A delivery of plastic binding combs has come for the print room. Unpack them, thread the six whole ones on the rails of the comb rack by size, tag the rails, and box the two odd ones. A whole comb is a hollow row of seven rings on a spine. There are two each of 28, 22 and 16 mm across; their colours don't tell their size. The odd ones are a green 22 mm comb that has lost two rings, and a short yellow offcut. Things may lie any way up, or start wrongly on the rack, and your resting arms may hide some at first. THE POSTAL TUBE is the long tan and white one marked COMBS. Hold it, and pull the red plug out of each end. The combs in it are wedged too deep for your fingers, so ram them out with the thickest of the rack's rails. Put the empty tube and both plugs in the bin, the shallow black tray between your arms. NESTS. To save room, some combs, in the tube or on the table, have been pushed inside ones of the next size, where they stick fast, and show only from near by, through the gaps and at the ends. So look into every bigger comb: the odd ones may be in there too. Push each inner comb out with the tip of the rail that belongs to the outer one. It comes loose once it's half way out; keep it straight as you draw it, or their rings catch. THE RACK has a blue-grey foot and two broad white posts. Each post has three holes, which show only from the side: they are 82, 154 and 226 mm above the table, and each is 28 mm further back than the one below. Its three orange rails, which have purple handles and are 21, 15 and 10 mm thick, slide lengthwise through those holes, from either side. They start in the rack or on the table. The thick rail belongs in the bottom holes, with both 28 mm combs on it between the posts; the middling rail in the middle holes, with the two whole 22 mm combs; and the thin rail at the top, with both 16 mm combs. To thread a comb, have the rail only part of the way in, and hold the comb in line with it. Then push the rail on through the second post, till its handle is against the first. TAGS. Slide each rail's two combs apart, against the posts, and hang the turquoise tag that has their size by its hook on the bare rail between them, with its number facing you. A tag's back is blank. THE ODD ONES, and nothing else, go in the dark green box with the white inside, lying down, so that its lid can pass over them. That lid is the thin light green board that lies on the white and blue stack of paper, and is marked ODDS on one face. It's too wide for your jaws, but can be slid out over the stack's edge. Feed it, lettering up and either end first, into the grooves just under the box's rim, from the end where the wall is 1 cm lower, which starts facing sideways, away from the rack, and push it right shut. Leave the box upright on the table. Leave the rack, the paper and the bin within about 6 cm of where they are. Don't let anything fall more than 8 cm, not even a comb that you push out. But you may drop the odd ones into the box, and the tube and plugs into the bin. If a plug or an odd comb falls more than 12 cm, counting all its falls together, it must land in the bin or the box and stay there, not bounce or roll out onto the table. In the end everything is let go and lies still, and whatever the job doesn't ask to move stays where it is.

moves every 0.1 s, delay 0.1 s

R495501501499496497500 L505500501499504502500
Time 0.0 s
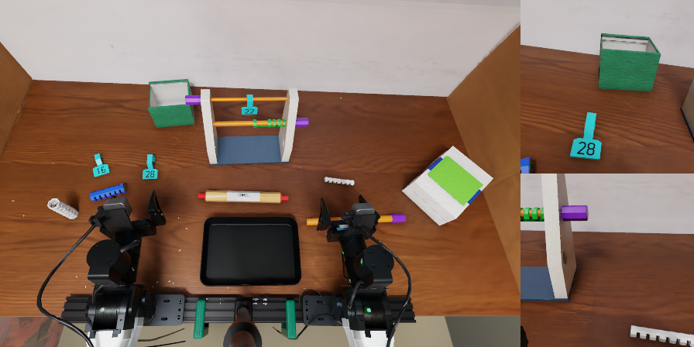C564 R561663312492512599600499509092 L433663311488513599599491513092

R490501502498491495500 L509501503498509504500
R484505505495485491500 L514503505496515508495
R480507506493481489500 L517503506495520510495
R476507506491478487494 L520504507494524512493
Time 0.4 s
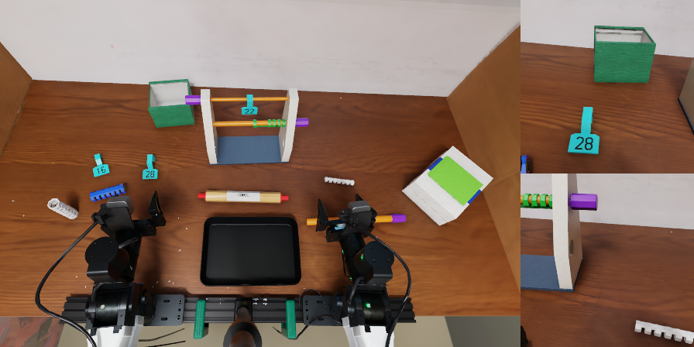C564 R558668314484520597598494518092 L434666313495519598600496506088

R474503506492476487493 L522501507494527513495
R474501507493475486493 L523498507494528514494
R475502507493475486500 L523494507496528514500
R475502507493475486500 L522492508497528514494
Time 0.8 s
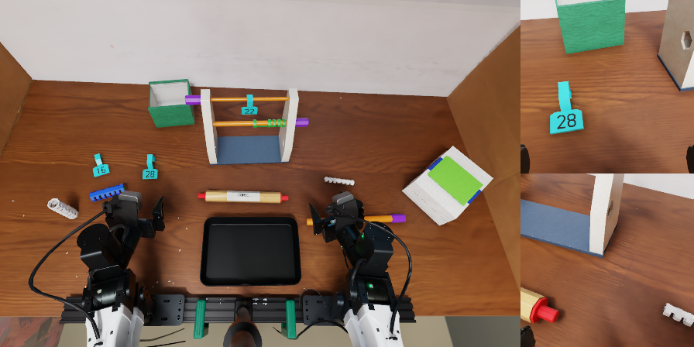C564 R552673315466537586590487541083 L438673314514534593598505483080

R476502508494476487500 L519493508497527514495
R477504508493476487495 L518493509497527514494
R476505507493475487495 L518495509497527514500
R475503507494474488494 L516495509497527514494
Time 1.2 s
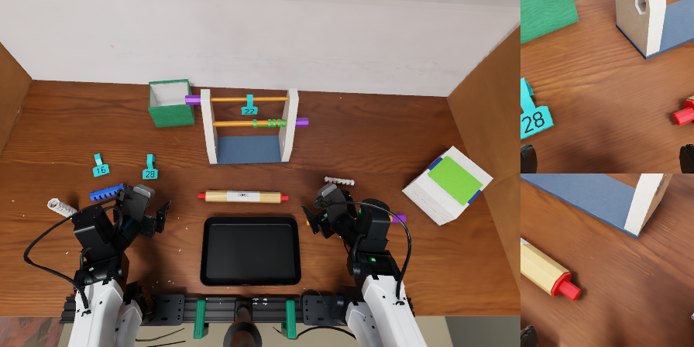C564 R546678317456555571578484561079 L443678316532548582590510458073

R475502508495474488500 L515494510498527514495
R476502509495474489495 L515493511499527513493
R476502509494475489500 L515494512499527513495
R477503509494475489500 L516494513499527513494
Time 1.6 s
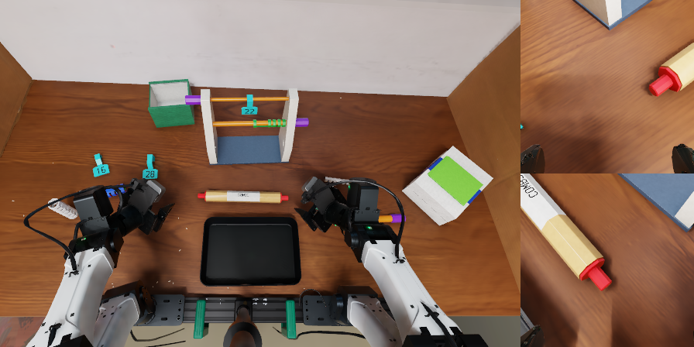C564 R540682318448570550559486580073 L447682316544563564577511437065

R477503510495475489500 L515495514499527512500
R479504512495476490495 L513496514499526512494
R480504512495478490495 L512497514499525512500
R482504512496480490495 L511498514499525512494
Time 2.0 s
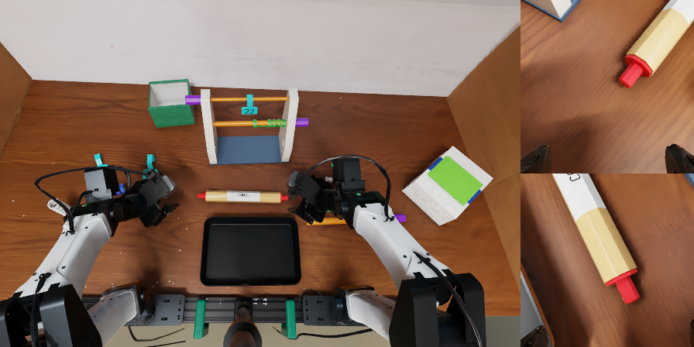C564 R534685320447580528537492593068 L452684318552573544556509418057

R483504511497481491500 L510500515498525512500
R485505511497482492500 L509501516498524512494
R486506510497484492500 L509502516498524512495
R486505510497484493500 L509502516498524512494
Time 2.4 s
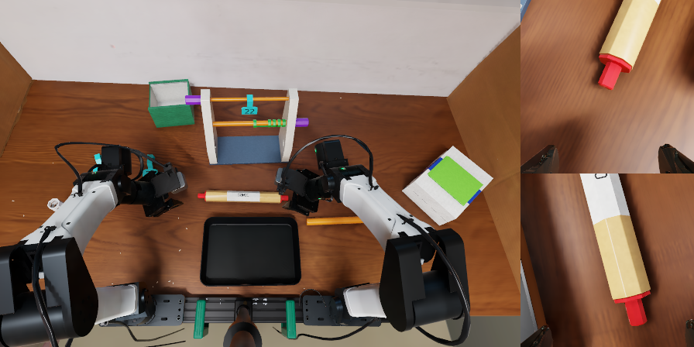C564 R529687322451586512520497598066 L455687320552582523534505406050

R487505509497485493500 L509502516498522511500
R490503508498489495500 L506500514500517508500
R491503507499491497495 L505500513501514506495
R492502505499492497495 L505500512500513505495
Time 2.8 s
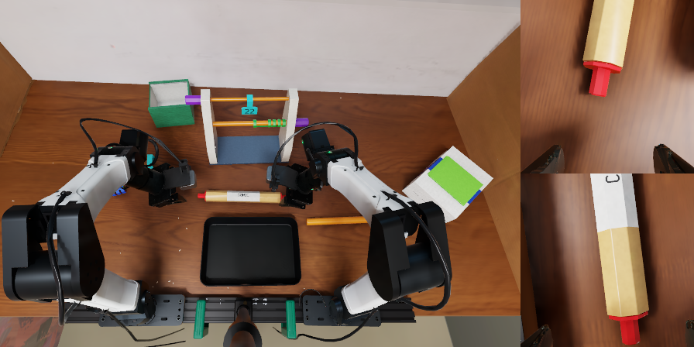C564 R527689324455589504508500600063 L457689322547588508515502401044

R491503506499492498500 L507500512499513505500
R491502505499493498500 L506499511500510504500
R493502504499496499500 L506498511501508503500
R494501503 L506498512501507503500
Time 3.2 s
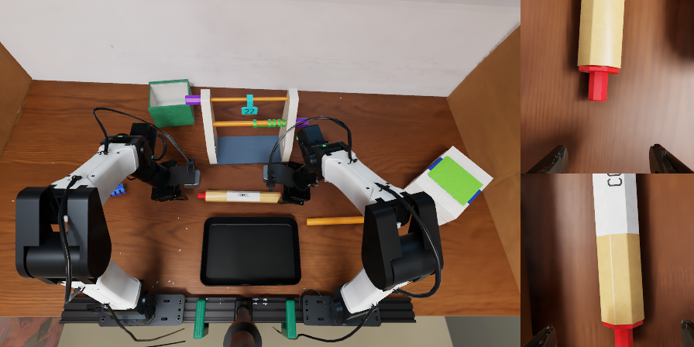C564 R525689325457590500503501600061 L458690324543590501505499400042

R495500503 L506498511501506502500
R495500502 L505497509501504500500
R495501501 L503496507
R495501501 L503496506
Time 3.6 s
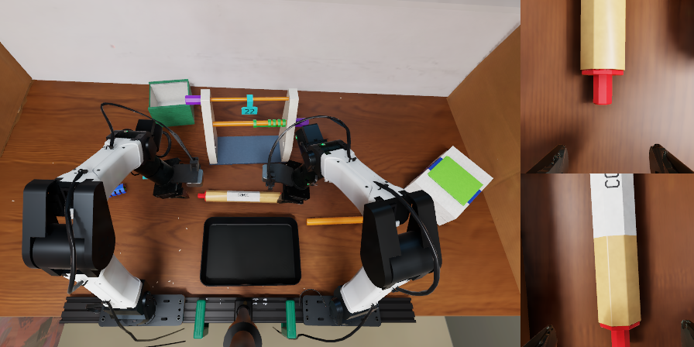C564 R525689326458591500503501600061 L459691325541591498501498400042

R496501501 L503496506
R498500501 L503496506
L503497505
L503498503
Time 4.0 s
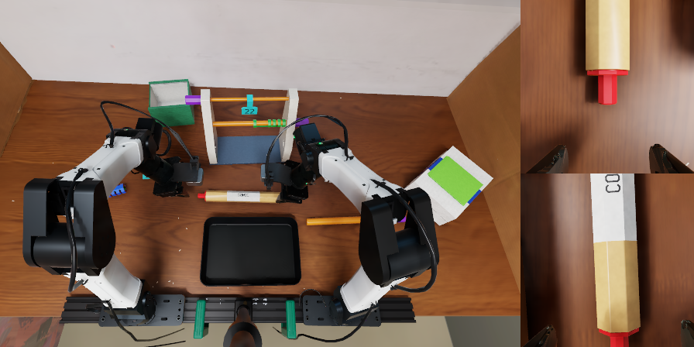C564 R524690326458591499502501600061 L459690326541591499500499400042

L503499501
L503499500
L502499500
hold
hold
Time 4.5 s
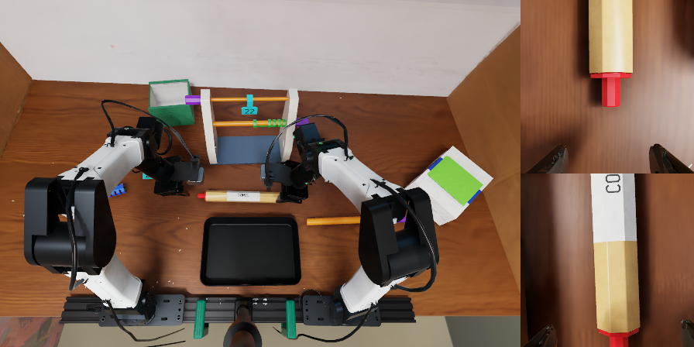C564 R524690326458591499502501600061 L459690326542591499499499400042

hold
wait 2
R497504501501500501500 L503504501
R494509503 L505509502501499500500
R490518501 L510518501
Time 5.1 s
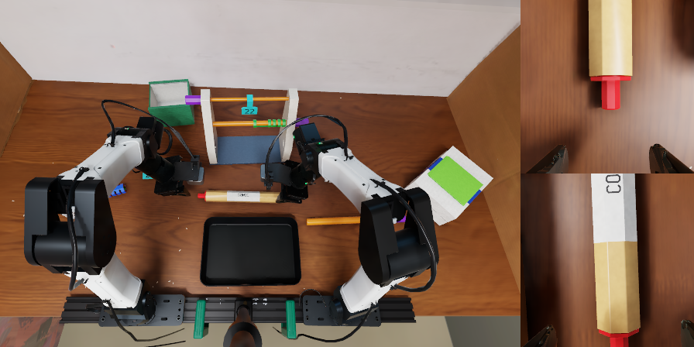C564 R523690327457590500501500600061 L460690327542591499498500400042

R488524499500500501500 L512525498
R492521495 L508524490496498501500
R496522490496502500500 L506524487494497501500
R496521492496502500500 L505522490496497501500
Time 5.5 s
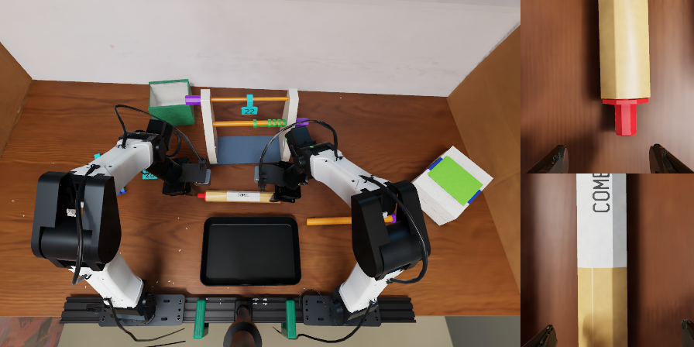C564 R520695329456590502499498600061 L464695329543590501498502400042

R496520491496502499500 L504521490496497501500
R497519491496502499500 L503520489495498501500
R498516492497502499500 L502518490496498501500
R500515493497503499500 L502518491497498501500
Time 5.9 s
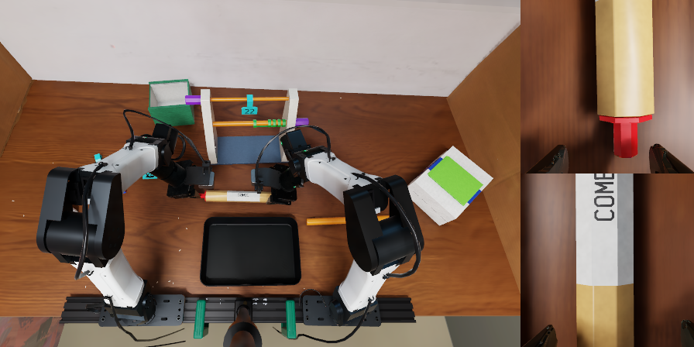C564 R517699328456590501498498600061 L466699328543590501498502400042

R500515492497503499500 L502517490497498501500
R501514492497503499500 L501515490496498501500
R501514491497502499500 L500514489496498501500
R501514491496502499500 L500515489496498501500
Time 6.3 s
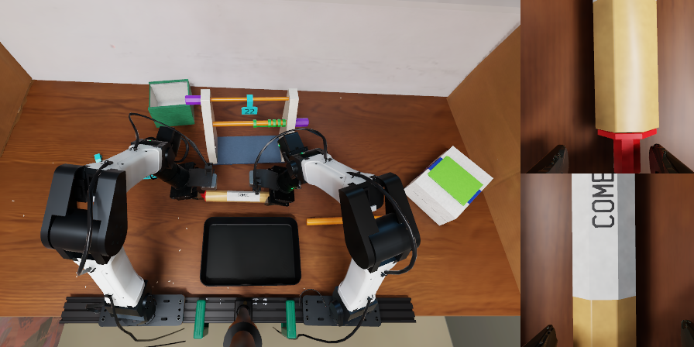C564 R516701328456590501498499600061 L467701328543590500498501400042

R502512491496502499500 L500513489497498501500
R503510492497502499500 L499511490497498501500
R503507493498502499500 L499509490497498501500
R503507493498502499500 L498508491497498501500
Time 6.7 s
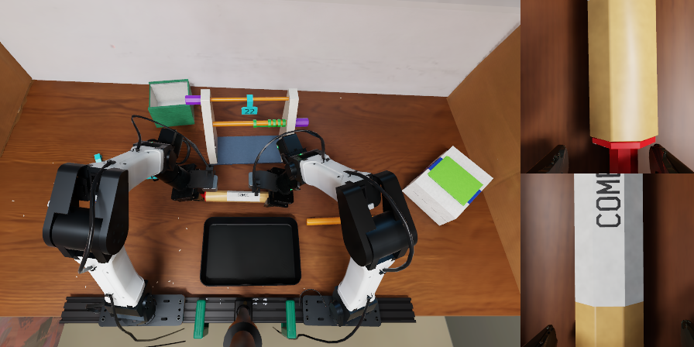C564 R516703328457590499498500600061 L468703328543590500498501400042

R503507493498502499500 L498508491497499501500
R503507493498502499500 L498508491497499501500
R502505495 L498506493
R501502498 L499504496
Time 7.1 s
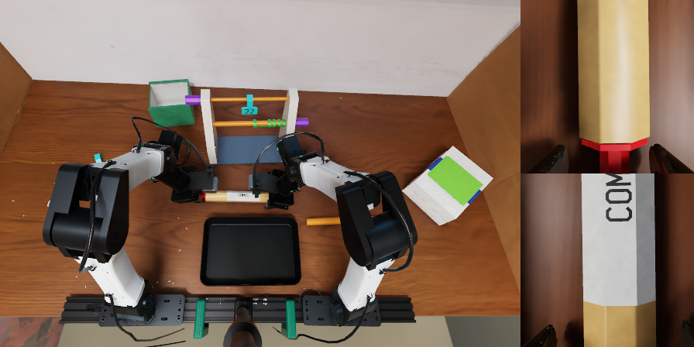C564 R516704326457590498500502600061 L467704326543590498499498400042

L499502498
hold
hold
hold
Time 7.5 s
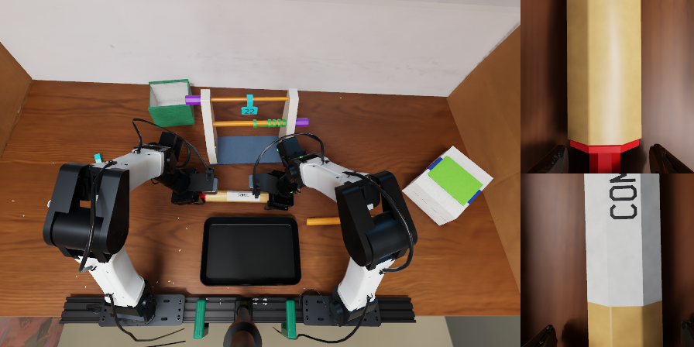C564 R517704326457590498500502600061 L467704325543590498500498400042

hold
R500500500500500500460 L499501501500500501460
R500499500500500500460 L499500501500500501460
R500500500500500500472 L500500501500500500482
R500500500500500500481 L500500501500500500487
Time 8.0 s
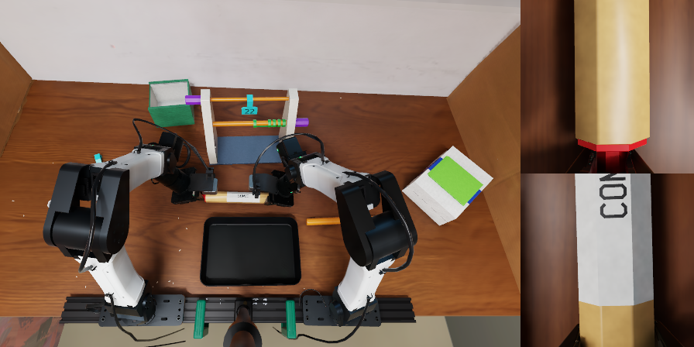C564 R517704326457590499500502600032 L467704325542591498500498400013

R500500500500500500481 L500500500500500500487
R500500500500500500481 L500500501500500500487
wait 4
L500500500
R500500499
R501498499 L499498500
R501496499 L499496499
R501492499 L498492500
R502489499499500499490 L496488501500499501490
R504488500500501498490 L493488502501499502490
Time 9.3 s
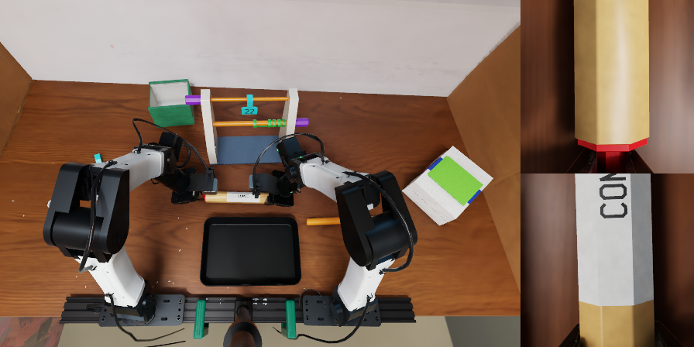C564 R517704325457590497500503600032 L467704324542591496500496400013

R507488504502501497490 L490488506503499503490
R511490507503502495490 L486489509505499505490
R515492507503502494490 L482491510505499506490
R515492508503502494490 L476491511505499506490
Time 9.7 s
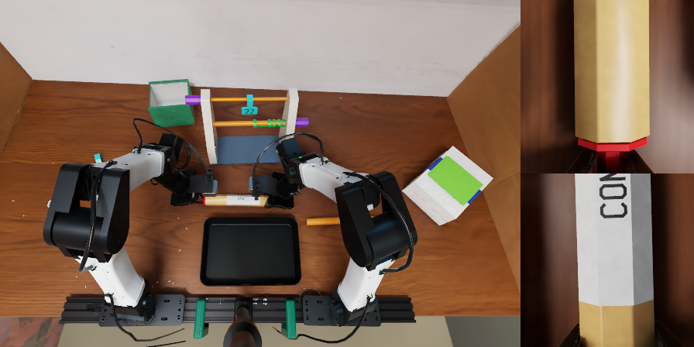C564 R517704323458590495500506600032 L467704323542591494499493400013

R515493508503502493490 L472491511505499506490
R515493509504502494490 L472491513506498506490
R514493509504502494490 L476491513507499505490
R514494509504502494490 L480491510506500504490
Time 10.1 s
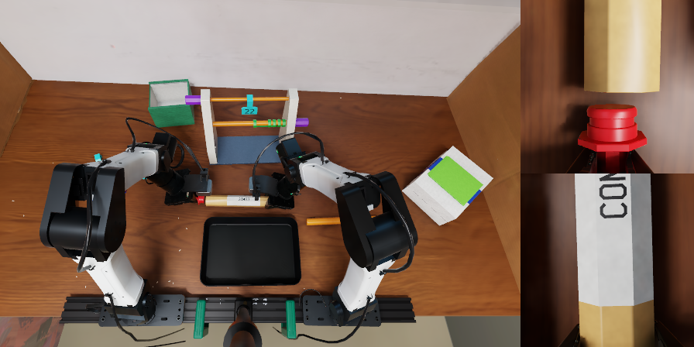C564 R517704323459591494501507600032 L462704323539592494501493400013

R514494509504502494490 L480490509505500504490
R513494509504502494490 L480490509505500503490
R511495510504501495490 L483490509505501503490
R508497509504501497490 L485490508505500502490
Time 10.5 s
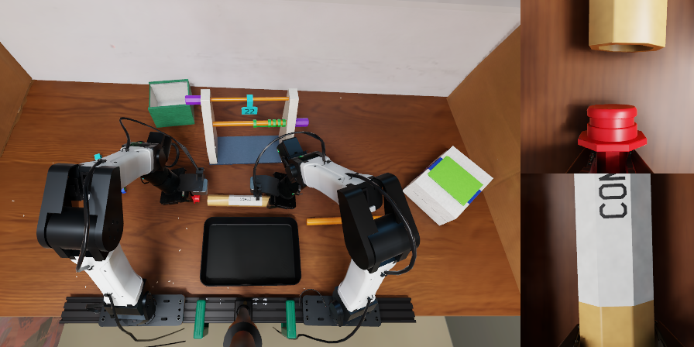C564 R519703323462592495501506600032 L458704324538593495501494400013

R505498507503501498490 L486490508505500502490
R502498504 L488490508505500502490
L489490508504500502490
R499499501 L491490507504500502490
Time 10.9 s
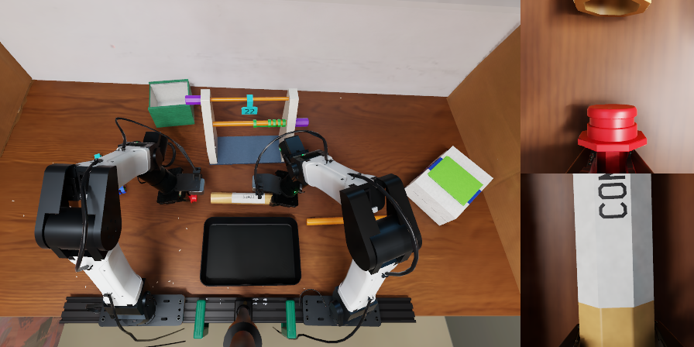C564 R521703325464593498502503600032 L457704324537593496501495400013

L491490507504500501490
L493490507504500501490
L493490508504500501490
L495491507504500500490
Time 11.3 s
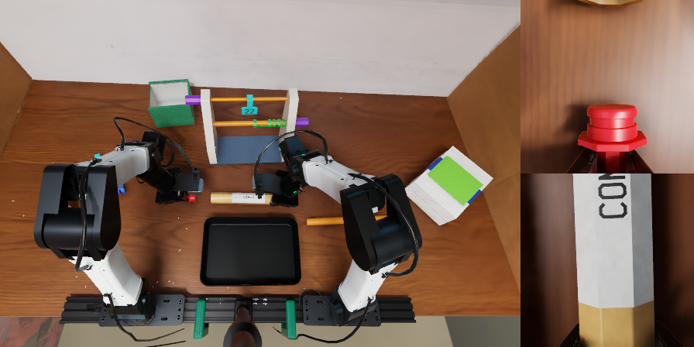C564 R521703325464593498502503600032 L455704324536593496501495400013

L498491506504500500490
L500493503
L501495502
L501498501
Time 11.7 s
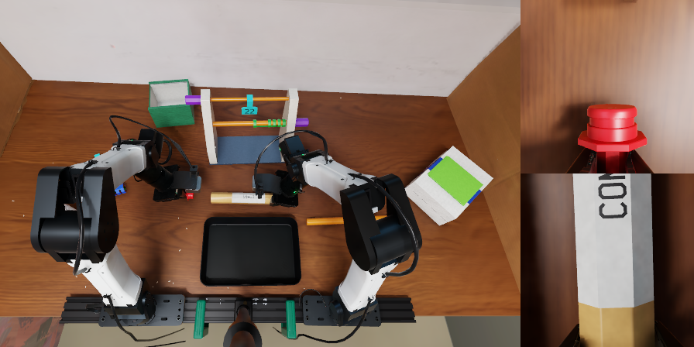C564 R521703325464593498502503600032 L454702326535594499501498400013

hold
hold
R497500501500500502490 L501496499499500498490
R496500501 L501492497
R493501502501499504490 L503484498499500496490
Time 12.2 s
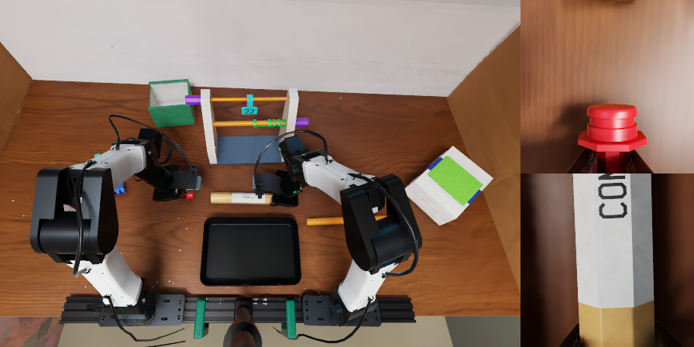C564 R521703325464593498502503600032 L454701325535594498501497400013

R489502502501498505490 L504477499500500494490
R487503501501498506490 L513470496502497493490
R484503497499497508490 L521468491502494493490
R485504494498497507490 L520477491501495495490
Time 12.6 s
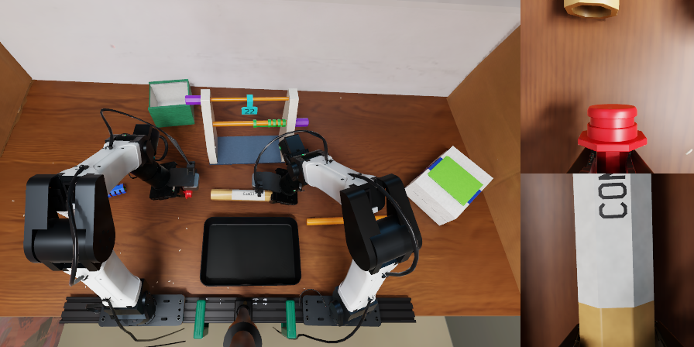C564 R520703328464593503503498600032 L455692325539592501503500400013

R485504491496496507490 L526487480498493496490
R486505490496496507490 L532496470495491497490
R485505490496496508490 L536497465495489497490
R485505490496496508490 L536499467496488497490
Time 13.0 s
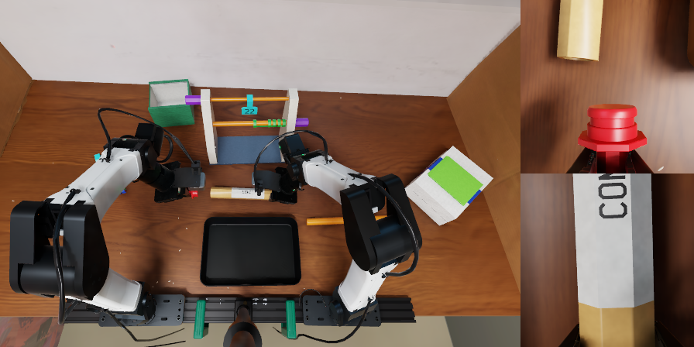C564 R520702328463593504503497600032 L464686319540591506508503400013

R486505489495496507490 L535504465495487498490
R486505488495496507490 L534509462493486499490
R486505488495496507490 L523511471493488500490
R486506488495496507525 L521512472493488500490
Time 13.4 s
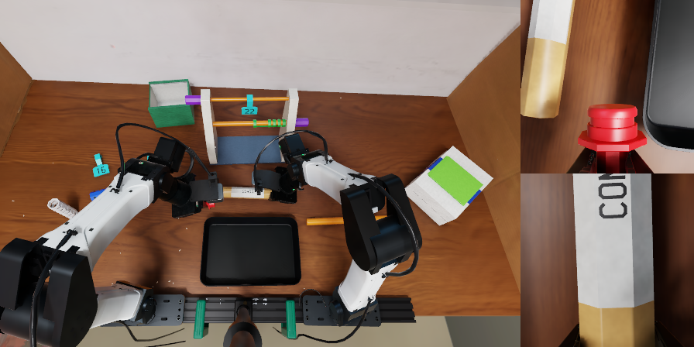C564 R520702329463593504503497600032 L476684310543590510516503401013

R488506489495497507525 L523515471495489501490
R490505490496497505518 L528515464495489501490
R494505491496497503500 L519514472495490501490
R497504494 L516520474495490502490
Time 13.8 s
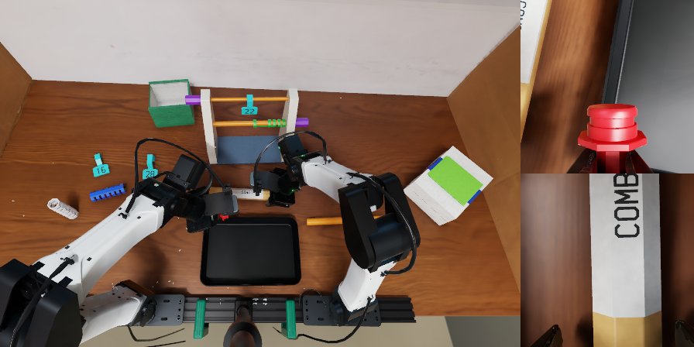C564 R517703327457590500502501600055 L485684302544589512521503402013

R500502497 L518527473496492502490
R501501498 L512526475495494503490
R502501499 L502529482494495503490
R502501498 L497532489496496503490
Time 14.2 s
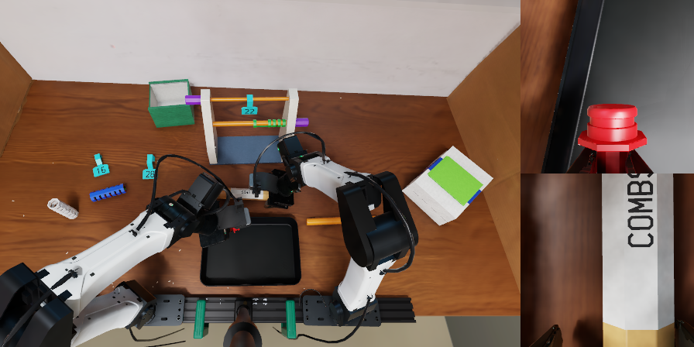C564 R516703326456590498500502600056 L491688297544589513524503403013

R504497498 L495534488495498504490
R506494499499501498500 L493534485494499506490
R507486501 L493526487494499505490
R507479503 L494520488495499504490
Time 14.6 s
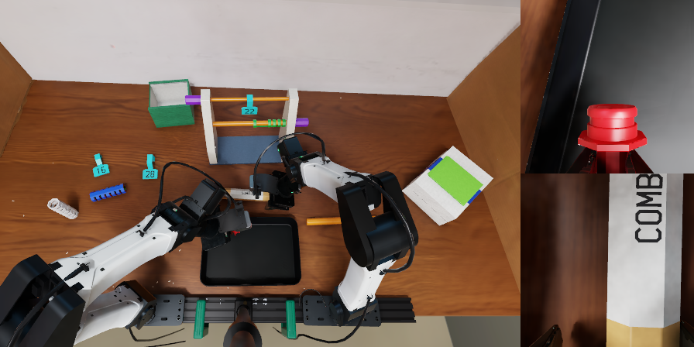C564 R517704323458590494500506600056 L491694296543589513525502403013

R509472509505500503500 L494517490496499504523
R511464515508500506500 L495516490496499504523
R523463518508500512495 L495516490496500504518
R532465518508501517495 L495516490496500503500
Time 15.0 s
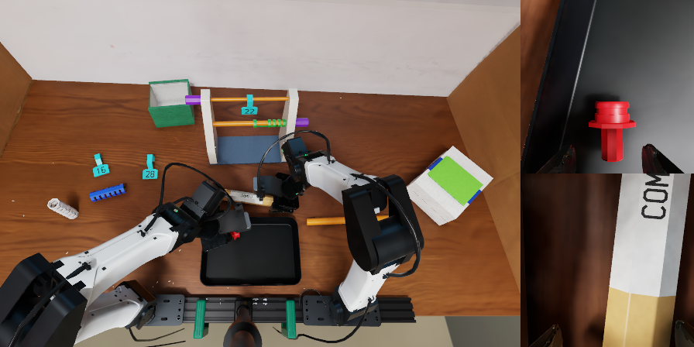C564 R522700321455589492499509600054 L491695296542590512525501403035

R525472517509500515500 L495513492497499503500
R526476512509499516493 L497507495
R529480506507498518493 L499503499
R533482505506499518500
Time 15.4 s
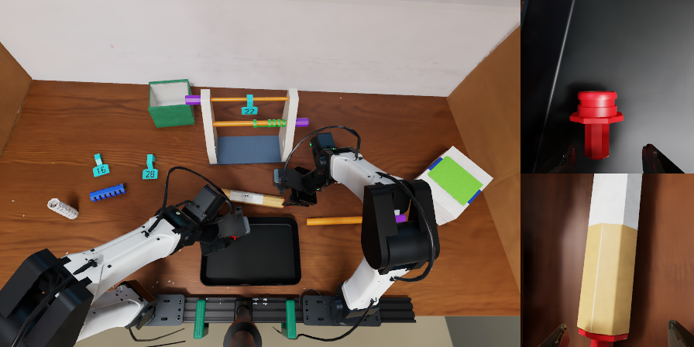C564 R532695324442581495501506600045 L489698294540591510526499403035

R531485506506499517500 L499499499
R527489506506498516500 L498496499499500501500
R518491509506499511500 L498490498
R510491513508499506500 L498485499
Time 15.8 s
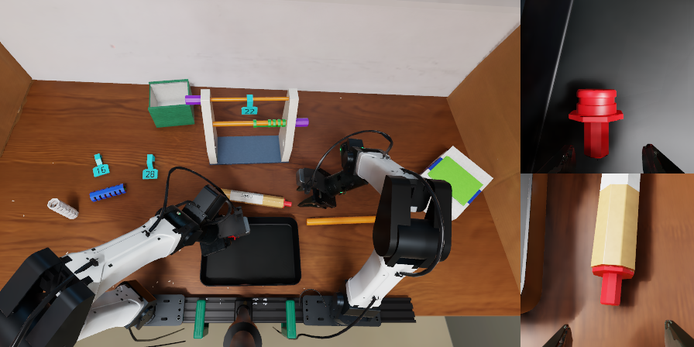C564 R542694323430572496501507600045 L488699292538592508526497404035

R503491512507499503500 L503473505502501498500
R502492511505500502500 L509463510504502495500
R503493510503501501500 L517460525506505490505
R503493509503501501500 L522463535507508486505
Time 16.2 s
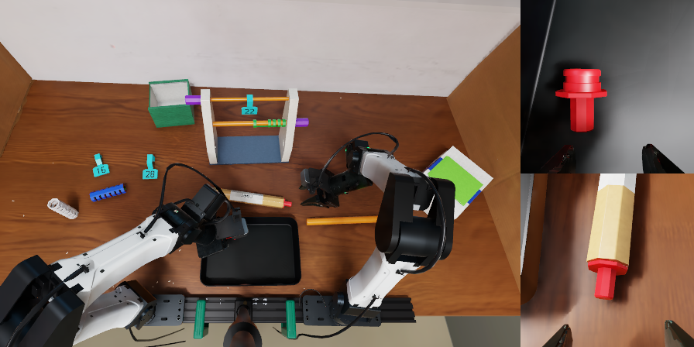C564 R542693325429570497499503600045 L488693292538592507525497403037

R503495507 L523476541506510484510
R503498504 L523489542504512484508
R503499502 L523494543504513483500
L518491531504512486500
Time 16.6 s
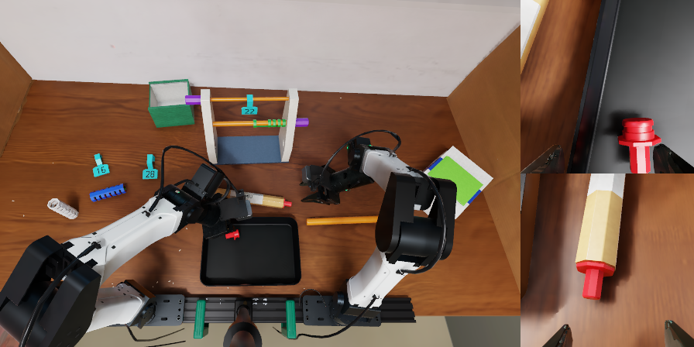C564 R543691326428570499500501600045 L494692305550587507519497402047

L518489530504512486509
L519489532504511486509
L518491536504510486500
L515491531504509487500
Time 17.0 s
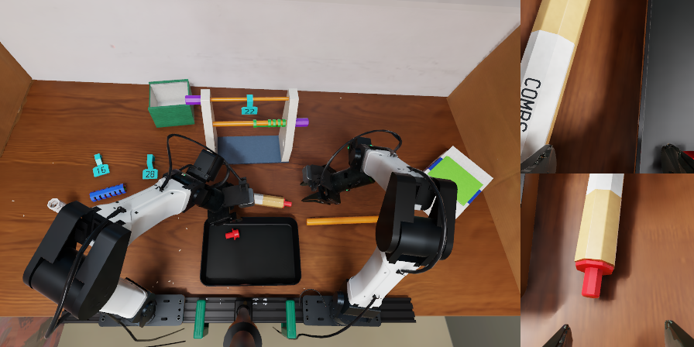C564 R543691326428570499500501600045 L497694314558582502511495401055

L513489525504508488500
L512488522505507489505
L510488521504506490505
L509488520504505491500
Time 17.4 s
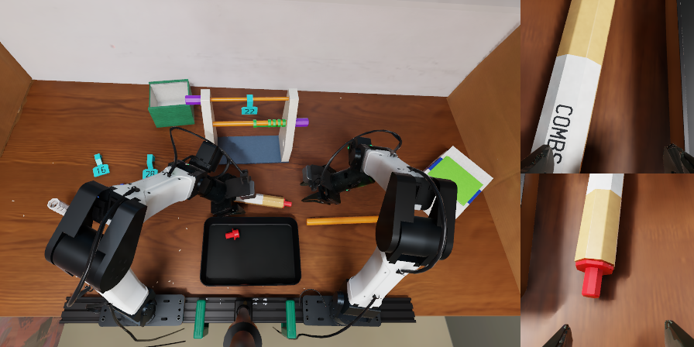C564 R543691326428570499500501600045 L500694319564577500505496400059

L508489519504504492500
L507489518503504493500
L507489519503503493500
L506489519503503493500
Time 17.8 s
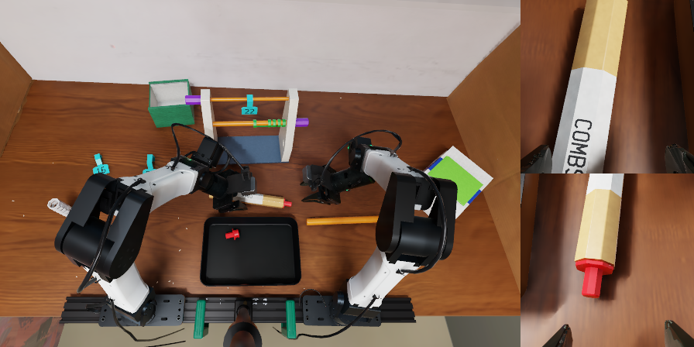C564 R543691326428570499500501600045 L501695322566575499502496400059

L505490514503503494500
L504489512503502494500
L503489510503502495500
L503489511503501495500
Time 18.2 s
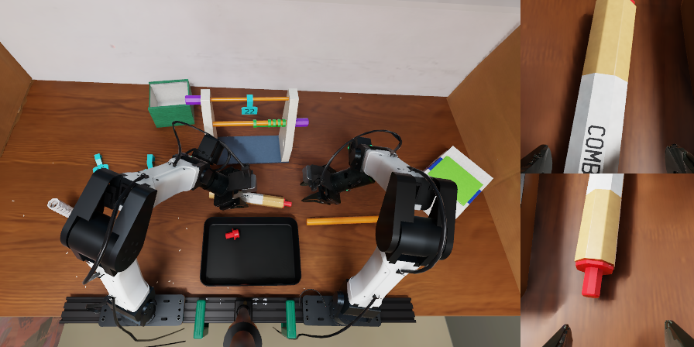C564 R543691326428570499500501600045 L502695323567574498501496400059

L503489511503501495500
L503489511503501495500
L502491508502501496500
L502494505
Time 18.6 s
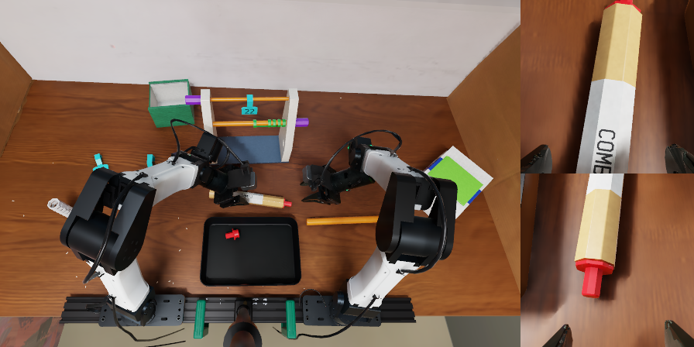C564 R543691326428570499500501600045 L502693325569572499501498400059

L501497502
hold
hold
hold
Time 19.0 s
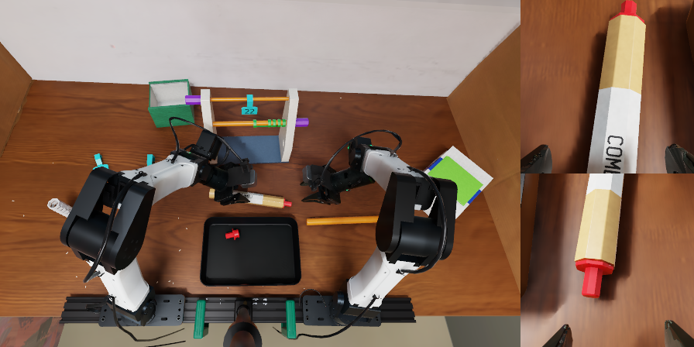C564 R543691326428570499500501600045 L503692326571571499500499400059

hold
R497502500500502499500 L503505497500503501500
R494504500501503499500 L508509495500507501500
R490508494500506499500 L514515494500510501500
R487511485497508500500 L518519494501511500500
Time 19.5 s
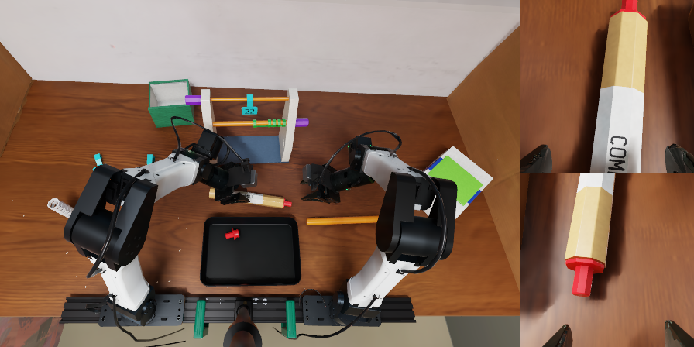C564 R543694328429570503503498600045 L503695327570571497497499400059

R483509481496509500500 L522519492501509500500
R481506483497508500500 L522518492501507500500
R481506486496507501500 L521514494501504499500
R482507488496505501500 L520513495
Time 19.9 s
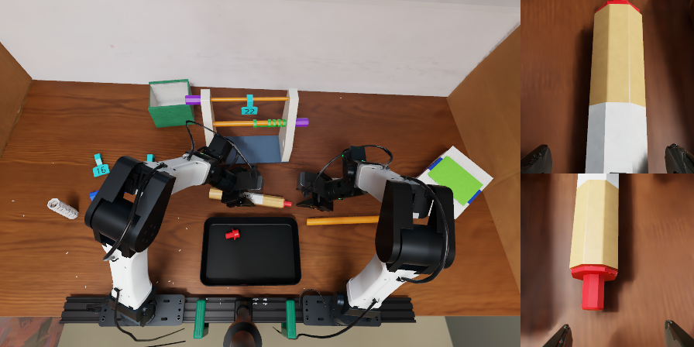C564 R539698324429570508510499599045 L509701326570571492489500401059

R483508491497503501500 L516511494
R484508493497502500500 L512509492
R487506493497501500500 L508507493
R488507492497501500500 L505505494498500502500
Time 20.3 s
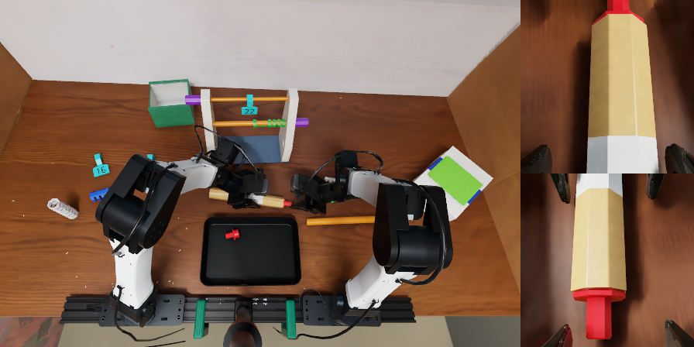C564 R535700324429570509512499599045 L513703325571570492488501401059

R489508492497501500500 L503505493498500502500
R489510491496501500500 L503504494
R490510490496501500500 L503504494
R491511489496500500500 L503503494
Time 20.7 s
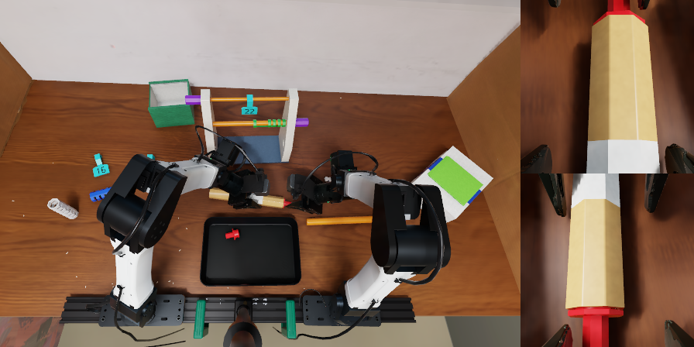C564 R533701325429570510513499599045 L513704325571570492488500401059

R490511488495499499500 L502503495
R492510489496499499500 L500503497
R493508490497500499500 L499503498
R496506491 L499503498
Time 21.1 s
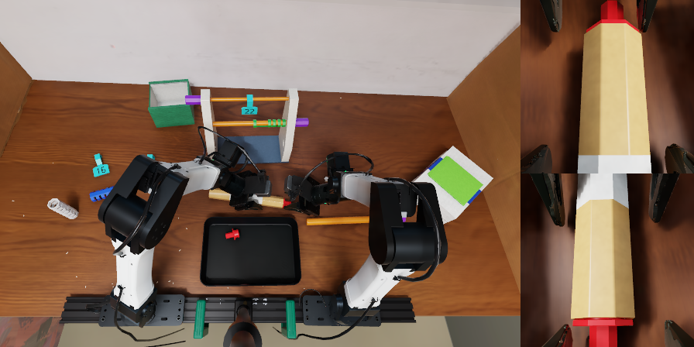C564 R532702324429570509512500599045 L514704324570571491488500401059

R496506491497500499500 L499502498
R496505492 L499502498
R496505492 L499502498
R497504493 L499502498
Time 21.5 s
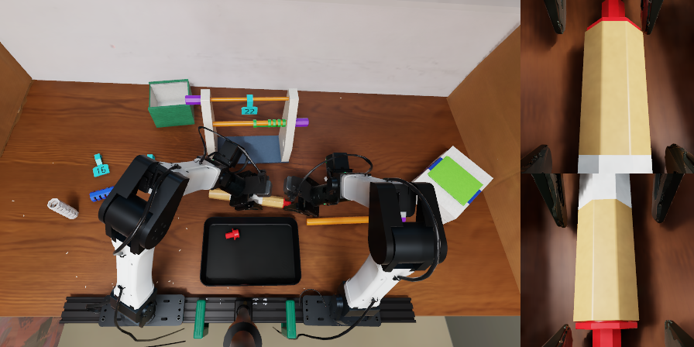C564 R531703323429570508512501599045 L514704324570571491488500401059

R499503496 L499502498
L499502498
L499502498
hold
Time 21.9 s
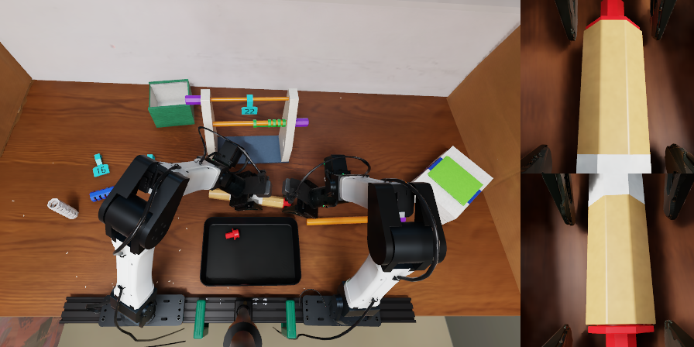C564 R531704322429571507512503599045 L514704324569571491488499401059

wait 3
R502499500 L501500500
R503499500 L502499500
R505499500 L504499500
R507500499 L506499500
R507499500 L507499500
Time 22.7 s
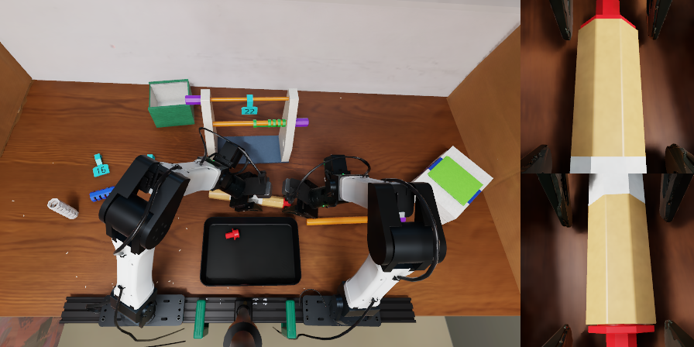C564 R531704322429571507512502599045 L514705323569571490487499401059

R507499500 L506499501
R507499501 L504498502
R506499502 L502498503
R506499502500501501460 L501498504500499500460
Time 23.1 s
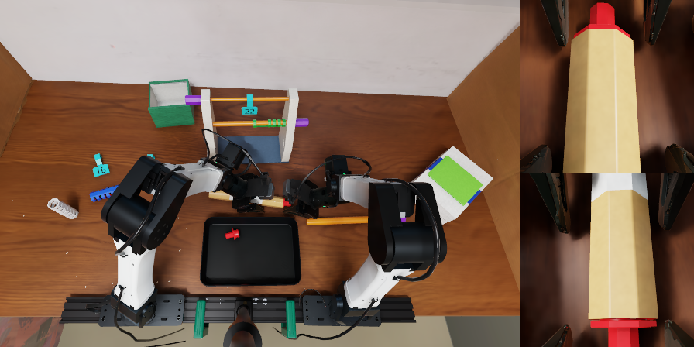C564 R531704321430571507511502599045 L515705323569571490487499401059

R505499502500501501460 L501498503500499500460
R505499502500501500473 L501498504500499500473
R504499503501501500473 L500499503500500500480
R504499503501501500473 L500499503500500500480
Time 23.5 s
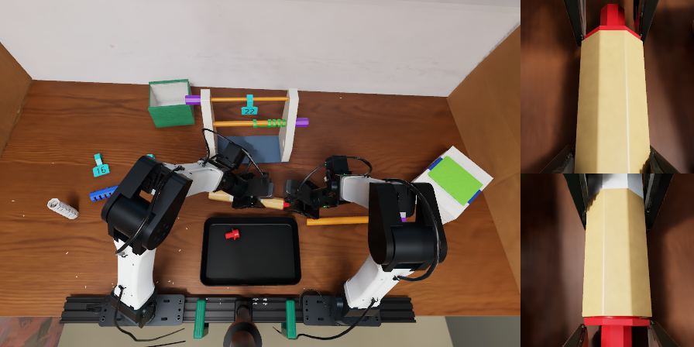C564 R532704321429571506511503599029 L516705323570571490487499401032

R504499503 L500499503500500500480
R503499503 L500499503
R502499502 L499499502
R501499502
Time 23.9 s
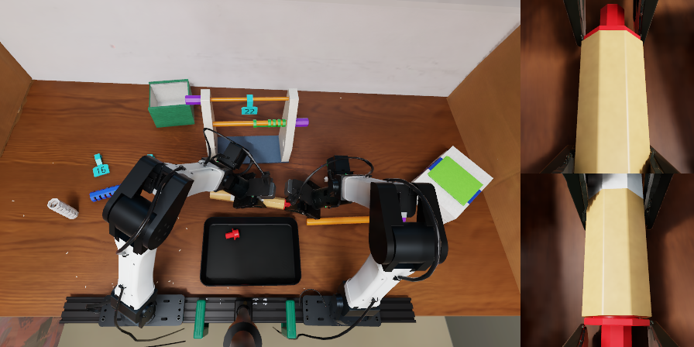C564 R532704321429570507512503599029 L516705323570571490487499401032

hold
hold
hold
R500498501 L499497501
R500496500 L499495500
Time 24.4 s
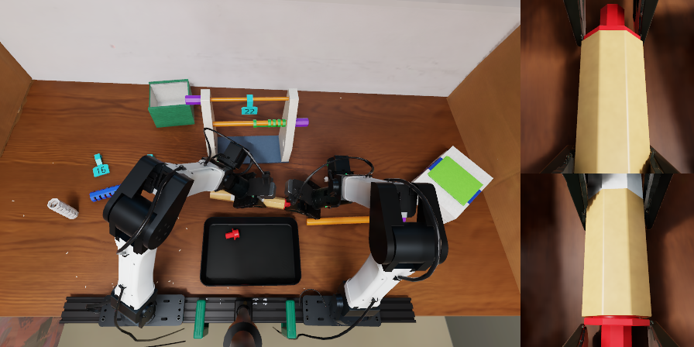C564 R532704321429570507512503599029 L516705323570571490487499401032

R501492501 L498492501500499501490
R502489501500500499490 L497489502
R505489503501501498490 L495489505502498502490
R508490505503501496490 L493490507503497503490
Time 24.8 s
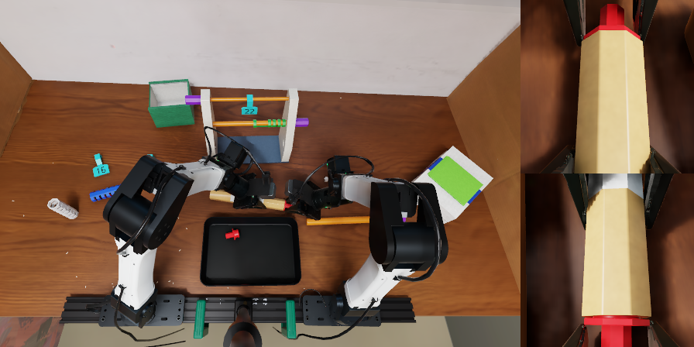C564 R532703320429570504512507599029 L516704322569571487486495401032

R511493506504501495490 L490493509504496504490
R511494506505500496490 L489494510504496504490
R511493503505499497490 L491494509505497503490
R510495499503498498490 L491495509505497504490
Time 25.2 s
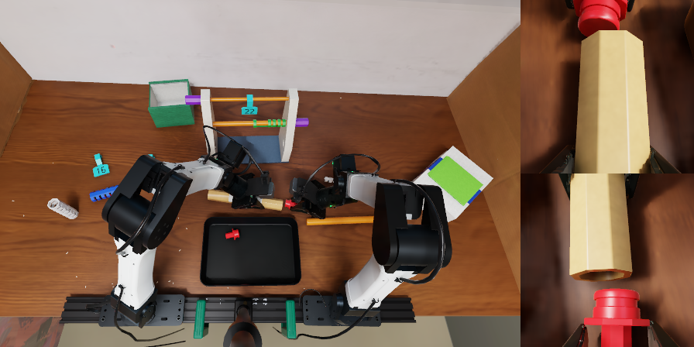C564 R538703321433574507516506598029 L515704322568572487488493401032

R507494500504497499490 L492495509505497503490
R505493501504496499490 L493495508505497503490
R504494501504496500490 L493494508504497503490
R504494501504497500490 L493495508505497503490
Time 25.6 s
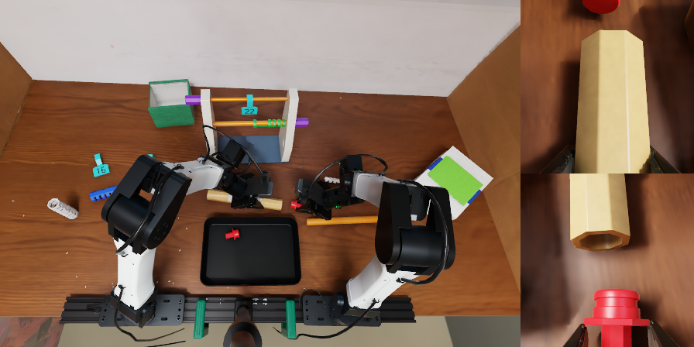C564 R542703320434574507516505599029 L514704322568573487488493401032

R504495500504497500490 L493495508505497503490
R501495499503497500490 L495495506504498502490
R501495501503497500490 L497497502
R501495501503498501490 L499498498
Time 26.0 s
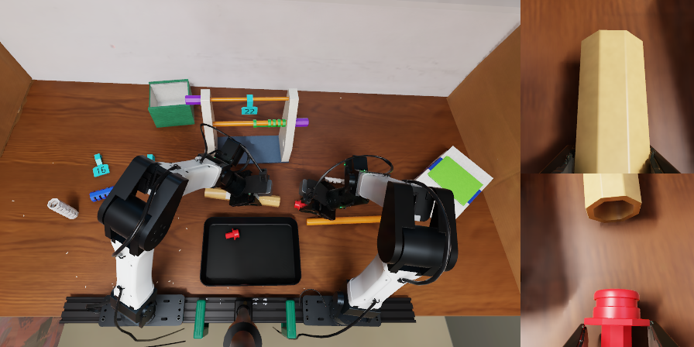C564 R544703320434575508516504599029 L512704325565576492491497400032

R500496501502498501490 L501498497
R497496500502498501490 L501498496
R495496500501497501490 L502498497
R494497500501497501490 L502498497
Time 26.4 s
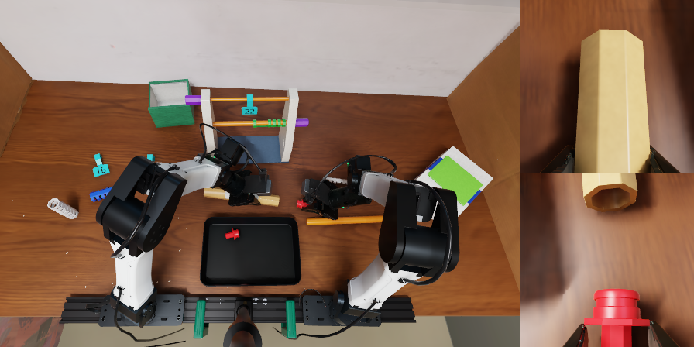C564 R545702321434575508516503599029 L512704325564576492491498400032

R494497500501497501490 L502498497
R494498499 L502498497
R494498499 L502498498
R496498499 L502498498
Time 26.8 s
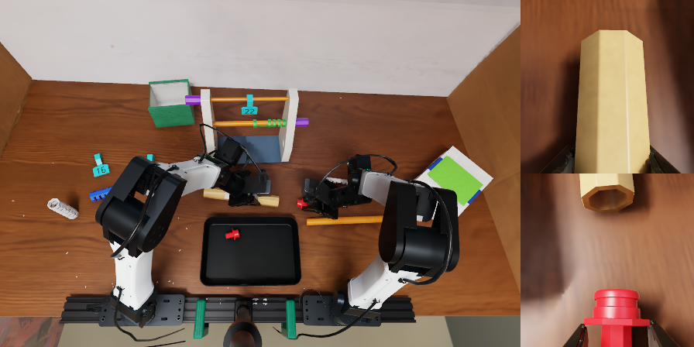C564 R545702321434575508515503599029 L512704324564576492491497400032

R496498500 L502498499
R496499500 L502498499
R496499500 L502498500
R497499499 L502499500
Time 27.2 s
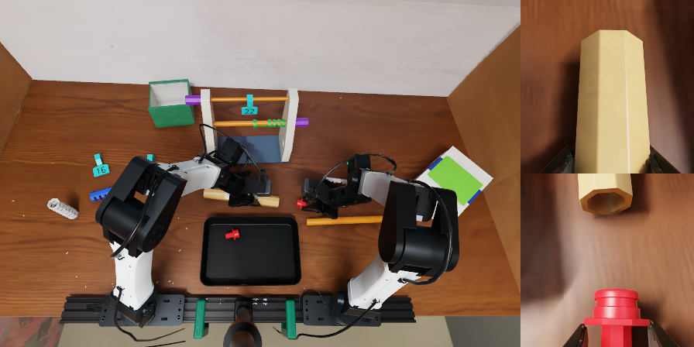C564 R545702321434574508514502599029 L512704324565576491491496400032

hold
hold
hold
R500497498 L502499501
R500495497 L503498501501500499490
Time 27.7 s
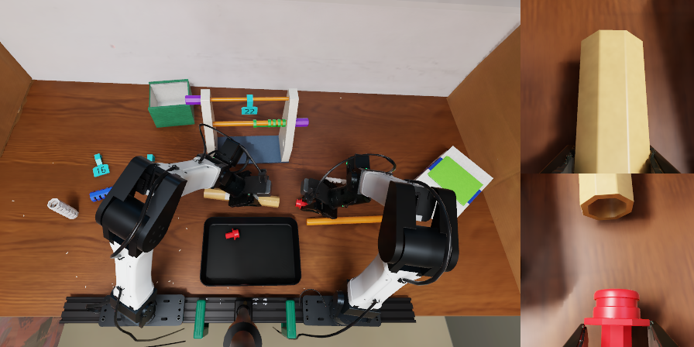C564 R544702321433574507514503599029 L512704324565575491491496401032

R501488497500500502490 L505496501501501498490
R502481498501499503490 L507494501501502497490
R500475501503501503490 L509493502502502496490
R498473504506503503490 L511491503502502495490
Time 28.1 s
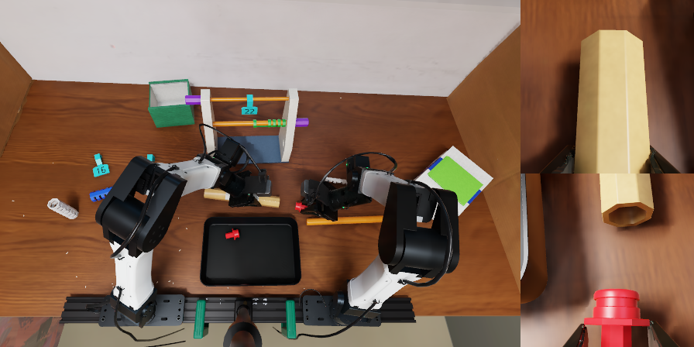C564 R543698318431572504512507599029 L512703323566574490490496401032

R488476494504508501490 L510492504503502495490
R479480482501513501490 L509492504503502496490
R479488477496513501490 L508493503502502497490
R478493473493514501490 L507494503502501498490
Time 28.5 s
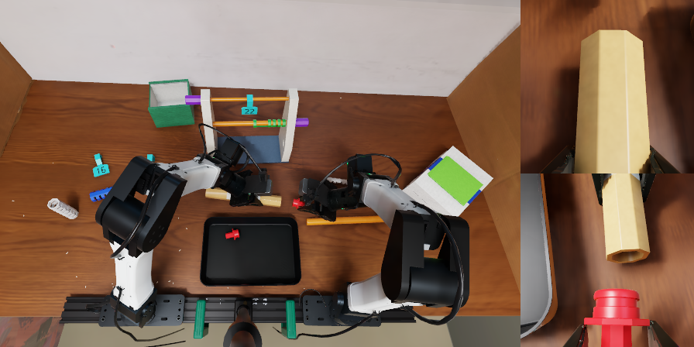C564 R538690315431571514518498598029 L514702323568572490489496401032

R478496471492516500490 L506495504503501498490
R475496466492517499490 L506495504503501498490
R485499476492515498490 L506495504502501499490
R486503478493515498490 L506495503
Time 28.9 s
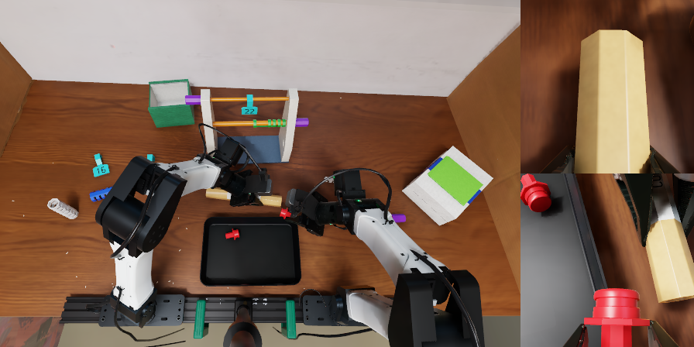C564 R528686306431570519526500597029 L514702324569572490489497401032

R484505476494515497490 L506495503
R482504473495514497490 L505496504
R493505485495514497490 L503497503
R497512490496512497490 L502498502
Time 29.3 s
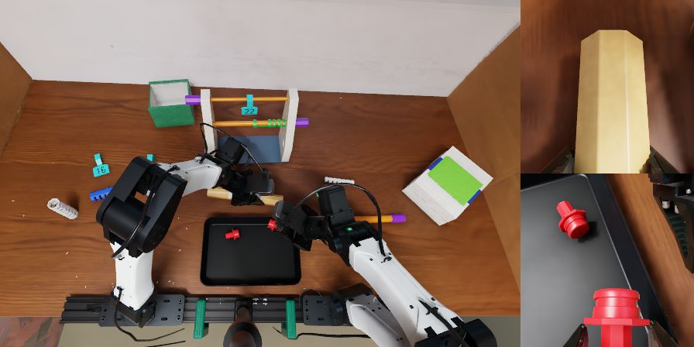C564 R521684297432570522531501595029 L515701324569572491488498401032

R497518491498509497490
R499517492498507497490
R504518496498507497490
R506519500499506497490
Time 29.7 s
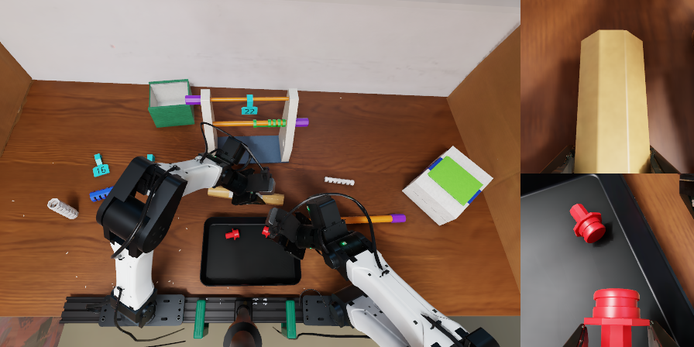C564 R518687295433570523534501594029 L515701324569571491488499401032

R506520499499504497490
R507518498498503497490
R507517498498503497490
R507516498498503497490
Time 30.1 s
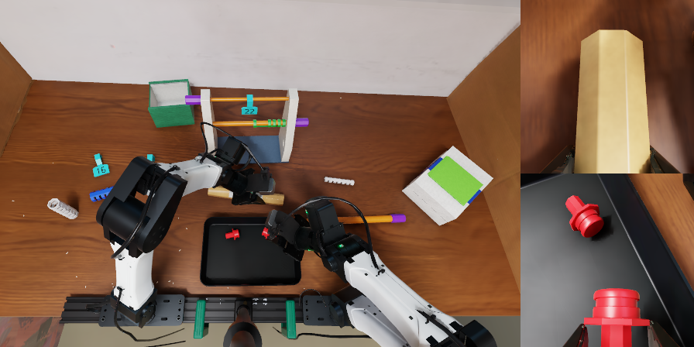C564 R518690295433570524535501594029 L515701324569571491488499401032

R507516498498503497490
R507514498498503497490
R506511499498503497490
R506509499499503498524
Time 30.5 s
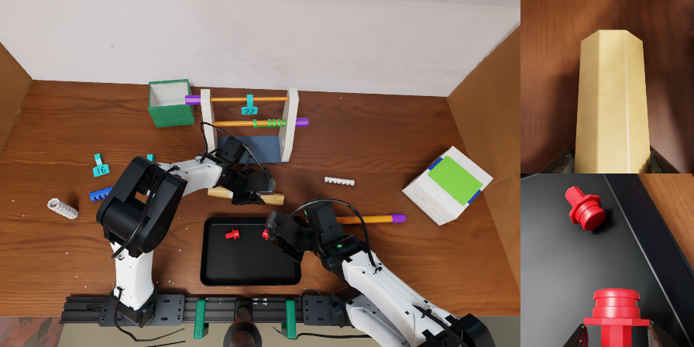C564 R518692294434571523535502594029 L515701324569571491488499401032

R506508499499503498524
R506508500499503498520
R506508500499503498500
R505507500500503498500
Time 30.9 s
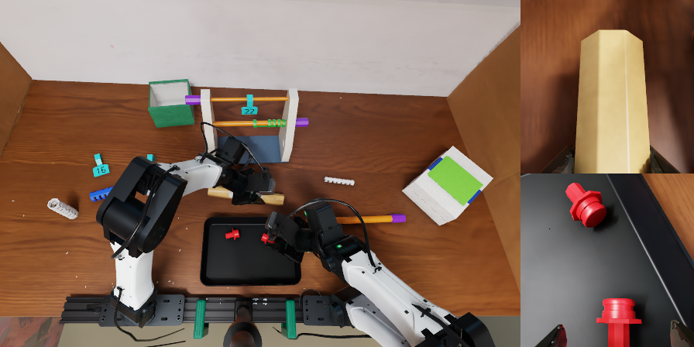C564 R519693293434572522535503594051 L515701324569571491488499401032

R504505501500503498500
R503503501
R502500502
hold
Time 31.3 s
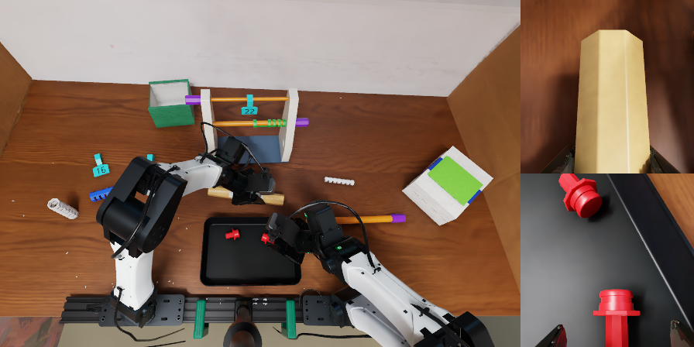C564 R520694294436573524537502593051 L515701324569571491488499401032

R500500500
R500498500
R500496500
R500496500
R499497500
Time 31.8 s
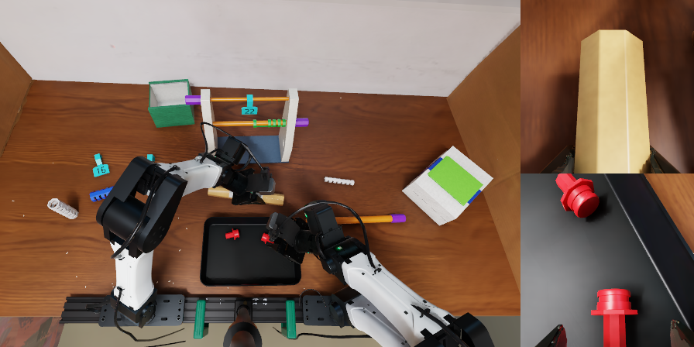C564 R520694294436573524537502593051 L515701324569571491488499401032

R499497500
R500498500
R499498500
R499498500
R499497501
R499497501
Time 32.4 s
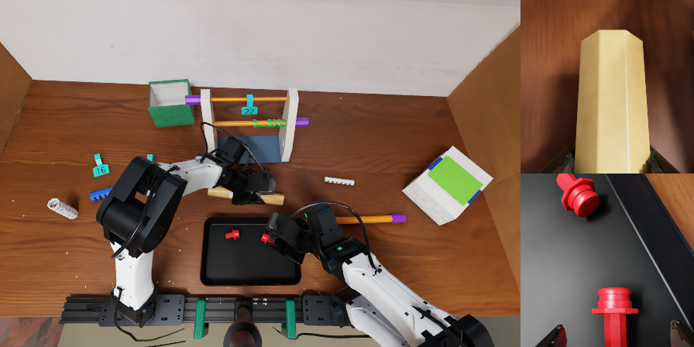C564 R520694293436573524538503593051 L515701324569571491488498401032

R499497502
R499497502
R499497502
R499497502
R499497502
R499497502
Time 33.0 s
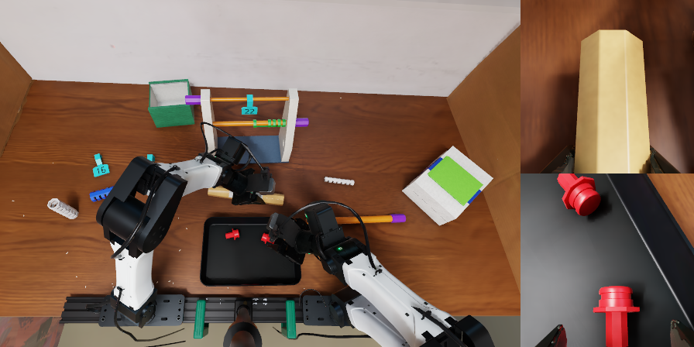C564 R520694293436573524538502593051 L515701324569572491488499401032

R499498501
hold
hold
R500497499499500500500
R501494497498500499500
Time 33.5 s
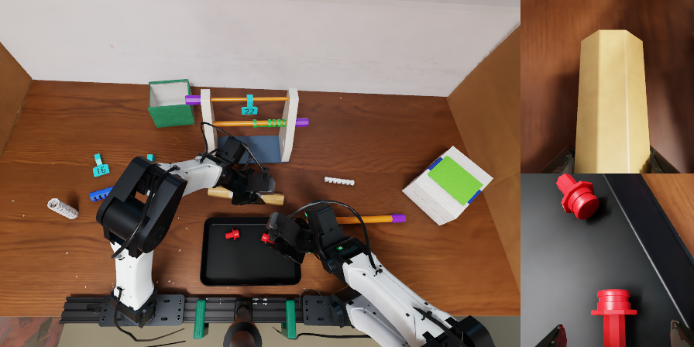C564 R520694293436573524538503593051 L515701324569572491488499401032

R500489498
R500486500
R500482502500501501500
R502478502499502501500
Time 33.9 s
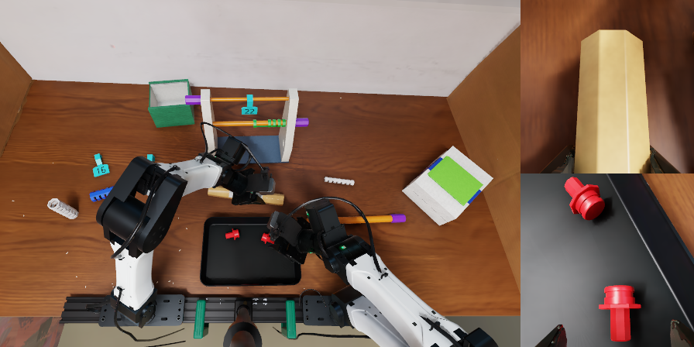C564 R521690292437574522538504593051 L515701324569572491488499401032

R506478505498506501500
R511480507498510502500
R519488508495517503500
R525495508492521503500
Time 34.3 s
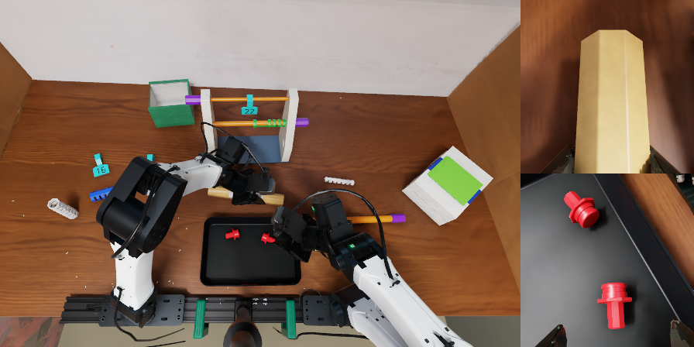C564 R524683294439575526545506589051 L515701324569572491488499401032

R528499508491524503500
R529501508490524503500
R529501507490524503500
R530502507490524503500
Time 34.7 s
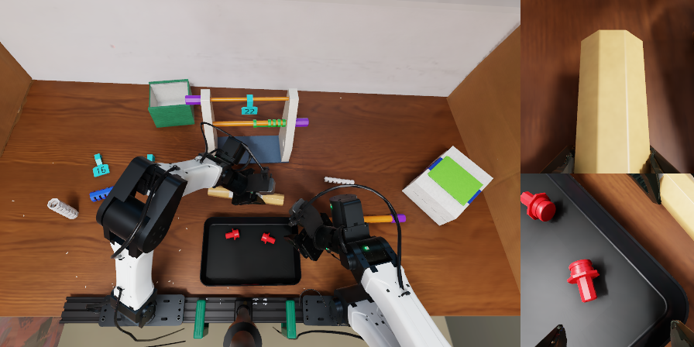C564 R534683296445577534567516573051 L515701324569572491488499401032

R529501508491524503500
R530500508491525502500
R530501508490525502500
R532502508490525502500
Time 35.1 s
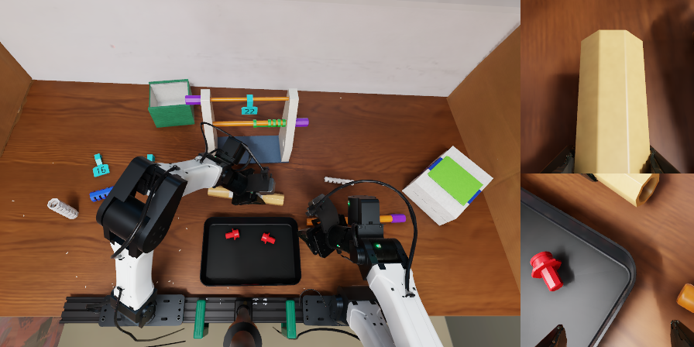C564 R544683298453579539583523551051 L515701324569572491488499401032

R533503508490526502500
R533504507489526501500
R533504506489526501500
R534504506489526501500
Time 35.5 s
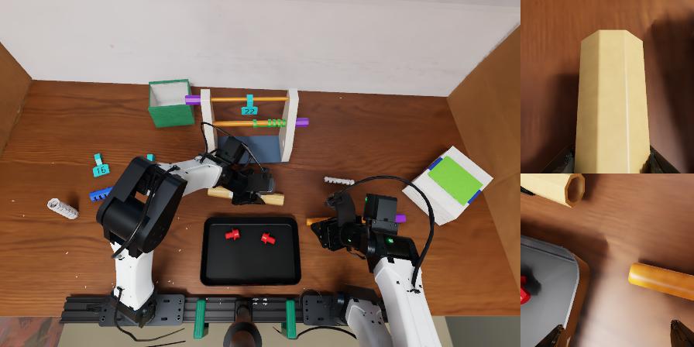C564 R554683301463582543592529525051 L515701324569572491488499401032

R535505505489526501500
R535505505489526501500
R535506505489526501500
R535505504489526501500
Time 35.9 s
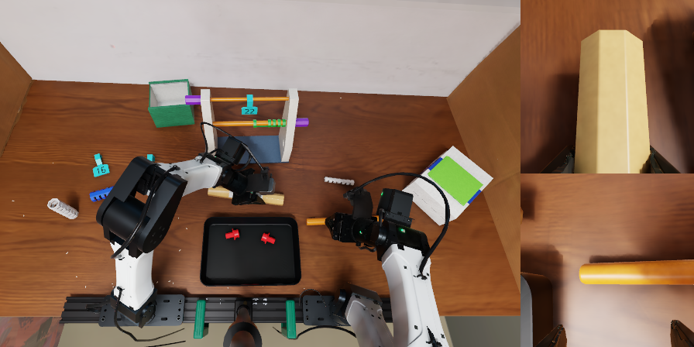C564 R565684303473586542595532497051 L515701324569572491488499401032

R535506503488527501500
R535505503488527501500
R536506503488527501500
R536506502488528501500
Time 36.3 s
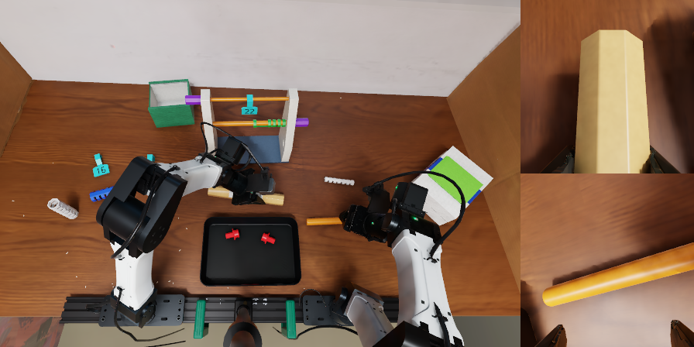C564 R575684305482590539590531469051 L515701324569572491488499401032

R536506501488528501500
R535506501487528501500
R536506501487528501500
R536507501488528500500
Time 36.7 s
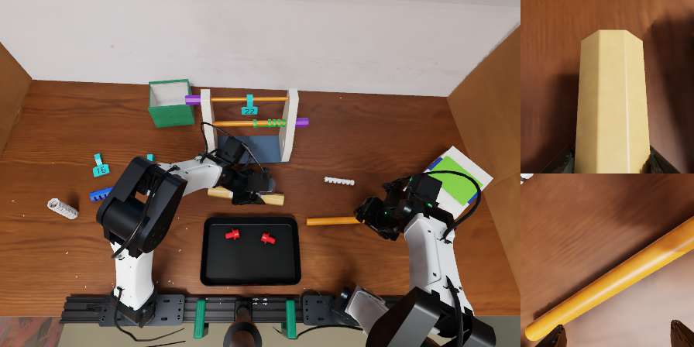C564 R585685307489594532578528444051 L515701324569572491488499401032

R536507500488528500500
R535507499487528501500
R535507499487528501500
R536507500487528500500
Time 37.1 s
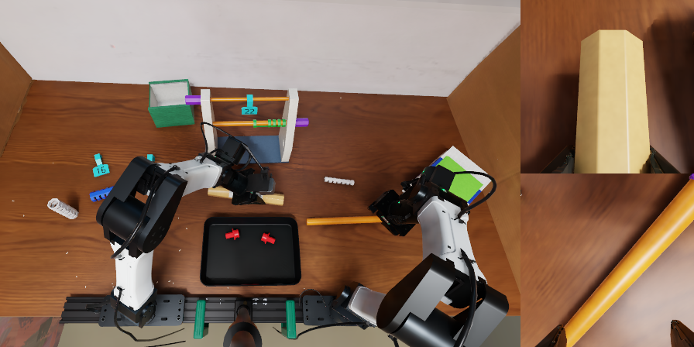C564 R595686309494597523559522423051 L515701324569572491488499401032

R536506500488528500500
R536506500488528500500
R535507499488527500500
R532508498488525499500
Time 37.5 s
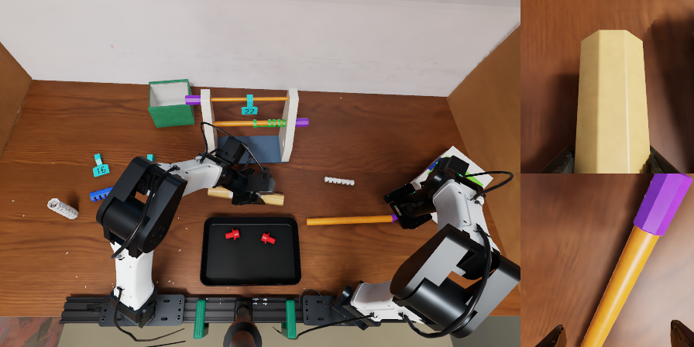C564 R606686312497599514537514408051 L515701324569572491488499401032

R525508497490520499500
R522507496491517499500
R519506496492515499500
R518507496493513499500
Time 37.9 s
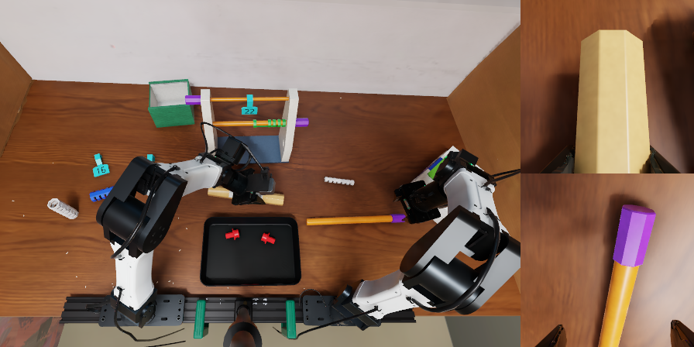C564 R613686313499600507519507402051 L515701324569572491488499401032

R516507496493512499500
R514507495493510499500
R513507496494509499500
R513508496494508499500
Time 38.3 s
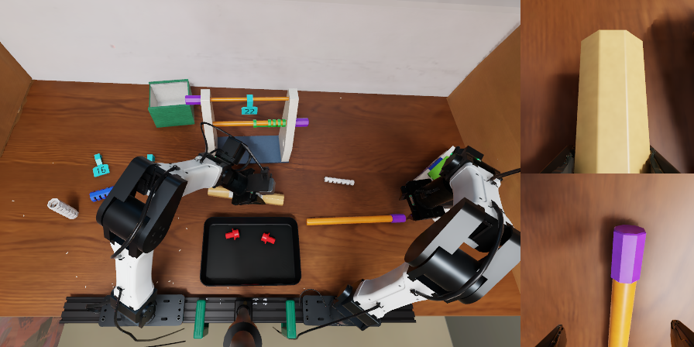C564 R616686314499600505512505401051 L515701324569572491488499401032

R513508496494508499500
R510508495495506500500
R507507494496504499500
R505507493496503499500
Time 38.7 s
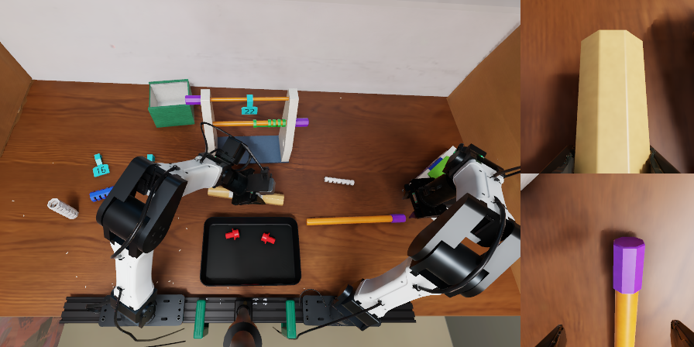C564 R618686314499600503507503400051 L515701324569572491488499401032

R504507493496502499500
R504507493496502499500
R504507494496502499500
R503507494496502500500
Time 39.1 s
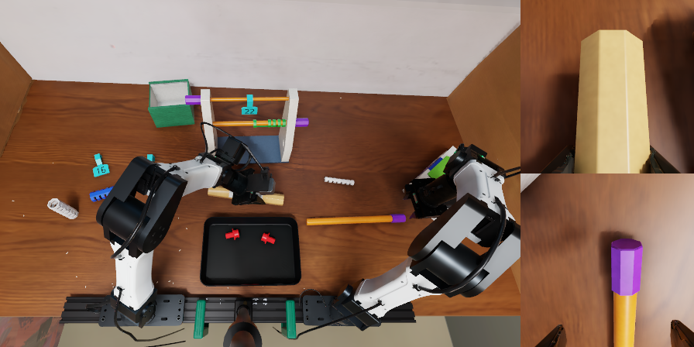C564 R618687314500600502507502400051 L515701324569572491488499401032

R502506495497501500500
R501503497
hold
hold
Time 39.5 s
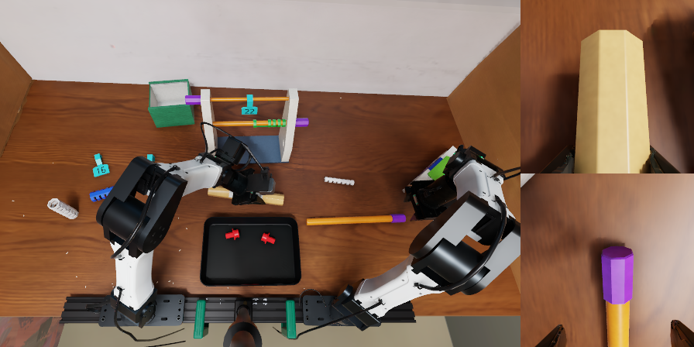C564 R619688313500600500506500400051 L515701324569572491488499401032

hold
R498504498500501503508
R498507496501502505508
R499513491501505508521
R498519488501506512517
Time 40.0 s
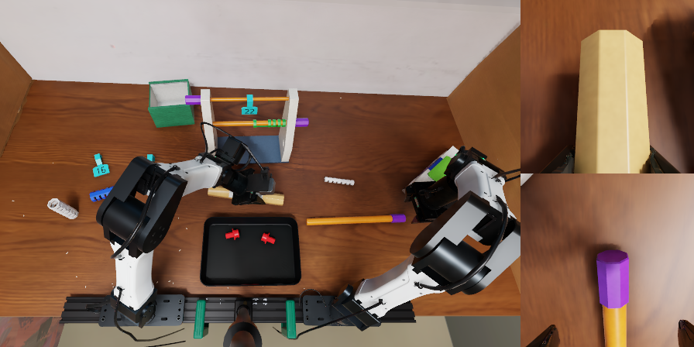C564 R620689311498600500503500400067 L515701324569572491488499401032

R495525487501506513518
R494527490501504512510
R492518495502502508505
R494516501503500505500
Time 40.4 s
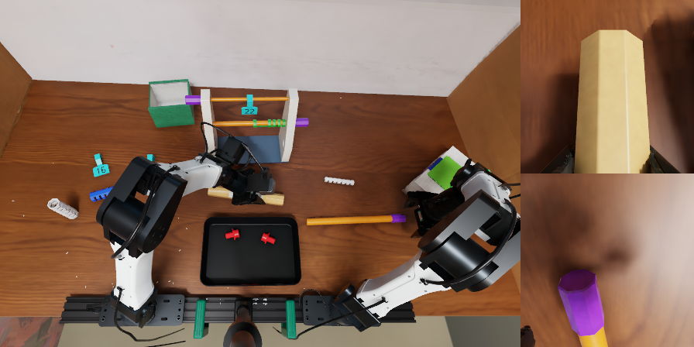C564 R621696306489599497495497400085 L515701324569572491488499401032

R494515502503499503500
R494516501502499503500
R493516499501499504500
R493514500501498503500
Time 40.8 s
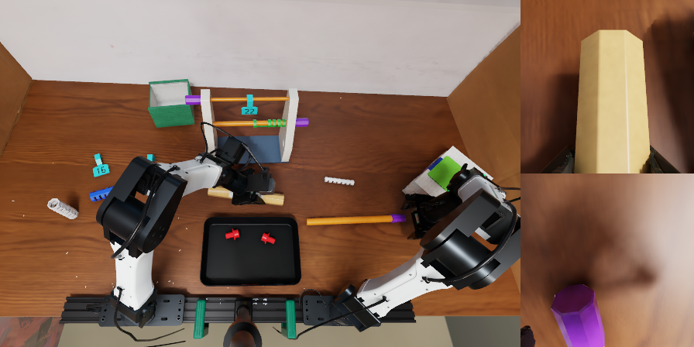C564 R621700306488599498494498400085 L515701324569572491488499401032

R494513501502498503500
R493512501502498503500
R494509501502498503500
R493509500501498503500
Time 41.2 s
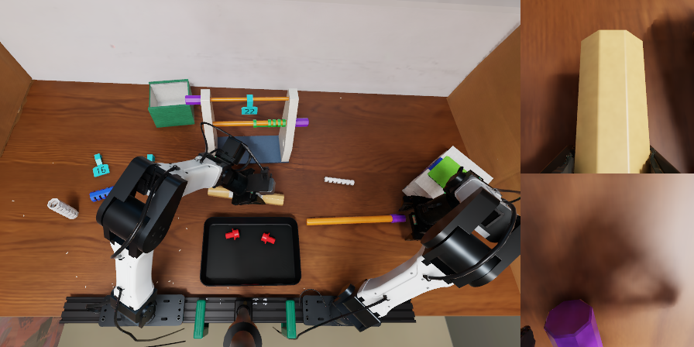C564 R621703306488599499494498400085 L515701324569572491488499401032

R493510500501498503500
R493509500501498503500
R493507500501498503500
R494504501502498503500
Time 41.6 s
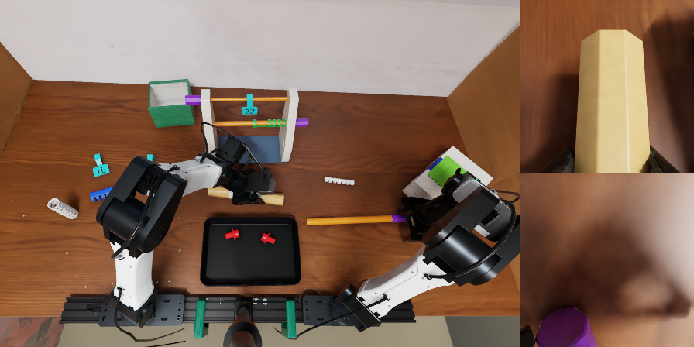C564 R621704306487599498494497400085 L515701324569572491488499401032

R494504501502498503500
R495503501501499502500
R497502501
R498501501
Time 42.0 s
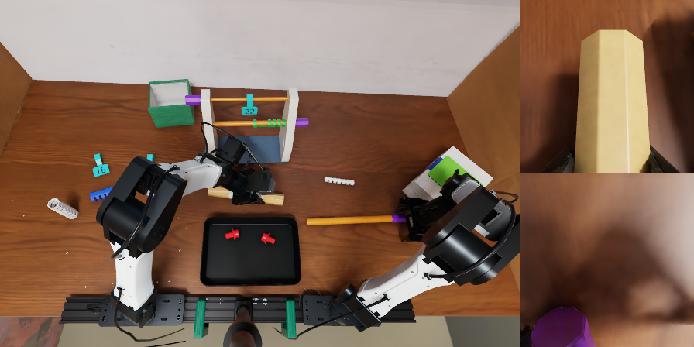C564 R619705306486599499495498400085 L515701324569572491488499401032

hold
hold
hold
hold
R500500500500499500460 L511499497500503500490
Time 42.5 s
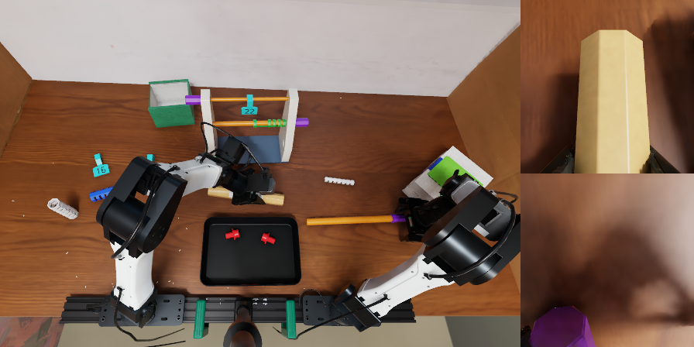C564 R619705306485599499495498400085 L515701324569572491488499401032

R500500500500500500460 L521499494500507500490
R500500500500500500460 L535498492500510499490
R500500500500500500464 L540502492500512499490
R500500500500500500474 L538504492500512500490
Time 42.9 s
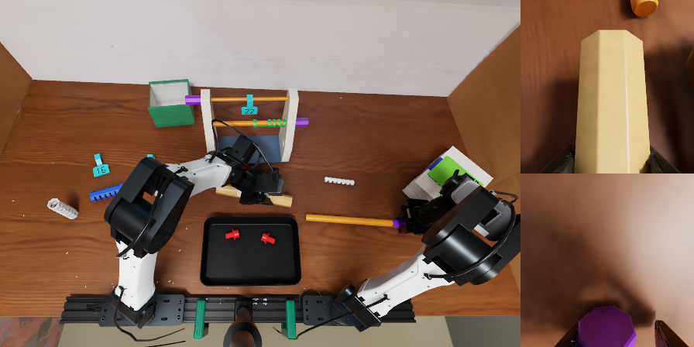C564 R619705306485599500496499400025 L525699322568571485480499402032

R500500499500500500486 L534508494500511499490
R500500499500500500486 L532511496501510498490
R500500500500500500486 L520515497500507499490
L509517497499504499490
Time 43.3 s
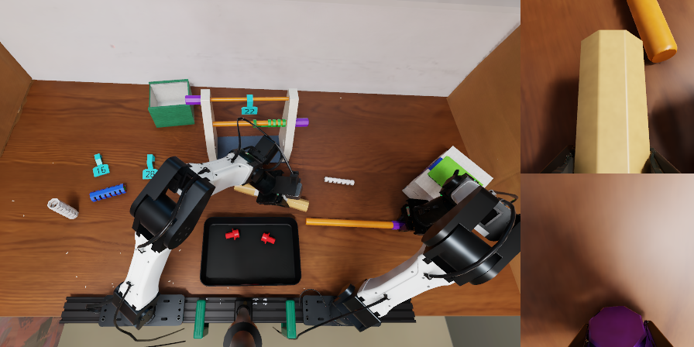C564 R619705306485599500496499400024 L536701321567571479470501405032

L502513498
L501509499
R500500499 L501506499
R499500499 L500506499
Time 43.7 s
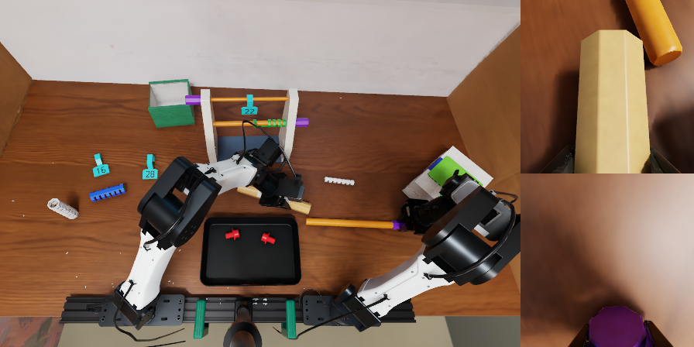C564 R619705306485599500496499400024 L536702321566572479469500405032

R499496499 L500506498
R498492498499500501490 L500506498
R500484496499501501490 L500506498
R503477496500503500490 L499505498
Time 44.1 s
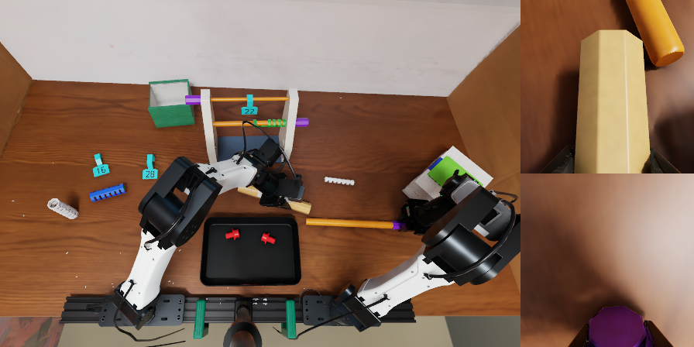C564 R618705305483598497496497400024 L536703321567571478469500405032

R513477491503508497490 L499503499
R522476486505513494490
R524480479505517494490
R519486476503518496490
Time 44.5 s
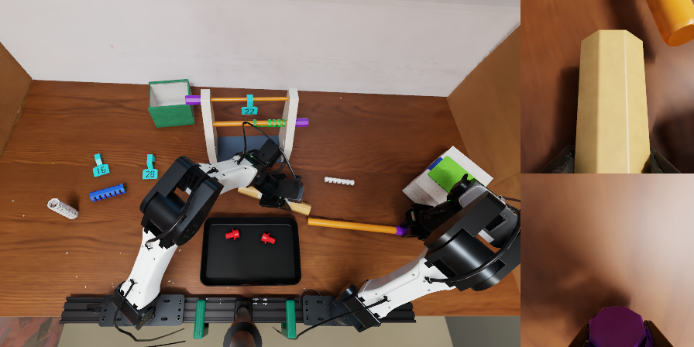C564 R621702299483599499486497401024 L536704321567571477468500405032

R514492478502516497490
R508494485502514497490
R504494490503512496490
R503492496503509496490
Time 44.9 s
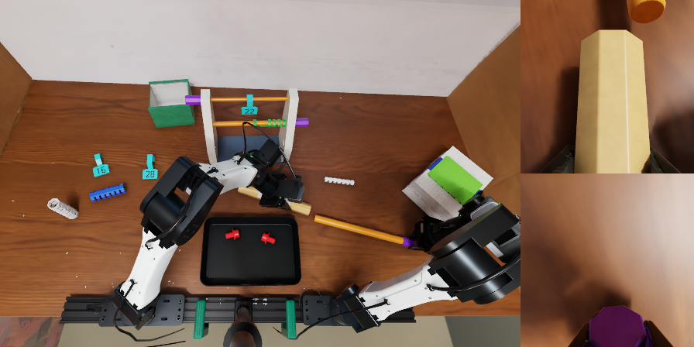C564 R623704291482598500473495404024 L536704321567571477468500405032

R501492501503506496490
R500492505503504496490
R498492507503503497490
R497491507503502497490
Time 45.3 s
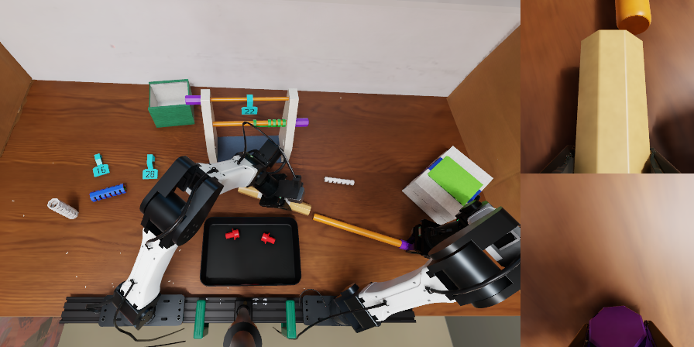C564 R621705290483598501469495405024 L536704321567571477468500405032

R498491509503501497490
R497491509503501497490
R497492509503501497490
R498491508503501497490
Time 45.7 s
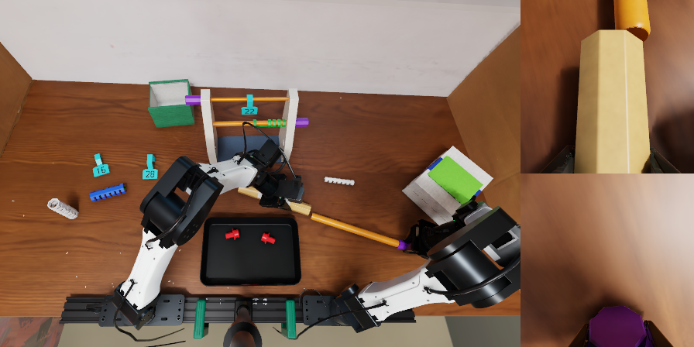C564 R620705291483599501469495405024 L536704320567571477468500405032

R499491508503501497490
R500491507503501498490
R501491507503501498490
R501491507503500498490
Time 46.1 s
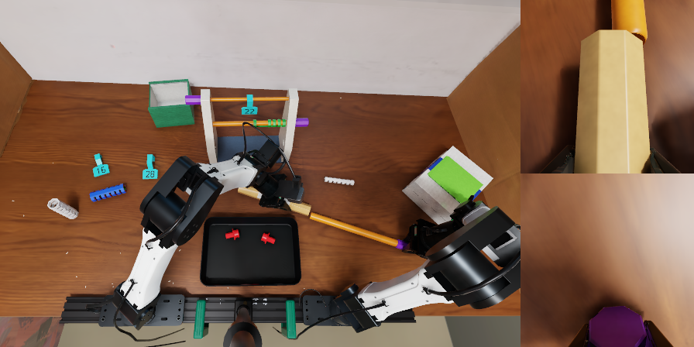C564 R619705291483599501468495405024 L536704320567571477468500405032

R501491507503500498490
R501492506503500498490
R502494504
R501497502
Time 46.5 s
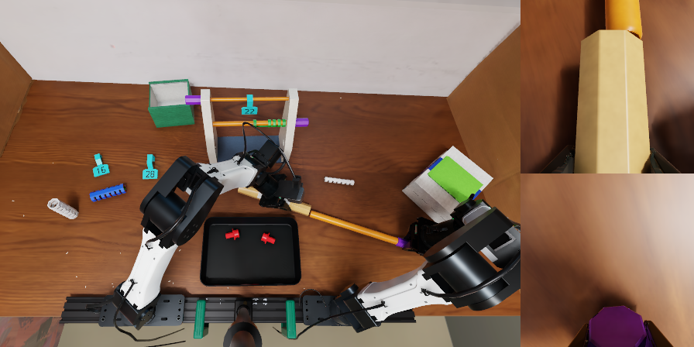C564 R619703292485599503468498405024 L536704320567571477468500405032

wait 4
L500499499
L501499498500499501490
L501499497
L501499497
L500499495
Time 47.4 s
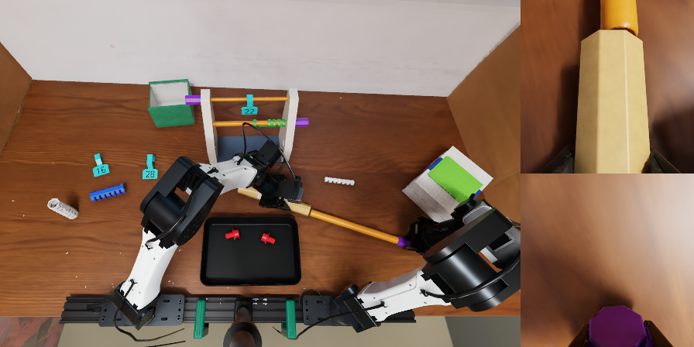C564 R619703292485599504468499405024 L536705320567571478468500405032

L500498495
L500497495
L500497495
L500497495
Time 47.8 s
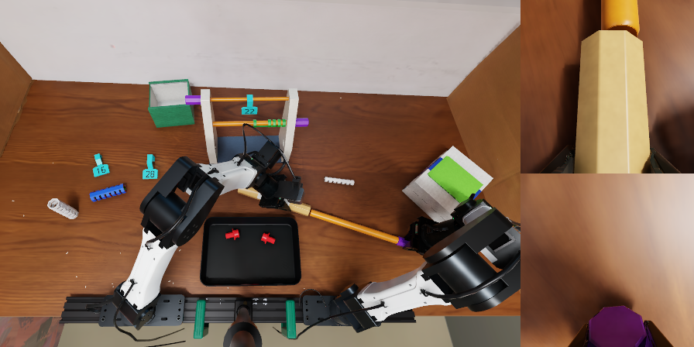C564 R619703292485599504468499405024 L536705320567571478469501405032

L500497495
L500497496
L501497498
L501497499
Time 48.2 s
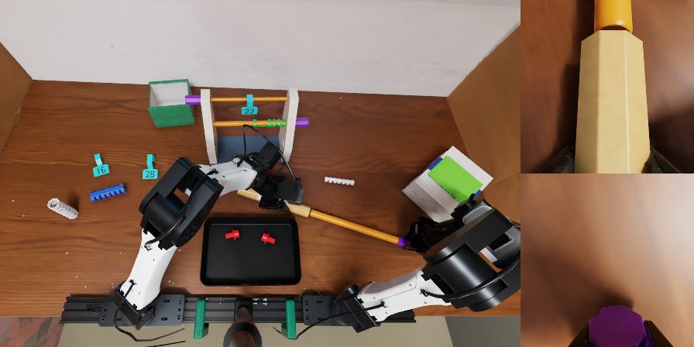C564 R619703292485599504468499405024 L536705319567571478469499405032

L501497500
L501497500
L501497500
L501497501
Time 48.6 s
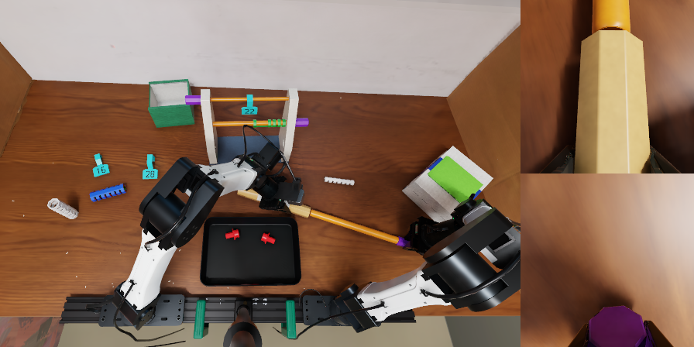C564 R619703292485599504468499405024 L536705319567571478469499405032

L500497501
L500497502
L500497502
L500497502
L500497502
L500498502
L500498502
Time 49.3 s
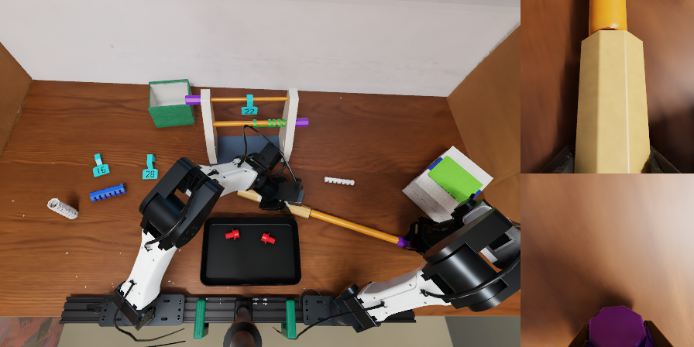C564 R619703292485599504468499405024 L536704319566571478469499405032

L501498502
L501498502
L500498502
L500499502
L500499502
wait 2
L500499502
L500499502
L500499503
L500499503
L501498502
L502498502
L502498502
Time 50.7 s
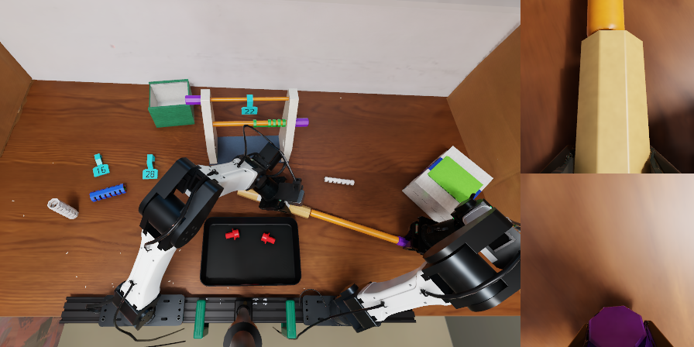C564 R619703292485599504468499405024 L536704318566571477469499405032

L502498502
L502498502
L502498503
L502498503
L502498502
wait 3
L501501500
L502501499
L503501498
L504501499
L504501499
L505501499
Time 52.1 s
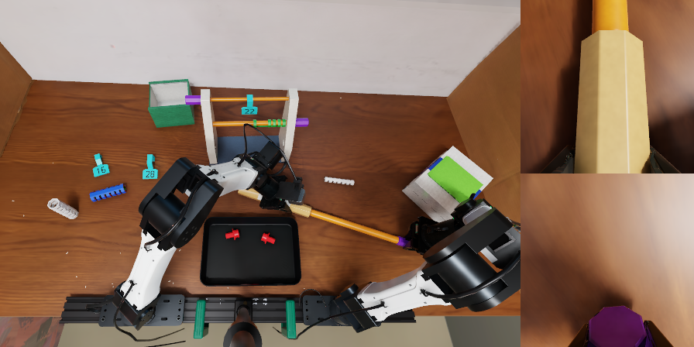C564 R619703292485599504468499405024 L537703319567571478469500405032

L505502498
L505502498
L504503498
L504503498
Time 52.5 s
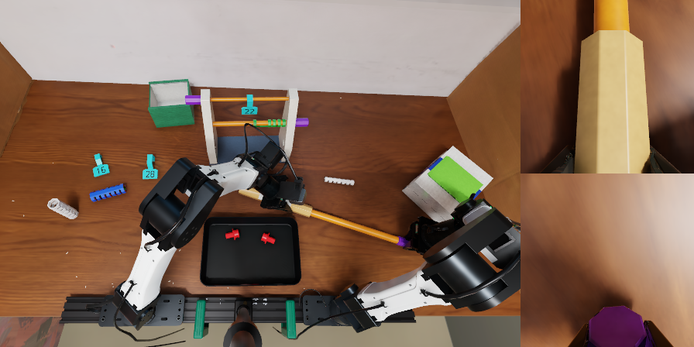C564 R619703292485599504468499405024 L537703319567571478468500405032

L507503498
L509503497499498500490
L508503497
L508503496
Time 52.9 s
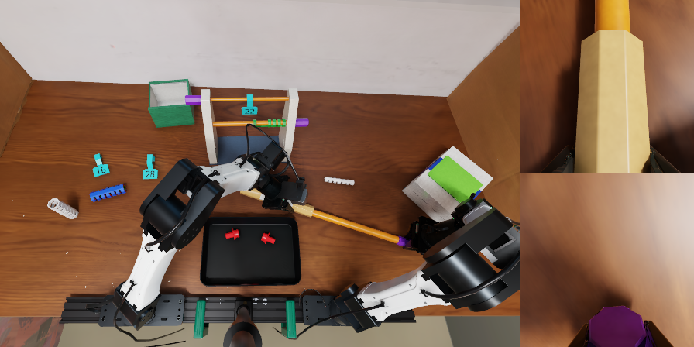C564 R619703293485599504468499405024 L539703319567571479469501405032

L507504496
L506504497
L505504498
L503505498
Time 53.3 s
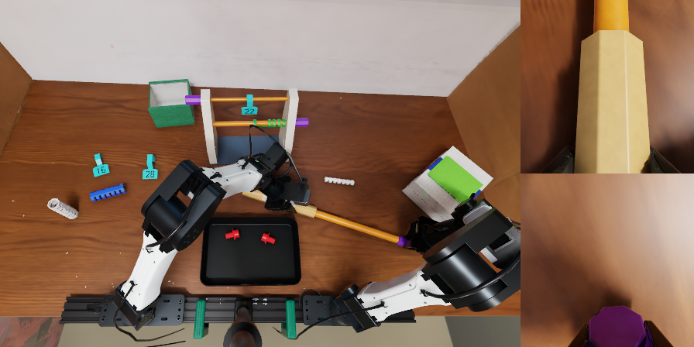C564 R619703293485599504468499405024 L540703318567571479470500405032

L503505498
L503505498
L502505498
L502505498
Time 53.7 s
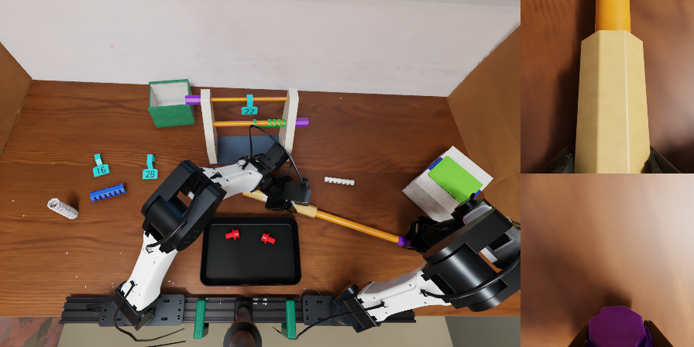C564 R619703293485599505468499405024 L541703318567571479470501405032

L501505498
L501505498
L500504498
L499504499
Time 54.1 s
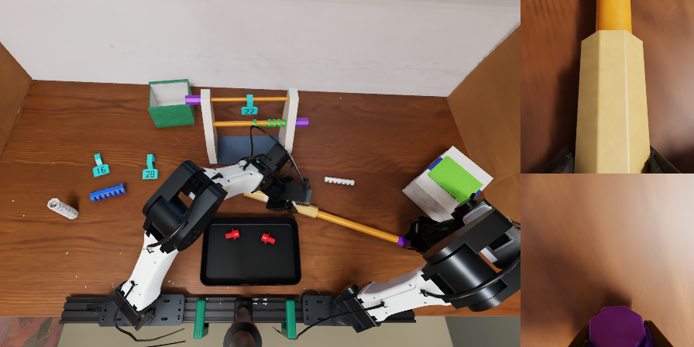C564 R619703293485599505468499405024 L541703318567571479470500405032

L499503499
L499502499
hold
hold
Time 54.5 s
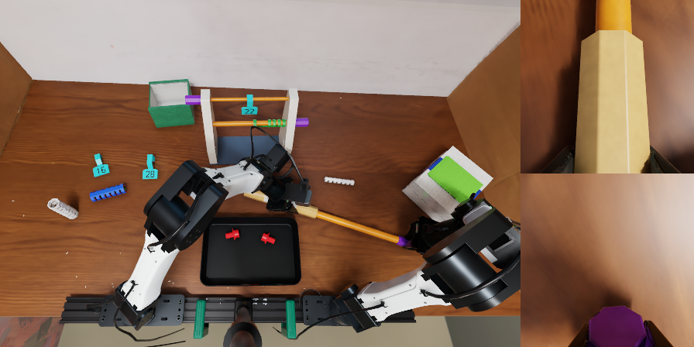C564 R620703293485599504468499405024 L541703318567571479470500405032

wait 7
R496500501500501500490
R492500503
R484500505
R478501506
R473502506499503501490
R472502505499503501490
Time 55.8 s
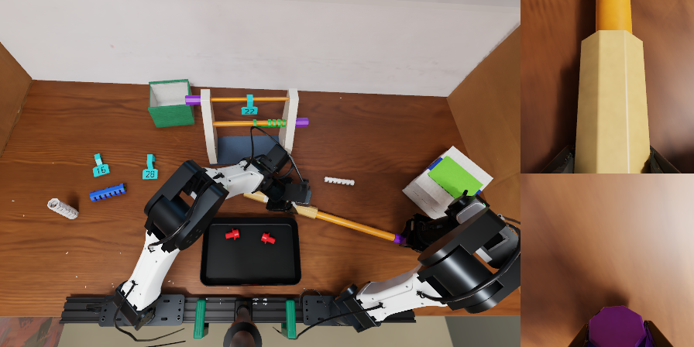C564 R615703295487599504470500405024 L541704318567571479470499405032

R471502505499503501490
R472502505499503502490
R470503505499503502490
R470504505499503503490
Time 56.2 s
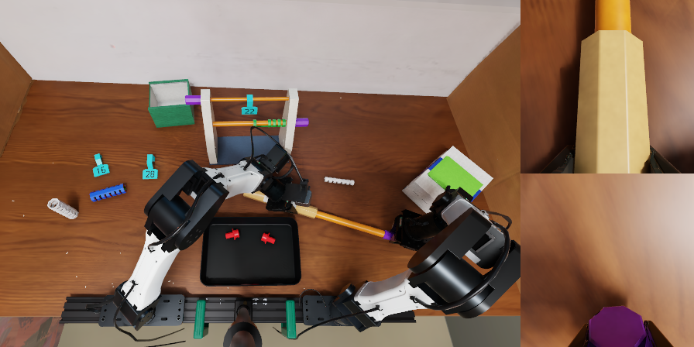C564 R607702298488599504469500405024 L541704318567571479470499404032

R469504505499503503490
R470503506499503503490
R470503506499503503490
R470503506499503502490
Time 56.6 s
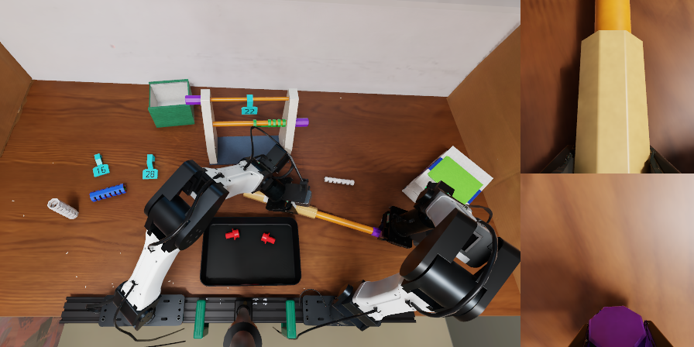C564 R599703300488599503469499405024 L541704318567571479470499405032

R470503505499504502490
R471503505499504503490
R471503505499504503490
R471503505500504503490
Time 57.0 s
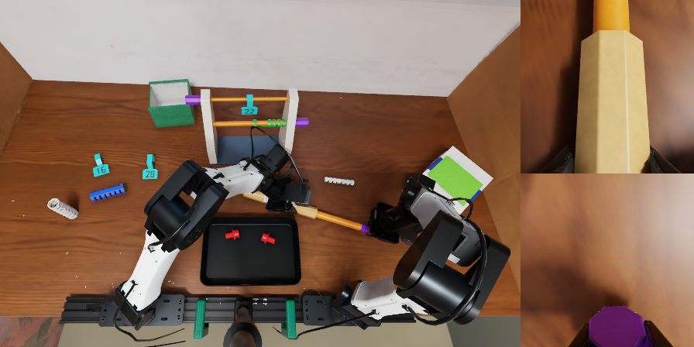C564 R592703302488599503469499405024 L541704318567571478470499405032

R471502505500504503490
R471502505500504503490
R470502506500503503490
R470502506499503503490
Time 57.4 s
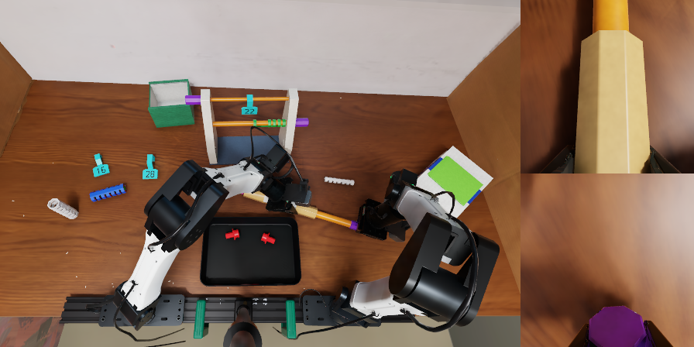C564 R584703305489599503470500405024 L541704318567571478470499405032

R471502505499503503490
R473502504499503503490
R480502502500503503490
R483502501500503502490
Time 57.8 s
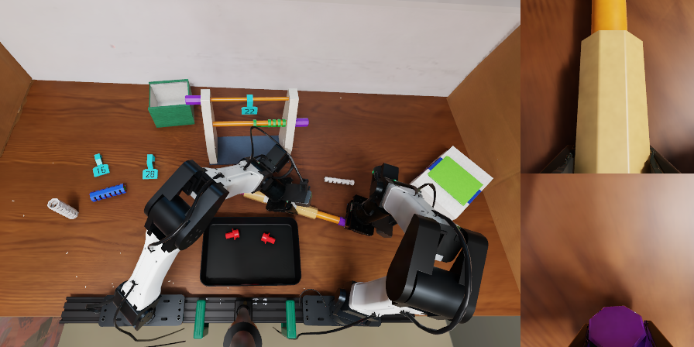C564 R576703307488599502470499405024 L541704318567570478470499405032

R484502501500503502490
R485502501500503502490
R486502501499503502490
R489501500499503502490
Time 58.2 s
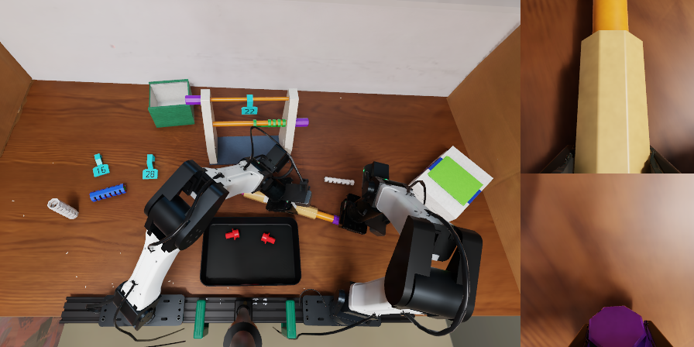C564 R572703308488599503469499405024 L541704318567571478470499405032

R489501500
R489501501500501502490
R489501501
R492501501
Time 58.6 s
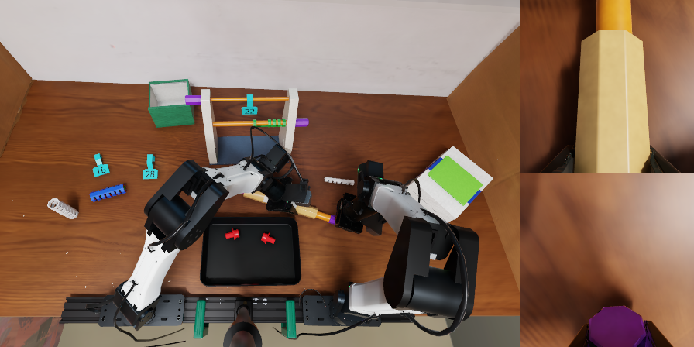C564 R570703308488599503469499405024 L541704318567571478470499405032

R493502500
R495501500
R495501500
R495501499
R495501499
R496501499
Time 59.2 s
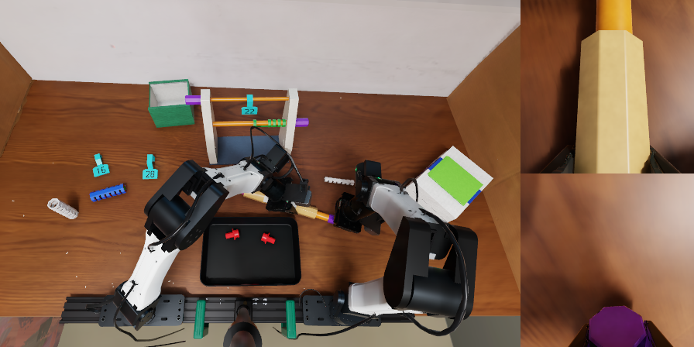C564 R569703308488599503468499405024 L541704318567571478470499405032

R496501499
R496501499
R497501499
R498500499
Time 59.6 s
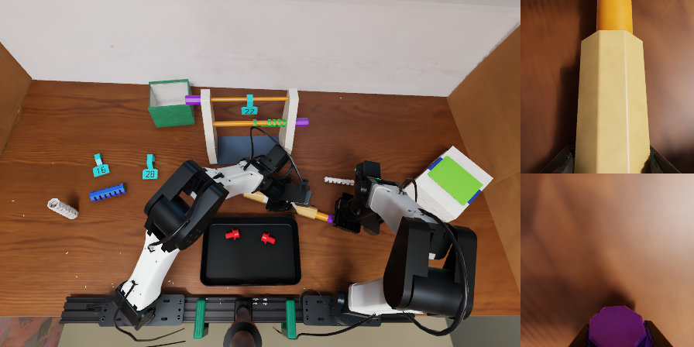C564 R569703308488599503468499405024 L541704318567571478470499405032

R498500499
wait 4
R504500498
R511500496500498501490
R523499491
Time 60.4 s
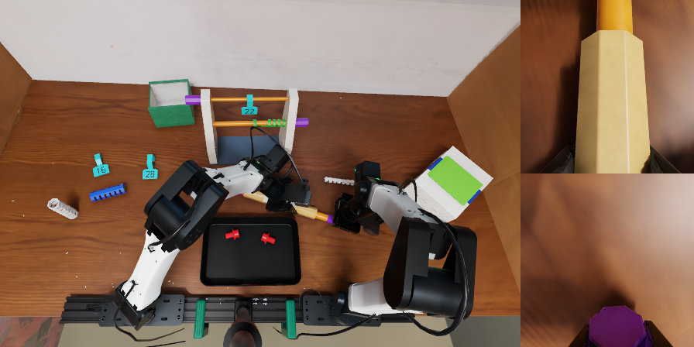C564 R569703308487599503468499405024 L541704318567571478470499405032

R535499488500497500490
R544499485500496498490
R548499485500496497490
R537499489500495496490
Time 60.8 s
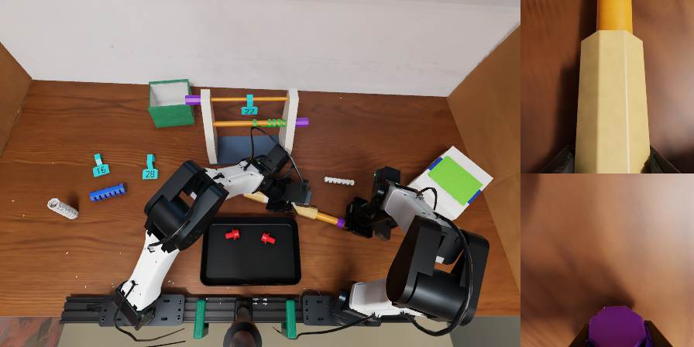C564 R579703305483598504467498406024 L541704318567571478470500405032

R538499489499495496490
R543499488499495496490
R538499490498496496490
R541500490498495496490
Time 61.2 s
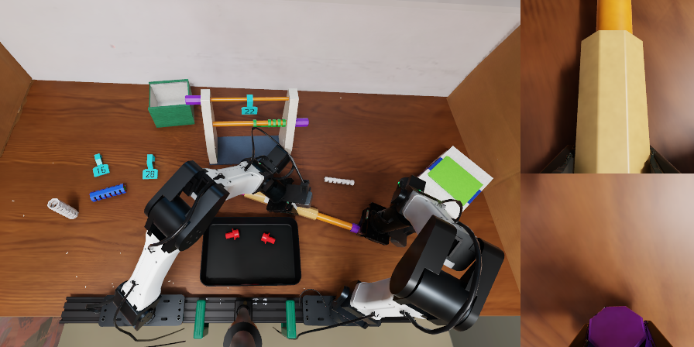C564 R589703301483598506467500406024 L542704317567571478469499405032

R545500489498496496490
R540500489497496496490
R542500489497496495490
R546500487497496496490
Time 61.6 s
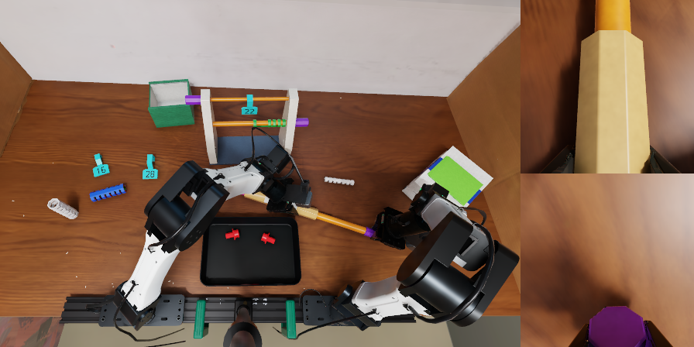C564 R597702299482598506468500405024 L542704317567571478469499405032

R541501487497497496490
R542501486497497496490
R545501484496497496490
R540501485496498496490
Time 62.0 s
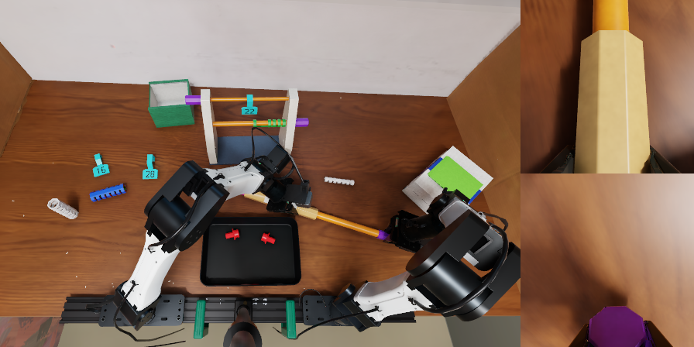C564 R608702296482598507468501405024 L541704317567571478470499405032

R542501484495498496490
R546500482495498496490 L499500499
R548496481495499496490 L498490499499499501490
R546491481495500496490 L497482498498498501490
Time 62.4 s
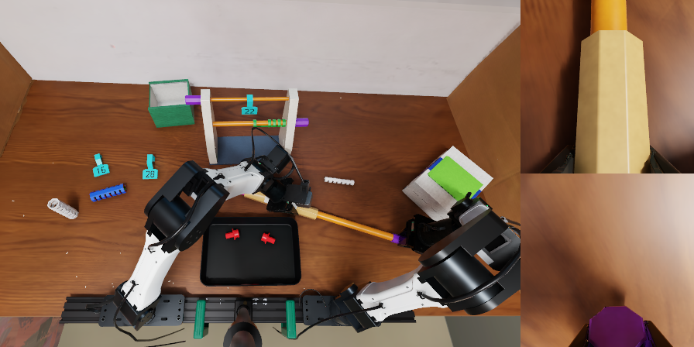C564 R618701293482598508468502405024 L541704317567571478470499405032

R536490485495500496490 L498467499499496501490
R529492489496501495490 L500455502500495500490
R523495491495501495490 L502449503500494499490
R519498490494501496490 L504445501503493496490
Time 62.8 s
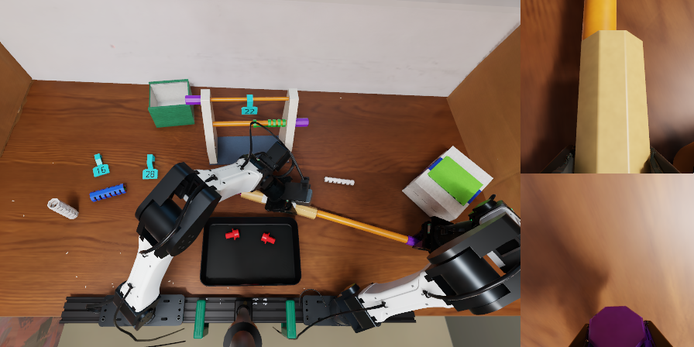C564 R624697292483598509469503405024 L539695315565573478474494404032

R516500490494501497490 L504444499504492495490
R515503489494501497490 L501455496503493497490
R514504488494501497490 L492473482501494499490
R514504488494501497490 L484491468499494501490
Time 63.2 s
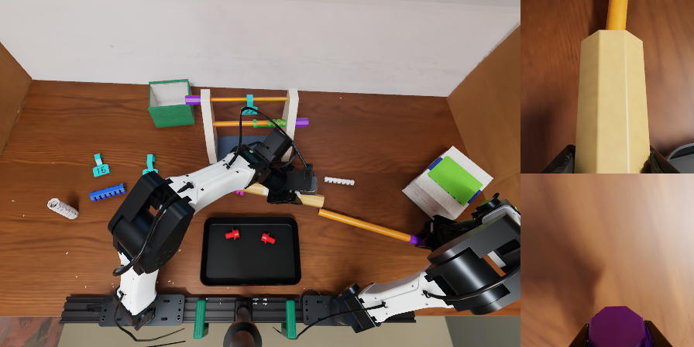C564 R625697293483598509469503405024 L539678317571570488482501402032

R514504488494501497490 L484498463499494501490
R511503490494501497490 L485497463499494501490
R508502492495500497490 L483498463499494501490
R505501495497500498490 L481501461499494501490
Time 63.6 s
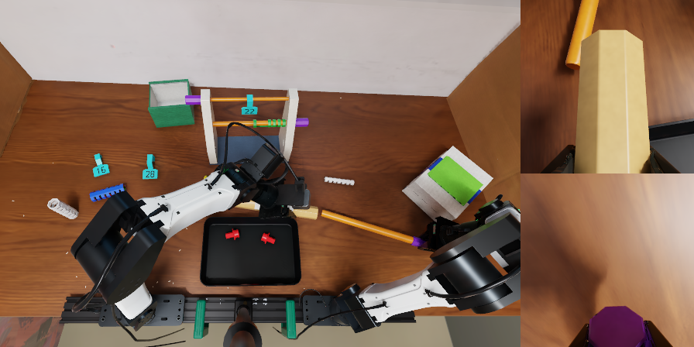C564 R628697291485599506468501405024 L532677304571570491487501401032

R503500497 L486502470499495501490
L486502470499495501490
L484504468499495501490
L480505462499494501490
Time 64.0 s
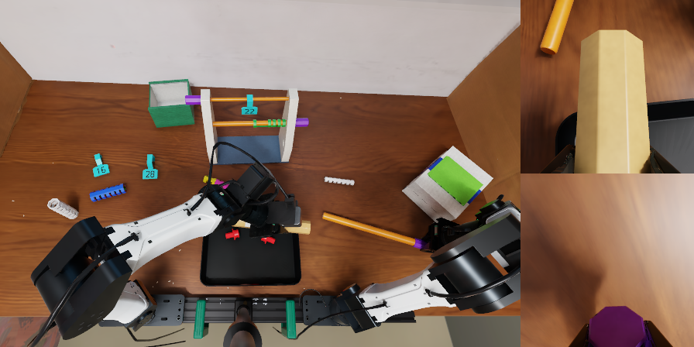C564 R628697290486599504468500405024 L526677292571570495492501400032

L487503474499495501490
L489513478500494501490
L490524478500493501490
L489526479499495502490
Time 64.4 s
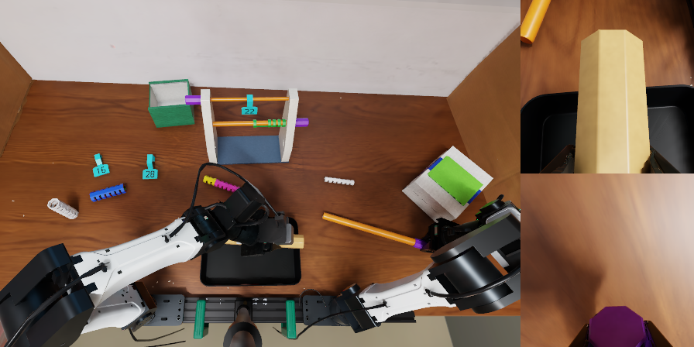C564 R628697290486599504468500405024 L523679284573568499496502400032

L492531487498495503490
L497533496500495502490
L498534495499496503490
L495538494497498505490
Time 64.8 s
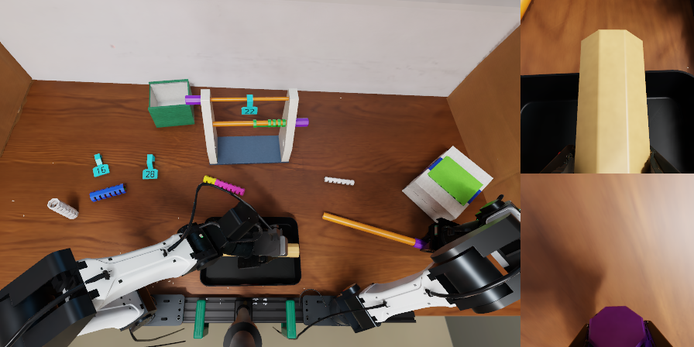C564 R628697290486599504468500405024 L521687282574567502500503400032

L495534495497499505490
L496529496498499504490
L496526496498500504490
L497523496498500504490
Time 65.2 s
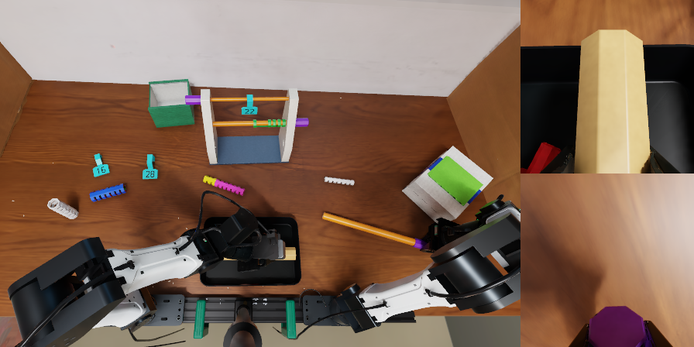C564 R628697290486599504468500405024 L521694282573568502501502400032

L497521495499500504490
L497520495499500503490
L497518495499500503490
L496518495498500504490
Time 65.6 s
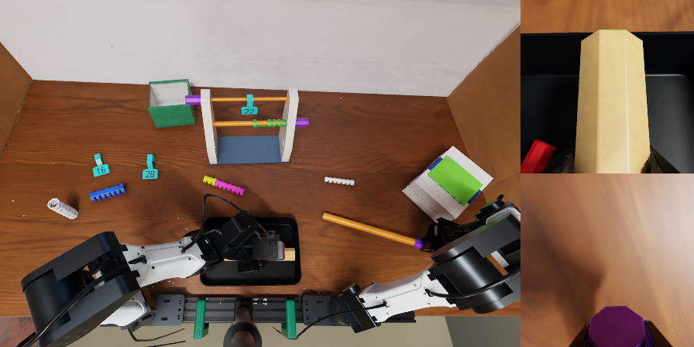C564 R628697290486599504468500405024 L521697282573568502501502400032

L495518494498500504490
L496517495498500504490
L496515495498500504490
L497513495499500503490
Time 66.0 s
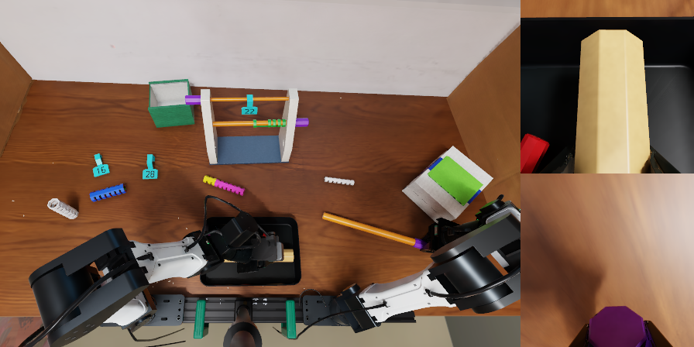C564 R628697290486599504468500405024 L520699281572570501501500400032

L497510496
L497511495499500503490
L497511495499500503490
L497511495499500503490
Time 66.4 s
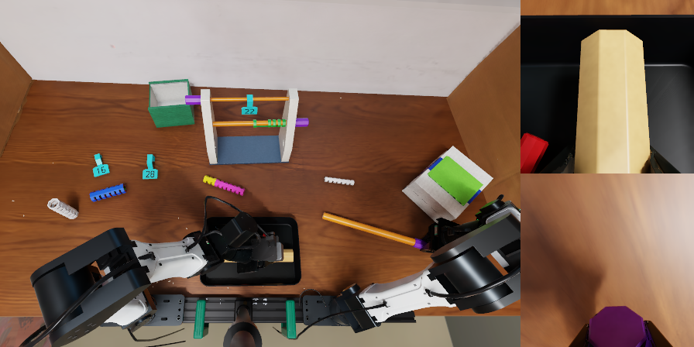C564 R628697290486599504468500405024 L520700281572569501501501400032

L497509496
L498505498
hold
hold
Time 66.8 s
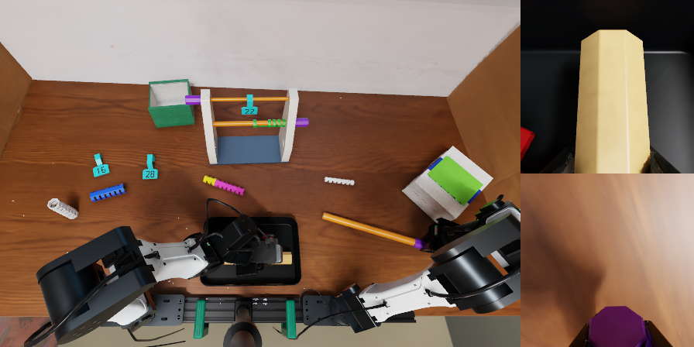C564 R628697290486599504468500405024 L520702280570571501502500400032

hold
L500500500500501501524
L500500500500501501524
L499498500500500501518
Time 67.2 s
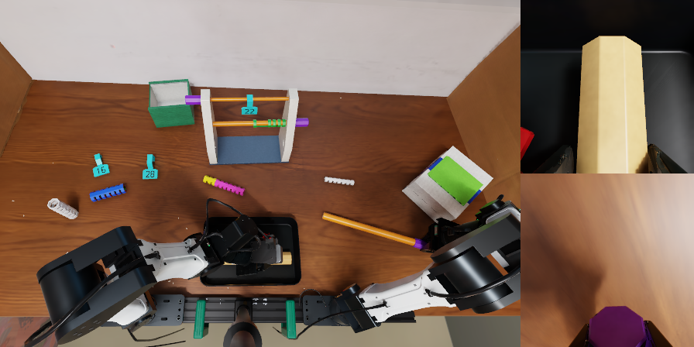C564 R628697290486599504468500405024 L520702280570571501502500400055

L497497501
L496492501
L496487502500500500500
L496481503
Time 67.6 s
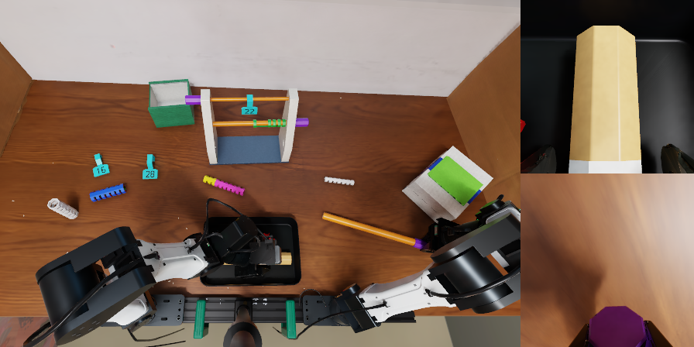C564 R628697290486599504468500405024 L518702279568574499502498400055

L497477503
L496471503501501497500
L495467504502502497500
L494463510503504497500
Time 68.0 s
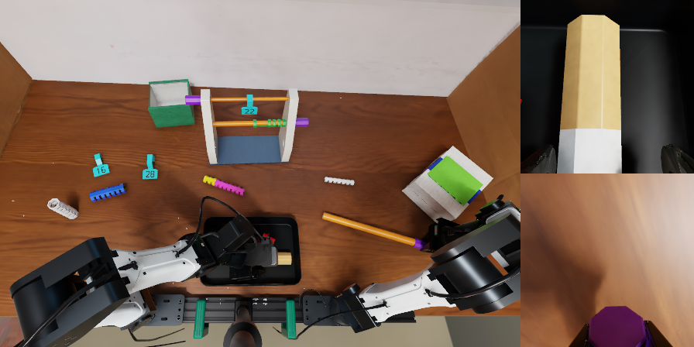C564 R628697290486599504468500405024 L513699277565576498502495400055

L494460515504506496500
L489466526505509496500
L485473533506511496500
L486478532506512496500
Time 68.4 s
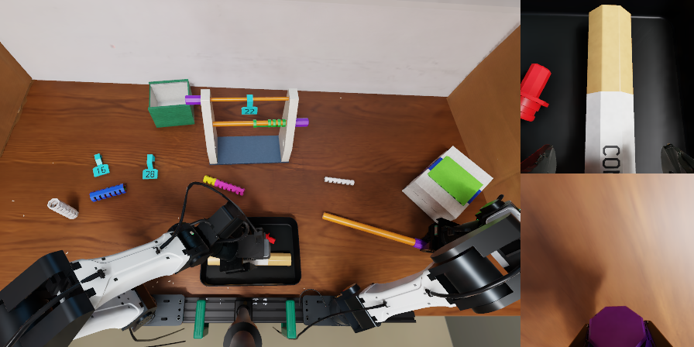C564 R628697290486599504468500405024 L505692284562579495499495400055

L487483532506512497500
L485486534506512498500
L483487539506511499500
L488487532506510498500
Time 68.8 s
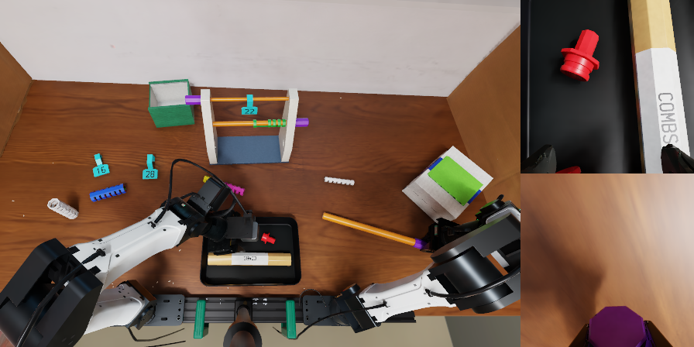C564 R628697290486599504468500405024 L498691294558581492493495400055

L488488533506510497500
L485489534505509498500
L481490540505508500500
L486490534506507499500
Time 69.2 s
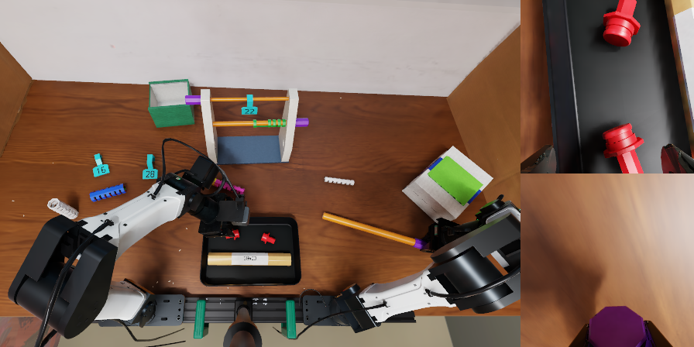C564 R628697290486599504468500405024 L492690302555583489489494401055

L485490535507507499500
L480492536505507501500
L476493542505507502500
L481494536506506501500
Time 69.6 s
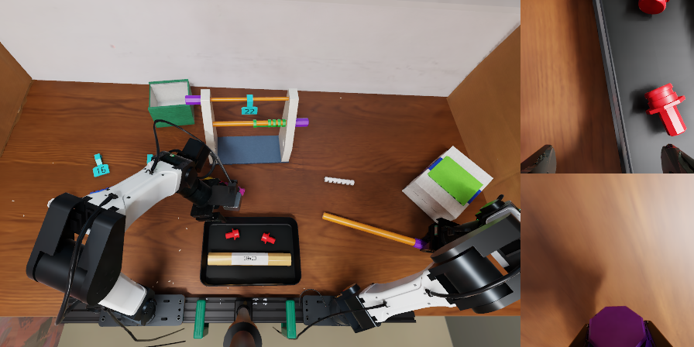C564 R628697290486599504468500405024 L486689312552584487484495401055

L480495536506507502496
L477495536505507503500
L472496543505506504500
L477496535505505503500
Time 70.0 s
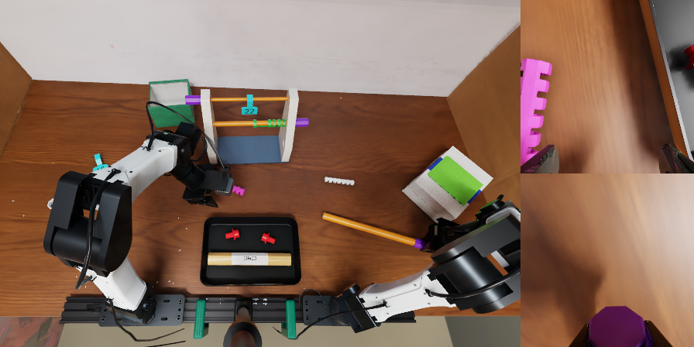C564 R628697290486599504468500405024 L479689322548586486480496402052

L477496534505506503500
L478495531504506503500
L477496532504505503500
L479497528504504502500
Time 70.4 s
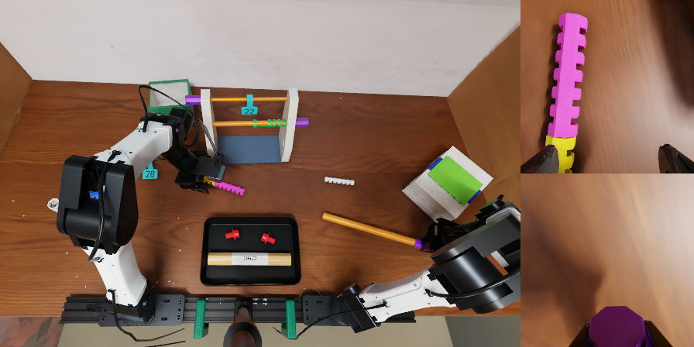C564 R628697290486599504468500405024 L473689332544589486475496403052

L483497523503504502500
L485497519503503501500
L487497517503503501500
L488496514
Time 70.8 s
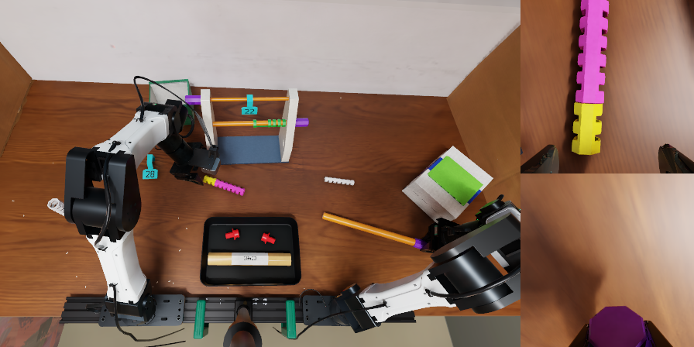C564 R628697290486599504468500405024 L469690337542590486472498404052

L489496513
L489496513501501501500
L489497513
L490497513
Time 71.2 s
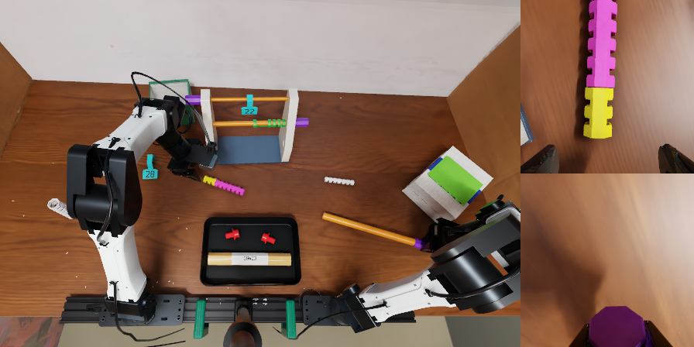C564 R628697290486599504468500405024 L467690340540591486471498404052

L491497510
L492497507
L494496505
L494496505
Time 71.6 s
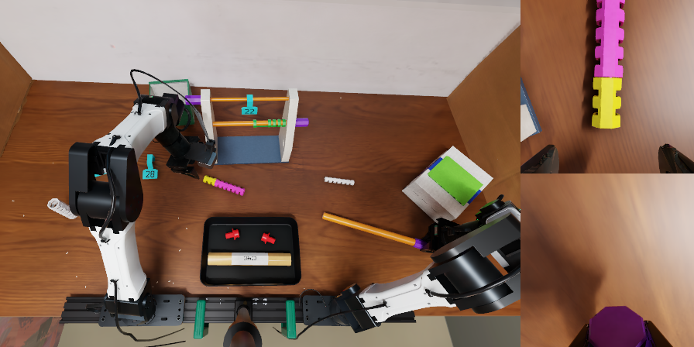C564 R628697290486599504468500405024 L466690341540591486471498404052

L494496505
L495496505
L496498504
L498499502
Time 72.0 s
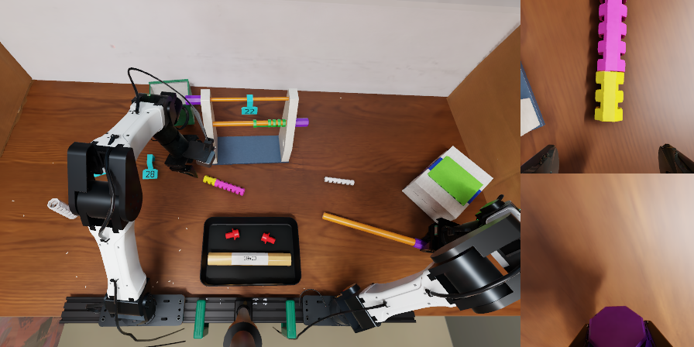C564 R628697290486599504468500405024 L465689342540591487471499404052

hold
hold
hold
hold
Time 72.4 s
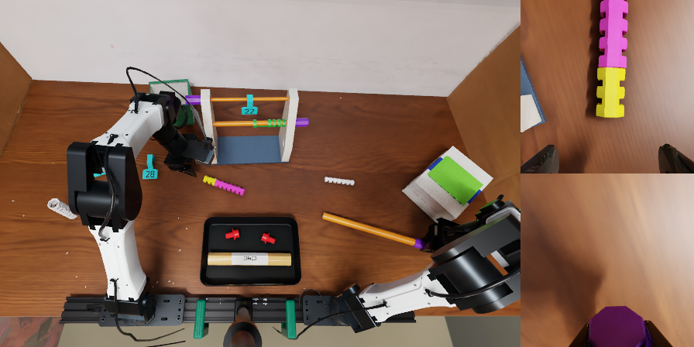C564 R628697290486599504468500405024 L465689342540591487471499404052

L504505500501501500500
L508510501502502500500
L512520498501503499500
L514528493500503500500
L513527488497503500500
L514524486496503500500
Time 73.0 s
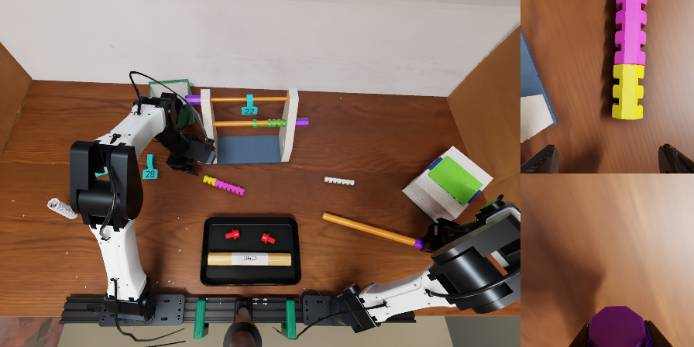C564 R628697290486599504468500405024 L467694344540591489469502405052

L512521488497502500500
L512520488497501500500
L511519487496501500500
L511517488497500500500
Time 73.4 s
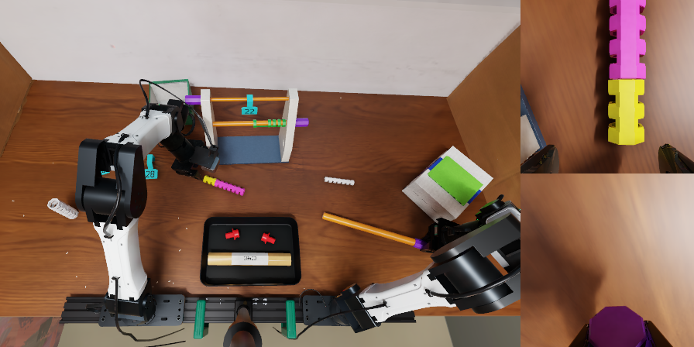C564 R628697290486599504468500405024 L468698343540591488467502405052

L510516489497500500500
L510515488496500500500
L509513489496500500500
L509514488496500500500
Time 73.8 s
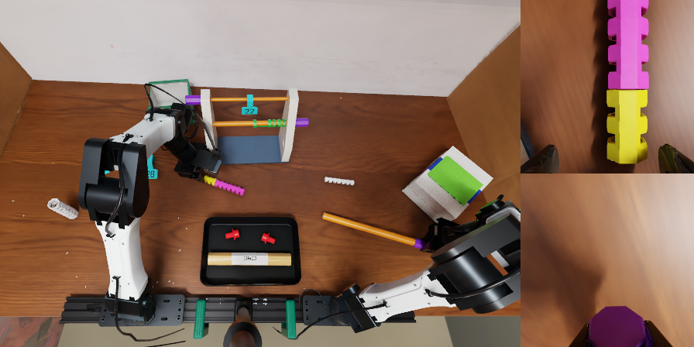C564 R628697290486599504468500405024 L469701343540591488468502405052

L510515487496500500500
L509514486496500500500
L508511486496500500500
L507508489497500500500
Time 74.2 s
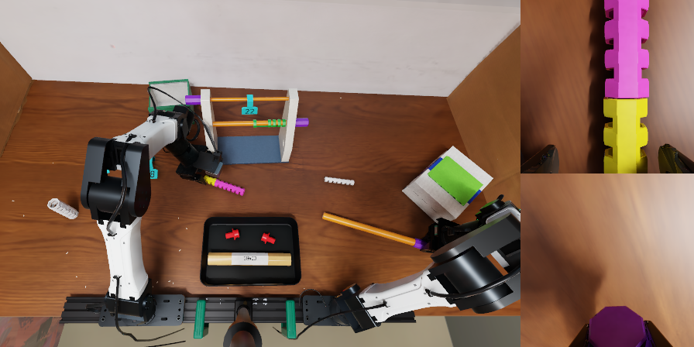C564 R628697290486599504468500405024 L470703342539591487467501405052

L506507491
L506507491
L506506491
L506505492
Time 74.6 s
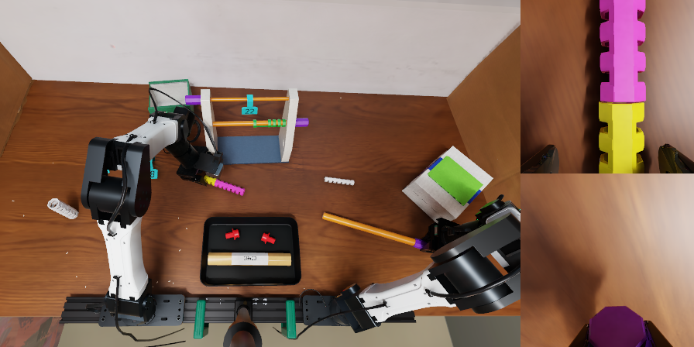C564 R628697290486599504468500405024 L471704341539591486467500406052

L504503495
L502501498
hold
hold
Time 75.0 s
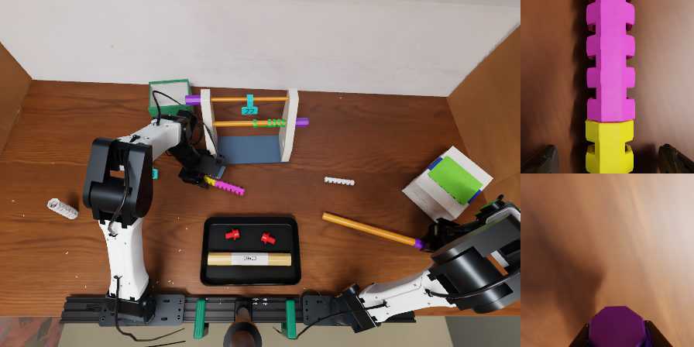C564 R628697290486599504468500405024 L472705340539591485467499405052

hold
L500499500500500500460
L500499499500500500460
L499494498499500500477
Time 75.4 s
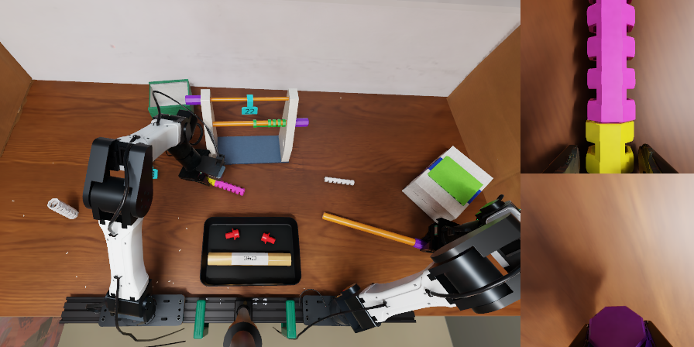C564 R628697290486599504468500405024 L472705340539591485468499405022

L498488498499500500487
L495475502501499500487
L492462507504498500487
L484446520511496499490
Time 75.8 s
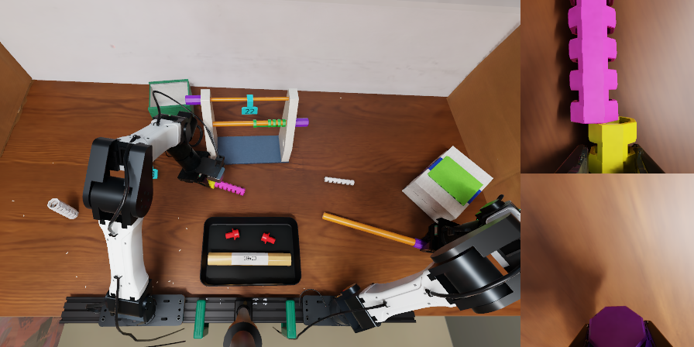C564 R628697290486599504468500405024 L471704336539590480468492406022

L477431532518493499490
L467422540523490499490
L473441531519493500490
L471443527518493500490
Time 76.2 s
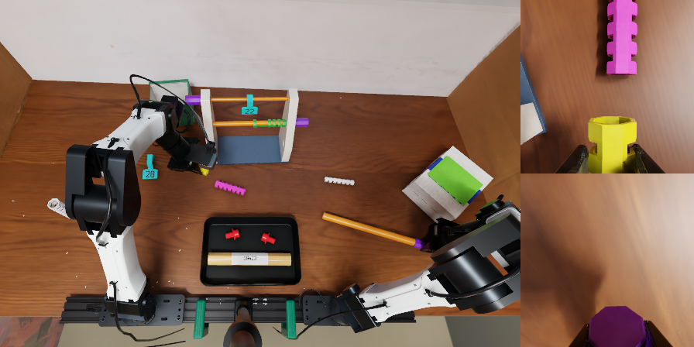C564 R628697290486599504468500405024 L465687345541591497475508403022

L468441527518492501490
L460428533521489501490
L469438527519492501490
L470441530520492501490
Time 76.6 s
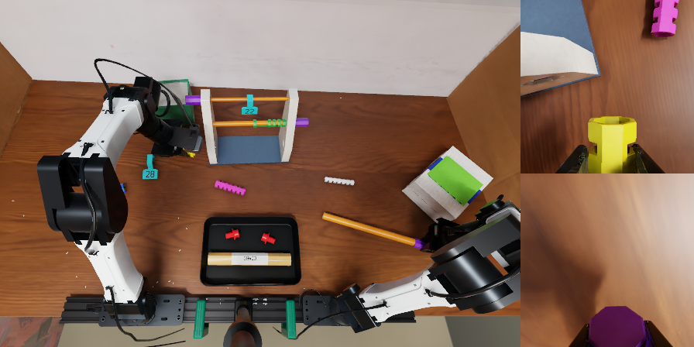C564 R628697290486599504468500405024 L456673352541590514484522404022

L468446534520491501490
L466455542520490501490
L469464547520490501490
L475476545517491500490
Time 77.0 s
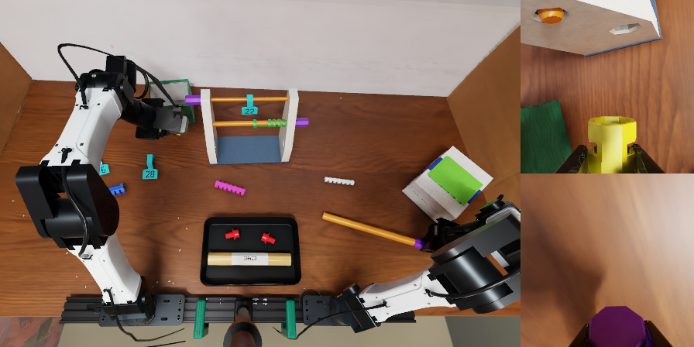C564 R628697290486599504468500405024 L447663364538586534491540409022

L482486531511493500490
L481496530508492500490
L480498536510492500490
L477499543511491500490
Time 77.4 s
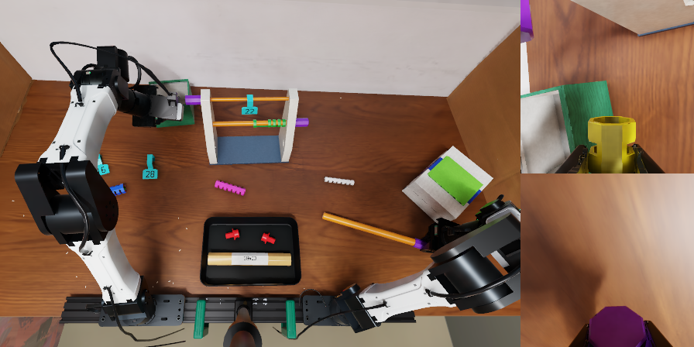C564 R628697290486599504468500405024 L444663375536581546496550414022

L479498532508492500490
L478497533508492500490
L476495538510491501490
L474497544512490501490
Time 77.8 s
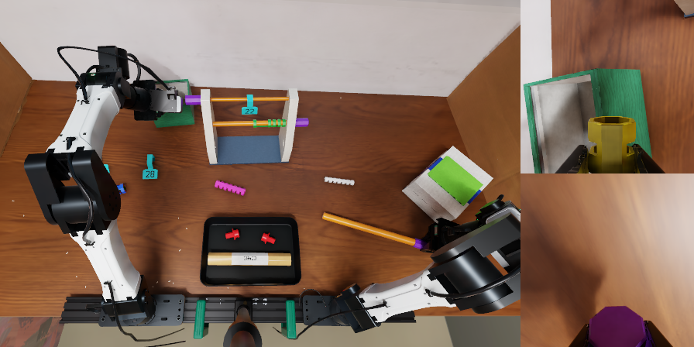C564 R628697290486599504468500405024 L441666386535576555501558418022

L476498532508491501490
L476499532507491501490
L474496538510491501490
L473496541511490502490
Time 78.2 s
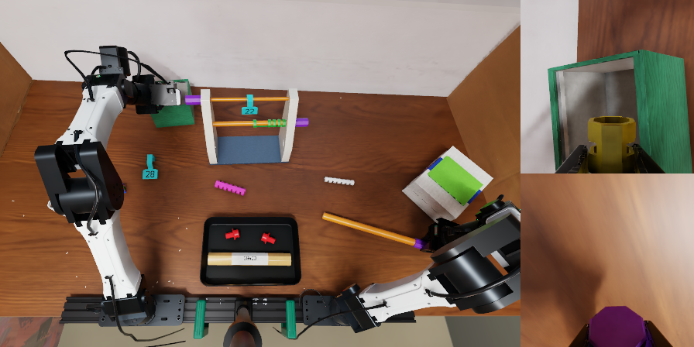C564 R628697290486599504468500405024 L438669396532571563506565424022

L475498531507491502490
L480498526505492502490
L483495525506493502490
L484493524506494502490
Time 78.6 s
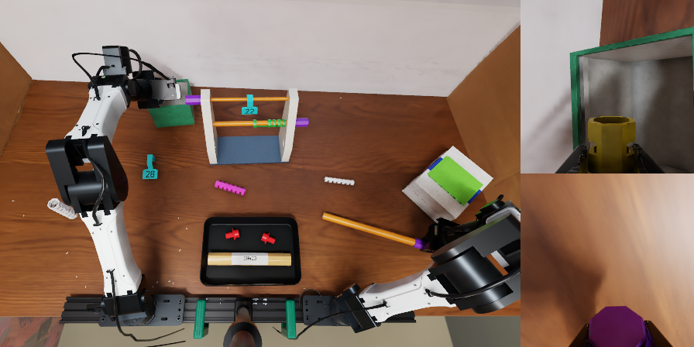C564 R628697290486599504468500405024 L435672404530568567510568427022

L486494520505494502490
L487494518505495502490
L488493516505495502490
L490492515504496502490
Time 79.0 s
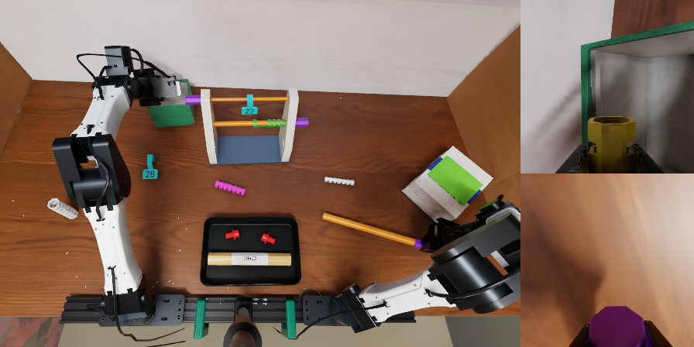C564 R628697290486599504468500405024 L434675408528566569511569429022

L491493514504496502490
L492493513503496502490
L492494512503496502490
L491492510503496502490
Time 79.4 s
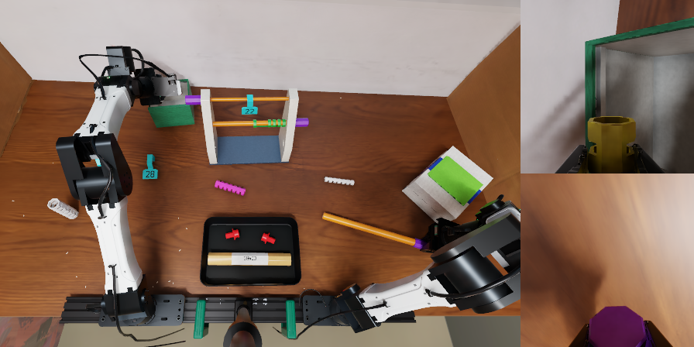C564 R628697290486599504468500405024 L433676410528566570512570429022

L491490508503497502490
L491489508503497503490
L491488508503497503490
L491490507503497502490
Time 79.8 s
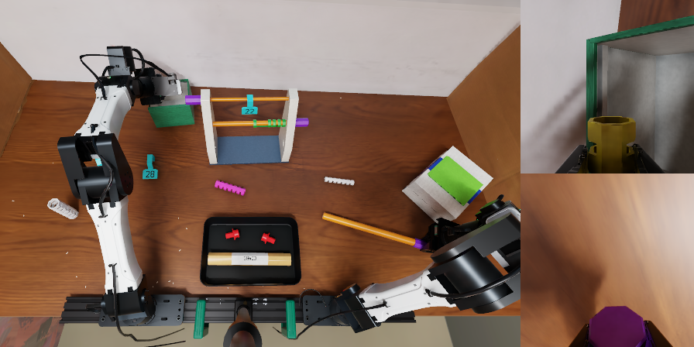C564 R628697290486599504468500405024 L433675411527565570512570430022

L492491506502497502490
L493493504502497502490
L495495503
L496498501
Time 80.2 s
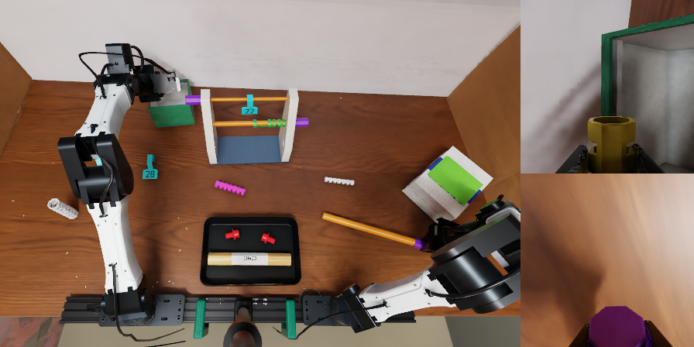C564 R628697290486599504468500405024 L432674412525565572512571431022

L498497501
L499497501
L500497501
L500498500
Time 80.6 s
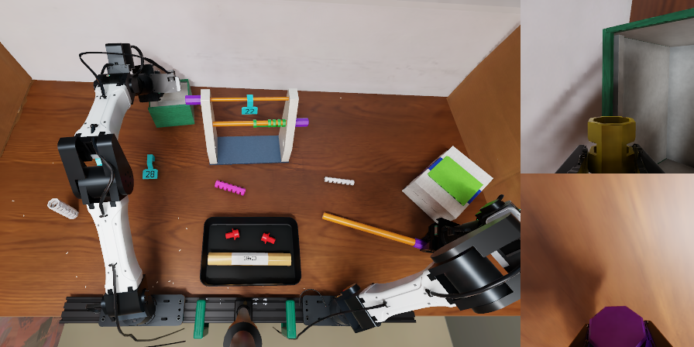C564 R628697290486599504468500405024 L432674412524565572513572431022

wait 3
L497503501
L494508501501499500490
L494514500
L494523497
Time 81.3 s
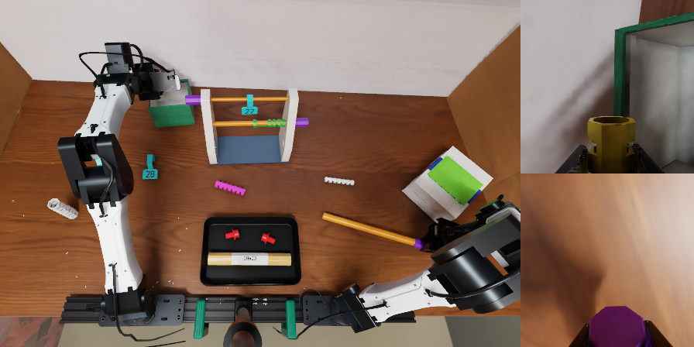C564 R628697290486599504468500405024 L431672415524561575512575435022

L495526492495499499490
L495521493495499499490
L494517493495499499517
L494516494496499499517
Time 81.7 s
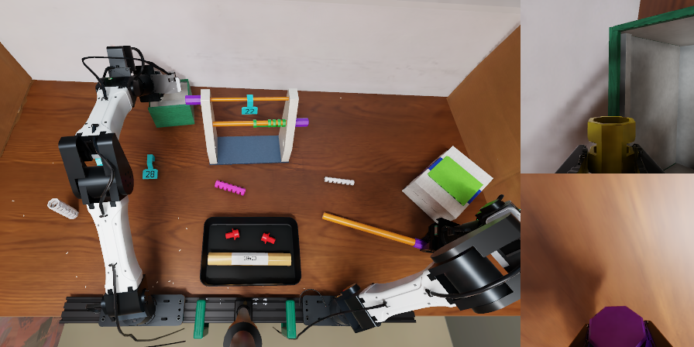C564 R628697290486599504468500405024 L431675414524562575512574434024

L495515494496499499513
L494516494496499499500
L495516494496499499500
L495513495496499499500
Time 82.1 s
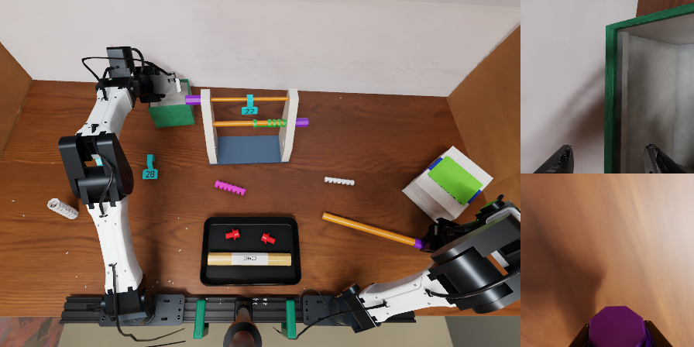C564 R628697290486599504468500405024 L431676413524563574513573433037

L497507495
L499502494
L499496488
L498486484
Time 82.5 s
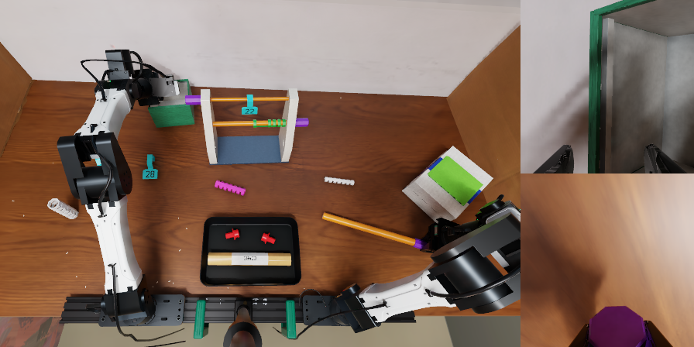C564 R628697290486599504468500405024 L429680412523565572514571431037

L495469476500501500500
L492447470502501500500
L489448464501501500500
L488455462500501501500
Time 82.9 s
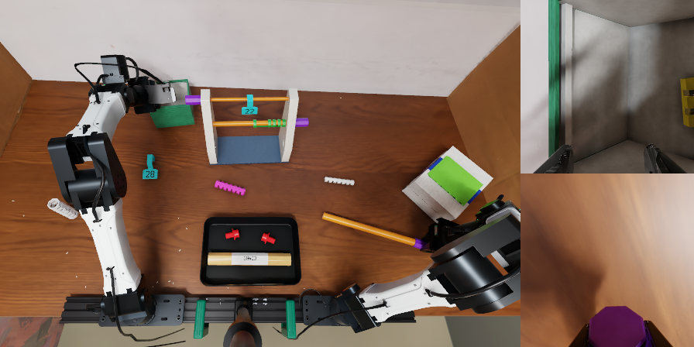C564 R628697290486599504468500405024 L426677402523570568517566426037

L490466465498502501500
L490479464495502500505
L489486464494501500505
L488489461494501500500
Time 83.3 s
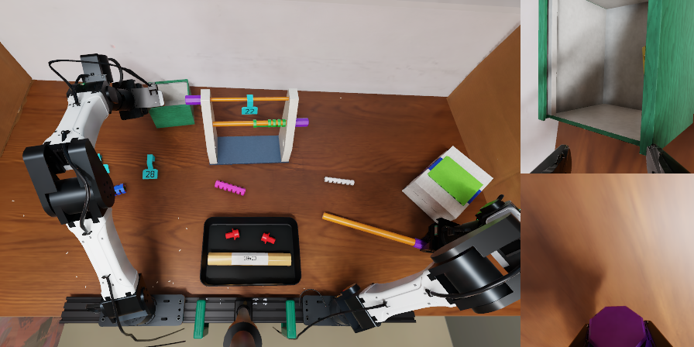C564 R628697290486599504468500405024 L421676389522577560519557420041

L491485471497501500500
L491484471497502500500
L490485468496502500500
L488488462494501500500
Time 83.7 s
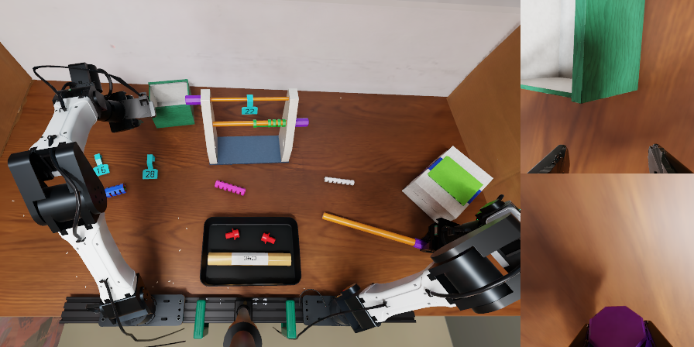C564 R628697290486599504468500405024 L416679378523583551522547414041

L490485472
L490486473498501501506
L490488469495501501506
L487491463493501500500
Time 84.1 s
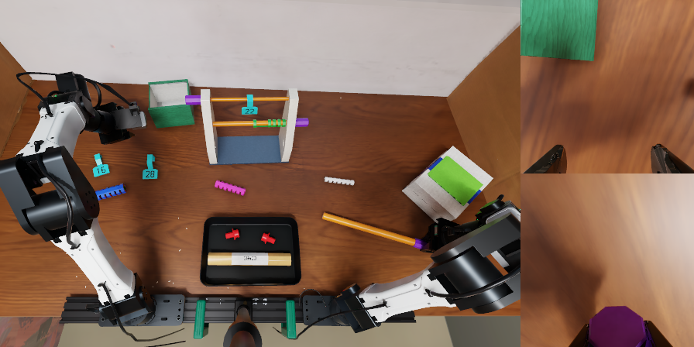C564 R628697290486599504468500405024 L412681367523588543526537411047

L488488473497501501500
L487489473497501502500
L487490469495501502500
L484493463493501502500
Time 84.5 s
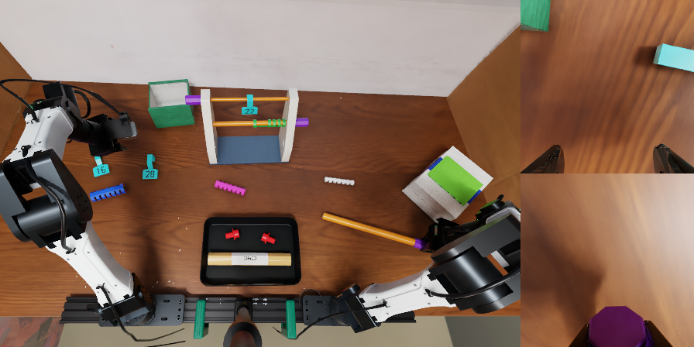C564 R628697290486599504468500405024 L407683357525591534529526408047

L486491473497501503500
L486492473496501503506
L487493469494501502505
L483495463493501502500
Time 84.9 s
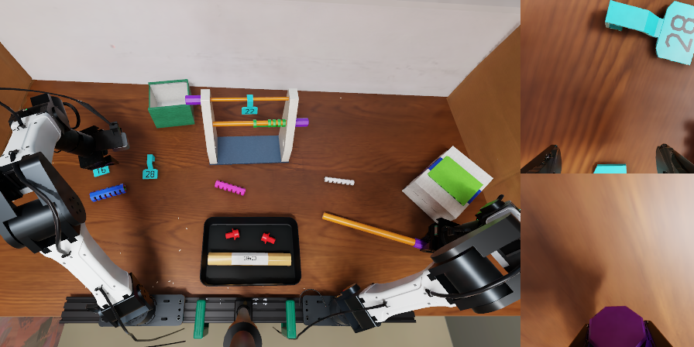C564 R628697290486599504468500405024 L403686346525594524532516407052

L485493472496501503500
L487492475496502503500
L490492476496502503500
L489493476496502503500
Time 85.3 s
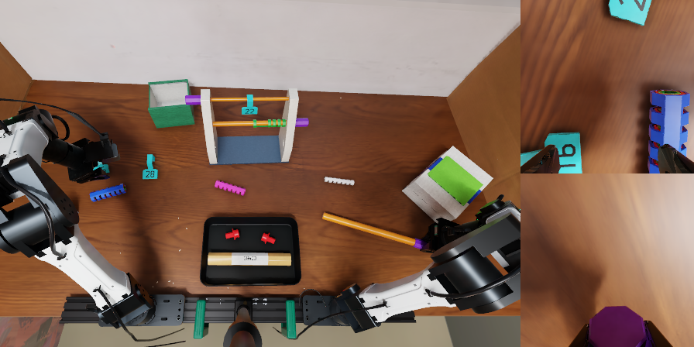C564 R628697290486599504468500405024 L397689336526595515535506406052

L489493479497502503500
L492491483498502503500
L495491486499503502500
L496491488499503502500
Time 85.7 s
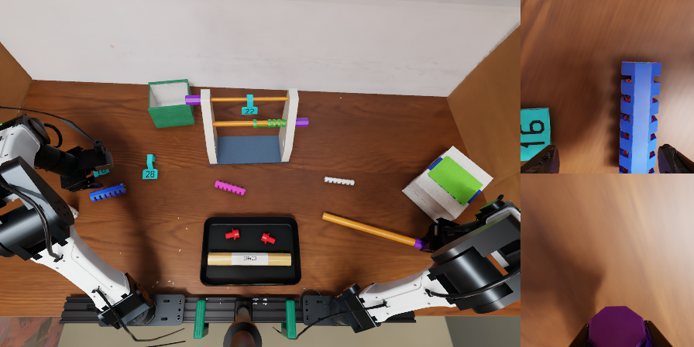C564 R628697290486599504468500405024 L395690331526596511536501407052

L496491490500502502500
L496492490500502502500
L497492489499502502500
L497492490499502502500
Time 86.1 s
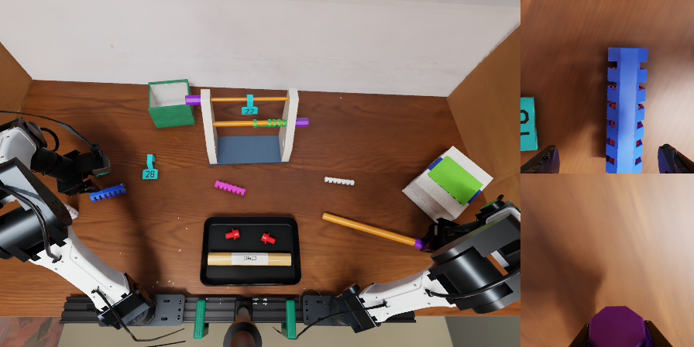C564 R628697290486599504468500405024 L393690328526596509536499407052

L497491492500502502500
L498491494500503502500
L500491495501503502500
L501491497501503502500
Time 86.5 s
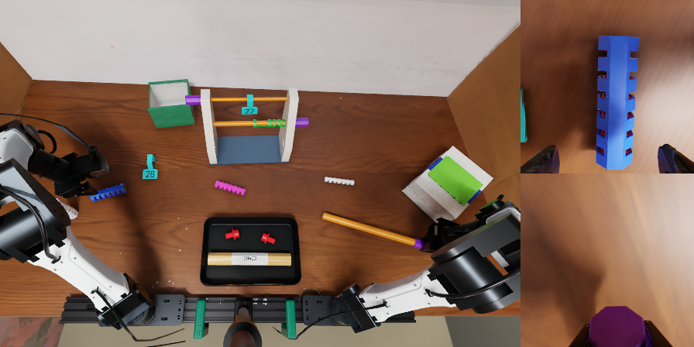C564 R628697290486599504468500405024 L393690327526596508537498407052

L501491498501503502500
L500490499502503502500
L500490499502503502500
L500490499502502502500
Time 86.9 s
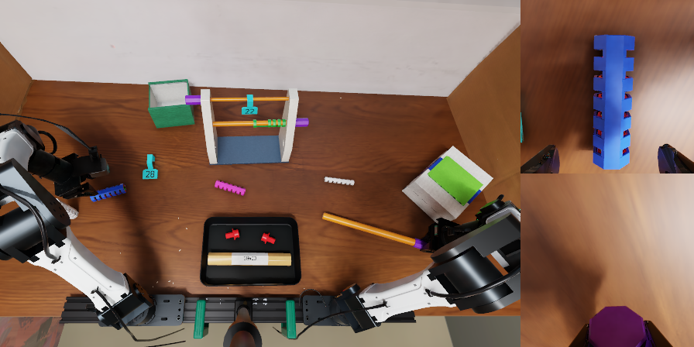C564 R628697290486599504468500405024 L393690326526596507536498407052

L500492499
L500495500
hold
hold
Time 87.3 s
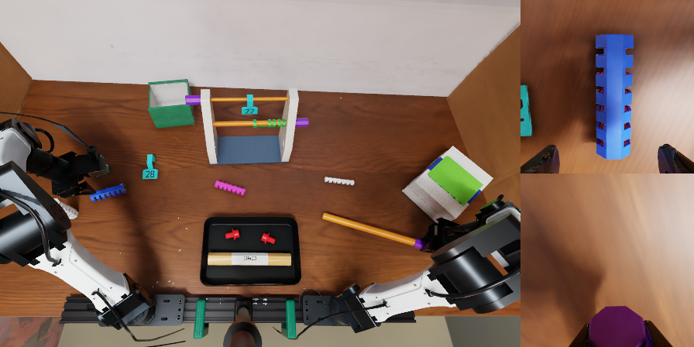C564 R628697290486599504468500405024 L392688326524597509534500406052

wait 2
L502507502
L503512504501501500500
L506522505
L507527505
L507523503
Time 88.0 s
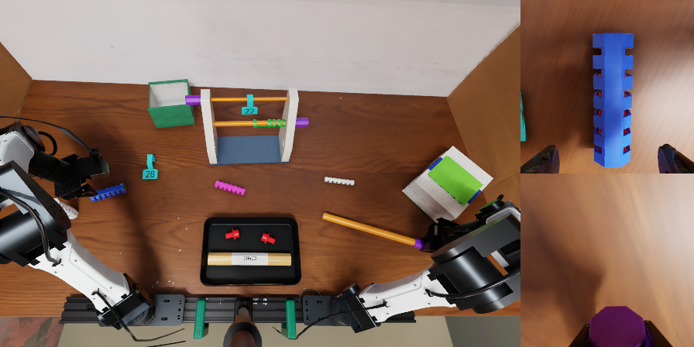C564 R628697290486599504468500405024 L393692326523597510534501406052

L509522504
L509523505
L509523504
L509522503497499498500
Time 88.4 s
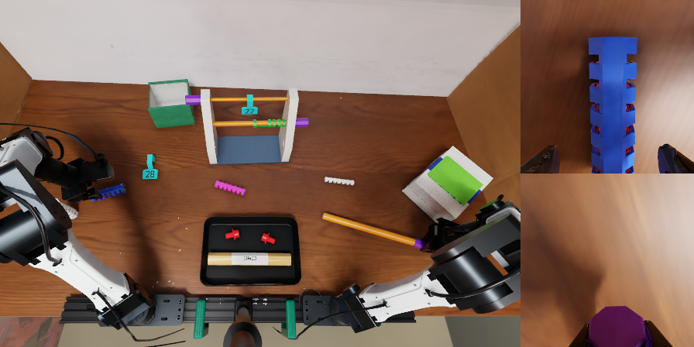C564 R628697290486599504468500405024 L394696326523597511533503406052

L508522503497499498500
L508522503497499498500
L508522502497499498500
L507519502497499498500
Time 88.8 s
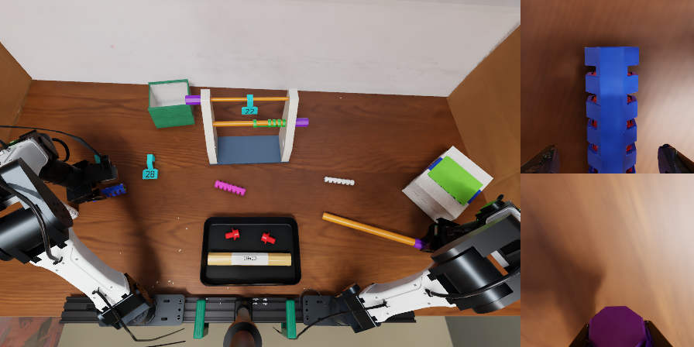C564 R628697290486599504468500405024 L395699327523597510534502406052

L507519502497500497500
L507519502497500498500
L506518502498500498500
L506515502
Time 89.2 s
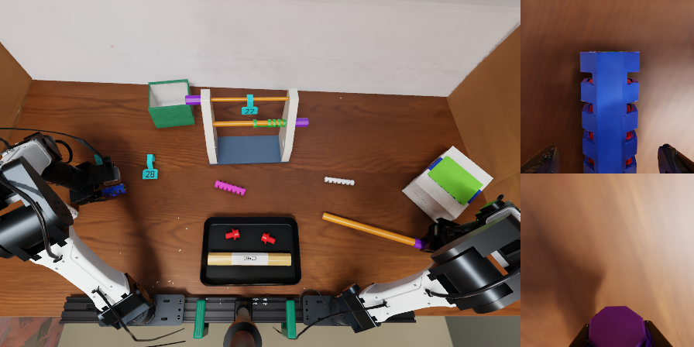C564 R628697290486599504468500405024 L396702326523597509534501406052

L505513502
L505513502
L505513502
L505513502
L505510501498499498500
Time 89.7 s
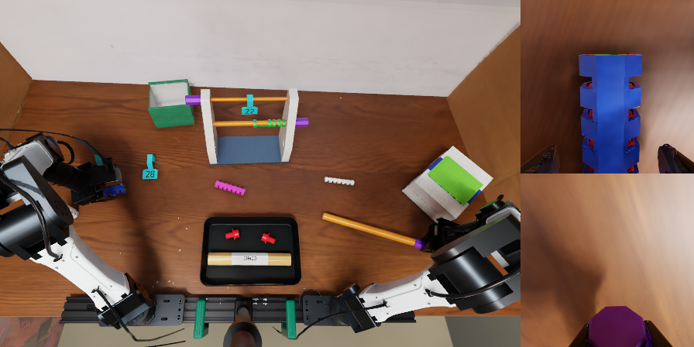C564 R628697290486599504468500405024 L397704327524597508534500406052

L503505501
L501501501
hold
hold
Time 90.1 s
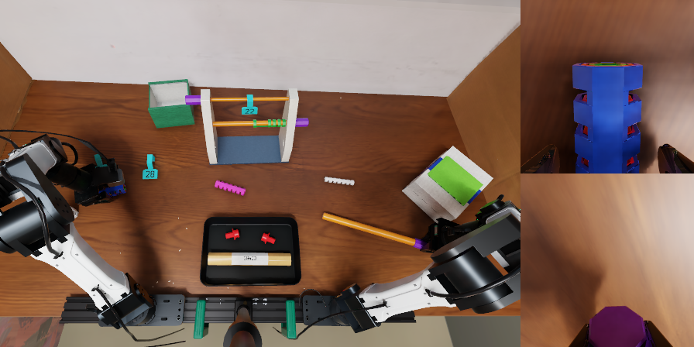C564 R628697290486599504468500405024 L397705327524597508534499406052

R493497504499500499490 L501500501500500499460
R485494509498501498490 L501500501500501499460
R474489515497502496490 L501500501500501500481
R466483520497502494490 L500500501500501500484
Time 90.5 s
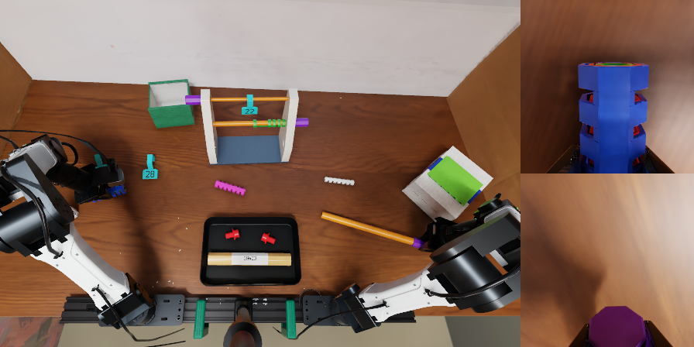C564 R625697292485599503468498405024 L397705327524597508535499406028

R467479520498503492490 L501500501500501500484
R467482518498504492490 L501500501500501500484
R464487516497504493490
R475493509497504495490
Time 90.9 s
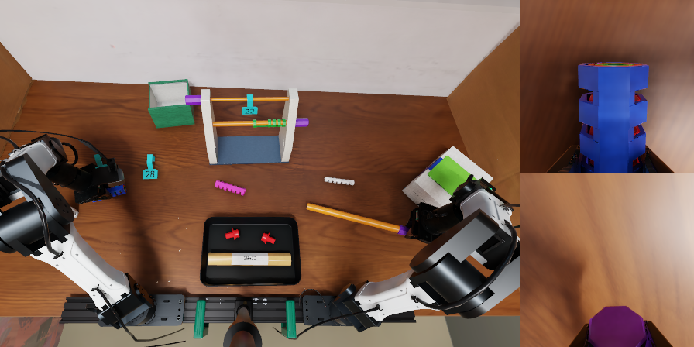C564 R613692300492600502469499405024 L397705327524597508535499406028

R481499505498504497490
R485504502498504497490 L501500500
R485505502499502498490 L501494500500500499490
R488503503 L502488498
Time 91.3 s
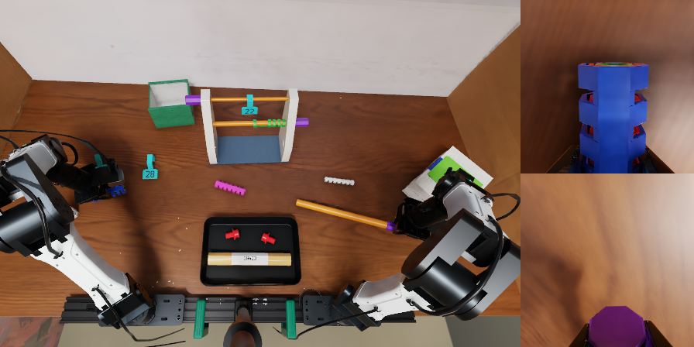C564 R607693301492600499468496405024 L397705327524597508535499406028

R494500501500501497490 L506479500
R496498500501500497490 L509470504502501500490
R498497500501500497490 L519468508504503502490
R498497500501500497490 L527465513507504503490
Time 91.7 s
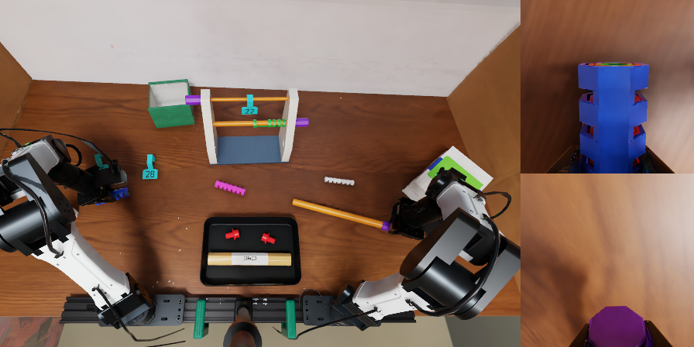C564 R606694301492600499467497406024 L402703324529596502532492405028

R499497500 L528467511507503503490
R499497500 L533475505505503501490
R500498501 L536482500503502500490
L540484500503503500490
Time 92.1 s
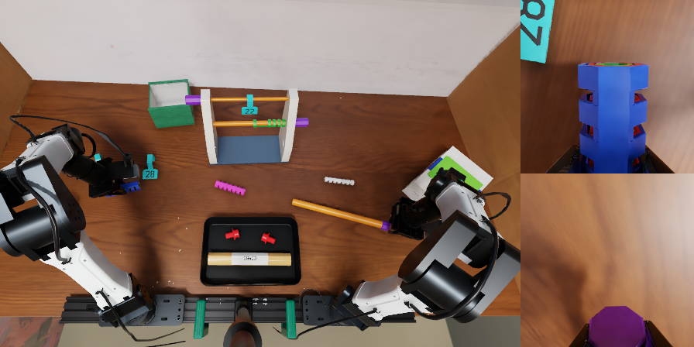C564 R605693302494600500467498406024 L414698327528596502525495403028

L530484502504501500490
L530484504504501500490
L532485503504502500490
L540486502504503500490
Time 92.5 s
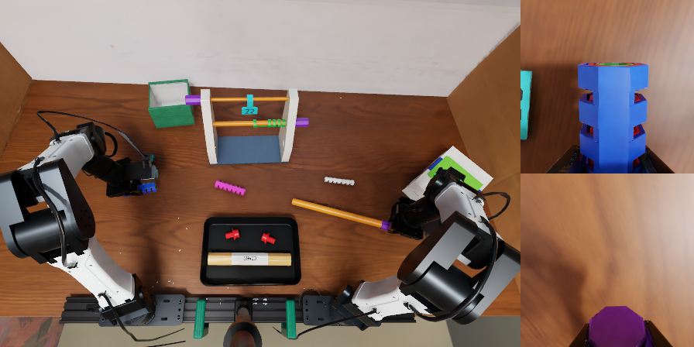C564 R605693302494600500467498406024 L426697327529596500519494402028

L531485503505502500490
L530486503504501499490
L532487503504502499490
L540487502504503499490
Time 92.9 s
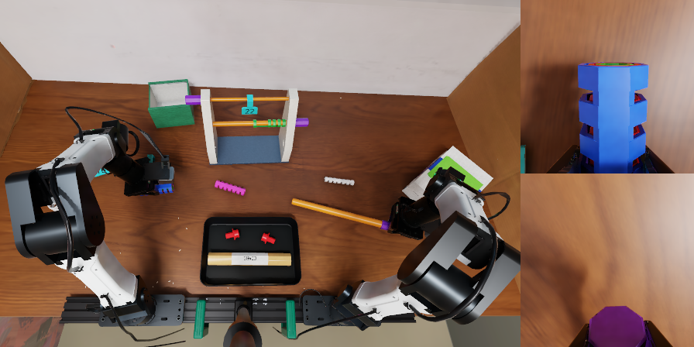C564 R605693302494600500467498406024 L440697327529596498511494401028

L532486502504502499490
L531486502504501499490
L533487503504501499490
L540487502504503498490
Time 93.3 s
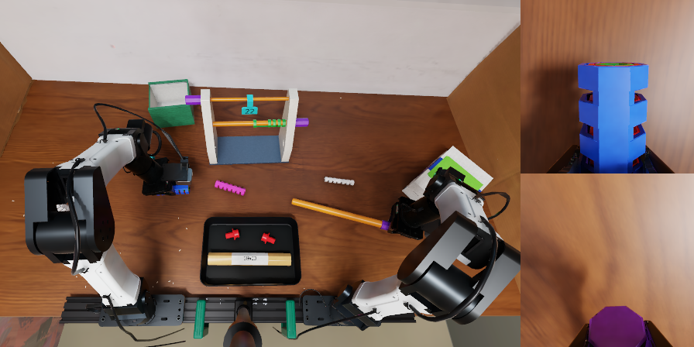C564 R605693302494600500467498406024 L450697328530595496506494400028

L531487502504502498490
L531487503504501498490
L534487504504502498490
L541487504504503498490
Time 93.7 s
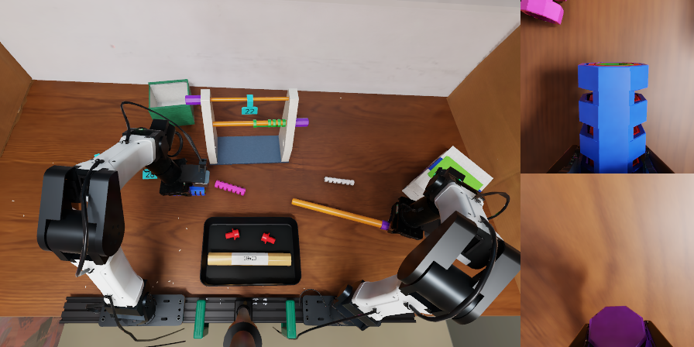C564 R605693302494600500467498406024 L462697327530595494499494400028

L532487506504502498490
L532486510505501498490
L535487513505502498490
L542488512504504497490
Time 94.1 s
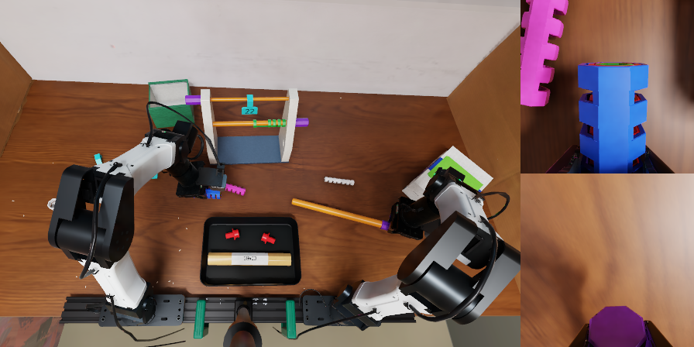C564 R605693302494600500467498406024 L474696326530595493493495400028

L533490511503502497490
L533490511503502497490
L537489512504503497490
L544489511504504497490
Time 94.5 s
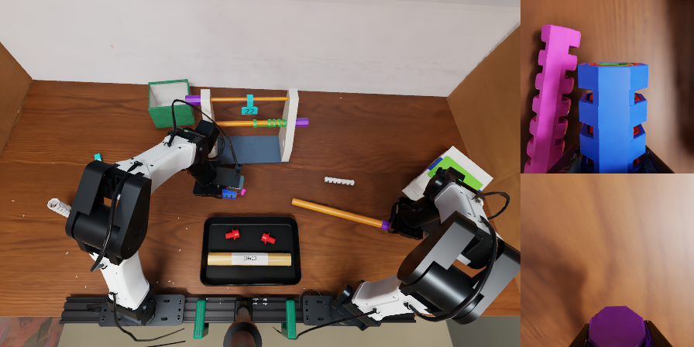C564 R605693302494600500467498406024 L486696326531595491486495401028

L535489510504503497490
L534490510503502497490
L537491511503503497490
L544492510503504497490
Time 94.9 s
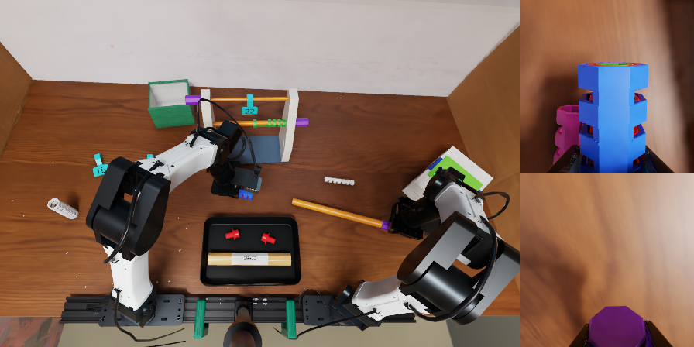C564 R605693302494600500467498406024 L498697327531595490480496402028

L535492508503503497490
L534493508503502497490
L535494509502502497490
L537494509502503497490
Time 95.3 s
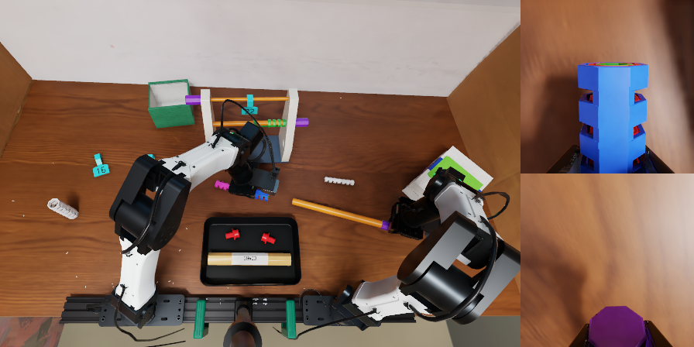C564 R605693302494600500467498406024 L510698328531594489474497404028

L533494507502503497490
L526497506502502497490
L520497507502501497490
L517496508502500497490
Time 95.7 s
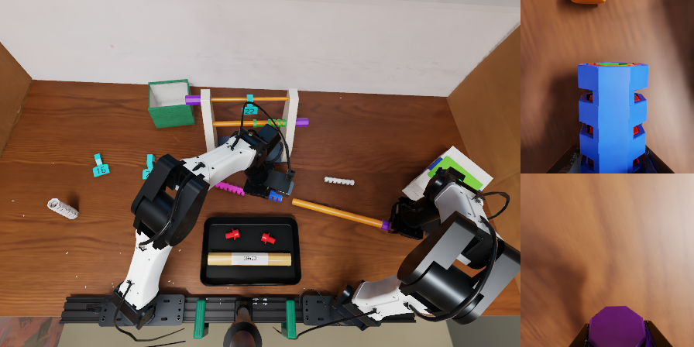C564 R605693302494600500467498406024 L518701327531594487469497405028

L515494508502500497490
L515493509502500497490
L513492509503500497490
L510494508502500497490
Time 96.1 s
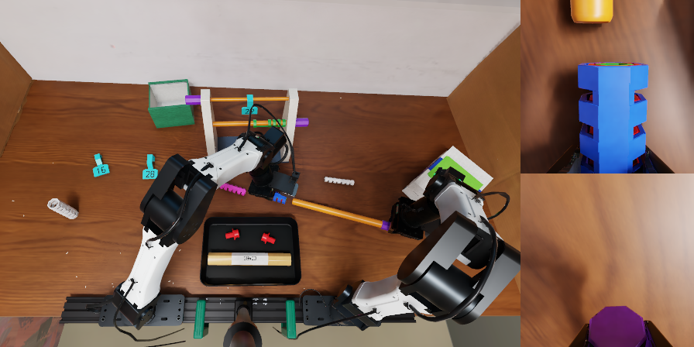C564 R605693302495600500467498406024 L522703328531594486467497406028

L507495507502499497490
L507497508502499497490
L506495508503499497490
L506495508502499497490
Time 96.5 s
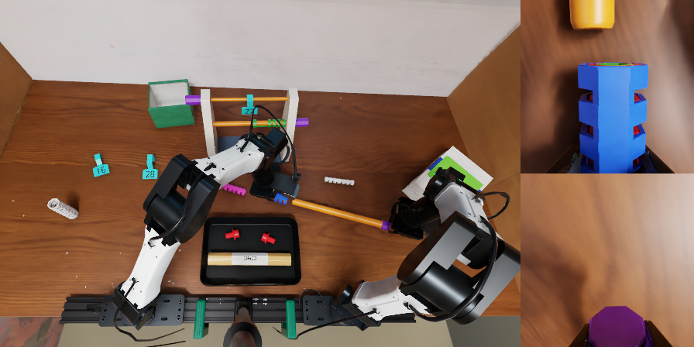C564 R605693302495600500467498406024 L522704328532594486467497406028

L504495506
L504495506
L504495506
L504495506
L503495505
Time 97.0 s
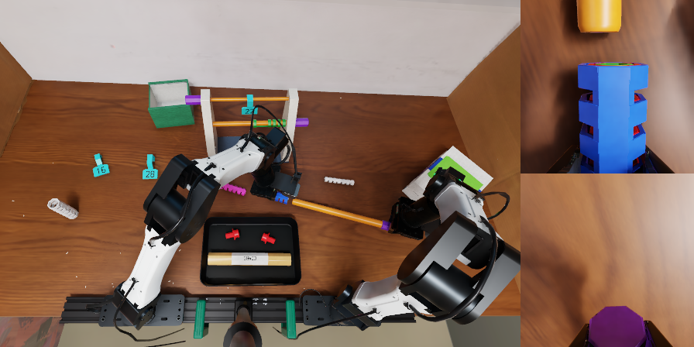C564 R605693302495600500467498406024 L523704328532594486467498406028

L502495505
L502495504
L501496504
L500497503
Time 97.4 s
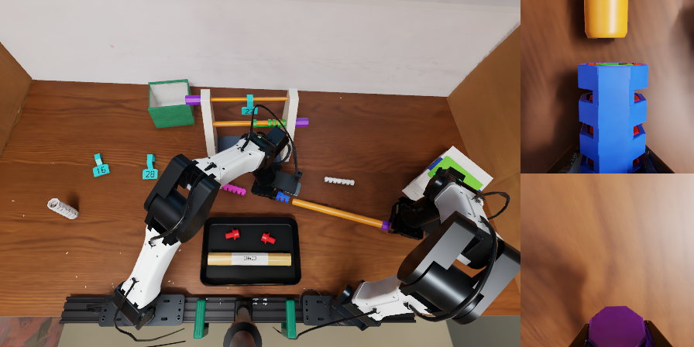C564 R606693302495600500467498406024 L524703329533593487468498405028

L500497502
L500497501
L500498501
L500498501
L500498500
L500498500
hold
L500498501
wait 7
R499500499500500501490 L500498501500500499490
R499499499501500503490 L500498502500500497490
R499499499501500504490 L500499502499500495490
R499499500502500506490 L499499501499501494490
R500499502503500506490 L495501499498500496490
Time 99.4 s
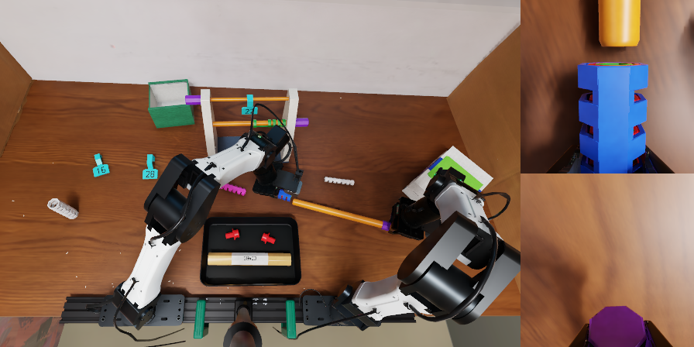C564 R606693301495600500467498406024 L525702330537592488468501405028

R499498503503500506490 L493503497497500497490
R498497505503500505490 L492504494497501499490
R497497506504500505490 L492503494
R497497507504500505490 L492504494
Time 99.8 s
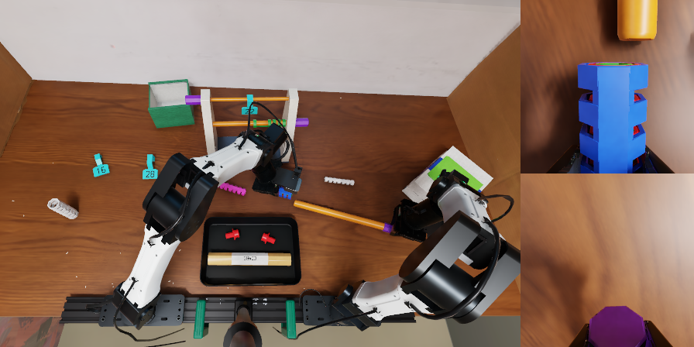C564 R607694300494600499467497406024 L526702331540591488468501405028

R496497507503500505490 L492504494
R496497507503500505490 L492504494
R497498506503500504490 L493502496
R497498504503500503490 L496500498
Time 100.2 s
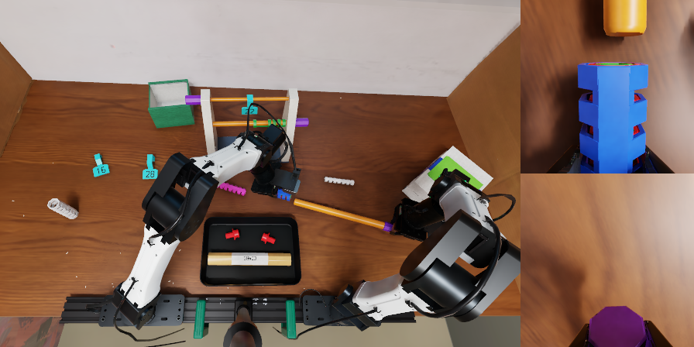C564 R607693301491600501467498406024 L524703330540591486467500406028

R498499502 L497500499
hold
hold
hold
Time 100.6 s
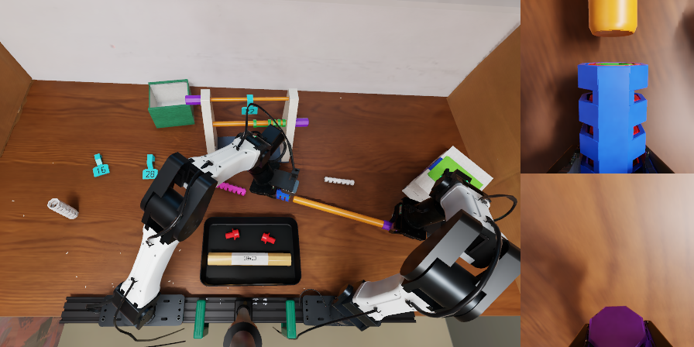C564 R606693302489599502467498406024 L524703329540591486467499406028

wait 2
L502500498
L504500497
L506499496
L508498495
L509498496
L509497496
L509497496
L509497497
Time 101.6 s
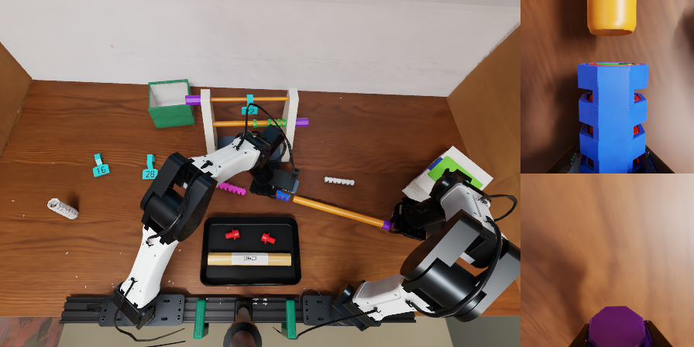C564 R606693302489599502467499406024 L524703329540591485468499405028

L508497497
L507497498
L508497498
L508497498
L507497498
L505497501
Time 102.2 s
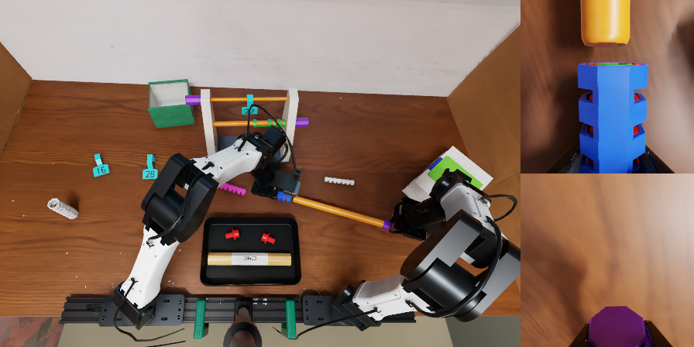C564 R606693302489599502467499406024 L525703328539591485467498406028

L502497503
L502497504
L502498503
L501498502
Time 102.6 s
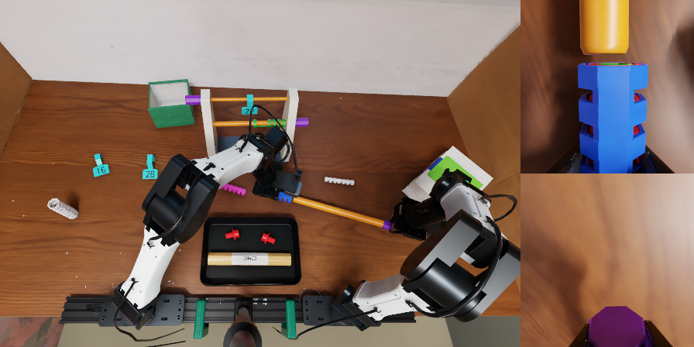C564 R606693302489599502467499406024 L526702328540591486468499405028

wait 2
L501500501
hold
L501501500
L501503499
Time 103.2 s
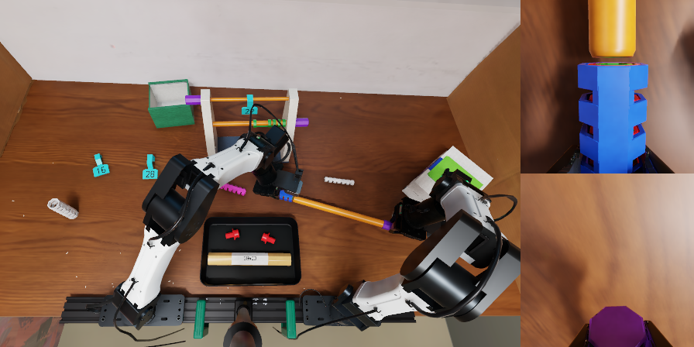C564 R606693302489599502467499406024 L526702329540591486468500405028

L501503499
L501503499
L500503499
L500503499
L500503499
L500503499
L500503500
L500503500
L500503500
L500503500
L499503499
L499503499
L499503499
L499503499
L499503499
L499503499
L499503499
L499502499
L499502499
L499502499
L499502499
L499502499
L499502499
L499502499
L499502499
L500503499
L500503499
L500503499
L500502499
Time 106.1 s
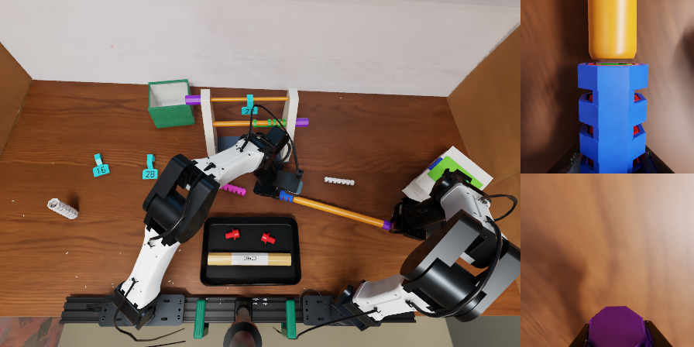C564 R606693302489599502467499406024 L526702328540591486468500405028

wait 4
L499501498
L499501498
hold
hold
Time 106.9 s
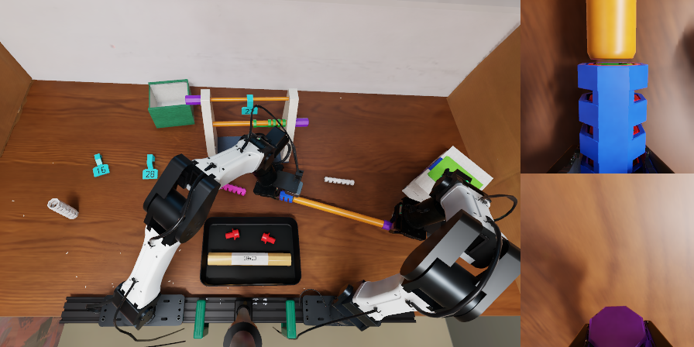C564 R606693302489599502467498406024 L526703328540591486468500405028

hold
L501500499
hold
L502500499
L503500498
L504499498
L505499498
L505499498
L505499498
L507498497
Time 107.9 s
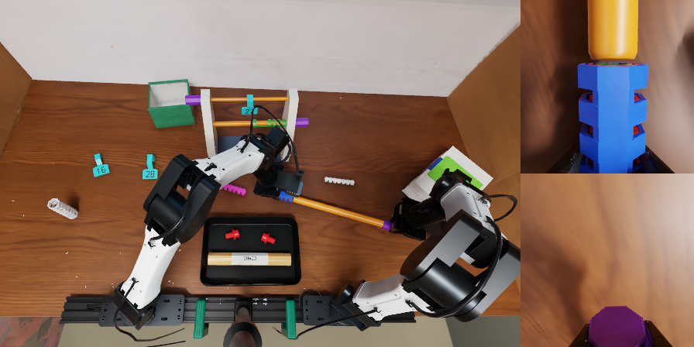C564 R606693302489599502467498406024 L526703328539591487468500405028

L508498497
L511497496
L514496495
L512496497
L510496499
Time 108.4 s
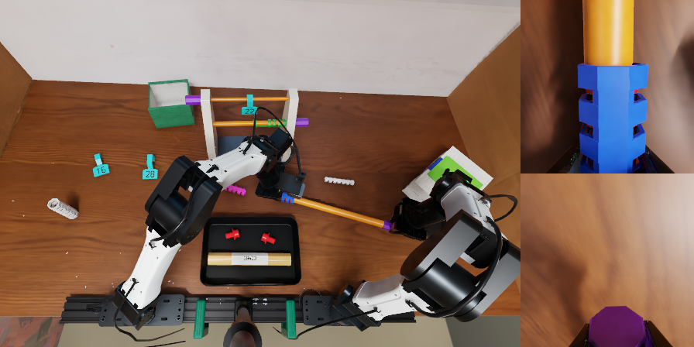C564 R606693302489599502467498406024 L528703327538592487468500405028

L509496500
L509496500499501497490
L509496500499501497490
L509496500499501497490
L509496500499501497490
L507496500
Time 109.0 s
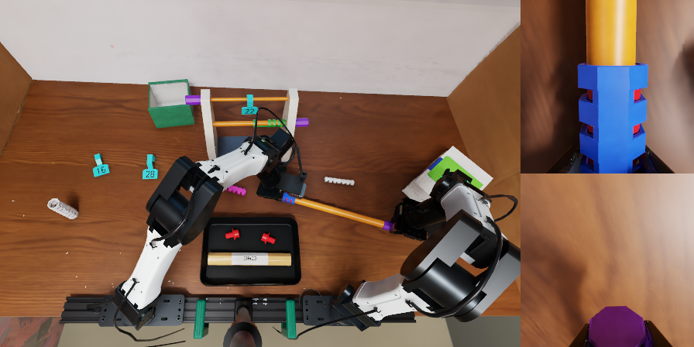C564 R606693301490599502467498406024 L529703327539591487468500405028

L504496500
L502497501
L501497501
L501497501
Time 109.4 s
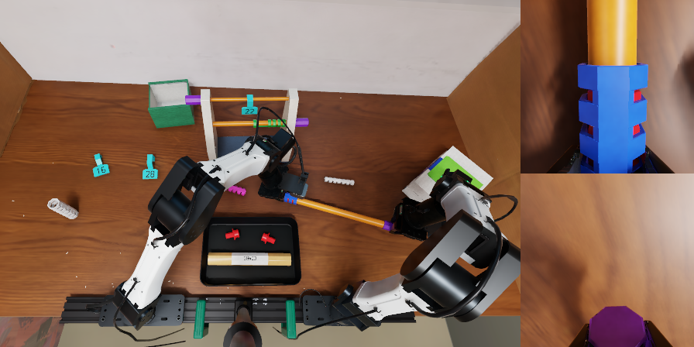C564 R606693302489599502467498406024 L530703327539591486468499405028

L500497501
L500497501
L500497501
L500498501
L500498501
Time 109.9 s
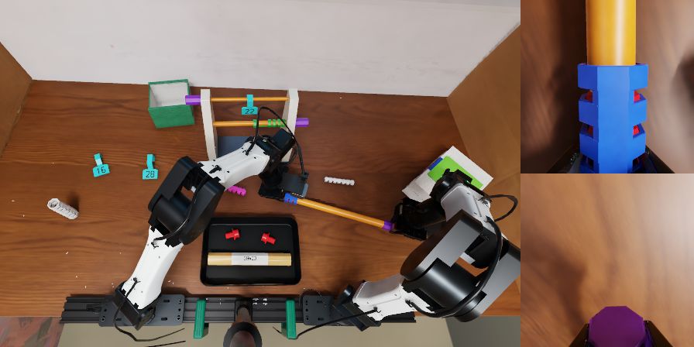C564 R606693302489599502467498406024 L530703327540591486468499405028

L500498501
L500498501
L500498501
L500498501
L500498501
L500498501
L500498501
L500498501
L502498500
L505498499
L508497498
L510498497
L509500496
R501501498 L510502494
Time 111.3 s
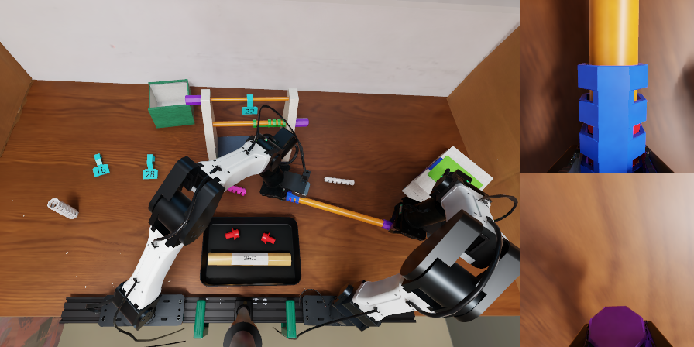C564 R606693302488599503467499406024 L532701327541590486468500405028

R501500498 L510503494
R501500498 L510503495
R501501498 L510504494
R501501498 L510505494
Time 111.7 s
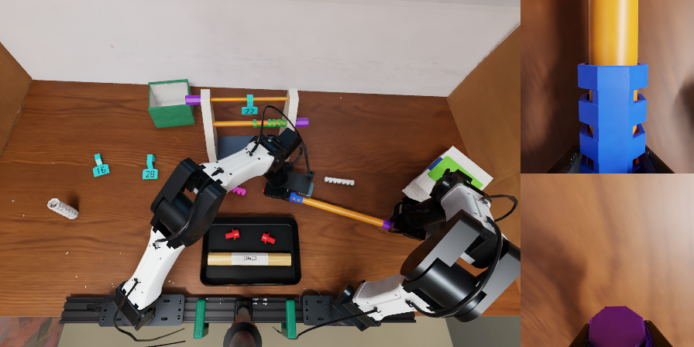C564 R606693302488599503467499406024 L534700326541590486468500405028

R501500498 L510504494
L511504494
L512503494
L512503494
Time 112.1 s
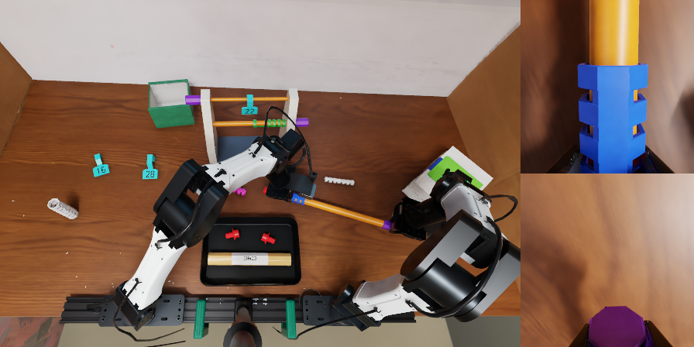C564 R606693302489599503466499406024 L536700326540591486469500405028

L513502494
L513502494
L513502494
L514501494
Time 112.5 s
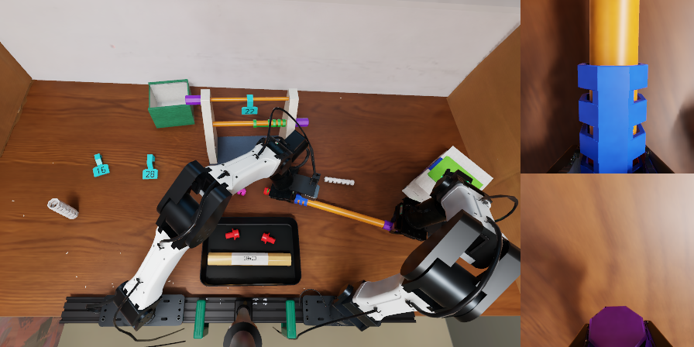C564 R606693301489599502466498406024 L538701325539591487469500405028

L515501493
L514501493
L515501493
R498500501 L516501493
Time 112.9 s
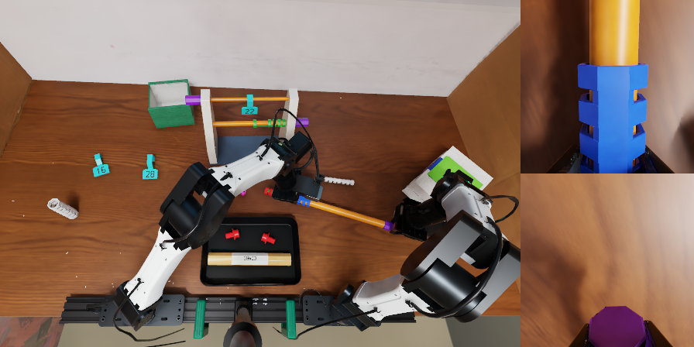C564 R607693301490599502466498406024 L539700324539591487469500405028

R498501501 L515500493
R498501501 L515500493
R498501501 L516500493
R498501501 L516500493
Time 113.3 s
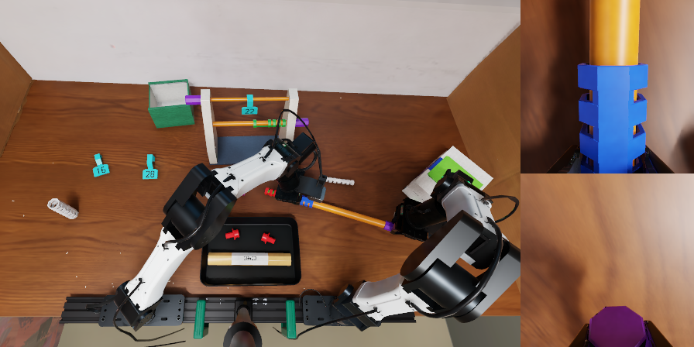C564 R607693301490599502466498406024 L542700324538591487469499405028

R498501501 L517500492
R498501501 L517500492
R498501501 L517499493
R498501500 L517499492
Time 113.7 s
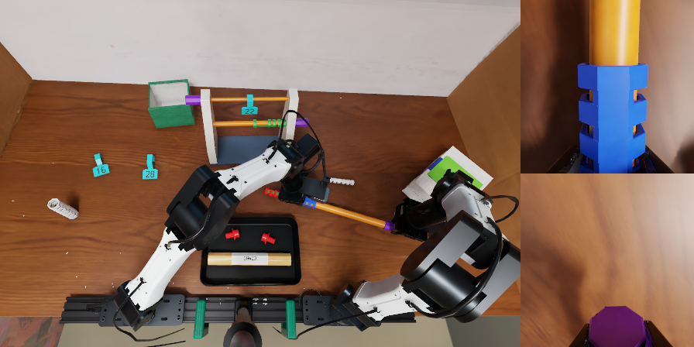C564 R607693301490599502466498406024 L544700323538591487469499405028

R498501500 L517499492
L517499492
L518499492
L518499492
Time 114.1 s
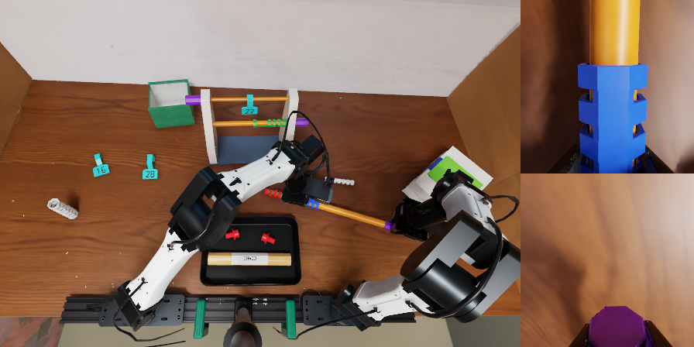C564 R607693301490599502466499406024 L546700322538592487469500405028

L515500493
L512500494
L511501495
L511501495
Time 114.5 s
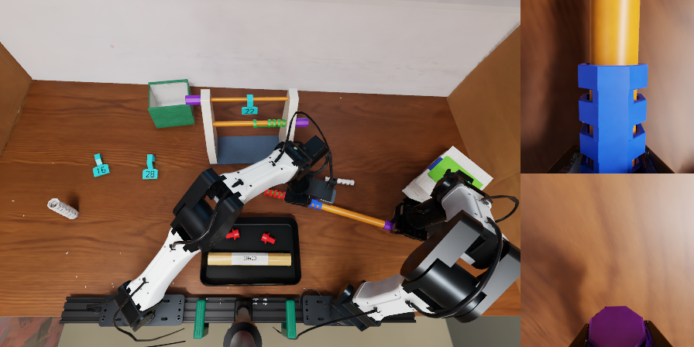C564 R607693301490599502466499406024 L547699322538592487469499405028

L510501495
L510501495
L509501495
L507500496
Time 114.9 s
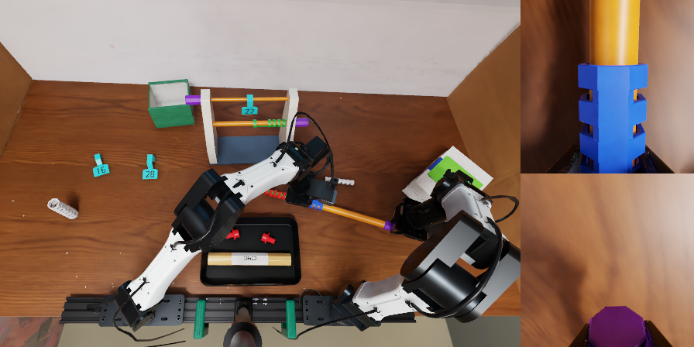C564 R607693301490599502466498406024 L549700321538591487469499405028

L505500498
L503499499
L503499499
L503499499
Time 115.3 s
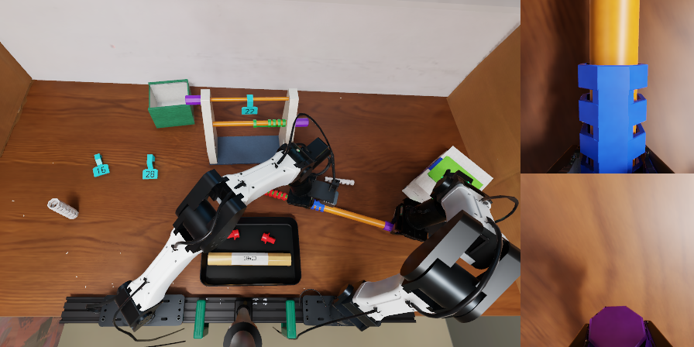C564 R607693301490600502466498406024 L549700321539591486468499405028

L502499499
L502499499
L501498499
L501498499
L501498499
L501498499
hold
R502499499
R506499498500499501490
R515497494
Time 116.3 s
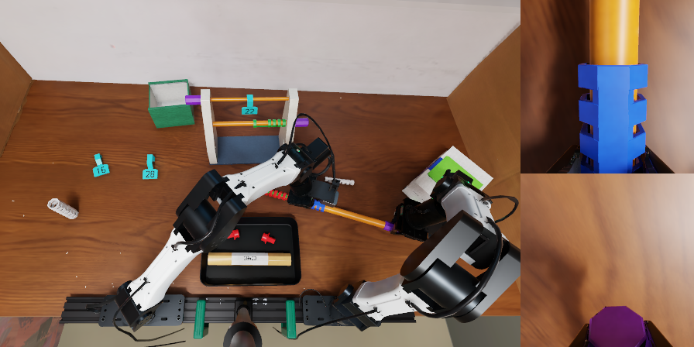C564 R607693301490600502466498406024 L550700321539591486468499405028

R524496492
R532495491 L498500501
R539494491501497499490 L494501504
R546493491501497496490 L491502508502499503490
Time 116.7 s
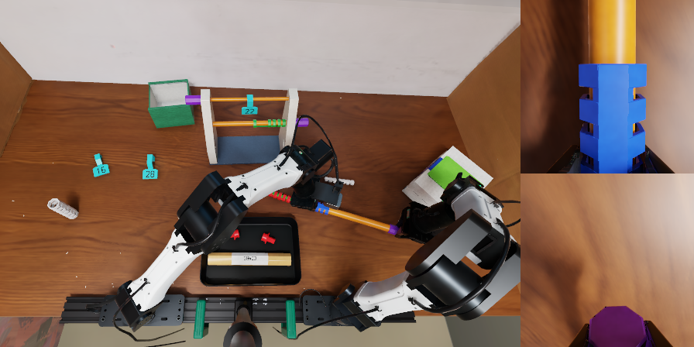C564 R611692298484599502466496406024 L553699318543589483466499406028

R552492489500498494490 L489504509502498504490
R557490487499498491490 L486507510503498505490
R564490483498498488490 L485508511503498506490
R558487483497500489490 L485507514505497506490
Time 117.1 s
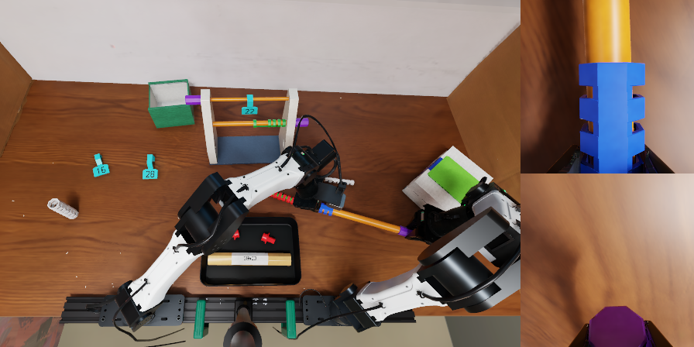C564 R620691297480598507468500405024 L554698318544588484465500406028

R550485483495501490490 L488505513507496505490
R539482496499500491490 L488498514512495504490
R531480508503499491490 L486492517518493503490
R522483521508497491490 L483484518521491503490
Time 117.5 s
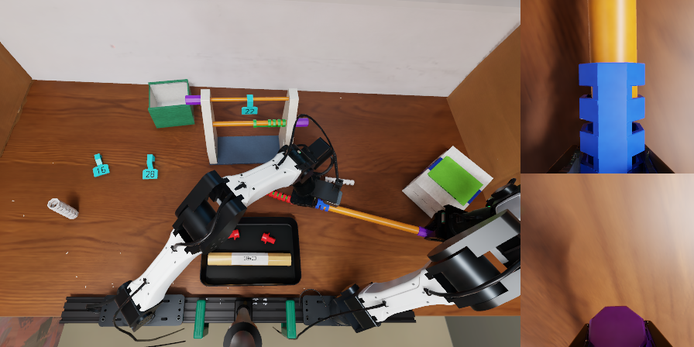C564 R628686297483598509469503405024 L552698322544589493468508406028

R516486531513497492490 L481480518522490503490
R513488532513497493490 L483483514519491503490
R510488537514497492490 L482484513518491503490
R510487540515498492490 L483484511517491502490
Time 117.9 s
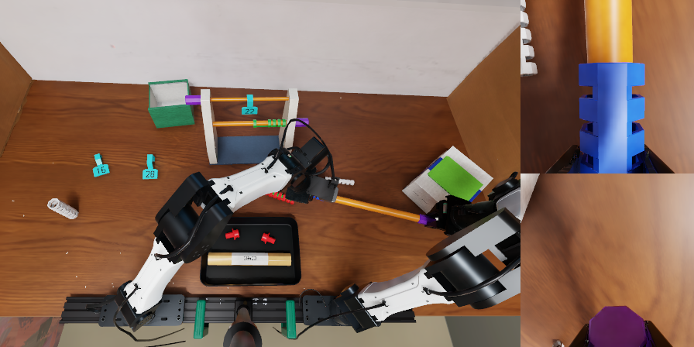C564 R627684307482596522475518405024 L548692329545588515474529408028

R510488539515499492490 L484484508516491502490
R508489539516500493490 L485482506516492501490
R508490540516502494490 L487480504517492501490
R508490537514503495490 L489480501515494500490
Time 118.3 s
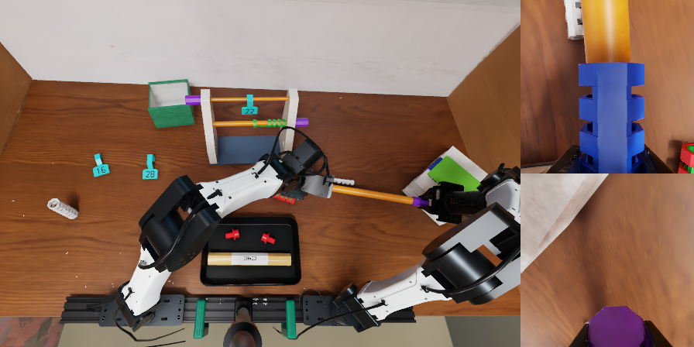C564 R625683321482590539486537408024 L543688335541584536482547413028

R508490538515504496490 L491479499515495500490
R503493537515502497490 L489479503518494500490
R501495534513501498490 L486483506517492501490
R499496534512500499490 L483486508518491502490
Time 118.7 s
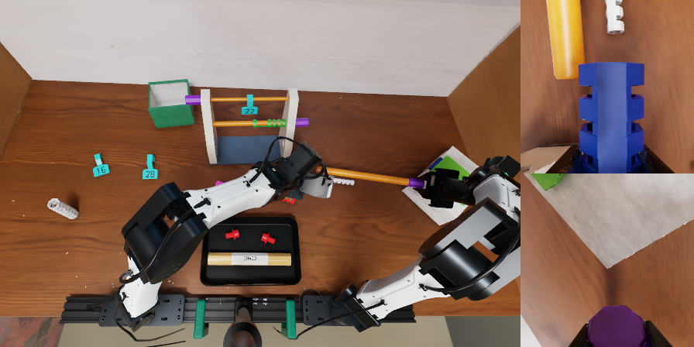C564 R624681335483581556489555417024 L542681336544575549486560421028

R500498537513500499490 L482487509519491502490
R501502533512500499490 L482489507517492502490
R499506533511500500490 L480494509517491502490
R500506536512500500490 L478497511518490502490
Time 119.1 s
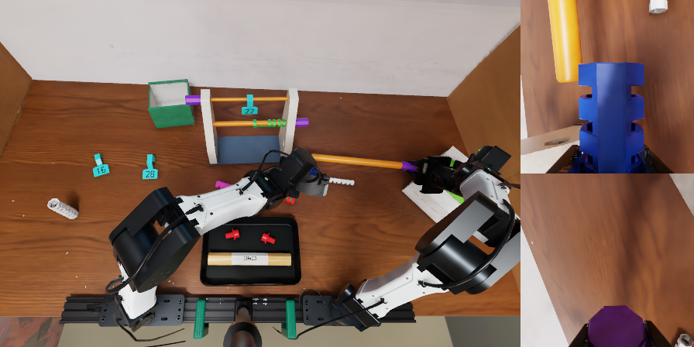C564 R621679347480570568495569428024 L539677340542564565491574433028

R501504533511500500490 L477501510516490503490
R499508533511500501490 L475505510516490503490
R500512535512500501490 L474505512518490502490
R501513531510500502490 L475508510515490503490
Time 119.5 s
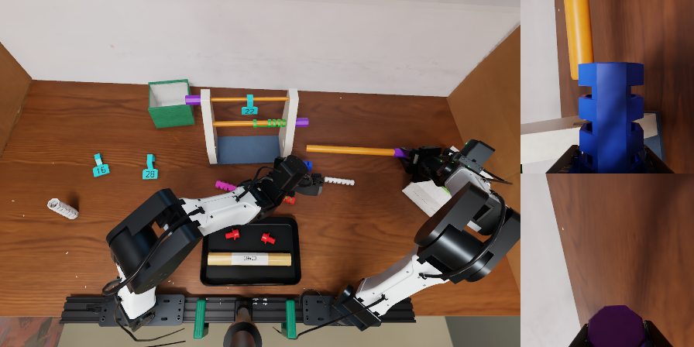C564 R618680360476556579502582442024 L535676344541548578497586449028

R499517527508501503490 L474514509514490505490
R501516525508502502490 L474517511513490505490
R502515524507502501490 L473525511511489506490
R504514517504503502490 L474530508506490508490
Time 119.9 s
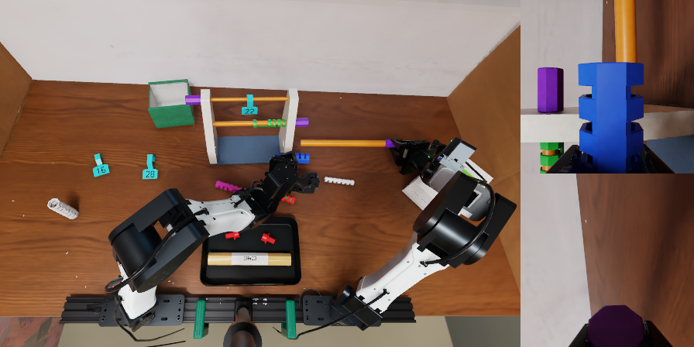C564 R614684369470546584503588453024 L532674348538531587502594466028

R503511512502504501490 L475528507506490507490
R504508509501505501490 L476523507508491505490
R503507509501506500490 L476523508508491504490
R504508508501506500490 L476527506505491506490
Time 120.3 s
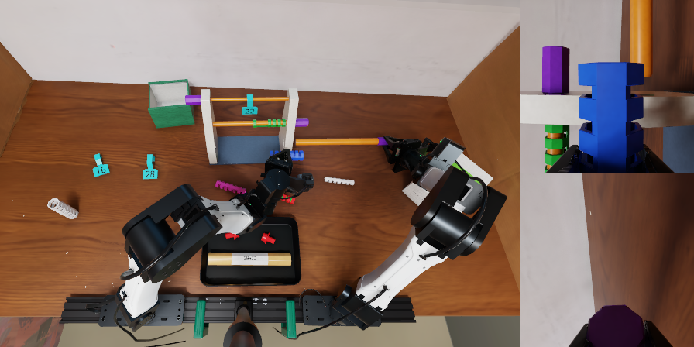C564 R611686372467542585503590457024 L529675351534520592503597477028

R507508506499506500490 L480526503502492506490
R509507504498507500490 L482524502500493505490
R510505504498507499490 L483523501500493504490
R509504503499507499490 L482525502500493503490
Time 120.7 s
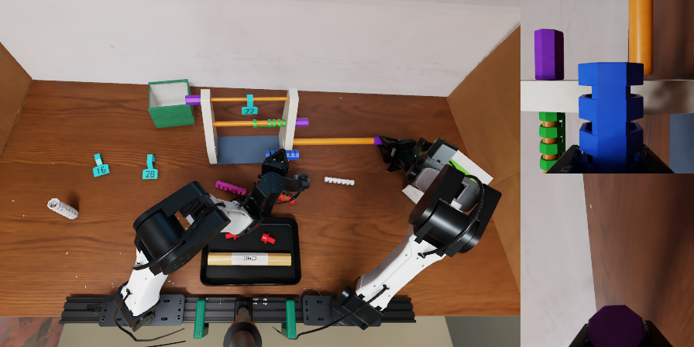C564 R608687372466541584502590457024 L527677353531517594501598482028

R510503504499507498490 L482526501499493504490
R512502503499507498490 L483524500498494504490
R512502504499507498490 L485520499498494503490
R512502504499507498490 L487517498498495502490
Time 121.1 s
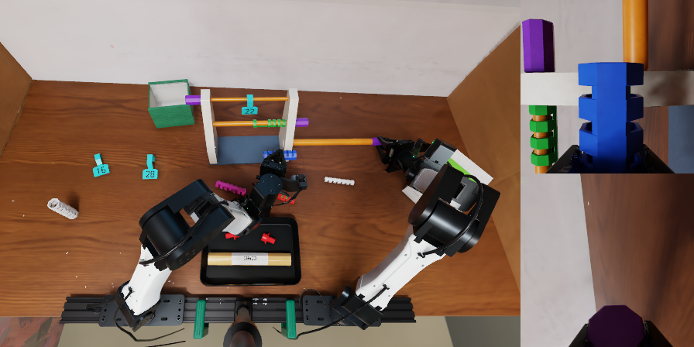C564 R607688372466541584501590457024 L525679353530516594500599484028

R512501504499507498490 L488518498497495502490
R512501504499507498490 L488518498497495502490
R512501504499507498490 L488518498497495501490
R512501504499506498490 L490515498498496501490
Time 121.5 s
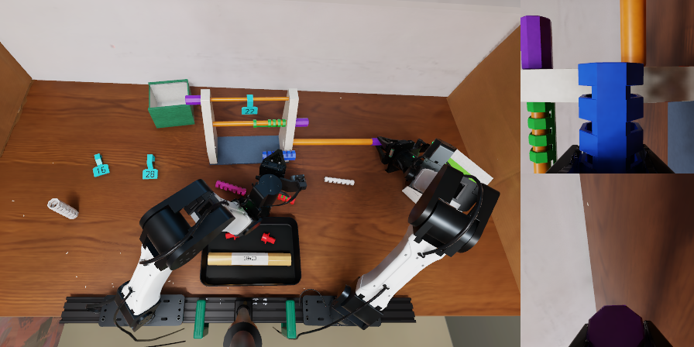C564 R608688373467541585501590457024 L524682353528517594498598483028

R511501503499505498490 L493509499499497500490
R510500502500504498490 L496502500
R507499502500503498490
R505499501
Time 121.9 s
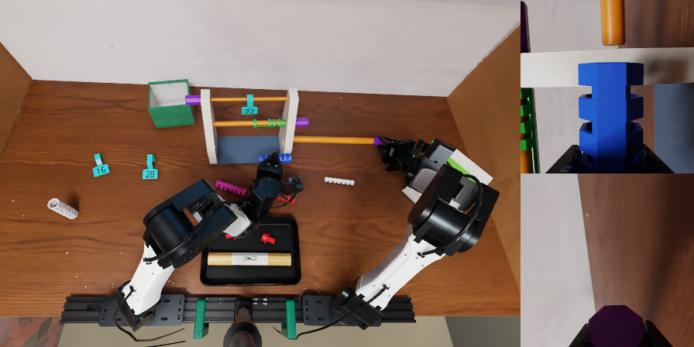C564 R610688373471543586500590456024 L522684353525518595498598482028

R503499500
R502499500
R502498500
R502498500
R501498501
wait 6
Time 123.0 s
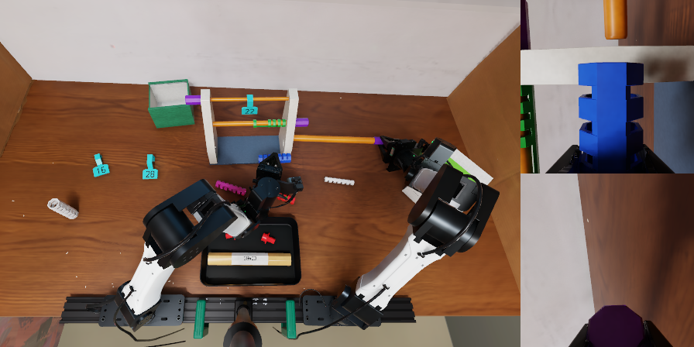C564 R610688373472543586501590456024 L522684353525518595499598482028

hold
hold
R500500499500498501490
R500500497
R498500498501495502490
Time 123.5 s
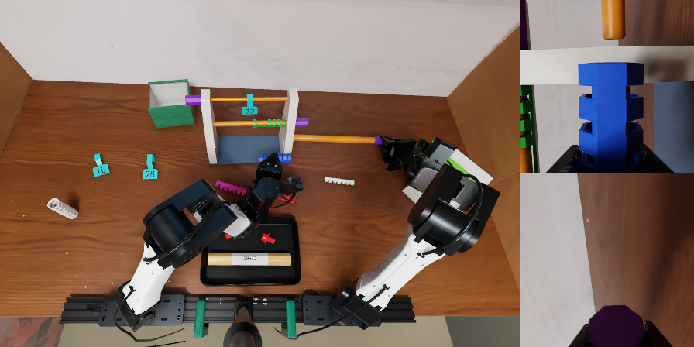C564 R610688374471543586500589455024 L522684353525518595499598482028

R497501497500494502490
R498500497501493502490
R499499497502493502490
R500499498502495501490
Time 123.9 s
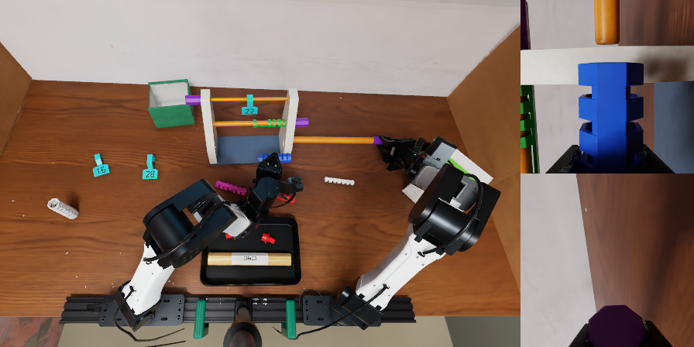C564 R609688373464542583500589455024 L522684353525518595499598482028

R501499498502496501490
R501500498
R501501498
R501502497
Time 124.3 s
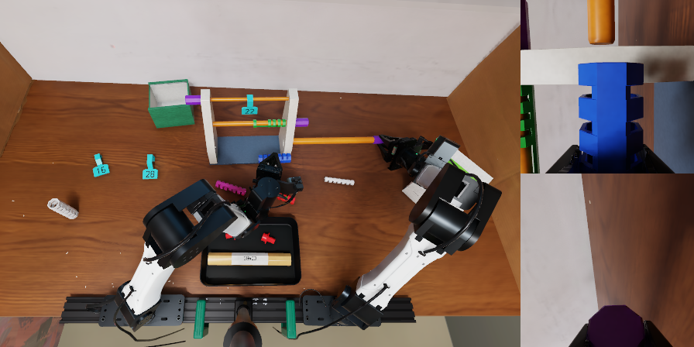C564 R609687374462541583501590456024 L522684353525518595499598482028

R502502497
R502502498
R501502498
hold
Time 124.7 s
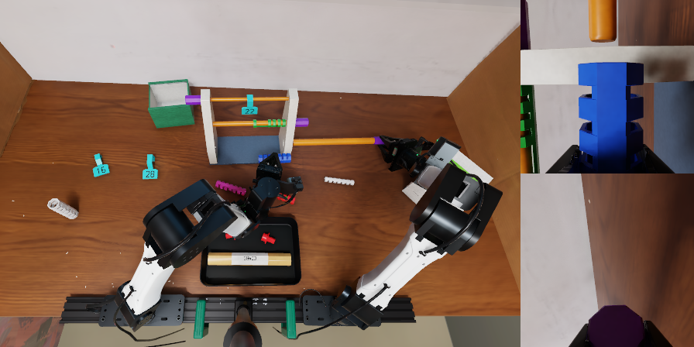C564 R609688373462541583501590456024 L522684353525518595499598482028

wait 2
R497500501
R495500502499499500490
R493500502
R492499503
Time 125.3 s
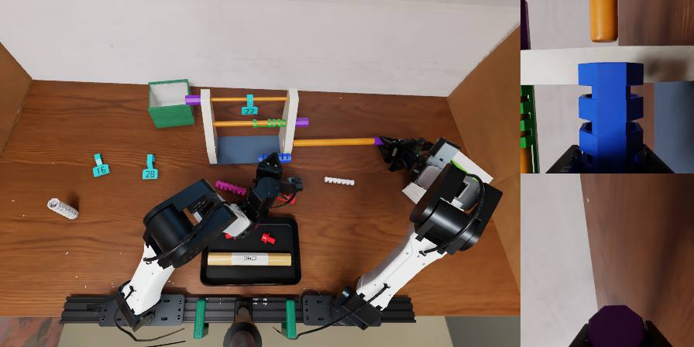C564 R609688373461541583500590455024 L522684353525518595499598482028

R493499504501499499490
R492499504
R490499505500498499490
R488500505
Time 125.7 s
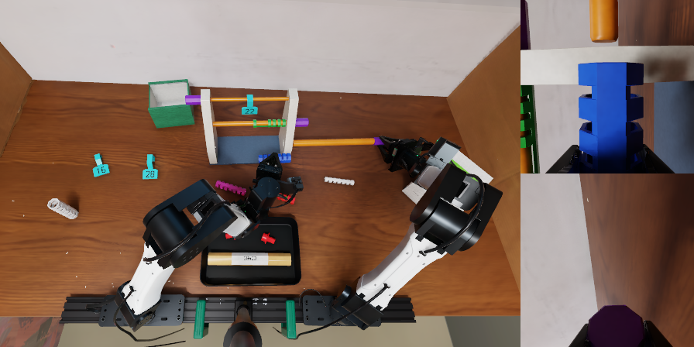C564 R609688373461541583501590456024 L522684353525518595499598482028

R488499505
R489499505
R491499504
R493499504
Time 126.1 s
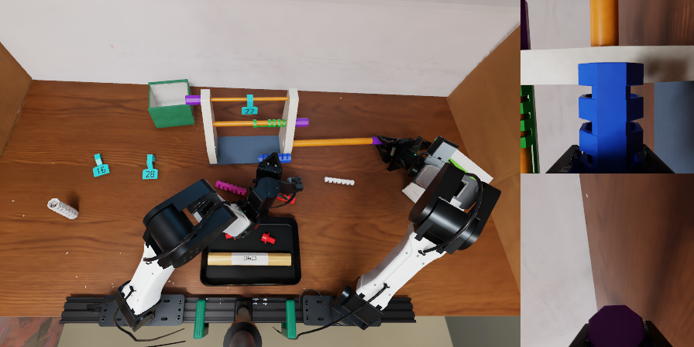C564 R607688373460541582501590456024 L522684353525518595499598482028

R493498502
R492498500500501499490
R490498499
R489499496
R489499496
R490497498
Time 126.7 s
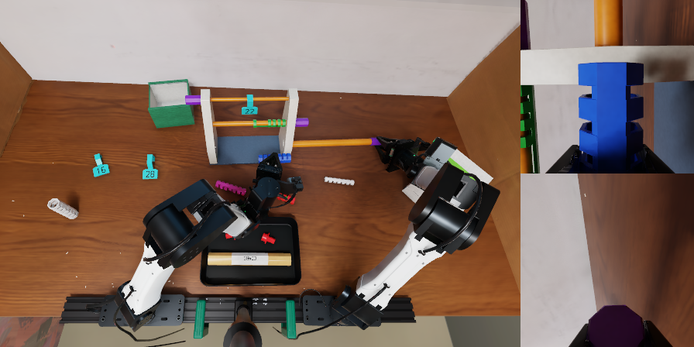C564 R607689373461541582500589455024 L522684353525518595499598482028

R490494499
R490494499
R490494499
R490494500
R491493501
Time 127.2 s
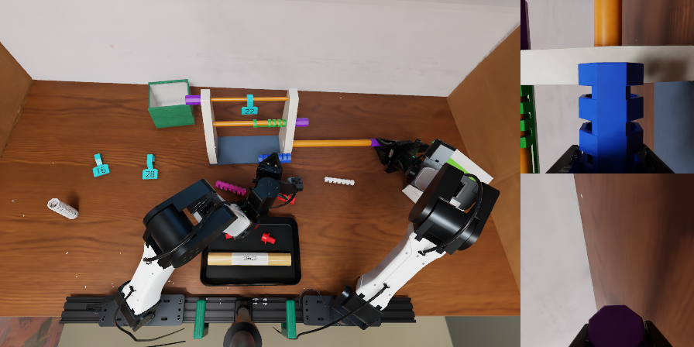C564 R606689372462542582499589454024 L522684353525518595499598482028

R493493502
R498495501
R502497499
R503499499
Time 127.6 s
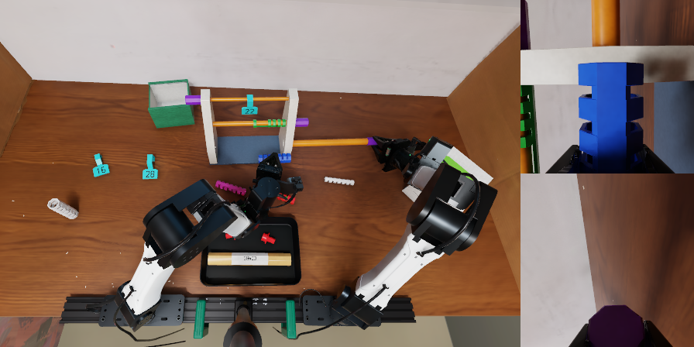C564 R604688373461542582501589455024 L522684353525518595499598482028

R503499499
R503499499
R502499499
R502500499
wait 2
R498500500501501500490 L496500500
R495499500 L491499499
R490501499 L483501499499501500490
R487503499 L479500499498502499490
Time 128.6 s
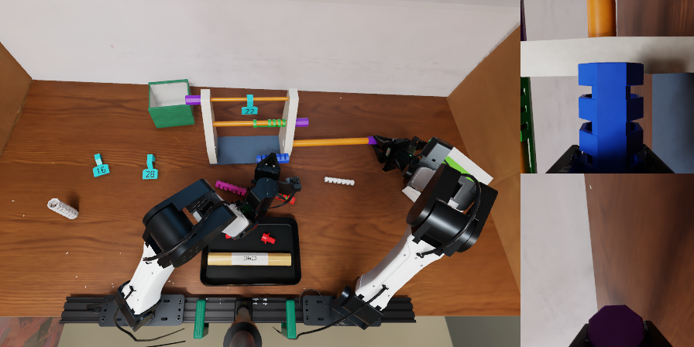C564 R604687372462540584502591458024 L519686353524519595498598481028

R484504500497501501490 L483495501497502498490
R483505501497500502490 L490489502496503497490
R488505501 L498487503495504496490
R492504501 L500489503494504495490
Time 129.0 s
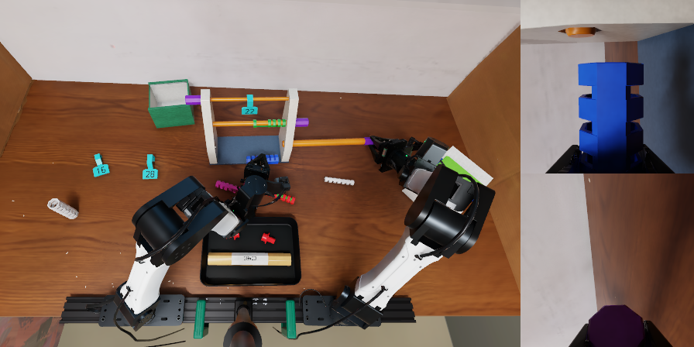C564 R600687372462540583502590457024 L512687353524525594496597475028

R494504501 L501490503493504495490
R495504501 L502489504493504494490
R495503501 L503485506494503493490
R495503501 L505483507495503492490
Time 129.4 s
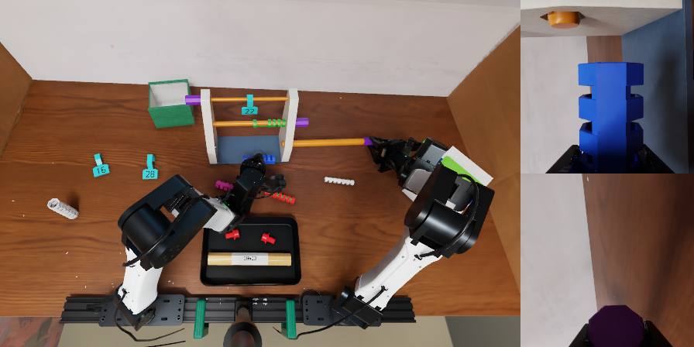C564 R600687372462541583502590457024 L510689354525535590495594465028

R496503501 L507480509496503492490
R497502501 L508477511497503492490
R499502500 L508475513497503491490
L508475514498503491490
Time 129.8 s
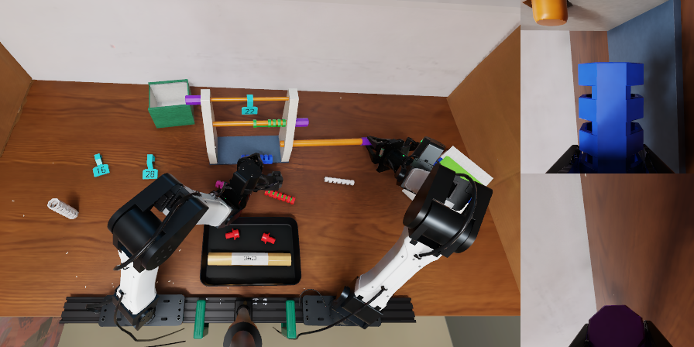C564 R598687372461541583501590456024 L508690355527542587496591458028

L508477519499503492490
L509481522501502493490
L510482518502502494490
L510490516501502495490
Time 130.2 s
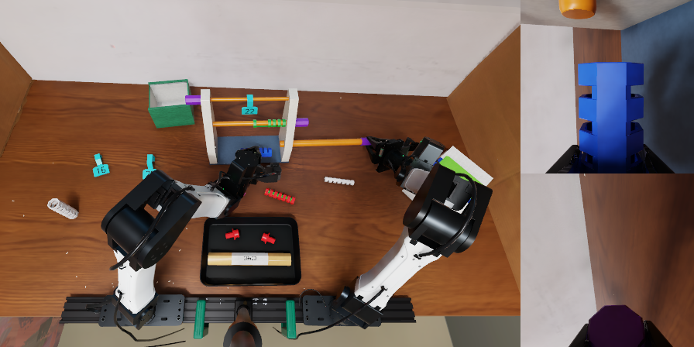C564 R598687372461541583501590456024 L508686360529541586500590457028

L509498515500502497490
L509502516
L508504512
L510502509
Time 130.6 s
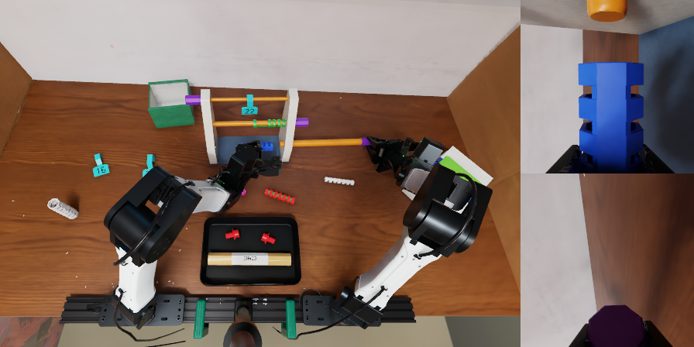C564 R598688372462541583501590456024 L509686364530540586501591458028

L513500507
L515500508
L513501506
L513501504
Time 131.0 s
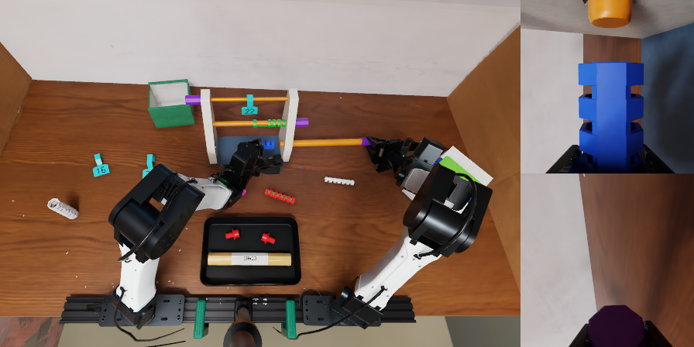C564 R598688372462541583501590456024 L510686365531539587502591458028

L513500502
L512499503
L511500503
L510501502
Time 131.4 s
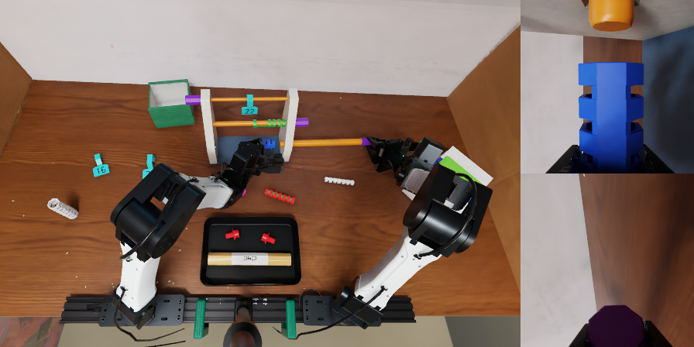C564 R598688372462541583501590456024 L511686366531540587502591458028

L510501502
L510500501
L510500501
L509500500
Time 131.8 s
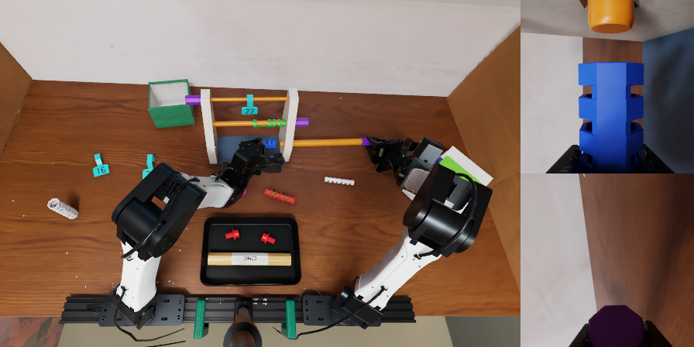C564 R598688372462541583501590456024 L511686366531540586502591458028

L506500500
L503500500
hold
hold
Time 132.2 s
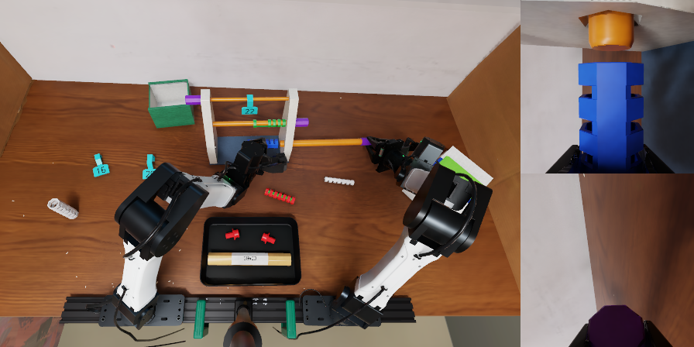C564 R598688372462541583501590456024 L513686366532540586502590457028

R499500500
R498500501
R496500500
R494500500
R492500500
R491499501
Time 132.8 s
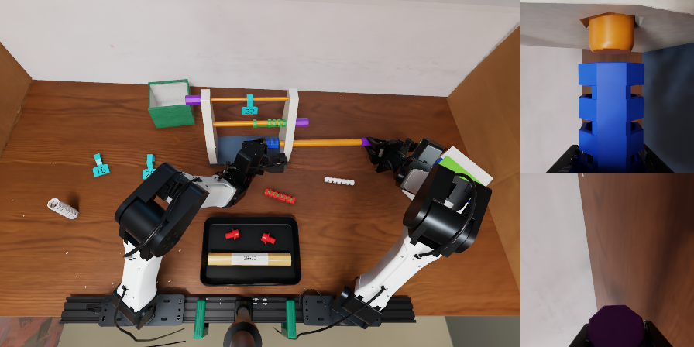C564 R598688372462541583500590455024 L513686366532540586502590457028

R492498501
R494497501
R495496501
R496495501
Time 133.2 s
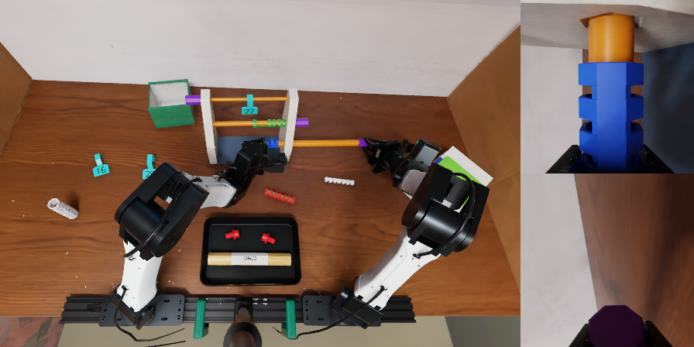C564 R596689371461541582499589455024 L513686366532540586502590457028

R494495501
R492494501502500497490
R491494501501500497490
R490495501
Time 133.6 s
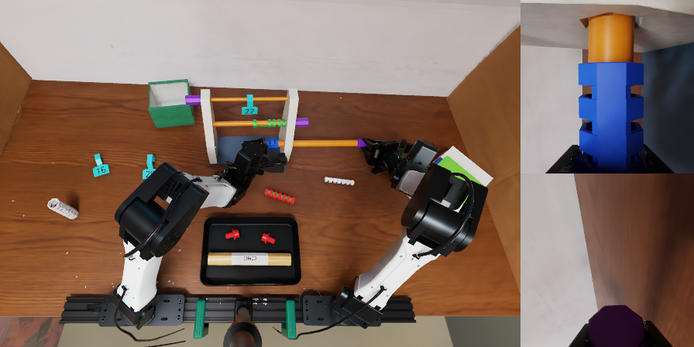C564 R595689371461541583499589455024 L513686366532540586502590457028

R493495501
R496495501
R498495501502499497490
R498495501502499497490
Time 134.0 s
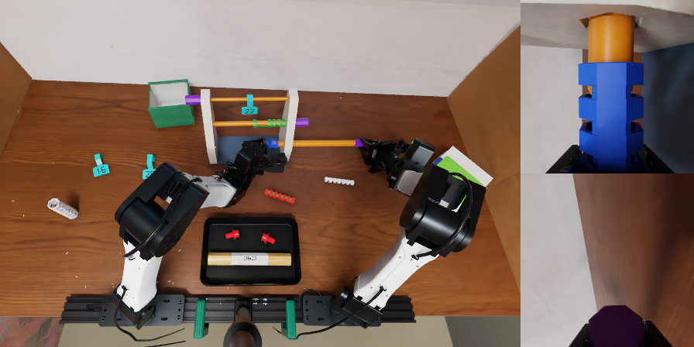C564 R593689371461542582499589454024 L513686366532540586502590457028

R498495501502499497490
R498495501501500497490
R498495501
R499496501
hold
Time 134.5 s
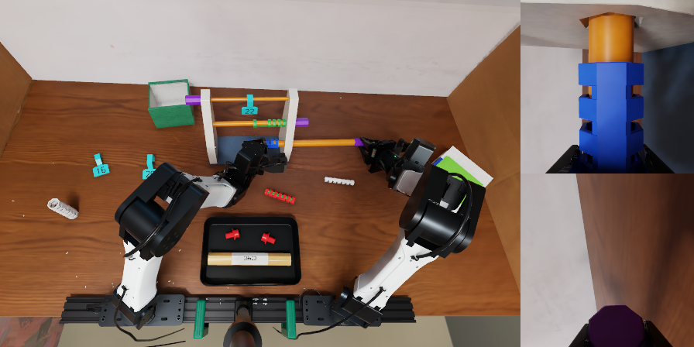C564 R593688371462541583501590456024 L513686366532540586502590457028

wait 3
R497500500
R494500500
R487500500501500500490
R481500500
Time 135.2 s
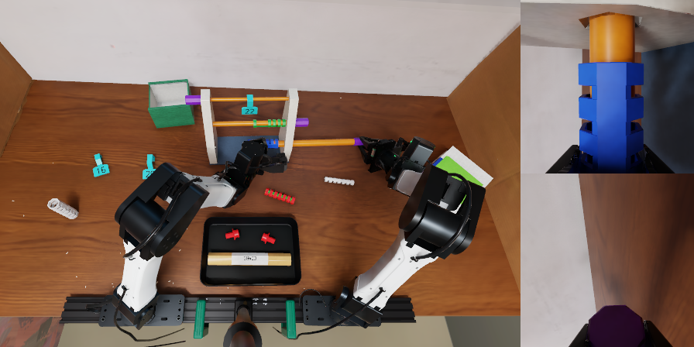C564 R591687371462541583502590457024 L513687366532540586502590457028

R477502499
R476503499
R477504498
R477504498
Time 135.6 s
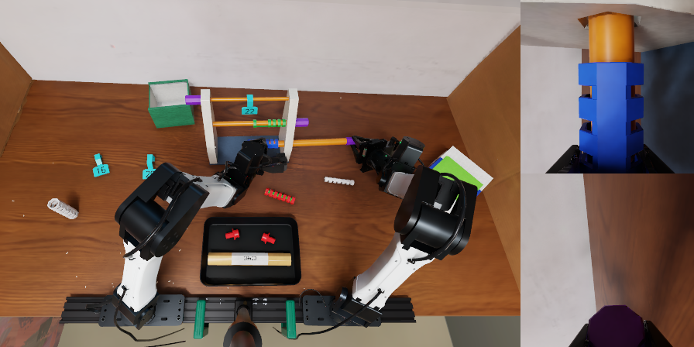C564 R584687371463540583503590458024 L513687366531540586502590457028

R477504498498501502490
R478504498498501502490
R484504498
R487504498
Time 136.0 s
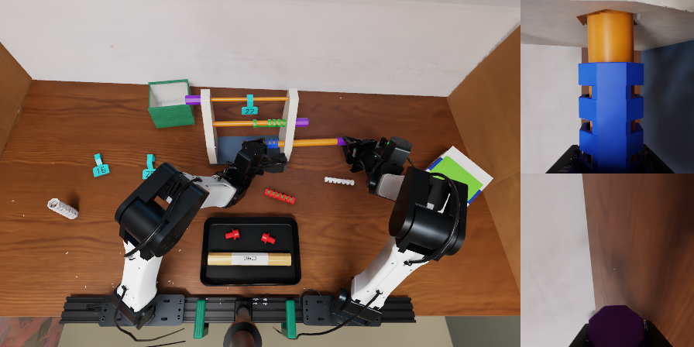C564 R577687371463541583503590457024 L513687366531540586502590457028

R488504499
R488503499
R488503499
R492503498
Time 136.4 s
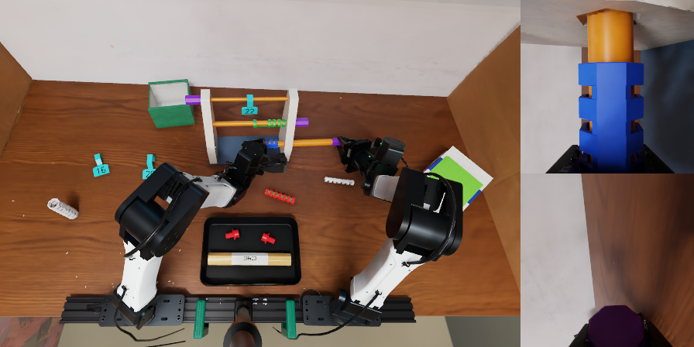C564 R573687370463541583503590457024 L513687366531540586502590457028

R492503498
R491504498
R489504498
R492504499
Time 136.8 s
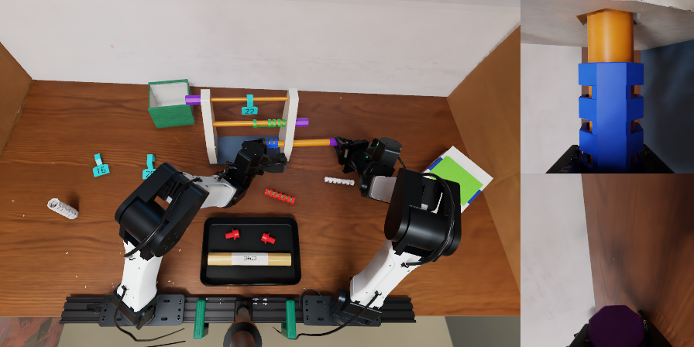C564 R571687370463541584503590457024 L513687366531540586502590457028

R495504499
R497504499
R497503499
R497503499
R498503499
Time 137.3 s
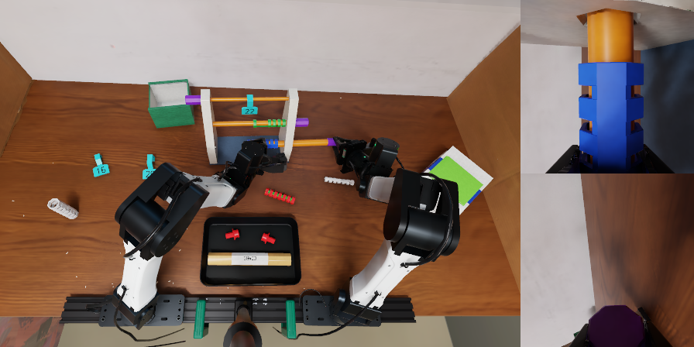C564 R570687370463541583502590457024 L513687366531540586502590457028

R498503499
R499503499
R500502500
R500502500
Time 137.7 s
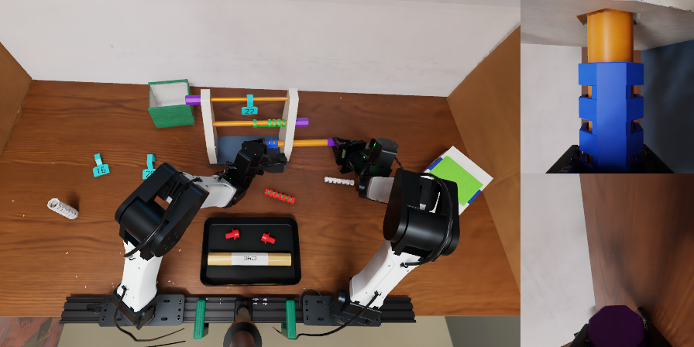C564 R570687370463541583502590457024 L513687366531540586502590457028

R500502500
R500502500
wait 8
L500500500500500500520
R500501500 L500500500500500500520
L500500500500500500515
hold
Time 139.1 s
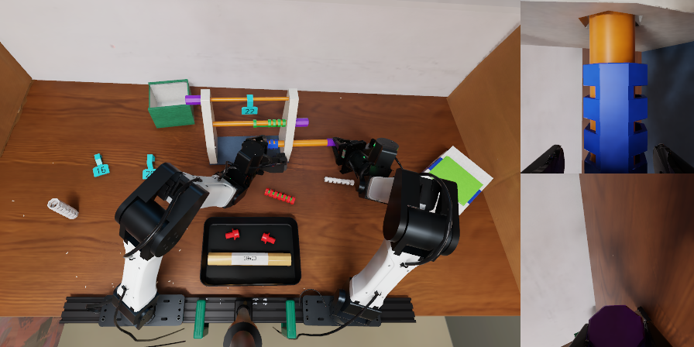C564 R570687370463541583501590456024 L513686366532540586502590457046

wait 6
R502500500 L498499498
R503500500 L497498495
R505500500 L494495488
R506500500 L491492480
R507500500 L483487470499497499500
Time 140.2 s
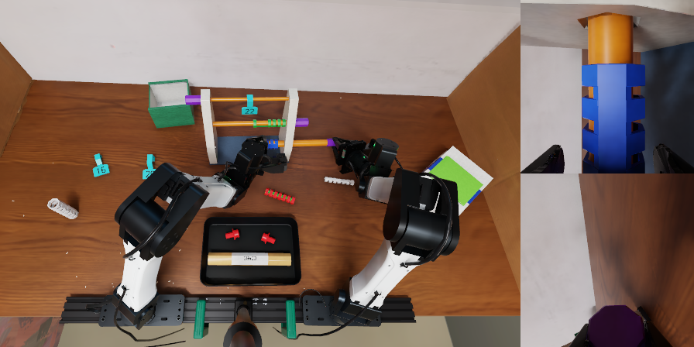C564 R570687370463541583501590456024 L513686364532541586502590457047

R510500500 L478483465499495497500
R512499500 L469486467498489494500
R515499500 L462492470497483492500
R515498501 L455502476496477490500
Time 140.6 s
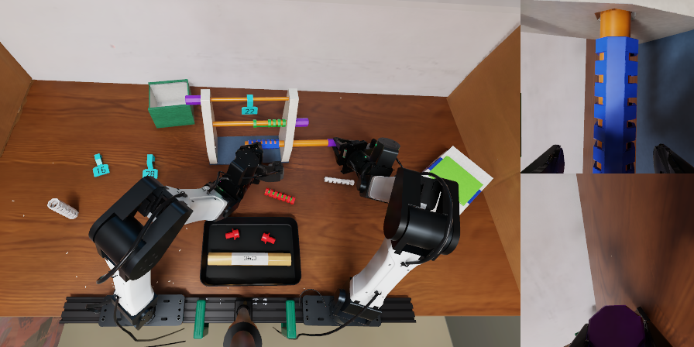C564 R572688370462542583500589455024 L507681354530539587508590457047

R515498501 L452506480495474488500
R514497501 L449508483496472487505
R513497501502500497490 L448507483497471486505
R510497501502500497490 L446507482497471486505
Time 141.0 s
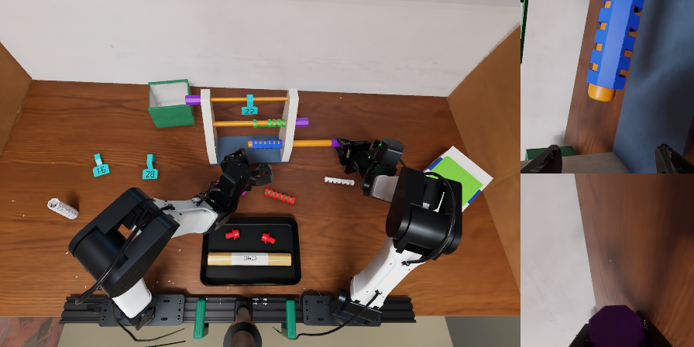C564 R574688370462542583499589455024 L496682349514540591528586458051

R509496501502500497490 L445507482498470486500
R508497501502500498490 L445506482499470486500
R508497501502500498490 L445507482501470486500
R508497501502500497490 L445507480502470486500
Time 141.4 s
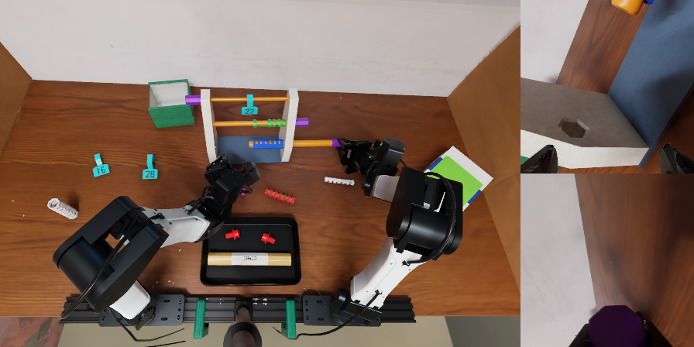C564 R574688370462542583500589455024 L484683345496541591549580466053

R508497501502500497490 L444508479502470487500
R507497501 L443507480504470487505
R504498501 L442505481505470487505
R502499500 L441506480506470487500
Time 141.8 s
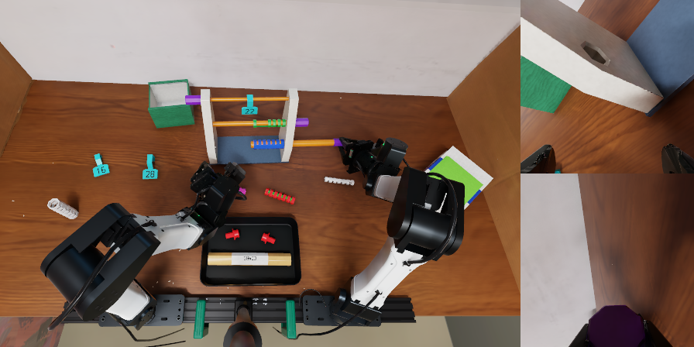C564 R576687370462541583501590456024 L471685340479541589565574482058

L442505479507470488500
L443506478508470488500
L443506477508470489500
L443505477510470489506
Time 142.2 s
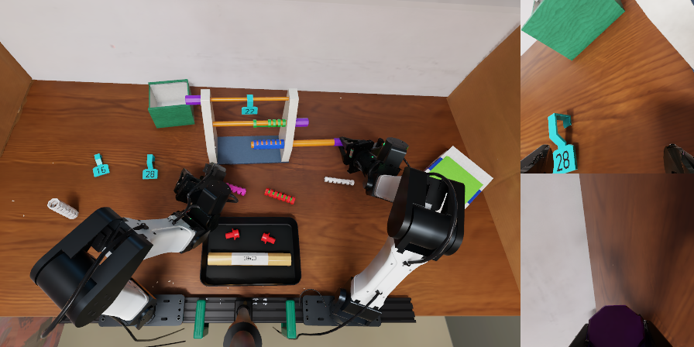C564 R576687370462541583501590456024 L458686336462540583576565503058

L443503477511470490506
L443503476512470491505
L444503475512471491500
L445503474513472492500
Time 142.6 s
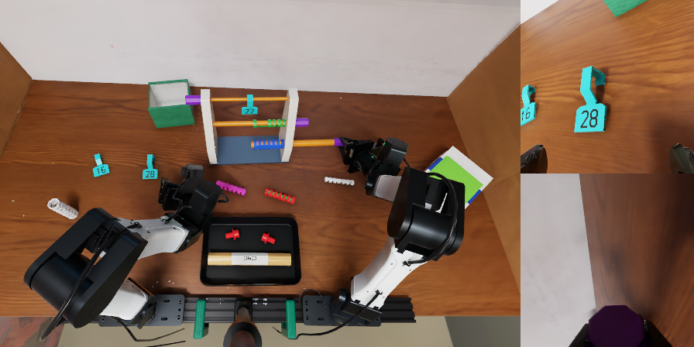C564 R576687370462541583501590456024 L445687332445538575578555529065

L445503473514472493500
L446504473514472494500
L447504473515472495500
L447505472514473496505
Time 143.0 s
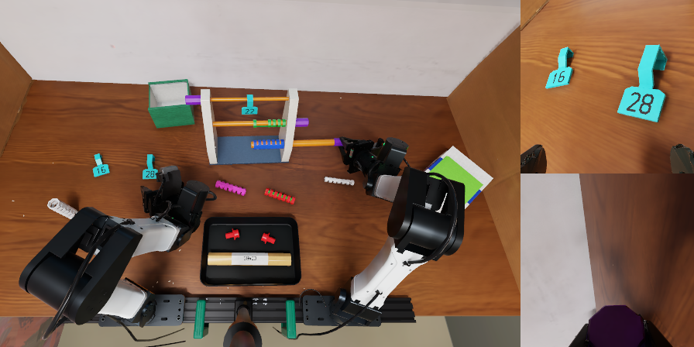C564 R576687370462541583501590456024 L431687328431534564572541556065

L447507470514473498505
L448507470513474499505
L449508469512474500500
L449508467512475500500
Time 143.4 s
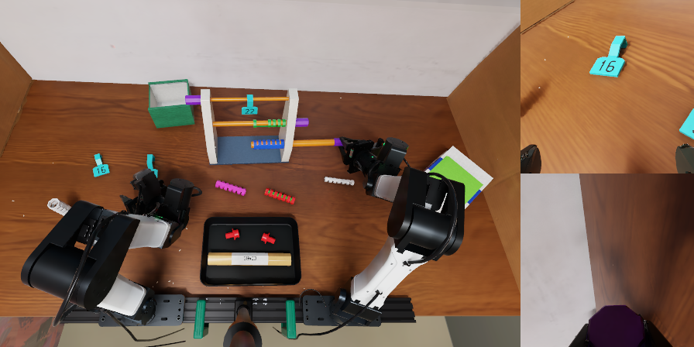C564 R576687370462541583501590456024 L415688323417528549555523580071

L450508467512475501500
L451508465510476502500
L456509466508478503500
L466508468504482503500
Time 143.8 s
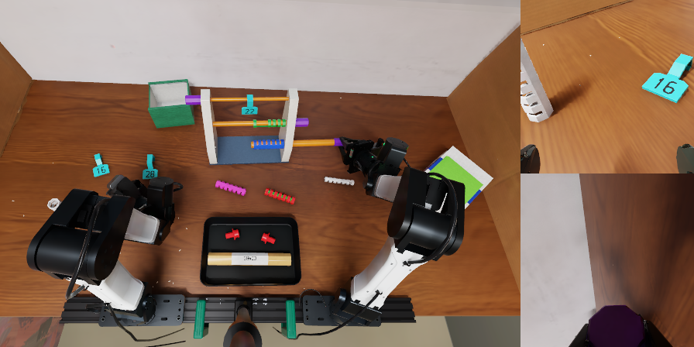C564 R576687370462541583501590456024 L403689319410523536538508592071

L472508470502485503506
L476506473502487503506
L477507473500487503500
L481508473498489503500
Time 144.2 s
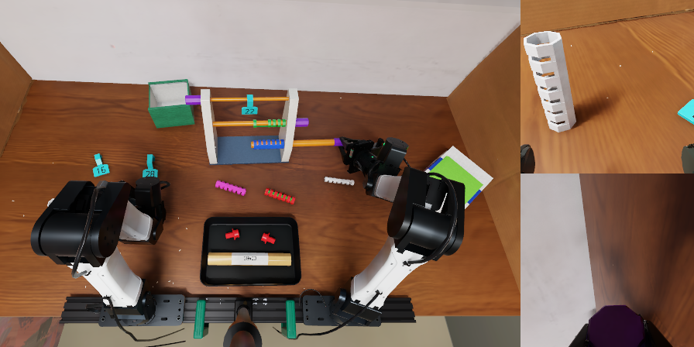C564 R576687370462541583502590456024 L396690316406521527528501596077

L484506475499490503500
L487506477497492503500
L488506476496492502500
L488507476495492502500
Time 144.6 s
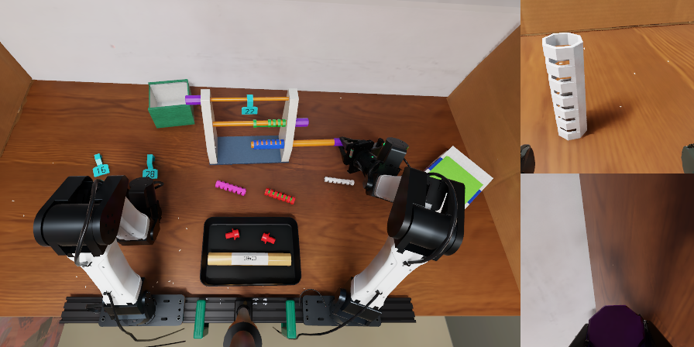C564 R576687370462541583502590456024 L392690315405519523523496597077

L488507476495492502500
L488507477495492502500
L491505478495493502500
L494504480495494502500
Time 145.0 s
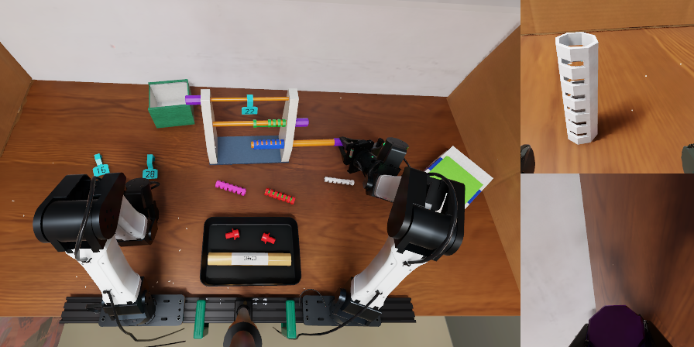C564 R576687370462541583502590456024 L390691313404519520519496598077

L495504482495495502500
L495504482495495502500
L495504482495495502500
L495504482495495502500
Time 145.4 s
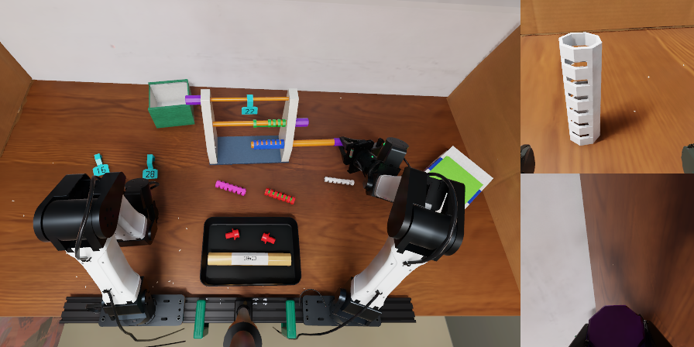C564 R576687370462541583502590457024 L390691312403518519518496598077

L497503484495496501500
L498502490496498501500
L499500494
L500500498
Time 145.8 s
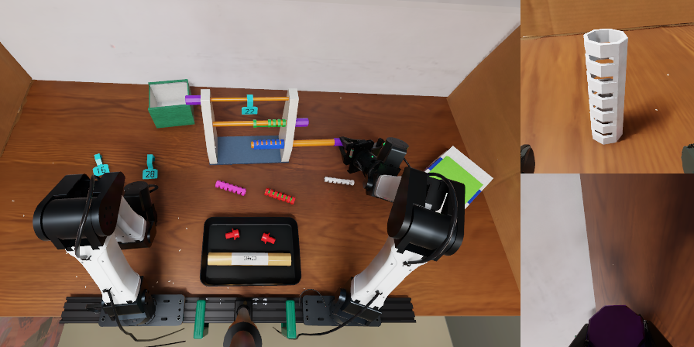C564 R576687370462541583502590457024 L389692309403518515515500599077

L500500499
hold
hold
L496500502501500500500
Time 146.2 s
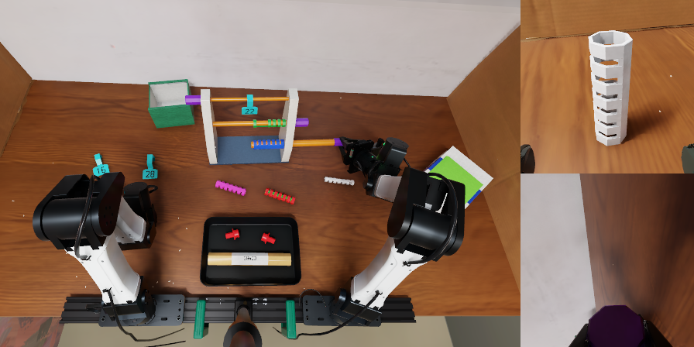C564 R576687370462541583502590457024 L389692308403518514515501599077

L493500504501499500500
L484503506500498499500
L478504510500497499500
L477504514
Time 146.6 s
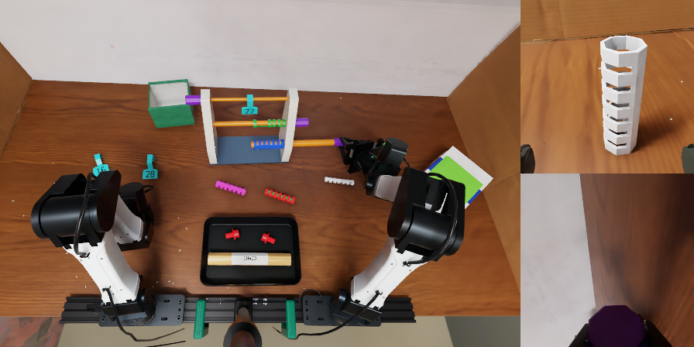C564 R576687370462541583502590457024 L384692307402517509509500600077

L481504516501500499500
L485504514
L487503514501503499500
L487503513501504499500
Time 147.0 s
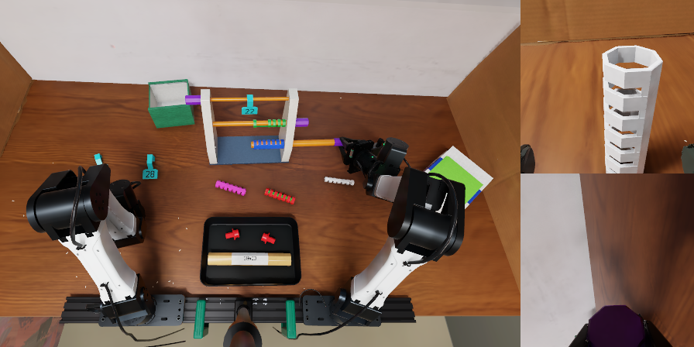C564 R576687370462541583502590457024 L378693308402517506506500600077

L487503513500504499500
L491503513500504499500
L492502514501504499500
L492502513502504499500
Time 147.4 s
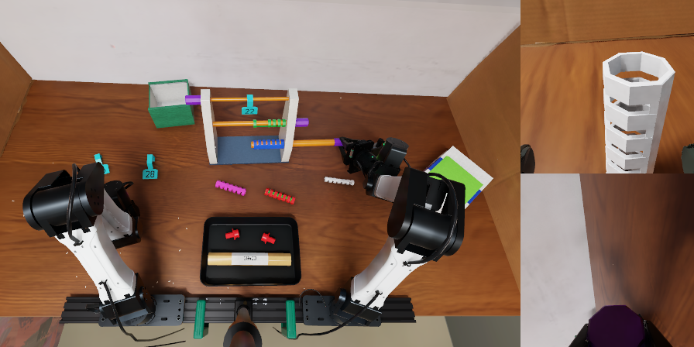C564 R576687370462541583502590456024 L375694308402517506506502600077

L491501513502503499500
L492501512502503499500
L492501512502503500500
L492502511501503500500
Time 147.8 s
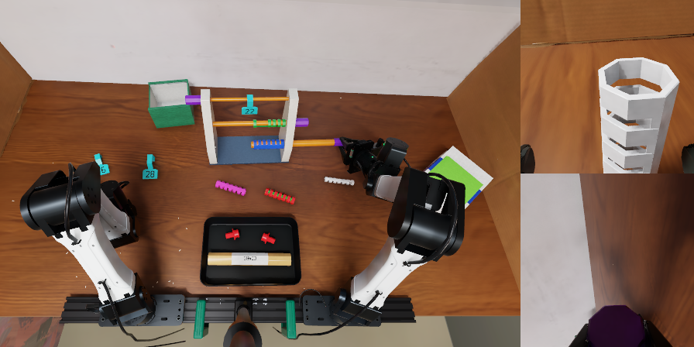C564 R576687370462541583502590456024 L373694308402517506506501600077

L494502511501503499500
L497500512502504499500
L498499512503504500500
L498499511502503500500
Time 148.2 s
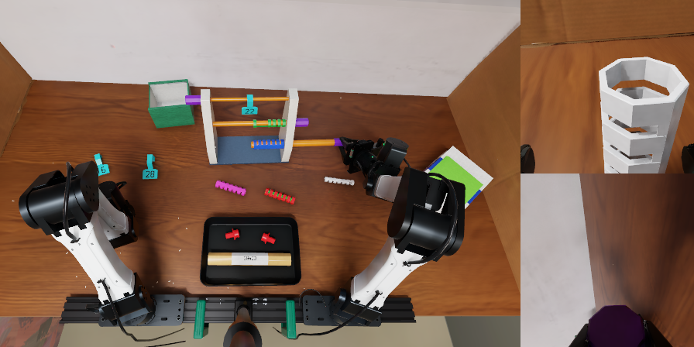C564 R576687370462541583502590456024 L372695308402517506506502600077

L498500510502503500500
L498500510502503499500
L499501508
L499500506
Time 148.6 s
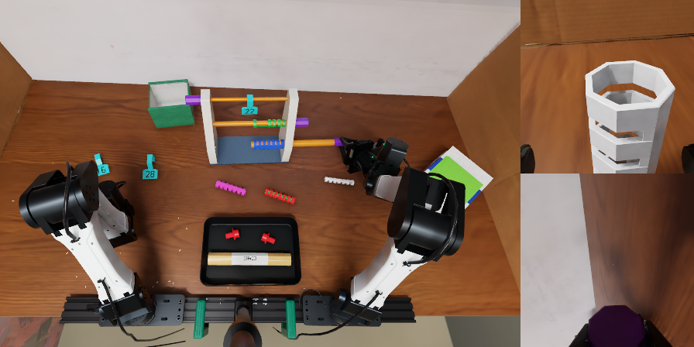C564 R576687370462541583502590456024 L371695310402518508508501600077

L500500503
hold
hold
hold
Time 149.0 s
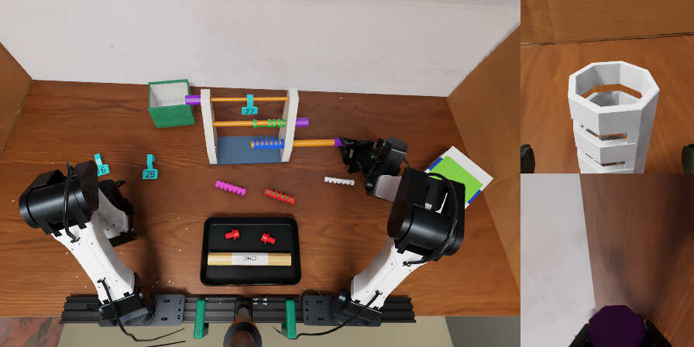C564 R576687370462541583502590456024 L371695311402518509509500600077

hold
hold
L500499500500499500460
L500499500500499500460
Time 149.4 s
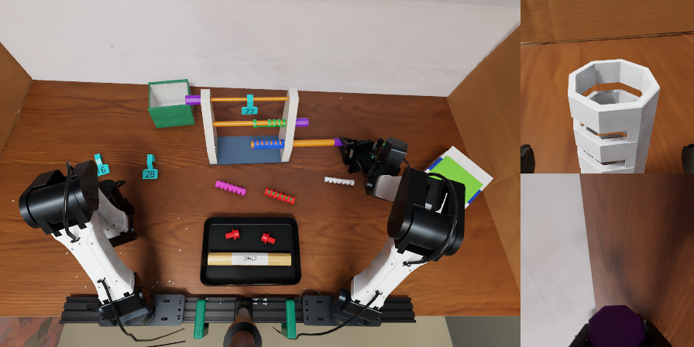C564 R576687370462541583502590456024 L371696311402519509509501600057

L500496500501499501460
L500493500500500501474
L500487499500500500483
L500481499499500500483
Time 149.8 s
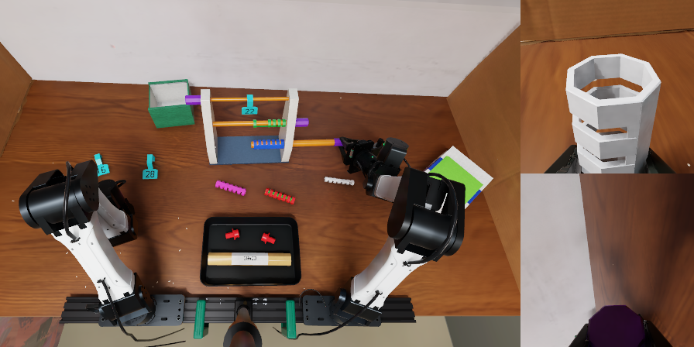C564 R576687370462541583502590456024 L371696311402519508509503600029

L504475501500501501483
L507477502498502501490
L518483504493506501490
L528488506488510501490
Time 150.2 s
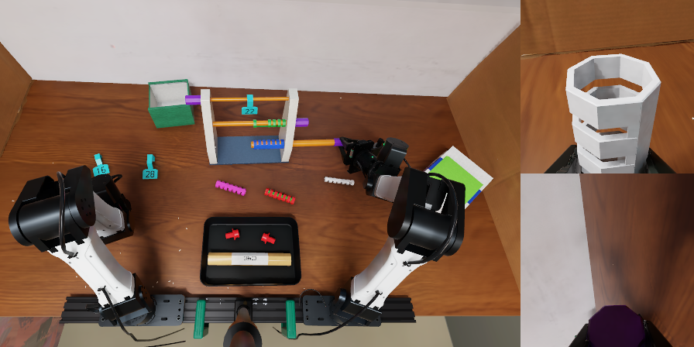C564 R576687370462541583502590456024 L372688312402519510510503599029

L539493508483514502490
L543496508480515502490
L530497503484510502490
L530496503485510504490
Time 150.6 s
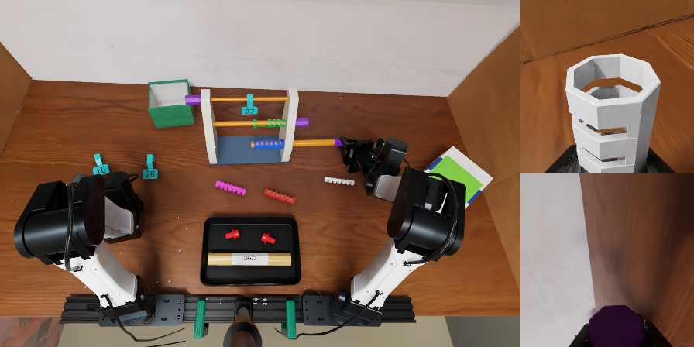C564 R576687370462541583502590456024 L384687317405522523527519594029

L534497504483512504490
L529499501485510504490
L529495503487510505490
L532497503484511506490
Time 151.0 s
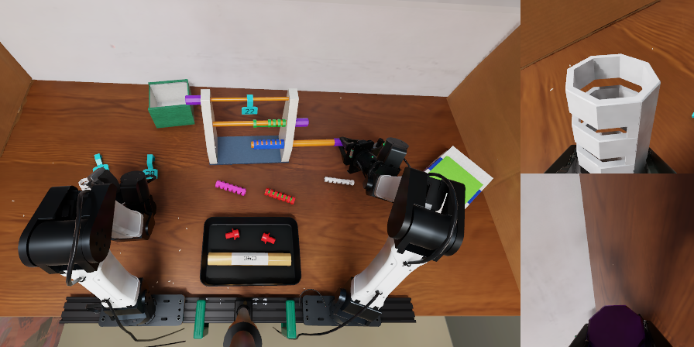C564 R576687370462541583502590456024 L393687320408524531538531587029

L527497502487510505490
L528494504488510505490
L532495505485512506490
L527494505490510506490
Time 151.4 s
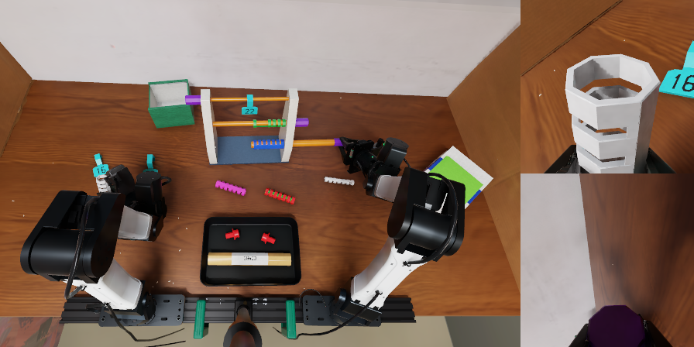C564 R576687370462541583502590456024 L404688322412527540548548574029

L528490510492511506490
L532491512489512507490
L527490511491510506490
L529488514493511507490
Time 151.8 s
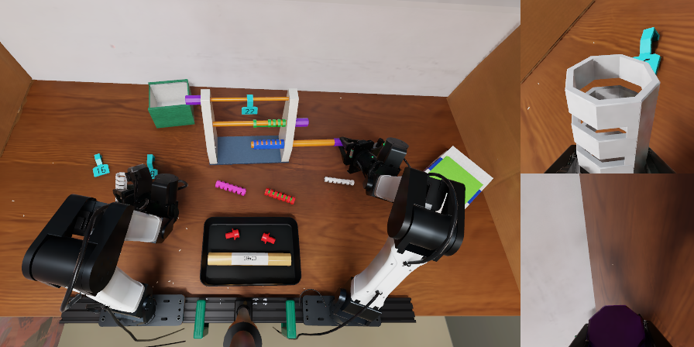C564 R576687370462541583502590456024 L414688326418529549555558560029

L534489514491513508490
L528490511492511507490
L530489512491512508490
L534489514490513508490
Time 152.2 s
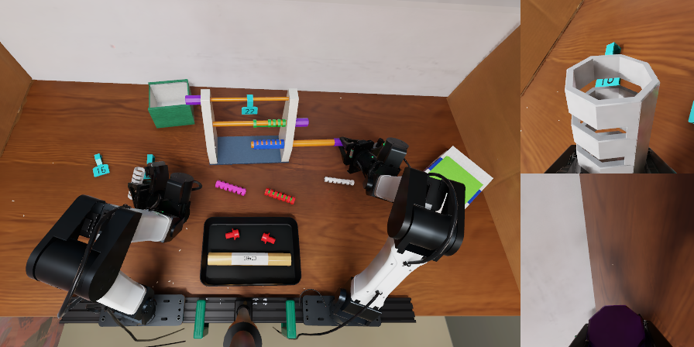C564 R576687370462541583502590456024 L422687329422530556559567546029

L529490512492511507490
L531489513493512507490
L535491514490515509490
L530492512492513507490
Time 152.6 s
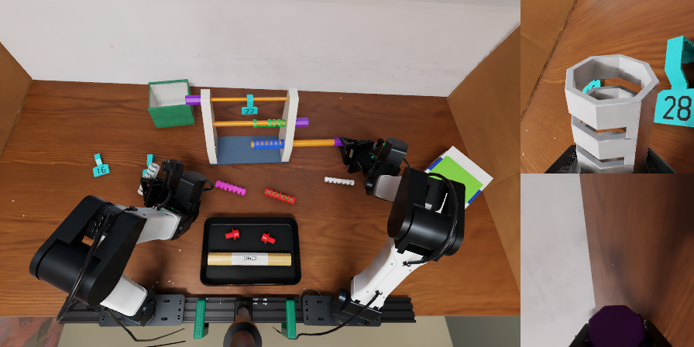C564 R576687370462541583502590456024 L432685333429531563559575530029

L533493513491514508490
L537495513489515510490
L532496512491513508490
L533498513490514509490
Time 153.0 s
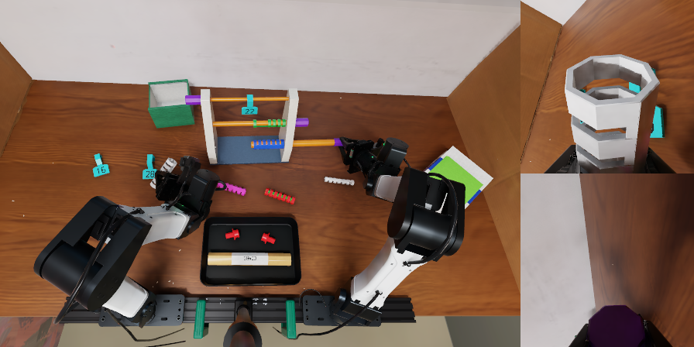C564 R576687370462541583502590456024 L443683337436532570557580516029

L536501512487516512490
L532501510489514510490
L535500511490515510490
L538500512489517512490
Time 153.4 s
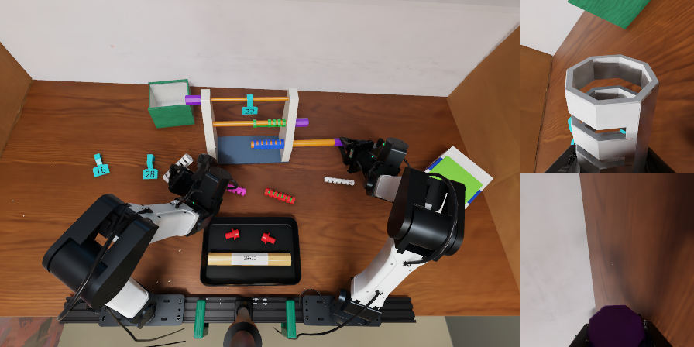C564 R576687370462541583502590456024 L451683340443533575552586501029

L532501510490514510490
L534501511490515511490
L538501512489517513490
L533501509491514510490
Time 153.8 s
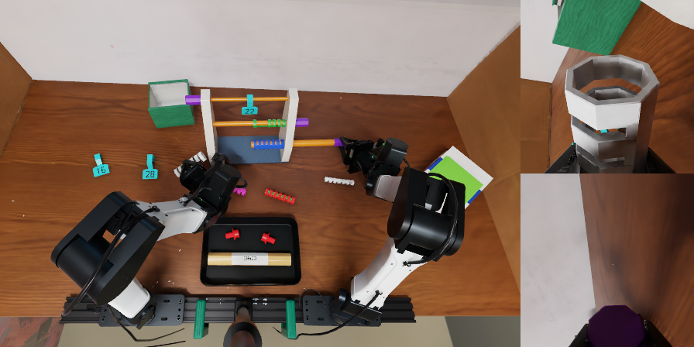C564 R576687370462541583502590456024 L461682344451535580543589487029

L535501510491516512490
L539501511491517513490
L533501509492514511490
L535500510493515511490
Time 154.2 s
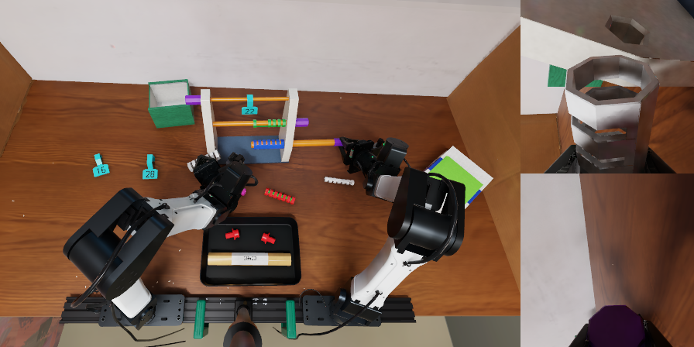C564 R576687370462541583502590456024 L471682348459538583531591474029

L533500509493515511490
L533502509493514511490
L532501508494514510490
L528502506494512509490
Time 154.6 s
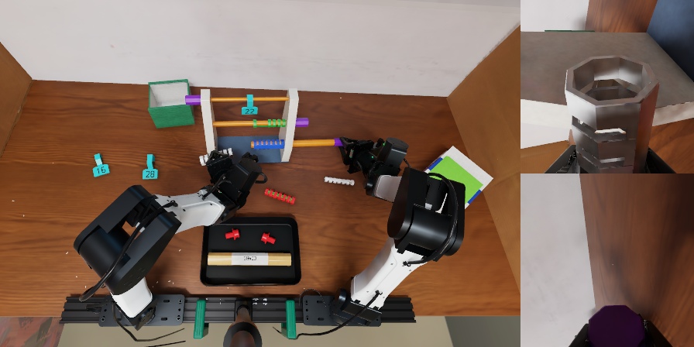C564 R576687370462541583502590456024 L479681351466539586520592466029

L525502505495511508490
L523502504496510507490
L520502503496509506490
L518503503497507505490
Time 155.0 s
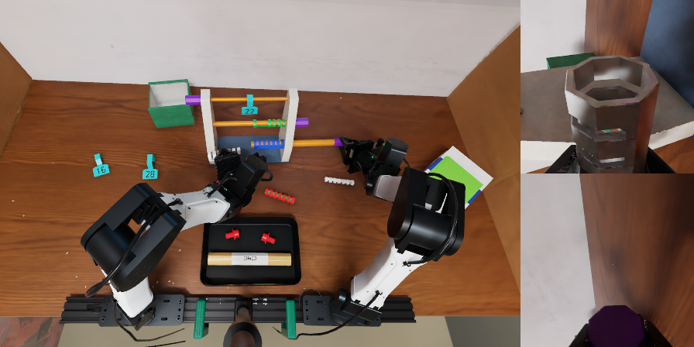C564 R576687370462541583502590456024 L484681352471540587511591461029

L517502503498506504490
L517503502498506504490
L517502502498506504490
L516501502498506504490
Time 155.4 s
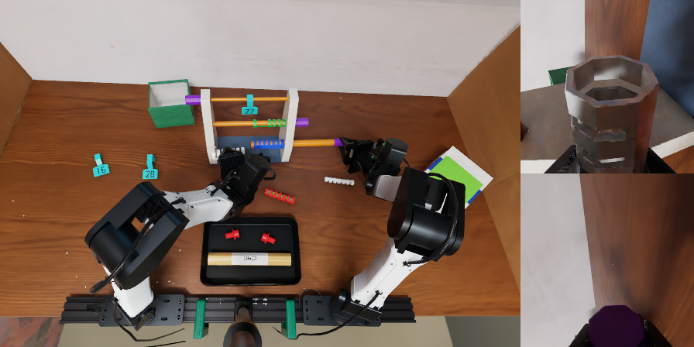C564 R576687370462541583502590456024 L486681354473541587507591460029

L513502501498505503490
L510503500498504502490
L509503499498503502490
L509503499499503502490
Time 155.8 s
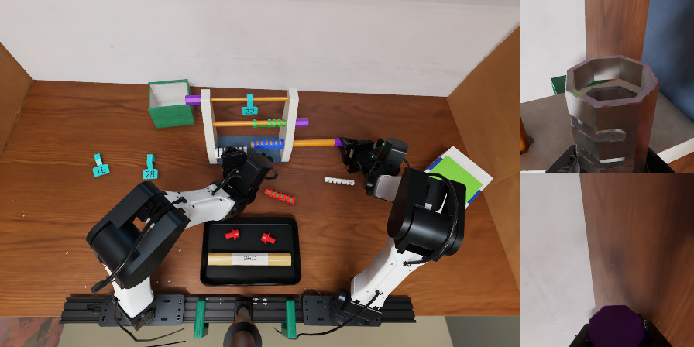C564 R576687370462541583502590456024 L487681354474541587505591458029

L509502500
L507502500
L505500501
L503499501
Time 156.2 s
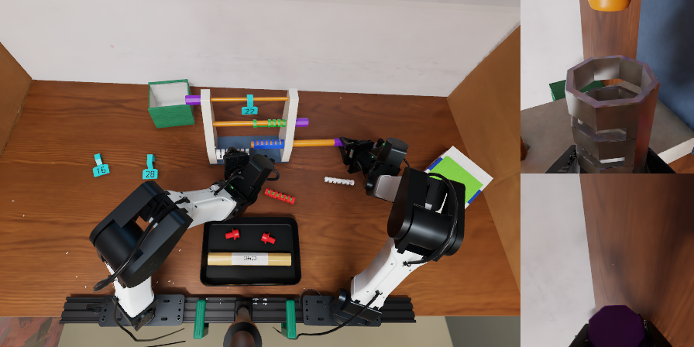C564 R576687370462541583502590456024 L489682354475542587502590457029

L502499500
hold
hold
hold
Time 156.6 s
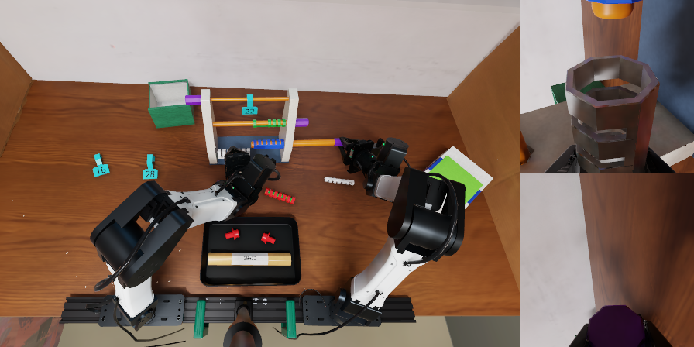C564 R576687370462541583502590456024 L490681354476541588502591458029

hold
L498501504
L497502507
L496505513
L496506518
L493507521
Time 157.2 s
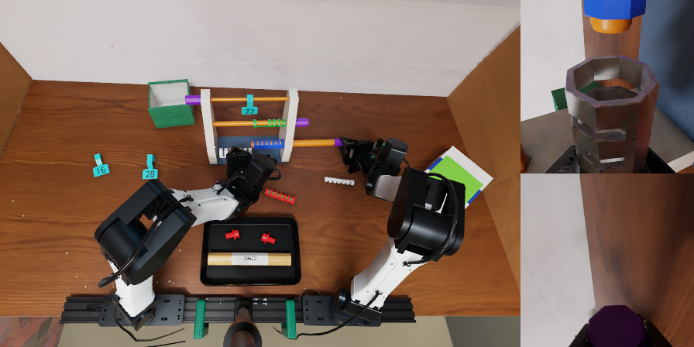C564 R576687370462541583502590456024 L491683356477541588502591458029

L491507520
L492506517499498501490
L494504512
L494503511
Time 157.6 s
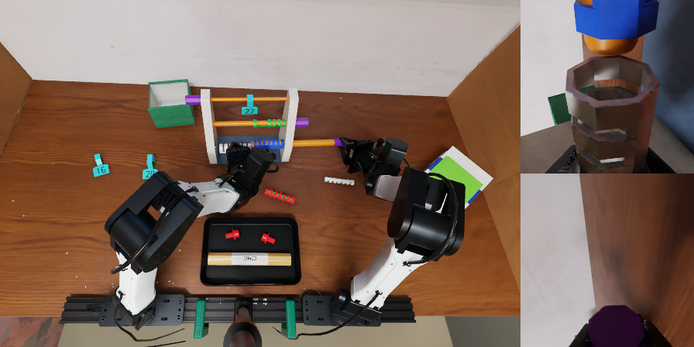C564 R576687370462541583502590456024 L490685361476541588502591458029

L492503511
L492504512
L492502509
L495501506
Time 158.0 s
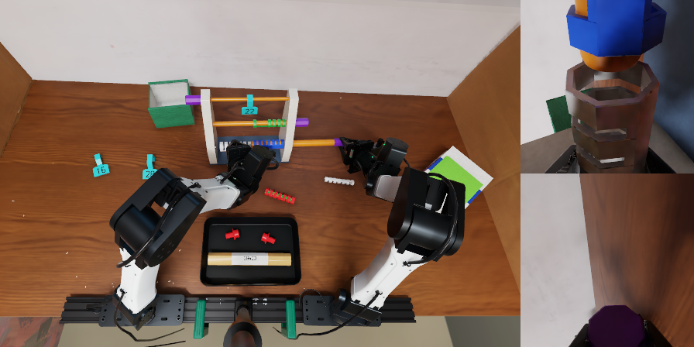C564 R576687370462541583502590456024 L490686363476542588502591458029

L498500504
L499500504
L498500503
L497500503
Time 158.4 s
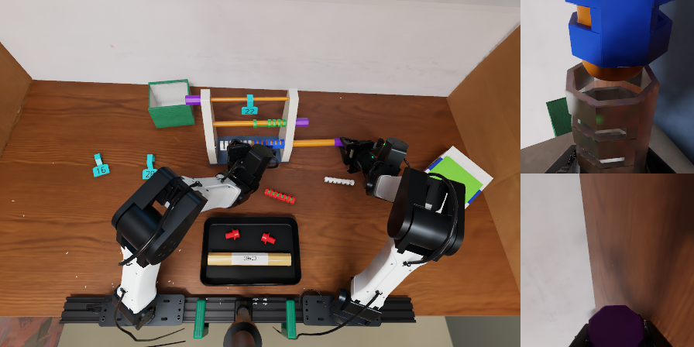C564 R576687370463541583502590456024 L490686364476541588502591458029

L497500502
L497500502
L497500502
L496500502
L497500502
L497500501
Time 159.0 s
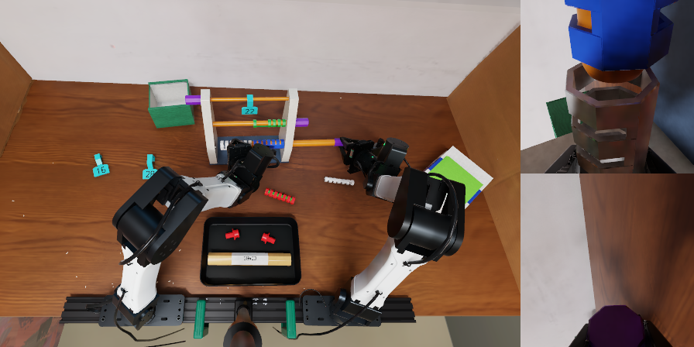C564 R576687370463541583502590456024 L490686364476541588502591458029

L498500501
L498500501
L498501501
L498501500
L498501500
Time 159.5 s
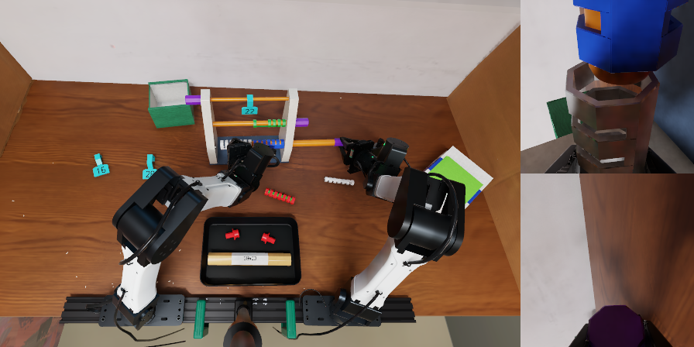C564 R576687370463541583502590456024 L490686364475541588502591458029

L498501500
L499501499
L499501499
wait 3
L499502500
L499503500
L499503500
L499504500
L499503500
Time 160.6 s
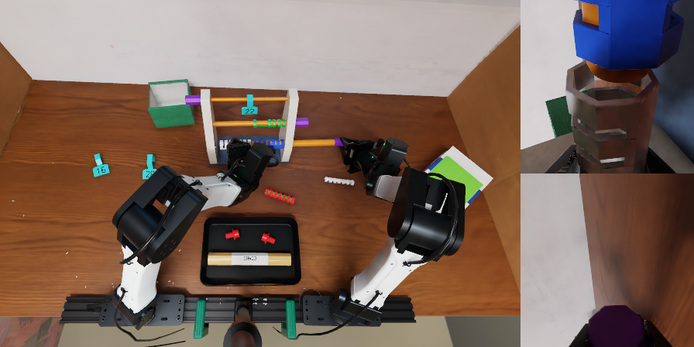C564 R576687370463541583502590456024 L490686365475542587502591458029

L499503500
L499502500
L499502500
hold
hold
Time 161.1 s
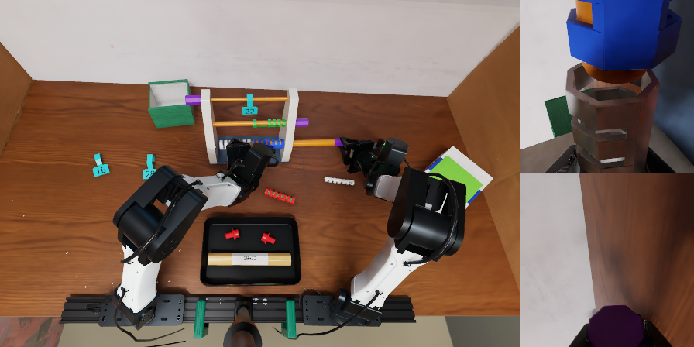C564 R576687370463541583502590456024 L490686365475541587503591458029

L499502499
L499502499
L499502499
L499502499
L499502499
L499502499
L499502499
hold
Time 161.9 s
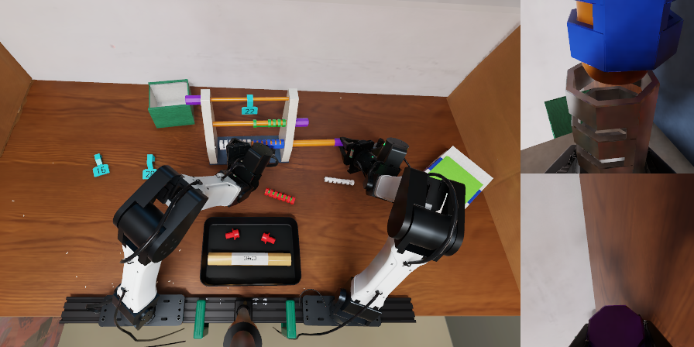C564 R576687370463541583502590456024 L490687365475542587503591458029

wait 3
R498500501
R495500501
R494499501
R493499500
R492499500
R492499500
R491499500
R491499500
R490499500
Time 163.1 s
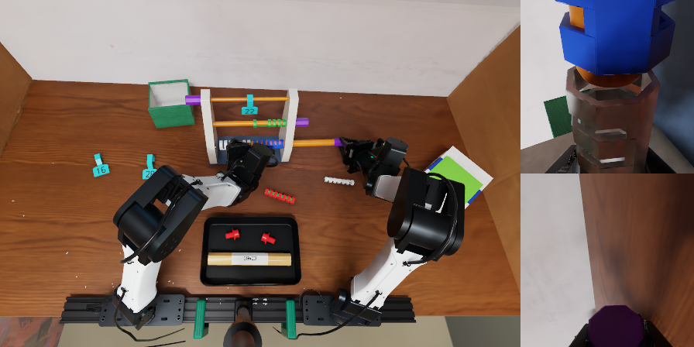C564 R575687370462541583502590456024 L490687365475542587502591458029

R488499500
R487499499
R487499499
R489499499
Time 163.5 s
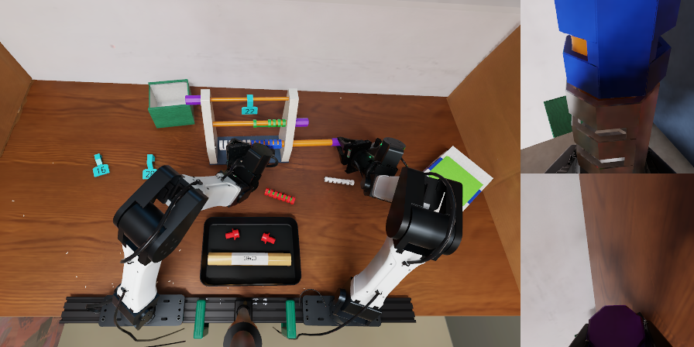C564 R574687370462541583501590456024 L490687365475542587502591458029

R491499499
R492498499
R492498499
R492498499
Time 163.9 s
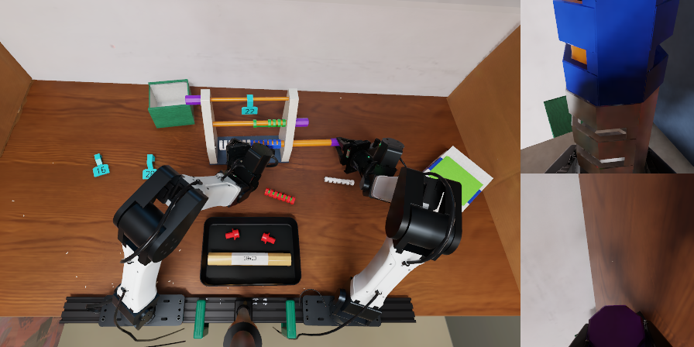C564 R573687370463541583501590456024 L490687365475542587502591458029

R493499499
R497499500
R498499500
R498499500
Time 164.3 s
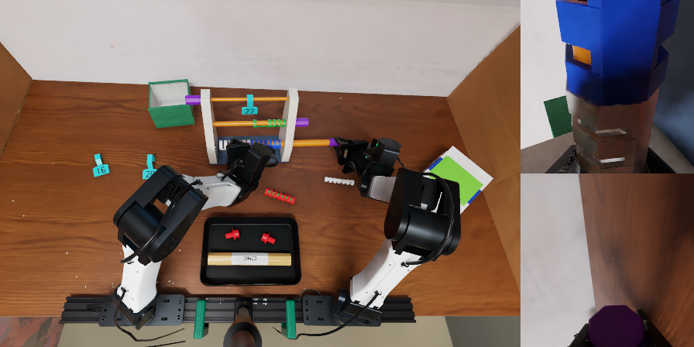C564 R572687370463541583502590456024 L490687365475542587502591458029

R498499500
hold
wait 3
R495499500 L502500499
R491499499 L505500499500501501490
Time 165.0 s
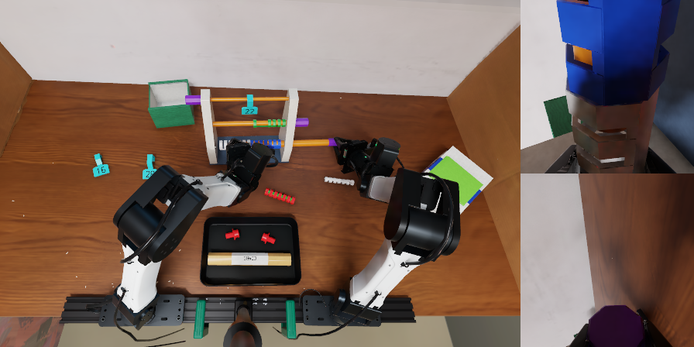C564 R571687370463541583502590456024 L490687365475542587502591458029

R481499499500499502490 L509499499
R475499498 L512498499
R469500497499497503490 L512497501
R465500496498496504490 L515496501500502499490
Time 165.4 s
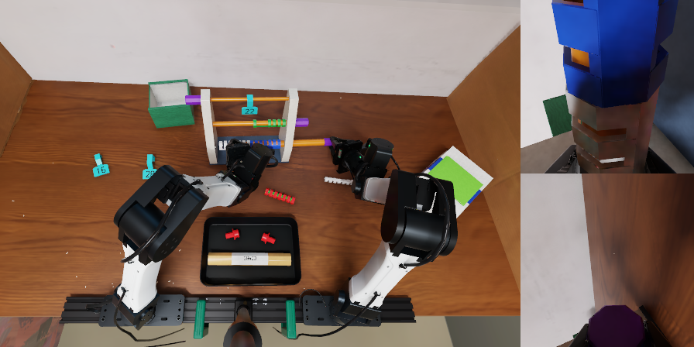C564 R566687370465541584503590457024 L489687365474542587502590457029

R462500495498495505490 L515496502
R459500493498494505490 L514495502
R460501493498493505490 L514495502
R462500493498493505490 L514495503
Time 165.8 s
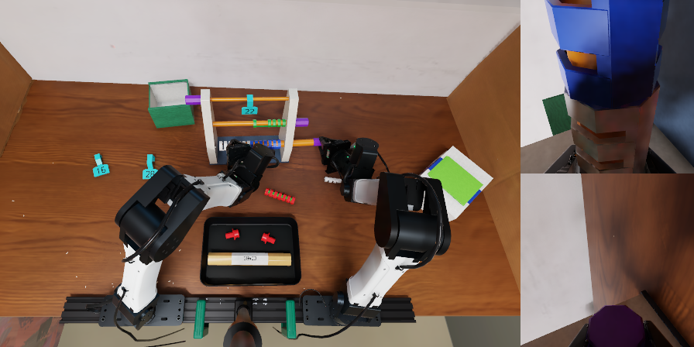C564 R557687369465541584503590457024 L489688364473542587501590457029

R468501493498493505490 L514495503
R471500493498493505490 L514494503501503498490
R474500494499493505490 L513495502501503499490
R476500494499493505490 L510495501
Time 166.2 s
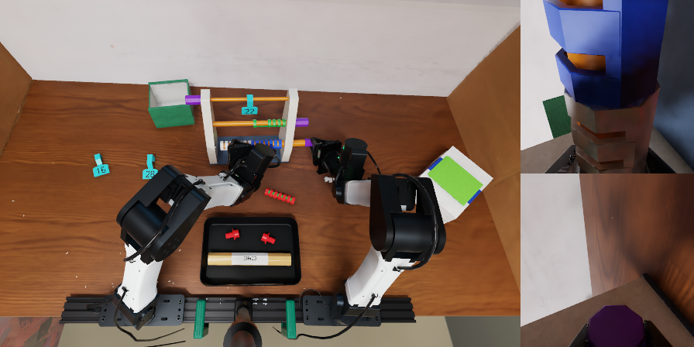C564 R551687369464541583503590457024 L491687365474542587501590457029

R478500494499493504490 L507495501
R478500495499493504490 L505495501
R477499495499493504490 L503496501
R476499495499493504490 L502497501
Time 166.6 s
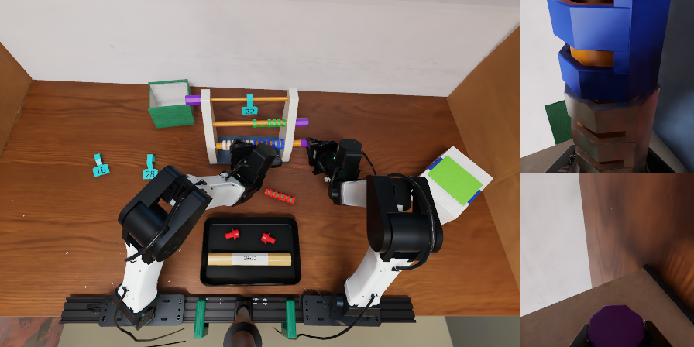C564 R548687368464541583502590456024 L492687365475542587501590457029

R475499495499493504490 L502497501
R474499495500493503490 L502497501
R477498495500493503490 L502498500
R478499495500493503490 L502498500
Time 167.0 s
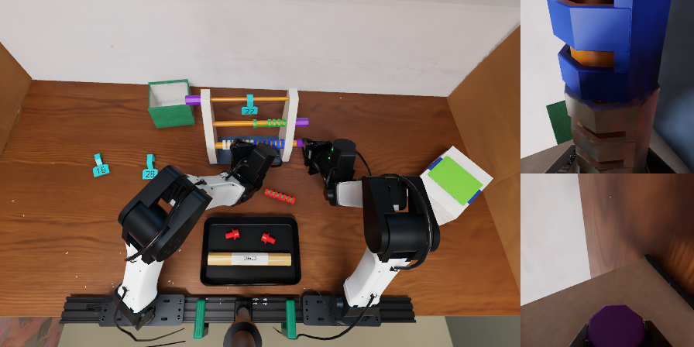C564 R544687368463541583502590456024 L492687365475541587501590457029

R479498495500493503490 L502498500
R478498495500493503490 L502498500
R481498495500493503490 L502498500
R481498495500493503490 L502498500
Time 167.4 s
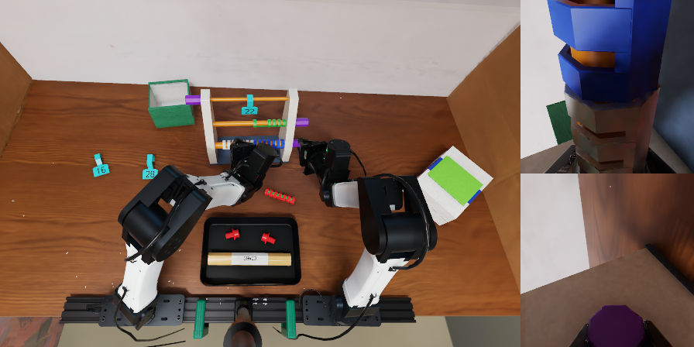C564 R541687368463541583502590456024 L492687365475541587501590457029

R481498495500493503490 L502498500
R482499495500493503490 L502499500
R482498495499492503490 L502499500
R482499495499492503490 L502499500
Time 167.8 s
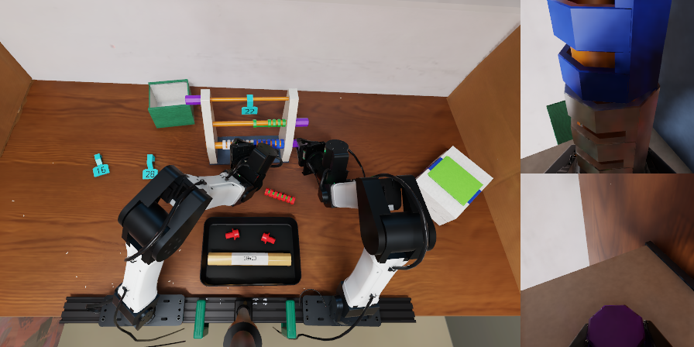C564 R541687368464541584502590457024 L492687365475541587501590457029

R482498495500492503490 L502499500
R482498495500492503490 L502499500
R482498495499492503490 L502499500
R483498495499492503490
R483498495500492503490 L502499500
R483498495500492503490 L502499500
R482498495499492503490
R482498495499492503490
R483498495499492503490
R484498496500493503490 L494500501500498500490
R485498496500493503490 L486501501500496502490
R488499497499495502490 L478501500500494504490
R491499498500496502490 L472502500499492505490
R492499498500496501490 L469502499499492505490
R495500499500498501490 L465502499499492505490
R497500499 L463502498499492505490
R498500500500499500490 L463503497499492505490
R499500500 L460503497499492506490
R500500500 L458503497499492506490
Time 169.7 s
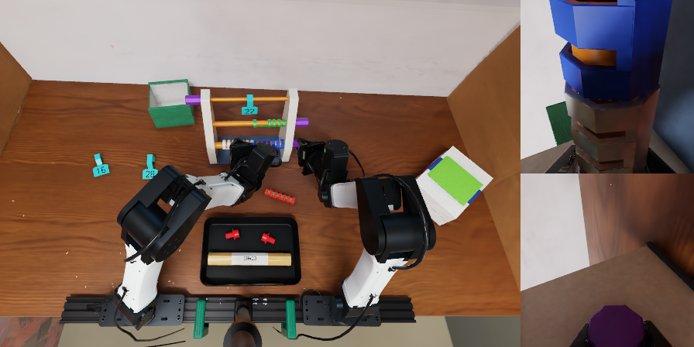C564 R541687368464541584502590457024 L492687365476542588501590457029

R500500500500500500490 L456503496499492506490
L454503496498491507490
L452504496498490508490
L452503496498489508490
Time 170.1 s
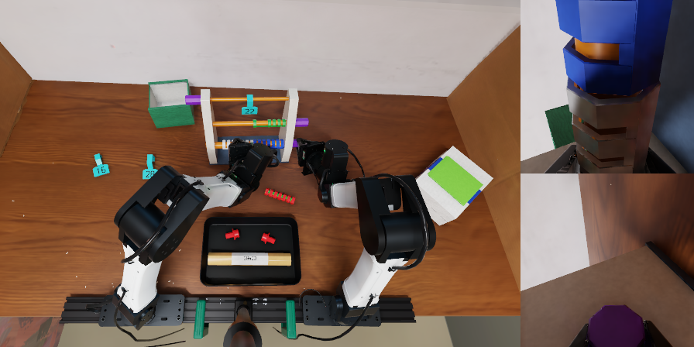C564 R541687368464541584502590457024 L492687365479542588502590457029

L452504495499488509490
L452503496499488509490
L452504495499488509490
L452503495499488509490
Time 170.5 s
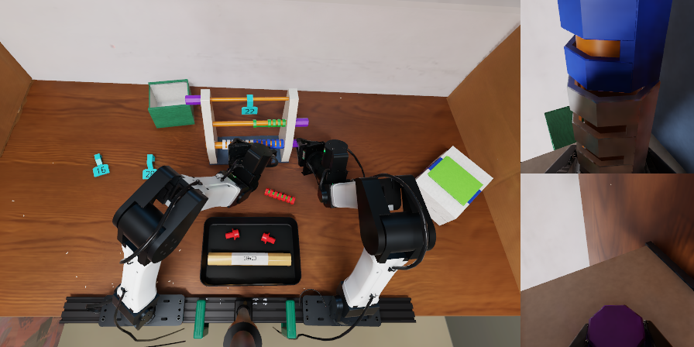C564 R541687368464541584502590457024 L492687365480542588502590457029

L452504495499487509490
L462503496499489508490
L476503496500492507490
L476503496500492506490
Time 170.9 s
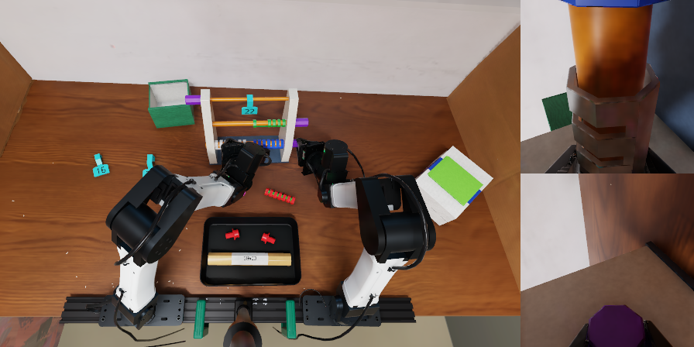C564 R541687368464541584502590457024 L486687365477543587501590456029

L477503497500491506490
L477502497500491506490
R500500500500500500523 L480502498500492505490
R500500500500500500523 L483502498500493504490
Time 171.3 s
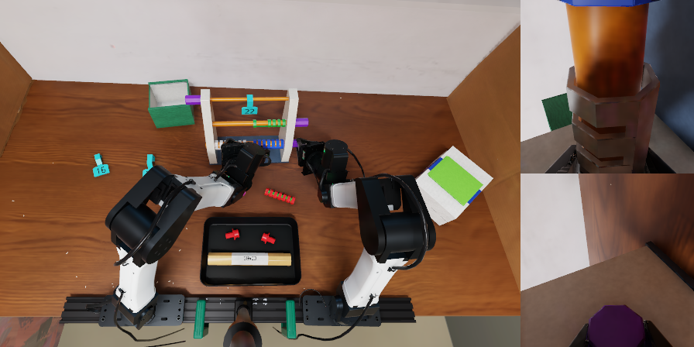C564 R541687368464541584502590457029 L486687365477543587501590456029

R501500501500500500516 L489501500500496503490
R504499502 L496501500500498501490
R504499502 L498501501500499500490
R504499502 L500500501500500500490
R507497499
R509496495
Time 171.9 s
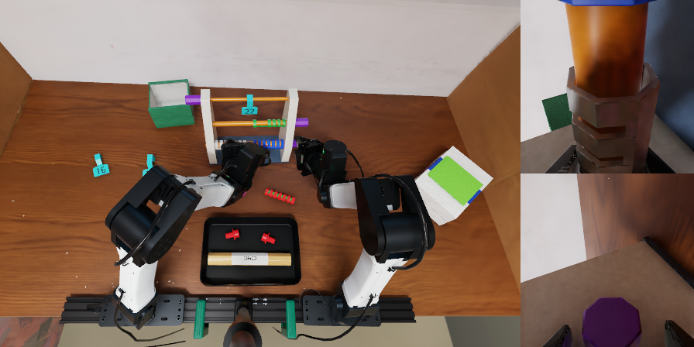C564 R540688367463542583503590456045 L486687365477543587500590456029

R511493486499501501500 L500500501500499499520
R514489478 L500500501500499499520
R515478475499501501500 L500500501500499499514
R515472474 L505500500
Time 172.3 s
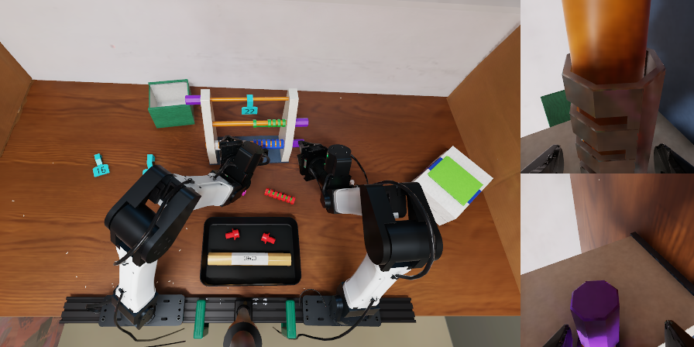C564 R543686360463545582502588453045 L484687365475543587500590456047

R513460487501501500505 L507499500
R510454499503500500505 L507500500
R507455506504500500500 L506499500
R506447516508501500500 L507498497
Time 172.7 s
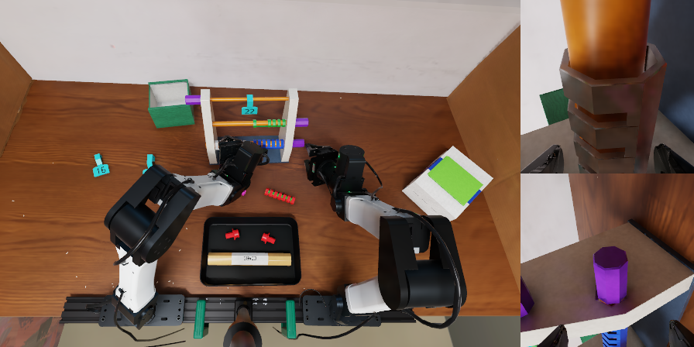C564 R546677355463548580502586449050 L484687365475543587501590456047

R505444519510501500500 L507498494
R504456517509501500500 L507497495
R504470512507501500500 L507493488
R505482508505501500500 L506490482
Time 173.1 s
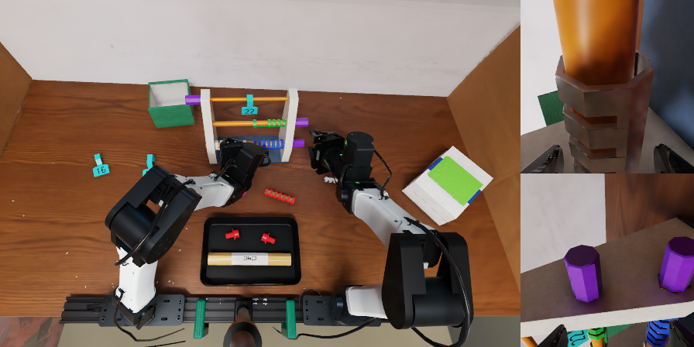C564 R546666359463543583502589455050 L485687364475544586501589455047

R505486507504501500500 L511484473501502499500
R505485507504501500500 L514483467500503499500
R504485507504501500500 L522481474500508497500
R504485507504501500500 L529478483500511495500
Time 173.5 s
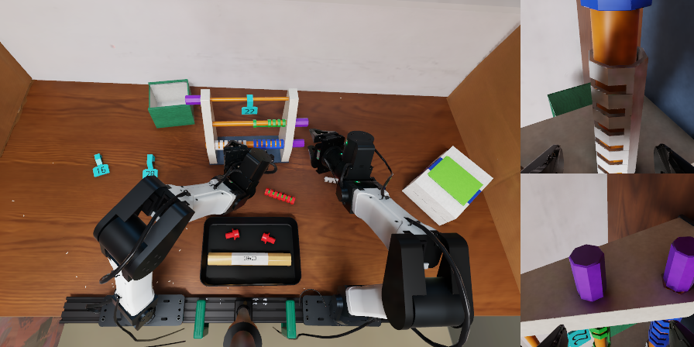C564 R546666359463543582502589454050 L491680356480543588501590456047

R504485507504501500500 L526484490500511496500
R505485507504501500500 L532485496499514495500
R504488505503501500500 L538481502499517494500
R502492503 L542475506500519493500
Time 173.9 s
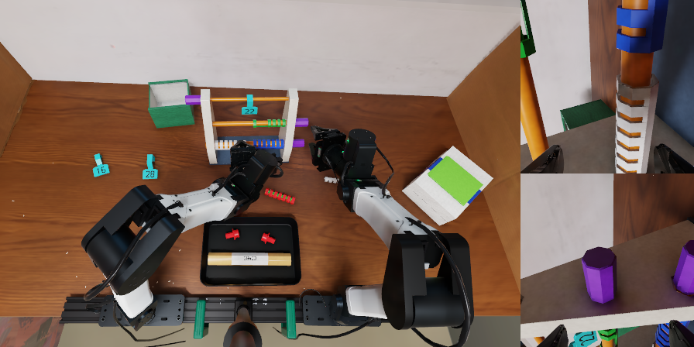C564 R547663360464541584501590456050 L498676354490544589501590456047

R501496501 L535477504501516494500
R500498500 L532479504501514495500
L529481504501513495500
L529479505502513495500
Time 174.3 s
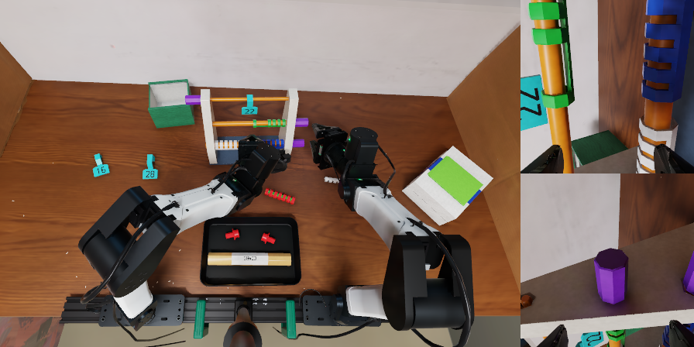C564 R547662360464540584501590457050 L506670357503544590502590456047

L526482504501512496500
L523484503501511496500
L520485503502509497500
L516488503501507498500
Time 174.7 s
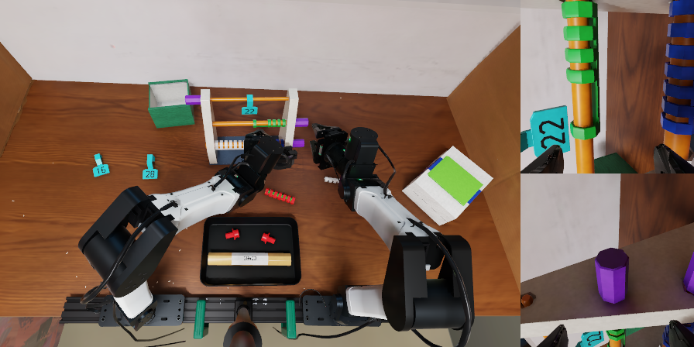C564 R547662360464540584501590457050 L510667358511543590502590457047

L515487503502506498500
L515486504502506497500
L514489503502506498500
L513489503502506498500
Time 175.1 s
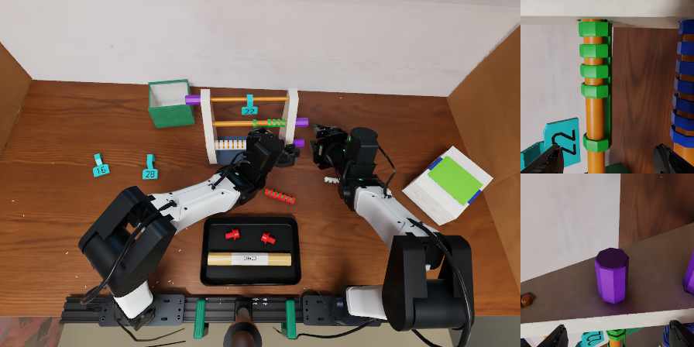C564 R547662360464540584501590457050 L513664358514542590503590457047

L511491503501505499500
L510492502501504499500
L509493502501504499500
L508496501501504500500
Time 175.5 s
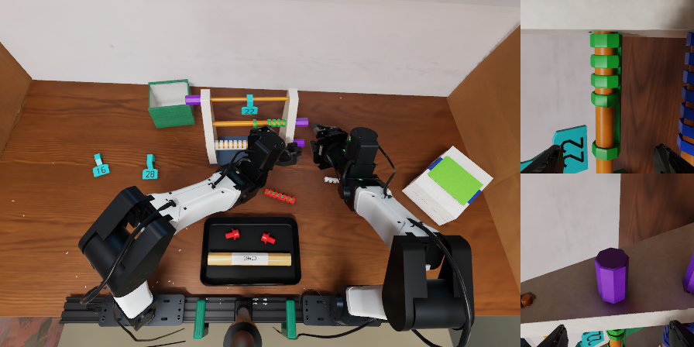C564 R547662360464540584501590457050 L514663359516541590503591458047

L507496501501503500500
L507497501501503500500
L506497501
L505498501
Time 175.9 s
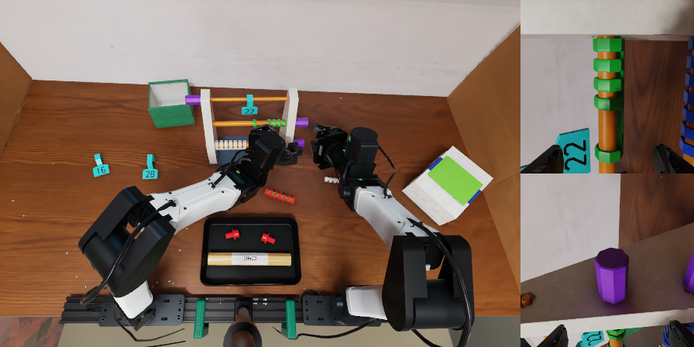C564 R547662360464540584501590457050 L515662359517541590503591458047

L503500501
L502501501
L501502500
L501503500
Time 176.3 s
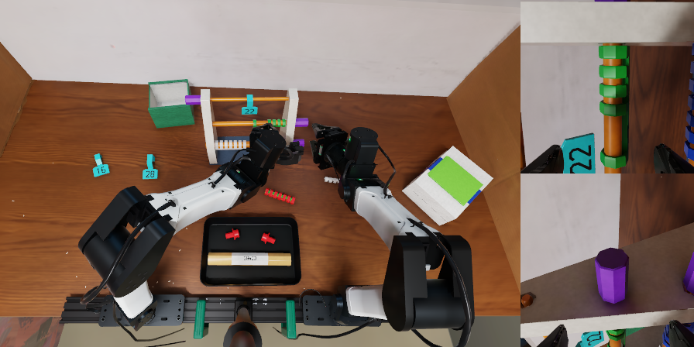C564 R547662360464540584501590457050 L515661359519540590502591459047

L500503500
L500503500
L500503500
L500503500
L500503500
L500503500
L500503500
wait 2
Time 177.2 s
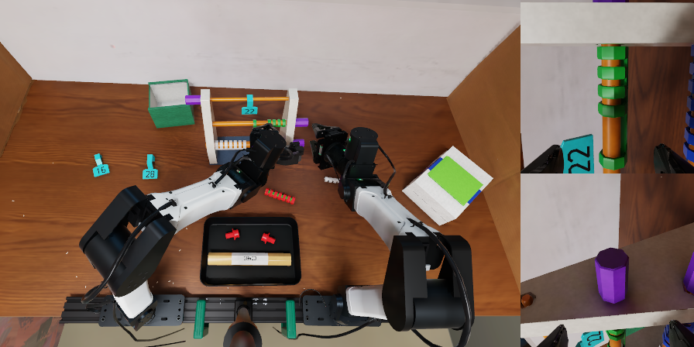C564 R547662360464540584501590457050 L515662359519540590502591459047

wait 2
R496503508501500500500
R492505515
R490510524
R487517526499499500500
R488519524
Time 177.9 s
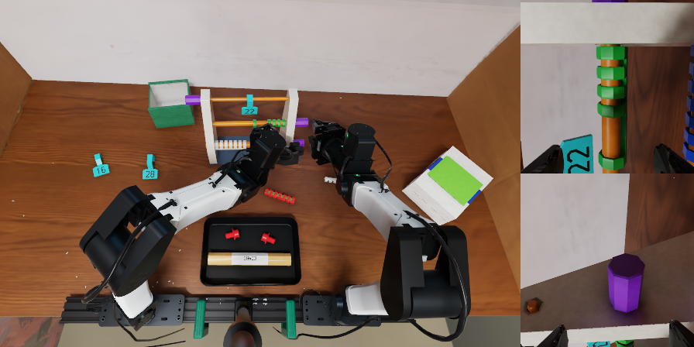C564 R545663366463538585502591460050 L515662359519540590502591459047

R490516520
R491513517
R492511515
R493512513
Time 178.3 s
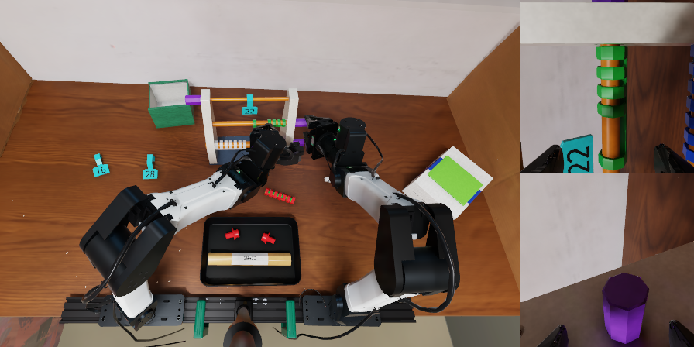C564 R543665371463539584503591459050 L515662359519540590502591459047

R494512511
R494512511
R494512511
R493512511
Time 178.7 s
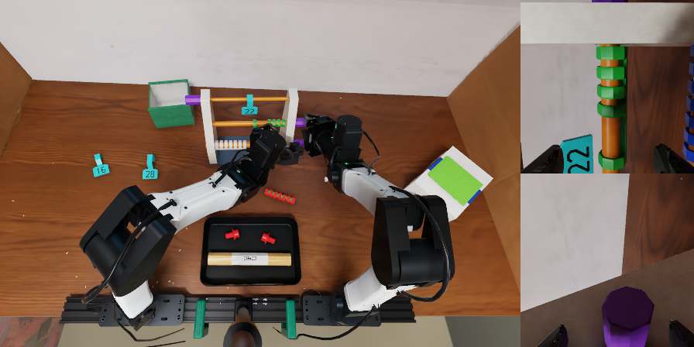C564 R542666373463539585502591459050 L515662359519540590502591459047

R494511509
R495510506
R496509505
R496509504
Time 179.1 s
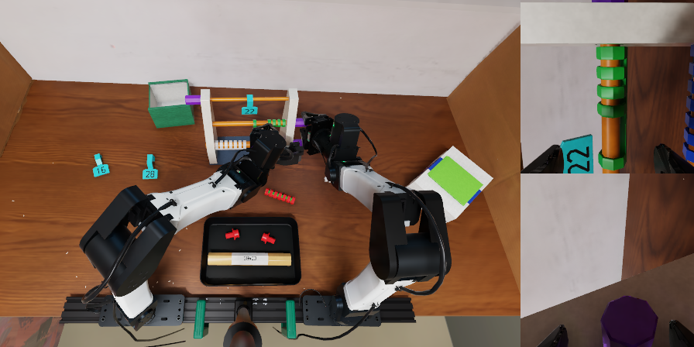C564 R541667374463539585502591459050 L515662359519540590502591459047

R496509504
R496509504
R497508503
R498505502
R499501501
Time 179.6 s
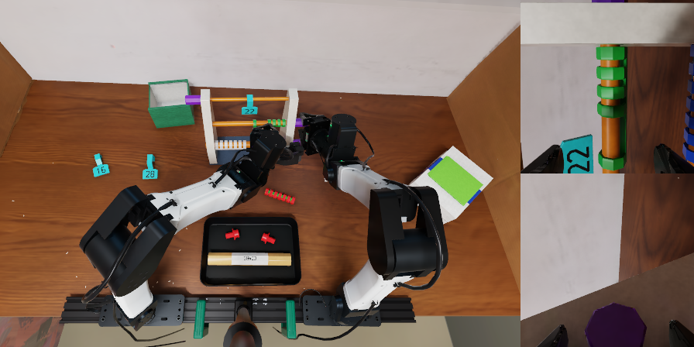C564 R540669375463540584502591458050 L515662359519540590502591459047

hold
hold
hold
R500500500500500500460
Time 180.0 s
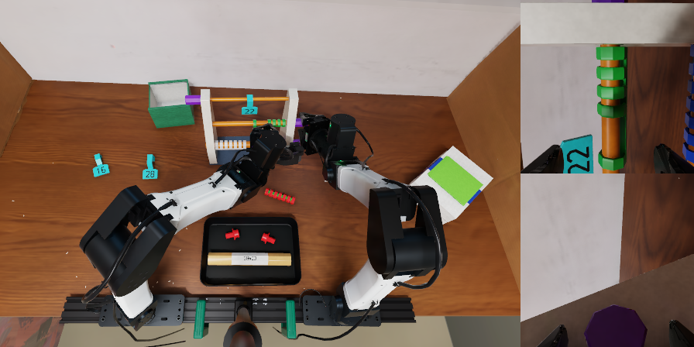C564 R540669375463539584502591458050 L515662359519540590502591459047

R500500500500500500460
R500500500500500500480
R500500500500500500485
R500500500500500500485
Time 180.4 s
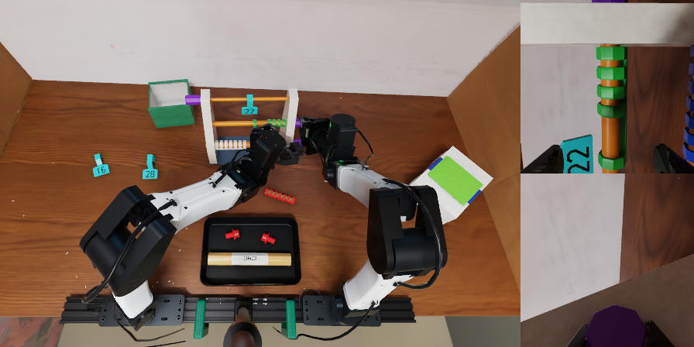C564 R540669375463539584502591458026 L515662359519540590502591459047

R500500500500500500485
R503500500
R506500500
R511500500 L501500501
R515500500 L501501502
R519500501 L504504511
R523500501 L507506518
R526500501 L508507527
R527499501 L508505531
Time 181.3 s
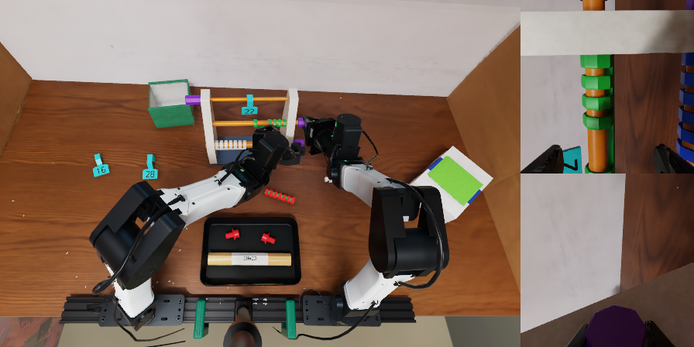C564 R545669376463539584501591458026 L518667362519542589501590457047

R521499500 L503500526
R521499500 L499498524
R522499501 L499497523
R523499501 L500496521
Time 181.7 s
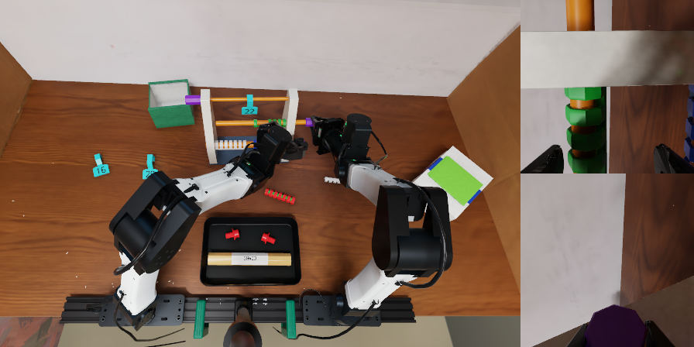C564 R550669376463539584501591458026 L521670368519542589502590457047

R521499500 L498497517
R519499500 L497495514
R518499500 L497494513
R517499500 L496494512
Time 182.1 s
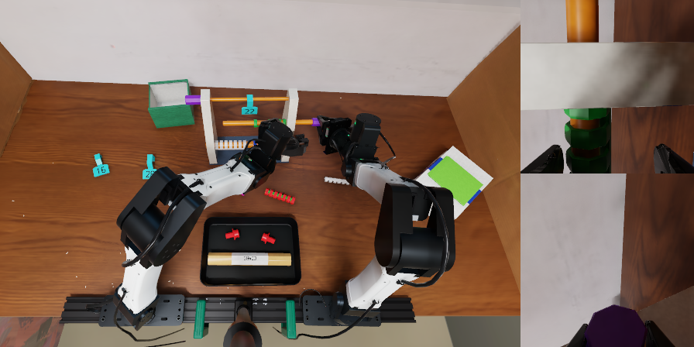C564 R555669376463539584501591458026 L521671371519542589502590457047

R515499500 L496494512
R515499500 L496494510
R516499500 L496494509
R515499500 L495493509
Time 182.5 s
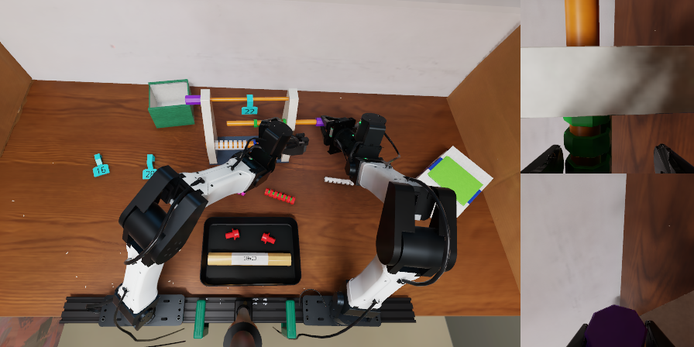C564 R558669377463539584501591458026 L521671372519542589502590457047

R513499500 L495494509
R510499500 L495493509
R509499500 L495495507
R508499500 L498497503
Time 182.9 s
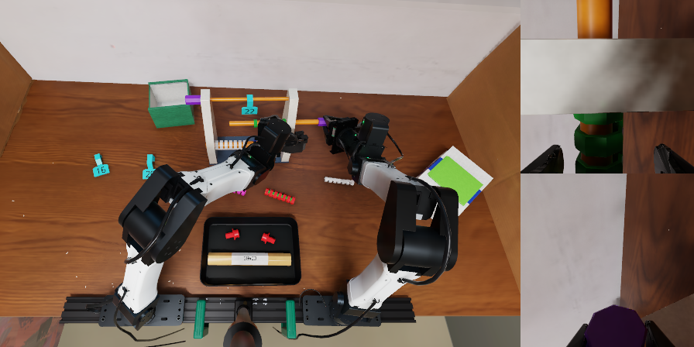C564 R559669377463539584501591458026 L520670374519541589502591458047

R509499499
R507499499
R504499499
hold
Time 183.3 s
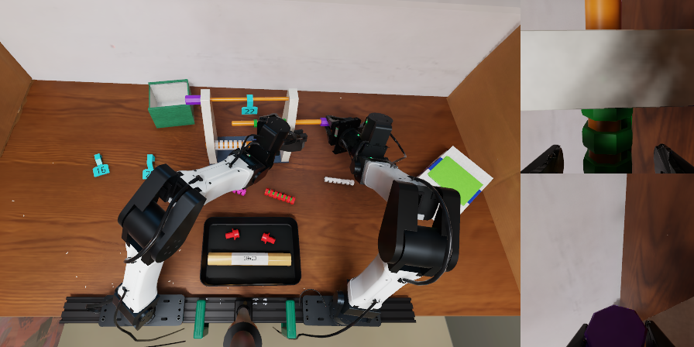C564 R561669377463539584501591458026 L520669374519540589502591458047

hold
hold
L500500500500500500460
L500500500500500500460
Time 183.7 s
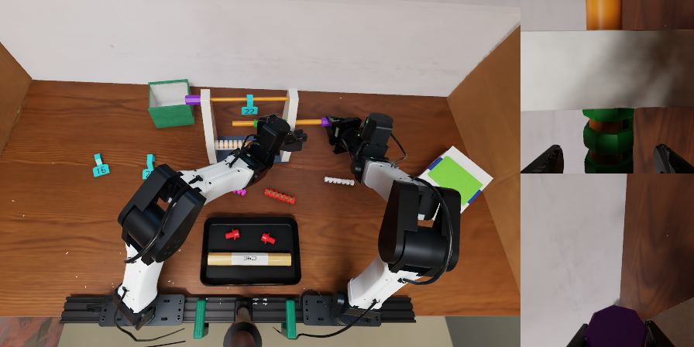C564 R561669377463539584501591458026 L520669374519540589502591458026

L500500500500500500482
R501499499 L500502499499501500486
R506499500 L500502499499501500486
R511500500499499500490 L500502499499501500486
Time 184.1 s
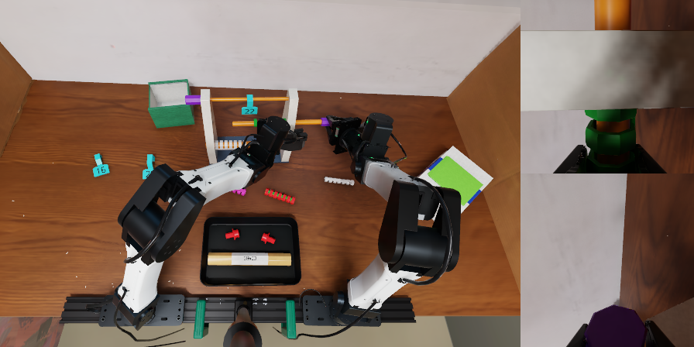C564 R561669377464539584501591458026 L520669374519540590502591459023

R515499500 L500502499
R515499501 L500502499
R515499501 L499502498
R516500502 L497501498
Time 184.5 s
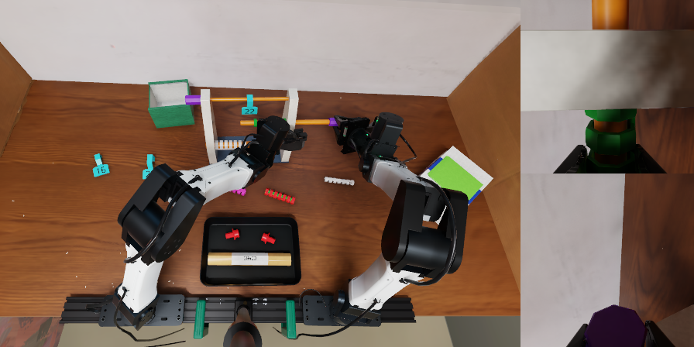C564 R568669377465541584502590457026 L520669374519540590502591459023

R519501502 L493502498
R521501502501497500490 L489502498
R522501502501497500490 L487502497
R525500502 L485501497
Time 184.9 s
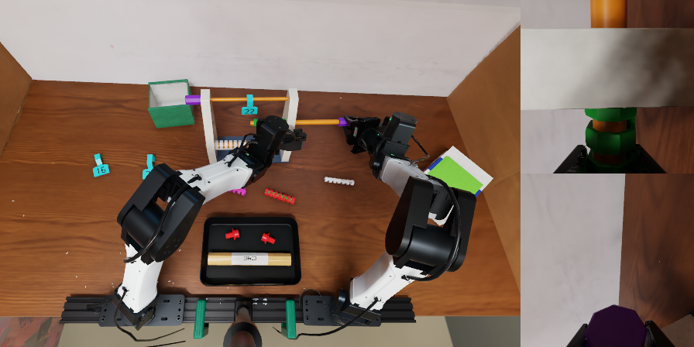C564 R575669377464541584502590457026 L520669374521540589502591458023

R530501502 L485501498
R531501502 L485500498
R530501502 L486500498500497502490
R530502502 L486501498500497502490
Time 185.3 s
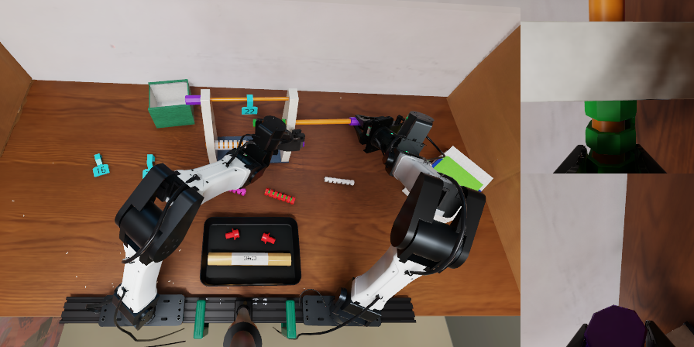C564 R586669378464541584502590457026 L520669374523540589502591458023

R530501503 L486500498500497502490
R528502503 L487500498500497502490
R521501502 L490500498500497502490
R518501502 L494500498
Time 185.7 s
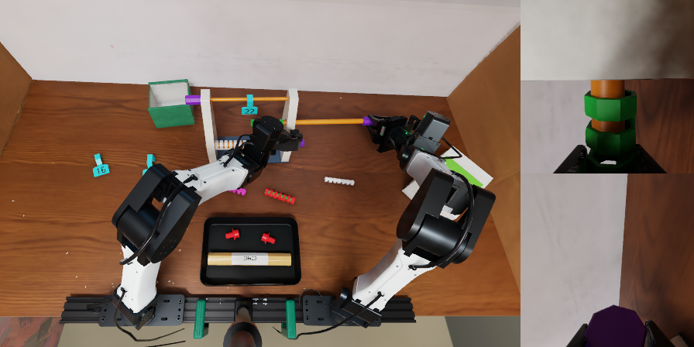C564 R595669379463540584502590457026 L517669374522540589502591458023

R515501502 L495500499
R515502502 L497500499
R514502502
R508503502 L501493501
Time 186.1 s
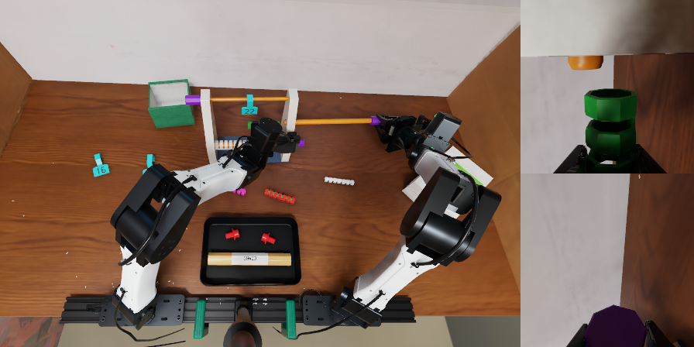C564 R600668379464540584502591458026 L516671373519542589501590457023

R505503502 L502493502
R506503502 L502493501
R507503502500500501490 L503493501
R507503503 L503493501
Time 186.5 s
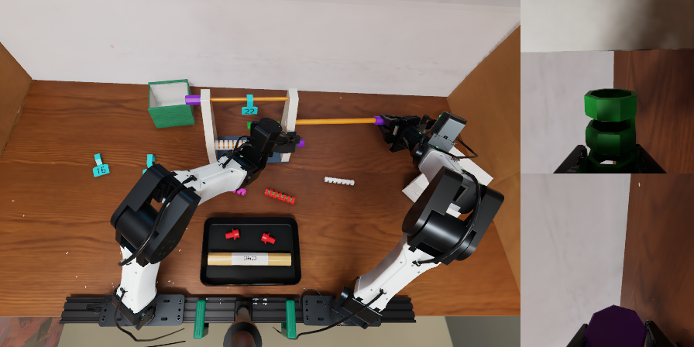C564 R603668379464540584502591458026 L516671373519542589501590457023

R505503502 L503493501
R502503502 L503493501
R501503502 L503494501
R500503502 L503494501
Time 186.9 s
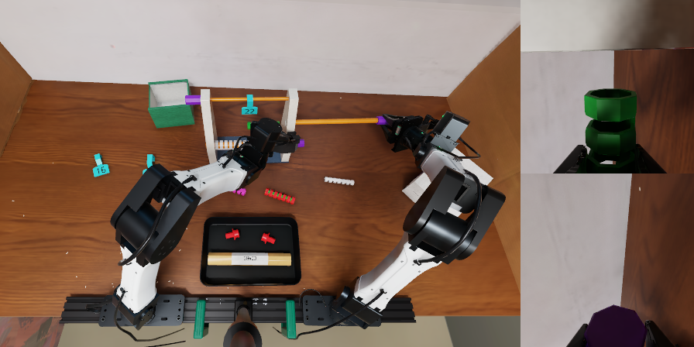C564 R604668379464540584502591458026 L516671373519542589501590457023

R500503502 L503494501
R500503502 L502494501
R500503502 L502494501
R500502501 L502495501
L502496501
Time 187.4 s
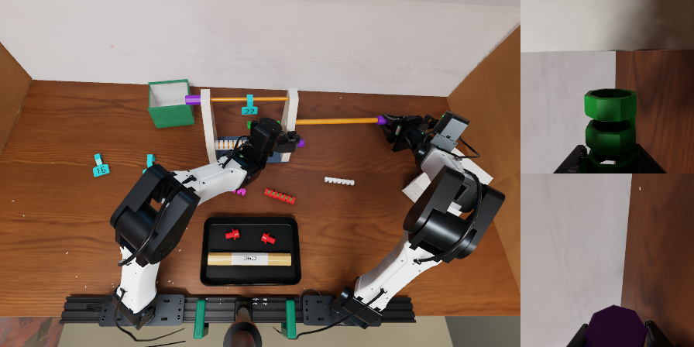C564 R604669379463540584502591458026 L516670373519541589501591458023

L501498501
hold
hold
hold
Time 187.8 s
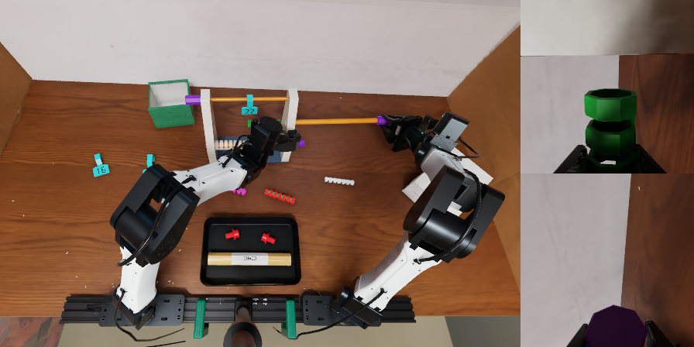C564 R604669379463540584502591458026 L516669374519541589502591458023

hold
R502501500 L500499496
R504501500 L501498492
R509500500 L498495484
R514500500 L495496477
R519498500 L487501468496500501490
R521496500 L479508465494499501490
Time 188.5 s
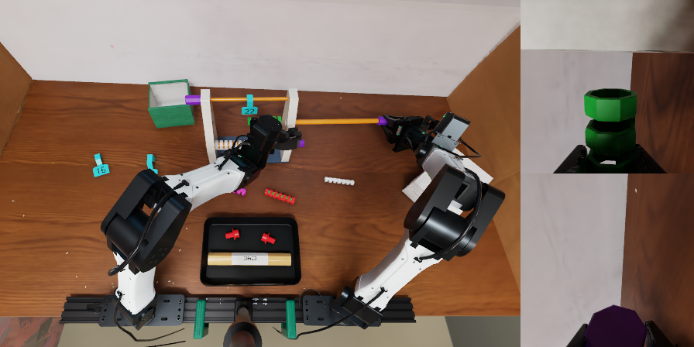C564 R607670380464540584500590457026 L515662370520537591504592461023

R514497500 L467514471493497502490
R507497500502497498490 L459519478492495502490
R502498500501497499490 L454523483491494502490
R499498499502497499490 L449525487490494502490
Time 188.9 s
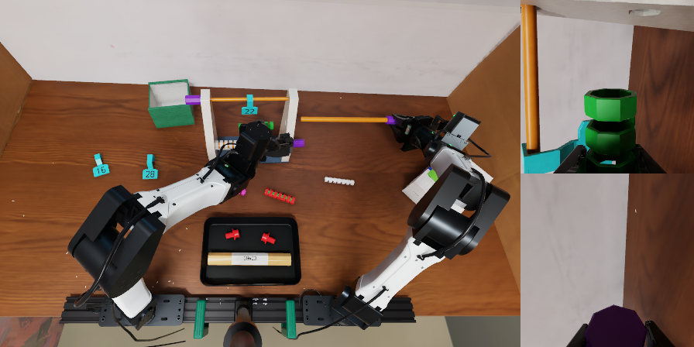C564 R612669381466541585500590456026 L504659362517539590508591459023

R498497499502497499490 L448525488490494501490
R498497498502497499490 L451525488490495500490
R498497498502497499490 L465525488490497501490
R498497498502497499490 L465526488490498501490
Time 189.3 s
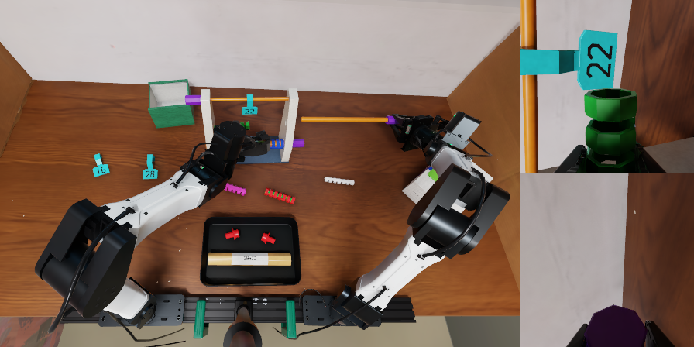C564 R612669381466541585500590456026 L490658361511542590512589457023

R498497498502497499490 L463527487490498500490
R497497499502497500490 L455528486489496500490
R497498499 L465526487490498500490
R498498500 L467526487490498500490
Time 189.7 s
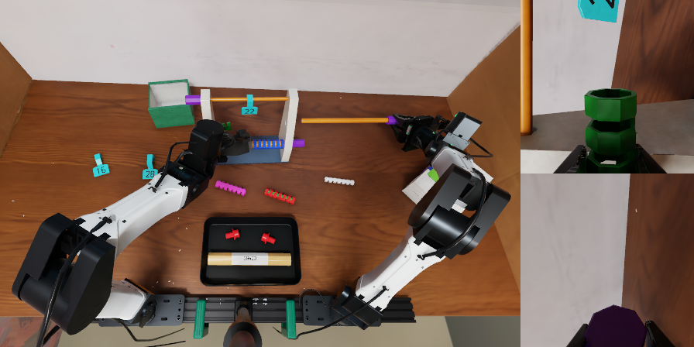C564 R612669380464540584501591458026 L477658359506545589516588455023

L464527486489498500490
L457528485488497500490
L467526487490498500490
L469526486490499500490
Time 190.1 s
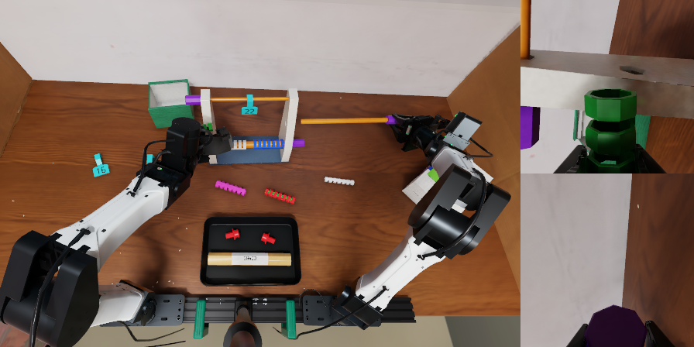C564 R612669380463539584501591458026 L464658358502548588522586453023

L466529485489499500490
L458529484488498500490
L469527486489500500490
L472526486490500500490
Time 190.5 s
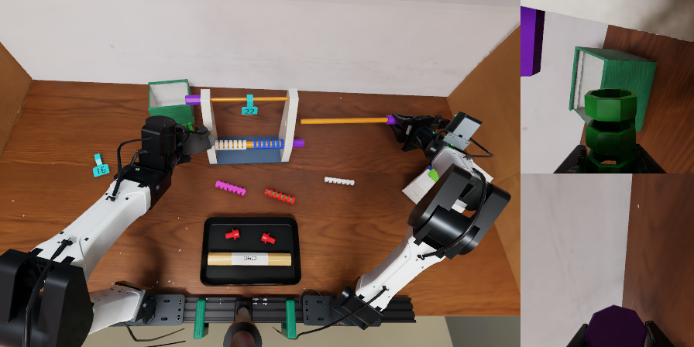C564 R612669380463539584501591458026 L452658356497551586526583451023

L469527485489500499490
L461528484488498499490
L471527486489500499490
L473526487490500499490
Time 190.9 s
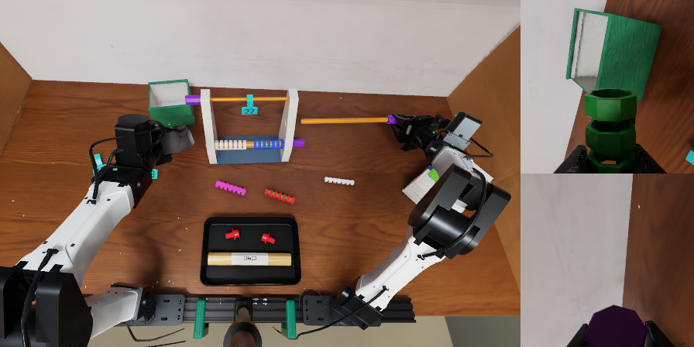C564 R612668380464539584502591458026 L440658354493555583530581449023

L470525487490500498490
L462523487490497498490
L473520489491499498490
L477517502492498497490
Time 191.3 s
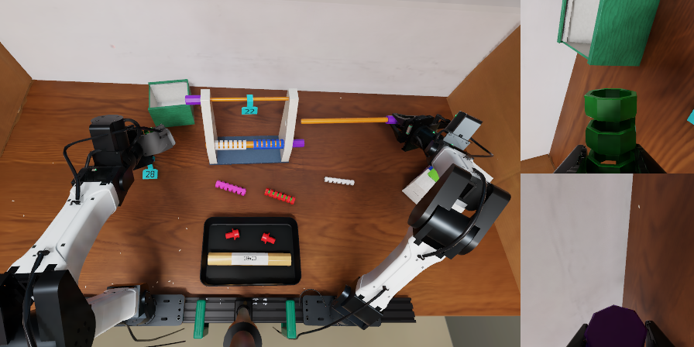C564 R612668380464539584502591458026 L427661351488559580534578447023

L476514514492496497490
L479514516492496497490
L490521523491496496490
L499523530490495496490
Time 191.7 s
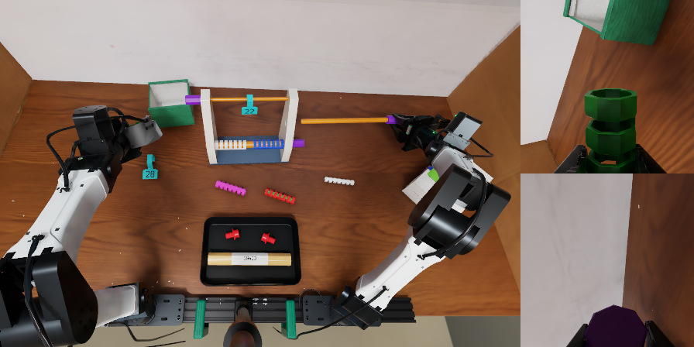C564 R612669380464539584502591458026 L421660356485562577538576447023

L502522539490494496490
L503523526491495497490
L504522527492495497490
L505523531491494497490
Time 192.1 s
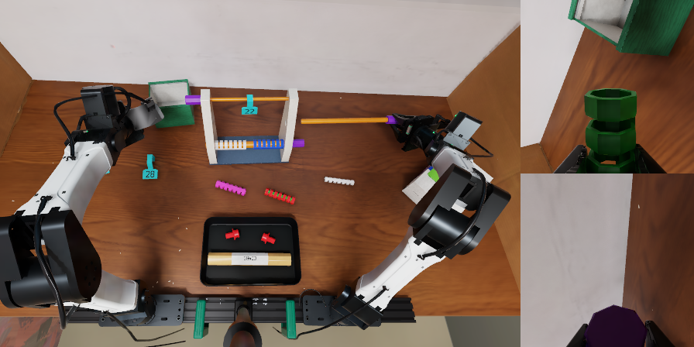C564 R612669380464539584502591458026 L420660367483565574543572446023

L505523540491494496490
L505526529491495497490
L506526528491494497490
L508525532491494497490
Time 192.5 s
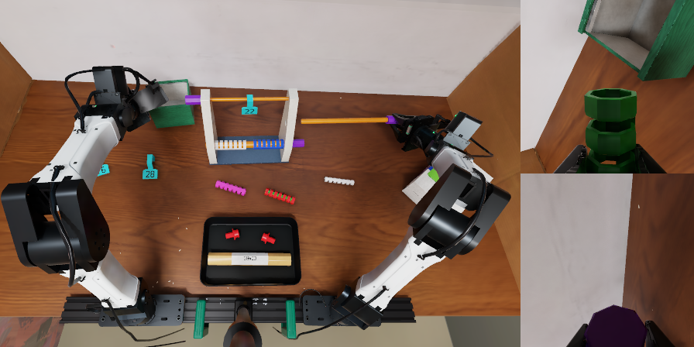C564 R612669380464539584502591458026 L421660381481569570548569446023

L510525540491493497490
L507528526492495497490
L514531519492494498490
L520531515492494498490
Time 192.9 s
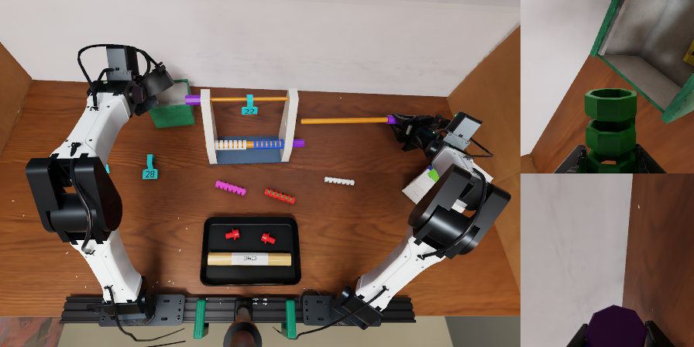C564 R612669380464539584502591458026 L423661390479571567552566446023

L526531518492494498490
L520533511492495498490
L513535507493495498490
L509536504493496499490
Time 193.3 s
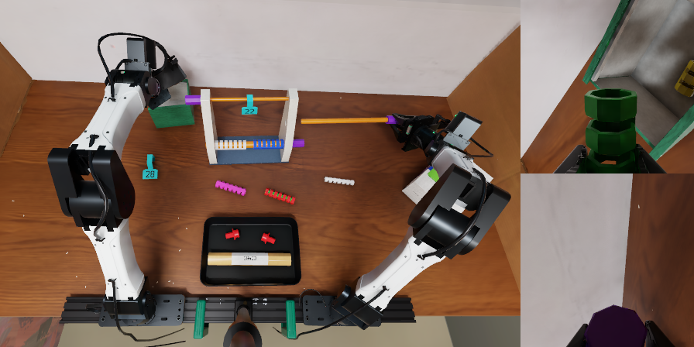C564 R612669380464539584502591458026 L431662395478572565556564448023

L510536504492497499490
L512538502492498500490
L511537502492499500490
L506536502492499500490
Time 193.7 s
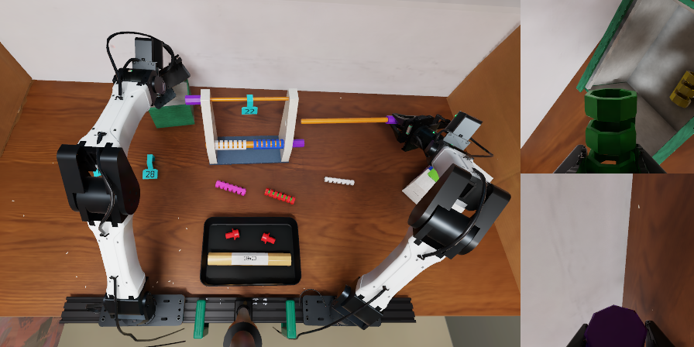C564 R612669380464539584502591458026 L433664397477573564558564449023

L502535503493499500490
L499536502493499500490
L498537502493499500490
L498534501493499500490
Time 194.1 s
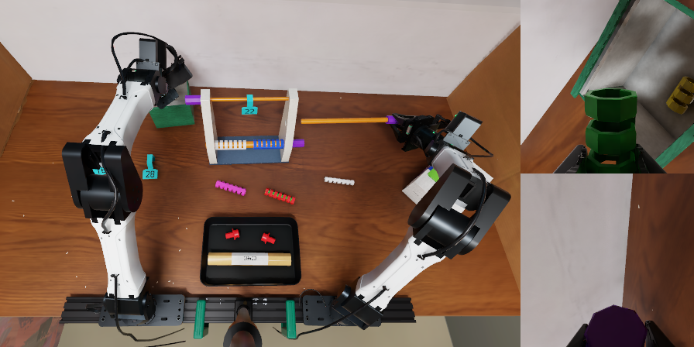C564 R612669380464539584502591458026 L434666398477573564558563449023

L499532501494500500490
L500529500494500501490
L500529500494500501490
L500529499494500501490
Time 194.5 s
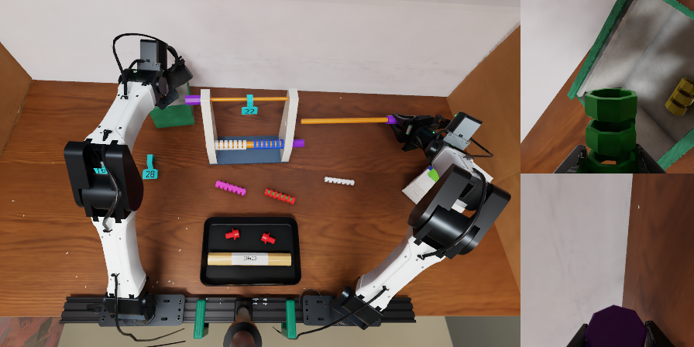C564 R612669380464539584502591458026 L433667399477574564558563449023

L499529499494500500490
L500526499494500500490
L500517499496500500490
L500507499
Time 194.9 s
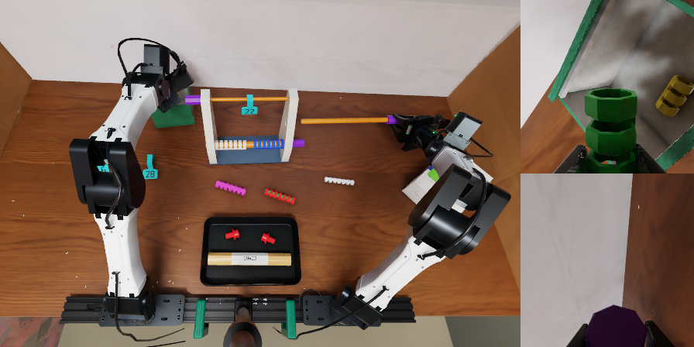C564 R612669380464539584502591458026 L433674399476577560558561446023

L500500499
hold
L500499499
hold
L500498499
hold
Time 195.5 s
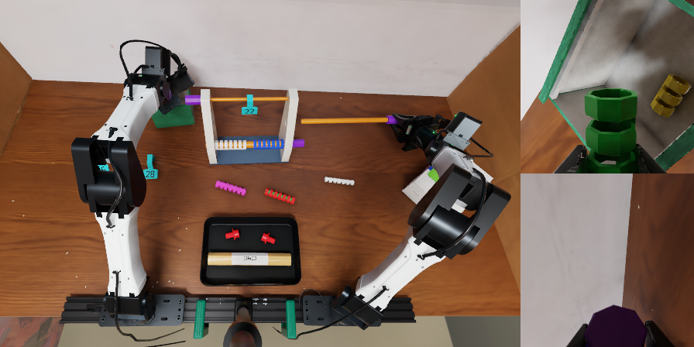C564 R612669380464539584502591458026 L433674399476577559558560445023

L501498500
L501498500
L500498500
L500498500
L500498500
L500498500
L500498500
L500498500
L501498500
hold
L502498503501505501490
L503497507501509501490
L506497512502516502490
L508497517503521503490
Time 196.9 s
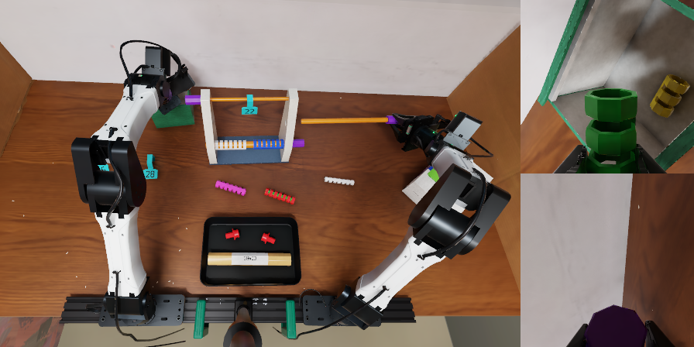C564 R612669380464539584502591458026 L435674399479576561555561442023

L506498519504524504490
L504502519503525504490
L503508518501525504490
L504512518500525504490
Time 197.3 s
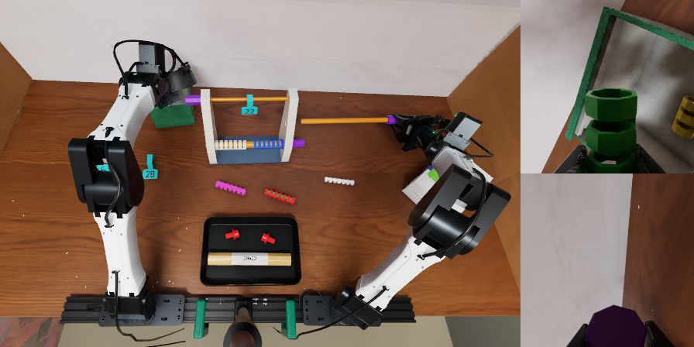C564 R612669380464539584502591458026 L436670405491572568540566436023

L506514518500525504490
L506514517501525503490
L505516515501521503490
L503519512500518502490
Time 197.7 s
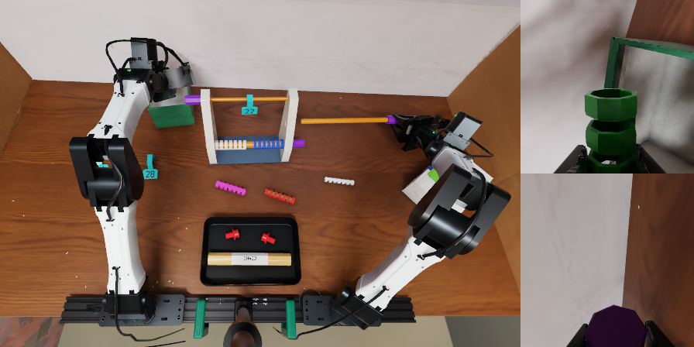C564 R612669380464539584502591458026 L437670411503570571523569431023

L502523508499513502490
L501525505499509501490
L500524503499506500490
L499524502499504500490
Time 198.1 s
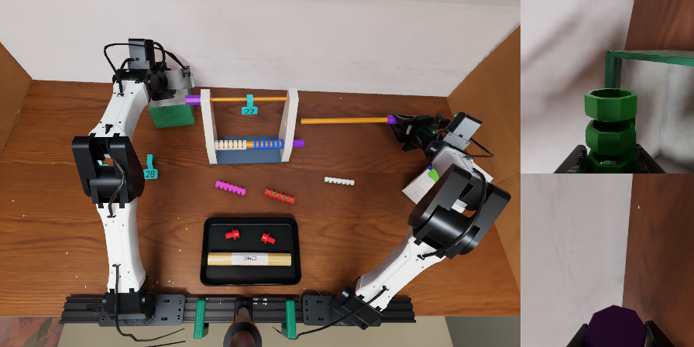C564 R612669380464539584502591458026 L438672413508569572516571431023

L498530499497503500490
L498535497495502500490
L498536495494502499490
L498534496494502499490
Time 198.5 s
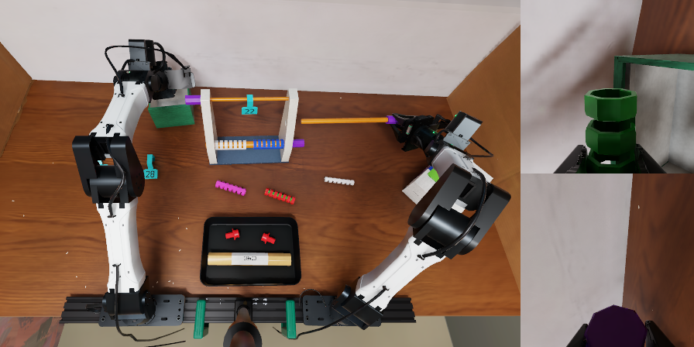C564 R612669380464539584502591458026 L438672414508567573515572432023

L498532496494502499490
L498531496495502499516
L498529496495502500516
L498528496495502500512
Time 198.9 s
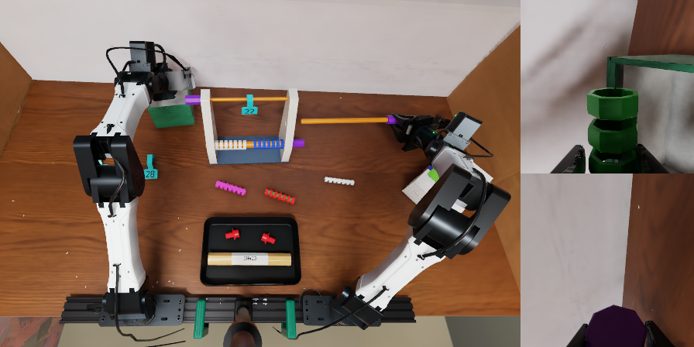C564 R612669380464539584502591458026 L438674414509568573515571432037

L497527496495502500500
L498525496496501499500
L498518497497501500500
L500508498
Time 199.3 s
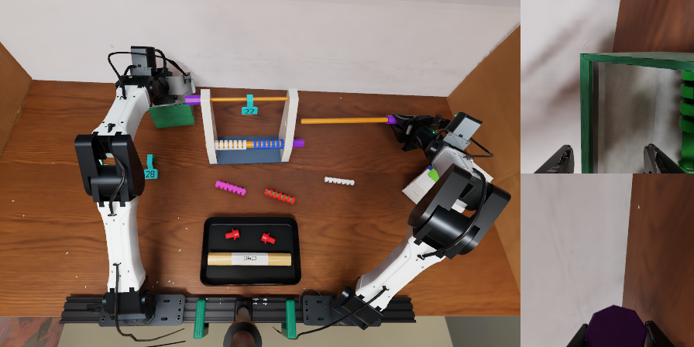C564 R612669380464539584502591458026 L437681413510571570515568429037

hold
L501497500
L501497500
L500497500
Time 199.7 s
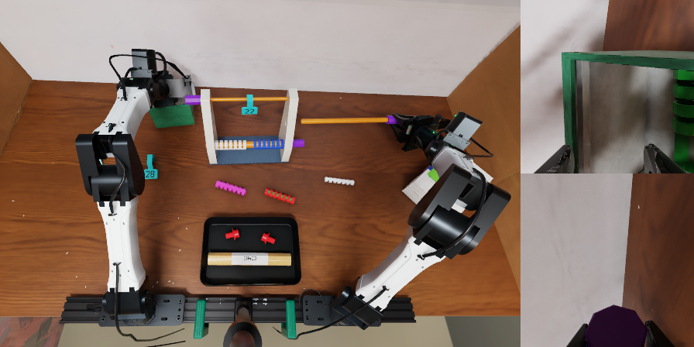C564 R612669380464539584502591458026 L437681412510571570514568428037

L500497500
L500497500
L500496501
L500496501
L500496501
L500496501
L500496501
L500496501
L500496501
L500496501
L500496501
L500496501
L500496501
L500496501
L500497501
L500496501
L500496501
L500497501
L500498500
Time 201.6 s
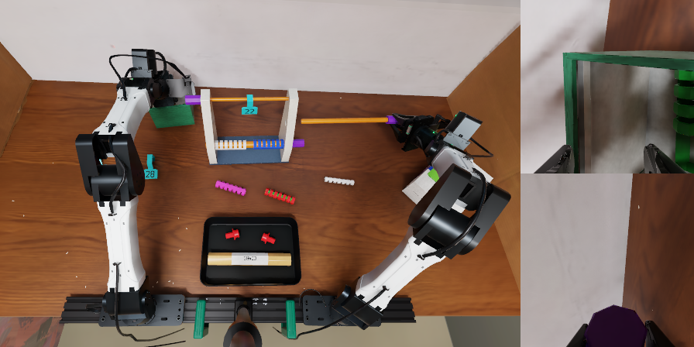C564 R612669380464539584502591458026 L437681413510571570514568429037

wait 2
L500497498
L499494496
L499488490
L498481484499500499500
L495471474498501499500
L493464469498501499500
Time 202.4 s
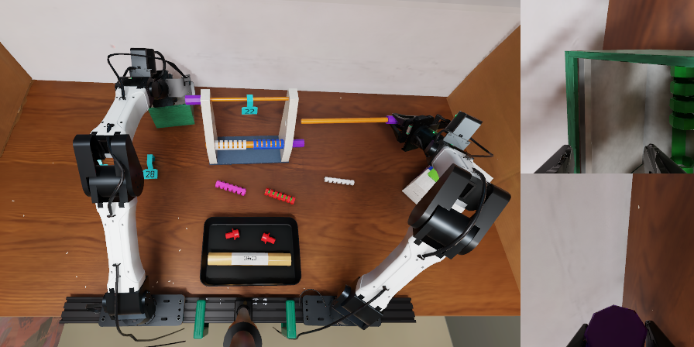C564 R612669380464539584502591458026 L437677409510572569514567427037

L481464469497503499508
L471469471495505499508
L467480470494507499509
L469482471497508499505
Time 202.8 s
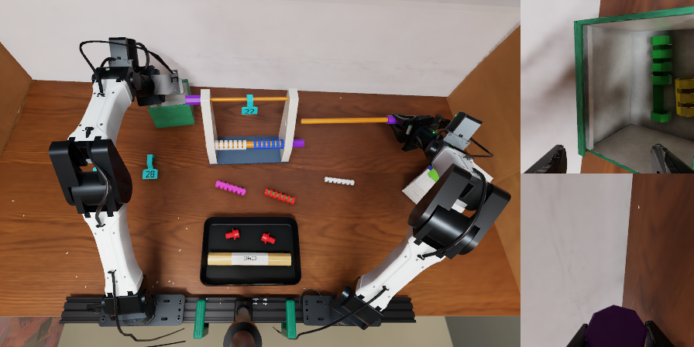C564 R612669380464539584502591458026 L427669398513578561514560421048

L481481477500508499500
L494481470500509499500
L502491460497509499500
L503499452494508498500
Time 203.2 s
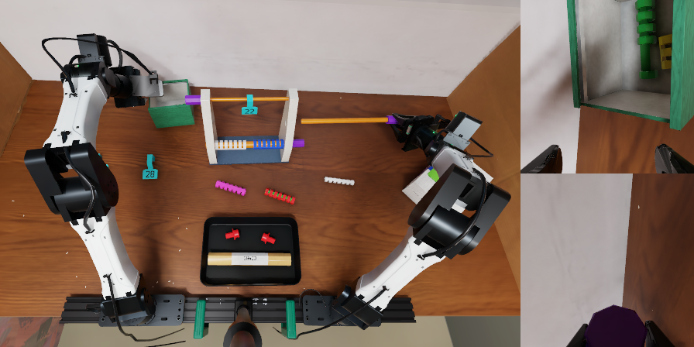C564 R612669380464539584502591458026 L423663390516578560510559420049

L501501463495506498500
L500502463495505498500
L501504459494506498500
L501505451493506498500
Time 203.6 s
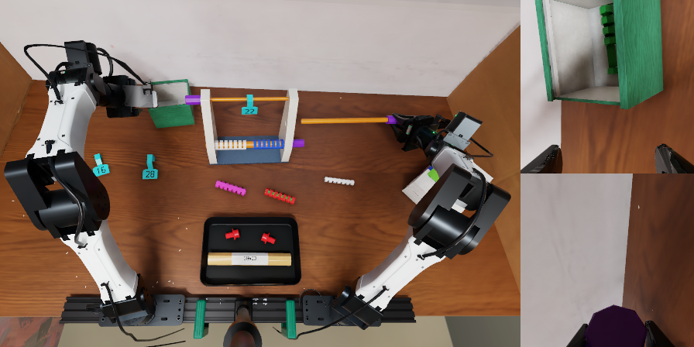C564 R612669380464539584502591458026 L422663378520582554507554416049

L501502461495505498500
L501501461496505498500
L502503457494506498500
L501505450493506498500
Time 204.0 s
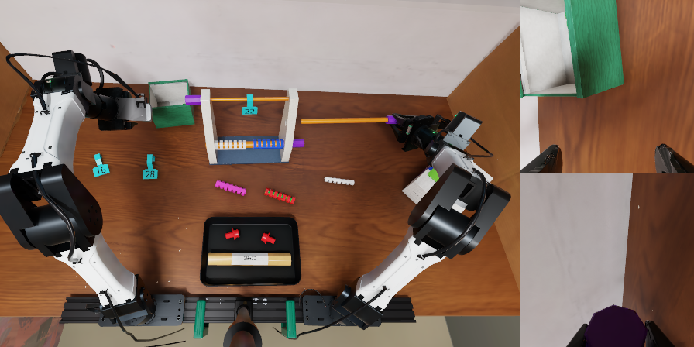C564 R612669380464539584502591458026 L422662366522584549504549413049

L501503462495505498500
L509504463495505498500
L518509461493506497500
L519510464493505497500
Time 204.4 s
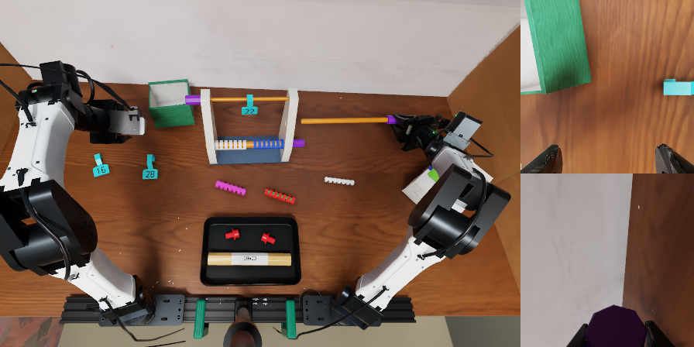C564 R612669380464539584502591458026 L422661354525587543501544410049

L528511474494505497500
L538514480494505497500
L546518481492505497500
L547519484491504497500
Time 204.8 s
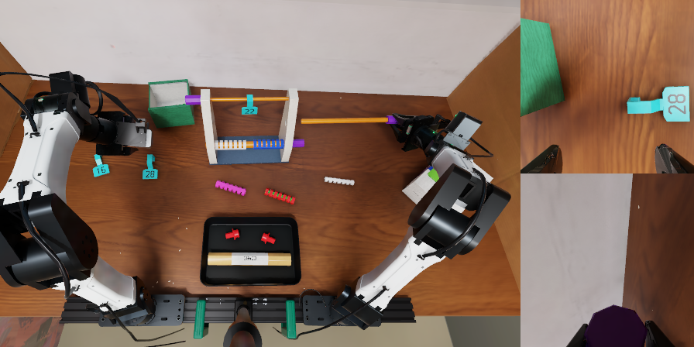C564 R612669380464539584502591458026 L432663348529588537496540408049

L544518485491502498500
L543519485491501498500
L533517487493500499500
L533516488493500499500
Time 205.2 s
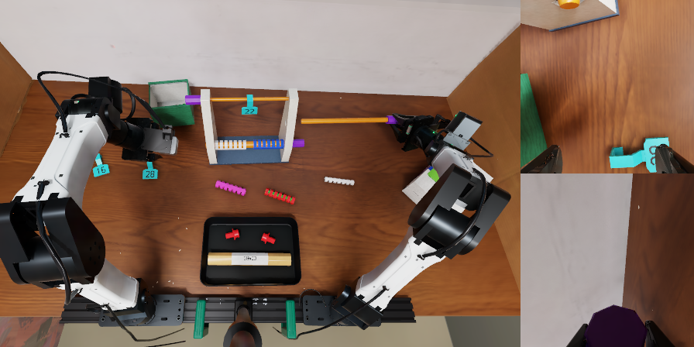C564 R612669380464539584502591458026 L446667345532590529492534406049

L535516488493501499500
L542518486492502499500
L533518487493501499500
L532520487492501499500
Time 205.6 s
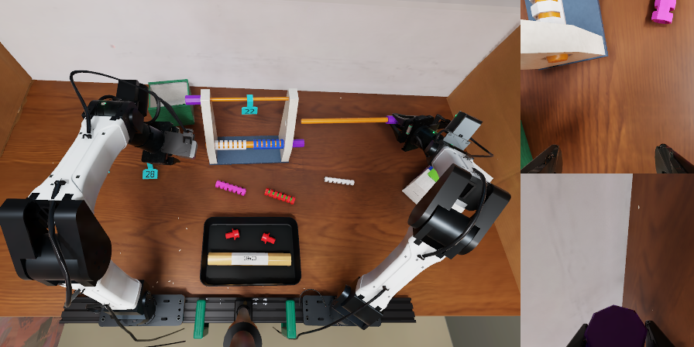C564 R612669380464539584502591458026 L458668343535590525488530405049

L534522487491501500500
L541525486490502500500
L533526488490501500500
L531526488490501500500
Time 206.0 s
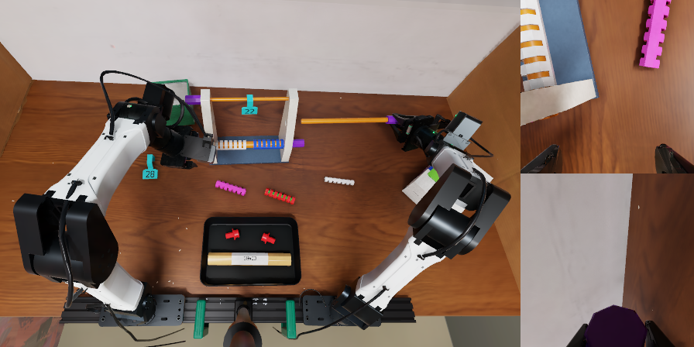C564 R612669380464539584502591458026 L471671340537591518485525404049

L534525489490501500500
L541525488490503500500
L534521492492502500500
L534517495494502500500
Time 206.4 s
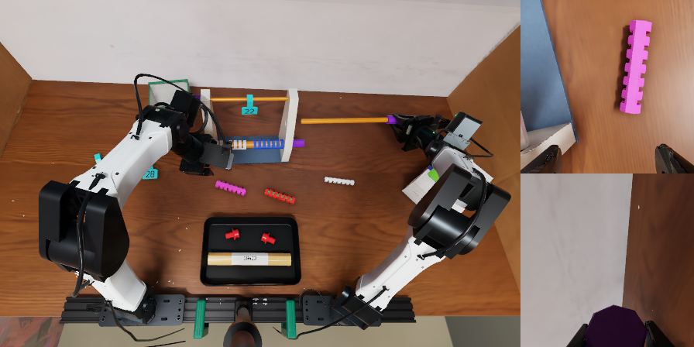C564 R612669380464539584502591458026 L481676336537592509481517403049

L537516495494502499500
L544518493493503499500
L535517493493502499500
L535516493493502499500
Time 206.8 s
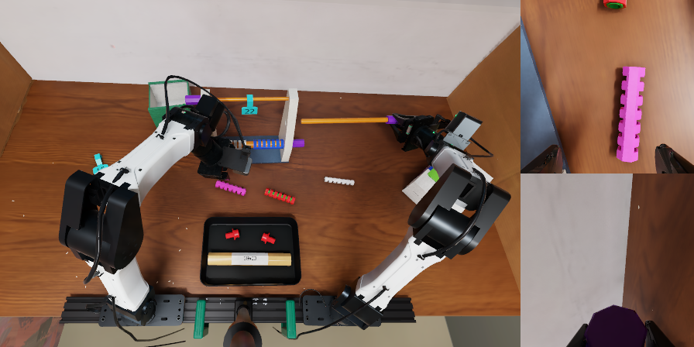C564 R612669380464539584502591458026 L492679335537593503476513404049

L538516493493502498500
L545518490492503498500
L537518490492503499500
L534516490492502499500
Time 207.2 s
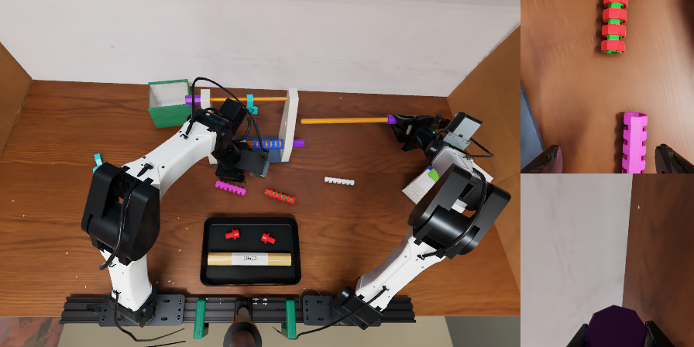C564 R612669380464539584502591458026 L504682334538592498473510404049

L531515491492502499500
L531515490492502499500
L528516489492502499500
L523515489493502500500
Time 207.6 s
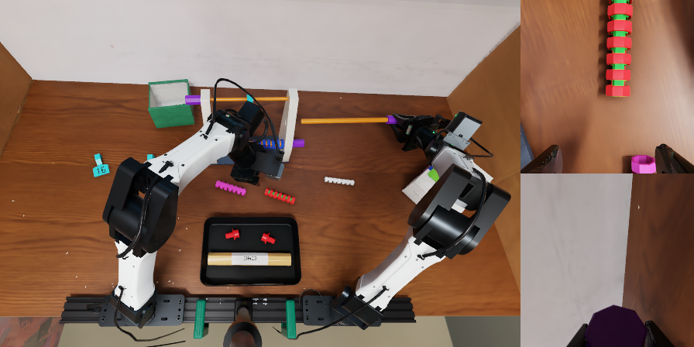C564 R612669380464539584502591458026 L513684333540592494470507405049

L517513490493501500500
L514512491494501500500
L513512492494501500500
L513513492495501500500
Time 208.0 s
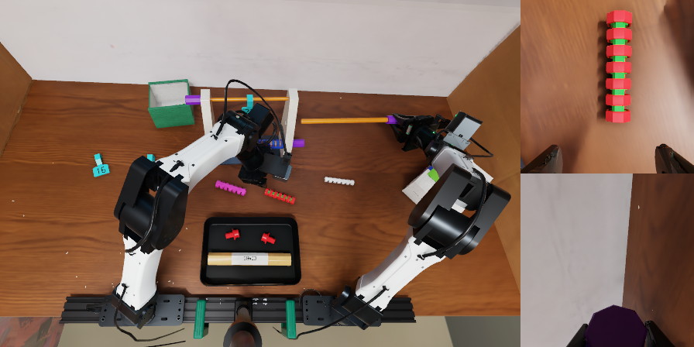C564 R612669380464539584502591458026 L516684333540591492469505405049

L514514491495501500500
L513514491494501500500
L513513491494501500500
L511512492495501500500
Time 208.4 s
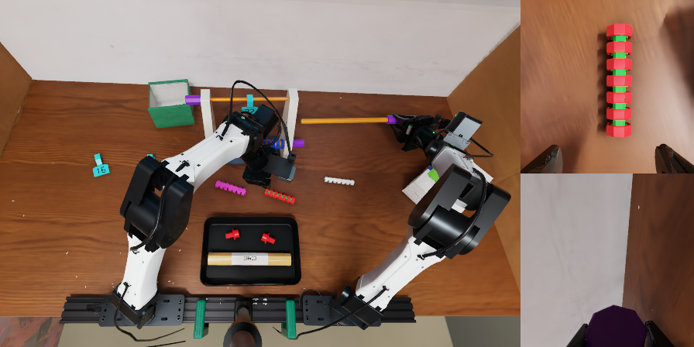C564 R612669380464539584502591458026 L519685332541591491469504405049

L508512491495501501500
L506511492495501501500
L505511493495501501500
L504512493496501501500
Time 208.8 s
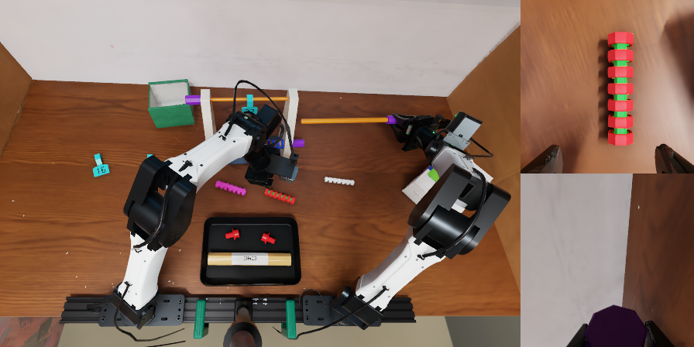C564 R612669380464539584502591458026 L520685332540591490468504405049

L504512493496501501500
L503510493496500501500
L502507495
L500503497
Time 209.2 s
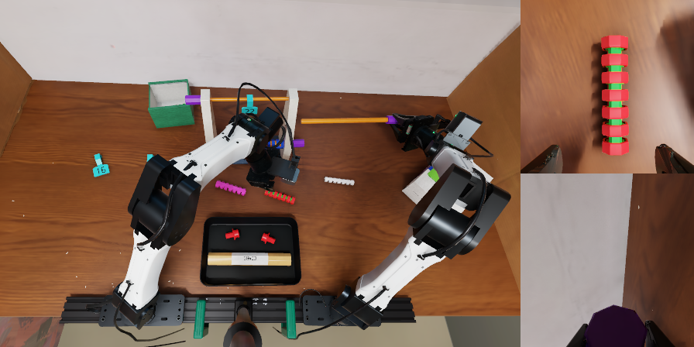C564 R612669380464539584502591458026 L521688331540591487468501405049

L499502498
L499502499
L499501499
L499502499
L499502499
L499502499
L499502499
L499502499
L499502499
L499501499
L499501499
L499501499
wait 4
L504508500501500499500
L508515499
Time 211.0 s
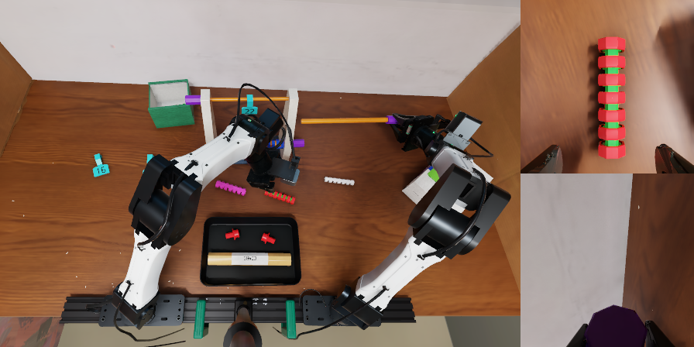C564 R612669380464539584501591458026 L521689330540591486468499405049

L511523497
L512524496
L510523497
L508518498
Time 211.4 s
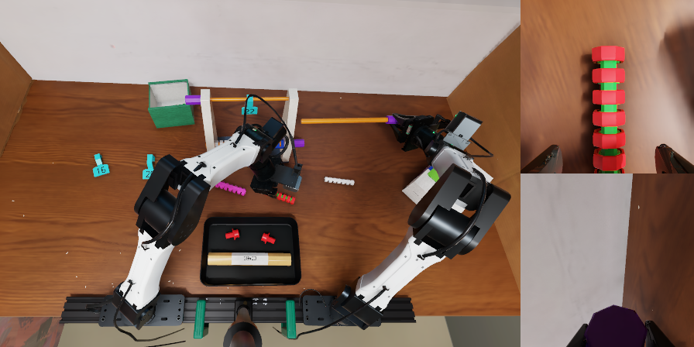C564 R612669380464539584501591458026 L525697328540591486467500406049

L507514500
L506511501
L505510501
L504508502
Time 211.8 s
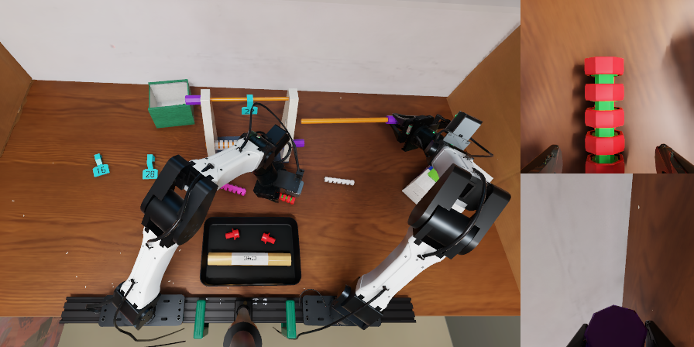C564 R612669380464539584501591458026 L527701327540590486468499405049

L504508502
L504508502
L504509501
L502507501
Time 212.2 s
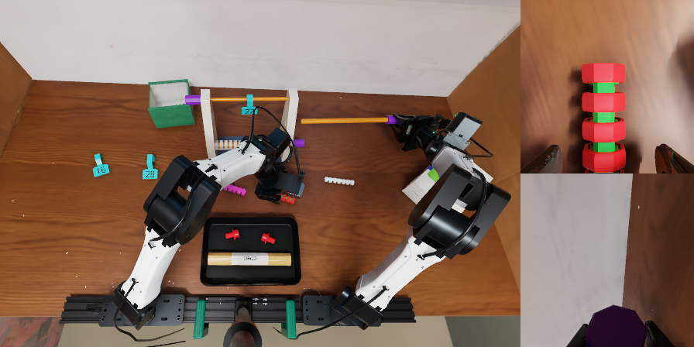C564 R612669380464539584501591458026 L528703327540590485468499405049

L502504502
L501502503
L501501504
L501501504
L501500504
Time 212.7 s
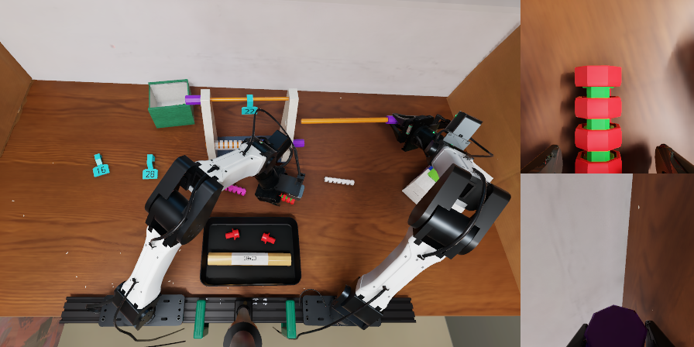C564 R612669380464539584501591458026 L528704327540590485468499405049

L501501503
L500501503
hold
hold
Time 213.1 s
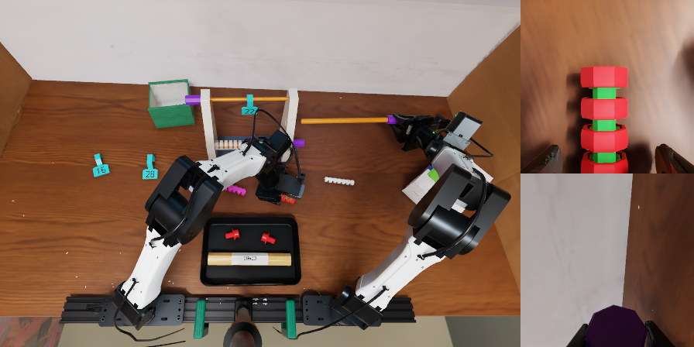C564 R612669380464539584501591458026 L528704327540591486468500405049

hold
hold
hold
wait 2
R499505492495501500490 L501499500500501500460
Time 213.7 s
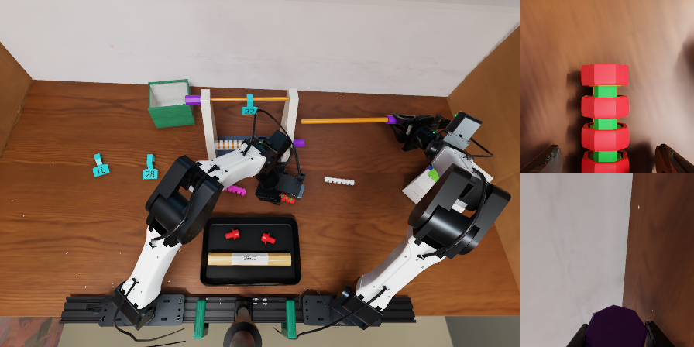C564 R612669380464539584501591458026 L528705327540591487468500405049

R499510485491502501490 L501499500500500500460
R500514473487504501490 L501499501500500500480
R501511464485504499490 L501498501500500500487
R501504467488504497490 L501498501500500500487
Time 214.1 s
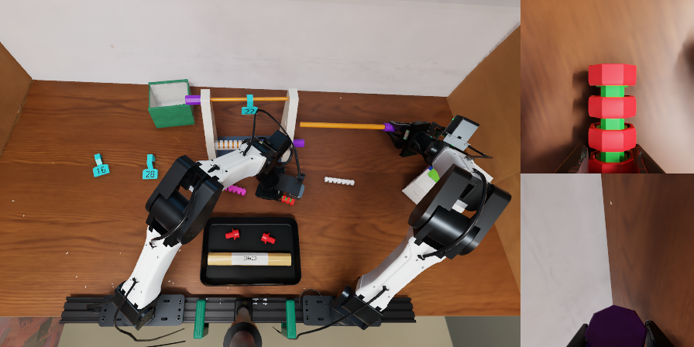C564 R611677373463551577493582443026 L528705327540591486468500405022

R502498467490503495490 L501498501500500500487
R500498463488503495490 L501498501
R499500465488503496490 L501498501
R501503464488504496490
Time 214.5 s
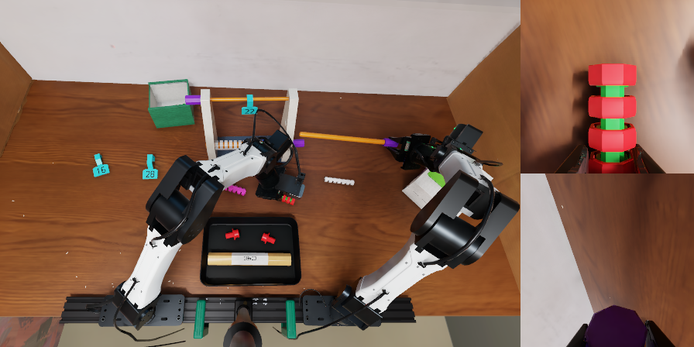C564 R611679362466563570490571431026 L528705327540591487468500405022

R500505460486504496490 L500498500
R500504464487503497490
R501504463487503496490 L499495499500500500490
R500505460485503497490 L499492499499500501490
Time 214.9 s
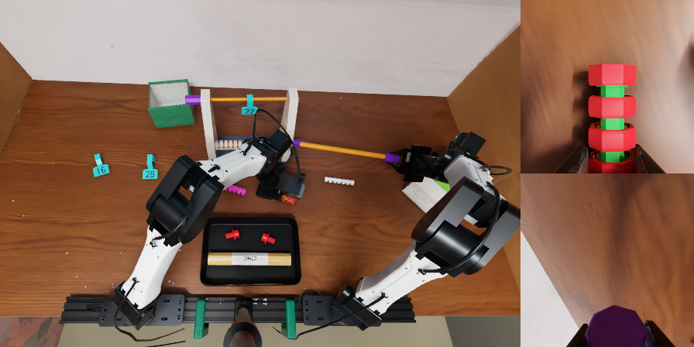C564 R611683352469574560486559420026 L528705327540591487468500405022

R500504464487503497490 L499491499
R501505463487503497490 L500484504
R500507459485504498490 L498479505501500498490
R499505464487503498490 L499479507502500497490
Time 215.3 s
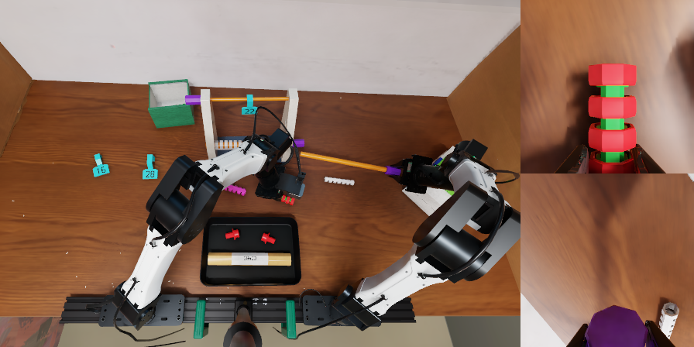C564 R611686340470583547481544412026 L527702327538591484468497405022

R500506463486503497490 L496482514502501496490
R499507459484503498490 L493483520502501494490
R498506462486503498490 L493486522503500494490
R500507461485503498490 L490498520501500495490
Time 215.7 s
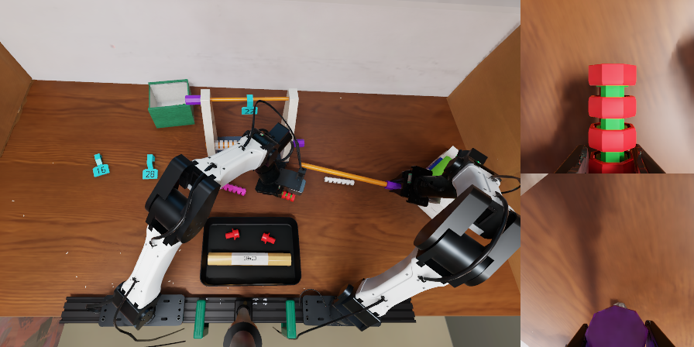C564 R611690330471589535477529407026 L526699331540591486468499405022

R499508457483503499490 L491508515500501496490
R498507462485503499490 L494510511499501496490
R499508461485503498490 L495509507499501497490
R498508461484503499490 L499505506500500496490
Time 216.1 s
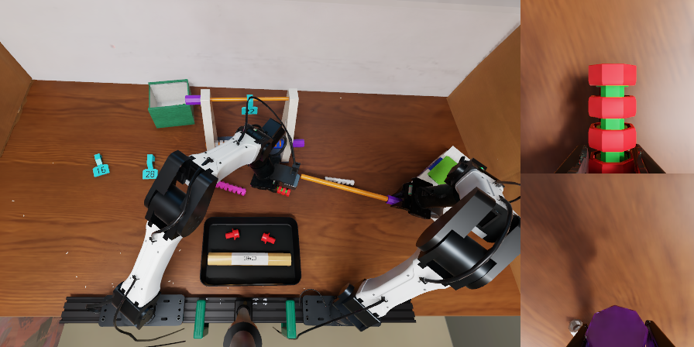C564 R611694320472593522474514405026 L524702333539591485468498405022

R497508461484504499490 L500502505500500496490
R495508467486504499490 L499502503499500497490
R492509472488503499490 L498502502499500497490
R490508476489502500490 L498501502
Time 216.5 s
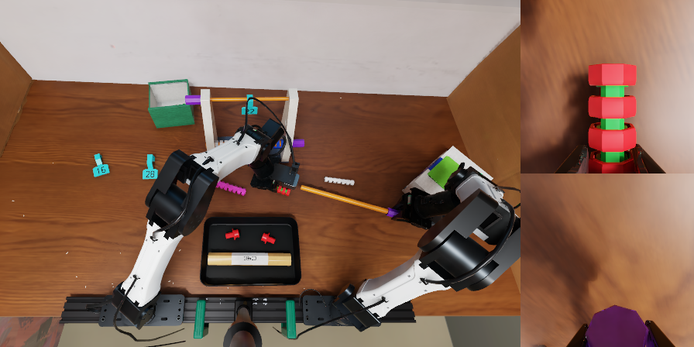C564 R611697311472595510470502405026 L524703334540590486468499405022

R489506483492502500490 L498500502
R489504489495501500490 L498500502
R487504492496501500490 L497501501
R488503495 L497501499
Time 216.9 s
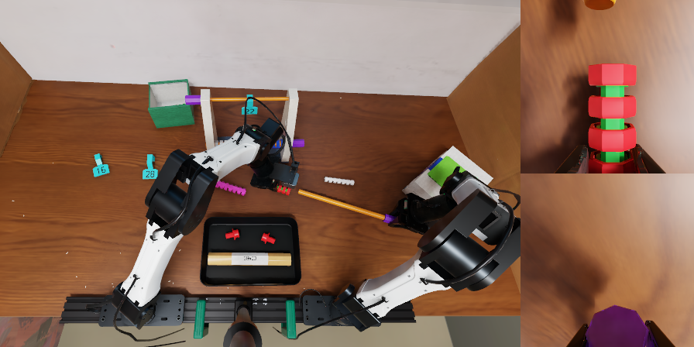C564 R609699308470595506468496405026 L524702335543589486468500405022

R489501496 L498502498
R488501497 L498502497
R488501496
R489499496
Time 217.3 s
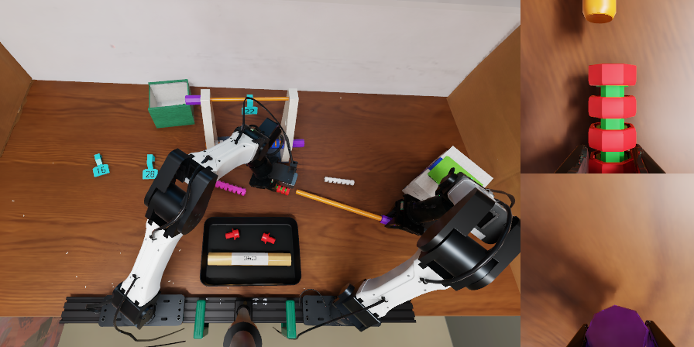C564 R607701308470595505467495406026 L524703334543589485468499405022

R491497496
R494496497
R494496497
R494496497 L500498501
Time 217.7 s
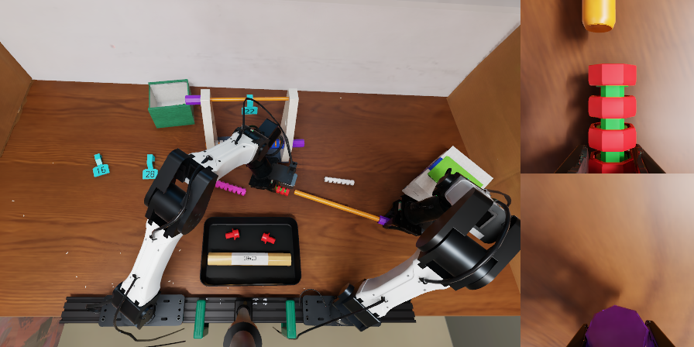C564 R606701308470595505467495406026 L524703334543589485468499405022

R494496497 L500498501
R496497498 L500498501
R498499498 L500498501
R498500498 L500498501
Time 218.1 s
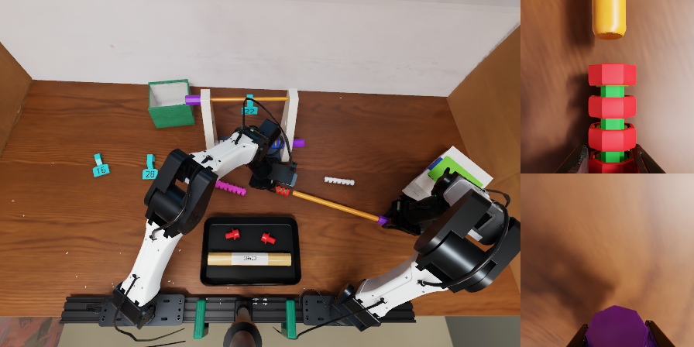C564 R605700308471596505468495405026 L524703334543589485468499405022

R499500498 L500498501
L500498501
hold
L501498501
hold
L501498500
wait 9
L502498499
L504497497
L506496496
L506495496
L507494496
L508494495
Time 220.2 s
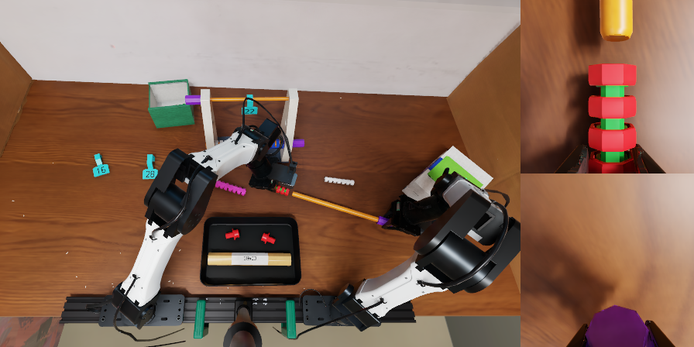C564 R605700307472596504468495405026 L524703334543589485468499405022

L507495496
L505496497
L504496499
L503496499
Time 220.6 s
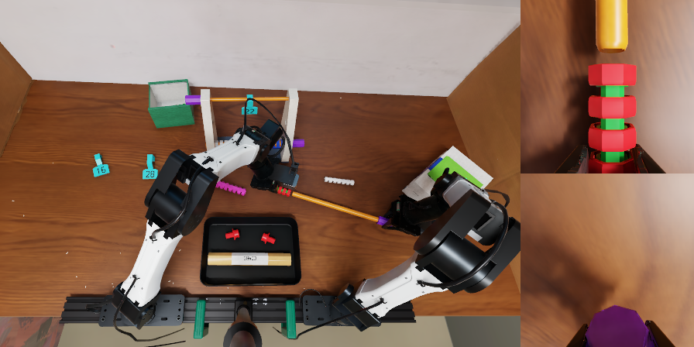C564 R605700307472596504468495405026 L525703333543589485468499405022

L503496499
L503497499
L503497499
hold
hold
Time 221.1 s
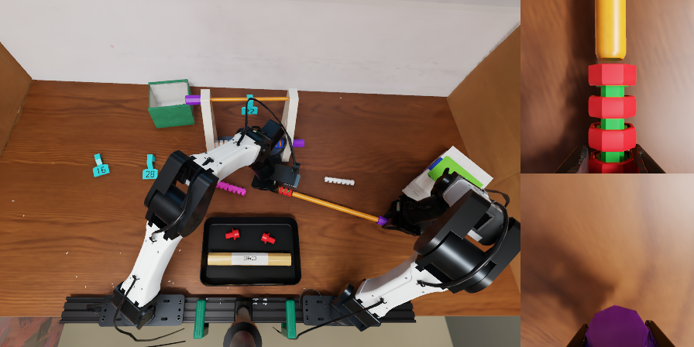C564 R605700307472596504468495405026 L526702333543589485468499405022

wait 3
L502500501
L503499500
L503500500
L504500500
L504499500
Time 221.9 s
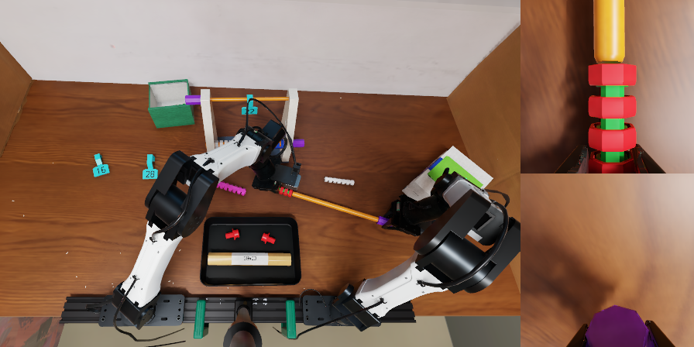C564 R605700307472596504468495405026 L526702332543589485469499405022

L504499501
L503499501
L505499501
L507499501500500500490
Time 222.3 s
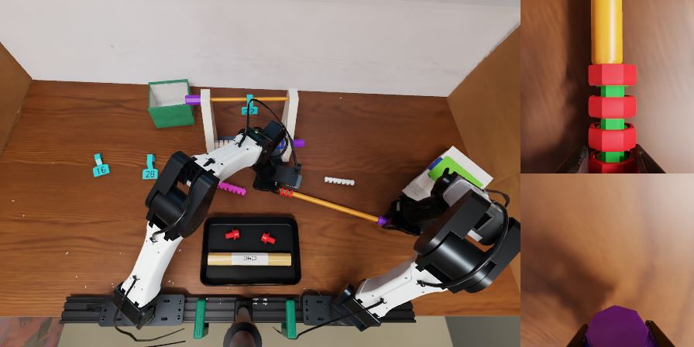C564 R605700307472596504468495405026 L526702332542589485469499405022

L509498500
L511498499
L510501497
L509501496
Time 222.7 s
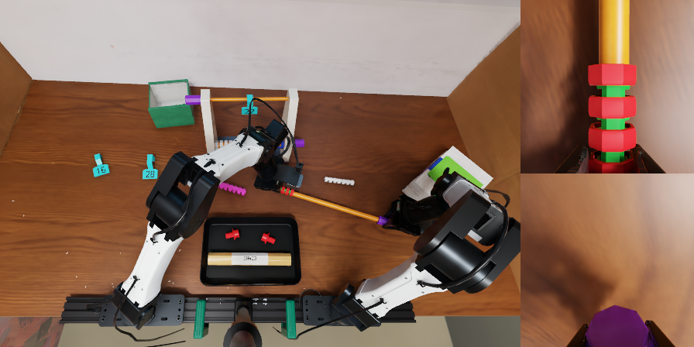C564 R605700307472596505468495405026 L527701333541590487470500405022

L509501496
L509501496
L509501496
L509501496
L508502496
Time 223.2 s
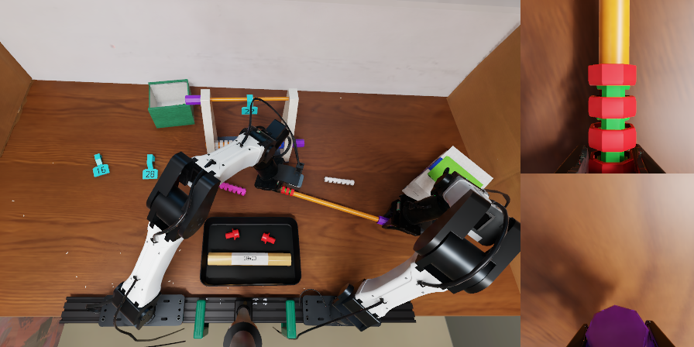C564 R605700307472596505468495406026 L527701333540591488470501405022

L508502496498501498490
L507503495498501498490
L505503495
L501504498
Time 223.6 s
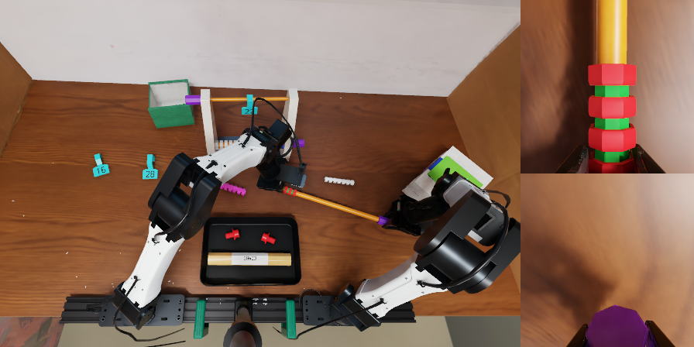C564 R605700307472596505468496405026 L530700332542590486469500405022

L498505501
L497504502
L496504502
L496503503
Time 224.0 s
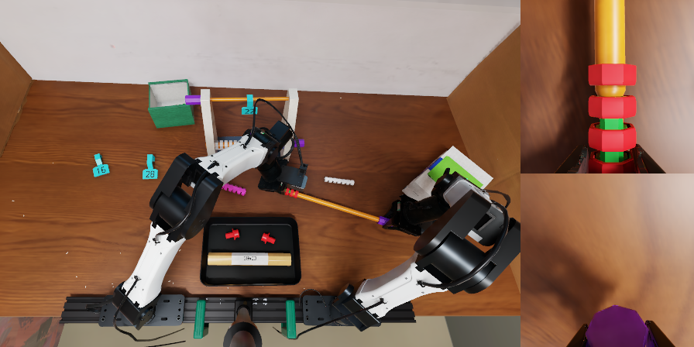C564 R605700307472596505468495405026 L530701331543589485468499405022

L496503502
L496503502
L496503502
L496503502
L496503501
L497503500
L497503500
L497503499
L497502499
L498502499
L500502498
L503502497
L505502497
L507502497
L508501497
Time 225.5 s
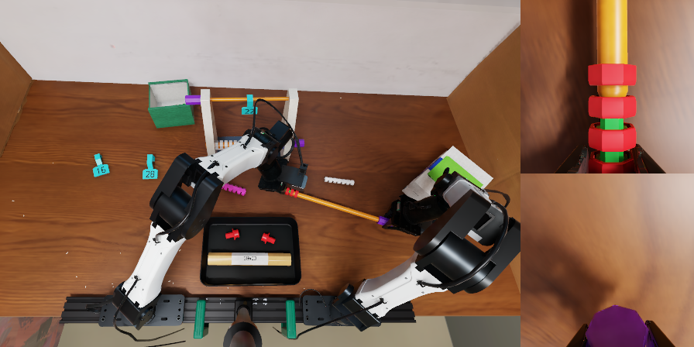C564 R605700307473596504468495405026 L530701332543589486469500405022

L511500496
L513498496
L514497497
R498500502 L516495498
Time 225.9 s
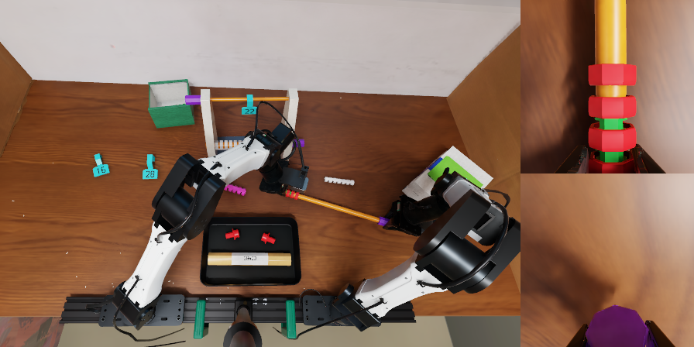C564 R606700307474596503468494405026 L531702331541590485469499405022

R498500502 L517494498
R498500502 L516494497
R498500502 L516494497
R498500502 L517494497
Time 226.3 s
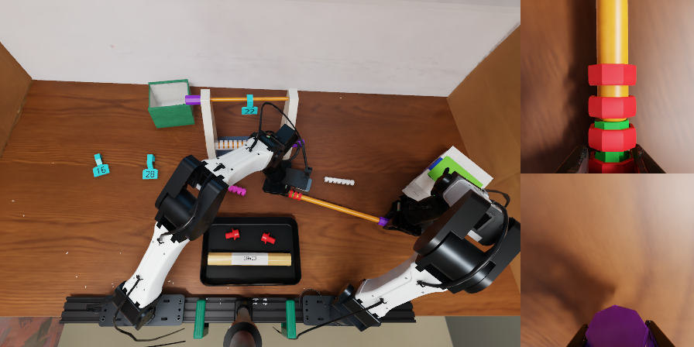C564 R606700307473596503468495405026 L534702330542590486469499405022

R498500501 L516495497
L516495496
L515496495
L515496496
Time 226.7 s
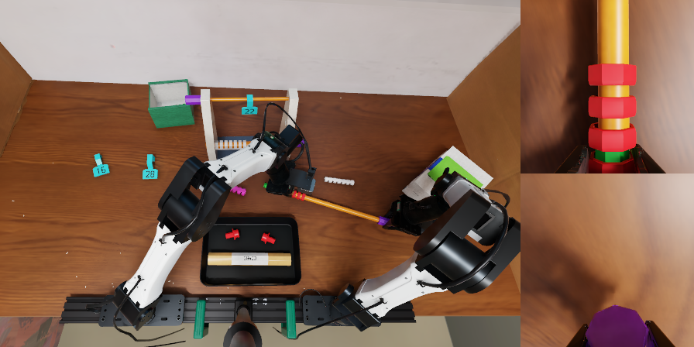C564 R606700307473596504468495405026 L536702330542590486469500405022

L515496495
L516496495
L515496495
L515496495
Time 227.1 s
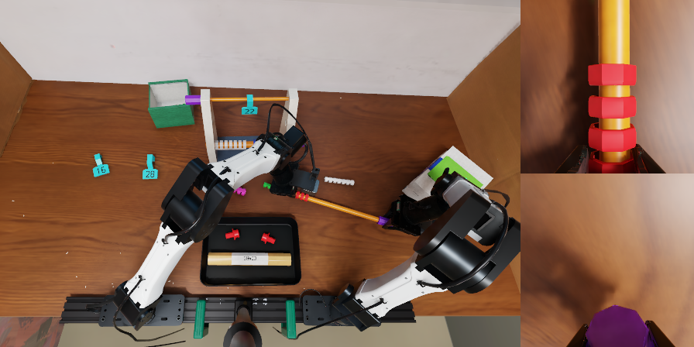C564 R605700307472596504468495406026 L540701329543589486468500405022

L513497495
L510498496
L510498496
L511498496
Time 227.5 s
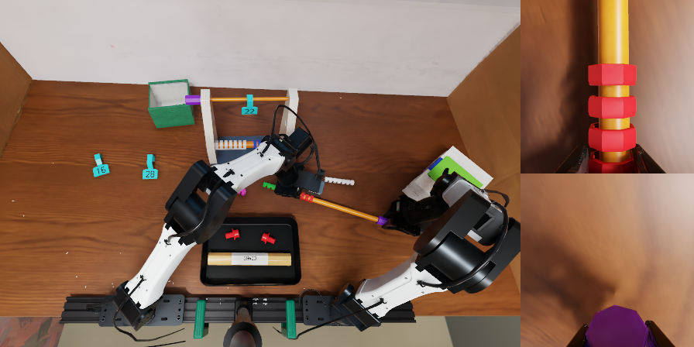C564 R605700307472596505467495406026 L542701328543589486468501405022

L510499496
L511499496
L511499496
L510498496
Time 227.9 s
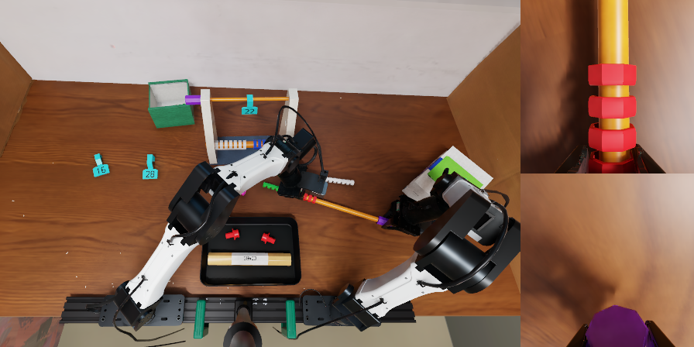C564 R605700307472596505467495406026 L545701327543589486468500405022

L510498496
L510498496
L509498497
L510498497
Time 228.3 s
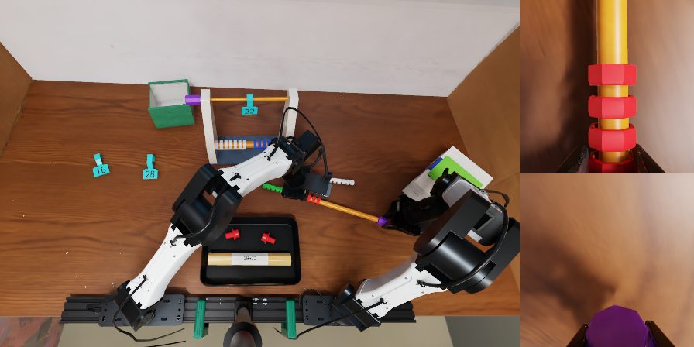C564 R605700307472596505468495405026 L548701326544589486468500405022

L510498498
L508498499
L505498499
L503498500
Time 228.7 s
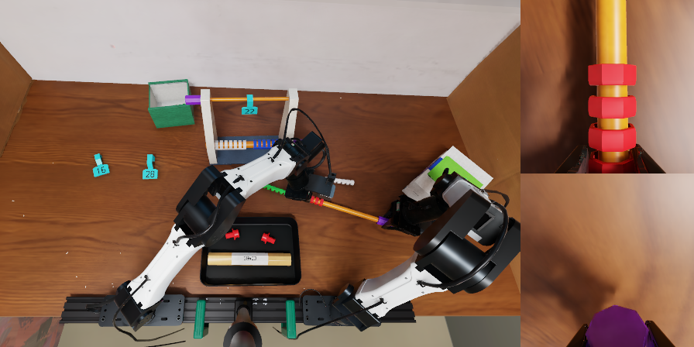C564 R605700307472596505468495405026 L550701326544589485468500405022

L502498500
L502498500
L502498500
L502498501
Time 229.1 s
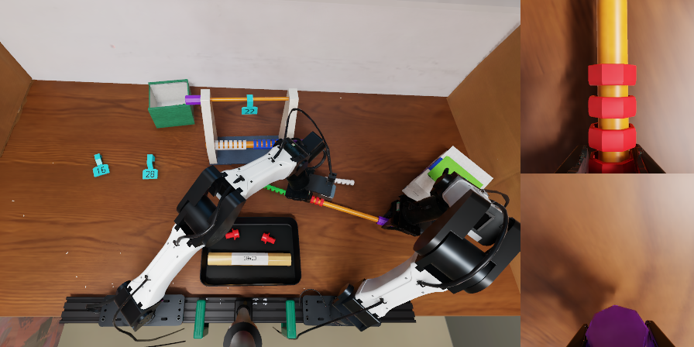C564 R605700307472596505468495405026 L550701325543589486468500405022

L501498501
L500499501
hold
hold
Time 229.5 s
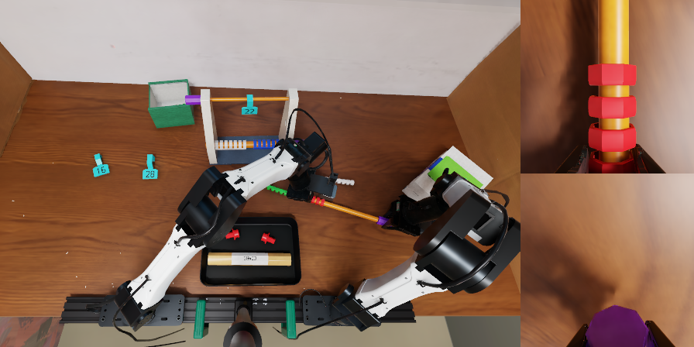C564 R605700307472596505468495405026 L550701326542590486469500405022

R506499498500499500490
R510499496
R520499493
R527499490500498500490
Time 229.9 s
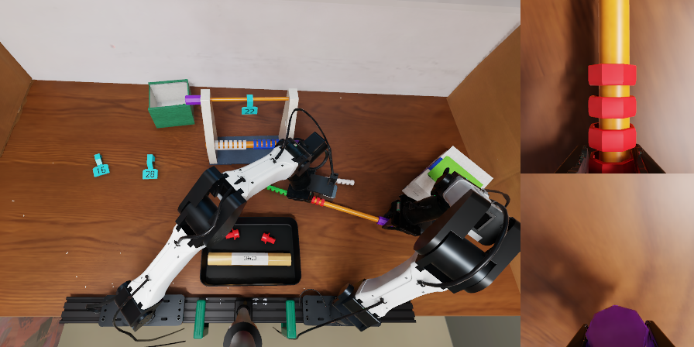C564 R606700307471596504468494405026 L550701325542590486469500405022

R534499488
R536499489501497499490
R537499488501497499490
R537499488501497499490
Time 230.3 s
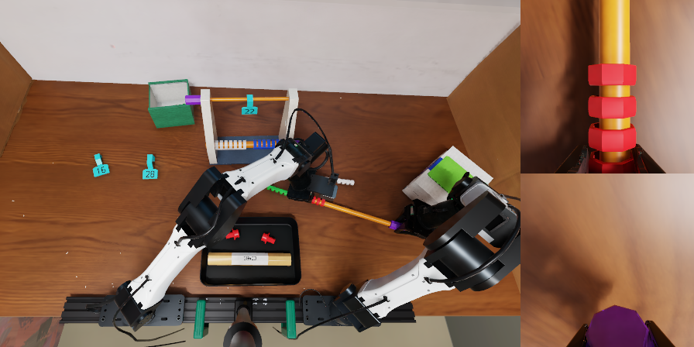C564 R616700303470595504468494406026 L550700325542590486469500405022

R537499488 L499500502
R537499487
R533495488 L500498504503500499490
R530492490500499499490 L500497507505499498490
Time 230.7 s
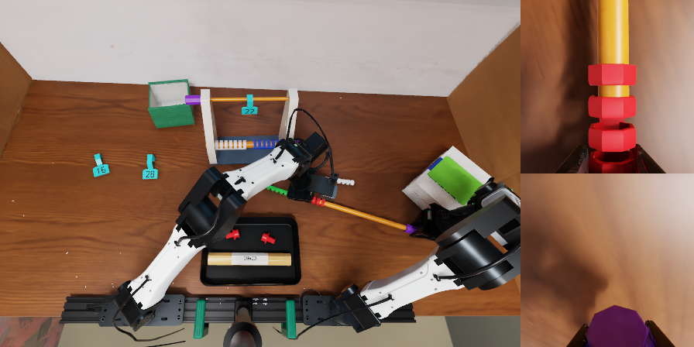C564 R627699300470595504468494405026 L550700325542590486469500405022

R520483502504498499490 L496492514511497498490
R512476511508496499490 L488488517516496499490
R506473523513495498490 L484477518519494499490
R503470533517496497490 L485464520521494497490
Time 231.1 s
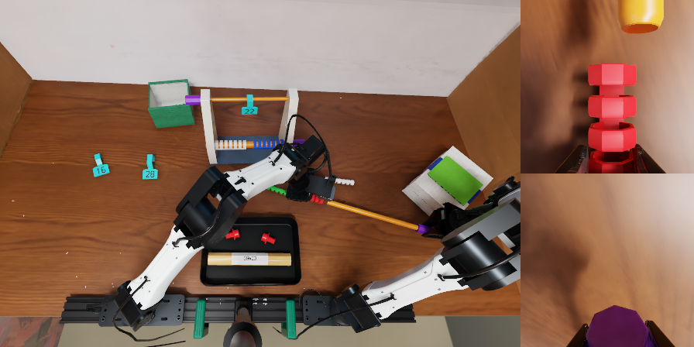C564 R631693302470595507471498404026 L549703329544590498471512405022

R499468537519496497490 L485462520520494497490
R496463541520496496490 L484467517519494498490
R495458544521496495490 L482473516518494499490
R497455546522496495490 L481475514518494499490
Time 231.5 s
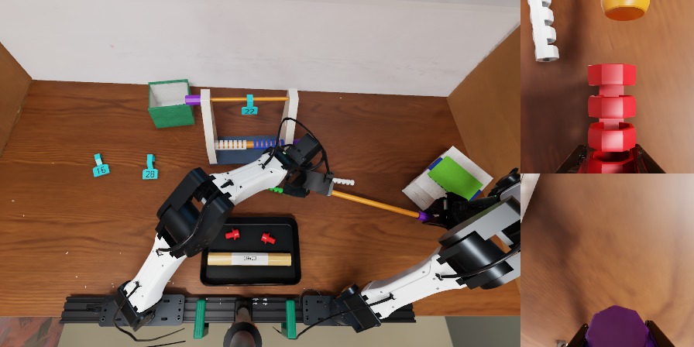C564 R629687311469593520474512404026 L547695335547586518476532408022

R499464534518497496490 L485479510513496499490
R498465533518497496490 L485476510513496499490
R497463535519497496490 L485474512515496498490
R497457543521496495490 L483472514517495498490
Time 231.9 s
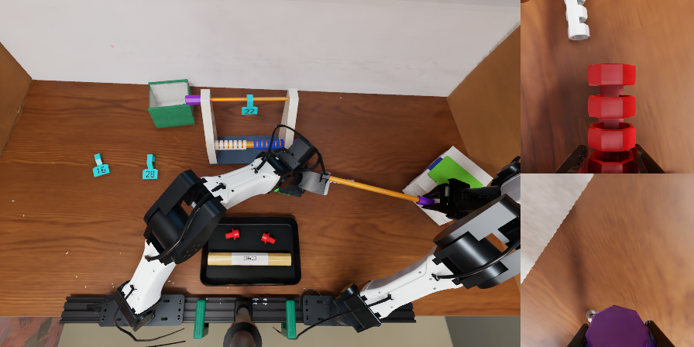C564 R628681320469590531478525406026 L544692338547582531480545413022

R498462534518497495490 L485475510513496499490
R497461535519497495490 L484476511514495499490
R497461536519497495490 L483475512515495499490
R496456543522496495490 L480474513517494499490
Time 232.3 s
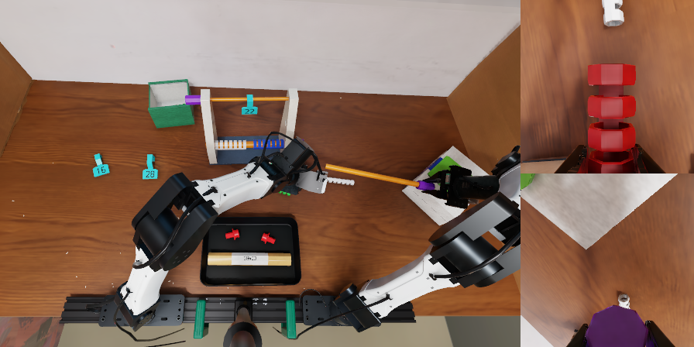C564 R627675330470586542483539409026 L541688341547576544483557419022

R496461533517497496490 L484477510513495499490
R494465535518497497490 L483476511514495499490
R494469540520497497490 L482475512516495498490
R492470544521497497490 L479475512516494499490
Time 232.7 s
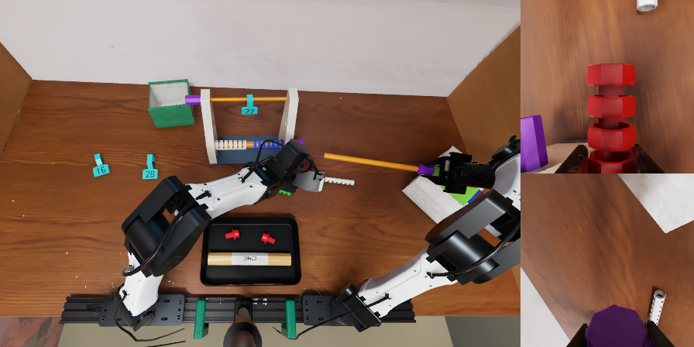C564 R626669341472579554490554416026 L539684344548568556487568428022

R486477544520496499490 L477474512517494499490
R484485543519496501490 L477474513517493499490
R481492540517495503490 L476475513517493499490
R480497539516495504490 L476476514517493500490
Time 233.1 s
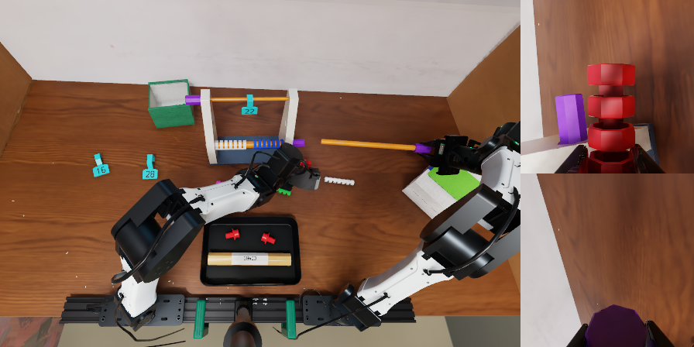C564 R624665356474568568498571429026 L536679348547556568492579440022

R480502540516495505490 L475476514517493500490
R480509538514495506490 L475476513517493500490
R479514534511495508490 L475475512517493499490
R480515529508495508490 L476475511517493499490
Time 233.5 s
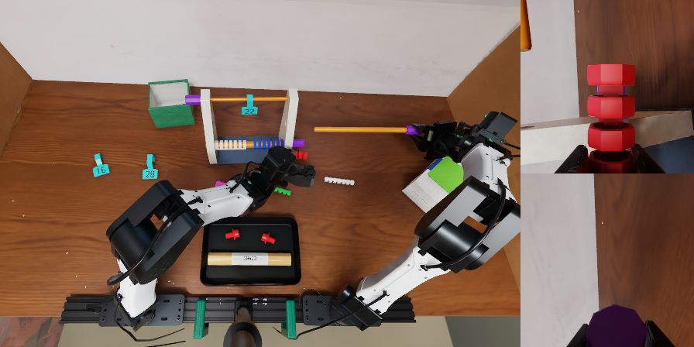C564 R620665370471554579504583445026 L532675352545542579496589454022

R482512525507496507490 L477477510515493500490
R485509520506496506490 L479480508512494501490
R484508514504497506490 L479481508512494500490
R485508509503498505490 L480482508512494499490
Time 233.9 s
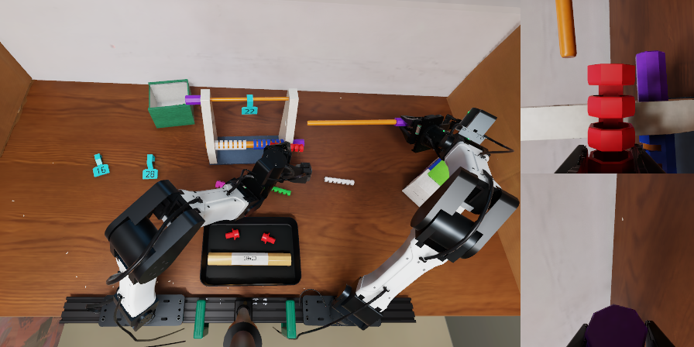C564 R616667378467547582505587452026 L529670355542530586499595468022

R485507507502498505490 L480485508511494500490
R486507505501498505490 L481490506508495501490
R488506505501498504490 L483495505507495502490
R488507502500498504490 L484499504505496502490
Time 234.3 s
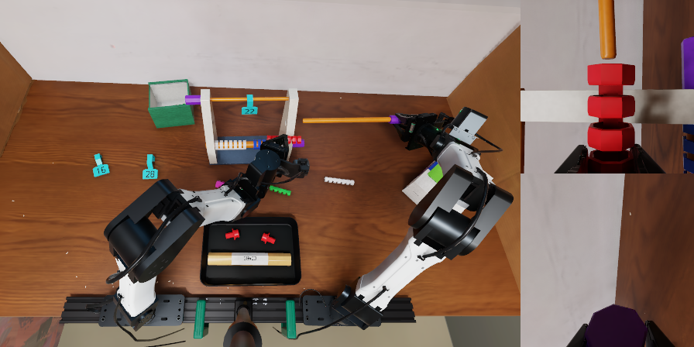C564 R613668380466545583504589454026 L527665357540519590501598479022

R487507500500498504490 L484502504504496502490
R487507499500499504490 L484507504503496502490
R490503500500499503490 L486508503501496502490
R493500500 L489511501499497502490
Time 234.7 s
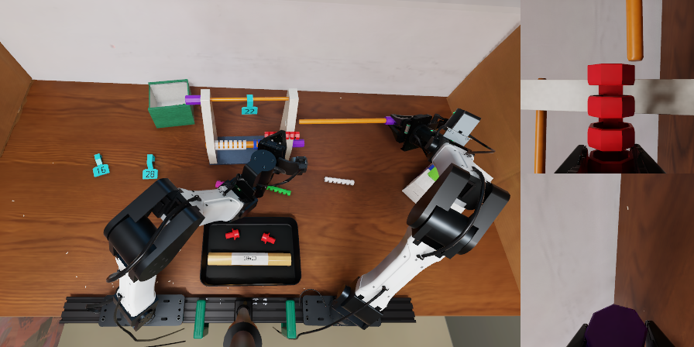C564 R610670380465545582503588453026 L525663359539513591502599485022

R496497500 L490510501499497502490
R497497500 L490509500499497502490
R497497500 L490509500499497502490
R497497500 L492507501
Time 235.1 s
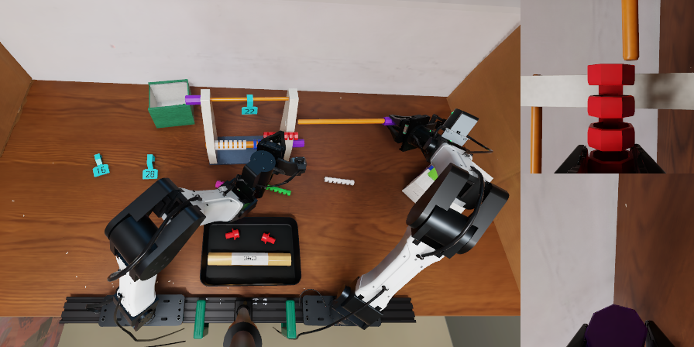C564 R610670380465545582503588453026 L524664358538515591501599484022

R497497500 L494503501
R497497500 L497501501
R497496500
R498496500
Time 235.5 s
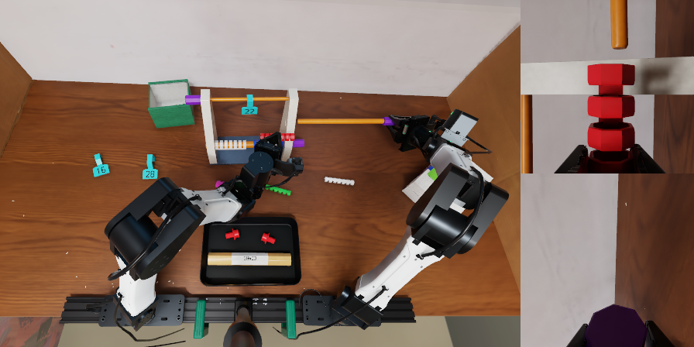C564 R610670380464544582502588453026 L522665359536515592500599484022

R499497500
R500496500
R500497500
R500497500
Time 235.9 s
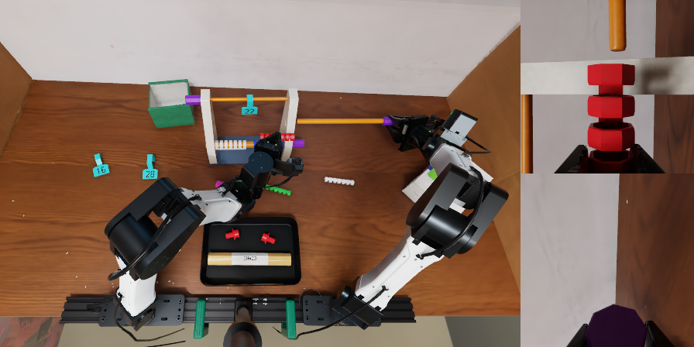C564 R609670380463544582502588453026 L522665359536515592500599484022

R500497500
R500497500
R500498500
R500497500
R501497500
R500498500
R500497500
R500497500
R500498500
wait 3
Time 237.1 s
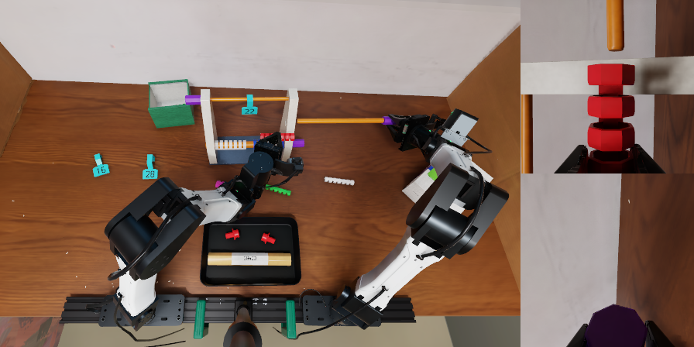C564 R609670380463544582502589453026 L522665359536515592500599484022

hold
R499501500
R498501499500499501490
R496500499499498501490
R494499499499497502490
R494498500499497501490
R495496501
R498495502
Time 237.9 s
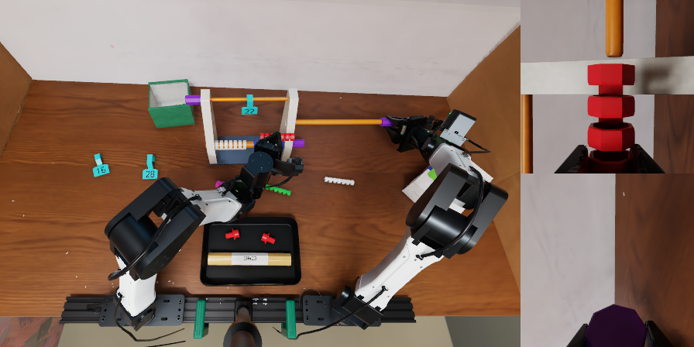C564 R607671379461545580500587451026 L522665359536515592500599484022

R500495502
R501495502
R501495502
R501495502
R501494502
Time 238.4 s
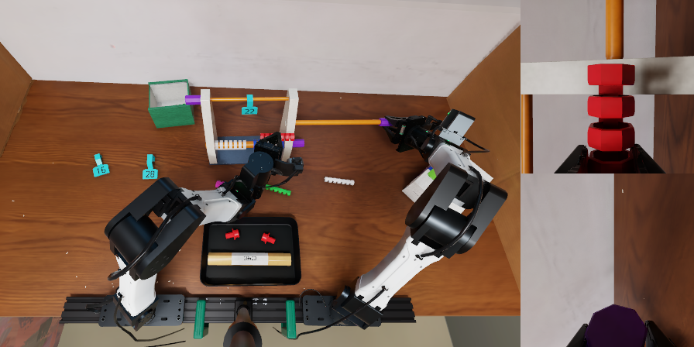C564 R607671379461545580501587451026 L522665359536515592500599484022

R501494502
R501496502
R501498501
hold
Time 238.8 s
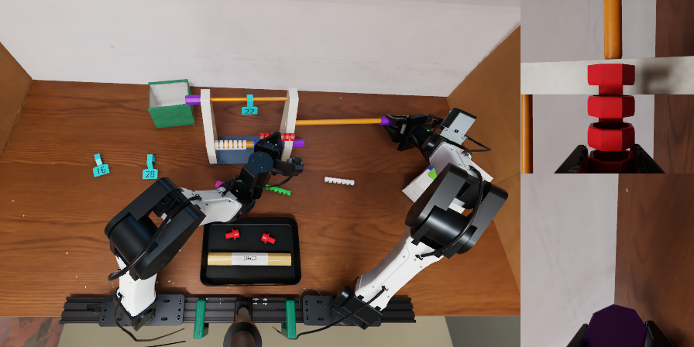C564 R607669380460544580502588453026 L522665359536515592500599484022

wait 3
R499501500
R498501501
R497501501500499501490
R495501502
R494501502
R493501502
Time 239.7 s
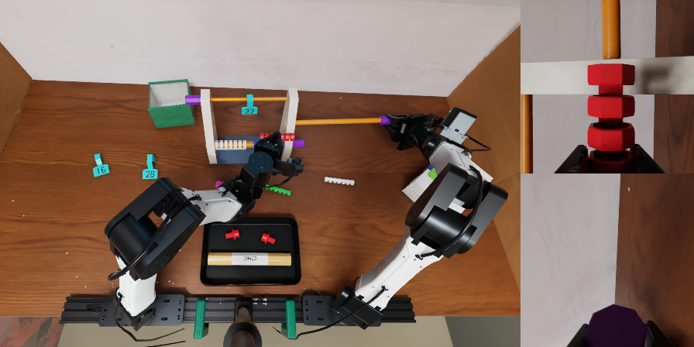C564 R606669380460544580503588453026 L522665359536515592500599484022

R495501502
R496501502500499501490
R497501501
R498501501
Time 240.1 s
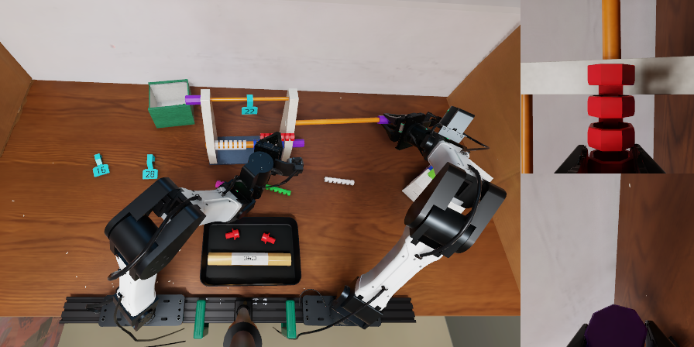C564 R605669380459544580503588453026 L522665359536515592500599484022

R497501500500501501490
R495501499
R494502497
R493504494
R494506494498502502490
R494506495498502502490
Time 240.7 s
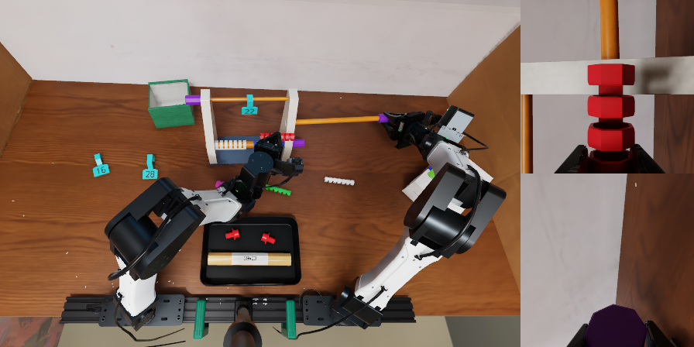C564 R604668381460543581504589455026 L522665359536515592500599484022

R495507495497502502490
R496507495497502502490
R497507495497502502490
R498507495497502502490
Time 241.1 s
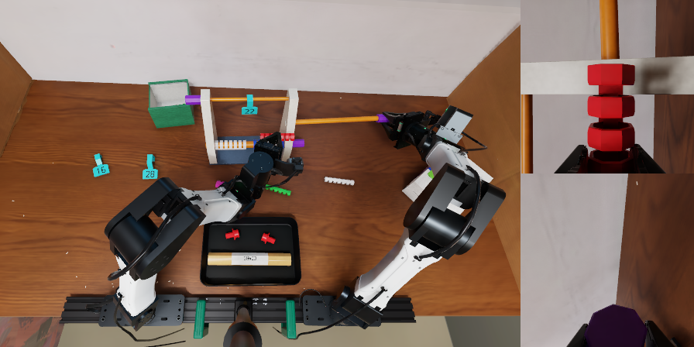C564 R604668380460543581504589455026 L522665359536515592500599484022

R498506497498501502490
R499504498
R499502499
hold
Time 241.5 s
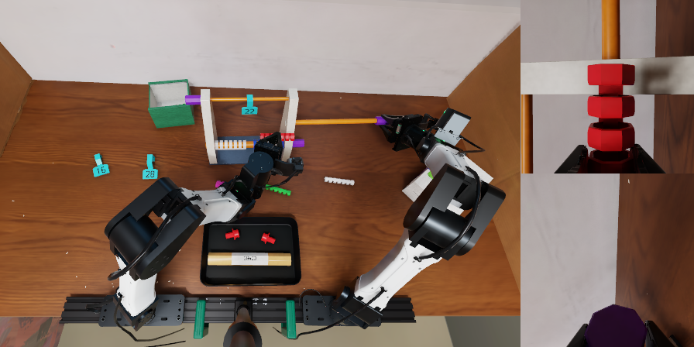C564 R603669379460544581501588453026 L522665359536515592500599484022

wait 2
R498499500 L496500499
R495499500 L491500499500501499490
R490500500 L482501499499501500490
R486500500 L475501499498502500490
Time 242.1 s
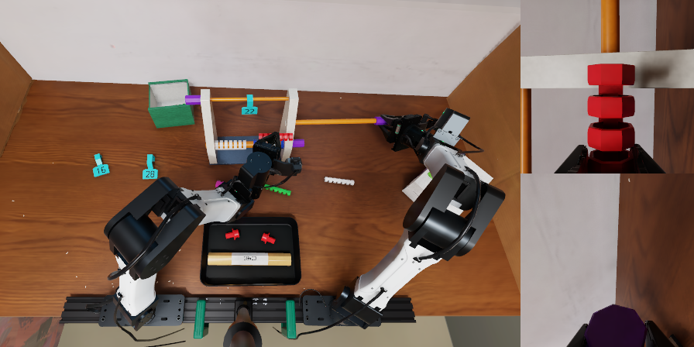C564 R602669379460543581502588453026 L519667359535516592500598483022

R486501499 L478496502497502499490
R489502499 L483491505496503498490
R494502499 L490492507495503498490
R498502499 L494492510495503497490
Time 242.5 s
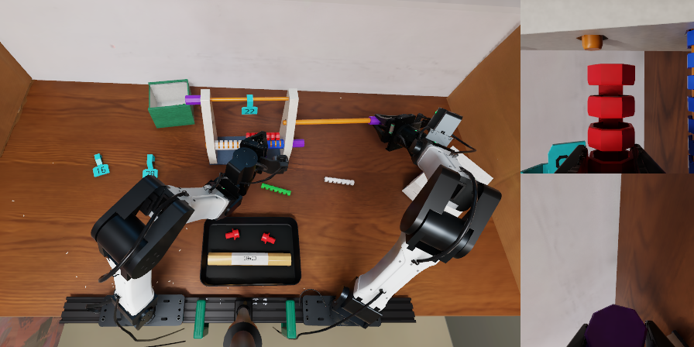C564 R598669379460544581502588453026 L510670362534523591498597476022

L499490515497503496490
L503483521500503495490
L506482518501503495490
L508492515500502496490
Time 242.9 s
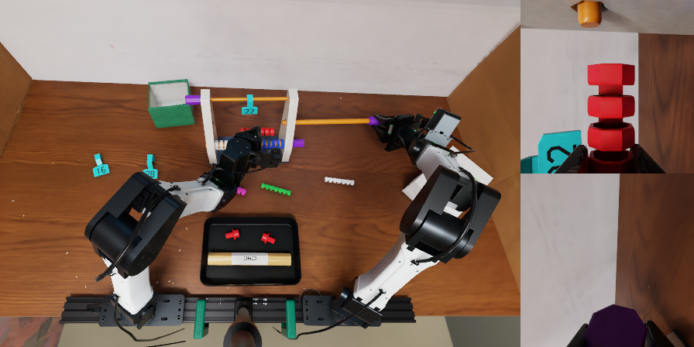C564 R597669379460544581502588453026 L508667367534523591500597476022

L508501513499502498490
L508504514
L506503513
L509501510
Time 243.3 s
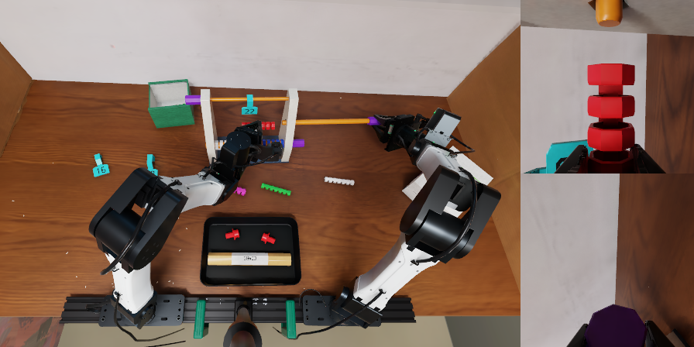C564 R597669379460544581502588453026 L509667370535523591501597475022

L512500507
L514501506
L514501504
L514501503
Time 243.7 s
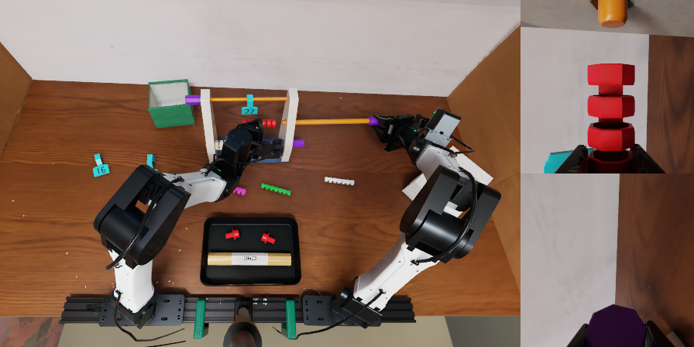C564 R597669379460544581502588453026 L510668372535523591501597476022

L513500502
L512500502
L511500501
L511500500
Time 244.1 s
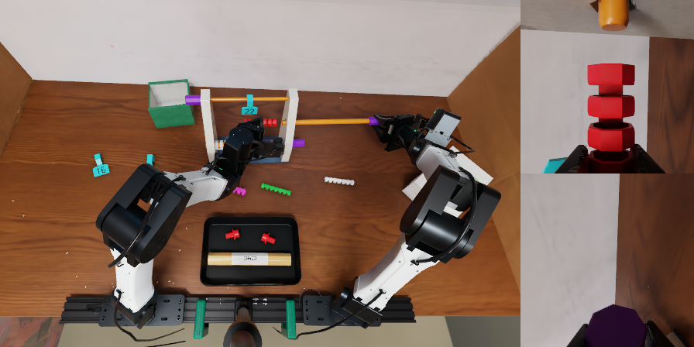C564 R597669379460544581502588453026 L510668373535523591501597475022

L511500500
L511500500
L509500500
L505501499
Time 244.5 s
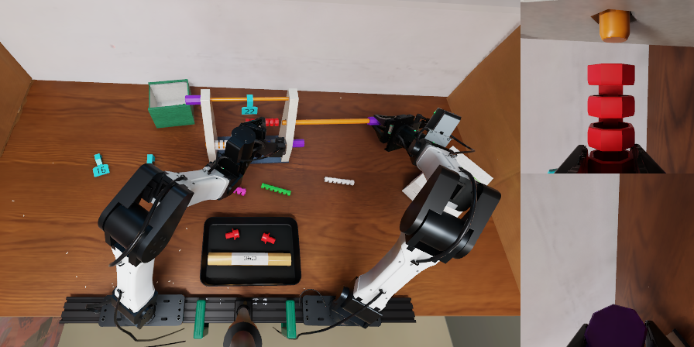C564 R597669379460544581502588453026 L512667373536523591501597475022

L502501500
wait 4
R499501500
R498500500
R496500500
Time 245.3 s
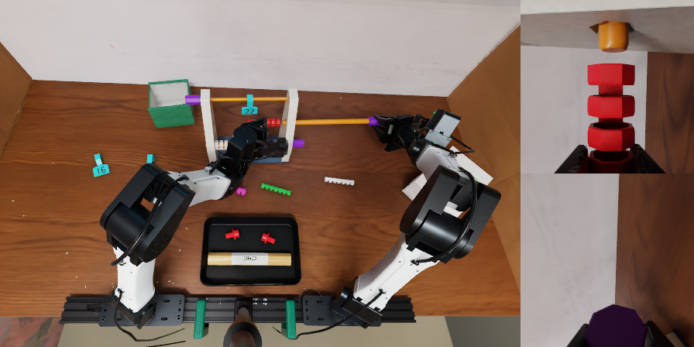C564 R597670379460544580501588453026 L513668373536523590502597475022

R494499501
R492498501
R491498501
R493498501
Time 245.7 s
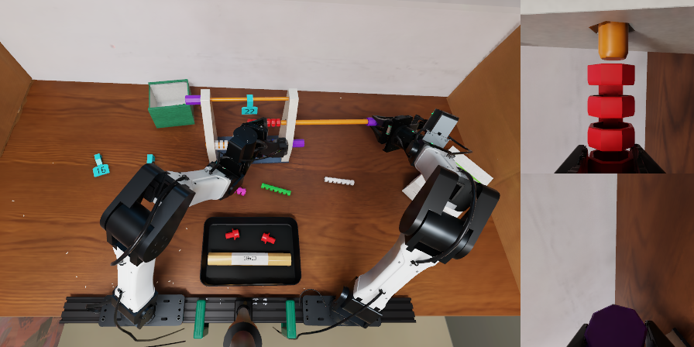C564 R596670379460544580501588452026 L513668373536523590502597475022

R494498501
R496498501
R496498501
R495498501
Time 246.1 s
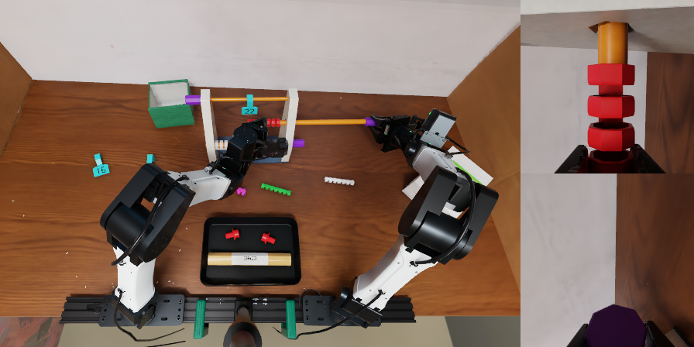C564 R595670379460544580501588452026 L513668373536523590501597475022

R492498501
R491498501
R490499500
R494499500
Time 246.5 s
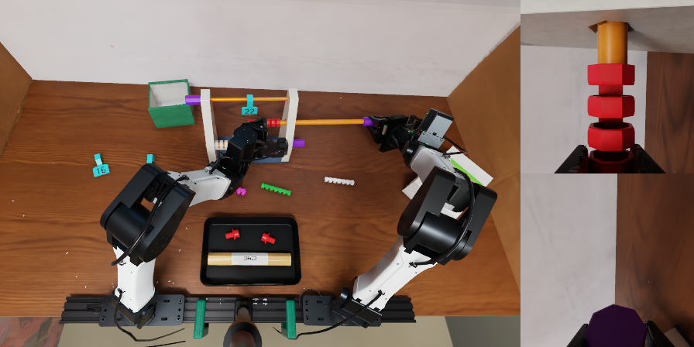C564 R593670378460544581501588453026 L513668373536523590501597475022

R496499500
R498499501
R498499501
R498498501
R498499501
R498499501
R499499501
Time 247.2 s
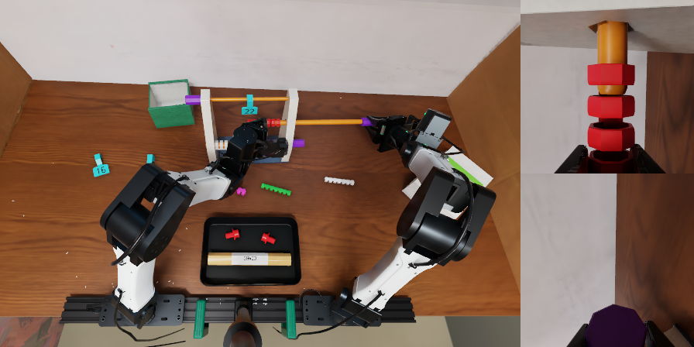C564 R592670378460544580501588453026 L513668373536523590501597475022

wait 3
R497499500
R494498501
R487499500500501500490
R481500500
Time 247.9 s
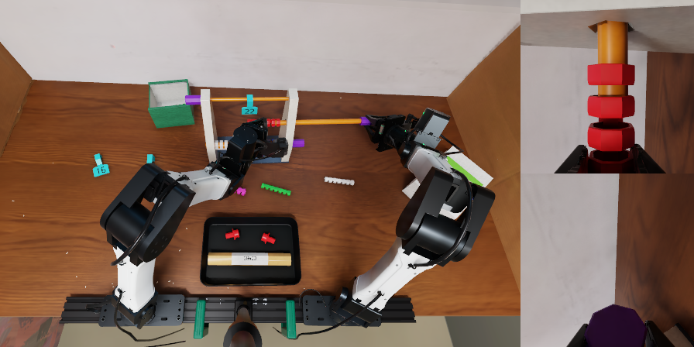C564 R590669379460543581503589454026 L513668373536523590501597475022

R479502498
R479503498
R480503498498502502490
R480503498
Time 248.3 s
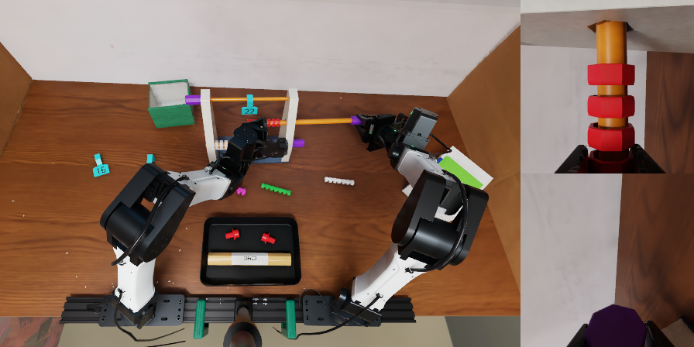C564 R582668378460543581503589454026 L513668373536523590501597474022

R479503498
R481503498
R487503499
R489503499
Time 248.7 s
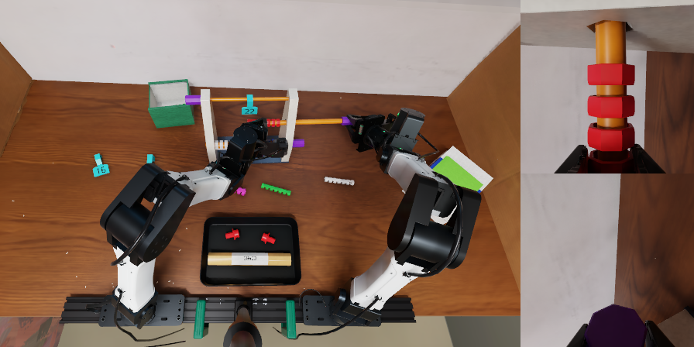C564 R575669377460543581503589454026 L513668373536523590501597474022

R490502499
R491502499
R492502500
R494502500
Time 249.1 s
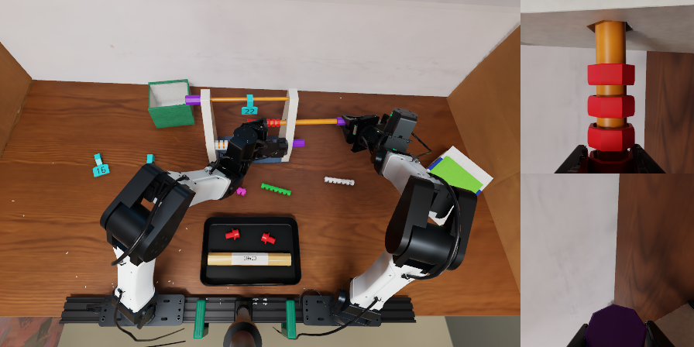C564 R572669377460543581503589454026 L513668373536523590501597474022

R494502500
R494503499
R494503499
R496503499
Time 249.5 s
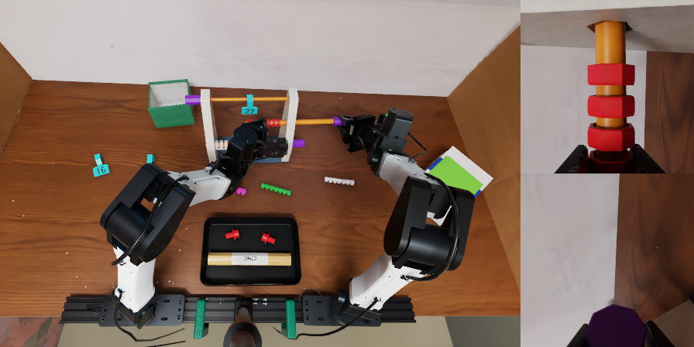C564 R569669377460543581502589454026 L513668373536523590501597474022

R499502500
R500502500
R501502500
R501502500
R501502500
R501502500
hold
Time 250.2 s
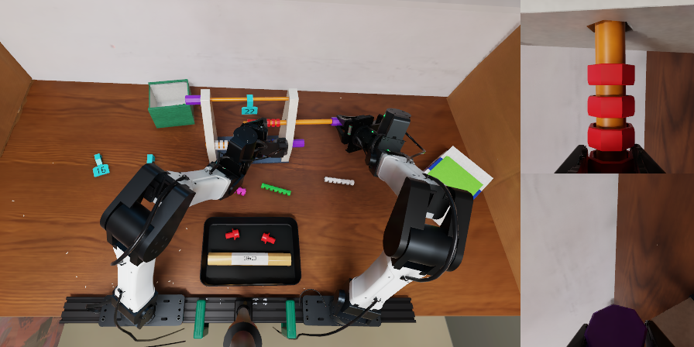C564 R569669377460543581502588453026 L513668373536523590501597474022

hold
hold
L500499500500501499521
R500500500 L500499500500501499521
L500499500500500500515
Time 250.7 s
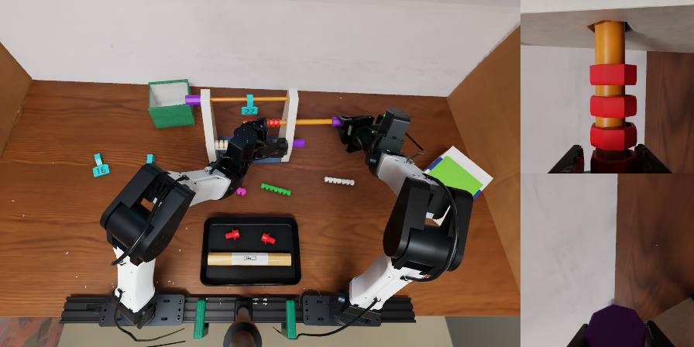C564 R569669377461544581502588453026 L513668373536523590501597475041

hold
L499499497
L498498495
R502500500 L494497487
R503500500 L491496479
R505500500 L485497466497500501500
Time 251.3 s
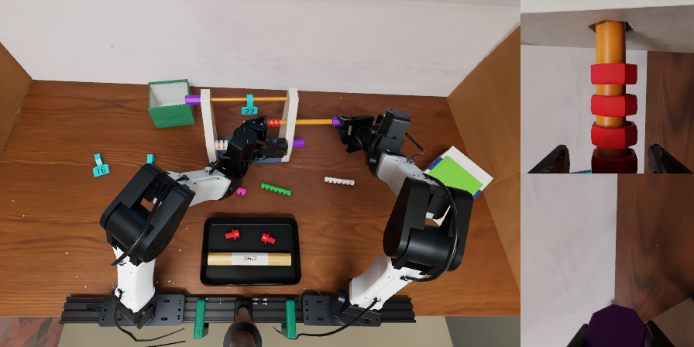C564 R569669377461544581502588453026 L512668371536524590501597474041

R507500500 L482497460495500502500
R509500500 L478503461489501504500
R510500500 L476511465483500506500
R513499501 L477516470479501507500
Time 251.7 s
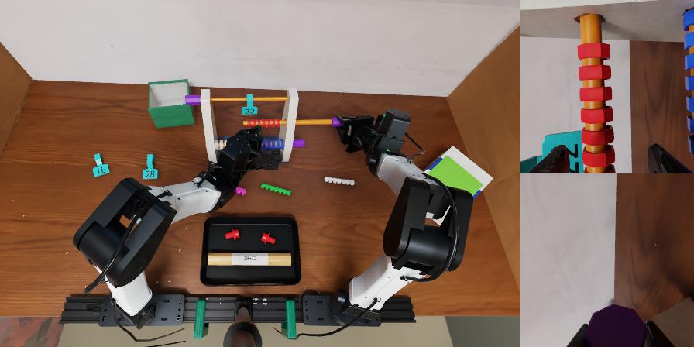C564 R569669377461544581501588452026 L507669360535536586494593464041

R514498501 L480515474478501506500
R514498502 L483512478478502505500
R514497503502498499490 L484504485479501504500
R512497504502497499490 L486495489481501502500
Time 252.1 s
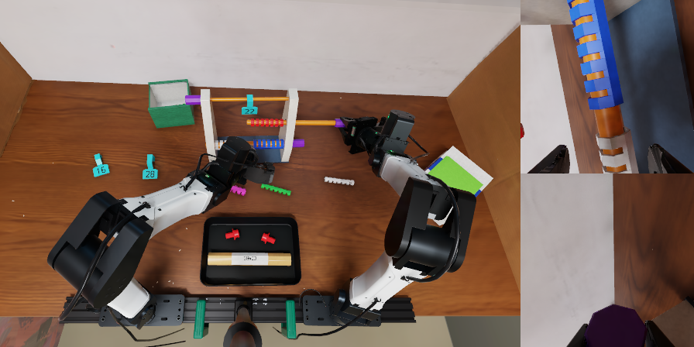C564 R573670376462545581499587451026 L500679349529567568481574435041

R510497505502497499490 L487493489482501502500
R507497505503497499490 L487496488482501502500
R506498505502497499490 L487499488481501503505
R505499505502497499490 L487502489480501504505
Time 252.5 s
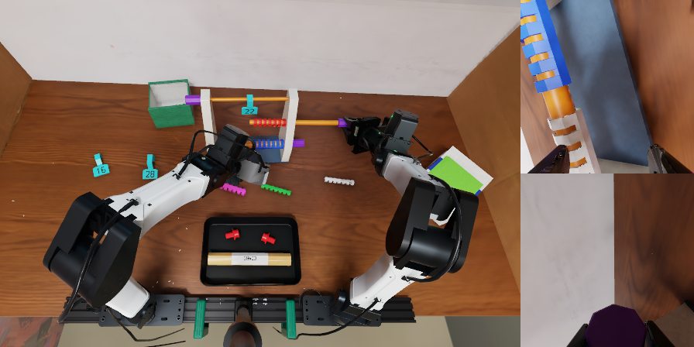C564 R574669376462545581500588452026 L496679344525582552476557422043

R505498505502497499490 L488508489479501505500
R505499505502497500490 L487514488478502506500
R505499505502497500490 L487516488478502506500
R504500504 L487514489479502505500
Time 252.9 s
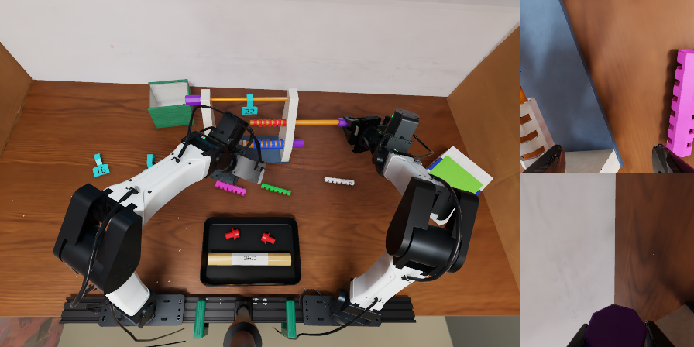C564 R574669377461544581501588453026 L492681340517594530471534410045

R503500502 L489512491482502504500
L491511492485502503500
L492510493487502503500
L492509493488502503500
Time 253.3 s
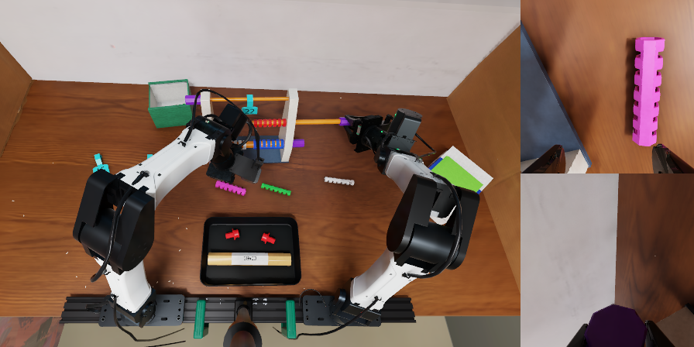C564 R575669377460543581502588453026 L489684337512598514469517407045

L492509494488501503500
L491509493488501503500
L493508495491501501500
L494508497492500501500
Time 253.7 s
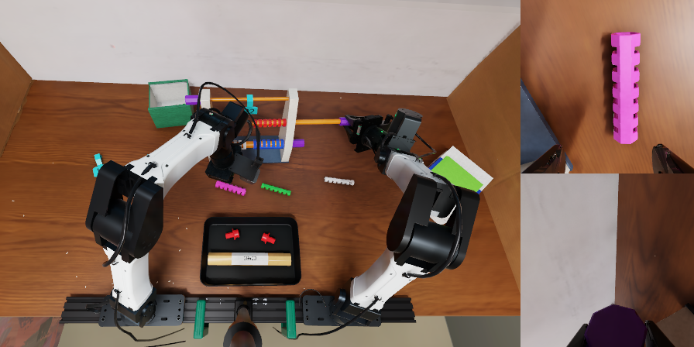C564 R575669377460543581502588453026 L488686336509600504467507406045

L494508497492500501500
L494507497494500501500
L494507497495500500500
L495504496496500500500
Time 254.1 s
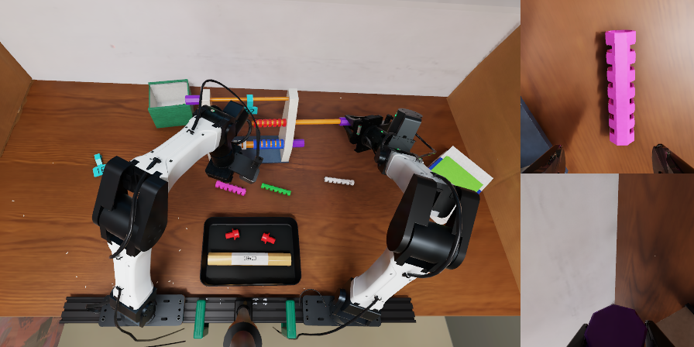C564 R575669377460543581502588453026 L487686336508600501467503406045

L495504496496500500500
L495504496496500500500
L495505496496500500500
L496504498497499500500
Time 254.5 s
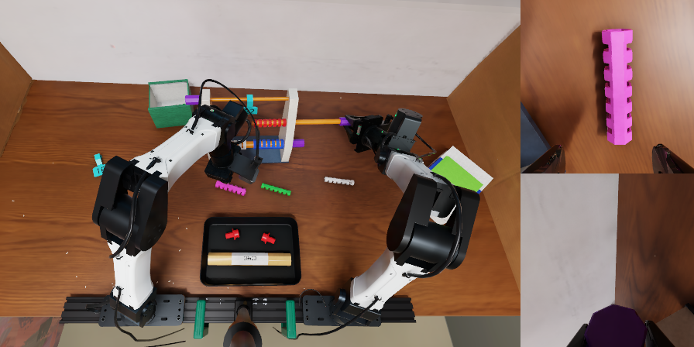C564 R575669377460543581502588453026 L487687336508600499467502406045

L498503498
hold
hold
hold
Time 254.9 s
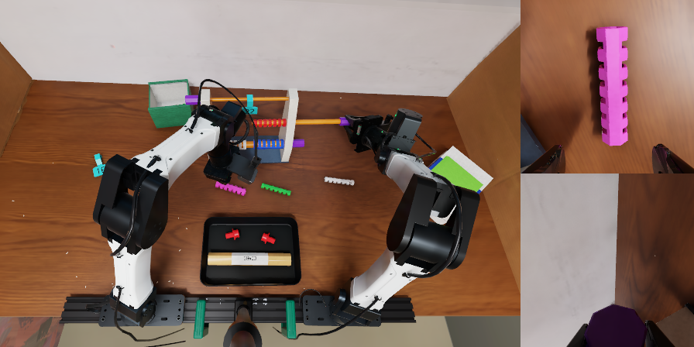C564 R575669377460543581502588453026 L486687335508600497467500405045

hold
L503509500
L507517500501499499500
L508527497500498500500
L506532492
L503532488497498502500
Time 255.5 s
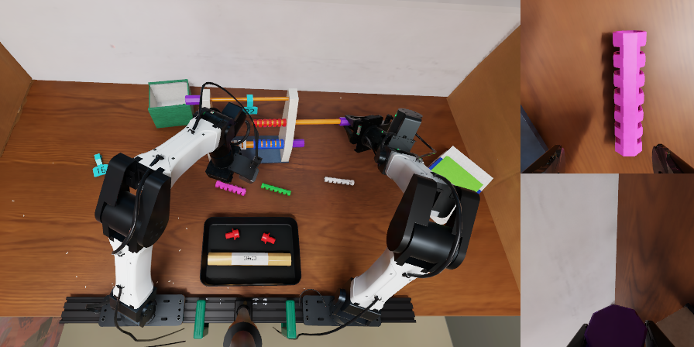C564 R575669377460543581502588453026 L487692337509600500469503405045

L504528488497499502500
L504523489
L503520490
L502519489
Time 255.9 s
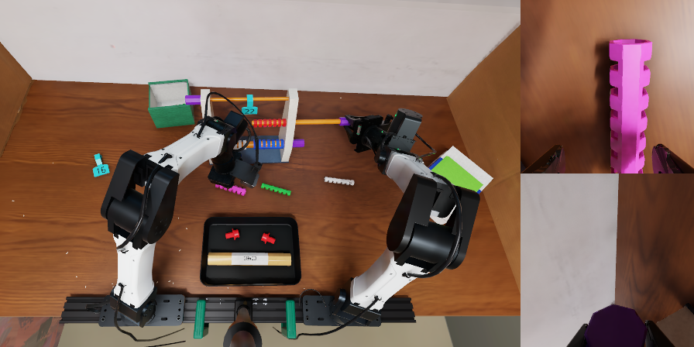C564 R575669377460543581502588453026 L488698337509600499470502405045

L502516490
L502516489
L502516489
L502517489497500502500
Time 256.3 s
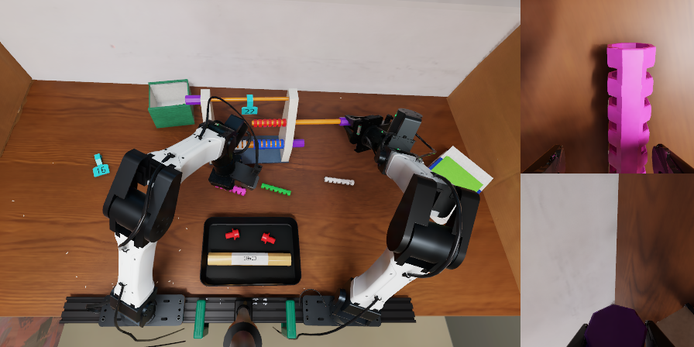C564 R575669377460543581502588453026 L488701336509600499470502405045

L502515489497500502500
L502512490
L503508491
L503507491
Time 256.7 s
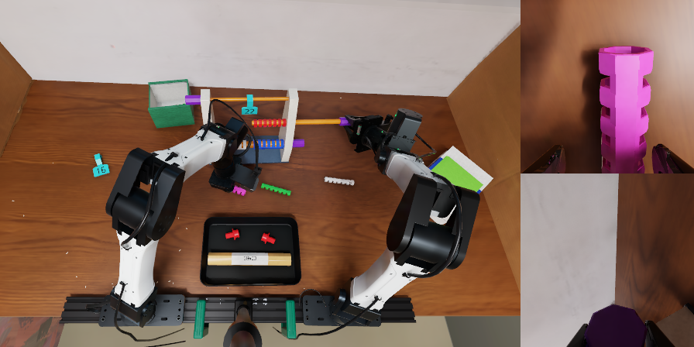C564 R575669377460543581502588453026 L488703336508600497470500405045

L503507492
L502506493
L500503496
L499502498
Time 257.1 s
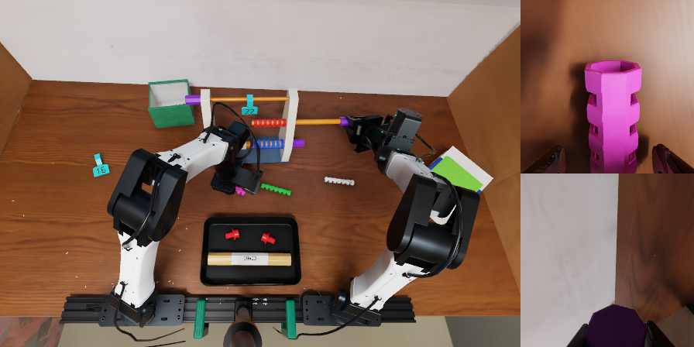C564 R575669377460543581502588453026 L489705334508600496470499405045

hold
hold
hold
L499500500500500500462
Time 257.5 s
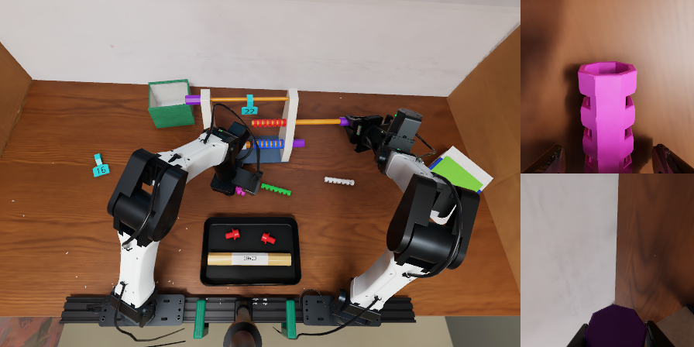C564 R575669377460543581502588453026 L489705334508600496470499405045

L499500499500500500462
L498495499500500500482
L498489499500500501486
L499479502502499500487
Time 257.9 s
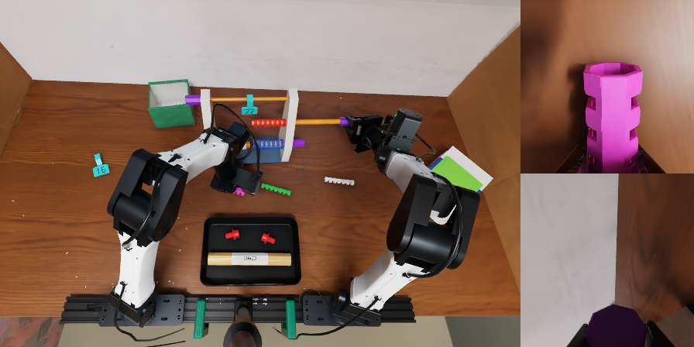C564 R575669377460543581502588453026 L489705333508600496470499405022

L500469506505499499487
L504460517514497497490
L506453526523496496490
L506452528528494495490
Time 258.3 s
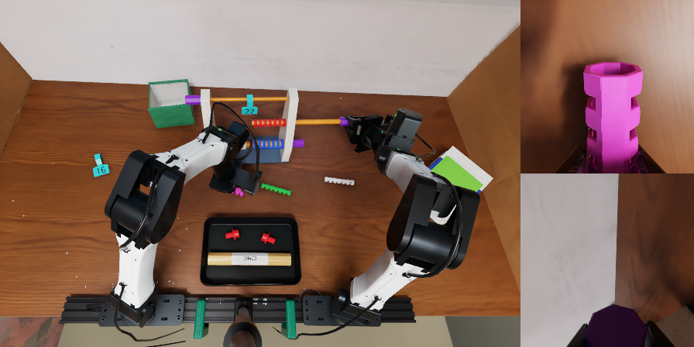C564 R575669377460543581502588453026 L489700336509600504472506404022

L501458523527493497490
L497465519526492498490
L496467518526492498490
L495465517526491498490
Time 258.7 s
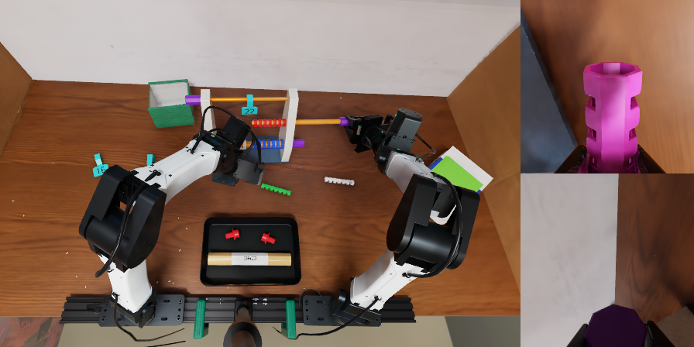C564 R575669377460543581502588453026 L491691343513594533478535409022

L495463517526491498490
L494462517527490498490
L494462516527490498490
L492463516527490498490
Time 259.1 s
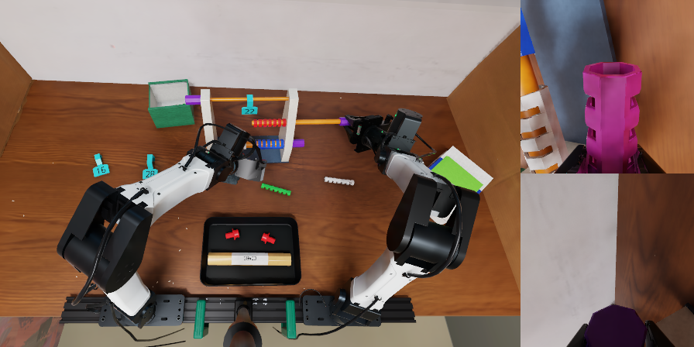C564 R575669377460543581502588453026 L492684348514580558486560421022

L492463516526490498490
L491463515526490498490
L491462514526490498490
L491463513527489498490
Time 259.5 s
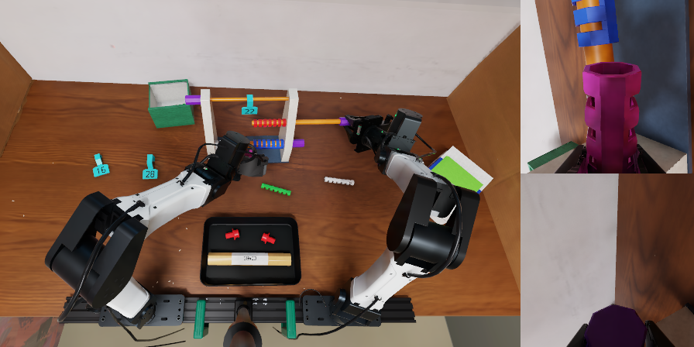C564 R575669377460543581502588453026 L493676354513559579494580441022

L490463513527489499490
L489467511524490500490
L488473509522490501490
L489487506515492503490
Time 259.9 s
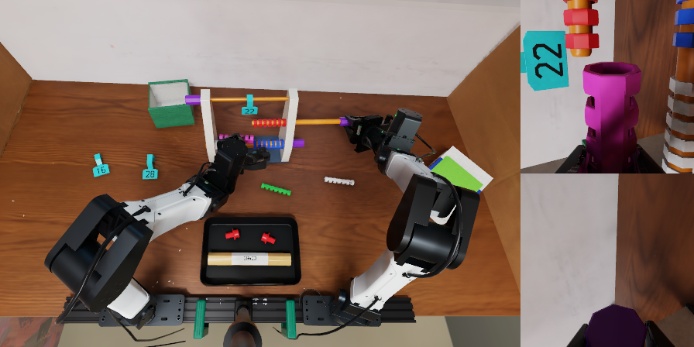C564 R575669377460543581502588453026 L493664358509532594505595468022

L491501503507493506490
L492506502502495506490
L494500501502496504490
L495496501502497502490
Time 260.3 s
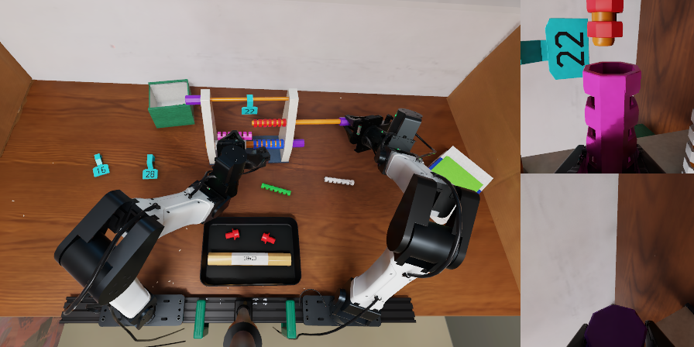C564 R575669377460543581502588453026 L492666359504527596502596473022

L496496501502498501490
L496496501
L497497501
L497498501
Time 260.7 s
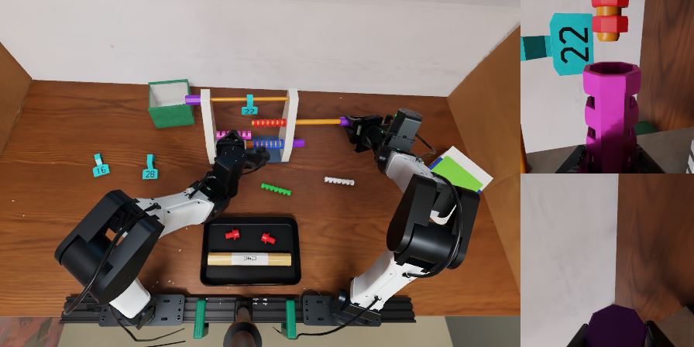C564 R575669377460543581502588453026 L491665359503526597502597474022

L498498501
L499498501
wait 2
L498499504
L497500508
L498502514
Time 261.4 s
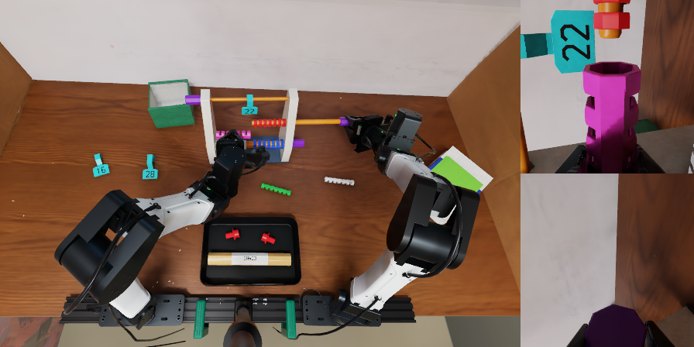C564 R575669377460543581502588453026 L491665359503525597501597475022

L498504521
L499502525
L503495526
L505491523503502497490
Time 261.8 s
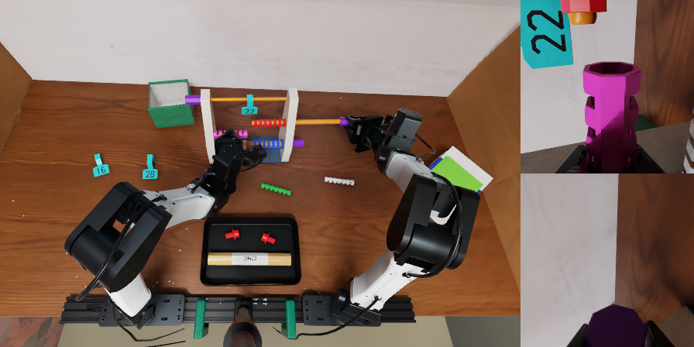C564 R575669377460543581502588453026 L488669364500527596500596473022

L505491518502502498490
L505492516502502498490
L504492516502501498490
L503493517
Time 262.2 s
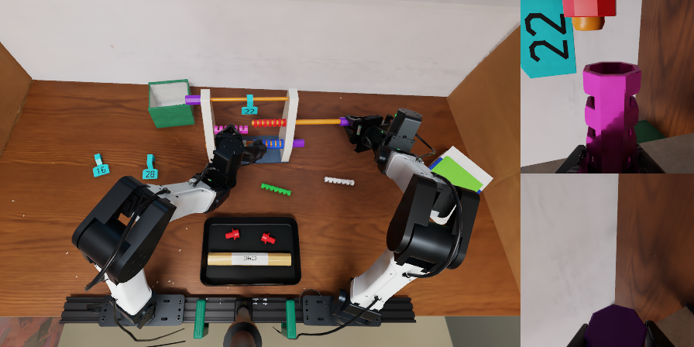C564 R575669377460543581502588453026 L489669367500527596500596473022

L503493515502501498490
L506491512502502498490
L508491510502502498490
L509490509502502497490
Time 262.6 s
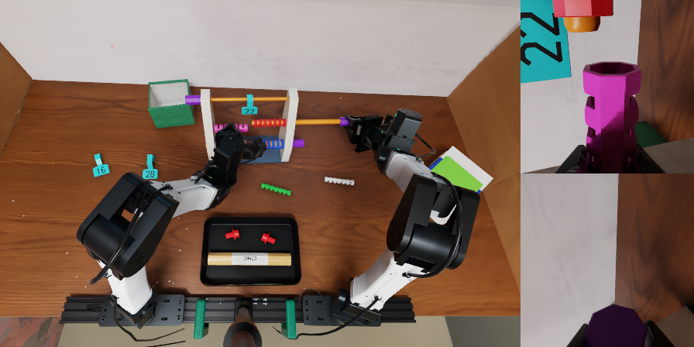C564 R575669377460543581502588453026 L489670369500527596500596473022

L509491508502502498490
L509491508502502498490
L508491507501502498490
L507491507502502498490
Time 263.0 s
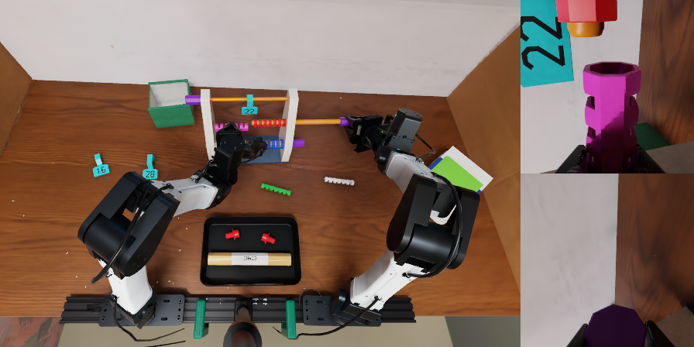C564 R575669377460543581502588453026 L489670369500527596500596473022

L507491507502502498490
L508491507501502498490
L507493505
L504497503
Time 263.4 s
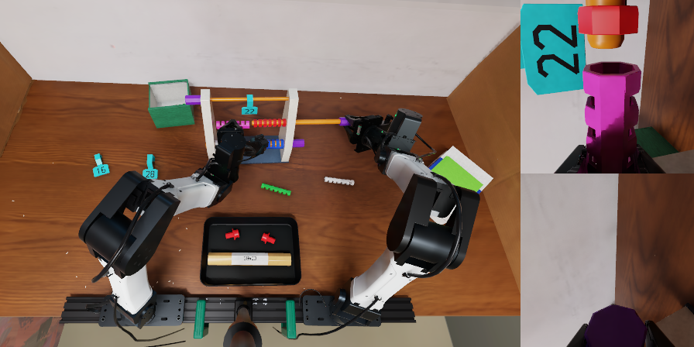C564 R575669377460543581502588453026 L490667371501525597501597475022

hold
hold
hold
hold
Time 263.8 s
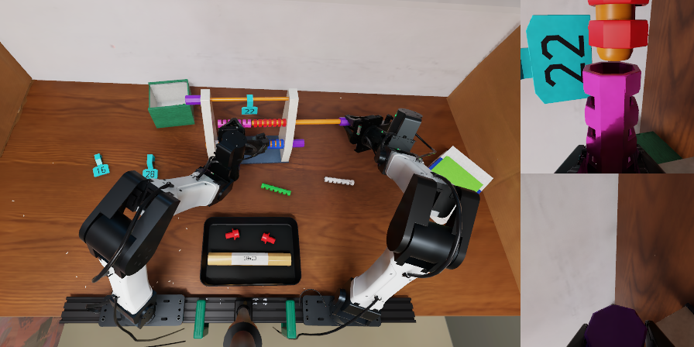C564 R575669377460543581502588453026 L491668371502526597501597474022

hold
L498500501
L497501502
L497501503
L496501503
L496500503
L496499502
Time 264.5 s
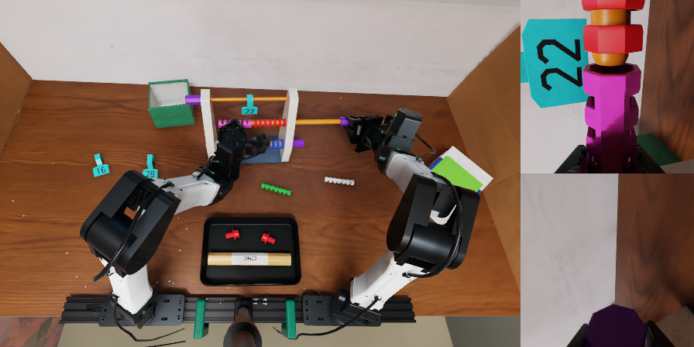C564 R575669377460543581502588453026 L491668371503526597501597474022

L496499502
L496499502
L496499502
L498499501
hold
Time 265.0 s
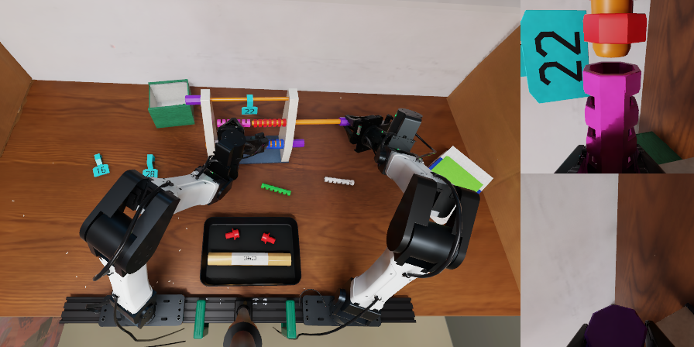C564 R575669377460543581502588453026 L490668372502526597501597474022

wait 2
R496500500
R494499500
R492500500
R492500500
R491500500
R490500499
R491500499
R492500499
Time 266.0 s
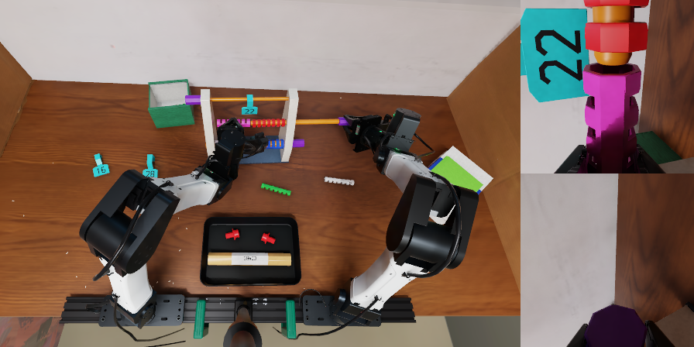C564 R574669377460543581502588453026 L490668372502526597501597474022

R491499499
R489499498
R488499498
R488499498
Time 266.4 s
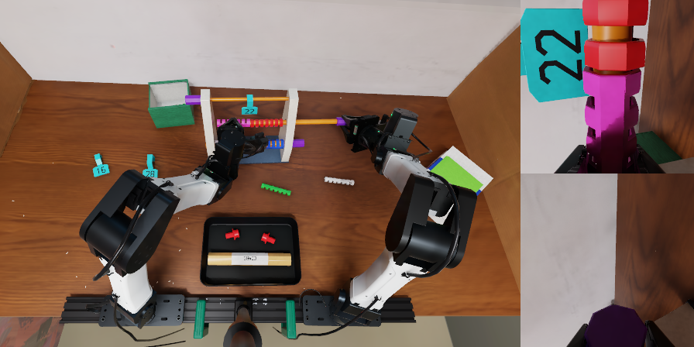C564 R572670377459543580501588453026 L490668372502526597501597474022

R492498498
R493497498
R494496497
R495496498
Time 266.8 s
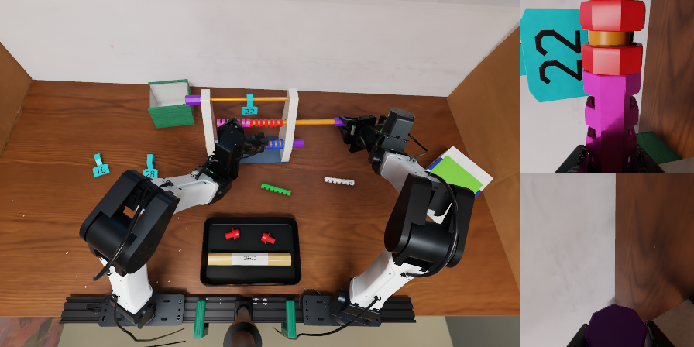C564 R571670377459544580500588452026 L490668372502526597501597474022

R495496498
R495496498
R496496498
R498497499
R500498499
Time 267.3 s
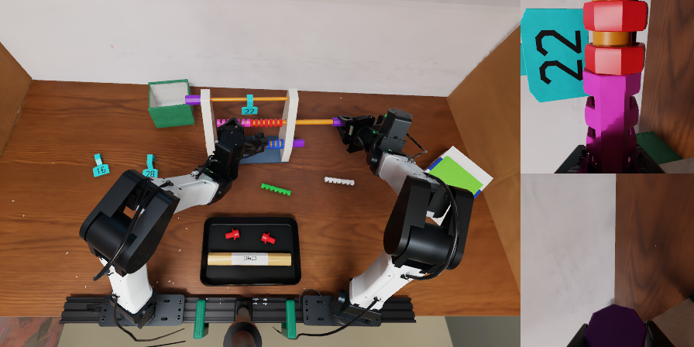C564 R570669377460544581501588453026 L490668372502526597501597474022

hold
hold
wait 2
R495499500 L503500499
R491499500 L506500498
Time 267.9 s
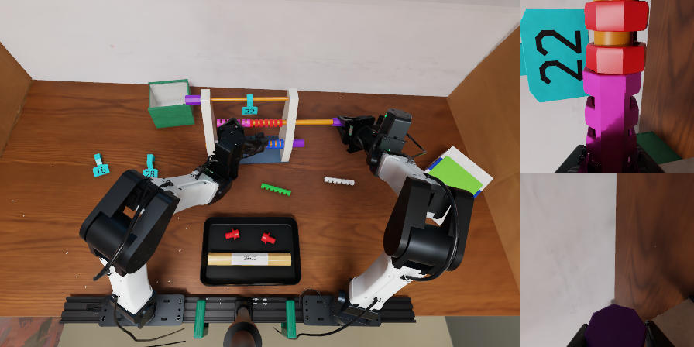C564 R569669377461544581501588453026 L490668372502526597501597474022

R481499499500499501490 L510500498
R474500498 L512500499501500499490
R469500497499497502490 L514500498
R467500496499497502490 L513500498
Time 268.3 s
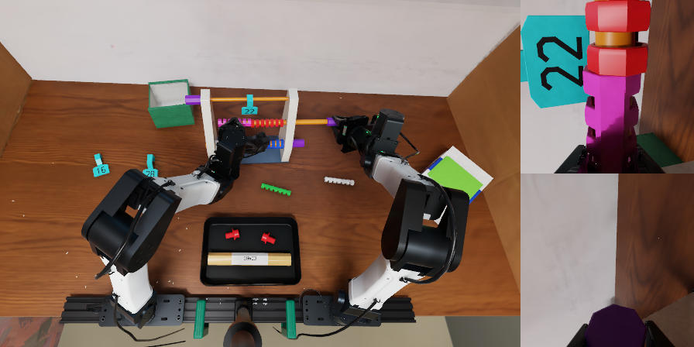C564 R562669376460543581502588453026 L492668372502525597502597474022

R467500496499496502490 L509500498
R466499495499496502490 L506500499500500500490
R467499495500495502490 L505500498
R468499494500495502490 L505499498
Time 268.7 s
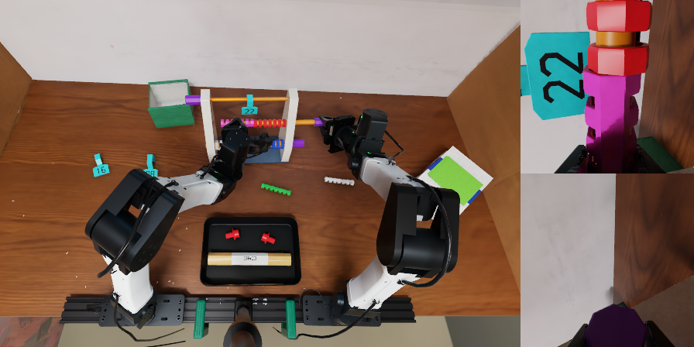C564 R553669376459544580502588453026 L493668372502525597502597475022

R473499495500495502490 L505500498
R477499495499495502490 L506499498
R480500495499495502490 L505499498
R481499495500495502490 L505499499
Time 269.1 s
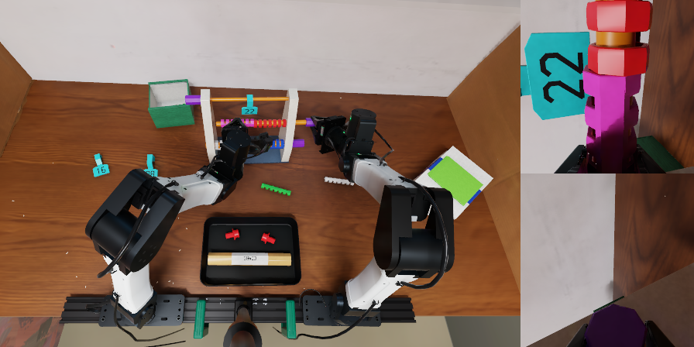C564 R548669375459543580502588453026 L493668372501525597502597475022

R481499495500495502490 L504499499
R479499495500495502490 L504500499
R478499495500495502490 L504500499
R480499495500496501490 L504500499
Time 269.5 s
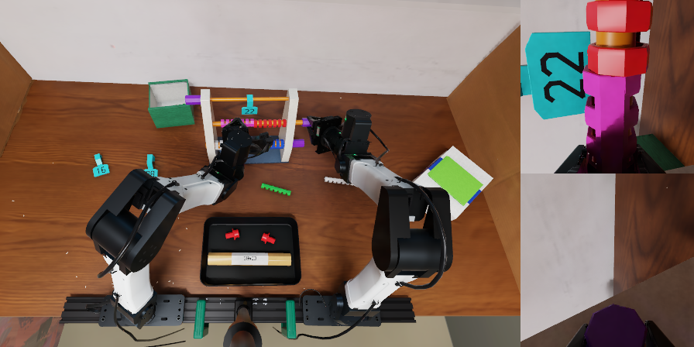C564 R545669375458543580502588453026 L493668372501525597502597475022

R479499495500496501490 L504500499
R478499495500496501490 L504500500
R480499495499495502490 L504500499
R481499495499495501490 L503500499
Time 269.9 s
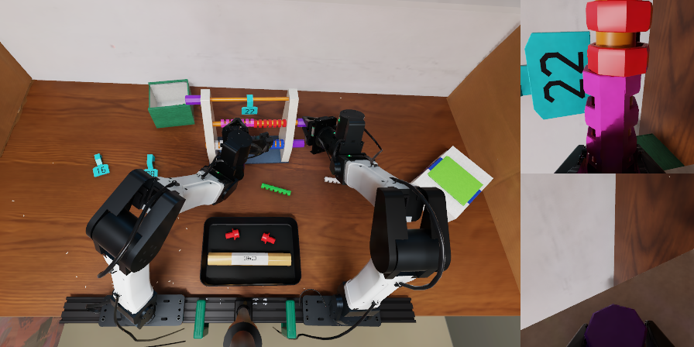C564 R542669375459543580502588453026 L493668372500525597502597475022

R482498495500495501490 L503500500
R480498495500495501490 L503500500
R481499495500495502490 L503500500
R482499495500495502490 L503500499
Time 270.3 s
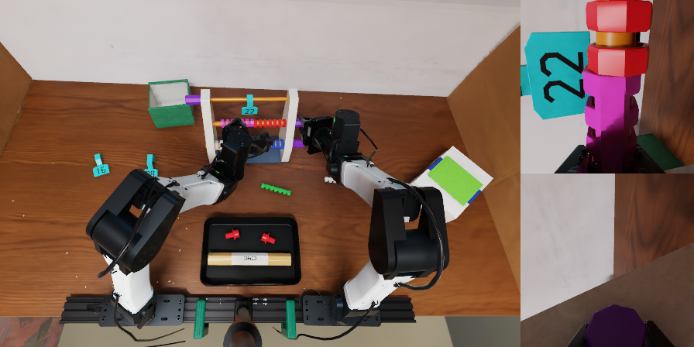C564 R540669375459543580502588453026 L493668372500525597502597475022

R479499495500494502490 L503500499
R479499495499494501490 L503500500
R480499495499494502490 L503500499
R480498495500494502490 L503500499
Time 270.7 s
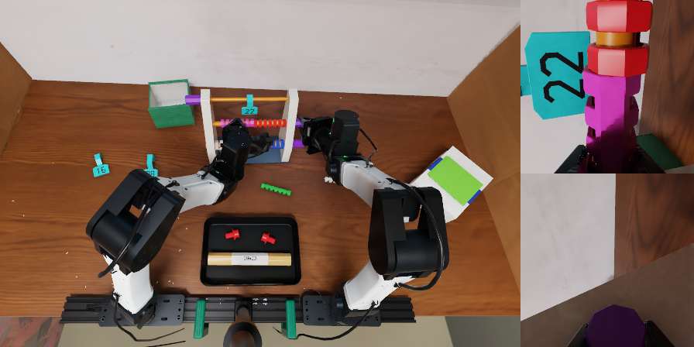C564 R540669375460543581502588453026 L493668372500525597502597475022

R480498495500493502490 L503500500
R480499495499493502490 L503500500
R480499495499493502490 L503500499
R480498495500493502490 L503500499
R480498495500493502490 L503500500
R483499495500494502490 L495501501500499500490
R486499496500495502490 L487502502500496501490
R489500497499496501490 L479503503500494502490
R492500497499497501490 L473504503499492502490
R493500498500497501490 L470504503499492503490
R496500499500498501490 L466504502499492503490
R499501499499499501490 L465504501499492503490
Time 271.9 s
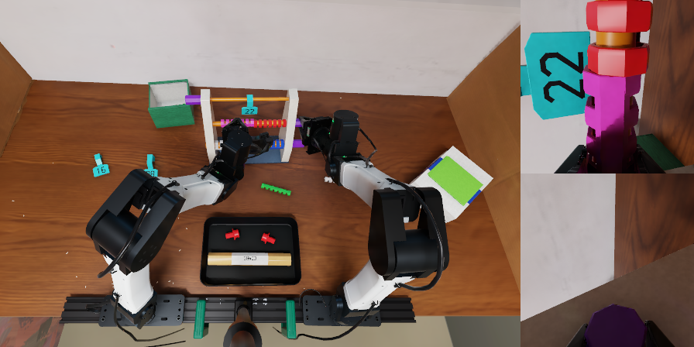C564 R540669375460543581501588453026 L493668372501525597502597475022

R500501499 L463504501499492503490
R501501500500500500490 L460504500500491503490
L457504500500491503490
R503501500 L455504500499490504490
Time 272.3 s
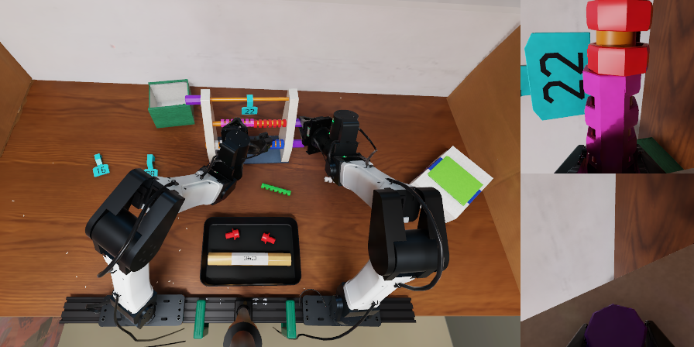C564 R540669375460543581501588453026 L493668372503524597503597475022

R503501500 L453505500498489504490
R502501500 L452505500498488505490
R502501500 L452504500499488504490
R502501500 L453504500499487504490
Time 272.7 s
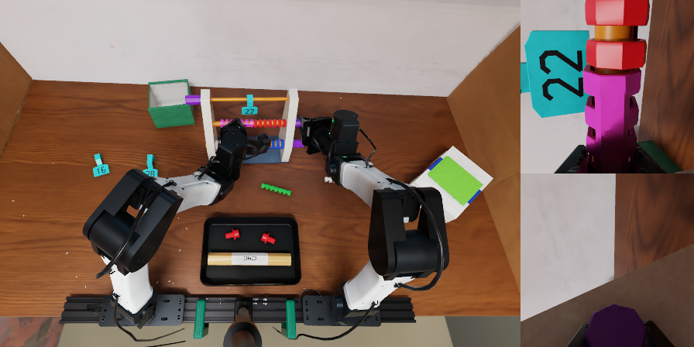C564 R540669375460543581501588453026 L493668372506525597503597475022

R502501500 L453505500499487505490
R502501500 L453504500499487505490
R502501500 L453505500499487505490
R502501500 L463503500499488504490
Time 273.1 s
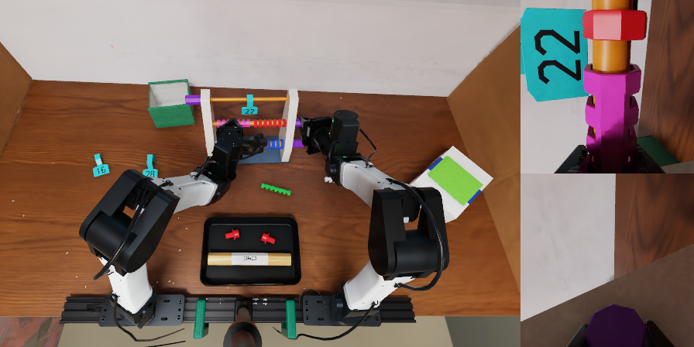C564 R540669375460543581501588453026 L487669371503526597503597474022

R502501500 L475503501499491503490
R502501500 L476503501500490503490
L476502501500491503490
L477502501500491503490
R500501500499500500522 L480502501500492503490
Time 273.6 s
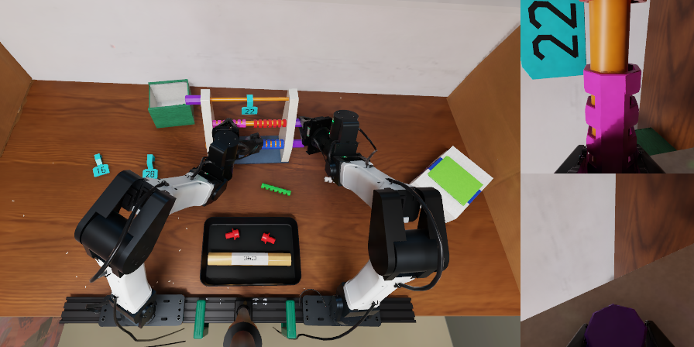C564 R540669375460543581501588453026 L487669371503526597502597474022

R499501499499500500522 L484502501500493502490
R500501500499500500515 L491501500500496501490
R502501501 L499500499500499500490
R503501501 L502500499500500499490
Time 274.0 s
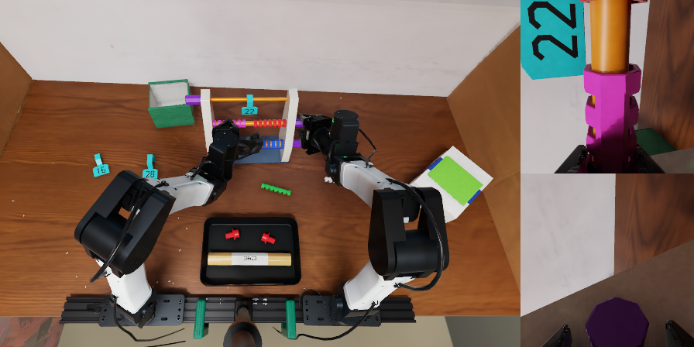C564 R539669374459543580501588453046 L487669371503526597502597474022

R502501501 L504499499500501499490
R503500498 L504499499
R504498496 L504499499
R507495488 L504499499500501499521
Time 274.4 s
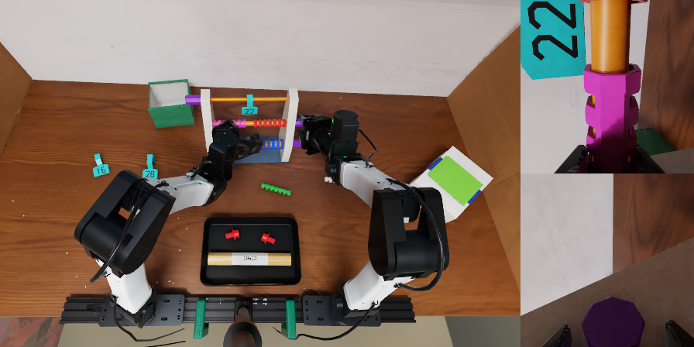C564 R539668374459543580501588453046 L487669371503526597502597474022

R511496480498501499500 L504499499500501499521
R518498471495501498500 L504499499500501499514
R522498467494502498500 L508499497
R524503469490503496500 L508499495
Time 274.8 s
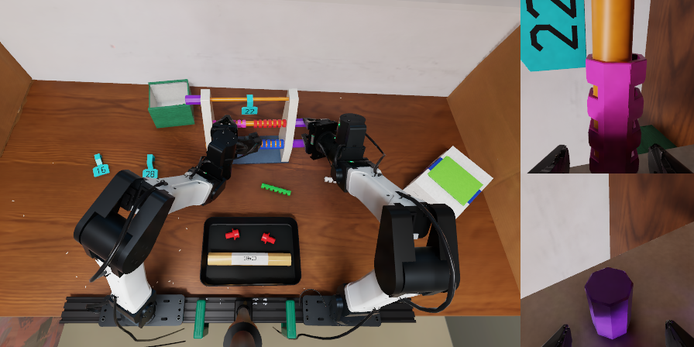C564 R544666366461547579501586449046 L486669372502526597502597474041

R525509472485504494500 L507498492
R526516479482506492500 L503497485
R528513488483507490500 L503494478
R529506496485508489500 L505492470500500497500
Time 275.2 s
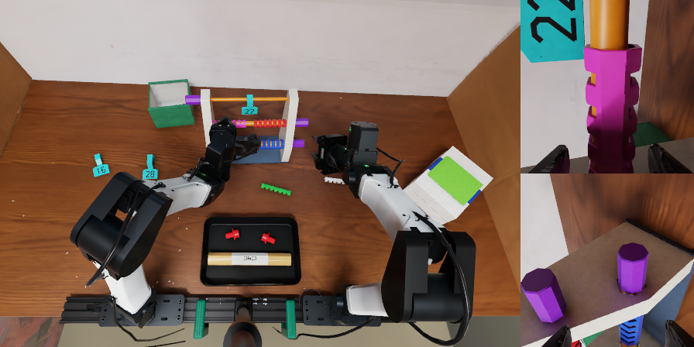C564 R550672354466568566502570429046 L485668369502526597502597474041

R532506498485509488500 L506490465500499495500
R533511498483509487500 L507492470500497490500
R533518496481509487500 L507493477500496485500
R533522496480509488500 L509497488499494480505
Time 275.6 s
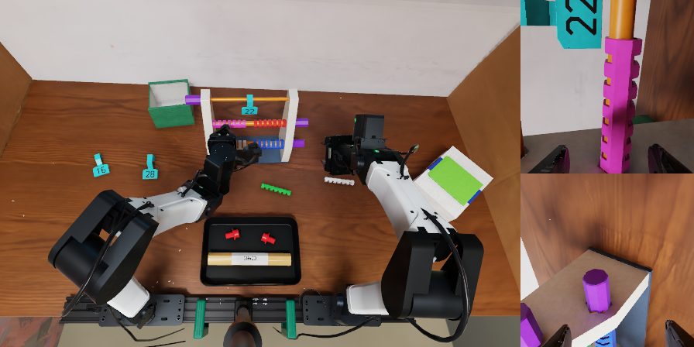C564 R558674350478583552501554416046 L486664359502524597510596476041

R533521496480509488500 L510500495499493476505
R532519497482508488500 L512499500499493473505
R530518498483508489500 L514497503499492472500
R528518498484507490500 L516495505500492472505
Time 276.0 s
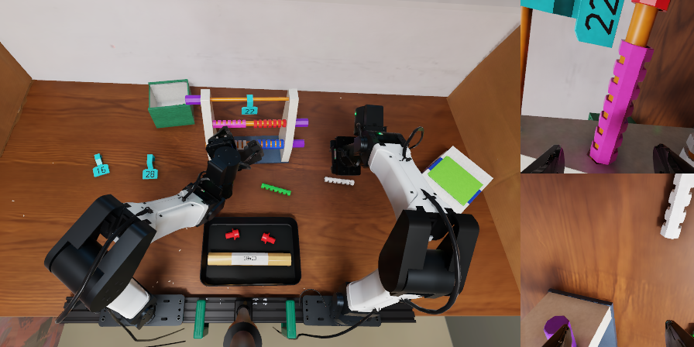C564 R565678346489594534499534406046 L487664358500526597533591476047

R527518498485507490500 L518492507501492471500
R526517497486507491500 L518496507500493472500
R525517497486507491500 L518500507499493472500
R523516498487507492500 L518500507499493472505
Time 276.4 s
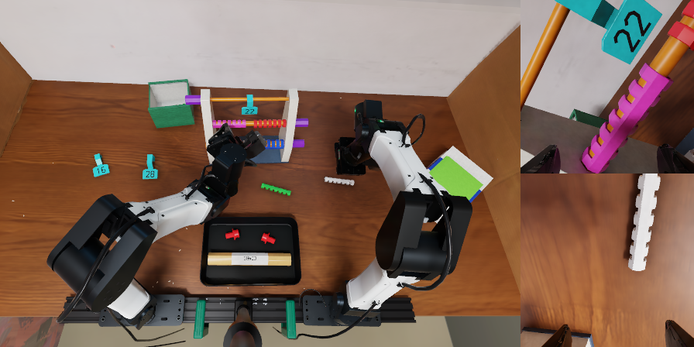C564 R570682344497598519496519402046 L490661359499525597559579481051

R521516498488506492500 L519499507500492472505
R520515497489506493500 L519499507500492472506
R520515497489506493500 L519499507500492472500
R519515498489506494500 L518499507500492472505
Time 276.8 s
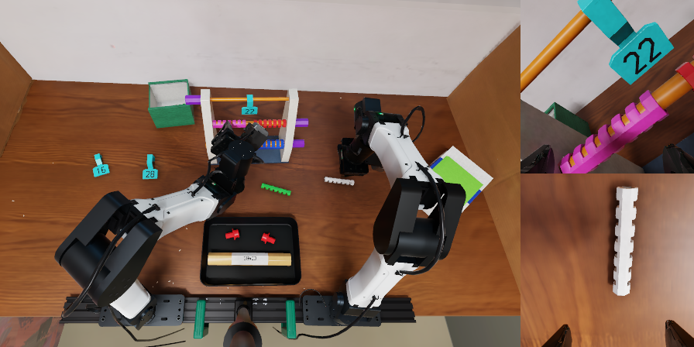C564 R574684343502600508493509401046 L493660361497525597579560487058

R518515499490505494500 L518499507500492472500
R515513500493504495500 L519499507500493472500
R513511501495504495500 L519499507500493472500
R511509501496503496500 L519500507500493472505
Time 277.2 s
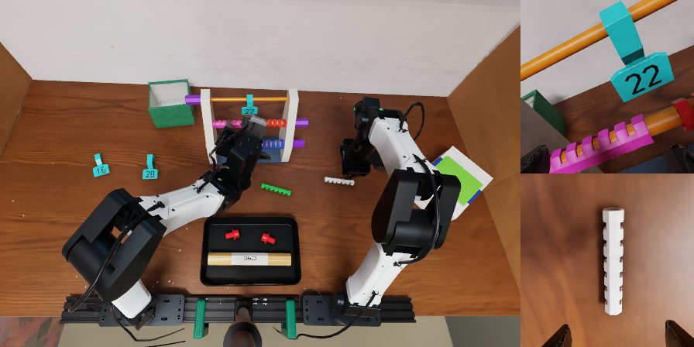C564 R576686343505600502490503401046 L496658362496526597593537495061

R510509501497502496500 L519500506500493473505
R509510500496502497500 L516501505499495480500
R508510500496502497500 L516501504499495482500
R507508500497502498500 L516500505500495482500
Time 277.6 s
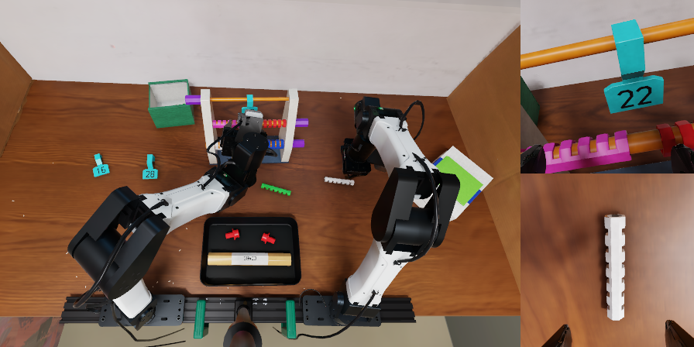C564 R578687343507600501489501401046 L498657363495527596599515501065

R504504500 L516501505500496485500
R502501500 L516502504500498489500
L515503504500499492500
L514503503500500495500
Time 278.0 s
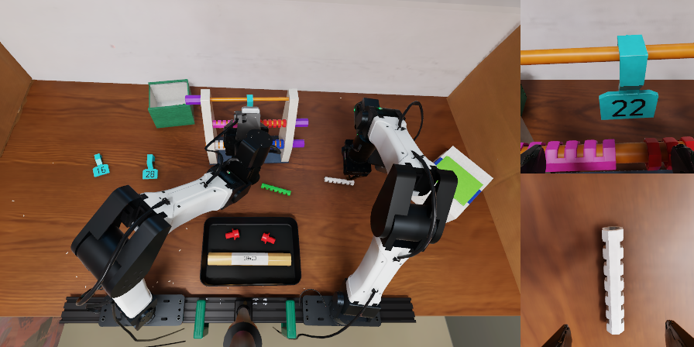C564 R579688343508600499488500401046 L499656364494527596600502506065

L513504503
L512505502
L512505502
L512505502
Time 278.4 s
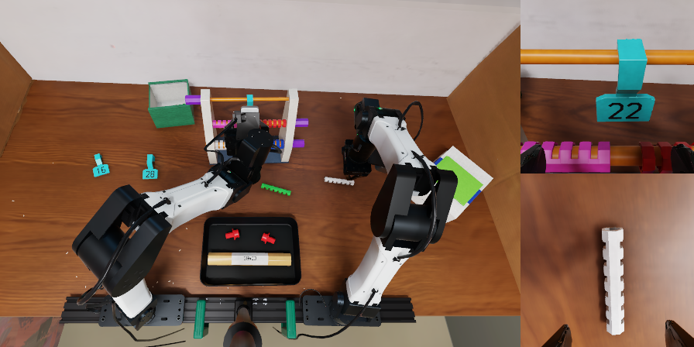C564 R579688343508600499488500401046 L499656364494527596600499506065

L512505502
L509504501
L505502501
L502500501
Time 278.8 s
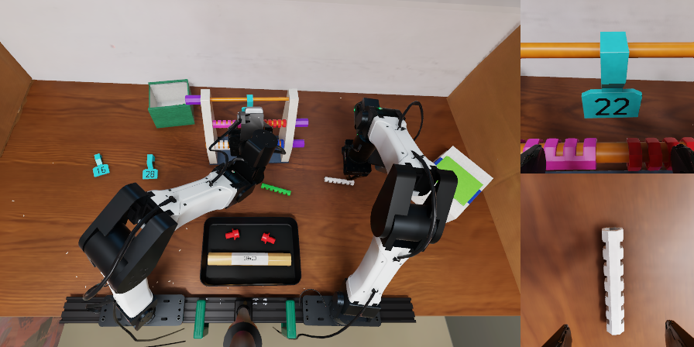C564 R579688343508600499488500401046 L502657365495527596600499505065

hold
hold
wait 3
R501509502 L499501507500499500500
R502518503501500500500 L497503514501498501500
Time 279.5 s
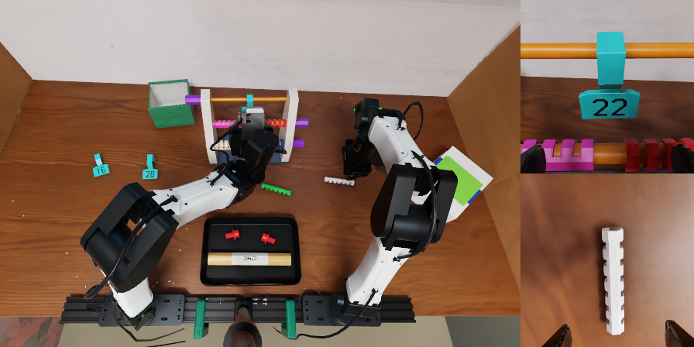C564 R579688343508600499488500401046 L503657365495527596600499505065

R503527501 L496507522
R502530495 L495508524500498501500
R501528492 L492505524
R501523493 L492501522
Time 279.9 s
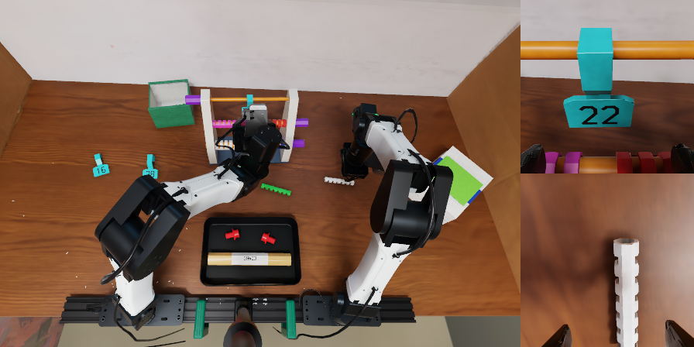C564 R580696344508600501487502401046 L503660371493527596600500508065

R501519494 L494501519
R501517494 L496502517
R500515494 L496502514
R499513494 L496502512
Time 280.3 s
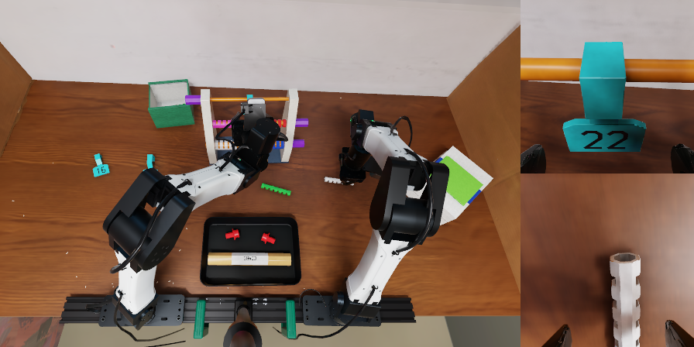C564 R580701344508600501487502401046 L503661375492527596600500508065

R499512494 L496500511501501501500
R500512494 L495500511
R500513493497498500500 L495500511
R500511493497498500500 L495500510
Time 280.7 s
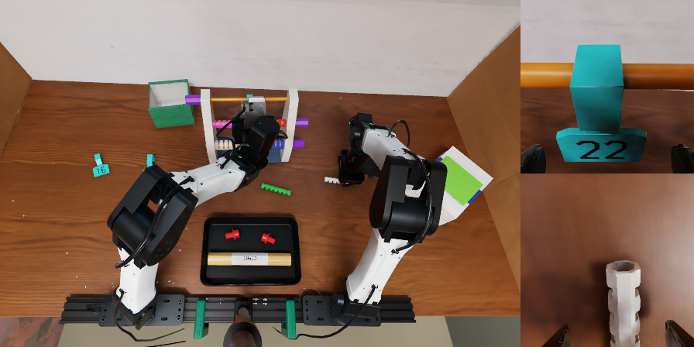C564 R580703344508600500486501401046 L503661377492527596600500508065

R500509494 L495499508
R500506495 L496499506
R500504496 L496499506
R500504495 L496499506
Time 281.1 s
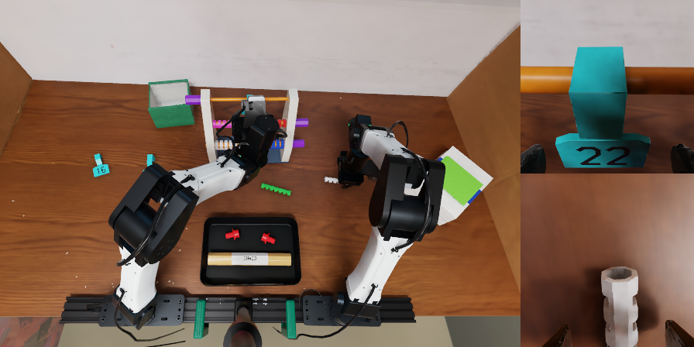C564 R580704343508600499487501401046 L503662378492527596600500508065

R500504495 L496499506
R500504496 L496499504
R500502498 L498499502
hold
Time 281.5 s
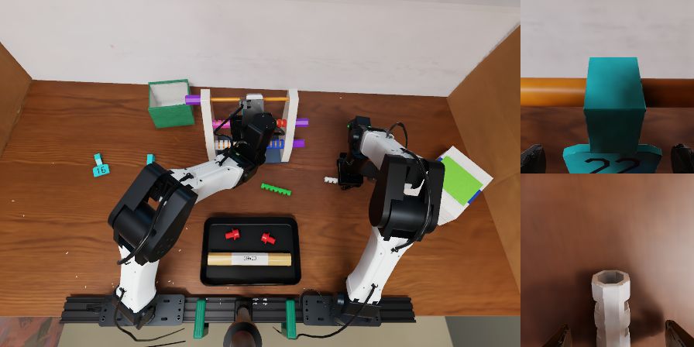C564 R580706342508600498488499401046 L501661379492526596600501508065

hold
hold
hold
hold
R500500500500500500460 L499500500500499499464
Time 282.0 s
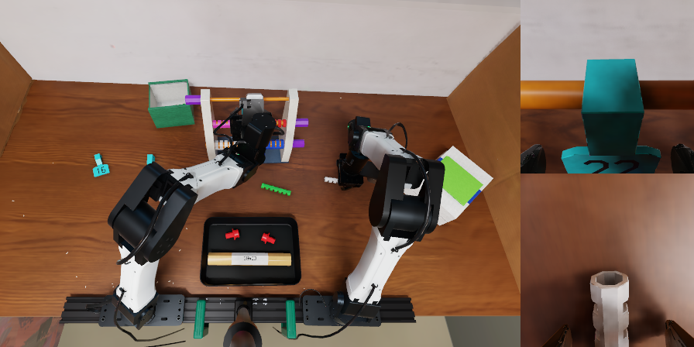C564 R580706342508600498488499401046 L502661379492526596600501508065

R500500500500500500460 L499500500500499499464
R500500500500500500477 L500500500500499500483
R500500500500500500486 L500500500500500500485
R500500500500500500486 L500500500500500500485
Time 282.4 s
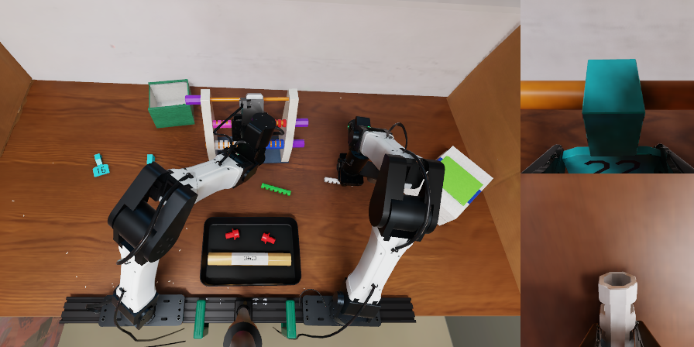C564 R580706341508600497488498401015 L502661379493526596600501508046

R500500500500500500486 L500500500500500500485
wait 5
R500500499
R500495498 L500499499
R500491497499500500490 L500497499
R500482498 L501494498
R500473499 L503490496
R501470507503500500490 L503487492
R502467515507500499490 L503484489
R502471515508500499490 L501483482
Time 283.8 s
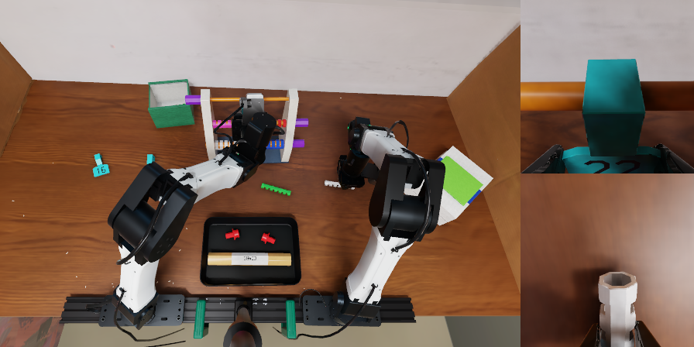C564 R580703339507599493488493401015 L501661379492528596600502508046

R502474513507500499490 L501482477502499498490
R502477512507500499490 L502486466502499498490
R502478512507500499490 L502493458
R502479511506500499490 L502504455497499499490
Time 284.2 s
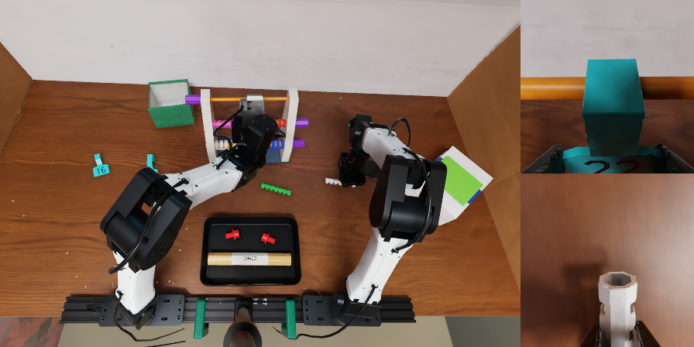C564 R580702340508599493488494401015 L502659373493528596600501507046

R502479511506500499490 L500511455495499498490
R501481510506500499490 L498508464496498498490
R501488506504500500490 L498514471494499497490
R500496501 L497517476492499497490
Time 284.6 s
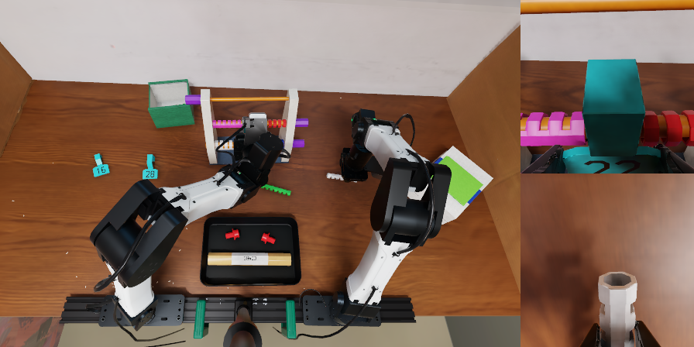C564 R580697343508600500488501401015 L504664363494534594600502506046

L497520477492499497490
R500502499 L500511481495500496490
R499502499 L501508489497501497490
R499502499 L500507496497501498490
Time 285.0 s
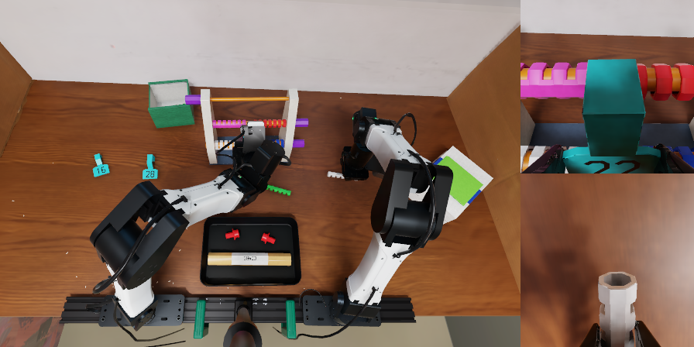C564 R581697343509600500488501401015 L503670360493540591600500508046

R499502499 L498509498497501499490
L499511500497501500490
R499502499 L498511500497500500490
L497511502
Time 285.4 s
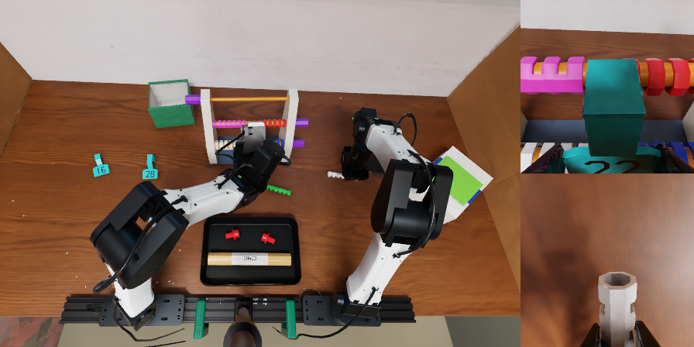C564 R581697343509600500488501401015 L504671360495542591600499506046

L497509505
L498507506
L499505508
L500502505
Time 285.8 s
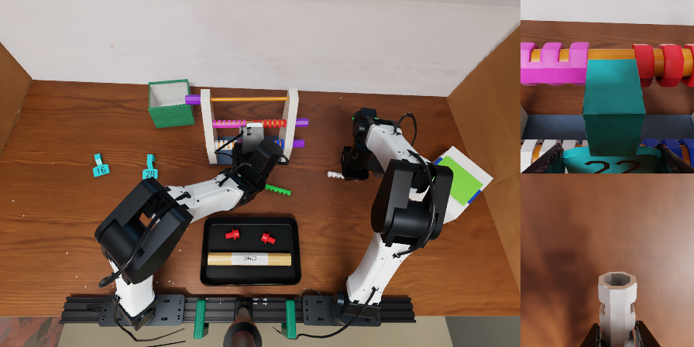C564 R581697343508600500488501401015 L503675361494544590600500507046

L501499503
L501498502
L501498501
L501498501
L501498501
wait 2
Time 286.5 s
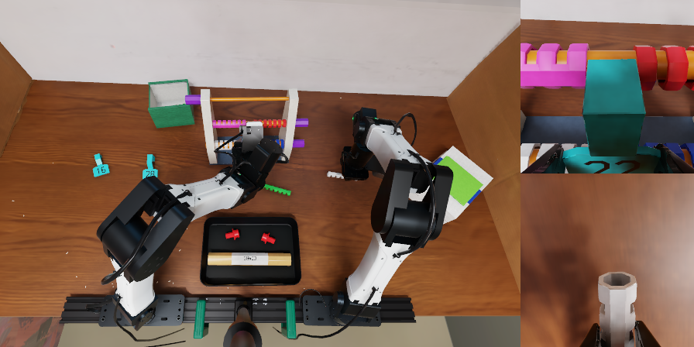C564 R580697343508600500488501401015 L503674362494543590600499507046

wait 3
L500501502
L500501503499500501490
L499501506
L499501508498501501490
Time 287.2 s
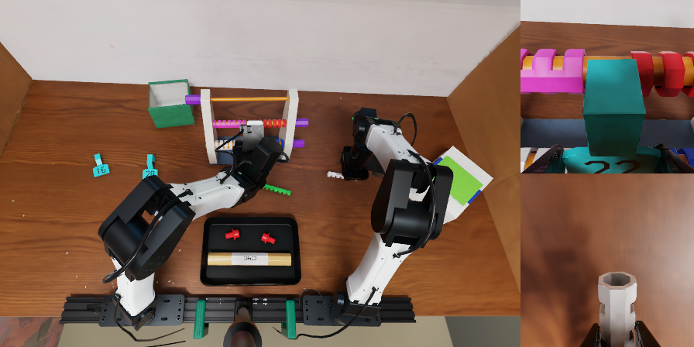C564 R580697343508600500488501401015 L503674363494543590600499507046

L498503505
L499505504498502502490
L499505505498502502490
L499505505498501502490
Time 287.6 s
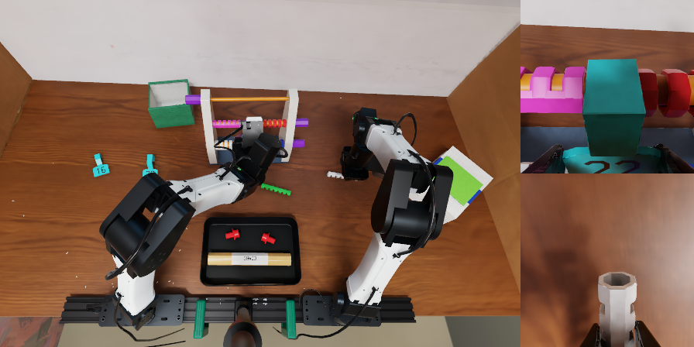C564 R580697343508600500488501401015 L503674366495544590600499506046

L499502505
L500501504
L499502502
L499504500
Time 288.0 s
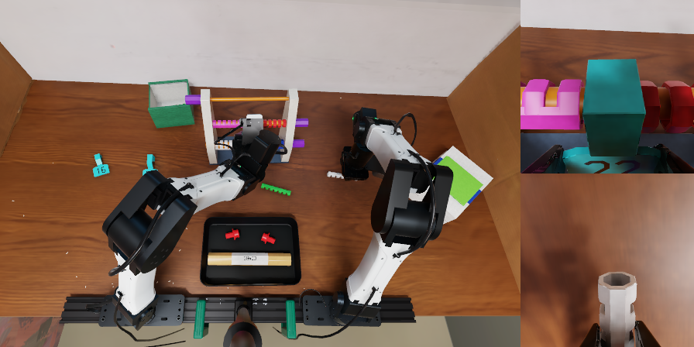C564 R580697343508600500488501401015 L503674368495543590600499506046

L499504499
L499504499
L499504498
L499504498
L499503499
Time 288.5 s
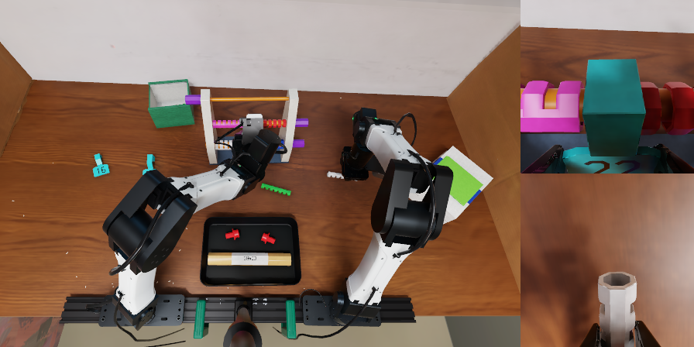C564 R580697343508600500488501401015 L503674368495544590600500506046

L499502499
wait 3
L499501501
hold
L499501503
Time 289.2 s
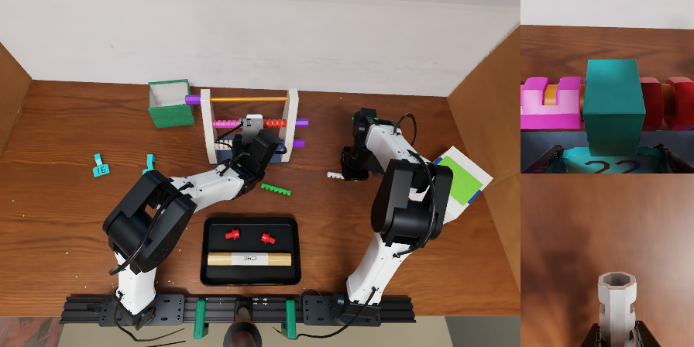C564 R580697343508600500488500401015 L502675368494545589600500506045

L500501505
L500502506
L500501507
L501502506
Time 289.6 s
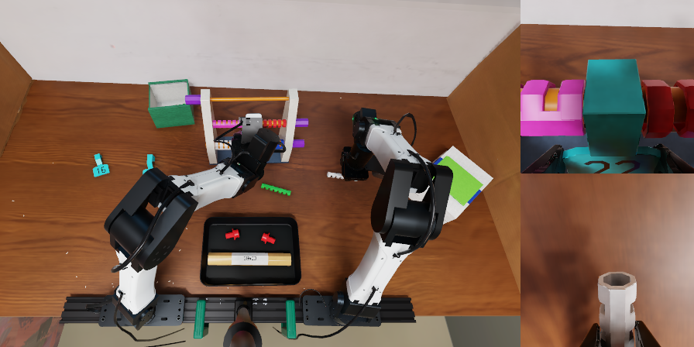C564 R580697343508600500488500401015 L502676369494545589600501506045

L501502506
L502502505
L502501505
L503501504
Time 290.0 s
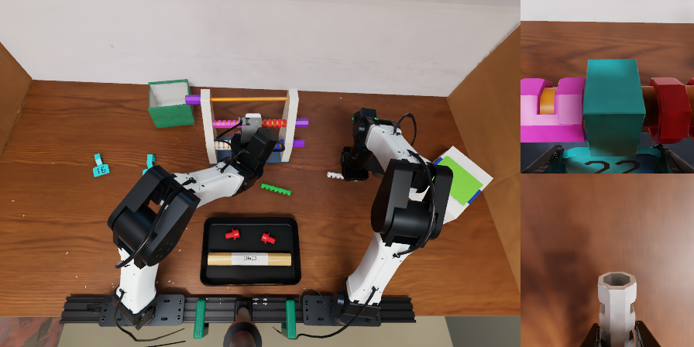C564 R580697343508600500488500401015 L501678370494546588600502506045

L503501503
L503501502
L503501501
L502500501
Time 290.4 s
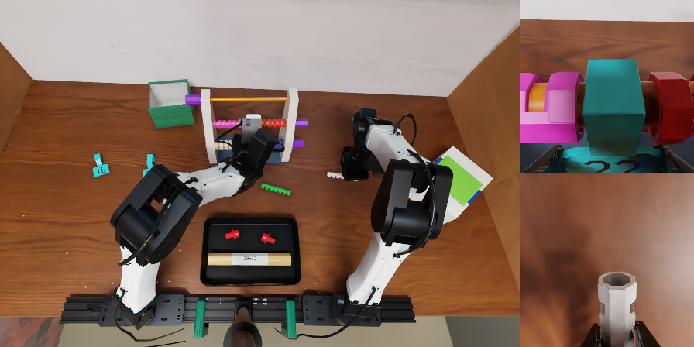C564 R580697343508600500488500401015 L502679371494546589600501506045

hold
hold
hold
hold
hold
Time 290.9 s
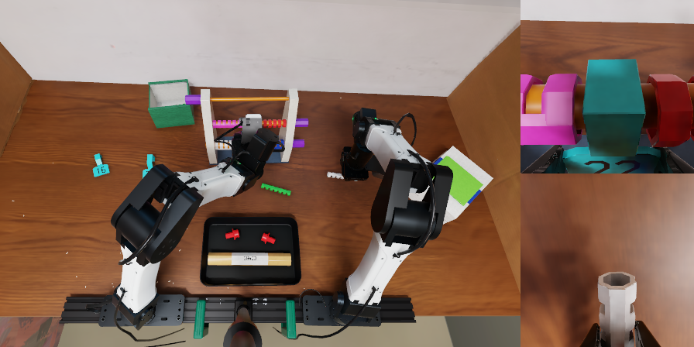C564 R580697343508600500488500401015 L502679371494545589600501506045

hold
hold
L500501499499500500521
L500501499499500500521
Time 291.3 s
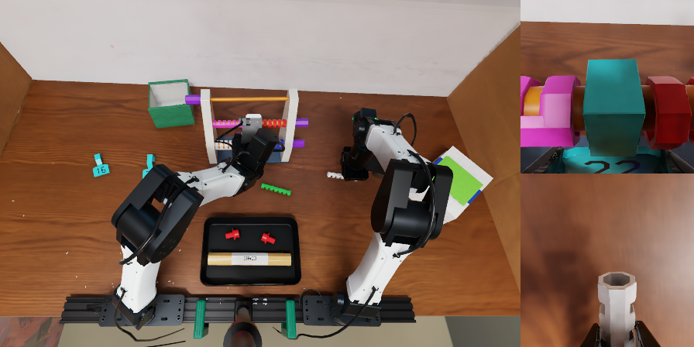C564 R580697343508600500488500401015 L502679371494545589600501506050

L501500496499500500515
L502499492
L502495485
L500492478
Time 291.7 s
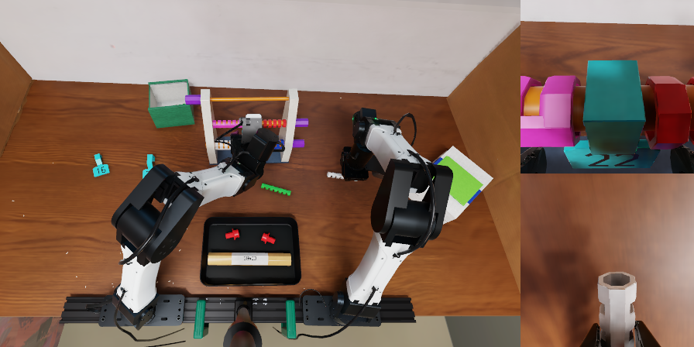C564 R580697343508600500488500401015 L502679371494545589600501506065

L499485468499499498500
L499475462500498495500
L493467468501496488500
L486467476502494482500
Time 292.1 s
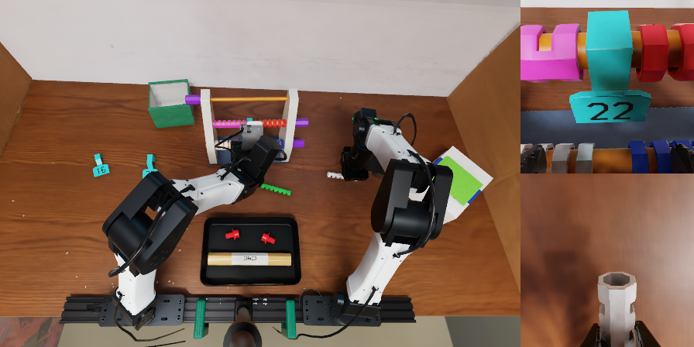C564 R580697343508600500488500401015 L503676362496548588600499505065

L479473486500492478500
L477479491498492475500
L474482495497492473500
L472483496497492471500
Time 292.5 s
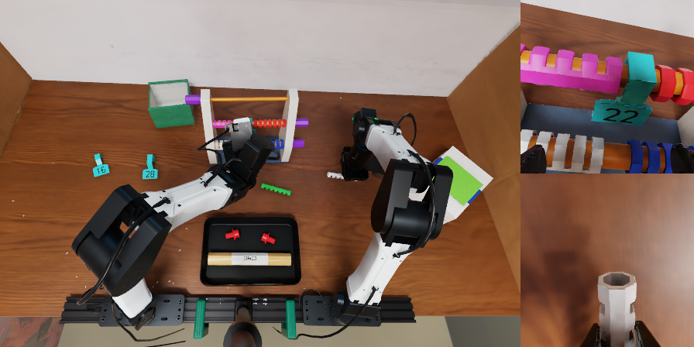C564 R580697343508600500488500401015 L497668360499548588597477513065

L474483495497493471496
L476483495497493471500
L477483495496493471500
L477484494496494471500
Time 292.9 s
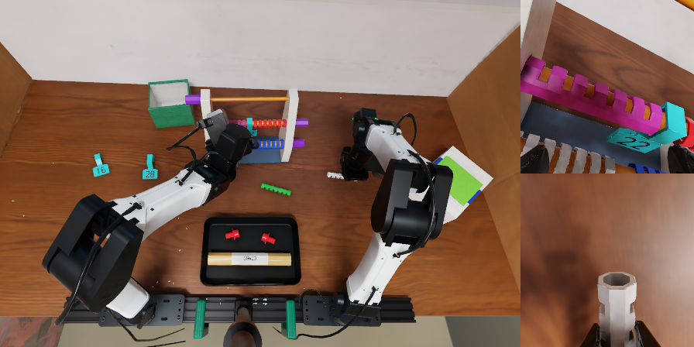C564 R580697343508600500488500401015 L488662361505548587585452522062

L477485494496494471500
L477485493496494472500
L478485493496494472495
L479485492496494471495
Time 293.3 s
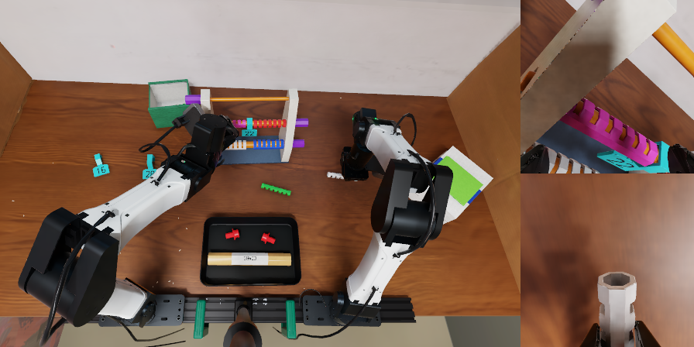C564 R580697343508600500488500401015 L480657362511547587567432529060

L479486492496494471500
L479486492496495471500
L479487492495495471500
L479487492495495471500
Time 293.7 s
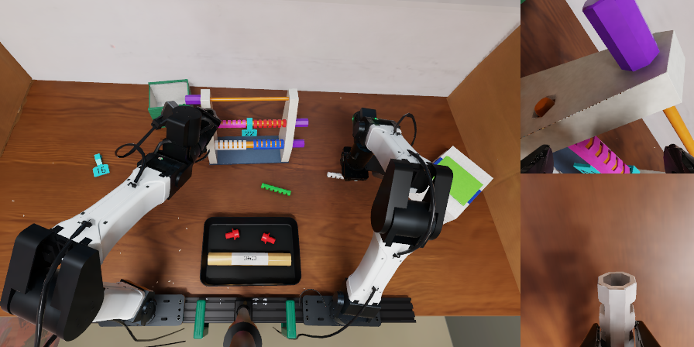C564 R580697343508600500488500401015 L471651363516545588543417535058

L480486492496495471500
L481486492496495471500
L481487492496496473495
L482487492496496474495
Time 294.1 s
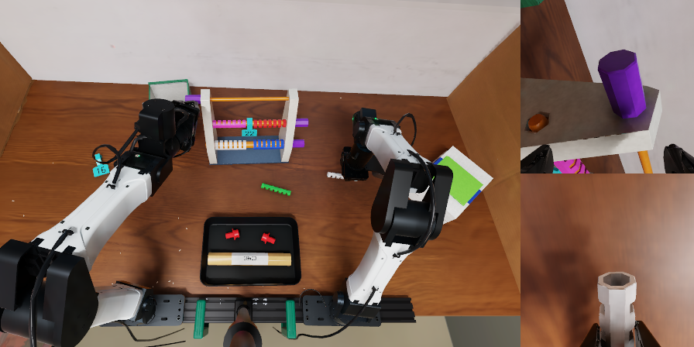C564 R580697343508600500488500401015 L463646364520541589517409539055

L487490492497497480500
L493492491498498486500
L496494491499499490500
L497495492499500494500
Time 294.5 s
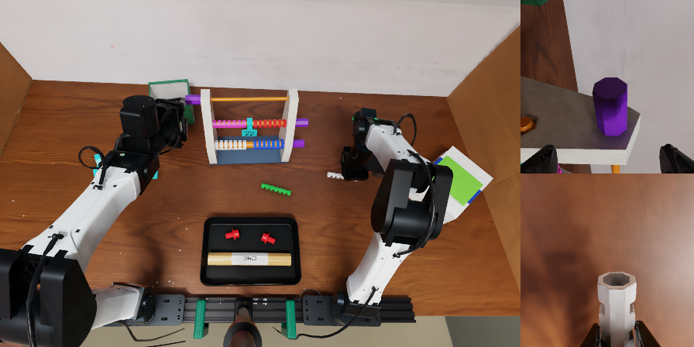C564 R580697343508600500488500401015 L459644364523540589501409540053

L498496492499500496500
L499497492499500497500
L499497492
L499497492
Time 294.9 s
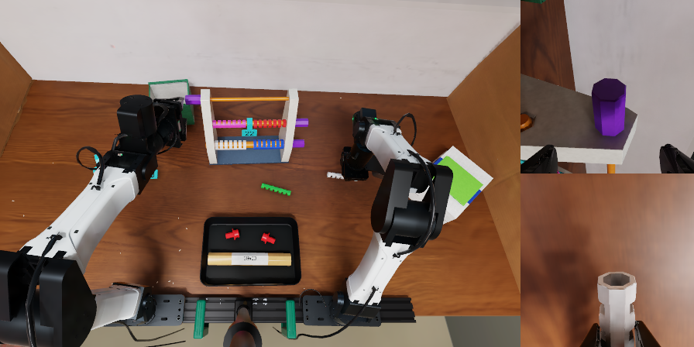C564 R580697343508600500488500401015 L459644364524540589499409541053

L499496492
L499497494
L499501496
L500505497
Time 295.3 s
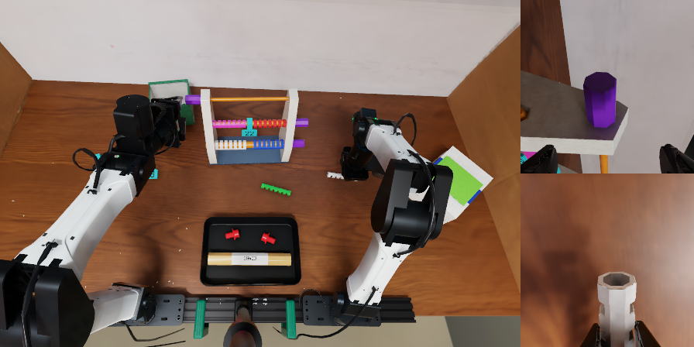C564 R580697343508600500488500401015 L459642362524538589497408540053

L500505498
L500502499
hold
hold
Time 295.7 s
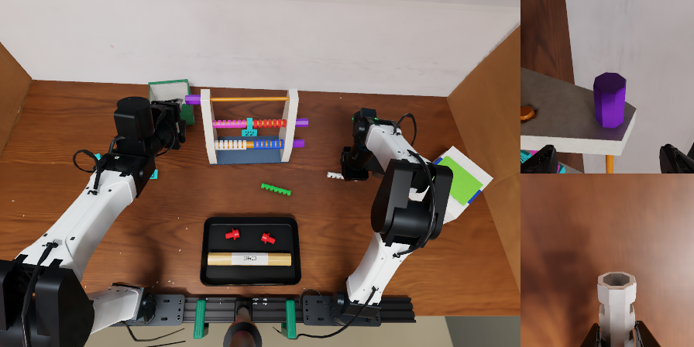C564 R580697343508600500488500401015 L458643362524539589497409541053

L504502508501501500500
L508504515
L510509524
L511512529
L510505530
L511497527504501499500
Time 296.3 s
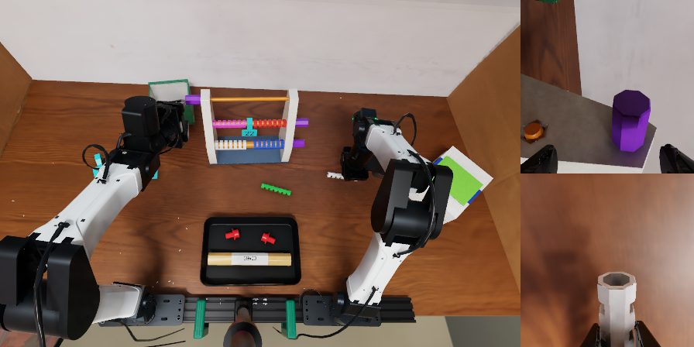C564 R580697343508600500488500401015 L459650367524542587497410544053

L511494524504501499500
L511495521503501500500
L511495519503501500500
L511494517504501500500
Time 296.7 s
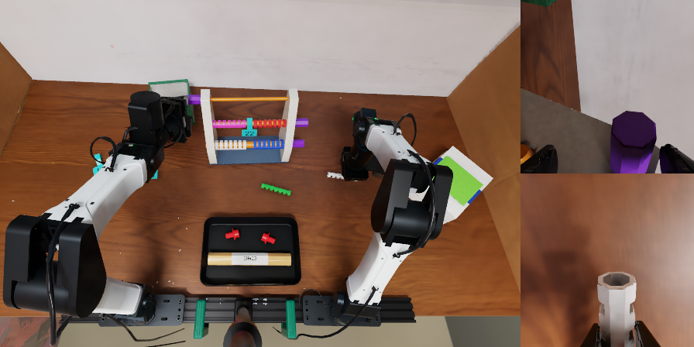C564 R580697343508600500488500401015 L460651372525542588497410544053

L510494517503501500500
L509495517
L510495518
L509496514
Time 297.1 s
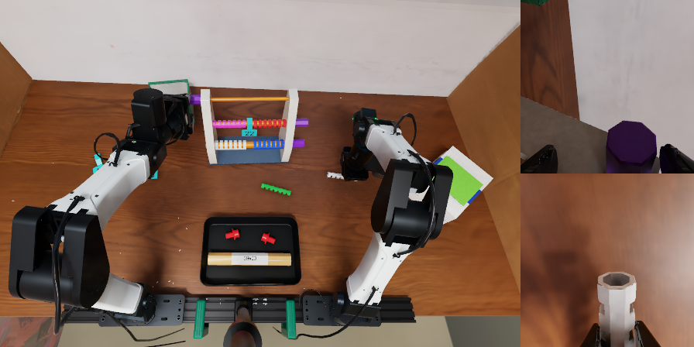C564 R580697343508600500488500401015 L461652374525541588497410543053

L509494512
L508492511503501500500
L509492511504501500500
L509492510503501500500
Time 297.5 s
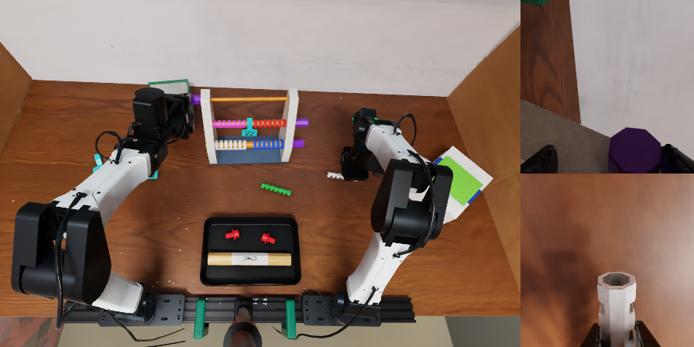C564 R580697343508600500488500401015 L461652375525541588497410543053

L508494510
L506496507
L503497504
L501498503
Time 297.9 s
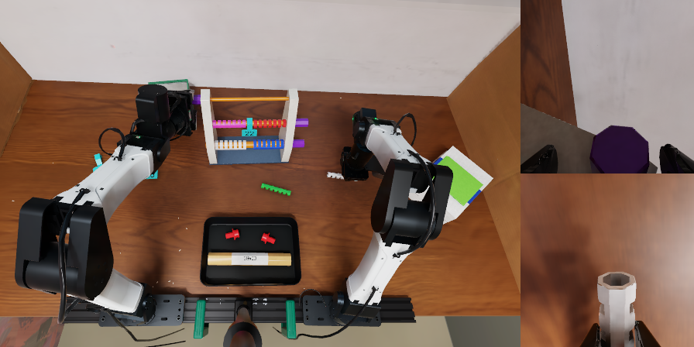C564 R580697343508600500488500401015 L463651377526540588497409542053

L500498502
hold
hold
hold
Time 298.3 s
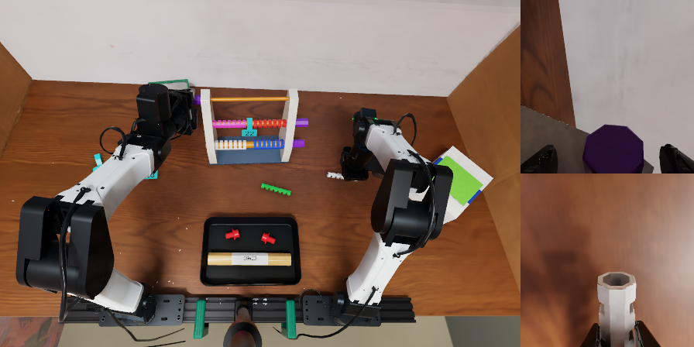C564 R580697343508600499488500401015 L463651377526539588497409541053

R497498502500496499490 L500500500501499500460
R494497503501492498490 L499500500501499500460
R488493505503485497490 L499501499500499500477
R484490506504479496490 L500501499500500501485
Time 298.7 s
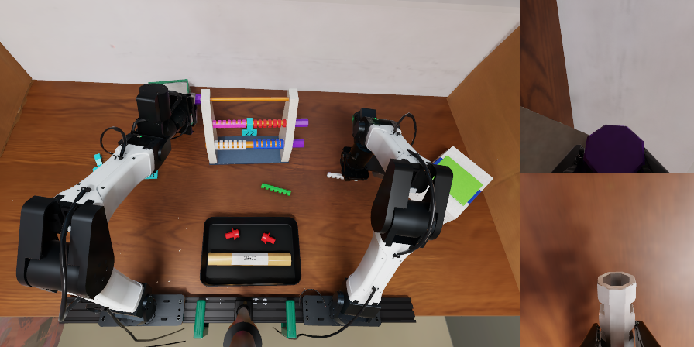C564 R580697342508600499492500400015 L463650377526539588497409541025

R479485508506474495490 L500501499500500501485
R478478511508472494490 L500501499500500501485
R478473512509471493490
R478472512509471493490
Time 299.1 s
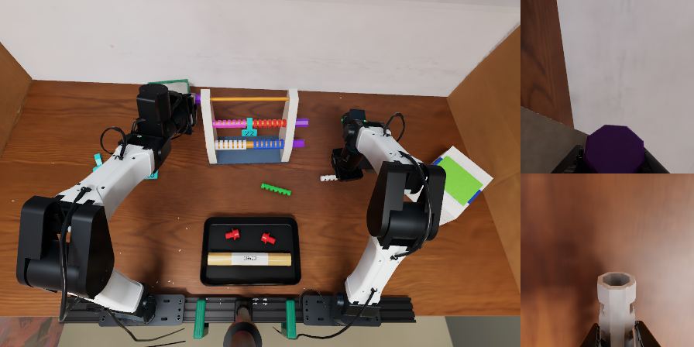C564 R573696344511599505518503402015 L463650377526539588497409541025

R478474510508470492490 L496501499
R478475510508471492490 L493501499
R478475510508471491490 L488501499
R478474510509471491490 L485501498
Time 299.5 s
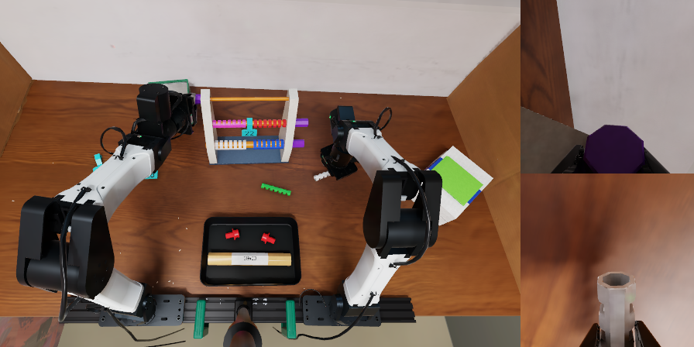C564 R566692346514598513544506411015 L463650377526539588497409541025

R478474509508471491490 L481500497
R478473509508471491490 L475501497
R478474510508471490490 L468500496
R477474510509471490490 L462500495
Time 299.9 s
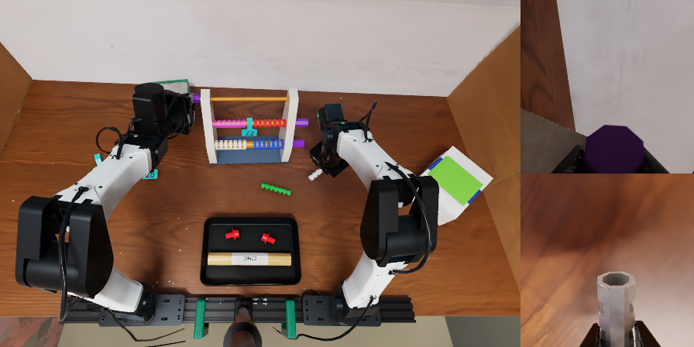C564 R560688348515596522568506427015 L461650378529539588497409541025

R477474509509471490490 L456500494
R477473508508472489490 L453500493
R477472508508472489490 L452499492
R476472509509472489490 L454498492500499501490
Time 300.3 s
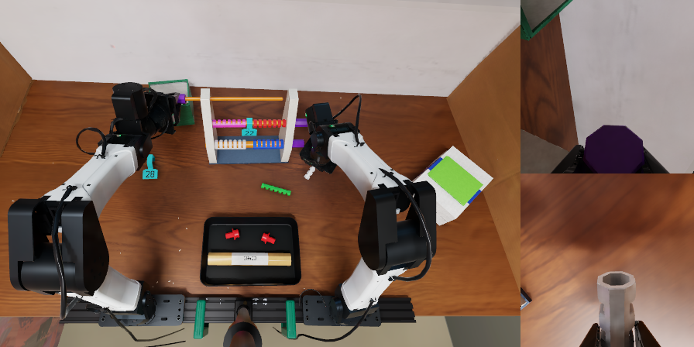C564 R553684350516594531586503449015 L449651378528539588497409541024

R476472509509472488490 L456498491
R476472508509473488490 L459497490
R476472508509473487490 L463497491
R476472508509473487490 L466496491
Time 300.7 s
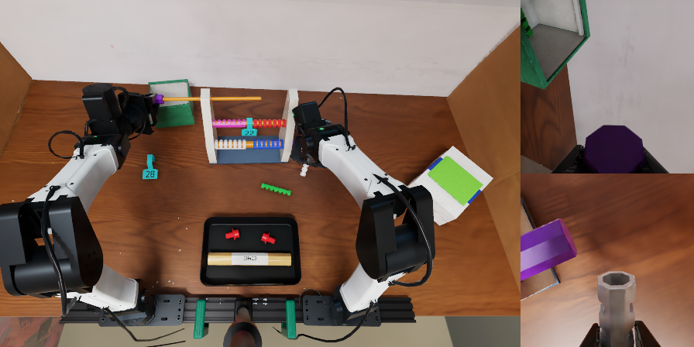C564 R546680352515590541596496473015 L434651376524539589496409541024

R476471507509473487490 L471495493500503501490
R475471507509473487490 L474495494500504501490
R475470507509474487490 L477494496501504501490
R474470507510474486490 L478495497501504500490
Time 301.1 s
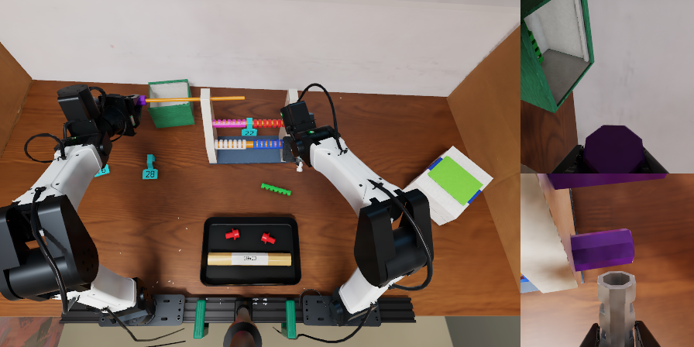C564 R539676355513586549599485499015 L424651375522540589496409542024

R474469507511474486490 L479496497501504499490
R474467507511474486490 L480496498501504499490
R474468506510475485490 L482496497501504499490
R474469506510475485490 L484496497501504499490
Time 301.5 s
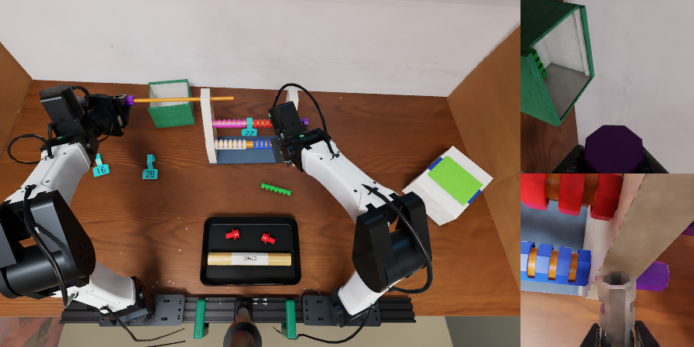C564 R531672357510581558593472522015 L417651374522540589497409542024

R473467507511476485490 L485496497501504499490
R472466508512476485490 L485496498500504499490
R472464508512476485490 L487496498500504499490
R471463508513476484490 L487495498501503500490
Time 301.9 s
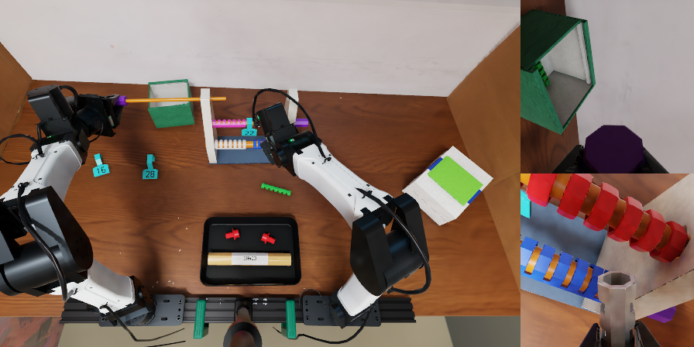C564 R523668359507575566578455543015 L412651374523540589497409542024

R470462509513477484490 L489495498501503500490
R470461509513477484490 L490495498501503499490
R469460509514477484490 L493496498501503499490
R469460510514478484490 L495496498501503499490
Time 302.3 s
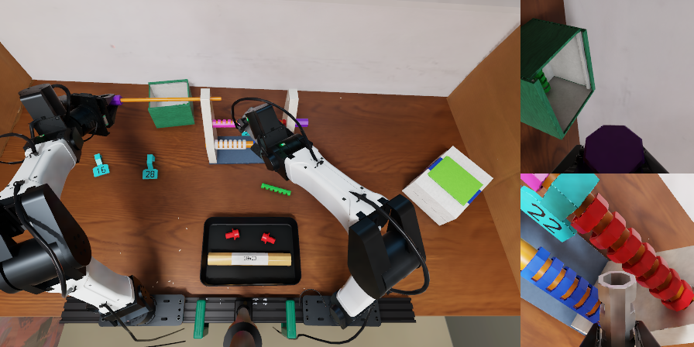C564 R516664361502569573561441553015 L410651374523540589497409542024

R468461509514478484490 L497496498
R467462509514479484490 L497496498
R467465508514479483490 L497496498
R467468508513480483490 L498496498
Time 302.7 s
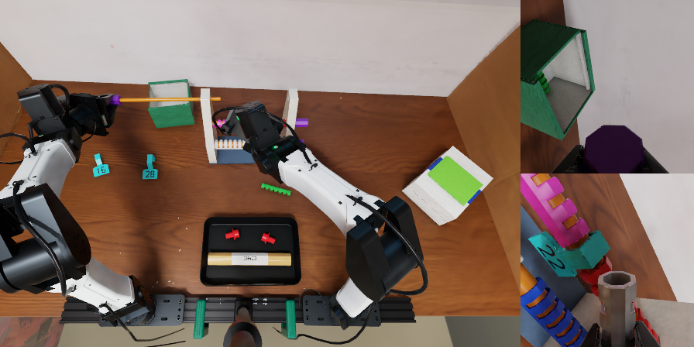C564 R508657363496560580538427556015 L409651374523540589497409542024

R475475506510486487490 L499497498
R477478505509487488490 L502497498
R478477506509489490490 L503498499
R476476506509489491490 L503498499
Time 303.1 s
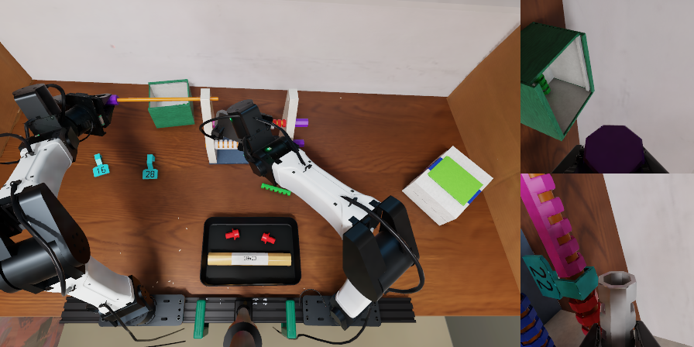C564 R503654364493555583520419555015 L408651374524540589497409541024

R479477504508491493490 L503498499
R481479503508492494490 L503499499
R482479503507493495490 L503499500
R481480503507493496490 L502499500
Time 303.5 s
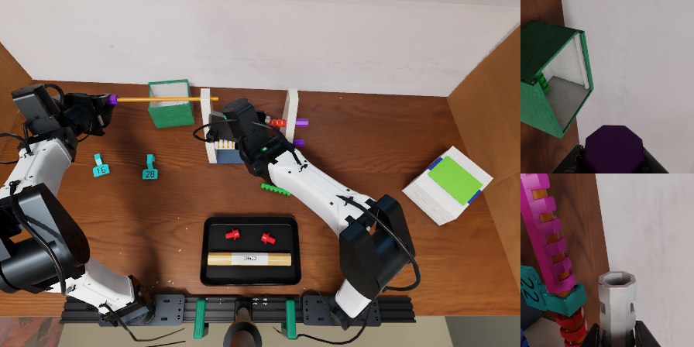C564 R500652365491552585509415553015 L408650374524539589497409541024

R481480503507493496490 L502499500
R481480503507493497490 L502499500
R482480503507494498490
R484481502506496499490
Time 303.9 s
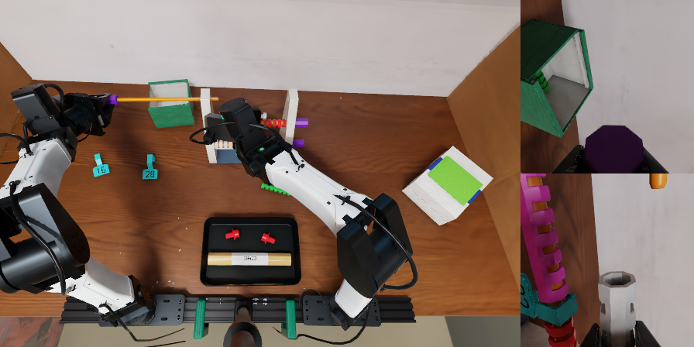C564 R497651366489550586502413550015 L409650374525539589497409541024

R486483501505497500490
R487483501504498501490
R489483501504498502490
R489483501504498503490
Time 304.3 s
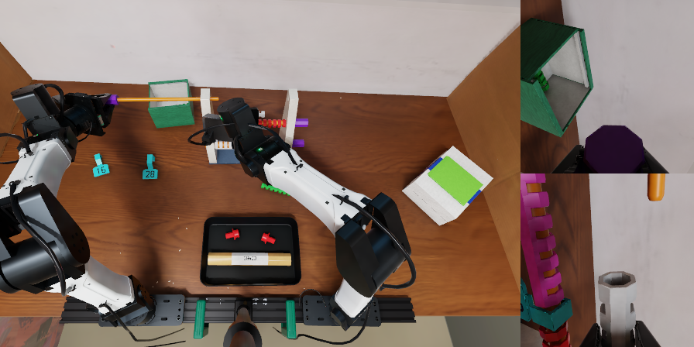C564 R497650366488549586499413549015 L409650374525539589497409541024

R489485500504498503490
R490486500503499502490
R494490500
R498495501
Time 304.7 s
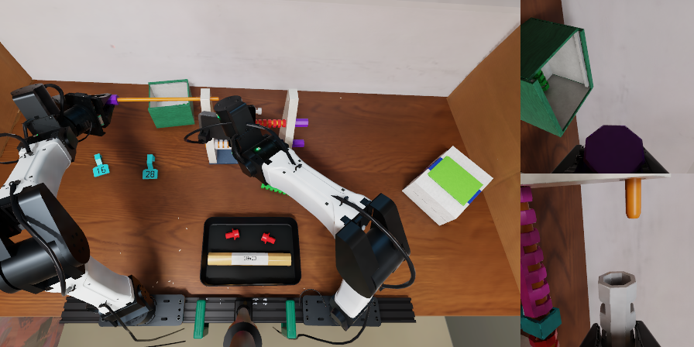C564 R493646366486546588501411546015 L409650374525539588497409541024

R501502500
R502503500
R501503500
R501503500
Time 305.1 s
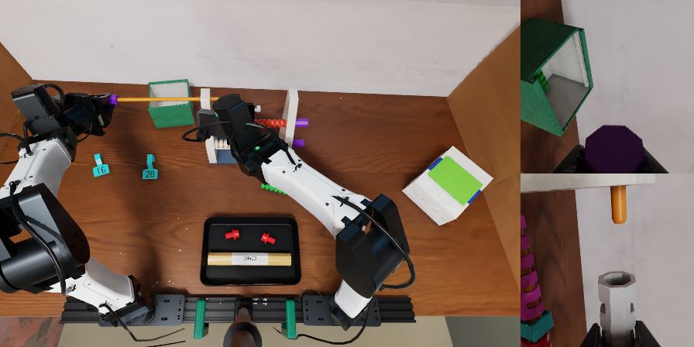C564 R494646366486546588501411546015 L409650374525539588497409541024

R501502500
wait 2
R498499500501498499490
R495497501502497497490
R495497501503496497490
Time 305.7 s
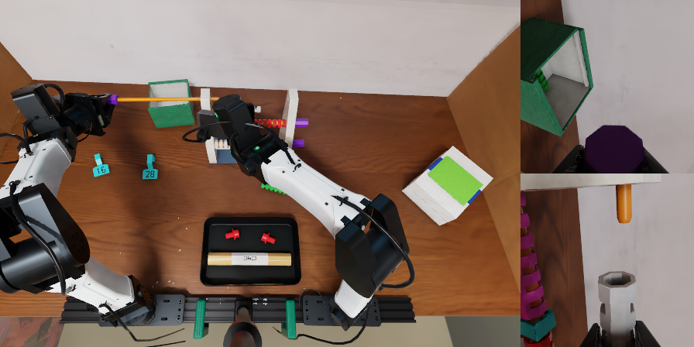C564 R493646366486546588499411546015 L409650374525539588497409541024

R495497501502497498490
R495498500502498499490
R496499500
R496499500
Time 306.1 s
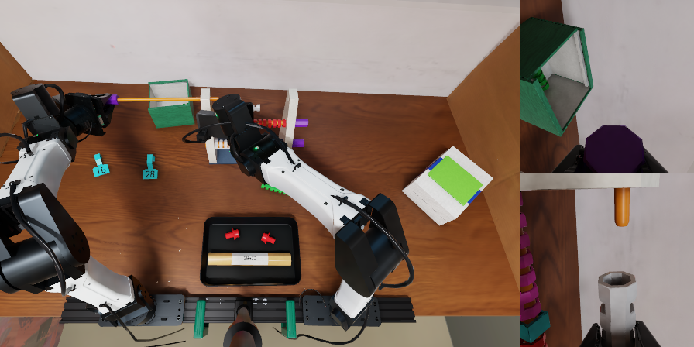C564 R493646367486545588497411545015 L409650374525539588497409541024

R497499500
R497499499
R498500499
hold
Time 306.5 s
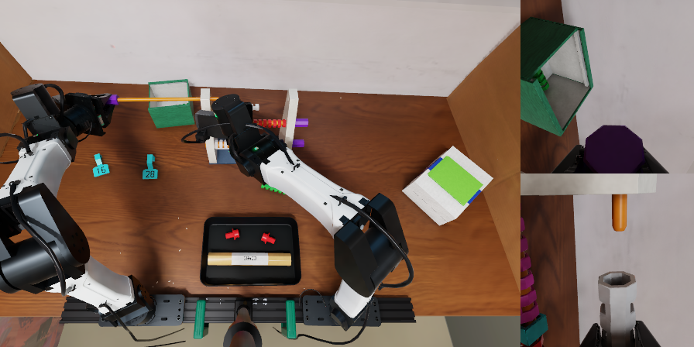C564 R492645367485544588496410544015 L409650374525539588497409541024

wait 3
R501502504
R503503508
R502506515
R502506521
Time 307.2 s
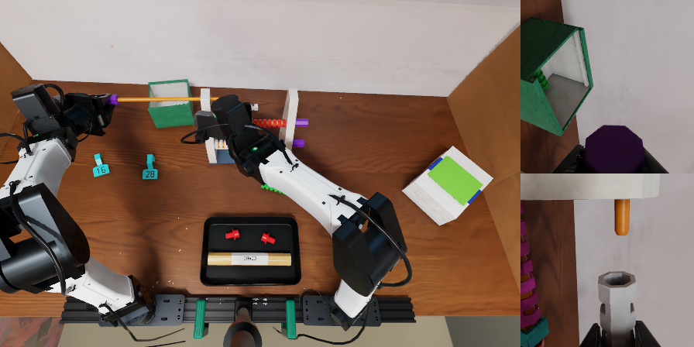C564 R492647367485545588495411544015 L409650374525539588497409541024

R502504524
R505502524
R504499520502500502490
R503497514
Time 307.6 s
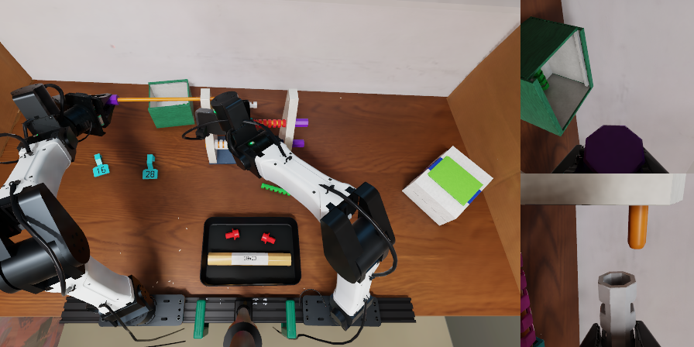C564 R491650373486544589495410544015 L409650374525539588497409541024

R503497512
R504497513
R504497515
R505497513
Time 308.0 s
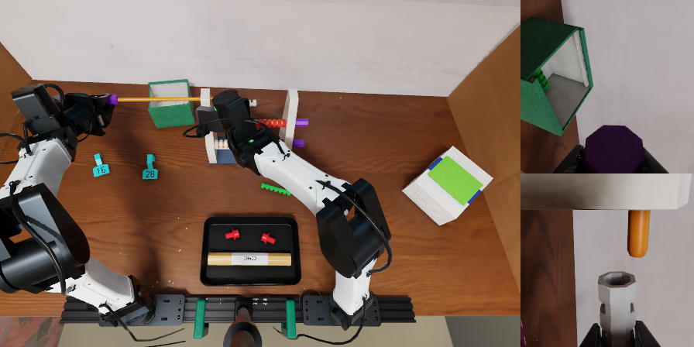C564 R491651376486544589495410544015 L409650374525539588497409541024

R502496510
R499495507
R498494506
R498494505
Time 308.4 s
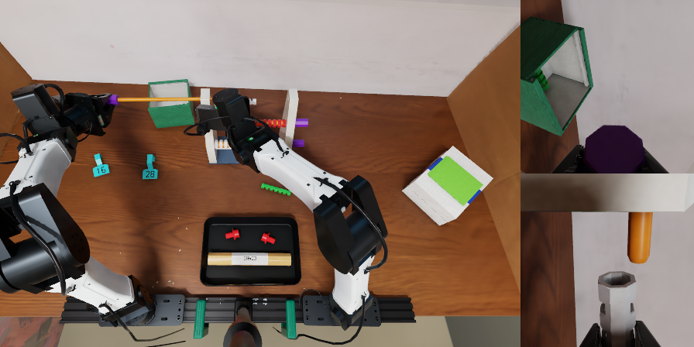C564 R491652377486544589495410544015 L409650374525539588497409541024

R499495505
R501495505
R501496504
R501496504
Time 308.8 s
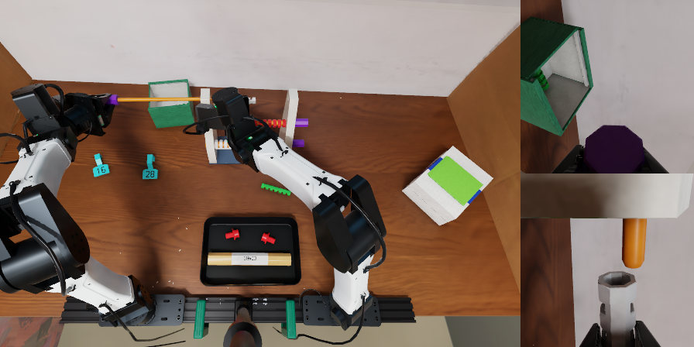C564 R491652377485544589496410543015 L409650374525539588497409541024

R501496504
R501497503
hold
hold
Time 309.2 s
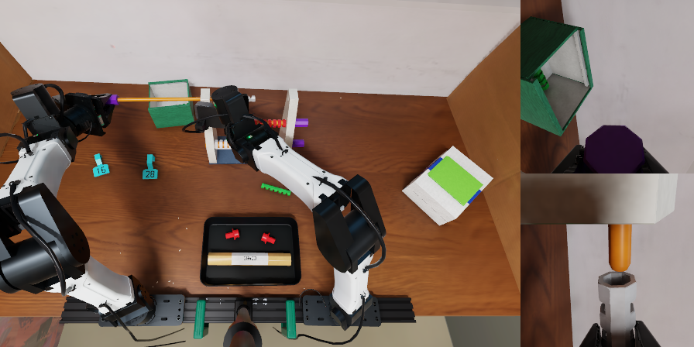C564 R490650378485543589496410543015 L409650374525539588497409541024

R502501501
R502501501
R502500501
R502500501
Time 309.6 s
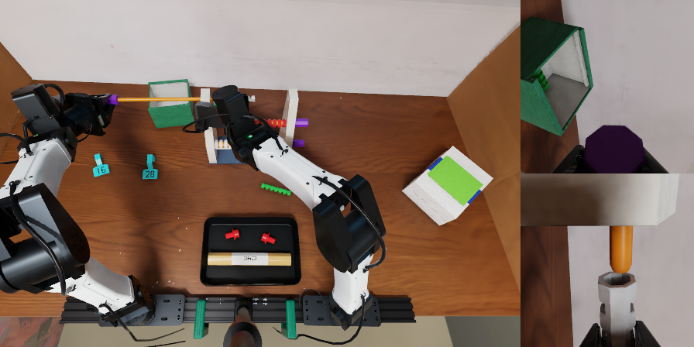C564 R490650378485543589496410543015 L409650374525539588497409541024

hold
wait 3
R501500501
R503500503
R503500504
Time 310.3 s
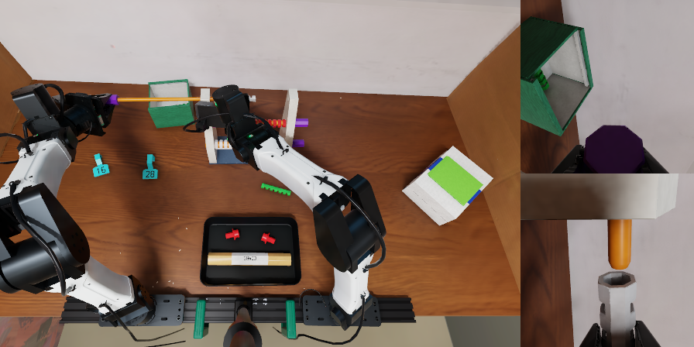C564 R491650378485543589497410543015 L409650374525539588497409541024

R502501504
R500501502
hold
hold
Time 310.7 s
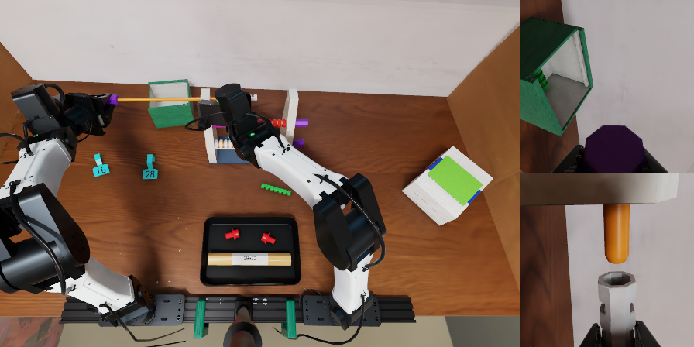C564 R491651379485543589497410543015 L409650374525539588497409541024

hold
L503500500
L506500501
L506500501
L508500500
L508500500
L508501499
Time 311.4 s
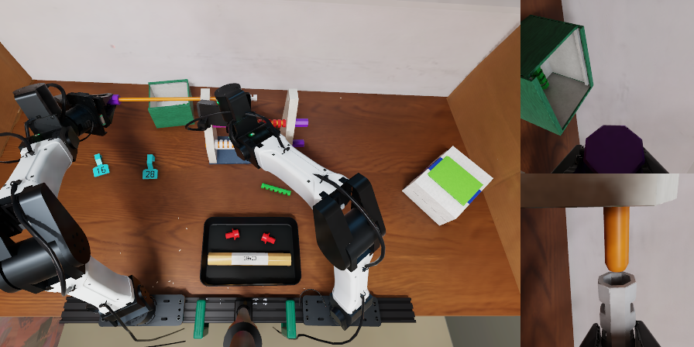C564 R491651379485543589497410543015 L410650374526539588497409541024

L507500499
L506500498
L505501498
L505501498
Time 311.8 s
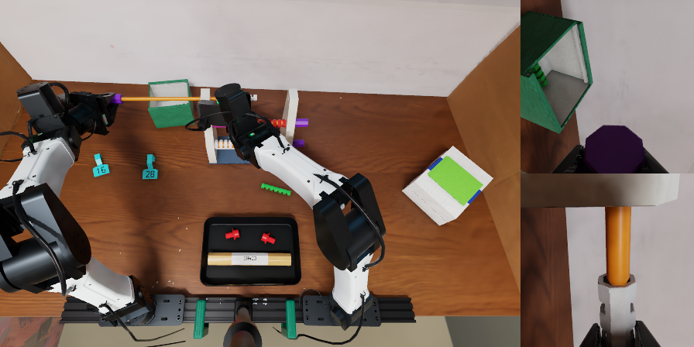C564 R491651379485543589497410543015 L411650374526539588498409541024

L507501498
L510501498
L512502498
L514503498
L513504498
L512505498
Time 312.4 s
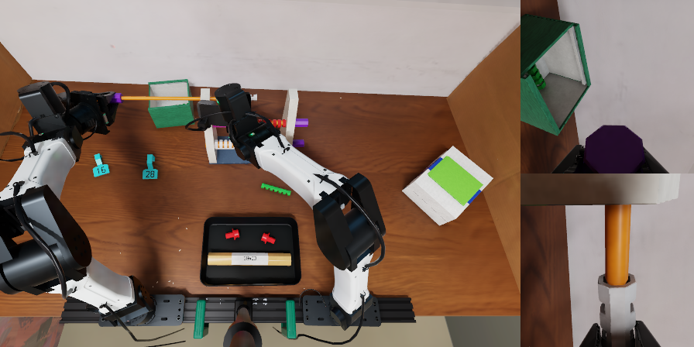C564 R491651379485543589496410543015 L411649375524539589499408540024

L512506497
L512506497499501497490
L512506497499501497490
L512505497499501497490
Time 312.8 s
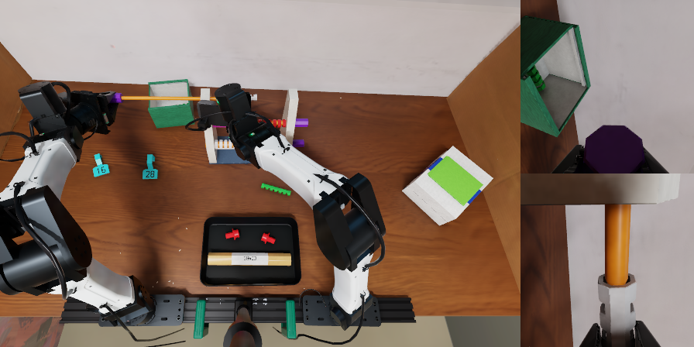C564 R492651379485543589496410543015 L412649374523539589499408540024

L512504498
L511503499
R498500499 L509502500500503499490
R497501499 L508501499500503499490
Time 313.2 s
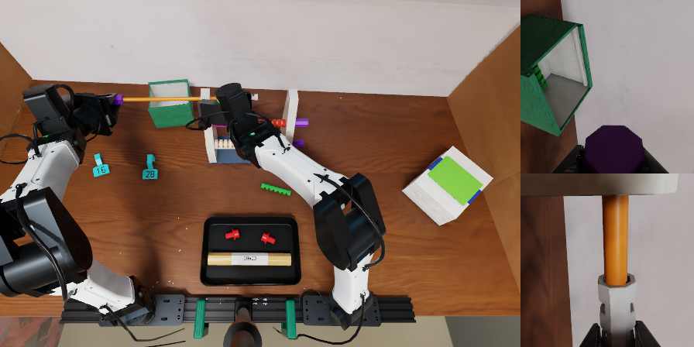C564 R492650380486543589497410543015 L412650374522539589497409541024

R498500499 L508501500500503499490
L508501500500503499490
R497500498 L508500500500503499490
R496500497 L507500499500503499490
R496500497 L507500499500503499490
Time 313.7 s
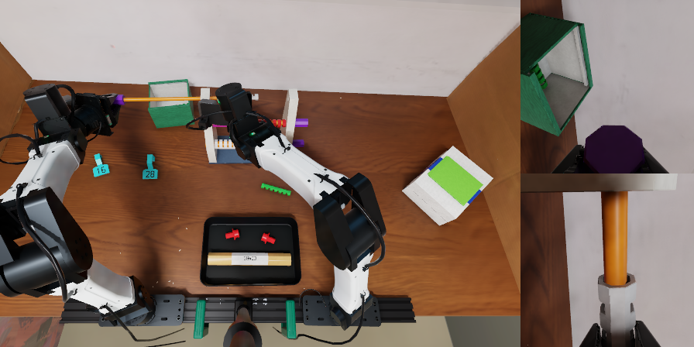C564 R492650380486543589497410543015 L413650374522540589497409541024

R496500496 L507500499500503499490
R496500496 L507500499500503499490
R496500496 L507500499500503500490
R496500496 L507500499500503500490
R496500496 L506500499500503499490
R496500496 L506500499500503499490
R496500496 L506500499500503499490
R496500496 L506500499500503499490
R497500497 L505500499500503500490
R502500500 L493500498
R503500500 L491500498
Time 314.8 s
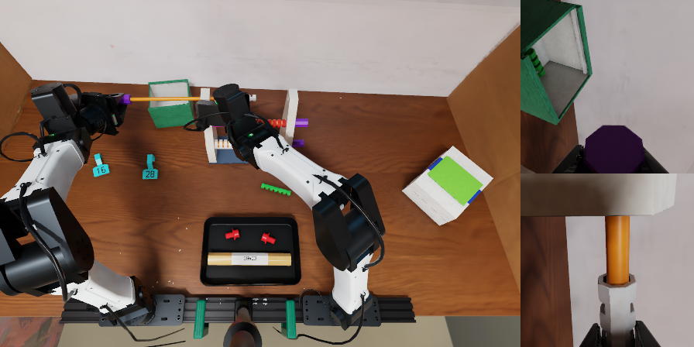C564 R491650379485543589497410543015 L417650375526539588497409541024

R503500500 L491500498
R503500500 L492500498
R503500500 L494500499
R503500500 L494500499
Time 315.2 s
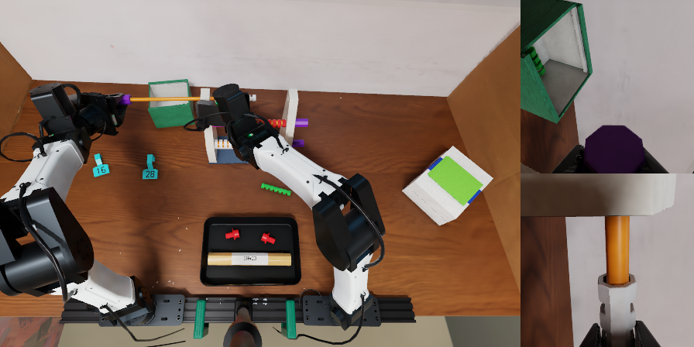C564 R491650379485543589497410543015 L417650374527539588497409541024

R502500500 L494500500
R502500500 L494500500
R502500500 L494500501
R502500500 L494500501
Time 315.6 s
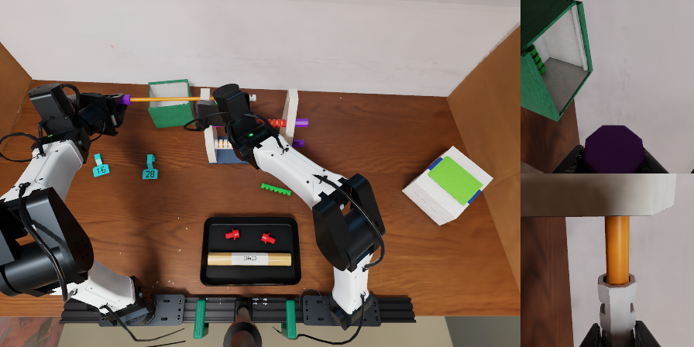C564 R491650379485543589497410543015 L417650374528539588497409541024

R502500500 L494500501
R502500500 L495500501
R502500500 L495500501
R502500500 L495500501
L495500501
L495500501
L495500501
L499500502
L502500502500497501490
L510500502
L517500503
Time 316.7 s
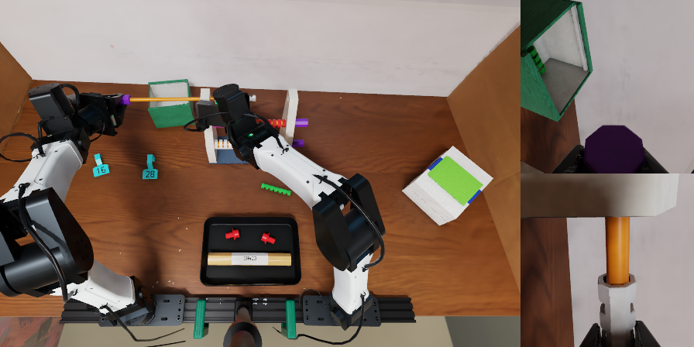C564 R491651379485543589497410543015 L417650374527539588498409541024

L522502503500497499490
L527504503499497498490
L531506503498498496490
R500498500 L532507502498498496490
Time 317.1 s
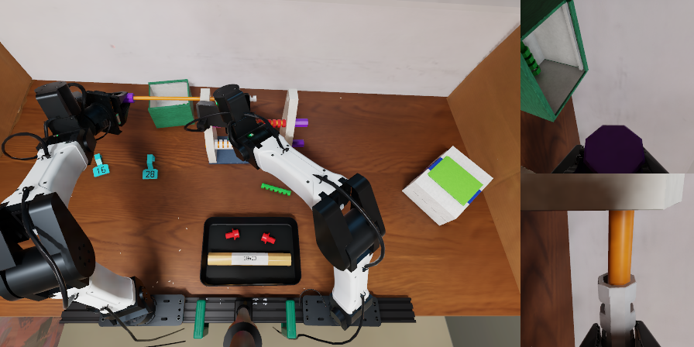C564 R491651379486544589497410544015 L422648375524539589501408540024

R499498500 L534507502498499495490
R499498500 L534506501498499495490
R497498499 L532506502498500495490
R496498499 L535505502499502494490
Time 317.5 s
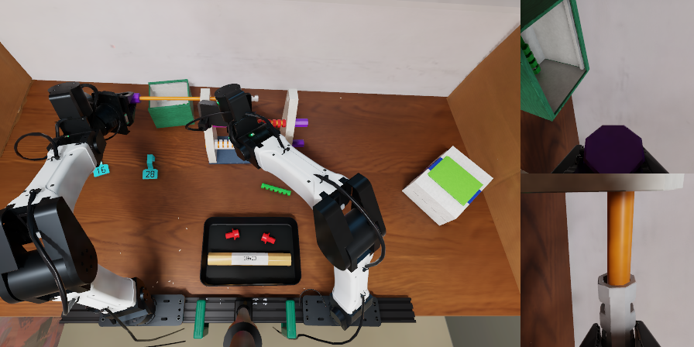C564 R492651379487544589497410543015 L423649375520540590500409540024

R495498499 L538505501499504494490
R495498499 L541505501499505493490
R495498499 L544504501499506493490
R495499499 L544504500499507493490
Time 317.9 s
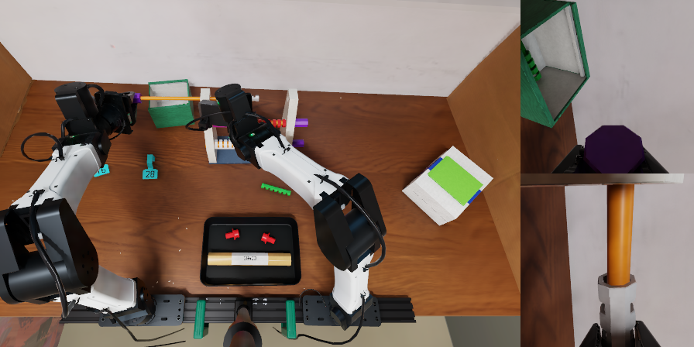C564 R493651379487544589497410544015 L425649376516540590500409541024

R495499499 L543504499499508493490
R497499499 L535504498499507493490
R498498500 L534503498500507493490
R499498500 L532502498500507494490
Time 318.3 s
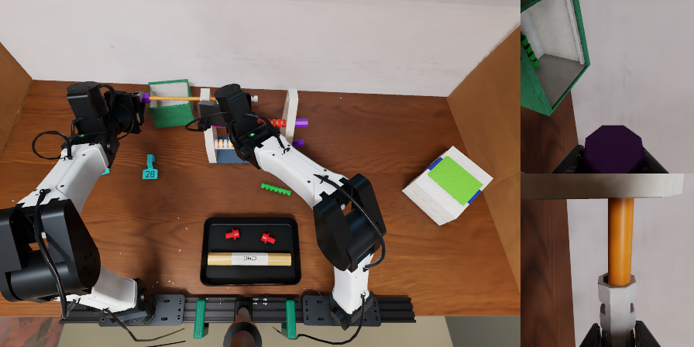C564 R492651379486544589497410544015 L429650376518540590500409541024

L530502497500506494490
L529502497500506494490
L529502497499506494490
L529502498499507494490
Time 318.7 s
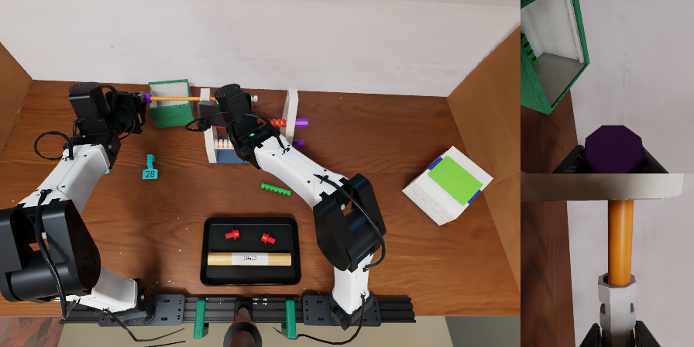C564 R492651379486544589497410544015 L430650376518540590500409541024

L528502498500507494490
L523502498500506494490
L516501497499505495490
L512500497499504496490
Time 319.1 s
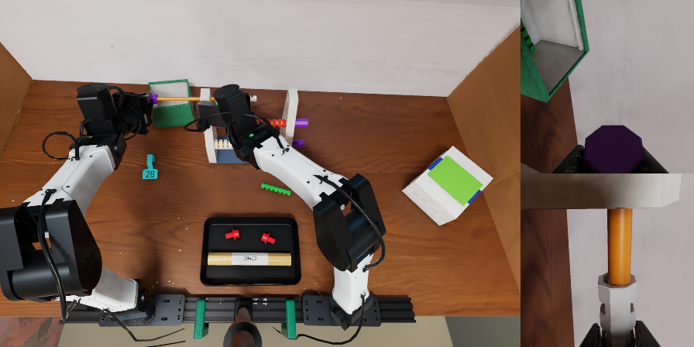C564 R491651379485543589497410543015 L435650376521540589498409541024

L509500498500503497490
L505499498500502498490
L504499499
L504498499
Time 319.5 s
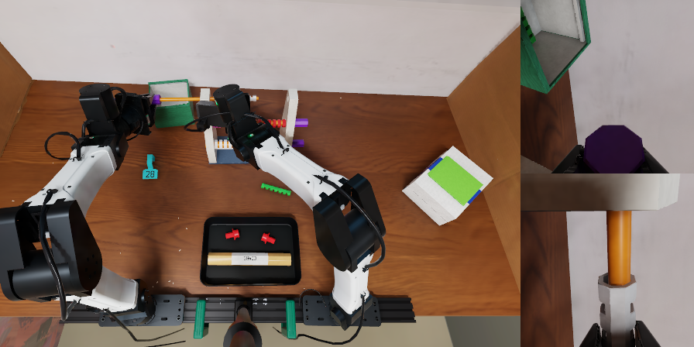C564 R491651379485543589497410543015 L436651376523540589497409541024

L504498499
L502499499
hold
hold
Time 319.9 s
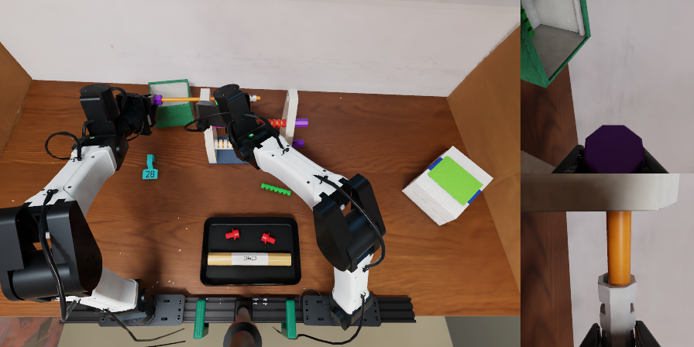C564 R491651379485543589497410543015 L437651376525539589497409541024

hold
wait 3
R501500501500500500522
R501500501500500500522 L498500501
R501500501500500500517 L498501501
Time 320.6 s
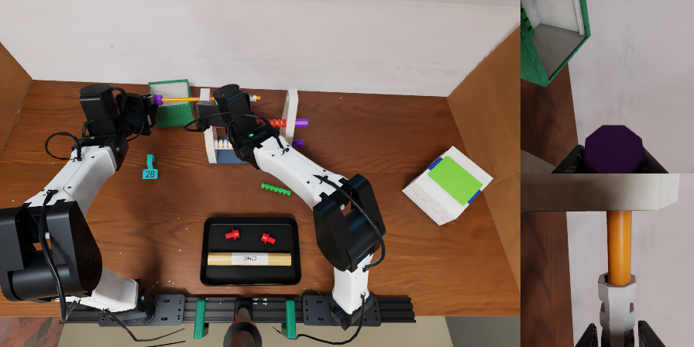C564 R491651379485543589496410543036 L437650375525539589497409541024

L497501501
L497502501
L497502501
R502499498 L496502501
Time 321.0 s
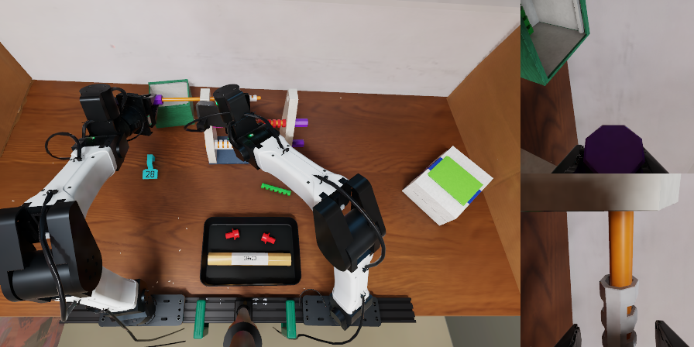C564 R491651379485543589496410543036 L437650376525539589497409541024

R502498495 L496502501
R504495487 L493501501499498501490
R505492480499501500500 L491502501
R508494468497501500500 L489501500
R507499460495501501500 L486501500
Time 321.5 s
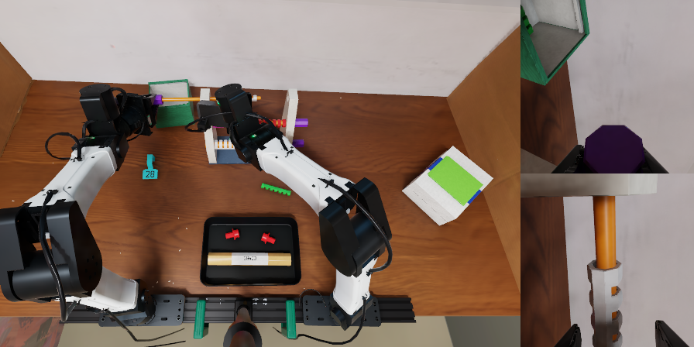C564 R492646374484543589497410543036 L437650375526539589497409541024

R514512459489503502500 L485501500
R521521462484505504500 L483501500
R525531468480507506500 L481501501
R524537472478507508500 L478502501499497501490
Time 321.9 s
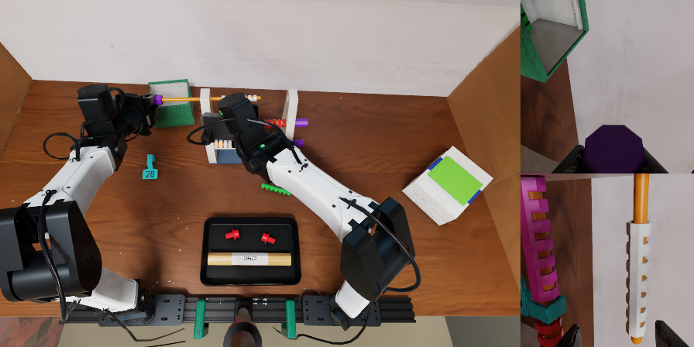C564 R498649361486556582497417556036 L437650375528538588497409541024

R516531482484505508500 L479502502499496502490
R519532483483505508500 L479502502499496502490
R523535479480505508500 L478502503499495502490
R518529482484505506500 L479502503499495502490
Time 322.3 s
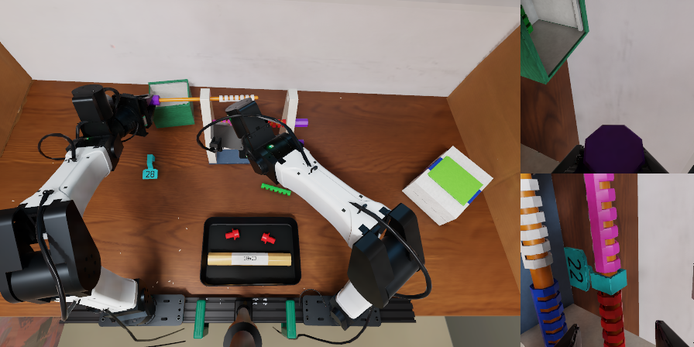C564 R503657355486570570504429571036 L435650375529538588498408540024

R518529482483505507500 L478502503499495502490
R520534478480505508500 L477502503499495502490
R518529482483504506500 L478502503499495502490
R519530481482505507505 L479503504499494502490
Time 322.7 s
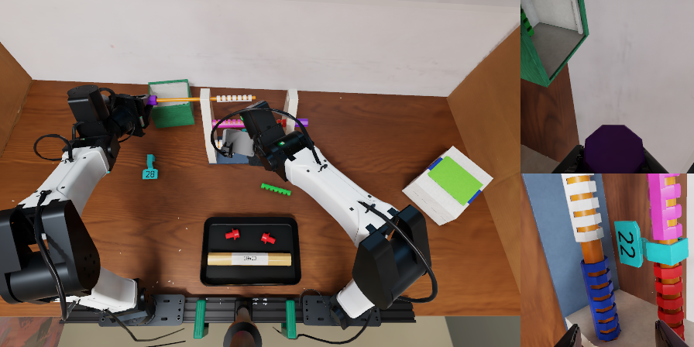C564 R510663351485580558511443581036 L434650374529538588498408540024

R519533477480504507505 L480503504498494502490
R525539473476505507500 L480503504498494502490
R526540472475506508500 L480503505499494502490
R516530479482504507500 L480502505499494502490
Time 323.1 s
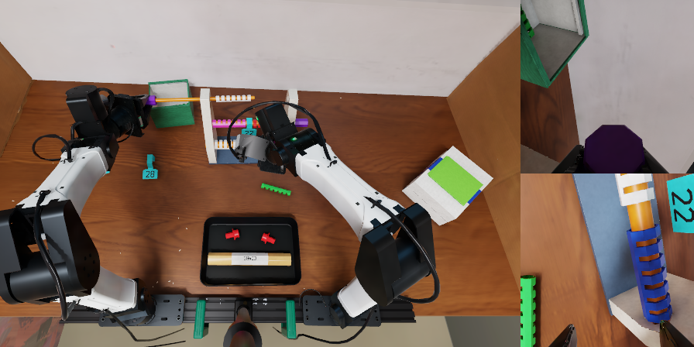C564 R517671345483589542518461590040 L433650374529538588498408540024

R515532479482504507500 L480503504498494502490
R515534477480503506500 L483502505499494502490
R517535477480504504500 L486502506499495502490
R515535480482503504500 L488502506500495502490
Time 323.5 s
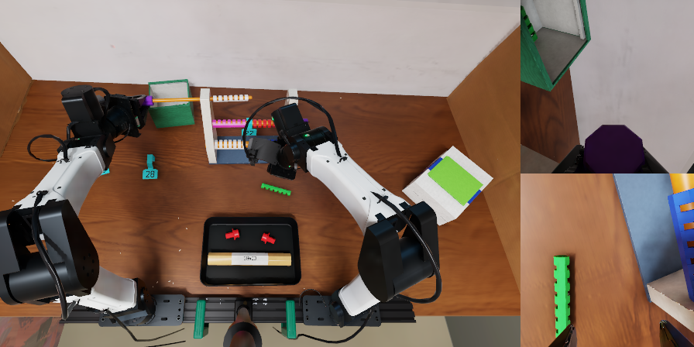C564 R522675341479593530523475594040 L432650374529538588498409541024

R512536480482502503500 L489502505500495502490
R512536480483502503500 L490503504499495501490
R510533482485502502500 L490503504499495501490
R509530483486501502500 L490502503499495501490
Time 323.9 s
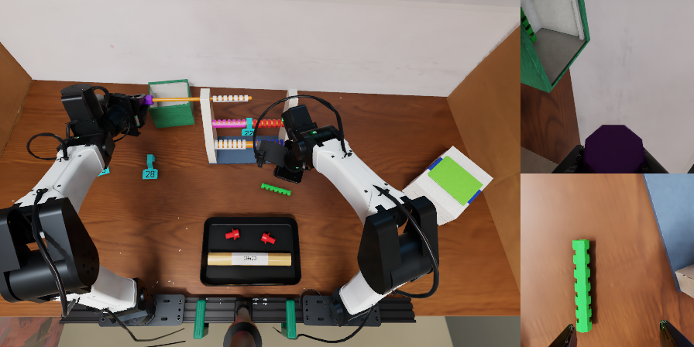C564 R525679338476595520527486595040 L431650375529538588498409541024

R507528484488501501500 L491502501500495501490
R508527485488501501500 L494501501500496501490
R508527485488500500500 L497501500
R509527485488501500500
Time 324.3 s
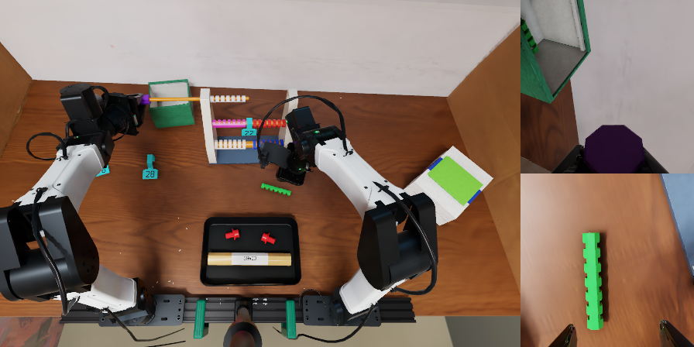C564 R527682336475596515528492596040 L429650375525539589498409541024

R508526486489500500500
R506523488491500500500
R505522488492500500500 L502501499
R504521488492500500500 L502501499
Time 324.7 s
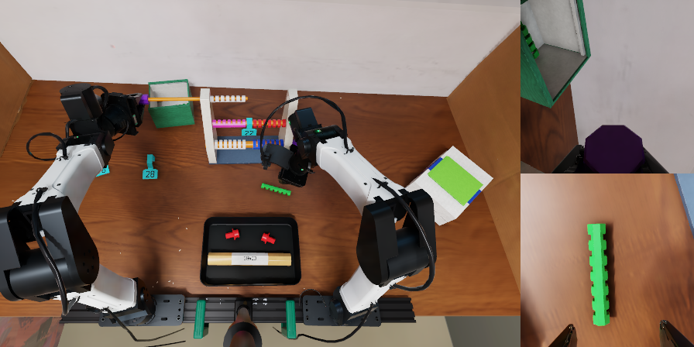C564 R528683336474596513529495596040 L428650375524539589498409541024

R504520488492500500500 L503501499
R505520489493500499500 L503501499
R505520489493500499500 L503502499
R504517491494500499500 L502502499
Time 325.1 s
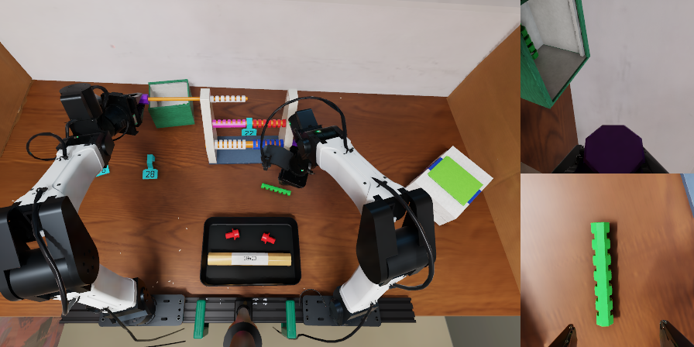C564 R528686334474596509529499596040 L428650375524539589498409541024

R502510495497499500500 L503502499
R500503498 L502502499
L502502498
L502502498
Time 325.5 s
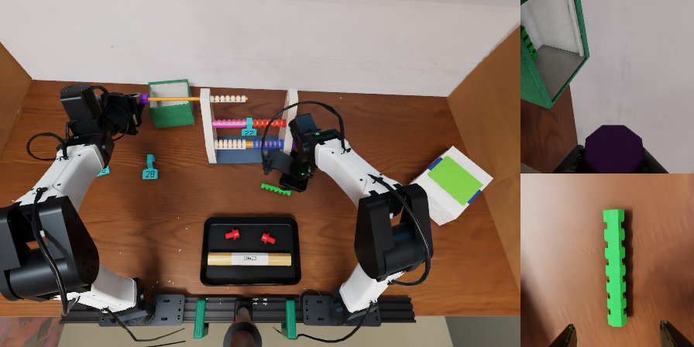C564 R529688333475596506528501596040 L428650375524539589498409540024

L502501499
L502500499
L502500499
L502500499
L502500499
L502500499
L502500499
L502500499
L502500499
L502500499
hold
L502500499
hold
R496508502
R492516505501500500500
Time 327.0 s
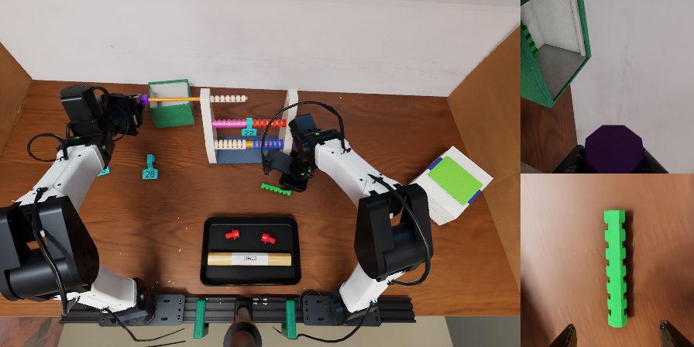C564 R529688334474596507528500596040 L428651375524539589497409541024

R490525503
R490529499
R490525496
R491520496
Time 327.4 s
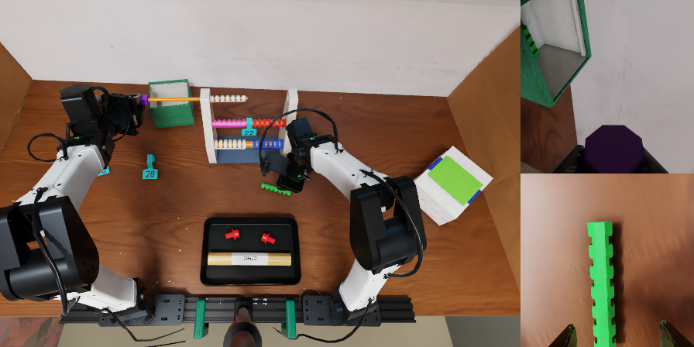C564 R527697335474596508528500596040 L428651375524539589497409541024

R492516497
R493514498
R494513497
R494510497
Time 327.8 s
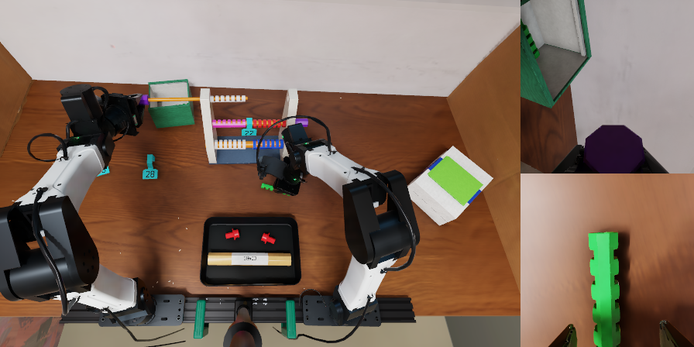C564 R526701336473596508528500596040 L428651375524539589497409541024

R494510496
R494510497
R495511496498500499500
R496509496
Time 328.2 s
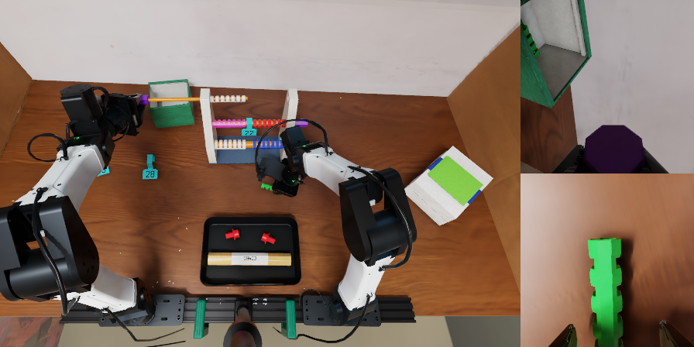C564 R525703335473596508528500596040 L428651375524539589497409541024

R496506497
R495504497
R495503498
R495503497
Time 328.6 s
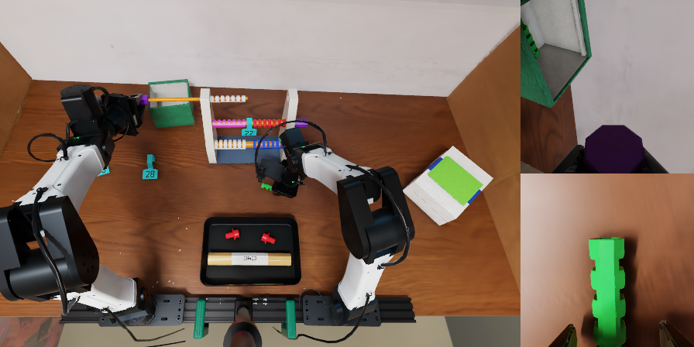C564 R525704335474596507528501596040 L428651375524539589497409541024

R495503497
R495502497
R497502498
hold
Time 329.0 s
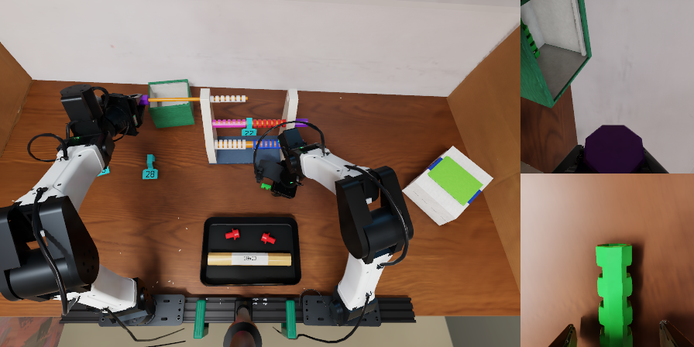C564 R524705334474596506528501596040 L428651375524539589497409541024

hold
hold
hold
R501500500500500499460
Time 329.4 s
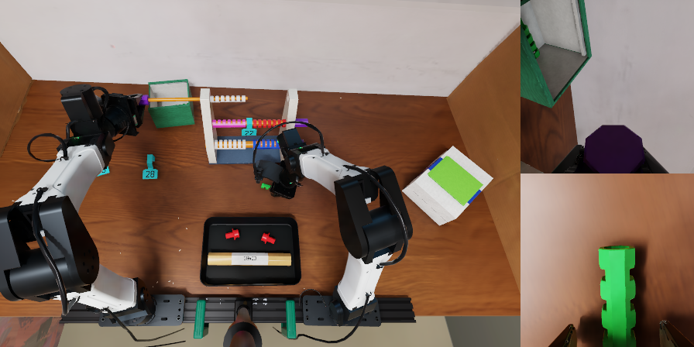C564 R524705334474596506528501596029 L428651375524539589497409541024

R501500500500500499460
R501496499499500499484
R501491498499500499486
R500481501501499499486
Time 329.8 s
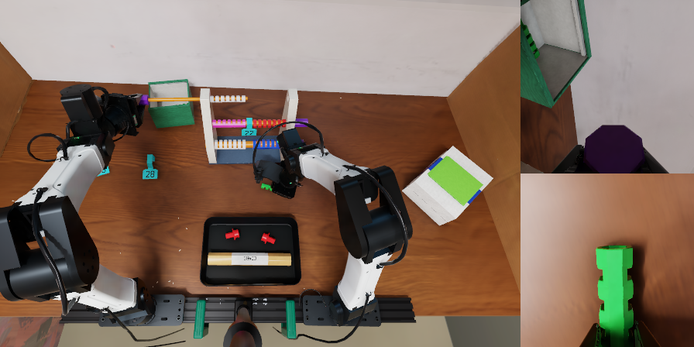C564 R524705334474597506528502596015 L428651375524539589497409541024

R500470505503499499486
R497459516511497499490
R494448529520496500490
R491440536527494500490
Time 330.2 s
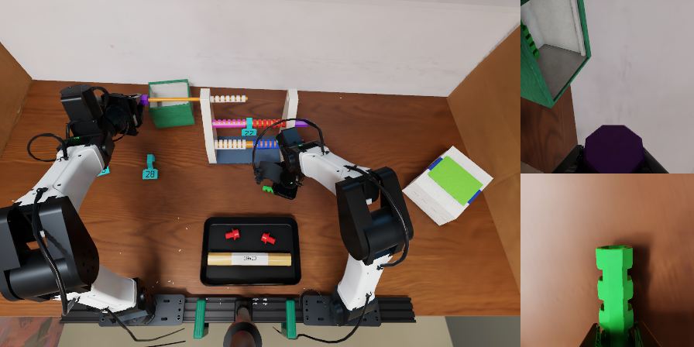C564 R525700333478597506528500596015 L428651375524539589497409541024

R491438539531492500490
R491439538531491498490
R493441535531491497490
R494441533530491497490
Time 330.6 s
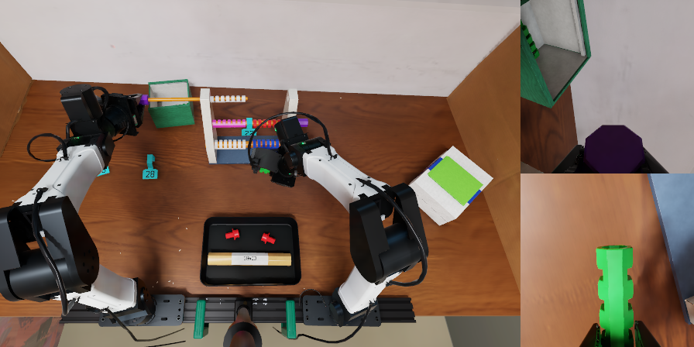C564 R521686344476592532521473594015 L428651375524539589497409541024

R495441531530492496490
R496442528530492496490
R496443526530492495490
R498445523528492494490
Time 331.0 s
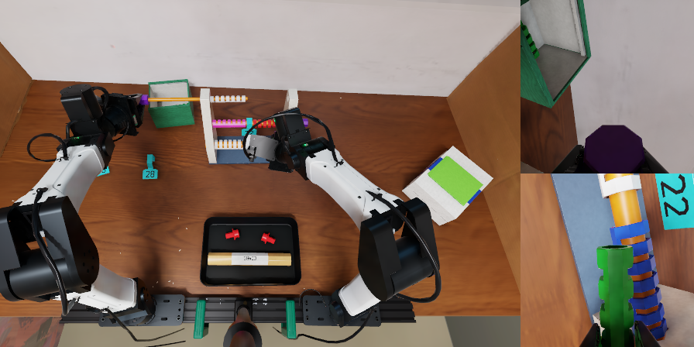C564 R517671355473578557514445582015 L428651375524539589497409541024

R499448521527492494490
R499448520528493494490
R499448519528493494490
R500450517526493494490
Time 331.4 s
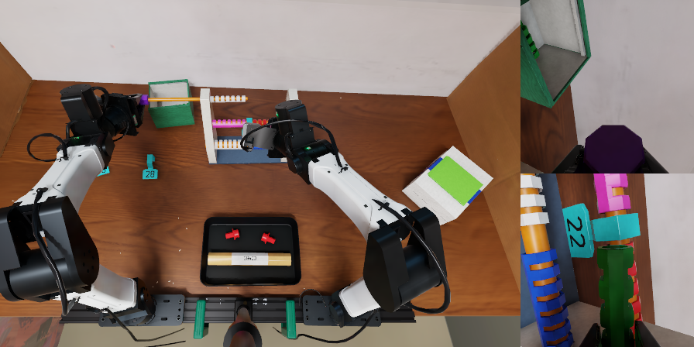C564 R515658363470559575507423564015 L428651375524539589497409541024

R502452516525494493490
R504463510519496494490
R506471506513498495490
R508479501508499496490
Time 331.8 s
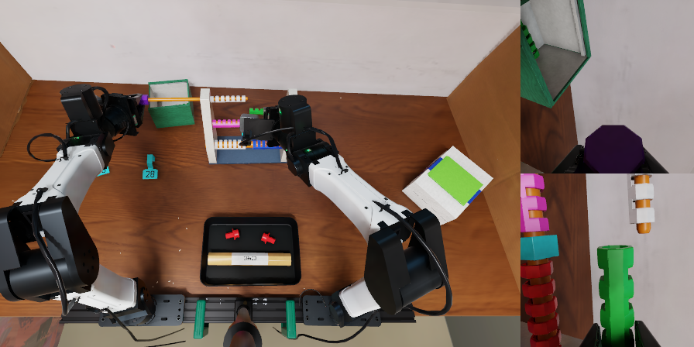C564 R513650368467545583500412548015 L428651375524539589497409541024

R508481501507500498490
R507482500506500499490
R507482499505501499490
R507483499504501500490
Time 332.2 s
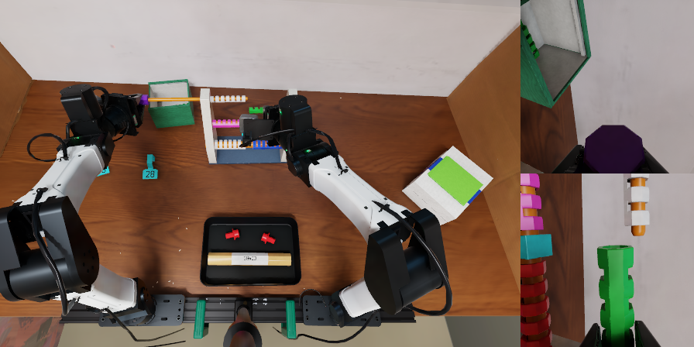C564 R513649368467544583498411546015 L428651375524539589497409541024

R508483499504501500490
R506484499504501500490
R505489500
R505496501
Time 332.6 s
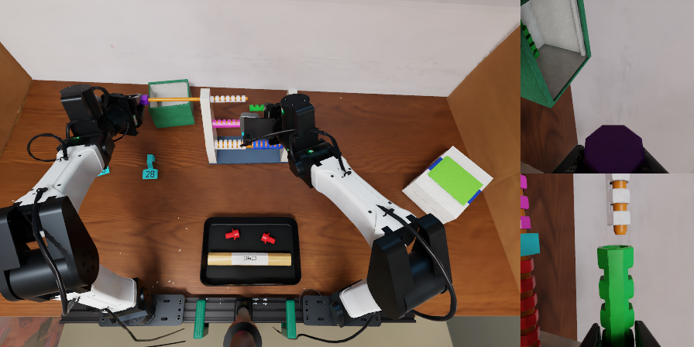C564 R514645368467541585498410543015 L428651375524539589497409541024

R504500501
R503500501
hold
hold
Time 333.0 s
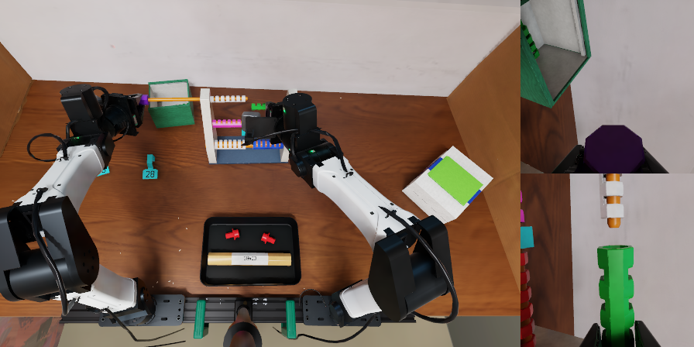C564 R515645368468541585498410543015 L428651375524539589497409541024

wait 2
R499501503
R499502506
R499505512
R498508519500499501490
R496512523
R494513523
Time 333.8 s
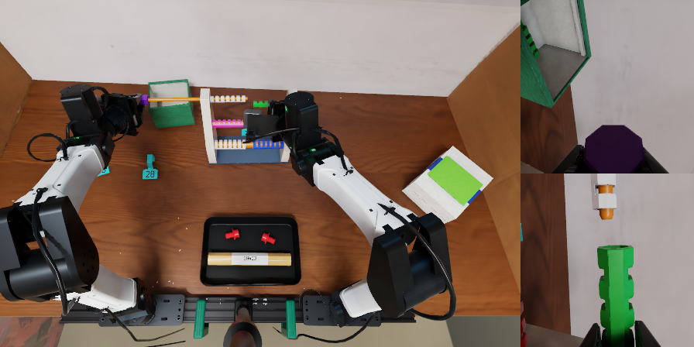C564 R516646372469540586499409542015 L428651375524539589497409541024

R492509520
R492506516
R493507514
R492505513
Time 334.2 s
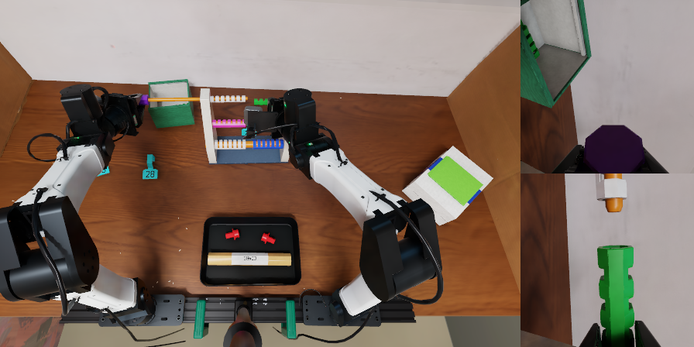C564 R516649375469541586499410543015 L428651375524539589497409541024

R493504515
R493504513
R490504510499497501490
R488503508500497501490
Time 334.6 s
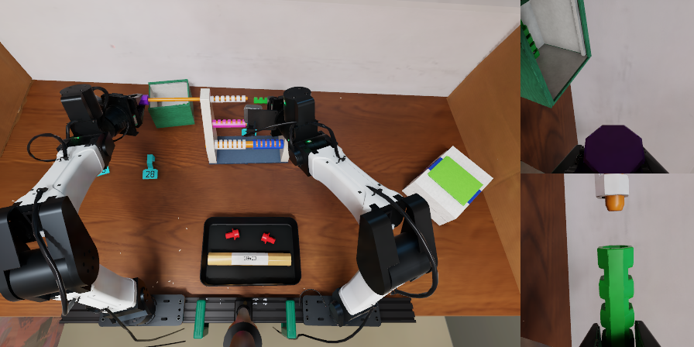C564 R516649377469541586499409542015 L428651375524539589497409541024

R487502507500497501490
R487503506499497500490
R488503506499497500490
R489503506
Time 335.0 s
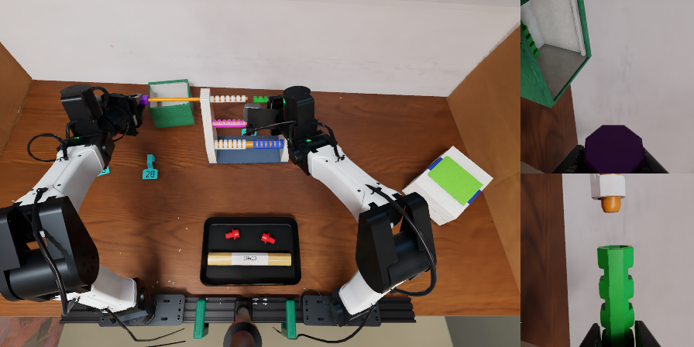C564 R516649378469540586499409542015 L428651375524539589497409541024

R490505505
R490505505
R490505505
R491505503
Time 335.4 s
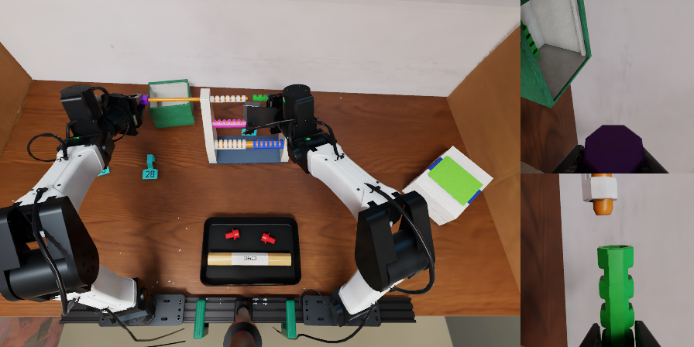C564 R515649379469540586499409542015 L428651375524539589497409541024

R492504501
R493501499
R495500499
R497499499
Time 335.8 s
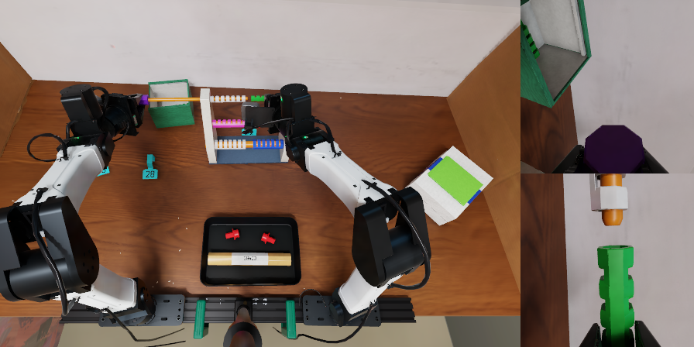C564 R514650379468541585498410543015 L428651375524539589497409541024

hold
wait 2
R499501500
R499501501
R499502501
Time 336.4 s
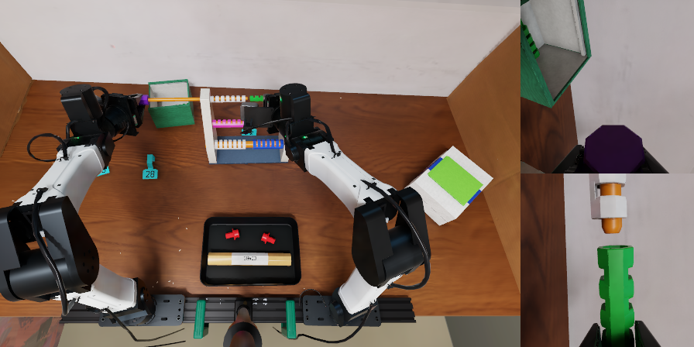C564 R513650379467541585498410543015 L428651375524539589497409541024

R499502502
hold
hold
hold
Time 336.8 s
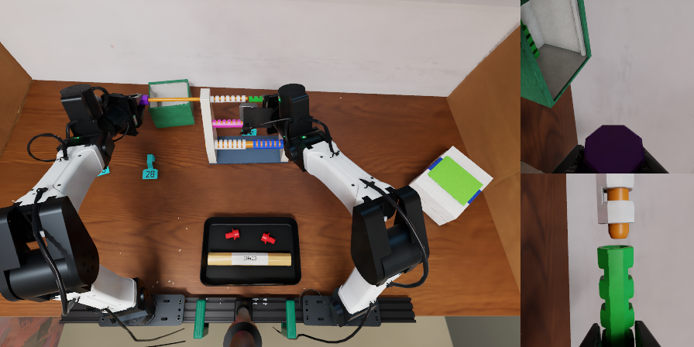C564 R513651379467541585498410543015 L428651375524539589497409541024

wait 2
L503500501
L505500501
L506500501
L506500501
L507500501
L506500500500500500490
L505499500
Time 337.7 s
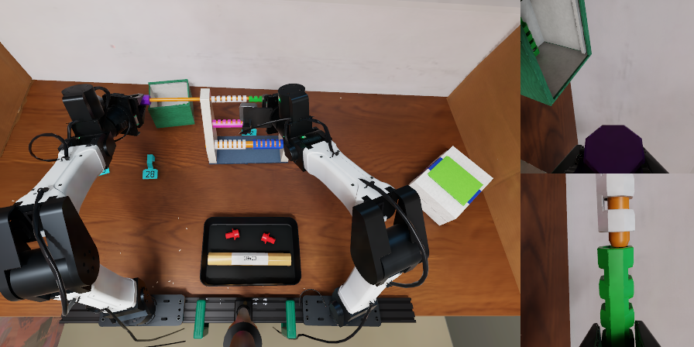C564 R513651379467541585498410543015 L429651375524539589497409541024

L505499501
L508499501
L510499501
L511499501
L511499500
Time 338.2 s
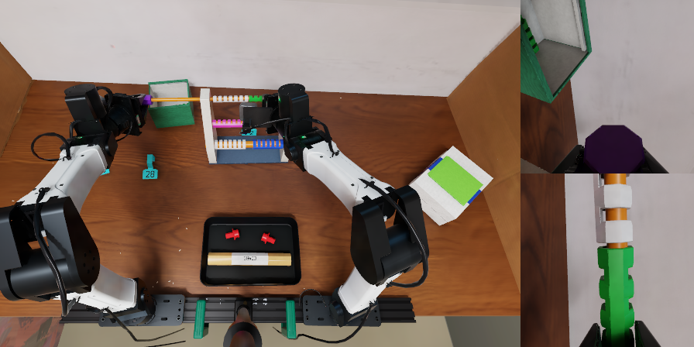C564 R513650379467541585498410543015 L431651375524539589497409541024

L508499500
L506499500
L505499500
L504499500
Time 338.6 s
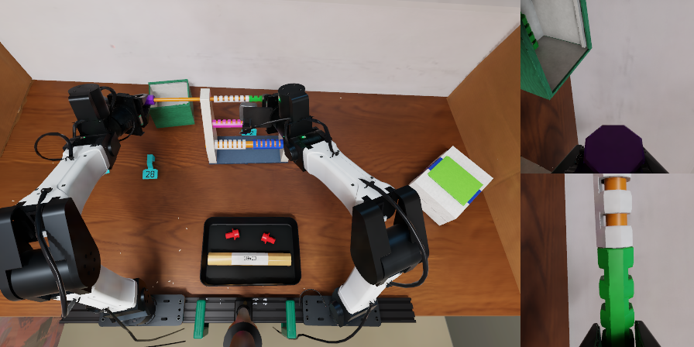C564 R513650379467541585498410543015 L432651375524540589497409541024

L504499500
L504499500
L504500500
L502500500
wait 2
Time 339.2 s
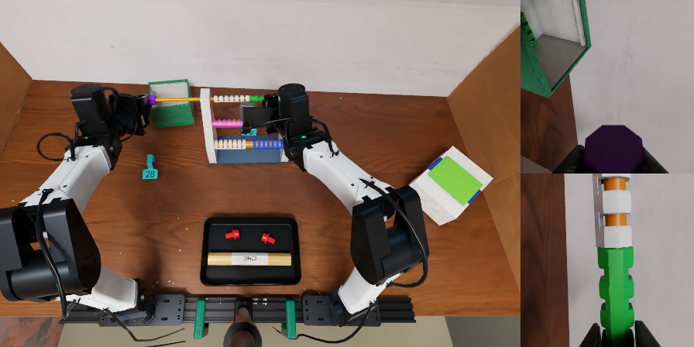C564 R513650380467541585498410543015 L433651375524539589497409541024

hold
R498500500 L505500501
R496500499 L510499501
R492500499500499501490 L519499501500501499490
R489500499 L524499501
R489500499 L529500500500502498490
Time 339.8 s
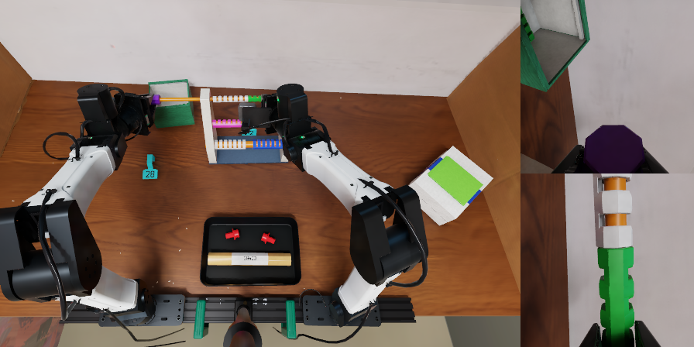C564 R511650379467541585498410543015 L438650376525539589498409541024

R490500499500499502490 L531500500500502498490
R493499499 L532500499499503498490
R495499499 L534499499499503497490
R495499499 L532499499499504497490
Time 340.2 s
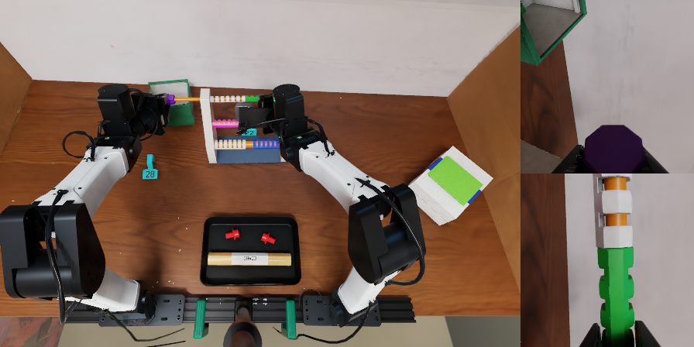C564 R510651379467541585498410543015 L448650376526538589498408540024

R495499499 L531499498499504497490
R495499499 L526499498499504497490
R495498499 L522499499499503497490
R495498499 L519499499499503498490
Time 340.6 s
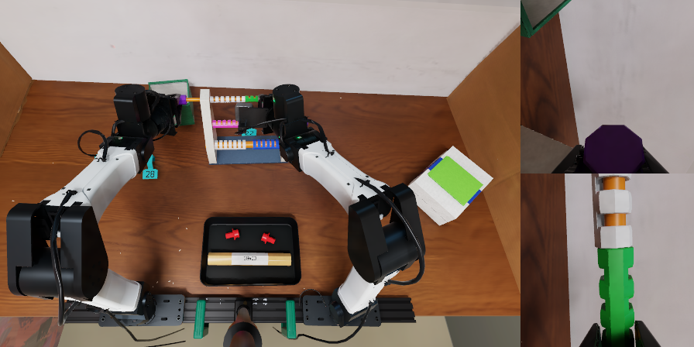C564 R510651379467541585499410543015 L454650376527538588498409540024

R495498499 L518499499499503498490
R495498498 L518499500500503498490
R496498498 L518499500500503498490
R496499498 L520499500499504498490
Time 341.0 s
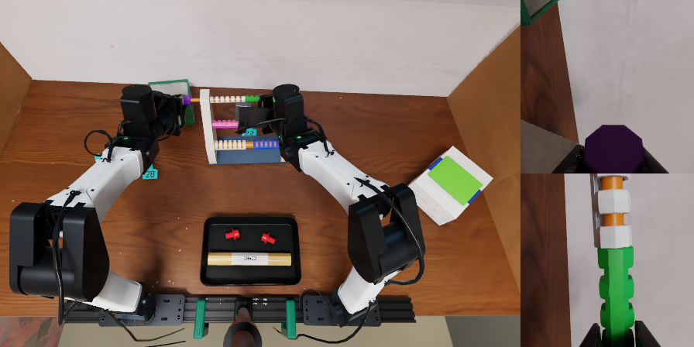C564 R510651380467541585499410543015 L456650376526539588498409540024

R496499498 L523499500499504497490
R496499498 L527499500500504497490
R496499498 L531499500500505497490
R496499499 L531499500500506497490
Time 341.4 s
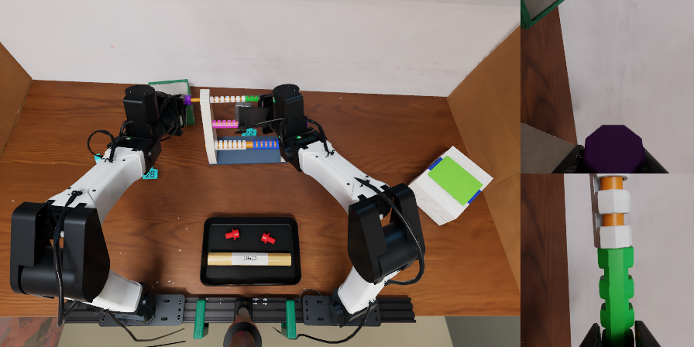C564 R510651380467540585499410543015 L456650377523539589498409540024

R496499499 L534499499499508496490
R496499499 L537498499499509496490
R496499498 L540498499500510496490
R496499498 L541498499500511495490
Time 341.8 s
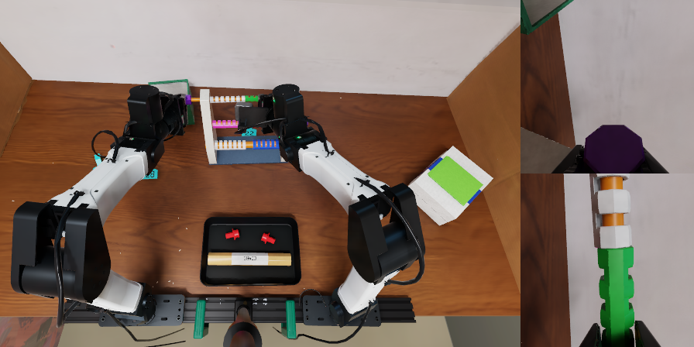C564 R510651380467540585499410543015 L456650377519539590498408540024

R496499498 L544498499499512495490
R497499499 L546498499499514494490
R496499499 L546498499499514494490
R496499498 L546498498499515494490
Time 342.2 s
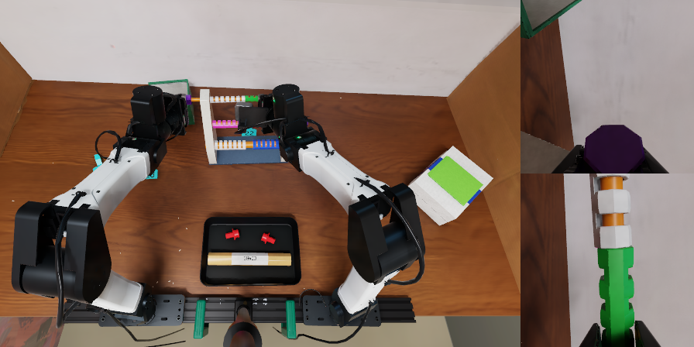C564 R510651380467540585499410543015 L456650377516539591498408540024

R496499498 L546498498499515494490
R496499499 L546498498499516494490
R496499499 L546498498499516494490
R496499499 L546498498499516494490
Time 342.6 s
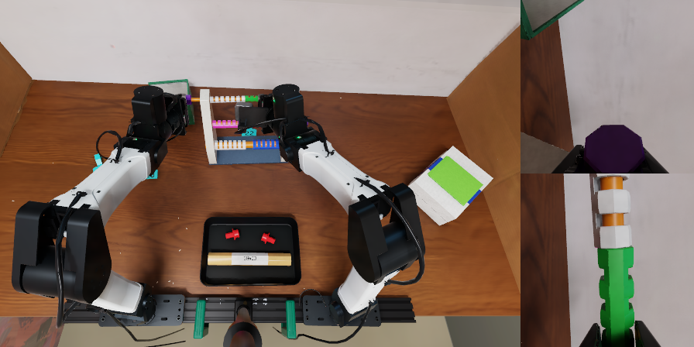C564 R510651380467540585499410543015 L456650377515539591497408540024

R496499498 L546498498499516494490
R496499498 L546498498499516494490
R498499499 L542498498499516494490
R499499499 L537497499499516494490
R501499499500499500490 L533498498499516494490
R502499498 L529498498499516493490
R503499498 L528498498499516493490
R503499498500500500490 L527498498499515494490
R503499498 L527498498499515494490
R503499498 L526498498500514494490
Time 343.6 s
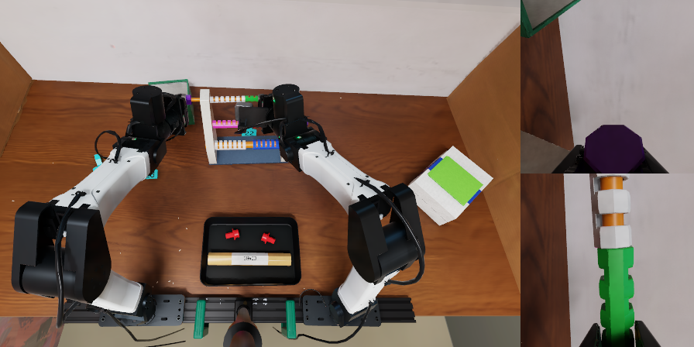C564 R510651380467540585499410543015 L456650377517539591497408540024

R503499498 L530498498500514494490
R503499498 L534498498499514494490
R503499498 L534498498499514494490
R503499498 L537498498500514494490
R503499498 L540498499500514494490
R503499498 L540498499499514494490
R503499498 L543498499499514495490
R503499498 L546498499500514495490
R503499498 L546498499500514495490
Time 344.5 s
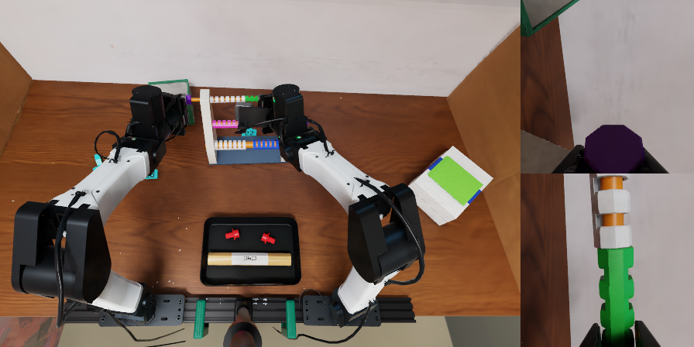C564 R510651380467540585499410543015 L456650377516539591497408540024

R503499498 L545498499499515494490
R503499498 L545498498499515494490
R503499498 L546497499500516494490
R503499498 L546497499500516494490
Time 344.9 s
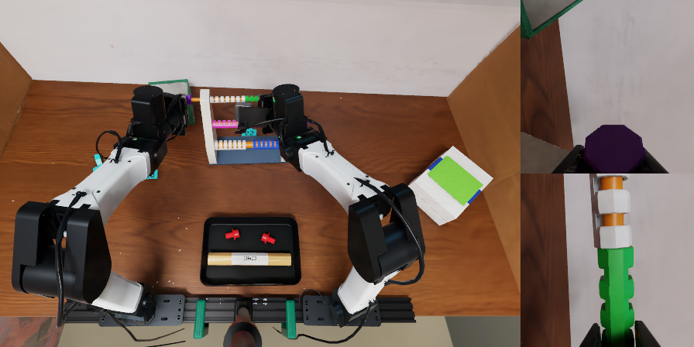C564 R510651380467540585499410543015 L456650377516539591497408540024

R503499498 L545498498499516494490
R503499498 L546498498499516494490
R503499498 L546497499500516494490
R504499497 L532498499499514495490
R504499496 L518499500499512495490
R504499495 L507499501499510496490
R505500494 L496500501499508496490
R505500494 L497500501499507497490
R505500494 L500500501499506497490
R505500494 L500500501499504498490
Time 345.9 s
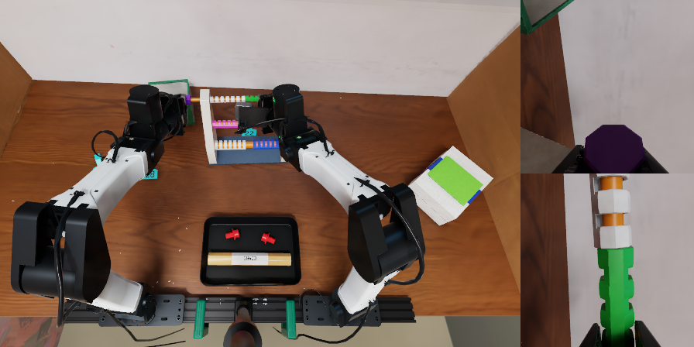C564 R510651380467540585499410543015 L456650377520539590497408540024

R505500494 L500500501499504498490
R505500495 L500500502500503498490
R504500496 L500500502500503498490
R504500498
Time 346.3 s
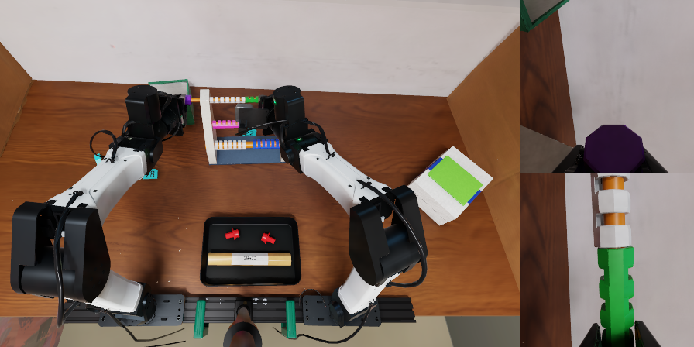C564 R510651378466540585499409542015 L456650377522539589498408540024

R504500499 L503500502
R504500500 L505500501499502499490
R503500500 L510499501500503498490
R503500500 L516499501500504498490
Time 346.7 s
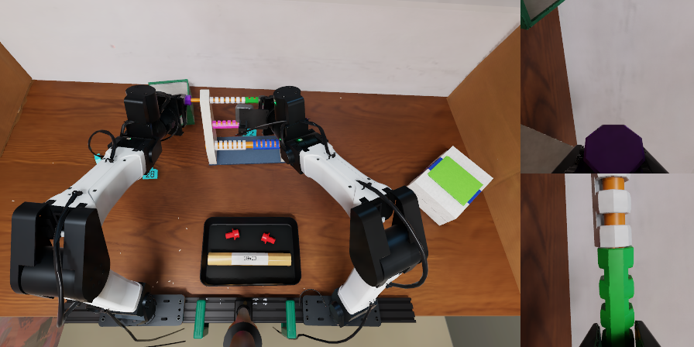C564 R510651378466540585499409542015 L457650376523539589498409540024

R503500500 L518499501500504498490
R503500500 L522498501500505497490
R503500500 L525498501500505497490
R503500500 L528498501500505498490
R503500500 L527498501500505498490
R503500500 L530498501500505498490
R502500500 L532498501500505498490
R502500499 L533498502500505498490
L535497502500506498490
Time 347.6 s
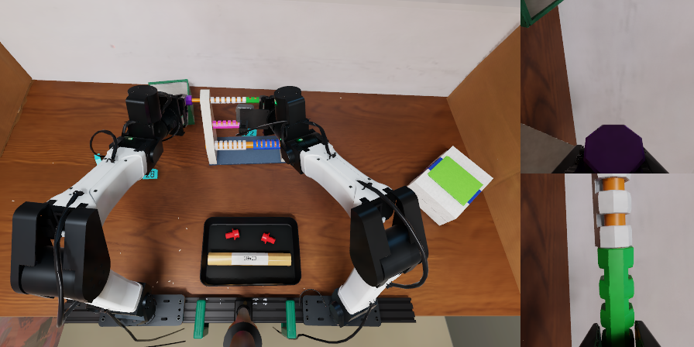C564 R511650378467540585499409542015 L458650376523539589497409541024

L535497502500506498490
R498501499 L529497502500505498490
R497501499 L525497502501505498490
R497501499 L523497501501505498490
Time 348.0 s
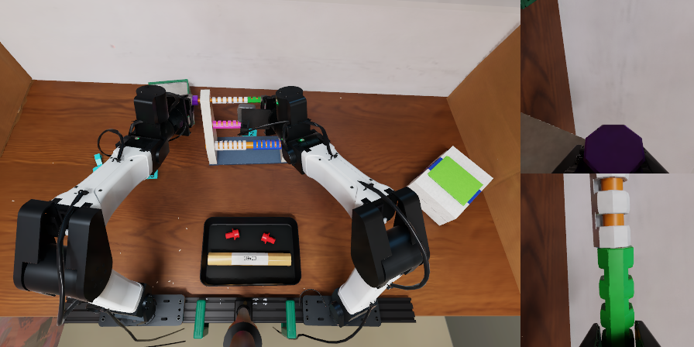C564 R512650378467540586499409542015 L461650377524539589497409541024

R497501499 L522497501501505498490
R497501500 L522498501500505498490
R497501500 L522498501500505498490
R497501500 L519497501501505498490
R497501500 L513497501501504499490
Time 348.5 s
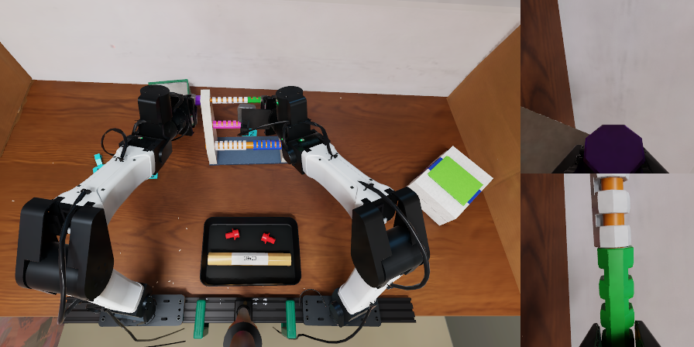C564 R512650378467540586499409542015 L463650377525539589497409541024

R497500500 L513498501500504499490
R497500500 L513497501501504499490
R497500500 L513497501501504499490
R498500501 L512498501500503499490
R499500501 L510498501500503499490
R498500502 L507499501500502499490
R498500503 L503499502500501500490
R495500502 L502500502
R492500502 L500500502500500500490
R489499501500498500490 L498500502500499500490
R489499502 L499501502
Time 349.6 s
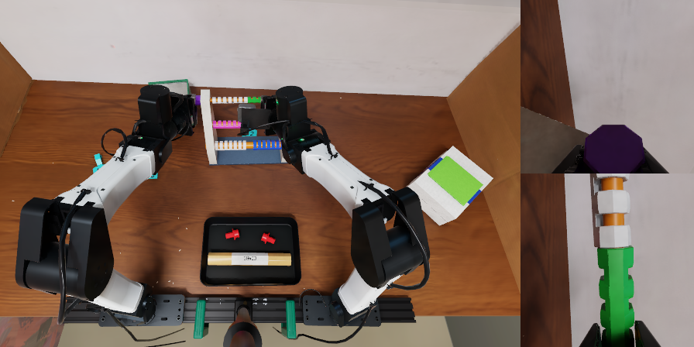C564 R512650378468541585499410543015 L463650377525539589497409541024

R487499501 L497501502
R485499501501497501490 L496501502500498501490
R486499501501497501490 L496501502
R486499501501497501490 L496501502
R486499501501497501490 L497501502
R486499501501497501490 L496501502
R487499501501497501490 L497501502
R487499501501497501490 L497501502
R487499501501496501490 L497501502
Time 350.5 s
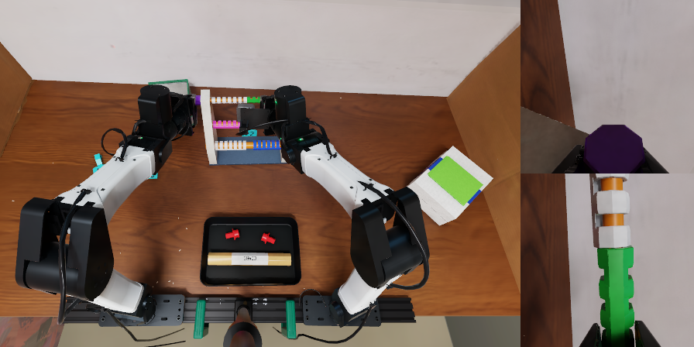C564 R511650378468541585499410543015 L463650377525539589497409541024

R487499501501496501490 L497501502
R487499501501497501490 L497501502
R488499502501497501490 L497501502
R489499503501497501490 L497501502
R491499504 L497501502
R491499505 L497501502
R492500506501498501490 L497501502
R492500506 L497501502
R493499506 L497501502
R494499506 L497501502
R494499506 L497501501
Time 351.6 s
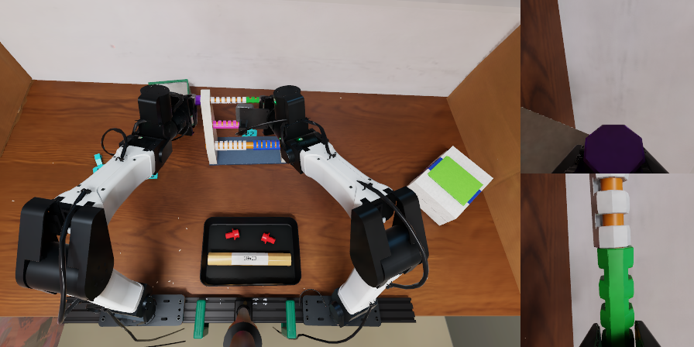C564 R511650378467541585500410543015 L463650377525539589497409541024

R494499506 L497501501
R494499506 L497501501
R496499505 L497501501
R496499504 L497501501
R496499504 L497501501
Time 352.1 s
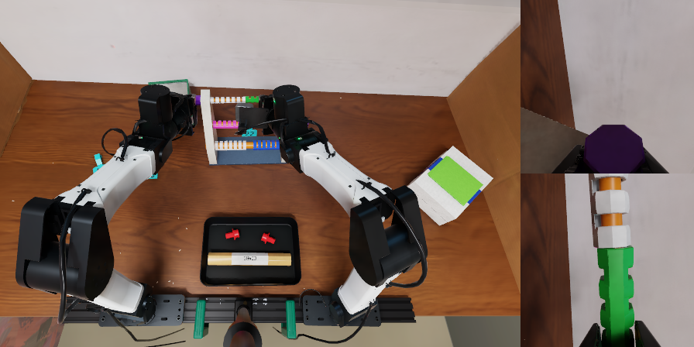C564 R510650379467541585500410543015 L463651377524539589497409541024

R496499504 L497500501
R498500504501499499490 L497500501
R501500503501500499490 L497500501
R507500503501502498490 L497501501
R514501503501503498490 L497500501
R520501503501504498490 L497501501
R525502503501504497490 L497500501
R526502503501504497490 L497501501
R527502502501505497490 L497500501
R530502503501506497490 L497501501
R533502503501506497490 L497500501
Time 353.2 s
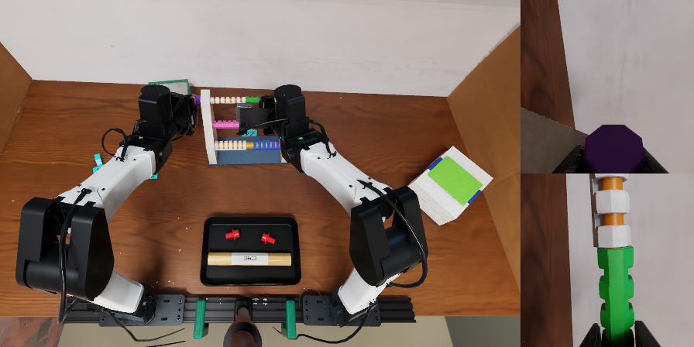C564 R510650378466541585499410543015 L463651377524539589497409541024

R535502503501507497490 L497500501
R538502503501507496490 L497500501
R541502503500509496490 L497501501
R541502504500509496490 L497501501
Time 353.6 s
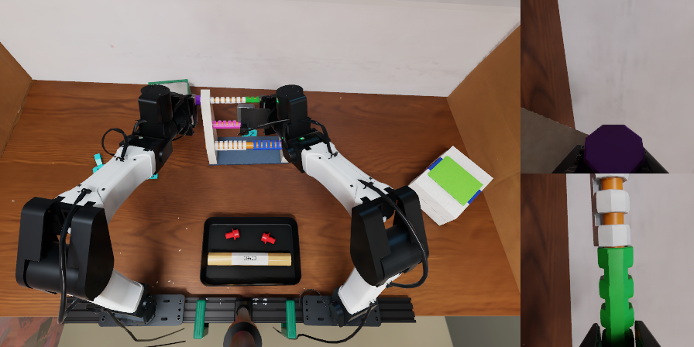C564 R511650378464541584499410543015 L463651377524539589497409541024

R539502504501510496490 L497501501
R538502503501510496490 L497500501
R538502503501510495490 L497500501
R535502504501509495490 L497500501
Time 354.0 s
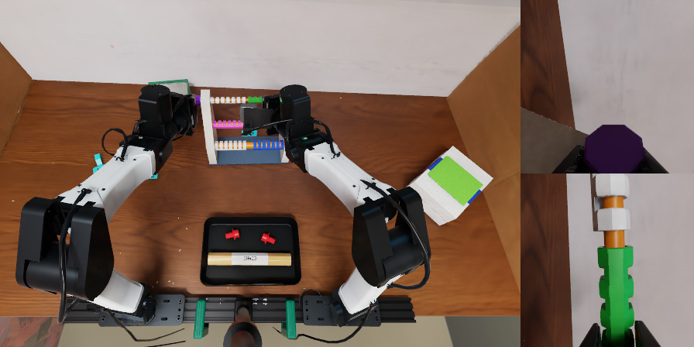C564 R513650379465541584500410543015 L463651377524539589497409541024

R530502503501509496490 L497500501
R524501503501507496490 L497500501
R517501502500506497490 L497500501
R516501502500506497490 L497500501
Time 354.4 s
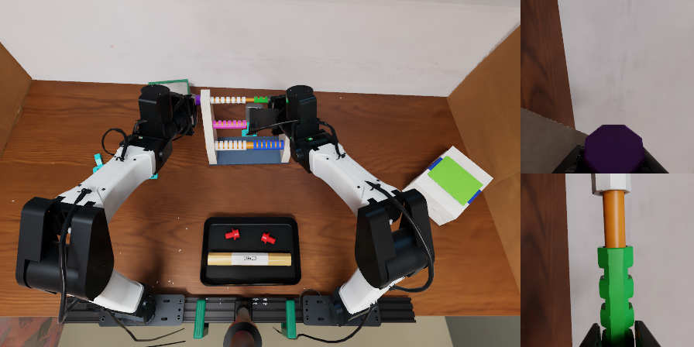C564 R516651379466541585499410543015 L463651377524539589498409541024

R516501503500506498490 L497501501
R515501503500506498490 L497500501
R513501502500505499490 L497500501500499500522
R511500502500505499490 L497500501500499500522
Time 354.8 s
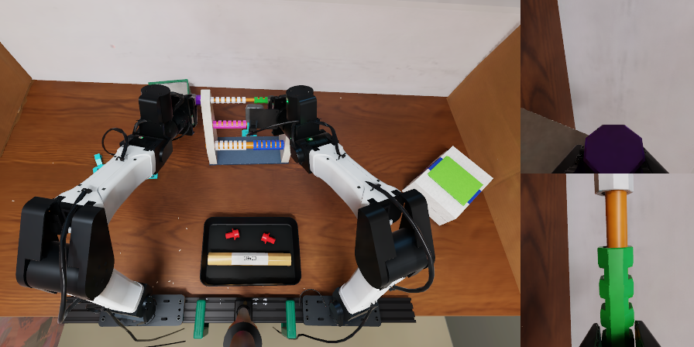C564 R516651378466541585498410543015 L464651377525539589498409541029

R508500502500503499490 L496500500500499500516
R504500501500501500490 L493498500
R502499501 L493498500
R501499501500500500490 L494498500
L495498497
L495497494
R501499501500500500522 L493494485
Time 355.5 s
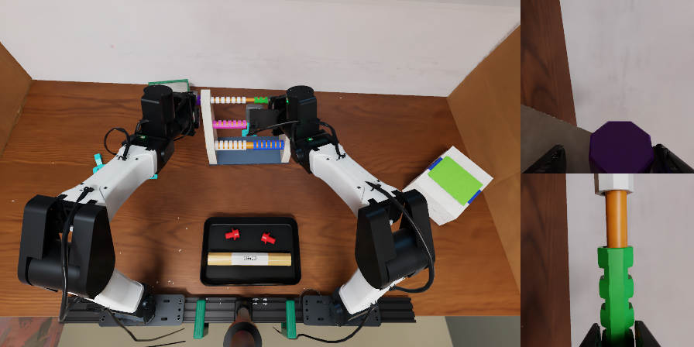C564 R516651378466541585498410543015 L465651377525540588498409541045

R501499501500500500522 L491491477
R501499500500500500517 L487490469499500501500
R494499498 L484493468497501502500
R491498497500497501500 L484498470497502503500
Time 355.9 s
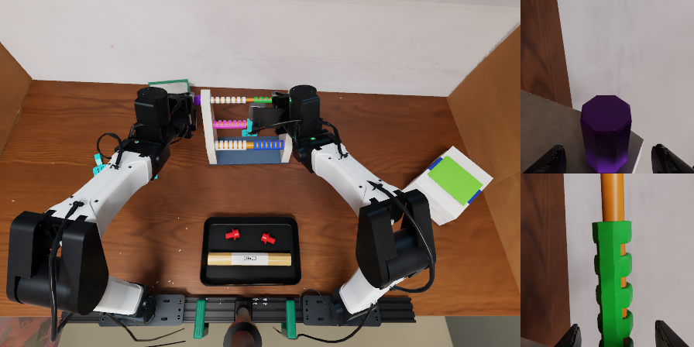C564 R519651379469541586499410543036 L462647371524539589498409541045

R491499497500497501500 L485504477497503504500
R493498498 L486509482496504505500
R494498499 L487512485495505505500
R495498499 L489511487496505504500
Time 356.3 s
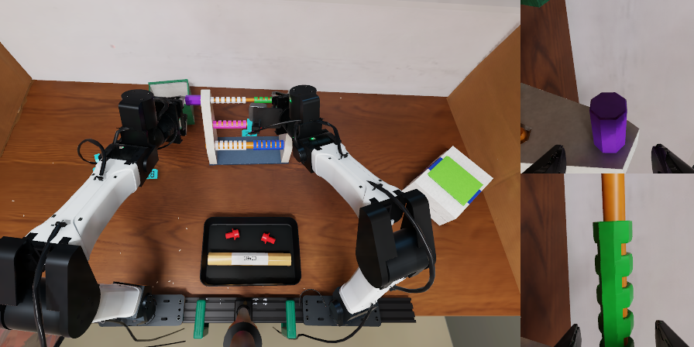C564 R519651379469541586499410543036 L457647367524543587501410544045

R495498499 L491508488498505504500
R495498499 L492506488498505504500
R495499499 L491507487497504504500
R497498500 L491507487497504504500
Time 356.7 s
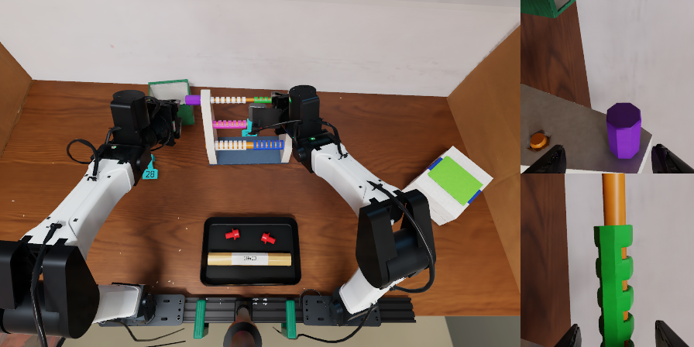C564 R518651379468541585499410543036 L455648365526546585505412546045

L494504490499504503500
L497502491500503502500
L499502492
L499502492
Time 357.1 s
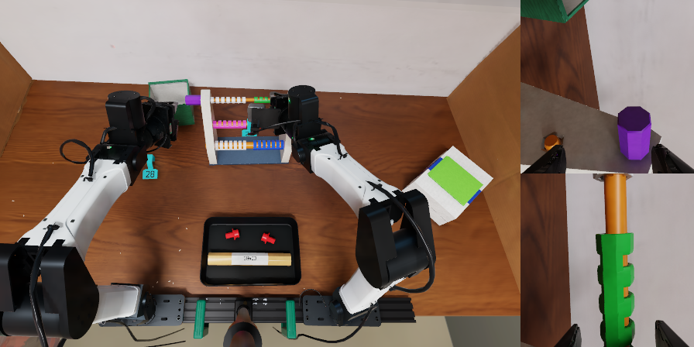C564 R518651379467541585499410543036 L454648364526547584507412547045

L498503492
L498503492
L498504493
L499505496
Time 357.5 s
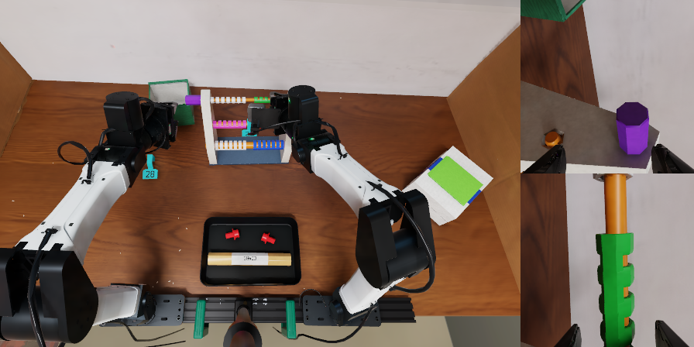C564 R518651379467541585499410543036 L453648363527546584508412546045

L500504498
L500503499
L499502499
hold
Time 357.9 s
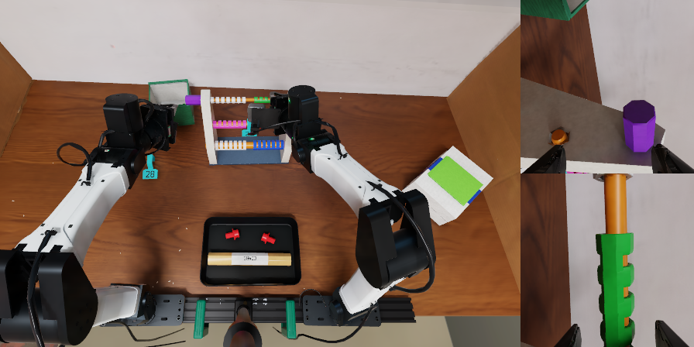C564 R518651379467541585499410543036 L453649362527547584509412547045

hold
hold
hold
R501500498 L490509495496504504505
R502499496 L480519490493509508505
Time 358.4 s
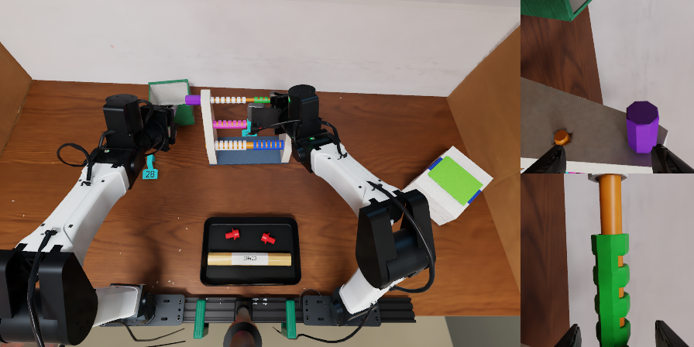C564 R518650379467541585499410543036 L452650361527550582509413549047

R502499495 L478518491494510509500
R504498488 L478515494495514511500
R507499482 L476516496493516513500
R507503481 L478509502496514512500
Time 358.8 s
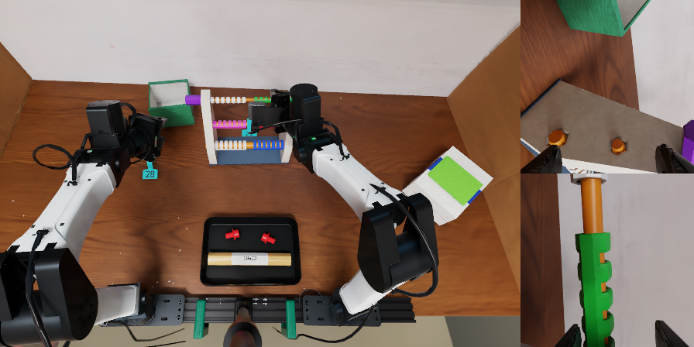C564 R518646377467538586500409540036 L442660355529564572521423560049

R511504477497502501500 L476505506498516513506
R515507472495503501500 L473507504496517514506
R515509474495503502500 L475506506497514513500
R523509479496507505500 L473508506497515514500
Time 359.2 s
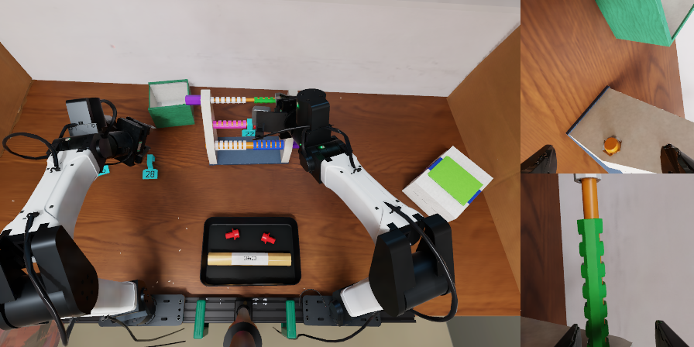C564 R521642370467538586501409541036 L433664353529573561537432563054

R531514480494511508500 L470510505496516515500
R531518485494511508500 L472508507497514513500
R538519488493515510500 L469511507496515514505
R542522489492517512500 L466513505494515516505
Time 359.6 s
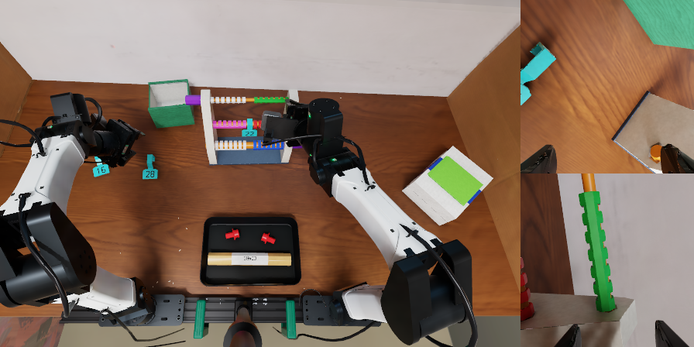C564 R528642364470537588512410542036 L425668350529581550552442563057

R538523491493516510500 L468511507496513514500
R540523490493517511500 L466514506495513516500
R543524489492518513500 L465514505493514517500
R539522490493516511500 L469512506494511515500
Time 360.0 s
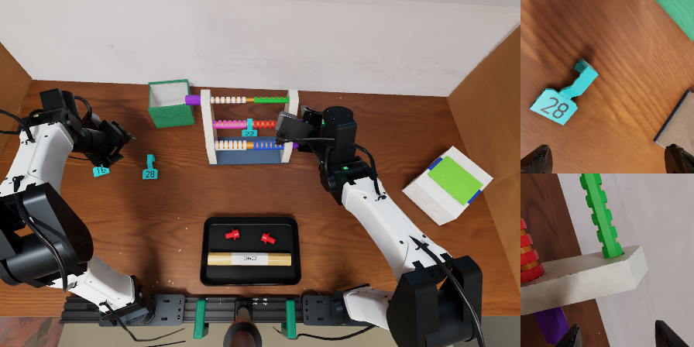C564 R539645361479539590529415544036 L416672349525588539566455560059

R540522489493517512506 L468514505495511515500
R542525487492518512506 L468514504494510514500
R538526489492516510500 L472512505495508512500
R539525488492517511500 L472513504495508511506
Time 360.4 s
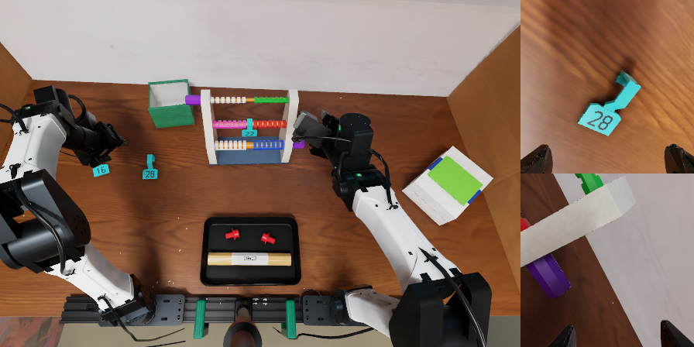C564 R550646359488541591545421541041 L408676348518593532576466555059

R542526486491518513500 L472513503495508511506
R537525487492516511500 L475512504495506510500
R538524488493516512500 L475512504495506510500
R540526486492517513500 L475512503495506510500
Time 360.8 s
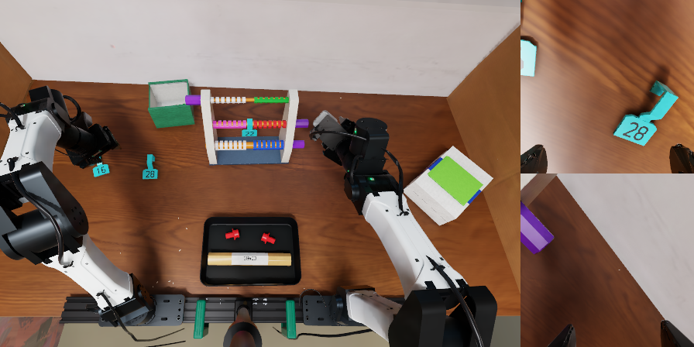C564 R560648357496544590559428537041 L402679348513596526582475551064

R535526487492515511500 L478510504496505508500
R535524486493515512500 L478511503495505508500
R537525485492516514500 L478512503495505508500
R533524486493514512500 L480510504496504508500
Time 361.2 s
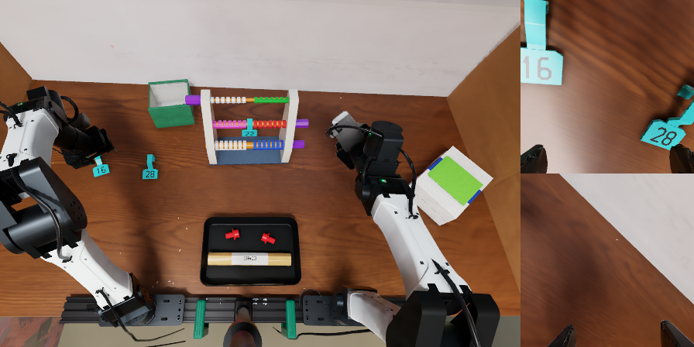C564 R573651354506549587572438530041 L398682347509597522586482547064

R532523486493515513506 L480510503495504507500
R535524485493515514506 L480510503495504507500
R531521487494513512500 L483509504496503506500
R532519489495514513500 L482510503496503506500
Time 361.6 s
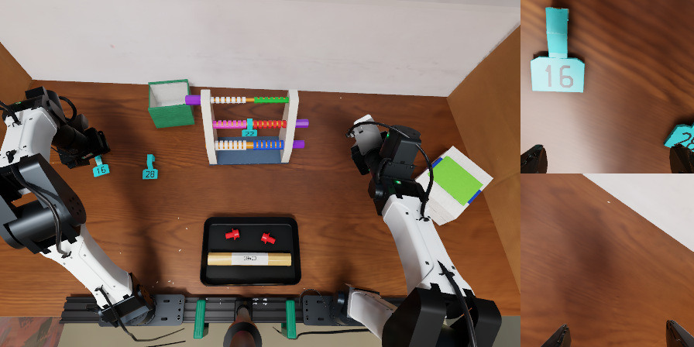C564 R584655350514554583583448520047 L394684346505598518589487544064

R534520489494515514500 L482510503496504507500
R530517491495513512500 L483509504497503506500
R532516493495514513500 L483509503496503506505
R535517492495515515500 L483509503496503506505
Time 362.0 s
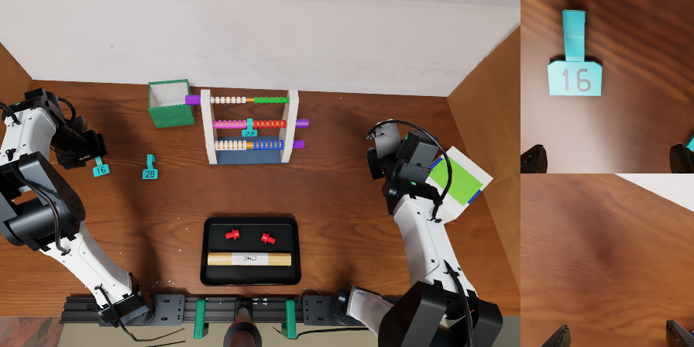C564 R593657346518560578590459510047 L391685346502599515591492541066

R531517494495513513500 L485508504497502506500
R532517493495514513500 L485509503497502505500
R534518492495515514500 L485509504496502505500
R531517492495514512500 L486509504497501504500
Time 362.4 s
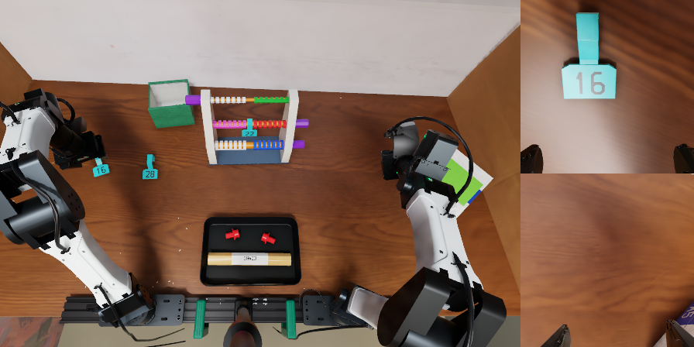C564 R604660344523566572595470497047 L389686345499599513592496539068

R533518491495514513505 L488508504497500504500
R535518491495515515505 L491506504498500503500
R532517493496513513500 L491506505499500503500
R532518492496514513500 L492506505
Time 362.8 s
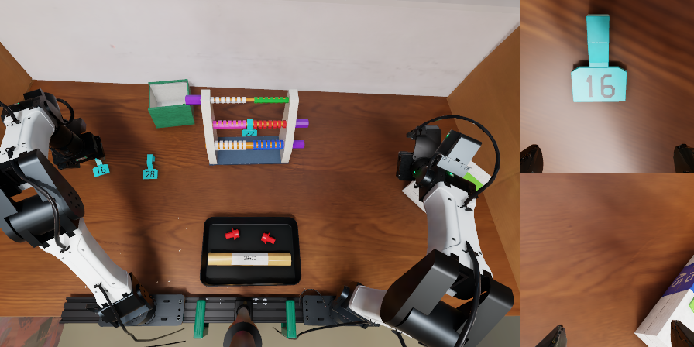C564 R615662340525571565597481483051 L388687345498599511592497538068

R534519490495516515500 L493506504
R530518492495514512500 L494504504
R533518491495515513500 L496502503
R535519490495516514500 L497500502
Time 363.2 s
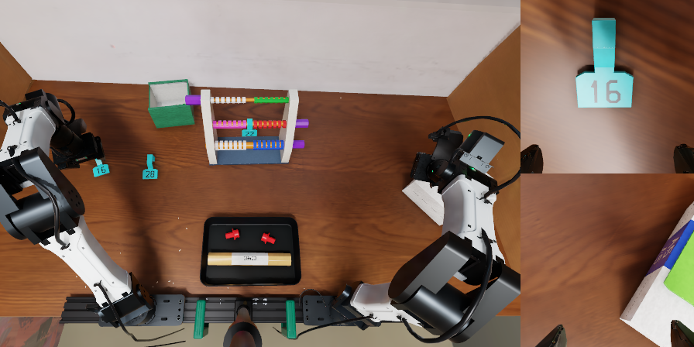C564 R624664338525577558595491470051 L386688345497599510592499538068

R532518491496514512500
R533520490496514513505
R535520489495515515505
R531518492496513512500
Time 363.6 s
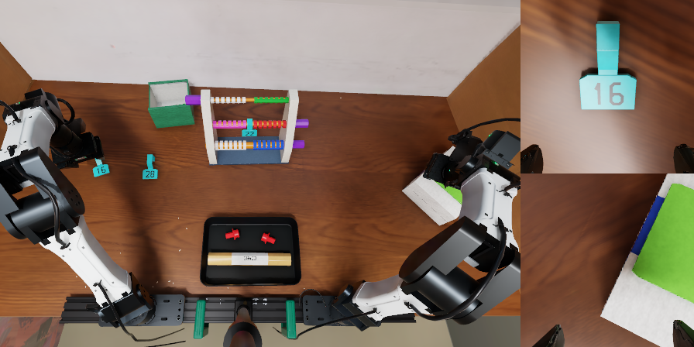C564 R635666335524583551590501456056 L386688346496599510592500538068

R533520491496515512500
R534520490495516514500
R532519491496514512500
R535521489496515512500
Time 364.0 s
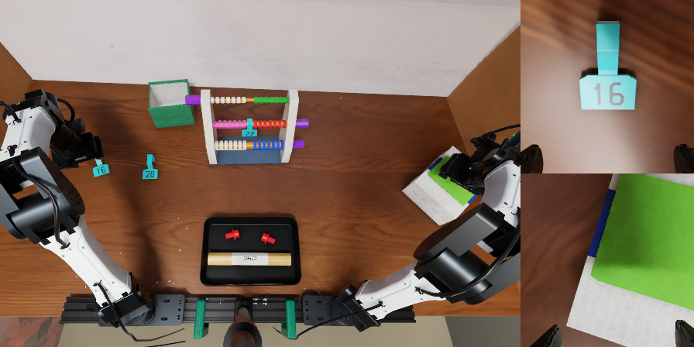C564 R646668332522587544581508442056 L386688345496599510592500538068

R536522489496516514500
R532521491497513512500
R531524491497513511500
R527523492497512511500
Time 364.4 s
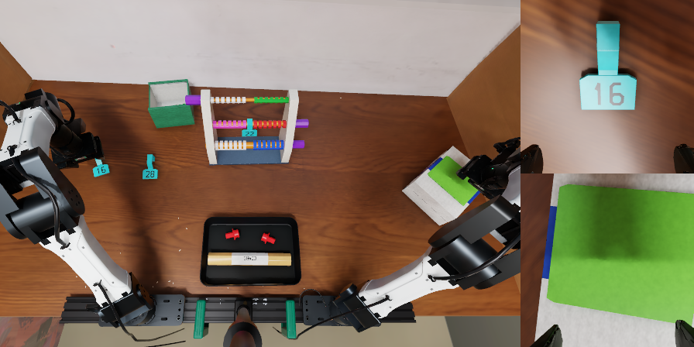C564 R656669330518591538571514431056 L386688346496599510592500538068

R527522494497511510500
R522527493498509508500
R517529495498507506500
R511528496498505506500
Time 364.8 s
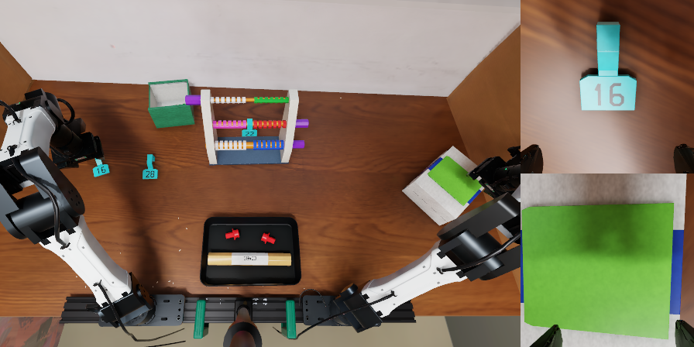C564 R663672329517592535564517425056 L386688346496599510592500538068

R508528497499503504500
R506528496499502504500
R504529495498502504500
R500534493497502505500
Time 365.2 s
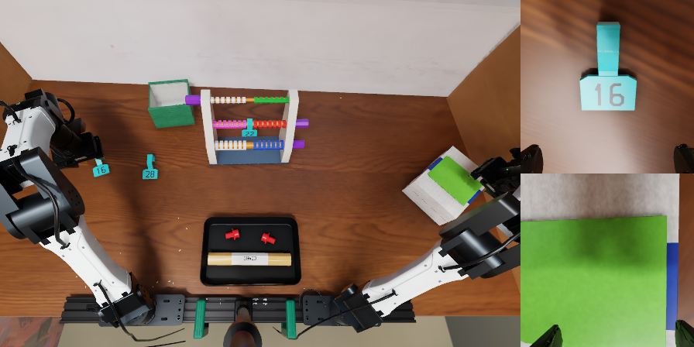C564 R665672330518591536563517424056 L386688346496599510592500538068

R499537492496502506500
R497538491496501507500
R498534492496501506500
R498532492496501506500
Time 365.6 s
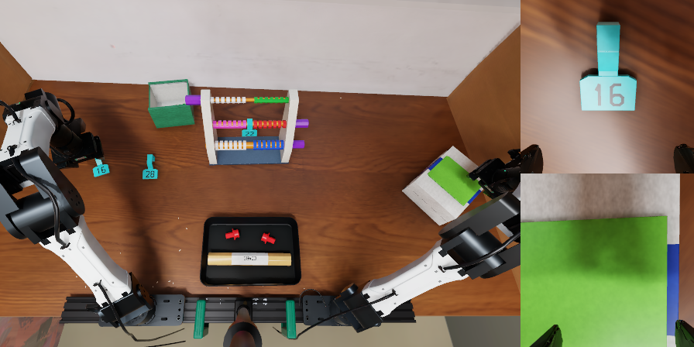C564 R665675330518591536563518424056 L386688346496599510592500538068

R498531492496501506500
R498530492496501506500
R498530492496501506500
R498530492496501506500
R499526493497501505500
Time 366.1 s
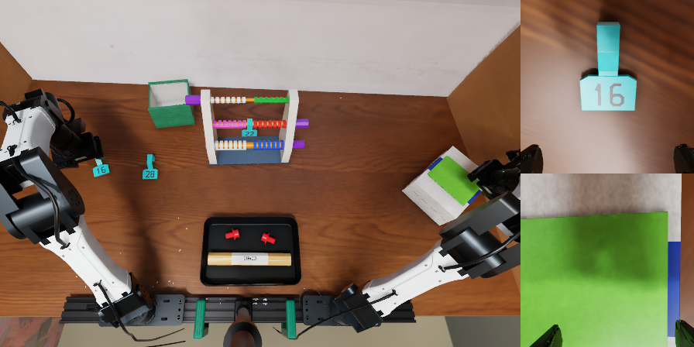C564 R665679329516593534562518424056 L386688346496599510592500538068

R500515495498501503500
R501504498
R500498501
R500498501
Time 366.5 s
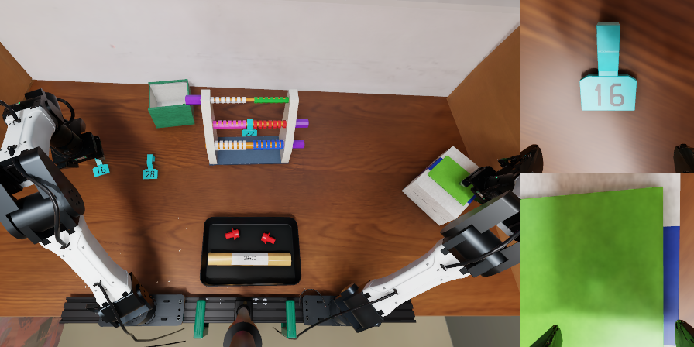C564 R665683328513594532561518423056 L386688346496599510592500538068

R500498501
R500498501
R500498501
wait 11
R500501502501499499500
R500502505
R498505503
R497508501
R496510500
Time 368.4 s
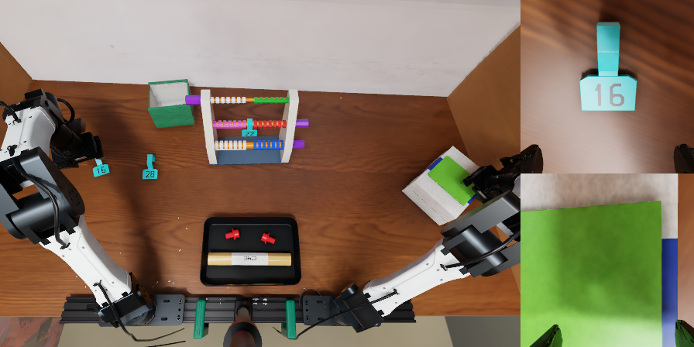C564 R666683329515593534561518423056 L386688346496599510592500538068

R495511499
R495512499
R495511499
R495510499
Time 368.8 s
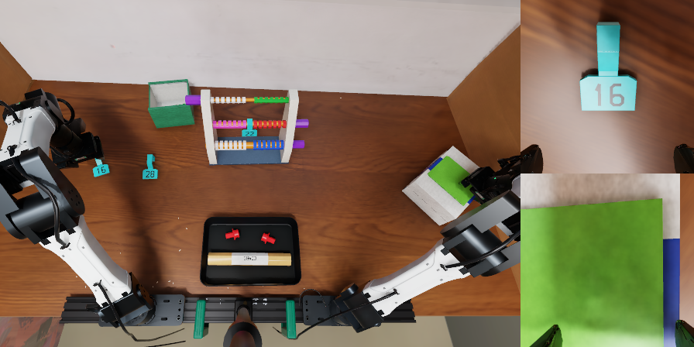C564 R666684329515593534561518423056 L386688346496599510592500538068

R495510499
R495509499
R495507500
R496506499
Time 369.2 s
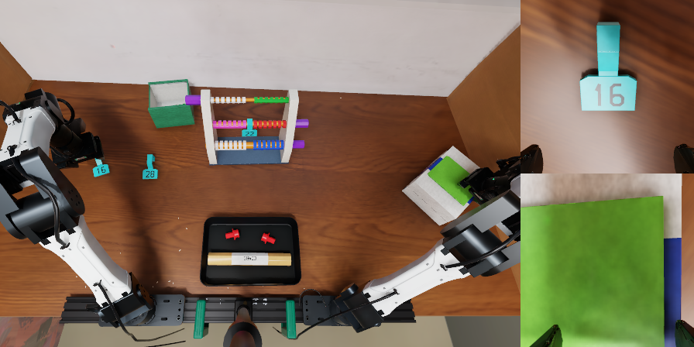C564 R666685329515593534561518423056 L386688346496599510592500538068

R495506499
R495506499
R496505500
R500500500500500500500
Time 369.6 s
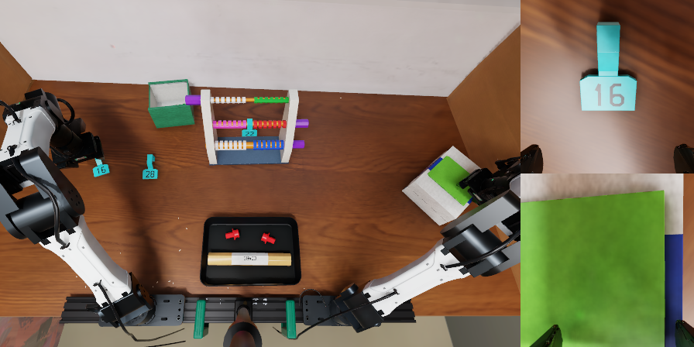C564 R665686328515593533561518423056 L386688346496599510592500538068

hold
R500499500
R499498500
R499497499
R499497499
R499498500
R499498500
R499497499
R499498500
R499497500
R499498500
R499498500
R499498500
R498498500
R497498501499500501500
R495497503
R495497506
R494497509
R493497511
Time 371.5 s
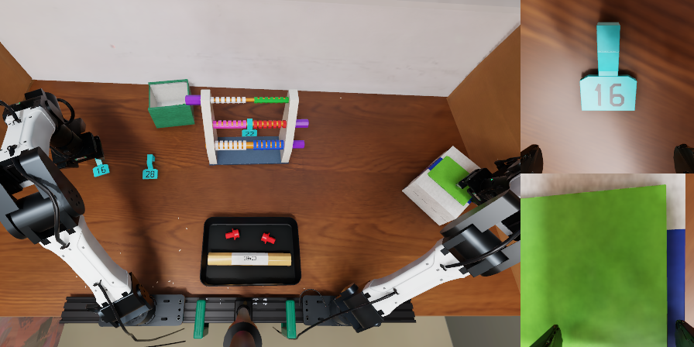C564 R664686329514593533560518422056 L386688346496599510592500538068

R492497511
R494497510
R495497509
R496497508
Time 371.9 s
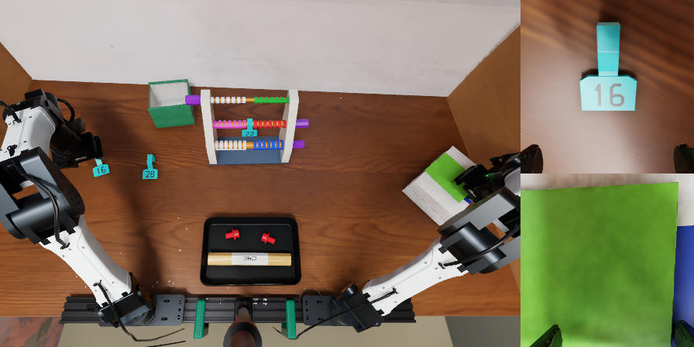C564 R662686331513594533561519423056 L386688346496599510592500538068

R495497509
R495497510
R494497510
R495497510
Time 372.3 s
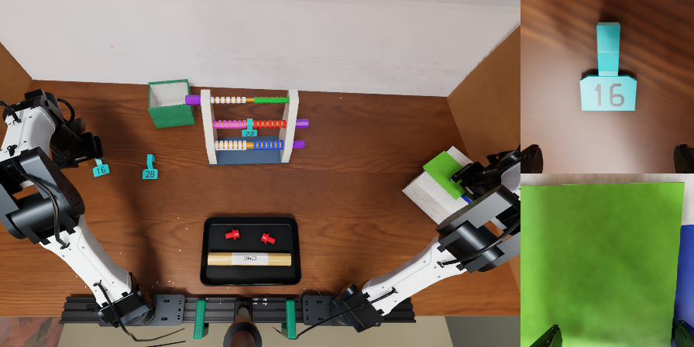C564 R660686333513594533561519423056 L386688346496599510592500538068

R495497509
R496497509
R496497509
R495497509
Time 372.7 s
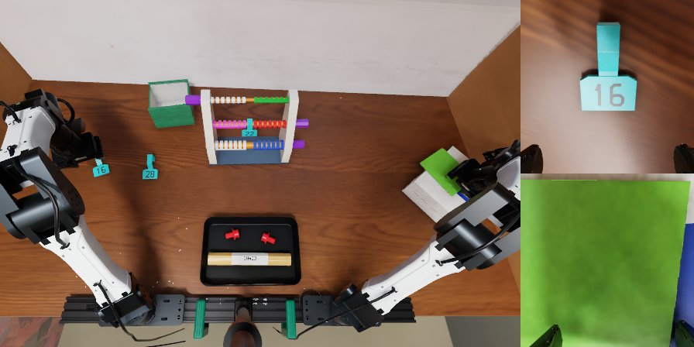C564 R658686335512594533560519423056 L386688346496599510592500538068

R495498509
R497498507
R500497505
R501498503
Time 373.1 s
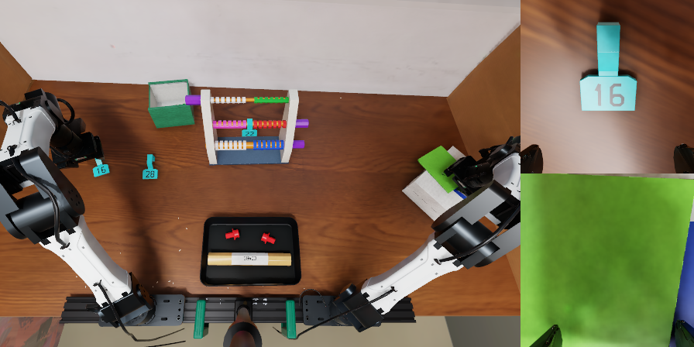C564 R657686337512594532560519423056 L386688346496599510592500538068

R502497503
R501497503
R501497503
R502497503
R502498501
R502498500
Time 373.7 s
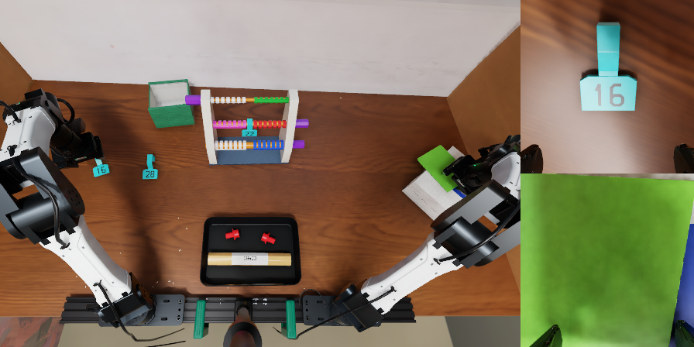C564 R656686338513594532561518423056 L386688346496599510592500538068

R501498500
hold
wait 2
R502498497 L499508503
R504498494 L497516505
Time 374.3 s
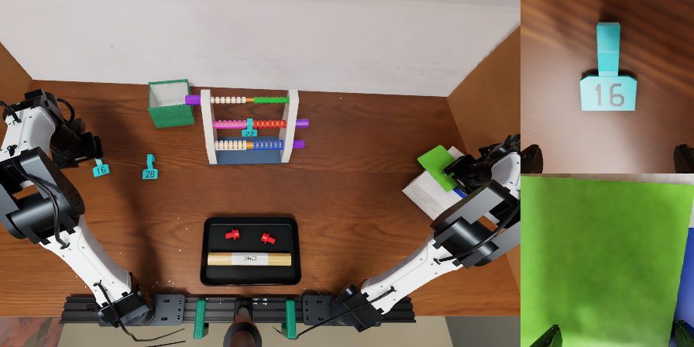C564 R657685338513593533561519423056 L385689346496599511592500538068

R506494491 L497528505
R507491488 L499536502
R507483488499499500500 L502538498497501498500
R510476488498500498500 L505538494496501498500
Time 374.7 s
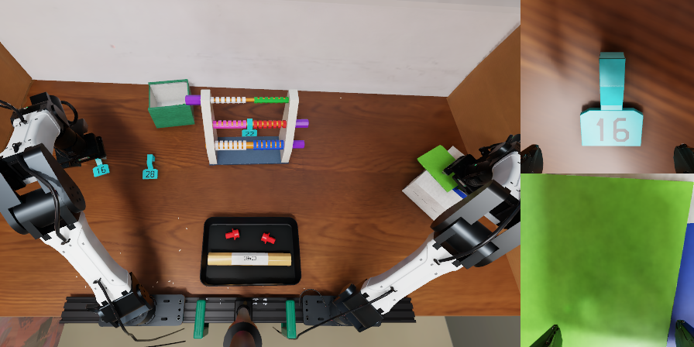C564 R656685336512594531561518423056 L383697350495599513592500538068

R508473494496499492500 L506531494496501498500
R503475499493497488500 L506524494496501498500
R493482499488496484500 L506516494497501498500
R483488502484494482500 L506511494
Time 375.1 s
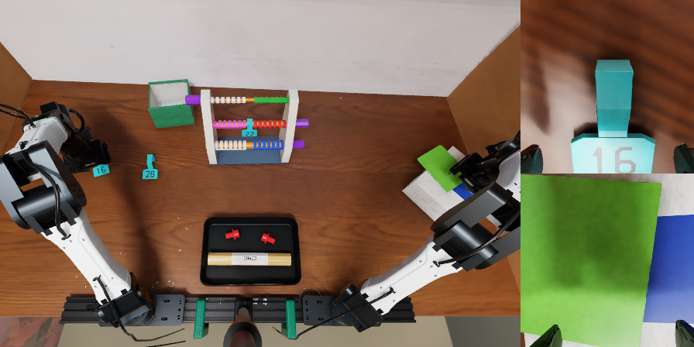C564 R656678335519594527563509423056 L383704349496599511593500538068

R476495501481494481500 L506508494
R477500498479494480500 L506507494
R479502495478495480500 L505507495
R480501494478496480500 L505505496
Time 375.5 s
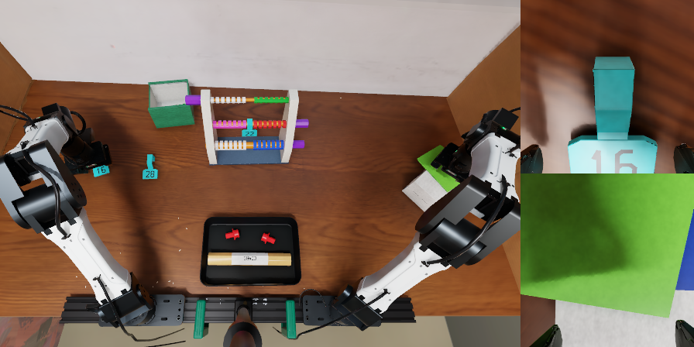C564 R643677338537592511570480431056 L384705348496599510593500538068

R481498495478496479500 L503503498
R481496495479496479500 L502502499
R482496496479497478500
R483497496479497478500
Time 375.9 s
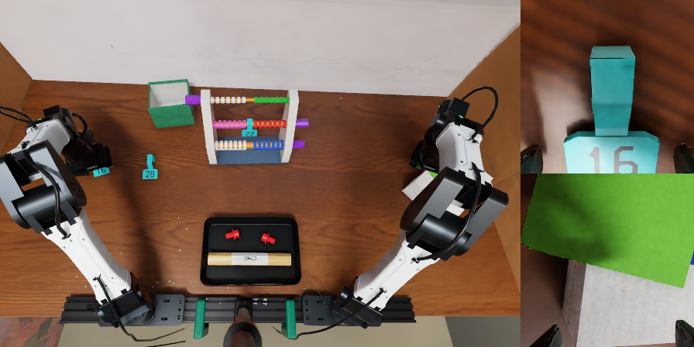C564 R634676340552585499570457442056 L384706348497600509593500538068

R490501502479497478500
R496509506478497479500
R504519513477497479500
R508524519478497479500
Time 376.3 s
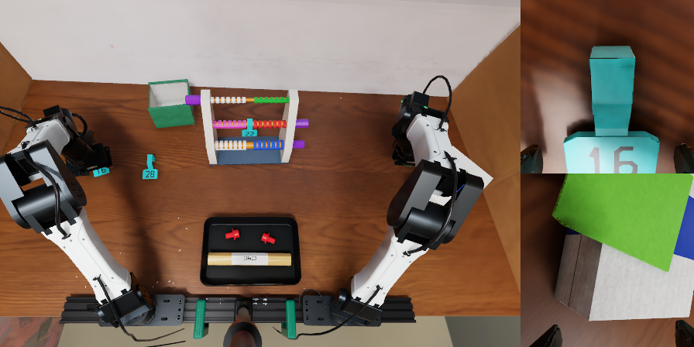C564 R629676343568572488562434457056 L384706348497600509593500538068

R509522521479496479500
R509517520481496480500
R509512515485497483500
R508511513486497485500
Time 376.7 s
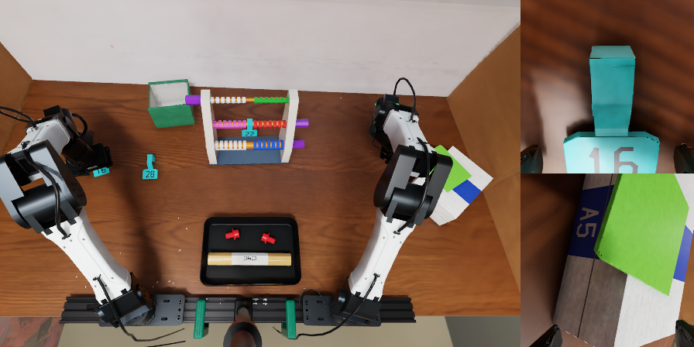C564 R629682351580557482552419472056 L384706348497600509593500538068

R507511511487498487500
R506512511488498489500
R505514509489498490500
R505513508490498492500
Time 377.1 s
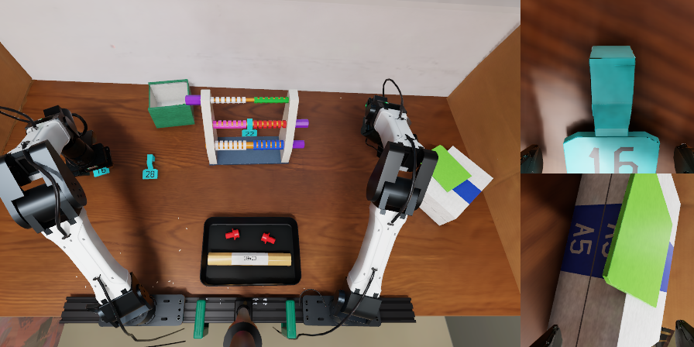C564 R630683354586548480544412480056 L384706348497600509593500538068

R505513507491498493500
R504514507491498494500
R503515506491498494500
R502515505491499495500
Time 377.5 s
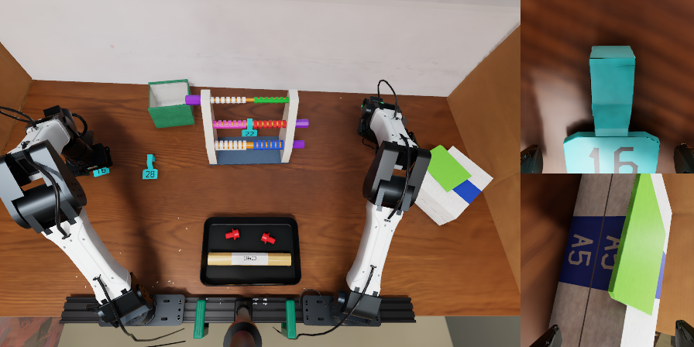C564 R630684357588543479540410483056 L384706348497600509593500538068

R502514502492499496500
R503512502495499497500
R503511500495500497500
R503512499495500498500
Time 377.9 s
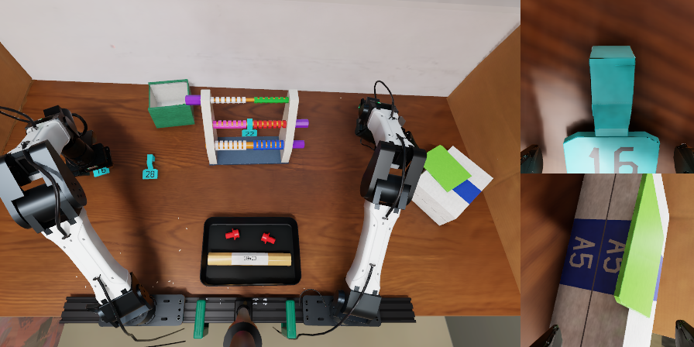C564 R630685357589541479539409486056 L384706348497600509593500538068

R503512499495500498500
R502511500496500498500
R502507500497500499500
R502502500
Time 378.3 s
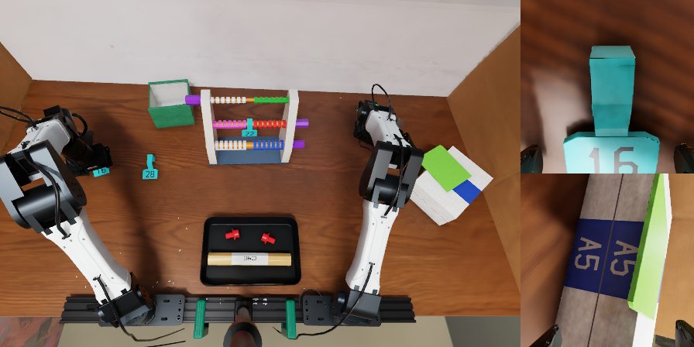C564 R630688357589539478537408490056 L384706348497600509593500538068

R501498500
R501498500
hold
hold
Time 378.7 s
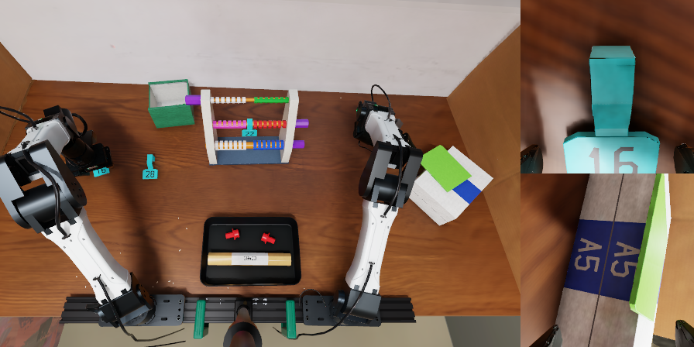C564 R631688357590538478537408490056 L384706348497600509593500538068

hold
hold
R503501499 L500500500500500500461
R506501498 L500500500500500500461
R508501497 L500500500500500500481
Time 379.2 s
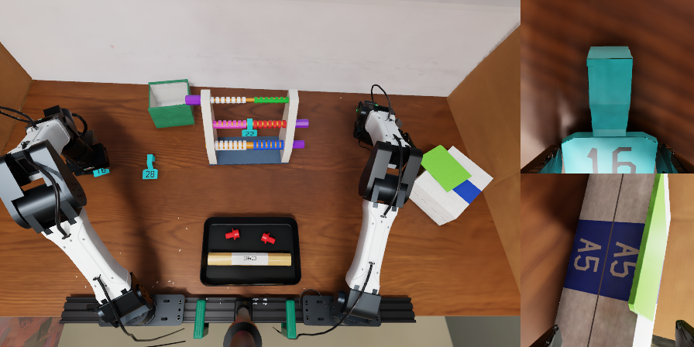C564 R631688358590538478537408490056 L385706348497600509593499537045

R510501496 L500500500500500501485
R513501493 L500500500500500501485
R515499491 L500500500500500500485
R516497490 L499500499
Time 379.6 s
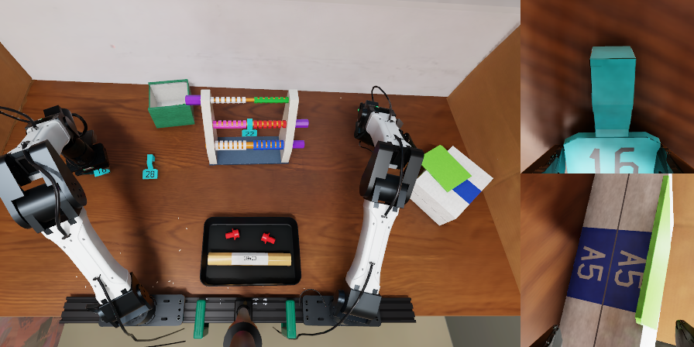C564 R633690358590538478537408490056 L385706348497600509593499537045

R515494491 L500500499
R514491491 L500496498
R514487493 L501491497499499500490
R515484492 L503480498500499500490
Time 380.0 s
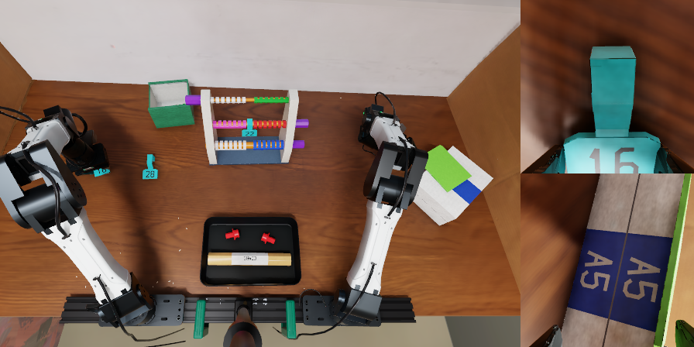C564 R637693356590538477538408493056 L385706348497600509593499537045

R515482493 L505469500502500501490
R514481492 L513458503507500502490
R513482492 L521448506512501504490
R511483493 L524448505512501504490
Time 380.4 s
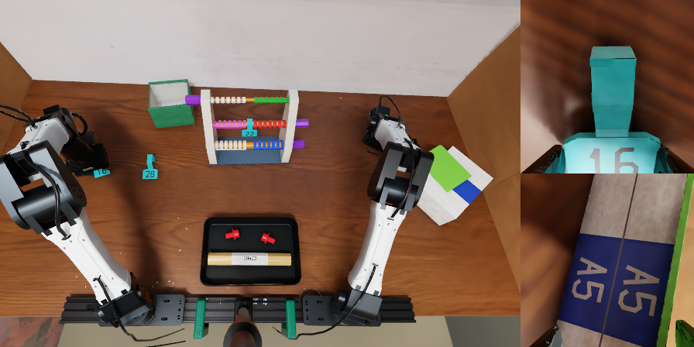C564 R640693355590538477538408493056 L388701346498600509593499537045

R508483495 L529454503512501503490
R506483495 L532462498511500502490
R506483495 L538465494511500501490
R505482495503501499500 L529469497510500501490
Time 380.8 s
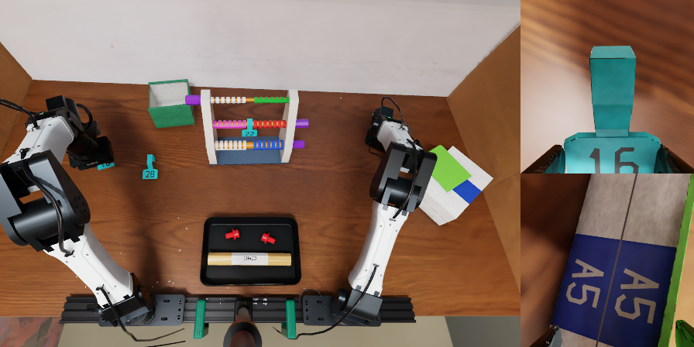C564 R642693355590538477538408494056 L398689347494598521594499533045

R505482496503501499500 L529467497510500501490
R505482496504501499500 L531467495510500501490
R505482496504501499500 L537465493511500501490
R504482496504501499500 L528469496510500501490
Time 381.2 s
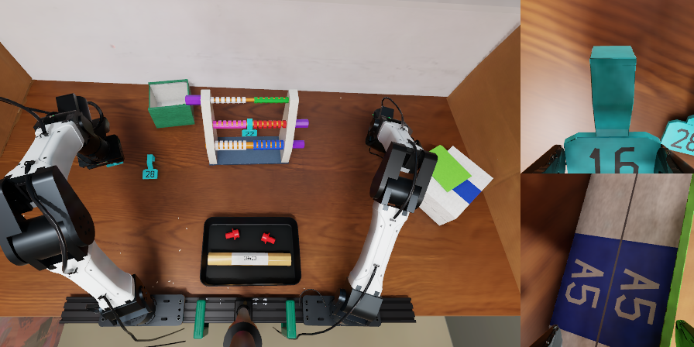C564 R642693354590538477538408495056 L407683346493596528595498531045

R504484498503501499500 L527469495510499501490
R502491499 L529470493510499501490
L536467491510500501490
L526471494509500501490
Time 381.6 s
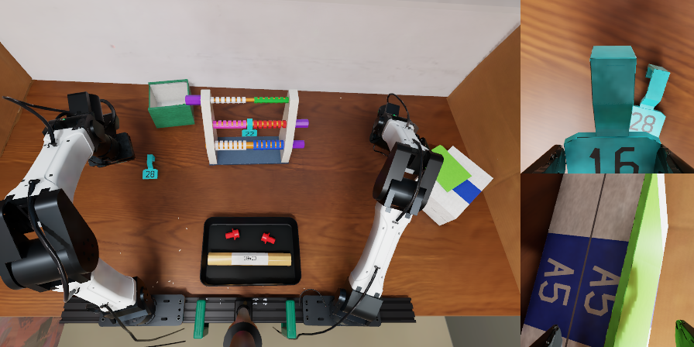C564 R643688354590538478537407491056 L417675345493593536596497528045

R499502499 L524471494510499502490
L526473492509499502490
L533469491510500502490
L523472493509499501490
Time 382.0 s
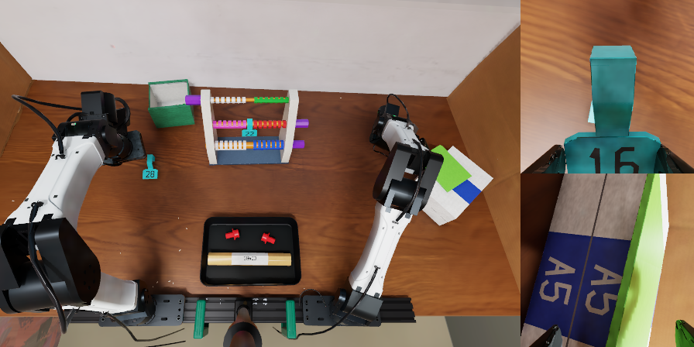C564 R643689354590538477537407492056 L426667345492589544597497525045

L522473492510498501490
L525474492510498502490
L532469492511499502490
L522473494510498501490
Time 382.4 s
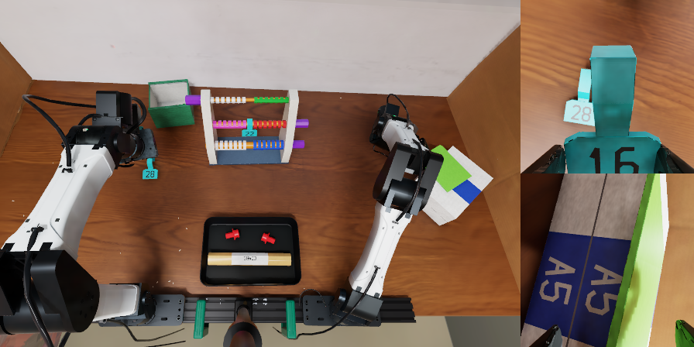C564 R643689354590538477537407492056 L436660344491585552598497522045

L521477497511497501490
L526479500512498502490
L535478500513499502490
L522483497509498501490
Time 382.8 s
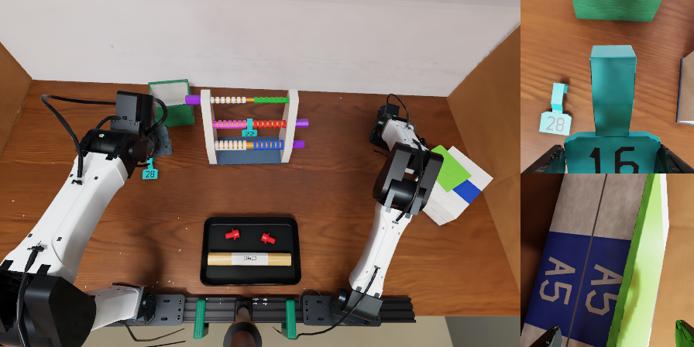C564 R643689354590538477537407492056 L448654346491578562598496518045

L520487500509497501490
L525489503510498501490
L535491506511499501490
L524496502507498501490
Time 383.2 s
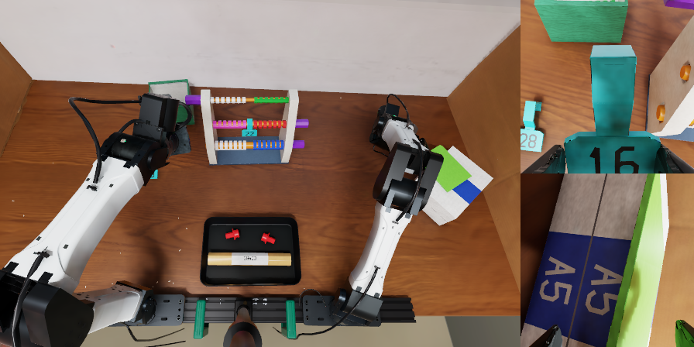C564 R643689354590538477537407492056 L458650348492571570599495516045

L523501503506498502490
L527502505507498502490
L535502507508500502490
L524503503506499502490
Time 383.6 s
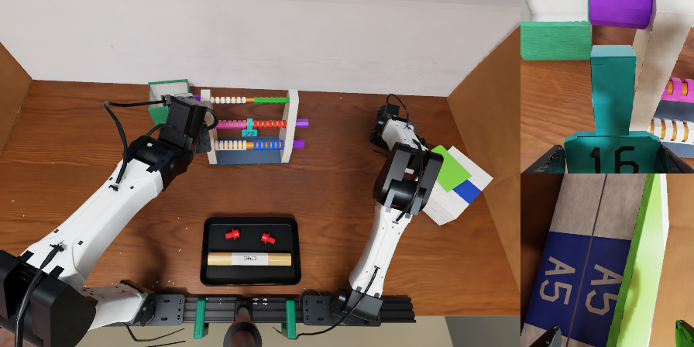C564 R643689354590538477537407492056 L470650351494566575599495513045

L523501504506498502490
L526499506508498502490
L535499508509500502490
L525496506507499502490
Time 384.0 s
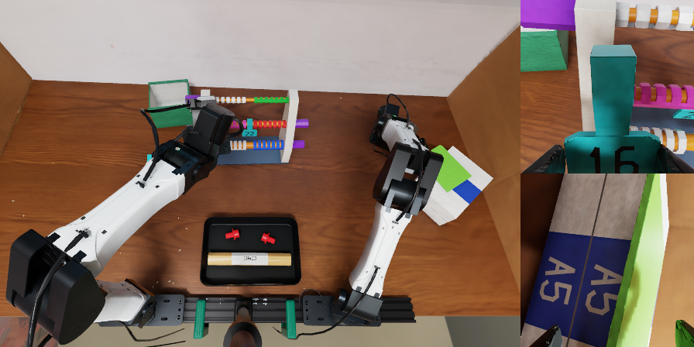C564 R643689354590538477537407491056 L480652353494561579600497510045

L524492507508499501490
L529485511511499500490
L538483513512500500490
L528486509509499500490
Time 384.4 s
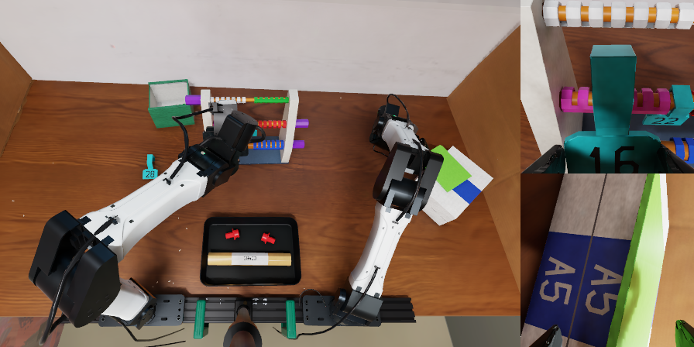C564 R643689354590538477537407491056 L491654356495555583600499507045

L524488511508499500490
L521487514509499500490
L523487515509500500490
L517489510506500501490
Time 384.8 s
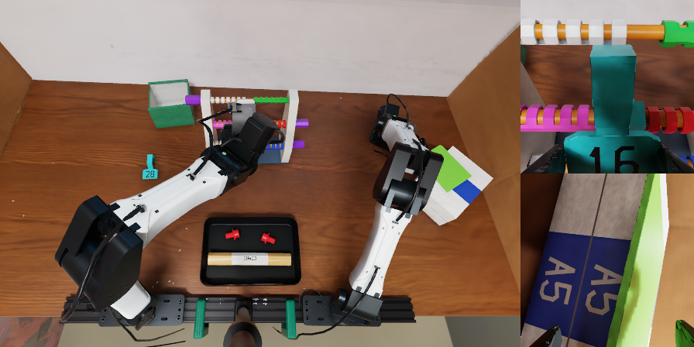C564 R643689354590538477537407491056 L499654360495550587600499506045

L509490511505499501490
L505489513505499499490
L503490513504499499490
L501491512503499500490
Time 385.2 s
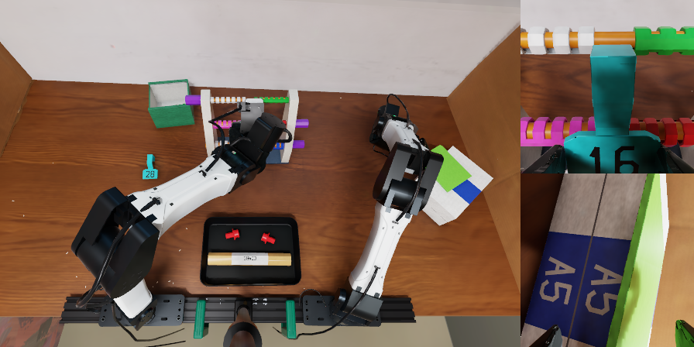C564 R643689354590538477537407491056 L502656363495548588600500505045

L501491512503499499490
L500489510504499499490
L498490511503499499490
L496490512503499499490
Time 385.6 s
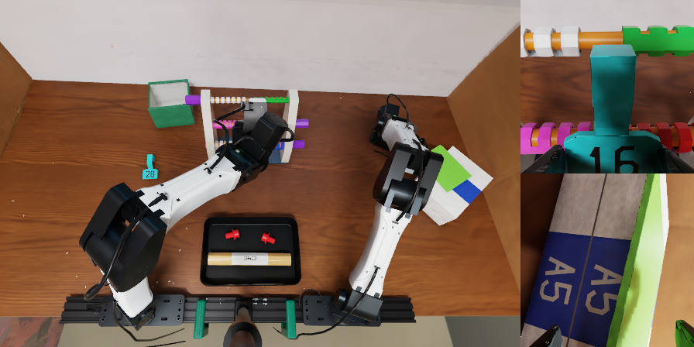C564 R643689354590538477537407491056 L504657364495548588600501505045

L495491512502499499490
L496490510
L498489507502499498490
L499488506502500498490
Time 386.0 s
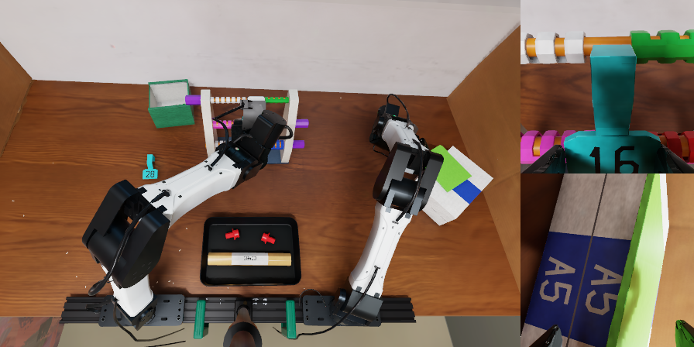C564 R643689354590538477537407491056 L503657366494547588600502506045

L499489505502500498490
L499489505502500498490
L499489505502500498490
L499490504
L500493502
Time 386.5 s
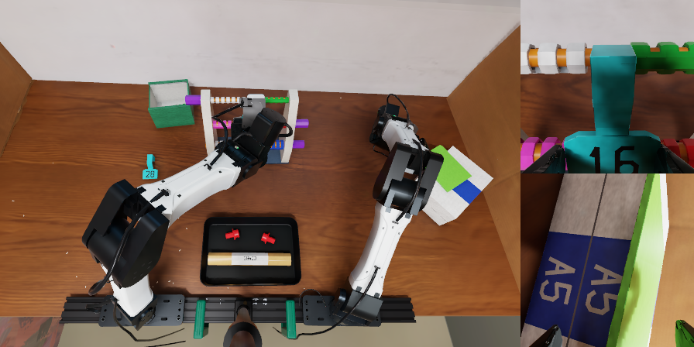C564 R643689354590538477537407491056 L502656367494546588600501506045

L500496501
L500496500
L500497500
L500497500
L500497500
L500497500
L500497500
L500497500
L500498500
L499498500
L499498500
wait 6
R500499500500500500490 L500499501
R500498500500500500490 L500500503
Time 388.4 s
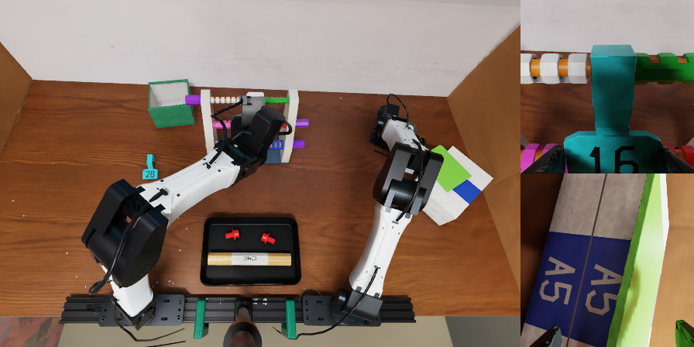C564 R643689354590538477537407491052 L502655368495546589600500506045

R500497501500500500477 L500501506
R499495501500500500482 L500502509
R499490502501500500477 L500504509
R500486503502500500485 L500509508
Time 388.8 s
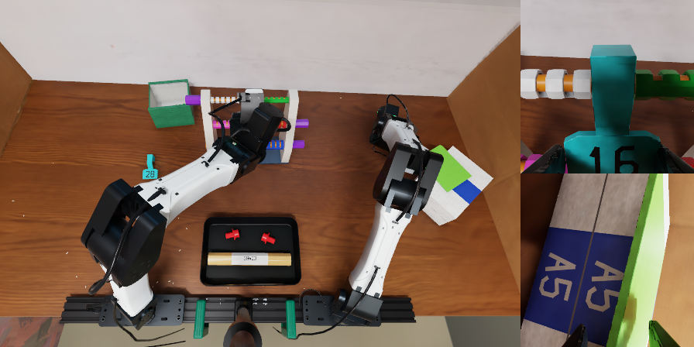C564 R643689352589538476538408494022 L502653370495544590600498506045

R501479504503500499487 L502513505497501501490
R502472505504500499494 L503514503497501502490
R502467507505500500493 L503515502497501502490
R501468508507499501495 L503516502497500502490
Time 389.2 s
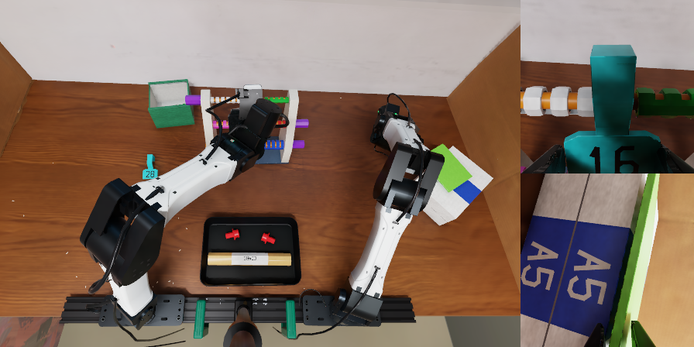C564 R643683352590535475535406497009 L501652371496544590600498506045

R500474508507499502491 L502516502497500502490
R499481507506499503494 L502515501497500502490
R499488507505499505500 L501511500
R499490507505499505500 L501506500
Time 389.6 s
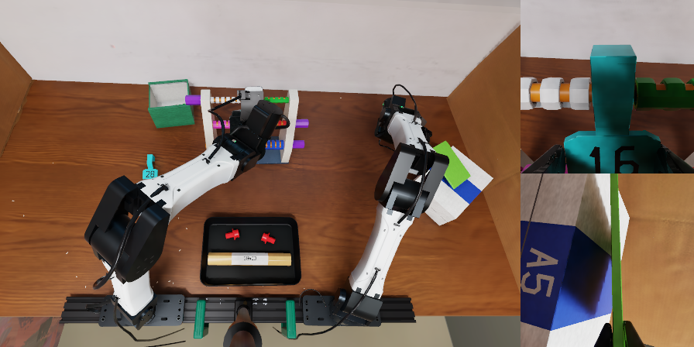C564 R643677352591534475534406495004 L502655371495546589600499506045

R499486507505499504500 L500503499
R500483507505499503498
R500481507506499502498
R501479507506499501498
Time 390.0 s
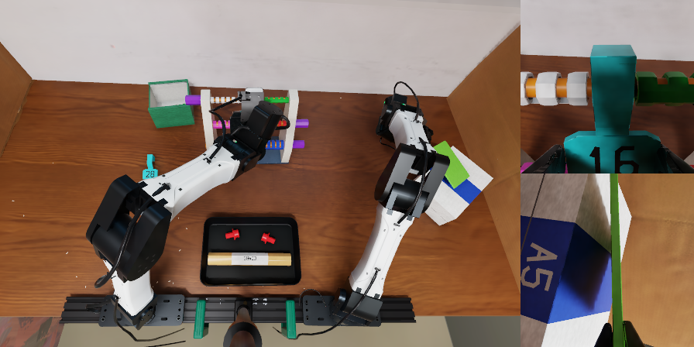C564 R643676352590536475536407496004 L502656371495546589600500506045

R501479506506499501498
R501476507506499501498
R501474507506499500498
R501473508507500499498
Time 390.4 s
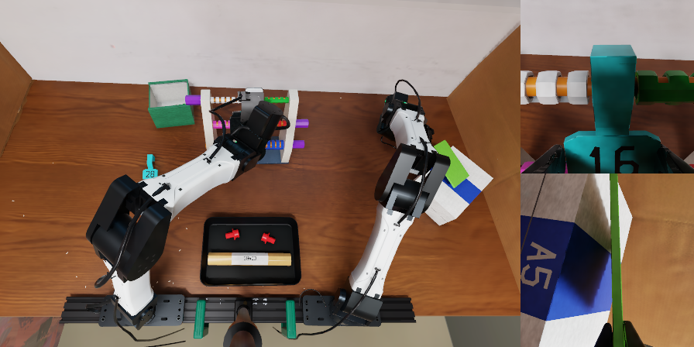C564 R643674352589538476538408495004 L502656371495546589600500506045

R501476506506500499498
R502480507507500499498
R502485505506500499498
R501485505506499499498
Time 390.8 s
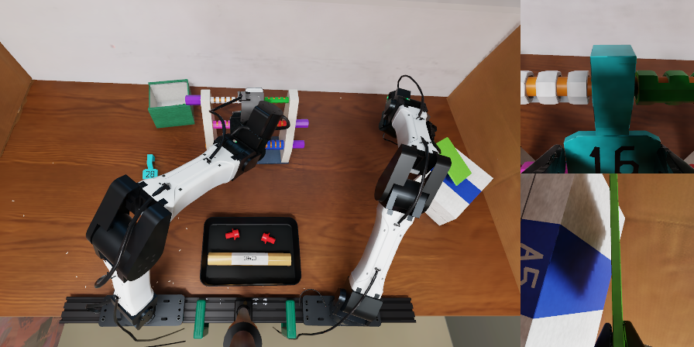C564 R643672353589538476538408495004 L502656371495546589600500506045

R501485505505499499498
R501485504504499499498
R501487503503500499498
R501491503
R500494503
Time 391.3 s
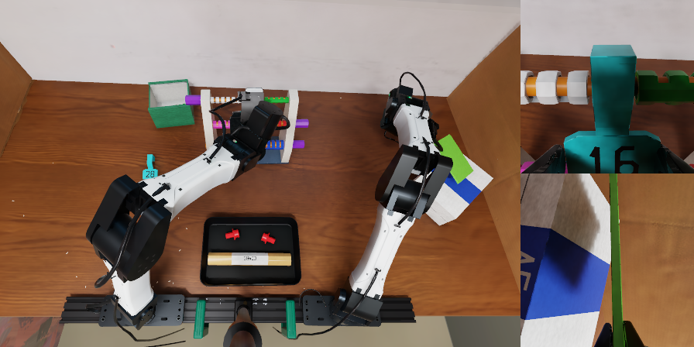C564 R643669354590538477537407491004 L502656371495546589600500506045

hold
hold
hold
hold
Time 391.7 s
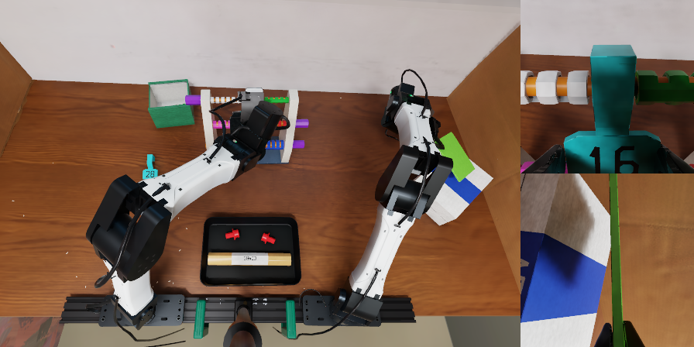C564 R643668354590538478537407491004 L502656371495546589600500506045

hold
hold
R500502500
R500502500
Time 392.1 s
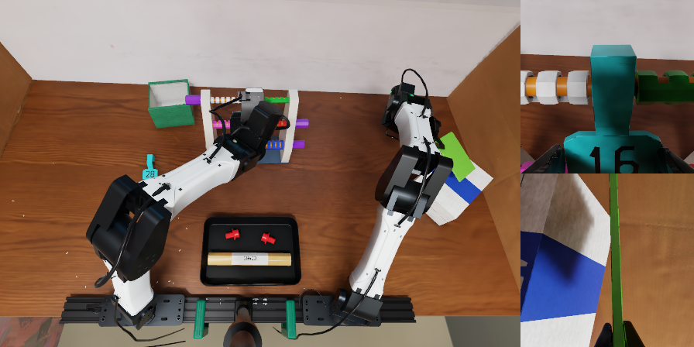C564 R643668354590538478537407491004 L502656371495546589600500506045

R500502500 L500501501
R500502500 L500501502
R500502499 L500502503
L500503505
R500502499 L500504506
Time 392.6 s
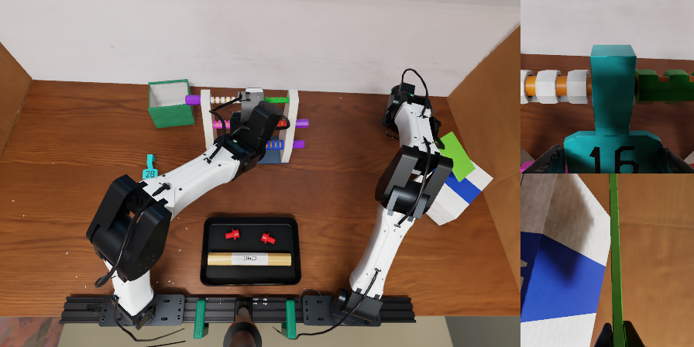C564 R643668354590538478537407490004 L502656371495546588600500506045

R500502499 L500504507
L500502507
R500502499 L499502506
L501504505
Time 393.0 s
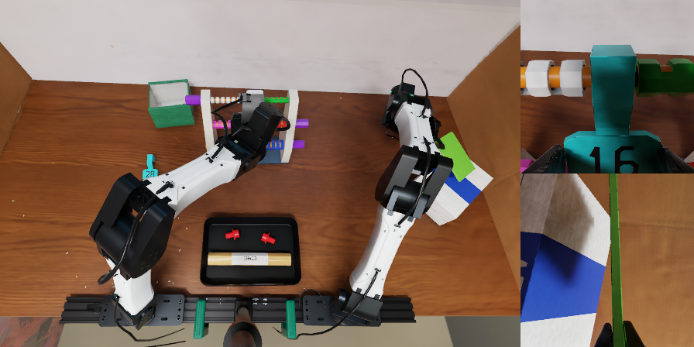C564 R643668354590538478537407490004 L502658372495547588600500506045

R500502499 L502505503
L501505501
L500506501
L500506500
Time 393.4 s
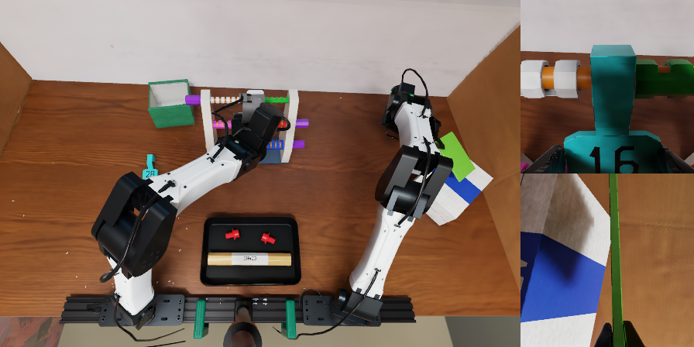C564 R643668354590538478537407490004 L503658372495546589600500506045

R500502499 L500507500
L499507500
L499507500
L500507499
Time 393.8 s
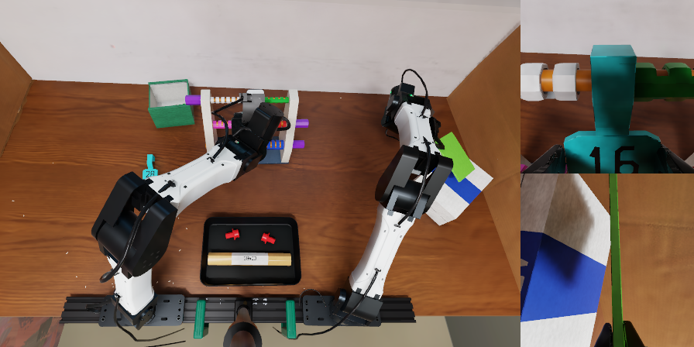C564 R643668354590538477537407491004 L503658372495546589600500506045

L499507499
L499507499
L499505499
L500504499
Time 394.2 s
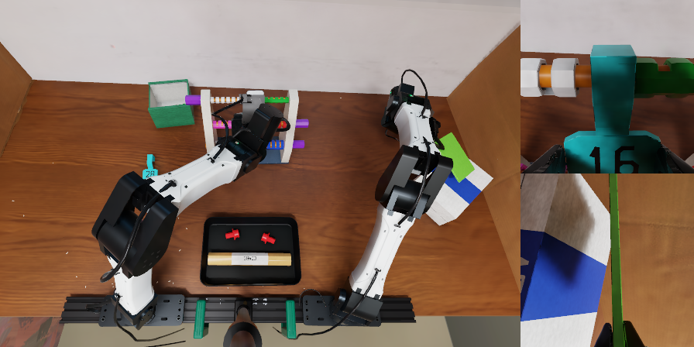C564 R643668354590538477537407491004 L503659372495546589600499506045

L499503499
L499503499
L499502500
L499502500
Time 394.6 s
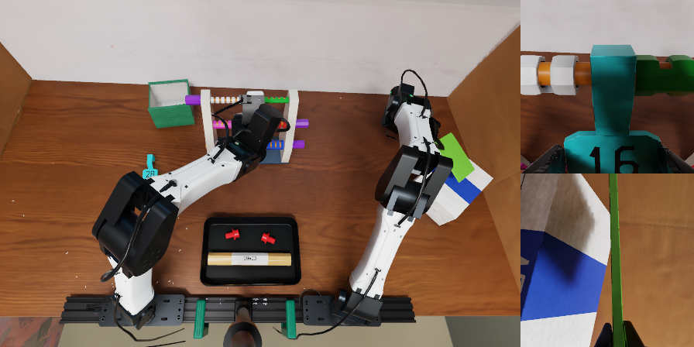C564 R643668354590538477537407491004 L503659372495546589600499506045

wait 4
L498501501
L496501502
L495500502
L496499502
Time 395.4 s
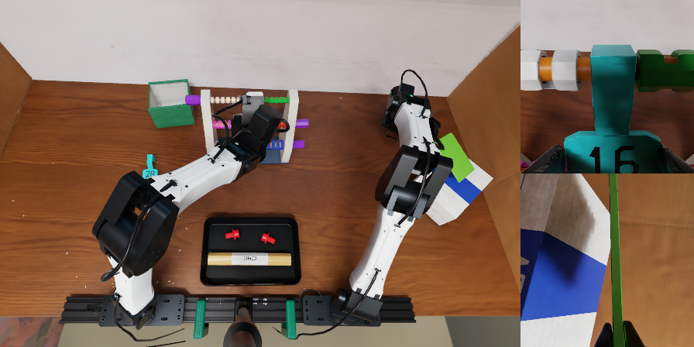C564 R643668354590538477537407491004 L502660372495546589600500506045

L496499502
L496499502
L497498502500500500521
L496499502500500500521
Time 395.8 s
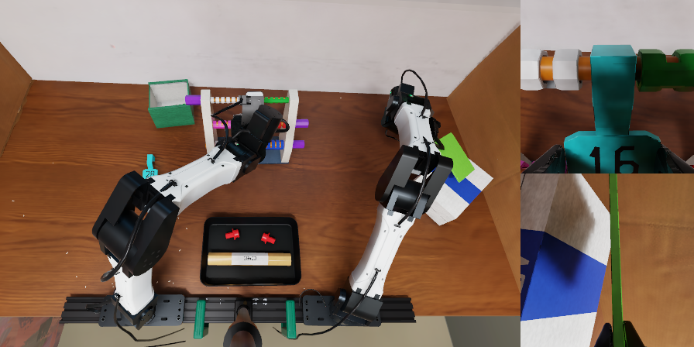C564 R643668354590538477537407491004 L502660372495546589600500506050

L498497499500500500515
L500494495
L502489487
L503484479
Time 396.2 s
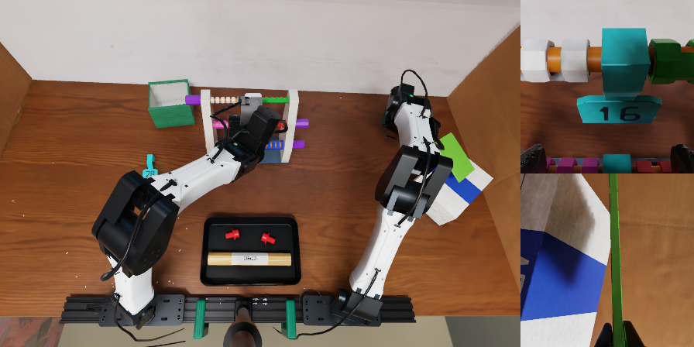C564 R643668354590538477537407491004 L501663372494548587600502506065

L499477470499500498500
L498472462498500497500
L487474468496500495500
L477480475493500493500
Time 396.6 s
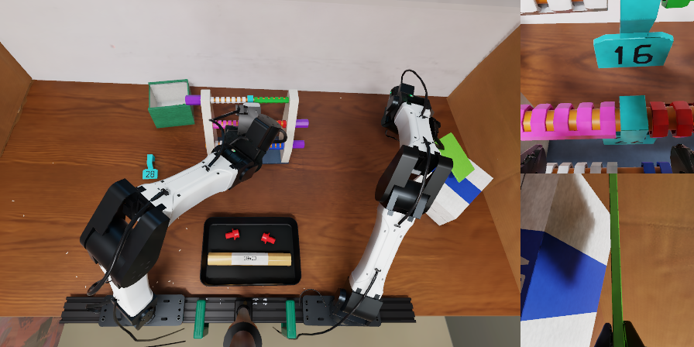C564 R643668354590538477537407491004 L498663361493555583600505505065

L477487483493500493500
L473495489491500493500
L470499491489501493500
L467502490488502494500
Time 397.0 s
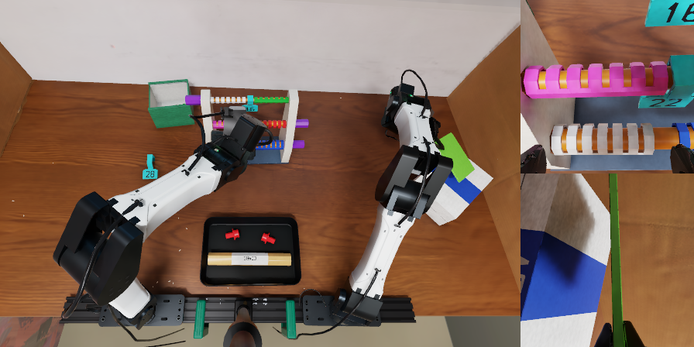C564 R643668354590538477537407491004 L487666356493567574600505506065

L479495493493502494500
L481494493493503494500
L477497492491503495500
L467500492489502496500
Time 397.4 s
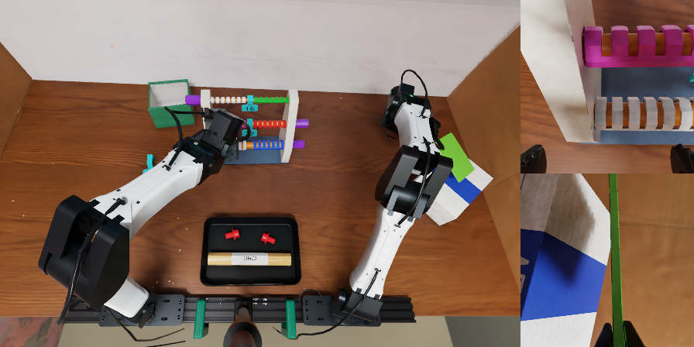C564 R643668354590538477537407491004 L477670354494577564600503507065

L477495495493503496500
L479495495493504496500
L477496494492504496500
L469498494491503496500
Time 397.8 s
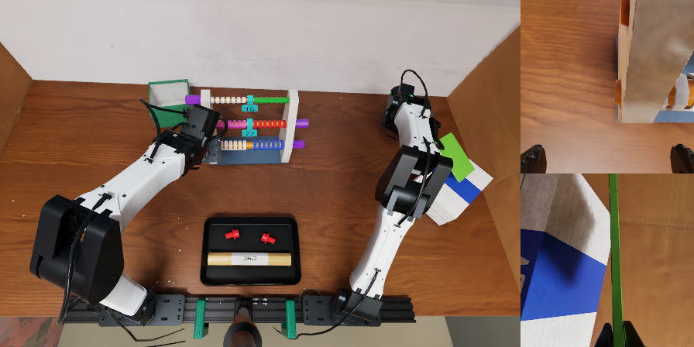C564 R643668354590538477537407491004 L466675351494586551600502507065

L478494498495503496500
L479495499494503496500
L477498498492503497500
L469500500490503497500
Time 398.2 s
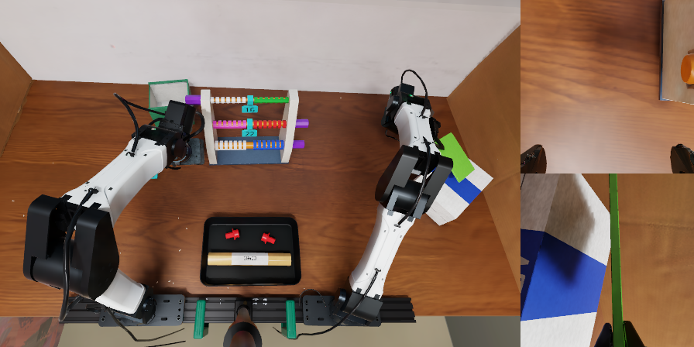C564 R643668354590538477537407491004 L454679347495592539600502509065

L479496506495503497500
L479497508495504497500
L477498506493504497500
L469501506491503497500
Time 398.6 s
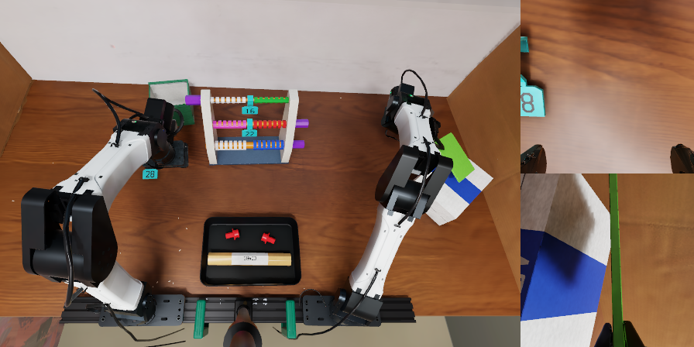C564 R643668354590538477537407491004 L444683345496597526600502509065

L477498508495503498500
L480497509496503498500
L482495509496503498500
L480496509496502498500
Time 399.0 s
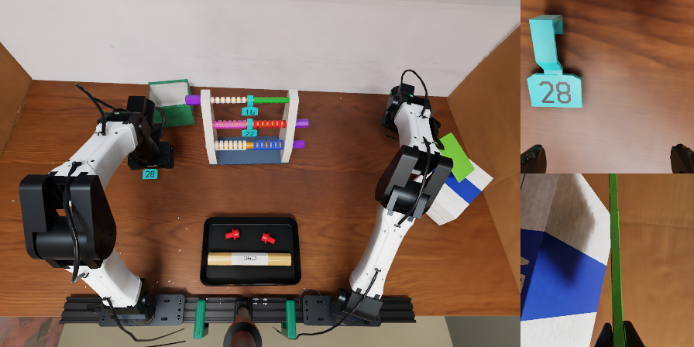C564 R643668354590538477537407491004 L434687343497599514600501510065

L482496509498502498500
L486495510499503498500
L490493511500503499500
L492492511501502499505
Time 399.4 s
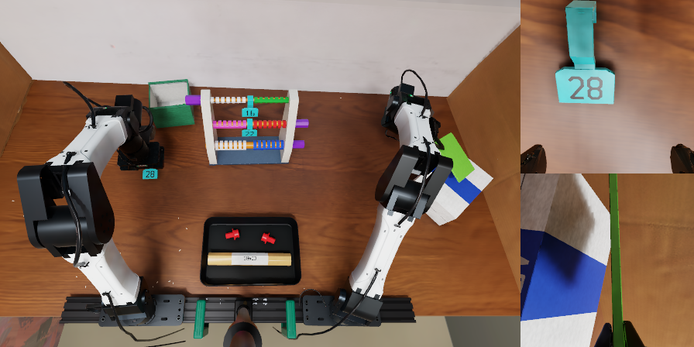C564 R643668354590538477537407491004 L428689342499600506600501509065

L493492511502502499505
L493491511502501499500
L493492511501501499500
L493492511
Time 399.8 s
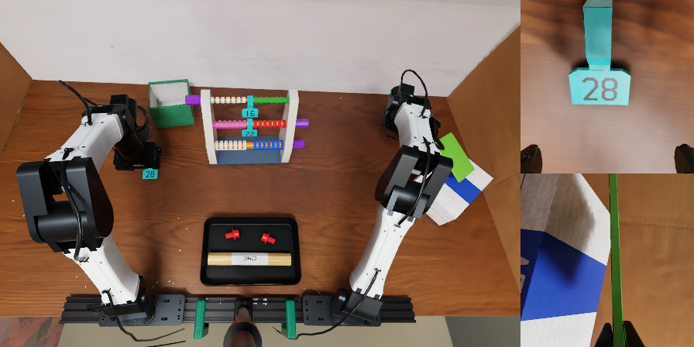C564 R643668354590538477537407491004 L426690342499600503600501509069

L493492511502501499500
L496491510
L499490511503501499500
L501490511504501499500
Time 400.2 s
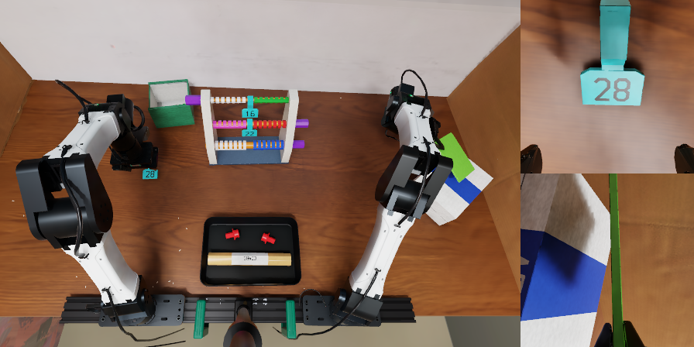C564 R643668354590538477537407491004 L424691342499600502600501509069

L500490511504500499500
L500490511504500500500
L500490511504500500500
L500492509503500500500
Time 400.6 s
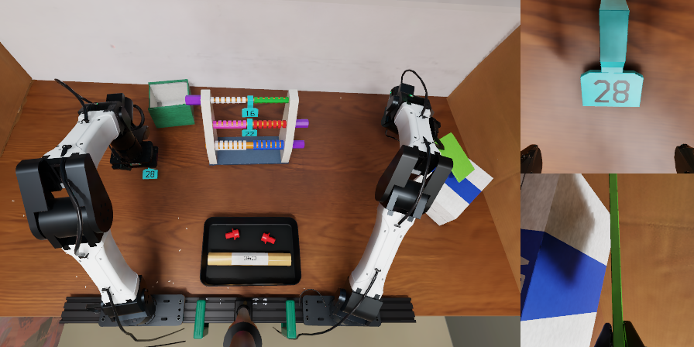C564 R643668354590538477537407491004 L424690344499600503600501508069

L501495505
L501497502
hold
hold
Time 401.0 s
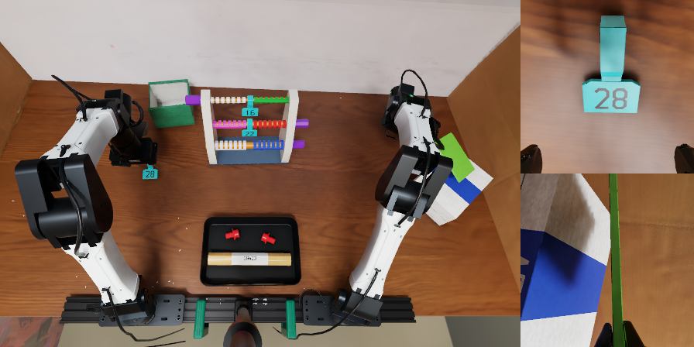C564 R643668354590538477537407491004 L424688345499600505600500508069

hold
hold
hold
hold
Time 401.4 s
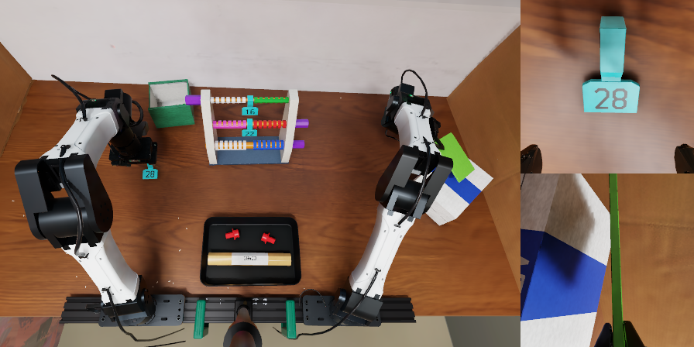C564 R643668354590538477537407491004 L424688345499600505600500508069

hold
hold
hold
hold
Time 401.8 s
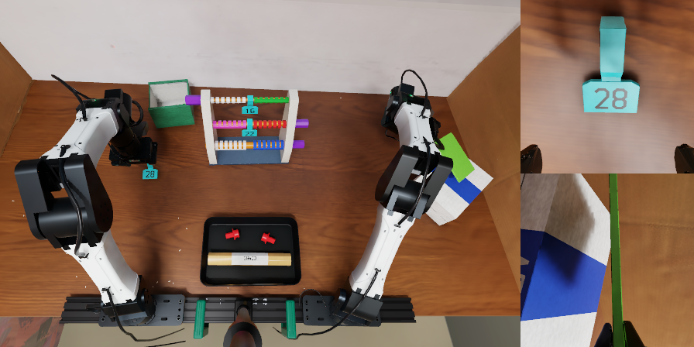C564 R643668354590538477537407491004 L424688345499600505600500508069

hold
hold
hold
hold
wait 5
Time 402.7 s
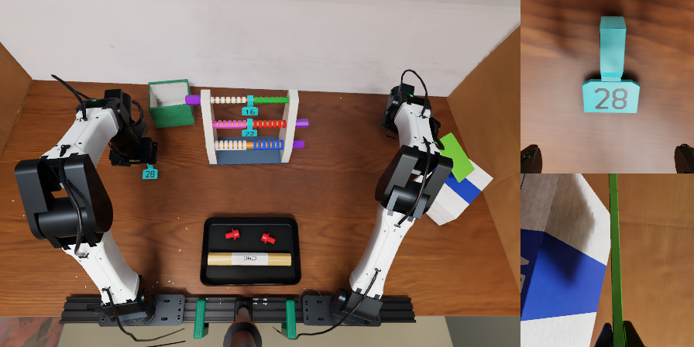C564 R643668354590538477537407491004 L424688345499600505600500508069

hold
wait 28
L501509502501501500500
L502517504
L503527502
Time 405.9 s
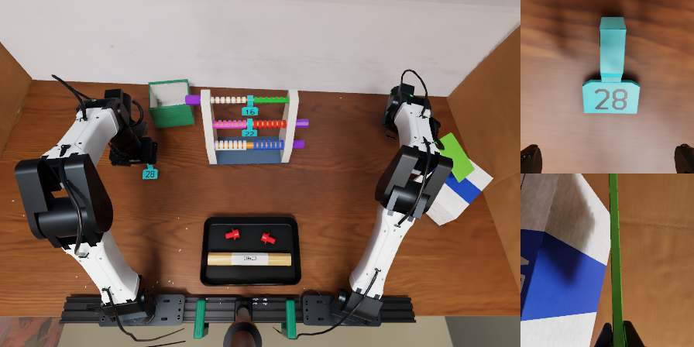C564 R643668354590538477537407491004 L423689347499600507600500508069

L503533495498502499500
L503533491496502499500
L503528491496502499500
L503524493497501499500
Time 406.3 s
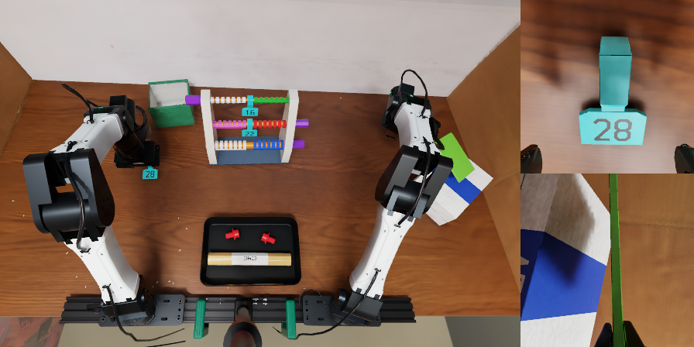C564 R643668354590538477537407491004 L423697347499600506600500508069

L503521493
L503519492
L503516492
L503516491
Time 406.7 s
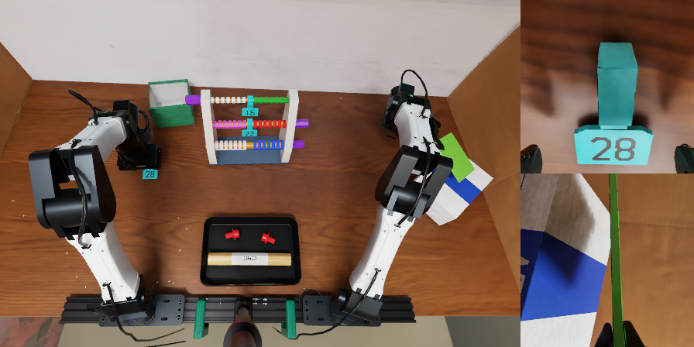C564 R643668354590538477537407491004 L423701347499600506600500508069

L503516491
L503517491497502499500
L503515491497502499500
L503512492
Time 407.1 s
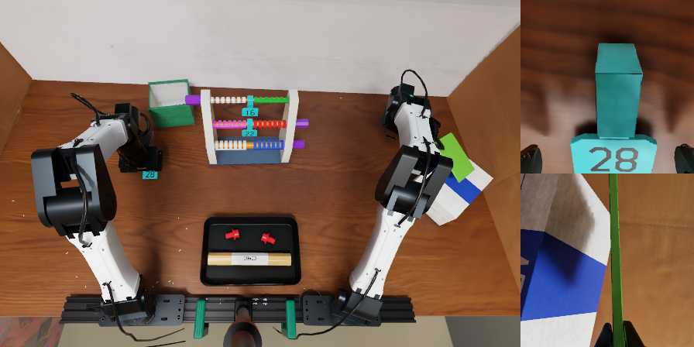C564 R643668354590538477537407491004 L423704347499600505600500508069

L503509492
L503508492
L503508492
L503507492
L503505495
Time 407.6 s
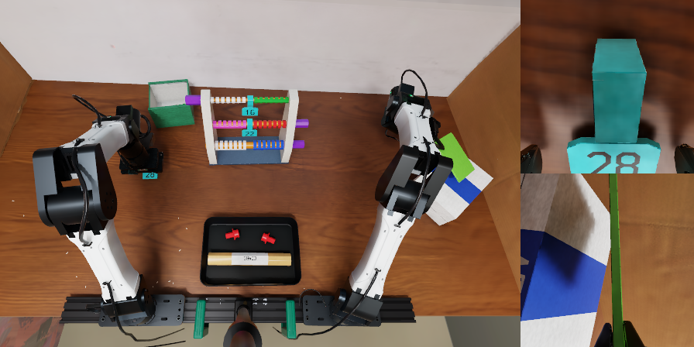C564 R643668354590538477537407491004 L424705346500600504600500508069

L502502498
L502501499
L502501499
L502501499
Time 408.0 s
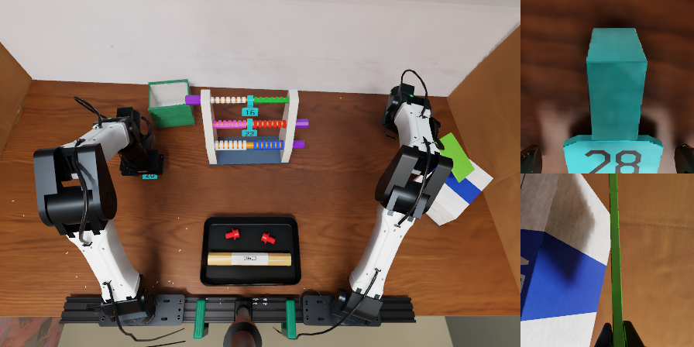C564 R643668354590538477537407491004 L424706345500600504600500507069

L502501499
L502501499
L502501499
L502501499
L502501498500499500460
L502501498499499500460
L498496496499499501481
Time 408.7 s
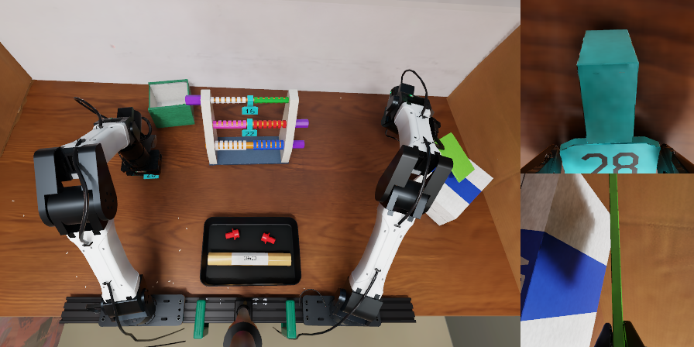C564 R643668354590538477537407491004 L425706346502600505600498506046

L497491496498499501485
L500481497501498502485
L503471501504498502485
L515465501512497503490
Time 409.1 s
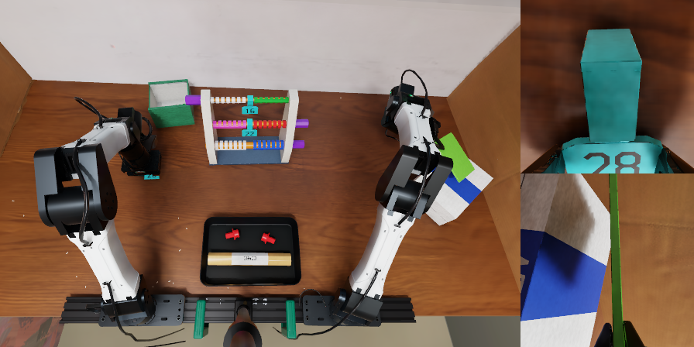C564 R643668354590538477537407491004 L426705344502600503600498506046

L527460502520496503490
L523466503518496503490
L524471499516495502490
L525478495517494502490
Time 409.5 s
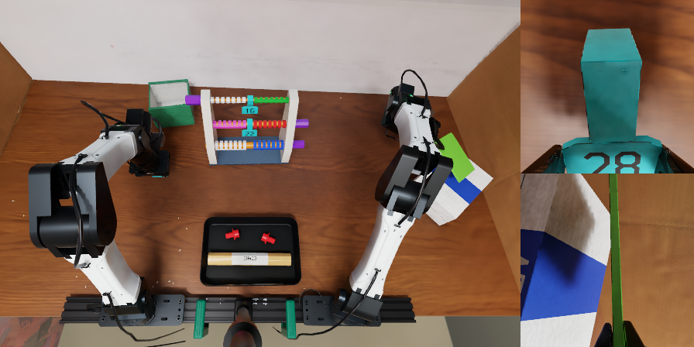C564 R643668354590538477537407491004 L436698344501598522600498505046

L531478490517494502490
L534475490519494502490
L532475491520493502490
L530477490519493502490
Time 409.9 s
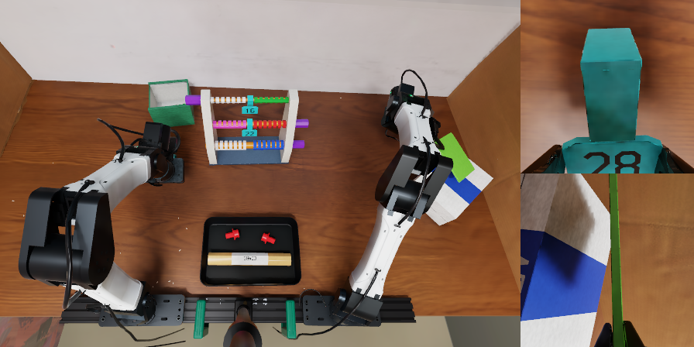C564 R643668354590538477537407491004 L449694340500593538600498504046

L530478492519492502490
L530478494520492501490
L529478495520492501490
L529480499520492501490
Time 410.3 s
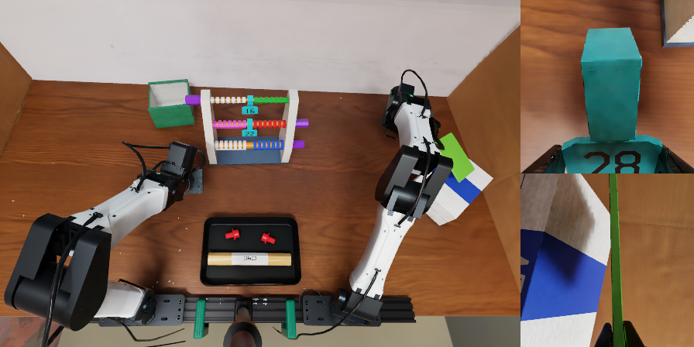C564 R643668354590538477537407491004 L463691336500584554600498503046

L530481505521492501490
L529482508520492501490
L528486510519492502490
L528492511518492503490
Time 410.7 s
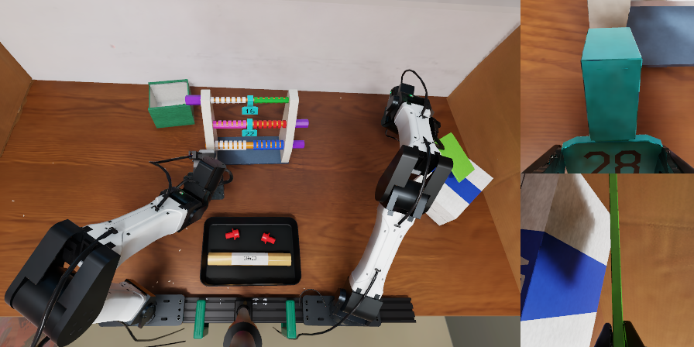C564 R643668354590538477537407491004 L478687337501571571600496502046

L527496511517493503490
L528494512517493503490
L529492514518493503490
L531489516519493502490
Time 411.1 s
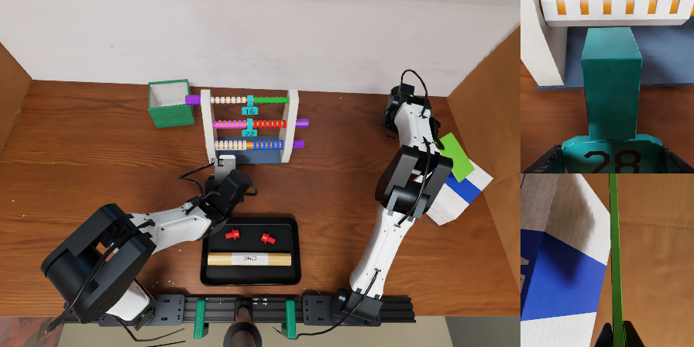C564 R643668354590538477537407491004 L490690338500559581600499501046

L532485522519493501490
L528483524518494500490
L523484522515494501490
L514485517511495502490
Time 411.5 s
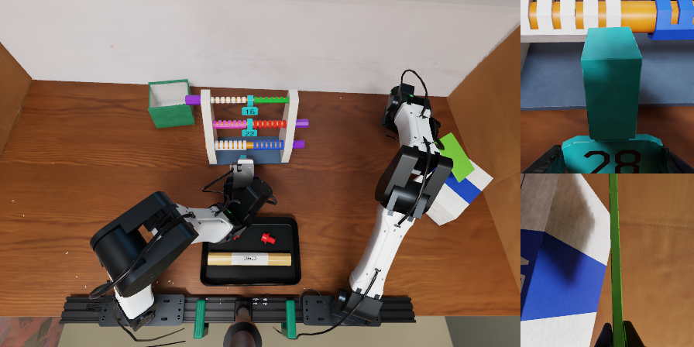C564 R643668354590538477537407491004 L500691343499546589600499502046

L509486518508496501490
L505487521507496500490
L505489522506496499490
L504490521505496500490
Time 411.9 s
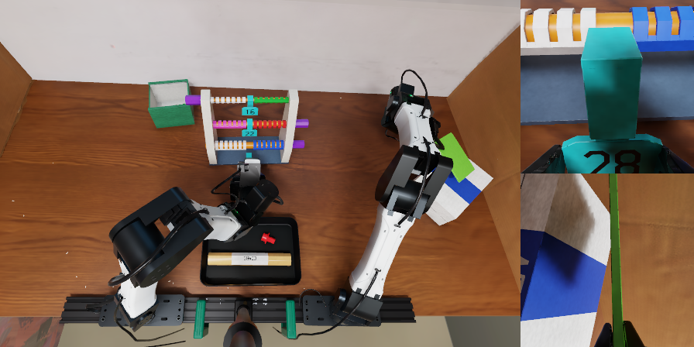C564 R643668354590538477537407491004 L503692345498543590600500502046

L501489521505496499490
L500486519505496499490
L498487519505496499490
L499489519504496499490
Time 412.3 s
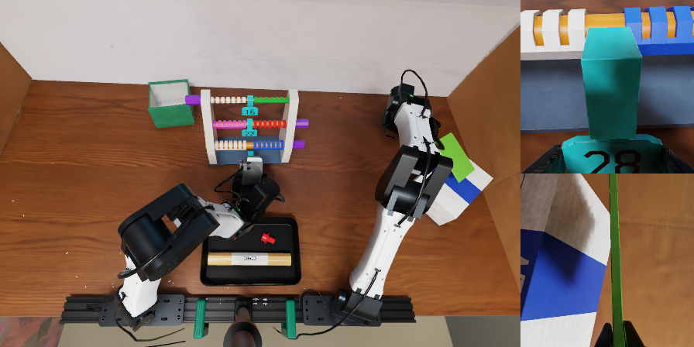C564 R643668354590538477537407491004 L504693347498542591600501502046

L498490520504496499490
L499489518504496498490
L500488516504497498490
L501487514504497498490
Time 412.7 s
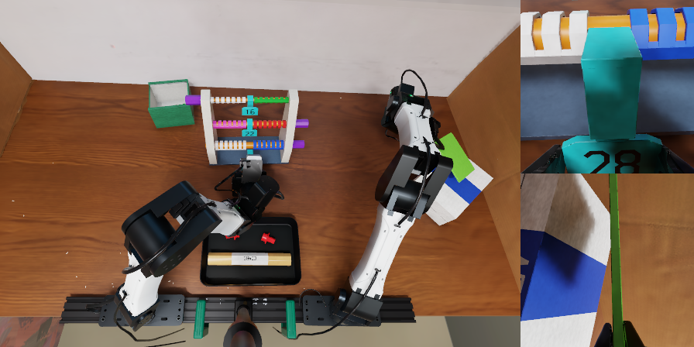C564 R643668354590538477537407491004 L503694349497541591600502503046

L501486514503497498490
L501486513503497498490
L500487513503497498490
L498491509502497499490
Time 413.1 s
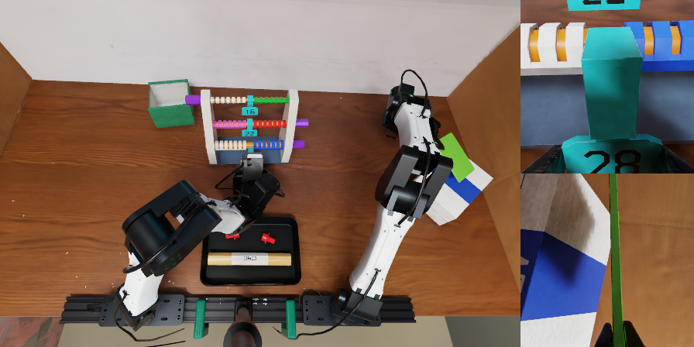C564 R643668354590538477537407491004 L504691351497540592600500504046

L498495505
L498497502
L498498501
hold
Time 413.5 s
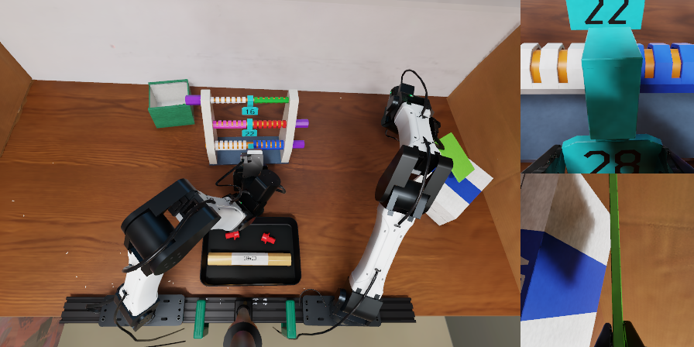C564 R643668354590538477537407491004 L504690353495539592600500505046

hold
hold
hold
hold
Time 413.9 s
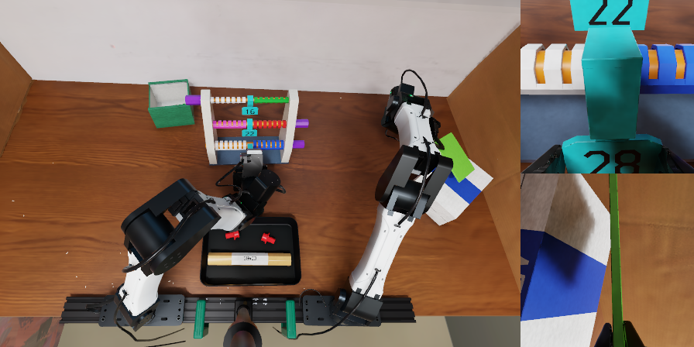C564 R643668354590538477537407491004 L503690353495539592600500506046

L501500502
L501501504
L500502507500501500490
L500505508
L501505506
L504504506499503500490
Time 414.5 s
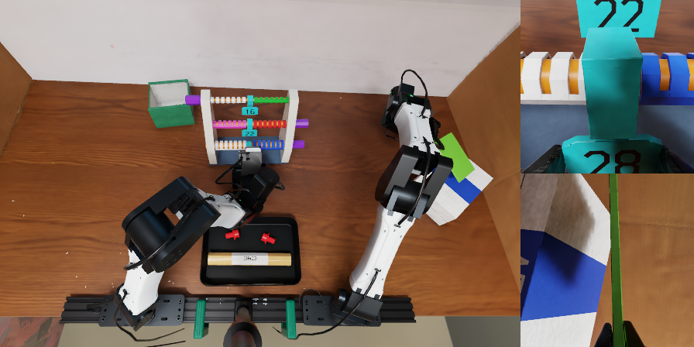C564 R643668354590538477537407491004 L502691355493539592600501507046

L505503507499504500490
L505504507499504500490
L504505506499503500490
L505504505499503499490
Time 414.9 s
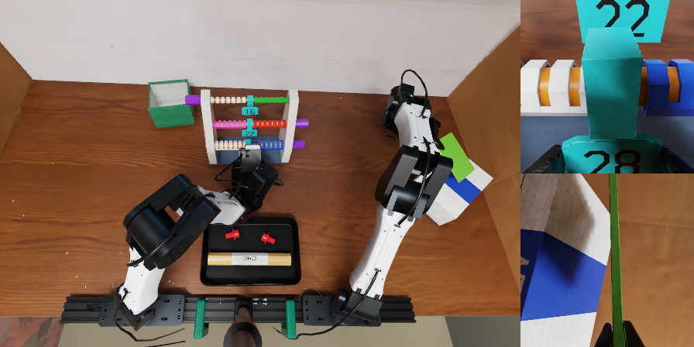C564 R643668354590538477537407491004 L501691357493539592600502507046

L505503504499503499490
L505502502499503499490
L506503501499503499490
L506503500499503499490
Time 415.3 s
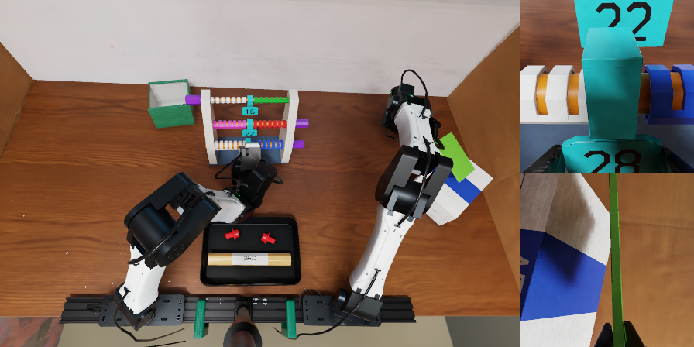C564 R643668354590538477537407491004 L501691358493539592600502507046

L505503500
L505504500
L504503500
L503502500
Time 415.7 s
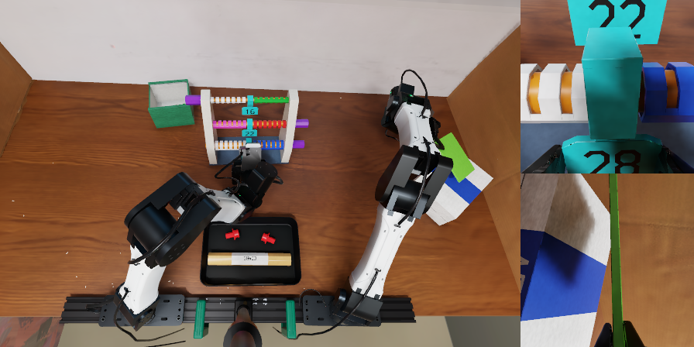C564 R643668354590538477537407491004 L502692358495540591600502505046

L502500500
hold
hold
hold
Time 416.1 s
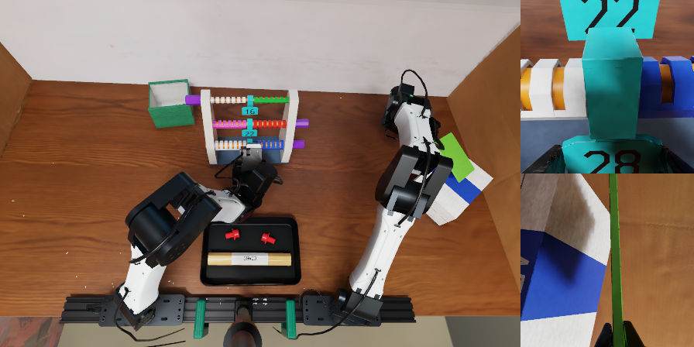C564 R643668354590538477537407491004 L503692358496540591600502504046

hold
L500500501
L500500502
L500500504
L500500506
L499501506
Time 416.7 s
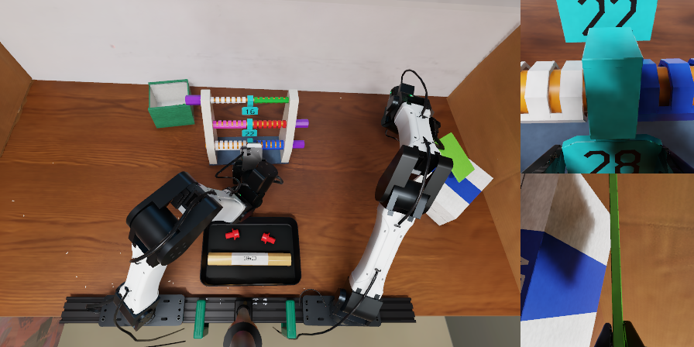C564 R643668354590538477537407491004 L503692359496540592600501504046

L499503506
L499504506
L500504506
L500504505
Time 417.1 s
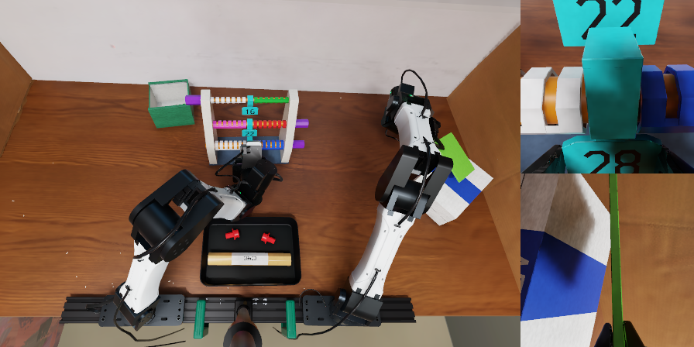C564 R643668354590538477537407491004 L503693361495540591600501504046

L500504504
L501505501
L502506499500501500490
L502506498
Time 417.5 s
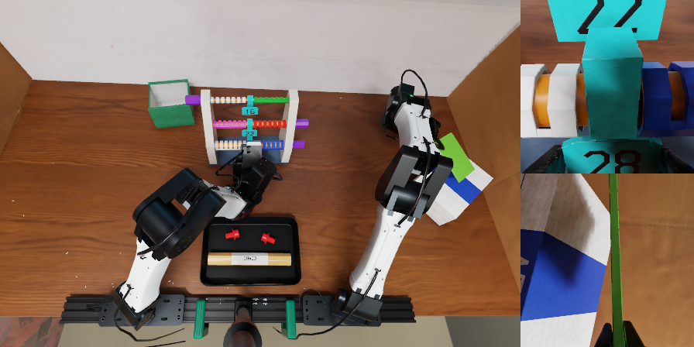C564 R643668354590538477537407491004 L503695362496540592600501504046

L501506498
L501507497
L500507496
L500505496
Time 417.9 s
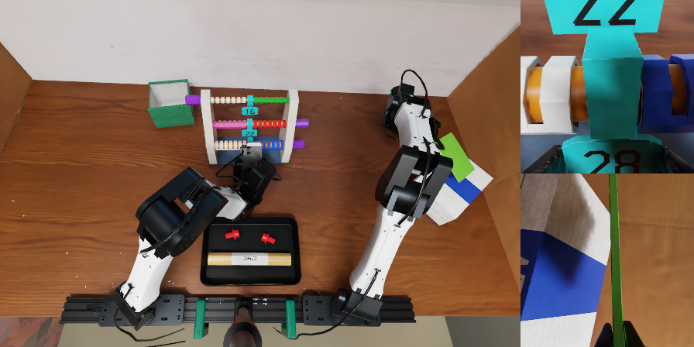C564 R643668354590538477537407491004 L503696362496539592600501504046

L500504496
L500504496
L500504496
L500504496
L500504496
L500504497
L499504497
L498504497
L498503498
L498503498
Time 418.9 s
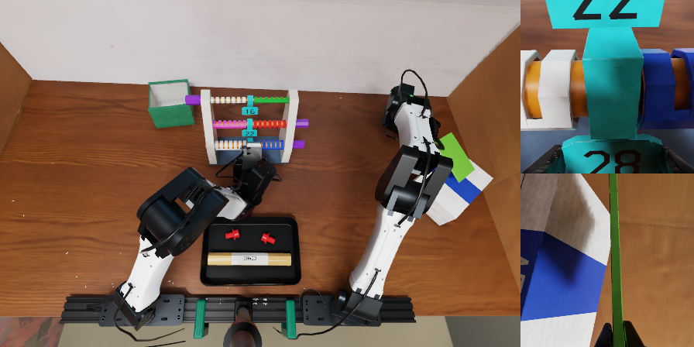C564 R643668354590538477537407491004 L503697362496540592600501504046

L499502499
hold
hold
hold
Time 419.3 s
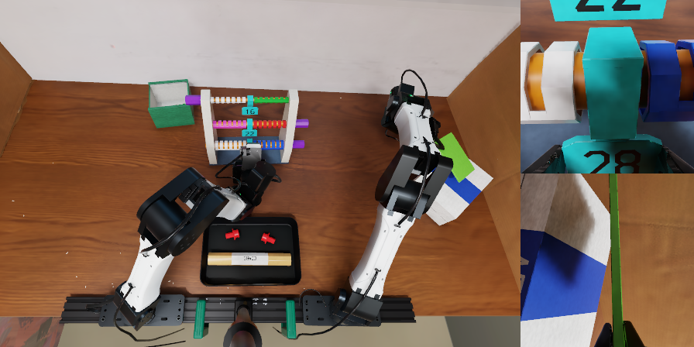C564 R643668354590538477537407491004 L503697361496540592600501504046

hold
R494496502506498500498 L500500500500500500521
R488493504511497500498 L500500500500500500521
R478483499516496501498 L500500500500500500515
R468471499521494502498
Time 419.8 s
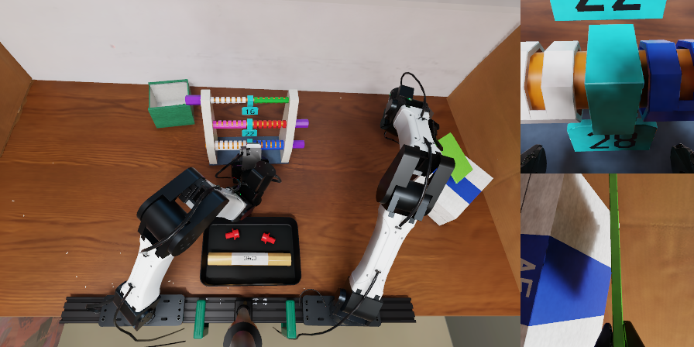C564 R642669353590539481536408484004 L503697361496540592600501504065

R461465499525493502498
R460466498526493502498
R471479498519495503498
R472485497517495503498 L499499496
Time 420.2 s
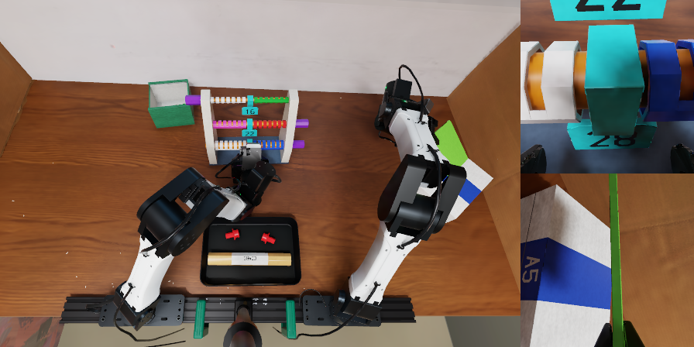C564 R630656352591541499538415462004 L503697361496540592600501504065

R469486496519495504498 L499497493
R474489497515495503498 L499497494
R469485497519495505498 L502489487
R466486494520495507498 L504483480502499498500
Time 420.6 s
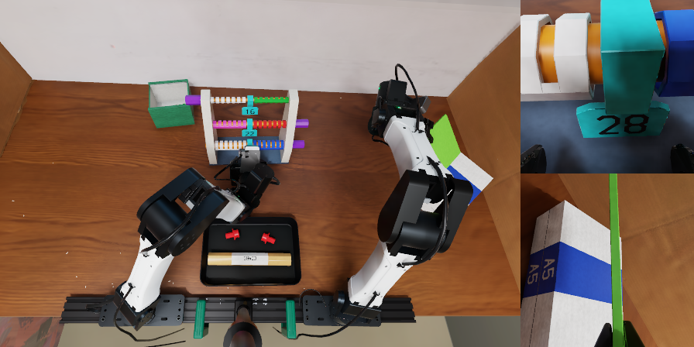C564 R623652350590542509541422452004 L501700359495542591600504504065

R472492496516496506498 L504480483502499497500
R468494497518496509498 L503470482503499493500
R463499494518495512498 L500466477502499490500
R468502495515496511498 L500470480502499491500
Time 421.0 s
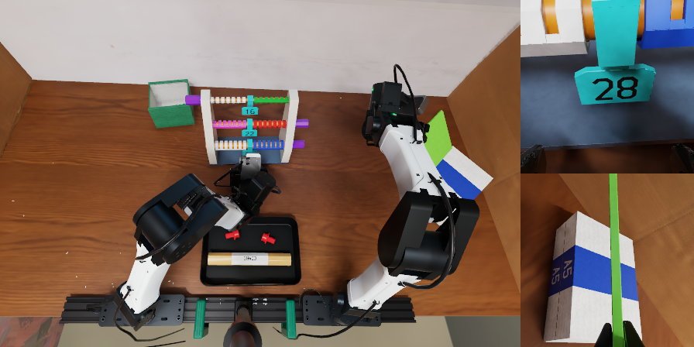C564 R614650347587545519547434442004 L502698351497544590600503501065

R465501495516495513498 L498469485501502486500
R462503492518495515498 L491471488498504482500
R467504493514496513498 L493475491498504483500
R464502494516495514498 L492473495497505479500
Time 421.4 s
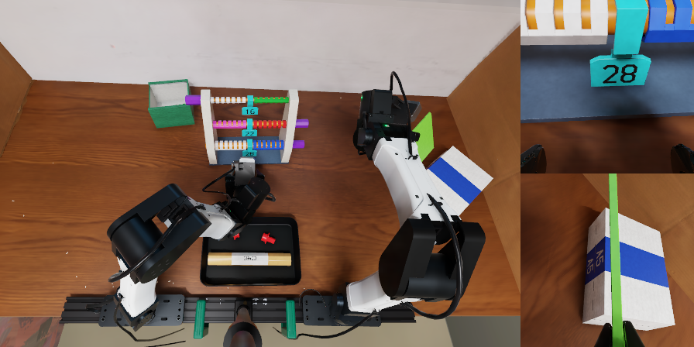C564 R603648344581550531557450435004 L500692345506545589600491498065

R461503492517495515498 L488475494495507477500
R467505494513496513498 L490478496497505480500
R465501495516496514498 L492474496497507478495
R462502493517496515498 L492476493495509477495
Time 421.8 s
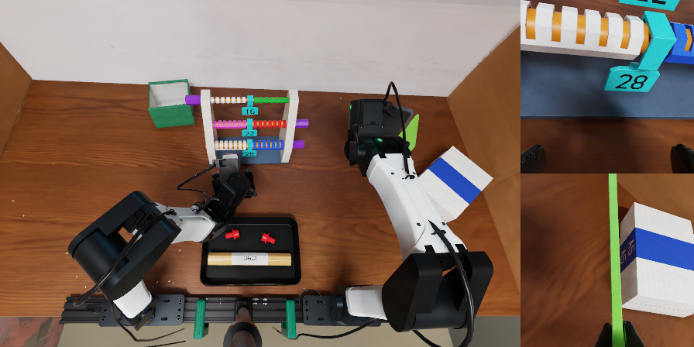C564 R594647341574553542564466431004 L495688343518548586596474494064

R467504494514496512498 L492478494496507481500
R465501494516496513498 L493475494496507479500
R462502492517496515498 L491477490494509477500
R468503494513496513498 L491480492495507481500
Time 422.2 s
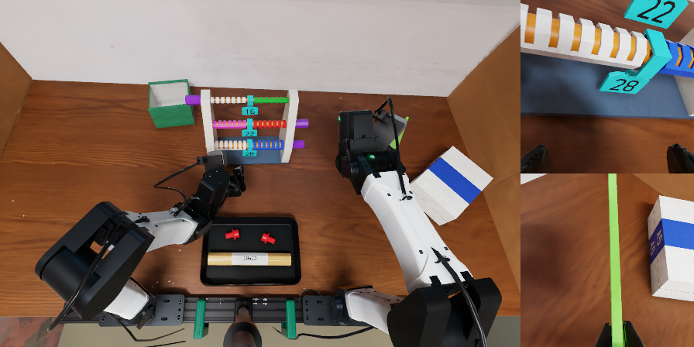C564 R583647338565553554570485430004 L489683342531548582590456492061

R466501494515496514498 L492478491495509479500
R462502492516496514498 L491478488494510478500
R468504493512496512498 L492481489495508482500
R468501493514496513498 L494477488495510480494
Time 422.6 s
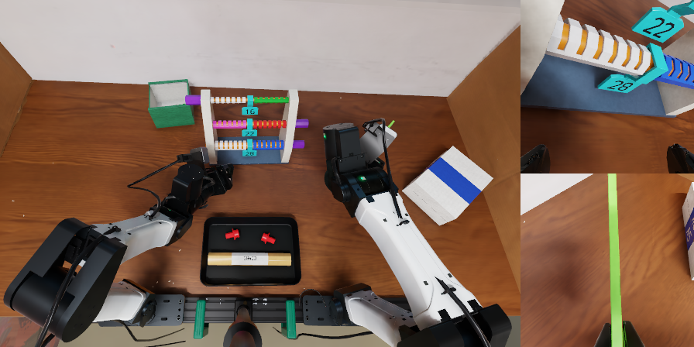C564 R572646335556551565574505433004 L483679340543545578579440490061

R464501491516496514498 L491477487494511478494
R470503492512497511498 L491480489495508481500
R470501491514498512498 L493478487496510480500
R467500490516498513498 L491477485495511478500
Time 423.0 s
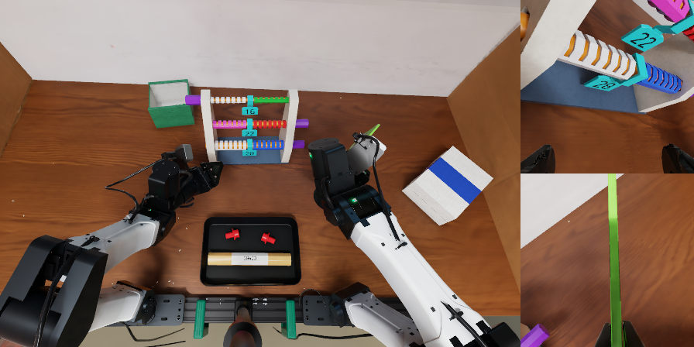C564 R562645333547546575575525439004 L479675338555540573567427489056

R473501491512498510498 L492479488496509482500
R473499490513499511498 L493474487496510480500
R469499489516498512498 L490473486496511478500
R474501490512498510498 L491476488497509482500
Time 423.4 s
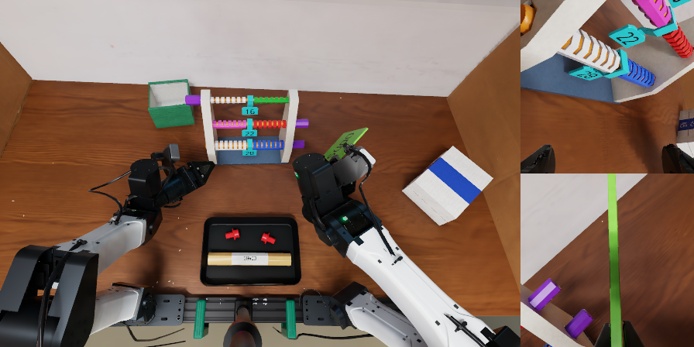C564 R551644330537538585574544449004 L472671336565532568552415491056

R474501489512498510498 L492475486497511481494
R469501490513498512498 L490473485496512479494
R473503491510498510498 L490477487496509482500
R473506492508496512498 L490478486495511481500
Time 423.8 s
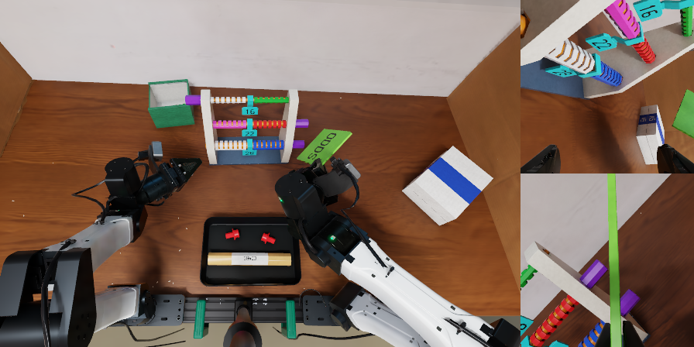C564 R541643326528530591569560459004 L467664335574521564535407491051

R467508494509494515498 L487477485494511479500
R473509495505494511498 L489483487493509483500
R471513497503493512498 L489486485490511482500
R465515499503491515498 L486484485491511481500
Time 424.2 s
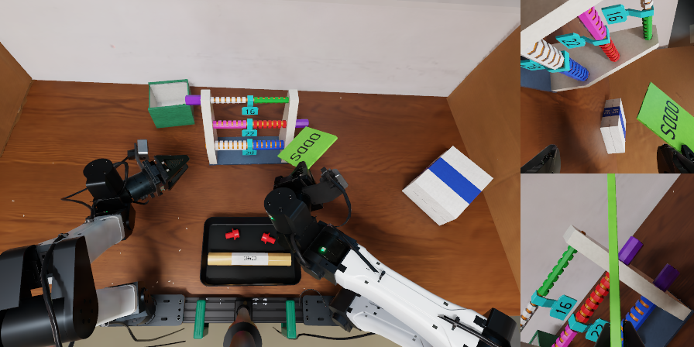C564 R532643325519524595560574470004 L462658333581509559519402489051

R456519499503488518498 L484491488489508482495
R453521499503486519498 L487502489483507483495
R452522498503485519498 L494505491483505488500
R452523498502484519498 L497503494487504492500
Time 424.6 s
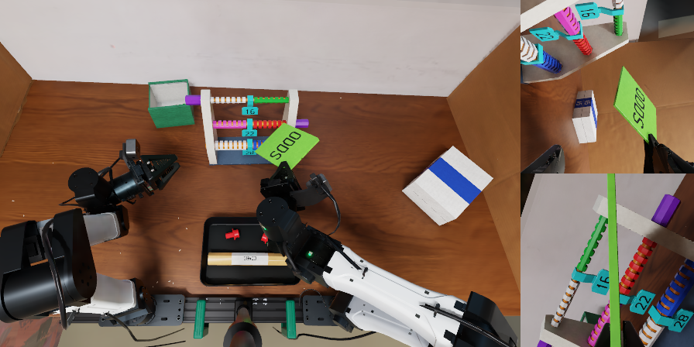C564 R520644325504516599542589483004 L457656331584499555504400493046

R452525497501484517498 L500499495493503496500
R451525496501483517498 L499498497496501498500
R451526496502483516498 L498498498
R455525496501484514498 L498497498
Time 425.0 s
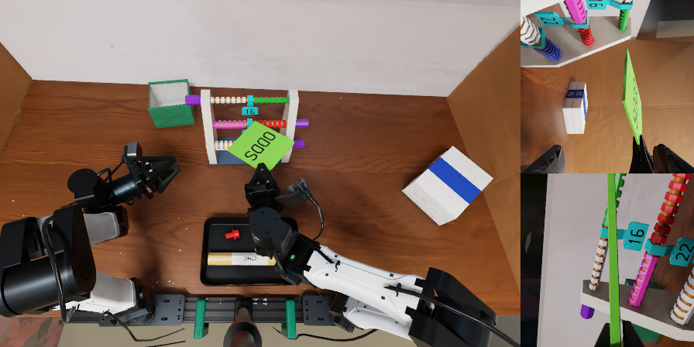C564 R506647325488507599519598495004 L457657330585500553500400500046

R464524495499486508498 L499496498
R468521495499487506498 L500496499
R470517495500488506498 L500497499
R472518495500489505498
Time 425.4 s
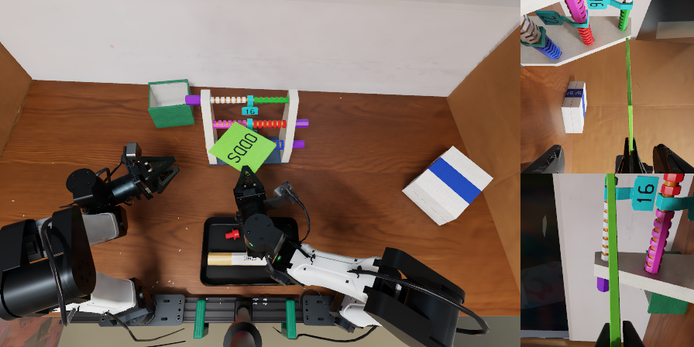C564 R499650325480502598506600499004 L457656330585500553500400500046

R474517495500490503498
R478515495500491502498
R479515495499491501498
R480514496499491500498
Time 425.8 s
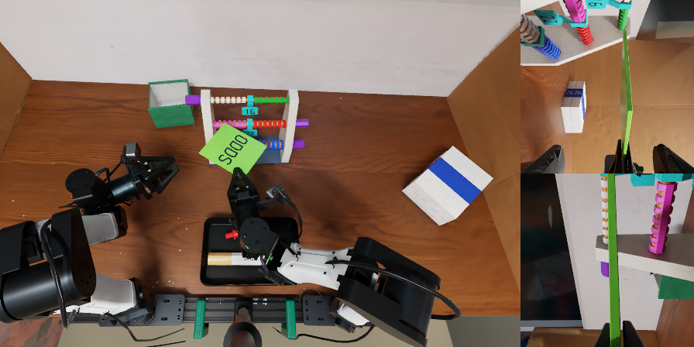C564 R494652325476499597500600501004 L457656330585500553500400500046

R480513496499492500498
R480512496500492500498
R481510496500492500498
R483508496500493499498
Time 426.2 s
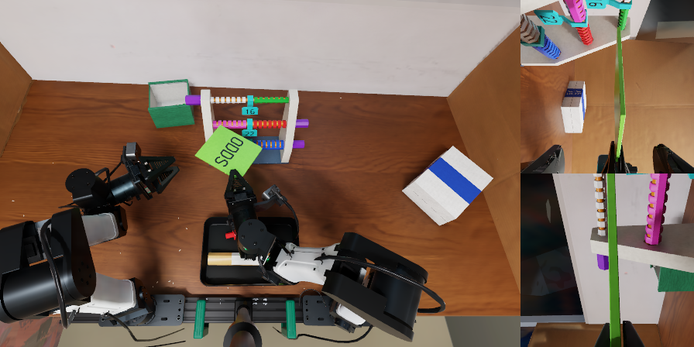C564 R492655325474499597498600501004 L457656330585500553500400500046

R485506496500493499498
R486505496500494499498
R487505497499494499498
R487506497499494499498
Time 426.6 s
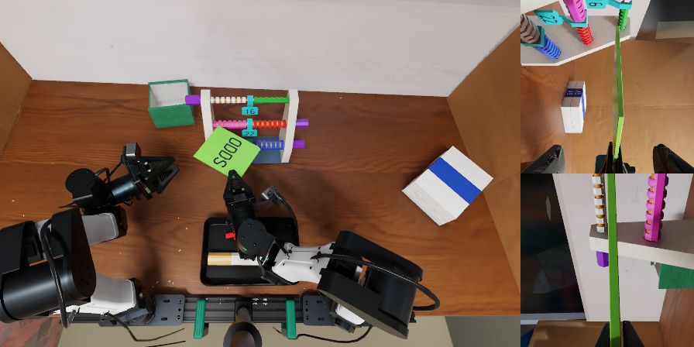C564 R491655324473499596498600501004 L457656330585500553500400500046

R489504497500495499498
R492502498500496499498
R495499499
R498497500
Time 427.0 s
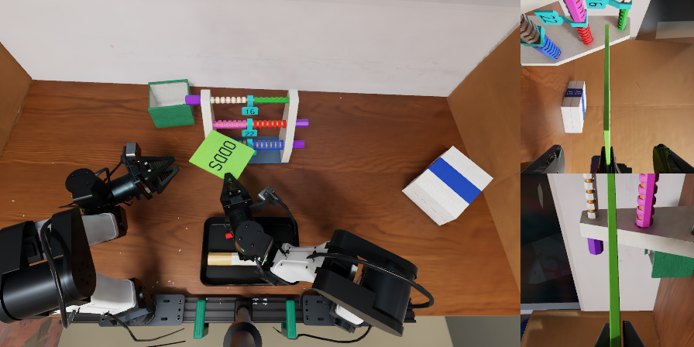C564 R489657323468500595499600500004 L457656330585500553500400500046

R499497501
R500498501
hold
hold
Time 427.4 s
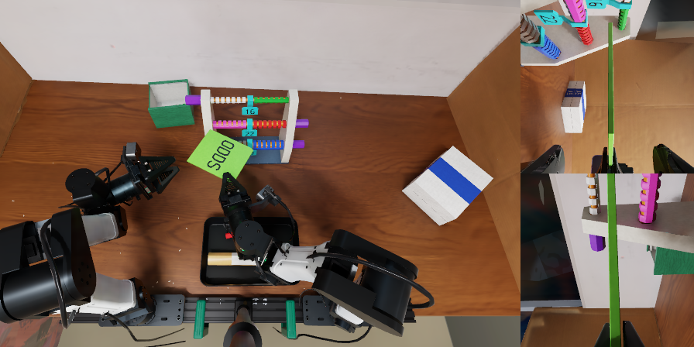C564 R488657324468499595499600500004 L457656330585500553500400500046

hold
L503500502
L507500504501499499500
L513499507501498499500
L517501509499497498500
L520504510498496498500
L520504511498496498500
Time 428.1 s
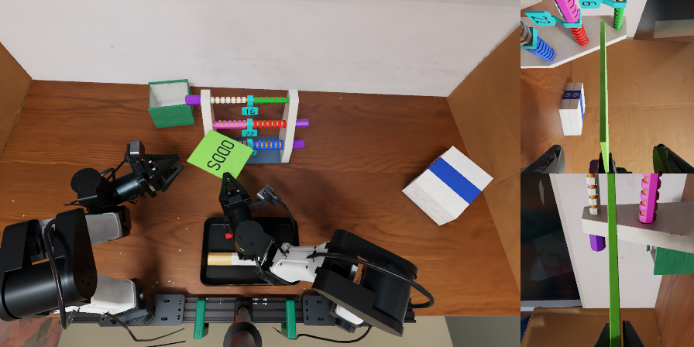C564 R488657324468499595499600500004 L461655331584499553500400498046

L519504512498496499500
L517504513498497499500
L512503512
L510502512
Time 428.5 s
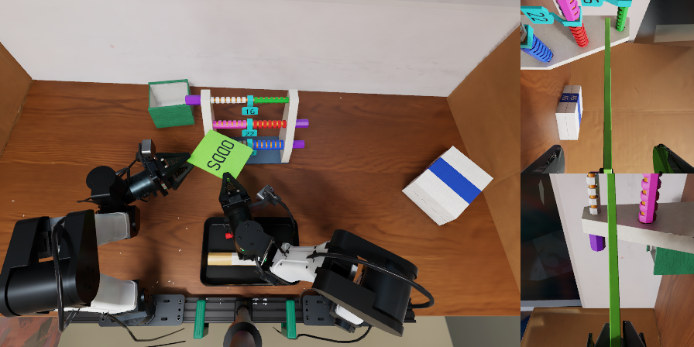C564 R488657324468499595499600500004 L467656333584499555498400500046

L509502512
L510501512
L510500513
L510498513
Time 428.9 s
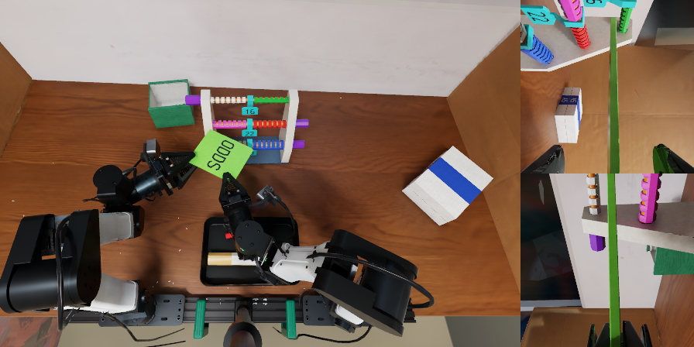C564 R488657324468499595499600500004 L469656334583499555498400501046

L510498513502500500500
L508498511
L506499510
L504497509
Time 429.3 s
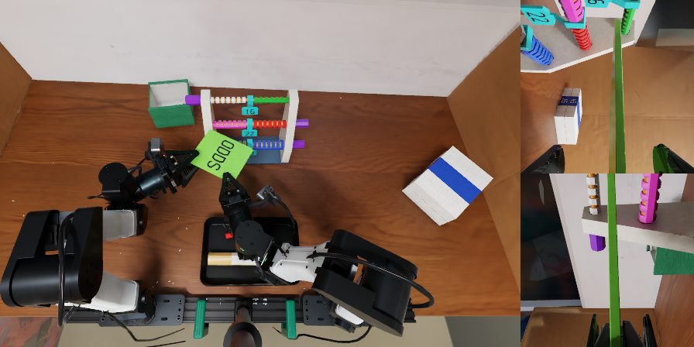C564 R488657324468499595499600500004 L471657335583499556498400502046

L504496508
L504496508503501501500
L504496507503501501500
L503497505
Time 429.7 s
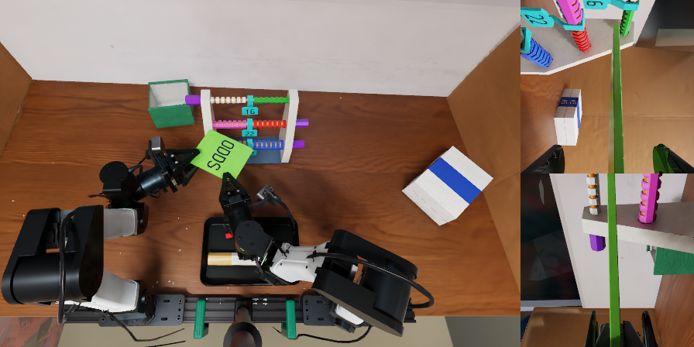C564 R488657324468499595499600500004 L471656337583499555498400501046

L502500503
L501500502
hold
hold
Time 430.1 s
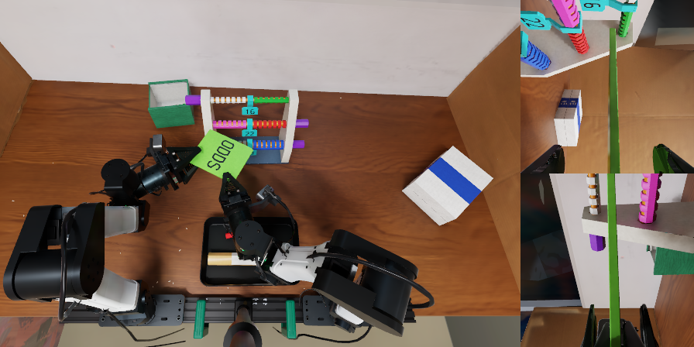C564 R488657324468499595499600500004 L471656337583499555499400500046

hold
hold
L500500500500500500460
L501500500500500500460
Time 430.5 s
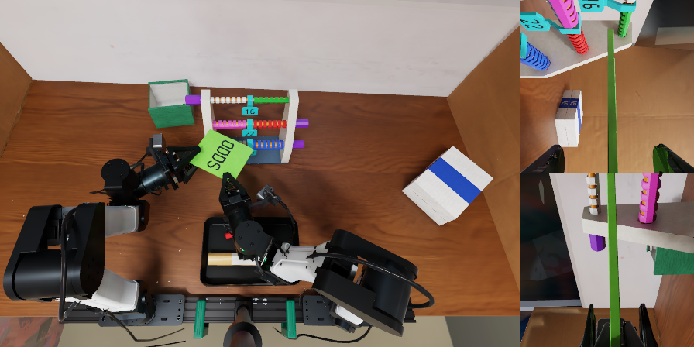C564 R488657324468499595499600500004 L471656337583499555499400500023

L501500500500500500477
L500500500500500500496
hold
hold
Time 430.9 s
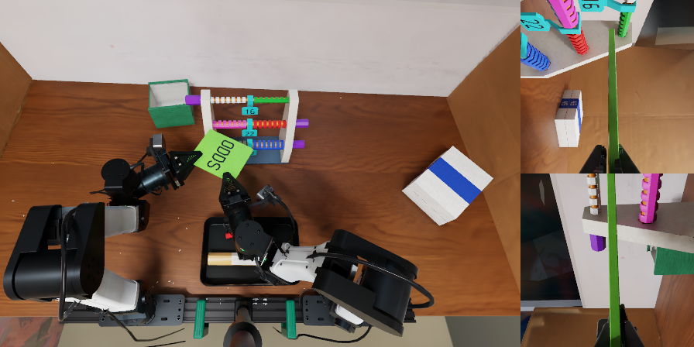C564 R488656324468499595499600500004 L472656337583499555499400500004

R500500500500500500534
R500500500500500500534
R500500500500500500520
hold
hold
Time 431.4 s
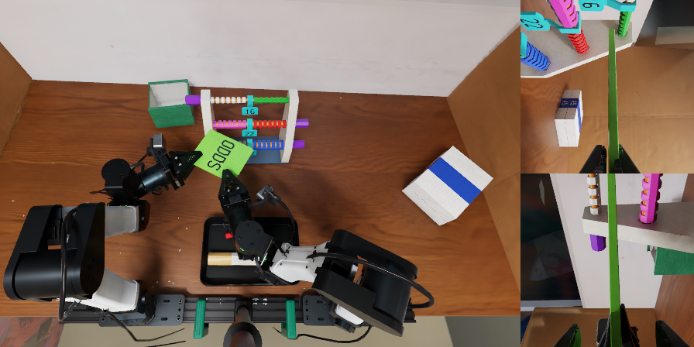C564 R488656324468499595499600500036 L472656337584499555499400500004

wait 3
R502500497 L500500500
R504500494500501500500
R508502484 L495500500
R511504474499501498500 L490500502500498500497
R516509470497499493500 L477501505500496500497
R521513472496498489500 L463501508500493500497
R519512479497499490500 L466501507499495500497
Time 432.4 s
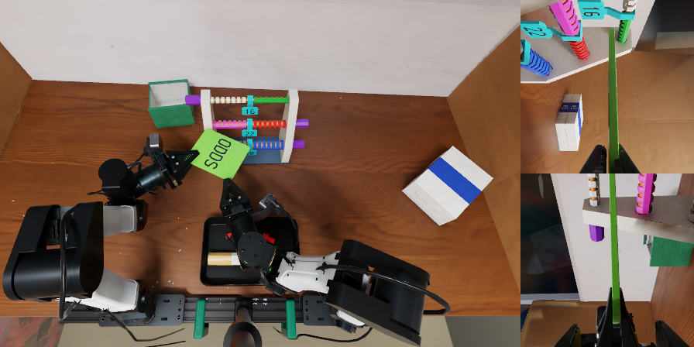C564 R491657316466503594503600498036 L466656339580499560499400500004

R520512486497498489500 L467500506500496500497
R521515492496497486500 L465500506499496500497
R524514494495495485500 L459502508499494500497
R518511496496495489500 L468501505499496500497
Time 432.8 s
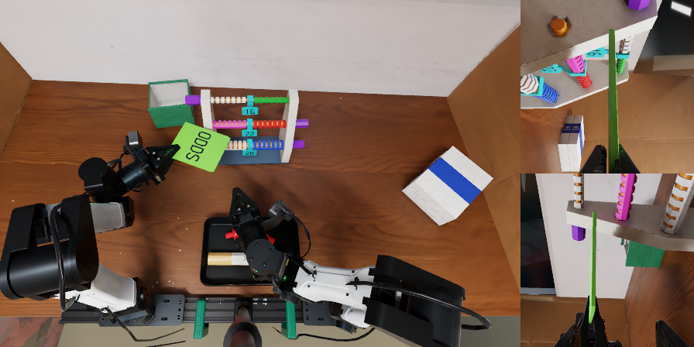C564 R497659312465511593517598494036 L453656343575499567500400498004

R518510497496494490500 L469503506498496499497
R519514498495493487500 L466502507499496499497
R523514498495493485500 L459503509498494499497
R517511497496493489500 L467502506499495499497
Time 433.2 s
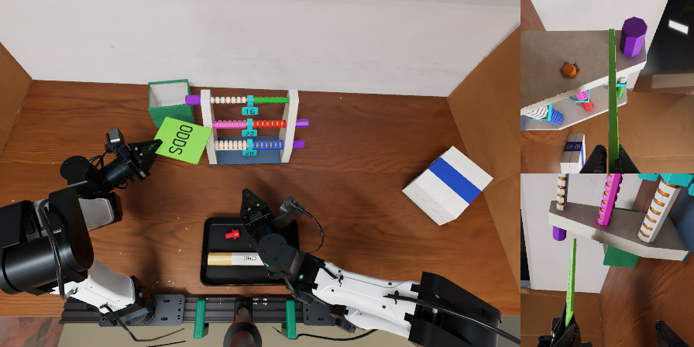C564 R504660313462520590529595491036 L441656347569499572500400498004

R516511497496493488500 L469503509499495499497
R518514497495492486500 L468506513498494499497
R520513498495492485500 L462507517499493499497
R514509497496493489500 L469505513499494499497
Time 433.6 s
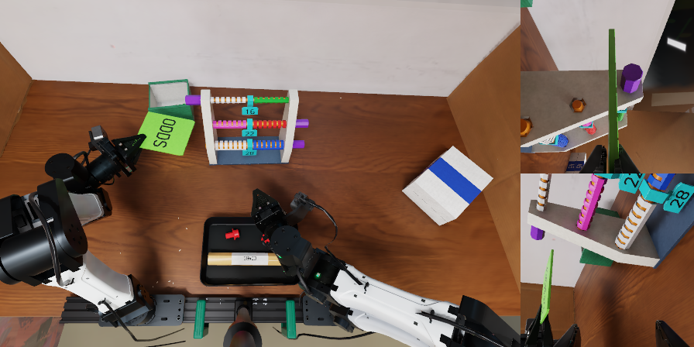C564 R511662313461530587542590488036 L431657351564498577500400498004

R512508497497492489500 L470509516498493499497
R514506499497492488500 L469510520499492499497
R517502501497492487500 L464513525499491499497
R510498501498493491500 L469512520498491499497
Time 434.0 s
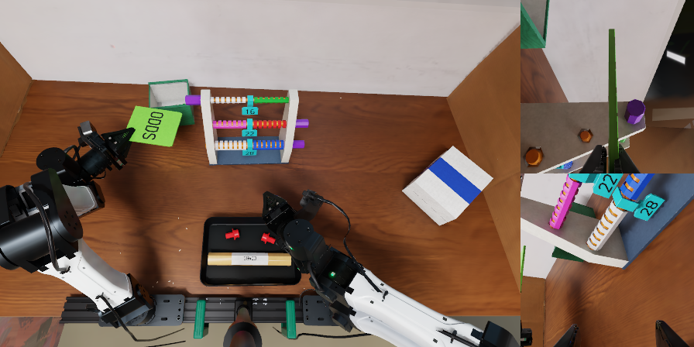C564 R518665313462540583556582486036 L421661359558499581500400499004

R509495501499493492500 L469511520499491499497
R512498501498493490500 L467510523500491500497
R517498502498493488500 L461515527499489499497
R510496502499493491500 L468513519499491499497
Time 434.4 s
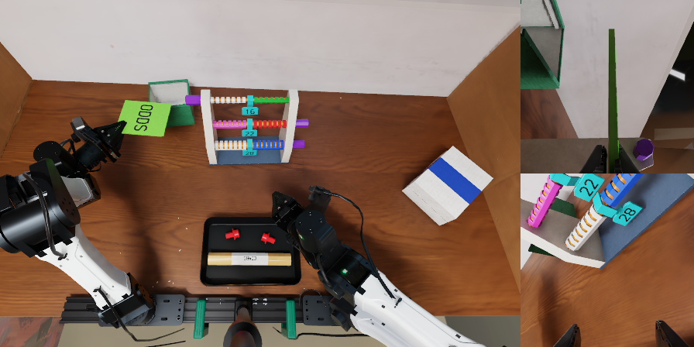C564 R524665313464547580564575485036 L413663366552498585500400498004

R510496502499493491500 L468512519499491499497
R513498502498493489500 L466513522499491499497
R518499503498493488500 L462515526499489499497
R511497503500493491500 L468514519498491499497
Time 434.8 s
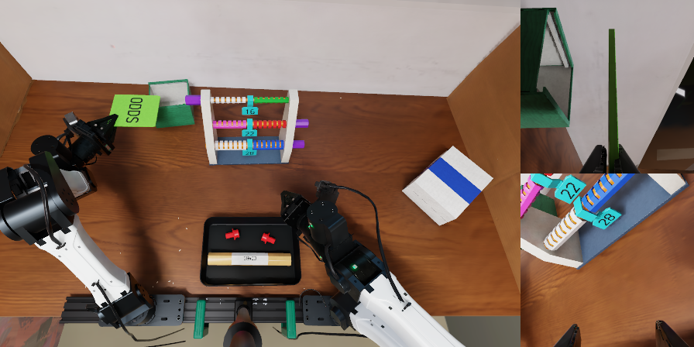C564 R530665314467554577574566485036 L403667375545498589500400498004

R511497502499493490500 L468513519498491499497
R514499502498493489500 L465512522499490500497
R518499503497493487500 L461514525500489500497
R512499503498493490500 L467514518499491499497
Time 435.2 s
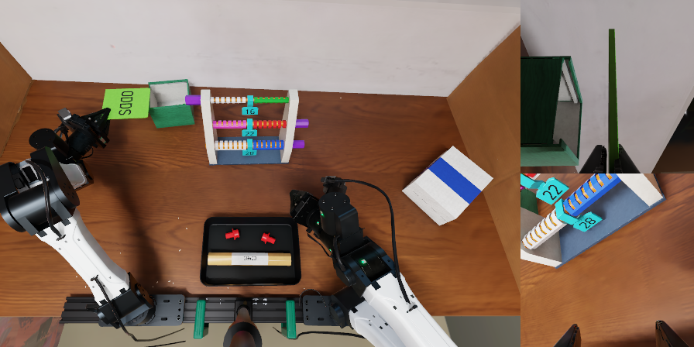C564 R536665315470559575580558486036 L396669382539498592501400498004

R515501503498492487500 L469518520499491499497
R522504502495491483500 L469519524499491500497
R519504502496492485500 L474517520499492500497
R521502504497490483500 L486520513499493499497
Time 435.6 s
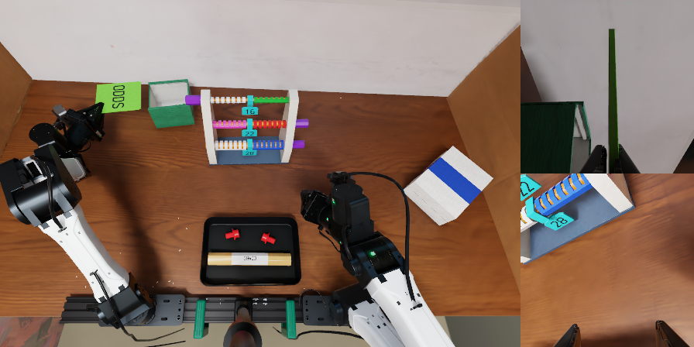C564 R543666315476567570589544487036 L388674390531498595501400498004

R525504504495489481500 L496521509500495499497
R530504505494489479500 L502520507500497500497
R528502505496489480500 L507518505
R521502504497490483500 L510512504
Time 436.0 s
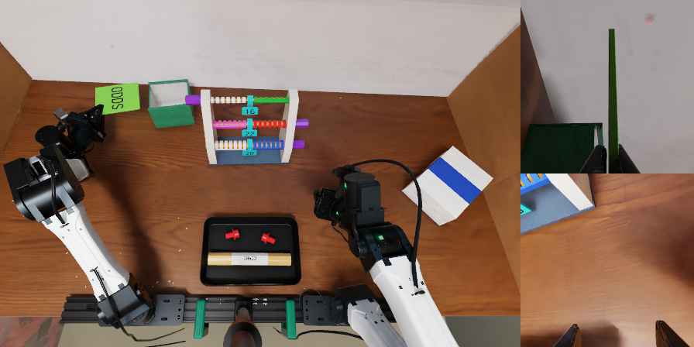C564 R553668316486576564596525492036 L386680391527499596501400498004

R518502503497491486500 L509507502
R516503503497493488500 L506508501
R516503503497495489500 L504510500
R513502502497496491500 L504511499
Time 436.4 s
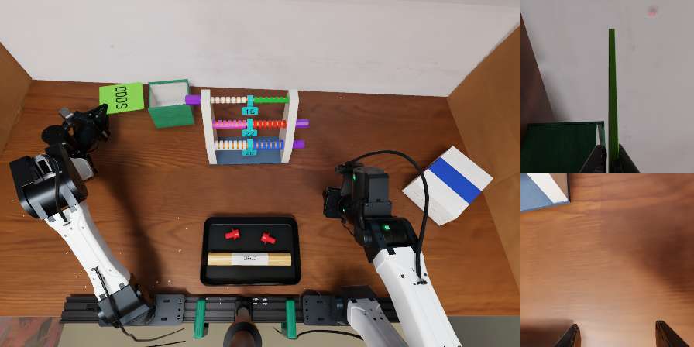C564 R557668317490579561599513499036 L388679392527497596502400497004

R513502502497497492500 L504511499
R511502502498499493500 L504511498
R511502502498499494500 L504511498
R512502502498500494500 L504511498
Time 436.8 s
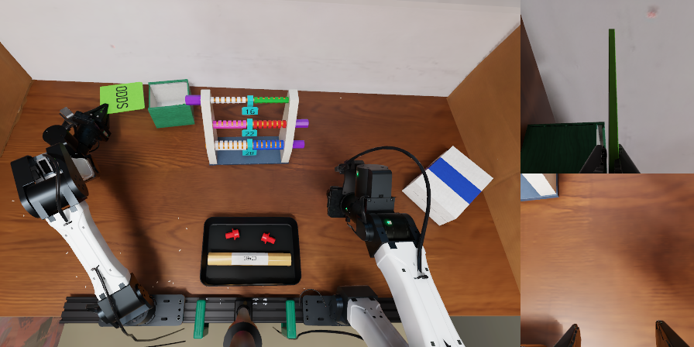C564 R560668317493580559600507502036 L389679393527497596502400496004

R512502502497500494500 L504512498497500498497
R509502501498501496500 L504512498497500498497
R507502501498501497500 L503511498
R505501500 L502510497
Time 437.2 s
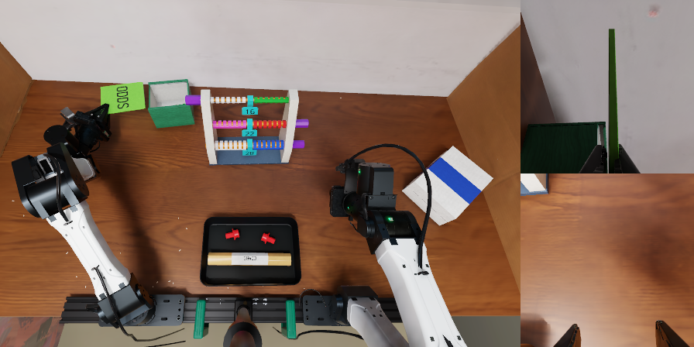C564 R562669318496581558600503503036 L389680393527498596502400497004

R505501501 L501507497
R504501501 L501504498
R504502501
R503501500
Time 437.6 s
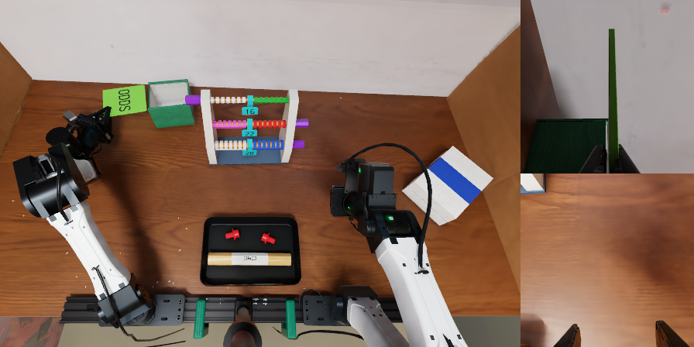C564 R562669318497582558600502503036 L390682392527499596501400499004

R502501500
hold
hold
hold
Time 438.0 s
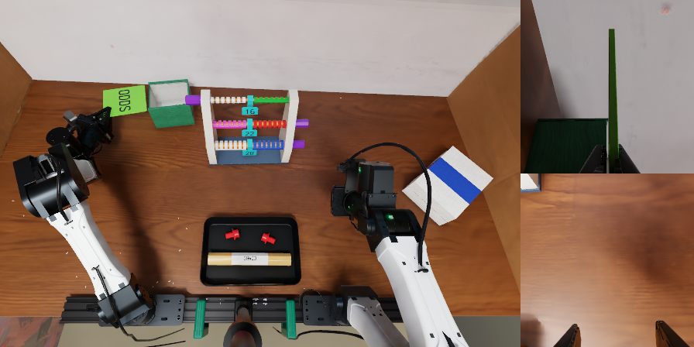C564 R563669318498582557600501502036 L390683392527499596500400499004

hold
L500499501
L499499502
L499499503
L499499504
L499499504
L499498504
L500498504
L499498504
L499497504
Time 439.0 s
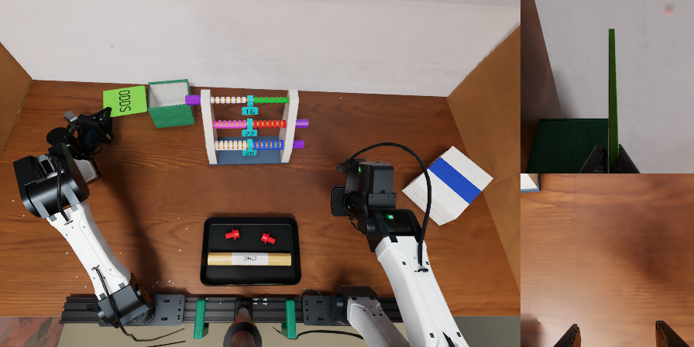C564 R563669318498582557600501502036 L390683392527500596500400500004

L499496503
L499495502
L499497501
L500498501
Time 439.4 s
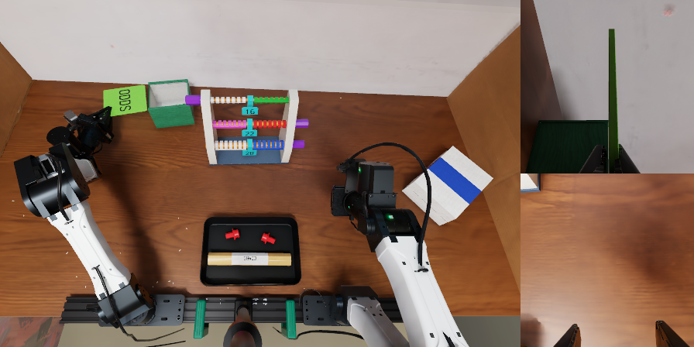C564 R563669318498582557600501502036 L389683393527499596500400499004

hold
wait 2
L501499500500500500509
L502500500
L504499501500501500500
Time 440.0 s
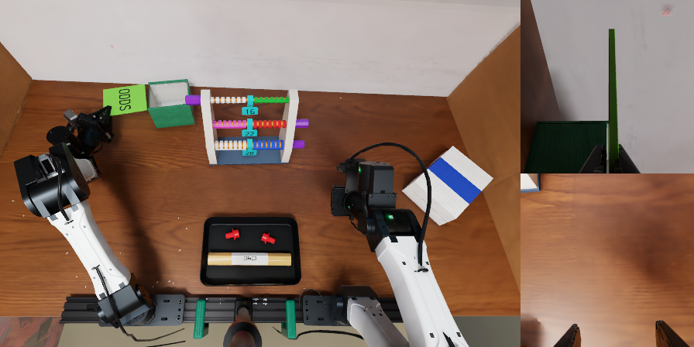C564 R563669318498582557600501502036 L390682393527499596501400499004

L505500501
L505500501
L505500501500501500500
L503500500
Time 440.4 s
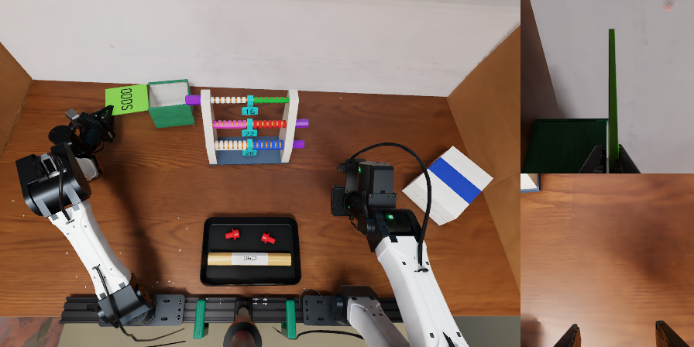C564 R563669318498582557600501502036 L391683394528499596501400499004

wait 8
L499500498
L499501497
L498502496499500499500
L499502496
L499502497499502499500
L500502498
L500502500499503500500
L500501501499504500500
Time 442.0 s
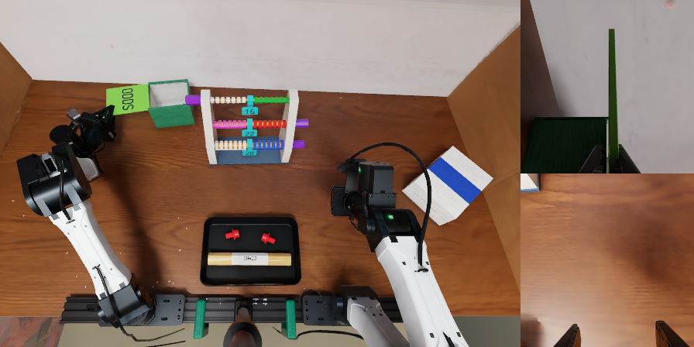C564 R563669318498582557600501502036 L392683394528499596500400499004

L500500502500504500500
L500500502500503500500
hold
L500502500
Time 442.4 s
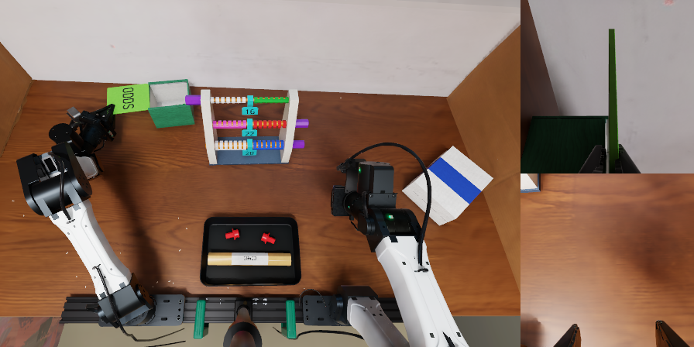C564 R563669318498582557600501502036 L392682395530499595500400499004

L499502499
L499502499
hold
hold
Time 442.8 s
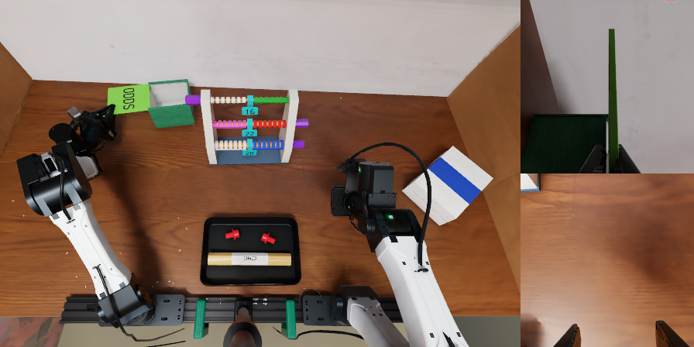C564 R563669318498582557600501502036 L392683395531500595500400500004

hold
hold
L498500500
L498500500
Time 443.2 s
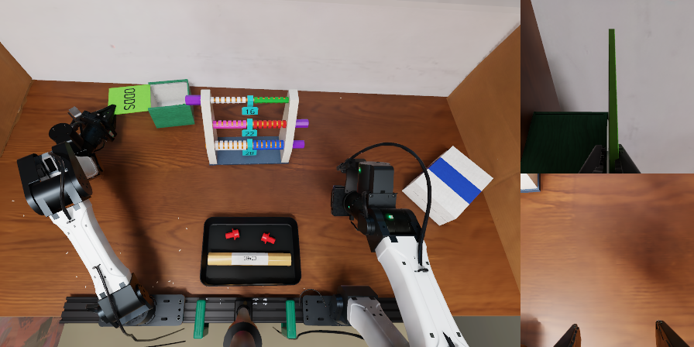C564 R563669318498582557600501502036 L392683395532500595500400500004

L498500500
L498500499
L498500499
L498500500
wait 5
L500499500
hold
L502498500500501501500
L504498501
L506497501
L507497501
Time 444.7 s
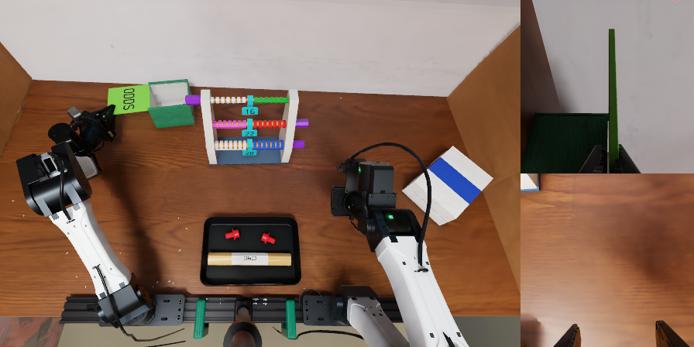C564 R563669318498582557600501502036 L392683395532500595500400500004

L509497502
L510497502
L511497502
L512497502
L515498502
L518498502
L518498502
L519498501
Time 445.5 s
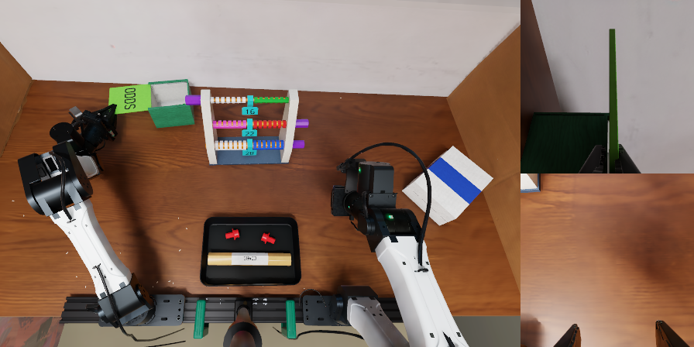C564 R563669318498582557600501502036 L394683395532500595500400500004

L519499500
L516498499
L515498499
L514498499
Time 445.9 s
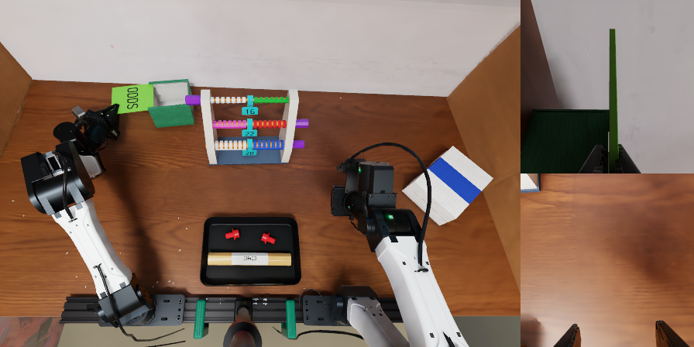C564 R563669318498582557600501502036 L395683396532500595500400500004

L514498499
L514498499
L514498499
L513497499
L511497500
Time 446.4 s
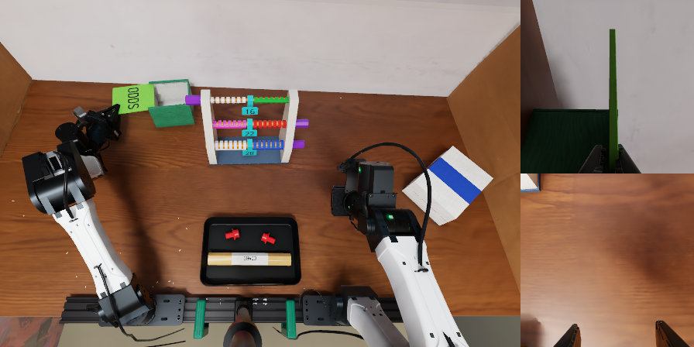C564 R563669318498582557600501502036 L396683396530500595499400500004

L507497499
L503497499
L500498498
L500498499
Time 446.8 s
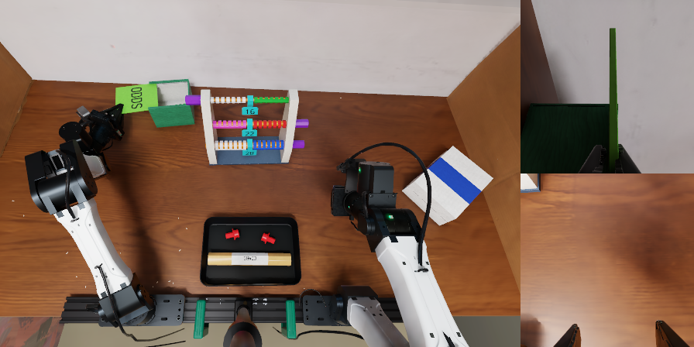C564 R563669318498582557600501502036 L398683396531500595500400500005

L500498499
L500498499
hold
hold
hold
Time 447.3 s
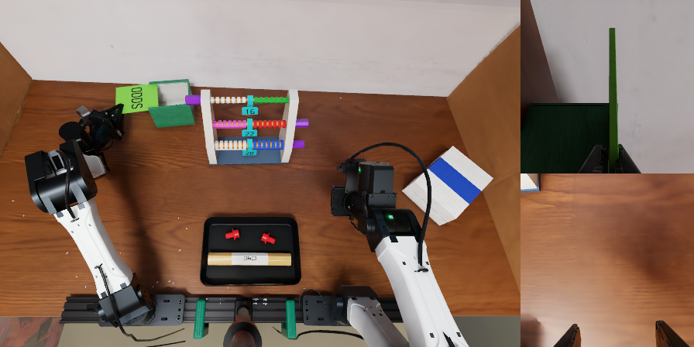C564 R563669318498582557600501502036 L399683396532500595501400500005

hold
L498499500
L498499500
L498499500
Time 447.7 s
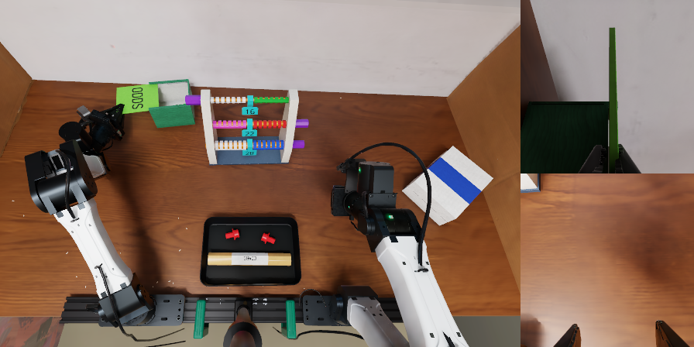C564 R563669318498582557600501502036 L399683396533500594501400500005

L498499500
L498499500
L498499500
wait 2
L501499501500501499500
L502499501
L506499502500502499500
L508499503500503499500
L512499504
L516499505
L520499505
L521499505
L515499504
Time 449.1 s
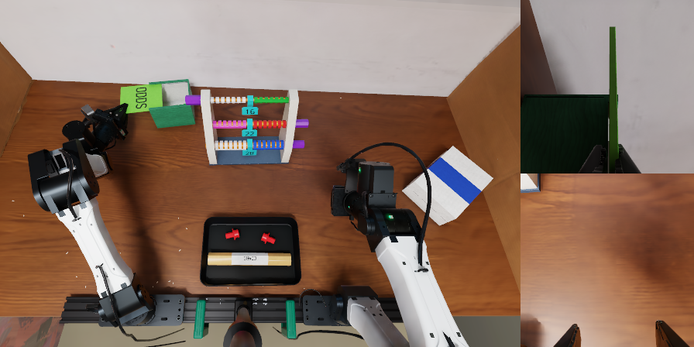C564 R563669318498582557600501502036 L404683396536501593500400500005

L511499504
L509499504
L509499504
L509499504
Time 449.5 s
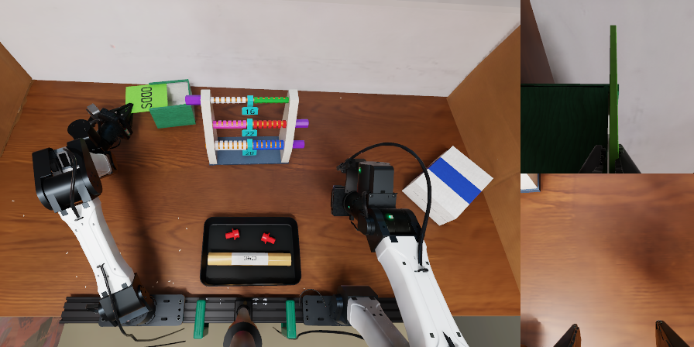C564 R563669318498582557600501502036 L407683397537501593500400501004

L508499504
L508500503
L506500503
L504500503
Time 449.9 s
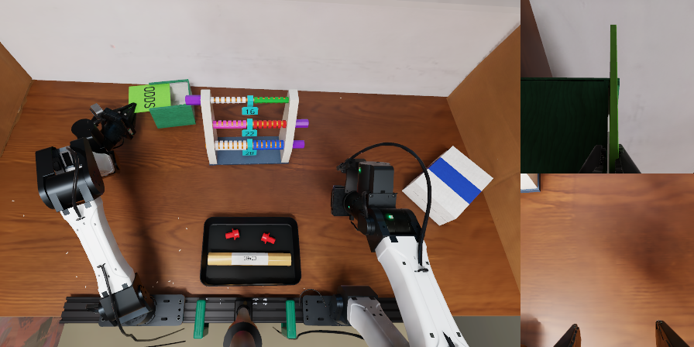C564 R563669318498582557600501502036 L409683397537501593500400501004

L503500503
L502500503
L502500503
L501499502
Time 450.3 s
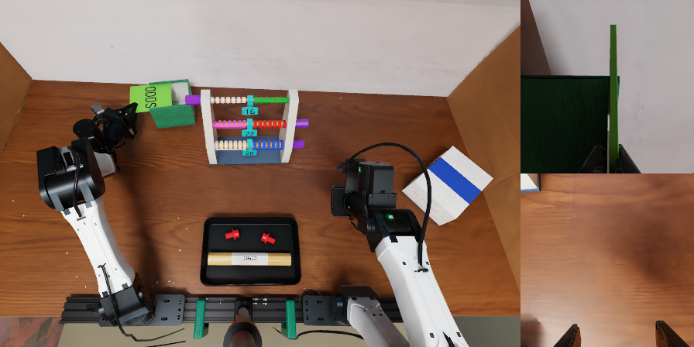C564 R563669318498582557600501502036 L410683397537501593500400501004

hold
L497500501
L497500501
L497500500
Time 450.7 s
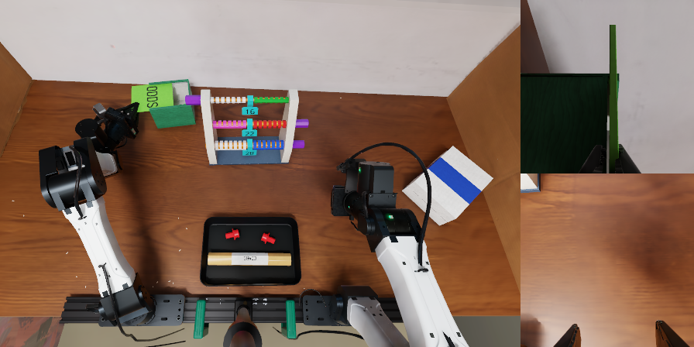C564 R563669318498582557600501502036 L410683398536500593500400500004

L498500500
hold
hold
L499501500500500500527
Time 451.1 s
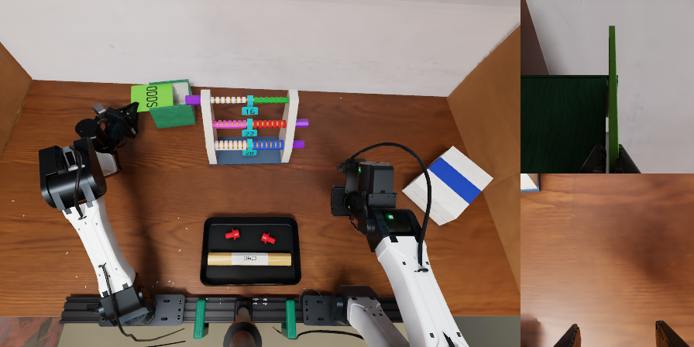C564 R563669318498582557600501502036 L410682398536500593500400500004

L499500500500500500527
L497500497500500500514
L495500494
L494501486
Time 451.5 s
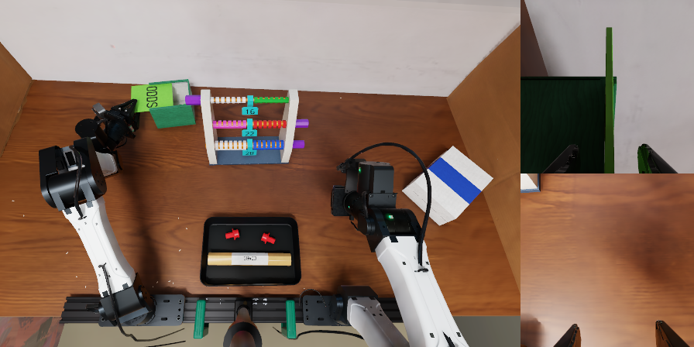C564 R563669318498582557600501502036 L410682398535500594500400500030

L493500480
L486499475498500501495
L482497473497500501495
L481497477494500502481
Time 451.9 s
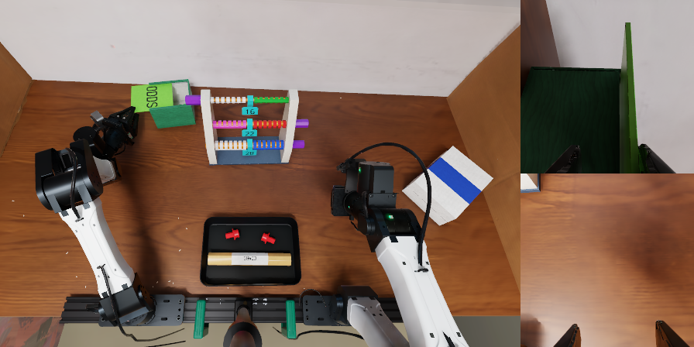C564 R563669318498582557600501502036 L406685390532504595498400505022

L482501482490499503483
L486501494487499505487
L489498504487499508495
L489491518487497510495
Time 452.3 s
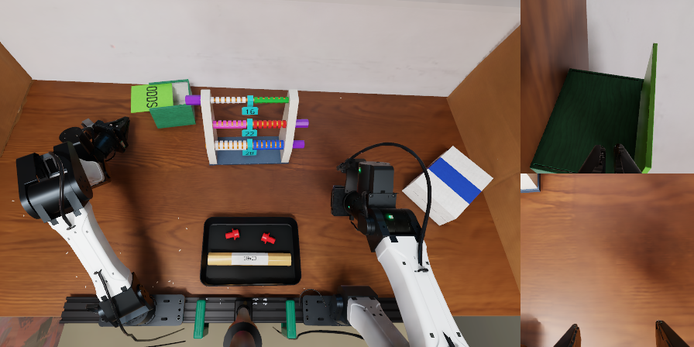C564 R563669318498582557600501502036 L403690386531522592495403525001

L486482532488496513500
L484473540489495515500
L489470543491496516500
L492473533497497514500
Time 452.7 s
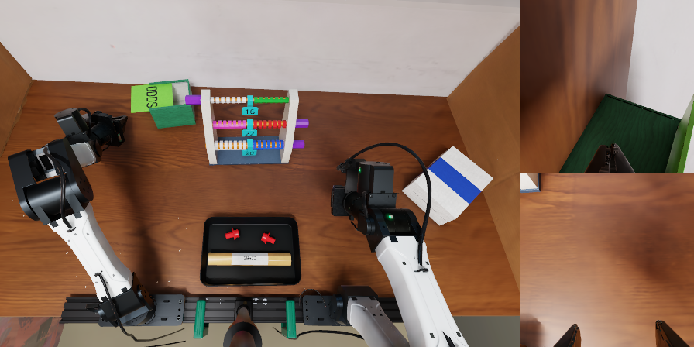C564 R563669318498582557600501502036 L398690395524545586499411546000

L492481529497497512500
L493495523492497508500
L494497525492498507500
L497505521494499506500
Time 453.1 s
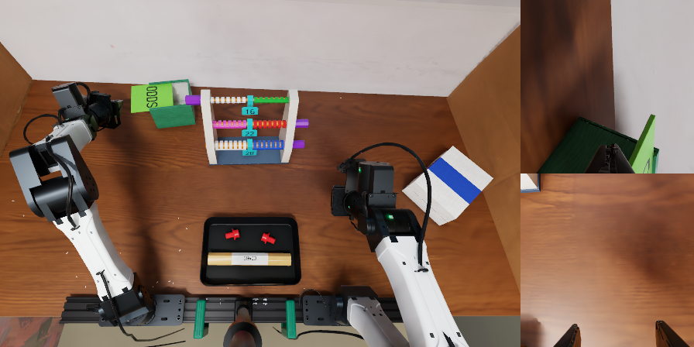C564 R563669318498582557600501502036 L396681403516551584505414551000

L501512516495499505500
L503515512495500503500
L505513512496500502500
L506510512497501502500
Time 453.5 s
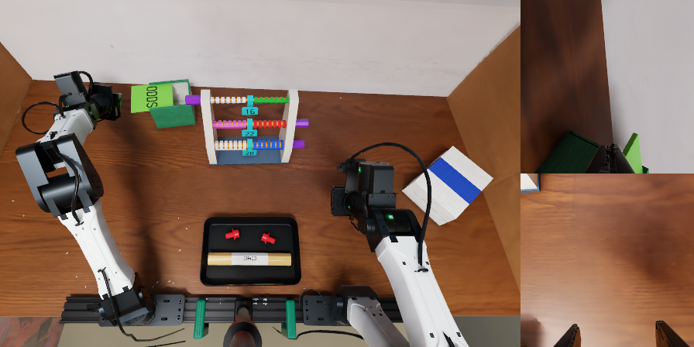C564 R563669318498582557600501502036 L396681406513555583507416554000

L505511510497501502500
L506512508
L508512506498502501500
L508513505
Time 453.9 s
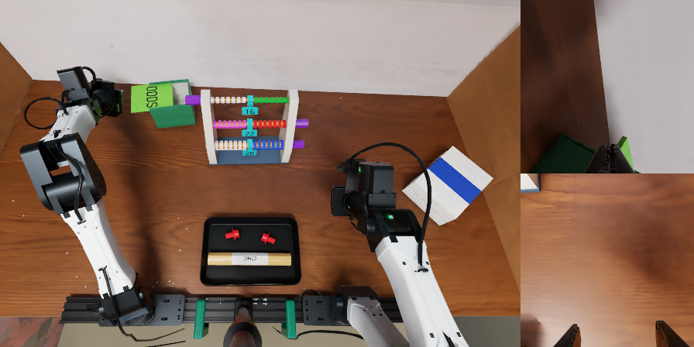C564 R563669318498582557600501502036 L397680408511556582508417555000

L507513505
L505513504
L504513504
L503513503
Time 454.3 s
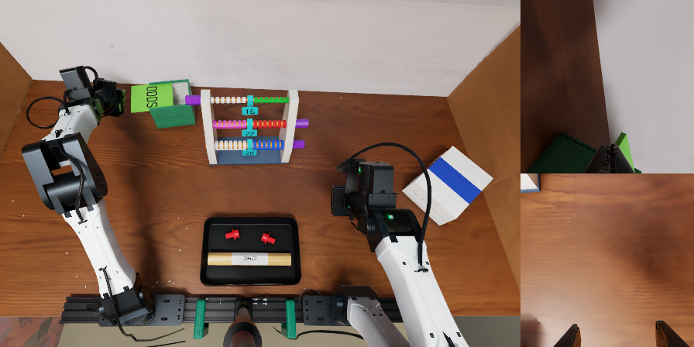C564 R563669318498582557600501502036 L398680408512556582509417555000

L503513504
L503512503
L503508501
L502502501
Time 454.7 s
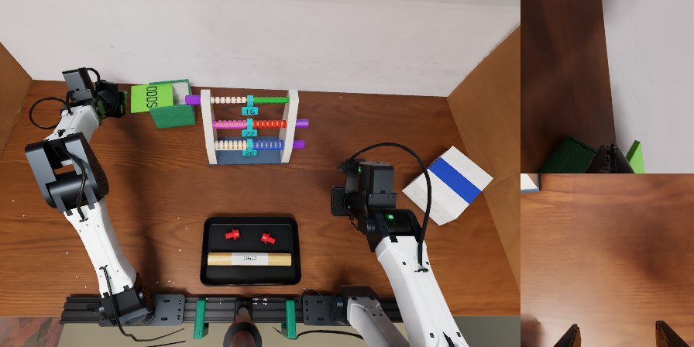C564 R563669318498582557600501502036 L398684409512557581509418557000

L501498501
L500498501
hold
hold
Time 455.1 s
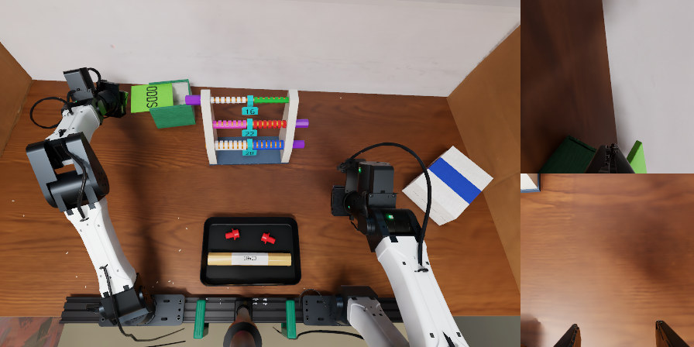C564 R563669318498582557600501502036 L398683409512557581510418556000

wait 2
L502501500
L504502500
L508502501500500499500
L512503502
L515503502
L515502502
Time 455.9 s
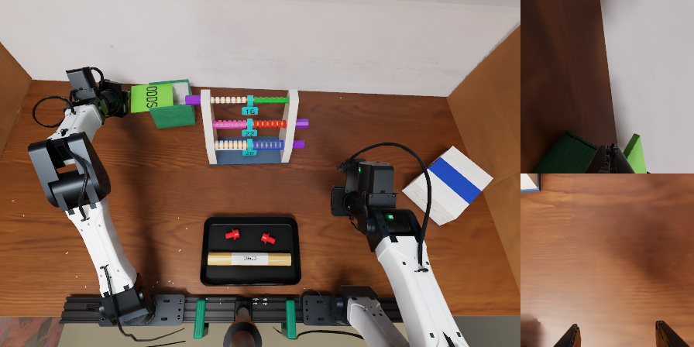C564 R563669318498582557600501502036 L402683410514557581511418555000

L516503501
L517503500499498498500
L520504499499498498500
L521504498499498498500
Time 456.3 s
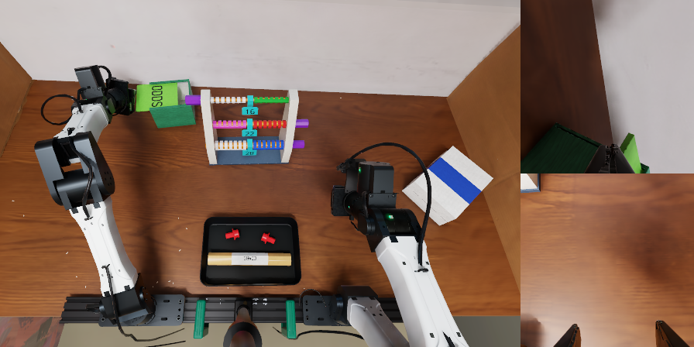C564 R563669318498582557600501502036 L407683412514556582511417555000

L515503497499498498500
L512499497
L508497497
L508497497500497499500
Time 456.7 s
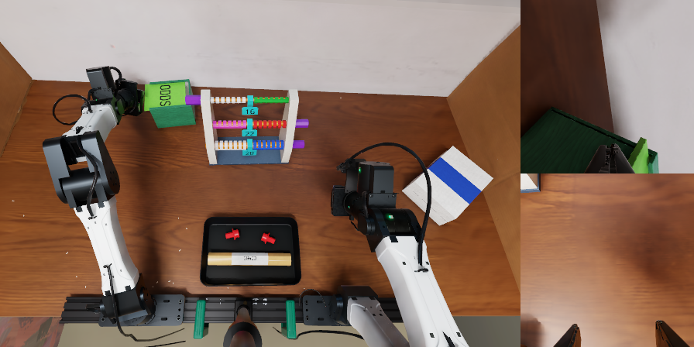C564 R563669318498582557600501502036 L411685413515557581511418556000

L507497497
L508495497
L508495497
L506495496
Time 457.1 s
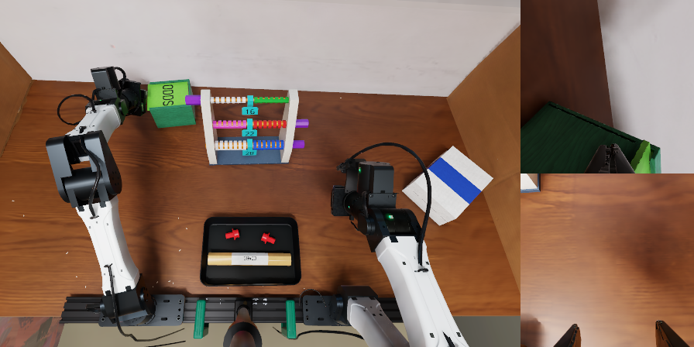C564 R563669318498582557600501502036 L414685413514557581510418556000

L506495496
L506495496
L506494496
L506494496
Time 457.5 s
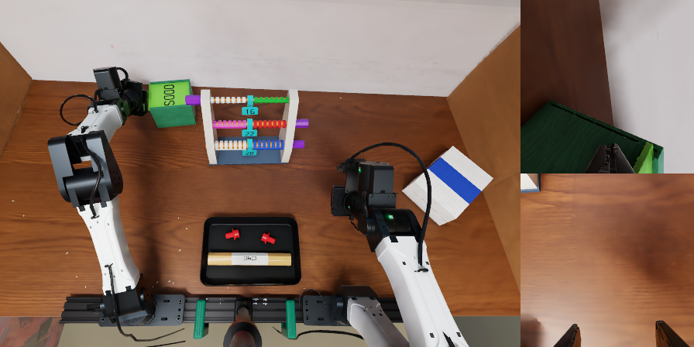C564 R563669318498582557600501502036 L414685413513557581510418556000

L506493496
L506494495
L506493495
L505492496
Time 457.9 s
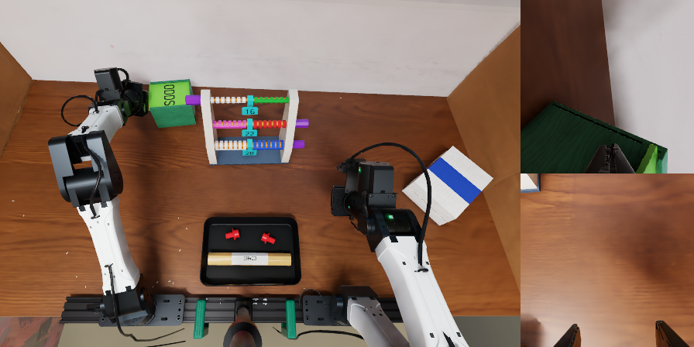C564 R563669318498582557600501502036 L414687412513558581509418557000

L504487499
L502487500
L499489501
L498493501
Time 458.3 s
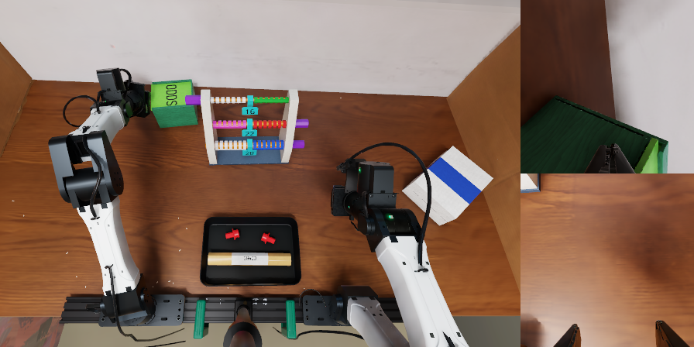C564 R563669318498582557600501502036 L416684412513557581509418556000

L497498500
L497500500
L497500500
L497501500
L497501500
L498501500
hold
L495501499
L490501498
L485497494
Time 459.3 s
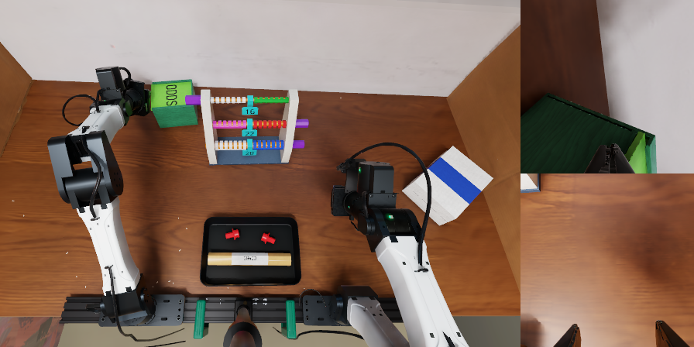C564 R563669318498582557600501502036 L416684412514556581509417556000

L479493489499501500500
L476482478499501502500
L477472470499502504500
L487470463500506509500
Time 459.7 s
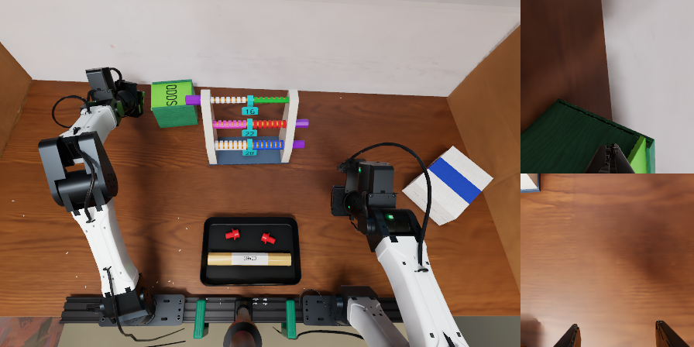C564 R563669318498582557600501502036 L410680407514558580508418557000

L495474461500510513500
L500488470499509511500
L506500469497511513500
L510509464495513515500
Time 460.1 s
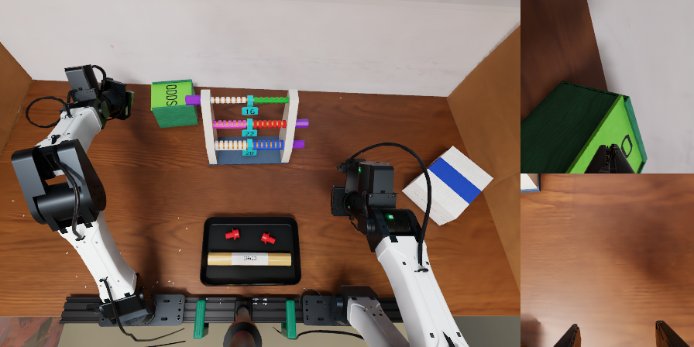C564 R563669318498582557600501502036 L411671397514558581521419554000

L509509466496512514500
L510503466497513516500
L511502463497514518500
L510503467497513516500
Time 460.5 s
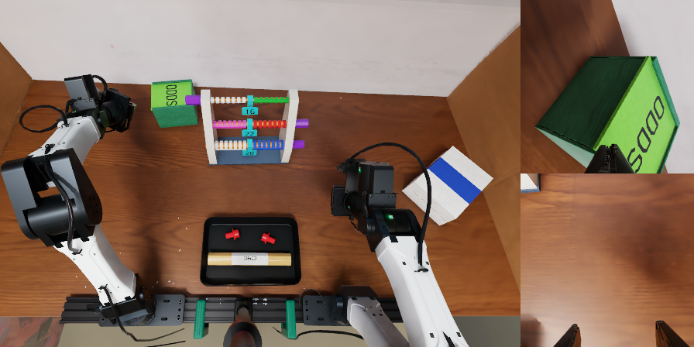C564 R563669318498582557600501502036 L414672385516563576538425554000

L509503466497513517500
L509506462496514518500
L507508466495512517500
L508505467496512518500
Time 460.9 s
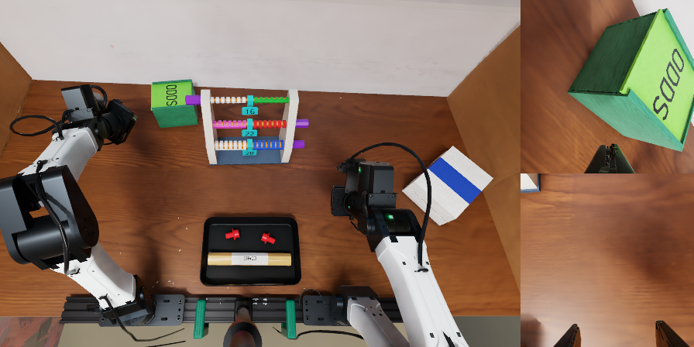C564 R563669318498582557600501502036 L418671373516567573555433549000

L509506464496513519500
L510508466496512517500
L510507466496513518500
L510508463495513519500
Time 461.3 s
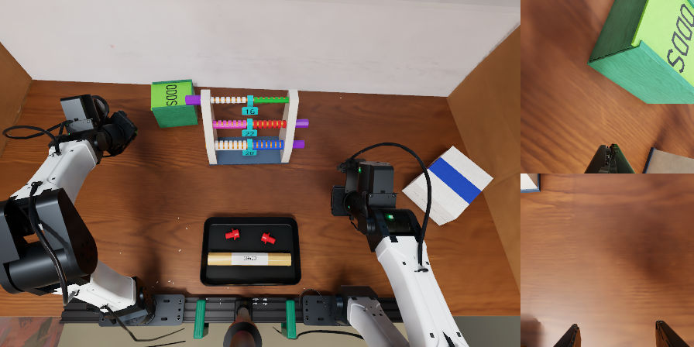C564 R563669318498582557600501502036 L421669362514570570570443543000

L509509467495512517500
L508507466496512517500
L509508463495513518500
L509509466494511516500
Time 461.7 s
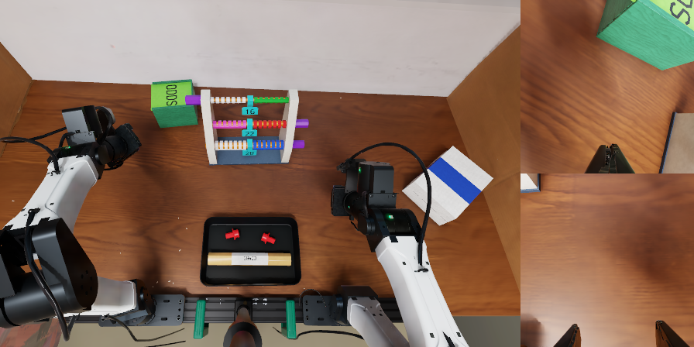C564 R563669318498582557600501502036 L425669350512574566582455535000

L509507467495512517500
L509508464495513518500
L507510467494511516500
L507508467495512517500
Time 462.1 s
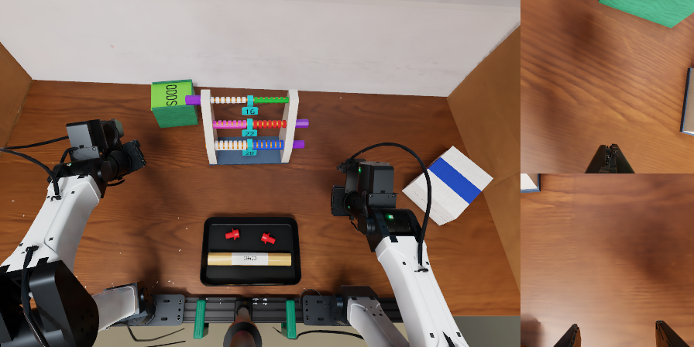C564 R563669318498582557600501502036 L430668339509576564592468525000

L507509465495512518500
L507510467494511516500
L505507472495510515500
L503509476495508514500
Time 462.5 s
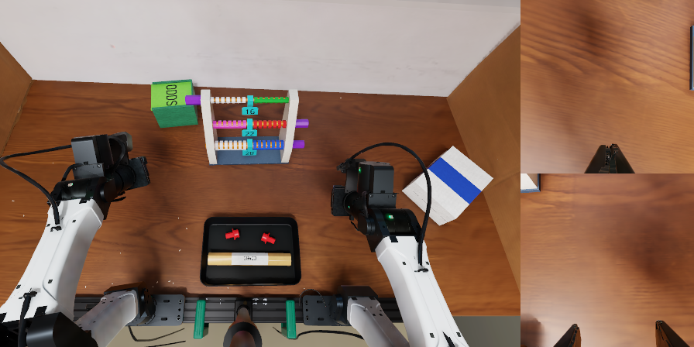C564 R563669318498582557600501502036 L434667330506578562597481514000

L502511477494507513500
L501510481495506511500
L500510484495505509500
L499511487495503507500
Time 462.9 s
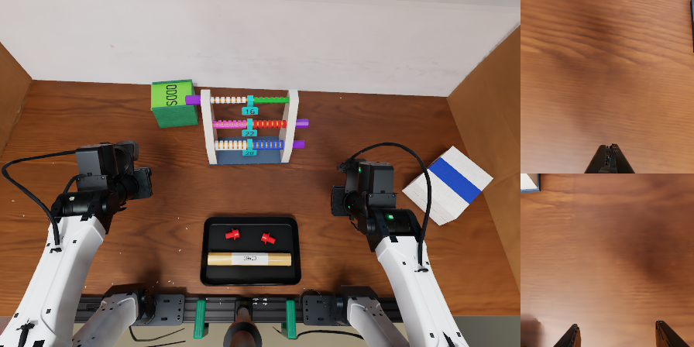C564 R563669318498582557600501502036 L435667324503579561599490507000

L500511489494503507500
L500511489494503506500
L500510488495503506500
L500509488495503506500
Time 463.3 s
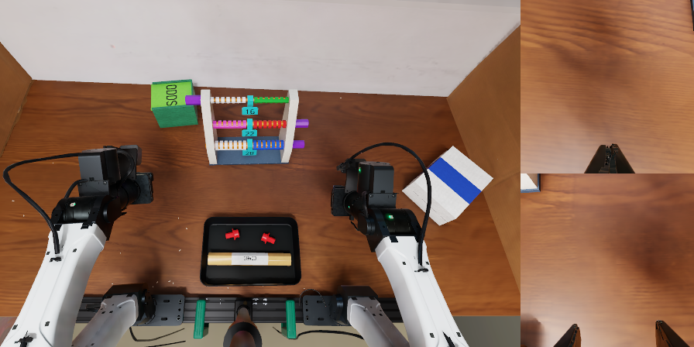C564 R563669318498582557600501502036 L436667321502579561600494505000

L500510489495503506500
L499511492495502505500
L498511494495501504500
L498511495495500503500
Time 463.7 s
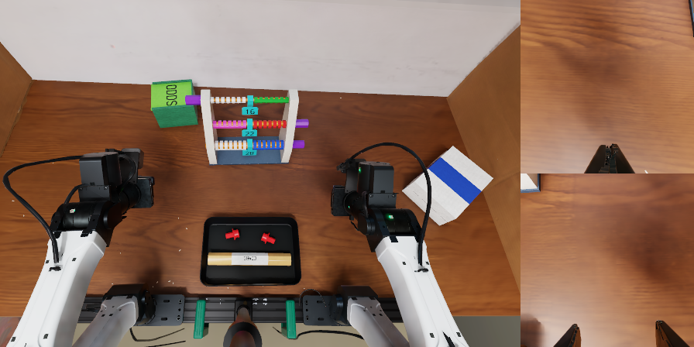C564 R563669318498582557600501502036 L437666320501579561600497502000

L498511496495500503500
L498511496495500503500
L498511496495500503500
L498510496495500502500
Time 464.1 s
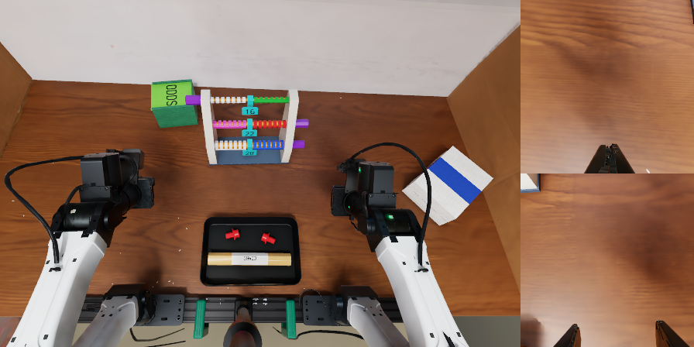C564 R563669318498582557600501502036 L437667319500580560600498502000

L498508498496500501500
L499505499
hold
hold
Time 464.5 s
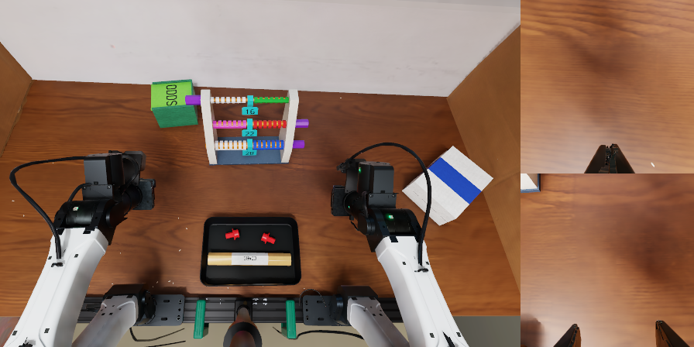C564 R563669318498582557600501502036 L436669319499582558600499502000

hold
L500500500500500500540
L500500500500500500540
L500500500500500500540
L500500500500500500521
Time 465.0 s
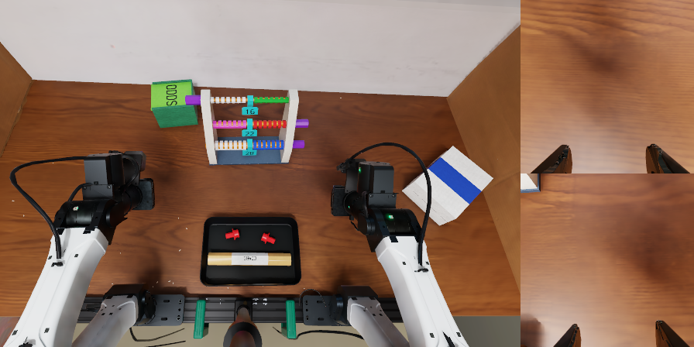C564 R563669318498582557600501502036 L436669319499582557600499502048

L500500500500500500512
hold
hold
hold
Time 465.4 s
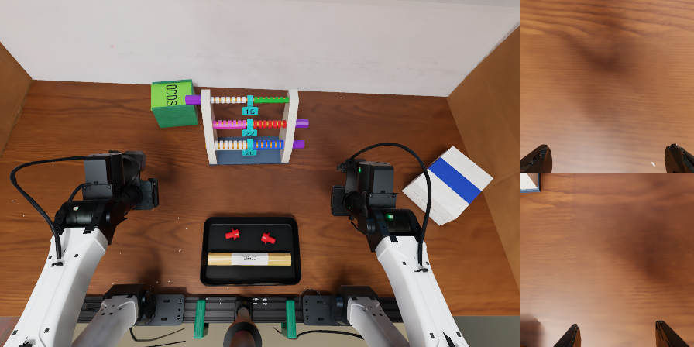C564 R563669318498582557600501502036 L436669319499582557600499502059

hold
hold
hold
hold
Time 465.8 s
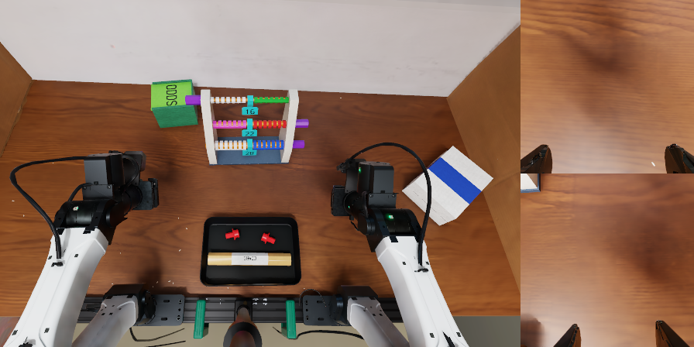C564 R563669318498582557600501502036 L436669319499582557600499502059

hold
hold
hold
hold
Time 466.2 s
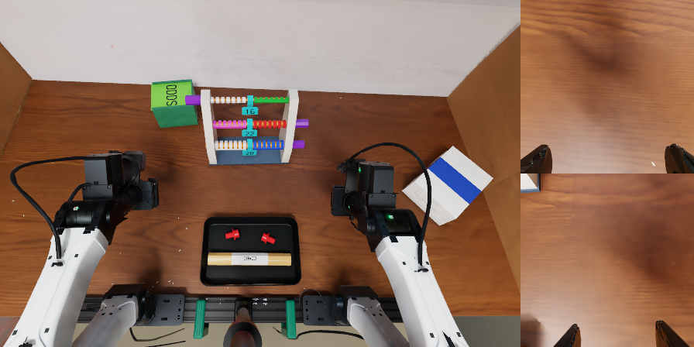C564 R563669318498582557600501502036 L436669319499582557600499502059

hold
hold
hold
hold
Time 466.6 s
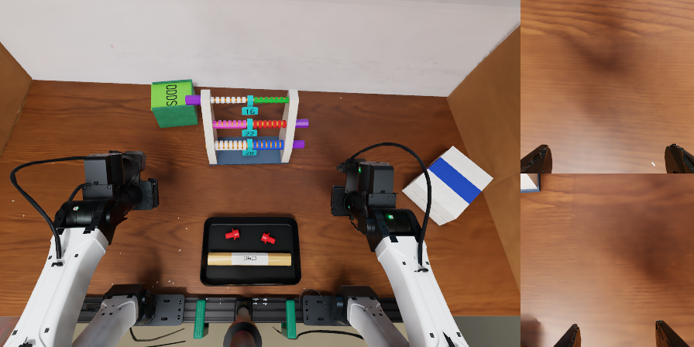C564 R563669318498582557600501502036 L436669319499582557600499502059

done
